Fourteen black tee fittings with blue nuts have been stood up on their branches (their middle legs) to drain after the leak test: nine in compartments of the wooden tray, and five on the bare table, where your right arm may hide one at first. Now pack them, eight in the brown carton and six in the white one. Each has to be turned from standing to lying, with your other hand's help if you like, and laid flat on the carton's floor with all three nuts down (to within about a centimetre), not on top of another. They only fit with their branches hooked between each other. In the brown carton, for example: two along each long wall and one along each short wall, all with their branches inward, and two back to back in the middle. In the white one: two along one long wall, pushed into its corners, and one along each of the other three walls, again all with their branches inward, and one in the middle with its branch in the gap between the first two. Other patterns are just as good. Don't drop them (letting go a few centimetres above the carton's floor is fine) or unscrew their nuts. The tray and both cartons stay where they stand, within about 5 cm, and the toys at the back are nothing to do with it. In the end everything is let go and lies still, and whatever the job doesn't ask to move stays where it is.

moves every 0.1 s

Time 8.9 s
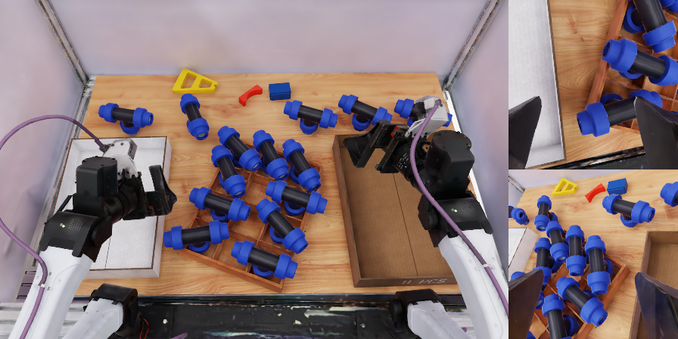C559 R558671370459523588586543529091 L447697350522565573596473495090

L495499508499493500468
L490498517498486501468
L484495530498479501476
L479489541499473502500
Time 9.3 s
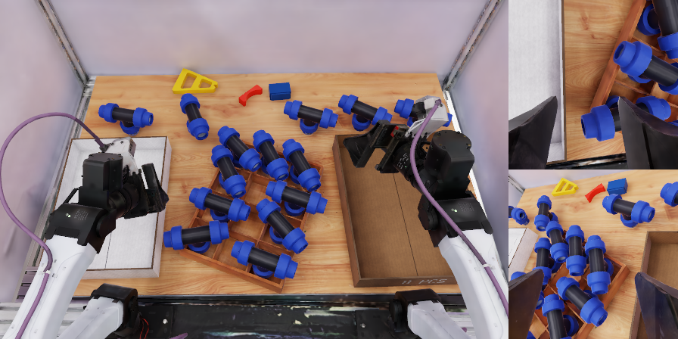C559 R558671370459523588586543529091 L444701352513571569596475508059

L484480537504479501500
L482473543508478501500
L481473544509478501500
L481472544509479501500
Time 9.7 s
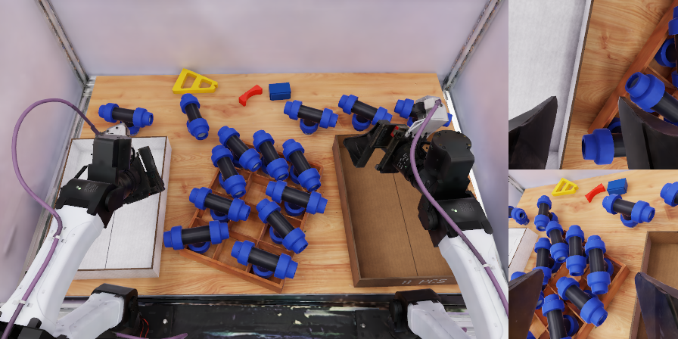C559 R558671370459523588586543529091 L441701362499574567594478526059

L480475549508478501500
L476477550507477501500
L475476550508477501500
L473477553508477501500
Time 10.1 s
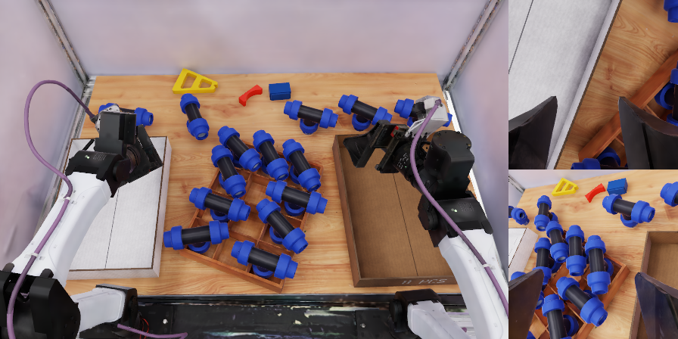C559 R558671370459523588586543529091 L436701374485575564588481543059

L473479552508477501500
L472480552508477501500
L472482553508476501500
L471484551507476502500
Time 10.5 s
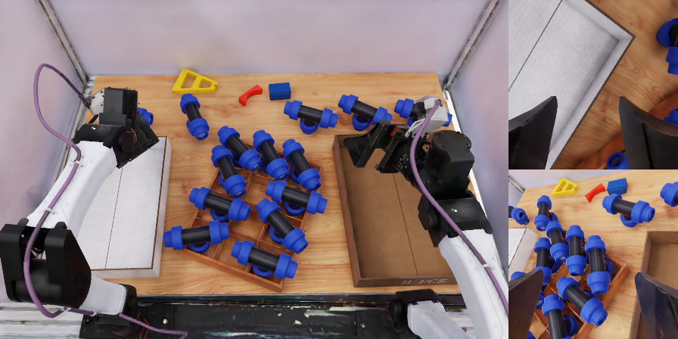C559 R558671370459523588586543529091 L430701387473575560579482558059

L471485551507476502500
L470488549507476501500
L469492546506476501500
L469495542505476501500
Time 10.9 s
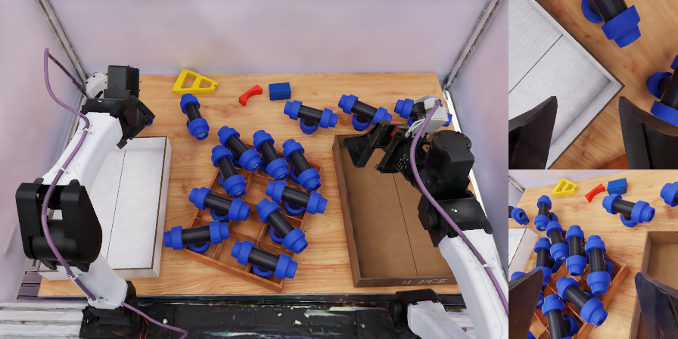C559 R558671370459523588586543529091 L424702402462574555567480572059

L471499541504475500500
L472503540503475500500
L474504535503476500500
L475507529503476499500
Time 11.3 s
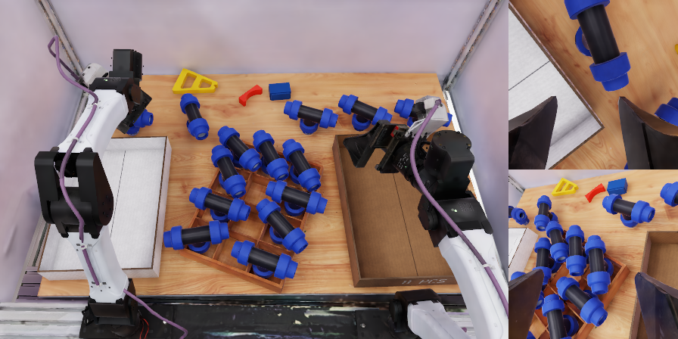C559 R558671370459523588586543529091 L419707415453574548551479583059

L478507523503477499500
L480505519503479500500
L482503516503481500500
L484502511503483501500
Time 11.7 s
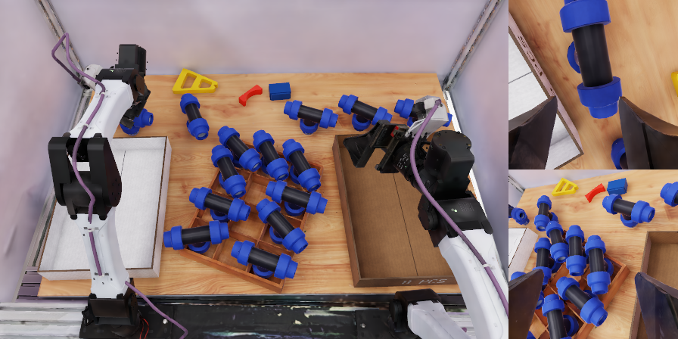C559 R558671370459523588586543529091 L417712422448576540536477590059

L485501507503485501500
L486499505503487502500
L488498504502489502500
L488497505502490502500
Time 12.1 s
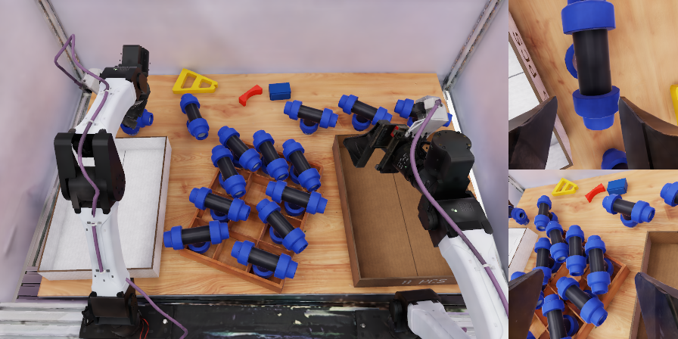C559 R558671370459523588586543529091 L416716424446576536528475593059

L489497505502491502500
L489498504502491502500
L489496503502492503500
L489493502502493503500
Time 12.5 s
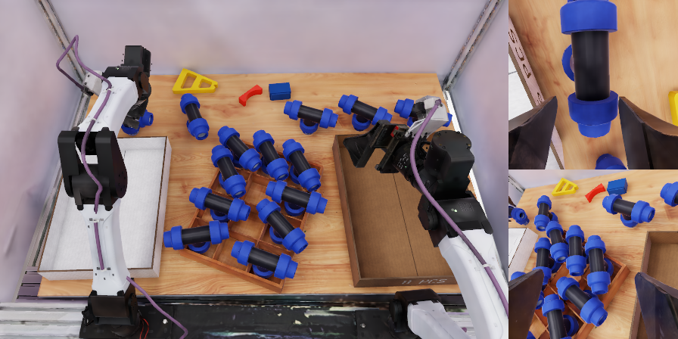C559 R558671370459523588586543529091 L416718425446577534523475594059

L489491501501495504500
L490489501501496504500
L490489501501496504500
L490490501501496504500
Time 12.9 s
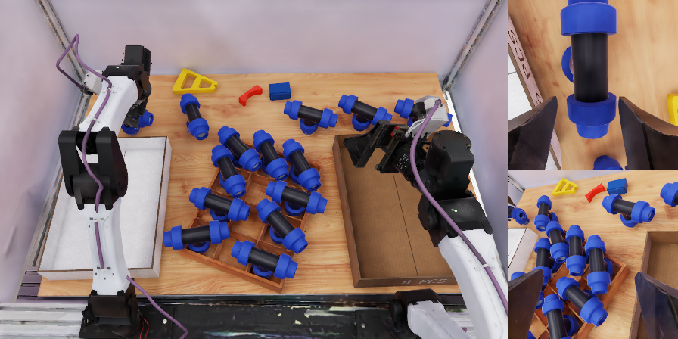C559 R558671370459523588586543529091 L415718425445577534522474594059

L491492500501497504500
L493495499500498503500
L495499498
L497499499
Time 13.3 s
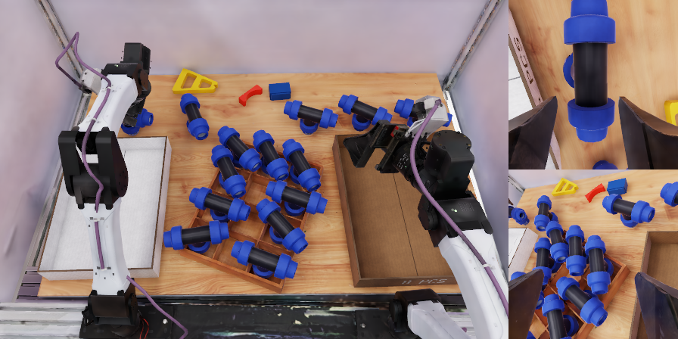C559 R558671370459523588586543529091 L413716425442574533520475595059

hold
hold
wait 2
L494508504
L488514507
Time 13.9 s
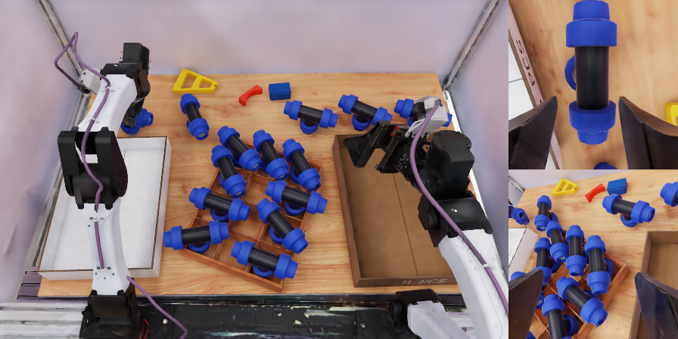C559 R558671370459523588586543529091 L412716425441574532520475595059

L488515508501500501500
L489519509500501500500
L494520509500503499500
L496520509500504498500
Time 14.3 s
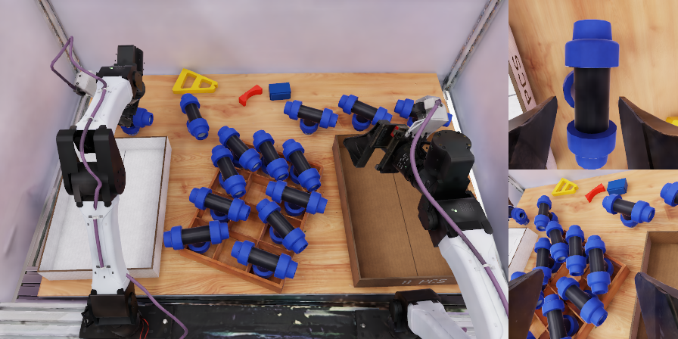C559 R558671370459523588586543529091 L408719427440573532518474595059

L497519508500504498500
L498518506500503498500
L499517505499503498500
L500518504499503498500
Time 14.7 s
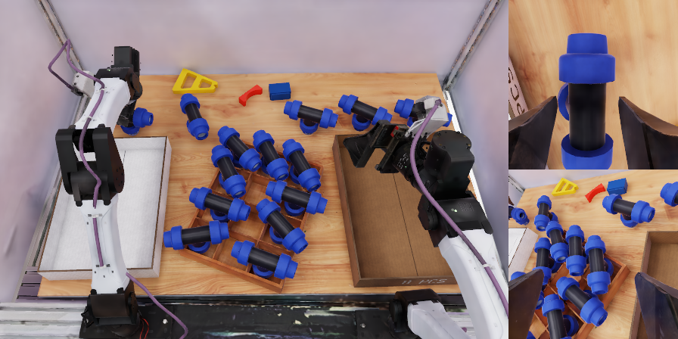C559 R558671370459523588586543529091 L405721429439573533518473594059

L499517504499503498500
L499513504499502498500
L499510504500502498500
L502508503
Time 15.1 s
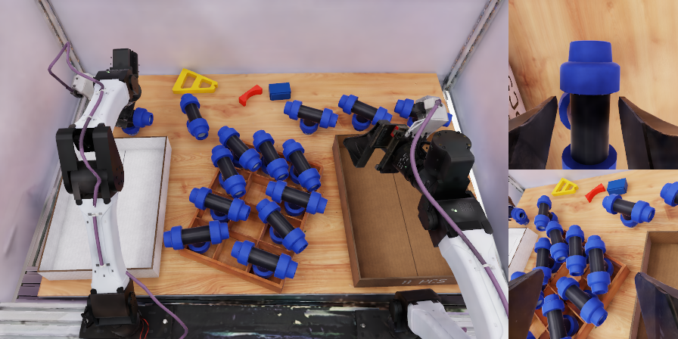C559 R558671370459523588586543529091 L404724429439573531517474595059

L503505503500503498500
L504503504501503498500
L504503504501503498500
L504503504501503498500
L504503504501503498500
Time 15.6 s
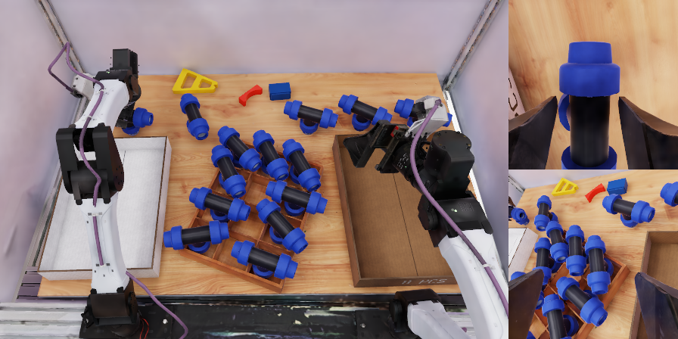C559 R558671370459523588586543529091 L404724430439573532518473595059

L504504503
L503504501
L502504499
L501505497
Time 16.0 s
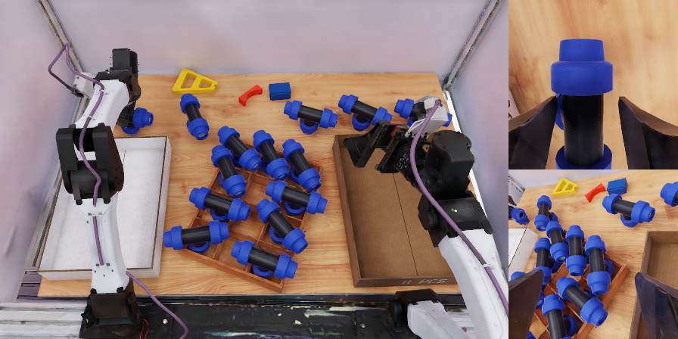C559 R558671370459523588586543529091 L404724431441573534519472594059

L501503497
L500501498
hold
hold
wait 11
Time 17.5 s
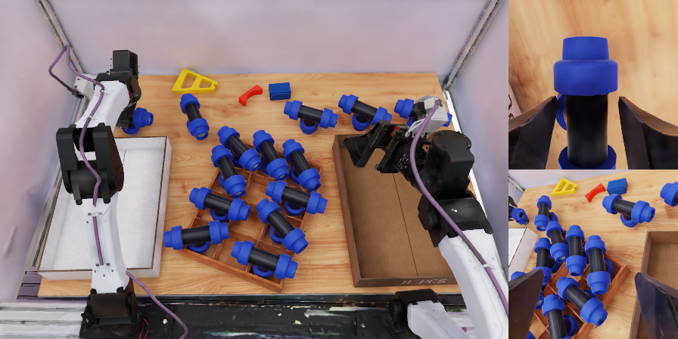C559 R558671370459523588586543529091 L405725430441574534519473594059

R497501501500498499500 L500499499500499500466
R494502502501496499500 L500499499500499500466
R489504503501492498500 L500499499500499500475
R484505504502489497500 L500499499500500500487
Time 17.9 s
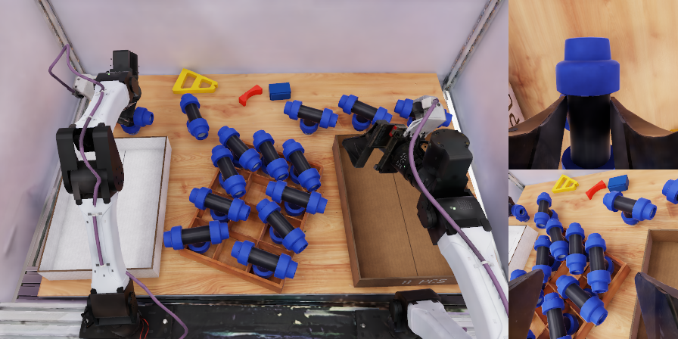C559 R558673371457524587585543530091 L405725430441574533519473594039

R480505505504485496485 L500497499500500500487
R476503505505483496485 L500496499500500500487
R473502505507480496489 L500487499
R471503504507479495500 L500479499
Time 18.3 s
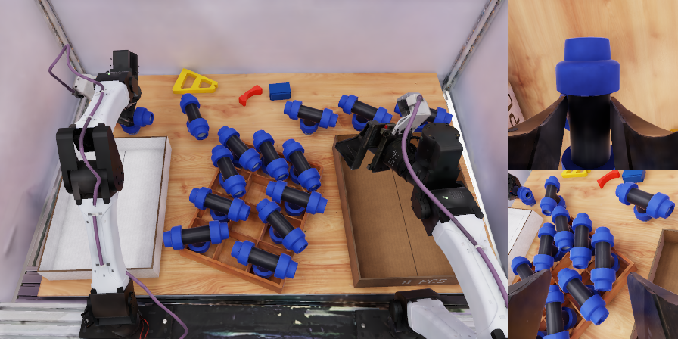C559 R552677373447526580582541540076 L405725430441574533519473594038

R469502504508477495500 L504465497502504498490
R468501504509477495500 L509453495504508497490
R469499504509477496500 L518443495508512494490
R471495505510478496500 L525432493512516492490
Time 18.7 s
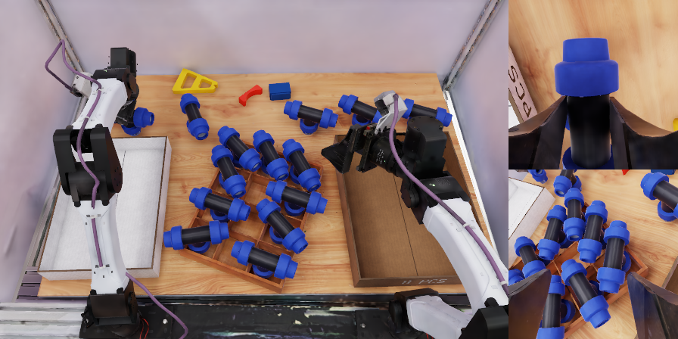C559 R546682374435529571575539554076 L406722428444576532522476595038

R476490504511481497500 L526436493512516492490
R476486504512481497500 L531443492512517491490
R476485504512481498500 L536452494512519491490
R476486505511481498500 L541461492511520490490
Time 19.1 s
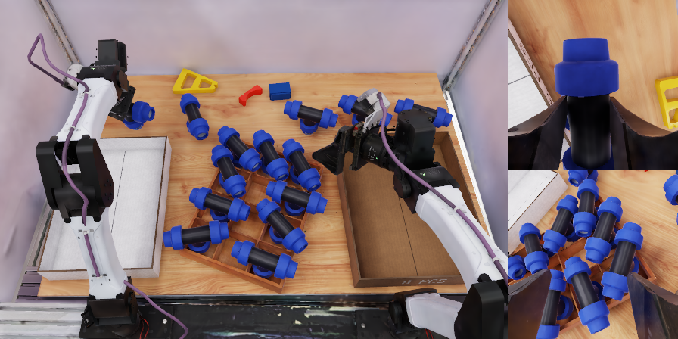C559 R539684375425529559566535567076 L412708421456579544531468589038

R476489505510481498500 L545461492512520490490
R476490504510482498500 L549457494514520490490
R476490503510481498500 L553454494515521490490
R481489502509485499500 L543459499514517492490
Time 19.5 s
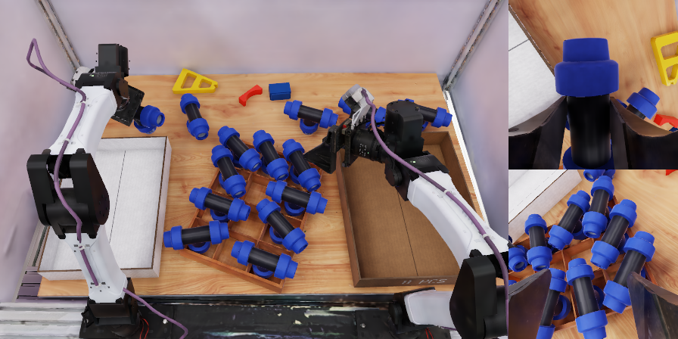C559 R534686377418529548556531577076 L423702415470580552540462583038

R482490502509485499500 L542462498514517491490
R481492501508485499500 L543465497514517491490
R478493502508483499500 L549467492513518490490
R481493501507486499500 L544467495513516492490
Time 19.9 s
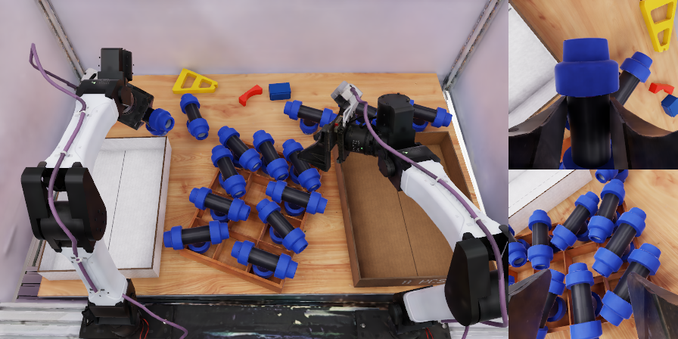C559 R530686378414529541549528583076 L431699410480580556546457578038

R482495499506486499500 L547464496514517491490
R482496498505485499500 L547465496515517490490
R480496499505484499500 L551467492515519489490
R483498498504486499500 L545469495514517491490
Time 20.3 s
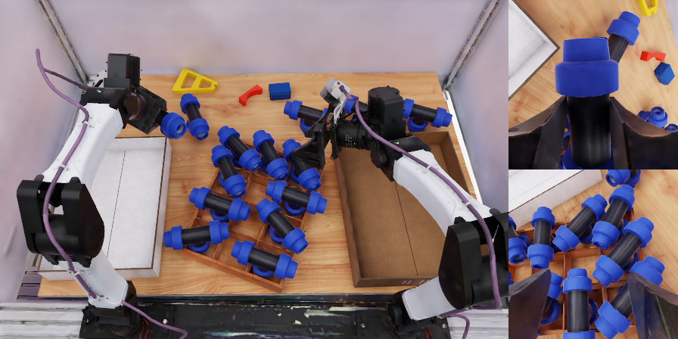C559 R525687380410529532539523589076 L443696405495578562552449569038

R483500497503486499500 L547468495514517490490
R483500496503485499500 L548468495515517490490
R480499498504484499500 L553470491515519489490
R483499496503486499500 L547471494514517490490
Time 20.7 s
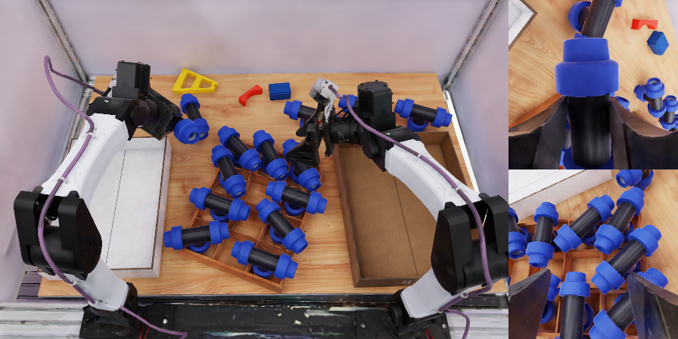C559 R521689381407530523530520593076 L454694400507576564556444561038

R483500494502486499500 L549469494514517489490
R483500494502486499500 L550469495515518489490
R482500496503485500500 L555472490515519488490
R485500495502487500500 L547472493514517489490
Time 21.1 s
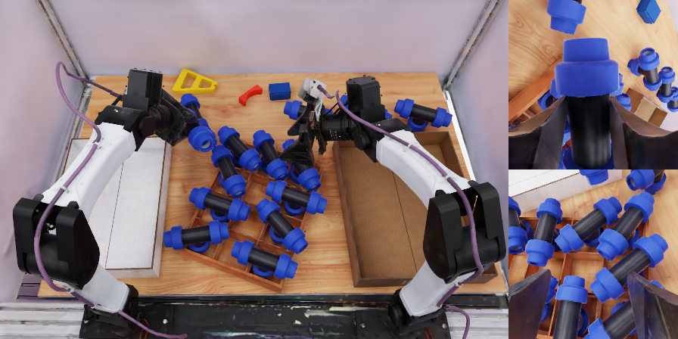C559 R517691382406531515521518596076 L465693395520573565560438551038

R485502494501487500500 L548471493514518488490
R484500494502487500500 L549470494515518487490
R482499494502486500500 L552472491515519486490
R482500493502486501500 L553474489514521486490
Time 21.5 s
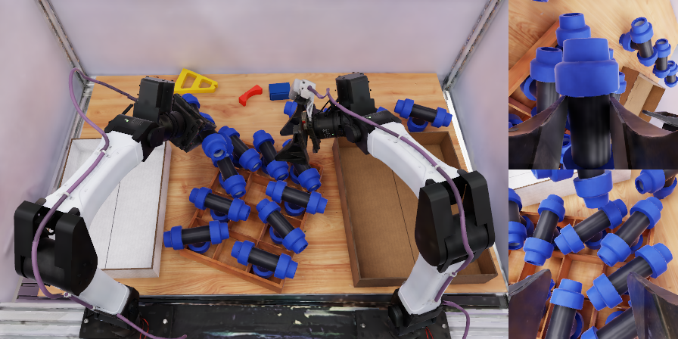C559 R514692382406533509514516598076 L473694392530570565561434543038

R485501493501487501500 L551472490514521485490
R488500492500489501500 L544471494514519486490
R489498493500490501500 L539471496514517487490
R491496492500492501500 L532471498514514489490
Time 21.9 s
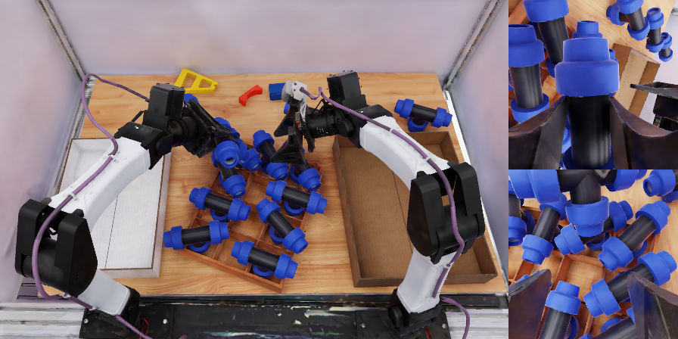C559 R511694383406534502507514599076 L483694388544566562561428534038

R491495492500492502500 L530472498513513489490
R492496492499493502500 L527474498513512490490
R491496492499493502500 L526474498512512491490
R491496492499493502500 L526474498512512491490
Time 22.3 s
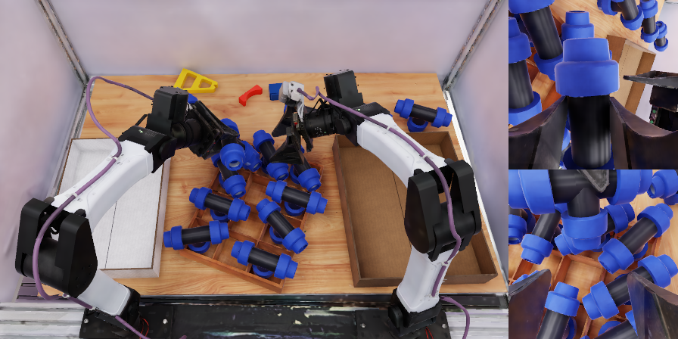C559 R510695383406534500505513599076 L487694387549562561559425529038

R491495492499493502500 L526474498512512491490
R492495493499493502500 L525476498512512491490
R492495493499494502500 L523477498511511491490
R493495492499494502500 L521477499510510492490
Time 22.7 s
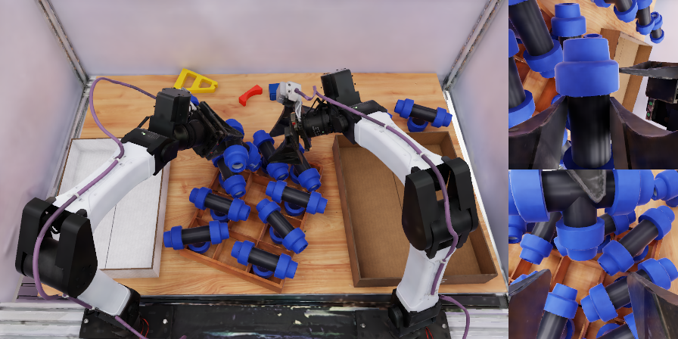C559 R509695383406535498502512599076 L490694386554560559558423525038

R494495492498495502500 L518476500510509493490
R494494492498495503500 L517477501510508493490
R495494493498495503500 L516477501510508494490
R495493493498495503500 L516478501509508494490
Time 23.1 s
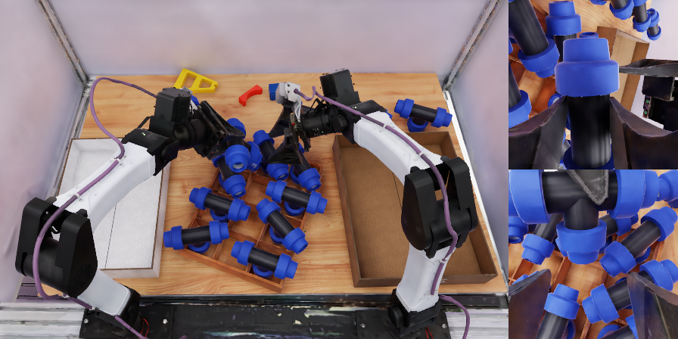C559 R509695383406534497501513599076 L491693386555558559558422523038

R495494494499496502500 L514479501509507494490
R497496495499497501500 L510482502507505495490
R498498496 L506486503506502497490
L503490503504501498490
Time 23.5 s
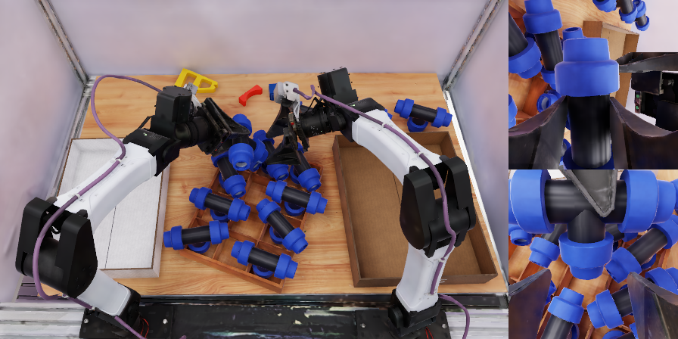C559 R507694381406533493497514599076 L494690386562552559556418515038

L501493502
L499496502
L499497501
L499498501
L498498501
L498498501
L499498501
L499498501
L499498500
L499498501
L500498500
hold
L499498500
L499498501
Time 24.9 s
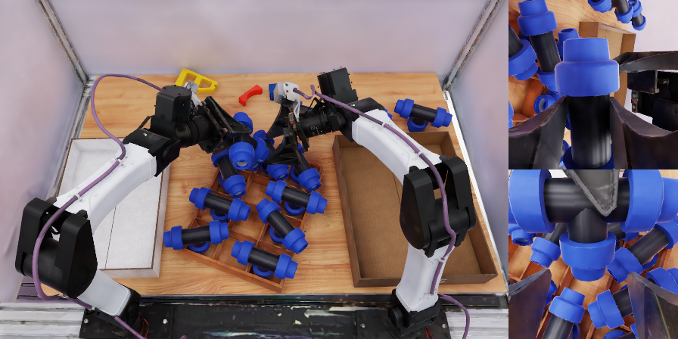C559 R507694381406533492497514599076 L495689386563551559555417513038

hold
hold
hold
L499502500
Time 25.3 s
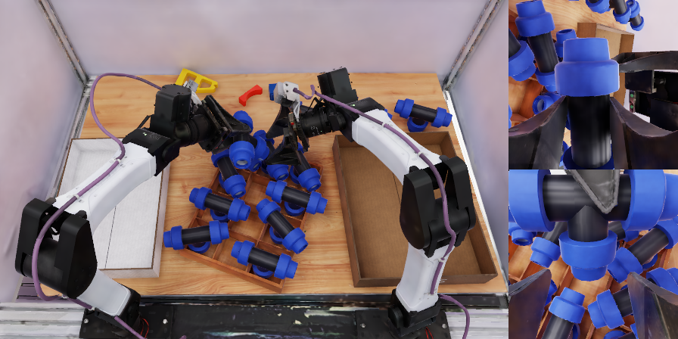C559 R507694381406533492497514599076 L495688386563550560555417512038

L499502500
L499502500
hold
hold
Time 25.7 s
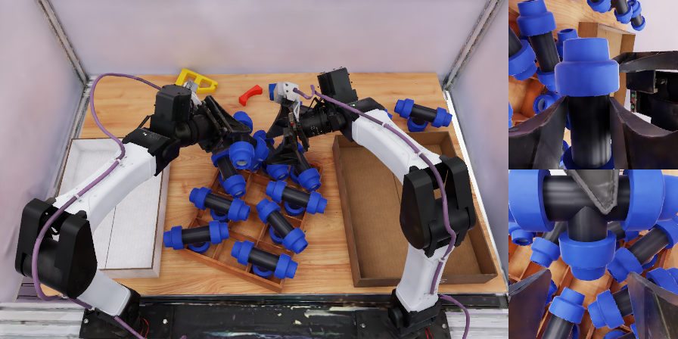C559 R507694381406533493497514599076 L495688386562551560555417513038

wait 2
R493502500499499499500
R486503500499498498500
R482503500498497497500
R485504497497497497500
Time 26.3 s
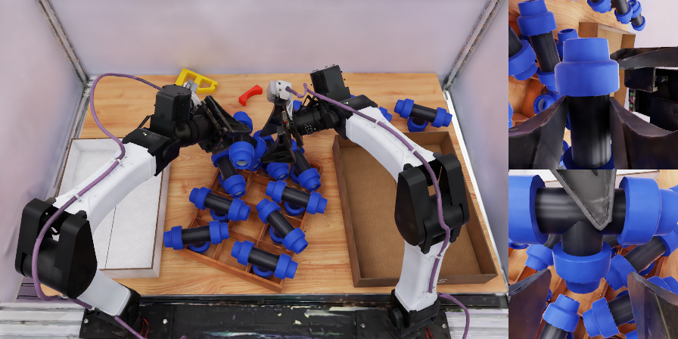C559 R503694382406534491495513599076 L495688386562551560555417513038

R490506495496498498500
R494507494496500498500
R494508494496500499500
R492508493496500499500
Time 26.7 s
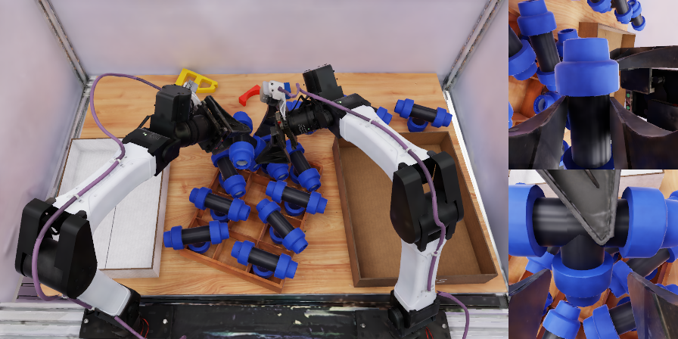C559 R501694381407534490494514599076 L495688386562551560555417513038

R493509494496500500500
R494507495497500500493
R495506496498499500493
R497507495497499500494
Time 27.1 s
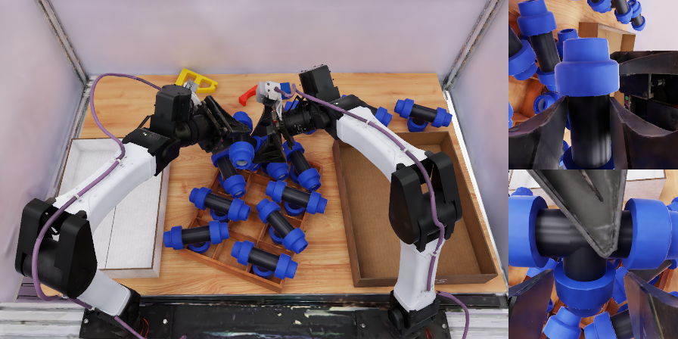C559 R499694381407534489493514599069 L495688386562551560555417513038

R498507495
R499506496
R500505496
R500505496
R500505496
R500505496
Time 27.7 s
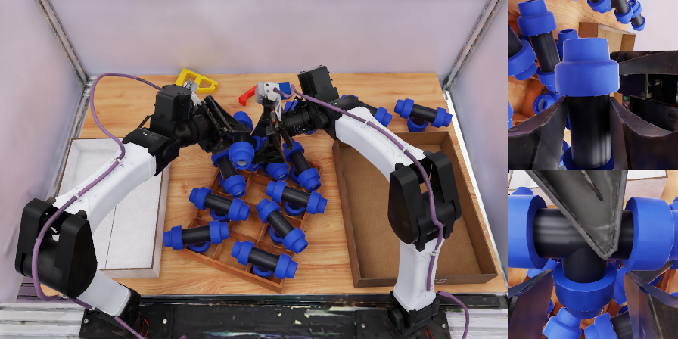C559 R499694381407534489493514599069 L495688386562551560555417513038

R500505496
R500504496
R500502497
hold
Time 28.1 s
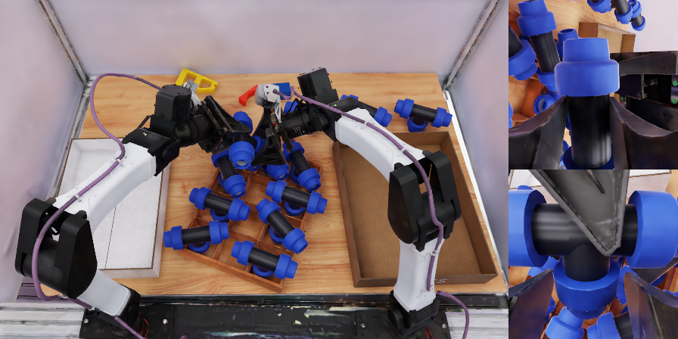C559 R499696380407534488494516598069 L495688386562551560555417513038

hold
hold
hold
R499499499500500500472
R499499499500500500472
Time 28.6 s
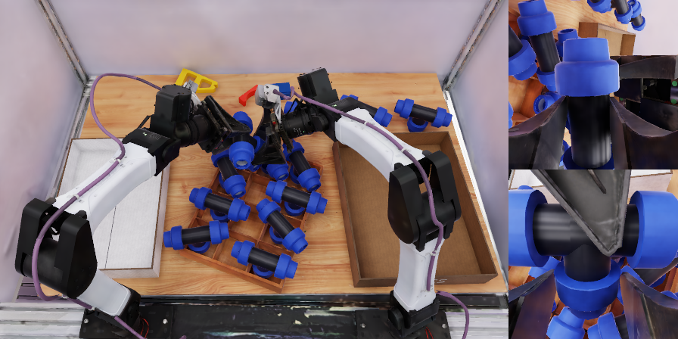C559 R499696380407534488493516598062 L495688386562551560555417513038

R500500500500500500479
R500500500501500500486
R500500500501500500486 L500501500500500500523
R500499500501500500486 L500501500500500500523
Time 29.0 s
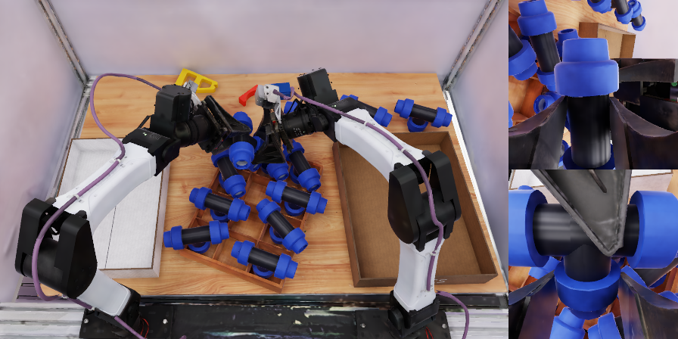C559 R499696380407534488493516598055 L495688386562551560555417513039

R500500500 L499499498500500500520
R501498503 L497498496
R504499506 L489493489
R507501509 L481488481
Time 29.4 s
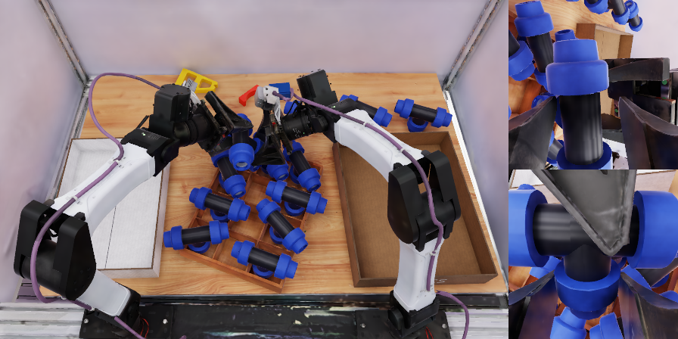C559 R499697379407534487493517598055 L494686385562549560554417512060

R517502511502501498490 L474490483498498506500
R525503512502501496490 L469495488498496511500
R538504514503502492490 L467503498497494518500
R547499515505503490490 L464513508496491524500
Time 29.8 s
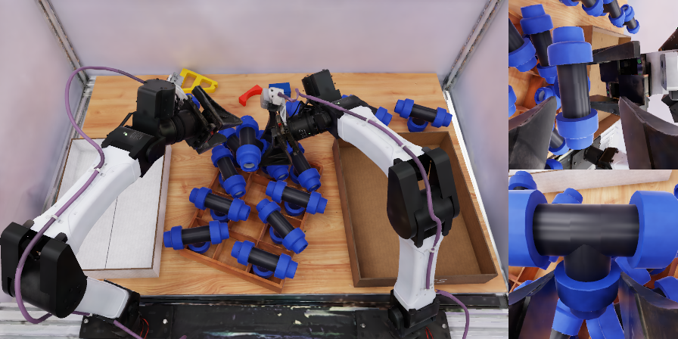C559 R504700381408538487494518598055 L488678383558550564558419510060

R552495513507502487490 L460522517494489528500
R554495509507501486490 L458531522493488530500
R544497505505500487490 L464538519491490527500
R545501501504499486490 L464542519490490527500
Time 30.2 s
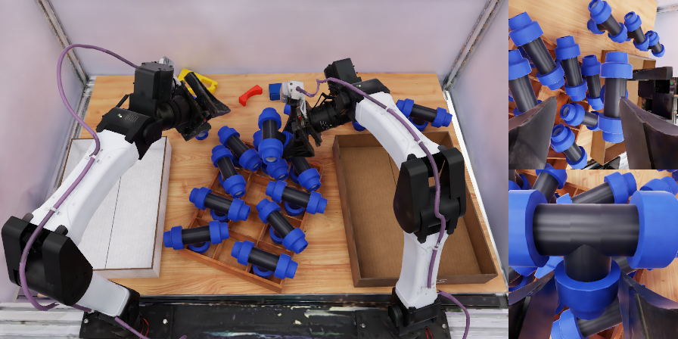C559 R517699385412548492497512599055 L480677390541559570571432515060

R547504501503499485490 L463539520490491527500
R545502501503499486490 L465533521492491525500
R550502502503499485490 L463533524492491525500
R552502501503499485490 L462536523491491526500
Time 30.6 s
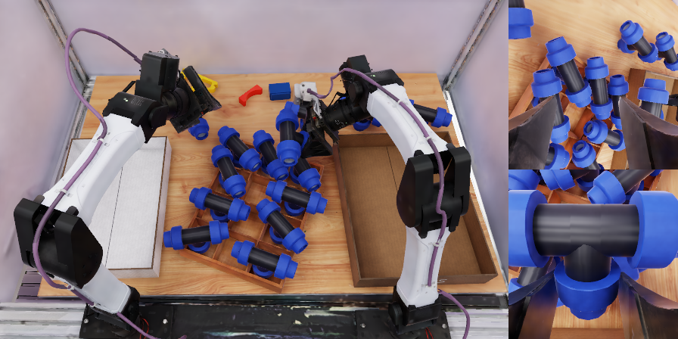C559 R527700387418557493499510600055 L475680396527565571580444521060

R549502500503499485490 L464535522491492525500
R552504499503499484490 L464536523491492526500
R553505498502498483490 L463538523491492527500
R549504499502498484490 L465536521491493525500
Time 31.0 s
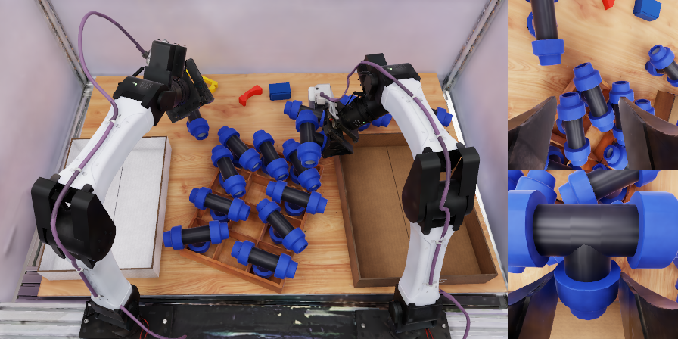C559 R540702388426568496499506600055 L468684405510570571587459528060

R551506499502498483490 L465539522491493525500
R552509498501498482490 L465541522490493524500
R548507497501497484490 L468538519490494522500
R549509498501497483490 L472542519490495521500
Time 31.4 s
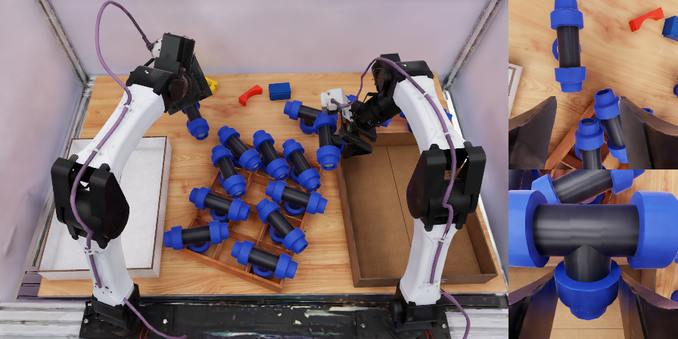C559 R554706390438578497499503600055 L463691415494572569591476533060

R550511498501497482490 L474544517490495520500
R543508497501498485490 L477540512490496518500
R541510496500498485490 L482542510490497516500
R537512495499498486490 L486541506490497514500
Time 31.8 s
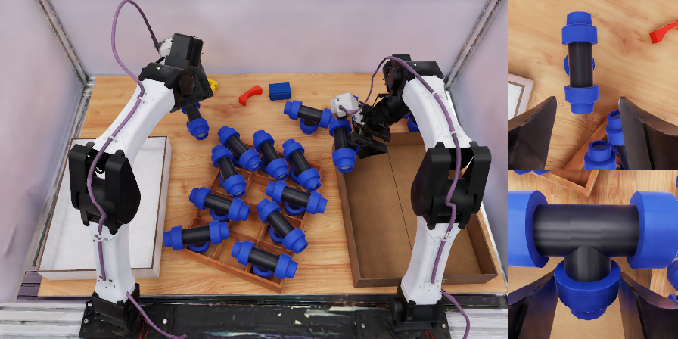C559 R564709391447585499498499600055 L461698421486573567592486535060

R535514494498498487490 L489539504491498512500
R528512494498499490490 L490535501492498511500
R524511495498499491490 L493533498492499509500
R520510495498499493490 L494529498493499508500
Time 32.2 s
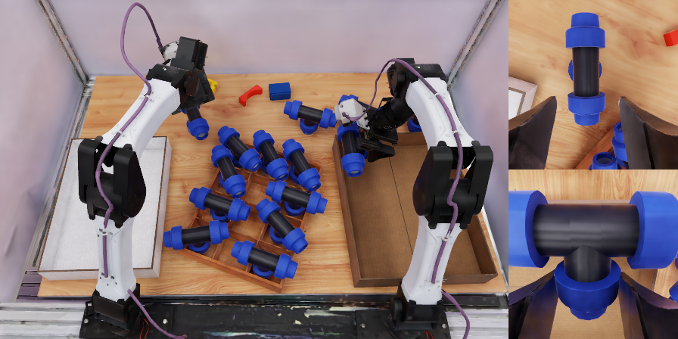C559 R570713391455589499496500600055 L460704423481574564593492537060

R518509496498499493490 L495528498494499508500
R517509495498499494490 L496528498494499507500
R516508496498500494490 L497528497494499507500
R516508495498500495490 L498528497494499507500
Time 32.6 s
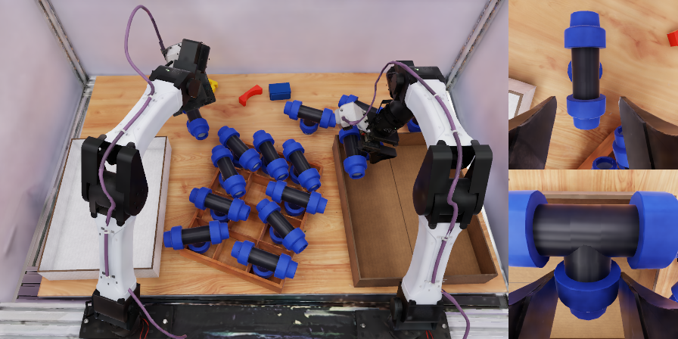C559 R572715391458591499495500600055 L460707424480575564593493537060

R516507495498500495490 L498529496494499507500
R515506495498500495490 L498528496494499507500
R514504495498500496490 L496525496494499506500
R512502495498500497490 L494523495494499506500
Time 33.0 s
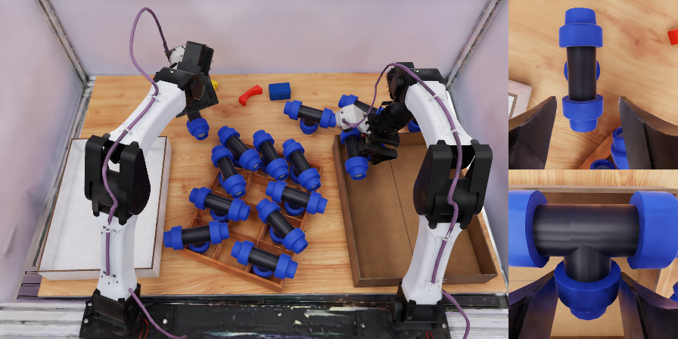C559 R573716392460592499495499600055 L461709424480575563593494536060

R511501494498500497490 L493522495494498506500
R511501494497500497490 L493521495495498506500
R511501493497500497490 L493521495495498506500
R510500494498500498490 L494519495495499505500
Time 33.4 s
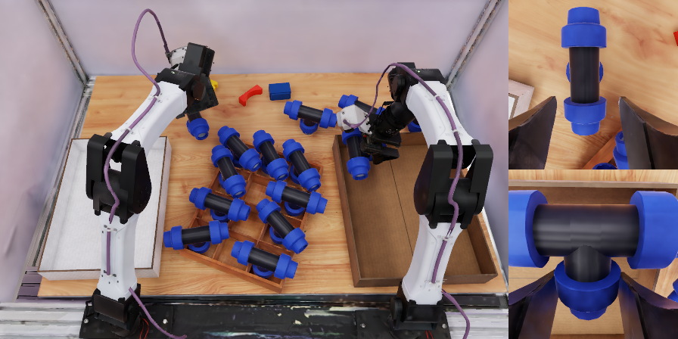C559 R574717392461592499495499600055 L461710424478575562593496537060

R506500495 L496515494496499504500
R502500494 L497510494496500503500
R499500494 L498506494497500502500
R498499495 L498505494497500502500
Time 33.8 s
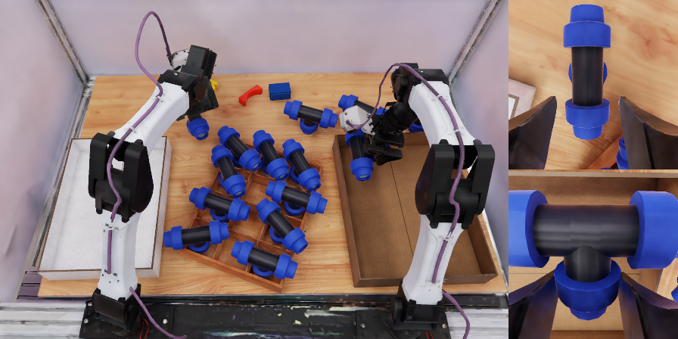C559 R576717391462593498495500600055 L460713424476575561592499538060

R498499497 L498505495497500501500
R498499499 L498505495
R498499500 L499505497
L500503498
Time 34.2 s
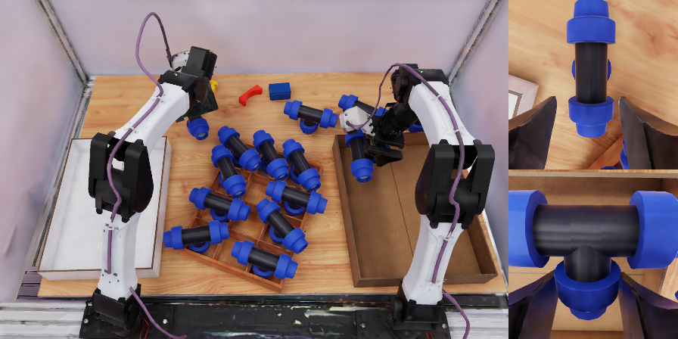C559 R576717390462593497495501600055 L460713423475576560592500538060

hold
hold
hold
hold
L501498501
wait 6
R496508499500501501490 L500506508501501498500
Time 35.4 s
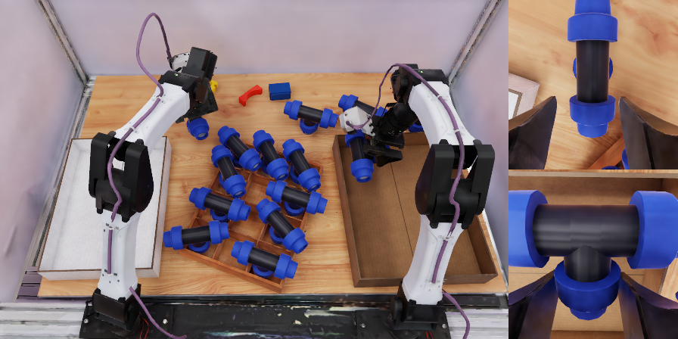C559 R576717390462593497495501600055 L459714422475577559592501538060

R491518497500502503490 L500513516502502497500
R492529498499502503490 L499518520502502497500
R493529502501502503490 L499520522502502498500
R493524509504501502490 L495516521
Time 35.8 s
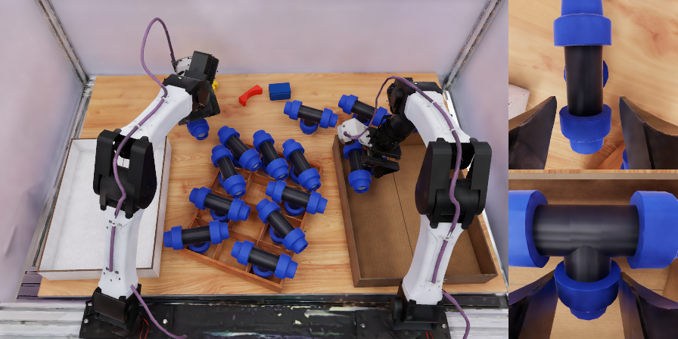C559 R576725387462592493496506600055 L461720424477578558593501536060

R493520511504500502490 L494508519503500498500
R494518510504500502490 L495500519505500498500
R495517509503500502490 L497496518505500498500
R496518507 L498495518506500498500
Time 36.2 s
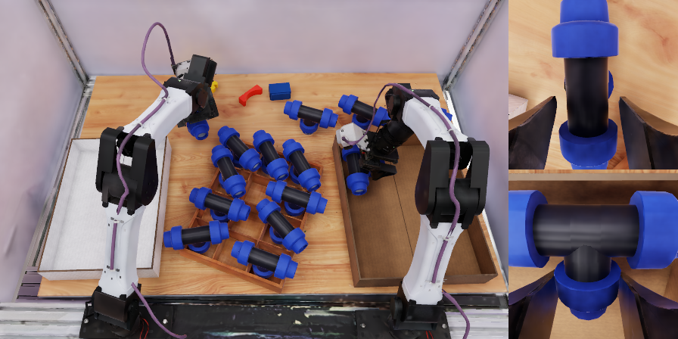C559 R576730388462592496497503600055 L459725426477579557593502536060

R496517506 L498495517505499499500
R496516506 L497496516505499499500
R496516504501500501490 L496495515505499499500
R498516504 L495495514504499499500
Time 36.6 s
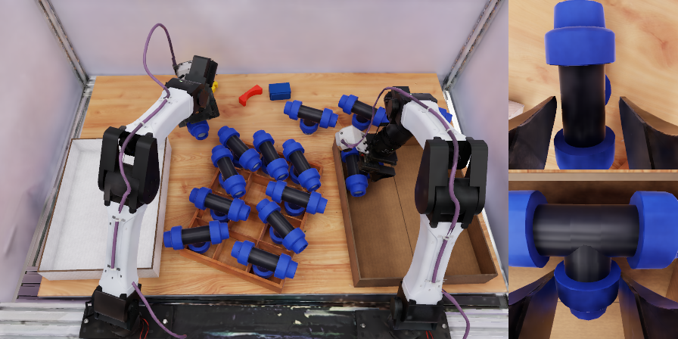C559 R576733388462593497497502600055 L459727428477579557593502535060

R500516504501500500490 L494494513504499500500
R500512506 L495494513504499500500
R499510505 L496493512504499499500
R499508504 L496491511505499499500
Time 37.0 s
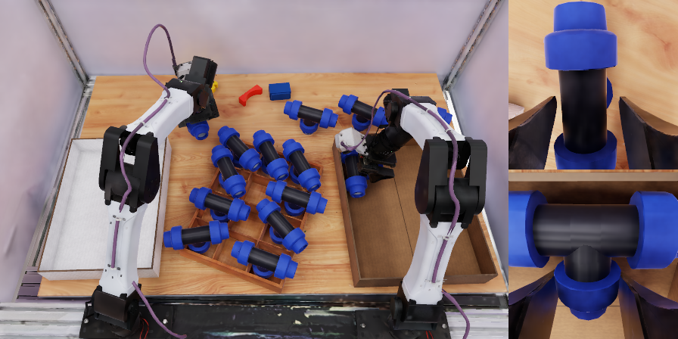C559 R576735389462593498497501600055 L459728428476579557594503535060

R499508503 L496490512505498499500
R499508502 L496490512505498499500
R499508502 L497490510504499499500
R499507501 L497493508503499499500
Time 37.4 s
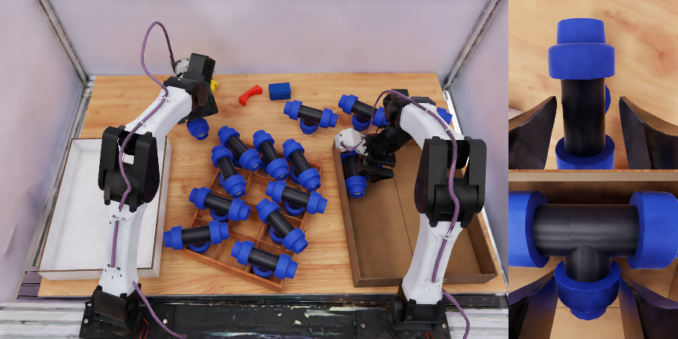C559 R576736389462593498497501600055 L458725431477577559593500536060

R499505501 L499497503
R499502501 L500500500
hold
hold
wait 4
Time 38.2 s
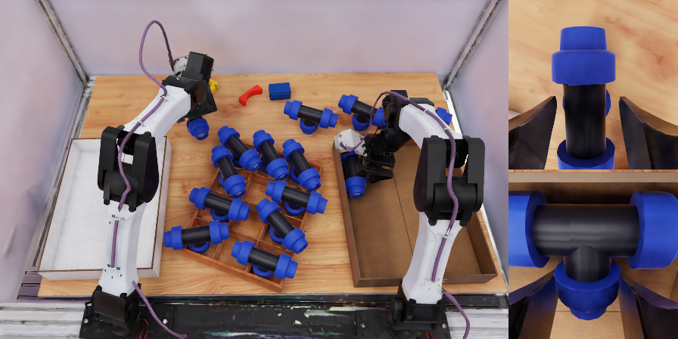C559 R576737390462593498496501600055 L458725431477577560593500537060

R500499500499500500520 L501501499500500500465
R500499500499500500520 L501502499500500500465
R500498500500500500518 L501501499500500501474
R500496500 L501501499500500500488
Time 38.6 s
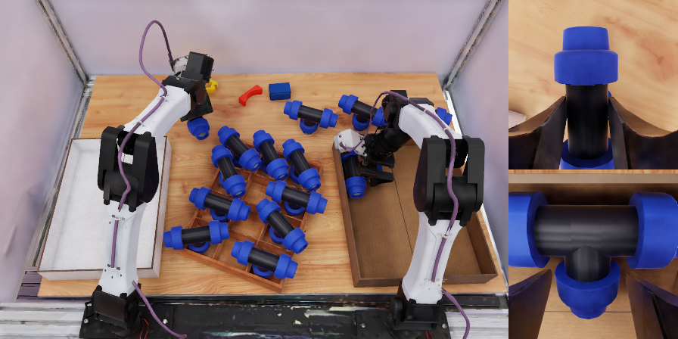C559 R576737390462593498496501600074 L458725431476577560593500537038

R500487500 L501500499500500500488
R500477500 L500498499500500500488
R500463500 L500492499
R500452499 L500485499
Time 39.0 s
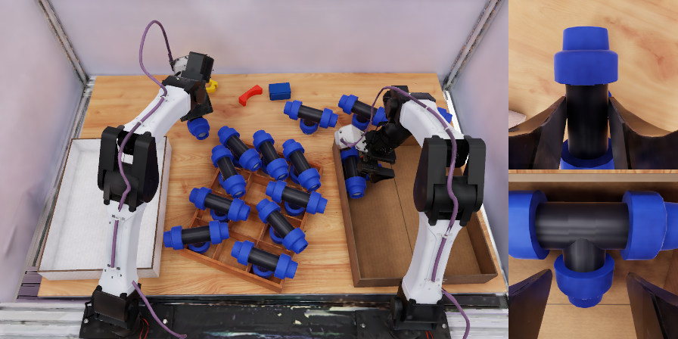C559 R576732391462593498496501600074 L457725431476577560593500537038

R500450496 L500481499
R499449491503504504500 L499466497500503499490
R498449486507508508500 L497453495501506497490
R490449482510513514500 L497441487501511494490
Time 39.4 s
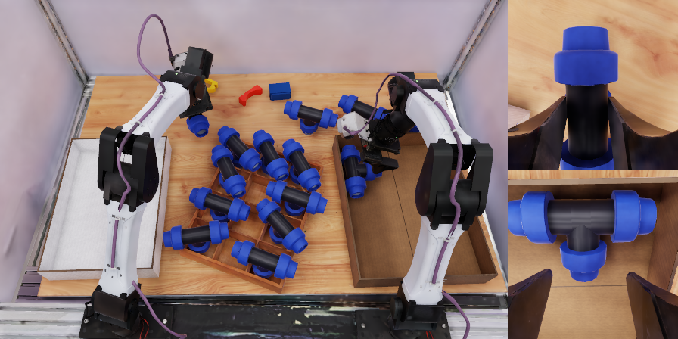C559 R575721390459591502499498600074 L458721431478578559594501534038

R483450480512516518500 L496428480500515491490
R487465488510513515500 L496430482502512492490
R482473494509513515500 L500424480504514490490
R476478497507513515500 L506426477504516489490
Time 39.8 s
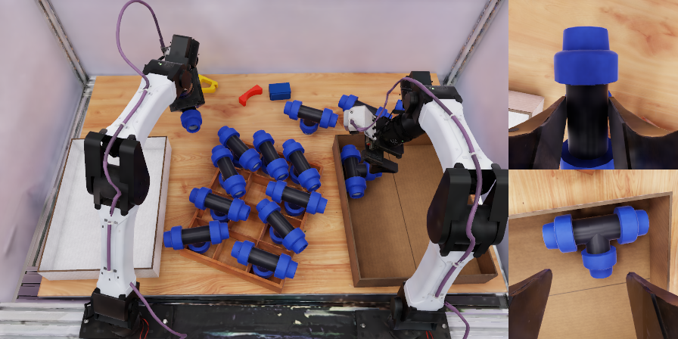C559 R570710384448585513512492599074 L456710426489581558597495524038

R474482495506513515500 L509434473502518489490
R468476494507513517500 L512437468500519489490
R461470495509513518500 L515438464500520488490
R460472495509512518500 L516441464500519488490
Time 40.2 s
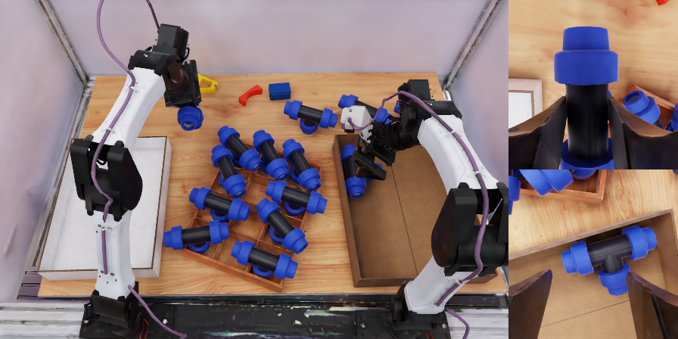C559 R562706379440577522525492596074 L459700420505583555599488510038

R459473495508513518500 L521444460500520488490
R458475496508513519500 L525447458500520487490
R461477497507513519500 L526451458500519487490
R461477498507512519500 L533456456499519487490
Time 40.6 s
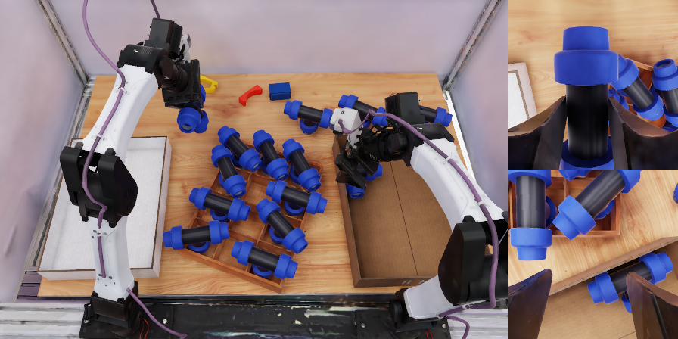C559 R550702374432567530537495593074 L464693411520584550598479496038

R463475500507512520500 L537461455498519487490
R462475500507512520500 L542465454497520487490
R462476499506512520500 L546470453496521487490
R463476500507512520500 L546473452496520487490
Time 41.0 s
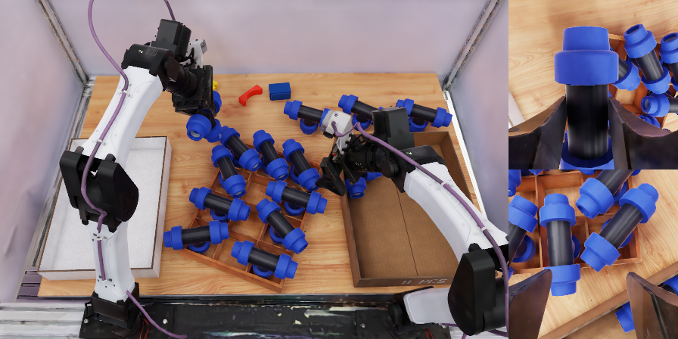C559 R538700369425556536545502589074 L475690402533585541594471483038

R465477502507513519500 L545474453496519487490
R476480507507512515500 L535474460498515489490
R478480508507513515500 L534478459496515489490
R478480509507514516500 L535484458494515490490
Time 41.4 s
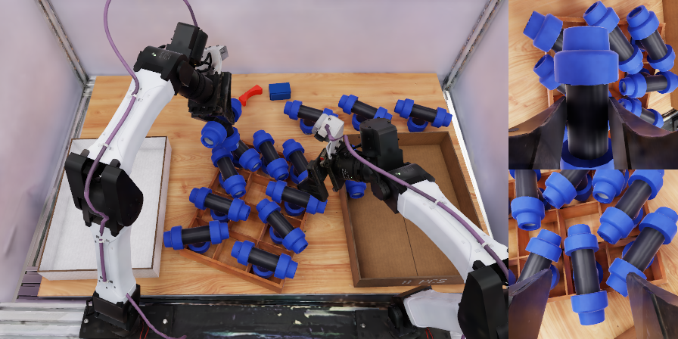C559 R529698366421546541551510586074 L485688395544583533589464472038

R474482505507515517500 L539488455492517489490
R480481507507513514500 L532489460493515491490
R481478509508513515500 L532492460493514491490
R484478511508514515500 L528494463493512492490
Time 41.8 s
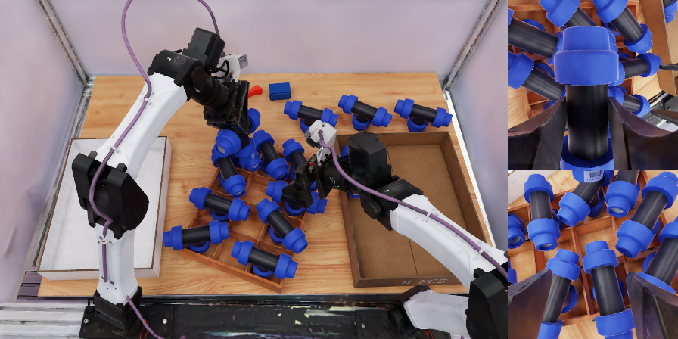C559 R522698363420539546555517581074 L495688387551583524583459463038

R484481508508513515500 L528496464492512492490
R485481507507512515500 L526493468493511492490
R492478511508511512500 L522491473494509492490
R494478513509511512500 L518493476494508493490
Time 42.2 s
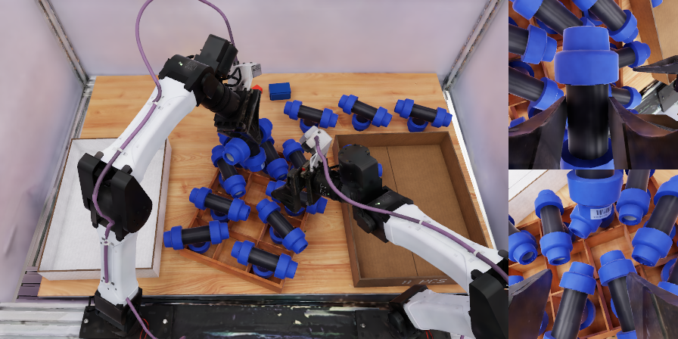C559 R517699361420534549558523578074 L501689382555582517580456459038

R495479512509510510500 L515495479494507494490
R495482509508509510500 L515496479494506494490
R496483509508508509500 L515497479494506494490
R497484510508508509500 L515498480494506494490
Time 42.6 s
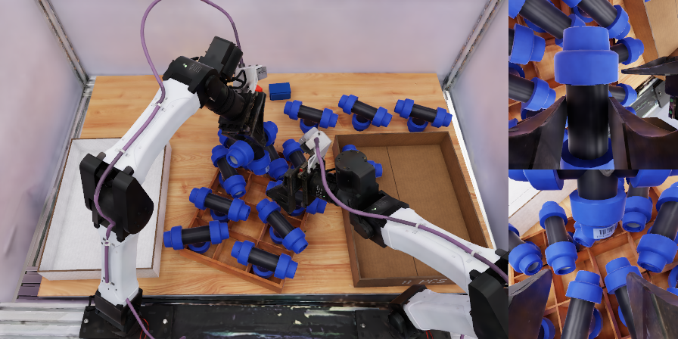C559 R514698361420529553560526576074 L503688380556581515578454457038

R497484510507507508500 L515498481494506494490
R497485509507507508500 L514498482494505494490
R497486509507507507500 L513497484495505495490
R500488509507506506500 L511498485495504495490
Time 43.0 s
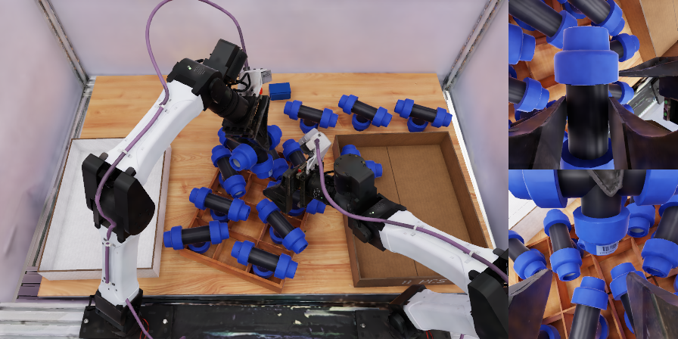C559 R513697361420525555560528575074 L506689378557581512576453455038

R501489510506506504500 L509497487495504495490
R503489511506506504500 L508497488495503495490
R503489511506505503500 L508497489495503495490
R503489510507505503500 L508497489495503495490
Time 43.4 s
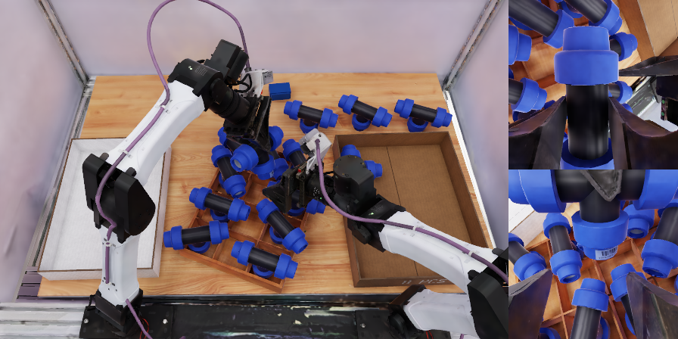C559 R513697361421524556561528574074 L506689377558580511575452455038

R502490509506504503500 L507498490496502496490
R501492507505503503500 L505498492496502497490
R500493505504502502500 L503499495498501498490
R500495503 L501497498
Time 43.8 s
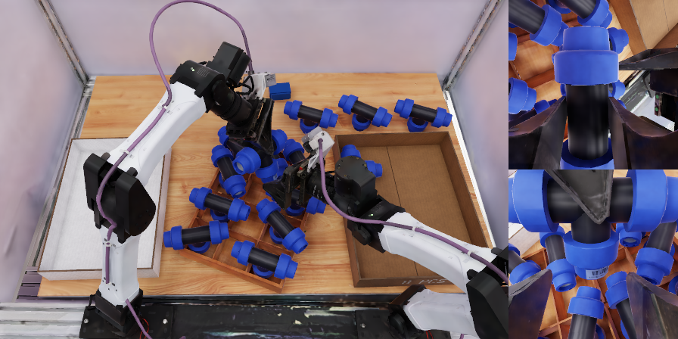C559 R513695363422520560563527573074 L508689375561579507573448455038

R500498501 L500498499
L499498500
R500501498 L499498501
R500502498 L499498501
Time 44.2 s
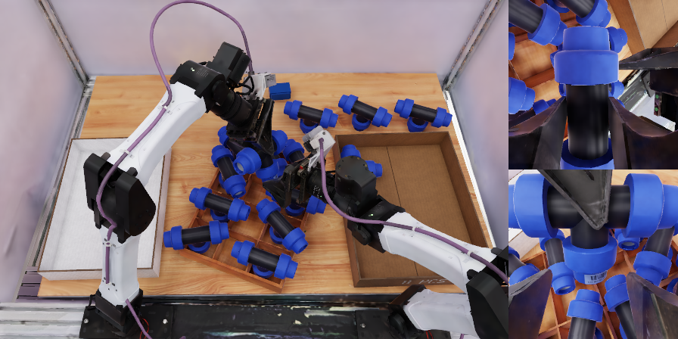C559 R513694364423519561563526573074 L508689374561579506573447456038

R500502498 L499498501
R500502498 L499498501
R500501499 L499498501
L499498501
L499498501
L499498501
L499498500
L499498500
L499498501
L499498500
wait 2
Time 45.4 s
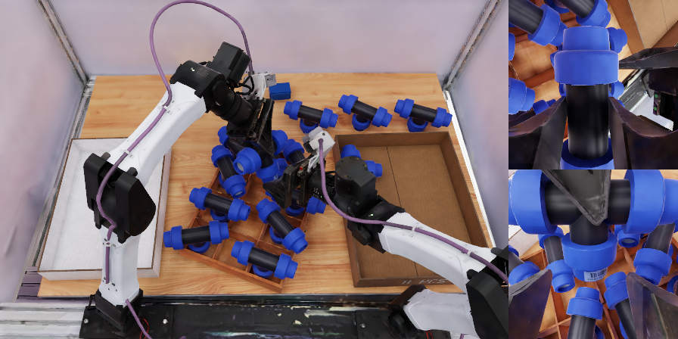C559 R513695363423520560564527572074 L508689375561579506572447456038

hold
R500498500
R500498500
R494497506501499500500
R490497510
R486497513502499499500
R485495513503499500500
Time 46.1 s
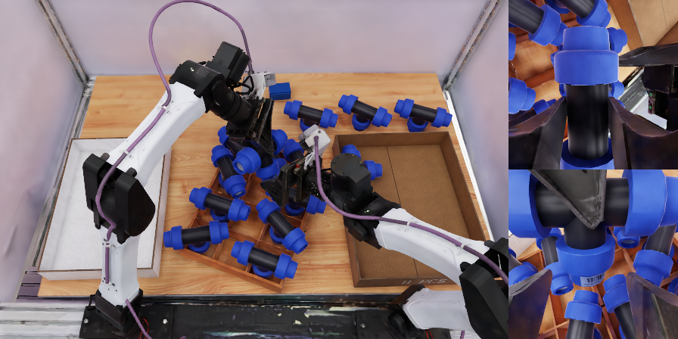C559 R511697365423522560564527572074 L508688375561579507573448455038

R488492510504499500500
R490491509505499501500
R491490510505499502500
R490492510504500502500
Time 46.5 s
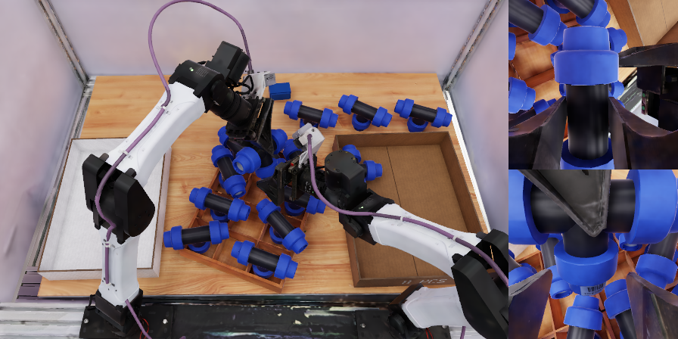C559 R510697366423523559563526573074 L508688375561579507573448455038

R488493510503500502500
R489493509503500502495
R491492508503500503495
R494491507503501503500
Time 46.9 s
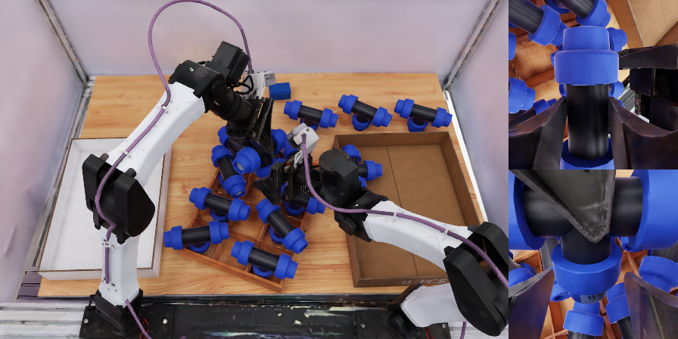C559 R507699367422525558563527573070 L508688374561579507573448455038

R496489507504501503500
R496489506504501503500
R496489507504501503500
R496489506504501503500
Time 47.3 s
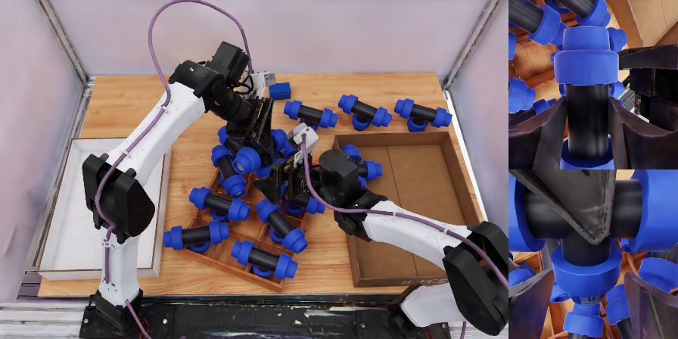C559 R507699367422524558563526573069 L508688374561579507573448455038

R496490506503501503500
R497492504502501502500
R498495503
hold
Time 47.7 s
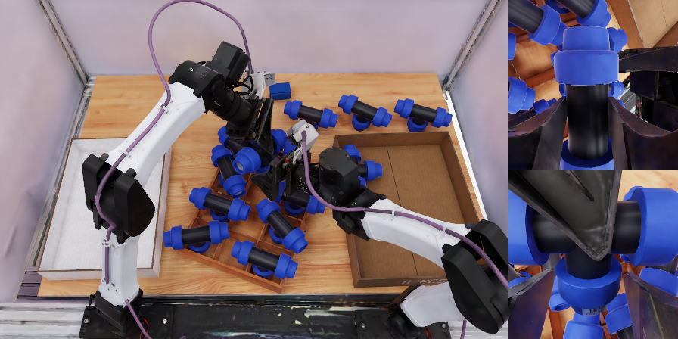C559 R506696369422520559563526574069 L508688374561579507573448455038

hold
R501502499
R501502499
R501502499
R501502499
R501502499
R501502499
R501502499
R501502499
R501502499
R501502499
R501502499
R501502499
R501502499
R501502499
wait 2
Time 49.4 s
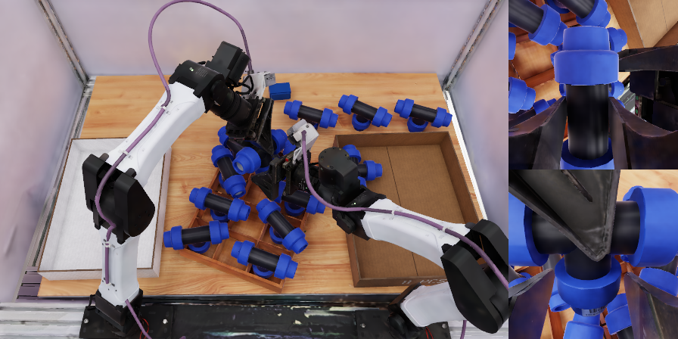C559 R506696369422521559563526573069 L508688374561579507573448455038

hold
hold
hold
R500500500500500500471
R500500500500500500471 L500501500
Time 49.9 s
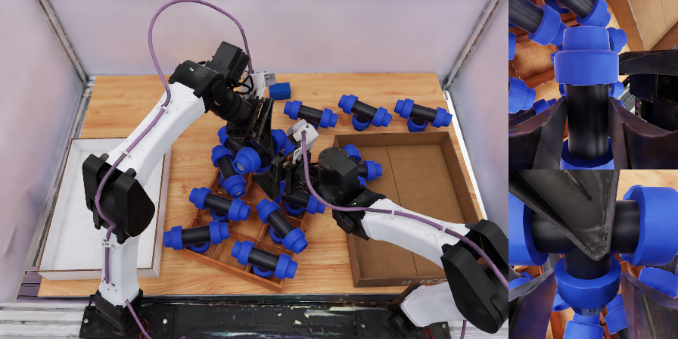C559 R506697369422521559563526573058 L508688374561579507573448455038

R500500500500500500479
R500500500500500500487
R500500500501500500487 L500501501500500500523
R500500500501500500487 L500501501500500500523
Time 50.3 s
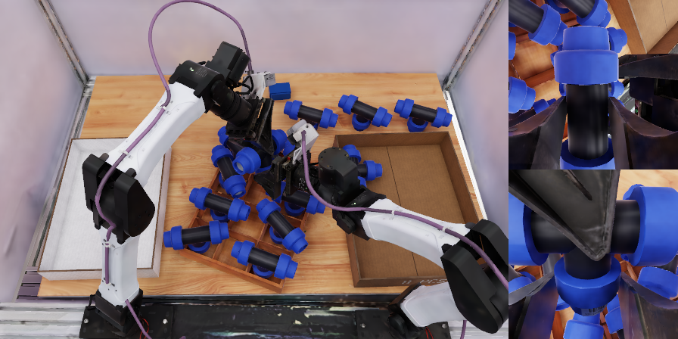C559 R506697368422522559563526573055 L508688374561579507573448456048

R501500500 L498498500500500500520
R501498501 L496496500
R503500502 L489487499
R506502502 L482477497
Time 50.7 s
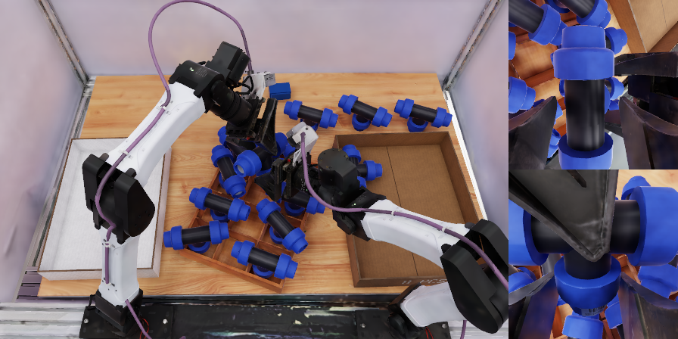C559 R507700368423524559563527573055 L508688374561579507573448456059

R514504492503500502490 L478474495
R522503483504500503490 L476472495501502500500
R521496482506500504490 L479480493501503501500
R524485482508501507490 L482483490501505502500
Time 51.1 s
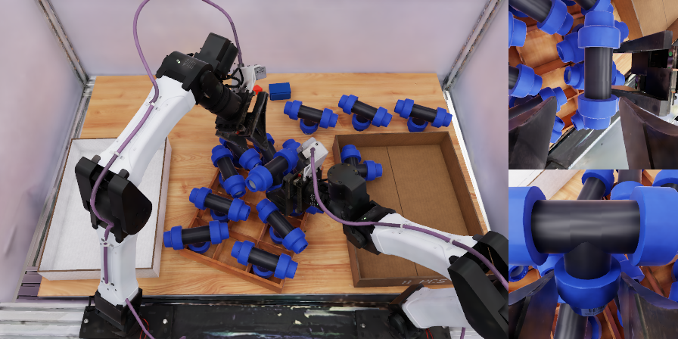C559 R514707362424528559565528571055 L503683374560580507573449456059

R526480484509502508490 L483485489502506502500
R526484486508503507490 L484486490502505501500
R531483490506506508490 L482489490503506502500
R533481495504508509490 L481490489503506503500
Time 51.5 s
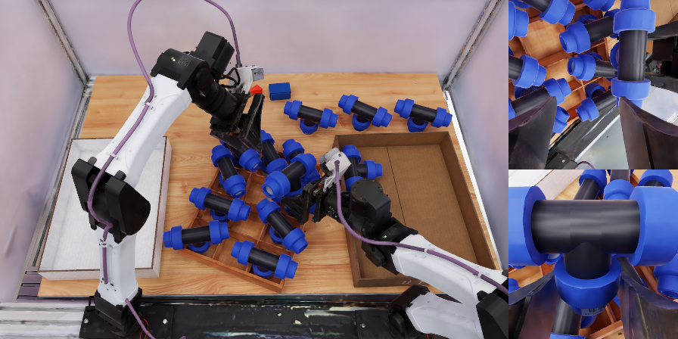C559 R523703357426520564567527569055 L500682372559581506572451452059

R538483503500512509490 L480493487504508504500
R540485509497514508490 L480497486504509505500
R536488515493516508490 L479503485504509506500
R534493518490517507490 L477508485504509508500
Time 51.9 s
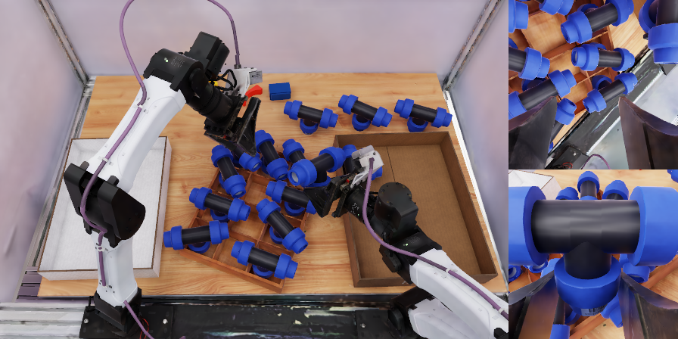C559 R536699360436516575575533557055 L496680369558581505569454444059

R532494521488519507490 L477511486504509509500
R531490525488521506490 L478512487505510509500
R531483530489523506490 L479513487505510509500
R532482533489525505490 L479514486505510509500
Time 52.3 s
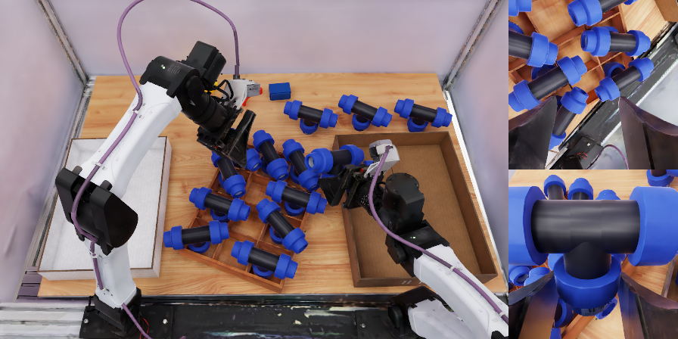C559 R544700364448524582582542539055 L492683365554584503567460438059

R533487532487526504490 L481513487506511509500
R533492531486526503490 L482513488507511509500
R533494529486526503490 L483513490508511508500
R534494528485527503490 L484514489508512508500
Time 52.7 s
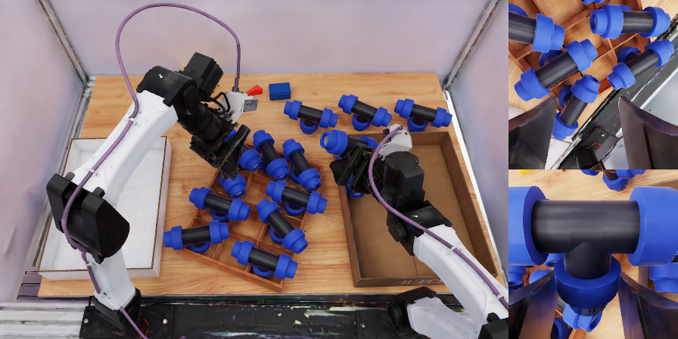C559 R554699373470538588587548509055 L487688361547588502564467430059

R535494526485527502490 L485514490508512508500
R535494525485527502490 L485514491509512508500
R535495523485527501490 L486514491508512508500
R535498521484527501490 L485515490508512508500
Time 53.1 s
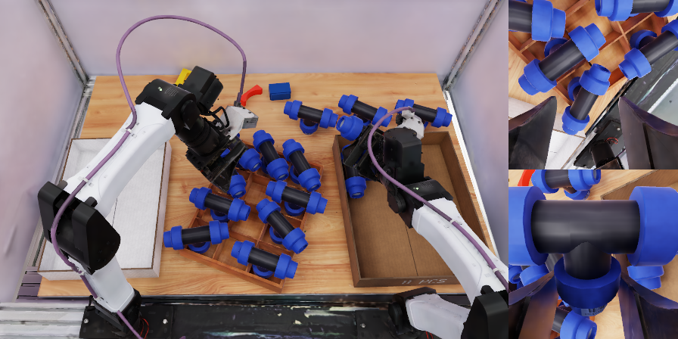C559 R562699380490552585586548481055 L483692356543590502558475422059

R536499519484527501490 L485514491508512508500
R537499517484527501490 L485515491508512509500
R538500515483527501490 L485514491508512509500
R539501513483527500490 L485515491507512509500
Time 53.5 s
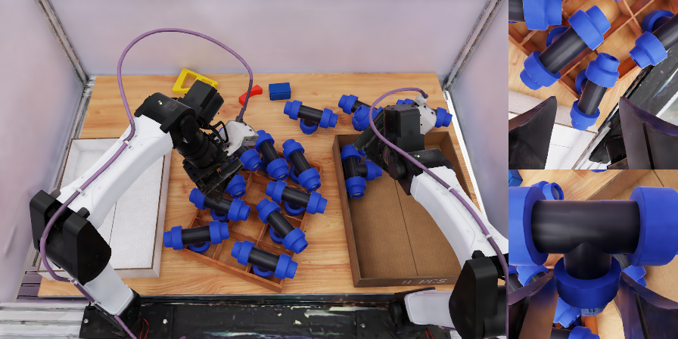C559 R570700386508565575578543454055 L480696352537593503550483415059

R539503510483527500490 L484515491507512508500
R540505507482527500490 L484515491506512508500
R541507503482527500490 L484515491506512508500
R541507502482527500490 L485515491506511508500
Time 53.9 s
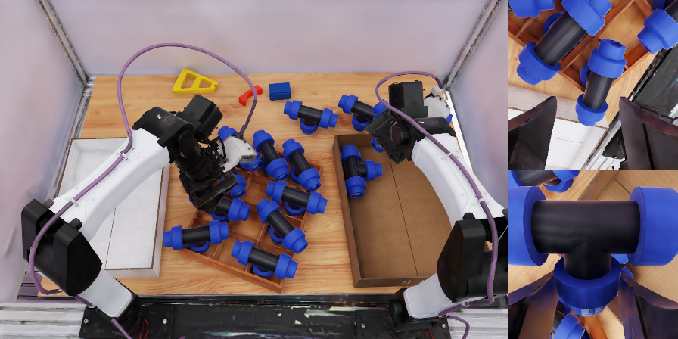C559 R580701390522577560564535432055 L476700348533594504542489410059

R542509499482527500490 L485515490506511509500
R542510497482527500490 L485514490505511509500
R542512495482526500490 L485513491505511508500
R542513492482526500490 L484514491504511508500
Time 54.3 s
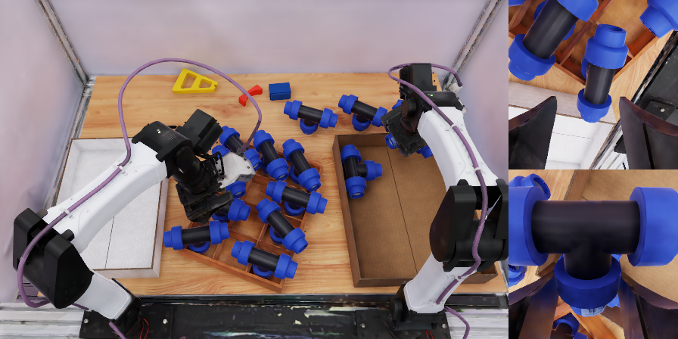C559 R590704393531586541545525414055 L473704344528596505534495406059

R542514490482525500490 L483514490503510508500
R542515489483524500490 L484513490503510508500
R541516488484522500490 L485512490502510508500
R538516487485520499490 L486512491502509507500
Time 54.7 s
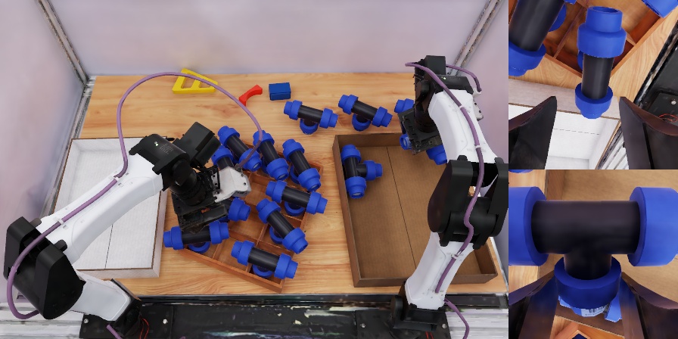C559 R599709394534591525527516405055 L470706341525597505527499404059

R529511486488515498490 L488509494501507506500
R524509487490512498490 L489508495501506506500
R521507487491509498490 L490507496501505506500
R521506490492509498490 L490508495500505506500
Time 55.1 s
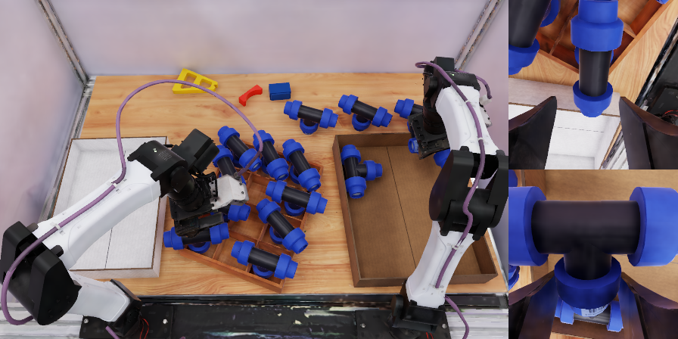C559 R605713393535593514515510402055 L468708339523597506522501402059

R521507491492508498490 L490507495500505505500
R518508490492507498490 L491506496500504505500
R515507489493506498490 L492505496500503505500
R514505490493505497490 L492505497500503505500
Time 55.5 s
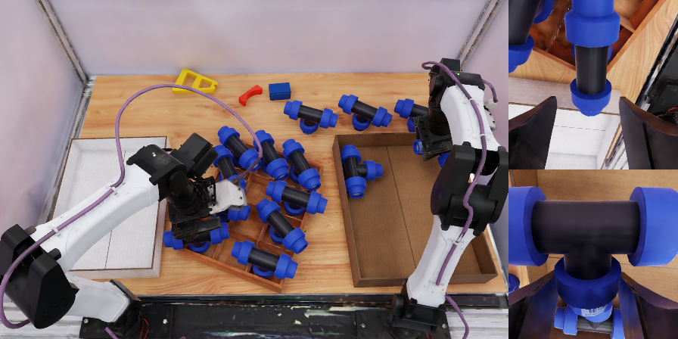C559 R609715393535593510510507401055 L466709338522598506519501402059

R515504490494505497490 L493505497499503505500
R515505490493505498490 L492506497499503505500
R514504490494504498490 L493505497499503504500
R512503491494503497490 L493505497499502504500
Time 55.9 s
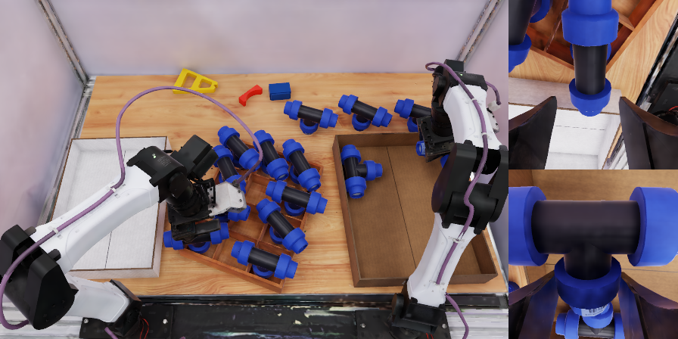C559 R612717393535593508507506400055 L466710338521598505518501402059

R508501491494503497490 L494503498499502504500
R506500491495502497490 L494503499499501504500
R506500491495502497490 L494503499499502504500
R506500491495502497490 L494503499499501504500
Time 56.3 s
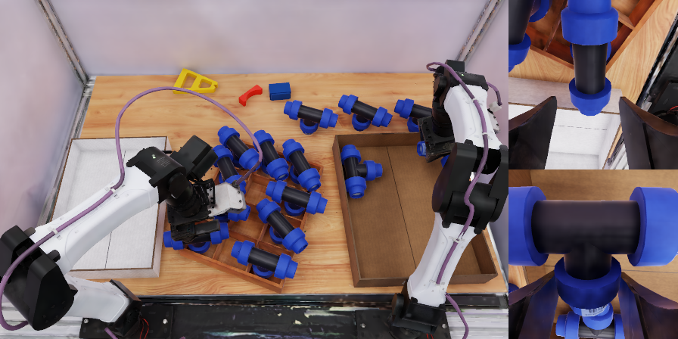C559 R612717392535593507506505400055 L465710338521598506517502402059

R506500491495502497490 L495503498499501504500
R505500493496501498490 L495503498499501503500
R504500495497501499490 L496503497498501503500
R503500497 L497503497498500502500
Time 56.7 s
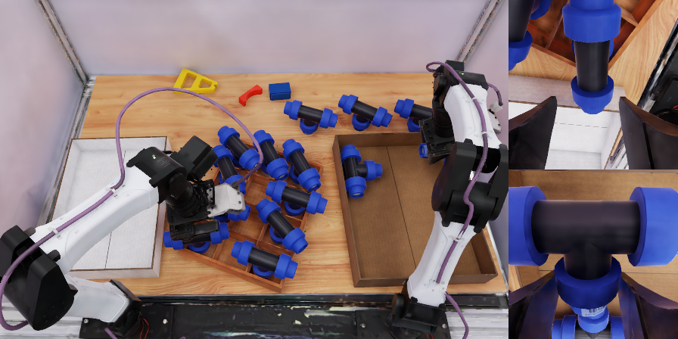C559 R613717391537593504505502400055 L465710338519598506516503401059

R502499499 L498502497
L499502498
L499502498
hold
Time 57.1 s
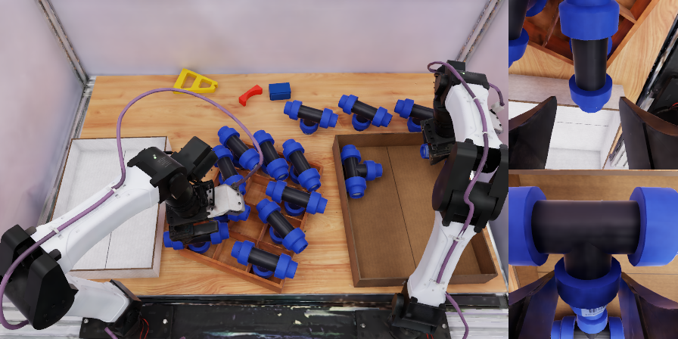C559 R614717390537593503505501400055 L464711337518598505516502401059

hold
hold
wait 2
R498514500499499503490 L503511500499499500500
R497528499498499506490 L506523499498499501500
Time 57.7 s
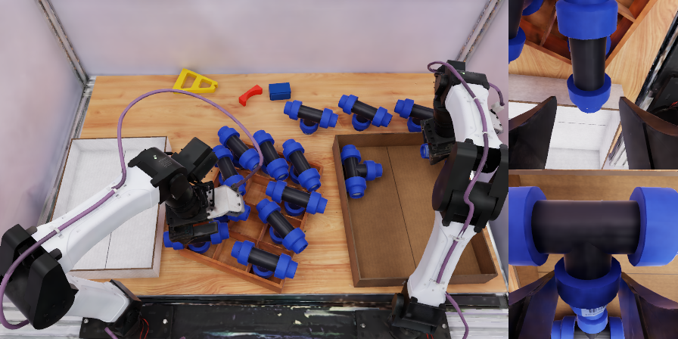C559 R614717390537593503504501400055 L464712337517599503516501401059

R497542498498499506490 L508533500
R496554497498499506490 L511536504
R494544499499498505490 L512524508503498497500
R494538503502498504490 L512519510504498496500
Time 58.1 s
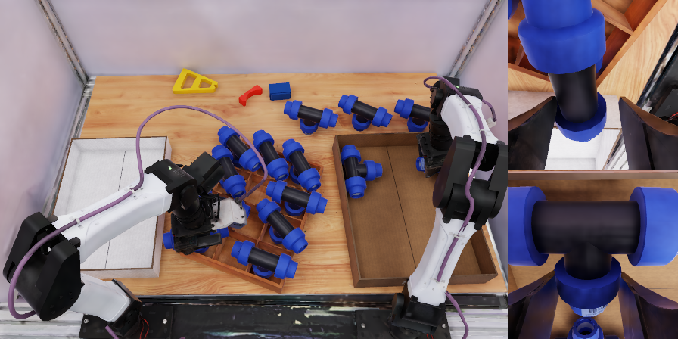C559 R614729388534594498503496400055 L464723335513599499516497401059

R495533506504498503490 L513516511505499496500
R495529505503498502490 L511514509504499496500
R494525503502498503490 L509511508504499497500
R495517503502498503490 L508505508504499497500
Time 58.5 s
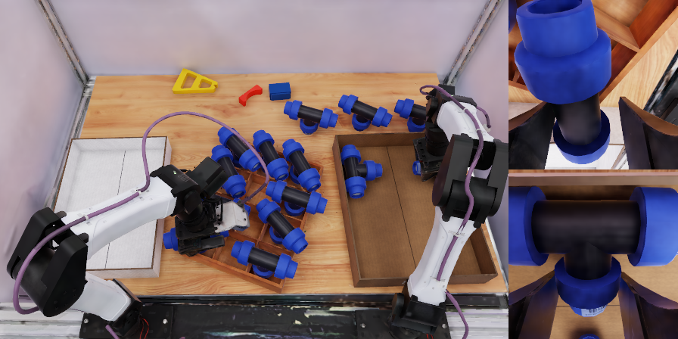C559 R615736389535594500503499400055 L465727335514599500516498401059

R494512501501498503490 L508501508504499497500
R494509500501498503490 L506500507503499497465
R494508499500498503490 L505499506502499498465
R493508498500498503520 L504500505502499498474
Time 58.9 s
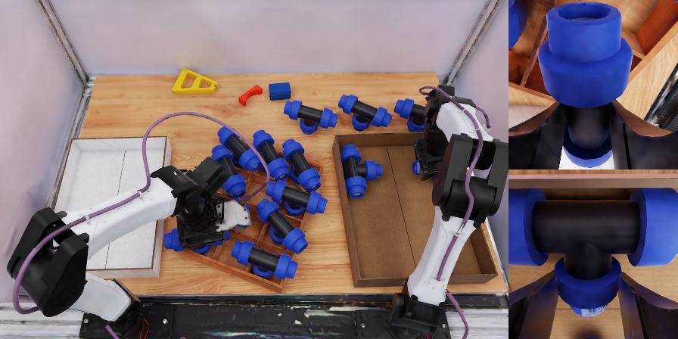C559 R615736390535594501503500400055 L466727337516599502516500401037

R493508497500498503520 L503500502501499499488
R494503498500498503518 L504495503501499498488
R495496500500498503500 L504491504501499498488
R496481502 L504481504
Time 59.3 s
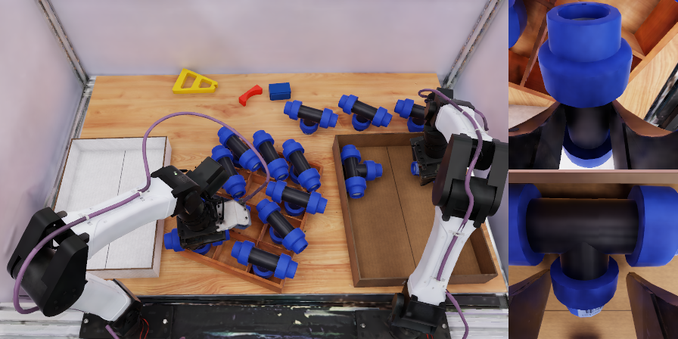C559 R614738389533594501504500400074 L466727337515599502517500401037

R498469503502498501500 L505471504502500497490
R498449503 L505454504503500497490
R498435500 L505440504503500497490
R493428495504493496500 L501447496506501493490
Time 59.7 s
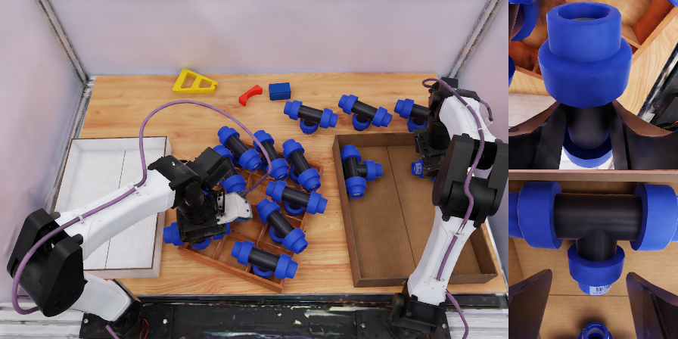C559 R614729392533594503505502400074 L468718338516599503517500401037

R488428490507488491500 L498459487508502489490
R487446486505488491500 L495475483506502491490
R482454484506485489500 L495478487506502490490
R479463483505482488500 L498479495506502490490
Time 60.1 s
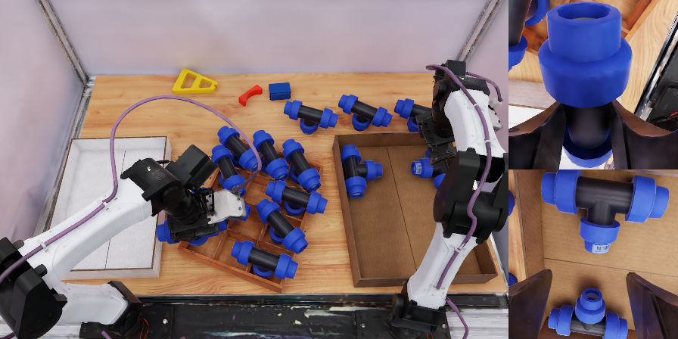C559 R611713391538592514514510401074 L466710335524597510516507402037

R484476484503485490500 L499484499505502491490
R481471487506483488500 L502476502505502490490
R479467489509482486500 L504470506505501488490
R483476490507486488500 L505474506503501490490
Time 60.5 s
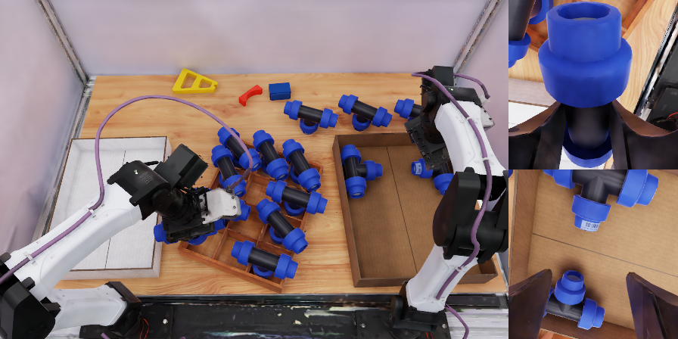C559 R605708385541588522530509405074 L466707335529595513517508402037

R478475487508484487500 L512467509503502488490
R478476487509483487500 L518462511504502486490
R484483487507486488500 L517465510504502487490
R478481485508484488500 L522468510501502487490
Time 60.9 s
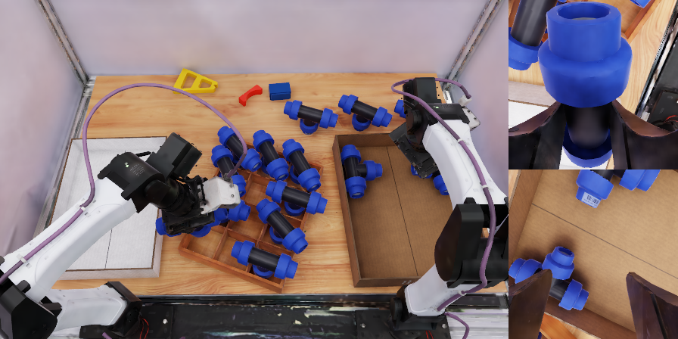C559 R595703378544583535549511414074 L468701337537592514518507402037

R478480485510483487500 L525470508498502488490
R482486486508486488500 L524473508498502489490
R477485484508483488500 L529472508498502487490
R478485484509483487500 L531473506496502486490
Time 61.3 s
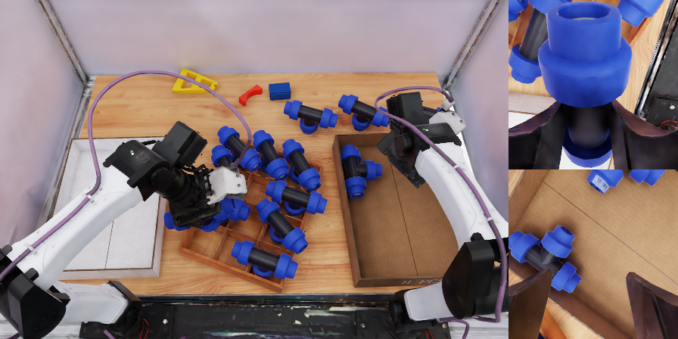C559 R589701373543578546562511422074 L473698338541591510517503402037

R482490485508486488500 L529474505496501487490
R478489482508484488500 L534474506495501486490
R478487482510484488500 L537475504494502486490
R483490485508487489500 L533476504495502487490
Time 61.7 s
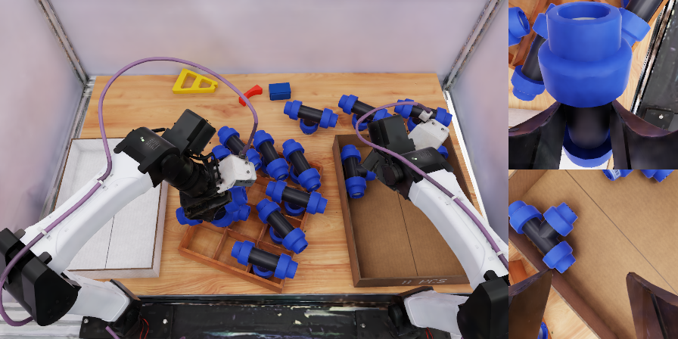C559 R581700366541571557576508435074 L479695340547588504518495402037

R479490481508485489500 L537476504494502486490
R480490480509485488500 L539477503492503486490
R485493483507488489500 L535477502494502486490
R480493480508485489500 L538477503493503486490
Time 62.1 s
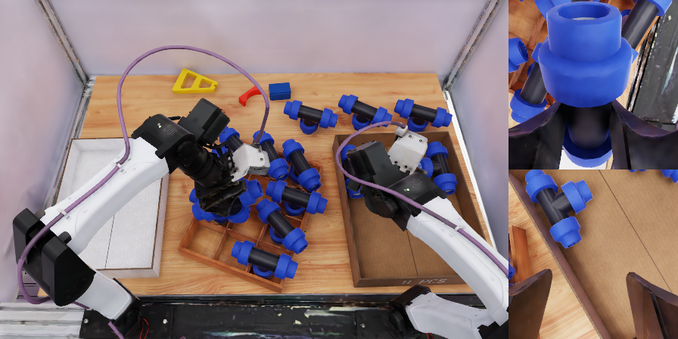C559 R572699358534565568588504453074 L488694343552585497517486403037

R482491479509485488500 L540478502492503486490
R488495482507489489500 L536476503494503486490
R484493479507487489500 L539478503492503486490
R486494477507487487500 L539478502491503485490
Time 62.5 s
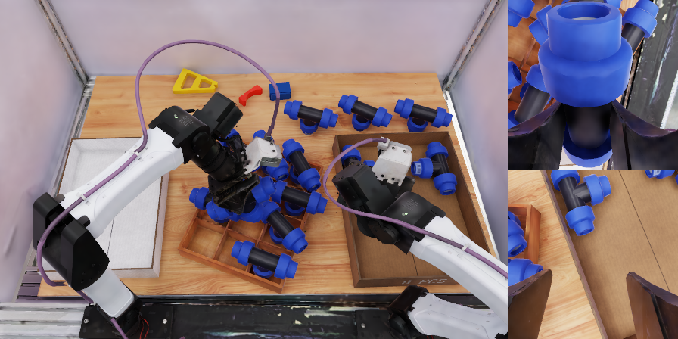C559 R564697352524557578595501470074 L496693344556582489516475404037

R482497470508483484500 L545476504489504484490
R479497467508480484500 L547477503488504483490
R484495471509482485500 L546478502487505484490
R486493475510483485500 L543477500487505484490
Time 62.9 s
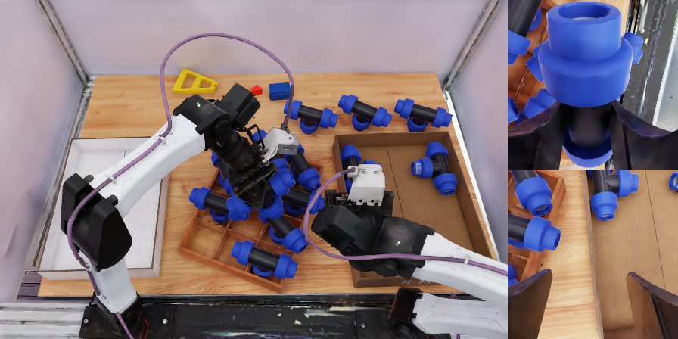C559 R554697342510551585599491493074 L505694346561577480514465407037

R486493479510483484500 L542475500487505484490
R484493481511482484500 L539476498487505484490
R482493487511482483500 L536477496487505485490
R480492491511481483500 L533477495487505485490
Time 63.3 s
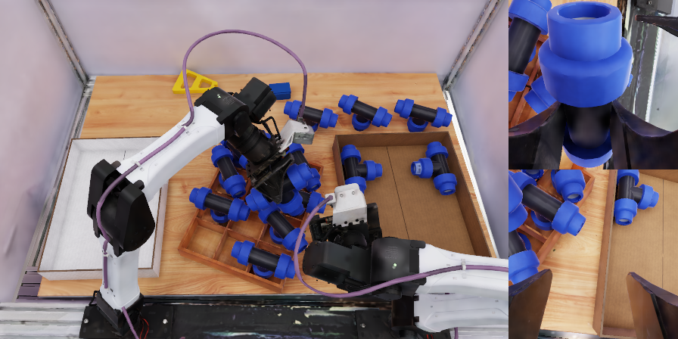C559 R546695334494544589596478518074 L517694349566568469508452412037

R480492499511483482500 L529477494488505486490
R478491505511485484500 L524476494490504486490
R478491508511487487500 L520476493492504487490
R483490507509491491500 L516475492494504488490
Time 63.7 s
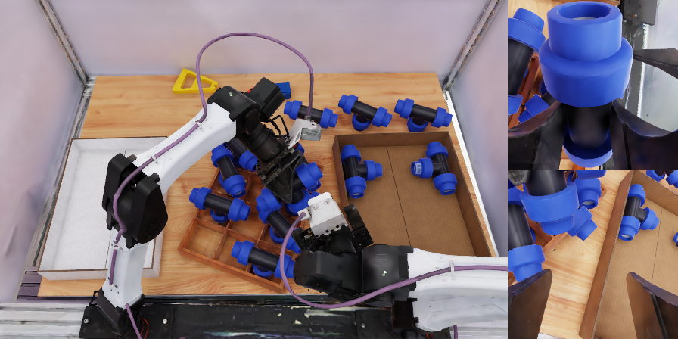C559 R540695334486541590587462531074 L522695349569562463505445417037

R485490508508493493500 L515474494496504489490
R488490508508495494500 L513475494496503489490
R489492509507495495500 L512476494496503490490
R491493509506496495500 L511478493496503490490
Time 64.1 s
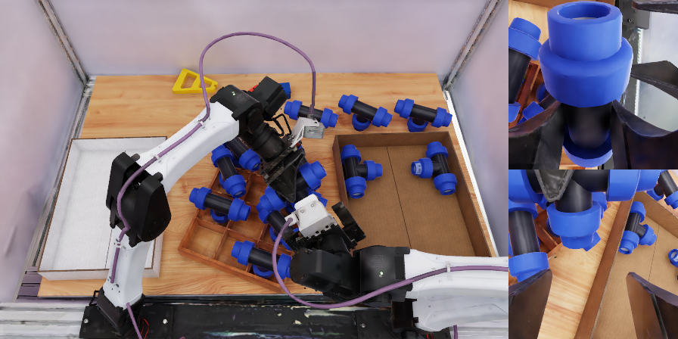C559 R536694336482538591582455535074 L523694349570560461504443418037

R491493509506496496500 L511478494497503490490
R491493510505497497500 L511478494497503490490
R492495508504497497500 L511478495498503490490
R494496505503498499500 L511477496498503490490
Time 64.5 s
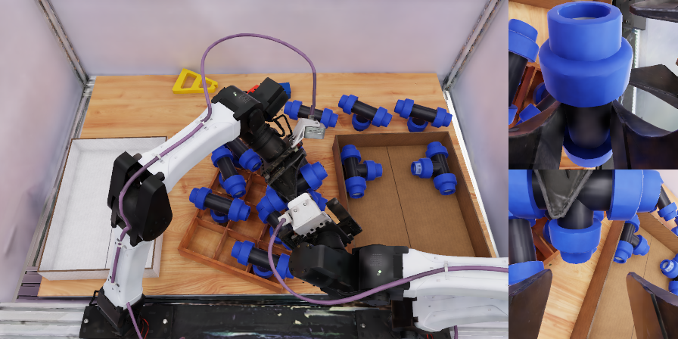C559 R535693338481535592579451536074 L524694349570559460503441419037

R494498503 L510478496499503490490
R496500501 L510477496499503490490
R497500501 L509477496499503491490
R497500501 L509477495499503491490
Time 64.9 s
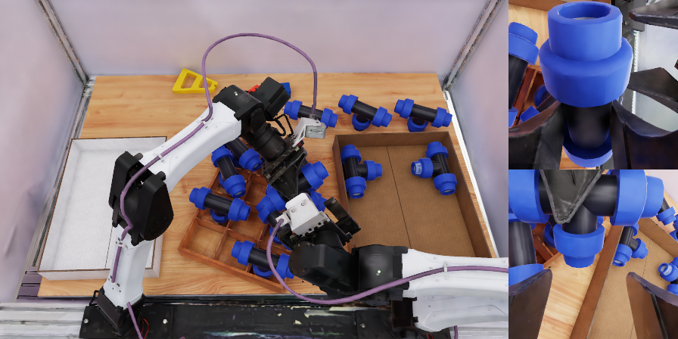C559 R534692338480534592579450536074 L525693349571558460502441419037

R498500501 L508479495499503491490
L504485495498502494490
L501491496498501496490
L500494498
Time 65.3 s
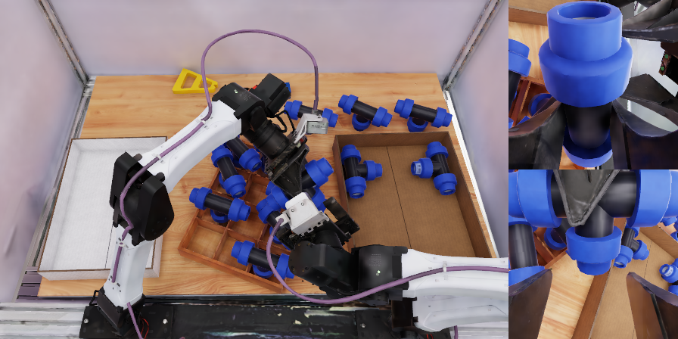C559 R533692339479533592579450536074 L527690348573553457497440420037

L499496500
L499497501
L499498501
L499498501
L499498501
L499498501
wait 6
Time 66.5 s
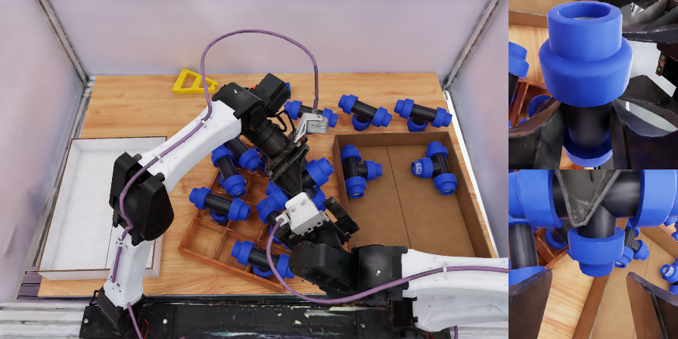C559 R533692339479534592579451536074 L527689348574552457496439421037

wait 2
L499502500
L500503500
L500503500
R503490499502500498500 L499503500
R506479499504500498500 L499503500
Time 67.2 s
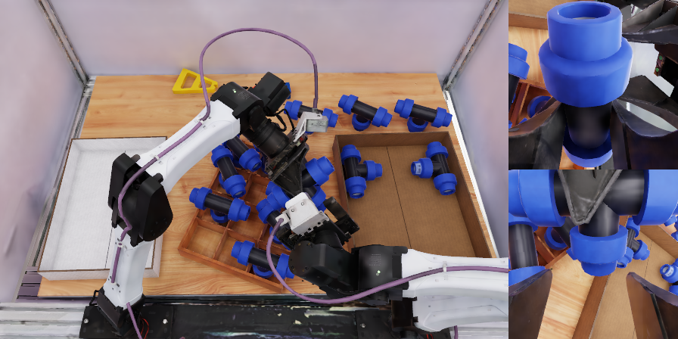C559 R533692339479534592579451536074 L527688348574552457496440420037

R505484500503499498500 L499503500
R503489503502499499500 L499503500
R499493511 L499503500
R496498515 L499502500
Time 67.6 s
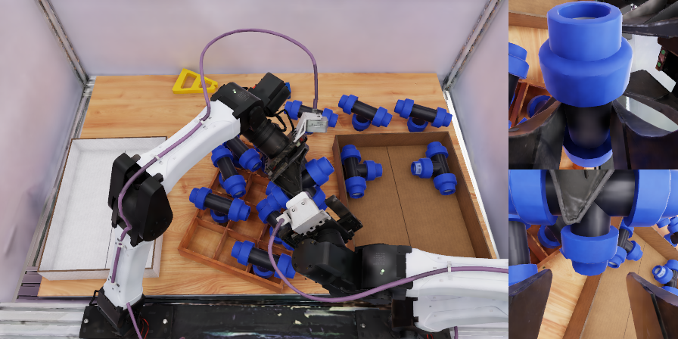C559 R535691339480534592576447536074 L527689348574552457496440420037

R493501518
R491503515500498501500
R489500509500497502500
R489498507501497503500
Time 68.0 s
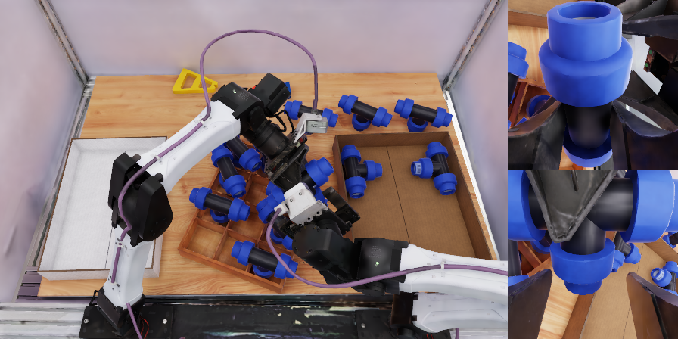C559 R535693344481534592576446536074 L527689348574552457496440420037

R490497507501498503500
R492498509501499503500
R492498510501499503500
R492497508501499503500
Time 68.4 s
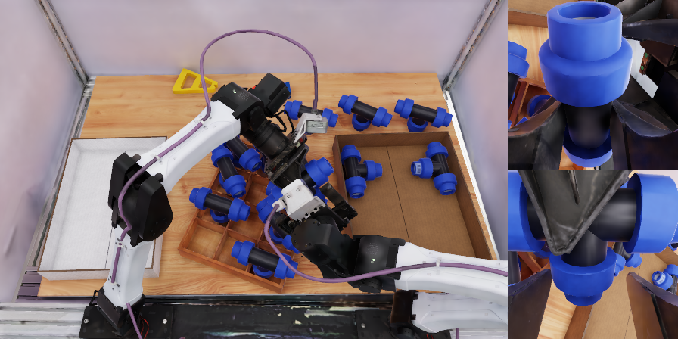C559 R534693347481534592576446536074 L527689348574552457496440420037

R492496506501498504495
R492495505501498504495
R493495504501498504500
R494496502501499503500
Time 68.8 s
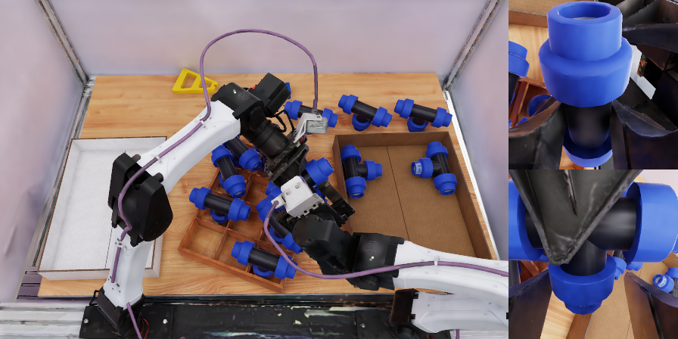C559 R533693348481534592576446536069 L527689348574552457496440420037

R495496501501499503500
R495497501501499503500
R495496501501499503500
R496497501
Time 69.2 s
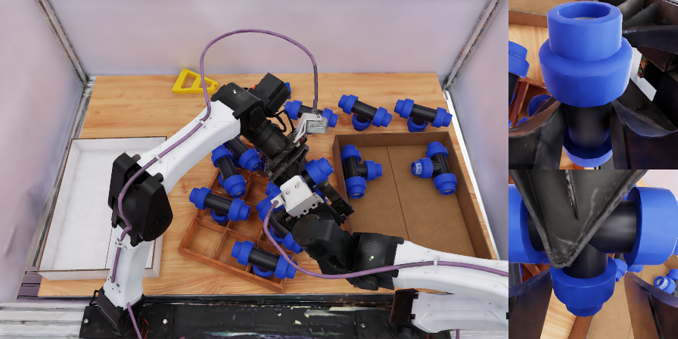C559 R533693348480533592577447536069 L527689348574552457496440420037

R497497500
R498498500
hold
hold
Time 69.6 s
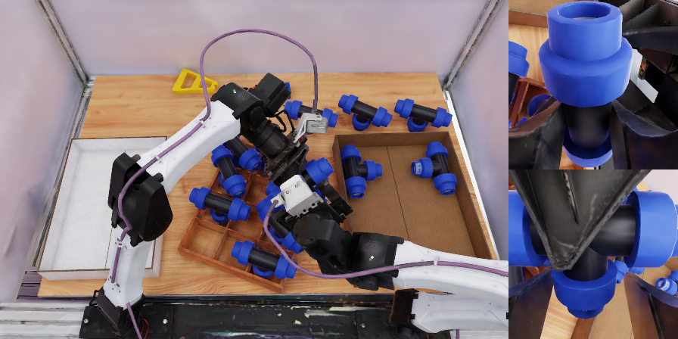C559 R532692348479533592577448536069 L527689348574552457496440420037

hold
R500500500500500500471
R500500500500500500471
R500500500500500500479
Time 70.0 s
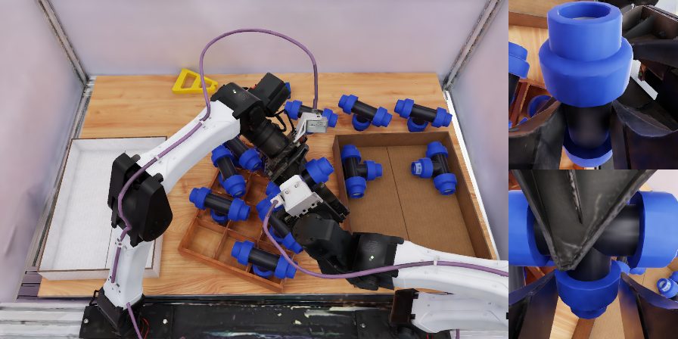C559 R532692348478533592577448537055 L527689348574552457496440420037

R501499500501501499486
R501499500501501499486 L500501500500500501523
R501499500501501500486 L500501500500500501523
R503500500 L497499501500500501520
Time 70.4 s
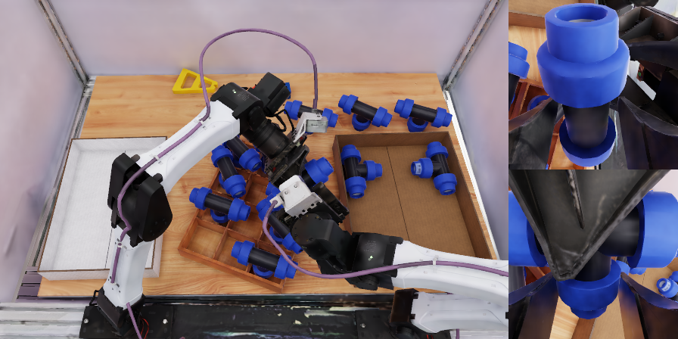C559 R532693348479533592577448537055 L527689348574552457496440420058

R504499500 L495498503
R507501498 L487492508
R510501496 L480486513
R522506492500502502490 L478487513503501501500
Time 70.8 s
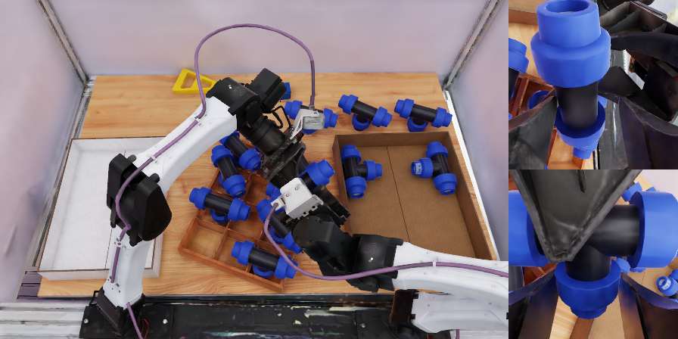C559 R533695348479534592576447537055 L525686348574553458496441420059

R533509489498502504490 L478495510503502502500
R539513487497502504490 L482507502502504504500
R543513490494503506490 L486511497504505506500
R543516494492504506490 L487512497507505506500
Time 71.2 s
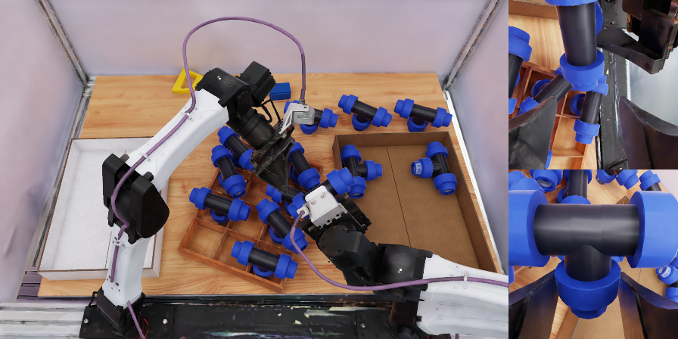C559 R545697345479534592579451537055 L519683350573555458495444417059

R544519497490505506490 L488513497510505506500
R543521498488505506490 L488515492512506507500
R540522499487505507490 L487518488514507509500
R532518500488504507490 L490519489514506508500
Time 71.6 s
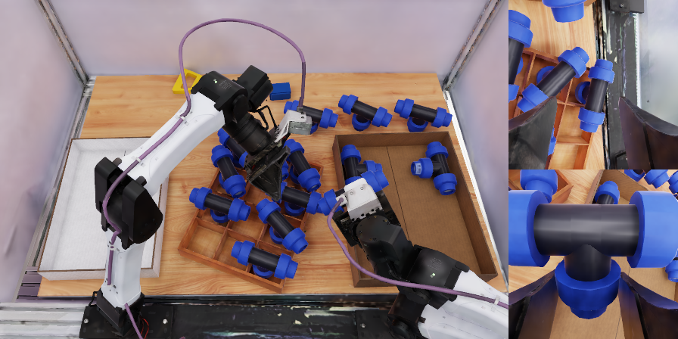C559 R561701346487540591587461529055 L515685347568562461494451413059

R527520505485505506490 L492523488517508509500
R525519509483505507490 L492528489519509510500
R524515519481506508490 L493531489521509511500
R520509526481505510490 L493531488522510512500
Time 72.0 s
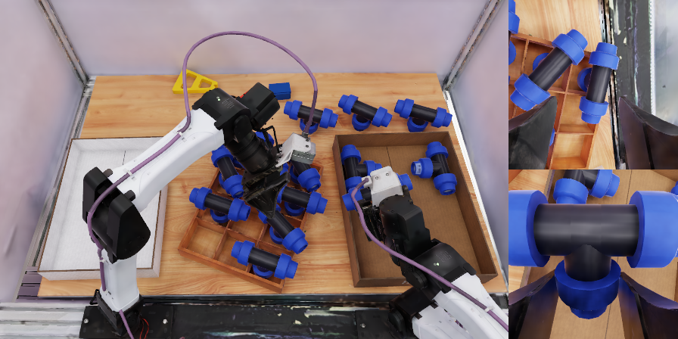C559 R575710349501557582593469520055 L512690339559573465489464407059

R505498526486500510490 L495526494519508510500
R500490533490498511490 L496524497519507509500
R502486538493499511490 L495525498518507509500
R506484542494501511490 L495526496517507510500
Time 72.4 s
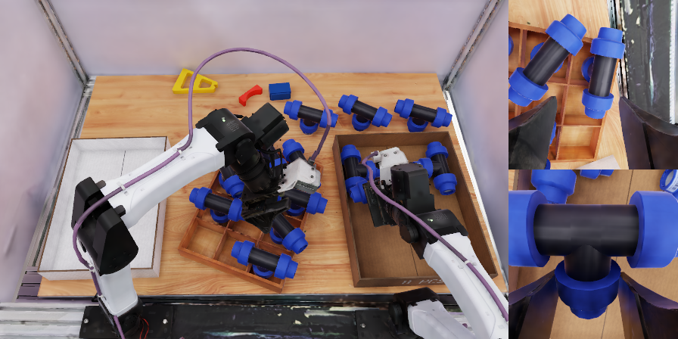C559 R580715356503573568596479519055 L511695334550582472484477404059

R511484547494503510490 L495525495516507511500
R510487548494502510490 L496523495516507511500
R510487547494502509490 L494524496516507511500
R512489547493502509490 L493524496515507512500
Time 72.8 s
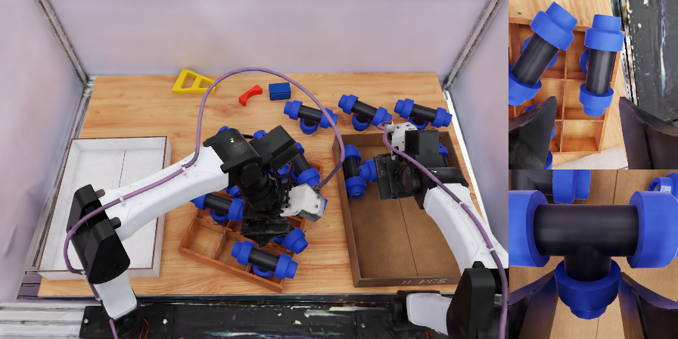C559 R587715369503581558598487513055 L509700329540589478477487403059

R512492545491502508490 L492523496515507512500
R511493541490502508490 L493521497514507511500
R510495537491502508490 L492521498513506511500
R508495530492502507490 L492519500512505511500
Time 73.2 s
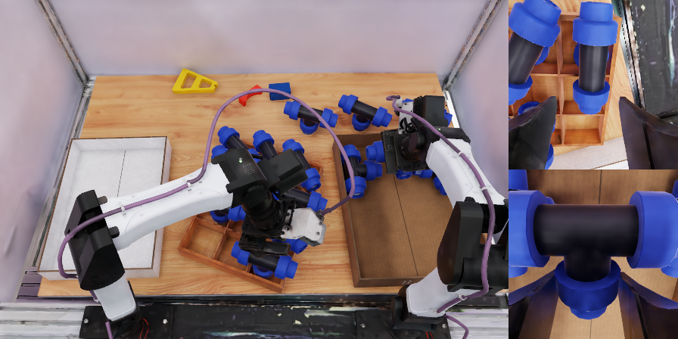C559 R592717382502588548599493509055 L507704325531594485471494404059

R506494524493502507490 L493517502511504510500
R504493520494501506490 L494516503509504509500
R501492513496501506490 L495514504507502507500
R500492510497500505490 L495513504506502506500
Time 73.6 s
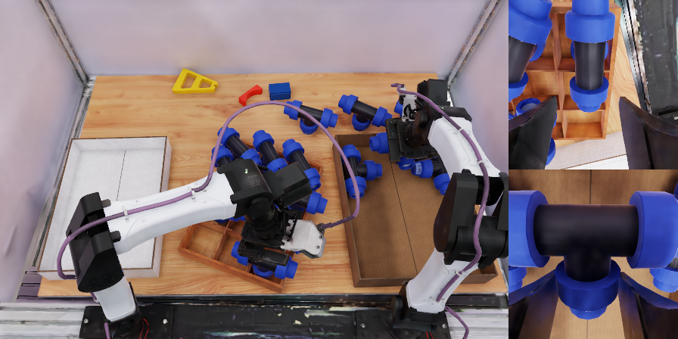C559 R595718389501590543600495507055 L506706324525596489468498405059

R499492508497500505490 L495513504505502506500
R499492510498500505490 L496512503505502506500
R499492511499501505490 L497512503505502506500
R499493510499501505490 L496512503505502506500
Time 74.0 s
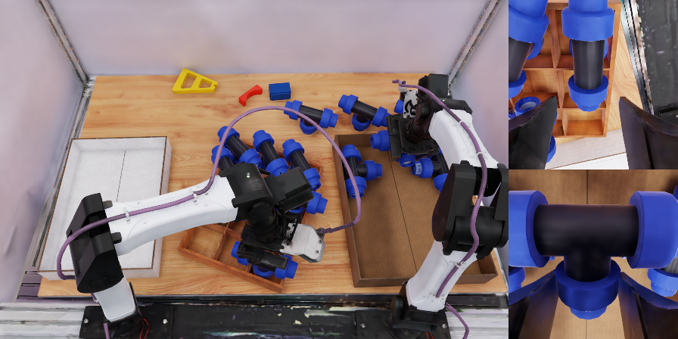C559 R596719391501592539600497506055 L505707323522597491467499406059

R499492509498501505490 L496513503504502506500
R499491510499501505490 L496513503504502506500
R498491507500501505490 L497511504504502505500
R496491503500500504490 L497510504503501504500
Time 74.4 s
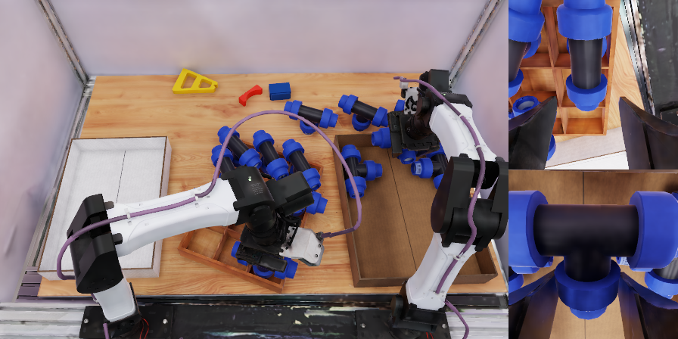C559 R597719393500593537600497505055 L504708323520598493466500406059

R495490502501500504490 L498510504503501504500
R495490502501500504490 L498509505503501504500
R495490503501500504490 L499508505503501503500
R495490503502500504490 L499508505503501503500
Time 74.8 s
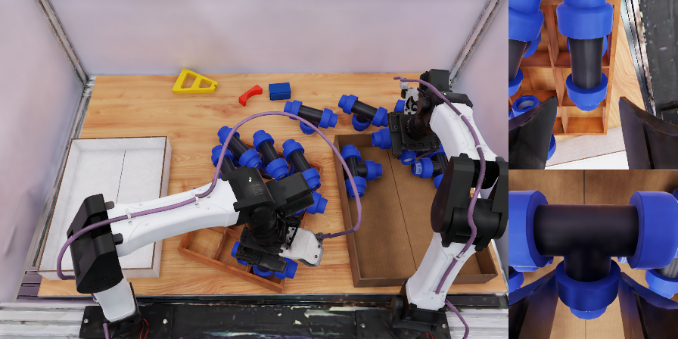C559 R597719393500593536600498506055 L504709323520598494466501406059

R496490504502500504490 L499508504502501503500
R497494502 L499507502501501503500
R498496500 L500506501
L500506500
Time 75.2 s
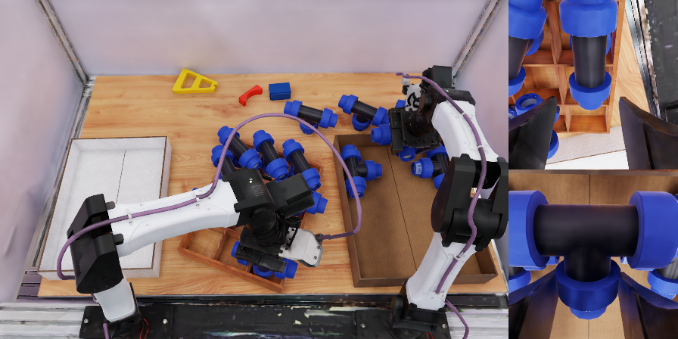C559 R596717394497593538600501506055 L504709324519598495465502406059

L500505500
L500504500
L500502500
hold
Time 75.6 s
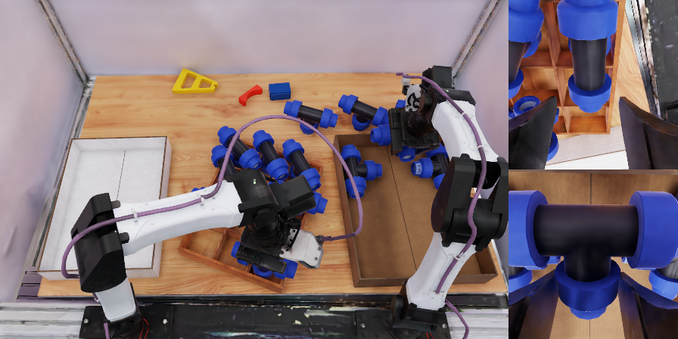C559 R596717394496593537600502505055 L504711324517598495465501407059

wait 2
R500513501 L502511498
R500526502499500500490 L504523497499499501500
R500541501 L506535496
R500553500 L508539496
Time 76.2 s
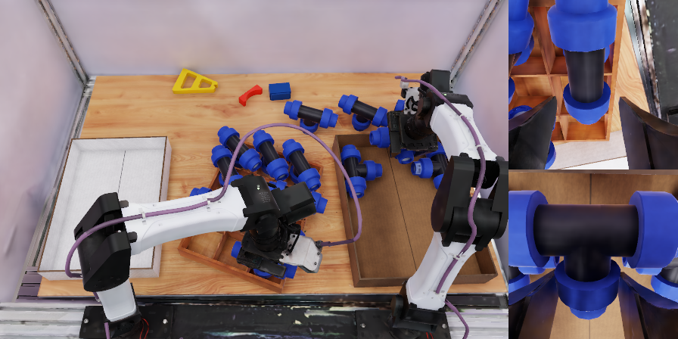C559 R596719394496593537600502505055 L503716324515599494464500407059

R500545501 L509528498
R500542503 L510521499501498497500
R500536507 L511517500501498496500
R500531507504500500490 L509515499501498497500
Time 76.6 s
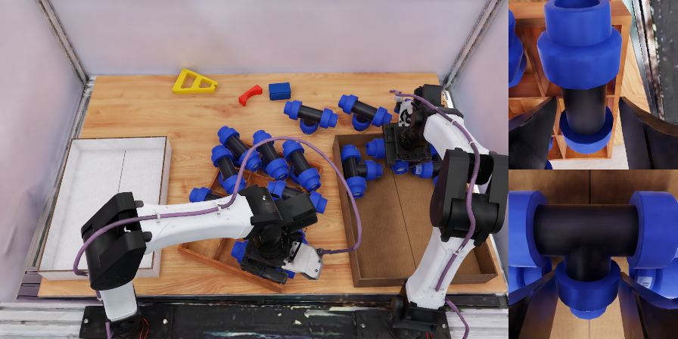C559 R596732393496593536600502505055 L505725323515599494464500407059

R500529504 L506513499
R500522502 L505507499
R500514502 L503503500
R500511502 L502501499500498499465
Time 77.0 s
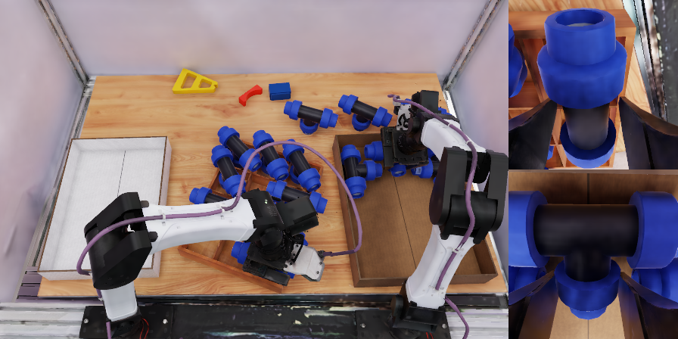C559 R596735394496593537600502505055 L506727323516599494463500407055

R499511500 L501501499500498500465
R499511498499500500514 L500501499500498500474
R499512497499500500508 L500501499500498500488
R499504499499500500506 L501497499500498500488
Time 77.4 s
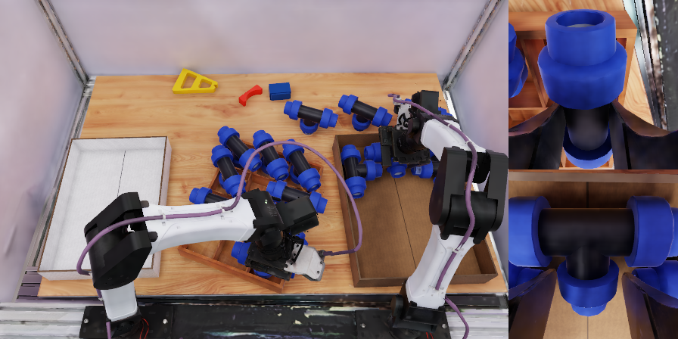C559 R596736395496592539600502505064 L506727323516599494464501407037

R499497500499500500500 L502492500500498500488
R499486499 L502482500
R499476499 L502472500500499498490
R499457499 L502454500
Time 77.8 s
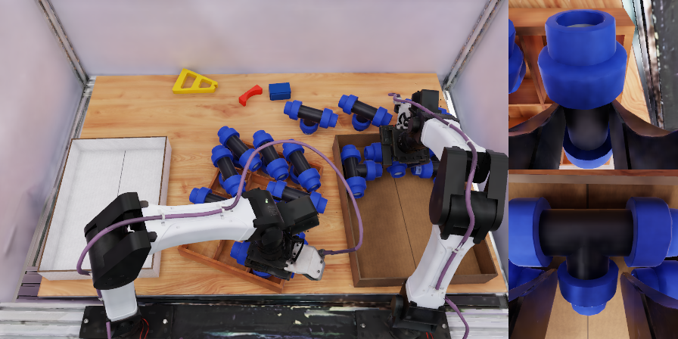C559 R596734396496592539600502505062 L506725323515599494466500406037

R499440497 L503440501
R499434493499504503500 L497435498505503492490
R499433488500509505500 L488436495509506487490
R491441480496514510500 L479439494513509484490
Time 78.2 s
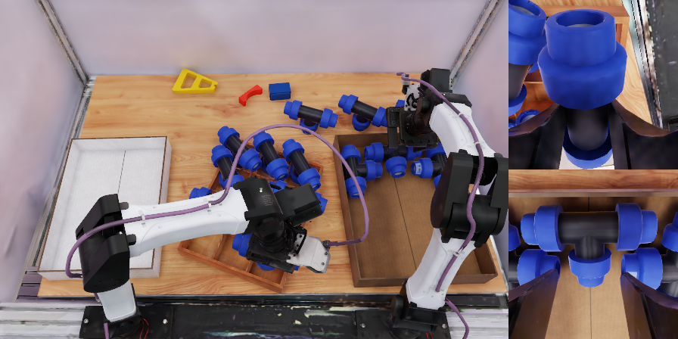C559 R596718398496591542600504501062 L507712322522598498464506407037

R485449474492517513500 L476437497516511481490
R472458470487519515513 L481442507518512481490
R463465467484520517513 L487448516519513481490
R456471464483519517511 L496459524520514484490
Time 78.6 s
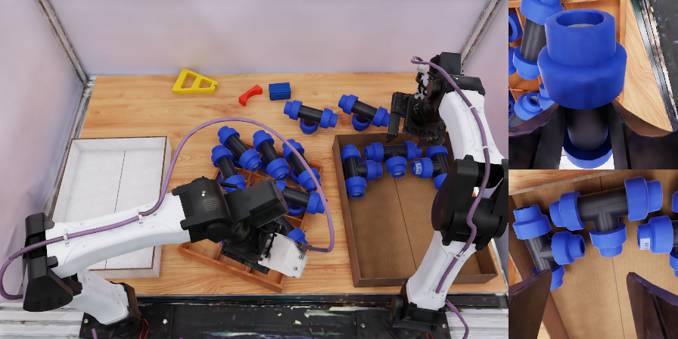C559 R593708395493592538598514485074 L501697322537593507458523412037

R450475464482518517500 L504465528521514484490
R455481468484514514500 L508471529519512486490
R455480469484513513500 L513473533519511486490
R455481471485513512500 L518473535519512486490
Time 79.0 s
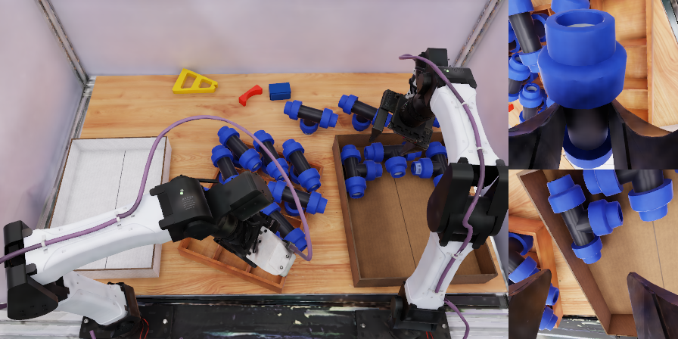C559 R580703388484595527591525467075 L500693328546587515450540423037

R456482472485512512500 L520473535519511485490
R452483472485512512500 L522474537521512485490
R452483472484513512500 L525474537521513486490
R454484473484513512500 L526472536521513486490
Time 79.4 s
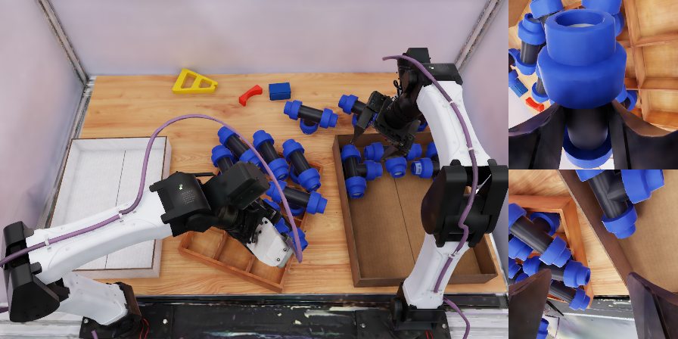C559 R569701384477595520585530456075 L503692336551583521446550432037

R452483473484513512500 L529471537522513486490
R452484473483513512500 L531475538522514488490
R454484474484512511500 L530479536521513490490
R453484475483512512500 L531482538521514492490
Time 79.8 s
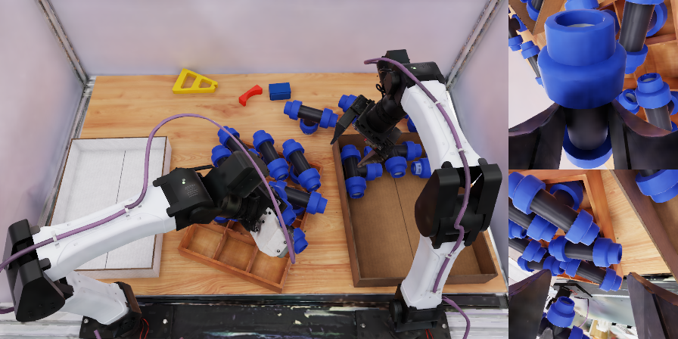C559 R555698379468594512575533443075 L508690345558577527443562447037

R454484475483513513500 L530482537521513493490
R459485477484512512500 L528481534520513493490
R462486478484511511500 L525481531519511494490
R467488478484510510500 L523481528518510494490
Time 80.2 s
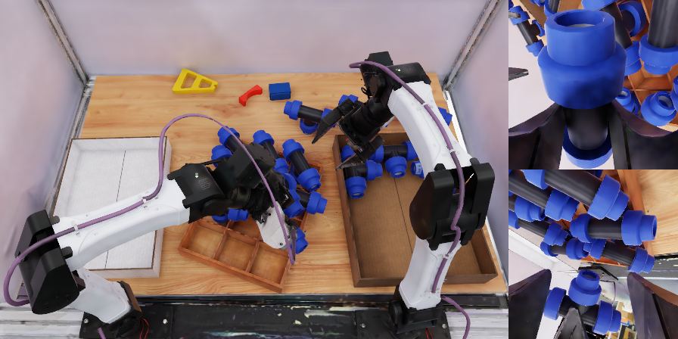C559 R542695376458590506563534431075 L514692354561573531437568463037

R472490479484509509500 L520482525516509494490
R476492479485508508500 L518482523515508494490
R483494481487506506500 L514482519512506494490
R485496481488504505500 L513482517511505494490
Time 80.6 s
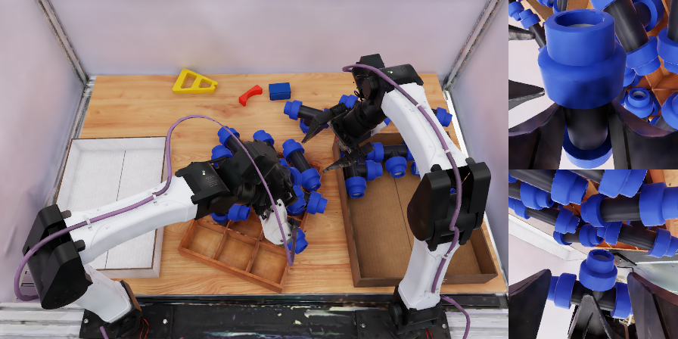C559 R536693374452587502555532423075 L517693358562572533434570472037

R486495483490503504500 L513483515510505494490
R486495483491503504500 L512484515510504494490
R486495483491503504500 L512486516510504494490
R487495484491503504500 L511486516510504495490
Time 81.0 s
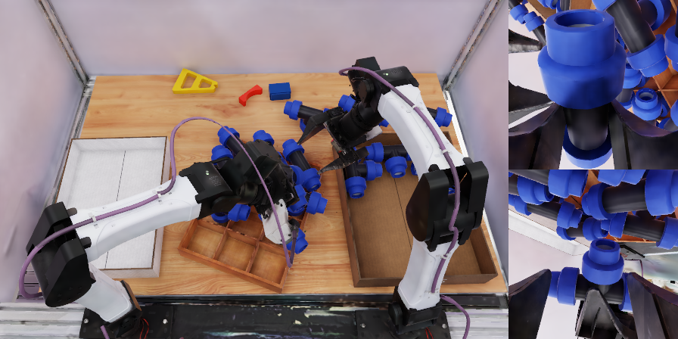C559 R533694372449586499551529419075 L518694359562571534432570477037

R487493485493502504500 L511485516509504494490
R490493487494501503500 L510483514508503494490
R493494487495500502500 L509481512507502493490
R495494487496499501500 L508480510507502493490
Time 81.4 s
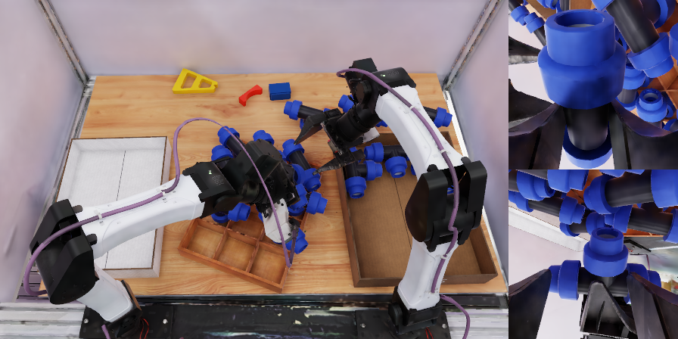C559 R531693372447585498548528417075 L519695361562571534431570480038

R496494488497499501500 L507480510506501493490
R497494488497499501500 L507480509506501493490
R496495488497499501500 L507480509506501493490
R497495488497499501500 L506481508505501494490
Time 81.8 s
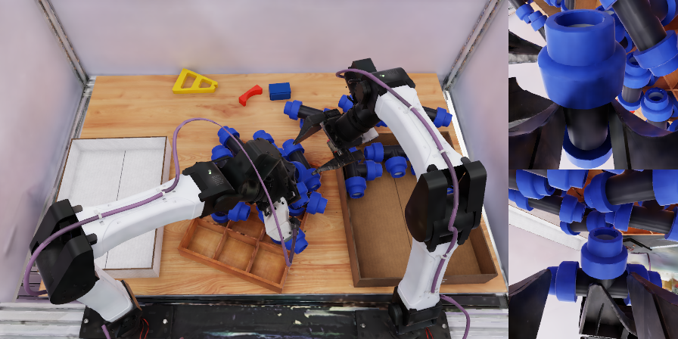C559 R530693372446584497548528417075 L520694362563569535432571481038

R499495489 L505484506504501495490
R500495492 L504487503503501496490
R501496494 L503490501502501497490
R501499497 L502492500
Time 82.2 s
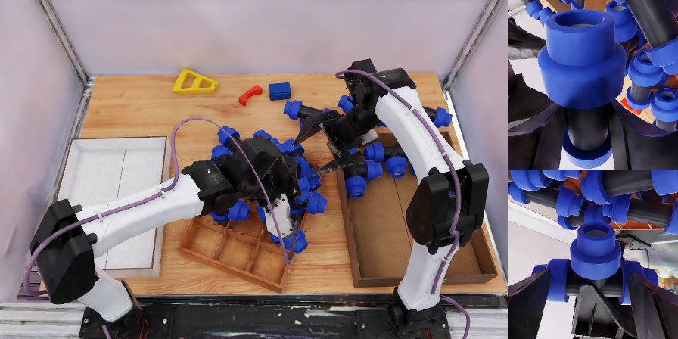C559 R530691370445584496548527417075 L521692363566566537435574484038

R501501499 L500494500
R501503500 L500494500
R501503501 L499495500
R500502501 L499495500
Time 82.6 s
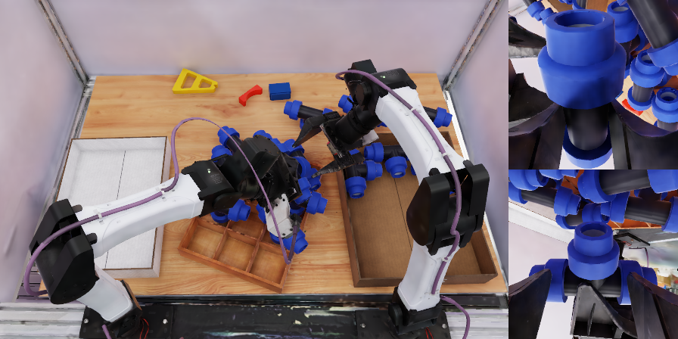C559 R530691369446584495548527416075 L521692363566566536435574485038

R500501502 L499495500
R500501502 L499495500
R500501502 L499495500
R500501502 L499496500
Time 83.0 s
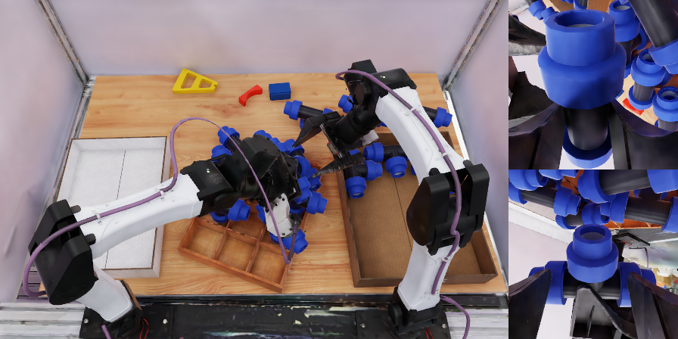C559 R530691369446584495548526416075 L521691363566565537435575485038

L500498500
hold
hold
hold
hold
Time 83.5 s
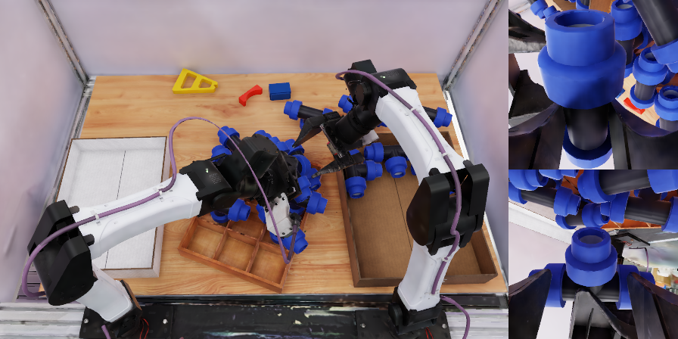C559 R530691369446584495548526416075 L521690363567565537436575485038

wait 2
L500502500
L500502500
R496505499500500498500 L499502500
R493509498501500497500 L499502500
R490511496501500496500 L499503500
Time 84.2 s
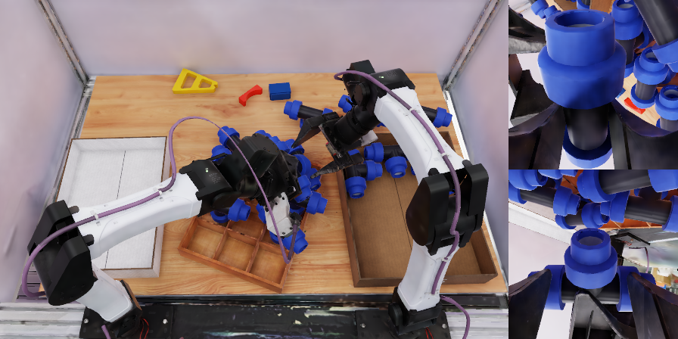C559 R529691369446584495548526416075 L521690363567565537436575485038

R490513496501501496500 L500502500
R495509499502501497500 L500502500
R497507501502502498500
R498506502503501499500
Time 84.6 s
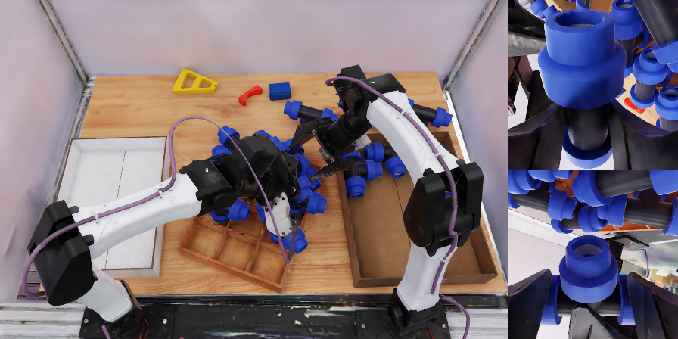C559 R526695367447585493549524416075 L521690363567565537435575485038

R496508500
R496507499
R495504499502500499493
R496502500502500500493
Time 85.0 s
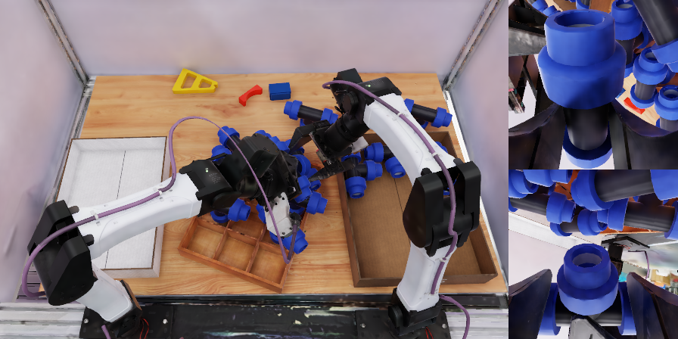C559 R525697367447585493549523416072 L521690363567565537435575485038

R498501500502501500494
hold
hold
hold
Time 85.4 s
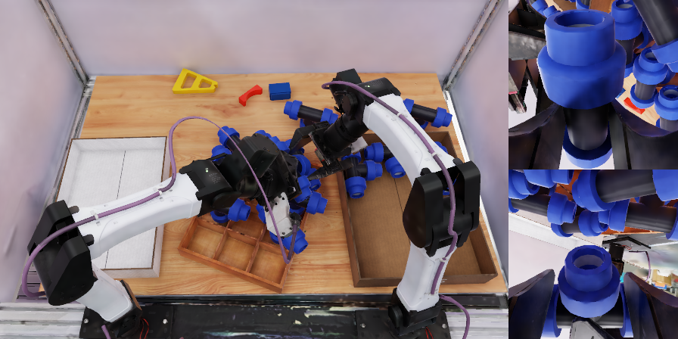C559 R525697367447585493549523416069 L521690363567565537435575485038

hold
hold
R500497499
R500496500
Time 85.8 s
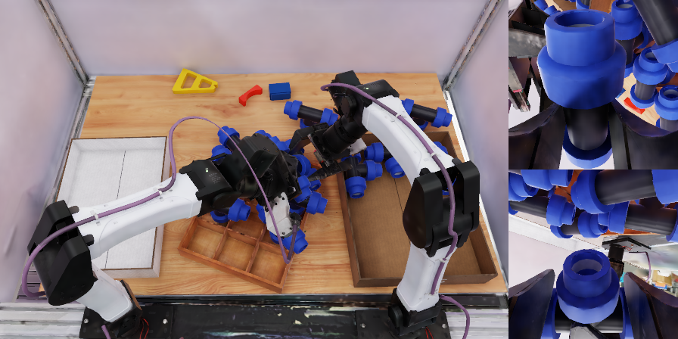C559 R525698367447585493548524416069 L521690363567565537435575485038

R501496500
R501498500
hold
hold
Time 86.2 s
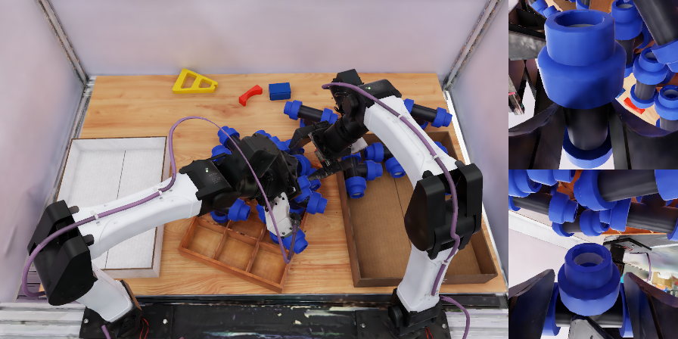C559 R525697367447585495548525416069 L521690363567565537435575485038

hold
hold
R500501500500500500472
R500501500500500500472
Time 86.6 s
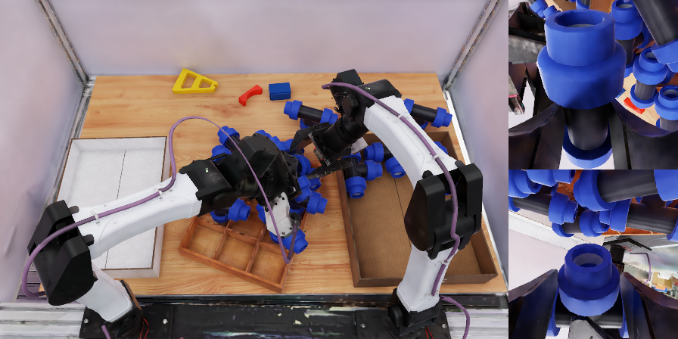C559 R525697367447585495548525416058 L521690363567565537435575485038

R500501500500500500479
R500500500500499500487
R500500500500499500487 L500501500500500500523
R500500500500499500487 L500501500500500500523
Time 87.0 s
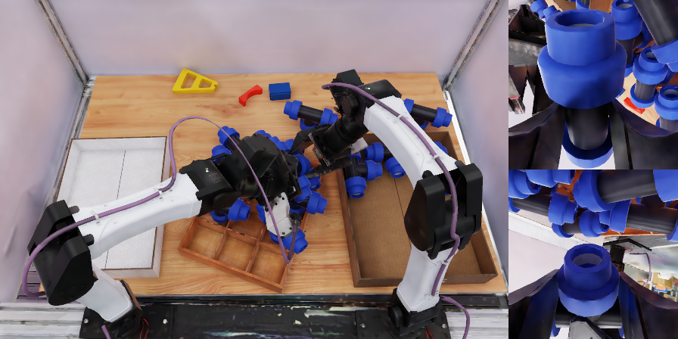C559 R525697367448585495548525416055 L521690363567565537436575485048

R500501500 L498499498500500500520
R500500500 L495498497
R503503502 L487491492
R505506503 L479484488
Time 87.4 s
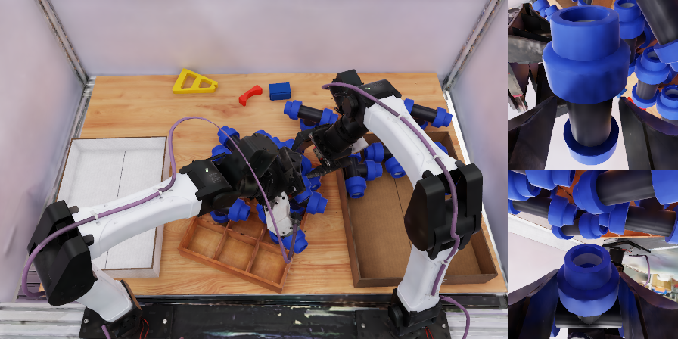C559 R525697367448586495549525416055 L521689363567564537436575486059

R513508501499501499490 L475481483496499503500
R519509498498503497490 L473482480493498506500
R529509495499506494490 L476491479488497510500
R535505493500508492490 L480501478484496514500
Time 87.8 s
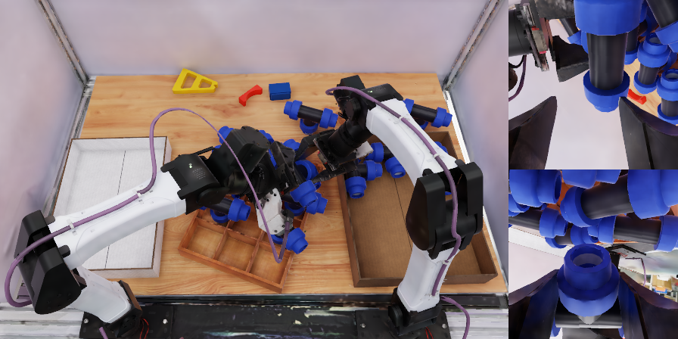C559 R530702366452587493548520414055 L516680360566565537436575484059

R540501487502510490490 L482511476480495517500
R542497485502511488490 L483520475476495521500
R545498481501512486490 L485530473474494524500
R547501481500514484490 L485535471472494525500
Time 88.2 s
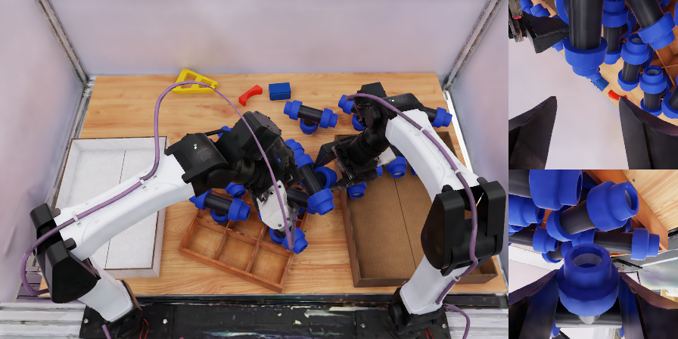C559 R541702362462592501543518411055 L516679358557577529429564470059

R536503484498511488490 L484532473478495520500
R537505481497512487490 L483530472478495520500
R538505480497513486490 L483529471478494520500
R533506482497512488490 L488522475481495517500
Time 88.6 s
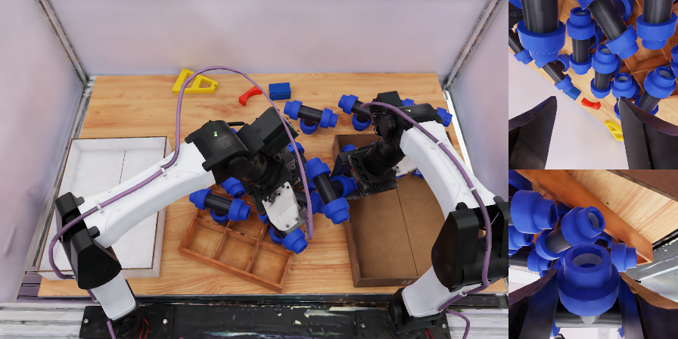C559 R550703357472596503537514408055 L515683355545587520423550459059

R537505480497513487490 L489528474480495517500
R539506479497514485490 L487532472478495519500
R533507482497512487490 L488526474481496516500
R536508478496513486490 L490528474481495516500
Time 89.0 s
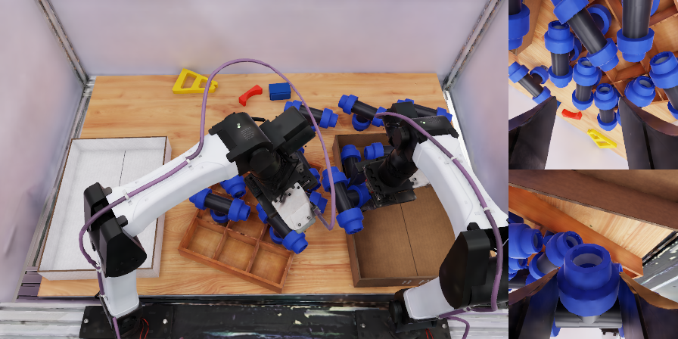C559 R560705352485599506528510404055 L516689352534594509421534449059

R538509477497514485490 L488532473481495517500
R532509481497512488490 L488525475484496514500
R534511479497512486490 L490530477484496514500
R532512481497512486490 L489531478485496514500
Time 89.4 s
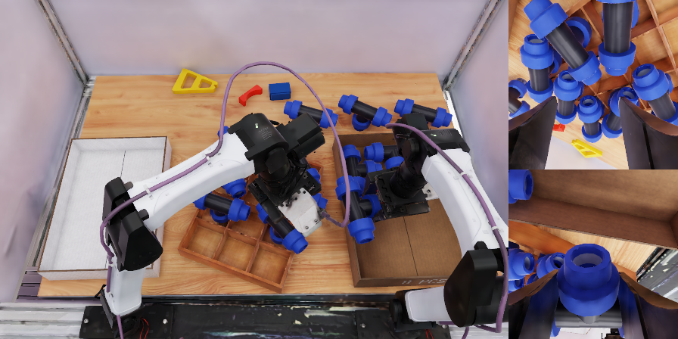C559 R567707347495600506521507402055 L516695350526596502420523444059

R528512483497511488490 L491526479486496512500
R527512485498510488490 L492527481488497512500
R524511489499509489490 L492524482489497510500
R522513489498509490490 L492522483490497509500
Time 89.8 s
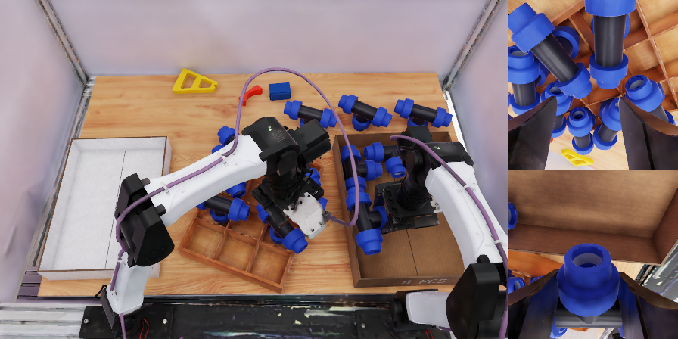C559 R573711342504600504514504401055 L516701350521598497421514440059

R520511492499508491490 L491520483490498509500
R518510495500507492490 L491520484491498509500
R515508497500506493490 L491520485491499508500
R514508498500506493490 L491519486492499508500
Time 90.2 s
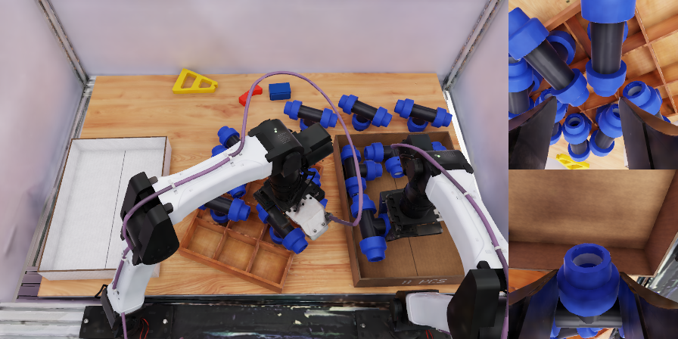C559 R576714339510599503510502401055 L517705349518598494422511439059

R513508498500506493490 L491519486492499507500
R513509498500506493490 L491520487492498507500
R512508498500505494490 L491521487492498507500
R510505499500504495490 L490520485492499508500
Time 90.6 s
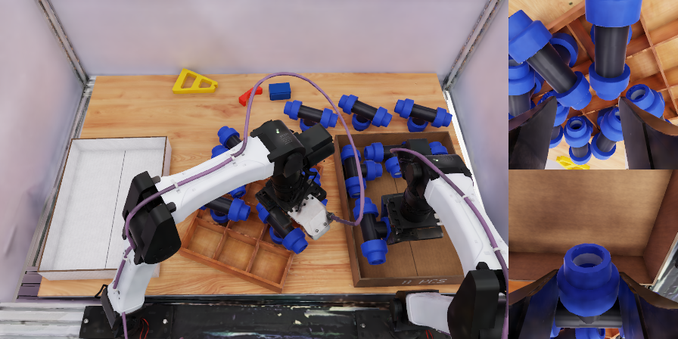C559 R578716337514599502507501400055 L518706350519598494422511438059

R509502500500503496490 L488519484492499508500
R508501501500503496490 L488517484492499508500
R508501500500503496490 L487515484492499508500
R508501500500503496490 L487515484492499508500
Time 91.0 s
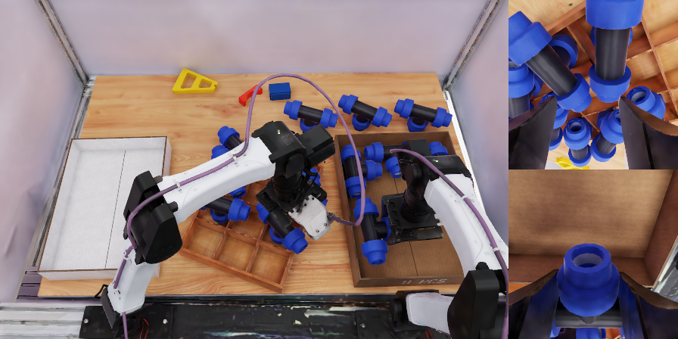C559 R578717338514599502507501400055 L518707350518598494422510438059

R508501500500503497490 L487514484492499508500
R506501500500502497490 L487513486493499507500
R505501500 L489510488494500506500
R503500500 L492504491496500504500
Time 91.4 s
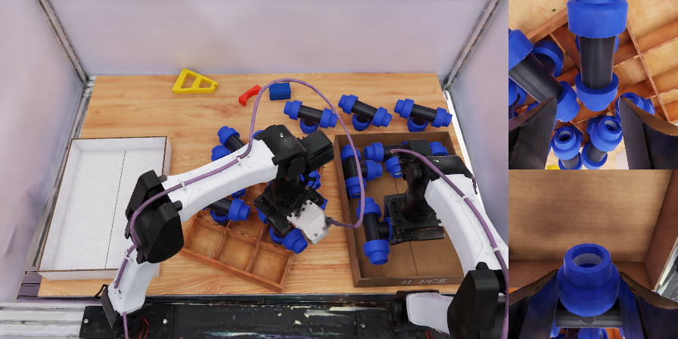C559 R580717338517599502505501400055 L516711347514598489423504437059

L496500495
L499499498
hold
hold
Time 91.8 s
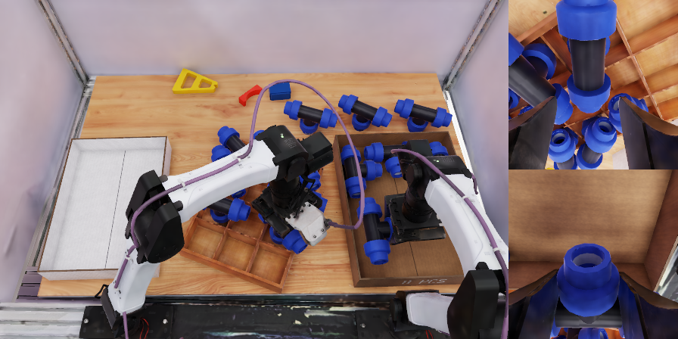C559 R580717338518598502505501400055 L515711346512598487423501437059

L502499501
L502498501
L502499501
L501499502
L501499502
L501499502
L501499502
L501499502
L501499502
L501499502
L501499502
L501499502
R499512500500500499490 L503509499
R499524499499501498490 L504519496
R499538499 L504531494
R500546500 L504538493
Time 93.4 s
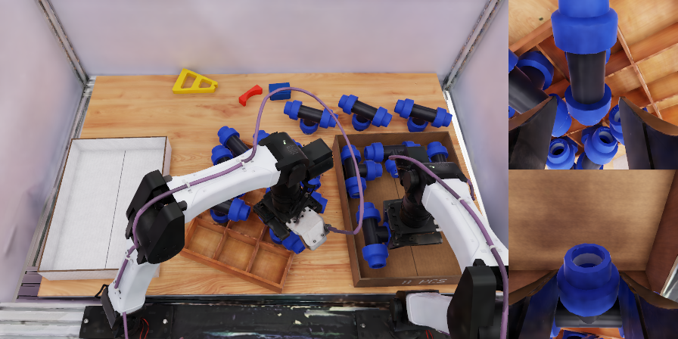C559 R580722337518598501504500400055 L515715345511598486422500437059

R500534503 L505525496
R499531505 L507522498
R499529508504499499490 L506523499502499499500
R499527504 L503522497
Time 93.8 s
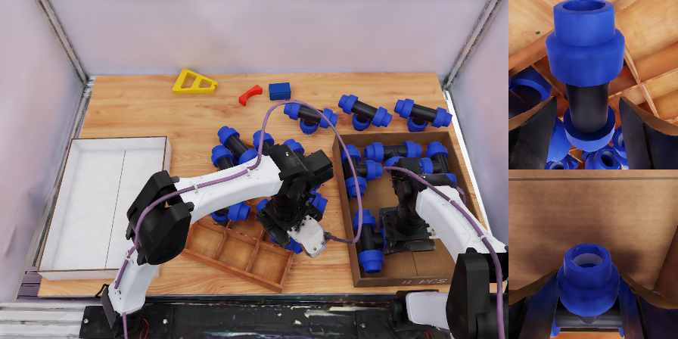C559 R580731337518598501503501400055 L516723344512598487422501437059

R499523502 L502518497
R499512504 L500512498
R499507504 L499509499
R499505501 L497507498500499502465
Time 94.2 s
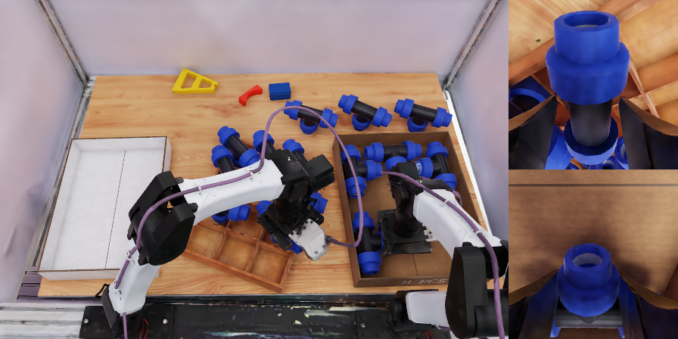C559 R580736338518598503503503400055 L517726344512598487422501437055

R499505498 L496506498500499502465
R499505496498499499521 L496506498500499502474
R499505495497499499521 L496506498500499502488
R500499498498499499518 L496502499500499502488
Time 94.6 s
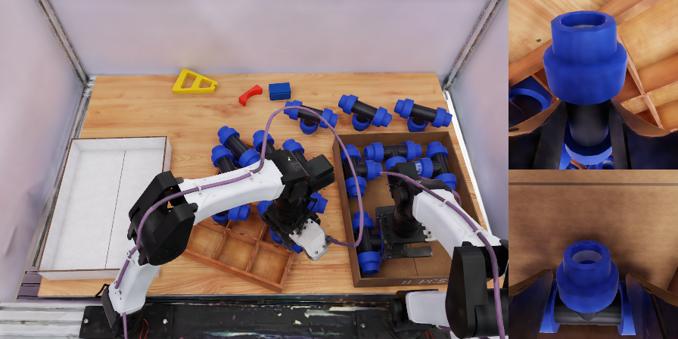C559 R580736338518598503503502400074 L517726344512598487422502437038

R500493500499500499500 L497497499500500501488
R501483502 L497487499
R501473502 L498476499501500500490
R501454502 L498460500501500500490
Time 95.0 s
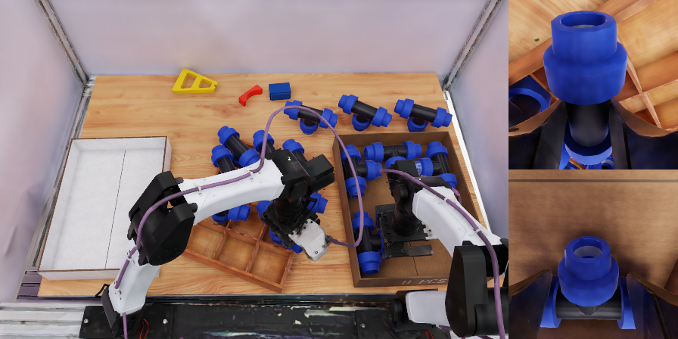C559 R580734339518598503503502400075 L517725343512598487422501437038

R501440500 L499446500500500500490
R502449495506495497500 L496447498502498496490
R503466489510490496500 L490457492503497493490
R503485483512484494500 L484470491502495492490
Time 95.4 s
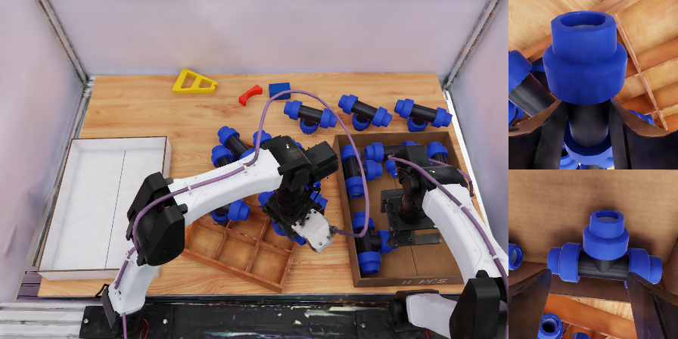C559 R579720340519597515507513401075 L517715343514598488423503436038

R503493485513481493500 L487466495503493489490
R501496488513478491500 L499460501503492485490
R500496493514477490500 L505462504501491484490
R498494494514475489500 L505468504497489486490
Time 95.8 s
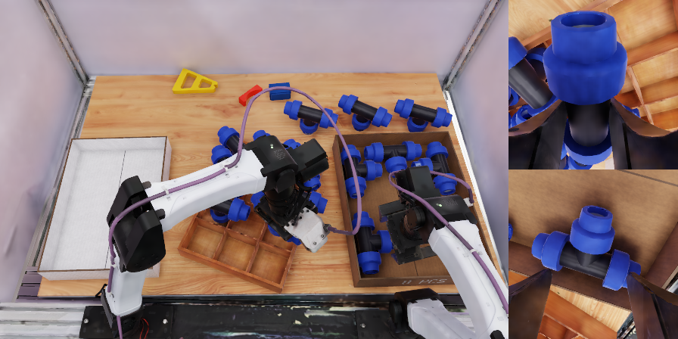C559 R579719335520593530527525407075 L515709342521597490427508432038

R497494494513475488500 L502472505495488487490
R494493492512475487500 L502472505493486488490
R493493490511475486500 L504469503491486487490
R491492488510475486500 L506467500489485487490
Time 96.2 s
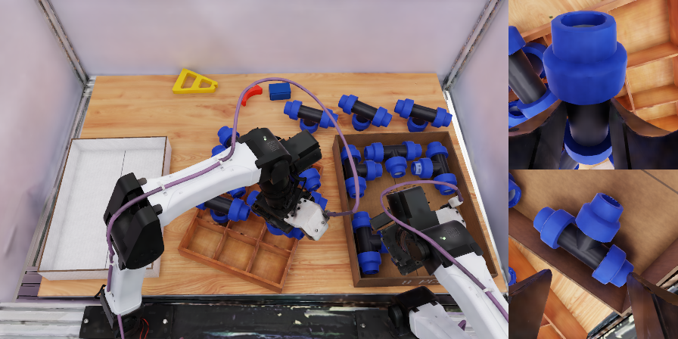C559 R575716332517586549553534422075 L514708343526595485437505423038

R492492485509476485500 L508465498488485488490
R492491483508477484500 L508466494486484489490
R492491483507479483500 L508470491483484491490
R492490484507482483500 L508476488480484492490
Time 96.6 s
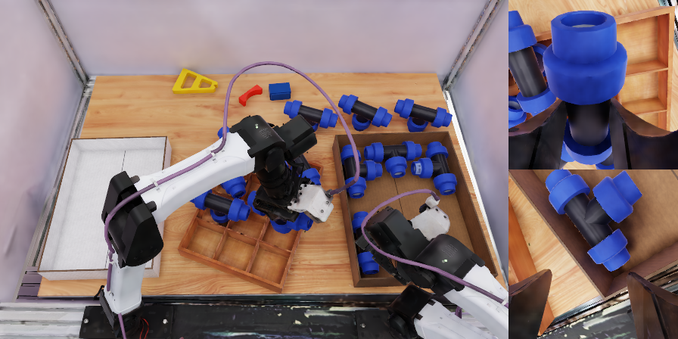C559 R568714326509580559578531446075 L516703342535591479449500414038

R491486487509484484500 L509479488479484493490
R489481490510485485500 L510481487478484494490
R487477492512486486500 L512481486477484494490
R485476492513486487500 L513479486477484494490
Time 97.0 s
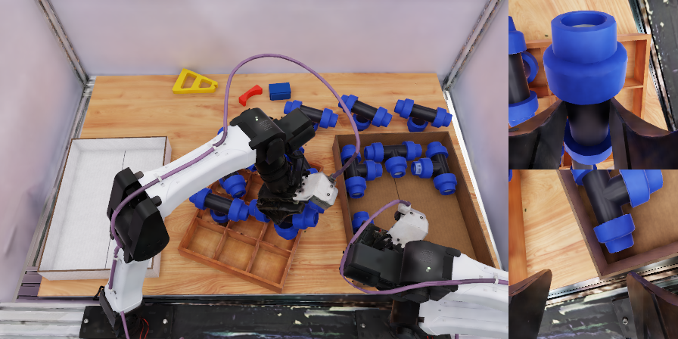C559 R561712320504576565593521469075 L518701339540586469463485408038

R483476491514485487500 L513477485476484493490
R481475492514485487500 L513476486476484493490
R479474493514485487500 L514475485476485493490
R477473496514484487500 L515475486476485493490
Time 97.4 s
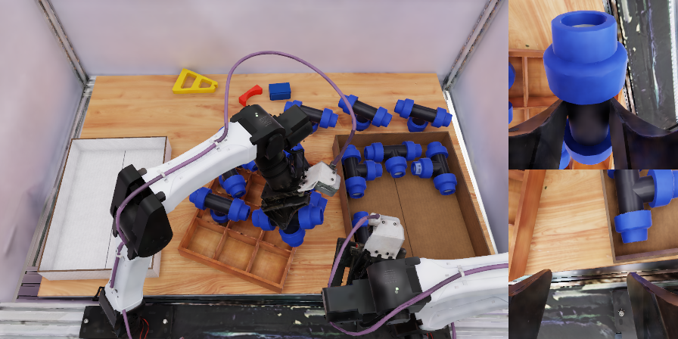C559 R553708314500569573599510491075 L520700336546579460477467409038

R476473497515483487500 L516475487477486493490
R476473501515482486500 L516474488477486493490
R475472504515481485500 L517474489478487493490
R476472510516480483500 L517475491479487492490
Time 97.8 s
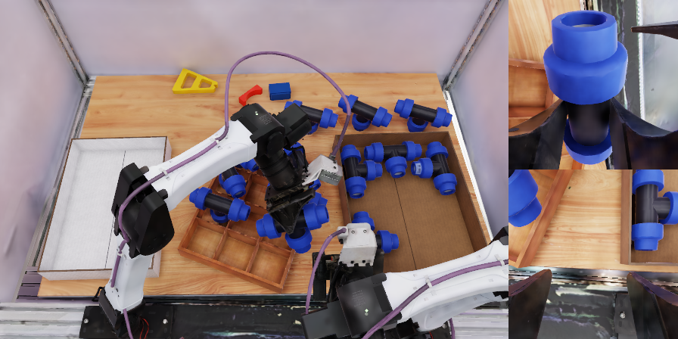C559 R544703312496561579600496508075 L523697333552571453489451414038

R478472513515480483500 L516477492480489493490
R483477512513483486500 L513480494484491493490
R484479513512484488500 L510482494486493493490
R486481513512486490500 L509485494487494494490
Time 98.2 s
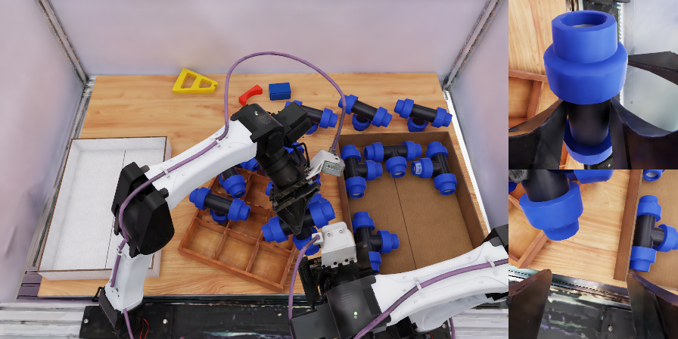C559 R540700314492555583596483521075 L525695331557565450495442419038

R486481514511488491500 L508484495488495494490
R486482513511489492500 L508482496490496493490
R489484511509492494500 L506483497492497493490
R490484511509493495500 L505484498493498493490
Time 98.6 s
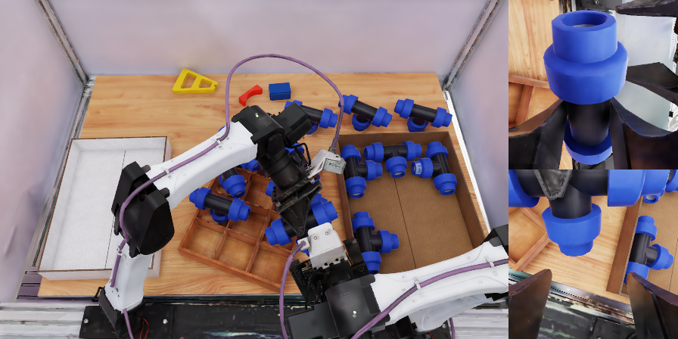C559 R537698316486551585591472531075 L527695330559562448499436423038

R490484511509493495500 L504484498493498493490
R490484513509493494500 L505483498492498493490
R490484512509494495500 L505484497493498493490
R493485511507496497500 L504484498494498493490
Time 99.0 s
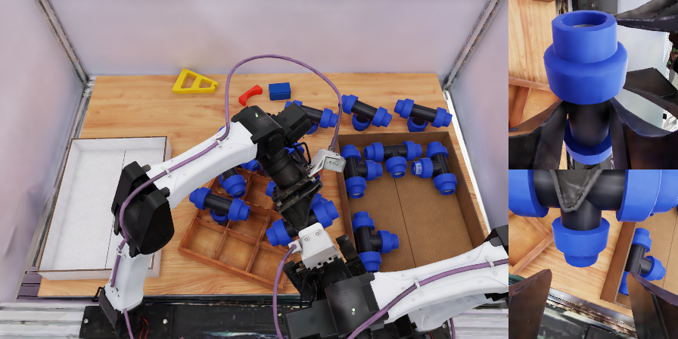C559 R535697318484548586587466535075 L527694330560560447501434425038

R495487508506497499500 L503485498495499493490
R496488507505499500500 L503484498496500493490
R497488507505499501500 L503483499496500492490
R498489507505500501500 L503483499496500492490
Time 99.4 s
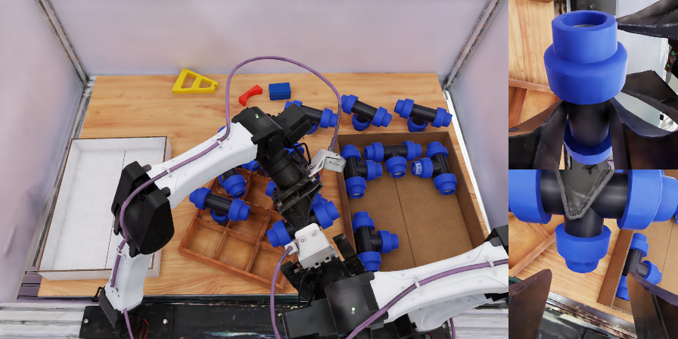C559 R535696318483547587586463536075 L528694330561559447501432426038

R497490506504500502500 L502484499497500493490
R498491503502500502500 L501487499498500494490
R498494501 L501490498499500496490
R499497500 L500492497
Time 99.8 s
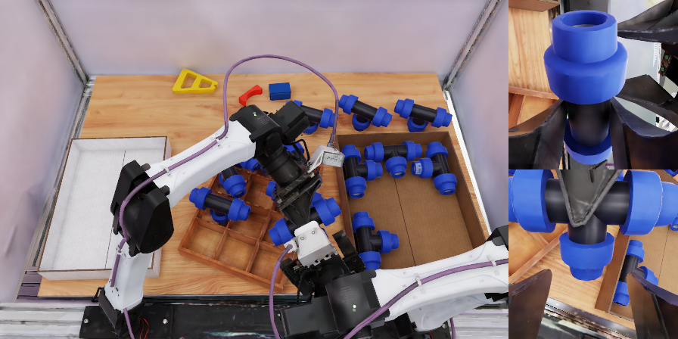C559 R534694320483544588586463535075 L529692330564554445498430429038

L499494498
L498495498
L498496499
L499498499
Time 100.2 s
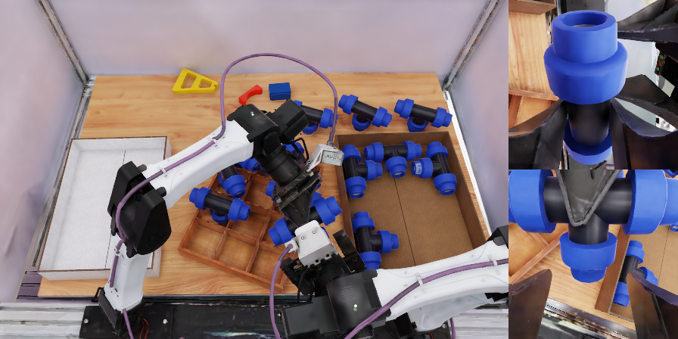C559 R534693320482543588586463535075 L528690330565553445497430428038

hold
L500503500
L500503500
L500503500
L500503500
L500503500
L500502500
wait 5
R499504505
R498507510
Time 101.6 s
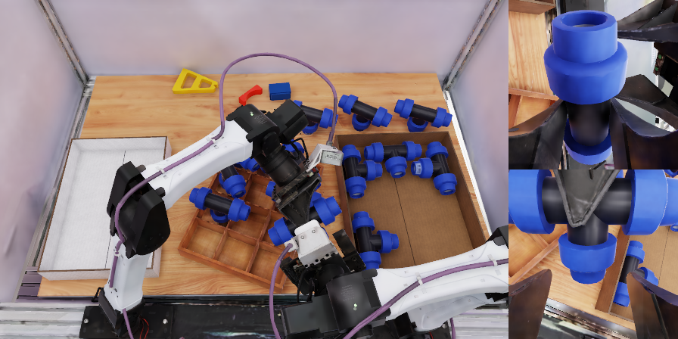C559 R534693320483543588586463535075 L528690329565553445497430429038

R497509513498500500500
R498510510
R495508507
R494508505499497498500
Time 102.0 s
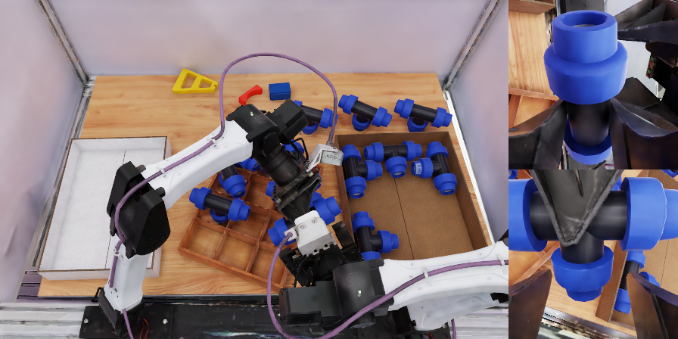C559 R534694324484544588587465534075 L528690329565553445497430429038

R495508506
R496508507
R497506506500499499494
R496504504500499500494
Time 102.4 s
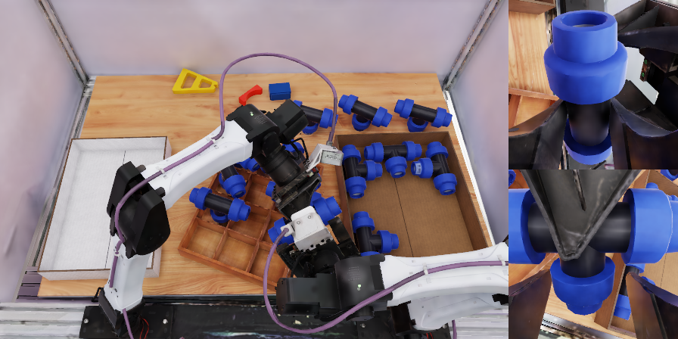C559 R533695327484544589587463534073 L528690329565553445497430429038

R497504501500498500495
R498504500
R499505500
R500505500
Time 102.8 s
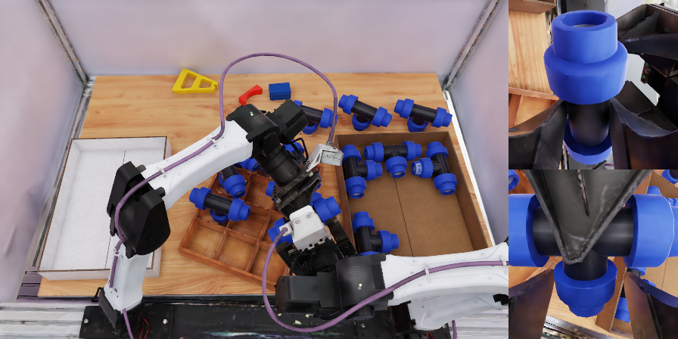C559 R532695327483543589587464534069 L528690329565553446497430428038

R500505500
R501505499
R500504499
R500503499
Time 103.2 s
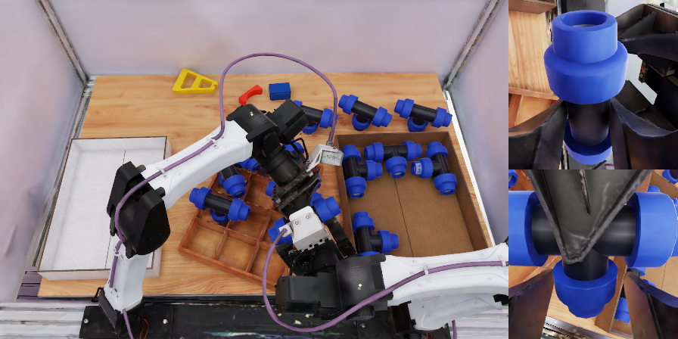C559 R532696327483543589586463535069 L528690329565553446497430428038

R499502499
hold
hold
hold
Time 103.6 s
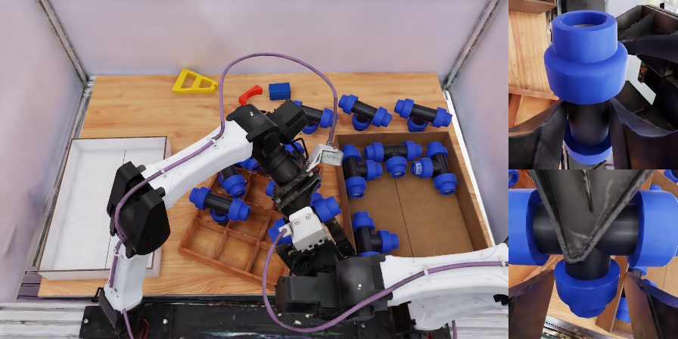C559 R532696327483544588586463535069 L528690329565553446497430428038

R500500500500500500472
R500500500500500500472 L500501500
R500500500500500500480
R500499500500500500486 L500500500
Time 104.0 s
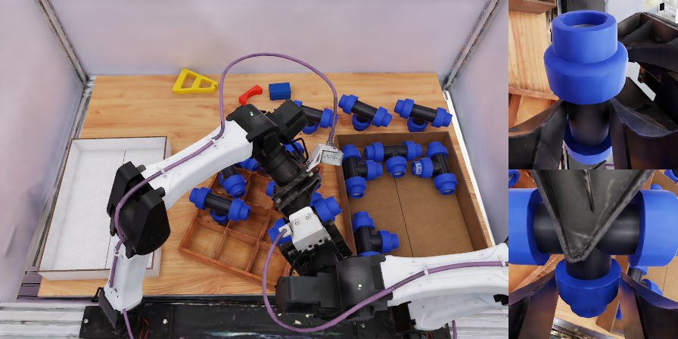C559 R532696327482544588586464535055 L528690329565553446497430428038

R500499500500500500486 L500501500500500500523
R500499500500500500486 L500501500500500500523
R501500500 L498499502500500500520
R502499500 L496497504
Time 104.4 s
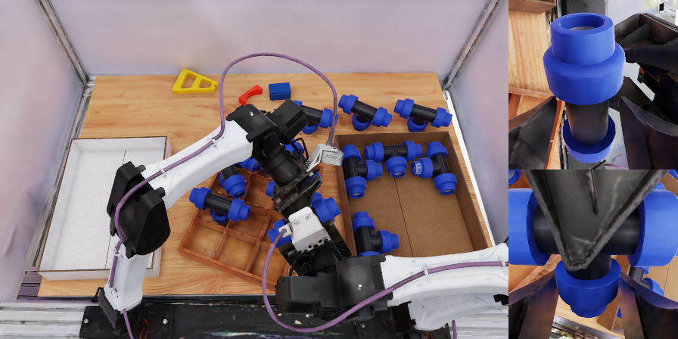C559 R532697327482545587586464536055 L528690329565553446498430429059

R505501498 L489491510
R508503496 L482485517
R516511495500507502490 L477483525502497501500
R522516494498512505490 L474487528501494505500
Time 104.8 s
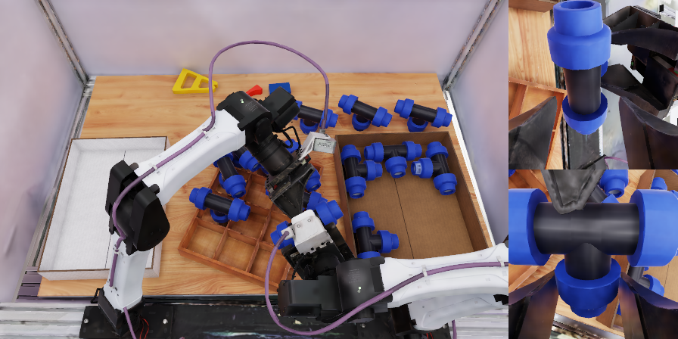C559 R534699326484546587587465535055 L524685334566554448499431427059

R529520497495518508490 L472496526500490510500
R535523500494523509490 L473500527501486513500
R539521504493526510490 L473506529502482516488
R542518507493528511490 L473505531503479518488
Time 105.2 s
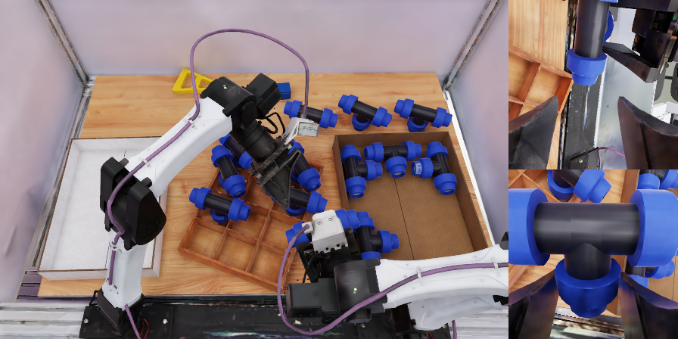C559 R542705325496551586595475519055 L517685342567560456515431429053

R544514511493528511490 L472504531504476518491
R544511512494527511490 L471503530506475518500
R544507512494527511490 L471503530507474517500
R543507512494526509490 L472505531507474517500
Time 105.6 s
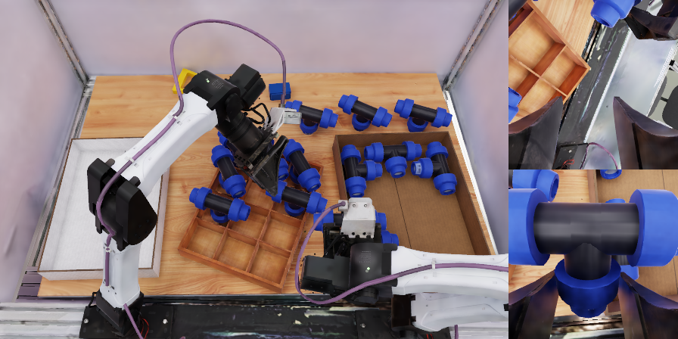C559 R553709329511556582599487495055 L511686349564570469538436433048

R543507511493525508490 L473509532507473517500
R542507510493524508490 L474513534507473517500
R540506509493523508490 L473514534507472518500
R536505509493522508490 L473513534508472517500
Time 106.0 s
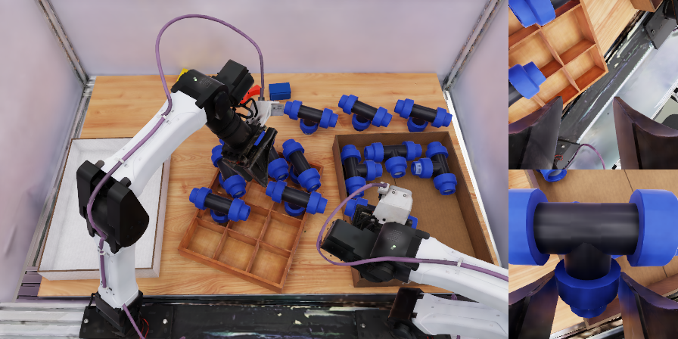C559 R569710334530564570593497463055 L504690357556582487565447445048

R534505508493521508490 L473512534508472517500
R533505508493520508490 L472512533508472516500
R532505508493520509490 L473511534508471516500
R531505508493519510490 L472512534508471516500
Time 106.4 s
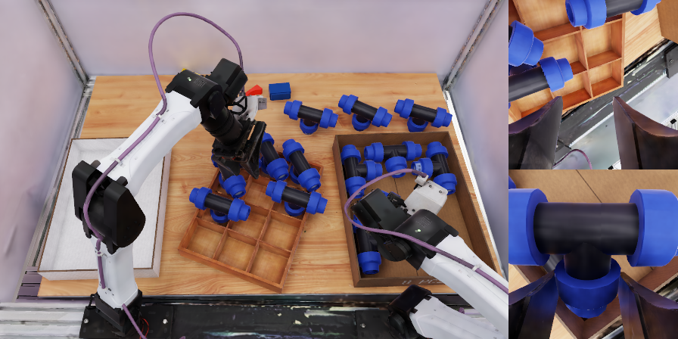C559 R580711335541570558581501441055 L498693363546589500581458459048

R530505509494519511490 L473512533508471516500
R529503510495518511490 L472513532507471516500
R528502512496518512490 L473514531506470516500
R528501514497518512490 L473516530505469516500
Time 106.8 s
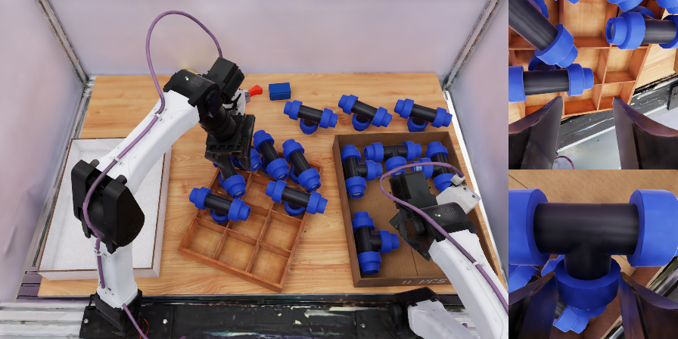C559 R593714335548578539562501421055 L493696369532594512593471479048

R528498516499519512490 L475519529503469516500
R529494519501519512490 L477522528502469516500
R529493520502519511490 L480526526500470516500
R528494520503518510490 L482525524499471516500
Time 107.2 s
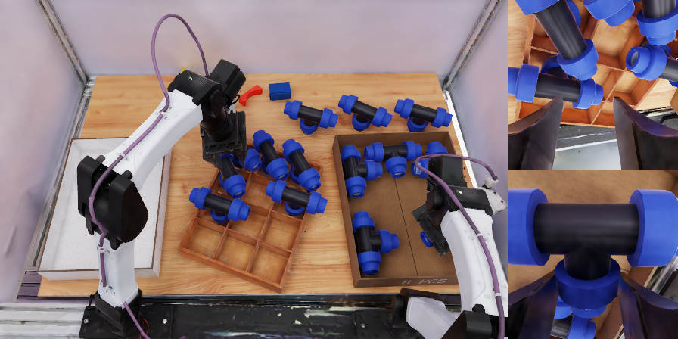C559 R605717335547587517536499407055 L488702374515597518598484507048

R520493518504513508490 L485517520500477513500
R517493517504511507490 L487512516501480511500
R514492516504510506490 L488510512501483510500
R515493515504511505490 L489510510501485509500
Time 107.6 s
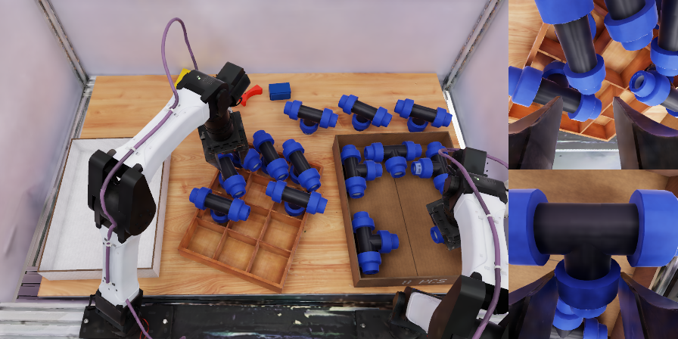C559 R610717336542590509523499403055 L487705377505598517597491524048

R513494513503510504490 L491511509501487509500
R509493512504508503490 L492509508501490508500
R508493512504508503490 L493509507501492508500
R508493511504509503490 L494509506501493508500
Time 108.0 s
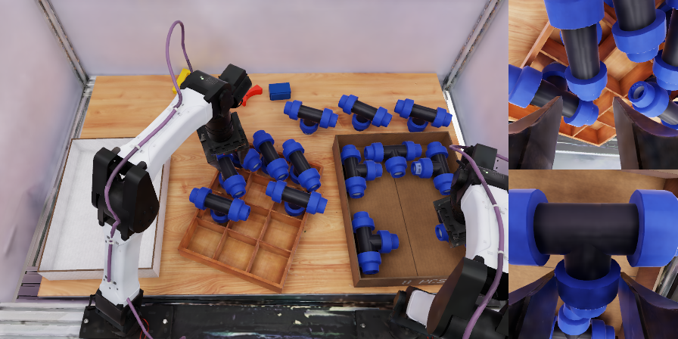C559 R613718337540591506516499401055 L486708378501599516594494533048

R510494510503510503490 L495510506501493508500
R510495508502511504490 L495511505500492508500
R508494507502510504490 L496509505500494508500
R504494506503507503490 L495507505501495507500
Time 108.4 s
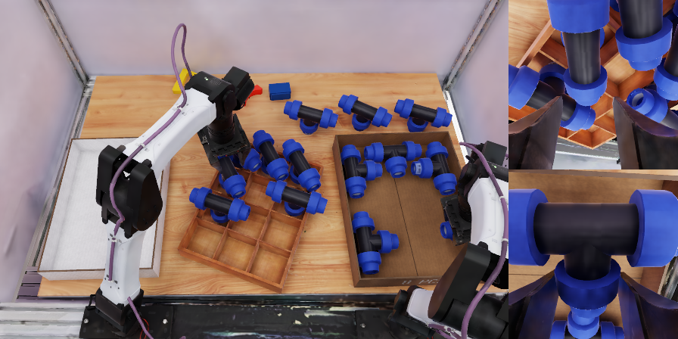C559 R616718338538592502507499400055 L487710378498599514592497539048

R501493506503505502490 L494504505502497506500
R500493506503503501490 L493503505502498506500
R500493506502502501490 L493502504502499506500
R500493506502502501490 L493503504502499506500
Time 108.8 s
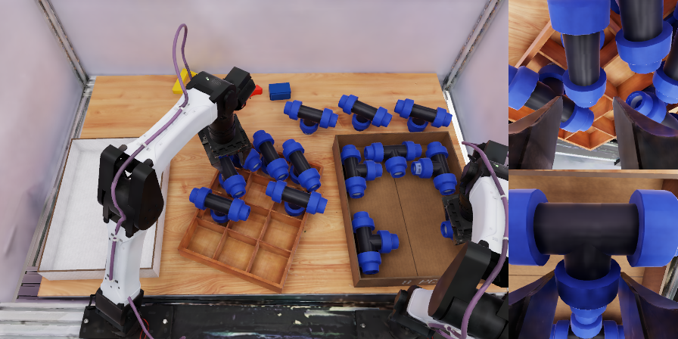C559 R616718339538593502505500400055 L487710378496599514592498540048

R500494505 L494502504502499505500
R500497503 L496502503502500504500
L498502502
hold
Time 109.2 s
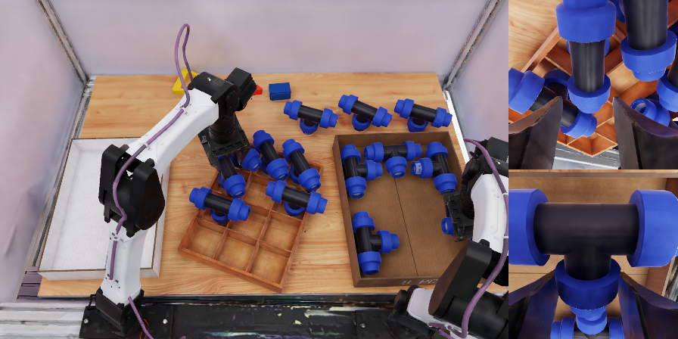C559 R616717340537593503504501400055 L485711379492598516591501540048

hold
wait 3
R501513499 L498511502499499500500
R502526498499499500490 L497523503
R502536498 L496531504
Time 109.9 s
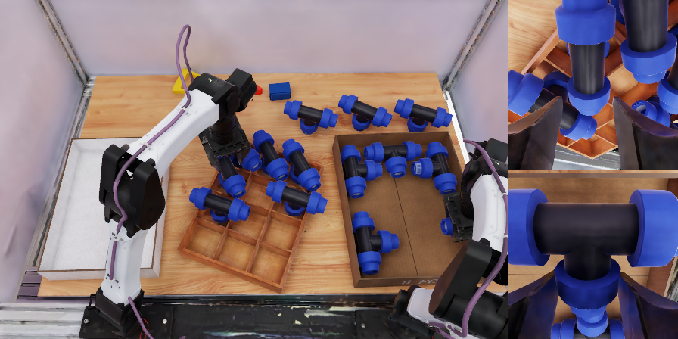C559 R616719339537593502504501400055 L485713379492598516591501540048

R501541497 L496536503498500501500
R501536500 L497530505
R502527503502498499490 L498523507
R503522504503498499490 L497519506
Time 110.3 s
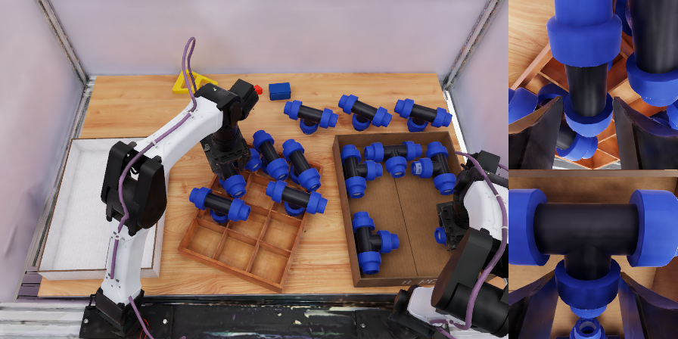C559 R616728339536593500503499400055 L485720379491599515591503540048

R502520503502498499490 L497516505
R501519501 L496515503
R500519499 L495514503
R500518499 L494515502
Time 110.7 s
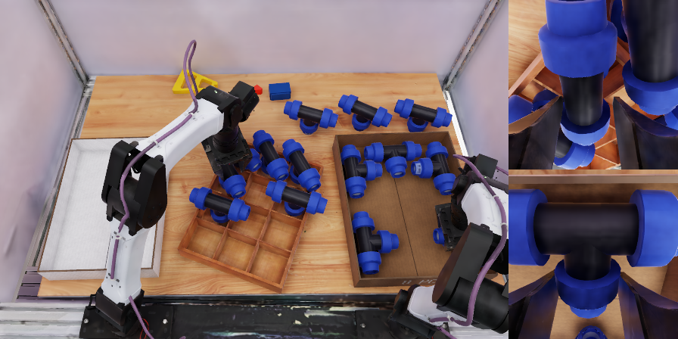C559 R616732339536593502503501400055 L486722380491598516591502540048

R500516499501499499490 L494514502
R500515499 L495513502
R500514499 L496511502500500499500
R500512499 L496510501
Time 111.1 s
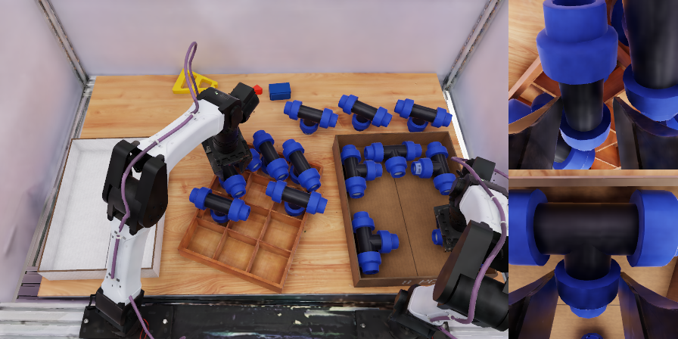C559 R617734340537593503503501400055 L486723381491598515591502540048

R499510498 L496509501
R499509497 L496506501
R498508496 L496504501
R498509496 L496504501
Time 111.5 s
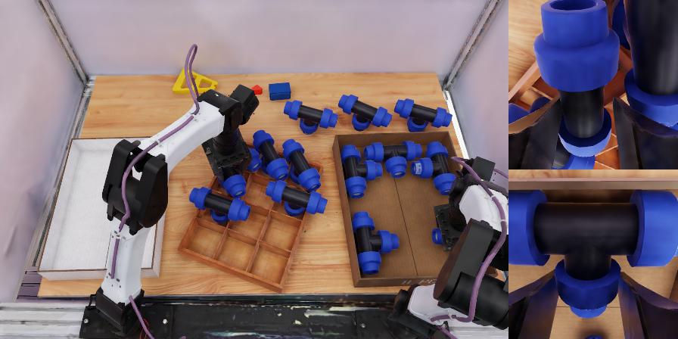C559 R617734340537593503503502400055 L486725381491598515591502540048

R498509495 L496503501
R498507496 L498500500
R499503498 L500498500
L501496499
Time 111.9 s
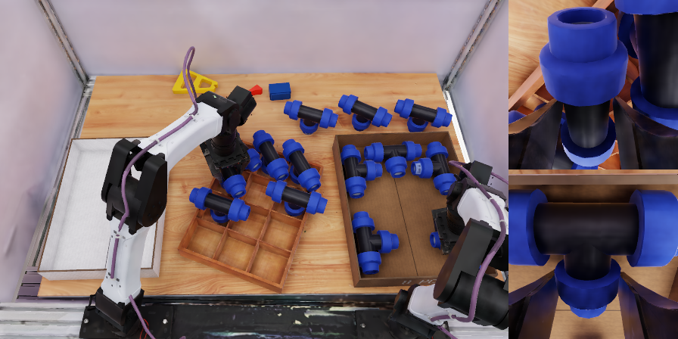C559 R616736339537593502503501400055 L484726381491598515591502541048

L502496499
L501496498
L501496499
L501496499
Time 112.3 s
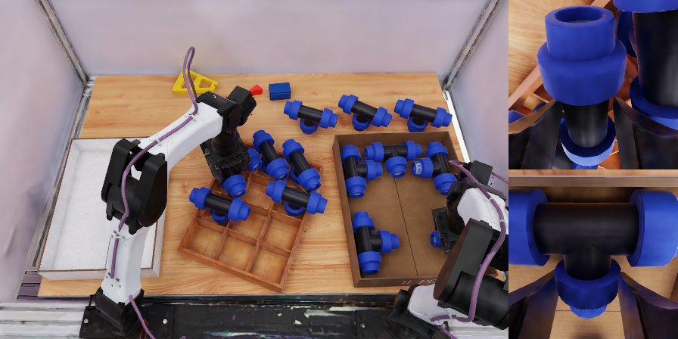C559 R617736340537593503504502400055 L485726381492599515591502540048

L500496499
L500496499
L500496499
L500497499
hold
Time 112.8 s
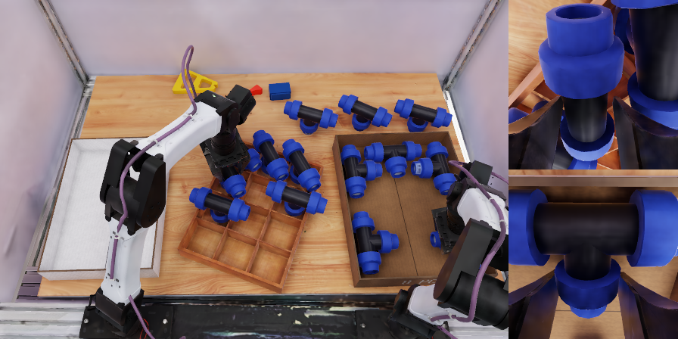C559 R617736339537593503504501400055 L485725381492598516591501540048

hold
hold
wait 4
R500500499500500500520 L500501499499500501477
R500500499500500500520 L500502500499500501477
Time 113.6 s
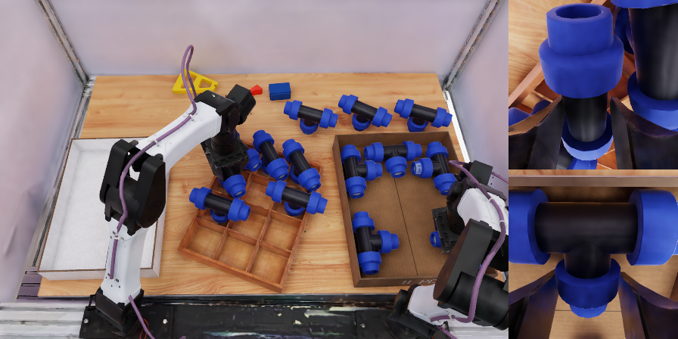C559 R617736340537593503504502400064 L485725381492598516591501540040

R500499499500500500518 L500501500500500501483
R499498499 L501501501500500500488
R499490499 L501500501500500500488
R499481499 L500498501500500500488
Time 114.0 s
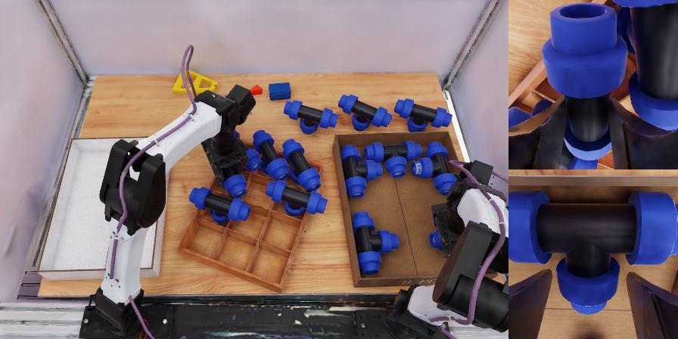C559 R617736340537593504504502400074 L485725381492598516591501540038

R500466499 L500492501
R502453502 L501485501
R502452502 L501481501
R491449503500498503500 L502464503
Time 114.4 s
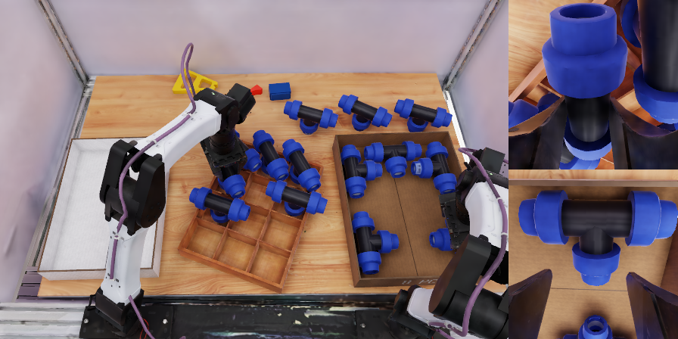C559 R617725341539592506504505400074 L484723380491599514591503540038

R480448504500496506500 L503452505
R465449508500493510500 L495445500508499494490
R454452512501491514500 L486448492513497490490
R447464510500491517500 L481456481514497488490
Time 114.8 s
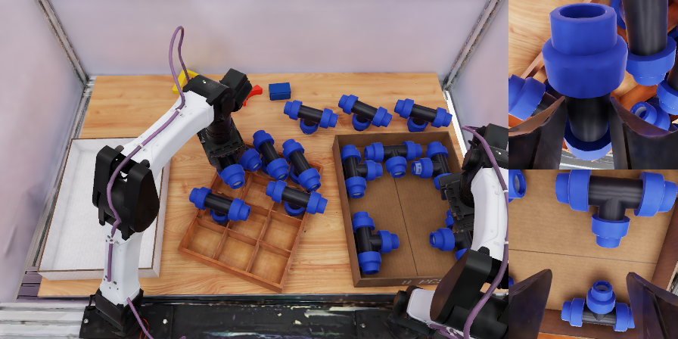C559 R611707345534593512512508401074 L482710378495598519591497541038

R446473508498492519500 L484450483518496485490
R451481506497494518500 L494450495521497483490
R450485508497493519500 L504458497521498482490
R449487510497493519500 L510467495519498483490
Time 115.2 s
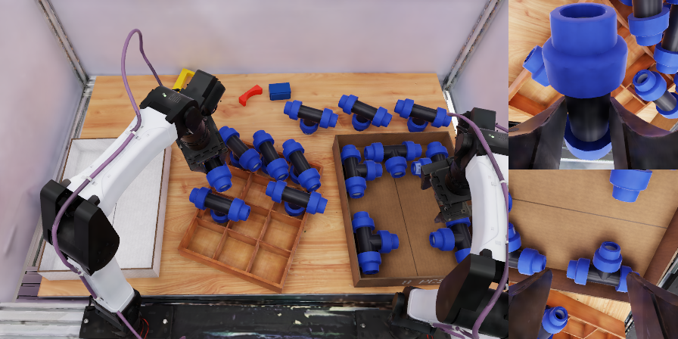C559 R598701348521597514520509403074 L477696370506594534589480541038

R450487511498493519500 L512472494517498483490
R448487513497492519500 L522472494518498482490
R447487513497492519500 L530471494519499481490
R447488513497492519500 L536472494519500480490
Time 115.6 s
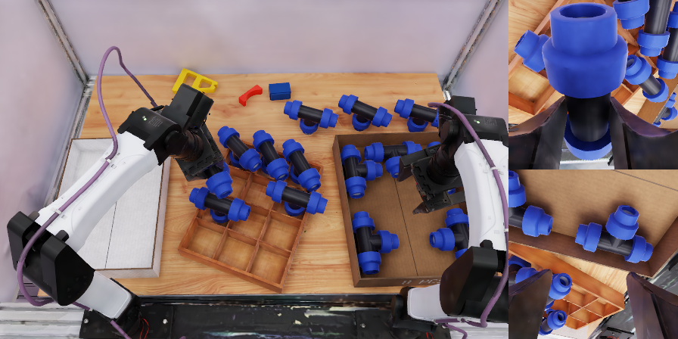C559 R585698351506599514529511405074 L479691363516588545586465538038

R446489512497492520500 L541475496519500480490
R446489512497492520500 L544477500519499479490
R447489512496492520500 L546478502519498480490
R445489512496492520500 L550479504519498479490
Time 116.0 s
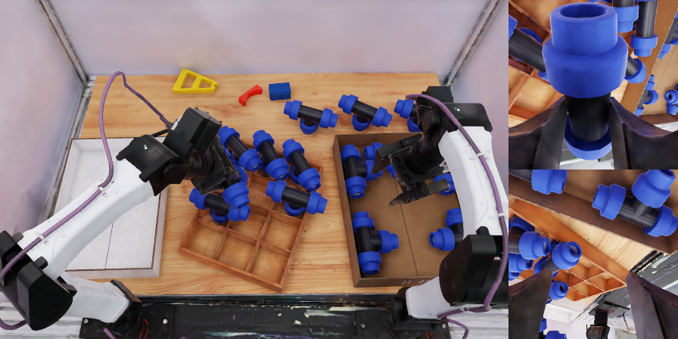C559 R571696355490599512537515408074 L489689357528580553582451531038

R444489512496492521500 L553478506519497479490
R448490511496492519500 L551477508518497479490
R448489511496492519500 L553478509517497479490
R448489511496492519500 L555478510516497479490
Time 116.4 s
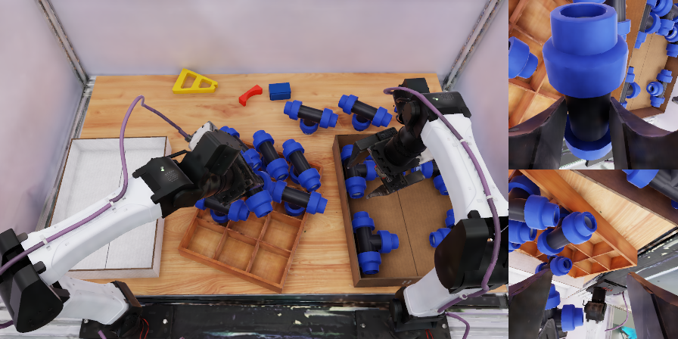C559 R560695358478597508543518412074 L500690353537573558577441524038

R452490510496493518500 L551479511515496481490
R454490509496494518500 L551483513513497482490
R458490509497495516500 L548489515510497484490
R462490510498495515500 L544494516509497486490
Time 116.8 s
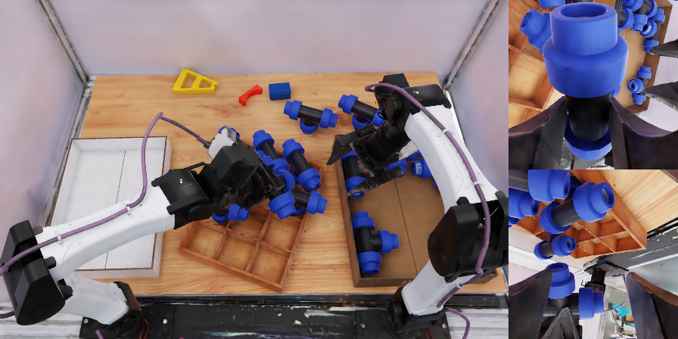C559 R548694359465594502549520415074 L513690352545564563571432518038

R467491510499496513500 L538493514508497487490
R472492509499497512500 L533491514508497488490
R476493508499498510500 L529489514507497488490
R478492508499499509500 L526489515507497489490
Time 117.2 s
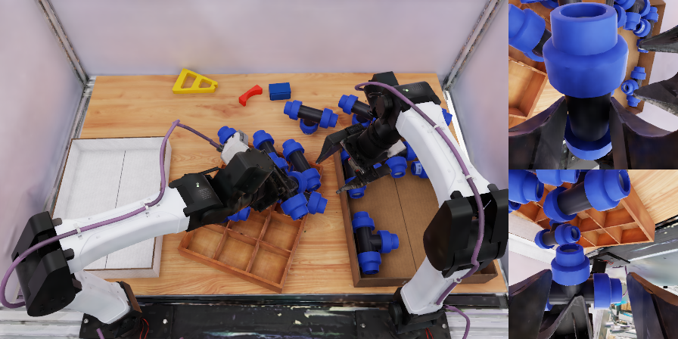C559 R543693360460592500550522416074 L519692353547561564569429517038

R480492508499499509500 L524491515506497490490
R481493508499499509500 L523491513506498490490
R482494507499499508500 L522491513506498490490
R482494507499499508500 L522491512506498490490
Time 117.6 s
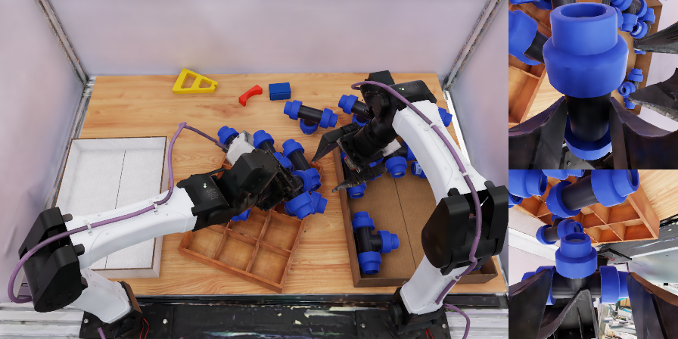C559 R540693361457590499551523417074 L522693354548560564567428517038

R482493507499499508500 L521491511506498491490
R484493507499500507500 L519490510505498491490
R486493506499500507500 L516489510505498492490
R487494505499500506500 L514488510505498492490
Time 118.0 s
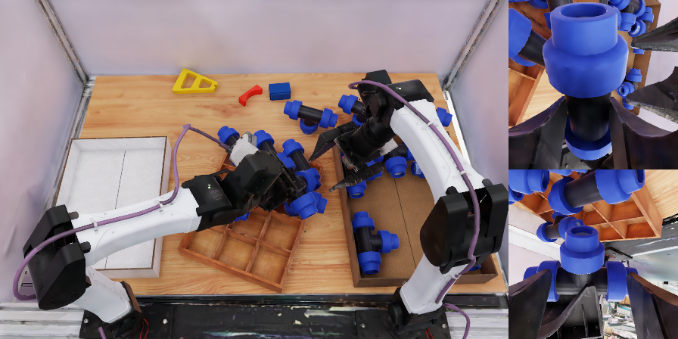C559 R539693361456590498551524418074 L524694354549559564567427516038

R488494505499500506500 L513487510505498492490
R488494505499500506500 L513487510505498492490
R488494505499500506500 L513487510505498492490
R490495505499500505500 L513488509505498492490
R493497503499500504500 L511488508505499493490
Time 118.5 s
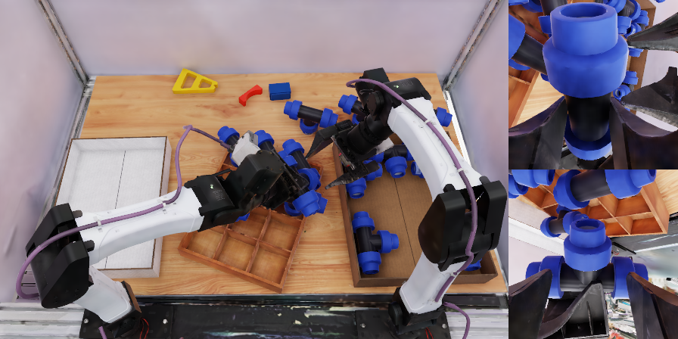C559 R537692362453588498551525417074 L525694356549557566565425516038

R497498501 L508488506504499494490
L505490503503500496490
L503494501
L501498500
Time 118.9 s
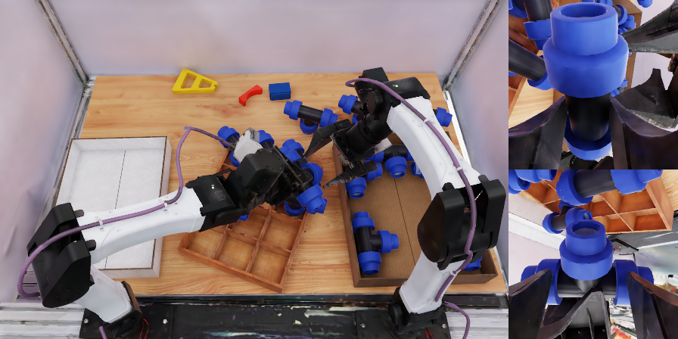C559 R536691363451587497550526417074 L527691357551552568561422514038

hold
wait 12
R497506500
R495511500
R494515501
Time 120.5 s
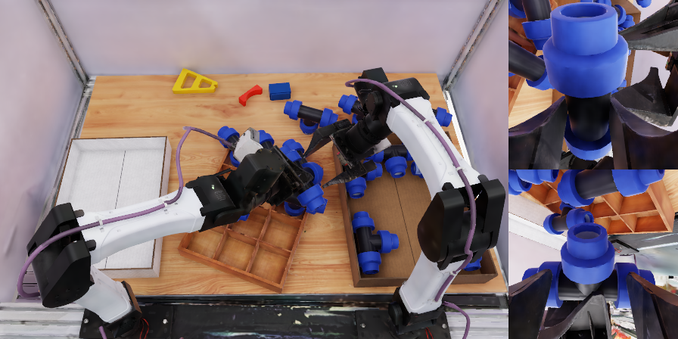C559 R536692363451587498550526417074 L527691357551552568561422514038

R493516500499500499500
R493513500
R493512500
R493512500
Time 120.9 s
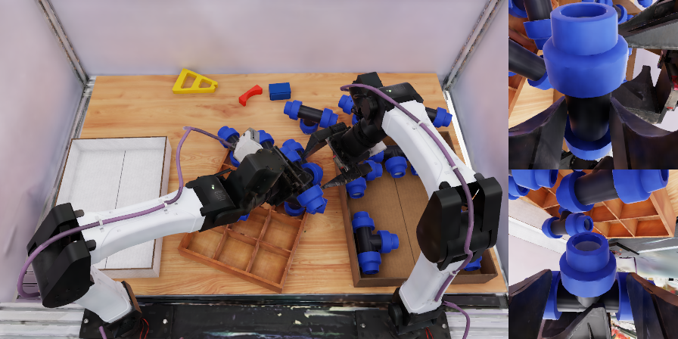C559 R534695363451587498550526418074 L527691357551552568561422514038

R493513500
R494510500
R495509500499501499494
R496507500500501499494
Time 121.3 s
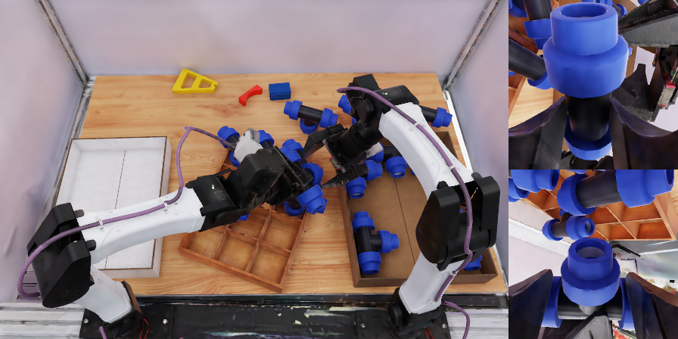C559 R533697363451587498550527418071 L527691357551553568561422514038

R497506499
R497506498
R498504498
R498504498
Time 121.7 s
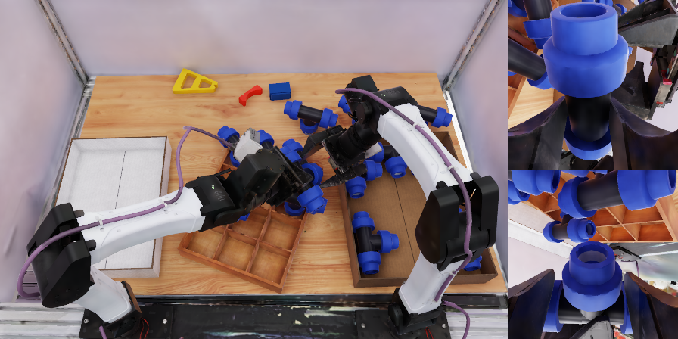C559 R532698364451587499550527417069 L527691357551553568561422514038

R499503498
R499502499
R500500499
hold
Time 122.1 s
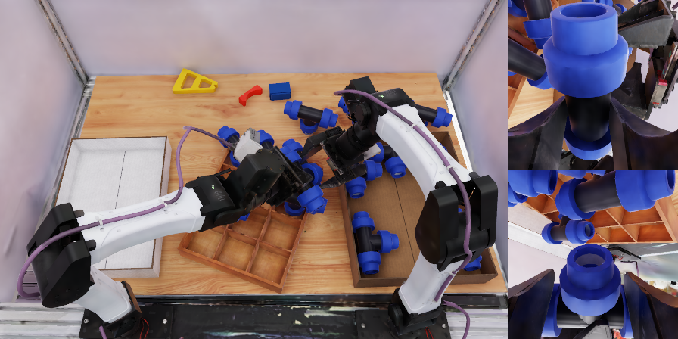C559 R532698363452587498550526417069 L527691357551553568561422514038

hold
R500499499500500500472
R500499499500500500472
R500499499500500500479
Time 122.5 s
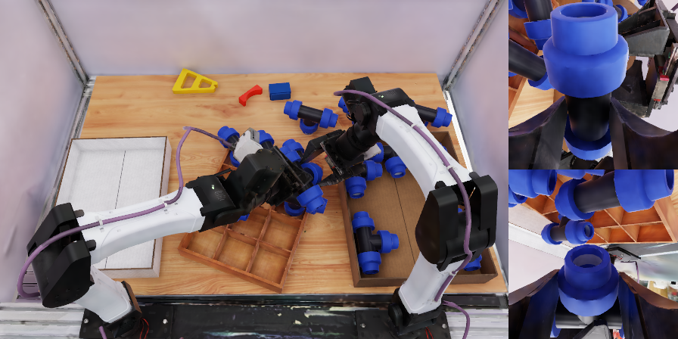C559 R532699363452588498550526417055 L527691357551552568561422514038

R500499500500500501487
R500499500500500501487 L501500499500500499523
R500499500500500501487 L501500499500500499523
L499498497500500500520
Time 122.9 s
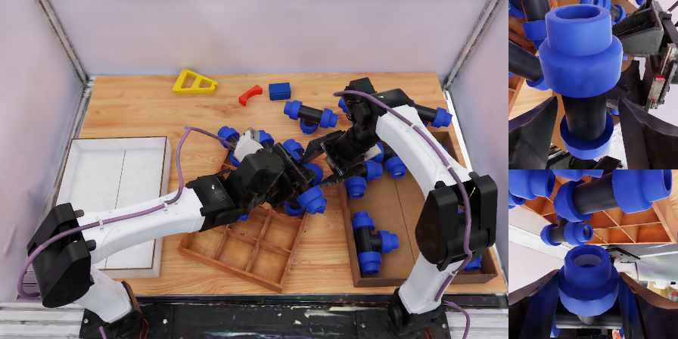C559 R532699363452588498550525417055 L527691357552552568561422513059

R500498502 L496498495
R502500505 L489493487
R505502508 L483488479
R514506507503496499490 L473489478494496503500
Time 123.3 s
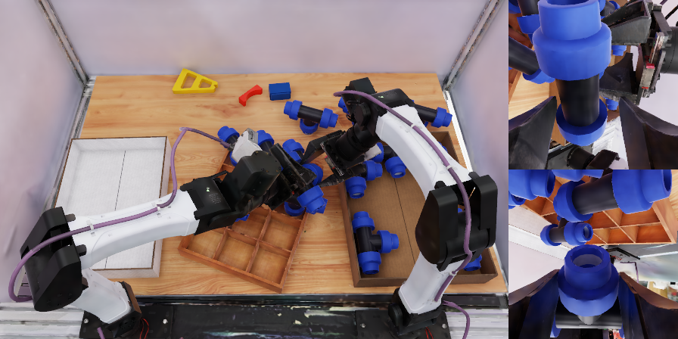C559 R532699363452588498550525417055 L526687353554550568559420512059

R521509504505491496490 L466494482489492506500
R533513500508486493490 L458505491482487510500
R542516495509482490490 L455511496478484513500
R548517488509479488490 L455510500477483513500
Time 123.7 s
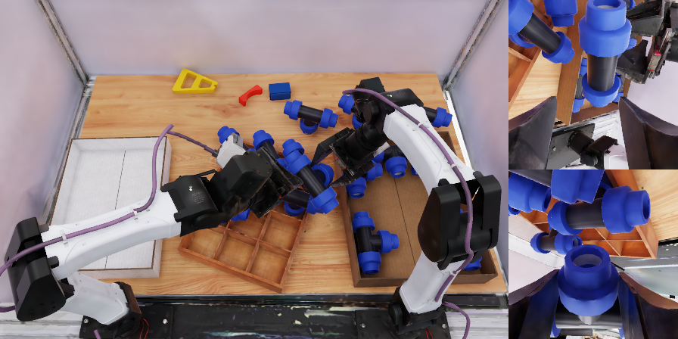C559 R539701364456590500558529424055 L519685349549559564562425523059

R551515484509478487490 L452510503477483513500
R542509484508481489490 L460512501480486511500
R542506481508481489490 L462515499480487511500
R543506480508481489490 L464518499479488511500
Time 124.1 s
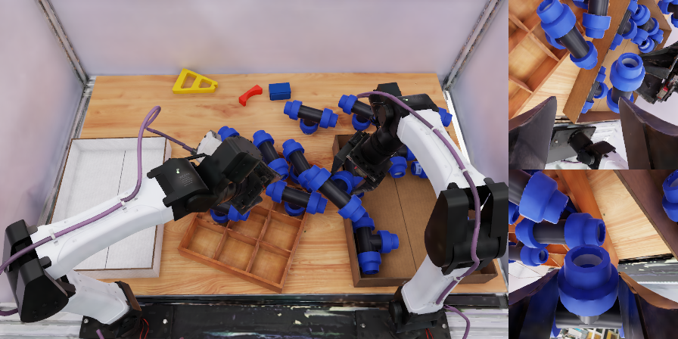C559 R552706361466594503574529439055 L507686351534574558562436546059

R542508480506482490490 L467517500480489511500
R546508480506482489490 L466519503480488511500
R547508480506481489490 L466521501479488511500
R544508480505481489490 L468520500480489510500
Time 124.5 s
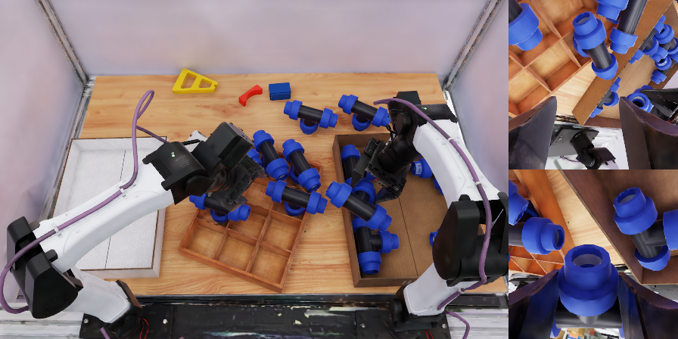C559 R565708356474596506584525452055 L499690353523584549560448561059

R546508479506481489490 L468520501479489509500
R546508479506480488490 L469521501479489509500
R544509479505481489490 L472520501480489509500
R544509480506480488490 L473523500479488509500
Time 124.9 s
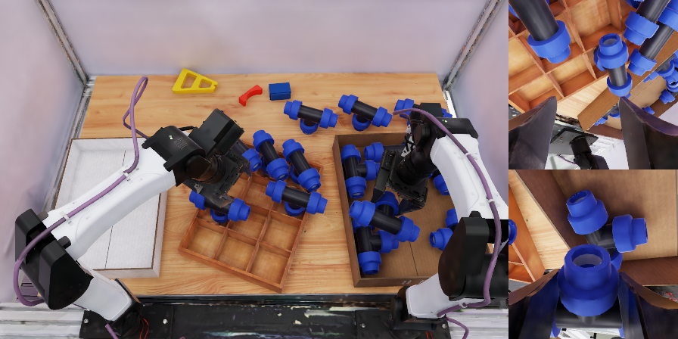C559 R576710350482598508592520467055 L492695355514592537556462574059

R545510480507479487490 L474525500478488508500
R540509482506481488490 L476523499479489507500
R538509483506481488490 L478524499479488507500
R534508486505483489490 L483521497480489507500
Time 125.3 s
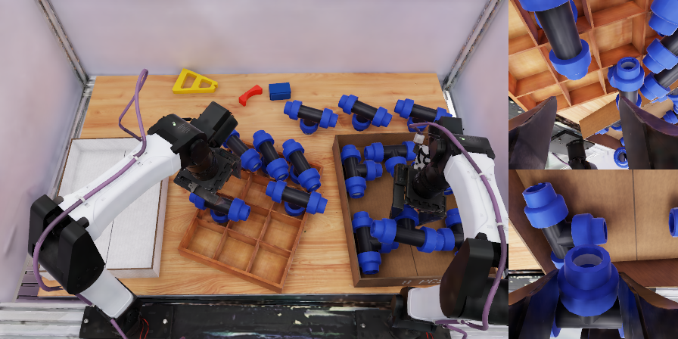C559 R586712344488599512597514481055 L487701357508597524550475583059

R531510487504484490490 L486519496482490506500
R527508489503487491490 L486517495484491506500
R523507491503488492490 L487515494486491505500
R519506493502490494490 L489512494487492505500
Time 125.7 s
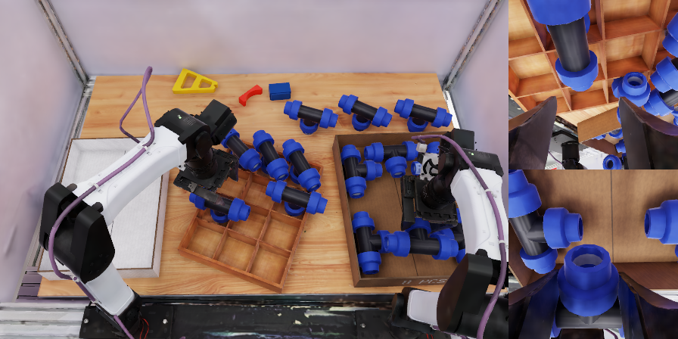C559 R592714340493599515599508493055 L485706358505599514545485588059

R516506494502492495490 L490511495488493505500
R515506495501494495490 L491511495488493505500
R514506495501495495490 L491510495489494505500
R514506495501495495490 L491509495489494505500
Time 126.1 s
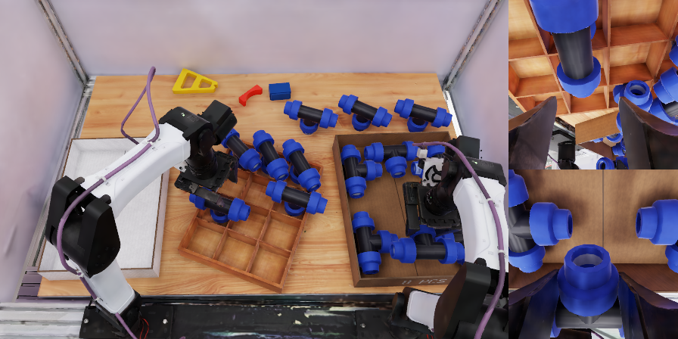C559 R594715338494598517600506500055 L485709359504600508541491591059

R514505495501495495490 L491509495490494505500
R512504497500496496490 L491506495491495505500
R510503499500497497490 L491504494492495505500
R508502501499498497490 L491502493493496504500
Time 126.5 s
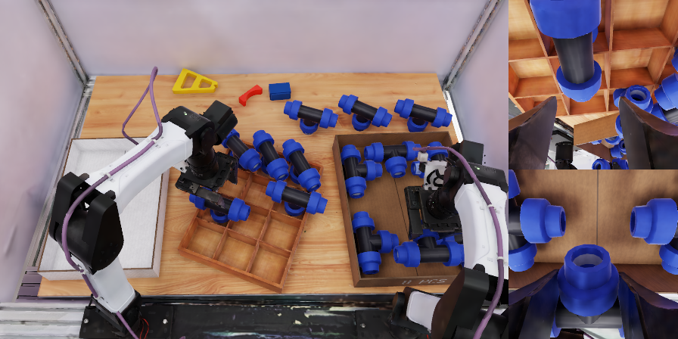C559 R596716337496598519600504503055 L484711359503600505539494592059

R507502501499499497490 L491502494493496504500
R506502501 L491502493493497504500
R506502501 L490502494493497504500
R506502501 L491502493494497504500
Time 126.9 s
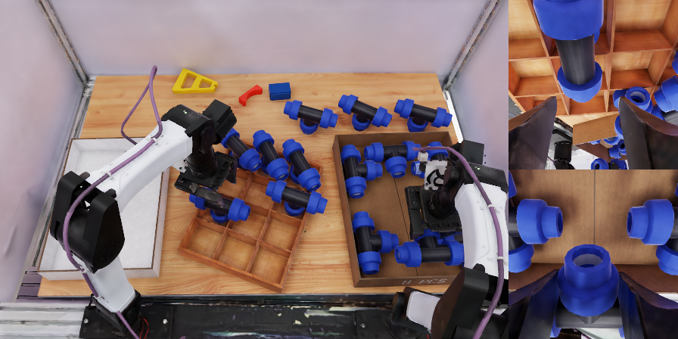C559 R597716337497598519600502504055 L484711359503600503538496593059

R504502500 L493501493495498504500
R503502500 L495501493496499503500
R502501500 L497500496498500502500
L498500498
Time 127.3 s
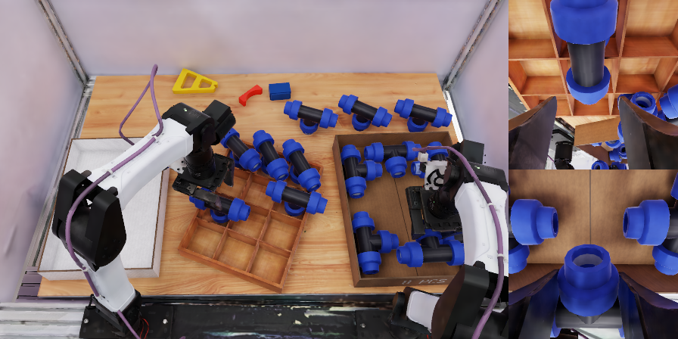C559 R598717337498598518600501504055 L482711357500600499536501593059

hold
hold
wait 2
R499510501501501501490 L498513502501500501500
R499521501502502501490 L496525503502499502500
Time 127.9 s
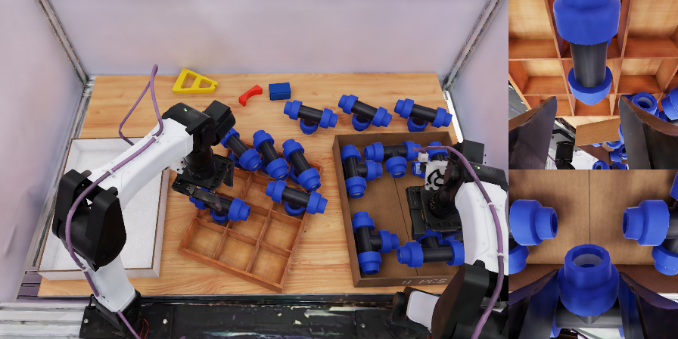C559 R598718337498598518600501504055 L482711357500600499536501593059

R499535500 L496537502501499503500
R498543500 L495545501501499503500
R499532504502501500490 L498535503
R500529508503501500490 L499531505
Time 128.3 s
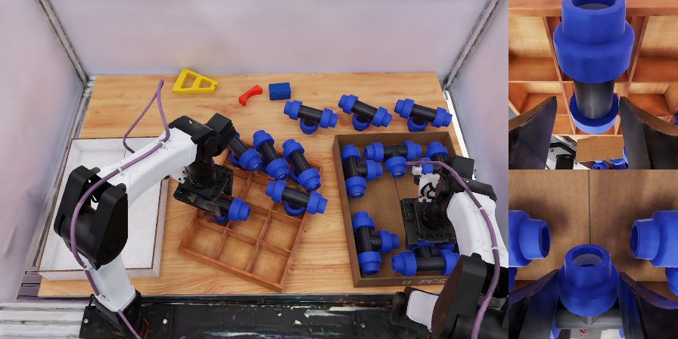C559 R598729336498598517600502503055 L481721356497600498536503593059

R500529506 L500528505
R499526504 L499525503
R499520504 L498522501
R499509506503501500490 L498515502
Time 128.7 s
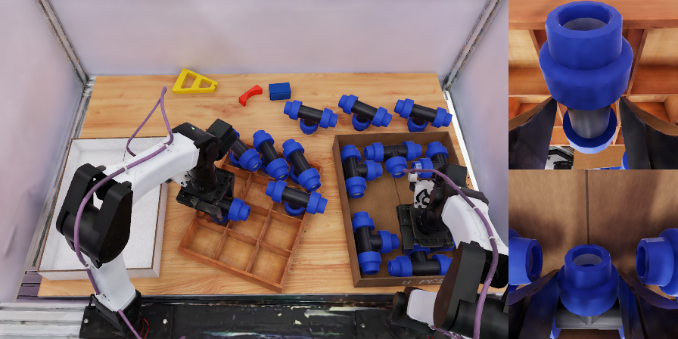C559 R598736335498599517600502503055 L481725357498600499536501593059

R499504505 L498511501
R498502503 L497509500500500501465
R498502501 L496509498500500502465
R497502499500501501514 L496509498499500502474
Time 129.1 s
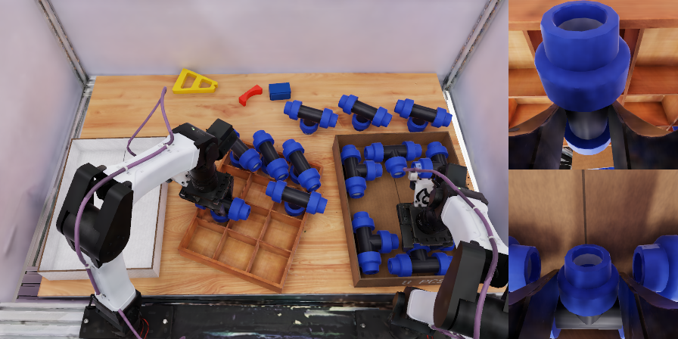C559 R598736337498598519600501503055 L482726358499600500536500593037

R497502499500501501508 L496509498499500502488
R498497501500501501506 L496505498499500502488
R499491503501501500500 L497500499500500502488
R500481503 L497490499
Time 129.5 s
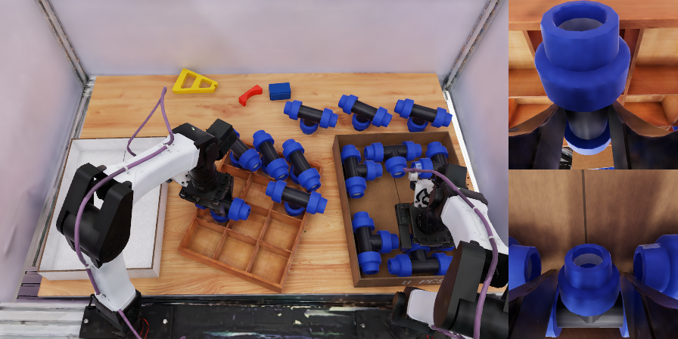C559 R598737337498598519600501502062 L482726358499600500536500593038

R500472503 L497480500501500501490
R500453503 L497462500
R499439501 L498445501
R497437503500503503500 L498443498506502497490
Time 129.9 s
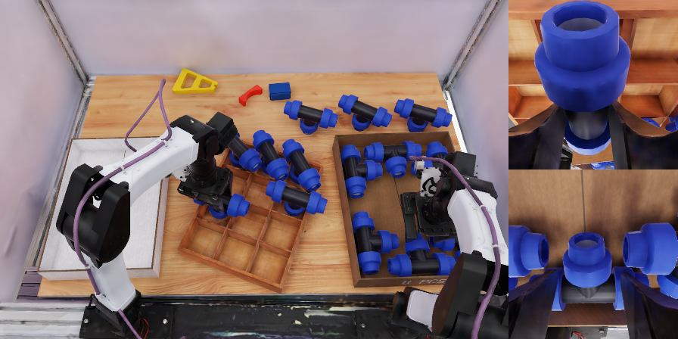C559 R599724340500597523600500502062 L482719359498600501536500593038

R495442503497505506500 L494450492510505494490
R488454502493509509500 L492458485513509493490
R482462502490512512500 L494457484517512491490
R472469503488516515514 L502458489520514490490
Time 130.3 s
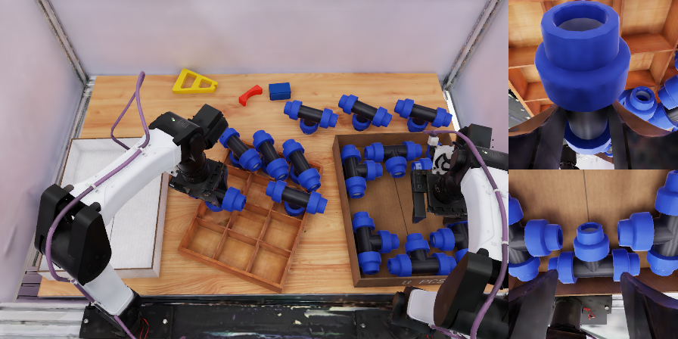C559 R599711344498598522600503496062 L480709356503600509539491592038

R465471505488518516514 L510461493522516490490
R455475507488519518510 L521464499523517489490
R451477508488520518500 L530466502524518489490
R460482505490517515500 L527473504520515490490
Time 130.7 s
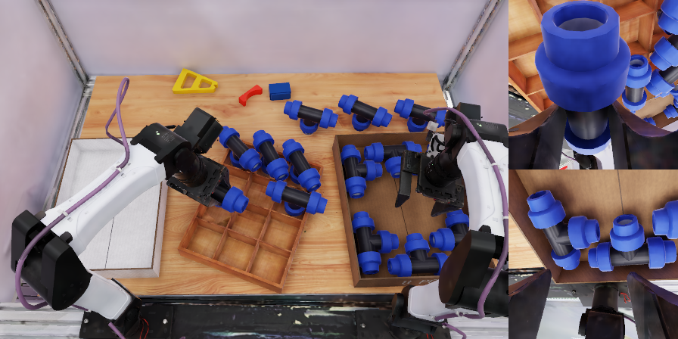C559 R590705348488598514597514479076 L482700353512596524549473583038

R459483507490517514500 L530473506520514490490
R457483509490517514500 L533473507520514490490
R457483510490516514500 L534472507520513490490
R454484513490516515500 L539470507521514490490
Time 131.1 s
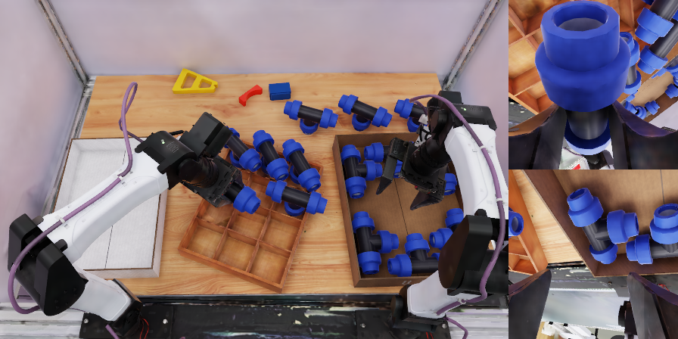C559 R578702353478597508590523463076 L491697353521591534558460571038

R454484513490516515500 L541469509522514489490
R454483513490516514500 L540469510522514489490
R452483514490516514500 L543469511522515489490
R452482515489516515500 L545470511522515490490
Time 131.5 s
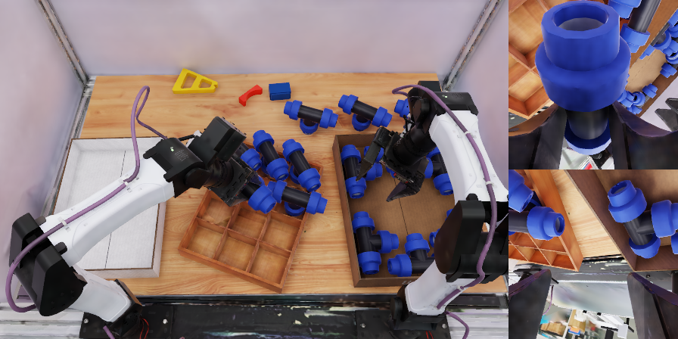C559 R566700358469595505581529449076 L500694354531585543564448557038

R455483514489516514500 L544473511521514491490
R454483515488516515500 L547476513520514491490
R453482515487516515500 L550477515520514491490
R457483514489514514500 L546476516519512491490
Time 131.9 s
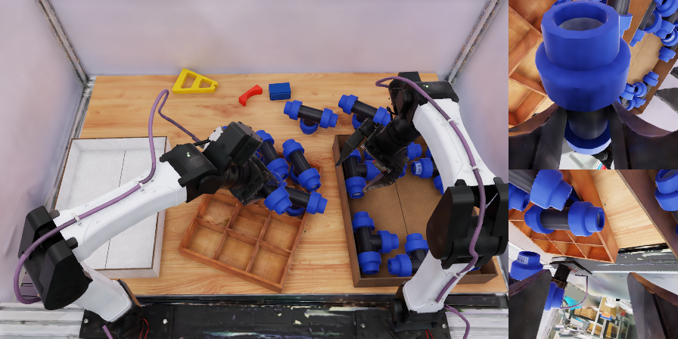C559 R554698364459591501570532436076 L510694354537580547570443543038

R459483513489514513500 L546476517519512490490
R464484510490512512500 L543473518519511489490
R467483511492511511500 L541471519519510488490
R473485509493509510500 L537471517517508489490
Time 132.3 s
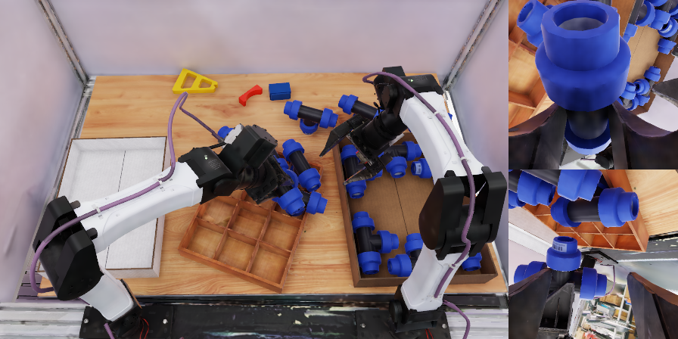C559 R546696367452588498559531426076 L518697357542576549573439532038

R477487507494507509500 L534471516516507489490
R481488506496505508500 L530472515514506489490
R483488506497504507500 L528470515513505489490
R484488505498503506500 L527470515513505489490
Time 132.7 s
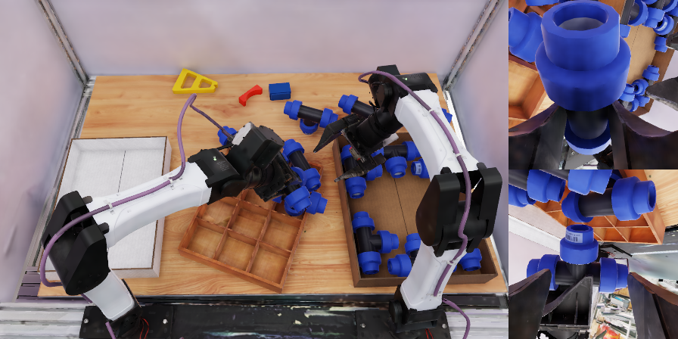C559 R542695369449586497553529421076 L522698359545574551573437526038

R485488505499502506500 L526470514512505489490
R485489505499502506500 L526469514512505489490
R485490505499502506500 L526469513512504489490
R487490504499501505500 L524467512512504488490
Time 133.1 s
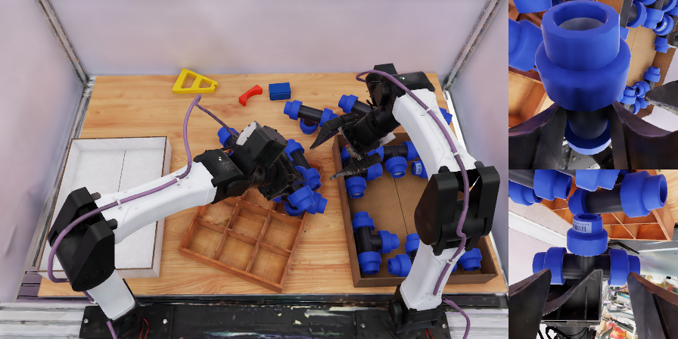C559 R540694370447585498550529419076 L524700360546573551574437524038

R489491503500500504500 L522465511511504488490
R491491502500499504500 L520464509510503489490
R492491501500499504500 L519466508509503489490
R492491501500499504500 L518467507509503490490
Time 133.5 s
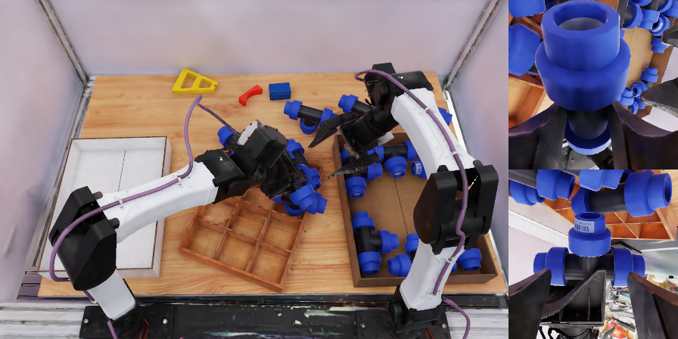C559 R539694371446584498550529418076 L525700361547571552573435522038

R492491500500499504500 L518467507509503490490
R493492499500499503500 L517468507509503490490
R496495498 L515471506507502491490
R498498498 L510479504505501493490
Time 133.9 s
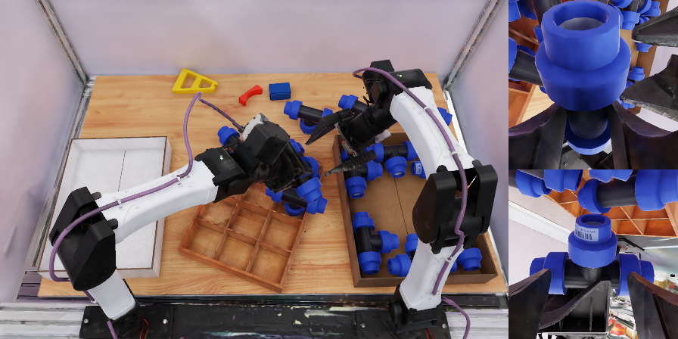C559 R537692371444583498549532419076 L528695363551566555570431517038

L505487501503501496490
L502494499
L500497498
L499498498
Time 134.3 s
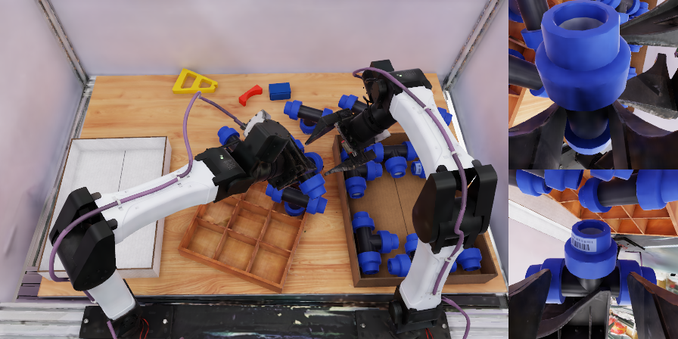C559 R537692371443582498549532419076 L530692364554562557568428515038

L498499499
L498499499
L498499499
L498499499
L498499499
L498499499
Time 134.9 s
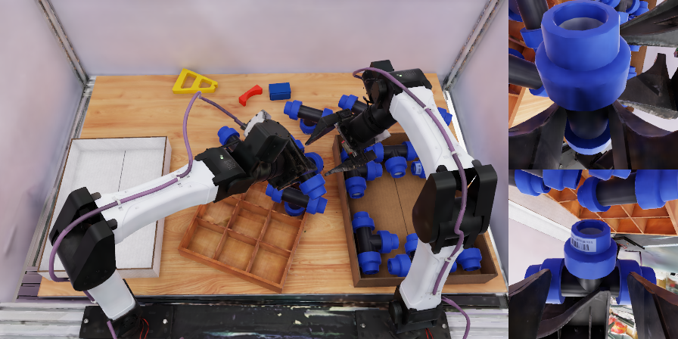C559 R537692371443582498549532419076 L530692364554562556568428514038

L498499499
hold
L499502499
L499503500
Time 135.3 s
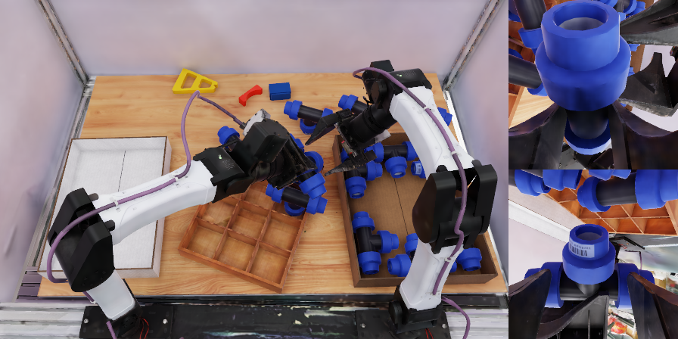C559 R537692371443582498549532419076 L530691363555562557567427514038

L499504500
L499504500
L499504500
R496505499 L499503500
R493509497 L499503500
R491512497500501500500 L499503500
R490513496 L499503500
R494508499 L499503500
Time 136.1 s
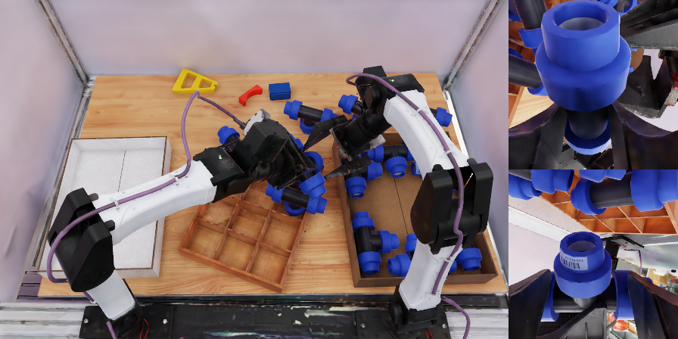C559 R535696369444583494549528418076 L530691363555562557567427514038

R495504502503501501500 L499503500
R496503502504500501500 L499503500
R495505501503500501500 L500502499
R494506500503500501500 L500502499
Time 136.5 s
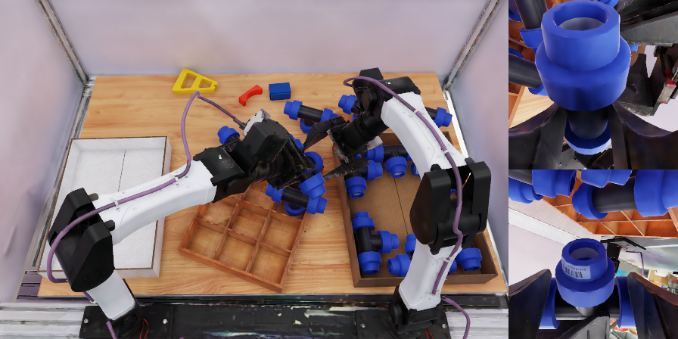C559 R534697370444582495549528417076 L530691363554562557568428514038

R494504501503500501493 L500502499
R495503502503500501493
R497500502503500501495
R498500501503500500500
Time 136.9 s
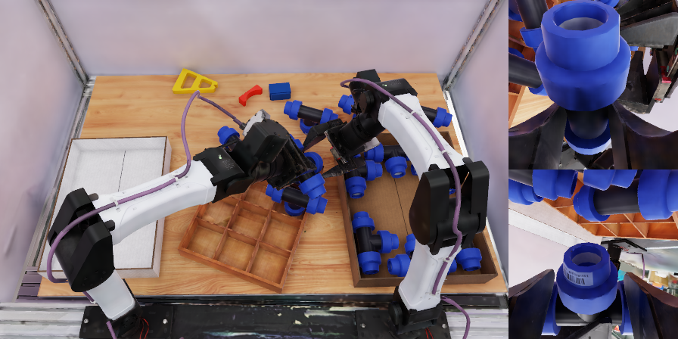C559 R533698370444582496549529417069 L530691363554562557568428514038

hold
hold
hold
hold
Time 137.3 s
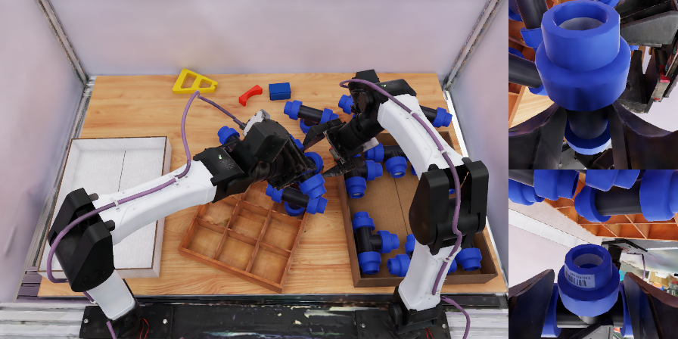C559 R532699370443582496549529418069 L530691363554562557568428514038

hold
R501498499
R501497500
R501497499
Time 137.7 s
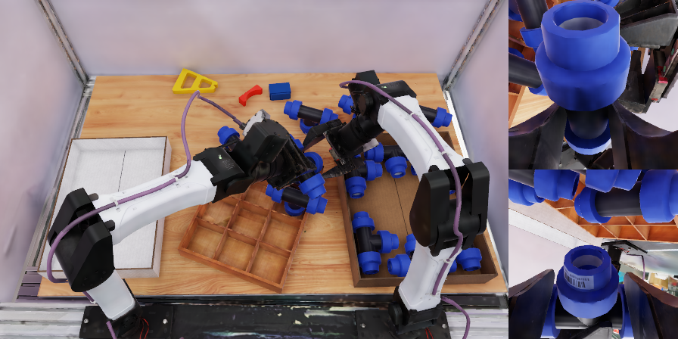C559 R532698370443582497549531418069 L530691363554562557568428514038

hold
hold
hold
hold
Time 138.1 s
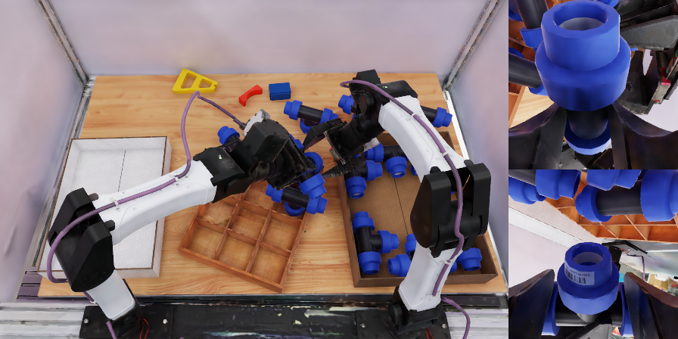C559 R532698370444582498549531418069 L530691363554562557568428514038

R500501500499500500472
R500501500499500500472
R500501500500500500479
R500501500500500501487
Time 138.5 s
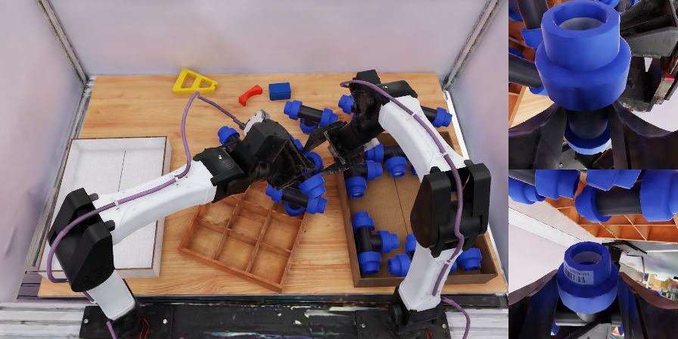C559 R532698370444583498549531418055 L529691363554562557568428514038

R500501500500500501487 L500501500499500500523
R500500500500500501487 L500501500499500500523
R501500501 L499498499500500500520
R500498502 L497496497
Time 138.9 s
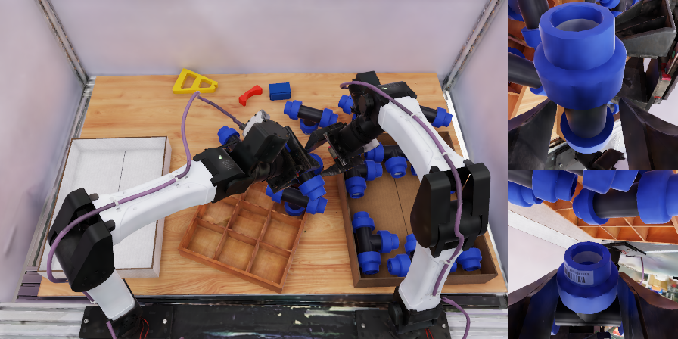C559 R533699370444583497549530418055 L529692363554562557568428515059

R502501505 L490489490
R505504507 L483482483
R516509513499502499490 L477482485499498503500
R527515519499505496490 L473487489497496507500
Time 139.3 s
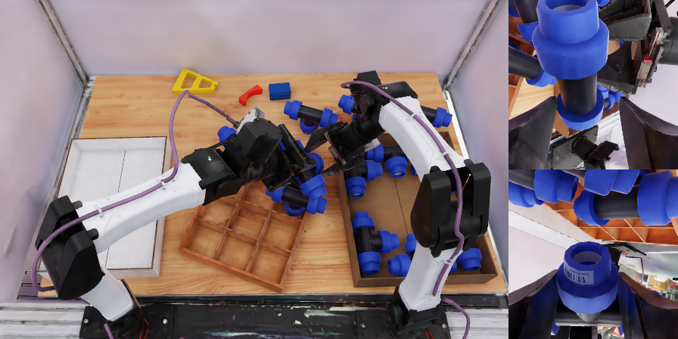C559 R534700371444583498548530418055 L526685360556560558566426513059

R535519523498507494490 L473497496496494511500
R542519521498508491490 L472504504495492515500
R544516516498507490490 L471501510496491515500
R546514513499508489490 L470499513496490516500
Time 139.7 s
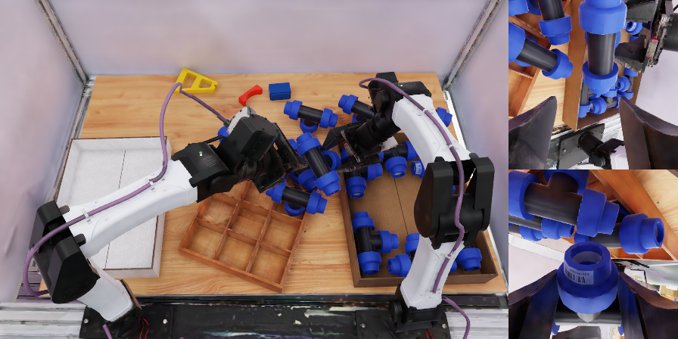C559 R546705376451587501543525413055 L521683359548565558571432518059

R536509509499506491490 L474504513496491515500
R538510504498506490490 L471511517495490517495
R540510500497507489490 L470517519494489519495
R547511497496508487490 L467517522494488520500
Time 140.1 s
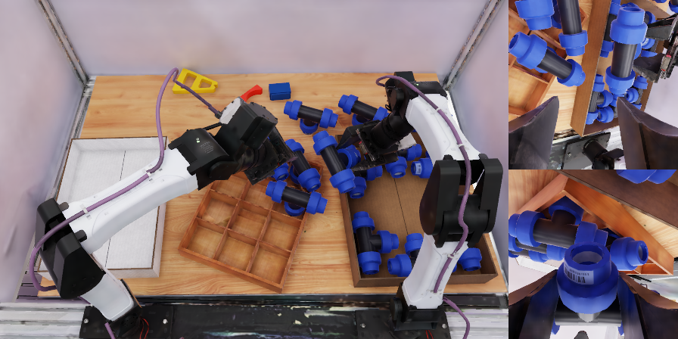C559 R555708379458591505539523411055 L516682363539570559575438524055

R541510495496507489490 L471514519495490517500
R542509490496507489490 L469515519495490518500
R542508486496507488490 L468516521494489518500
R547507485496508487490 L466517526494488520500
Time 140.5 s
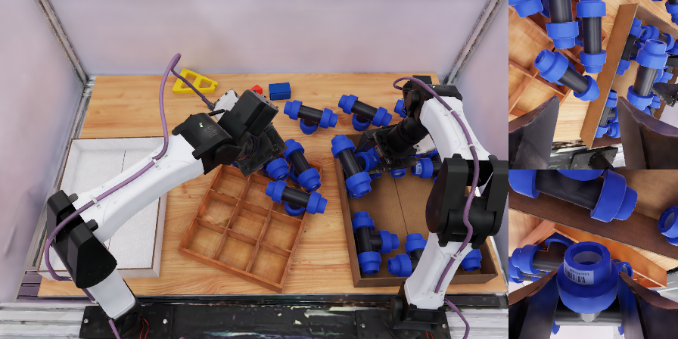C559 R569712378470595506532516406055 L510683369524577560579449534055

R540502487498507488490 L470517521494490518500
R541500487498507487490 L469520520494490518500
R541501485498507487490 L469521519494490518500
R548503484498509486490 L467521524494489518500
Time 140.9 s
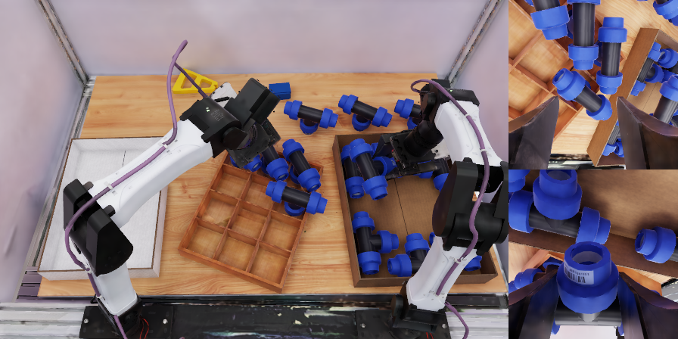C559 R580713376481598506525511404055 L504687376510581558581459542055

R541502486498507488490 L470520521494491516500
R543502486498507487490 L471523521494491516500
R543502487498507486490 L472525520494491515500
R548503484498508485490 L473526523494491515500
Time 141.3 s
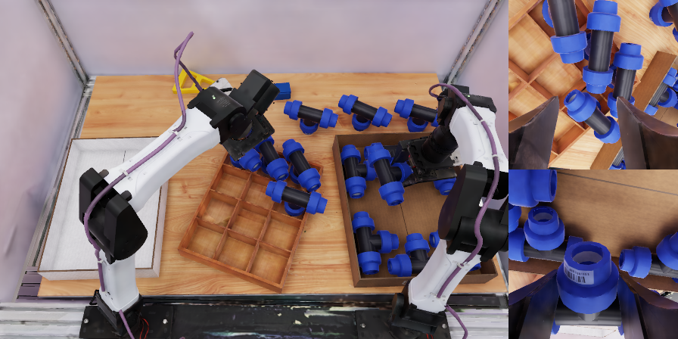C559 R591715372491600505518506402055 L499692383499583555581468550055

R542502487499507487490 L475524519494492514500
R544501487499507486490 L476527519494492513500
R542501489499505487490 L478528518495493512500
R541501489499505487490 L480528518495493511500
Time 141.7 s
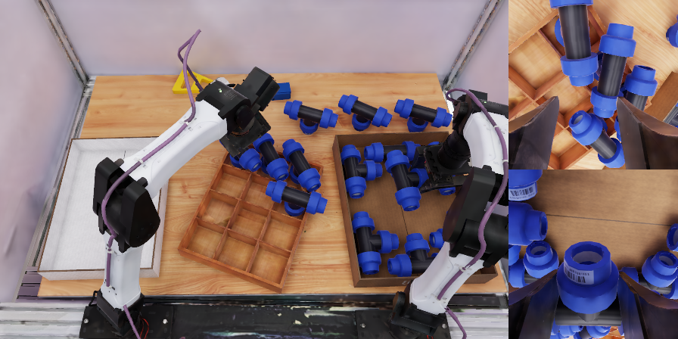C559 R602716369502600504510504401055 L496699388490585551580476555055

R538501489499505488490 L481526517495493510500
R532500490499504489490 L485523515496494509500
R525498492499502491490 L487520511497495508500
R522497493499501492490 L488517508497495507500
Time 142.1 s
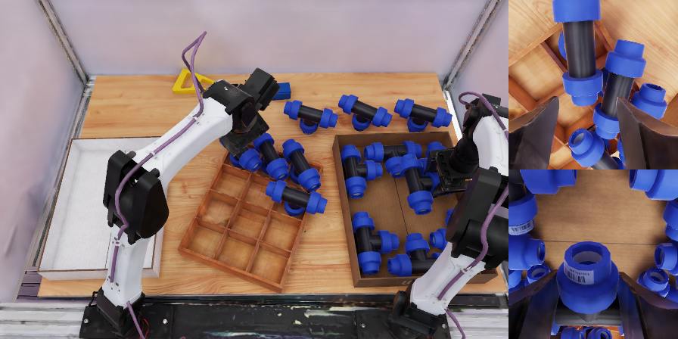C559 R609717367509600503506502400055 L495705392485586548579481559055

R520497494499501493490 L488515507498496507500
R518497494499501493490 L489514508498496506500
R517497494499501493490 L488514509499496506500
R517498494500501493490 L489514510499496506500
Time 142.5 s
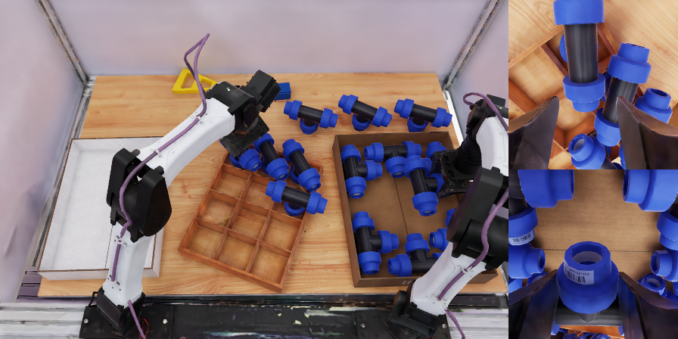C559 R612718367512599502505502400055 L495708393484587547578482560055

R517498494500501494490 L490515510499496506500
R516497494499501494490 L489514508498496506500
R513496495499501495490 L490511507499496506500
R511496496499500495490 L490507506499496505500
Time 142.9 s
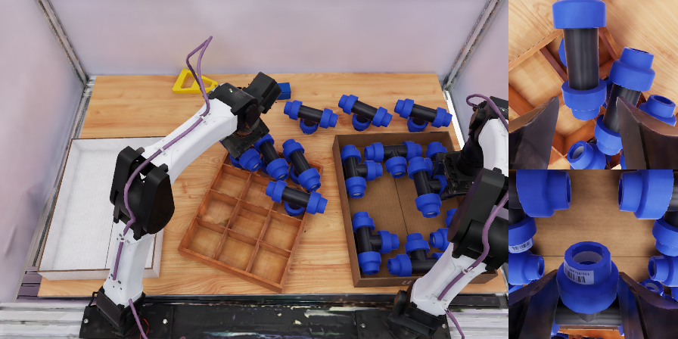C559 R614718366513599502503502400055 L494711394482587546578484560055

R509496497500500496490 L490504506500497505500
R509496497500500496490 L490503506500497505500
R509496497500500496490 L489505505499497505500
R508496497500500496490 L490505503499497505500
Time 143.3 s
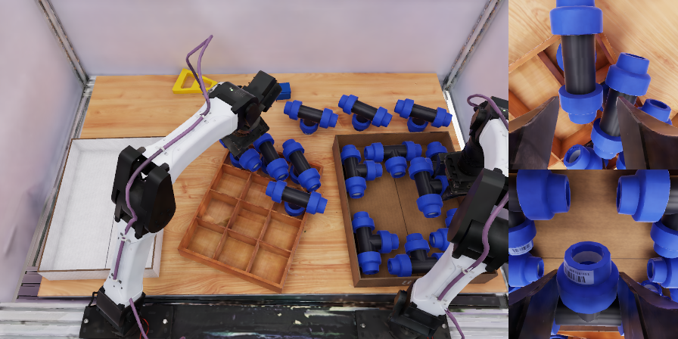C559 R615718365515599502503501400055 L494711396481586547577483561055

R506496498500500497490 L490505500498498504500
R503497499 L493503497498499503500
L497500497
L499500498
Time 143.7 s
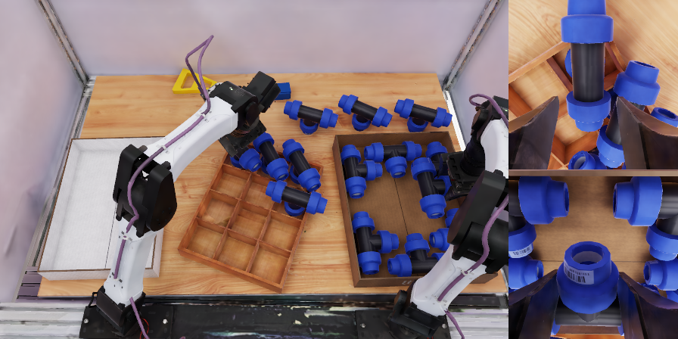C559 R617717365517598502504501400055 L492712395477586546577487563055

hold
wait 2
R499512501498500499490 L497511504500501501500
R497524501497500498490 L494521509
R497534501497500498490 L493528512
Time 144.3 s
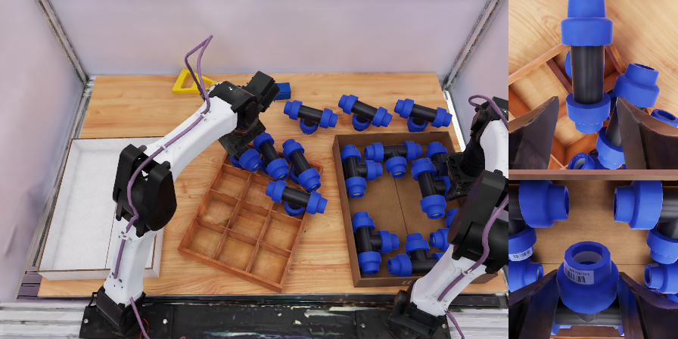C559 R617719365519598502504501400055 L491713396477586546576487563055

R498540499497501499490 L493533512498502501500
R497538502 L497531511498502500500
R498532505 L501525508498503499500
R498528505 L502520505499503499500
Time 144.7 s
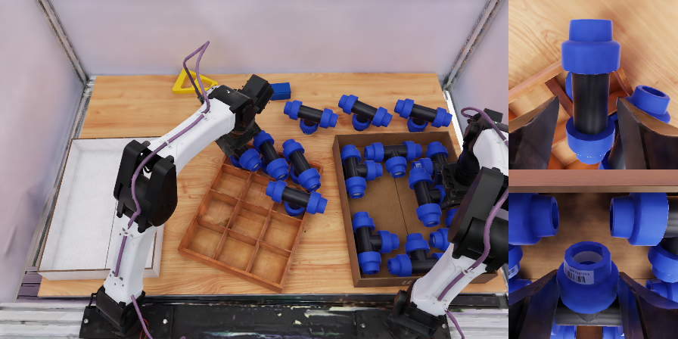C559 R617726364519598501503500400055 L489719400476586545576488564055

R498525504 L502517503499503499500
R497524503 L501516503499503499500
R496524501 L500516502
R496523501 L500516502
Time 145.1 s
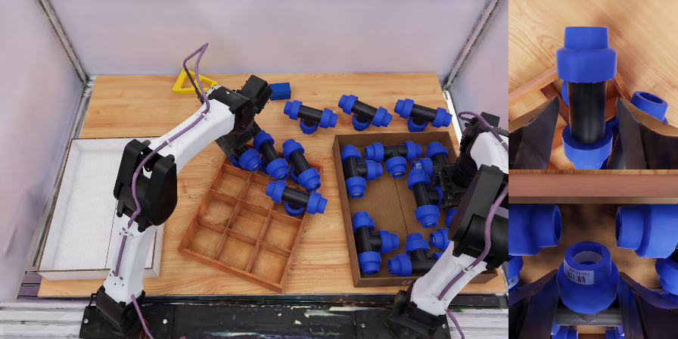C559 R618730365520598502503501400055 L488720402476585547576486564055

R496522500 L500516501
R497520500 L500514501498502500500
R497520499497500501490 L500513501499501500500
R496518499 L500511500
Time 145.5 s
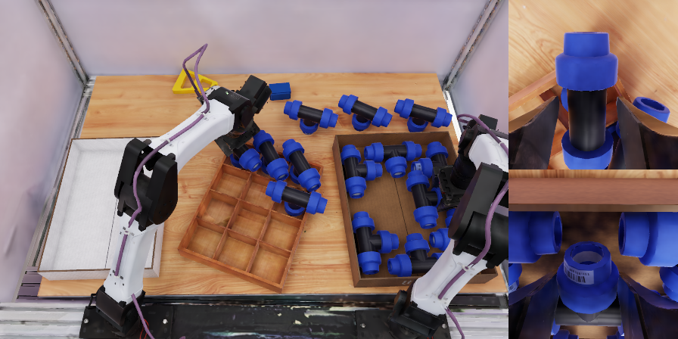C559 R618732365520598502503502400055 L488721403476585546576487564055

R496516498497500501490 L501510500
R496514497497500501490 L500510499
R496514497497500501490 L500510499
R496513497497500501490 L500510499
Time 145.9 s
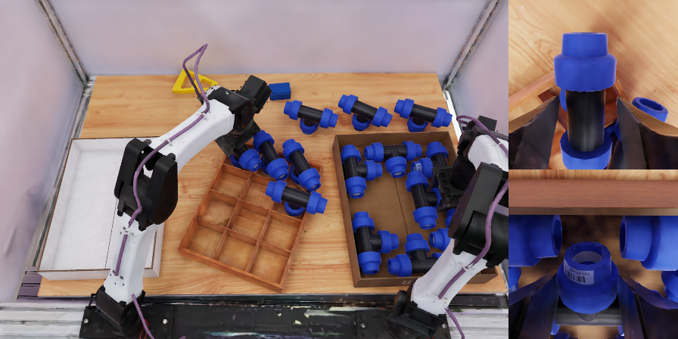C559 R618733365520598503503502400055 L488722403476585547576486564055

R496512497497500501490 L500510499
R496511498497500501490 L500510498
R496508499 L500508498
R497504500 L501504499
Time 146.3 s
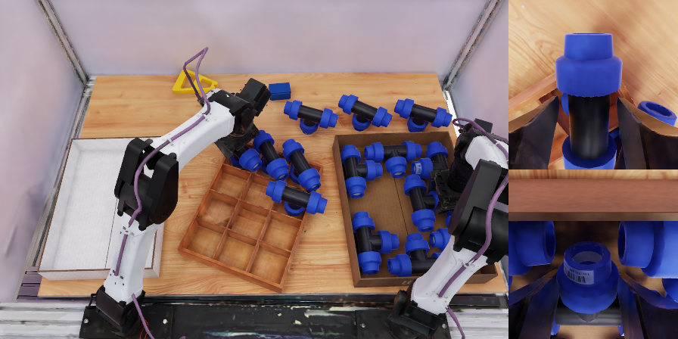C559 R617736364520598500504499400055 L488724403476585546576487564055

hold
hold
hold
hold
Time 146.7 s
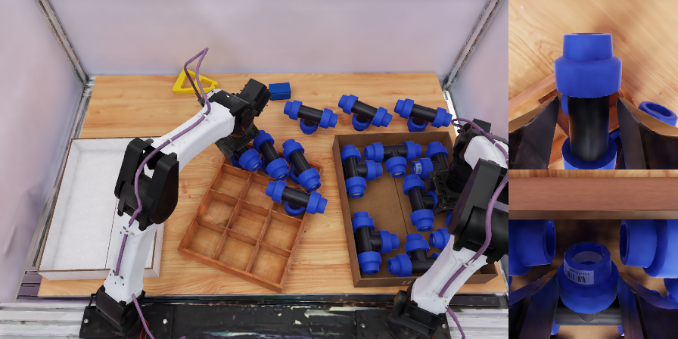C559 R617736365520598500504499400055 L488724403476585546576487563055

R500499499500500500514 L501499499499500499470
R500499499500500500511 L501499500500500499470
R500497499500500500509 L500499500500500499478
R500496499 L500499500500500499487
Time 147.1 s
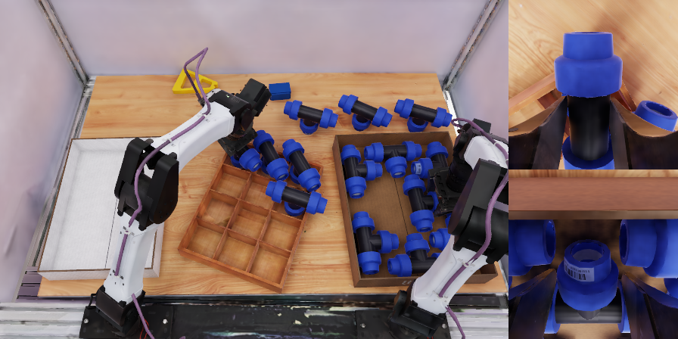C559 R617736365520598500503499400065 L488724403477586546576487563038

R500486499 L500497500500500500487
R500477499 L500496500500500500487
R500462500 L500489500
R501448502 L500483500
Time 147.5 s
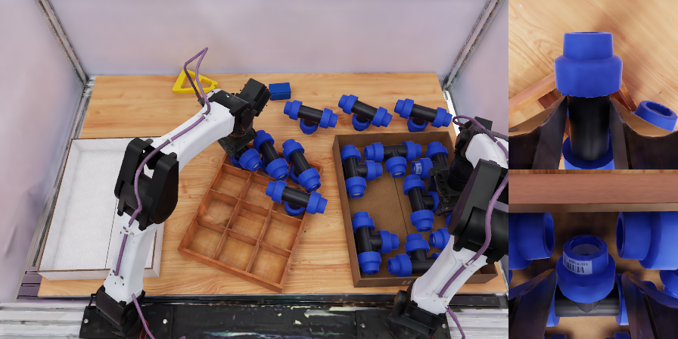C559 R617733365519598499503498400065 L488724402477586546576487563038

R501445502 L501479500
R495440500504498500500 L501462501
R488439497506495501500 L501446502
R477441497507492504500 L493436495508501497490
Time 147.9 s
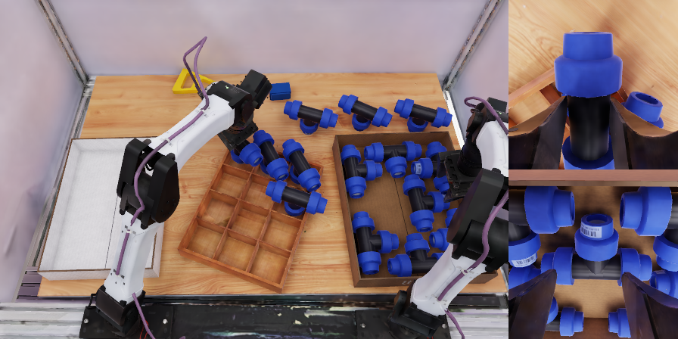C559 R617718367521598504504504400065 L489717403477586546577487563038

R468442500509488506500 L485434484514502496490
R459451502508485510511 L479441473518502496490
R454460503506484512511 L482432474526502494490
R460472501504486512508 L493431490529502492490
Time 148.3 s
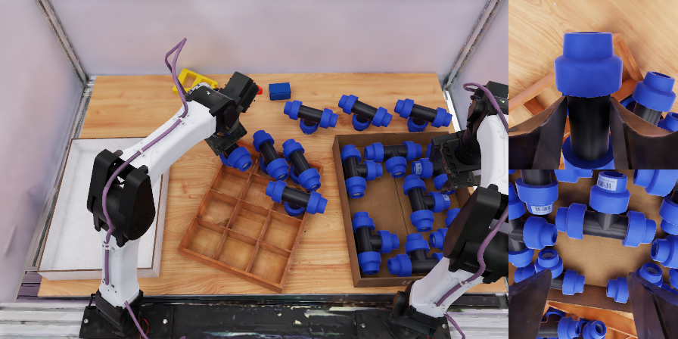C559 R608705368515598513514511402075 L482707393480583551578482560038

R458476502503485512500 L499436495531501491490
R455477503504485513500 L506446495531502492490
R457476504505485512500 L506458492527501494490
R453476506505484513500 L510458490527501493490
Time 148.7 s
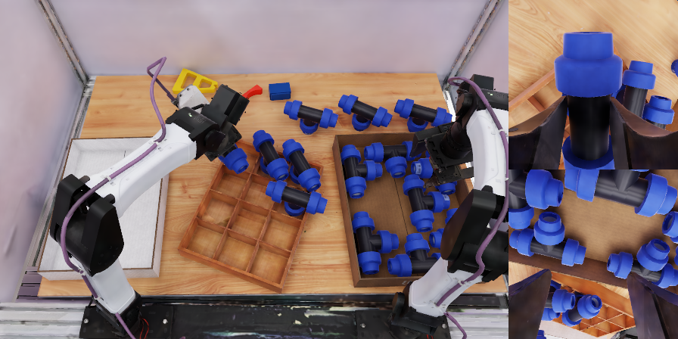C559 R598702369505599515524513404075 L481700389485574565578469554038

R451477505504484514500 L514452493530500491490
R452478505504484514500 L515453493530499490490
R449481505503483515500 L518453491530499489490
R449484505502483516500 L521453492530499487490
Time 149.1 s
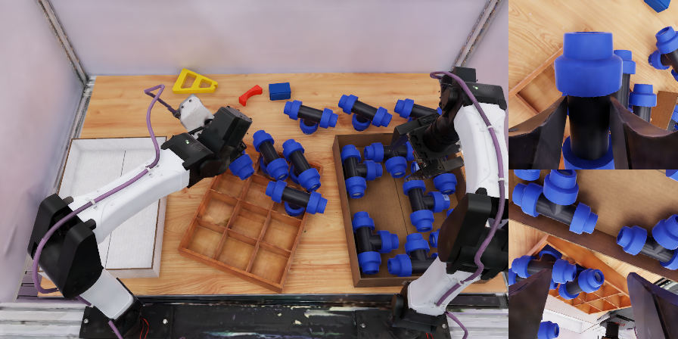C559 R585698371493598518535519408075 L485695383491562578579457544038

R450486505501483516500 L521455492529498487490
R448488506501483517500 L524456491529498486490
R448489506500482517500 L526455490529497484490
R449488506500483516500 L525455490528497484490
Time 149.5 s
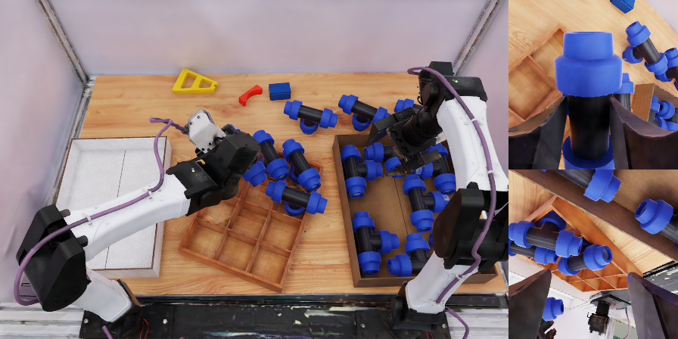C559 R572696372479596516545524414075 L493693378498548588578446532038

R448488506500483516500 L526456489526497483490
R447488505500483517500 L527455489525496482490
R451488503500484516500 L525456489523496482490
R450488503500484516500 L527461488520496482490
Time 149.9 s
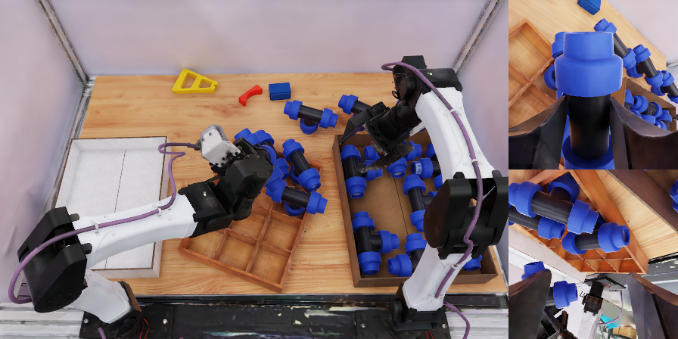C559 R556695375465593511555530422075 L503689372504531595574435518038

R449488503500484516500 L528469488517496482490
R456489503500486515500 L524475491514496484490
R458490502500487515500 L524487493511497486490
R464491501500489514500 L522492495508497487490
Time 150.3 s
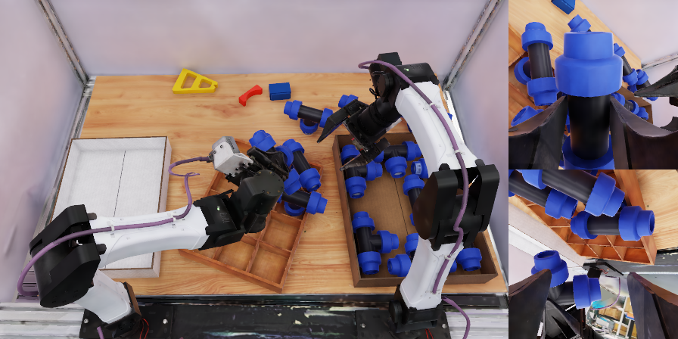C559 R545694376455589505561534429075 L511687369507522597568428511038

R466490501501489513500 L520492497507497488490
R471489502501491511500 L517490496506498489490
R476490502502492510500 L514488499506498488490
R481490502502494509500 L512485501506498488490
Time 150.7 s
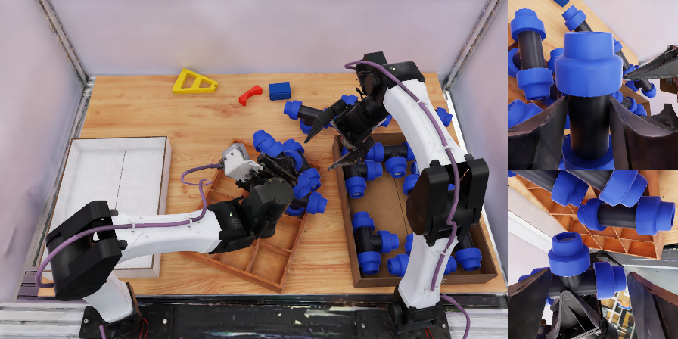C559 R538694375450587501563537432075 L516691369509520598567426509038

R484491502501494508500 L511485502505497488490
R484492502502494508500 L510487502505498490490
R484493503502494508500 L510487502505498490490
R484493500501495508500 L511484502505498489490
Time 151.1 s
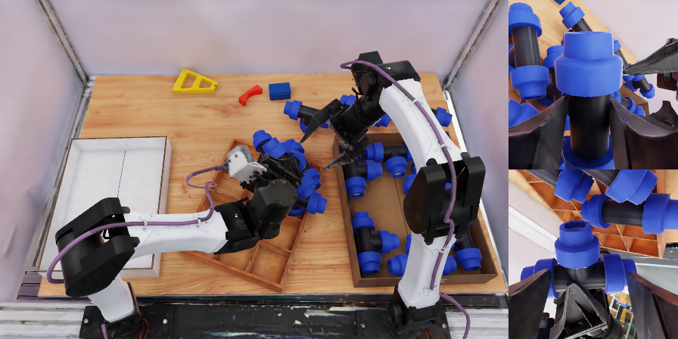C559 R536694375449586500564538434075 L518693370509519598566425509038

R484493501501495508500 L511484501505498489490
R486493502501495507500 L509483501504498490490
R488494503502496507500 L508479500504498490490
R491493504502496507500 L506477499504498490490
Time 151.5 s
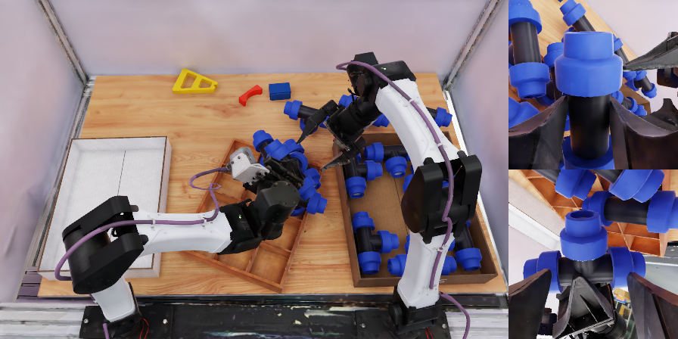C559 R534694375448585498565538434075 L519696370509519598566425509038

R492491503502497507500 L506475499505498489490
R492492502502497506500 L506475499505498489490
R492492503502497506500 L506475499505498489490
R493493503502497505500 L505478499504499491490
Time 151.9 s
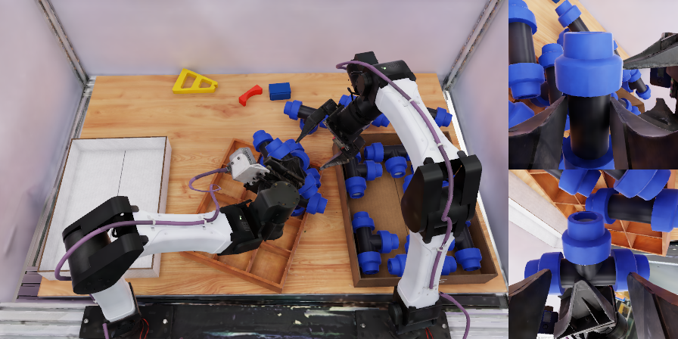C559 R533693375445584498565541435075 L520694370509517598563423508038

R495495502502498504500 L504481500503499493490
R497497501 L502485501502499495490
L501489501501499496490
L500494500
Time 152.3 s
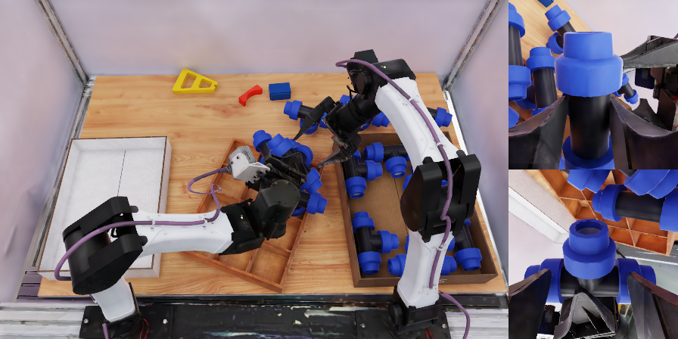C559 R532692376443582499564544437075 L521690370508514599559419507038

L499498499
hold
hold
R498507500
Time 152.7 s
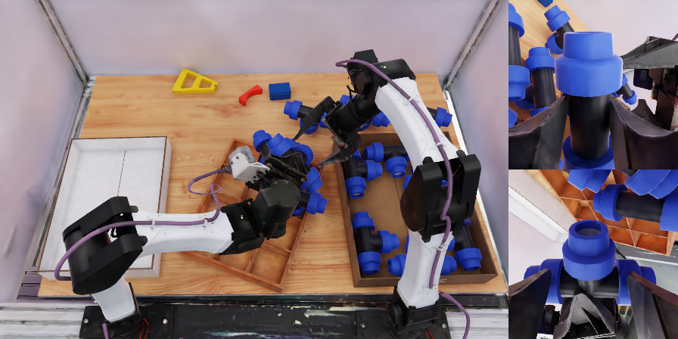C559 R532692376443582499564544437075 L521690370508514599558419507038

R495512500499500498500
R494516500
R495518499498501497500
R498519499497502496500
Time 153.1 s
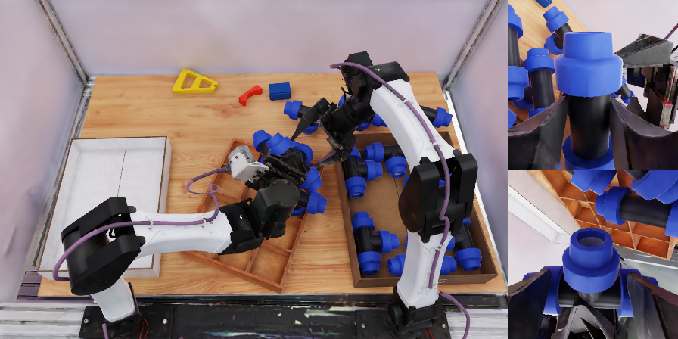C559 R529694376442582499565545439075 L521689370508514599558419507038

R498517500498503497500 L500503500
R497515500498503497500 L501504500
R496515499498503498500 L501503500
R498511499499502498500 L501503500
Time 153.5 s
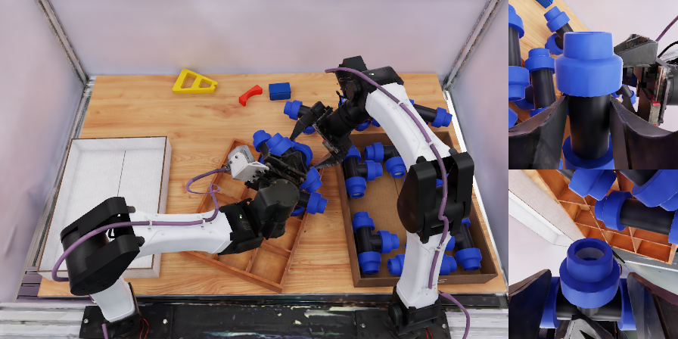C559 R527697376442582498565545439075 L521689370508514599558419507038

R499509500499502498493 L501502500
R500507500499502499493 L501502500
R501506500499502498495 L501502500
R501506499498502498500 L501502500
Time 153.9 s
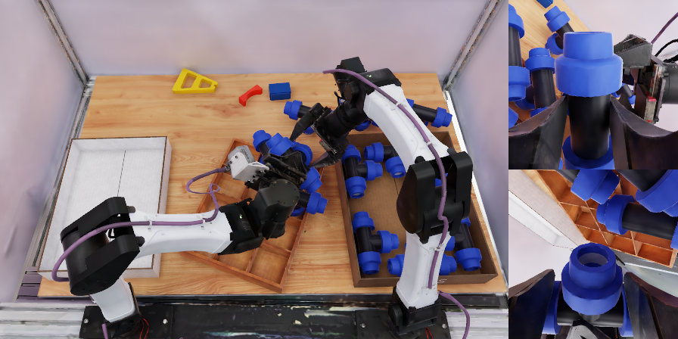C559 R526698376442581499565546440069 L521689370508514599558419507038

R502506498498502498500
R502506498497502498500
R503506498497502498500
R503505498497502498500
R503505498498502498500
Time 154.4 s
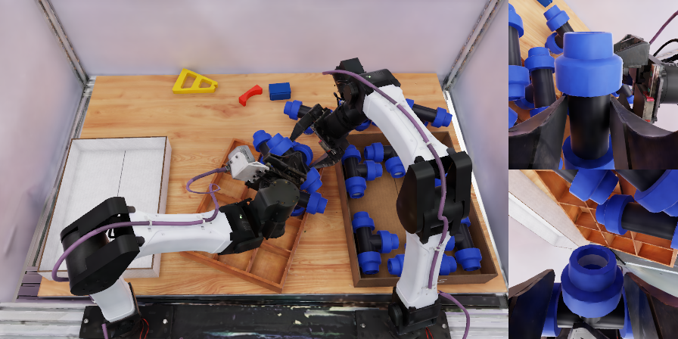C559 R526698376442582499565545439069 L521689370508514599558419507038

R502504498
R502502499
hold
R500497501
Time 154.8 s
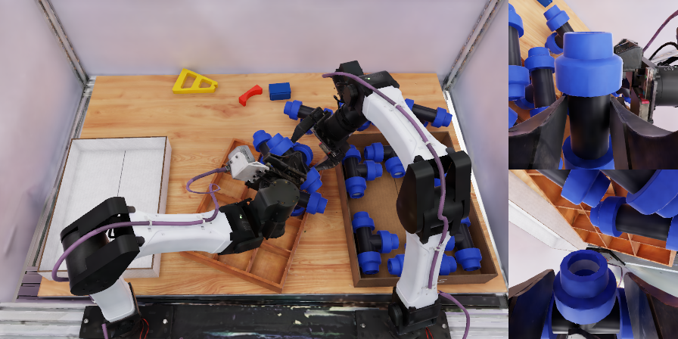C559 R527700375444583498565542437069 L521689370508514599558419507038

R500497501
R500496501
R500496501
R500496501
R500497501
R500496500
R500497501
R500497500
R500497501
R500497501
R500497501
R500497500
R500497501
R500497501
R500497501
hold
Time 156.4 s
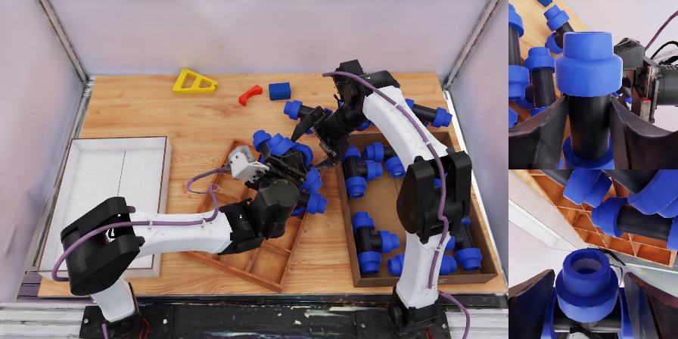C559 R527699376444583498565543438069 L521689370508514599558419507038

hold
hold
hold
hold
R500501499500500500472
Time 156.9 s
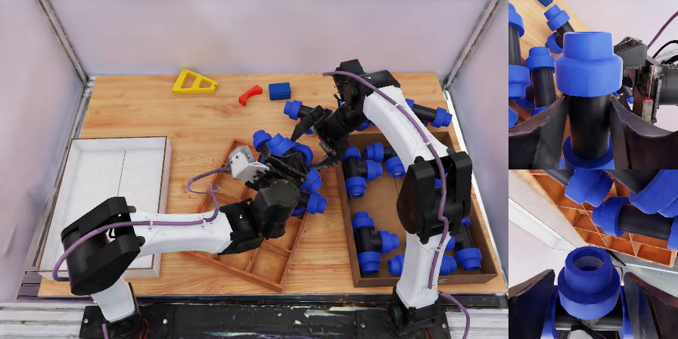C559 R527699376444583499565543438065 L521689370508514599559419507038

R500501499500500500472
R500501499500500500479
R500501499499500500486
R500501499499500500486 L500500500500500500522
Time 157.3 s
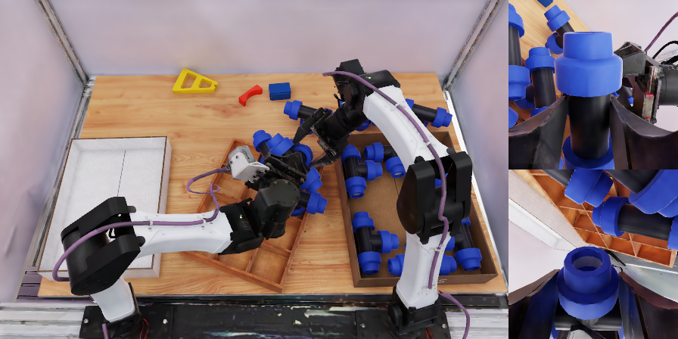C559 R527699376444583499565543438055 L521689370508514599558419507038

R500501499500500500486 L500500500500501500522
R500501500 L500500497500500500520
R500500501 L499502494
R500501505 L497503482499500503500
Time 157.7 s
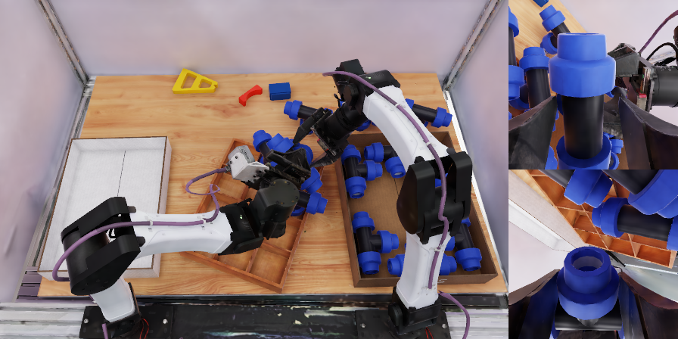C559 R527699376444583499565543438055 L522688370509513599556417506059

R500501510 L495501471499500503500
R507505518502494500490 L490501469499499504500
R513510526505488498490 L482501473499497505500
R524519527506481496490 L475502485499494505500
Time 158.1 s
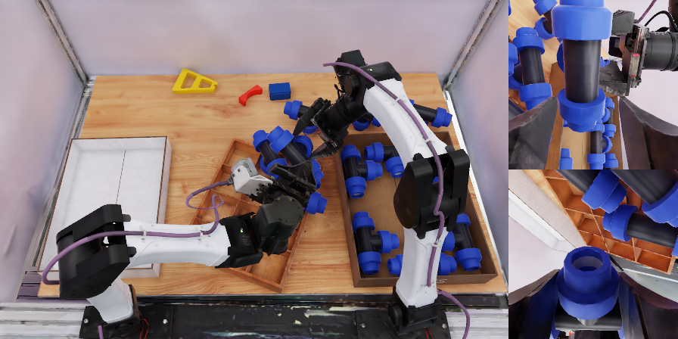C559 R528697382443582502568548445055 L524686361513512598554416503059

R533526523506477494490 L474505492499493506500
R537525512506474493490 L473508498499493507517
R538521504507472494490 L473510501498493508517
R536518495507471494490 L471509505498492507513
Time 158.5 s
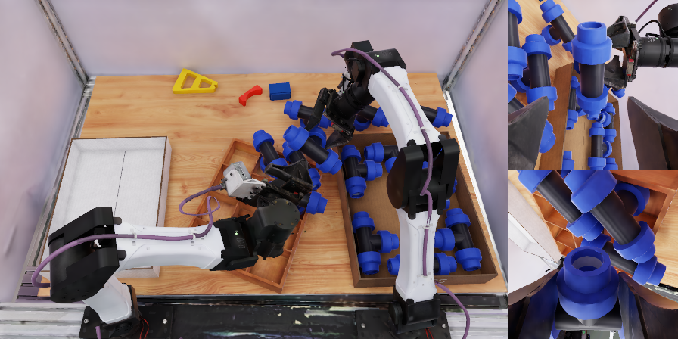C559 R537701390447585501580550467055 L520685360509512599553416506075

R535517490506470494490 L472508507498492507500
R533518486506470494490 L470508511499492507500
R532519484505470495490 L468509515499491507500
R530520482505470495490 L467510516498491507500
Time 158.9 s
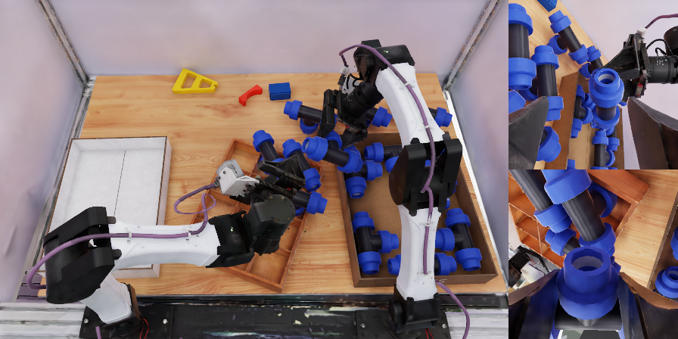C559 R546703389451587498587549496055 L516685363503513599553416509076

R530521480505470494490 L469508517499491507500
R529521477505470494490 L469507517498491506500
R529517475506470494490 L469508517498491507500
R528509477509470495490 L469508518498491507500
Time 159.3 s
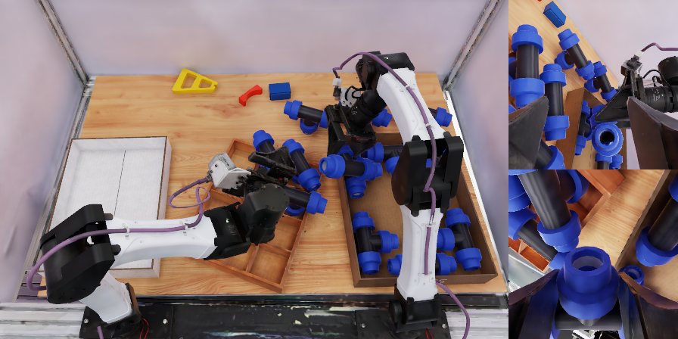C559 R552710384456589490588545518055 L511686368497513599553416512076

R528504480511470496490 L470507518498492506500
R527504482512470496490 L470507518498492506500
R526507482511470496490 L471508518498492506500
R526510482511470495490 L473508517498493506500
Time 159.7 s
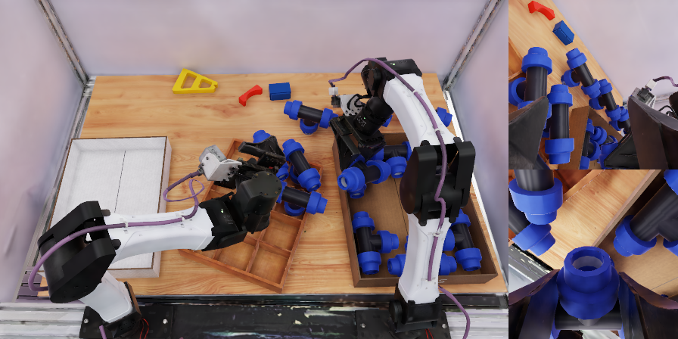C559 R558710379461592489580539546055 L505686374490513599552416516076

R525511483511470495490 L474508517498493506500
R525510484511470495490 L475508518498494506500
R525510485511470495490 L476509518497494506500
R525509486511471495490 L478510518497495507500
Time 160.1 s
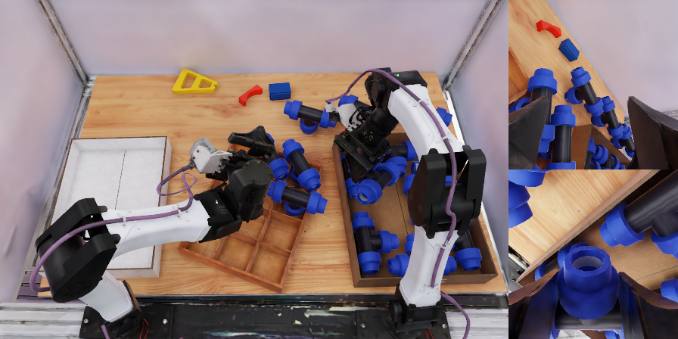C559 R564712374467594490565531570055 L498685380482512598550415520076

R525510486511471495490 L479511518497495507500
R524510486510471494490 L481511518497495507500
R523510487510470494490 L483512518497495506500
R521509489510471494490 L484511517496496506500
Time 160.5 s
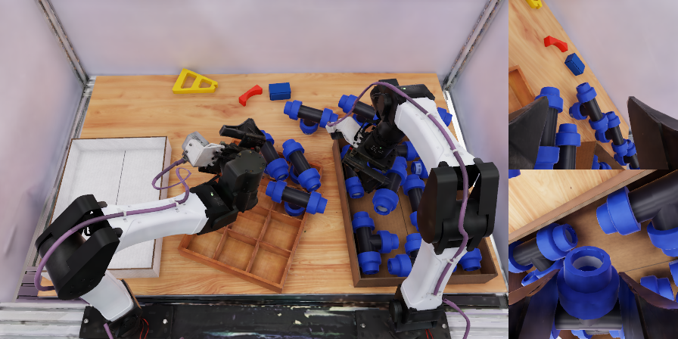C559 R569714369473596493542519589055 L492686386476512596549416523076

R519509490509473494490 L487509515497497506500
R516508493507478495490 L489506512497498505500
R515507495506480495490 L492505510497498505500
R513508495505481495490 L493505510497498505500
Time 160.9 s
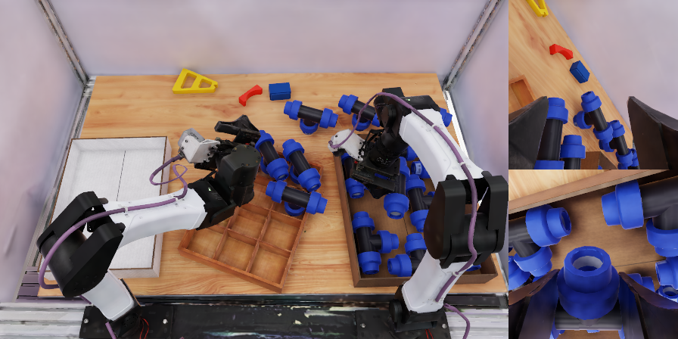C559 R572714367476597496524510596055 L489687388473513596549417525076

R513508494504481495490 L493504510497498505500
R512507494503485495490 L494504509497499504500
R511506495504484495490 L493503509498499504500
R511507495505482495490 L493503509498499504500
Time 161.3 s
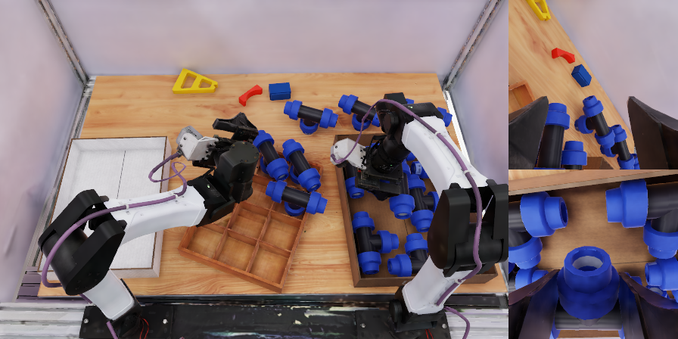C559 R574715366478598498509504599055 L488687390472513595549417526076

R510507495503485495490 L495503508498499504500
R509506497501490496490 L496504506497499504500
R507505499500494496490 L498504504497499504500
R506507499498497497490 L498503503497500504500
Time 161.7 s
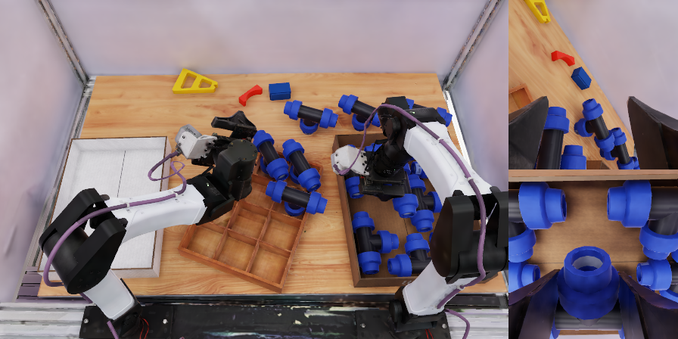C559 R575715365480598500497499600055 L487687392471513595548416526076

R506507497498498497490 L498503503497500504500
R506507496497499497490 L498504503497500505500
R506507496497500498490 L498504502497499505500
R504505497498500498490 L498505501497500504500
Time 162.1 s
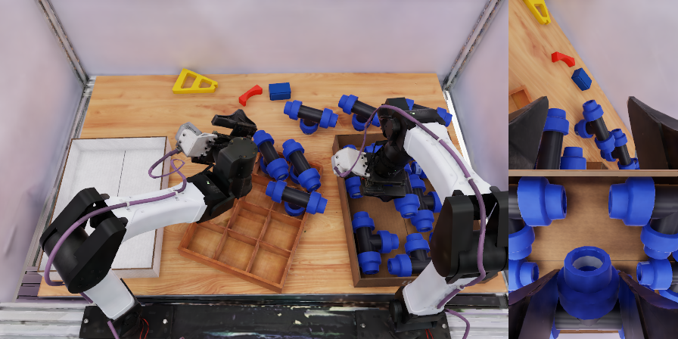C559 R576716365482598500496499600055 L487687392471513595550417527076

R503504498 L498505500498500503500
R501504498 L498503499
R500503499
R499502500
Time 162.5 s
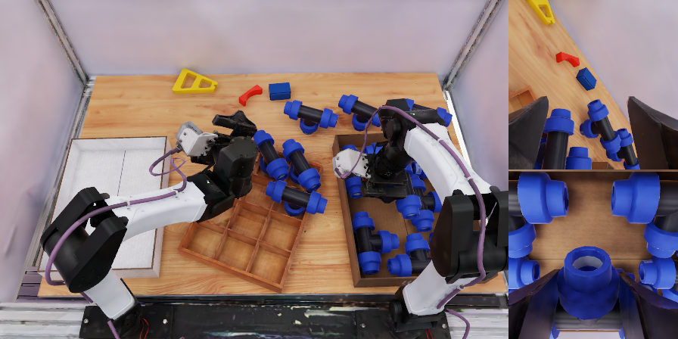C559 R576716364483598499496500600055 L486688392470514594552419528076

R499502500
hold
hold
hold
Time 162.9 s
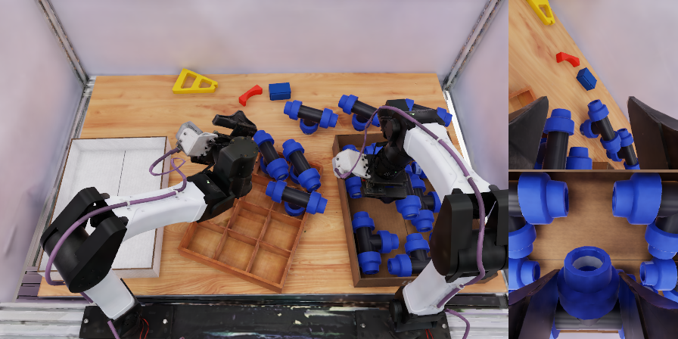C559 R576717364483598498496501600055 L486688392470514594552419528076

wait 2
R498512499
R496525499499501499490
R497538498
R498544501
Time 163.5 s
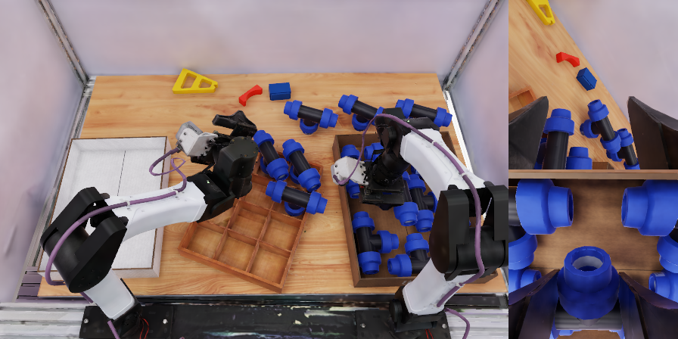C559 R577725362483598495496504600055 L486688392470514594552419528076

R498532505
R497528508504501500490
R497525510505501500490
R497523507504501500490
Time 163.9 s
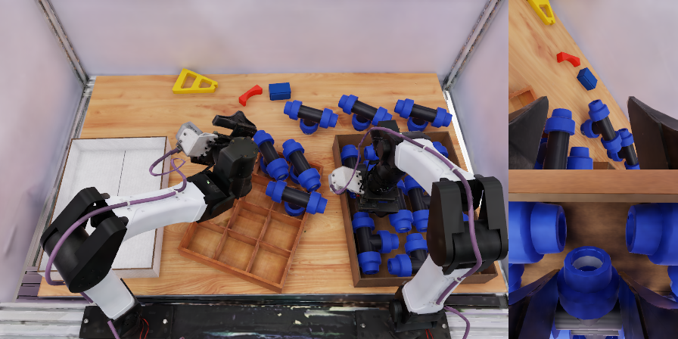C559 R577733363483599497497503600055 L486688392470514594552419528076

R497519504
R497509505
R497503505
R497502505
R498502505
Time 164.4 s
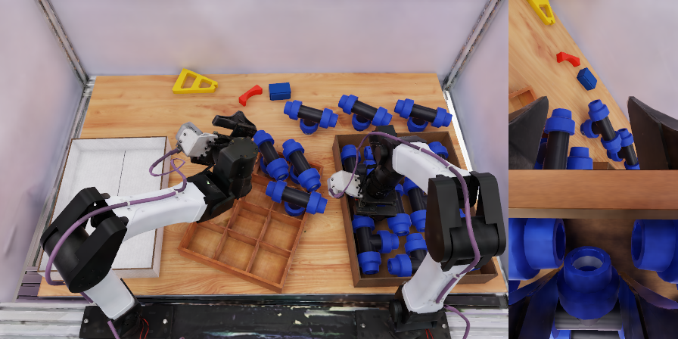C559 R577737362484599496497504600055 L486688392470514594552419528076

R497502505502500500514
R497503505502500500508
R497497507503500500506
R498490504502501501500
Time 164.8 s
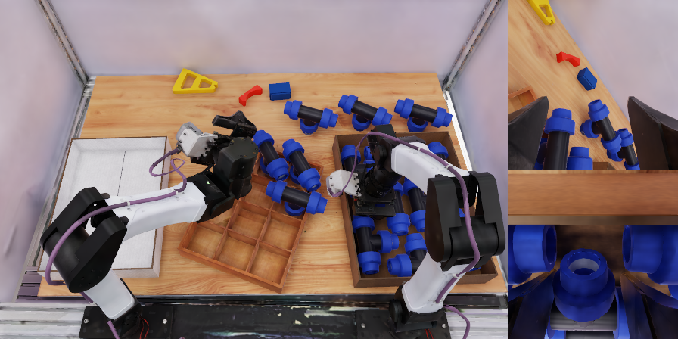C559 R576738364484599498497501600063 L486688392470514594552419528076

R499480502
R499471502
R499451502
R500434501
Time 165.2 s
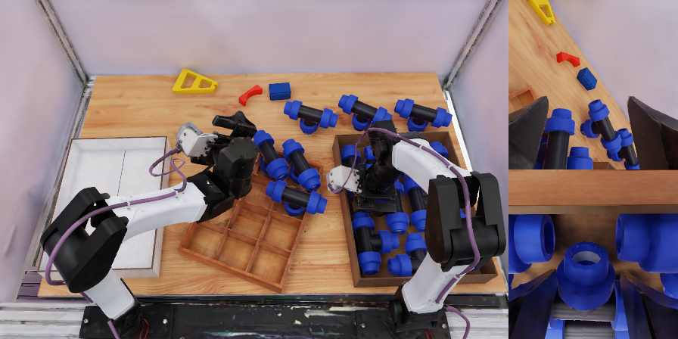C559 R576733366484599499497500600062 L486688392470514594552419528076

R503422509506501504500
R507418515509501508500
R513437518509502510500
R518456521508502511500
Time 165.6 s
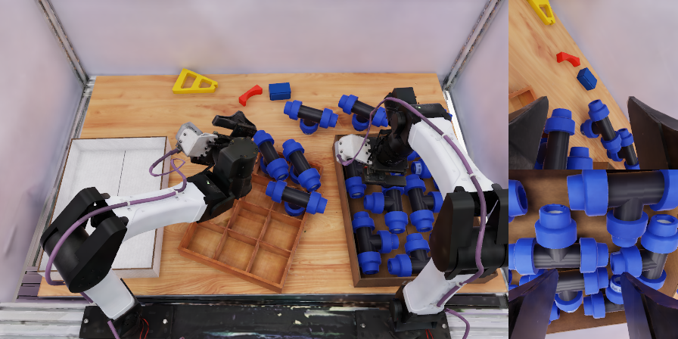C559 R578712375480597513501486599062 L486688392470514594552419528076

R518471523508501512500
R511479518506500510500
R511485525507500511500
R513489530509500512500
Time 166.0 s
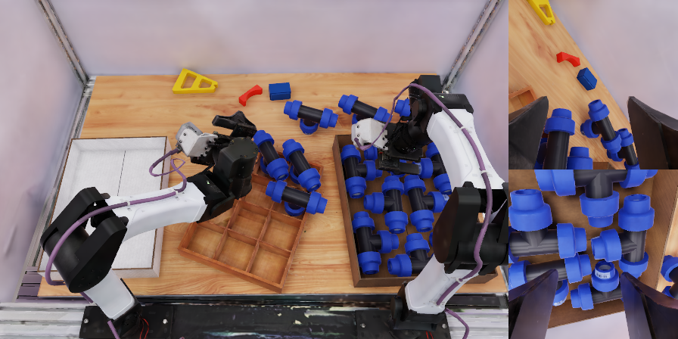C559 R584708381473594520506481598062 L486688392470514594552419528076

R518489538512501513500
R516489533512501511500
R515489536513501511500
R514489538514501511500
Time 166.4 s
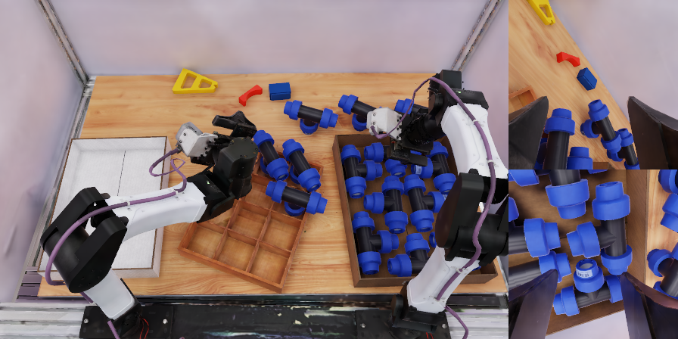C559 R591708390467590528512475596062 L486688392470514594552419528076

R519489545515502513500
R517490537513501511500
R518490537512501510500
R517489538512501510500
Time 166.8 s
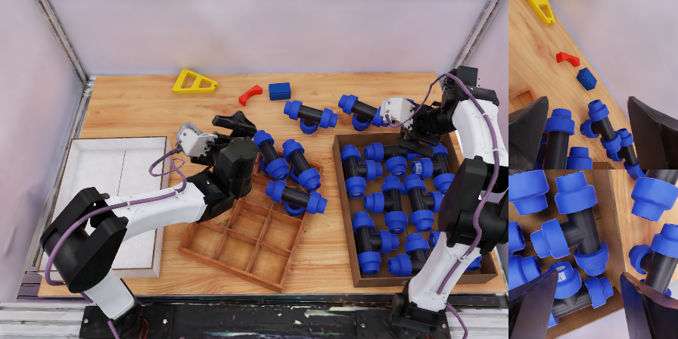C559 R597710398462586536519469593062 L486688392470514594552419528076

R521489544513501511500
R519490536511501510500
R521493533509502510500
R522492533509501510500
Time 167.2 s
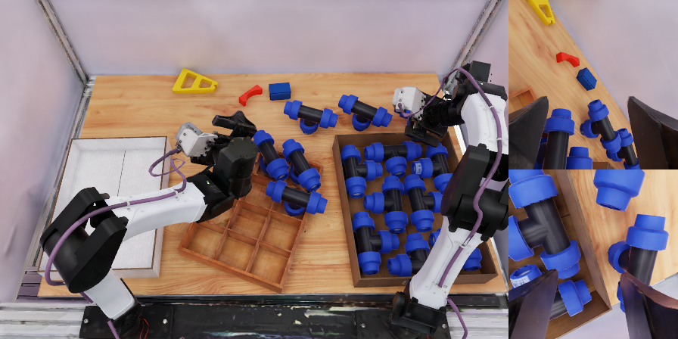C559 R604712410458580543525464590062 L486688392470514594551419528076

R524491536509501510500
R522492531508501509500
R519495522506501508500
R514494516505500507500
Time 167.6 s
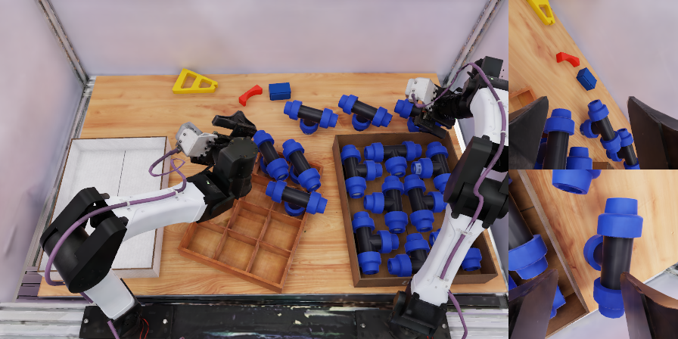C559 R612714419455576548529462588062 L486688392470514594551419528076

R512492515505500506500
R512492513504500506500
R510493509503500506500
R508493506502500506500
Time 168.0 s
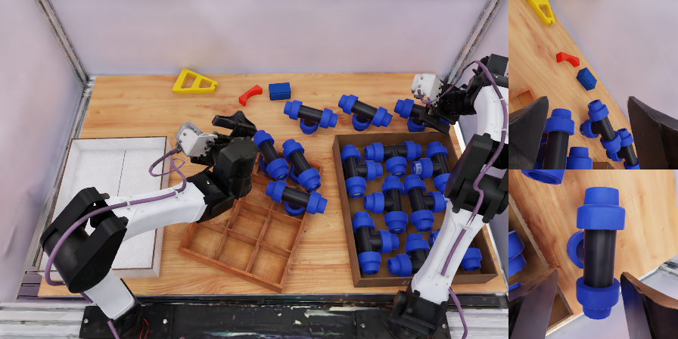C559 R616715423455574551531460586062 L486688392470514594551419528076

R506493503501499506500
R505493502501499505500
R505493502501499505500
R505494501501499505500
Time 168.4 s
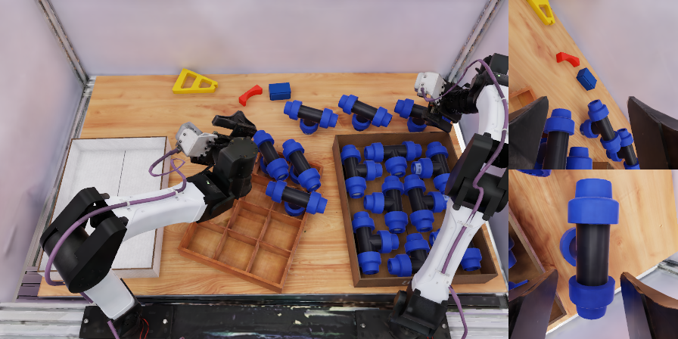C559 R618716425455573551532460586062 L486688392470514594551419528076

R503493500501499505500
R501492498502499505500
R499491497501499505500
R498490497502498505500
R498490497502498505500
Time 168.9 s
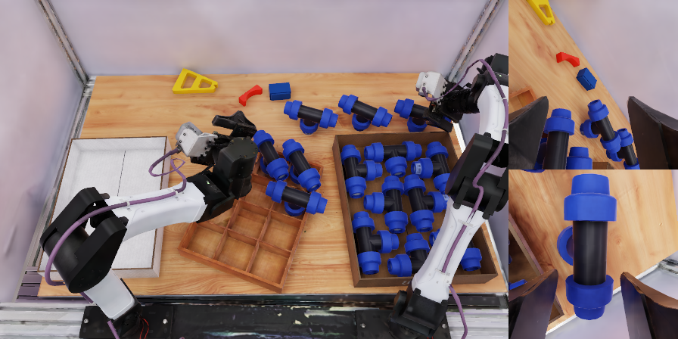C559 R619717426454573551533460586062 L486688392470514594551419528076

R499490497502499504500
R499491497501499504500
R500492498
R499493500
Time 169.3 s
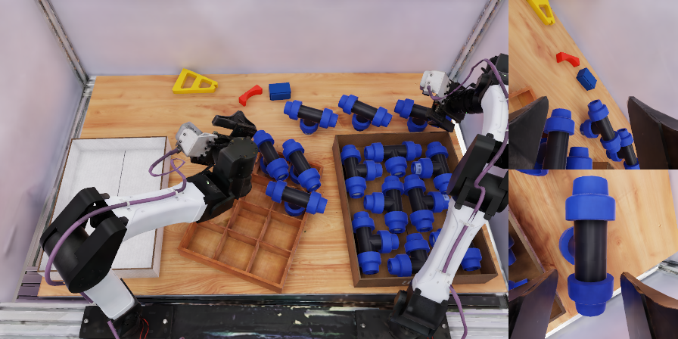C559 R619715425452571552534461586062 L486688392470514594551419528076

R498497500
R498501499
R499503499
R499503500
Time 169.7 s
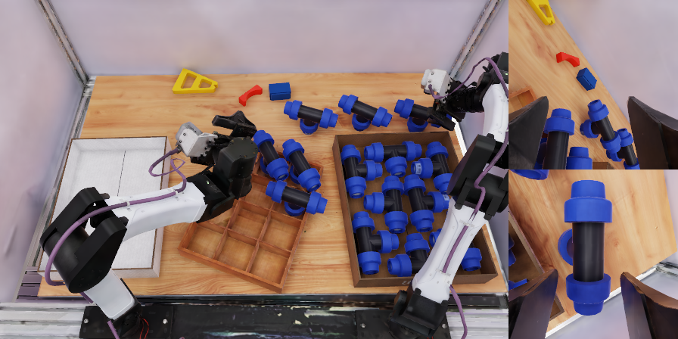C559 R619714425451570552534461586062 L486688392470514594551419528076

R500503500
R500503500
R500503500
R500503500
R500502500
R500502500
R501502500
R501502500
R501502499
R501502500
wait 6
R495510504499501499500
R491519507498501499500
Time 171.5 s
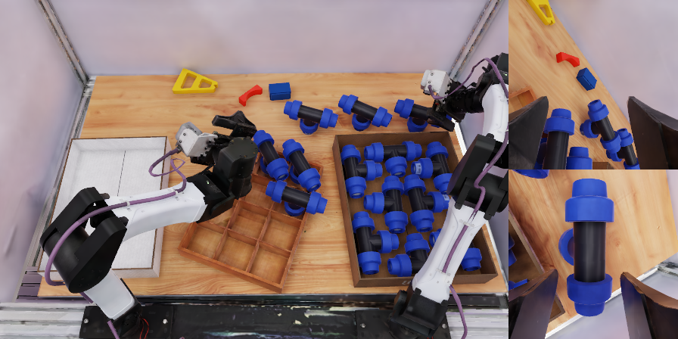C559 R619715425451571551534461586062 L486688392470514594551419528076

R491521508
R488522512
R488519514
R490516514
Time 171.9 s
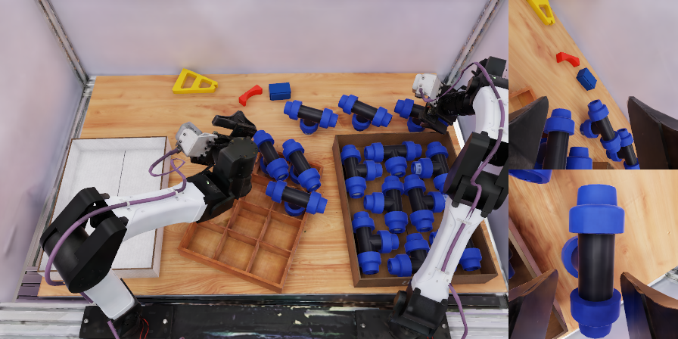C559 R616721427451572550533463587062 L486688392470514594551419528076

R491514513
R494510510
R495508509
R494507509
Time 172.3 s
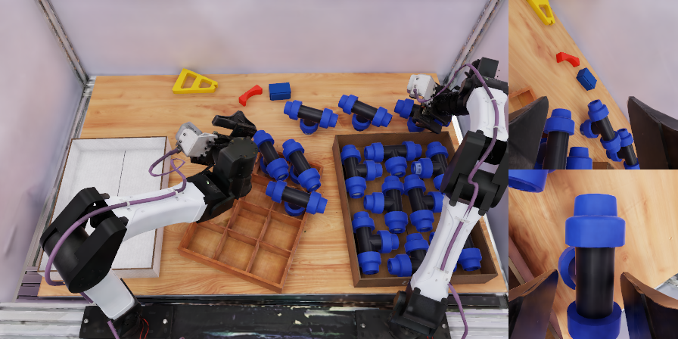C559 R615723429452572550533462586062 L486688392470514594551419528076

R494507510
R492508511
R493504511502500500500
R495499511504500500500
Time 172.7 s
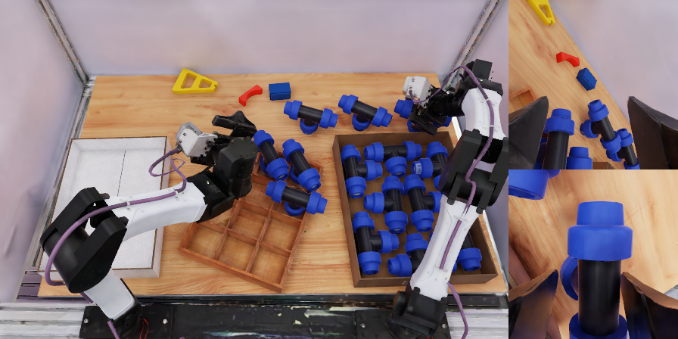C559 R613726430451572549533464587062 L486688392470514594551419528076

R497495510504500500500
R499493509504500500500
R498494507503500500500
R498494507503500500500
R498494507503500500500
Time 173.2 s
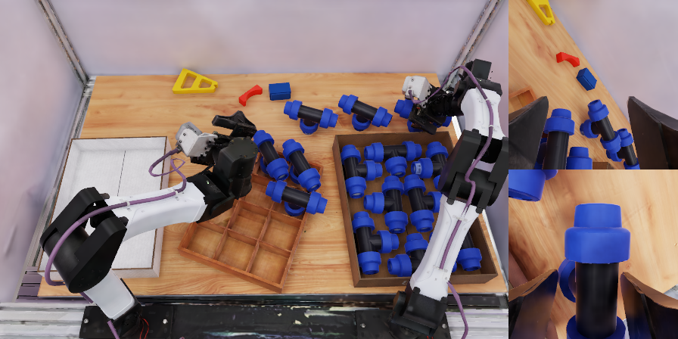C559 R613726431451572549533463587062 L486688392470514594551419528076

R498494507503500500500
R498495506503500500500
R498496505
R499497503
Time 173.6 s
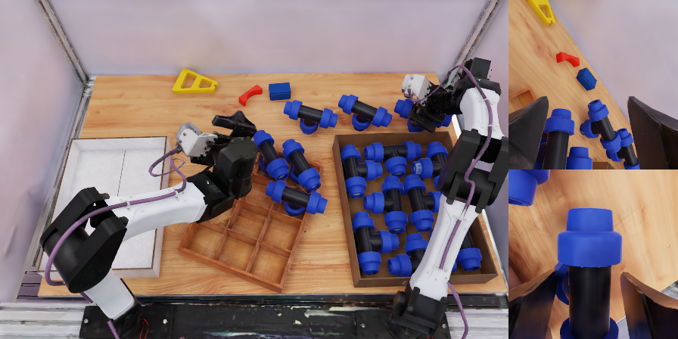C559 R613725432452571551533461586062 L486688392470514594551419528076

R499498501
hold
hold
hold
R499499499500500501462 L503501499500501502500
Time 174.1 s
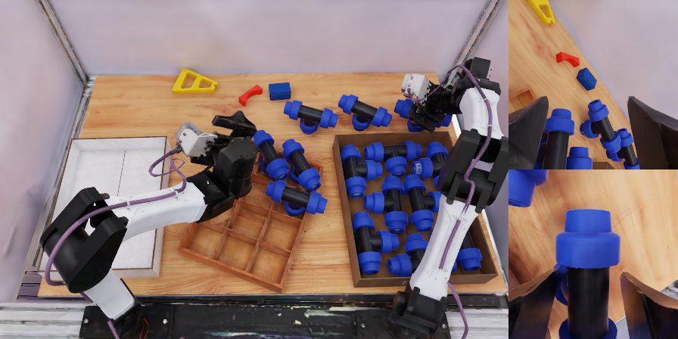C559 R612725433452571551533461586057 L486688392470514594551419528076

R499499499500500501462 L505501497500501503500
R499499499500500501472 L509501495500503506500
R500500499500500500484 L511502493500503508500
R500498499500500500484 L516503490500505510500
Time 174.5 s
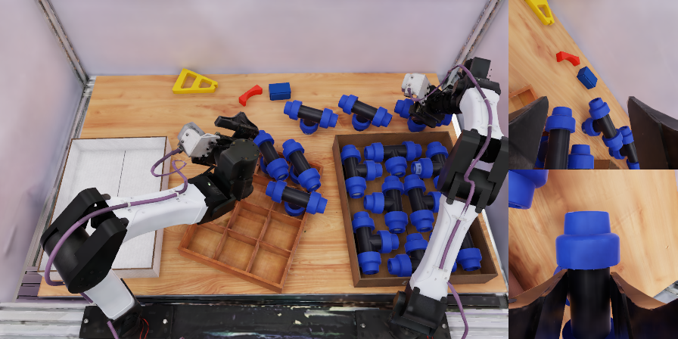C559 R612725433451571551534461586040 L488688391471513595555421527076

R500497499500500500484 L517505489500505512500
R500488499 L518507489500506513500
R500480499 L519508489500506514500
R499465498503501500490 L518509491500506514500
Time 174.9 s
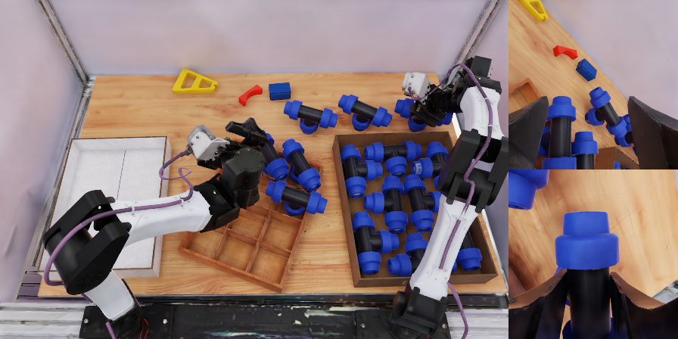C559 R612723433451571551534461586040 L493687387476509597563426523076

R498454498506502500490 L518511492500505514500
R496447496508502500490 L516511493500505513500
R495445495509502499490 L512510495499504511500
R489435494513501499490 L512509495499504511500
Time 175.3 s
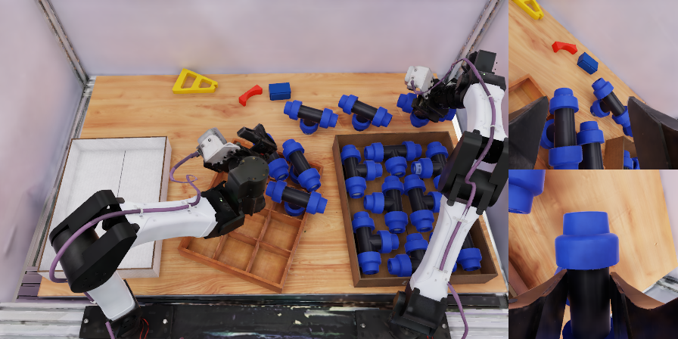C559 R612717432452569554536460584039 L496688385479507598571432520076

R484432493515501499490 L513509494500504511500
R479432494516501500490 L516510493500505512500
R482440498516500499490 L515511494500504510500
R478443497516500500490 L514511494499505511500
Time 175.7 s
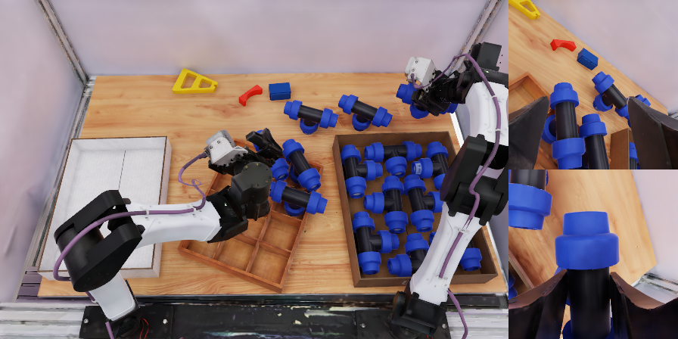C559 R608705429453565559537454581039 L499688383482505598576437517076

R475447494516500501490 L514510494500505511500
R470448490515500501490 L515511493500505512500
R474451494515499501490 L515512494500505510500
R471449493515498501490 L515512494499505511500
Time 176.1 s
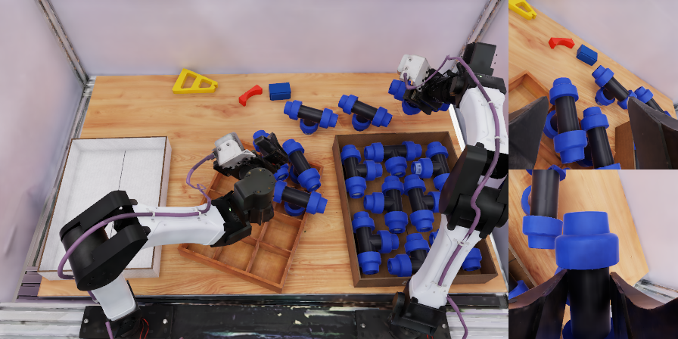C559 R599696425451559564539449577039 L503689380486503599581443513076

R469453490513497502490 L515511493500505511500
R465459484511497503490 L516510492500506512500
R470464487509497503490 L515510493500505510500
R468467485506494504490 L515511494500505511500
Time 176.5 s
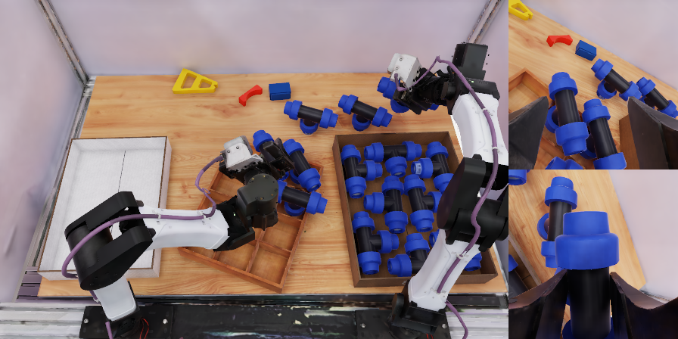C559 R589690421447555565538448576039 L506689378489502599586450510076

R467470484503492506490 L515511494500505511500
R463475479499491507490 L517511493500506512500
R466478478497492506490 L516510494500505510500
R463479475495492505490 L516509494500506510500
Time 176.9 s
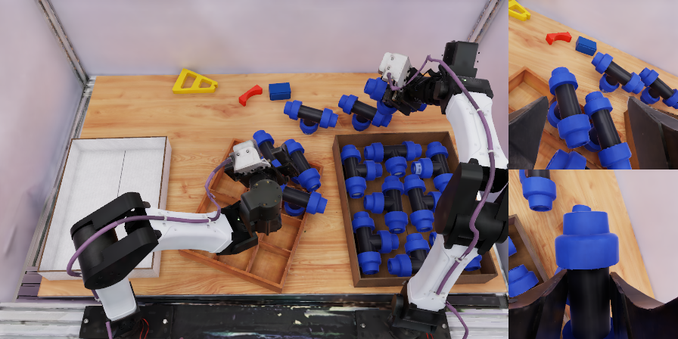C559 R580688417440555558536453581039 L508691376492501600590457507076

R461477473495492503490 L517508494501506510500
R458475471494492503490 L519508493501506511500
R465474475496493502490 L518507494501506510500
R466475475496494501490 L518507494501506510500
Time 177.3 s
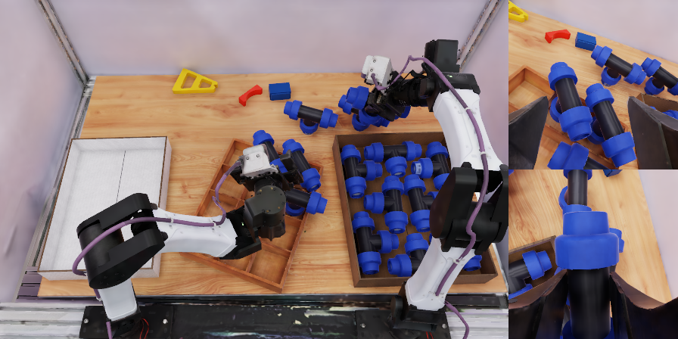C559 R568688410434558547530463588039 L511692374495500600594465504076

R467478474495495500490 L518505495501506509500
R463481471493495499490 L520504494501507509500
R468482475494496498490 L519504495501507508500
R470482475494498496490 L520503495502507508500
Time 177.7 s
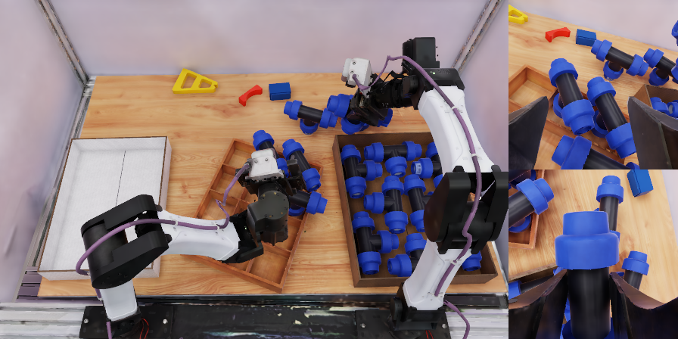C559 R555687404430561536523472593039 L513693372498500600596473502076

R473484476494499494490 L521502495502507507500
R470487474492499493490 L524502494502508508500
R476487478494499494490 L522501496502507506500
R475489478494500494490 L522499497502507506500
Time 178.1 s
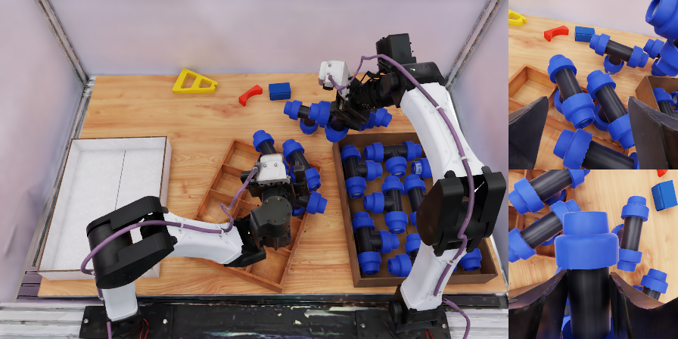C559 R544685397431567527517478596039 L515695370501500600598480499076

R476494478493501493490 L523498497502507505500
R471496476491501492490 L524497497502508506500
R476496481493501493490 L524497497502507504500
R475498481493501493490 L523498498502507504500
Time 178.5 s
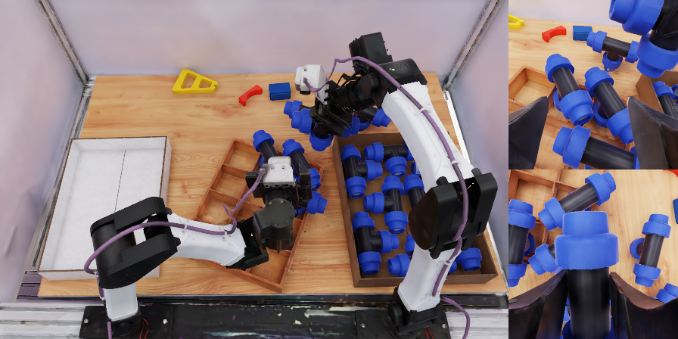C559 R534684390433571520513484598039 L517695369504500600599486496076

R479503483492502492490 L522498498502507504500
R478505484492502492490 L521498498502507504500
R478504485493502492490 L521497498502507503500
R488502490495502494490 L520496500502506502500
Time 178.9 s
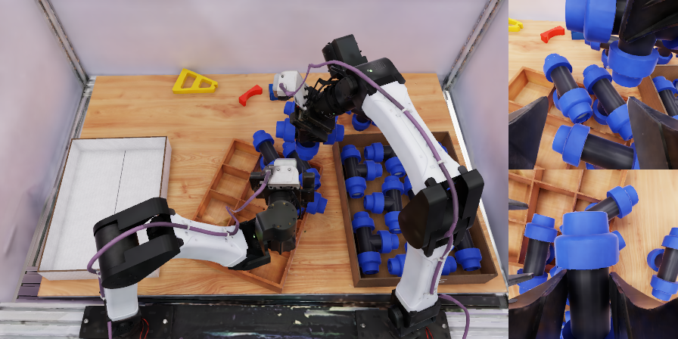C559 R526685385436575514511491599039 L519696368505500600599490494076

R493501493497503494490 L519497501502506501500
R497500495498503495490 L518497501502506501500
R495500495498503495490 L518497501502506500500
R493500495498502495490 L517497501501505500500
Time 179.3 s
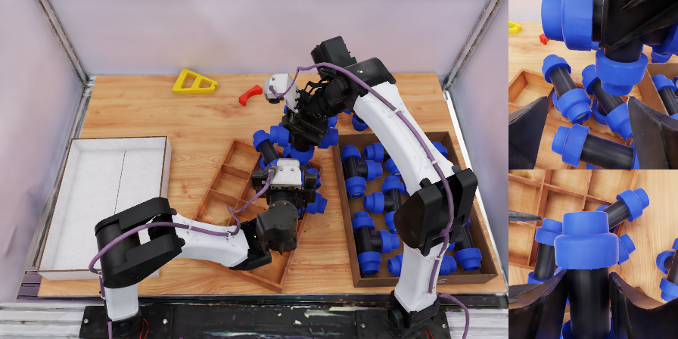C559 R522685382438578512512494599039 L519696368507499600599493493076

R494500495499501496490 L517497501501505500500
R496500496499502496490 L517497501501505500500
R498500497499502496490 L517498501501505501500
R497500497499502496490 L515499501501505501500
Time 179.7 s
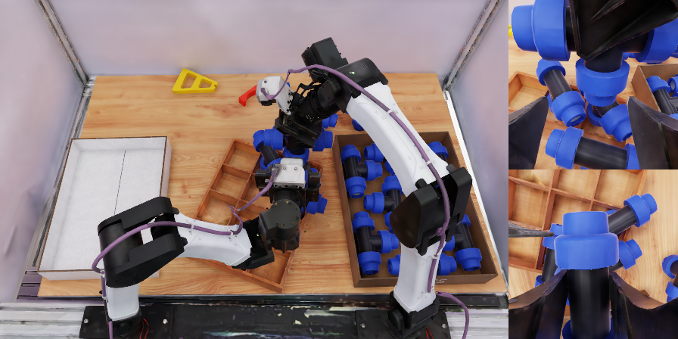C559 R519685380439579510511496599039 L522695369509499600599492491076

R498499498500501496490 L510500500501503501500
R500500499501501496490 L505500500
R503499501501502497490 L502498500
R504499502501502497490 L500497500
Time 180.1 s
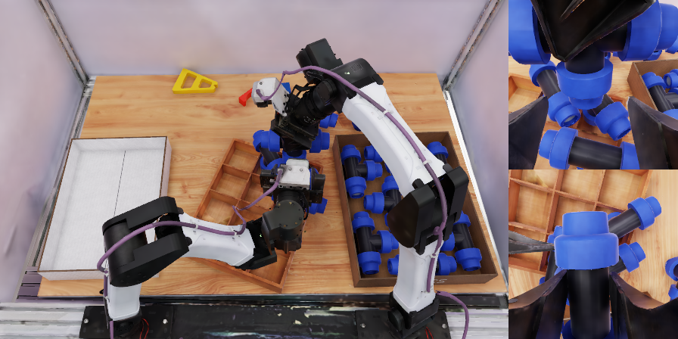C559 R517686380440580509511497599039 L524696369512499599599494488076

R504499503501502497490 L499497500
R504499503502502497490 L499498500
R504499502502501498490
R503500501
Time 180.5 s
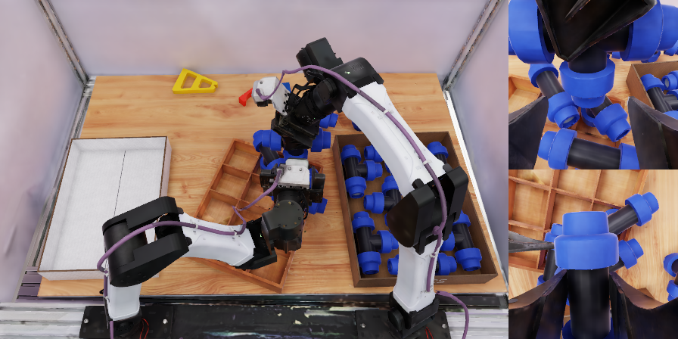C559 R518686380442581510512496599039 L524695369512498599599493488076

hold
hold
hold
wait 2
L499501508502497500500
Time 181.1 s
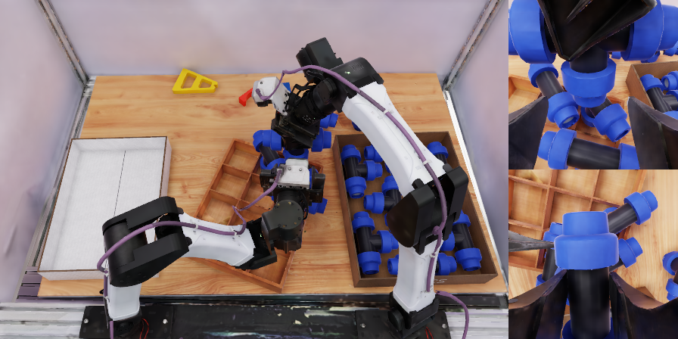C559 R519686380442581511513496599039 L524695369512498599599493488076

L500501514504495499500
L500501519505494499500
L498503518505494500500
L494499516505494499500
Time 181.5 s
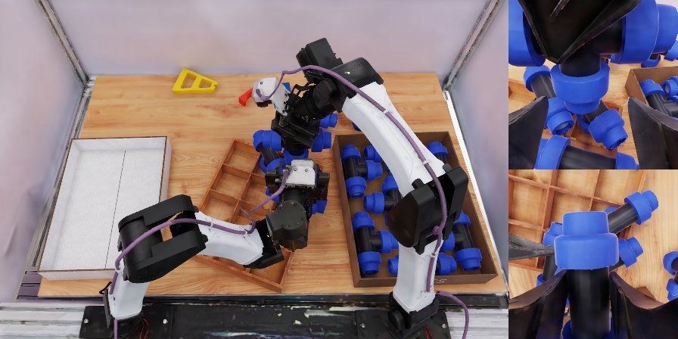C559 R519686380442581510513496599039 L526697371509494599599494491076

L494496515503496499500
R500497500 L497496514502498499500
R499497500 L499497514
R499497500 L500499515501501501500
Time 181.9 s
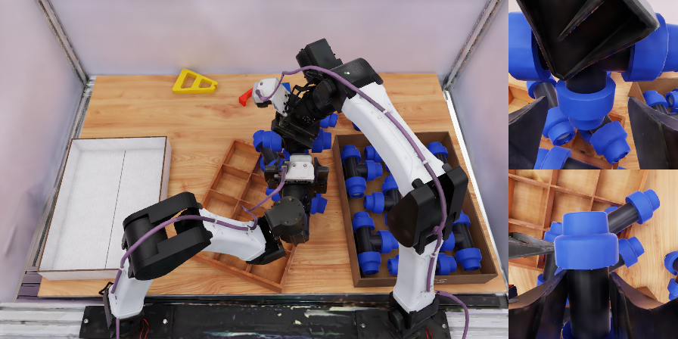C559 R519686380442581510512497599039 L526695374506492599599491493076

R499497500 L501503512
R499497500 L501504510500502503493
R499497500 L502504508500502503493
R499497500 L502503507500502502495
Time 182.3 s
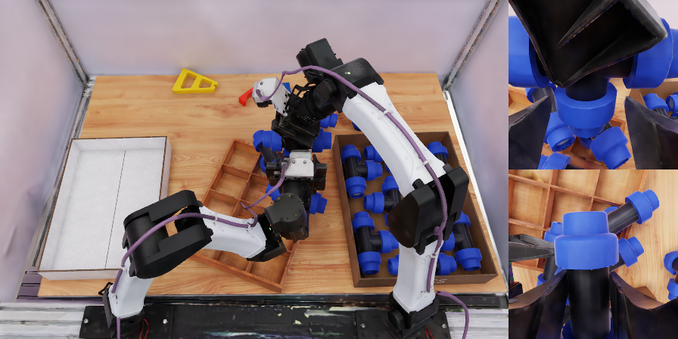C559 R519686380442581510513496599039 L526695376506491599599491493070

L501503506
L500505506500501503500
L500505506
L499505506
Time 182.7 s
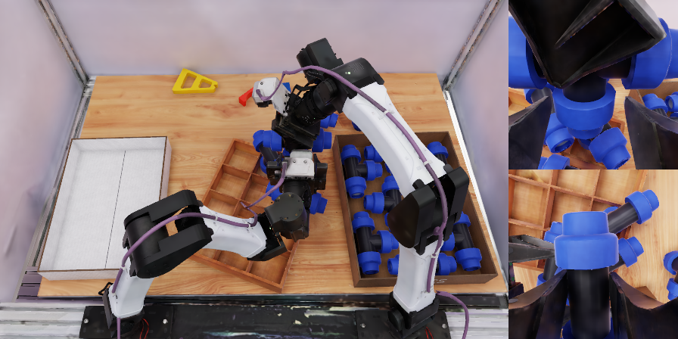C559 R519686380442581510513496599039 L526695376507491599599492492070

L499504505
L500502503
hold
hold
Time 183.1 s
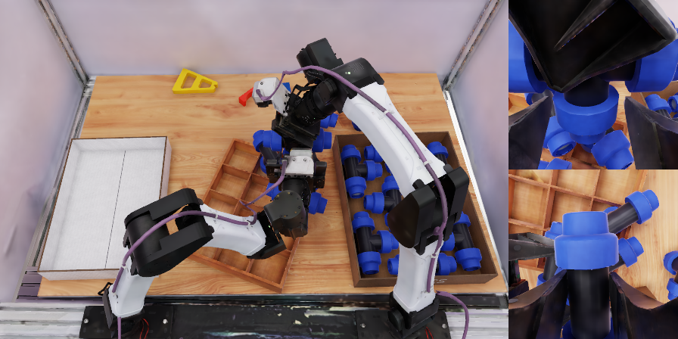C559 R519686380442581510513496599039 L526695377507491599599493492070

hold
hold
hold
L500501499499500500472
L500501499499500500472
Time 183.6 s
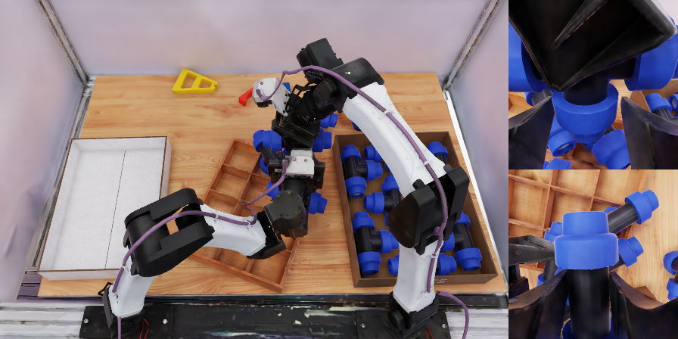C559 R519686380442581511512496599039 L526696377508491599599494492059

L500500499500500500479
L500499499500500499487
R499500501500500500521 L500499499500500499487
R499500500500500500521 L500500499500500499487
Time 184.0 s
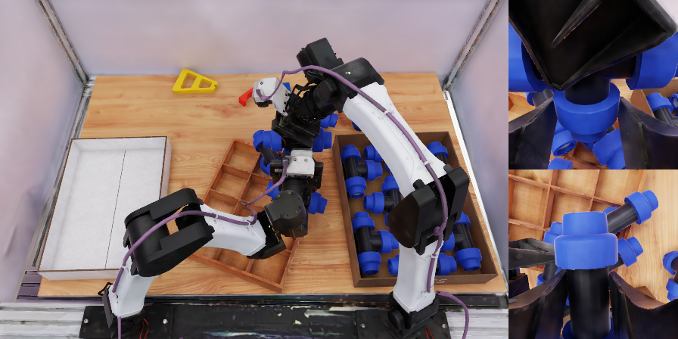C559 R519685380442581511512495599048 L526696377508492599600495492055

R501497500500500500519 L499500500
R504500498 L499499500
R513492496 L496501500
R520484494497501498500 L494504501
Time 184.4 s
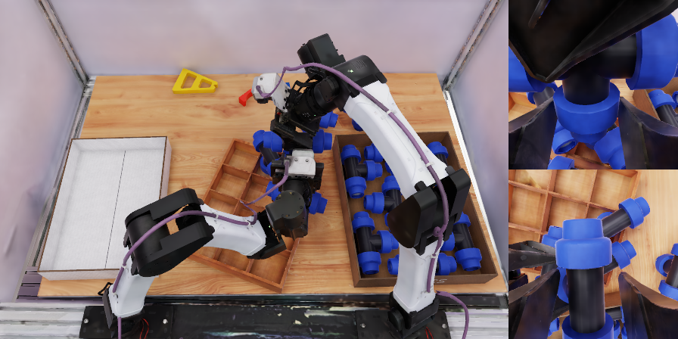C559 R518681381440579513511492599059 L526697377508492599600496492055

R524485495497501498500 L481509507499498498490
R527492498496502497500 L467515512498495499490
R528504500493503496500 L456518517497492500490
R523509499493503496500 L461509515498493499490
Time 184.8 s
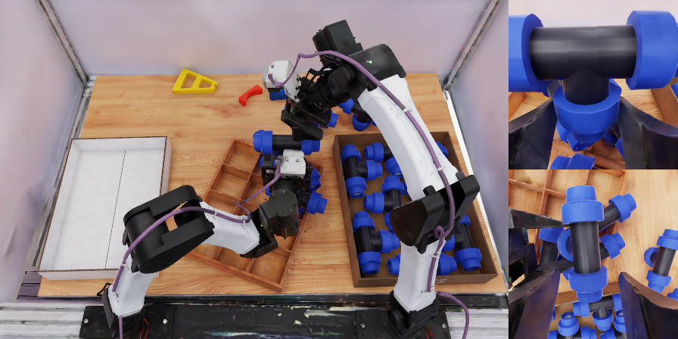C559 R522674381439577516512489599059 L520703380505496600600499495055

R521511502493503496500 L461499514499491496490
R520517505493503496500 L459492511499490494490
R523517509494504496500 L452489512499488493490
R520519509494504497500 L456485510500489493490
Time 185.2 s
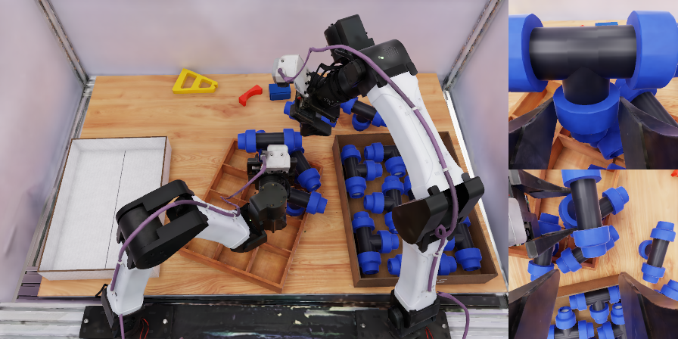C559 R527671383439577519514487598059 L509707385496500600600500504055

R521521512494504497500 L453485510500486491490
R522522514495504497500 L451488509499484490490
R522524516495504497500 L449493508498483491490
R525527521496505498500 L444494510496480489490
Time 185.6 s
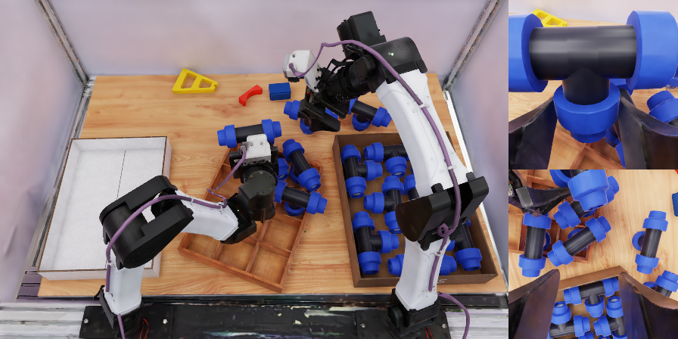C559 R532671386440577522517485597059 L498706389484502599599495516055

R526530525496506498500 L443494511496478488490
R523531523496505498500 L450495509496480489490
R524533525497506498500 L450495510497480488490
R523536526497506498500 L450494512497480488490
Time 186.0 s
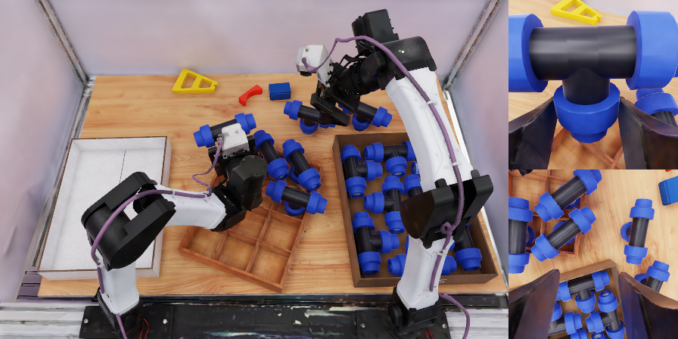C559 R538673392441576527522483596059 L484709393469511594594490533055

R522536525496506499500 L455489512499481488490
R524534526498506499500 L453484513500480486490
R525534527498506499500 L452482511500481486490
R524537525497506499500 L453483510500482486490
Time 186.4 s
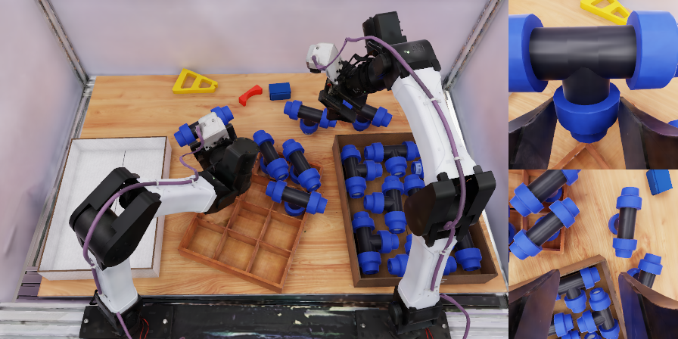C559 R544677398442574532527480594059 L472710397455520587586483548055

R525536526497506499500 L450483509498482486490
R525539527497506500500 L450484508497483486490
R524540526496506500500 L454484506497485486490
R526543526496506500500 L452484504496485486490
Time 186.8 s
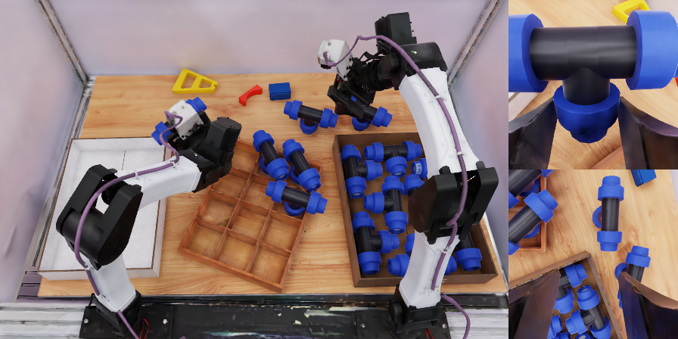C559 R550680405443573538532477592059 L458709401445531578575477562055

R526543526496506499500 L451484502495485486490
R525542524496506499500 L455483501495486487490
R526542524496506500500 L453483498494486487490
R527544524495506500500 L452485496493486487490
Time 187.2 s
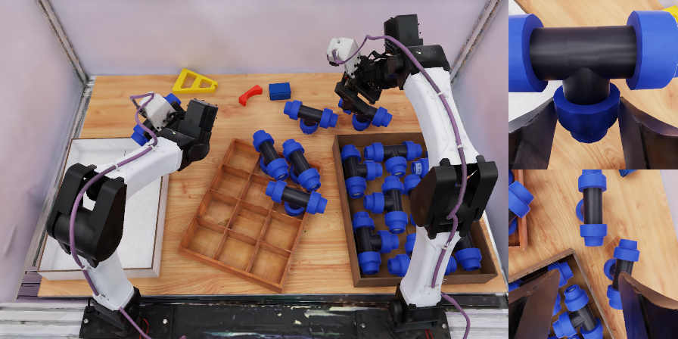C559 R556684412444571543536475590059 L445709403441545567563475573055

R526543522495506500500 L456485495494487488490
R527545522494506500500 L454486493494487488490
R527544521494506500500 L454489492493487488490
R525542519494505500500 L459490491493489489490
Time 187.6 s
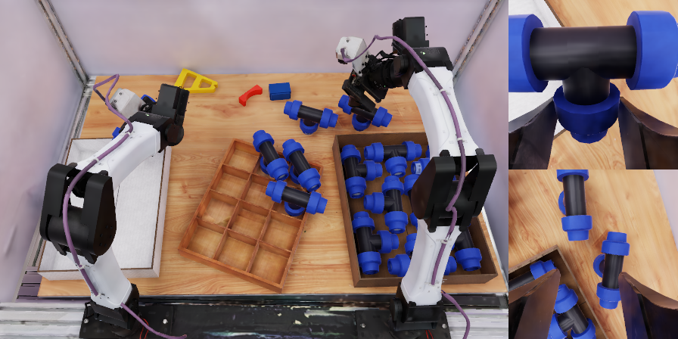C559 R562689418446571546540474588059 L431709402440559554550475583055

R527542519493506500500 L457491491492488489490
R528541520494506500500 L457496489491487489490
R525535518495505500500 L464499490492489490490
R527534518495505500500 L461505487489488490490
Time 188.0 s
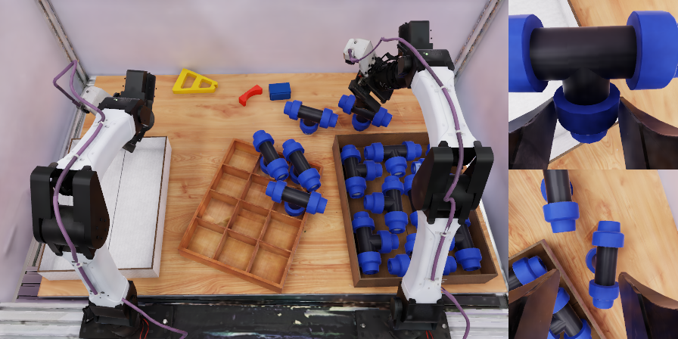C559 R568695423448572546544476587059 L419708401442570542536476590055

R528534517494505500500 L461511485487487489490
R523532514494504501500 L469508487489489491490
R524537510492504501500 L467509485488488490490
R523540506491503501500 L470508482488488490490
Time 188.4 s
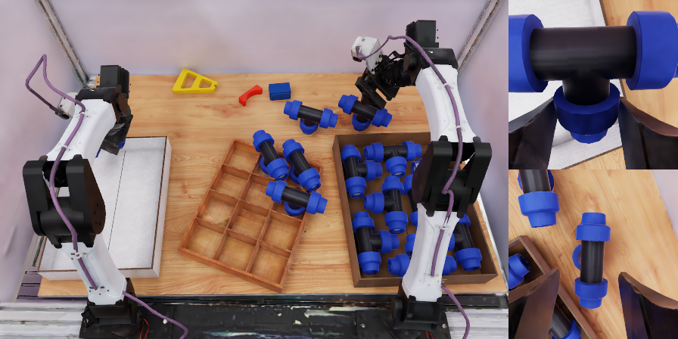C559 R573699428449571548547476585059 L410711398448581527523483596055

R520536504491503501500 L475506485490490491490
R519537501490503501500 L475507484490489492490
R517537497489503501500 L480507483490490493490
R515537495489502501500 L483505485490490493490
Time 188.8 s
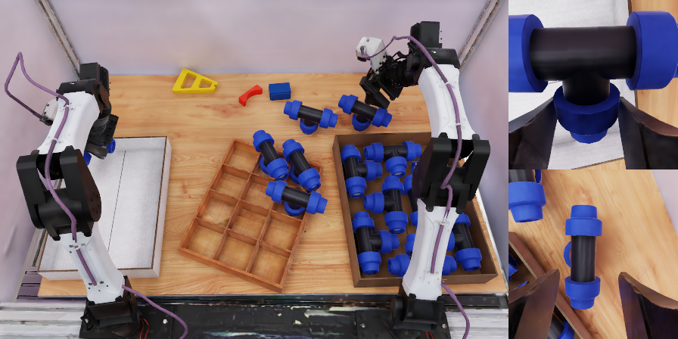C559 R576702430449572548548477585059 L403714395454588515512490599055

R514536494489502501500 L484504486491491494490
R513534494490502501500 L487502487493493497490
R511533493490502501500 L489502487494494498490
R510532492490502501500 L491501488494495498490
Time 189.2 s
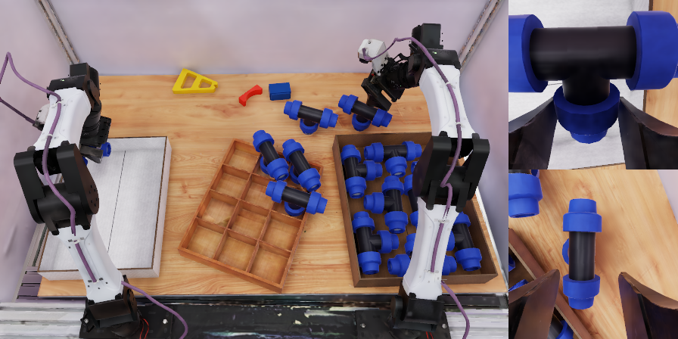C559 R578704431449572547548478585059 L400716393459591507505495600055

R510534492490502501500 L489501490495494498490
R511536492489502501500 L487502490494494498490
R511538491489502501500 L486503488494493498490
R511538491489502501500 L489501489494495499490
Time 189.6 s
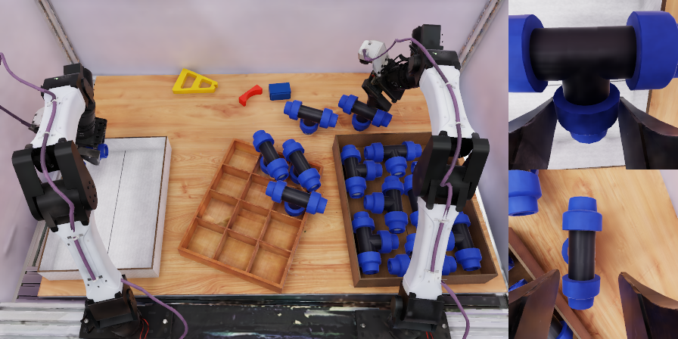C559 R578705431449572547548479585059 L399717392463593503501497600055

R510534491490502501500 L492499490496496500490
R509533491490502501500 L494497492497498501490
R508533491490502501500 L495497493498498501490
R508532491490502501500 L494497493498498502490
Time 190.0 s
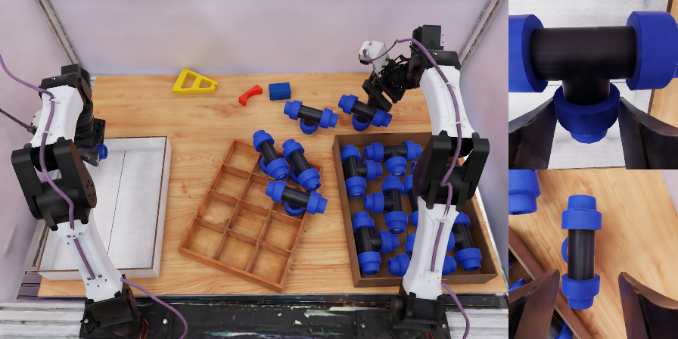C559 R579706431449573547548479585059 L398718392464593501499499600055

R508532491490502501500 L494496493498498502490
R508531491490502501500 L494497494498498502490
R505525491491502501500 L494496495498499502490
R502514492495501501500 L495496498
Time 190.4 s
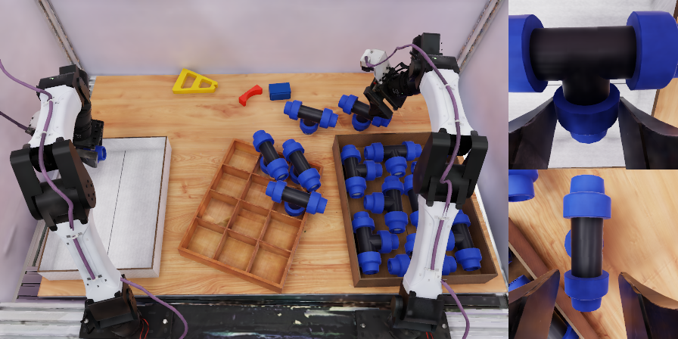C559 R581714429450576541550487586059 L397717390465594499498500600055

R499502496 L496498499
R498495499 L497500499
R499488503 L498501499
R499488503503500500500
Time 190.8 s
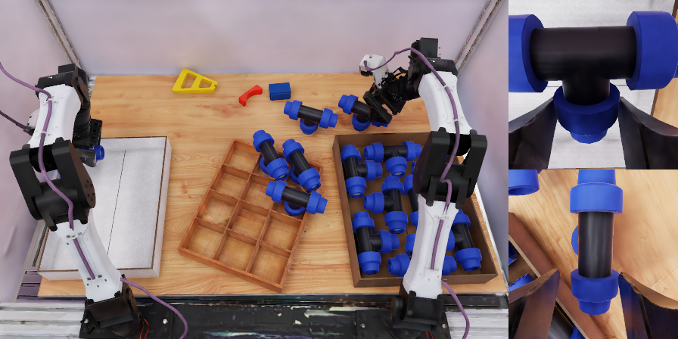C559 R581717428449577539550490586059 L397717390464593499498500600055

R499488503503500500500
R499488503503500500500
R499488503503500500500
R499488503503500500500
R499489503
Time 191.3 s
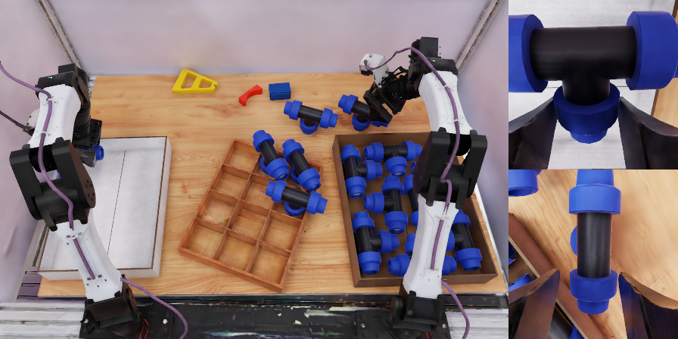C559 R581716428449577540550489586059 L396717390463593499498500600055

R500491502
R499493501
R500496500
hold
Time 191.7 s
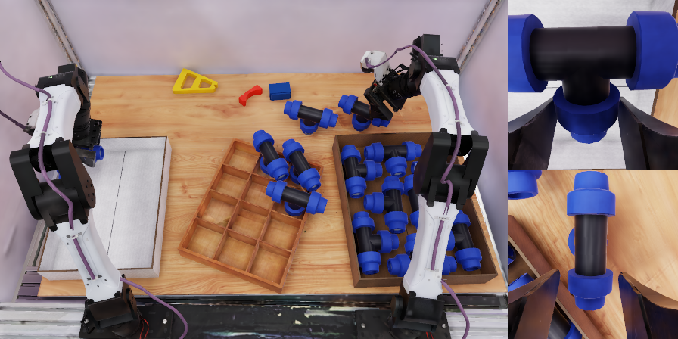C559 R581714429449576541550487586059 L396717390463593499498500600055

hold
R500502500
R500502500
R500502500
R495513504498501499500 L500514499499502500490
R490524508497502499500 L498526498499503500490
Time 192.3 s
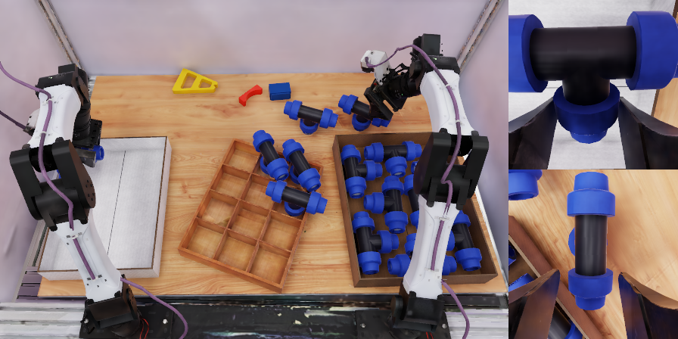C559 R581713429449576541551487585059 L396718390463593498498501600055

R487529511497502499500 L499536497499503500490
R487533513498502498500 L498536500
R488538513497501498500 L497529505
R493541511496502497500 L496523508503501501490
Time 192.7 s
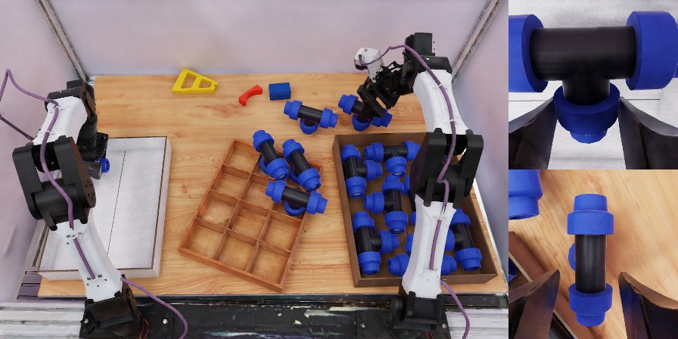C559 R577713431449574543551486585059 L397727387464593496500505600055

R497541510496502497500 L496520508503501501490
R499536509497502497500 L497517506
R499532509497501497500 L497516504
R498530508497501497500 L498514503
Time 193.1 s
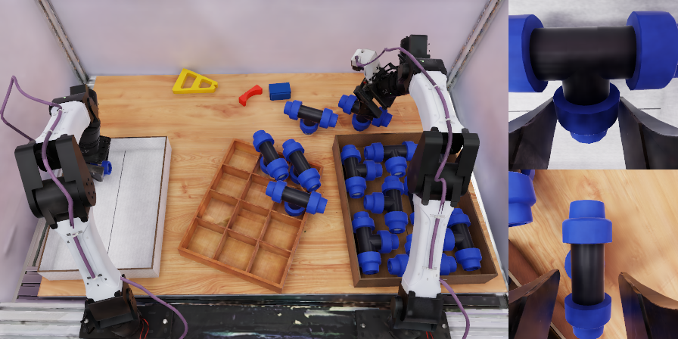C559 R575716433449574544552486585059 L397732388463593497500503600055

R498531507497500497500 L498513503502500501490
R498530507497500497500 L498512502
R499528507498500498500 L498511502
R499527506 L498510503502499501490
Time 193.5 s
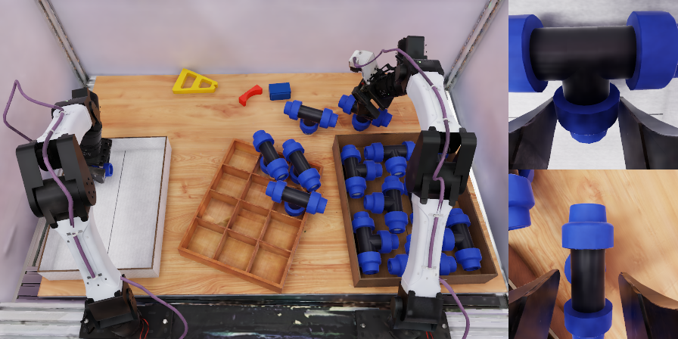C559 R575718434448574543551486585059 L397735389463593498500502600055

R499527505498500498500 L498508503
R499527504497500498500 L498506502
R499528502496500498500 L498504502
R499528502496500498500 L498503501
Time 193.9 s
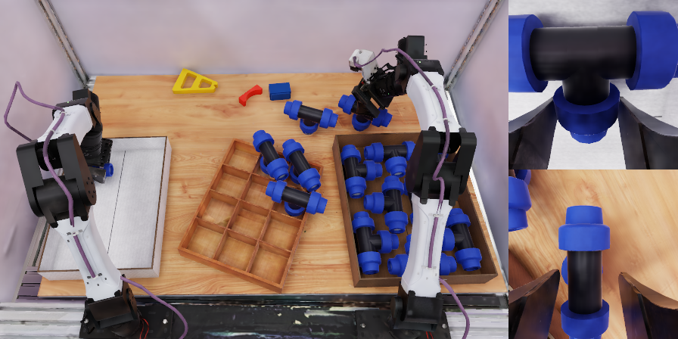C559 R575718435449574544551485585059 L396736389463593499500502600055

R499528502496500498500 L498503501
R499526501496500498500 L499503501
R501518501497500498500 L499503501
R502507501 L499503500
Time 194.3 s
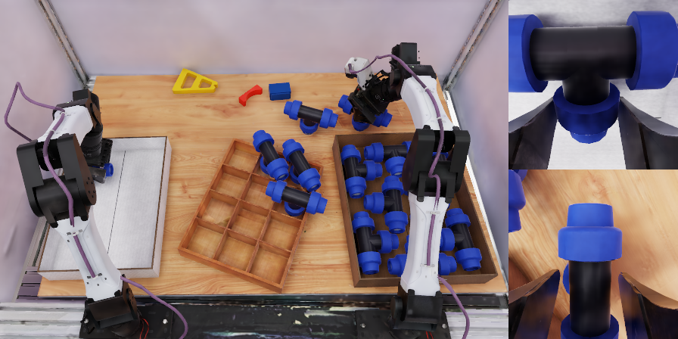C559 R574726435449576540551489585059 L396736389463593499500501600055

R503498501 L499502500
R502494502
R502494501
R501494501
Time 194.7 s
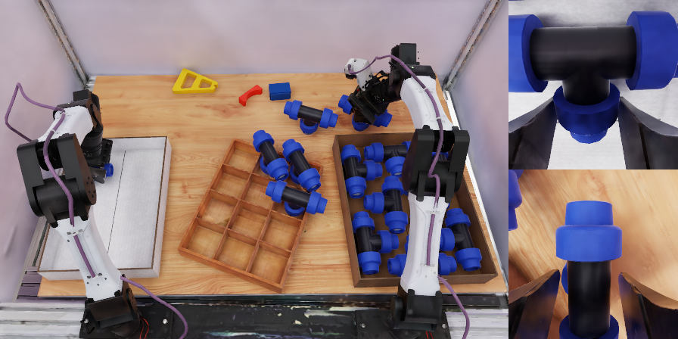C559 R574726435450576540551489585059 L396737390462593499500501600055

R501495501
R501495501
R501495501
R501497500
R501498499
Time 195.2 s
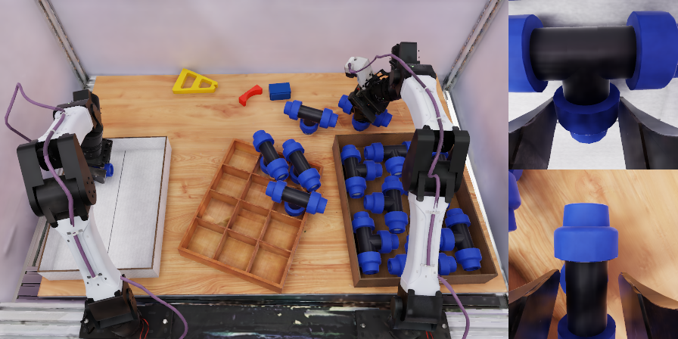C559 R574725435450576541551488585059 L396737390462593499500501600055

R501499499
R500499499
R500499498
R500499499
R500499499
R500499498
R499499498
hold
R499499498500500500465 L501500499500500499521
R500499498500500500465 L501500499500500499521
R500499498500501500474 L501499499500500499519
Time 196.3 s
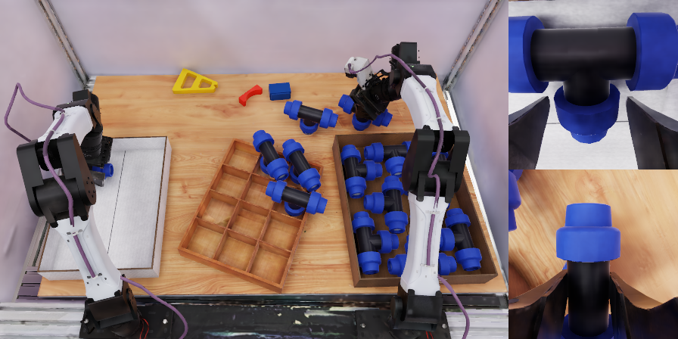C559 R574725435450576541551487585038 L396737390462593499500501600074

R500499499500501500487 L501497499
R499497499500501500486 L502488499
R500496500500501500486 L502478500
R501490500 L501463501
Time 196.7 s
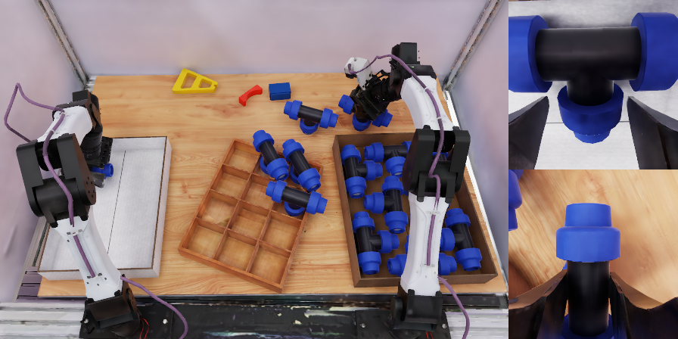C559 R574725435450576541551487585038 L396736389463593497499503600075

R501483500 L501449503
R500479500 L500443505
R502468502503501501490 L504446498506504503500
R503460505507501502490 L508450492510508505500
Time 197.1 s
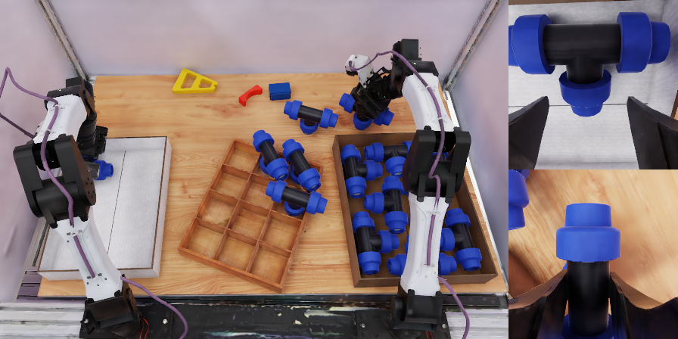C559 R574723434450577540551488585038 L395727390462593498499502600075

R503452501508500504490 L516453489513513508500
R501441497509499505490 L523458491515518511500
R499432491509498507490 L529466500516522512500
R497428486509498508490 L534473505515524513500
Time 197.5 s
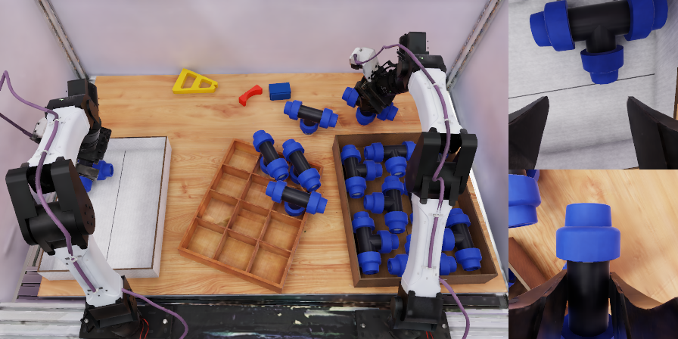C559 R575715433449575542551487585038 L400717384456589511511494599075

R495440488508497507490 L526480508512519510500
R489446484505496508490 L526481508512518511500
R484453480502495508490 L528481507512519511500
R485463481500496508490 L527483504511517510500
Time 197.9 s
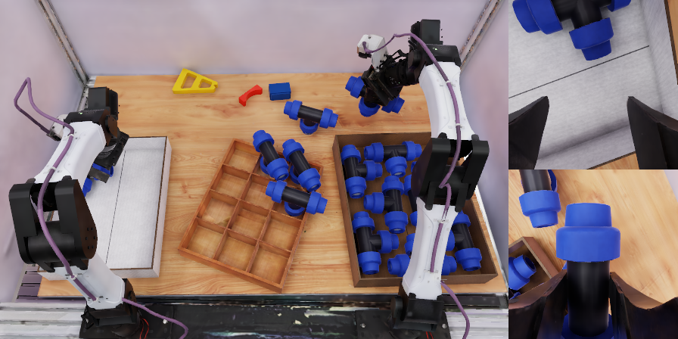C559 R574700427445571544550487585038 L410715382451583526532489594075

R479462477500496508490 L532480504511518510500
R473458474500495509490 L533478505512518510500
R471458474501495509490 L531482504511517510500
R464464471498494510490 L532483502510518509500
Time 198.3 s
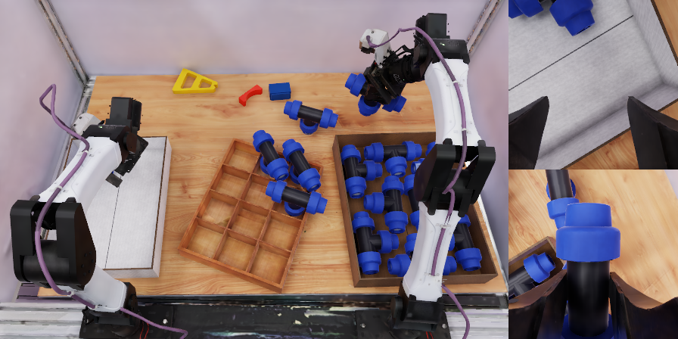C559 R571690421441569543549488586038 L420713380450577539548487587075

R457471470496493510490 L531482502510517509500
R453478469493493510490 L532482501510517509500
R461486475493494509490 L526483503509513507500
R461488475492495510490 L528484502509514507500
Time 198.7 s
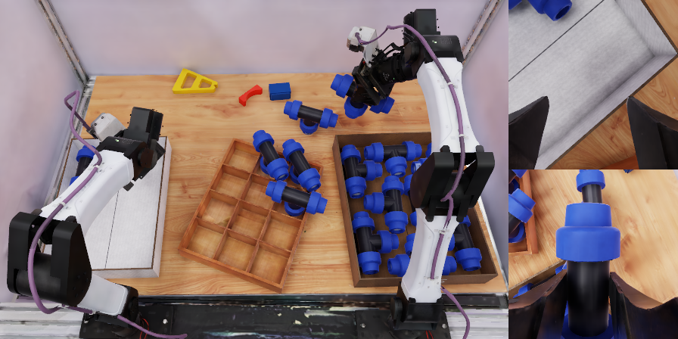C559 R560685414436567537544494589038 L429711379451571551562487578075

R460488474492495510490 L530484500509514507500
R457488473492495510490 L534485497508516508500
R450486472491493511490 L540482495509518508500
R447487472491492511490 L540481496509518509500
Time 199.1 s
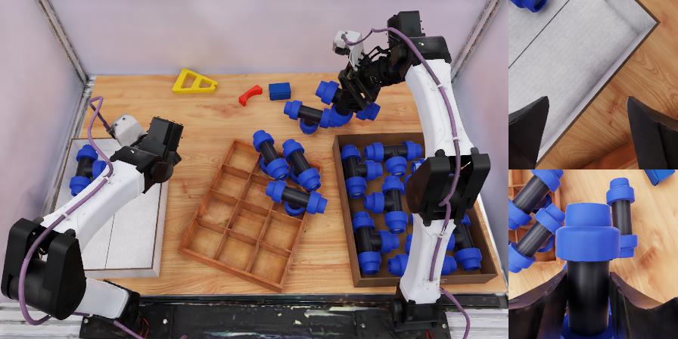C559 R549683407431566529541503591038 L438710376454565560574490567075

R451489474490493511490 L536482495509517508500
R452491475490493511490 L537482494509518508500
R452492475489494511490 L537482493509518508500
R455493477489494511490 L535482493509517508500
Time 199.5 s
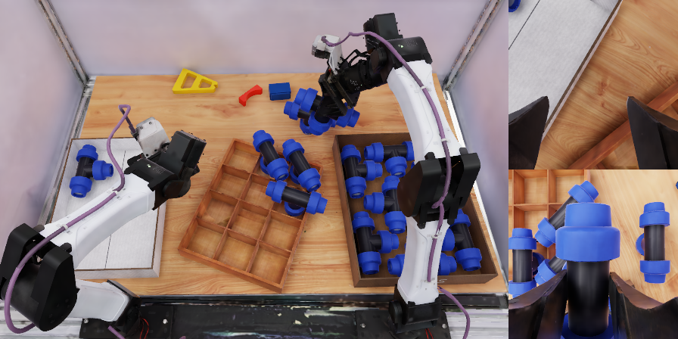C559 R538683402426565520535511593038 L448708374460560569584494554075

R453496476488493511490 L537481492508517508500
R452497476488493511490 L537481491508517508500
R455499478488493511490 L534482491508516507500
R453502478487493511490 L535481489508517507500
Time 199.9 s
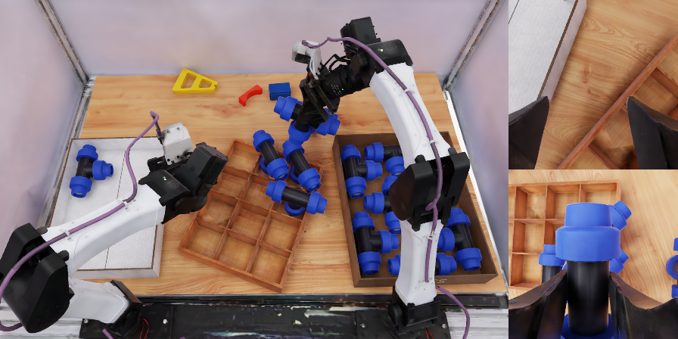C559 R526682395422562510529521593038 L459705370468554578593500538075

R452504479486493511490 L535481488508518507500
R456505483488494510490 L533481489508517507500
R454507482487493510490 L535481487508518507500
R452511482486492510490 L535481486508518507500
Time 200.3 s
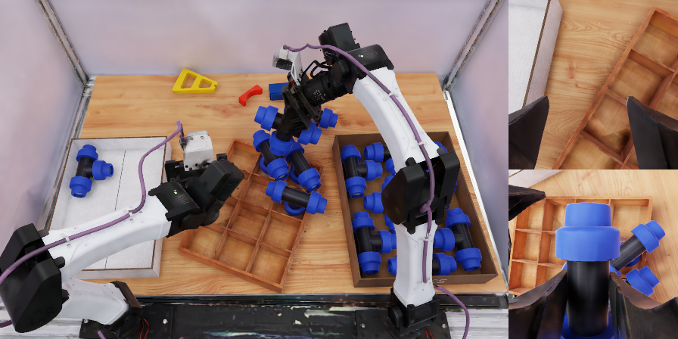C559 R515682388419558501522530593038 L469703366478548585597507521075

R458511485487493509490 L531482488507516506500
R456513483486493509490 L532481487508518506500
R456514481485493509490 L531481486508518507500
R463513484486494508490 L528482488507516505500
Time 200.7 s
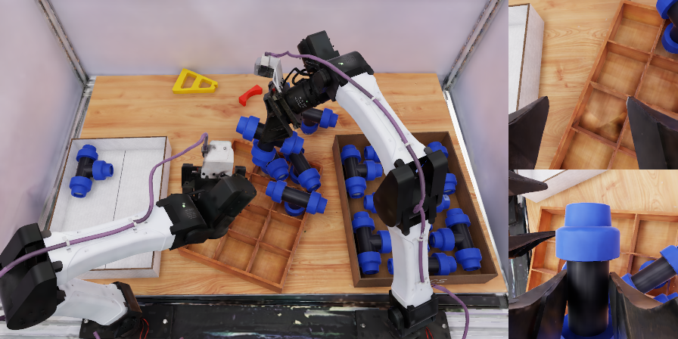C559 R505683383416554492516539591038 L477701362489543589599515505075

R465511482487493508490 L527481488507516504500
R469510483487494507490 L523482491506513503500
R472510483488494506490 L521483491506512503500
R474509485489495506490 L520484492505511502500
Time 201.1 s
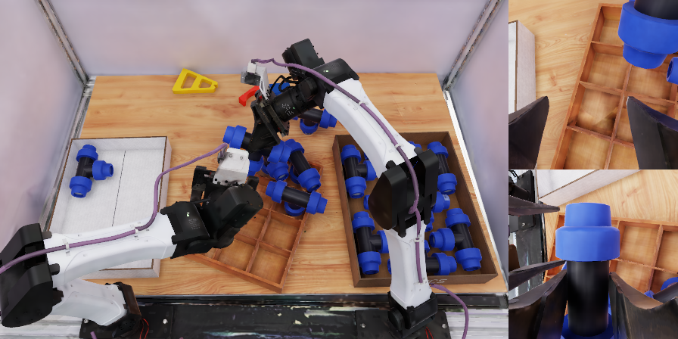C559 R497685376415550483510547588038 L484698358499540592597523491075

R477508486490495505490 L518486493505510501500
R481508488491495505490 L515486495504508499500
R484505489492496505490 L513487495504507499500
R485505489492496505490 L512488495503506498500
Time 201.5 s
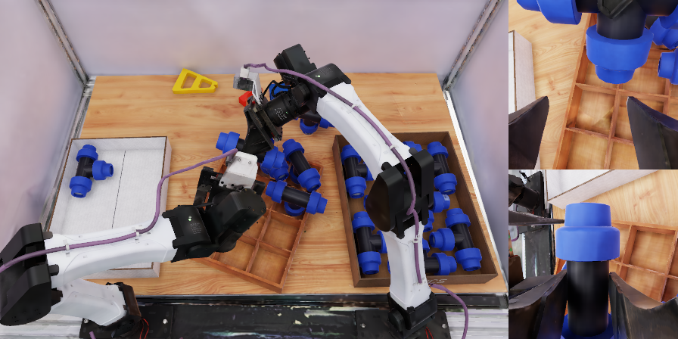C559 R494686373415549479508551586038 L487697357503538592595526485075

R486506489492496504490 L512488495503506498500
R486501488493496505490 L512488495503506498500
R486499489494496505490 L512488495503506497500
R488499491495496505490 L511488496503505497500
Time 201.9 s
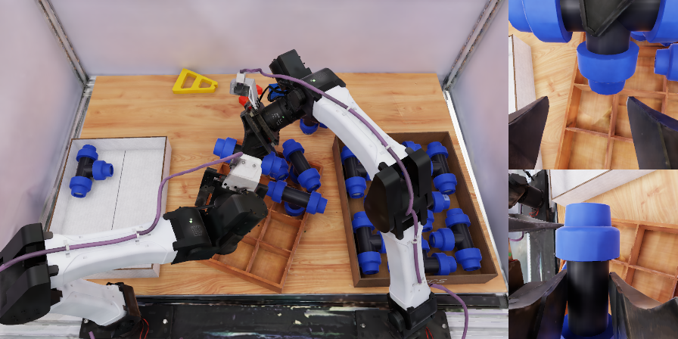C559 R493688371416549477508553584038 L488697356505538592594529483075

R489497493496496505490 L510489497503504496500
R490496495496497505490 L508489498503503496500
R491497495496497505490 L508490498503503495500
R491496495496497505490 L508490498502503495500
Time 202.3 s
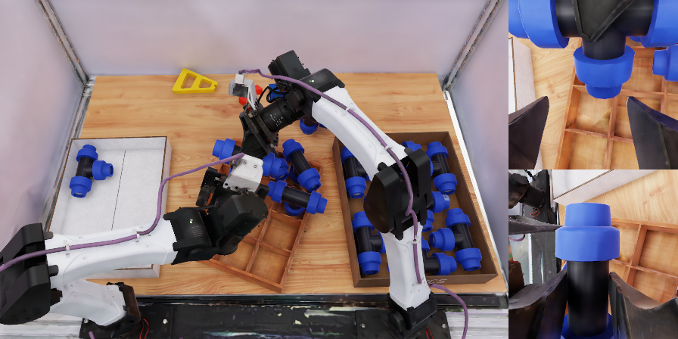C559 R492688371416548476507554584038 L488697356506537593594529482075

R491496496497497505490 L507491498502503496500
R492497496497497505490 L507491498502503496500
R494499498498498504490 L505493499501502497500
R496501500498499502490 L503497499
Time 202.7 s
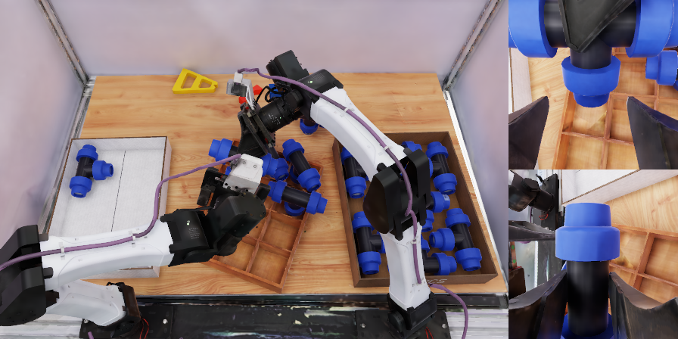C559 R490686369414544473503556583038 L490694355509535593595526481075

R498504501
R500506501
R500506502
R501504501
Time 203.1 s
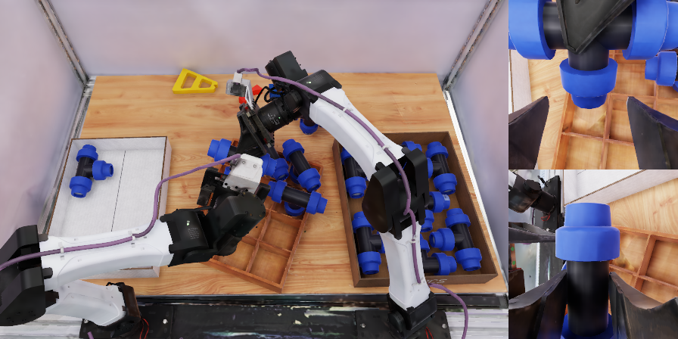C559 R490687369414543472502557582038 L490694355509535593595526481075

R501502501
hold
hold
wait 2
L502505506
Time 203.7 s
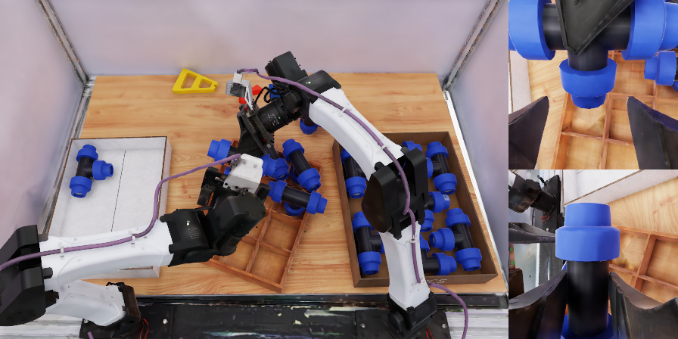C559 R490687369414543472502557582038 L490694355510535593595526480075

L503507511499501501500
L503509515
L503511516499502501500
L502509512
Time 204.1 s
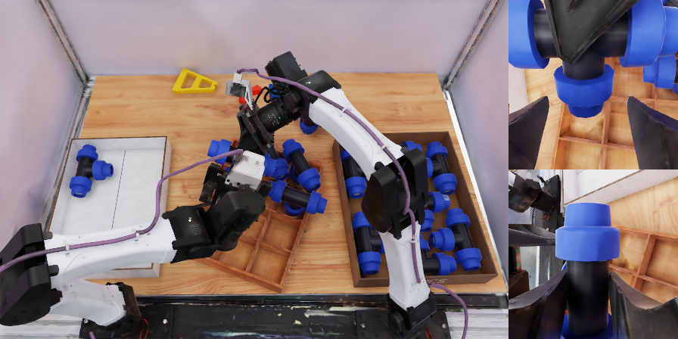C559 R490687369414543472502557582038 L491696358511536592594526478075

L502507511
L503505511501500500500
L502505513
L501505513
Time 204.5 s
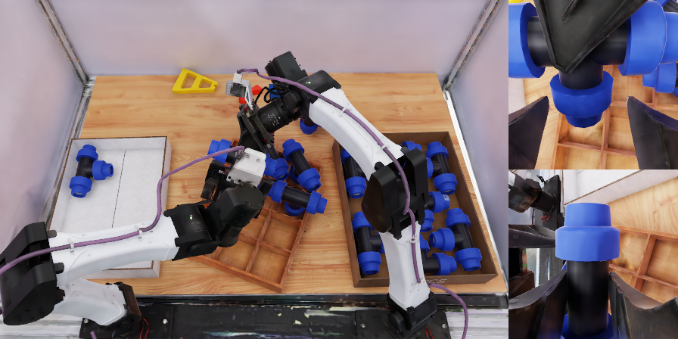C559 R490687369414543472502557582038 L492696359512536592594525477075

L500503512501499500494
L500501510502499499494
L500501508502499499495
L500502506
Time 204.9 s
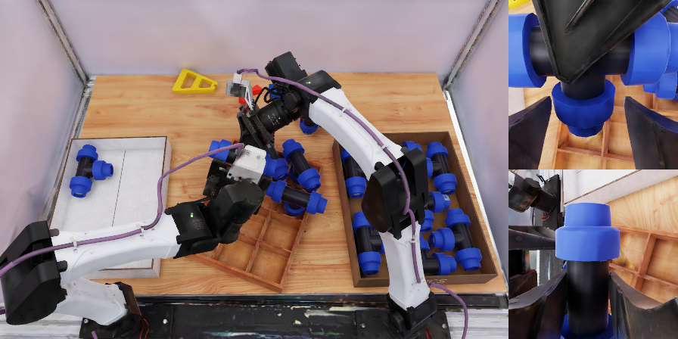C559 R490687369414544472503557582038 L492696361513535593594525478070

L499504505
L498504505
L498505505
L498504504
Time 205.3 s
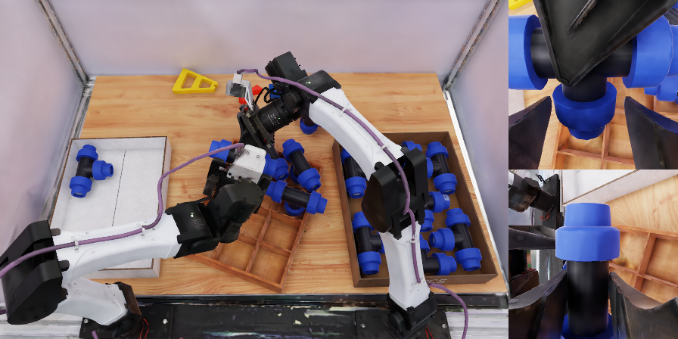C559 R490687369414544473503557582038 L492696362512535593594525478070

L499503502
hold
hold
hold
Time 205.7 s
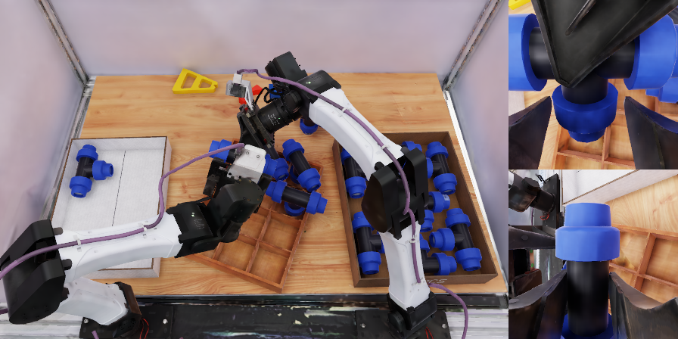C559 R490687369414544473503557582038 L492697363512534593594525479070

hold
hold
L500500500499500500472
L500500500499500500472
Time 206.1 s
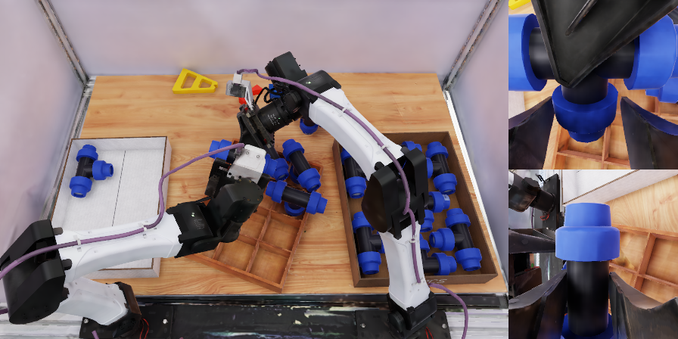C559 R490688369414544473503557582038 L492697363512534593594525479059

L500500500499500501479
L500500500500500500487
R500499500501500501521 L500500500500500500487
R499499500501500501521 L500500500500500500487
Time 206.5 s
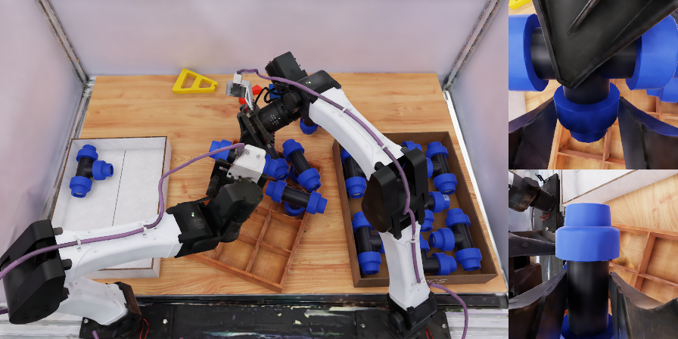C559 R490688369414544473503557582039 L492697363512534593594526479055

R502498501501500501519 L500500499
R505497502 L498499500
R515491504 L494499499
R524486505 L490500498
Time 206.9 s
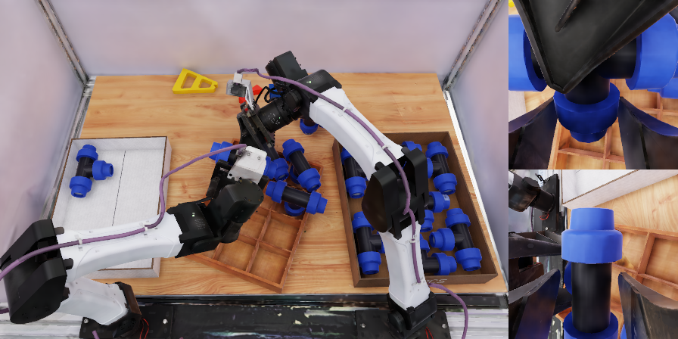C559 R490687369414544473503557582058 L492698362512536593594527478055

R532488513503501500500 L482511497498498499490
R536497519505502499500 L477517496496498499490
R535511523508504498500 L468517499493497497490
R532518527511505497500 L463517502490496497490
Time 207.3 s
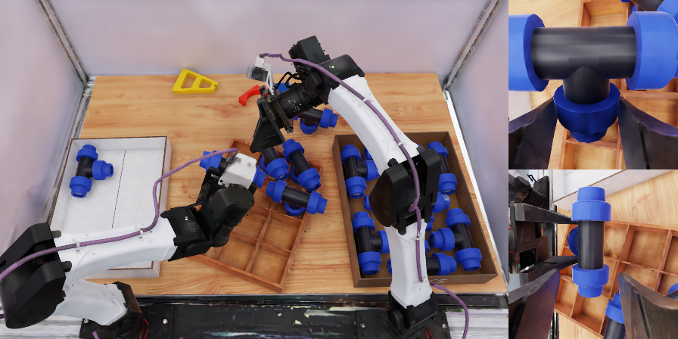C559 R500682377413544480506550586058 L483707361508543590593529477055

R522518519509504497500 L473508502493497496490
R521518524514505496500 L472502506492496495490
R522515529519507496500 L471501507490497495490
R520510528519506497500 L474501507490497495490
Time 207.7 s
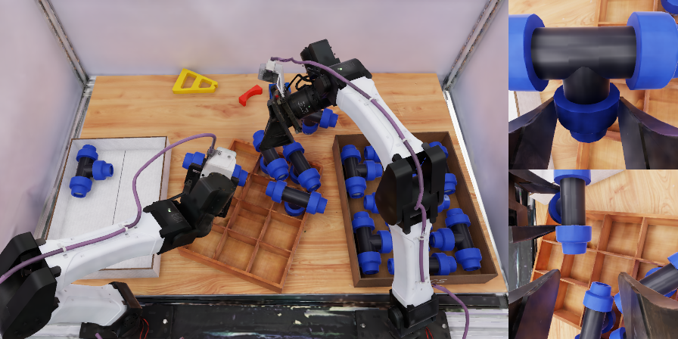C559 R506688383413548488511543590058 L473710364504553585595525480055

R524511534522508496500 L468497511489496495490
R524512539524508495500 L471494511489497495490
R522515535521508494500 L476490512490498494490
R524516537522508493500 L473483518491497494490
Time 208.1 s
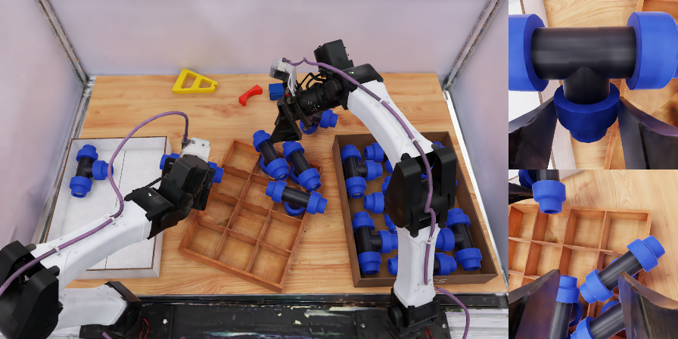C559 R511691391414550500517529594058 L461715366498564577596522485055

R525516539522509493500 L475479520492499493490
R525515537521508492500 L477480521492499494490
R527514539521508491500 L474484522491499495490
R528513540522508490500 L474489521489500495490
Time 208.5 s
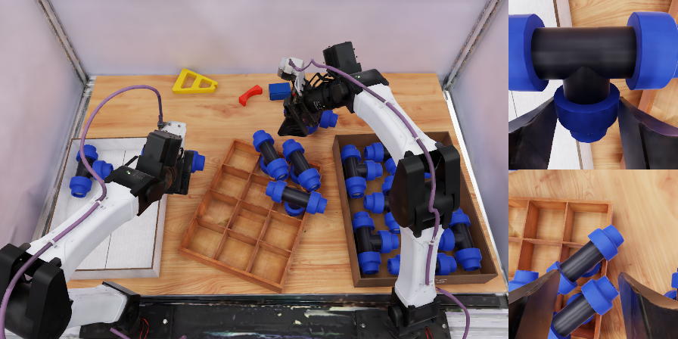C559 R517696402417554515525511596058 L449712372496573568598515490055

R527515537520508490500 L476490520489500495490
R529518536518508488500 L473489522490499495490
R531518537517507487500 L473489524490500495490
R528517534515506487500 L476490522492500495490
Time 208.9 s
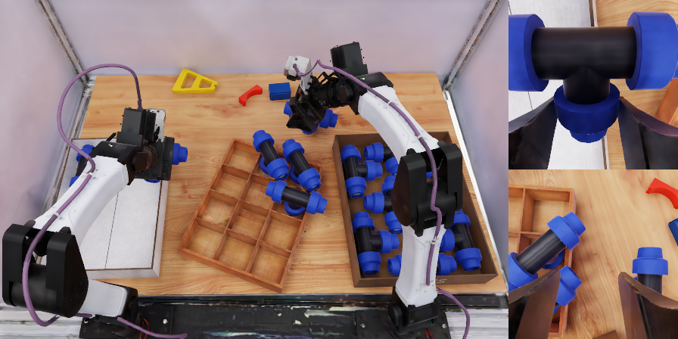C559 R524699410423557528530494595058 L438713377495582556599509496055

R531522534512506485500 L474493523491500495490
R532527535510506484500 L474495522491500495490
R529528532508506485500 L479494520493501496490
R529529528506505484500 L480495520494500497490
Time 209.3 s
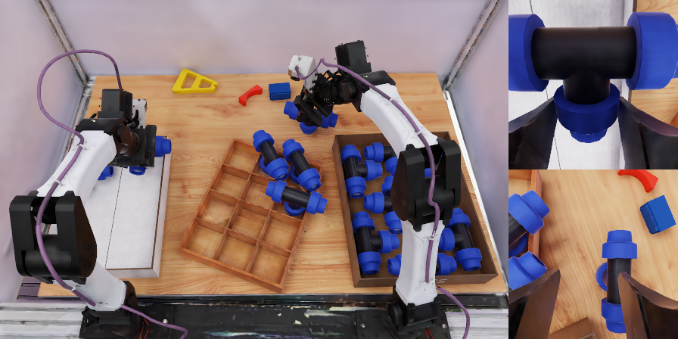C559 R530702417429561535532483593058 L429715383495588547600506500055

R528526523504505485500 L485496516495501497490
R526522521503504486500 L487495516496501497490
R524522515501504488500 L489494514497501497490
R523524510499503489500 L492494511498501498490
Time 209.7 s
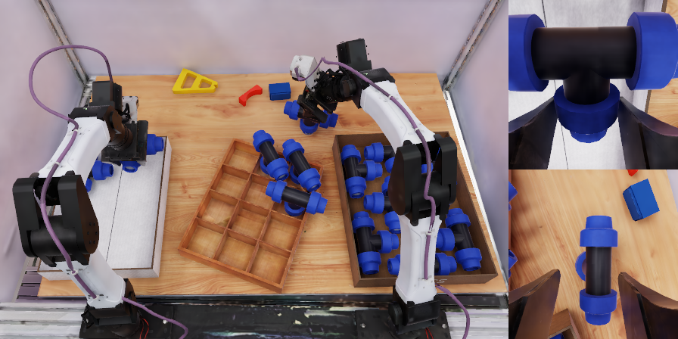C559 R534705423436565540532475591058 L423717386496592540600504502055

R520525506498503490500 L495493510
R518523505498503491500 L497493510501502498490
R517522504498503491500 L497493511501502498490
R516521504498503492500 L496492512501501498490
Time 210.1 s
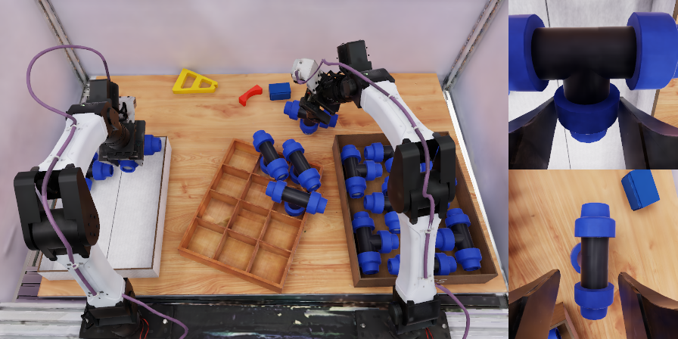C559 R538708424440569541532473591058 L421719387497593536600503503055

R517522504497502492500 L496492512
R516521504497502493500 L497492510501501499490
R514519504497502494500 L499491508
R512517502498502494500 L500489508502502499490
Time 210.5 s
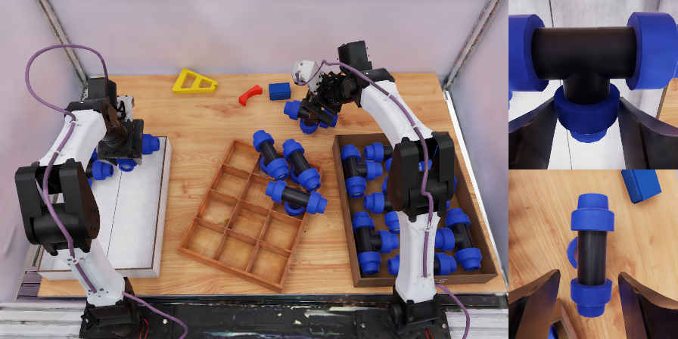C559 R539711425442571541531473591058 L420720388497594535600502504055

R510514501498502495500 L501488508503502499490
R509513501498502496500 L501488507503502499490
R509513501498502496500 L501488507503502499490
R508512501498502496500 L501488507503502499490
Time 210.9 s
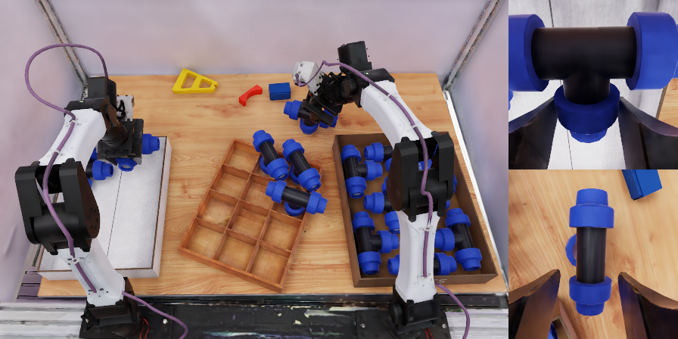C559 R540712425444572541531473591058 L420719389497594535600502503055

R506511500498502497500 L501489507503502499490
R504506500 L501494504
R501502500 L501498501
hold
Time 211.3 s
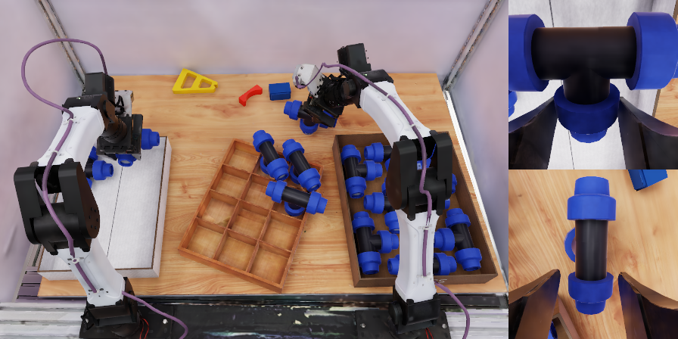C559 R542714425447574540531473591058 L420717390498593537600501501055

hold
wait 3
R493505505501500501500 L499513501
R486511511501501502500 L499526501501499500490
R486511511 L499525501
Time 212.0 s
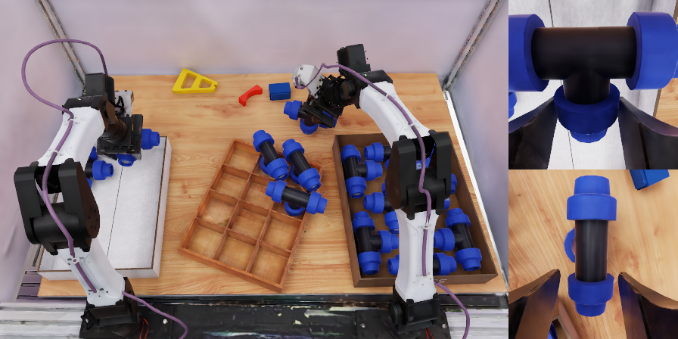C559 R542716426447575540532474591058 L420719390498593538600501501055

R485513514 L500534499
R483509514503501501500 L500533500
R481503515504501501500 L500533501
R480501515505500502500 L500531501
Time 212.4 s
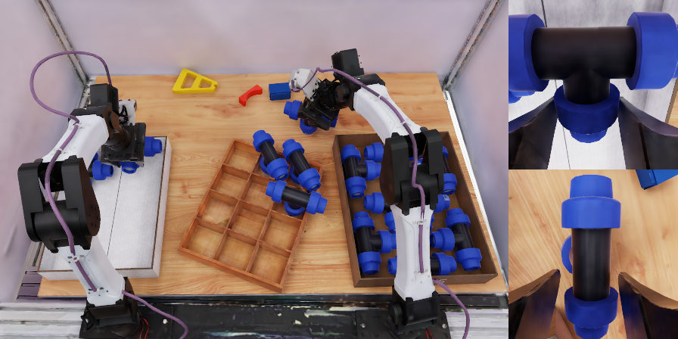C559 R540722428447575539533475591058 L420726390498593537600501502055

R483501512504500502500 L500527501
R486501511504500502500 L500523501
R488500510504500501500 L500520501
R488499510504500501500 L500520499
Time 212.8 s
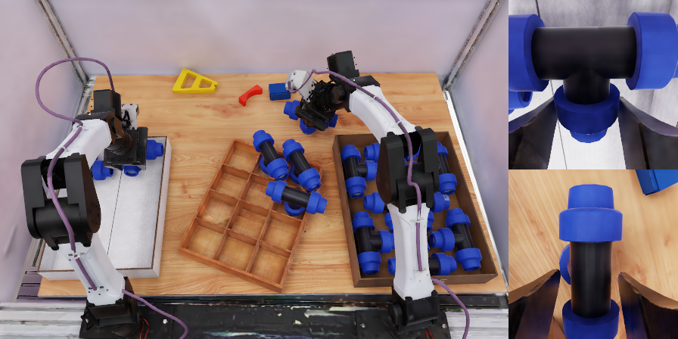C559 R538724429447575540533475591058 L420730391498593538600501502055

R487498509503500501500 L500520499
R487497509503500501500 L500520497
R488498508503500501500 L500518498
R490500505 L500517498500499500490
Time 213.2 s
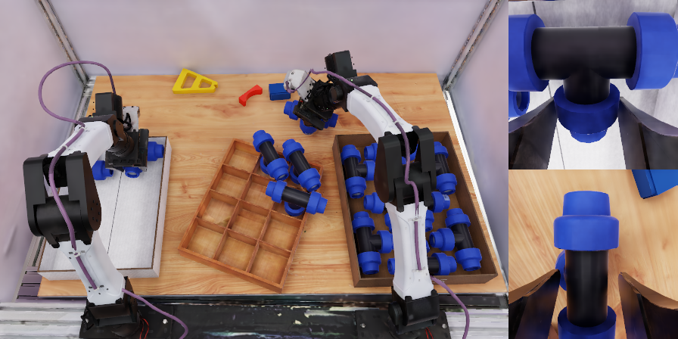C559 R538725431448575540533474591058 L420733391498592538600501502055

R491500504 L500514498
R491499504 L500513497
R491499504 L500512496
R491499503 L500512495
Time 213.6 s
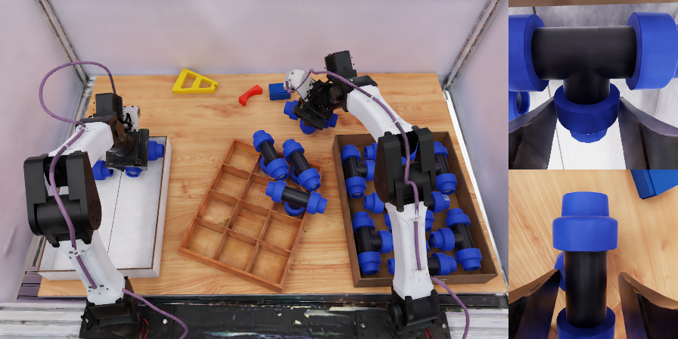C559 R538725431448575540533474591058 L420733392498592539600501502055

R491499503 L500512494
R491499503 L500512494
R492500502 L500510495
R494500502 L500506498
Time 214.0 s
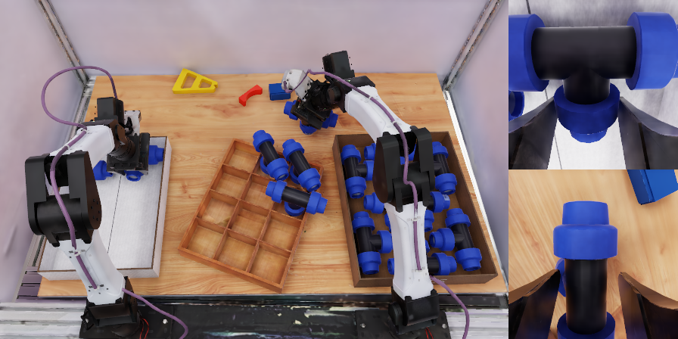C559 R536725432447574541533473591058 L420736390498593538600501502055

R497500501
hold
hold
hold
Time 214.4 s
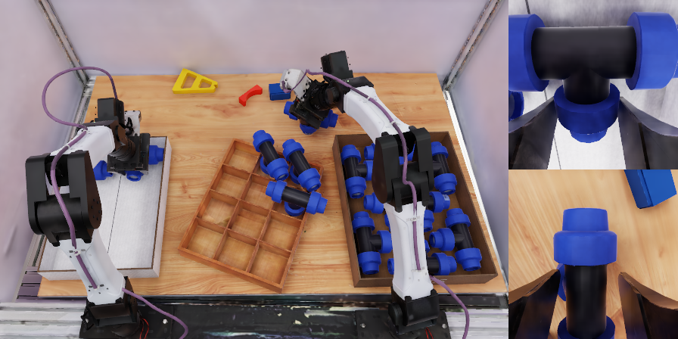C559 R535725432447574542533472590058 L420736391498592538600501502055

hold
hold
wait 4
R501501499499500500466 L500499499500500500521
R501501499499500500466 L500500499500501500521
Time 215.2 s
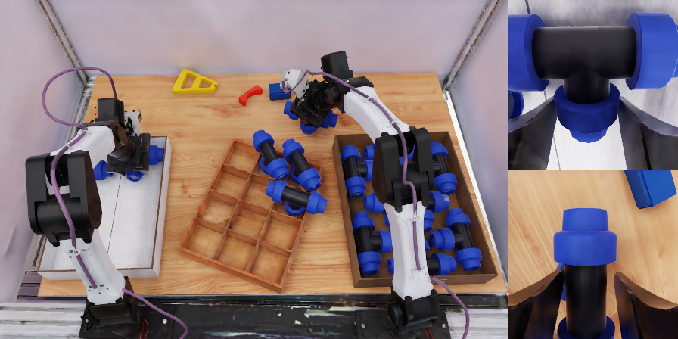C559 R535725432447574542533472590045 L420736391498592539600501502065

R501501499499500500474 L500498499500501500519
R500501499499499500486 L500496499
R500499499499499500486 L500487498
R500498499499499500486 L500477499
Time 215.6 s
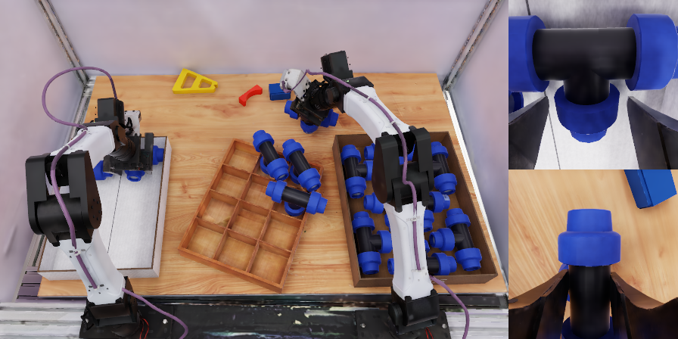C559 R535725432447574542533472590039 L420736390498592538600501502075

R500491499 L500463499
R499485498 L500448501
R499481498 L499441503
R496464499502498503490 L503435494507501502500
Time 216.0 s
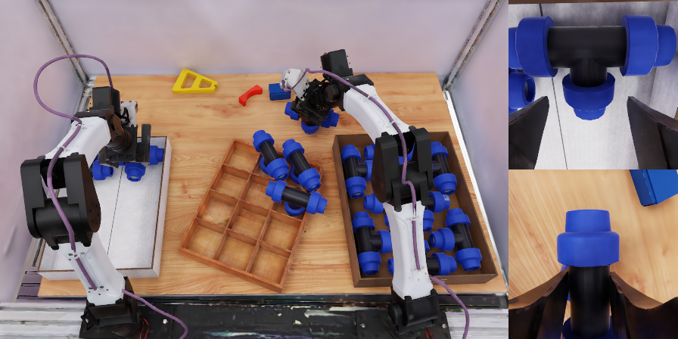C559 R535724431447575539533475591038 L420726392498592539600501502075

R493446501506498506490 L507435483509502502500
R485427497507497510490 L520440472513503503500
R478413490507496513490 L532445468516504503500
R480420489507496512490 L530468472510503502500
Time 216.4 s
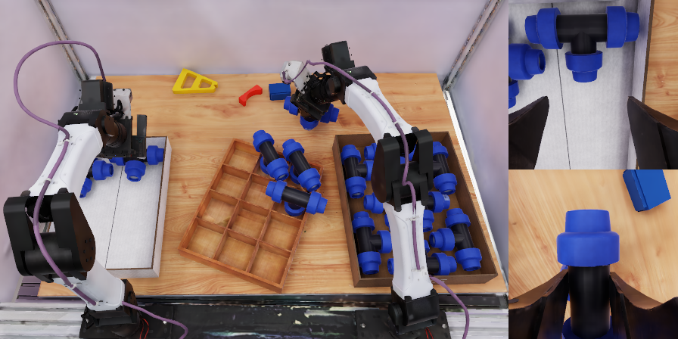C559 R534717431445574539534477591038 L425708385497585553600503500075

R486430492507497510490 L520485486505502501500
R483431486507496510490 L517493492505500501500
R478429481506496512490 L522497488507500502500
R480434482506496511490 L522496488507501502500
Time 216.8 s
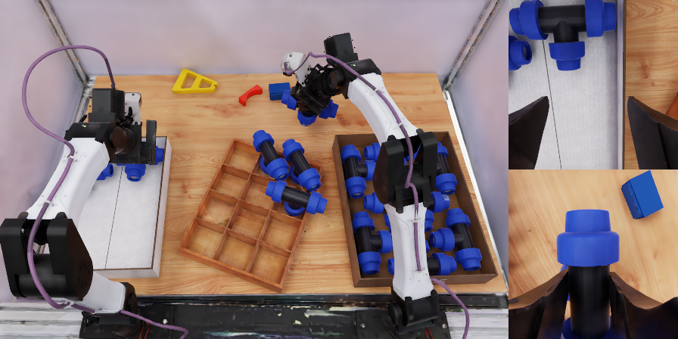C559 R532710428441571538535480592038 L431707380498583556600504498075

R476425478506495512490 L529484489512502501500
R480432483507495510490 L516481499511500501500
R483439486507496509490 L511488499508499501500
R480439479506495510490 L519490495509500501500
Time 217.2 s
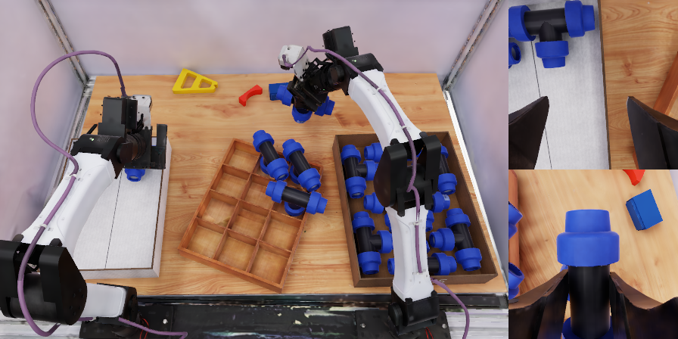C559 R528703425437569537534482592038 L437702378498578563600505496075

R476437470503495511490 L530491490512501501500
R471430462502494513490 L540488485515503501500
R474435467503494512490 L529485491514501501500
R479442474504494511490 L515486499511498500500
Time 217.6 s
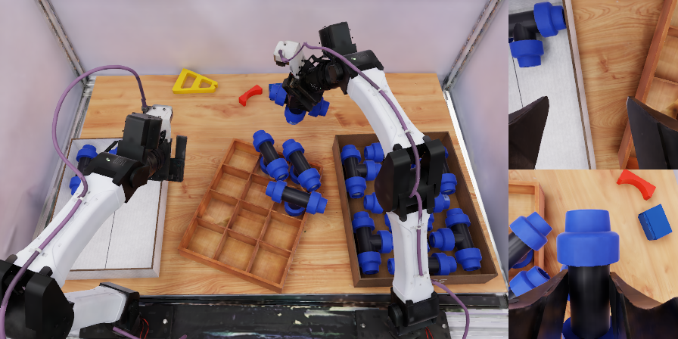C559 R523696419433566534534487593038 L448701373502572569599507490075

R480450470502494510490 L517490499511497501500
R478456463498494510490 L525493493513499501500
R472454453496493510490 L538492487515501501500
R473453456497493510490 L532488490515501500500
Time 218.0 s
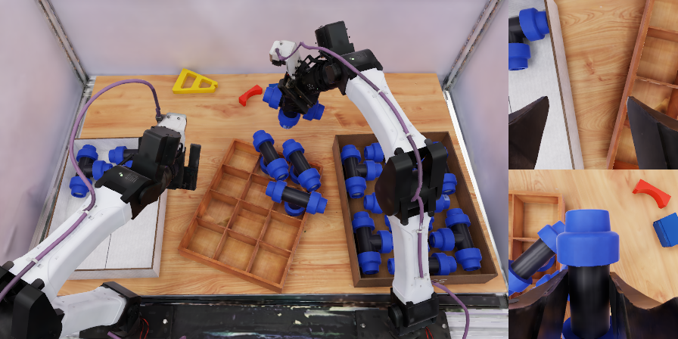C559 R519692414430565529532492594038 L456701370503566575599509488075

R473457452495492510490 L528484494516498499500
R474464451493492509490 L529487494516497499500
R474470447490492508490 L534488490517498500500
R478473453492493507490 L529489492515499499500
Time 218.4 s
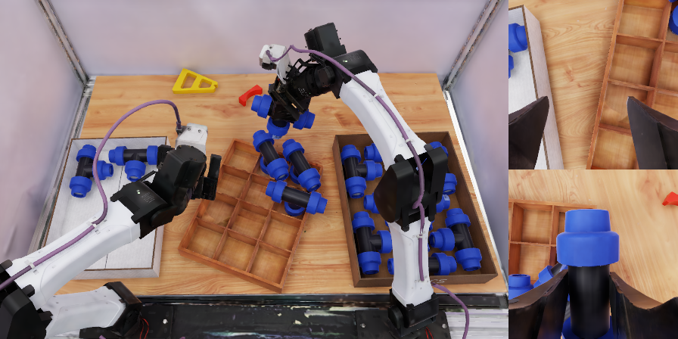C559 R511688402426564519527503596038 L469699365507555583598511484075

R477475451491492507490 L527488493515497499500
R477476449490492507490 L527488493515497498500
R476477446488492507490 L534488489516497498500
R479476452490493506490 L529493490513498499500
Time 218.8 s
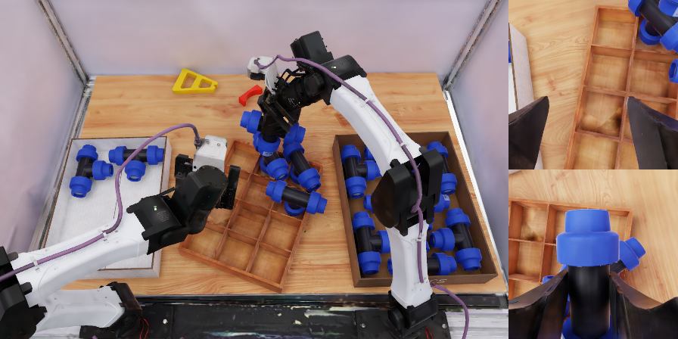C559 R505689392425565508522514596038 L479696361511544589598512482075

R478477451490492506490 L526495492512497500500
R480477453490493506490 L522494493512496500500
R481479453490493506490 L524494492512497499500
R483479455491493506490 L524495491510498499500
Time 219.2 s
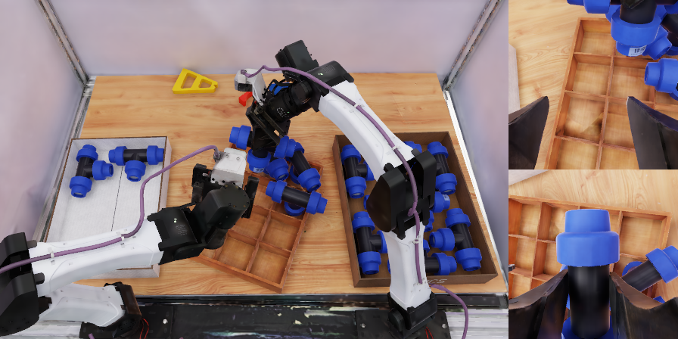C559 R499691382425566497518525595038 L488696357513535593597513481075

R488476464494494506490 L513496496508497499500
R490474469495495506490 L509496498506496500500
R492474472496496506490 L507496497506496500500
R492474472496496506490 L509498496505497501500
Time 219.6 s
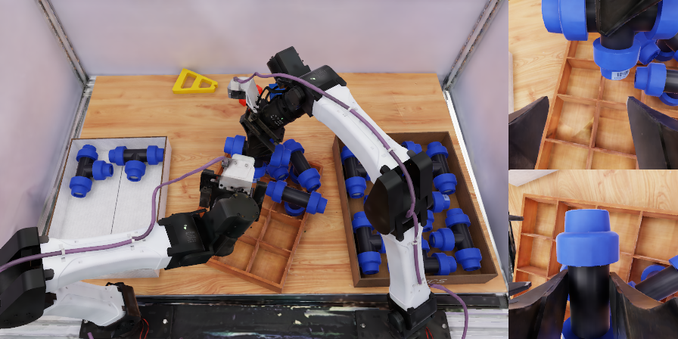C559 R497692377426566492517530594038 L492695356512531594598514483075

R491475472496495506490 L510498496505498501500
R492475472496495506490 L508496497504498500500
R493476473497495506490 L508495497504498500500
R494477475497496506490 L508495497504499500500
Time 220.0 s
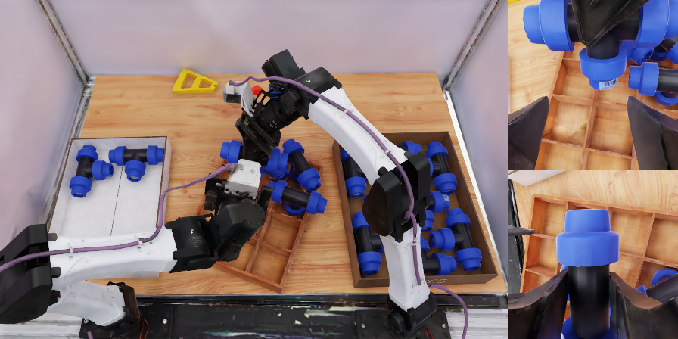C559 R495692374426566489515533593038 L494695355512529595598514483075

R493477475497496506490 L509496497504499500500
R495475478498496507490 L507495498504498500500
R496473480499496507490 L504496499503498500500
R497473482499497507490 L502496500503498501500
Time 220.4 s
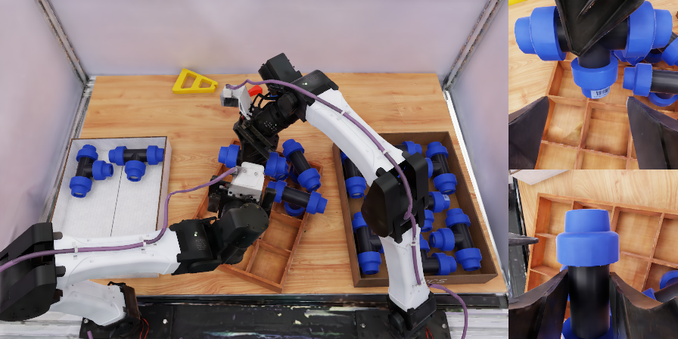C559 R494693372426566486515535593038 L496695354513527595598514483075

R498473483500497507490 L501496500502498501500
R498473483500497507490 L501496500
R498473484500497507490 L501497500
R497473486501497507490 L501497500
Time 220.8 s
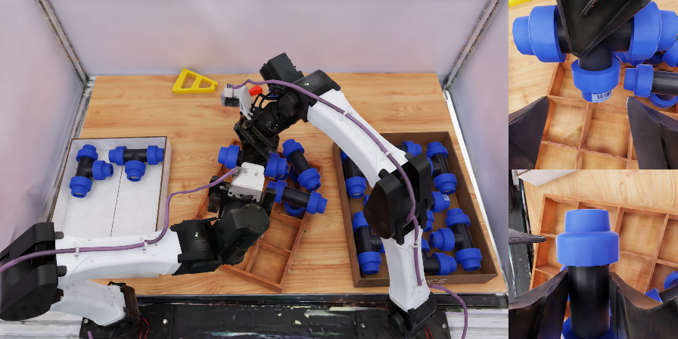C559 R494690370425564486513536592038 L496695354512526596598514484075

R497479489501497505490 L502497500
R498490494500498503490 L502495500
L502495500
R500506503 L502495500
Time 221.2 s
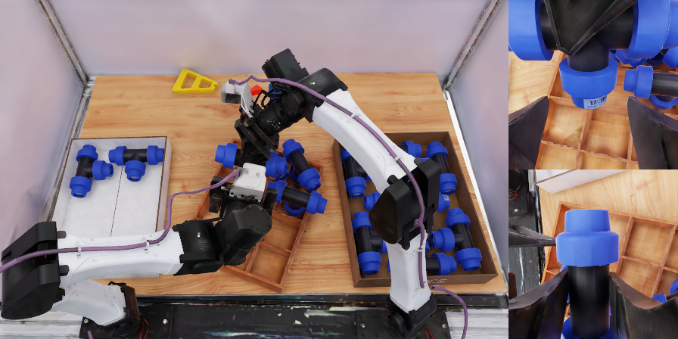C559 R493685367422561484509535593038 L496695354511525596598515485075

R501507504 L500498500
R501506504
R500506504
R500506504
R500506504
R500506504
R500505504
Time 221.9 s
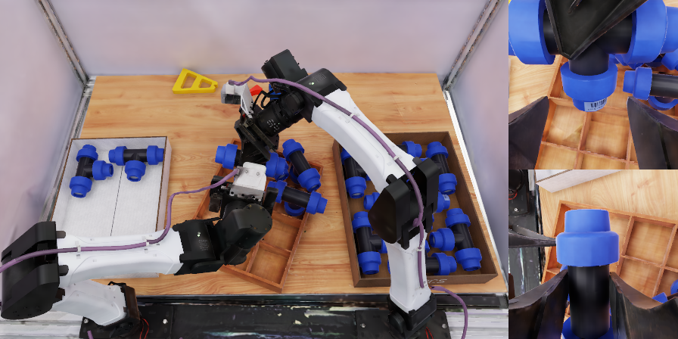C559 R493685367422561484509536593038 L496694354511525596598514485075

R500503503
R500501502
R500498501
R500497501
R501498501
R500498501
R500498501
R500498501 L502505506501500500500
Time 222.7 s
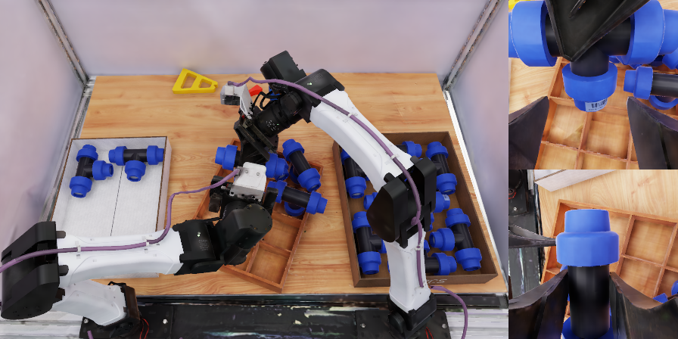C559 R493687367423561483509537592038 L496694354511525596598515485075

R501498501 L503508510
R501498501 L504511513502500501500
R500498501 L504515514
R500498501 L502516511
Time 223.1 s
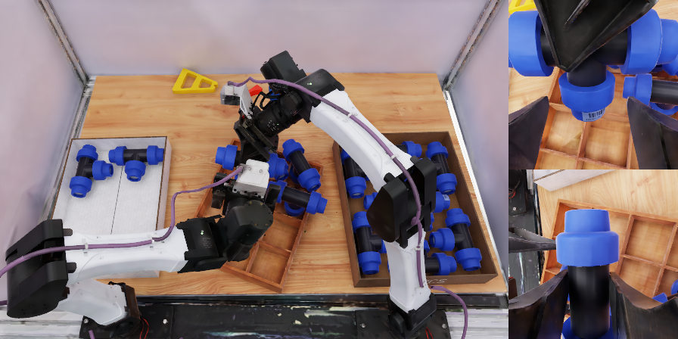C559 R493687368423561483509537592038 L497694357511523597598515486075

R500498501 L501514510
R500497501 L501511509500500500500
R500497500 L501511511
R500498500 L501512511
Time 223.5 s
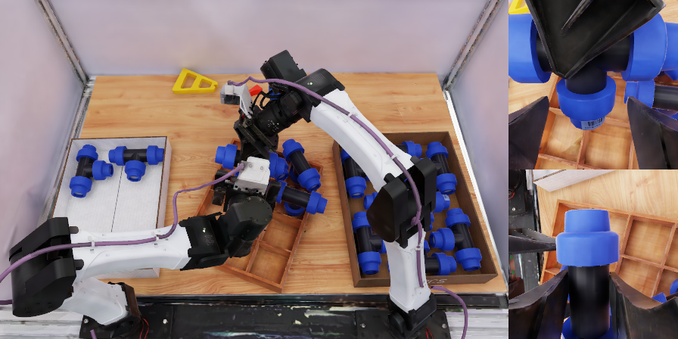C559 R493687368423562484510536593038 L497695359510523597598516486075

L501510509500500500494
L501508507500500499494
L502507505500500499495
L501508504
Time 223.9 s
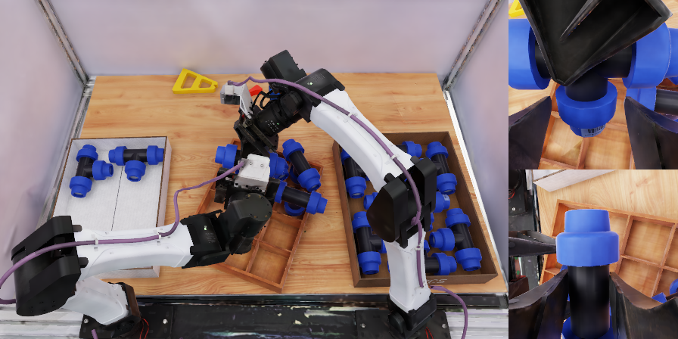C559 R493687368423561484509536593038 L497695361510522597598515487070

L501508503
L500508503
L500508503
L500507502
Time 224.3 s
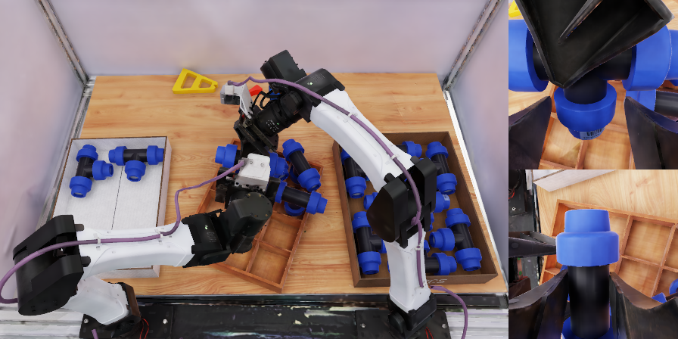C559 R493687368423561484509536593038 L498696361510522597598515487070

L500507501
L499506500
L499504500
hold
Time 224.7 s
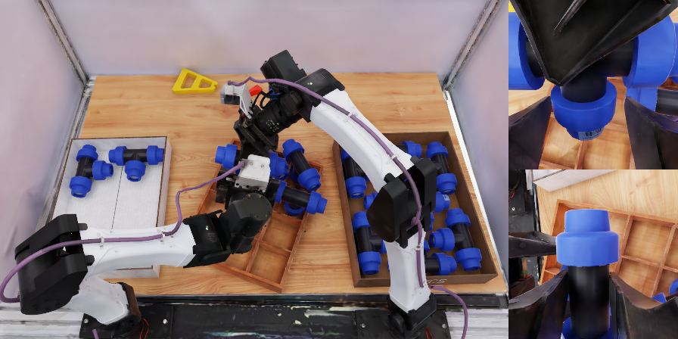C559 R493687368423561484509536593038 L498698362510523597598515486070

hold
hold
hold
L500500500500500500472
L500500500500500500472
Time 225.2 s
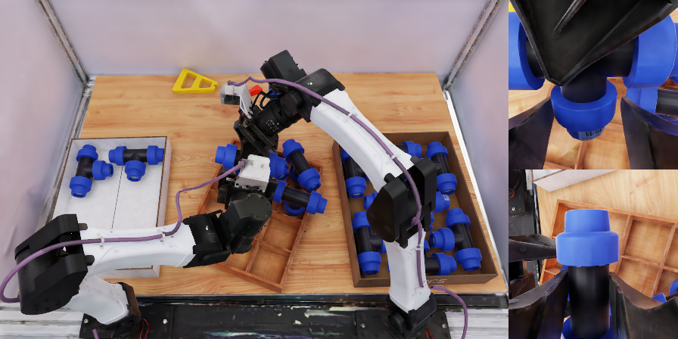C559 R493687368423561484509536593038 L498698362510523597598515486062

L499500500500500500480
L501499499500500499487
R499499499500500500522 L501500499500500499487
R499499500500500500522 L501500499500500499487
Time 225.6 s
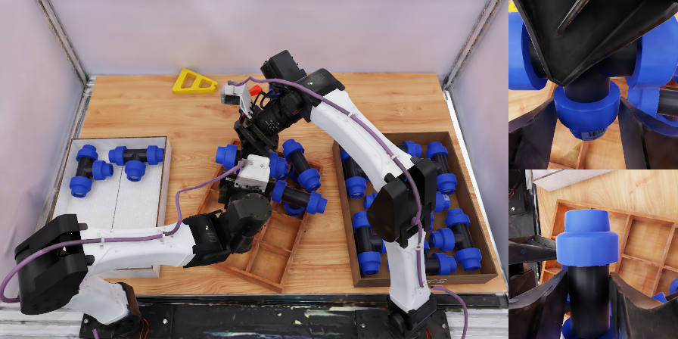C559 R493686368423562484510536593048 L497698362510523597598516487055

R502497500500500500520 L500500499
R505497501 L499499499
R514491503 L495500499
R522484503 L492502498
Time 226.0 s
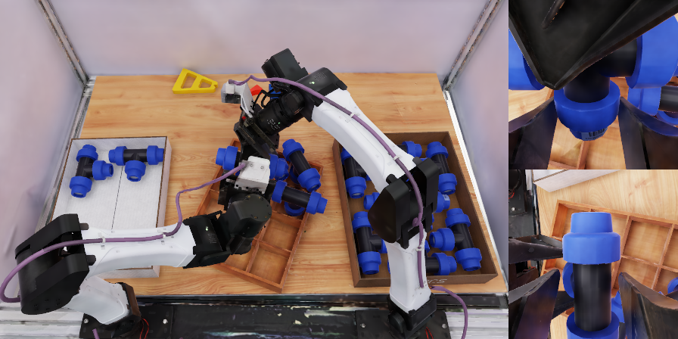C559 R494684368422561485509534593059 L497700361510524597597517486055

R528484503499500498500 L485513495498495497490
R529490500497500496500 L479518492497491493490
R522500494495500495500 L481513493497490492490
R519506490495499494500 L471514492496486490490
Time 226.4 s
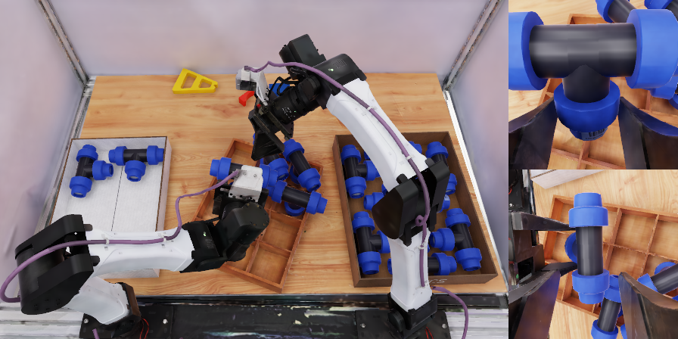C559 R501679371422562488510532594059 L493708359507530595598516488055

R519509491496500492500 L464512493495481488490
R519509493497501493500 L464508495496481489490
R521512494498502491488 L455504498496478489490
R523516495498503489488 L448501501495476489490
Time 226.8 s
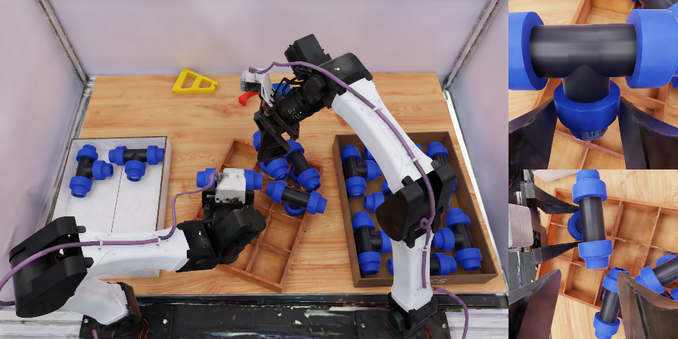C559 R504678369423563488510531595056 L487713357499536593600507499055

R520518495498502488491 L453497501497479491490
R521523496498503487500 L450494501496479491490
R521526495498503486500 L451494499495480492490
R520526495498503486500 L455495499495482493490
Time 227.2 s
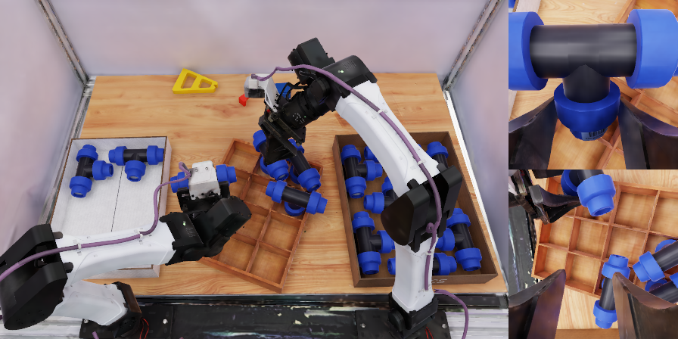C559 R507680368427568490514528595047 L474713358484542589598498518055

R520524497499503486500 L453492498495481493490
R519524497500503486500 L454490498494482492490
R518524496499503487500 L459489498495483493490
R518526495500503486500 L457486498495482492490
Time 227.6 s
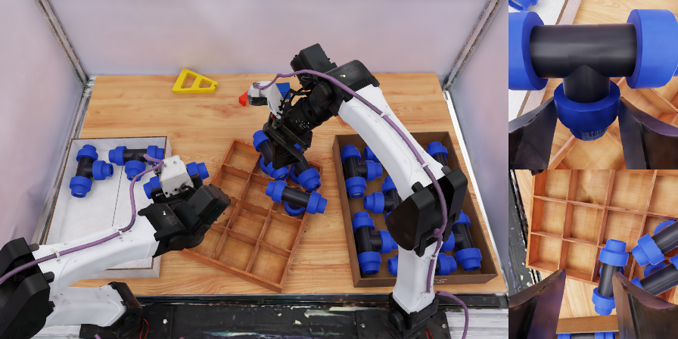C559 R512684367434575494519525595047 L458714357470551581592493538055

R518525497501503486500 L458484497494482491490
R516524498501503487500 L463483498495484491490
R514525498502503486500 L461481497496483491490
R513527498502503486500 L460482495495483491490
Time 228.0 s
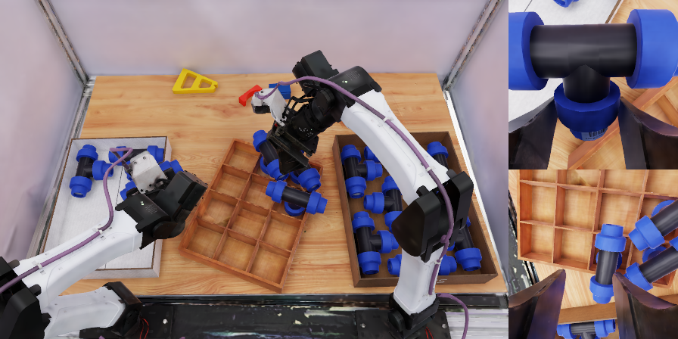C559 R516687366439579497523522595047 L447713357462558572585490552055

R512525498502503487500 L466484495496485492490
R513526498502503486500 L463485494495484492490
R514525499502504486500 L462487492495484491490
R512524499501503487500 L468487493496486492490
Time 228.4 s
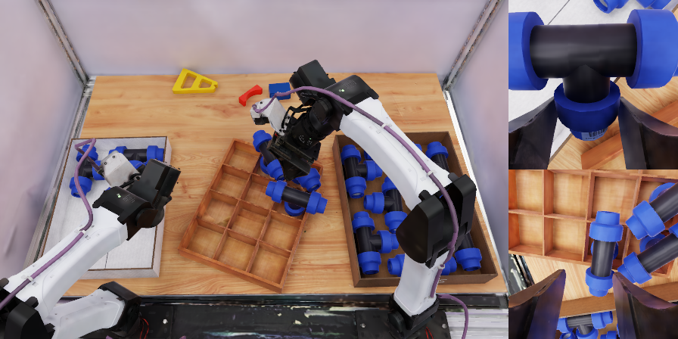C559 R519692365448585501526515595047 L434712355455567558571487570055

R513525498500504486500 L465487492495484492490
R513526498501504485500 L466488490494485492490
R512524498500504487500 L474488493496488493490
R513525497500504486500 L468491490495485493490
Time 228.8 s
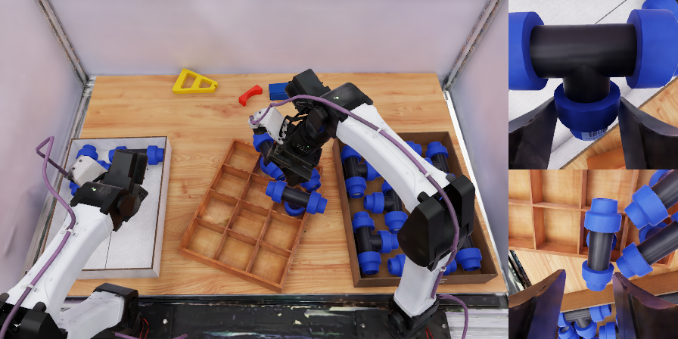C559 R522696364455589503528511595047 L423712352451575545555487582055

R514525498500505486500 L468493487494485492490
R512522499500504487500 L476491491496489494490
R512524498500504486500 L472492489494487494490
R512524499500504486500 L474495489493487493490
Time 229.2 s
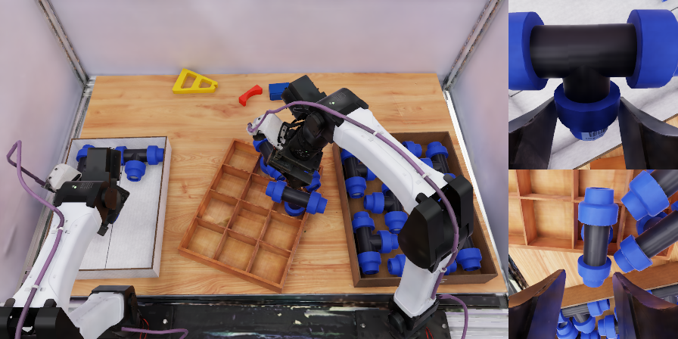C559 R524699364462592506530507595047 L414714348451581533540488591055

R513528498499504485500 L470497487491483490490
R513528497498504485500 L466498485491481491490
R511524499498504487500 L478496488494487493490
R510524499498504488500 L485496490495490494490
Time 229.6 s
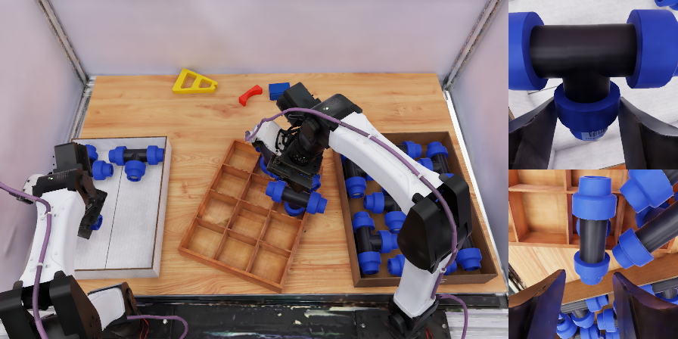C559 R525702364469595507532503595047 L405716344453587516521493598055

R509524499497504488500 L488495492496491494490
R508525498496503488500 L486495493495490495490
R507525498496503489500 L487495494496490496490
R507524498495503490500 L492493496497494497490
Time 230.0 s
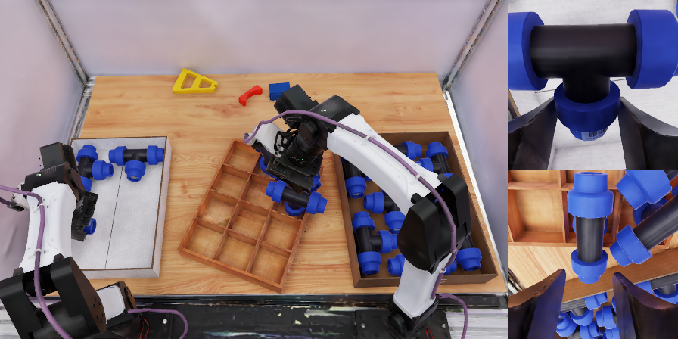C559 R526703364472596509533500594047 L401718341458591507510497599055

R507525498495503490500 L494492497498494498490
R507526497495503490500 L493491497498494498490
R507527497495502489500 L492493496498492497490
R507527497494502489500 L491494495497491497490
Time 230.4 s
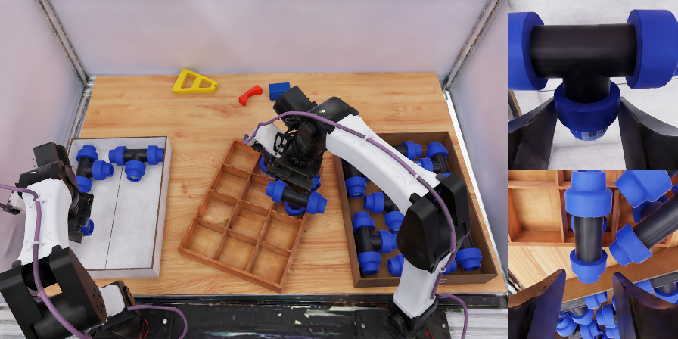C559 R526704364474596510534500594047 L399719340461592502504499600055

R506527497494502489500 L492494495497491497490
R507525497494502490500 L494492497498494498490
R507523497495502491500 L497491498499496499490
R506521497495502492500 L498490499
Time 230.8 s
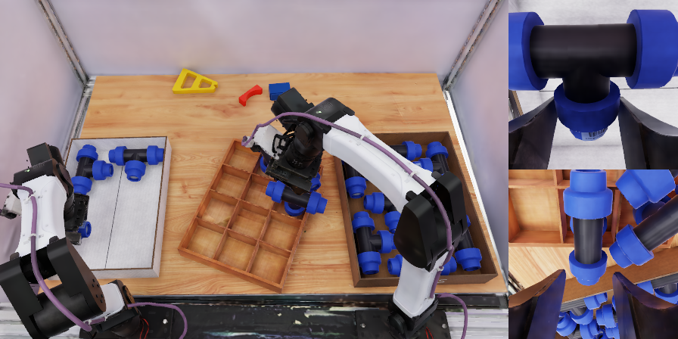C559 R526706364476597509534500594047 L398720339463593499499501600055

R506520497495502492500 L498489499
R506520496495502492500 L498489499
R506520496495502492500 L498489499
R506519496495502492500 L498491499
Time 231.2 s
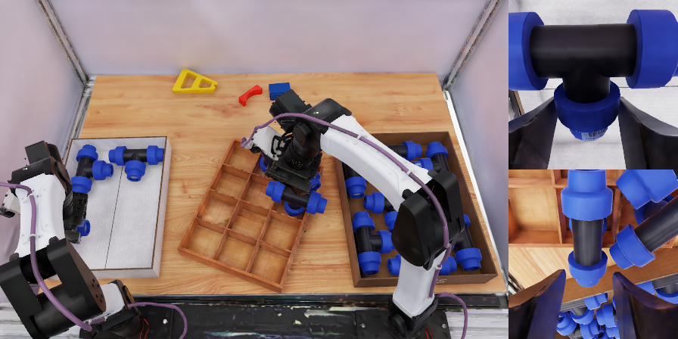C559 R527708364478597508534500594047 L398718340463593499498501600055

R505514496496501494500 L499495498
R505506497498501496500 L500499497
R504500497 L499500498
R503498497
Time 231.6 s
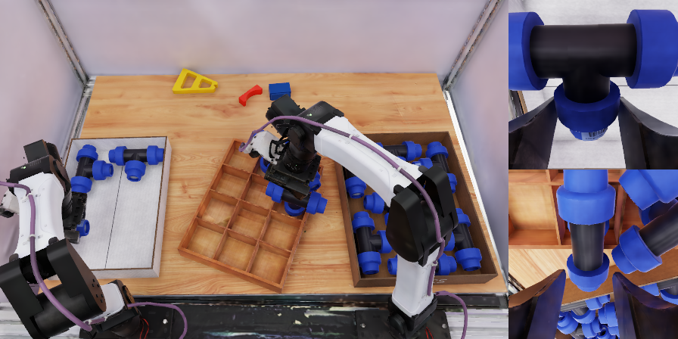C559 R527711364482598506535501594047 L398717339464593498498502600055

R502498497
R501498497
R500497498
R500497499
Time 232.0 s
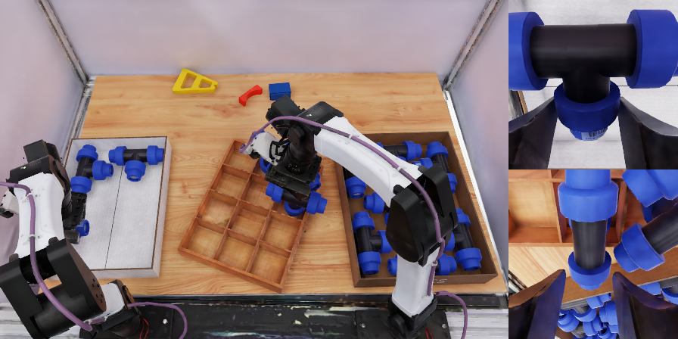C559 R528711363484599505535502593047 L398717339464593498497502600055

R500497500
R500497501
R500497501
R500497501
R500497501
R500497501
R500497501
R500498501
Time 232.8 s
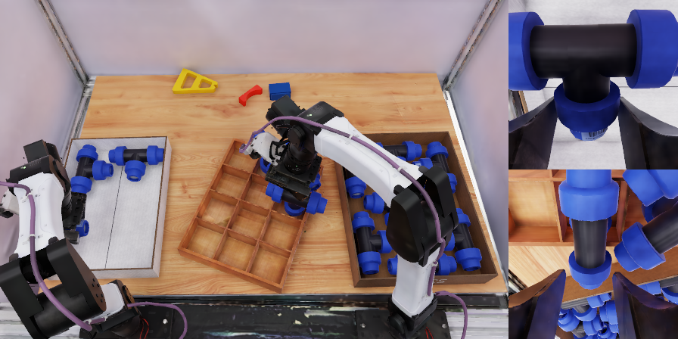C559 R528711363483598505535501594047 L398717339463593497497502600055

R500498501
hold
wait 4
R497511501 L501512499500501499490
R495522501 L501525499500502498490
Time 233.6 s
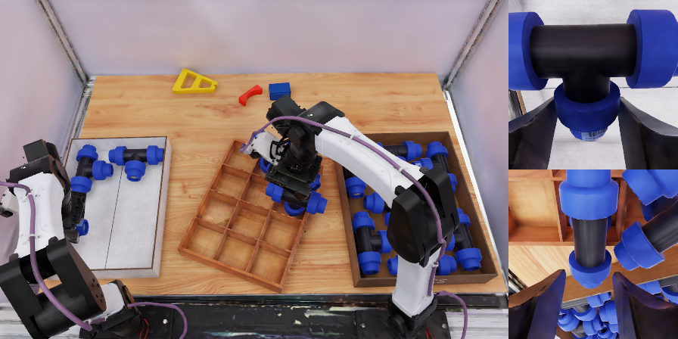C559 R528711363483598505535501594047 L397717339463593498497501600055

R494529502 L501535498
R492530503 L504542494498502497490
R489526506 L506539494498502497490
R489522507 L505530497
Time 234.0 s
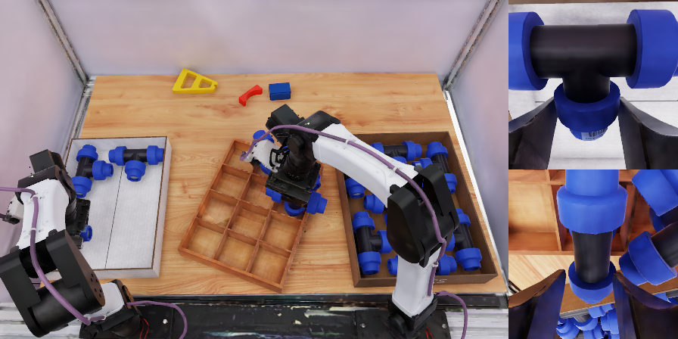C559 R528717362484599504535502594047 L397725339463593498498502600055

R490521506 L504525498
R491520505 L505523498
R492520504 L506522496
R493520503 L507521494498501497490
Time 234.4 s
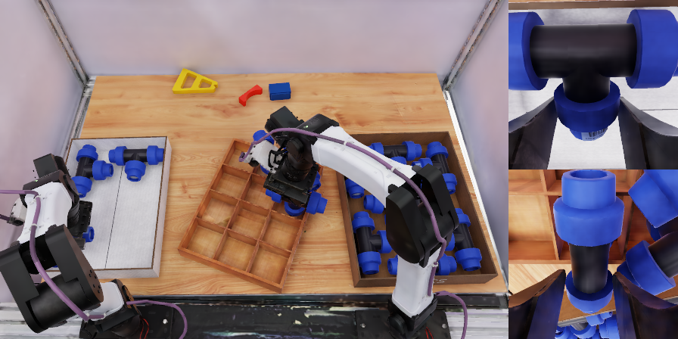C559 R527719363482598506535500594047 L396730341462592499498500600055

R493521502 L507520494498501498490
R494521502 L507519493498501497490
R494520502 L507518493498500498490
R494518502 L507517494
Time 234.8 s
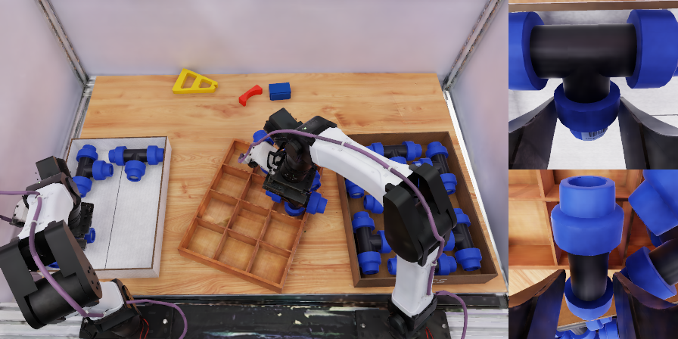C559 R526721364482598506535500594047 L396732341462592500498500600055

R495517502 L507515493
R496516501 L507513493
R496515500 L507512492
R496515500 L508511492
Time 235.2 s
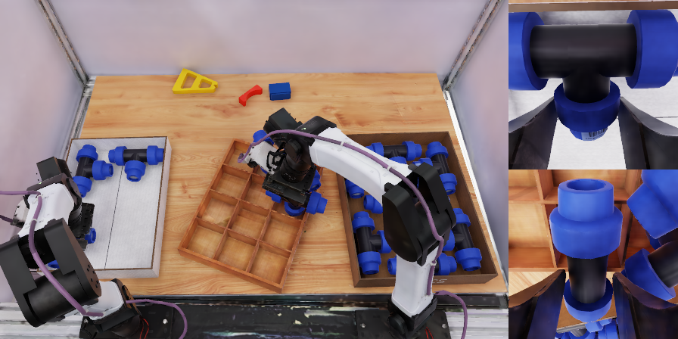C559 R526721364482598507535500594047 L396733341462592500498500600055

R496515500 L508511492
R497514500 L508511492
R498509500 L507509493
R499503500 L505505495
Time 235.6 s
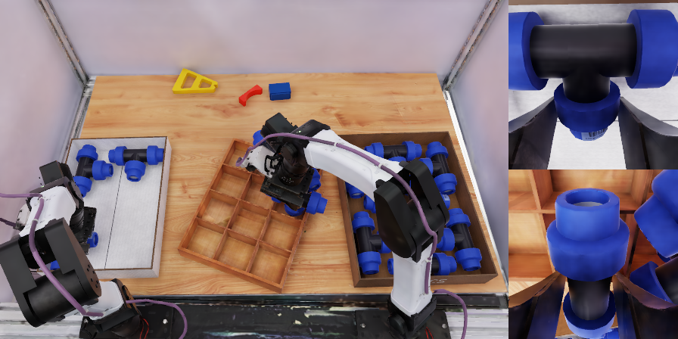C559 R525725364483598504535502594047 L397736339463593498497501600055

R499498501 L503502498
R500498500 L502501500
R500498500
R500498500
R500498500
R500498500
R500498500
R500498500
R500498500
R500498500
R500498500
R500498500
R500498500
R500498500
R500498500
R501498500
R500498500
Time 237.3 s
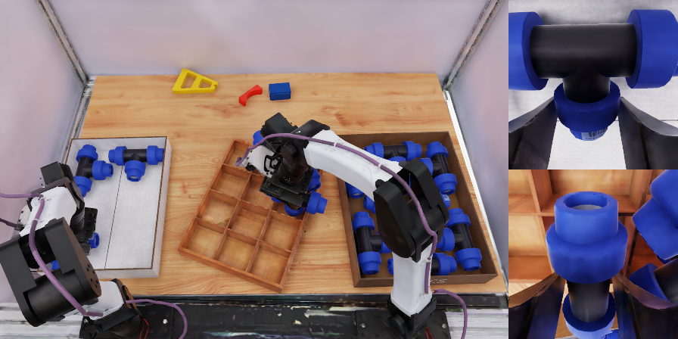C559 R525726364483598505535502594047 L397736339463593498497501600055

R500498500500500501477 L500500499501500500521
R501498500500500501477 L500500499501500500521
R501498500500500501483 L500498499501500500519
R501498500500500500487 L500497499
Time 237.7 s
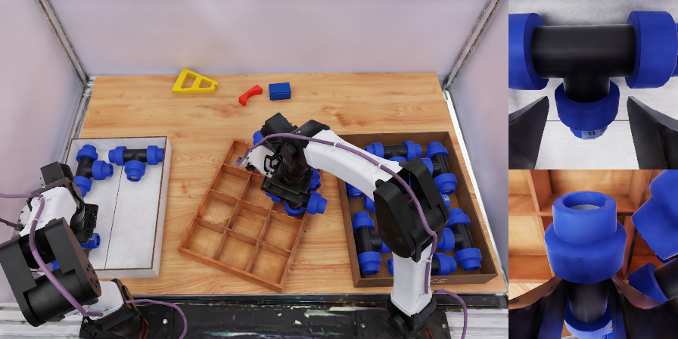C559 R525726364483598505535501594038 L397736339463593498497501600075

R501497500500500500487 L500487499
R501495500500500500487 L500478500
R501489500 L501463500
R501482500 L500451502
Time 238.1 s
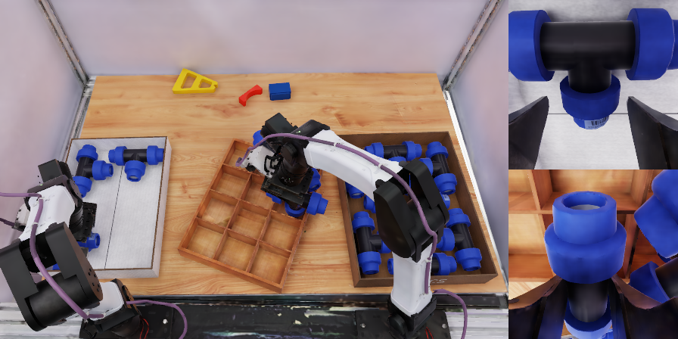C559 R525725363484599504535502593038 L397732339463593498497501600075

R500478501 L499449502
R499462502 L508445502502501496500
R499450502 L518443504503502493500
R500446495504505507490 L531444509506504488500
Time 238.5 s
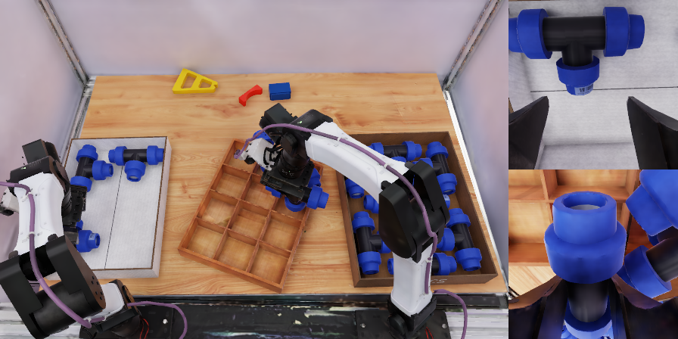C559 R525718364484599504535502593038 L397718342464593502498498600075

R503450487506510511490 L542447513509504484500
R504461484505513514490 L548459512508504481500
R500468487503515515490 L550467512507504480500
R493478496501515515490 L546474511507503481500
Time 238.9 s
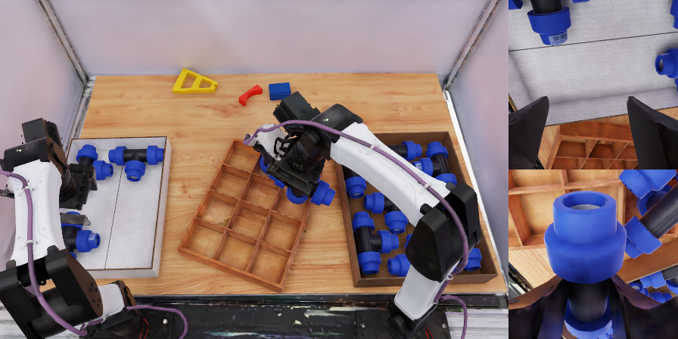C559 R526702360473595515543498590038 L408705348476596512503488599075

R486487502499515515490 L546477513507503481500
R481490507499516516490 L546479516507503481500
R478487510500516517490 L546479518508503481500
R472483513501516519490 L547480520508503480500
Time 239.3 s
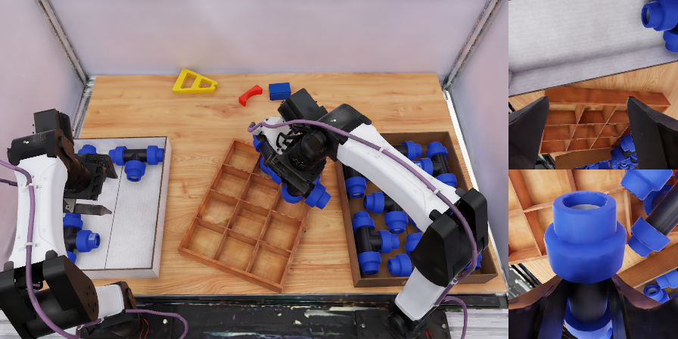C559 R523698359465592518556505583038 L422699353494598521505479598075

R469481515501515519490 L548482521508503480500
R466480517501515520490 L549482522508503479500
R461479520502515521490 L549481524509503479500
R457477523502515522490 L548480527510503479500
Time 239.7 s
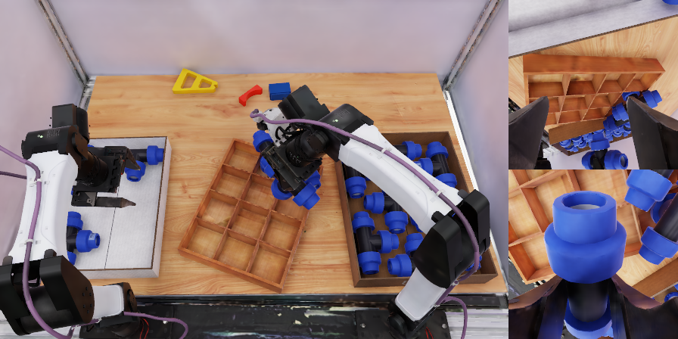C559 R519696360459589521565512575038 L434697357509597524506475597075

R454475526503515522490 L547480530511503480500
R451476528503515523490 L548480531511503479500
R448479528503515522490 L549479531512504479500
R449484528502514521490 L547480530511503479500
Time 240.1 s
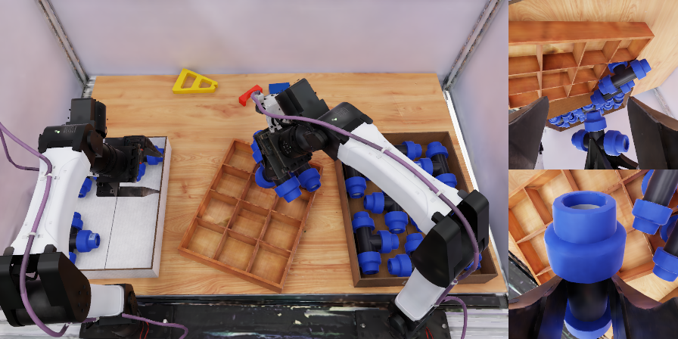C559 R510691365449581529574523563038 L448694364528591531505466594075

R448484529502515522490 L547481529511504478500
R448482532502516523490 L547484528510504478500
R451481531503515522490 L543487524508504480500
R453481532504514521490 L540489521507504481500
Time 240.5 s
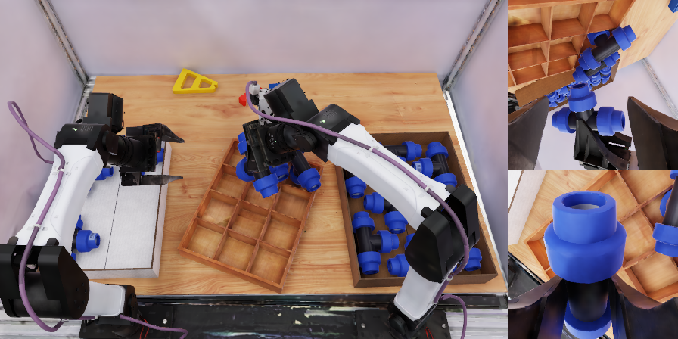C559 R501690368443575534578535552038 L460691371543582537502458591075

R457481530504514520490 L534489519506504483500
R461480529505513519490 L529490517506503484500
R465480528505511517490 L525491514505503486500
R470482525506509515490 L520493510504503489500
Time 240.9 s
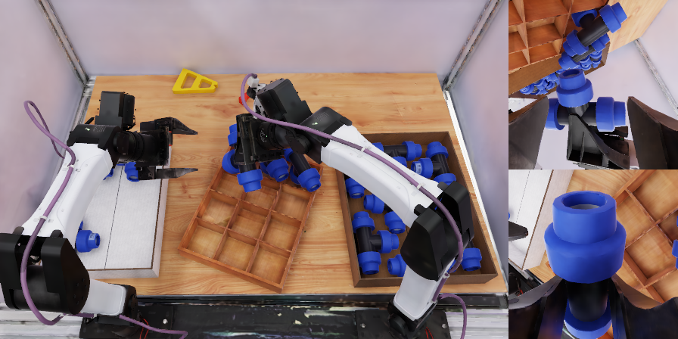C559 R494688371440569540579544543038 L468690375553575539499455589075

R473485523505508513490 L517493508504503491500
R474486522505507513490 L515493507504503492500
R475487521505507512490 L515495506503503492500
R475488521505506512490 L515495506502503492500
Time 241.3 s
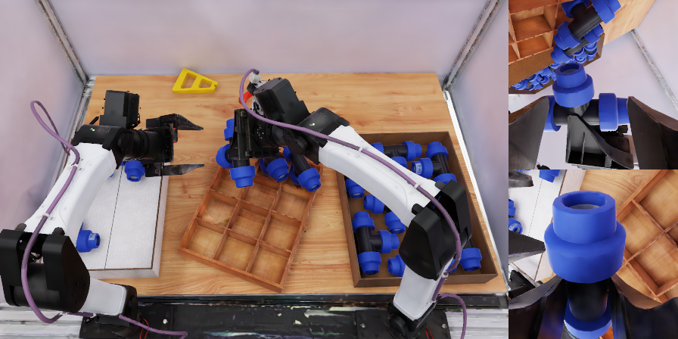C559 R492687373438566543579549538038 L471688376557572541498452588075

R475489521505506512490 L515496506502503492500
R476490520505506512490 L514496505502503492500
R478491518505505510490 L511496504502503493500
R481492516505504508490 L508496502502503494500
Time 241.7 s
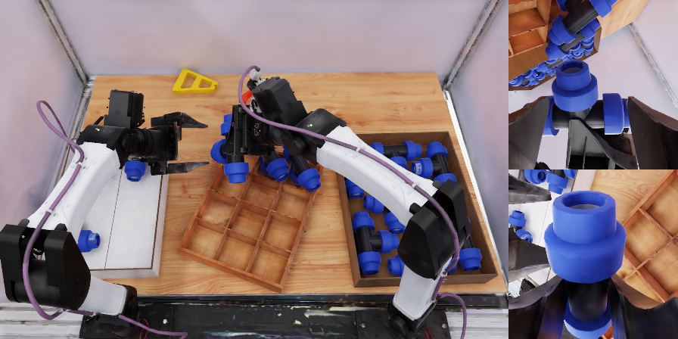C559 R489685375437562546578553535038 L473688378560569541497451587075

R483495515505502507490 L506497501502502496500
R485496514505502506490 L506498500501502496500
R485496514505501506490 L505498500501502497500
R486496514505501506490 L505497500501502497500
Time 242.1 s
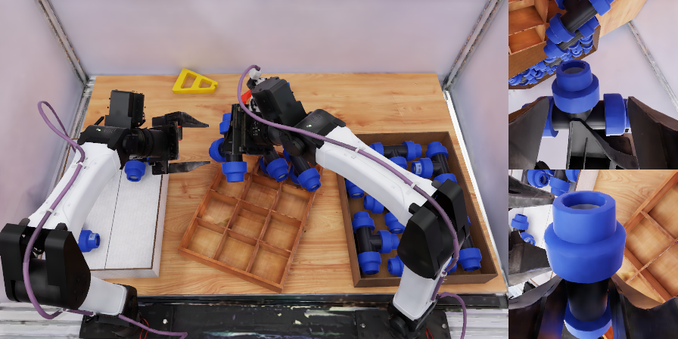C559 R488685376437561547577554534038 L474688378561568541496451587075

R487497513505501505490 L504498500501502497500
R489495510505501504490 L503499500501502498500
R492493507504500504490 L502500500
R495492504503500503490
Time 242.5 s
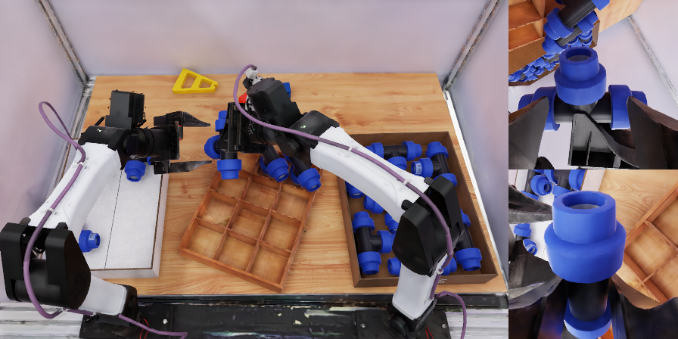C559 R485686378435558549576555535038 L475687378563567541497450587075

R498494503502500502490
R500497501
hold
hold
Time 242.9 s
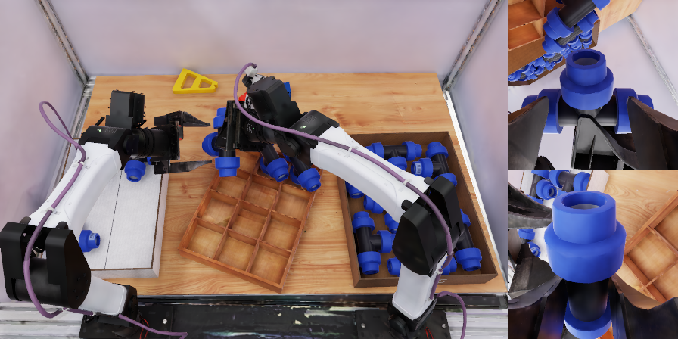C559 R485685378435557550575555536038 L475687378563566540497451587075

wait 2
L504505502
L507509504
L509512505500499501500
L508514506
L503510506500497502500
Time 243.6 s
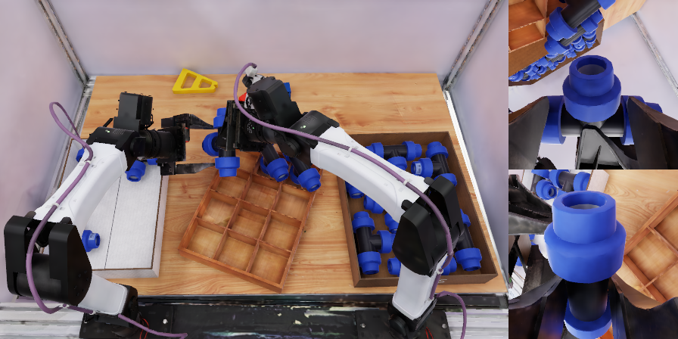C559 R485685378435557550575555536038 L478690378564566539498451587075

L502508507500497502500
L502506508501497502500
L504507507
L504507507500498501500
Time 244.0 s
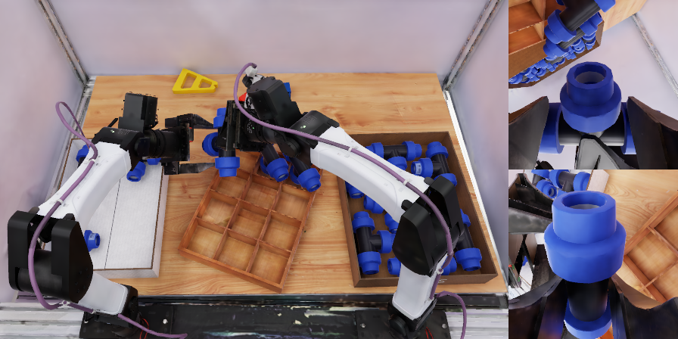C559 R485685378435557550575555535038 L480691379564566539498451587075

L503505506500498500494
L502504505500499500494
L501502503501499500495
L500501502
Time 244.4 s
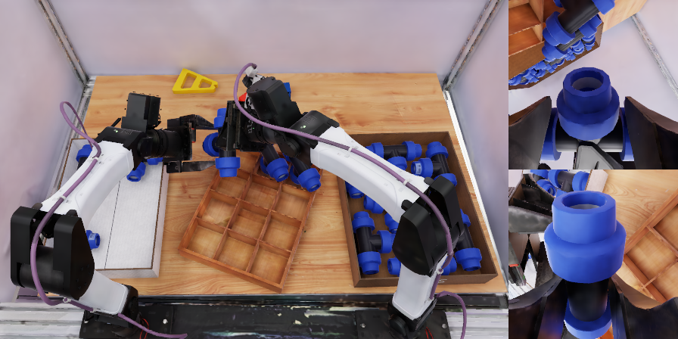C559 R485685378435557550576555535038 L481692380564566539498451587070

hold
hold
hold
hold
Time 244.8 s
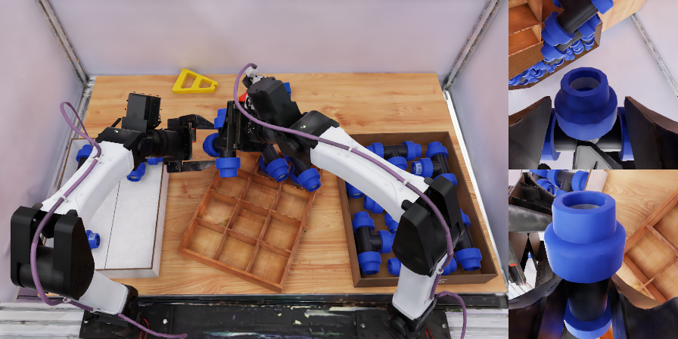C559 R485685378435557550576555535038 L481692381564566539498450587070

R500498500
R500498500
R500498500
R500498500
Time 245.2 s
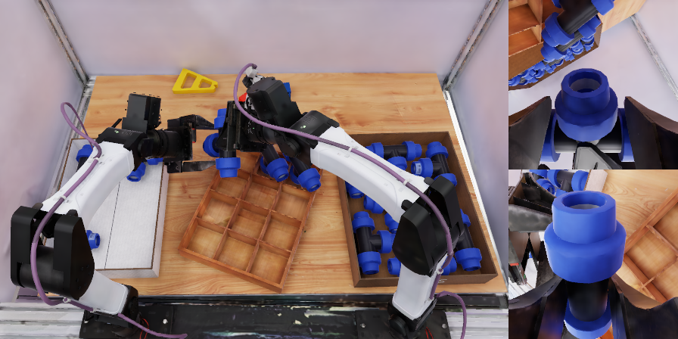C559 R485685378435557550576555535038 L481693381564566539498450587070

R500498501
R500498500
R500498500
R499498500
R500498500
R500498501
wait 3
R499498500
hold
hold
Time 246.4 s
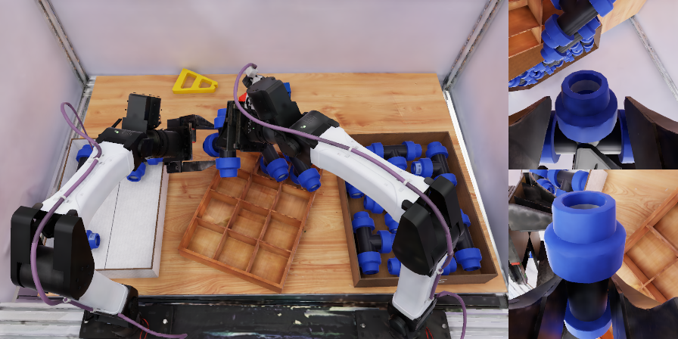C559 R485685378435557550576555535038 L481693381563566540498450587070

hold
hold
hold
hold
L500500500500500500472
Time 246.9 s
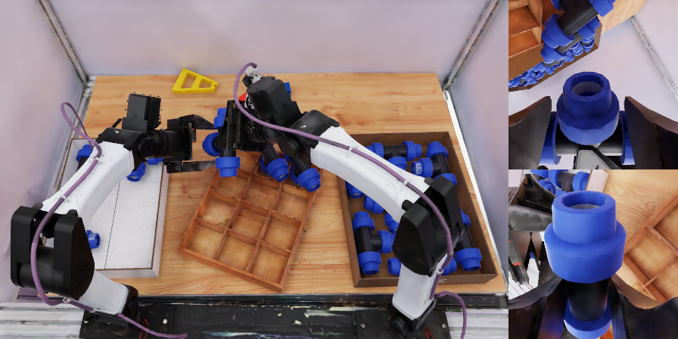C559 R485684378435557550576555535038 L481693381563566540498450587066

L500500500500500500472
L500499500500500500479
L500499500500500500487
R500500500500500500522 L500500500500500500487
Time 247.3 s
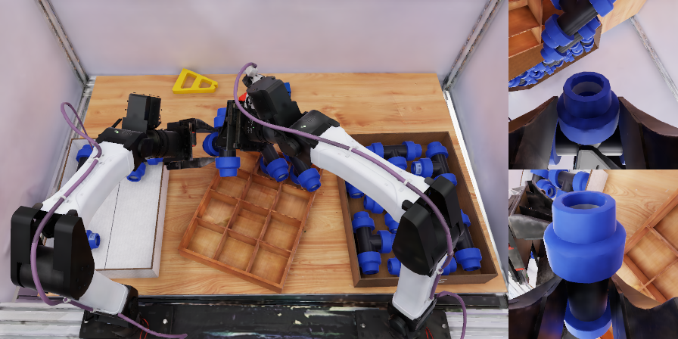C559 R485684378435557550576555535038 L481693381563566540498450587055

R500500500500500500522 L500500500500500500487
R502499499500500500520
R505500496 L500499501
R513495490 L497500503
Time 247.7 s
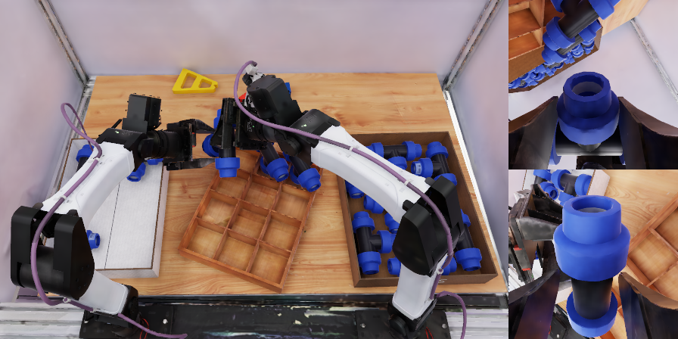C559 R485683379434556551575556536058 L480693381563567540498451587055

R520489483 L494503505
R527491481498499497500 L485507508501504502490
R532500481496499494500 L478511509502507505490
R534515487493498490500 L469514507503512510490
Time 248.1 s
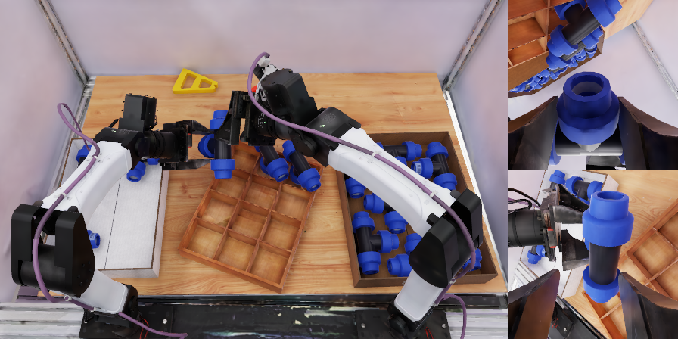C559 R490672375432551553573557538059 L476697382561569539501450587055

R536531492491498486500 L466512504504516513490
R536542496489497483485 L467505497506521515490
R536542497489496482485 L466504490507524516490
R535541498489495481489 L465507482506526517490
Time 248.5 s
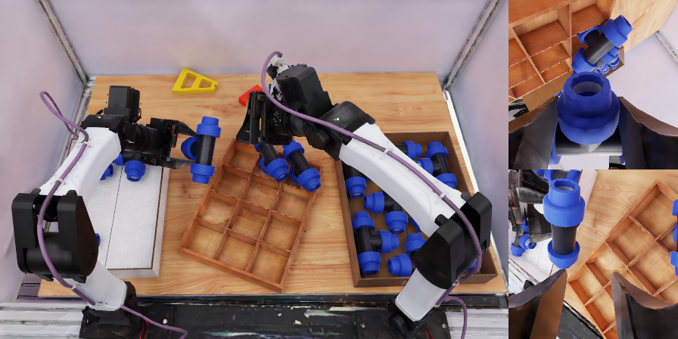C559 R498675376437558551577552536045 L467699383556575535518448584055

R534540500489494481500 L462510477505526518490
R533541502488494480500 L460512473504526519490
R533547503487494479500 L459512471504526520490
R534551503485494479500 L458512470503526520490
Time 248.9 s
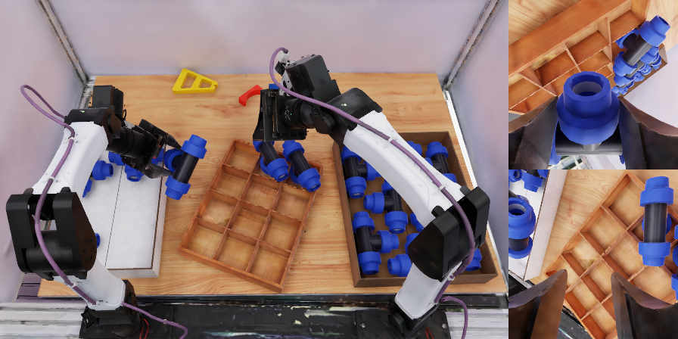C559 R508680379445569547583543536044 L455703375548584527548450572055

R535551502485493479500 L457511468503525520490
R535549501485493479500 L456508467503525520490
R535548500485493479500 L456506466503525521490
R535548499484492480500 L457504463504525521490
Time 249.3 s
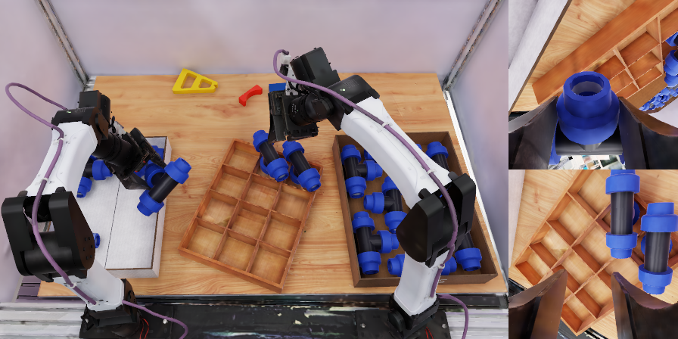C559 R516687383454580539587533536044 L443707367537591520570459558055

R536548498483493480500 L458504460504525521490
R537548498483493481500 L459506458503525521490
R536547495483494481500 L460512455500524521490
R534546493483493482500 L463515455498524522490
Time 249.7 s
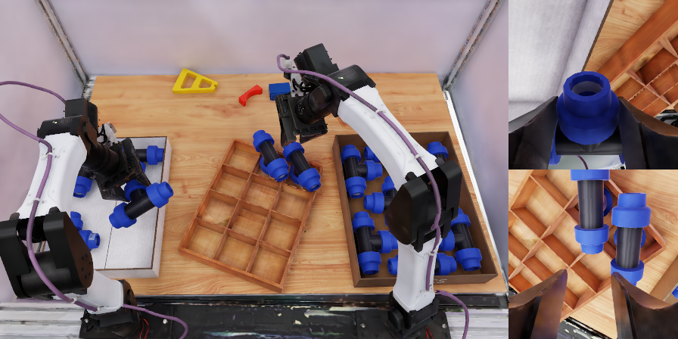C559 R523695387463588530589525538044 L433708358523595521588470538055

R531543491484494483500 L465516458498523521490
R526536490486495486500 L473512467497518516490
R523533488486496487500 L476511472498515515490
R520530487487496489500 L479511476498513513490
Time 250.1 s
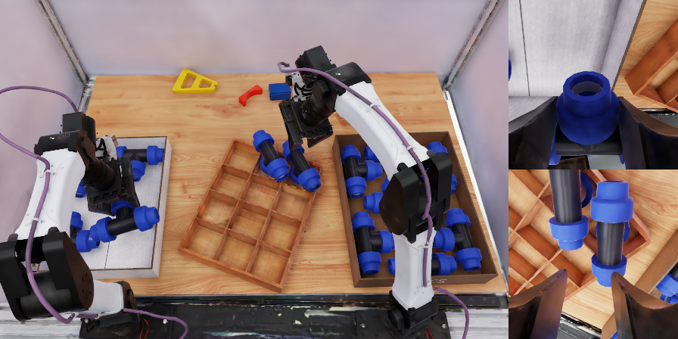C559 R528701387469592524590520540044 L427711349512597519596484521055

R519528488487497490500 L481513476497512513490
R518529487487498490500 L483510481498510511490
R517527488488498491500 L485508486499508509490
R515526487489498492500 L488508489499507508490
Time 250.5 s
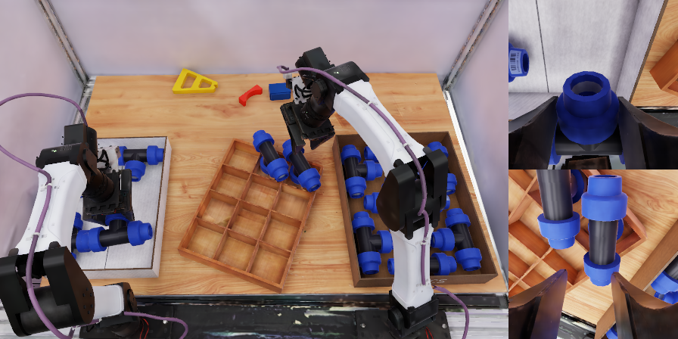C559 R530703387472594520590518541044 L424714345505598518599492513055

R513524487489498492500 L489508489498506507490
R513524487489499492500 L490508490498505507490
R513525487489499492500 L491508490498505507490
R513525486489499492500 L491508490498505506490
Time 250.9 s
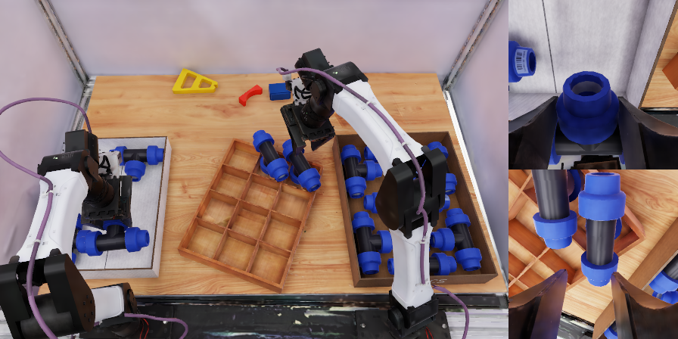C559 R530705387473594519590517541044 L422716342502598519600496508055

R513523487489499493500 L492506492498503505490
R512522486489499493500 L494504494498502504490
R512522486489499493500 L495502496498502503490
R512522487490499493500 L495502496498501503490
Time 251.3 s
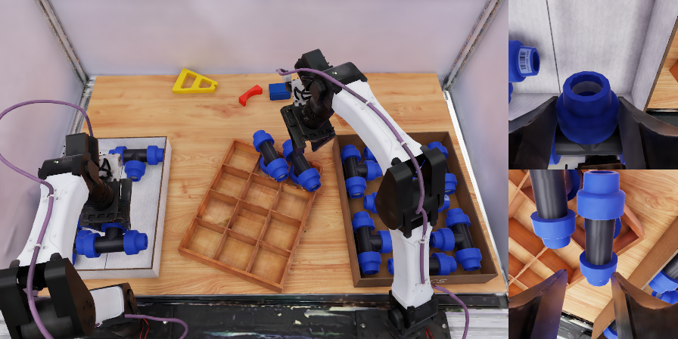C559 R531705387474595518590516541044 L422717342500598519600499507055

R511521487490499494500 L496502495498501502490
R511520488490499494500 L496502495497501502490
R510519488491499494500 L497502495497501502490
R509515490493500495500 L498501496
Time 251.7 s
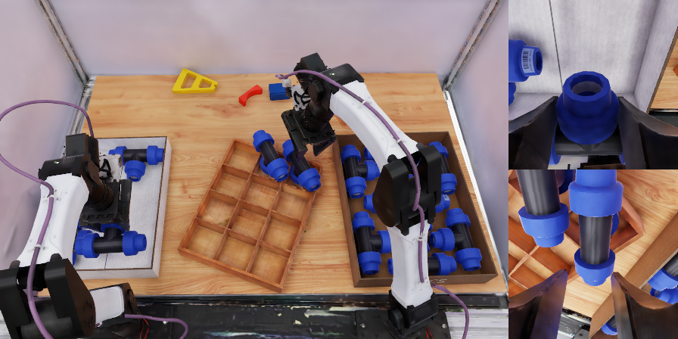C559 R532709385478597513590515541044 L421717341498598519600500506055

R505507493496500497500 L499501497
R503502495 L499501497
R501501497 L500501497
L501501497
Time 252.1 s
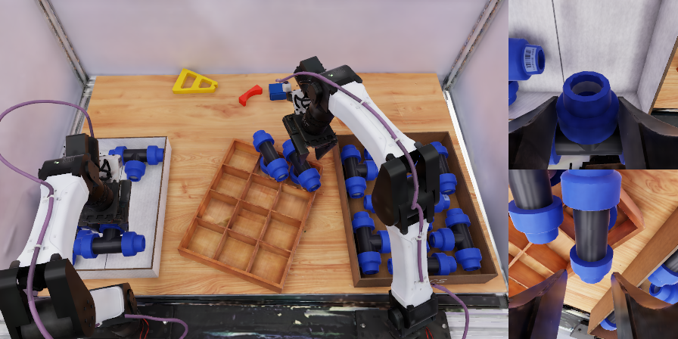C559 R533711384480597510590514541044 L420717341498598519600501505055

L501501498
R499497501
R499497502
R499497501
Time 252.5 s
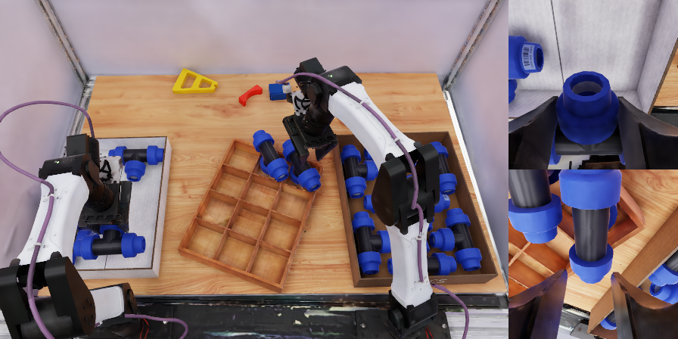C559 R534711383480598509590514541044 L421717340498599517600501505055

R499497502
R499497501
R499497501
R499497501
R499497501
R499497501
R499497501
R499497501
R499497501
R499507501 L500511501
R500518500 L500523502500501501490
R497526500 L501534501
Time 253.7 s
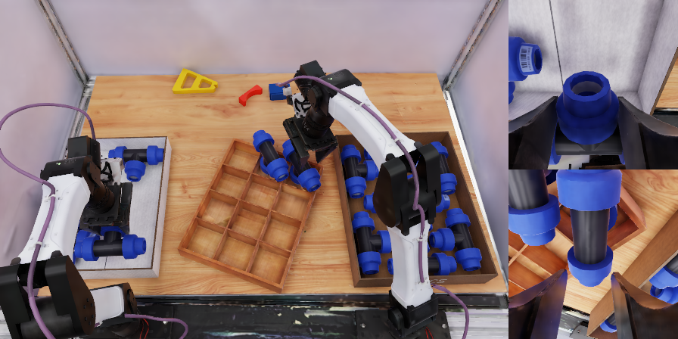C559 R534714383480598509590514541044 L421720339498599516600501505055

R494528502 L500537502
R491524506502501501500 L499532506
R491519506 L498523509504501502490
R492519508 L498519509504500502490
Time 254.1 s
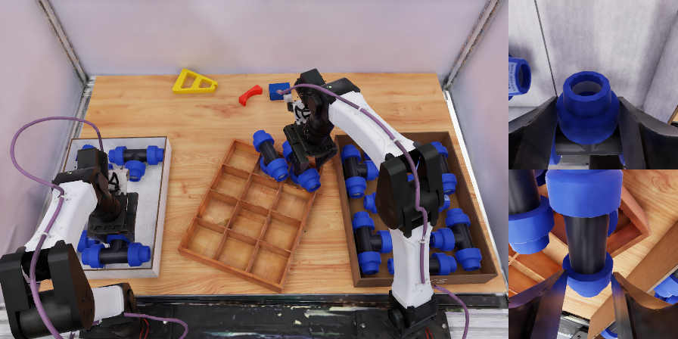C559 R534718382480598509590515540044 L421728339498599514600501504055

R493521509 L498517506503500501490
R493523510 L498515506
R493524510 L498514505
R493525510 L499513505
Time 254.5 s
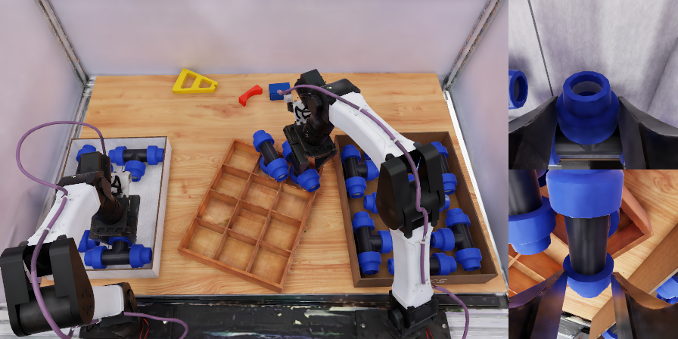C559 R534718382479597509590516540044 L421732339498599515600501504055

R493526511 L499512504
R494526512 L499512504
R495526513502499499500 L499511504
R495526513 L499509503
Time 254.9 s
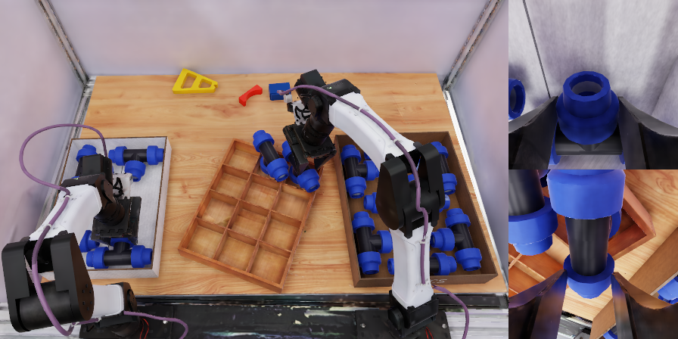C559 R533718382478597509590517539044 L421735340498599515600501504055

R495526513 L499506502
R496525513502500498500 L499504502
R497525514502500497500 L500504502
R497525514502500497500 L500504501
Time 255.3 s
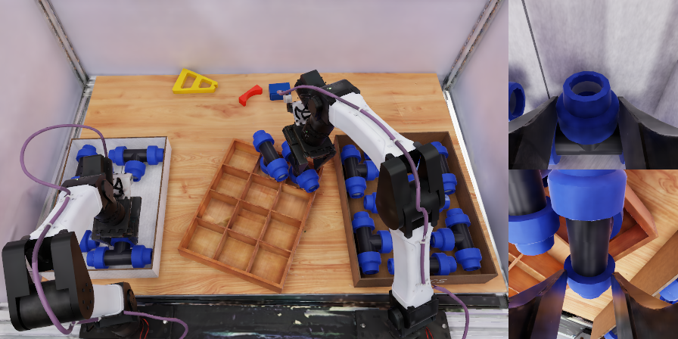C559 R533718381477597508590518540044 L421736340498599516600502504055

R497525513502500497500 L500504501
R497525514502500497500 L499503500
R497525513502500497500
R497525514502500497500
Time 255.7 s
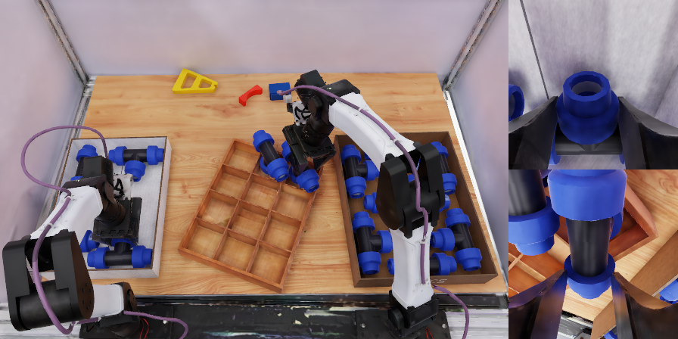C559 R533718381477597508590518540044 L421737340498599517600502504055

R497525514502500497500
R497525514502500497500
R496525513502500497500
R497525514502500497500
R498508507501500499500
R500490500500500500500
R500490503499500503506
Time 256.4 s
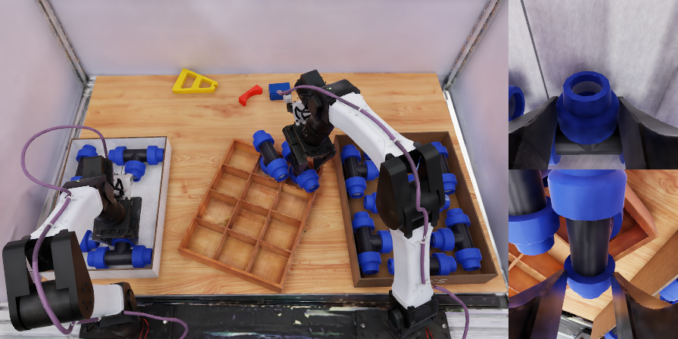C559 R533718381477597508590518540045 L421737341498599517600502504055

R500490505498499505506
R500491507497499506500
R501494505497499506500
R500500503495498506500
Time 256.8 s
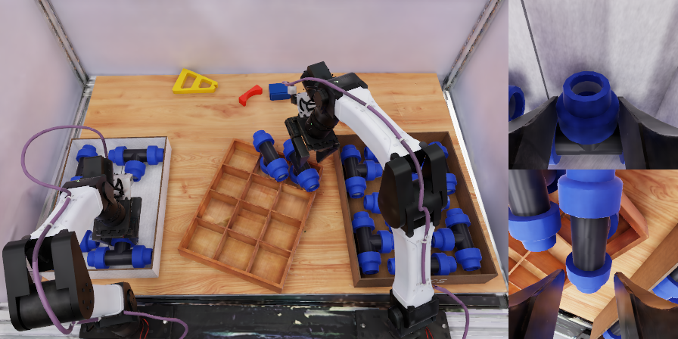C559 R534714384473596511590521539050 L421737341497599517600502504055

R499507502494497506500
R497508501494497506500
R497509501494497504500
R496509500494498503500
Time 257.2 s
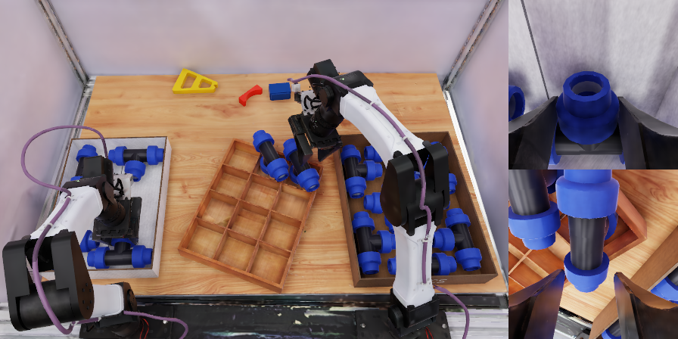C559 R535714385469595510589525539050 L421737341497599517600502504055

R495509499495498502500
R495509498495498501500
R496509498495498501500
R497508498496498501500
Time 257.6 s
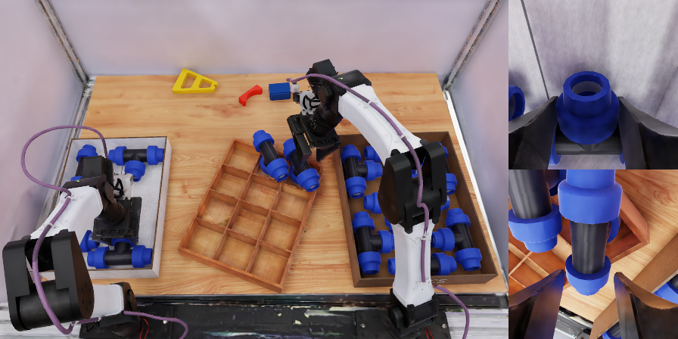C559 R534714386468594508588527539050 L421737341497599517600502504055

R498506498497499501500
R499501498
hold
hold
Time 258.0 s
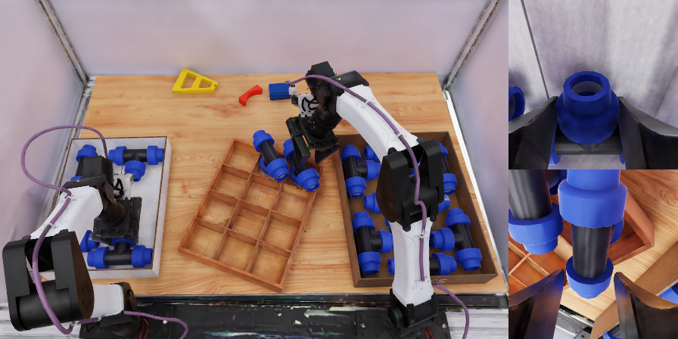C559 R533716385467594504587529539050 L421737341497599517600502504055

hold
hold
R501494500503502495494 L499500499
R500488499505504491494 L498500499
R500488499506506488495
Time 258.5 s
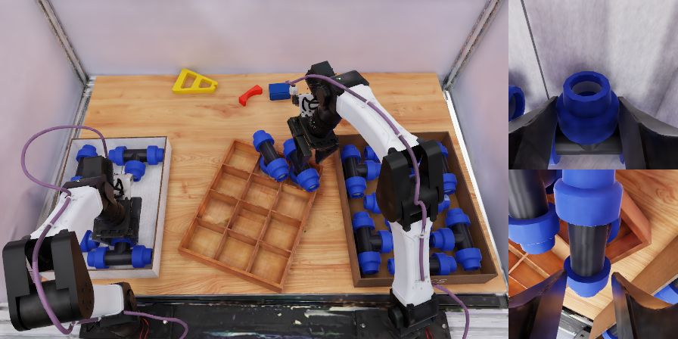C559 R534716385469595505588527539045 L421737341497599517600502504055

R499489499507507486500
R498496498506505489500
R500501499505505492500
R501508502503504495500
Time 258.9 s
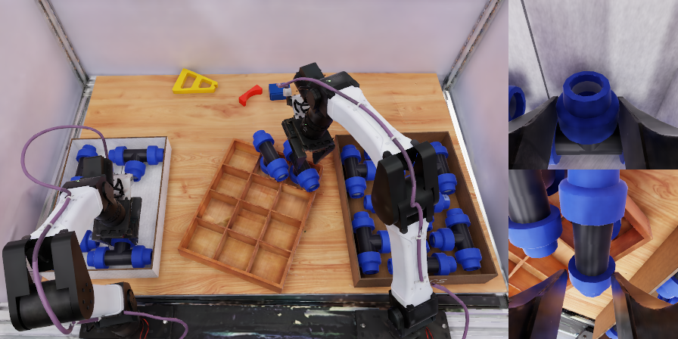C559 R532716384478597508591518538044 L421737341497599517600502504055

R502514503503504496500
R500516503502503497500
R499517503502502497500
R497516504503502498500
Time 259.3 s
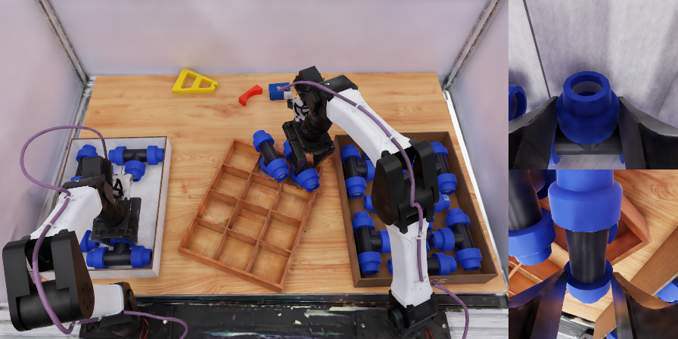C559 R533718384479597509592516536044 L420737340497599517600502504055

R497517504503502498500
R497519503502502498500
R497514503502502498500
R496514504502501498500 L501500501
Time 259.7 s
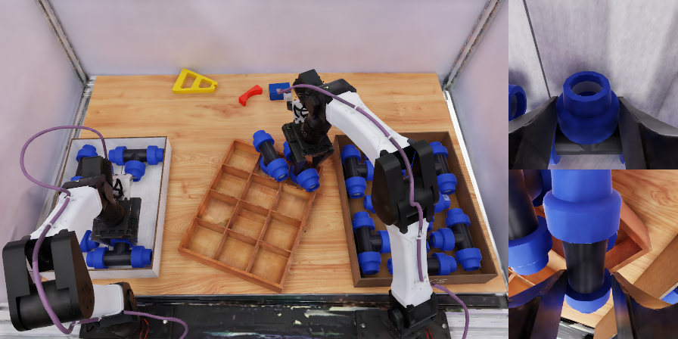C559 R533721385479597510592516536044 L420737340497599517600502504055

R495516503
R496516502
R496515501501501499500
R497512501 L502500501
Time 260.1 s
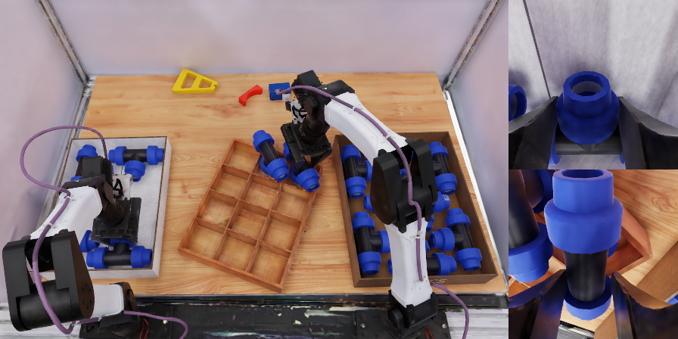C559 R532722386479597510592516537044 L420737340497599517600502504055

R498510501
R498508502
R498508501
R498508501
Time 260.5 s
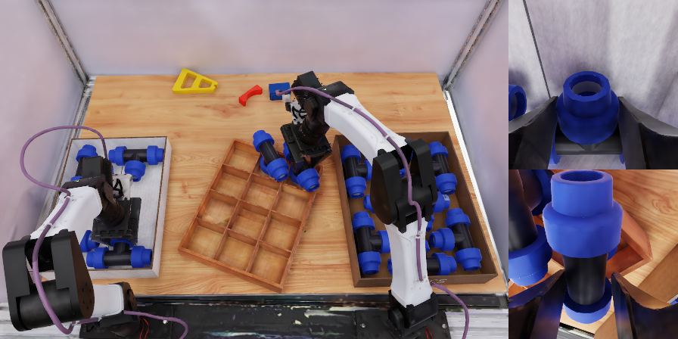C559 R532723386478597511592516536044 L420737340497599517600502504055

R499507500
R499505500
R499503500
hold
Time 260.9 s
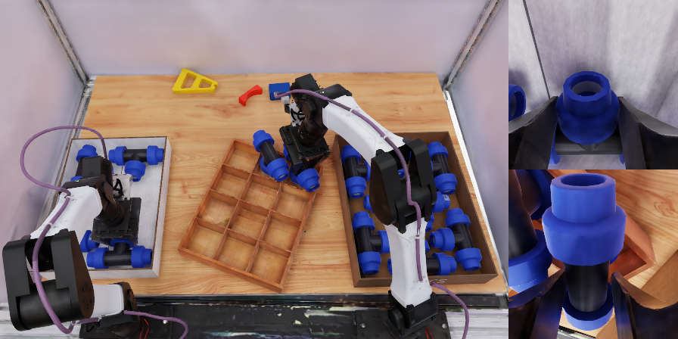C559 R531725386479597512592516536044 L420737340497599517600502505055

hold
hold
hold
R501501499499499500480 L499500500501500500521
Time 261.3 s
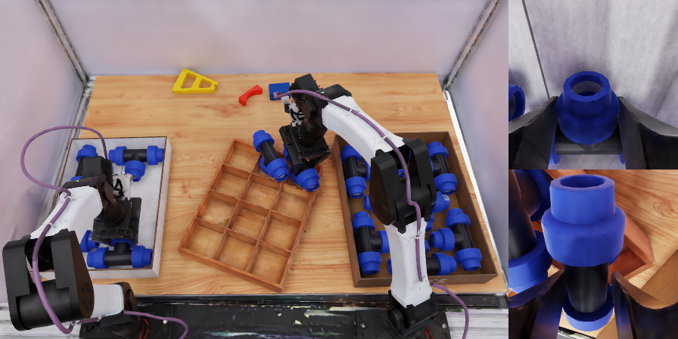C559 R531725386479597512592515536044 L420737340497599517600502504055

R501500499499499500480 L499500500501500500521
R501500499499499500485 L499498500501500500519
R501500499499499500487 L500497501
R501499499499499500487 L500487501
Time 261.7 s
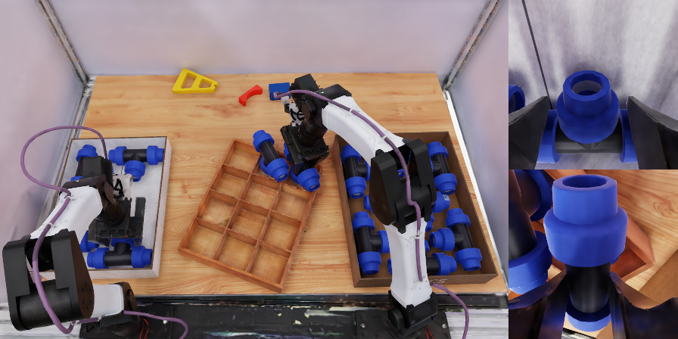C559 R531725386479597512592515536037 L420737340497599517600502504075

R501497499499499500487 L500478500
R501491499 L499463501
R501485500 L498450505503500501500
R501480500 L498449505
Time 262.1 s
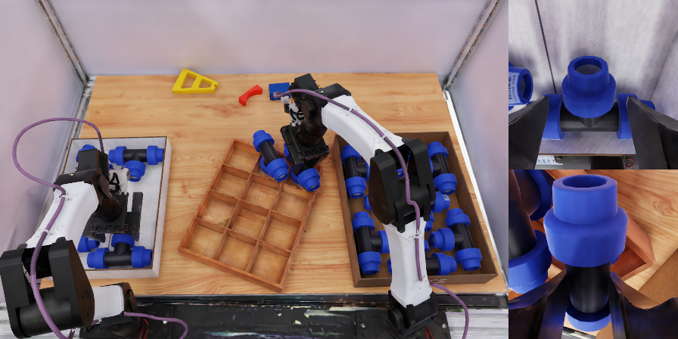C559 R531724386480597510592515535037 L420728341497598517600502504075

R501463500 L499448513500495497500
R501446501 L499449521497491493500
R505437502505502504490 L503454525496487490500
R510436499507504507490 L507464523495485488500
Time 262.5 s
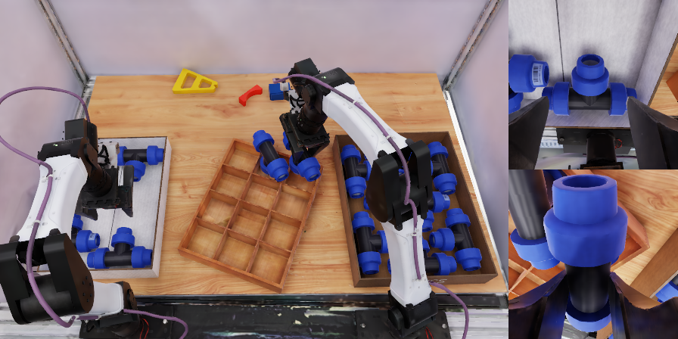C559 R530714388479597512592515536037 L420714350499598518599499511075

R516442494507506509490 L512472514494484487500
R515446493506506509490 L512480507494487489500
R511437496511508513490 L516479511495486488500
R505432496513509516490 L521478514495485487500
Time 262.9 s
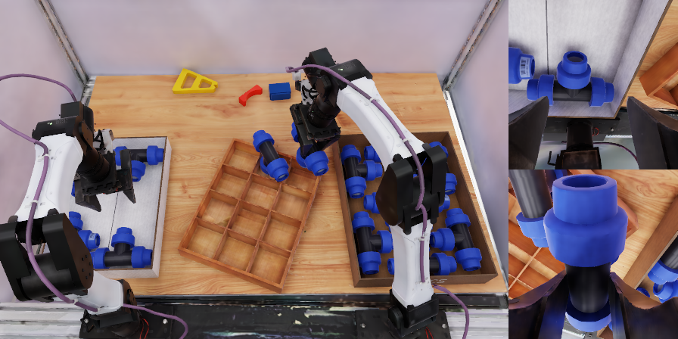C559 R535705387476596517593518531037 L423709353506599512597491523075

R500435496513509517490 L523477516495485487500
R490437494514510520490 L530476519495483485500
R480441494514512522490 L537476518494482484500
R478452496512510520490 L534479514494484486500
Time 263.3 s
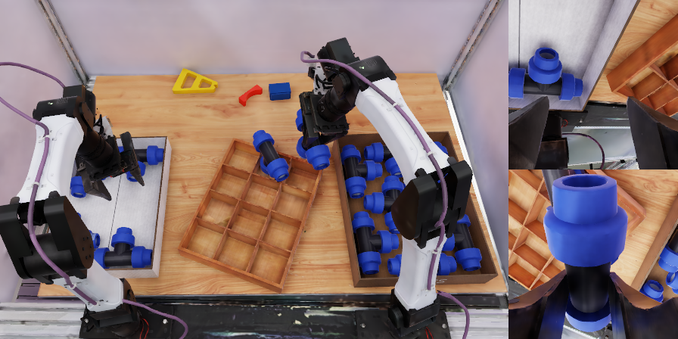C559 R535694385468591525593526525037 L428704359514599510592483536075

R466458497513510521490 L535481514494484486500
R456464497514510521490 L534482512494484486500
R446468494514509523490 L536481514494484486500
R455466498513507520490 L528484511496488489500
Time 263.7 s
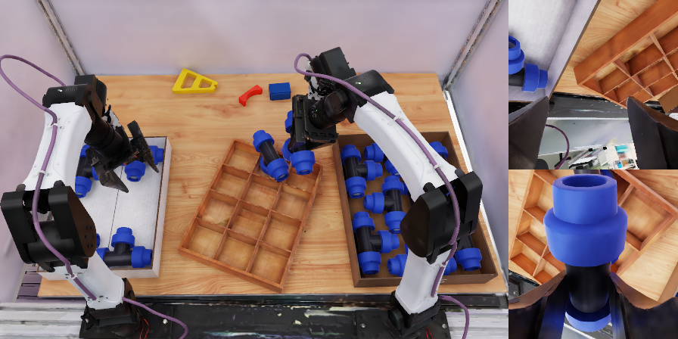C559 R527692381460586531592536518037 L437700363523597507583476550075

R457464503514508521490 L528484511496488488500
R457465505515510521490 L529484511495487488500
R451470501515511523490 L533483514495486487500
R456469501514509520490 L529485513496488489500
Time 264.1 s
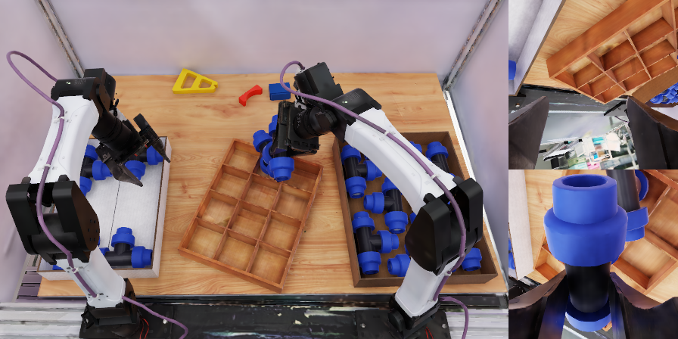C559 R514693377453580537588546512037 L445697367531595506574472561075

R453466503515509522490 L529485512496488488500
R454465507516511523490 L528484513495487488500
R451467505516512525490 L531483515495486486500
R458465505515510522490 L527485513496489488500
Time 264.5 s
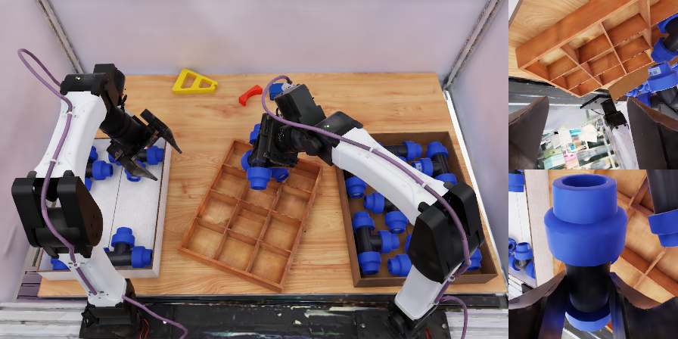C559 R502697373448574543583555508037 L452695370538592505564469570075

R455461505515510524490 L526485512496488488500
R455458508516511525490 L525484513496487488500
R454459508516512526490 L525483514497487487500
R457459506515510525490 L523484515498489488500
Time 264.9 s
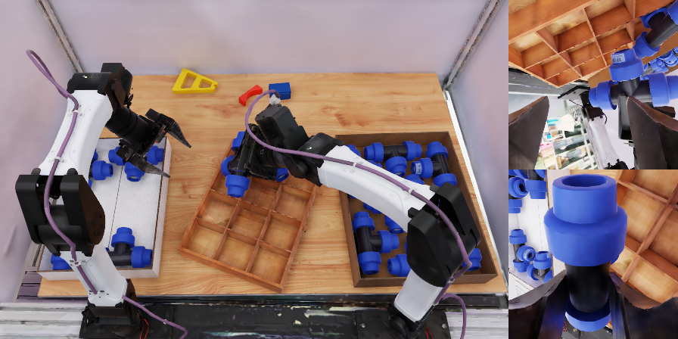C559 R492699371444567549579562505037 L458694371544590504555470578075

R461455509515509524490 L519486515499490489500
R467454513514509522490 L516487514499492490500
R472457514513508520490 L514488513500493491500
R474461512511507517490 L512488511501494491500
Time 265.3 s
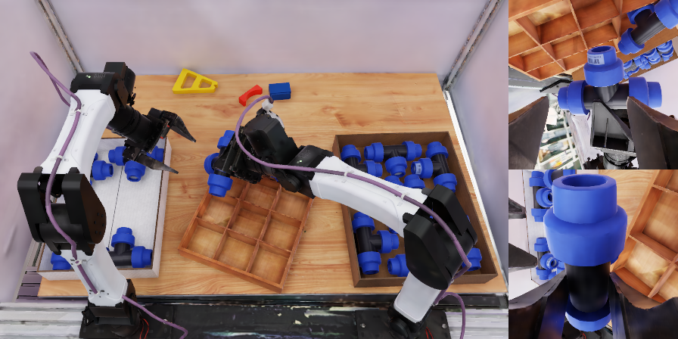C559 R484696369440557555571570505037 L461692373549587505546470584075

R478467511510506515490 L511489510501495492500
R480471510509505514490 L510489509501496493500
R482470509509504513490 L509490508501497494500
R482469509509504514490 L509491507501498494500
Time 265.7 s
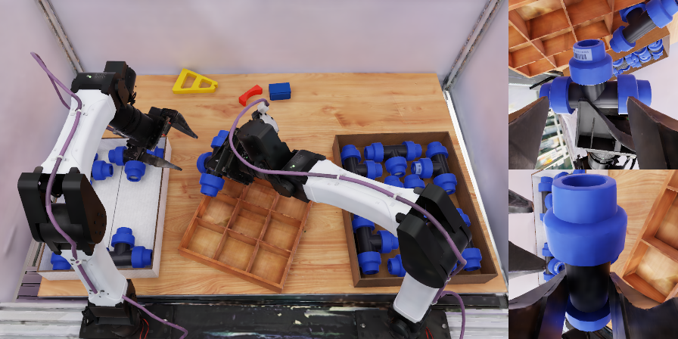C559 R479696370439554558568573504037 L463691375552585506541469586075

R482469508509504513490 L509491507502498494500
R484470508508504513490 L508491507502498494500
R487470508508503512490 L507492506502499495500
R491469509507503511490 L506493505502500495500
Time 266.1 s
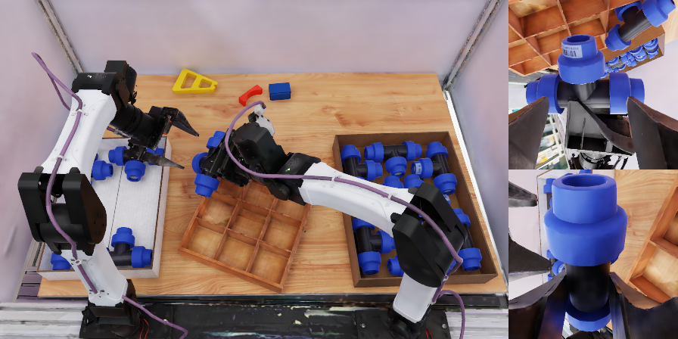C559 R477696369438552559566575504037 L464691376553585507538469587075

R492469509508503511490 L506493504502500496500
R493470509508503510490 L505493504502500496500
R493470509508502510490 L505494504502500496500
R493471507507502510490 L504494504502501496500
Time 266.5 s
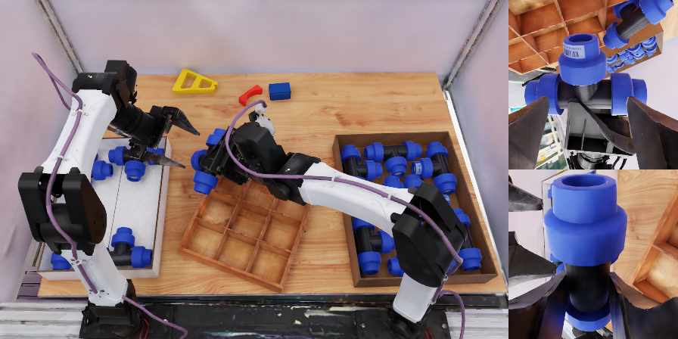C559 R476694371438549561565576504037 L465690376555583507537468587075

R494474505506501508490 L503495503502501497500
R495478503505501507490 L502497502
R497483502504500505490 L500498502
R498486500503500503490 L500498502
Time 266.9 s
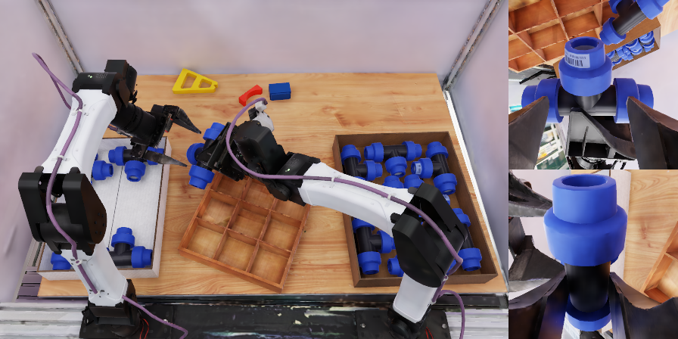C559 R474691372436544564561579506037 L465689376557582508537467587075

R500490499 L499499502
R501493499
R501494499
R501497499
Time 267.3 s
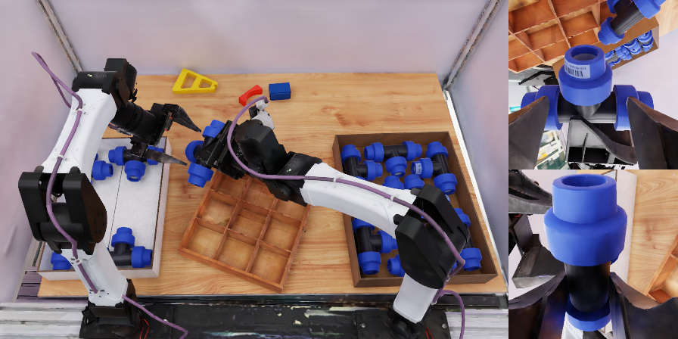C559 R474689372436542564559580507037 L465689377557582508537466587075

hold
hold
hold
hold
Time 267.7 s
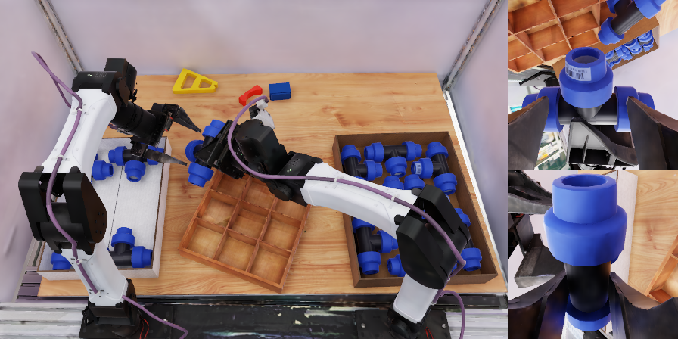C559 R474688372436541564559580508037 L465689377557582508537466586075

L504506498
L507510498500499500500
L509514498
L510516496499498499500
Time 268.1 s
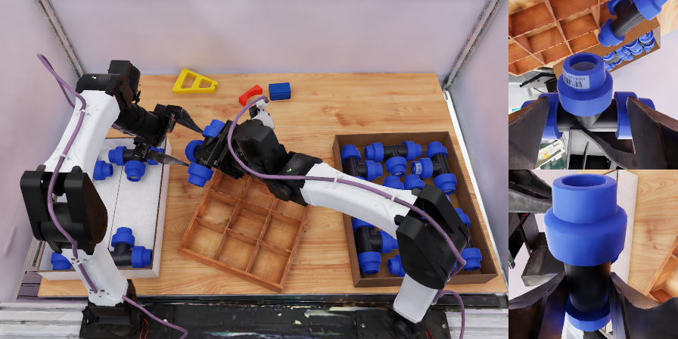C559 R474688372436541564559580508037 L467691377557582508538465586075

L508513497
L506509498
L505506499501497500500
L505507498
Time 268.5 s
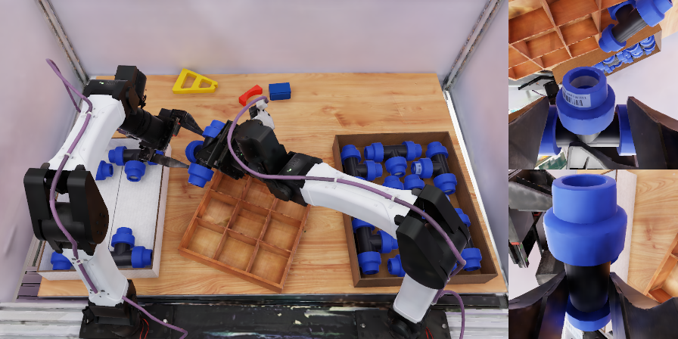C559 R475689372436542564559580507037 L468695378557582508537465586075

L504505497
L504503497500498501494
L504500497500498500494
L503500496500499500495
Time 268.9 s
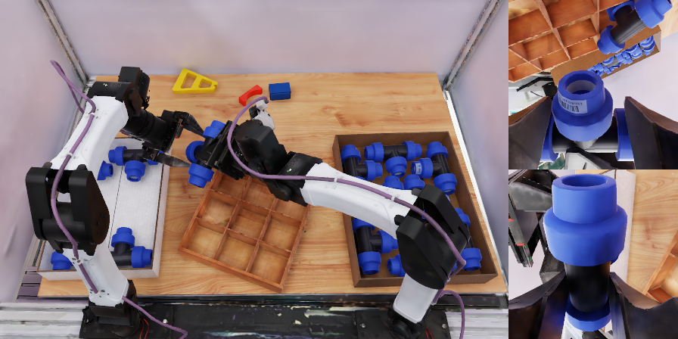C559 R475689371436542564560580507037 L470696378557581509537465586070

L501500496
L500501496
L500501496
L500500496
L500501496
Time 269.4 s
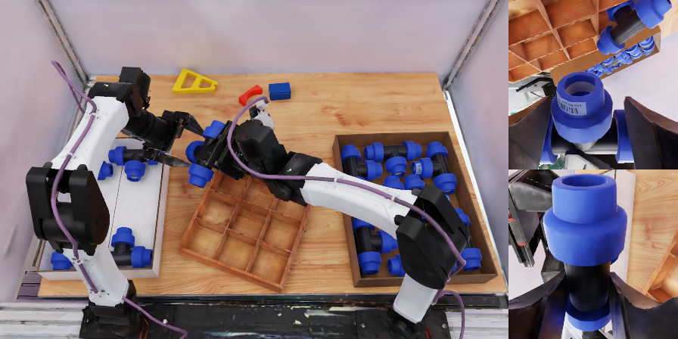C559 R475689371436542564560580507037 L470696378557581509537465586070

L500499496
L500498497
L500497498
L500498499
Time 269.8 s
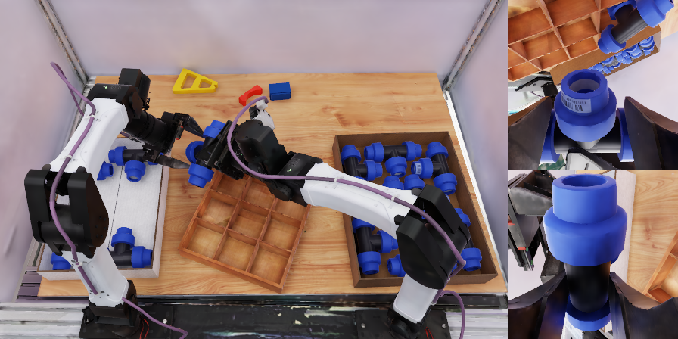C559 R475689371436542564560580507037 L470696377557581509536465586070

hold
hold
L500502500
hold
hold
L499502501
L499502501
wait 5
L500502500499499500472
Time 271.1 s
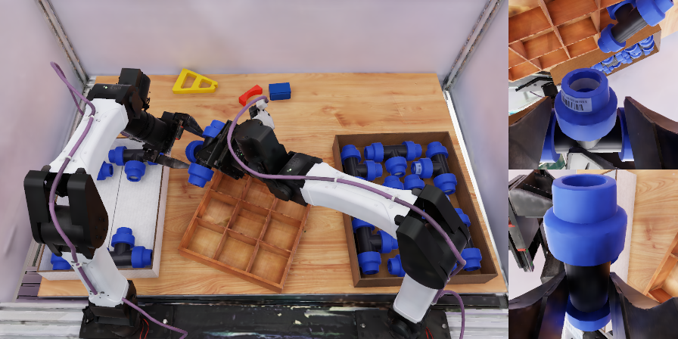C559 R475688372436542564560580507037 L470696377557581509536465586070

L500501500499499500472
L500501500499500500479
L500501500500500500487
R500500500500499500522 L500501500500500500487
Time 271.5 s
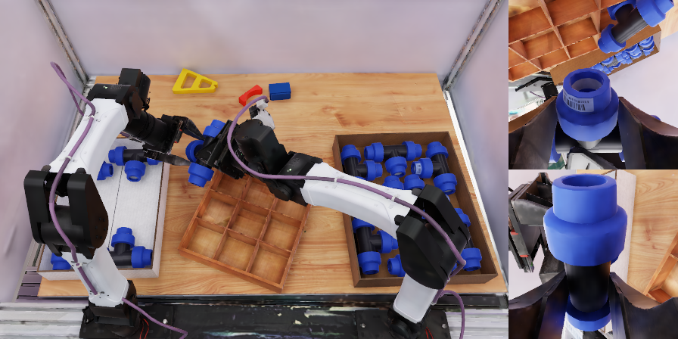C559 R475688372436542565560580507038 L470696377557582509536465587055

R500500500500499500522 L500501500500500500487
R502499498500499500520 L499501501
R505502495 L500499502
R513499487 L498500505
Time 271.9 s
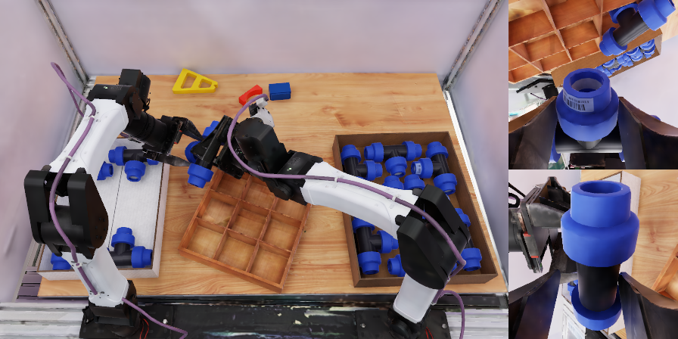C559 R474687372435540565558581508058 L470696377556582509536466587055

R521495479 L496502507
R529497480499498494500 L483508511499498502490
R534500483500496489500 L470512516498495505490
R527509489499496488500 L471508514499495505490
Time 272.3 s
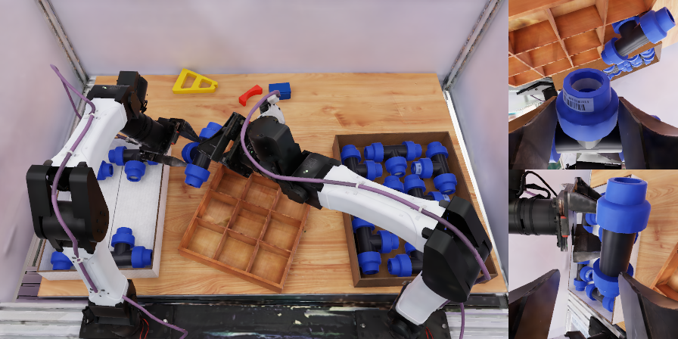C559 R480677368434536566557581513058 L465701379554584508534470589055

R528529496497495481500 L466505510500494508490
R530539502496495477500 L464502504500494509490
R532539505496495476500 L463501502500494510490
R532533508497494476500 L456503498499493512490
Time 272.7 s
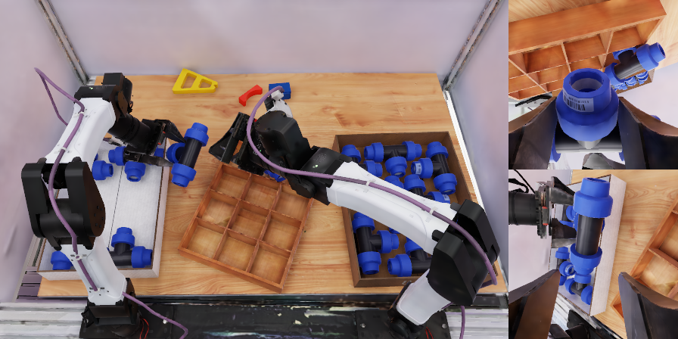C559 R486680369437544565567572517058 L455705382546588511530474592055

R531531509497493476500 L454504494498493513490
R531533510497492475500 L452505490497492514490
R525535506495494479500 L465502489497495511490
R524542507494494478500 L464502485497495511490
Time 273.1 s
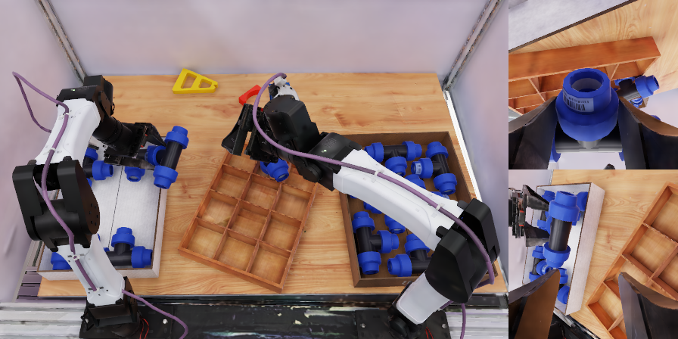C559 R492680374441549564576561523058 L443708382534593511525479595055

R525545507493494477500 L463501482497494512490
R527544512493493476500 L456502480497493514490
R525539509493495480500 L462499482498494512490
R525540509493494479500 L461498482498494513490
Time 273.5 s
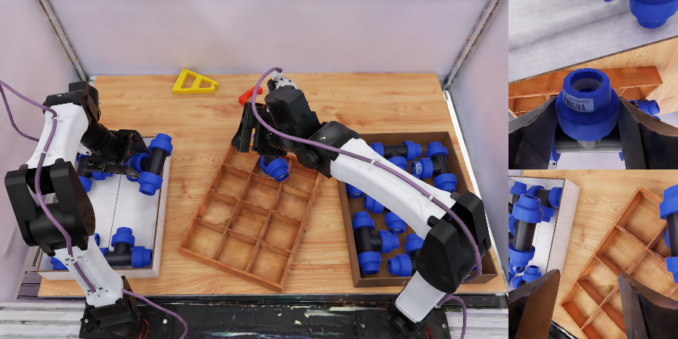C559 R497684378447557562583549526058 L432712378523597510519485597055

R525542507492493479500 L461499481497494513490
R527543511492493477500 L455501479496493515490
R524541508492494480500 L462499482497494513490
R525544507491494479500 L461499481497494514490
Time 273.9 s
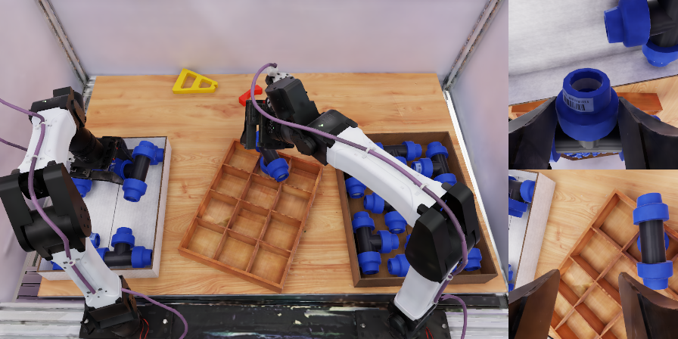C559 R502689384453564560588536531058 L421714375511599507513491599055

R525545506491493478500 L461499480497494514490
R527545509491493477500 L456499480497493515490
R528549509490494476500 L454499480497493516490
R527550506489494476500 L457498483498494515490
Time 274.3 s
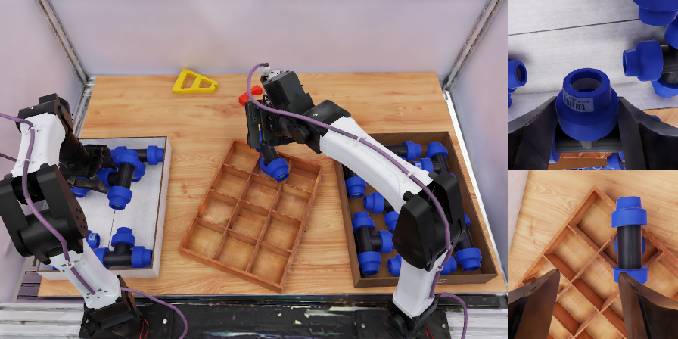C559 R505694388459571557590523536058 L410717370501600503506497600055

R525547502489495478500 L464497485498495514490
R524543500490496480500 L469496487499496512490
R523536497491498484500 L477494490500498510490
R521534496491499485500 L480493491500498509490
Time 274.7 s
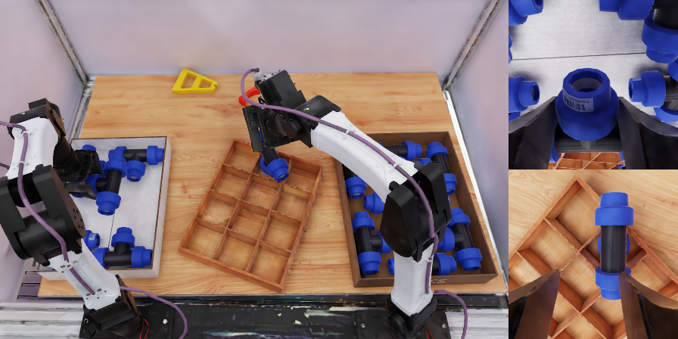C559 R507700390465577553591514540058 L403718368493600500502500600055

R519533496491499486500 L482492491500499508490
R518533496491499487500 L483492492500499508490
R518535495490500487500 L483492491500498508490
R518535493490500487500 L483493491500498507490
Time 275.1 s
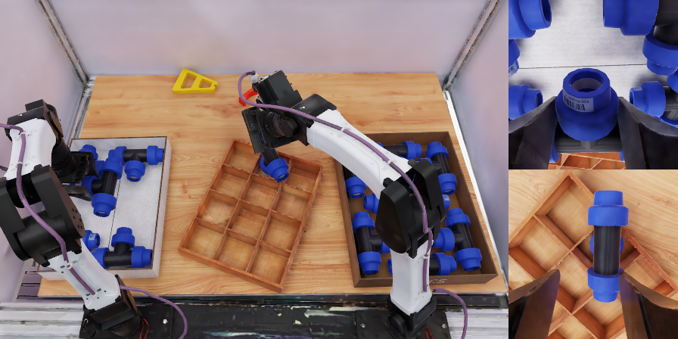C559 R508703391469580551590508542058 L400719367489599499500501600055

R517533494491500488500 L484493491500498507490
R517532494491500488500 L484492492500498507490
R516529493491501489500 L487491493500499506490
R515526492492501491500 L490491494500500505490
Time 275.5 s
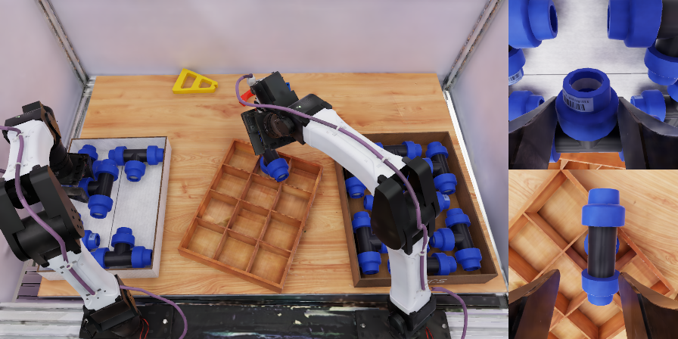C559 R509706392472582550590505543058 L397719366486599498498502600055

R515524491492501492500 L492491494501500505490
R515523491492501493500 L492491494501500504490
R514523491492501493500 L492491494501500504490
R514523490492502493500 L493490494501500504490
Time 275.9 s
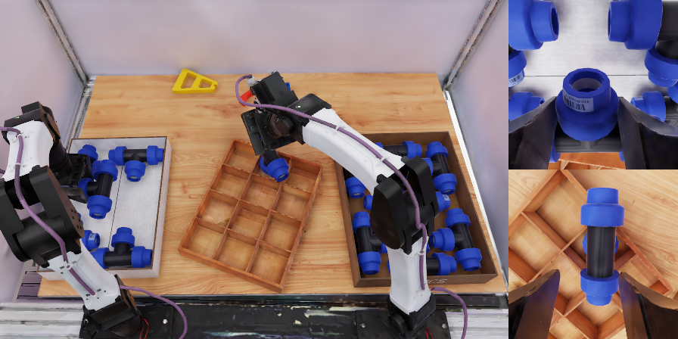C559 R509706392473582550590504543058 L397719366485599498498501600055

R513522491492502493500 L494490495501500504490
R512519493493501494500 L497493496
R509514495495501496500 L499498497
R506507497498501498500 L500502498
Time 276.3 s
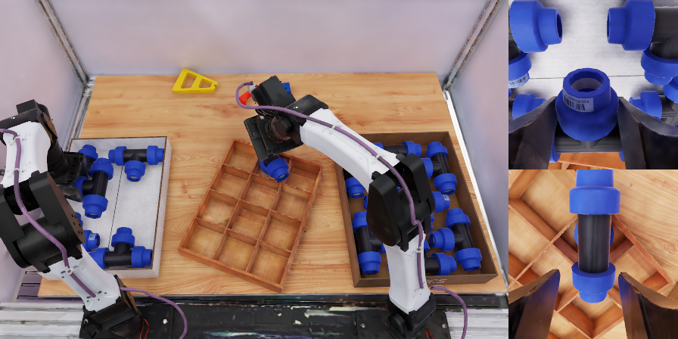C559 R512711390478587545591501542058 L395716365481598501498499600055

R502502498 L501503498
L501503499
R498497500 L501503499
R497494501 L501503499
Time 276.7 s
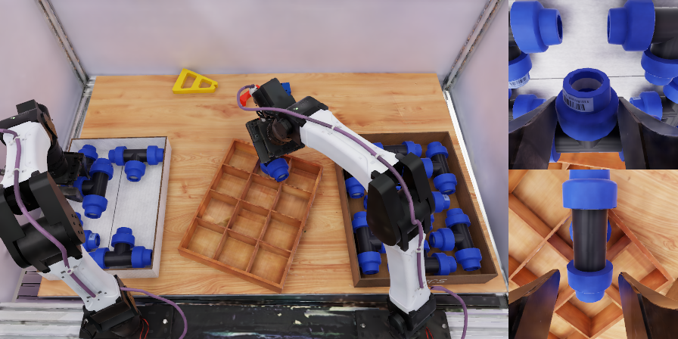C559 R513713390480588544591500542058 L395716365481598500499499600055

R497494501 L501503499
R497494501 L501502500
R497494502
R498494502
R498494502
R498495502
R499495502
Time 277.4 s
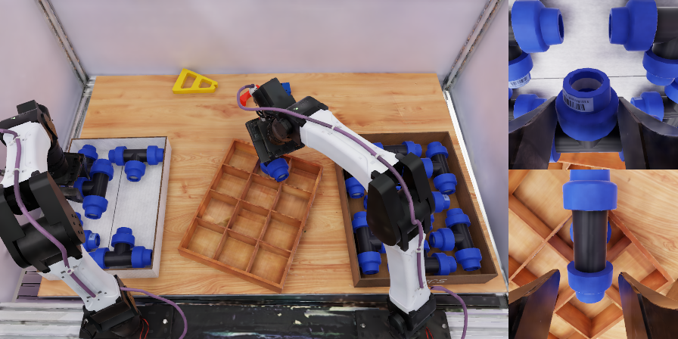C559 R513713390479587544591501542058 L395717365482598500499500600055

R499495501
R500496501
R500497500
hold
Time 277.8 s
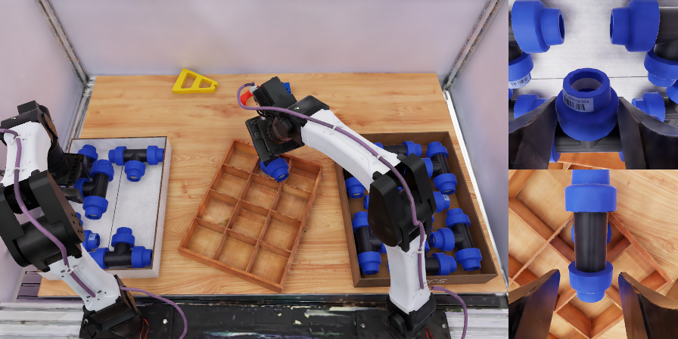C559 R513712390478587545591501542058 L395717365482598499499501600055

hold
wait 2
R499512504 L500510500
R498523509 L501521500501498500490
R496530512 L501532499
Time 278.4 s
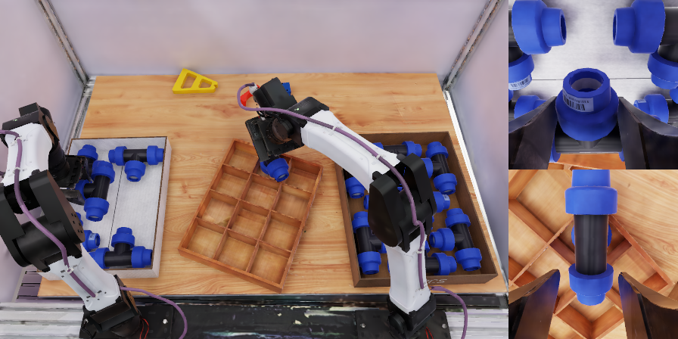C559 R512713391478586546591501542058 L396720363483598498498502600055

R495532513 L500536500
R495533514 L498532505502499500490
R497534511497500497500 L496525508503499501490
R498530509496500498500 L496520509503499501490
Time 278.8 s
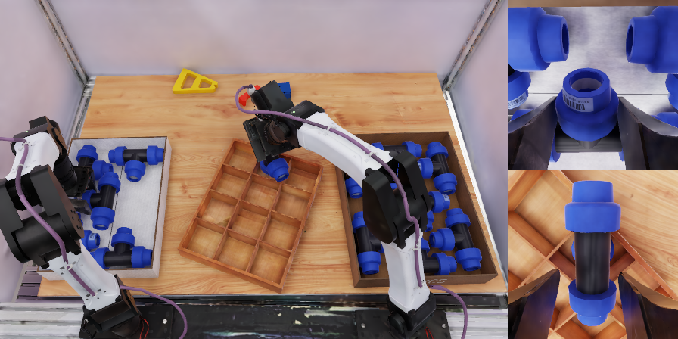C559 R511717394477585547591501541058 L396729362484599496498504600055

R498525509497500498500 L497517507503499501490
R497519509 L498515505503499501490
R496516510499499500500 L499514503
R495514511 L499514503
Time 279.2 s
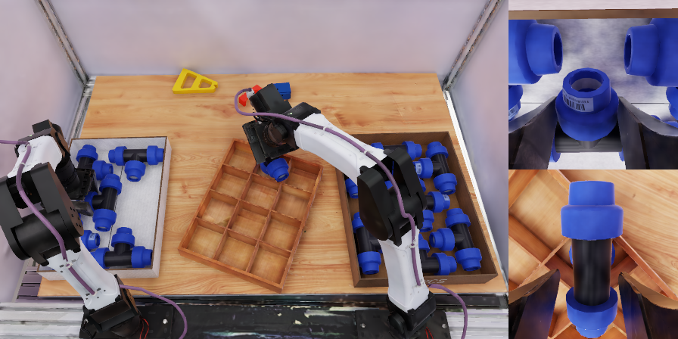C559 R511720394478586546591501541058 L396732363483599497498503600055

R495512511 L499512503
R496514510 L498512504502500501490
R498515508498500499500 L498511503
R498514507 L499508503
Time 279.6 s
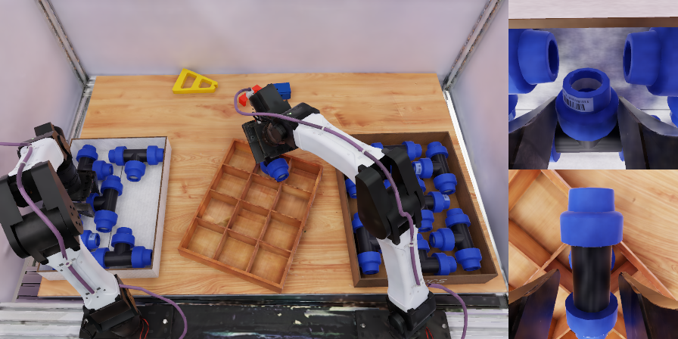C559 R510721395478586546591501541058 L396735363483598497498502600055

R498513507 L499506502
R498512507 L499505501
R498510507 L500504501
R498510506 L500504500
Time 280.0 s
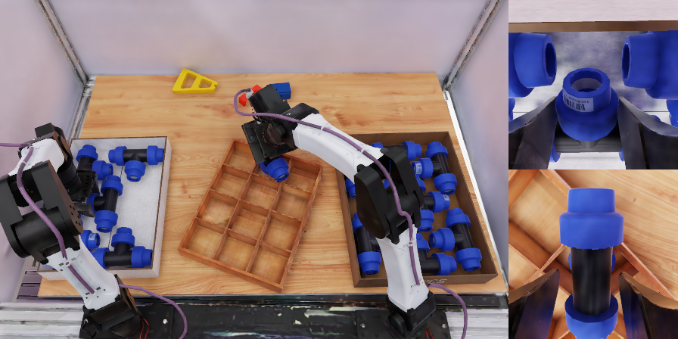C559 R510722395478586546591501541058 L396736364483598498498502600055

R498510506 L500503500
R499510505 L500502501
R500508502
R500503500
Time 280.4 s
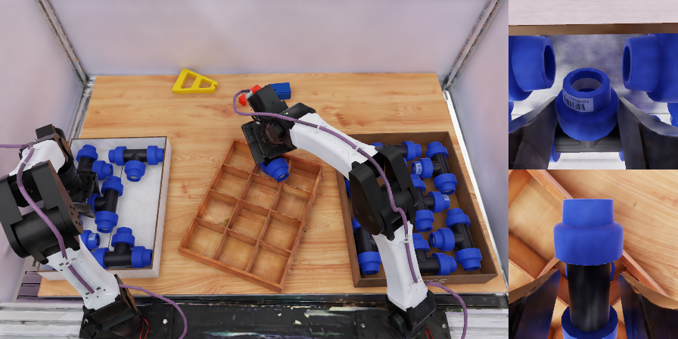C559 R510725397479587545591501541058 L396736364482598499498501600055

R499498499
R499497499
R499497499
R499498498
R500498498
R500498498
R500498499
R500498499
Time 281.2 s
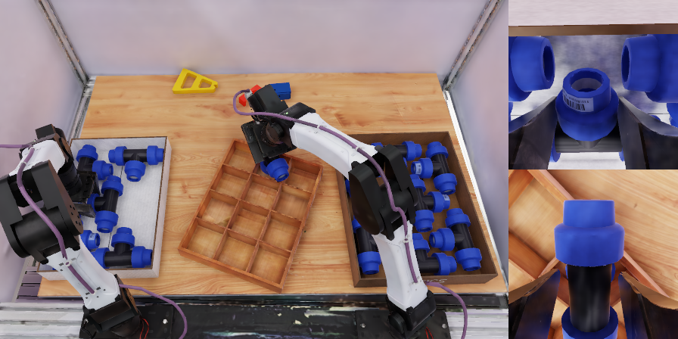C559 R510725397479587545591501541058 L396736364482598499498501600055

R500498499
R500498499
R500498499
hold
R500498499
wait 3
R500498500501500500465 L500500500500500500514
R500498500501500500465 L500500500500500500511
R500498500501500500474 L500499500500501500510
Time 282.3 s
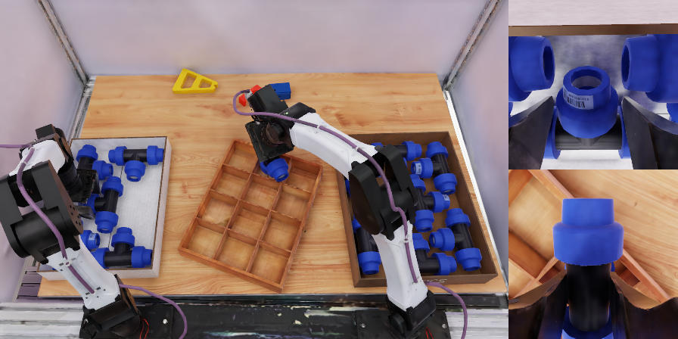C559 R510725397479587545591501541037 L396736364482598499498501600066

R500498500501500500487 L500497500
R500496501501500500487 L500487500
R501495501501500500487 L499478500
R501489501 L499463501
R501482501 L498449505
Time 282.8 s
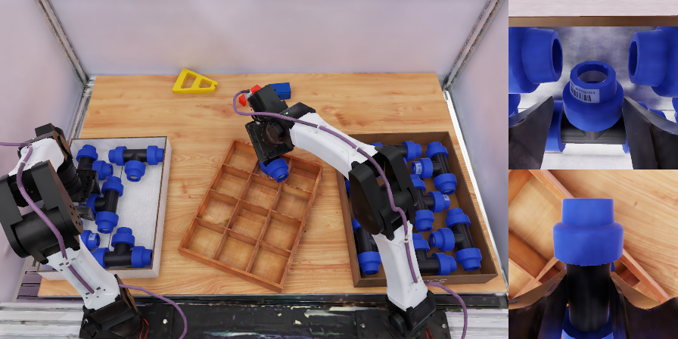C559 R510725397479587544591501541037 L396734363484599496498504600066

R500479501 L497444506504501501500
R499461502 L503437502507500500500
R498448503 L509434497509499498500
R501442500503501507490 L523435497510498493500
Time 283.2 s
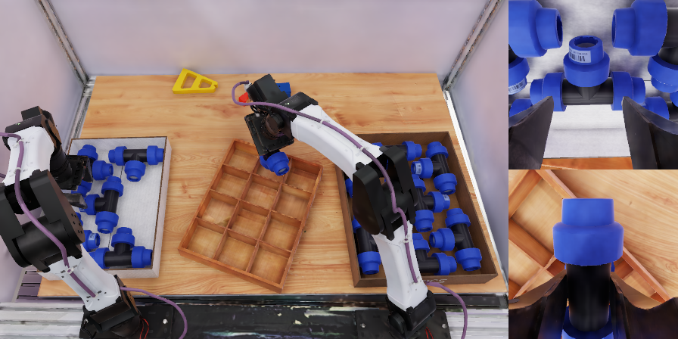C559 R510718397479587544591501541037 L396721364483599500498500600066

R504445497504502511490 L534437501511497489500
R504459491502503514490 L543449504509497485511
R502467492500505517490 L549460505506498483511
R497474494500505518490 L551467506505499483508
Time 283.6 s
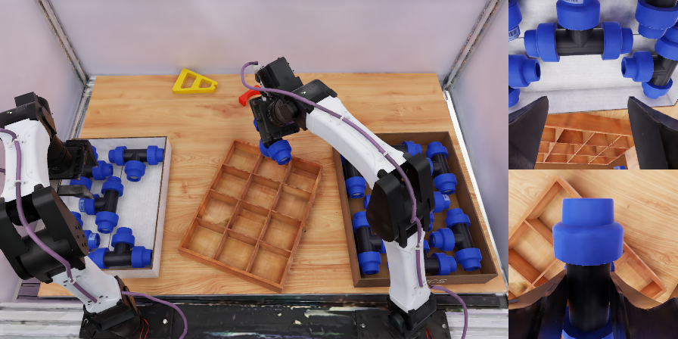C559 R510702396471583548591508541037 L405707365492599508495492600076

R487481494499505520490 L551470507505498483500
R479483495499505521490 L551471508505498483500
R472480495499505522490 L552471509506497483500
R474481499500504519490 L540473508506497487500
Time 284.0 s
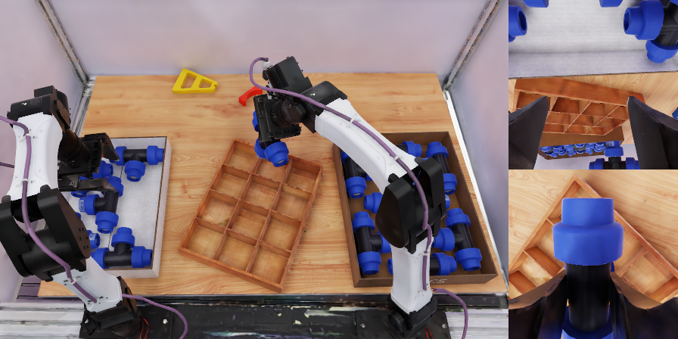C559 R509698393461579547591524534037 L421702367509599508493493599076

R470480497500504520490 L541474509506497486500
R466481494499504521490 L542474509506497485500
R459482490498504522490 L548473511506498484500
R462483491499503519490 L541475509506499486500
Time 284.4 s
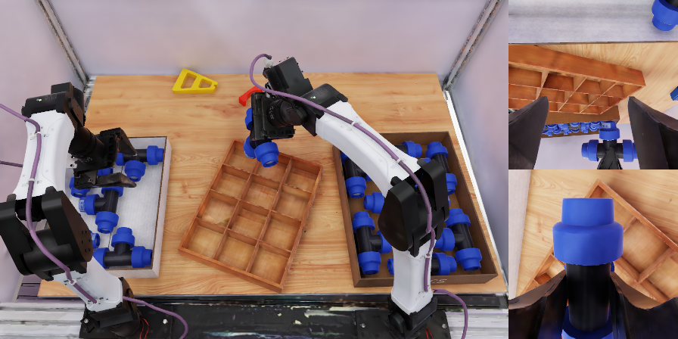C559 R503695390454575547588537529037 L432700369520598509491493599076

R457482489499502520490 L542475510505498485500
R456482489498503522490 L543475511505498484500
R453481487497504523490 L548475512505498483500
R450480487497504524490 L549475513506499483500
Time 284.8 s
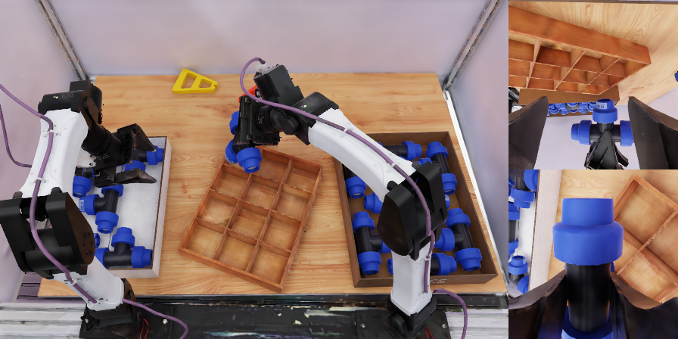C559 R493694386446571545584549524037 L444697370532594508489495599076

R452480488497503524490 L545477514506498483500
R457480490498503522490 L538479514506498485500
R464481493499503520490 L531481513505498487500
R472481497500502516490 L523484510505498490500
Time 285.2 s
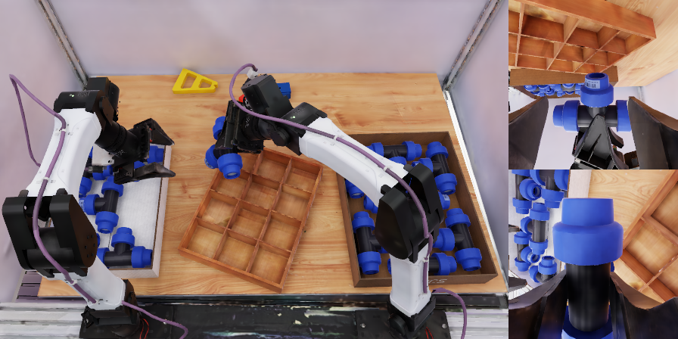C559 R484694382439566544578560519037 L453695372541591510488495599076

R475481498501501515490 L520486508504499491500
R477481498501501514490 L517487508504499491500
R478483498501501513490 L517488506503500492500
R478485496501500512490 L517489506503500492500
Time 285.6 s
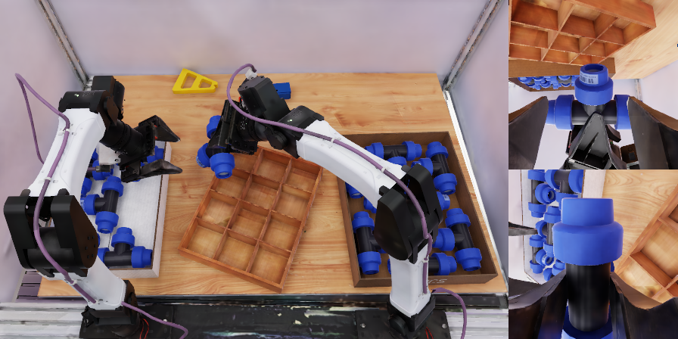C559 R480692381435562544574566516037 L457693373545589511486495599076

R478486495501499511490 L516490505503501493500
R479487496501499511490 L516490506503501493500
R480488496501500511490 L516491505503501493500
R482490498501500510490 L513492505503500493500
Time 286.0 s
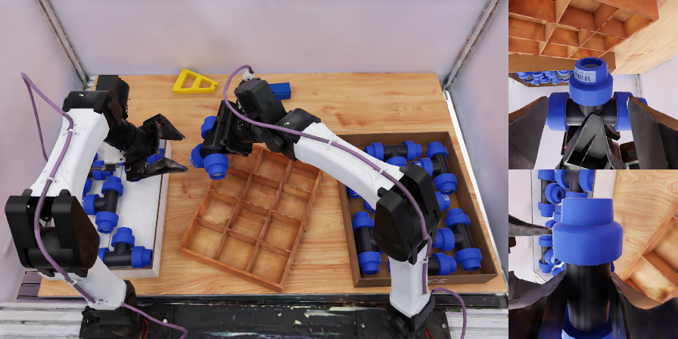C559 R477691380433560544571569514037 L460692374547587512486494599076

R485491498501499509490 L510493504502500494500
R487490500502499508490 L507494504502500495500
R489490500503499507490 L506494502502501496500
R489491500503499507490 L506494502502501496500
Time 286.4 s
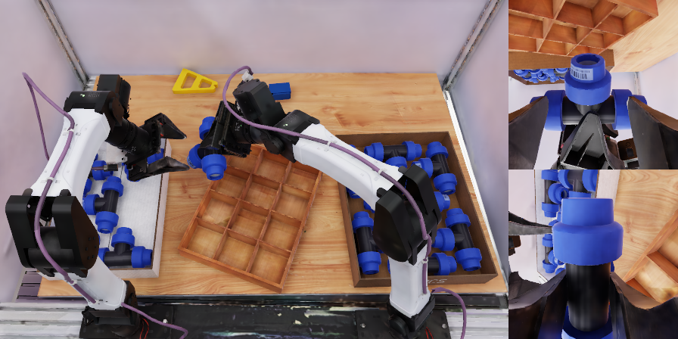C559 R476691380432559544570570514037 L461692374548587512485494599076

R490491500502499506490 L506494502502501496500
R490490500502499506490 L506495502502501496500
R492488501503499505490 L504496501502501497500
R494490502503499504490 L503497501
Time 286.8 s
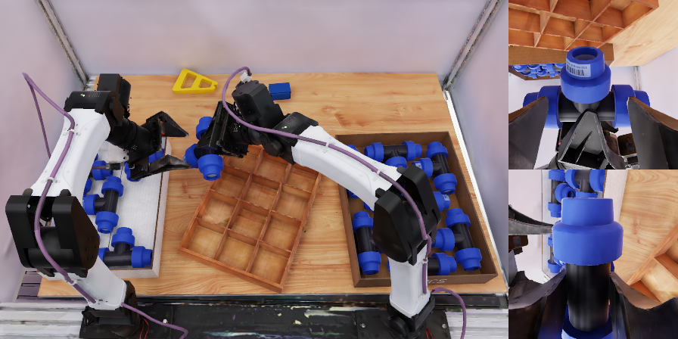C559 R474690380430556544567573514037 L462691375551585513485493599076

R497494501502499502490
R500497501
hold
hold
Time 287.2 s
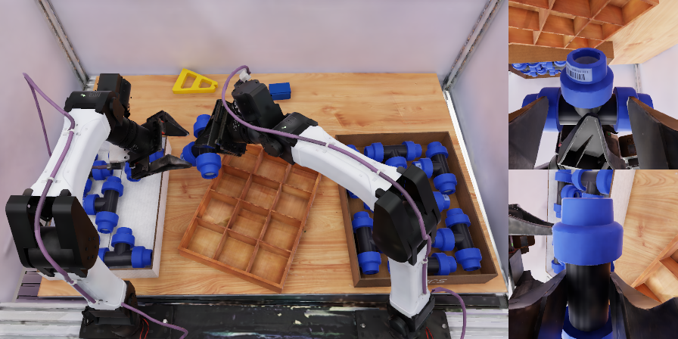C559 R473689380428554544565574516037 L463691375552584514485493599076

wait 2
L502507500500500501500
L505512501500500502500
L507515502
L506513504501500503500
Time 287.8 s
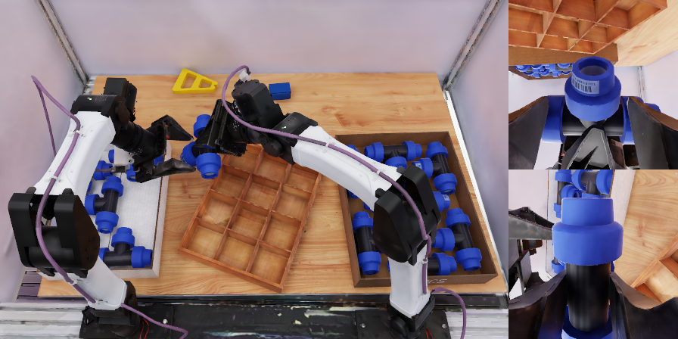C559 R473689380428554544565574516038 L465693374552584512487494599076

L502509506501499503500
L501508507501499503500
L501509506
L503511505500499502500
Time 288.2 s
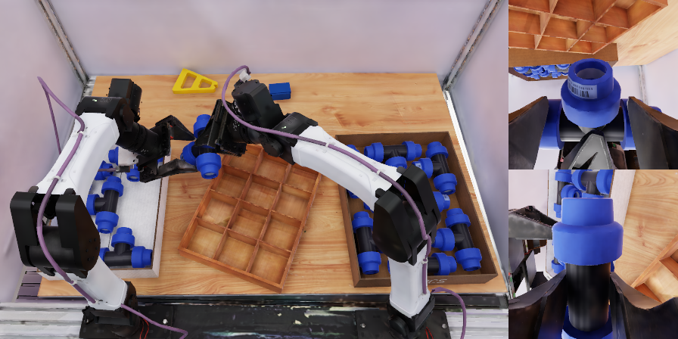C559 R473689380428554544566574516038 L467695375552584513487493599076

L502512505
L502509505500499501493
L501506505501499501493
L501505505500499501495
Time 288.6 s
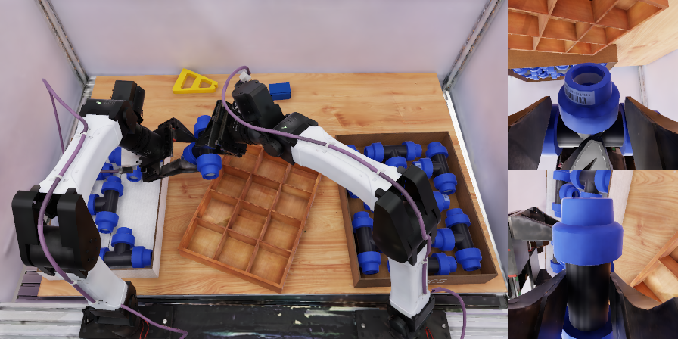C559 R473689380429555544566574515038 L468696375553584513487493599070

L500505503
R499498500 L500504503
R499498500 L500504503
R499498500 L500504503
R499498501 L499504503
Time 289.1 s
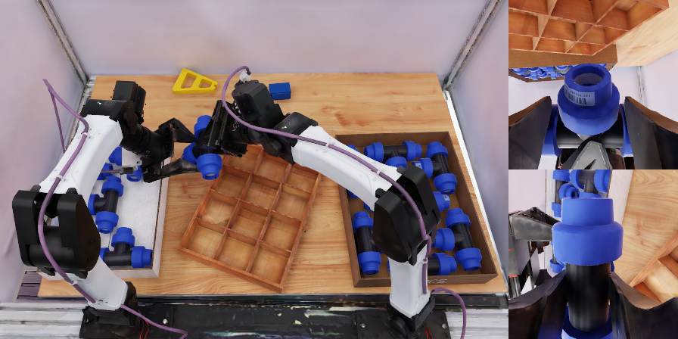C559 R473689380429555544566573516038 L468696376553584513487493599070

R500498501 L499504503
R500498501 L499503503
R499498501 L499502502
R499498500
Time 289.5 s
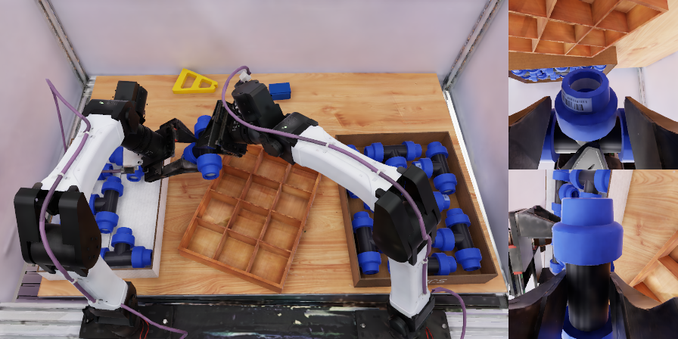C559 R473689380429555544566573516038 L468697376552584513487493599070

hold
R500498501
hold
hold
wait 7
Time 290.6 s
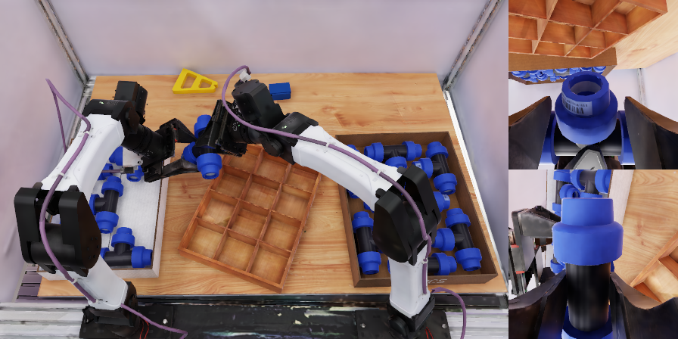C559 R473689380429555544566573516038 L468698376552585513487493599070

L500499500501500500472
L500499500501500500472
L500499500501500500479
L500498500501500500487
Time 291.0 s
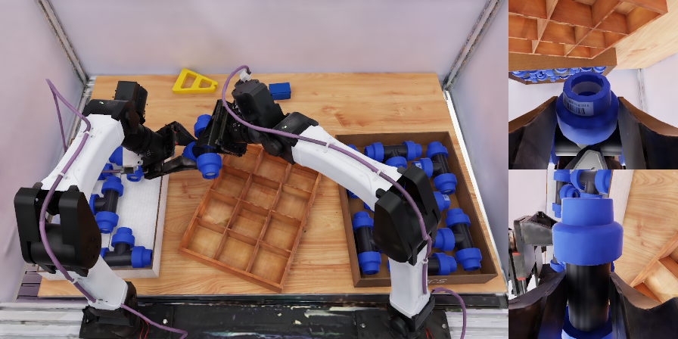C559 R473689380429555544566573516038 L468698376552585513487493599055

R499500500500500501522 L500499500501500500487
R499500500500500501522 L500499500501500500487
R501499498500500501520 L499499501
R505502497 L500499501
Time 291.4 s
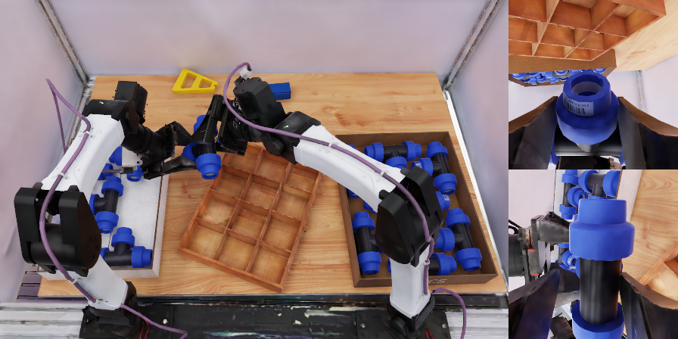C559 R473686380427552545564575518058 L467698376550585513486493599055

R514502492497501498500 L497501503
R522497487497501498500 L494503504
R533495491497503498500 L483507502500501504490
R542495498497505498500 L471511500499501509490
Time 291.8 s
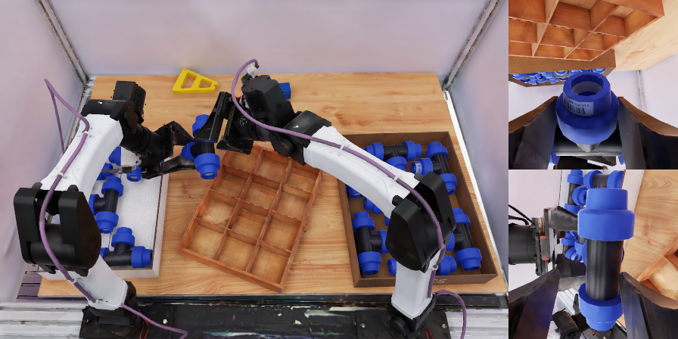C559 R477679378426548547562576519059 L466699377549586513486492599055

R546507512496508496500 L461514495497502514490
R548527522492510493500 L456514491496503517490
R540543522490509491500 L460512490497504517490
R538550522488509490516 L460512488496505517490
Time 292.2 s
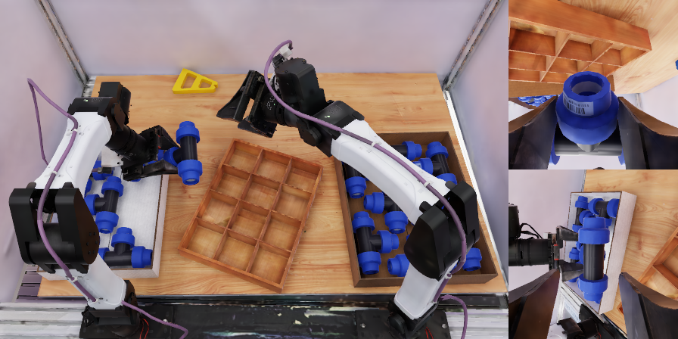C559 R490671385429544556561578516061 L454702375536593511487493599055

R537549521489509491516 L459513487496505518490
R539544523490510492513 L457513486496504519490
R541543526490511492500 L454514486495504520490
R541540528490511493500 L453515485495504520490
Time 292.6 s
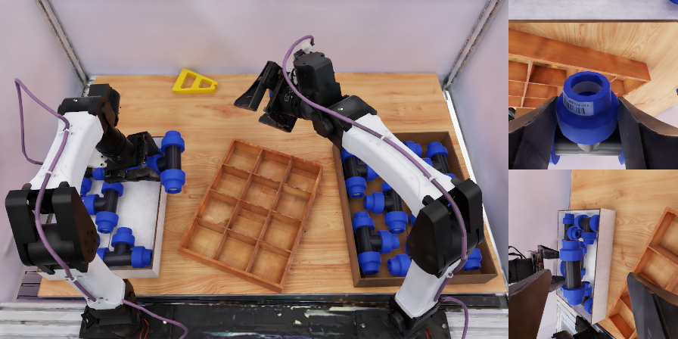C559 R501674394436546562563577508075 L442706372520598508491494599055

R538539527491510494500 L454515484495504520490
R536540527491510494500 L456517484495504520490
R531540524491509494500 L461518483494504519490
R525540522490507494500 L467518482494504517490
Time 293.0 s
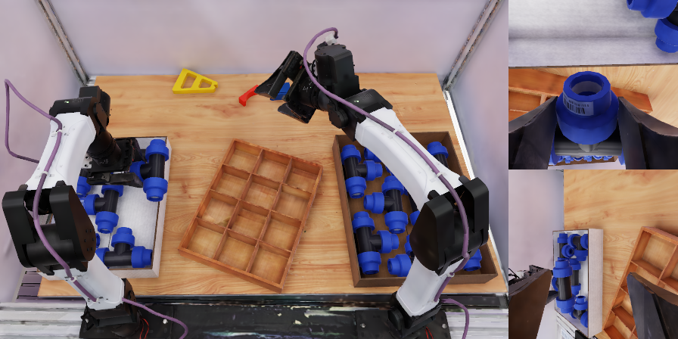C559 R511674401442546568563577502075 L431709370503600505494496600055

R520541520490506494500 L471517484495503514490
R514541516490505495500 L478512487496502510490
R512542513490504495500 L481511490497502509490
R511541511490504495500 L484510491498502509490
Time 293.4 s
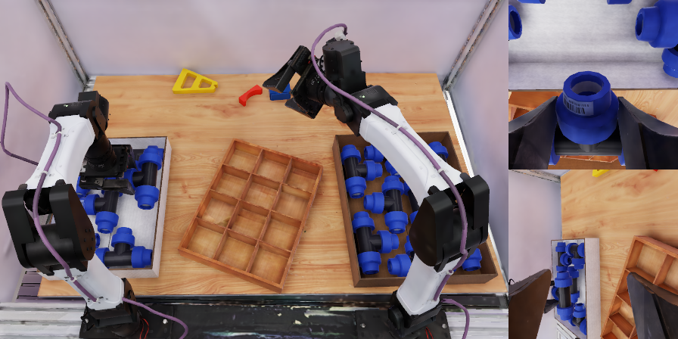C559 R515674405445546570563577499075 L426712367494600501495499600055

R511541512490504495500 L485511491498502508490
R511542513490504495500 L486511491498502508490
R510541513490504495500 L486509492498502507490
R510540513491504495500 L486509492499501507490
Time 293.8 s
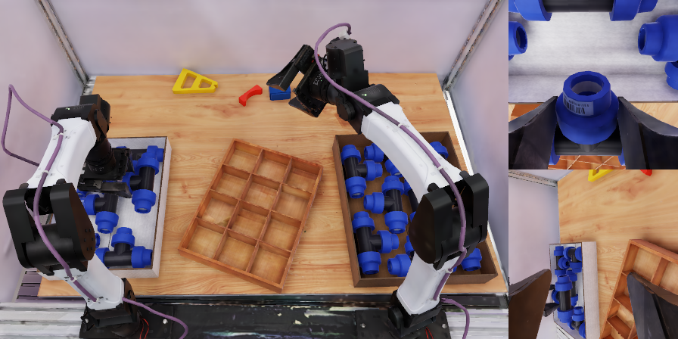C559 R517675407446546571563577498075 L424715367488599500497500600055

R510538512491504495500 L486509492498501507490
R509537510491504495500 L488508492498501506490
R507537509491503496500 L490504493499501505490
R505538507491502496500 L492503494499501504490
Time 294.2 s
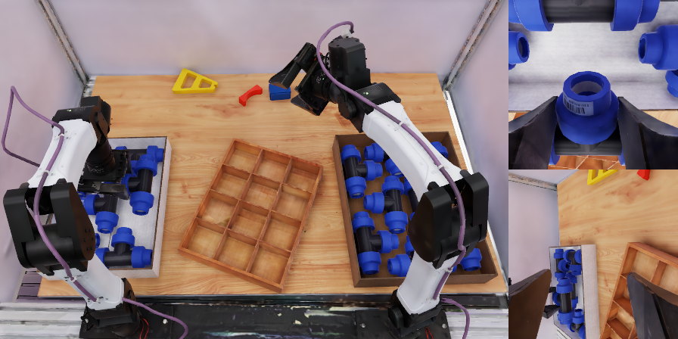C559 R518675408447546571563577497075 L422716366485599499497500600055

R504539507491502496500 L493504493499501503490
R504539506491502495500 L493503492499501503490
R504539506491502495500 L494503492499501503490
R504536506491502496500 L495501494
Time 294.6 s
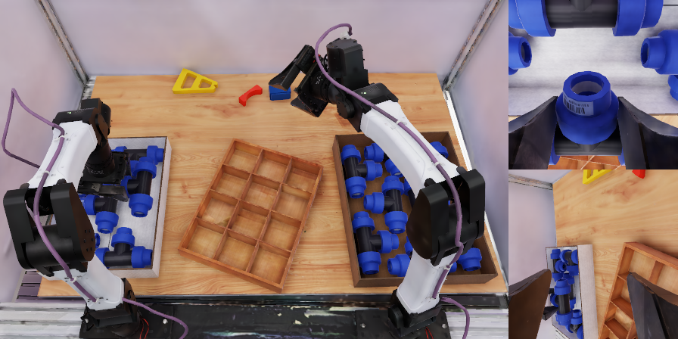C559 R518679409448549570564576494075 L421717365484599499498501600055

R504527503493502497500 L496499497
R504515499495501497500 L498499498
R503505497 L499500498
R502502496
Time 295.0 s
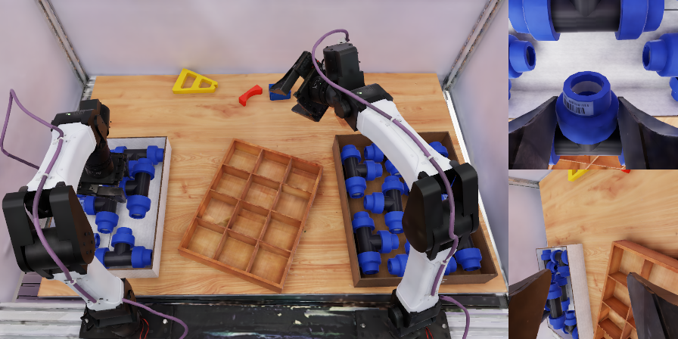C559 R519684410450553568566575490075 L421717365482598499498500600055

R501500498
R500498499
R500497499
R500497500
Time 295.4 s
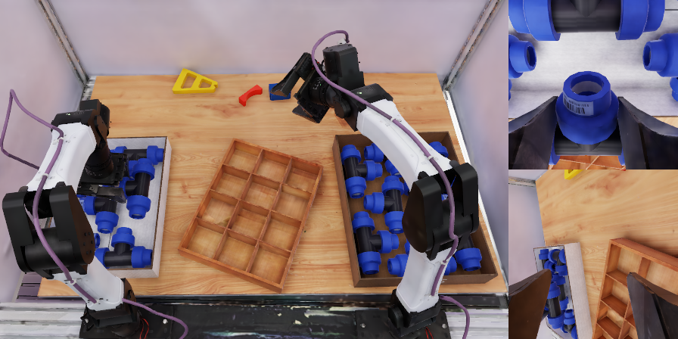C559 R520685410451555567567574489075 L420717365482598499498500600055

R499496500
R499496500
R499496500
R499496500
R499496500
R499496500
R499496500
R499496500
R499496500
R499497500
R500498500
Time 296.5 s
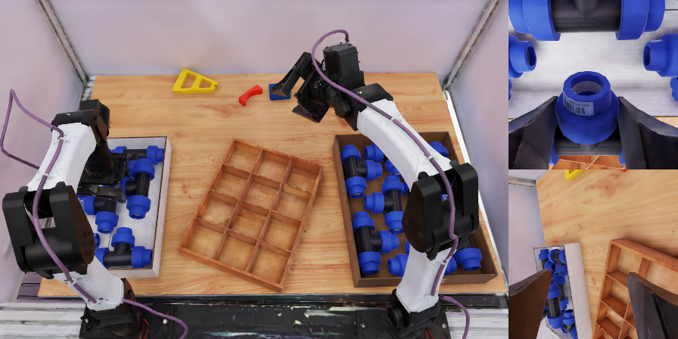C559 R520685410451555568567574489075 L420717365482598499498500600055

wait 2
L498513500499498500490
L497525499497497500490
L497539499497497500490
L497546502
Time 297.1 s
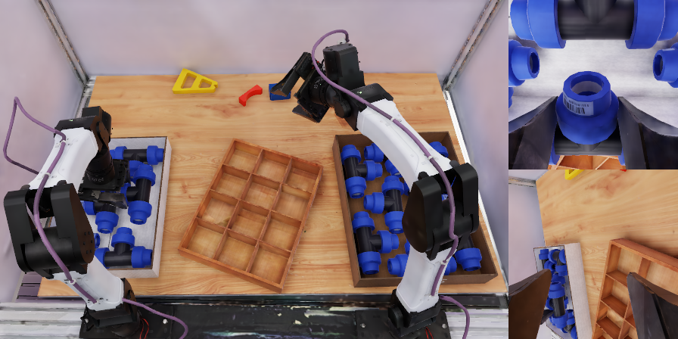C559 R520685410451555568567574489075 L420721363482598497497502600055

L498537505
L498535507
L498532509
L498529507
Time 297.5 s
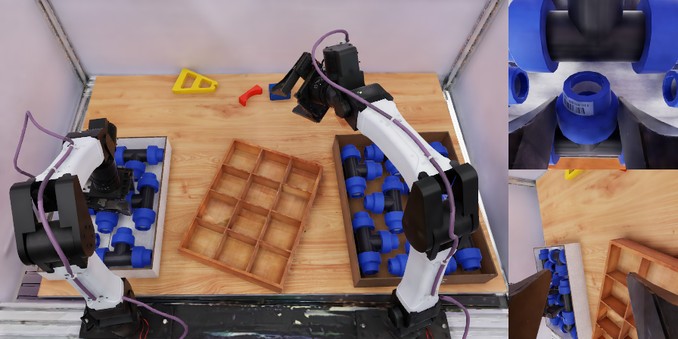C559 R520685410451555568567574489075 L420732363482598497497503600055

L499526504
L498516505
L498510504
L499507503
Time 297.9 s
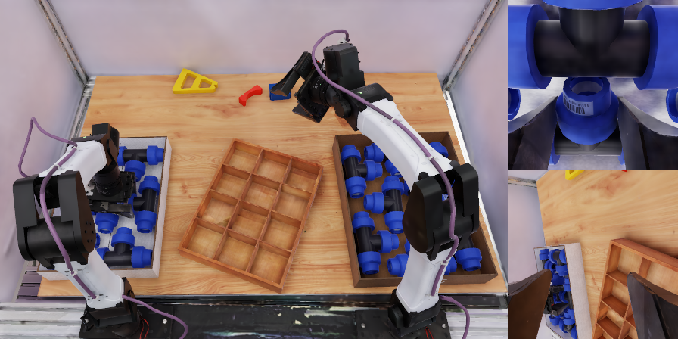C559 R520685410451555568567574489075 L420736364482598498496501600055

L499507501
L499507500498499500521
L499507499498499500521
L499501501499499500519
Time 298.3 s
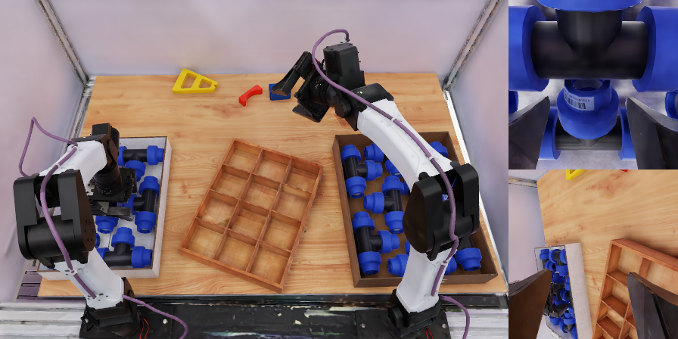C559 R520684410451554568567574489075 L420737364482598498496502600074

L499493504
L499482504
L499473504
L499454504
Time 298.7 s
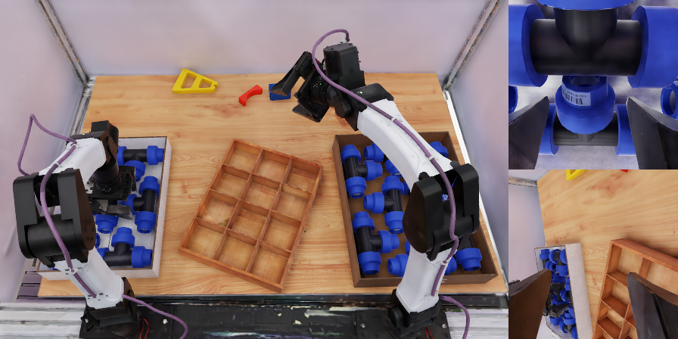C559 R520684410450554568567574490075 L420735364482598497496502600075

L500440501
L500435501502501501500
L500438499503501501500
L501456491500502500500
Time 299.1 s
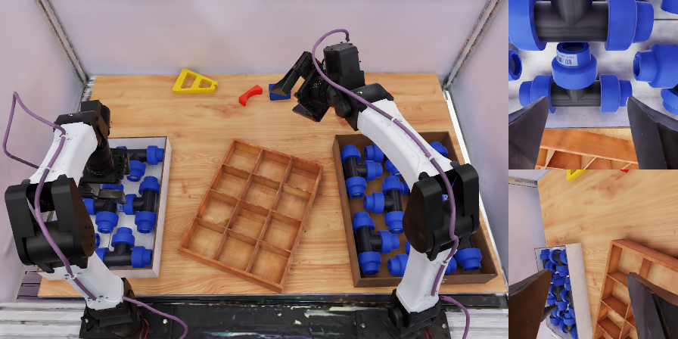C559 R520684410450554568567574490075 L419720368482598500495499600075

L503472486496502500500
L503483487496502500500
L502486491497502500500
L501487496
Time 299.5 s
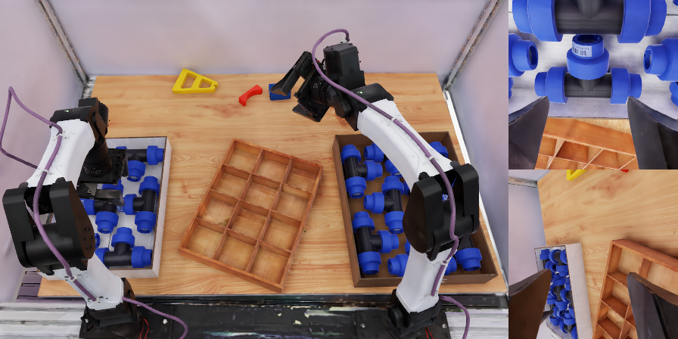C559 R520684410450554568567574490075 L420717365482598496495503600075

L501487499
L501488500
L500488501
L500489501
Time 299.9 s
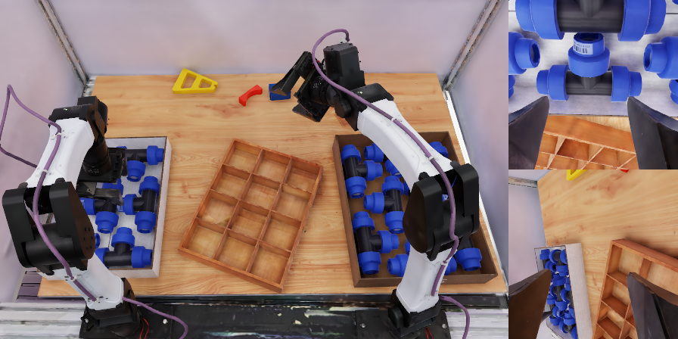C559 R520684410450554568567574490075 L420715364483598496496504600075

L501492500
L501495499
L501497499
hold
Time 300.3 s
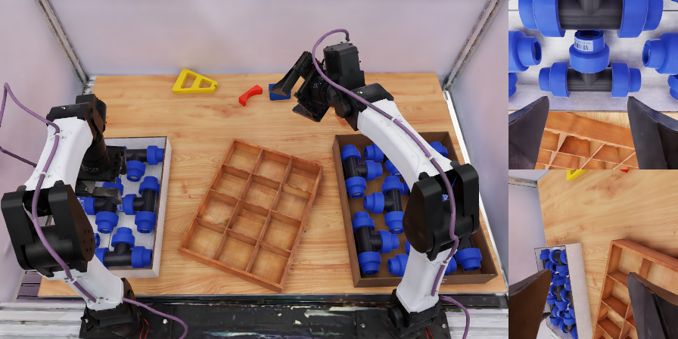C559 R520684410450554568567574490075 L420713364482598497497503600075

hold
hold
hold
hold
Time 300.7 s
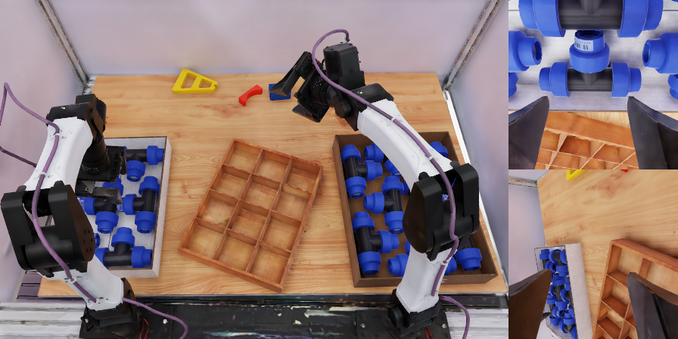C559 R520684410450554568567574490075 L420713364482598497497503600075

hold
hold
hold
hold
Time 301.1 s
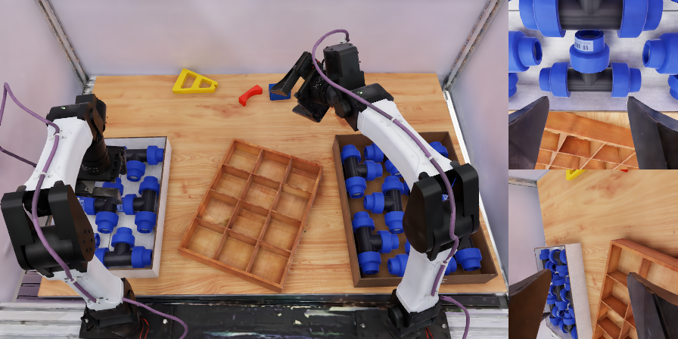C559 R520684410450554568567574490075 L420713364482598497497503600075

hold
hold
hold
hold
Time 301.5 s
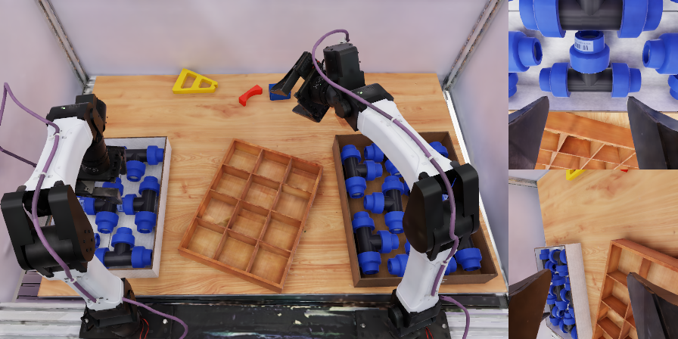C559 R520684410450554568567574490075 L420713364482598497497503600075

done
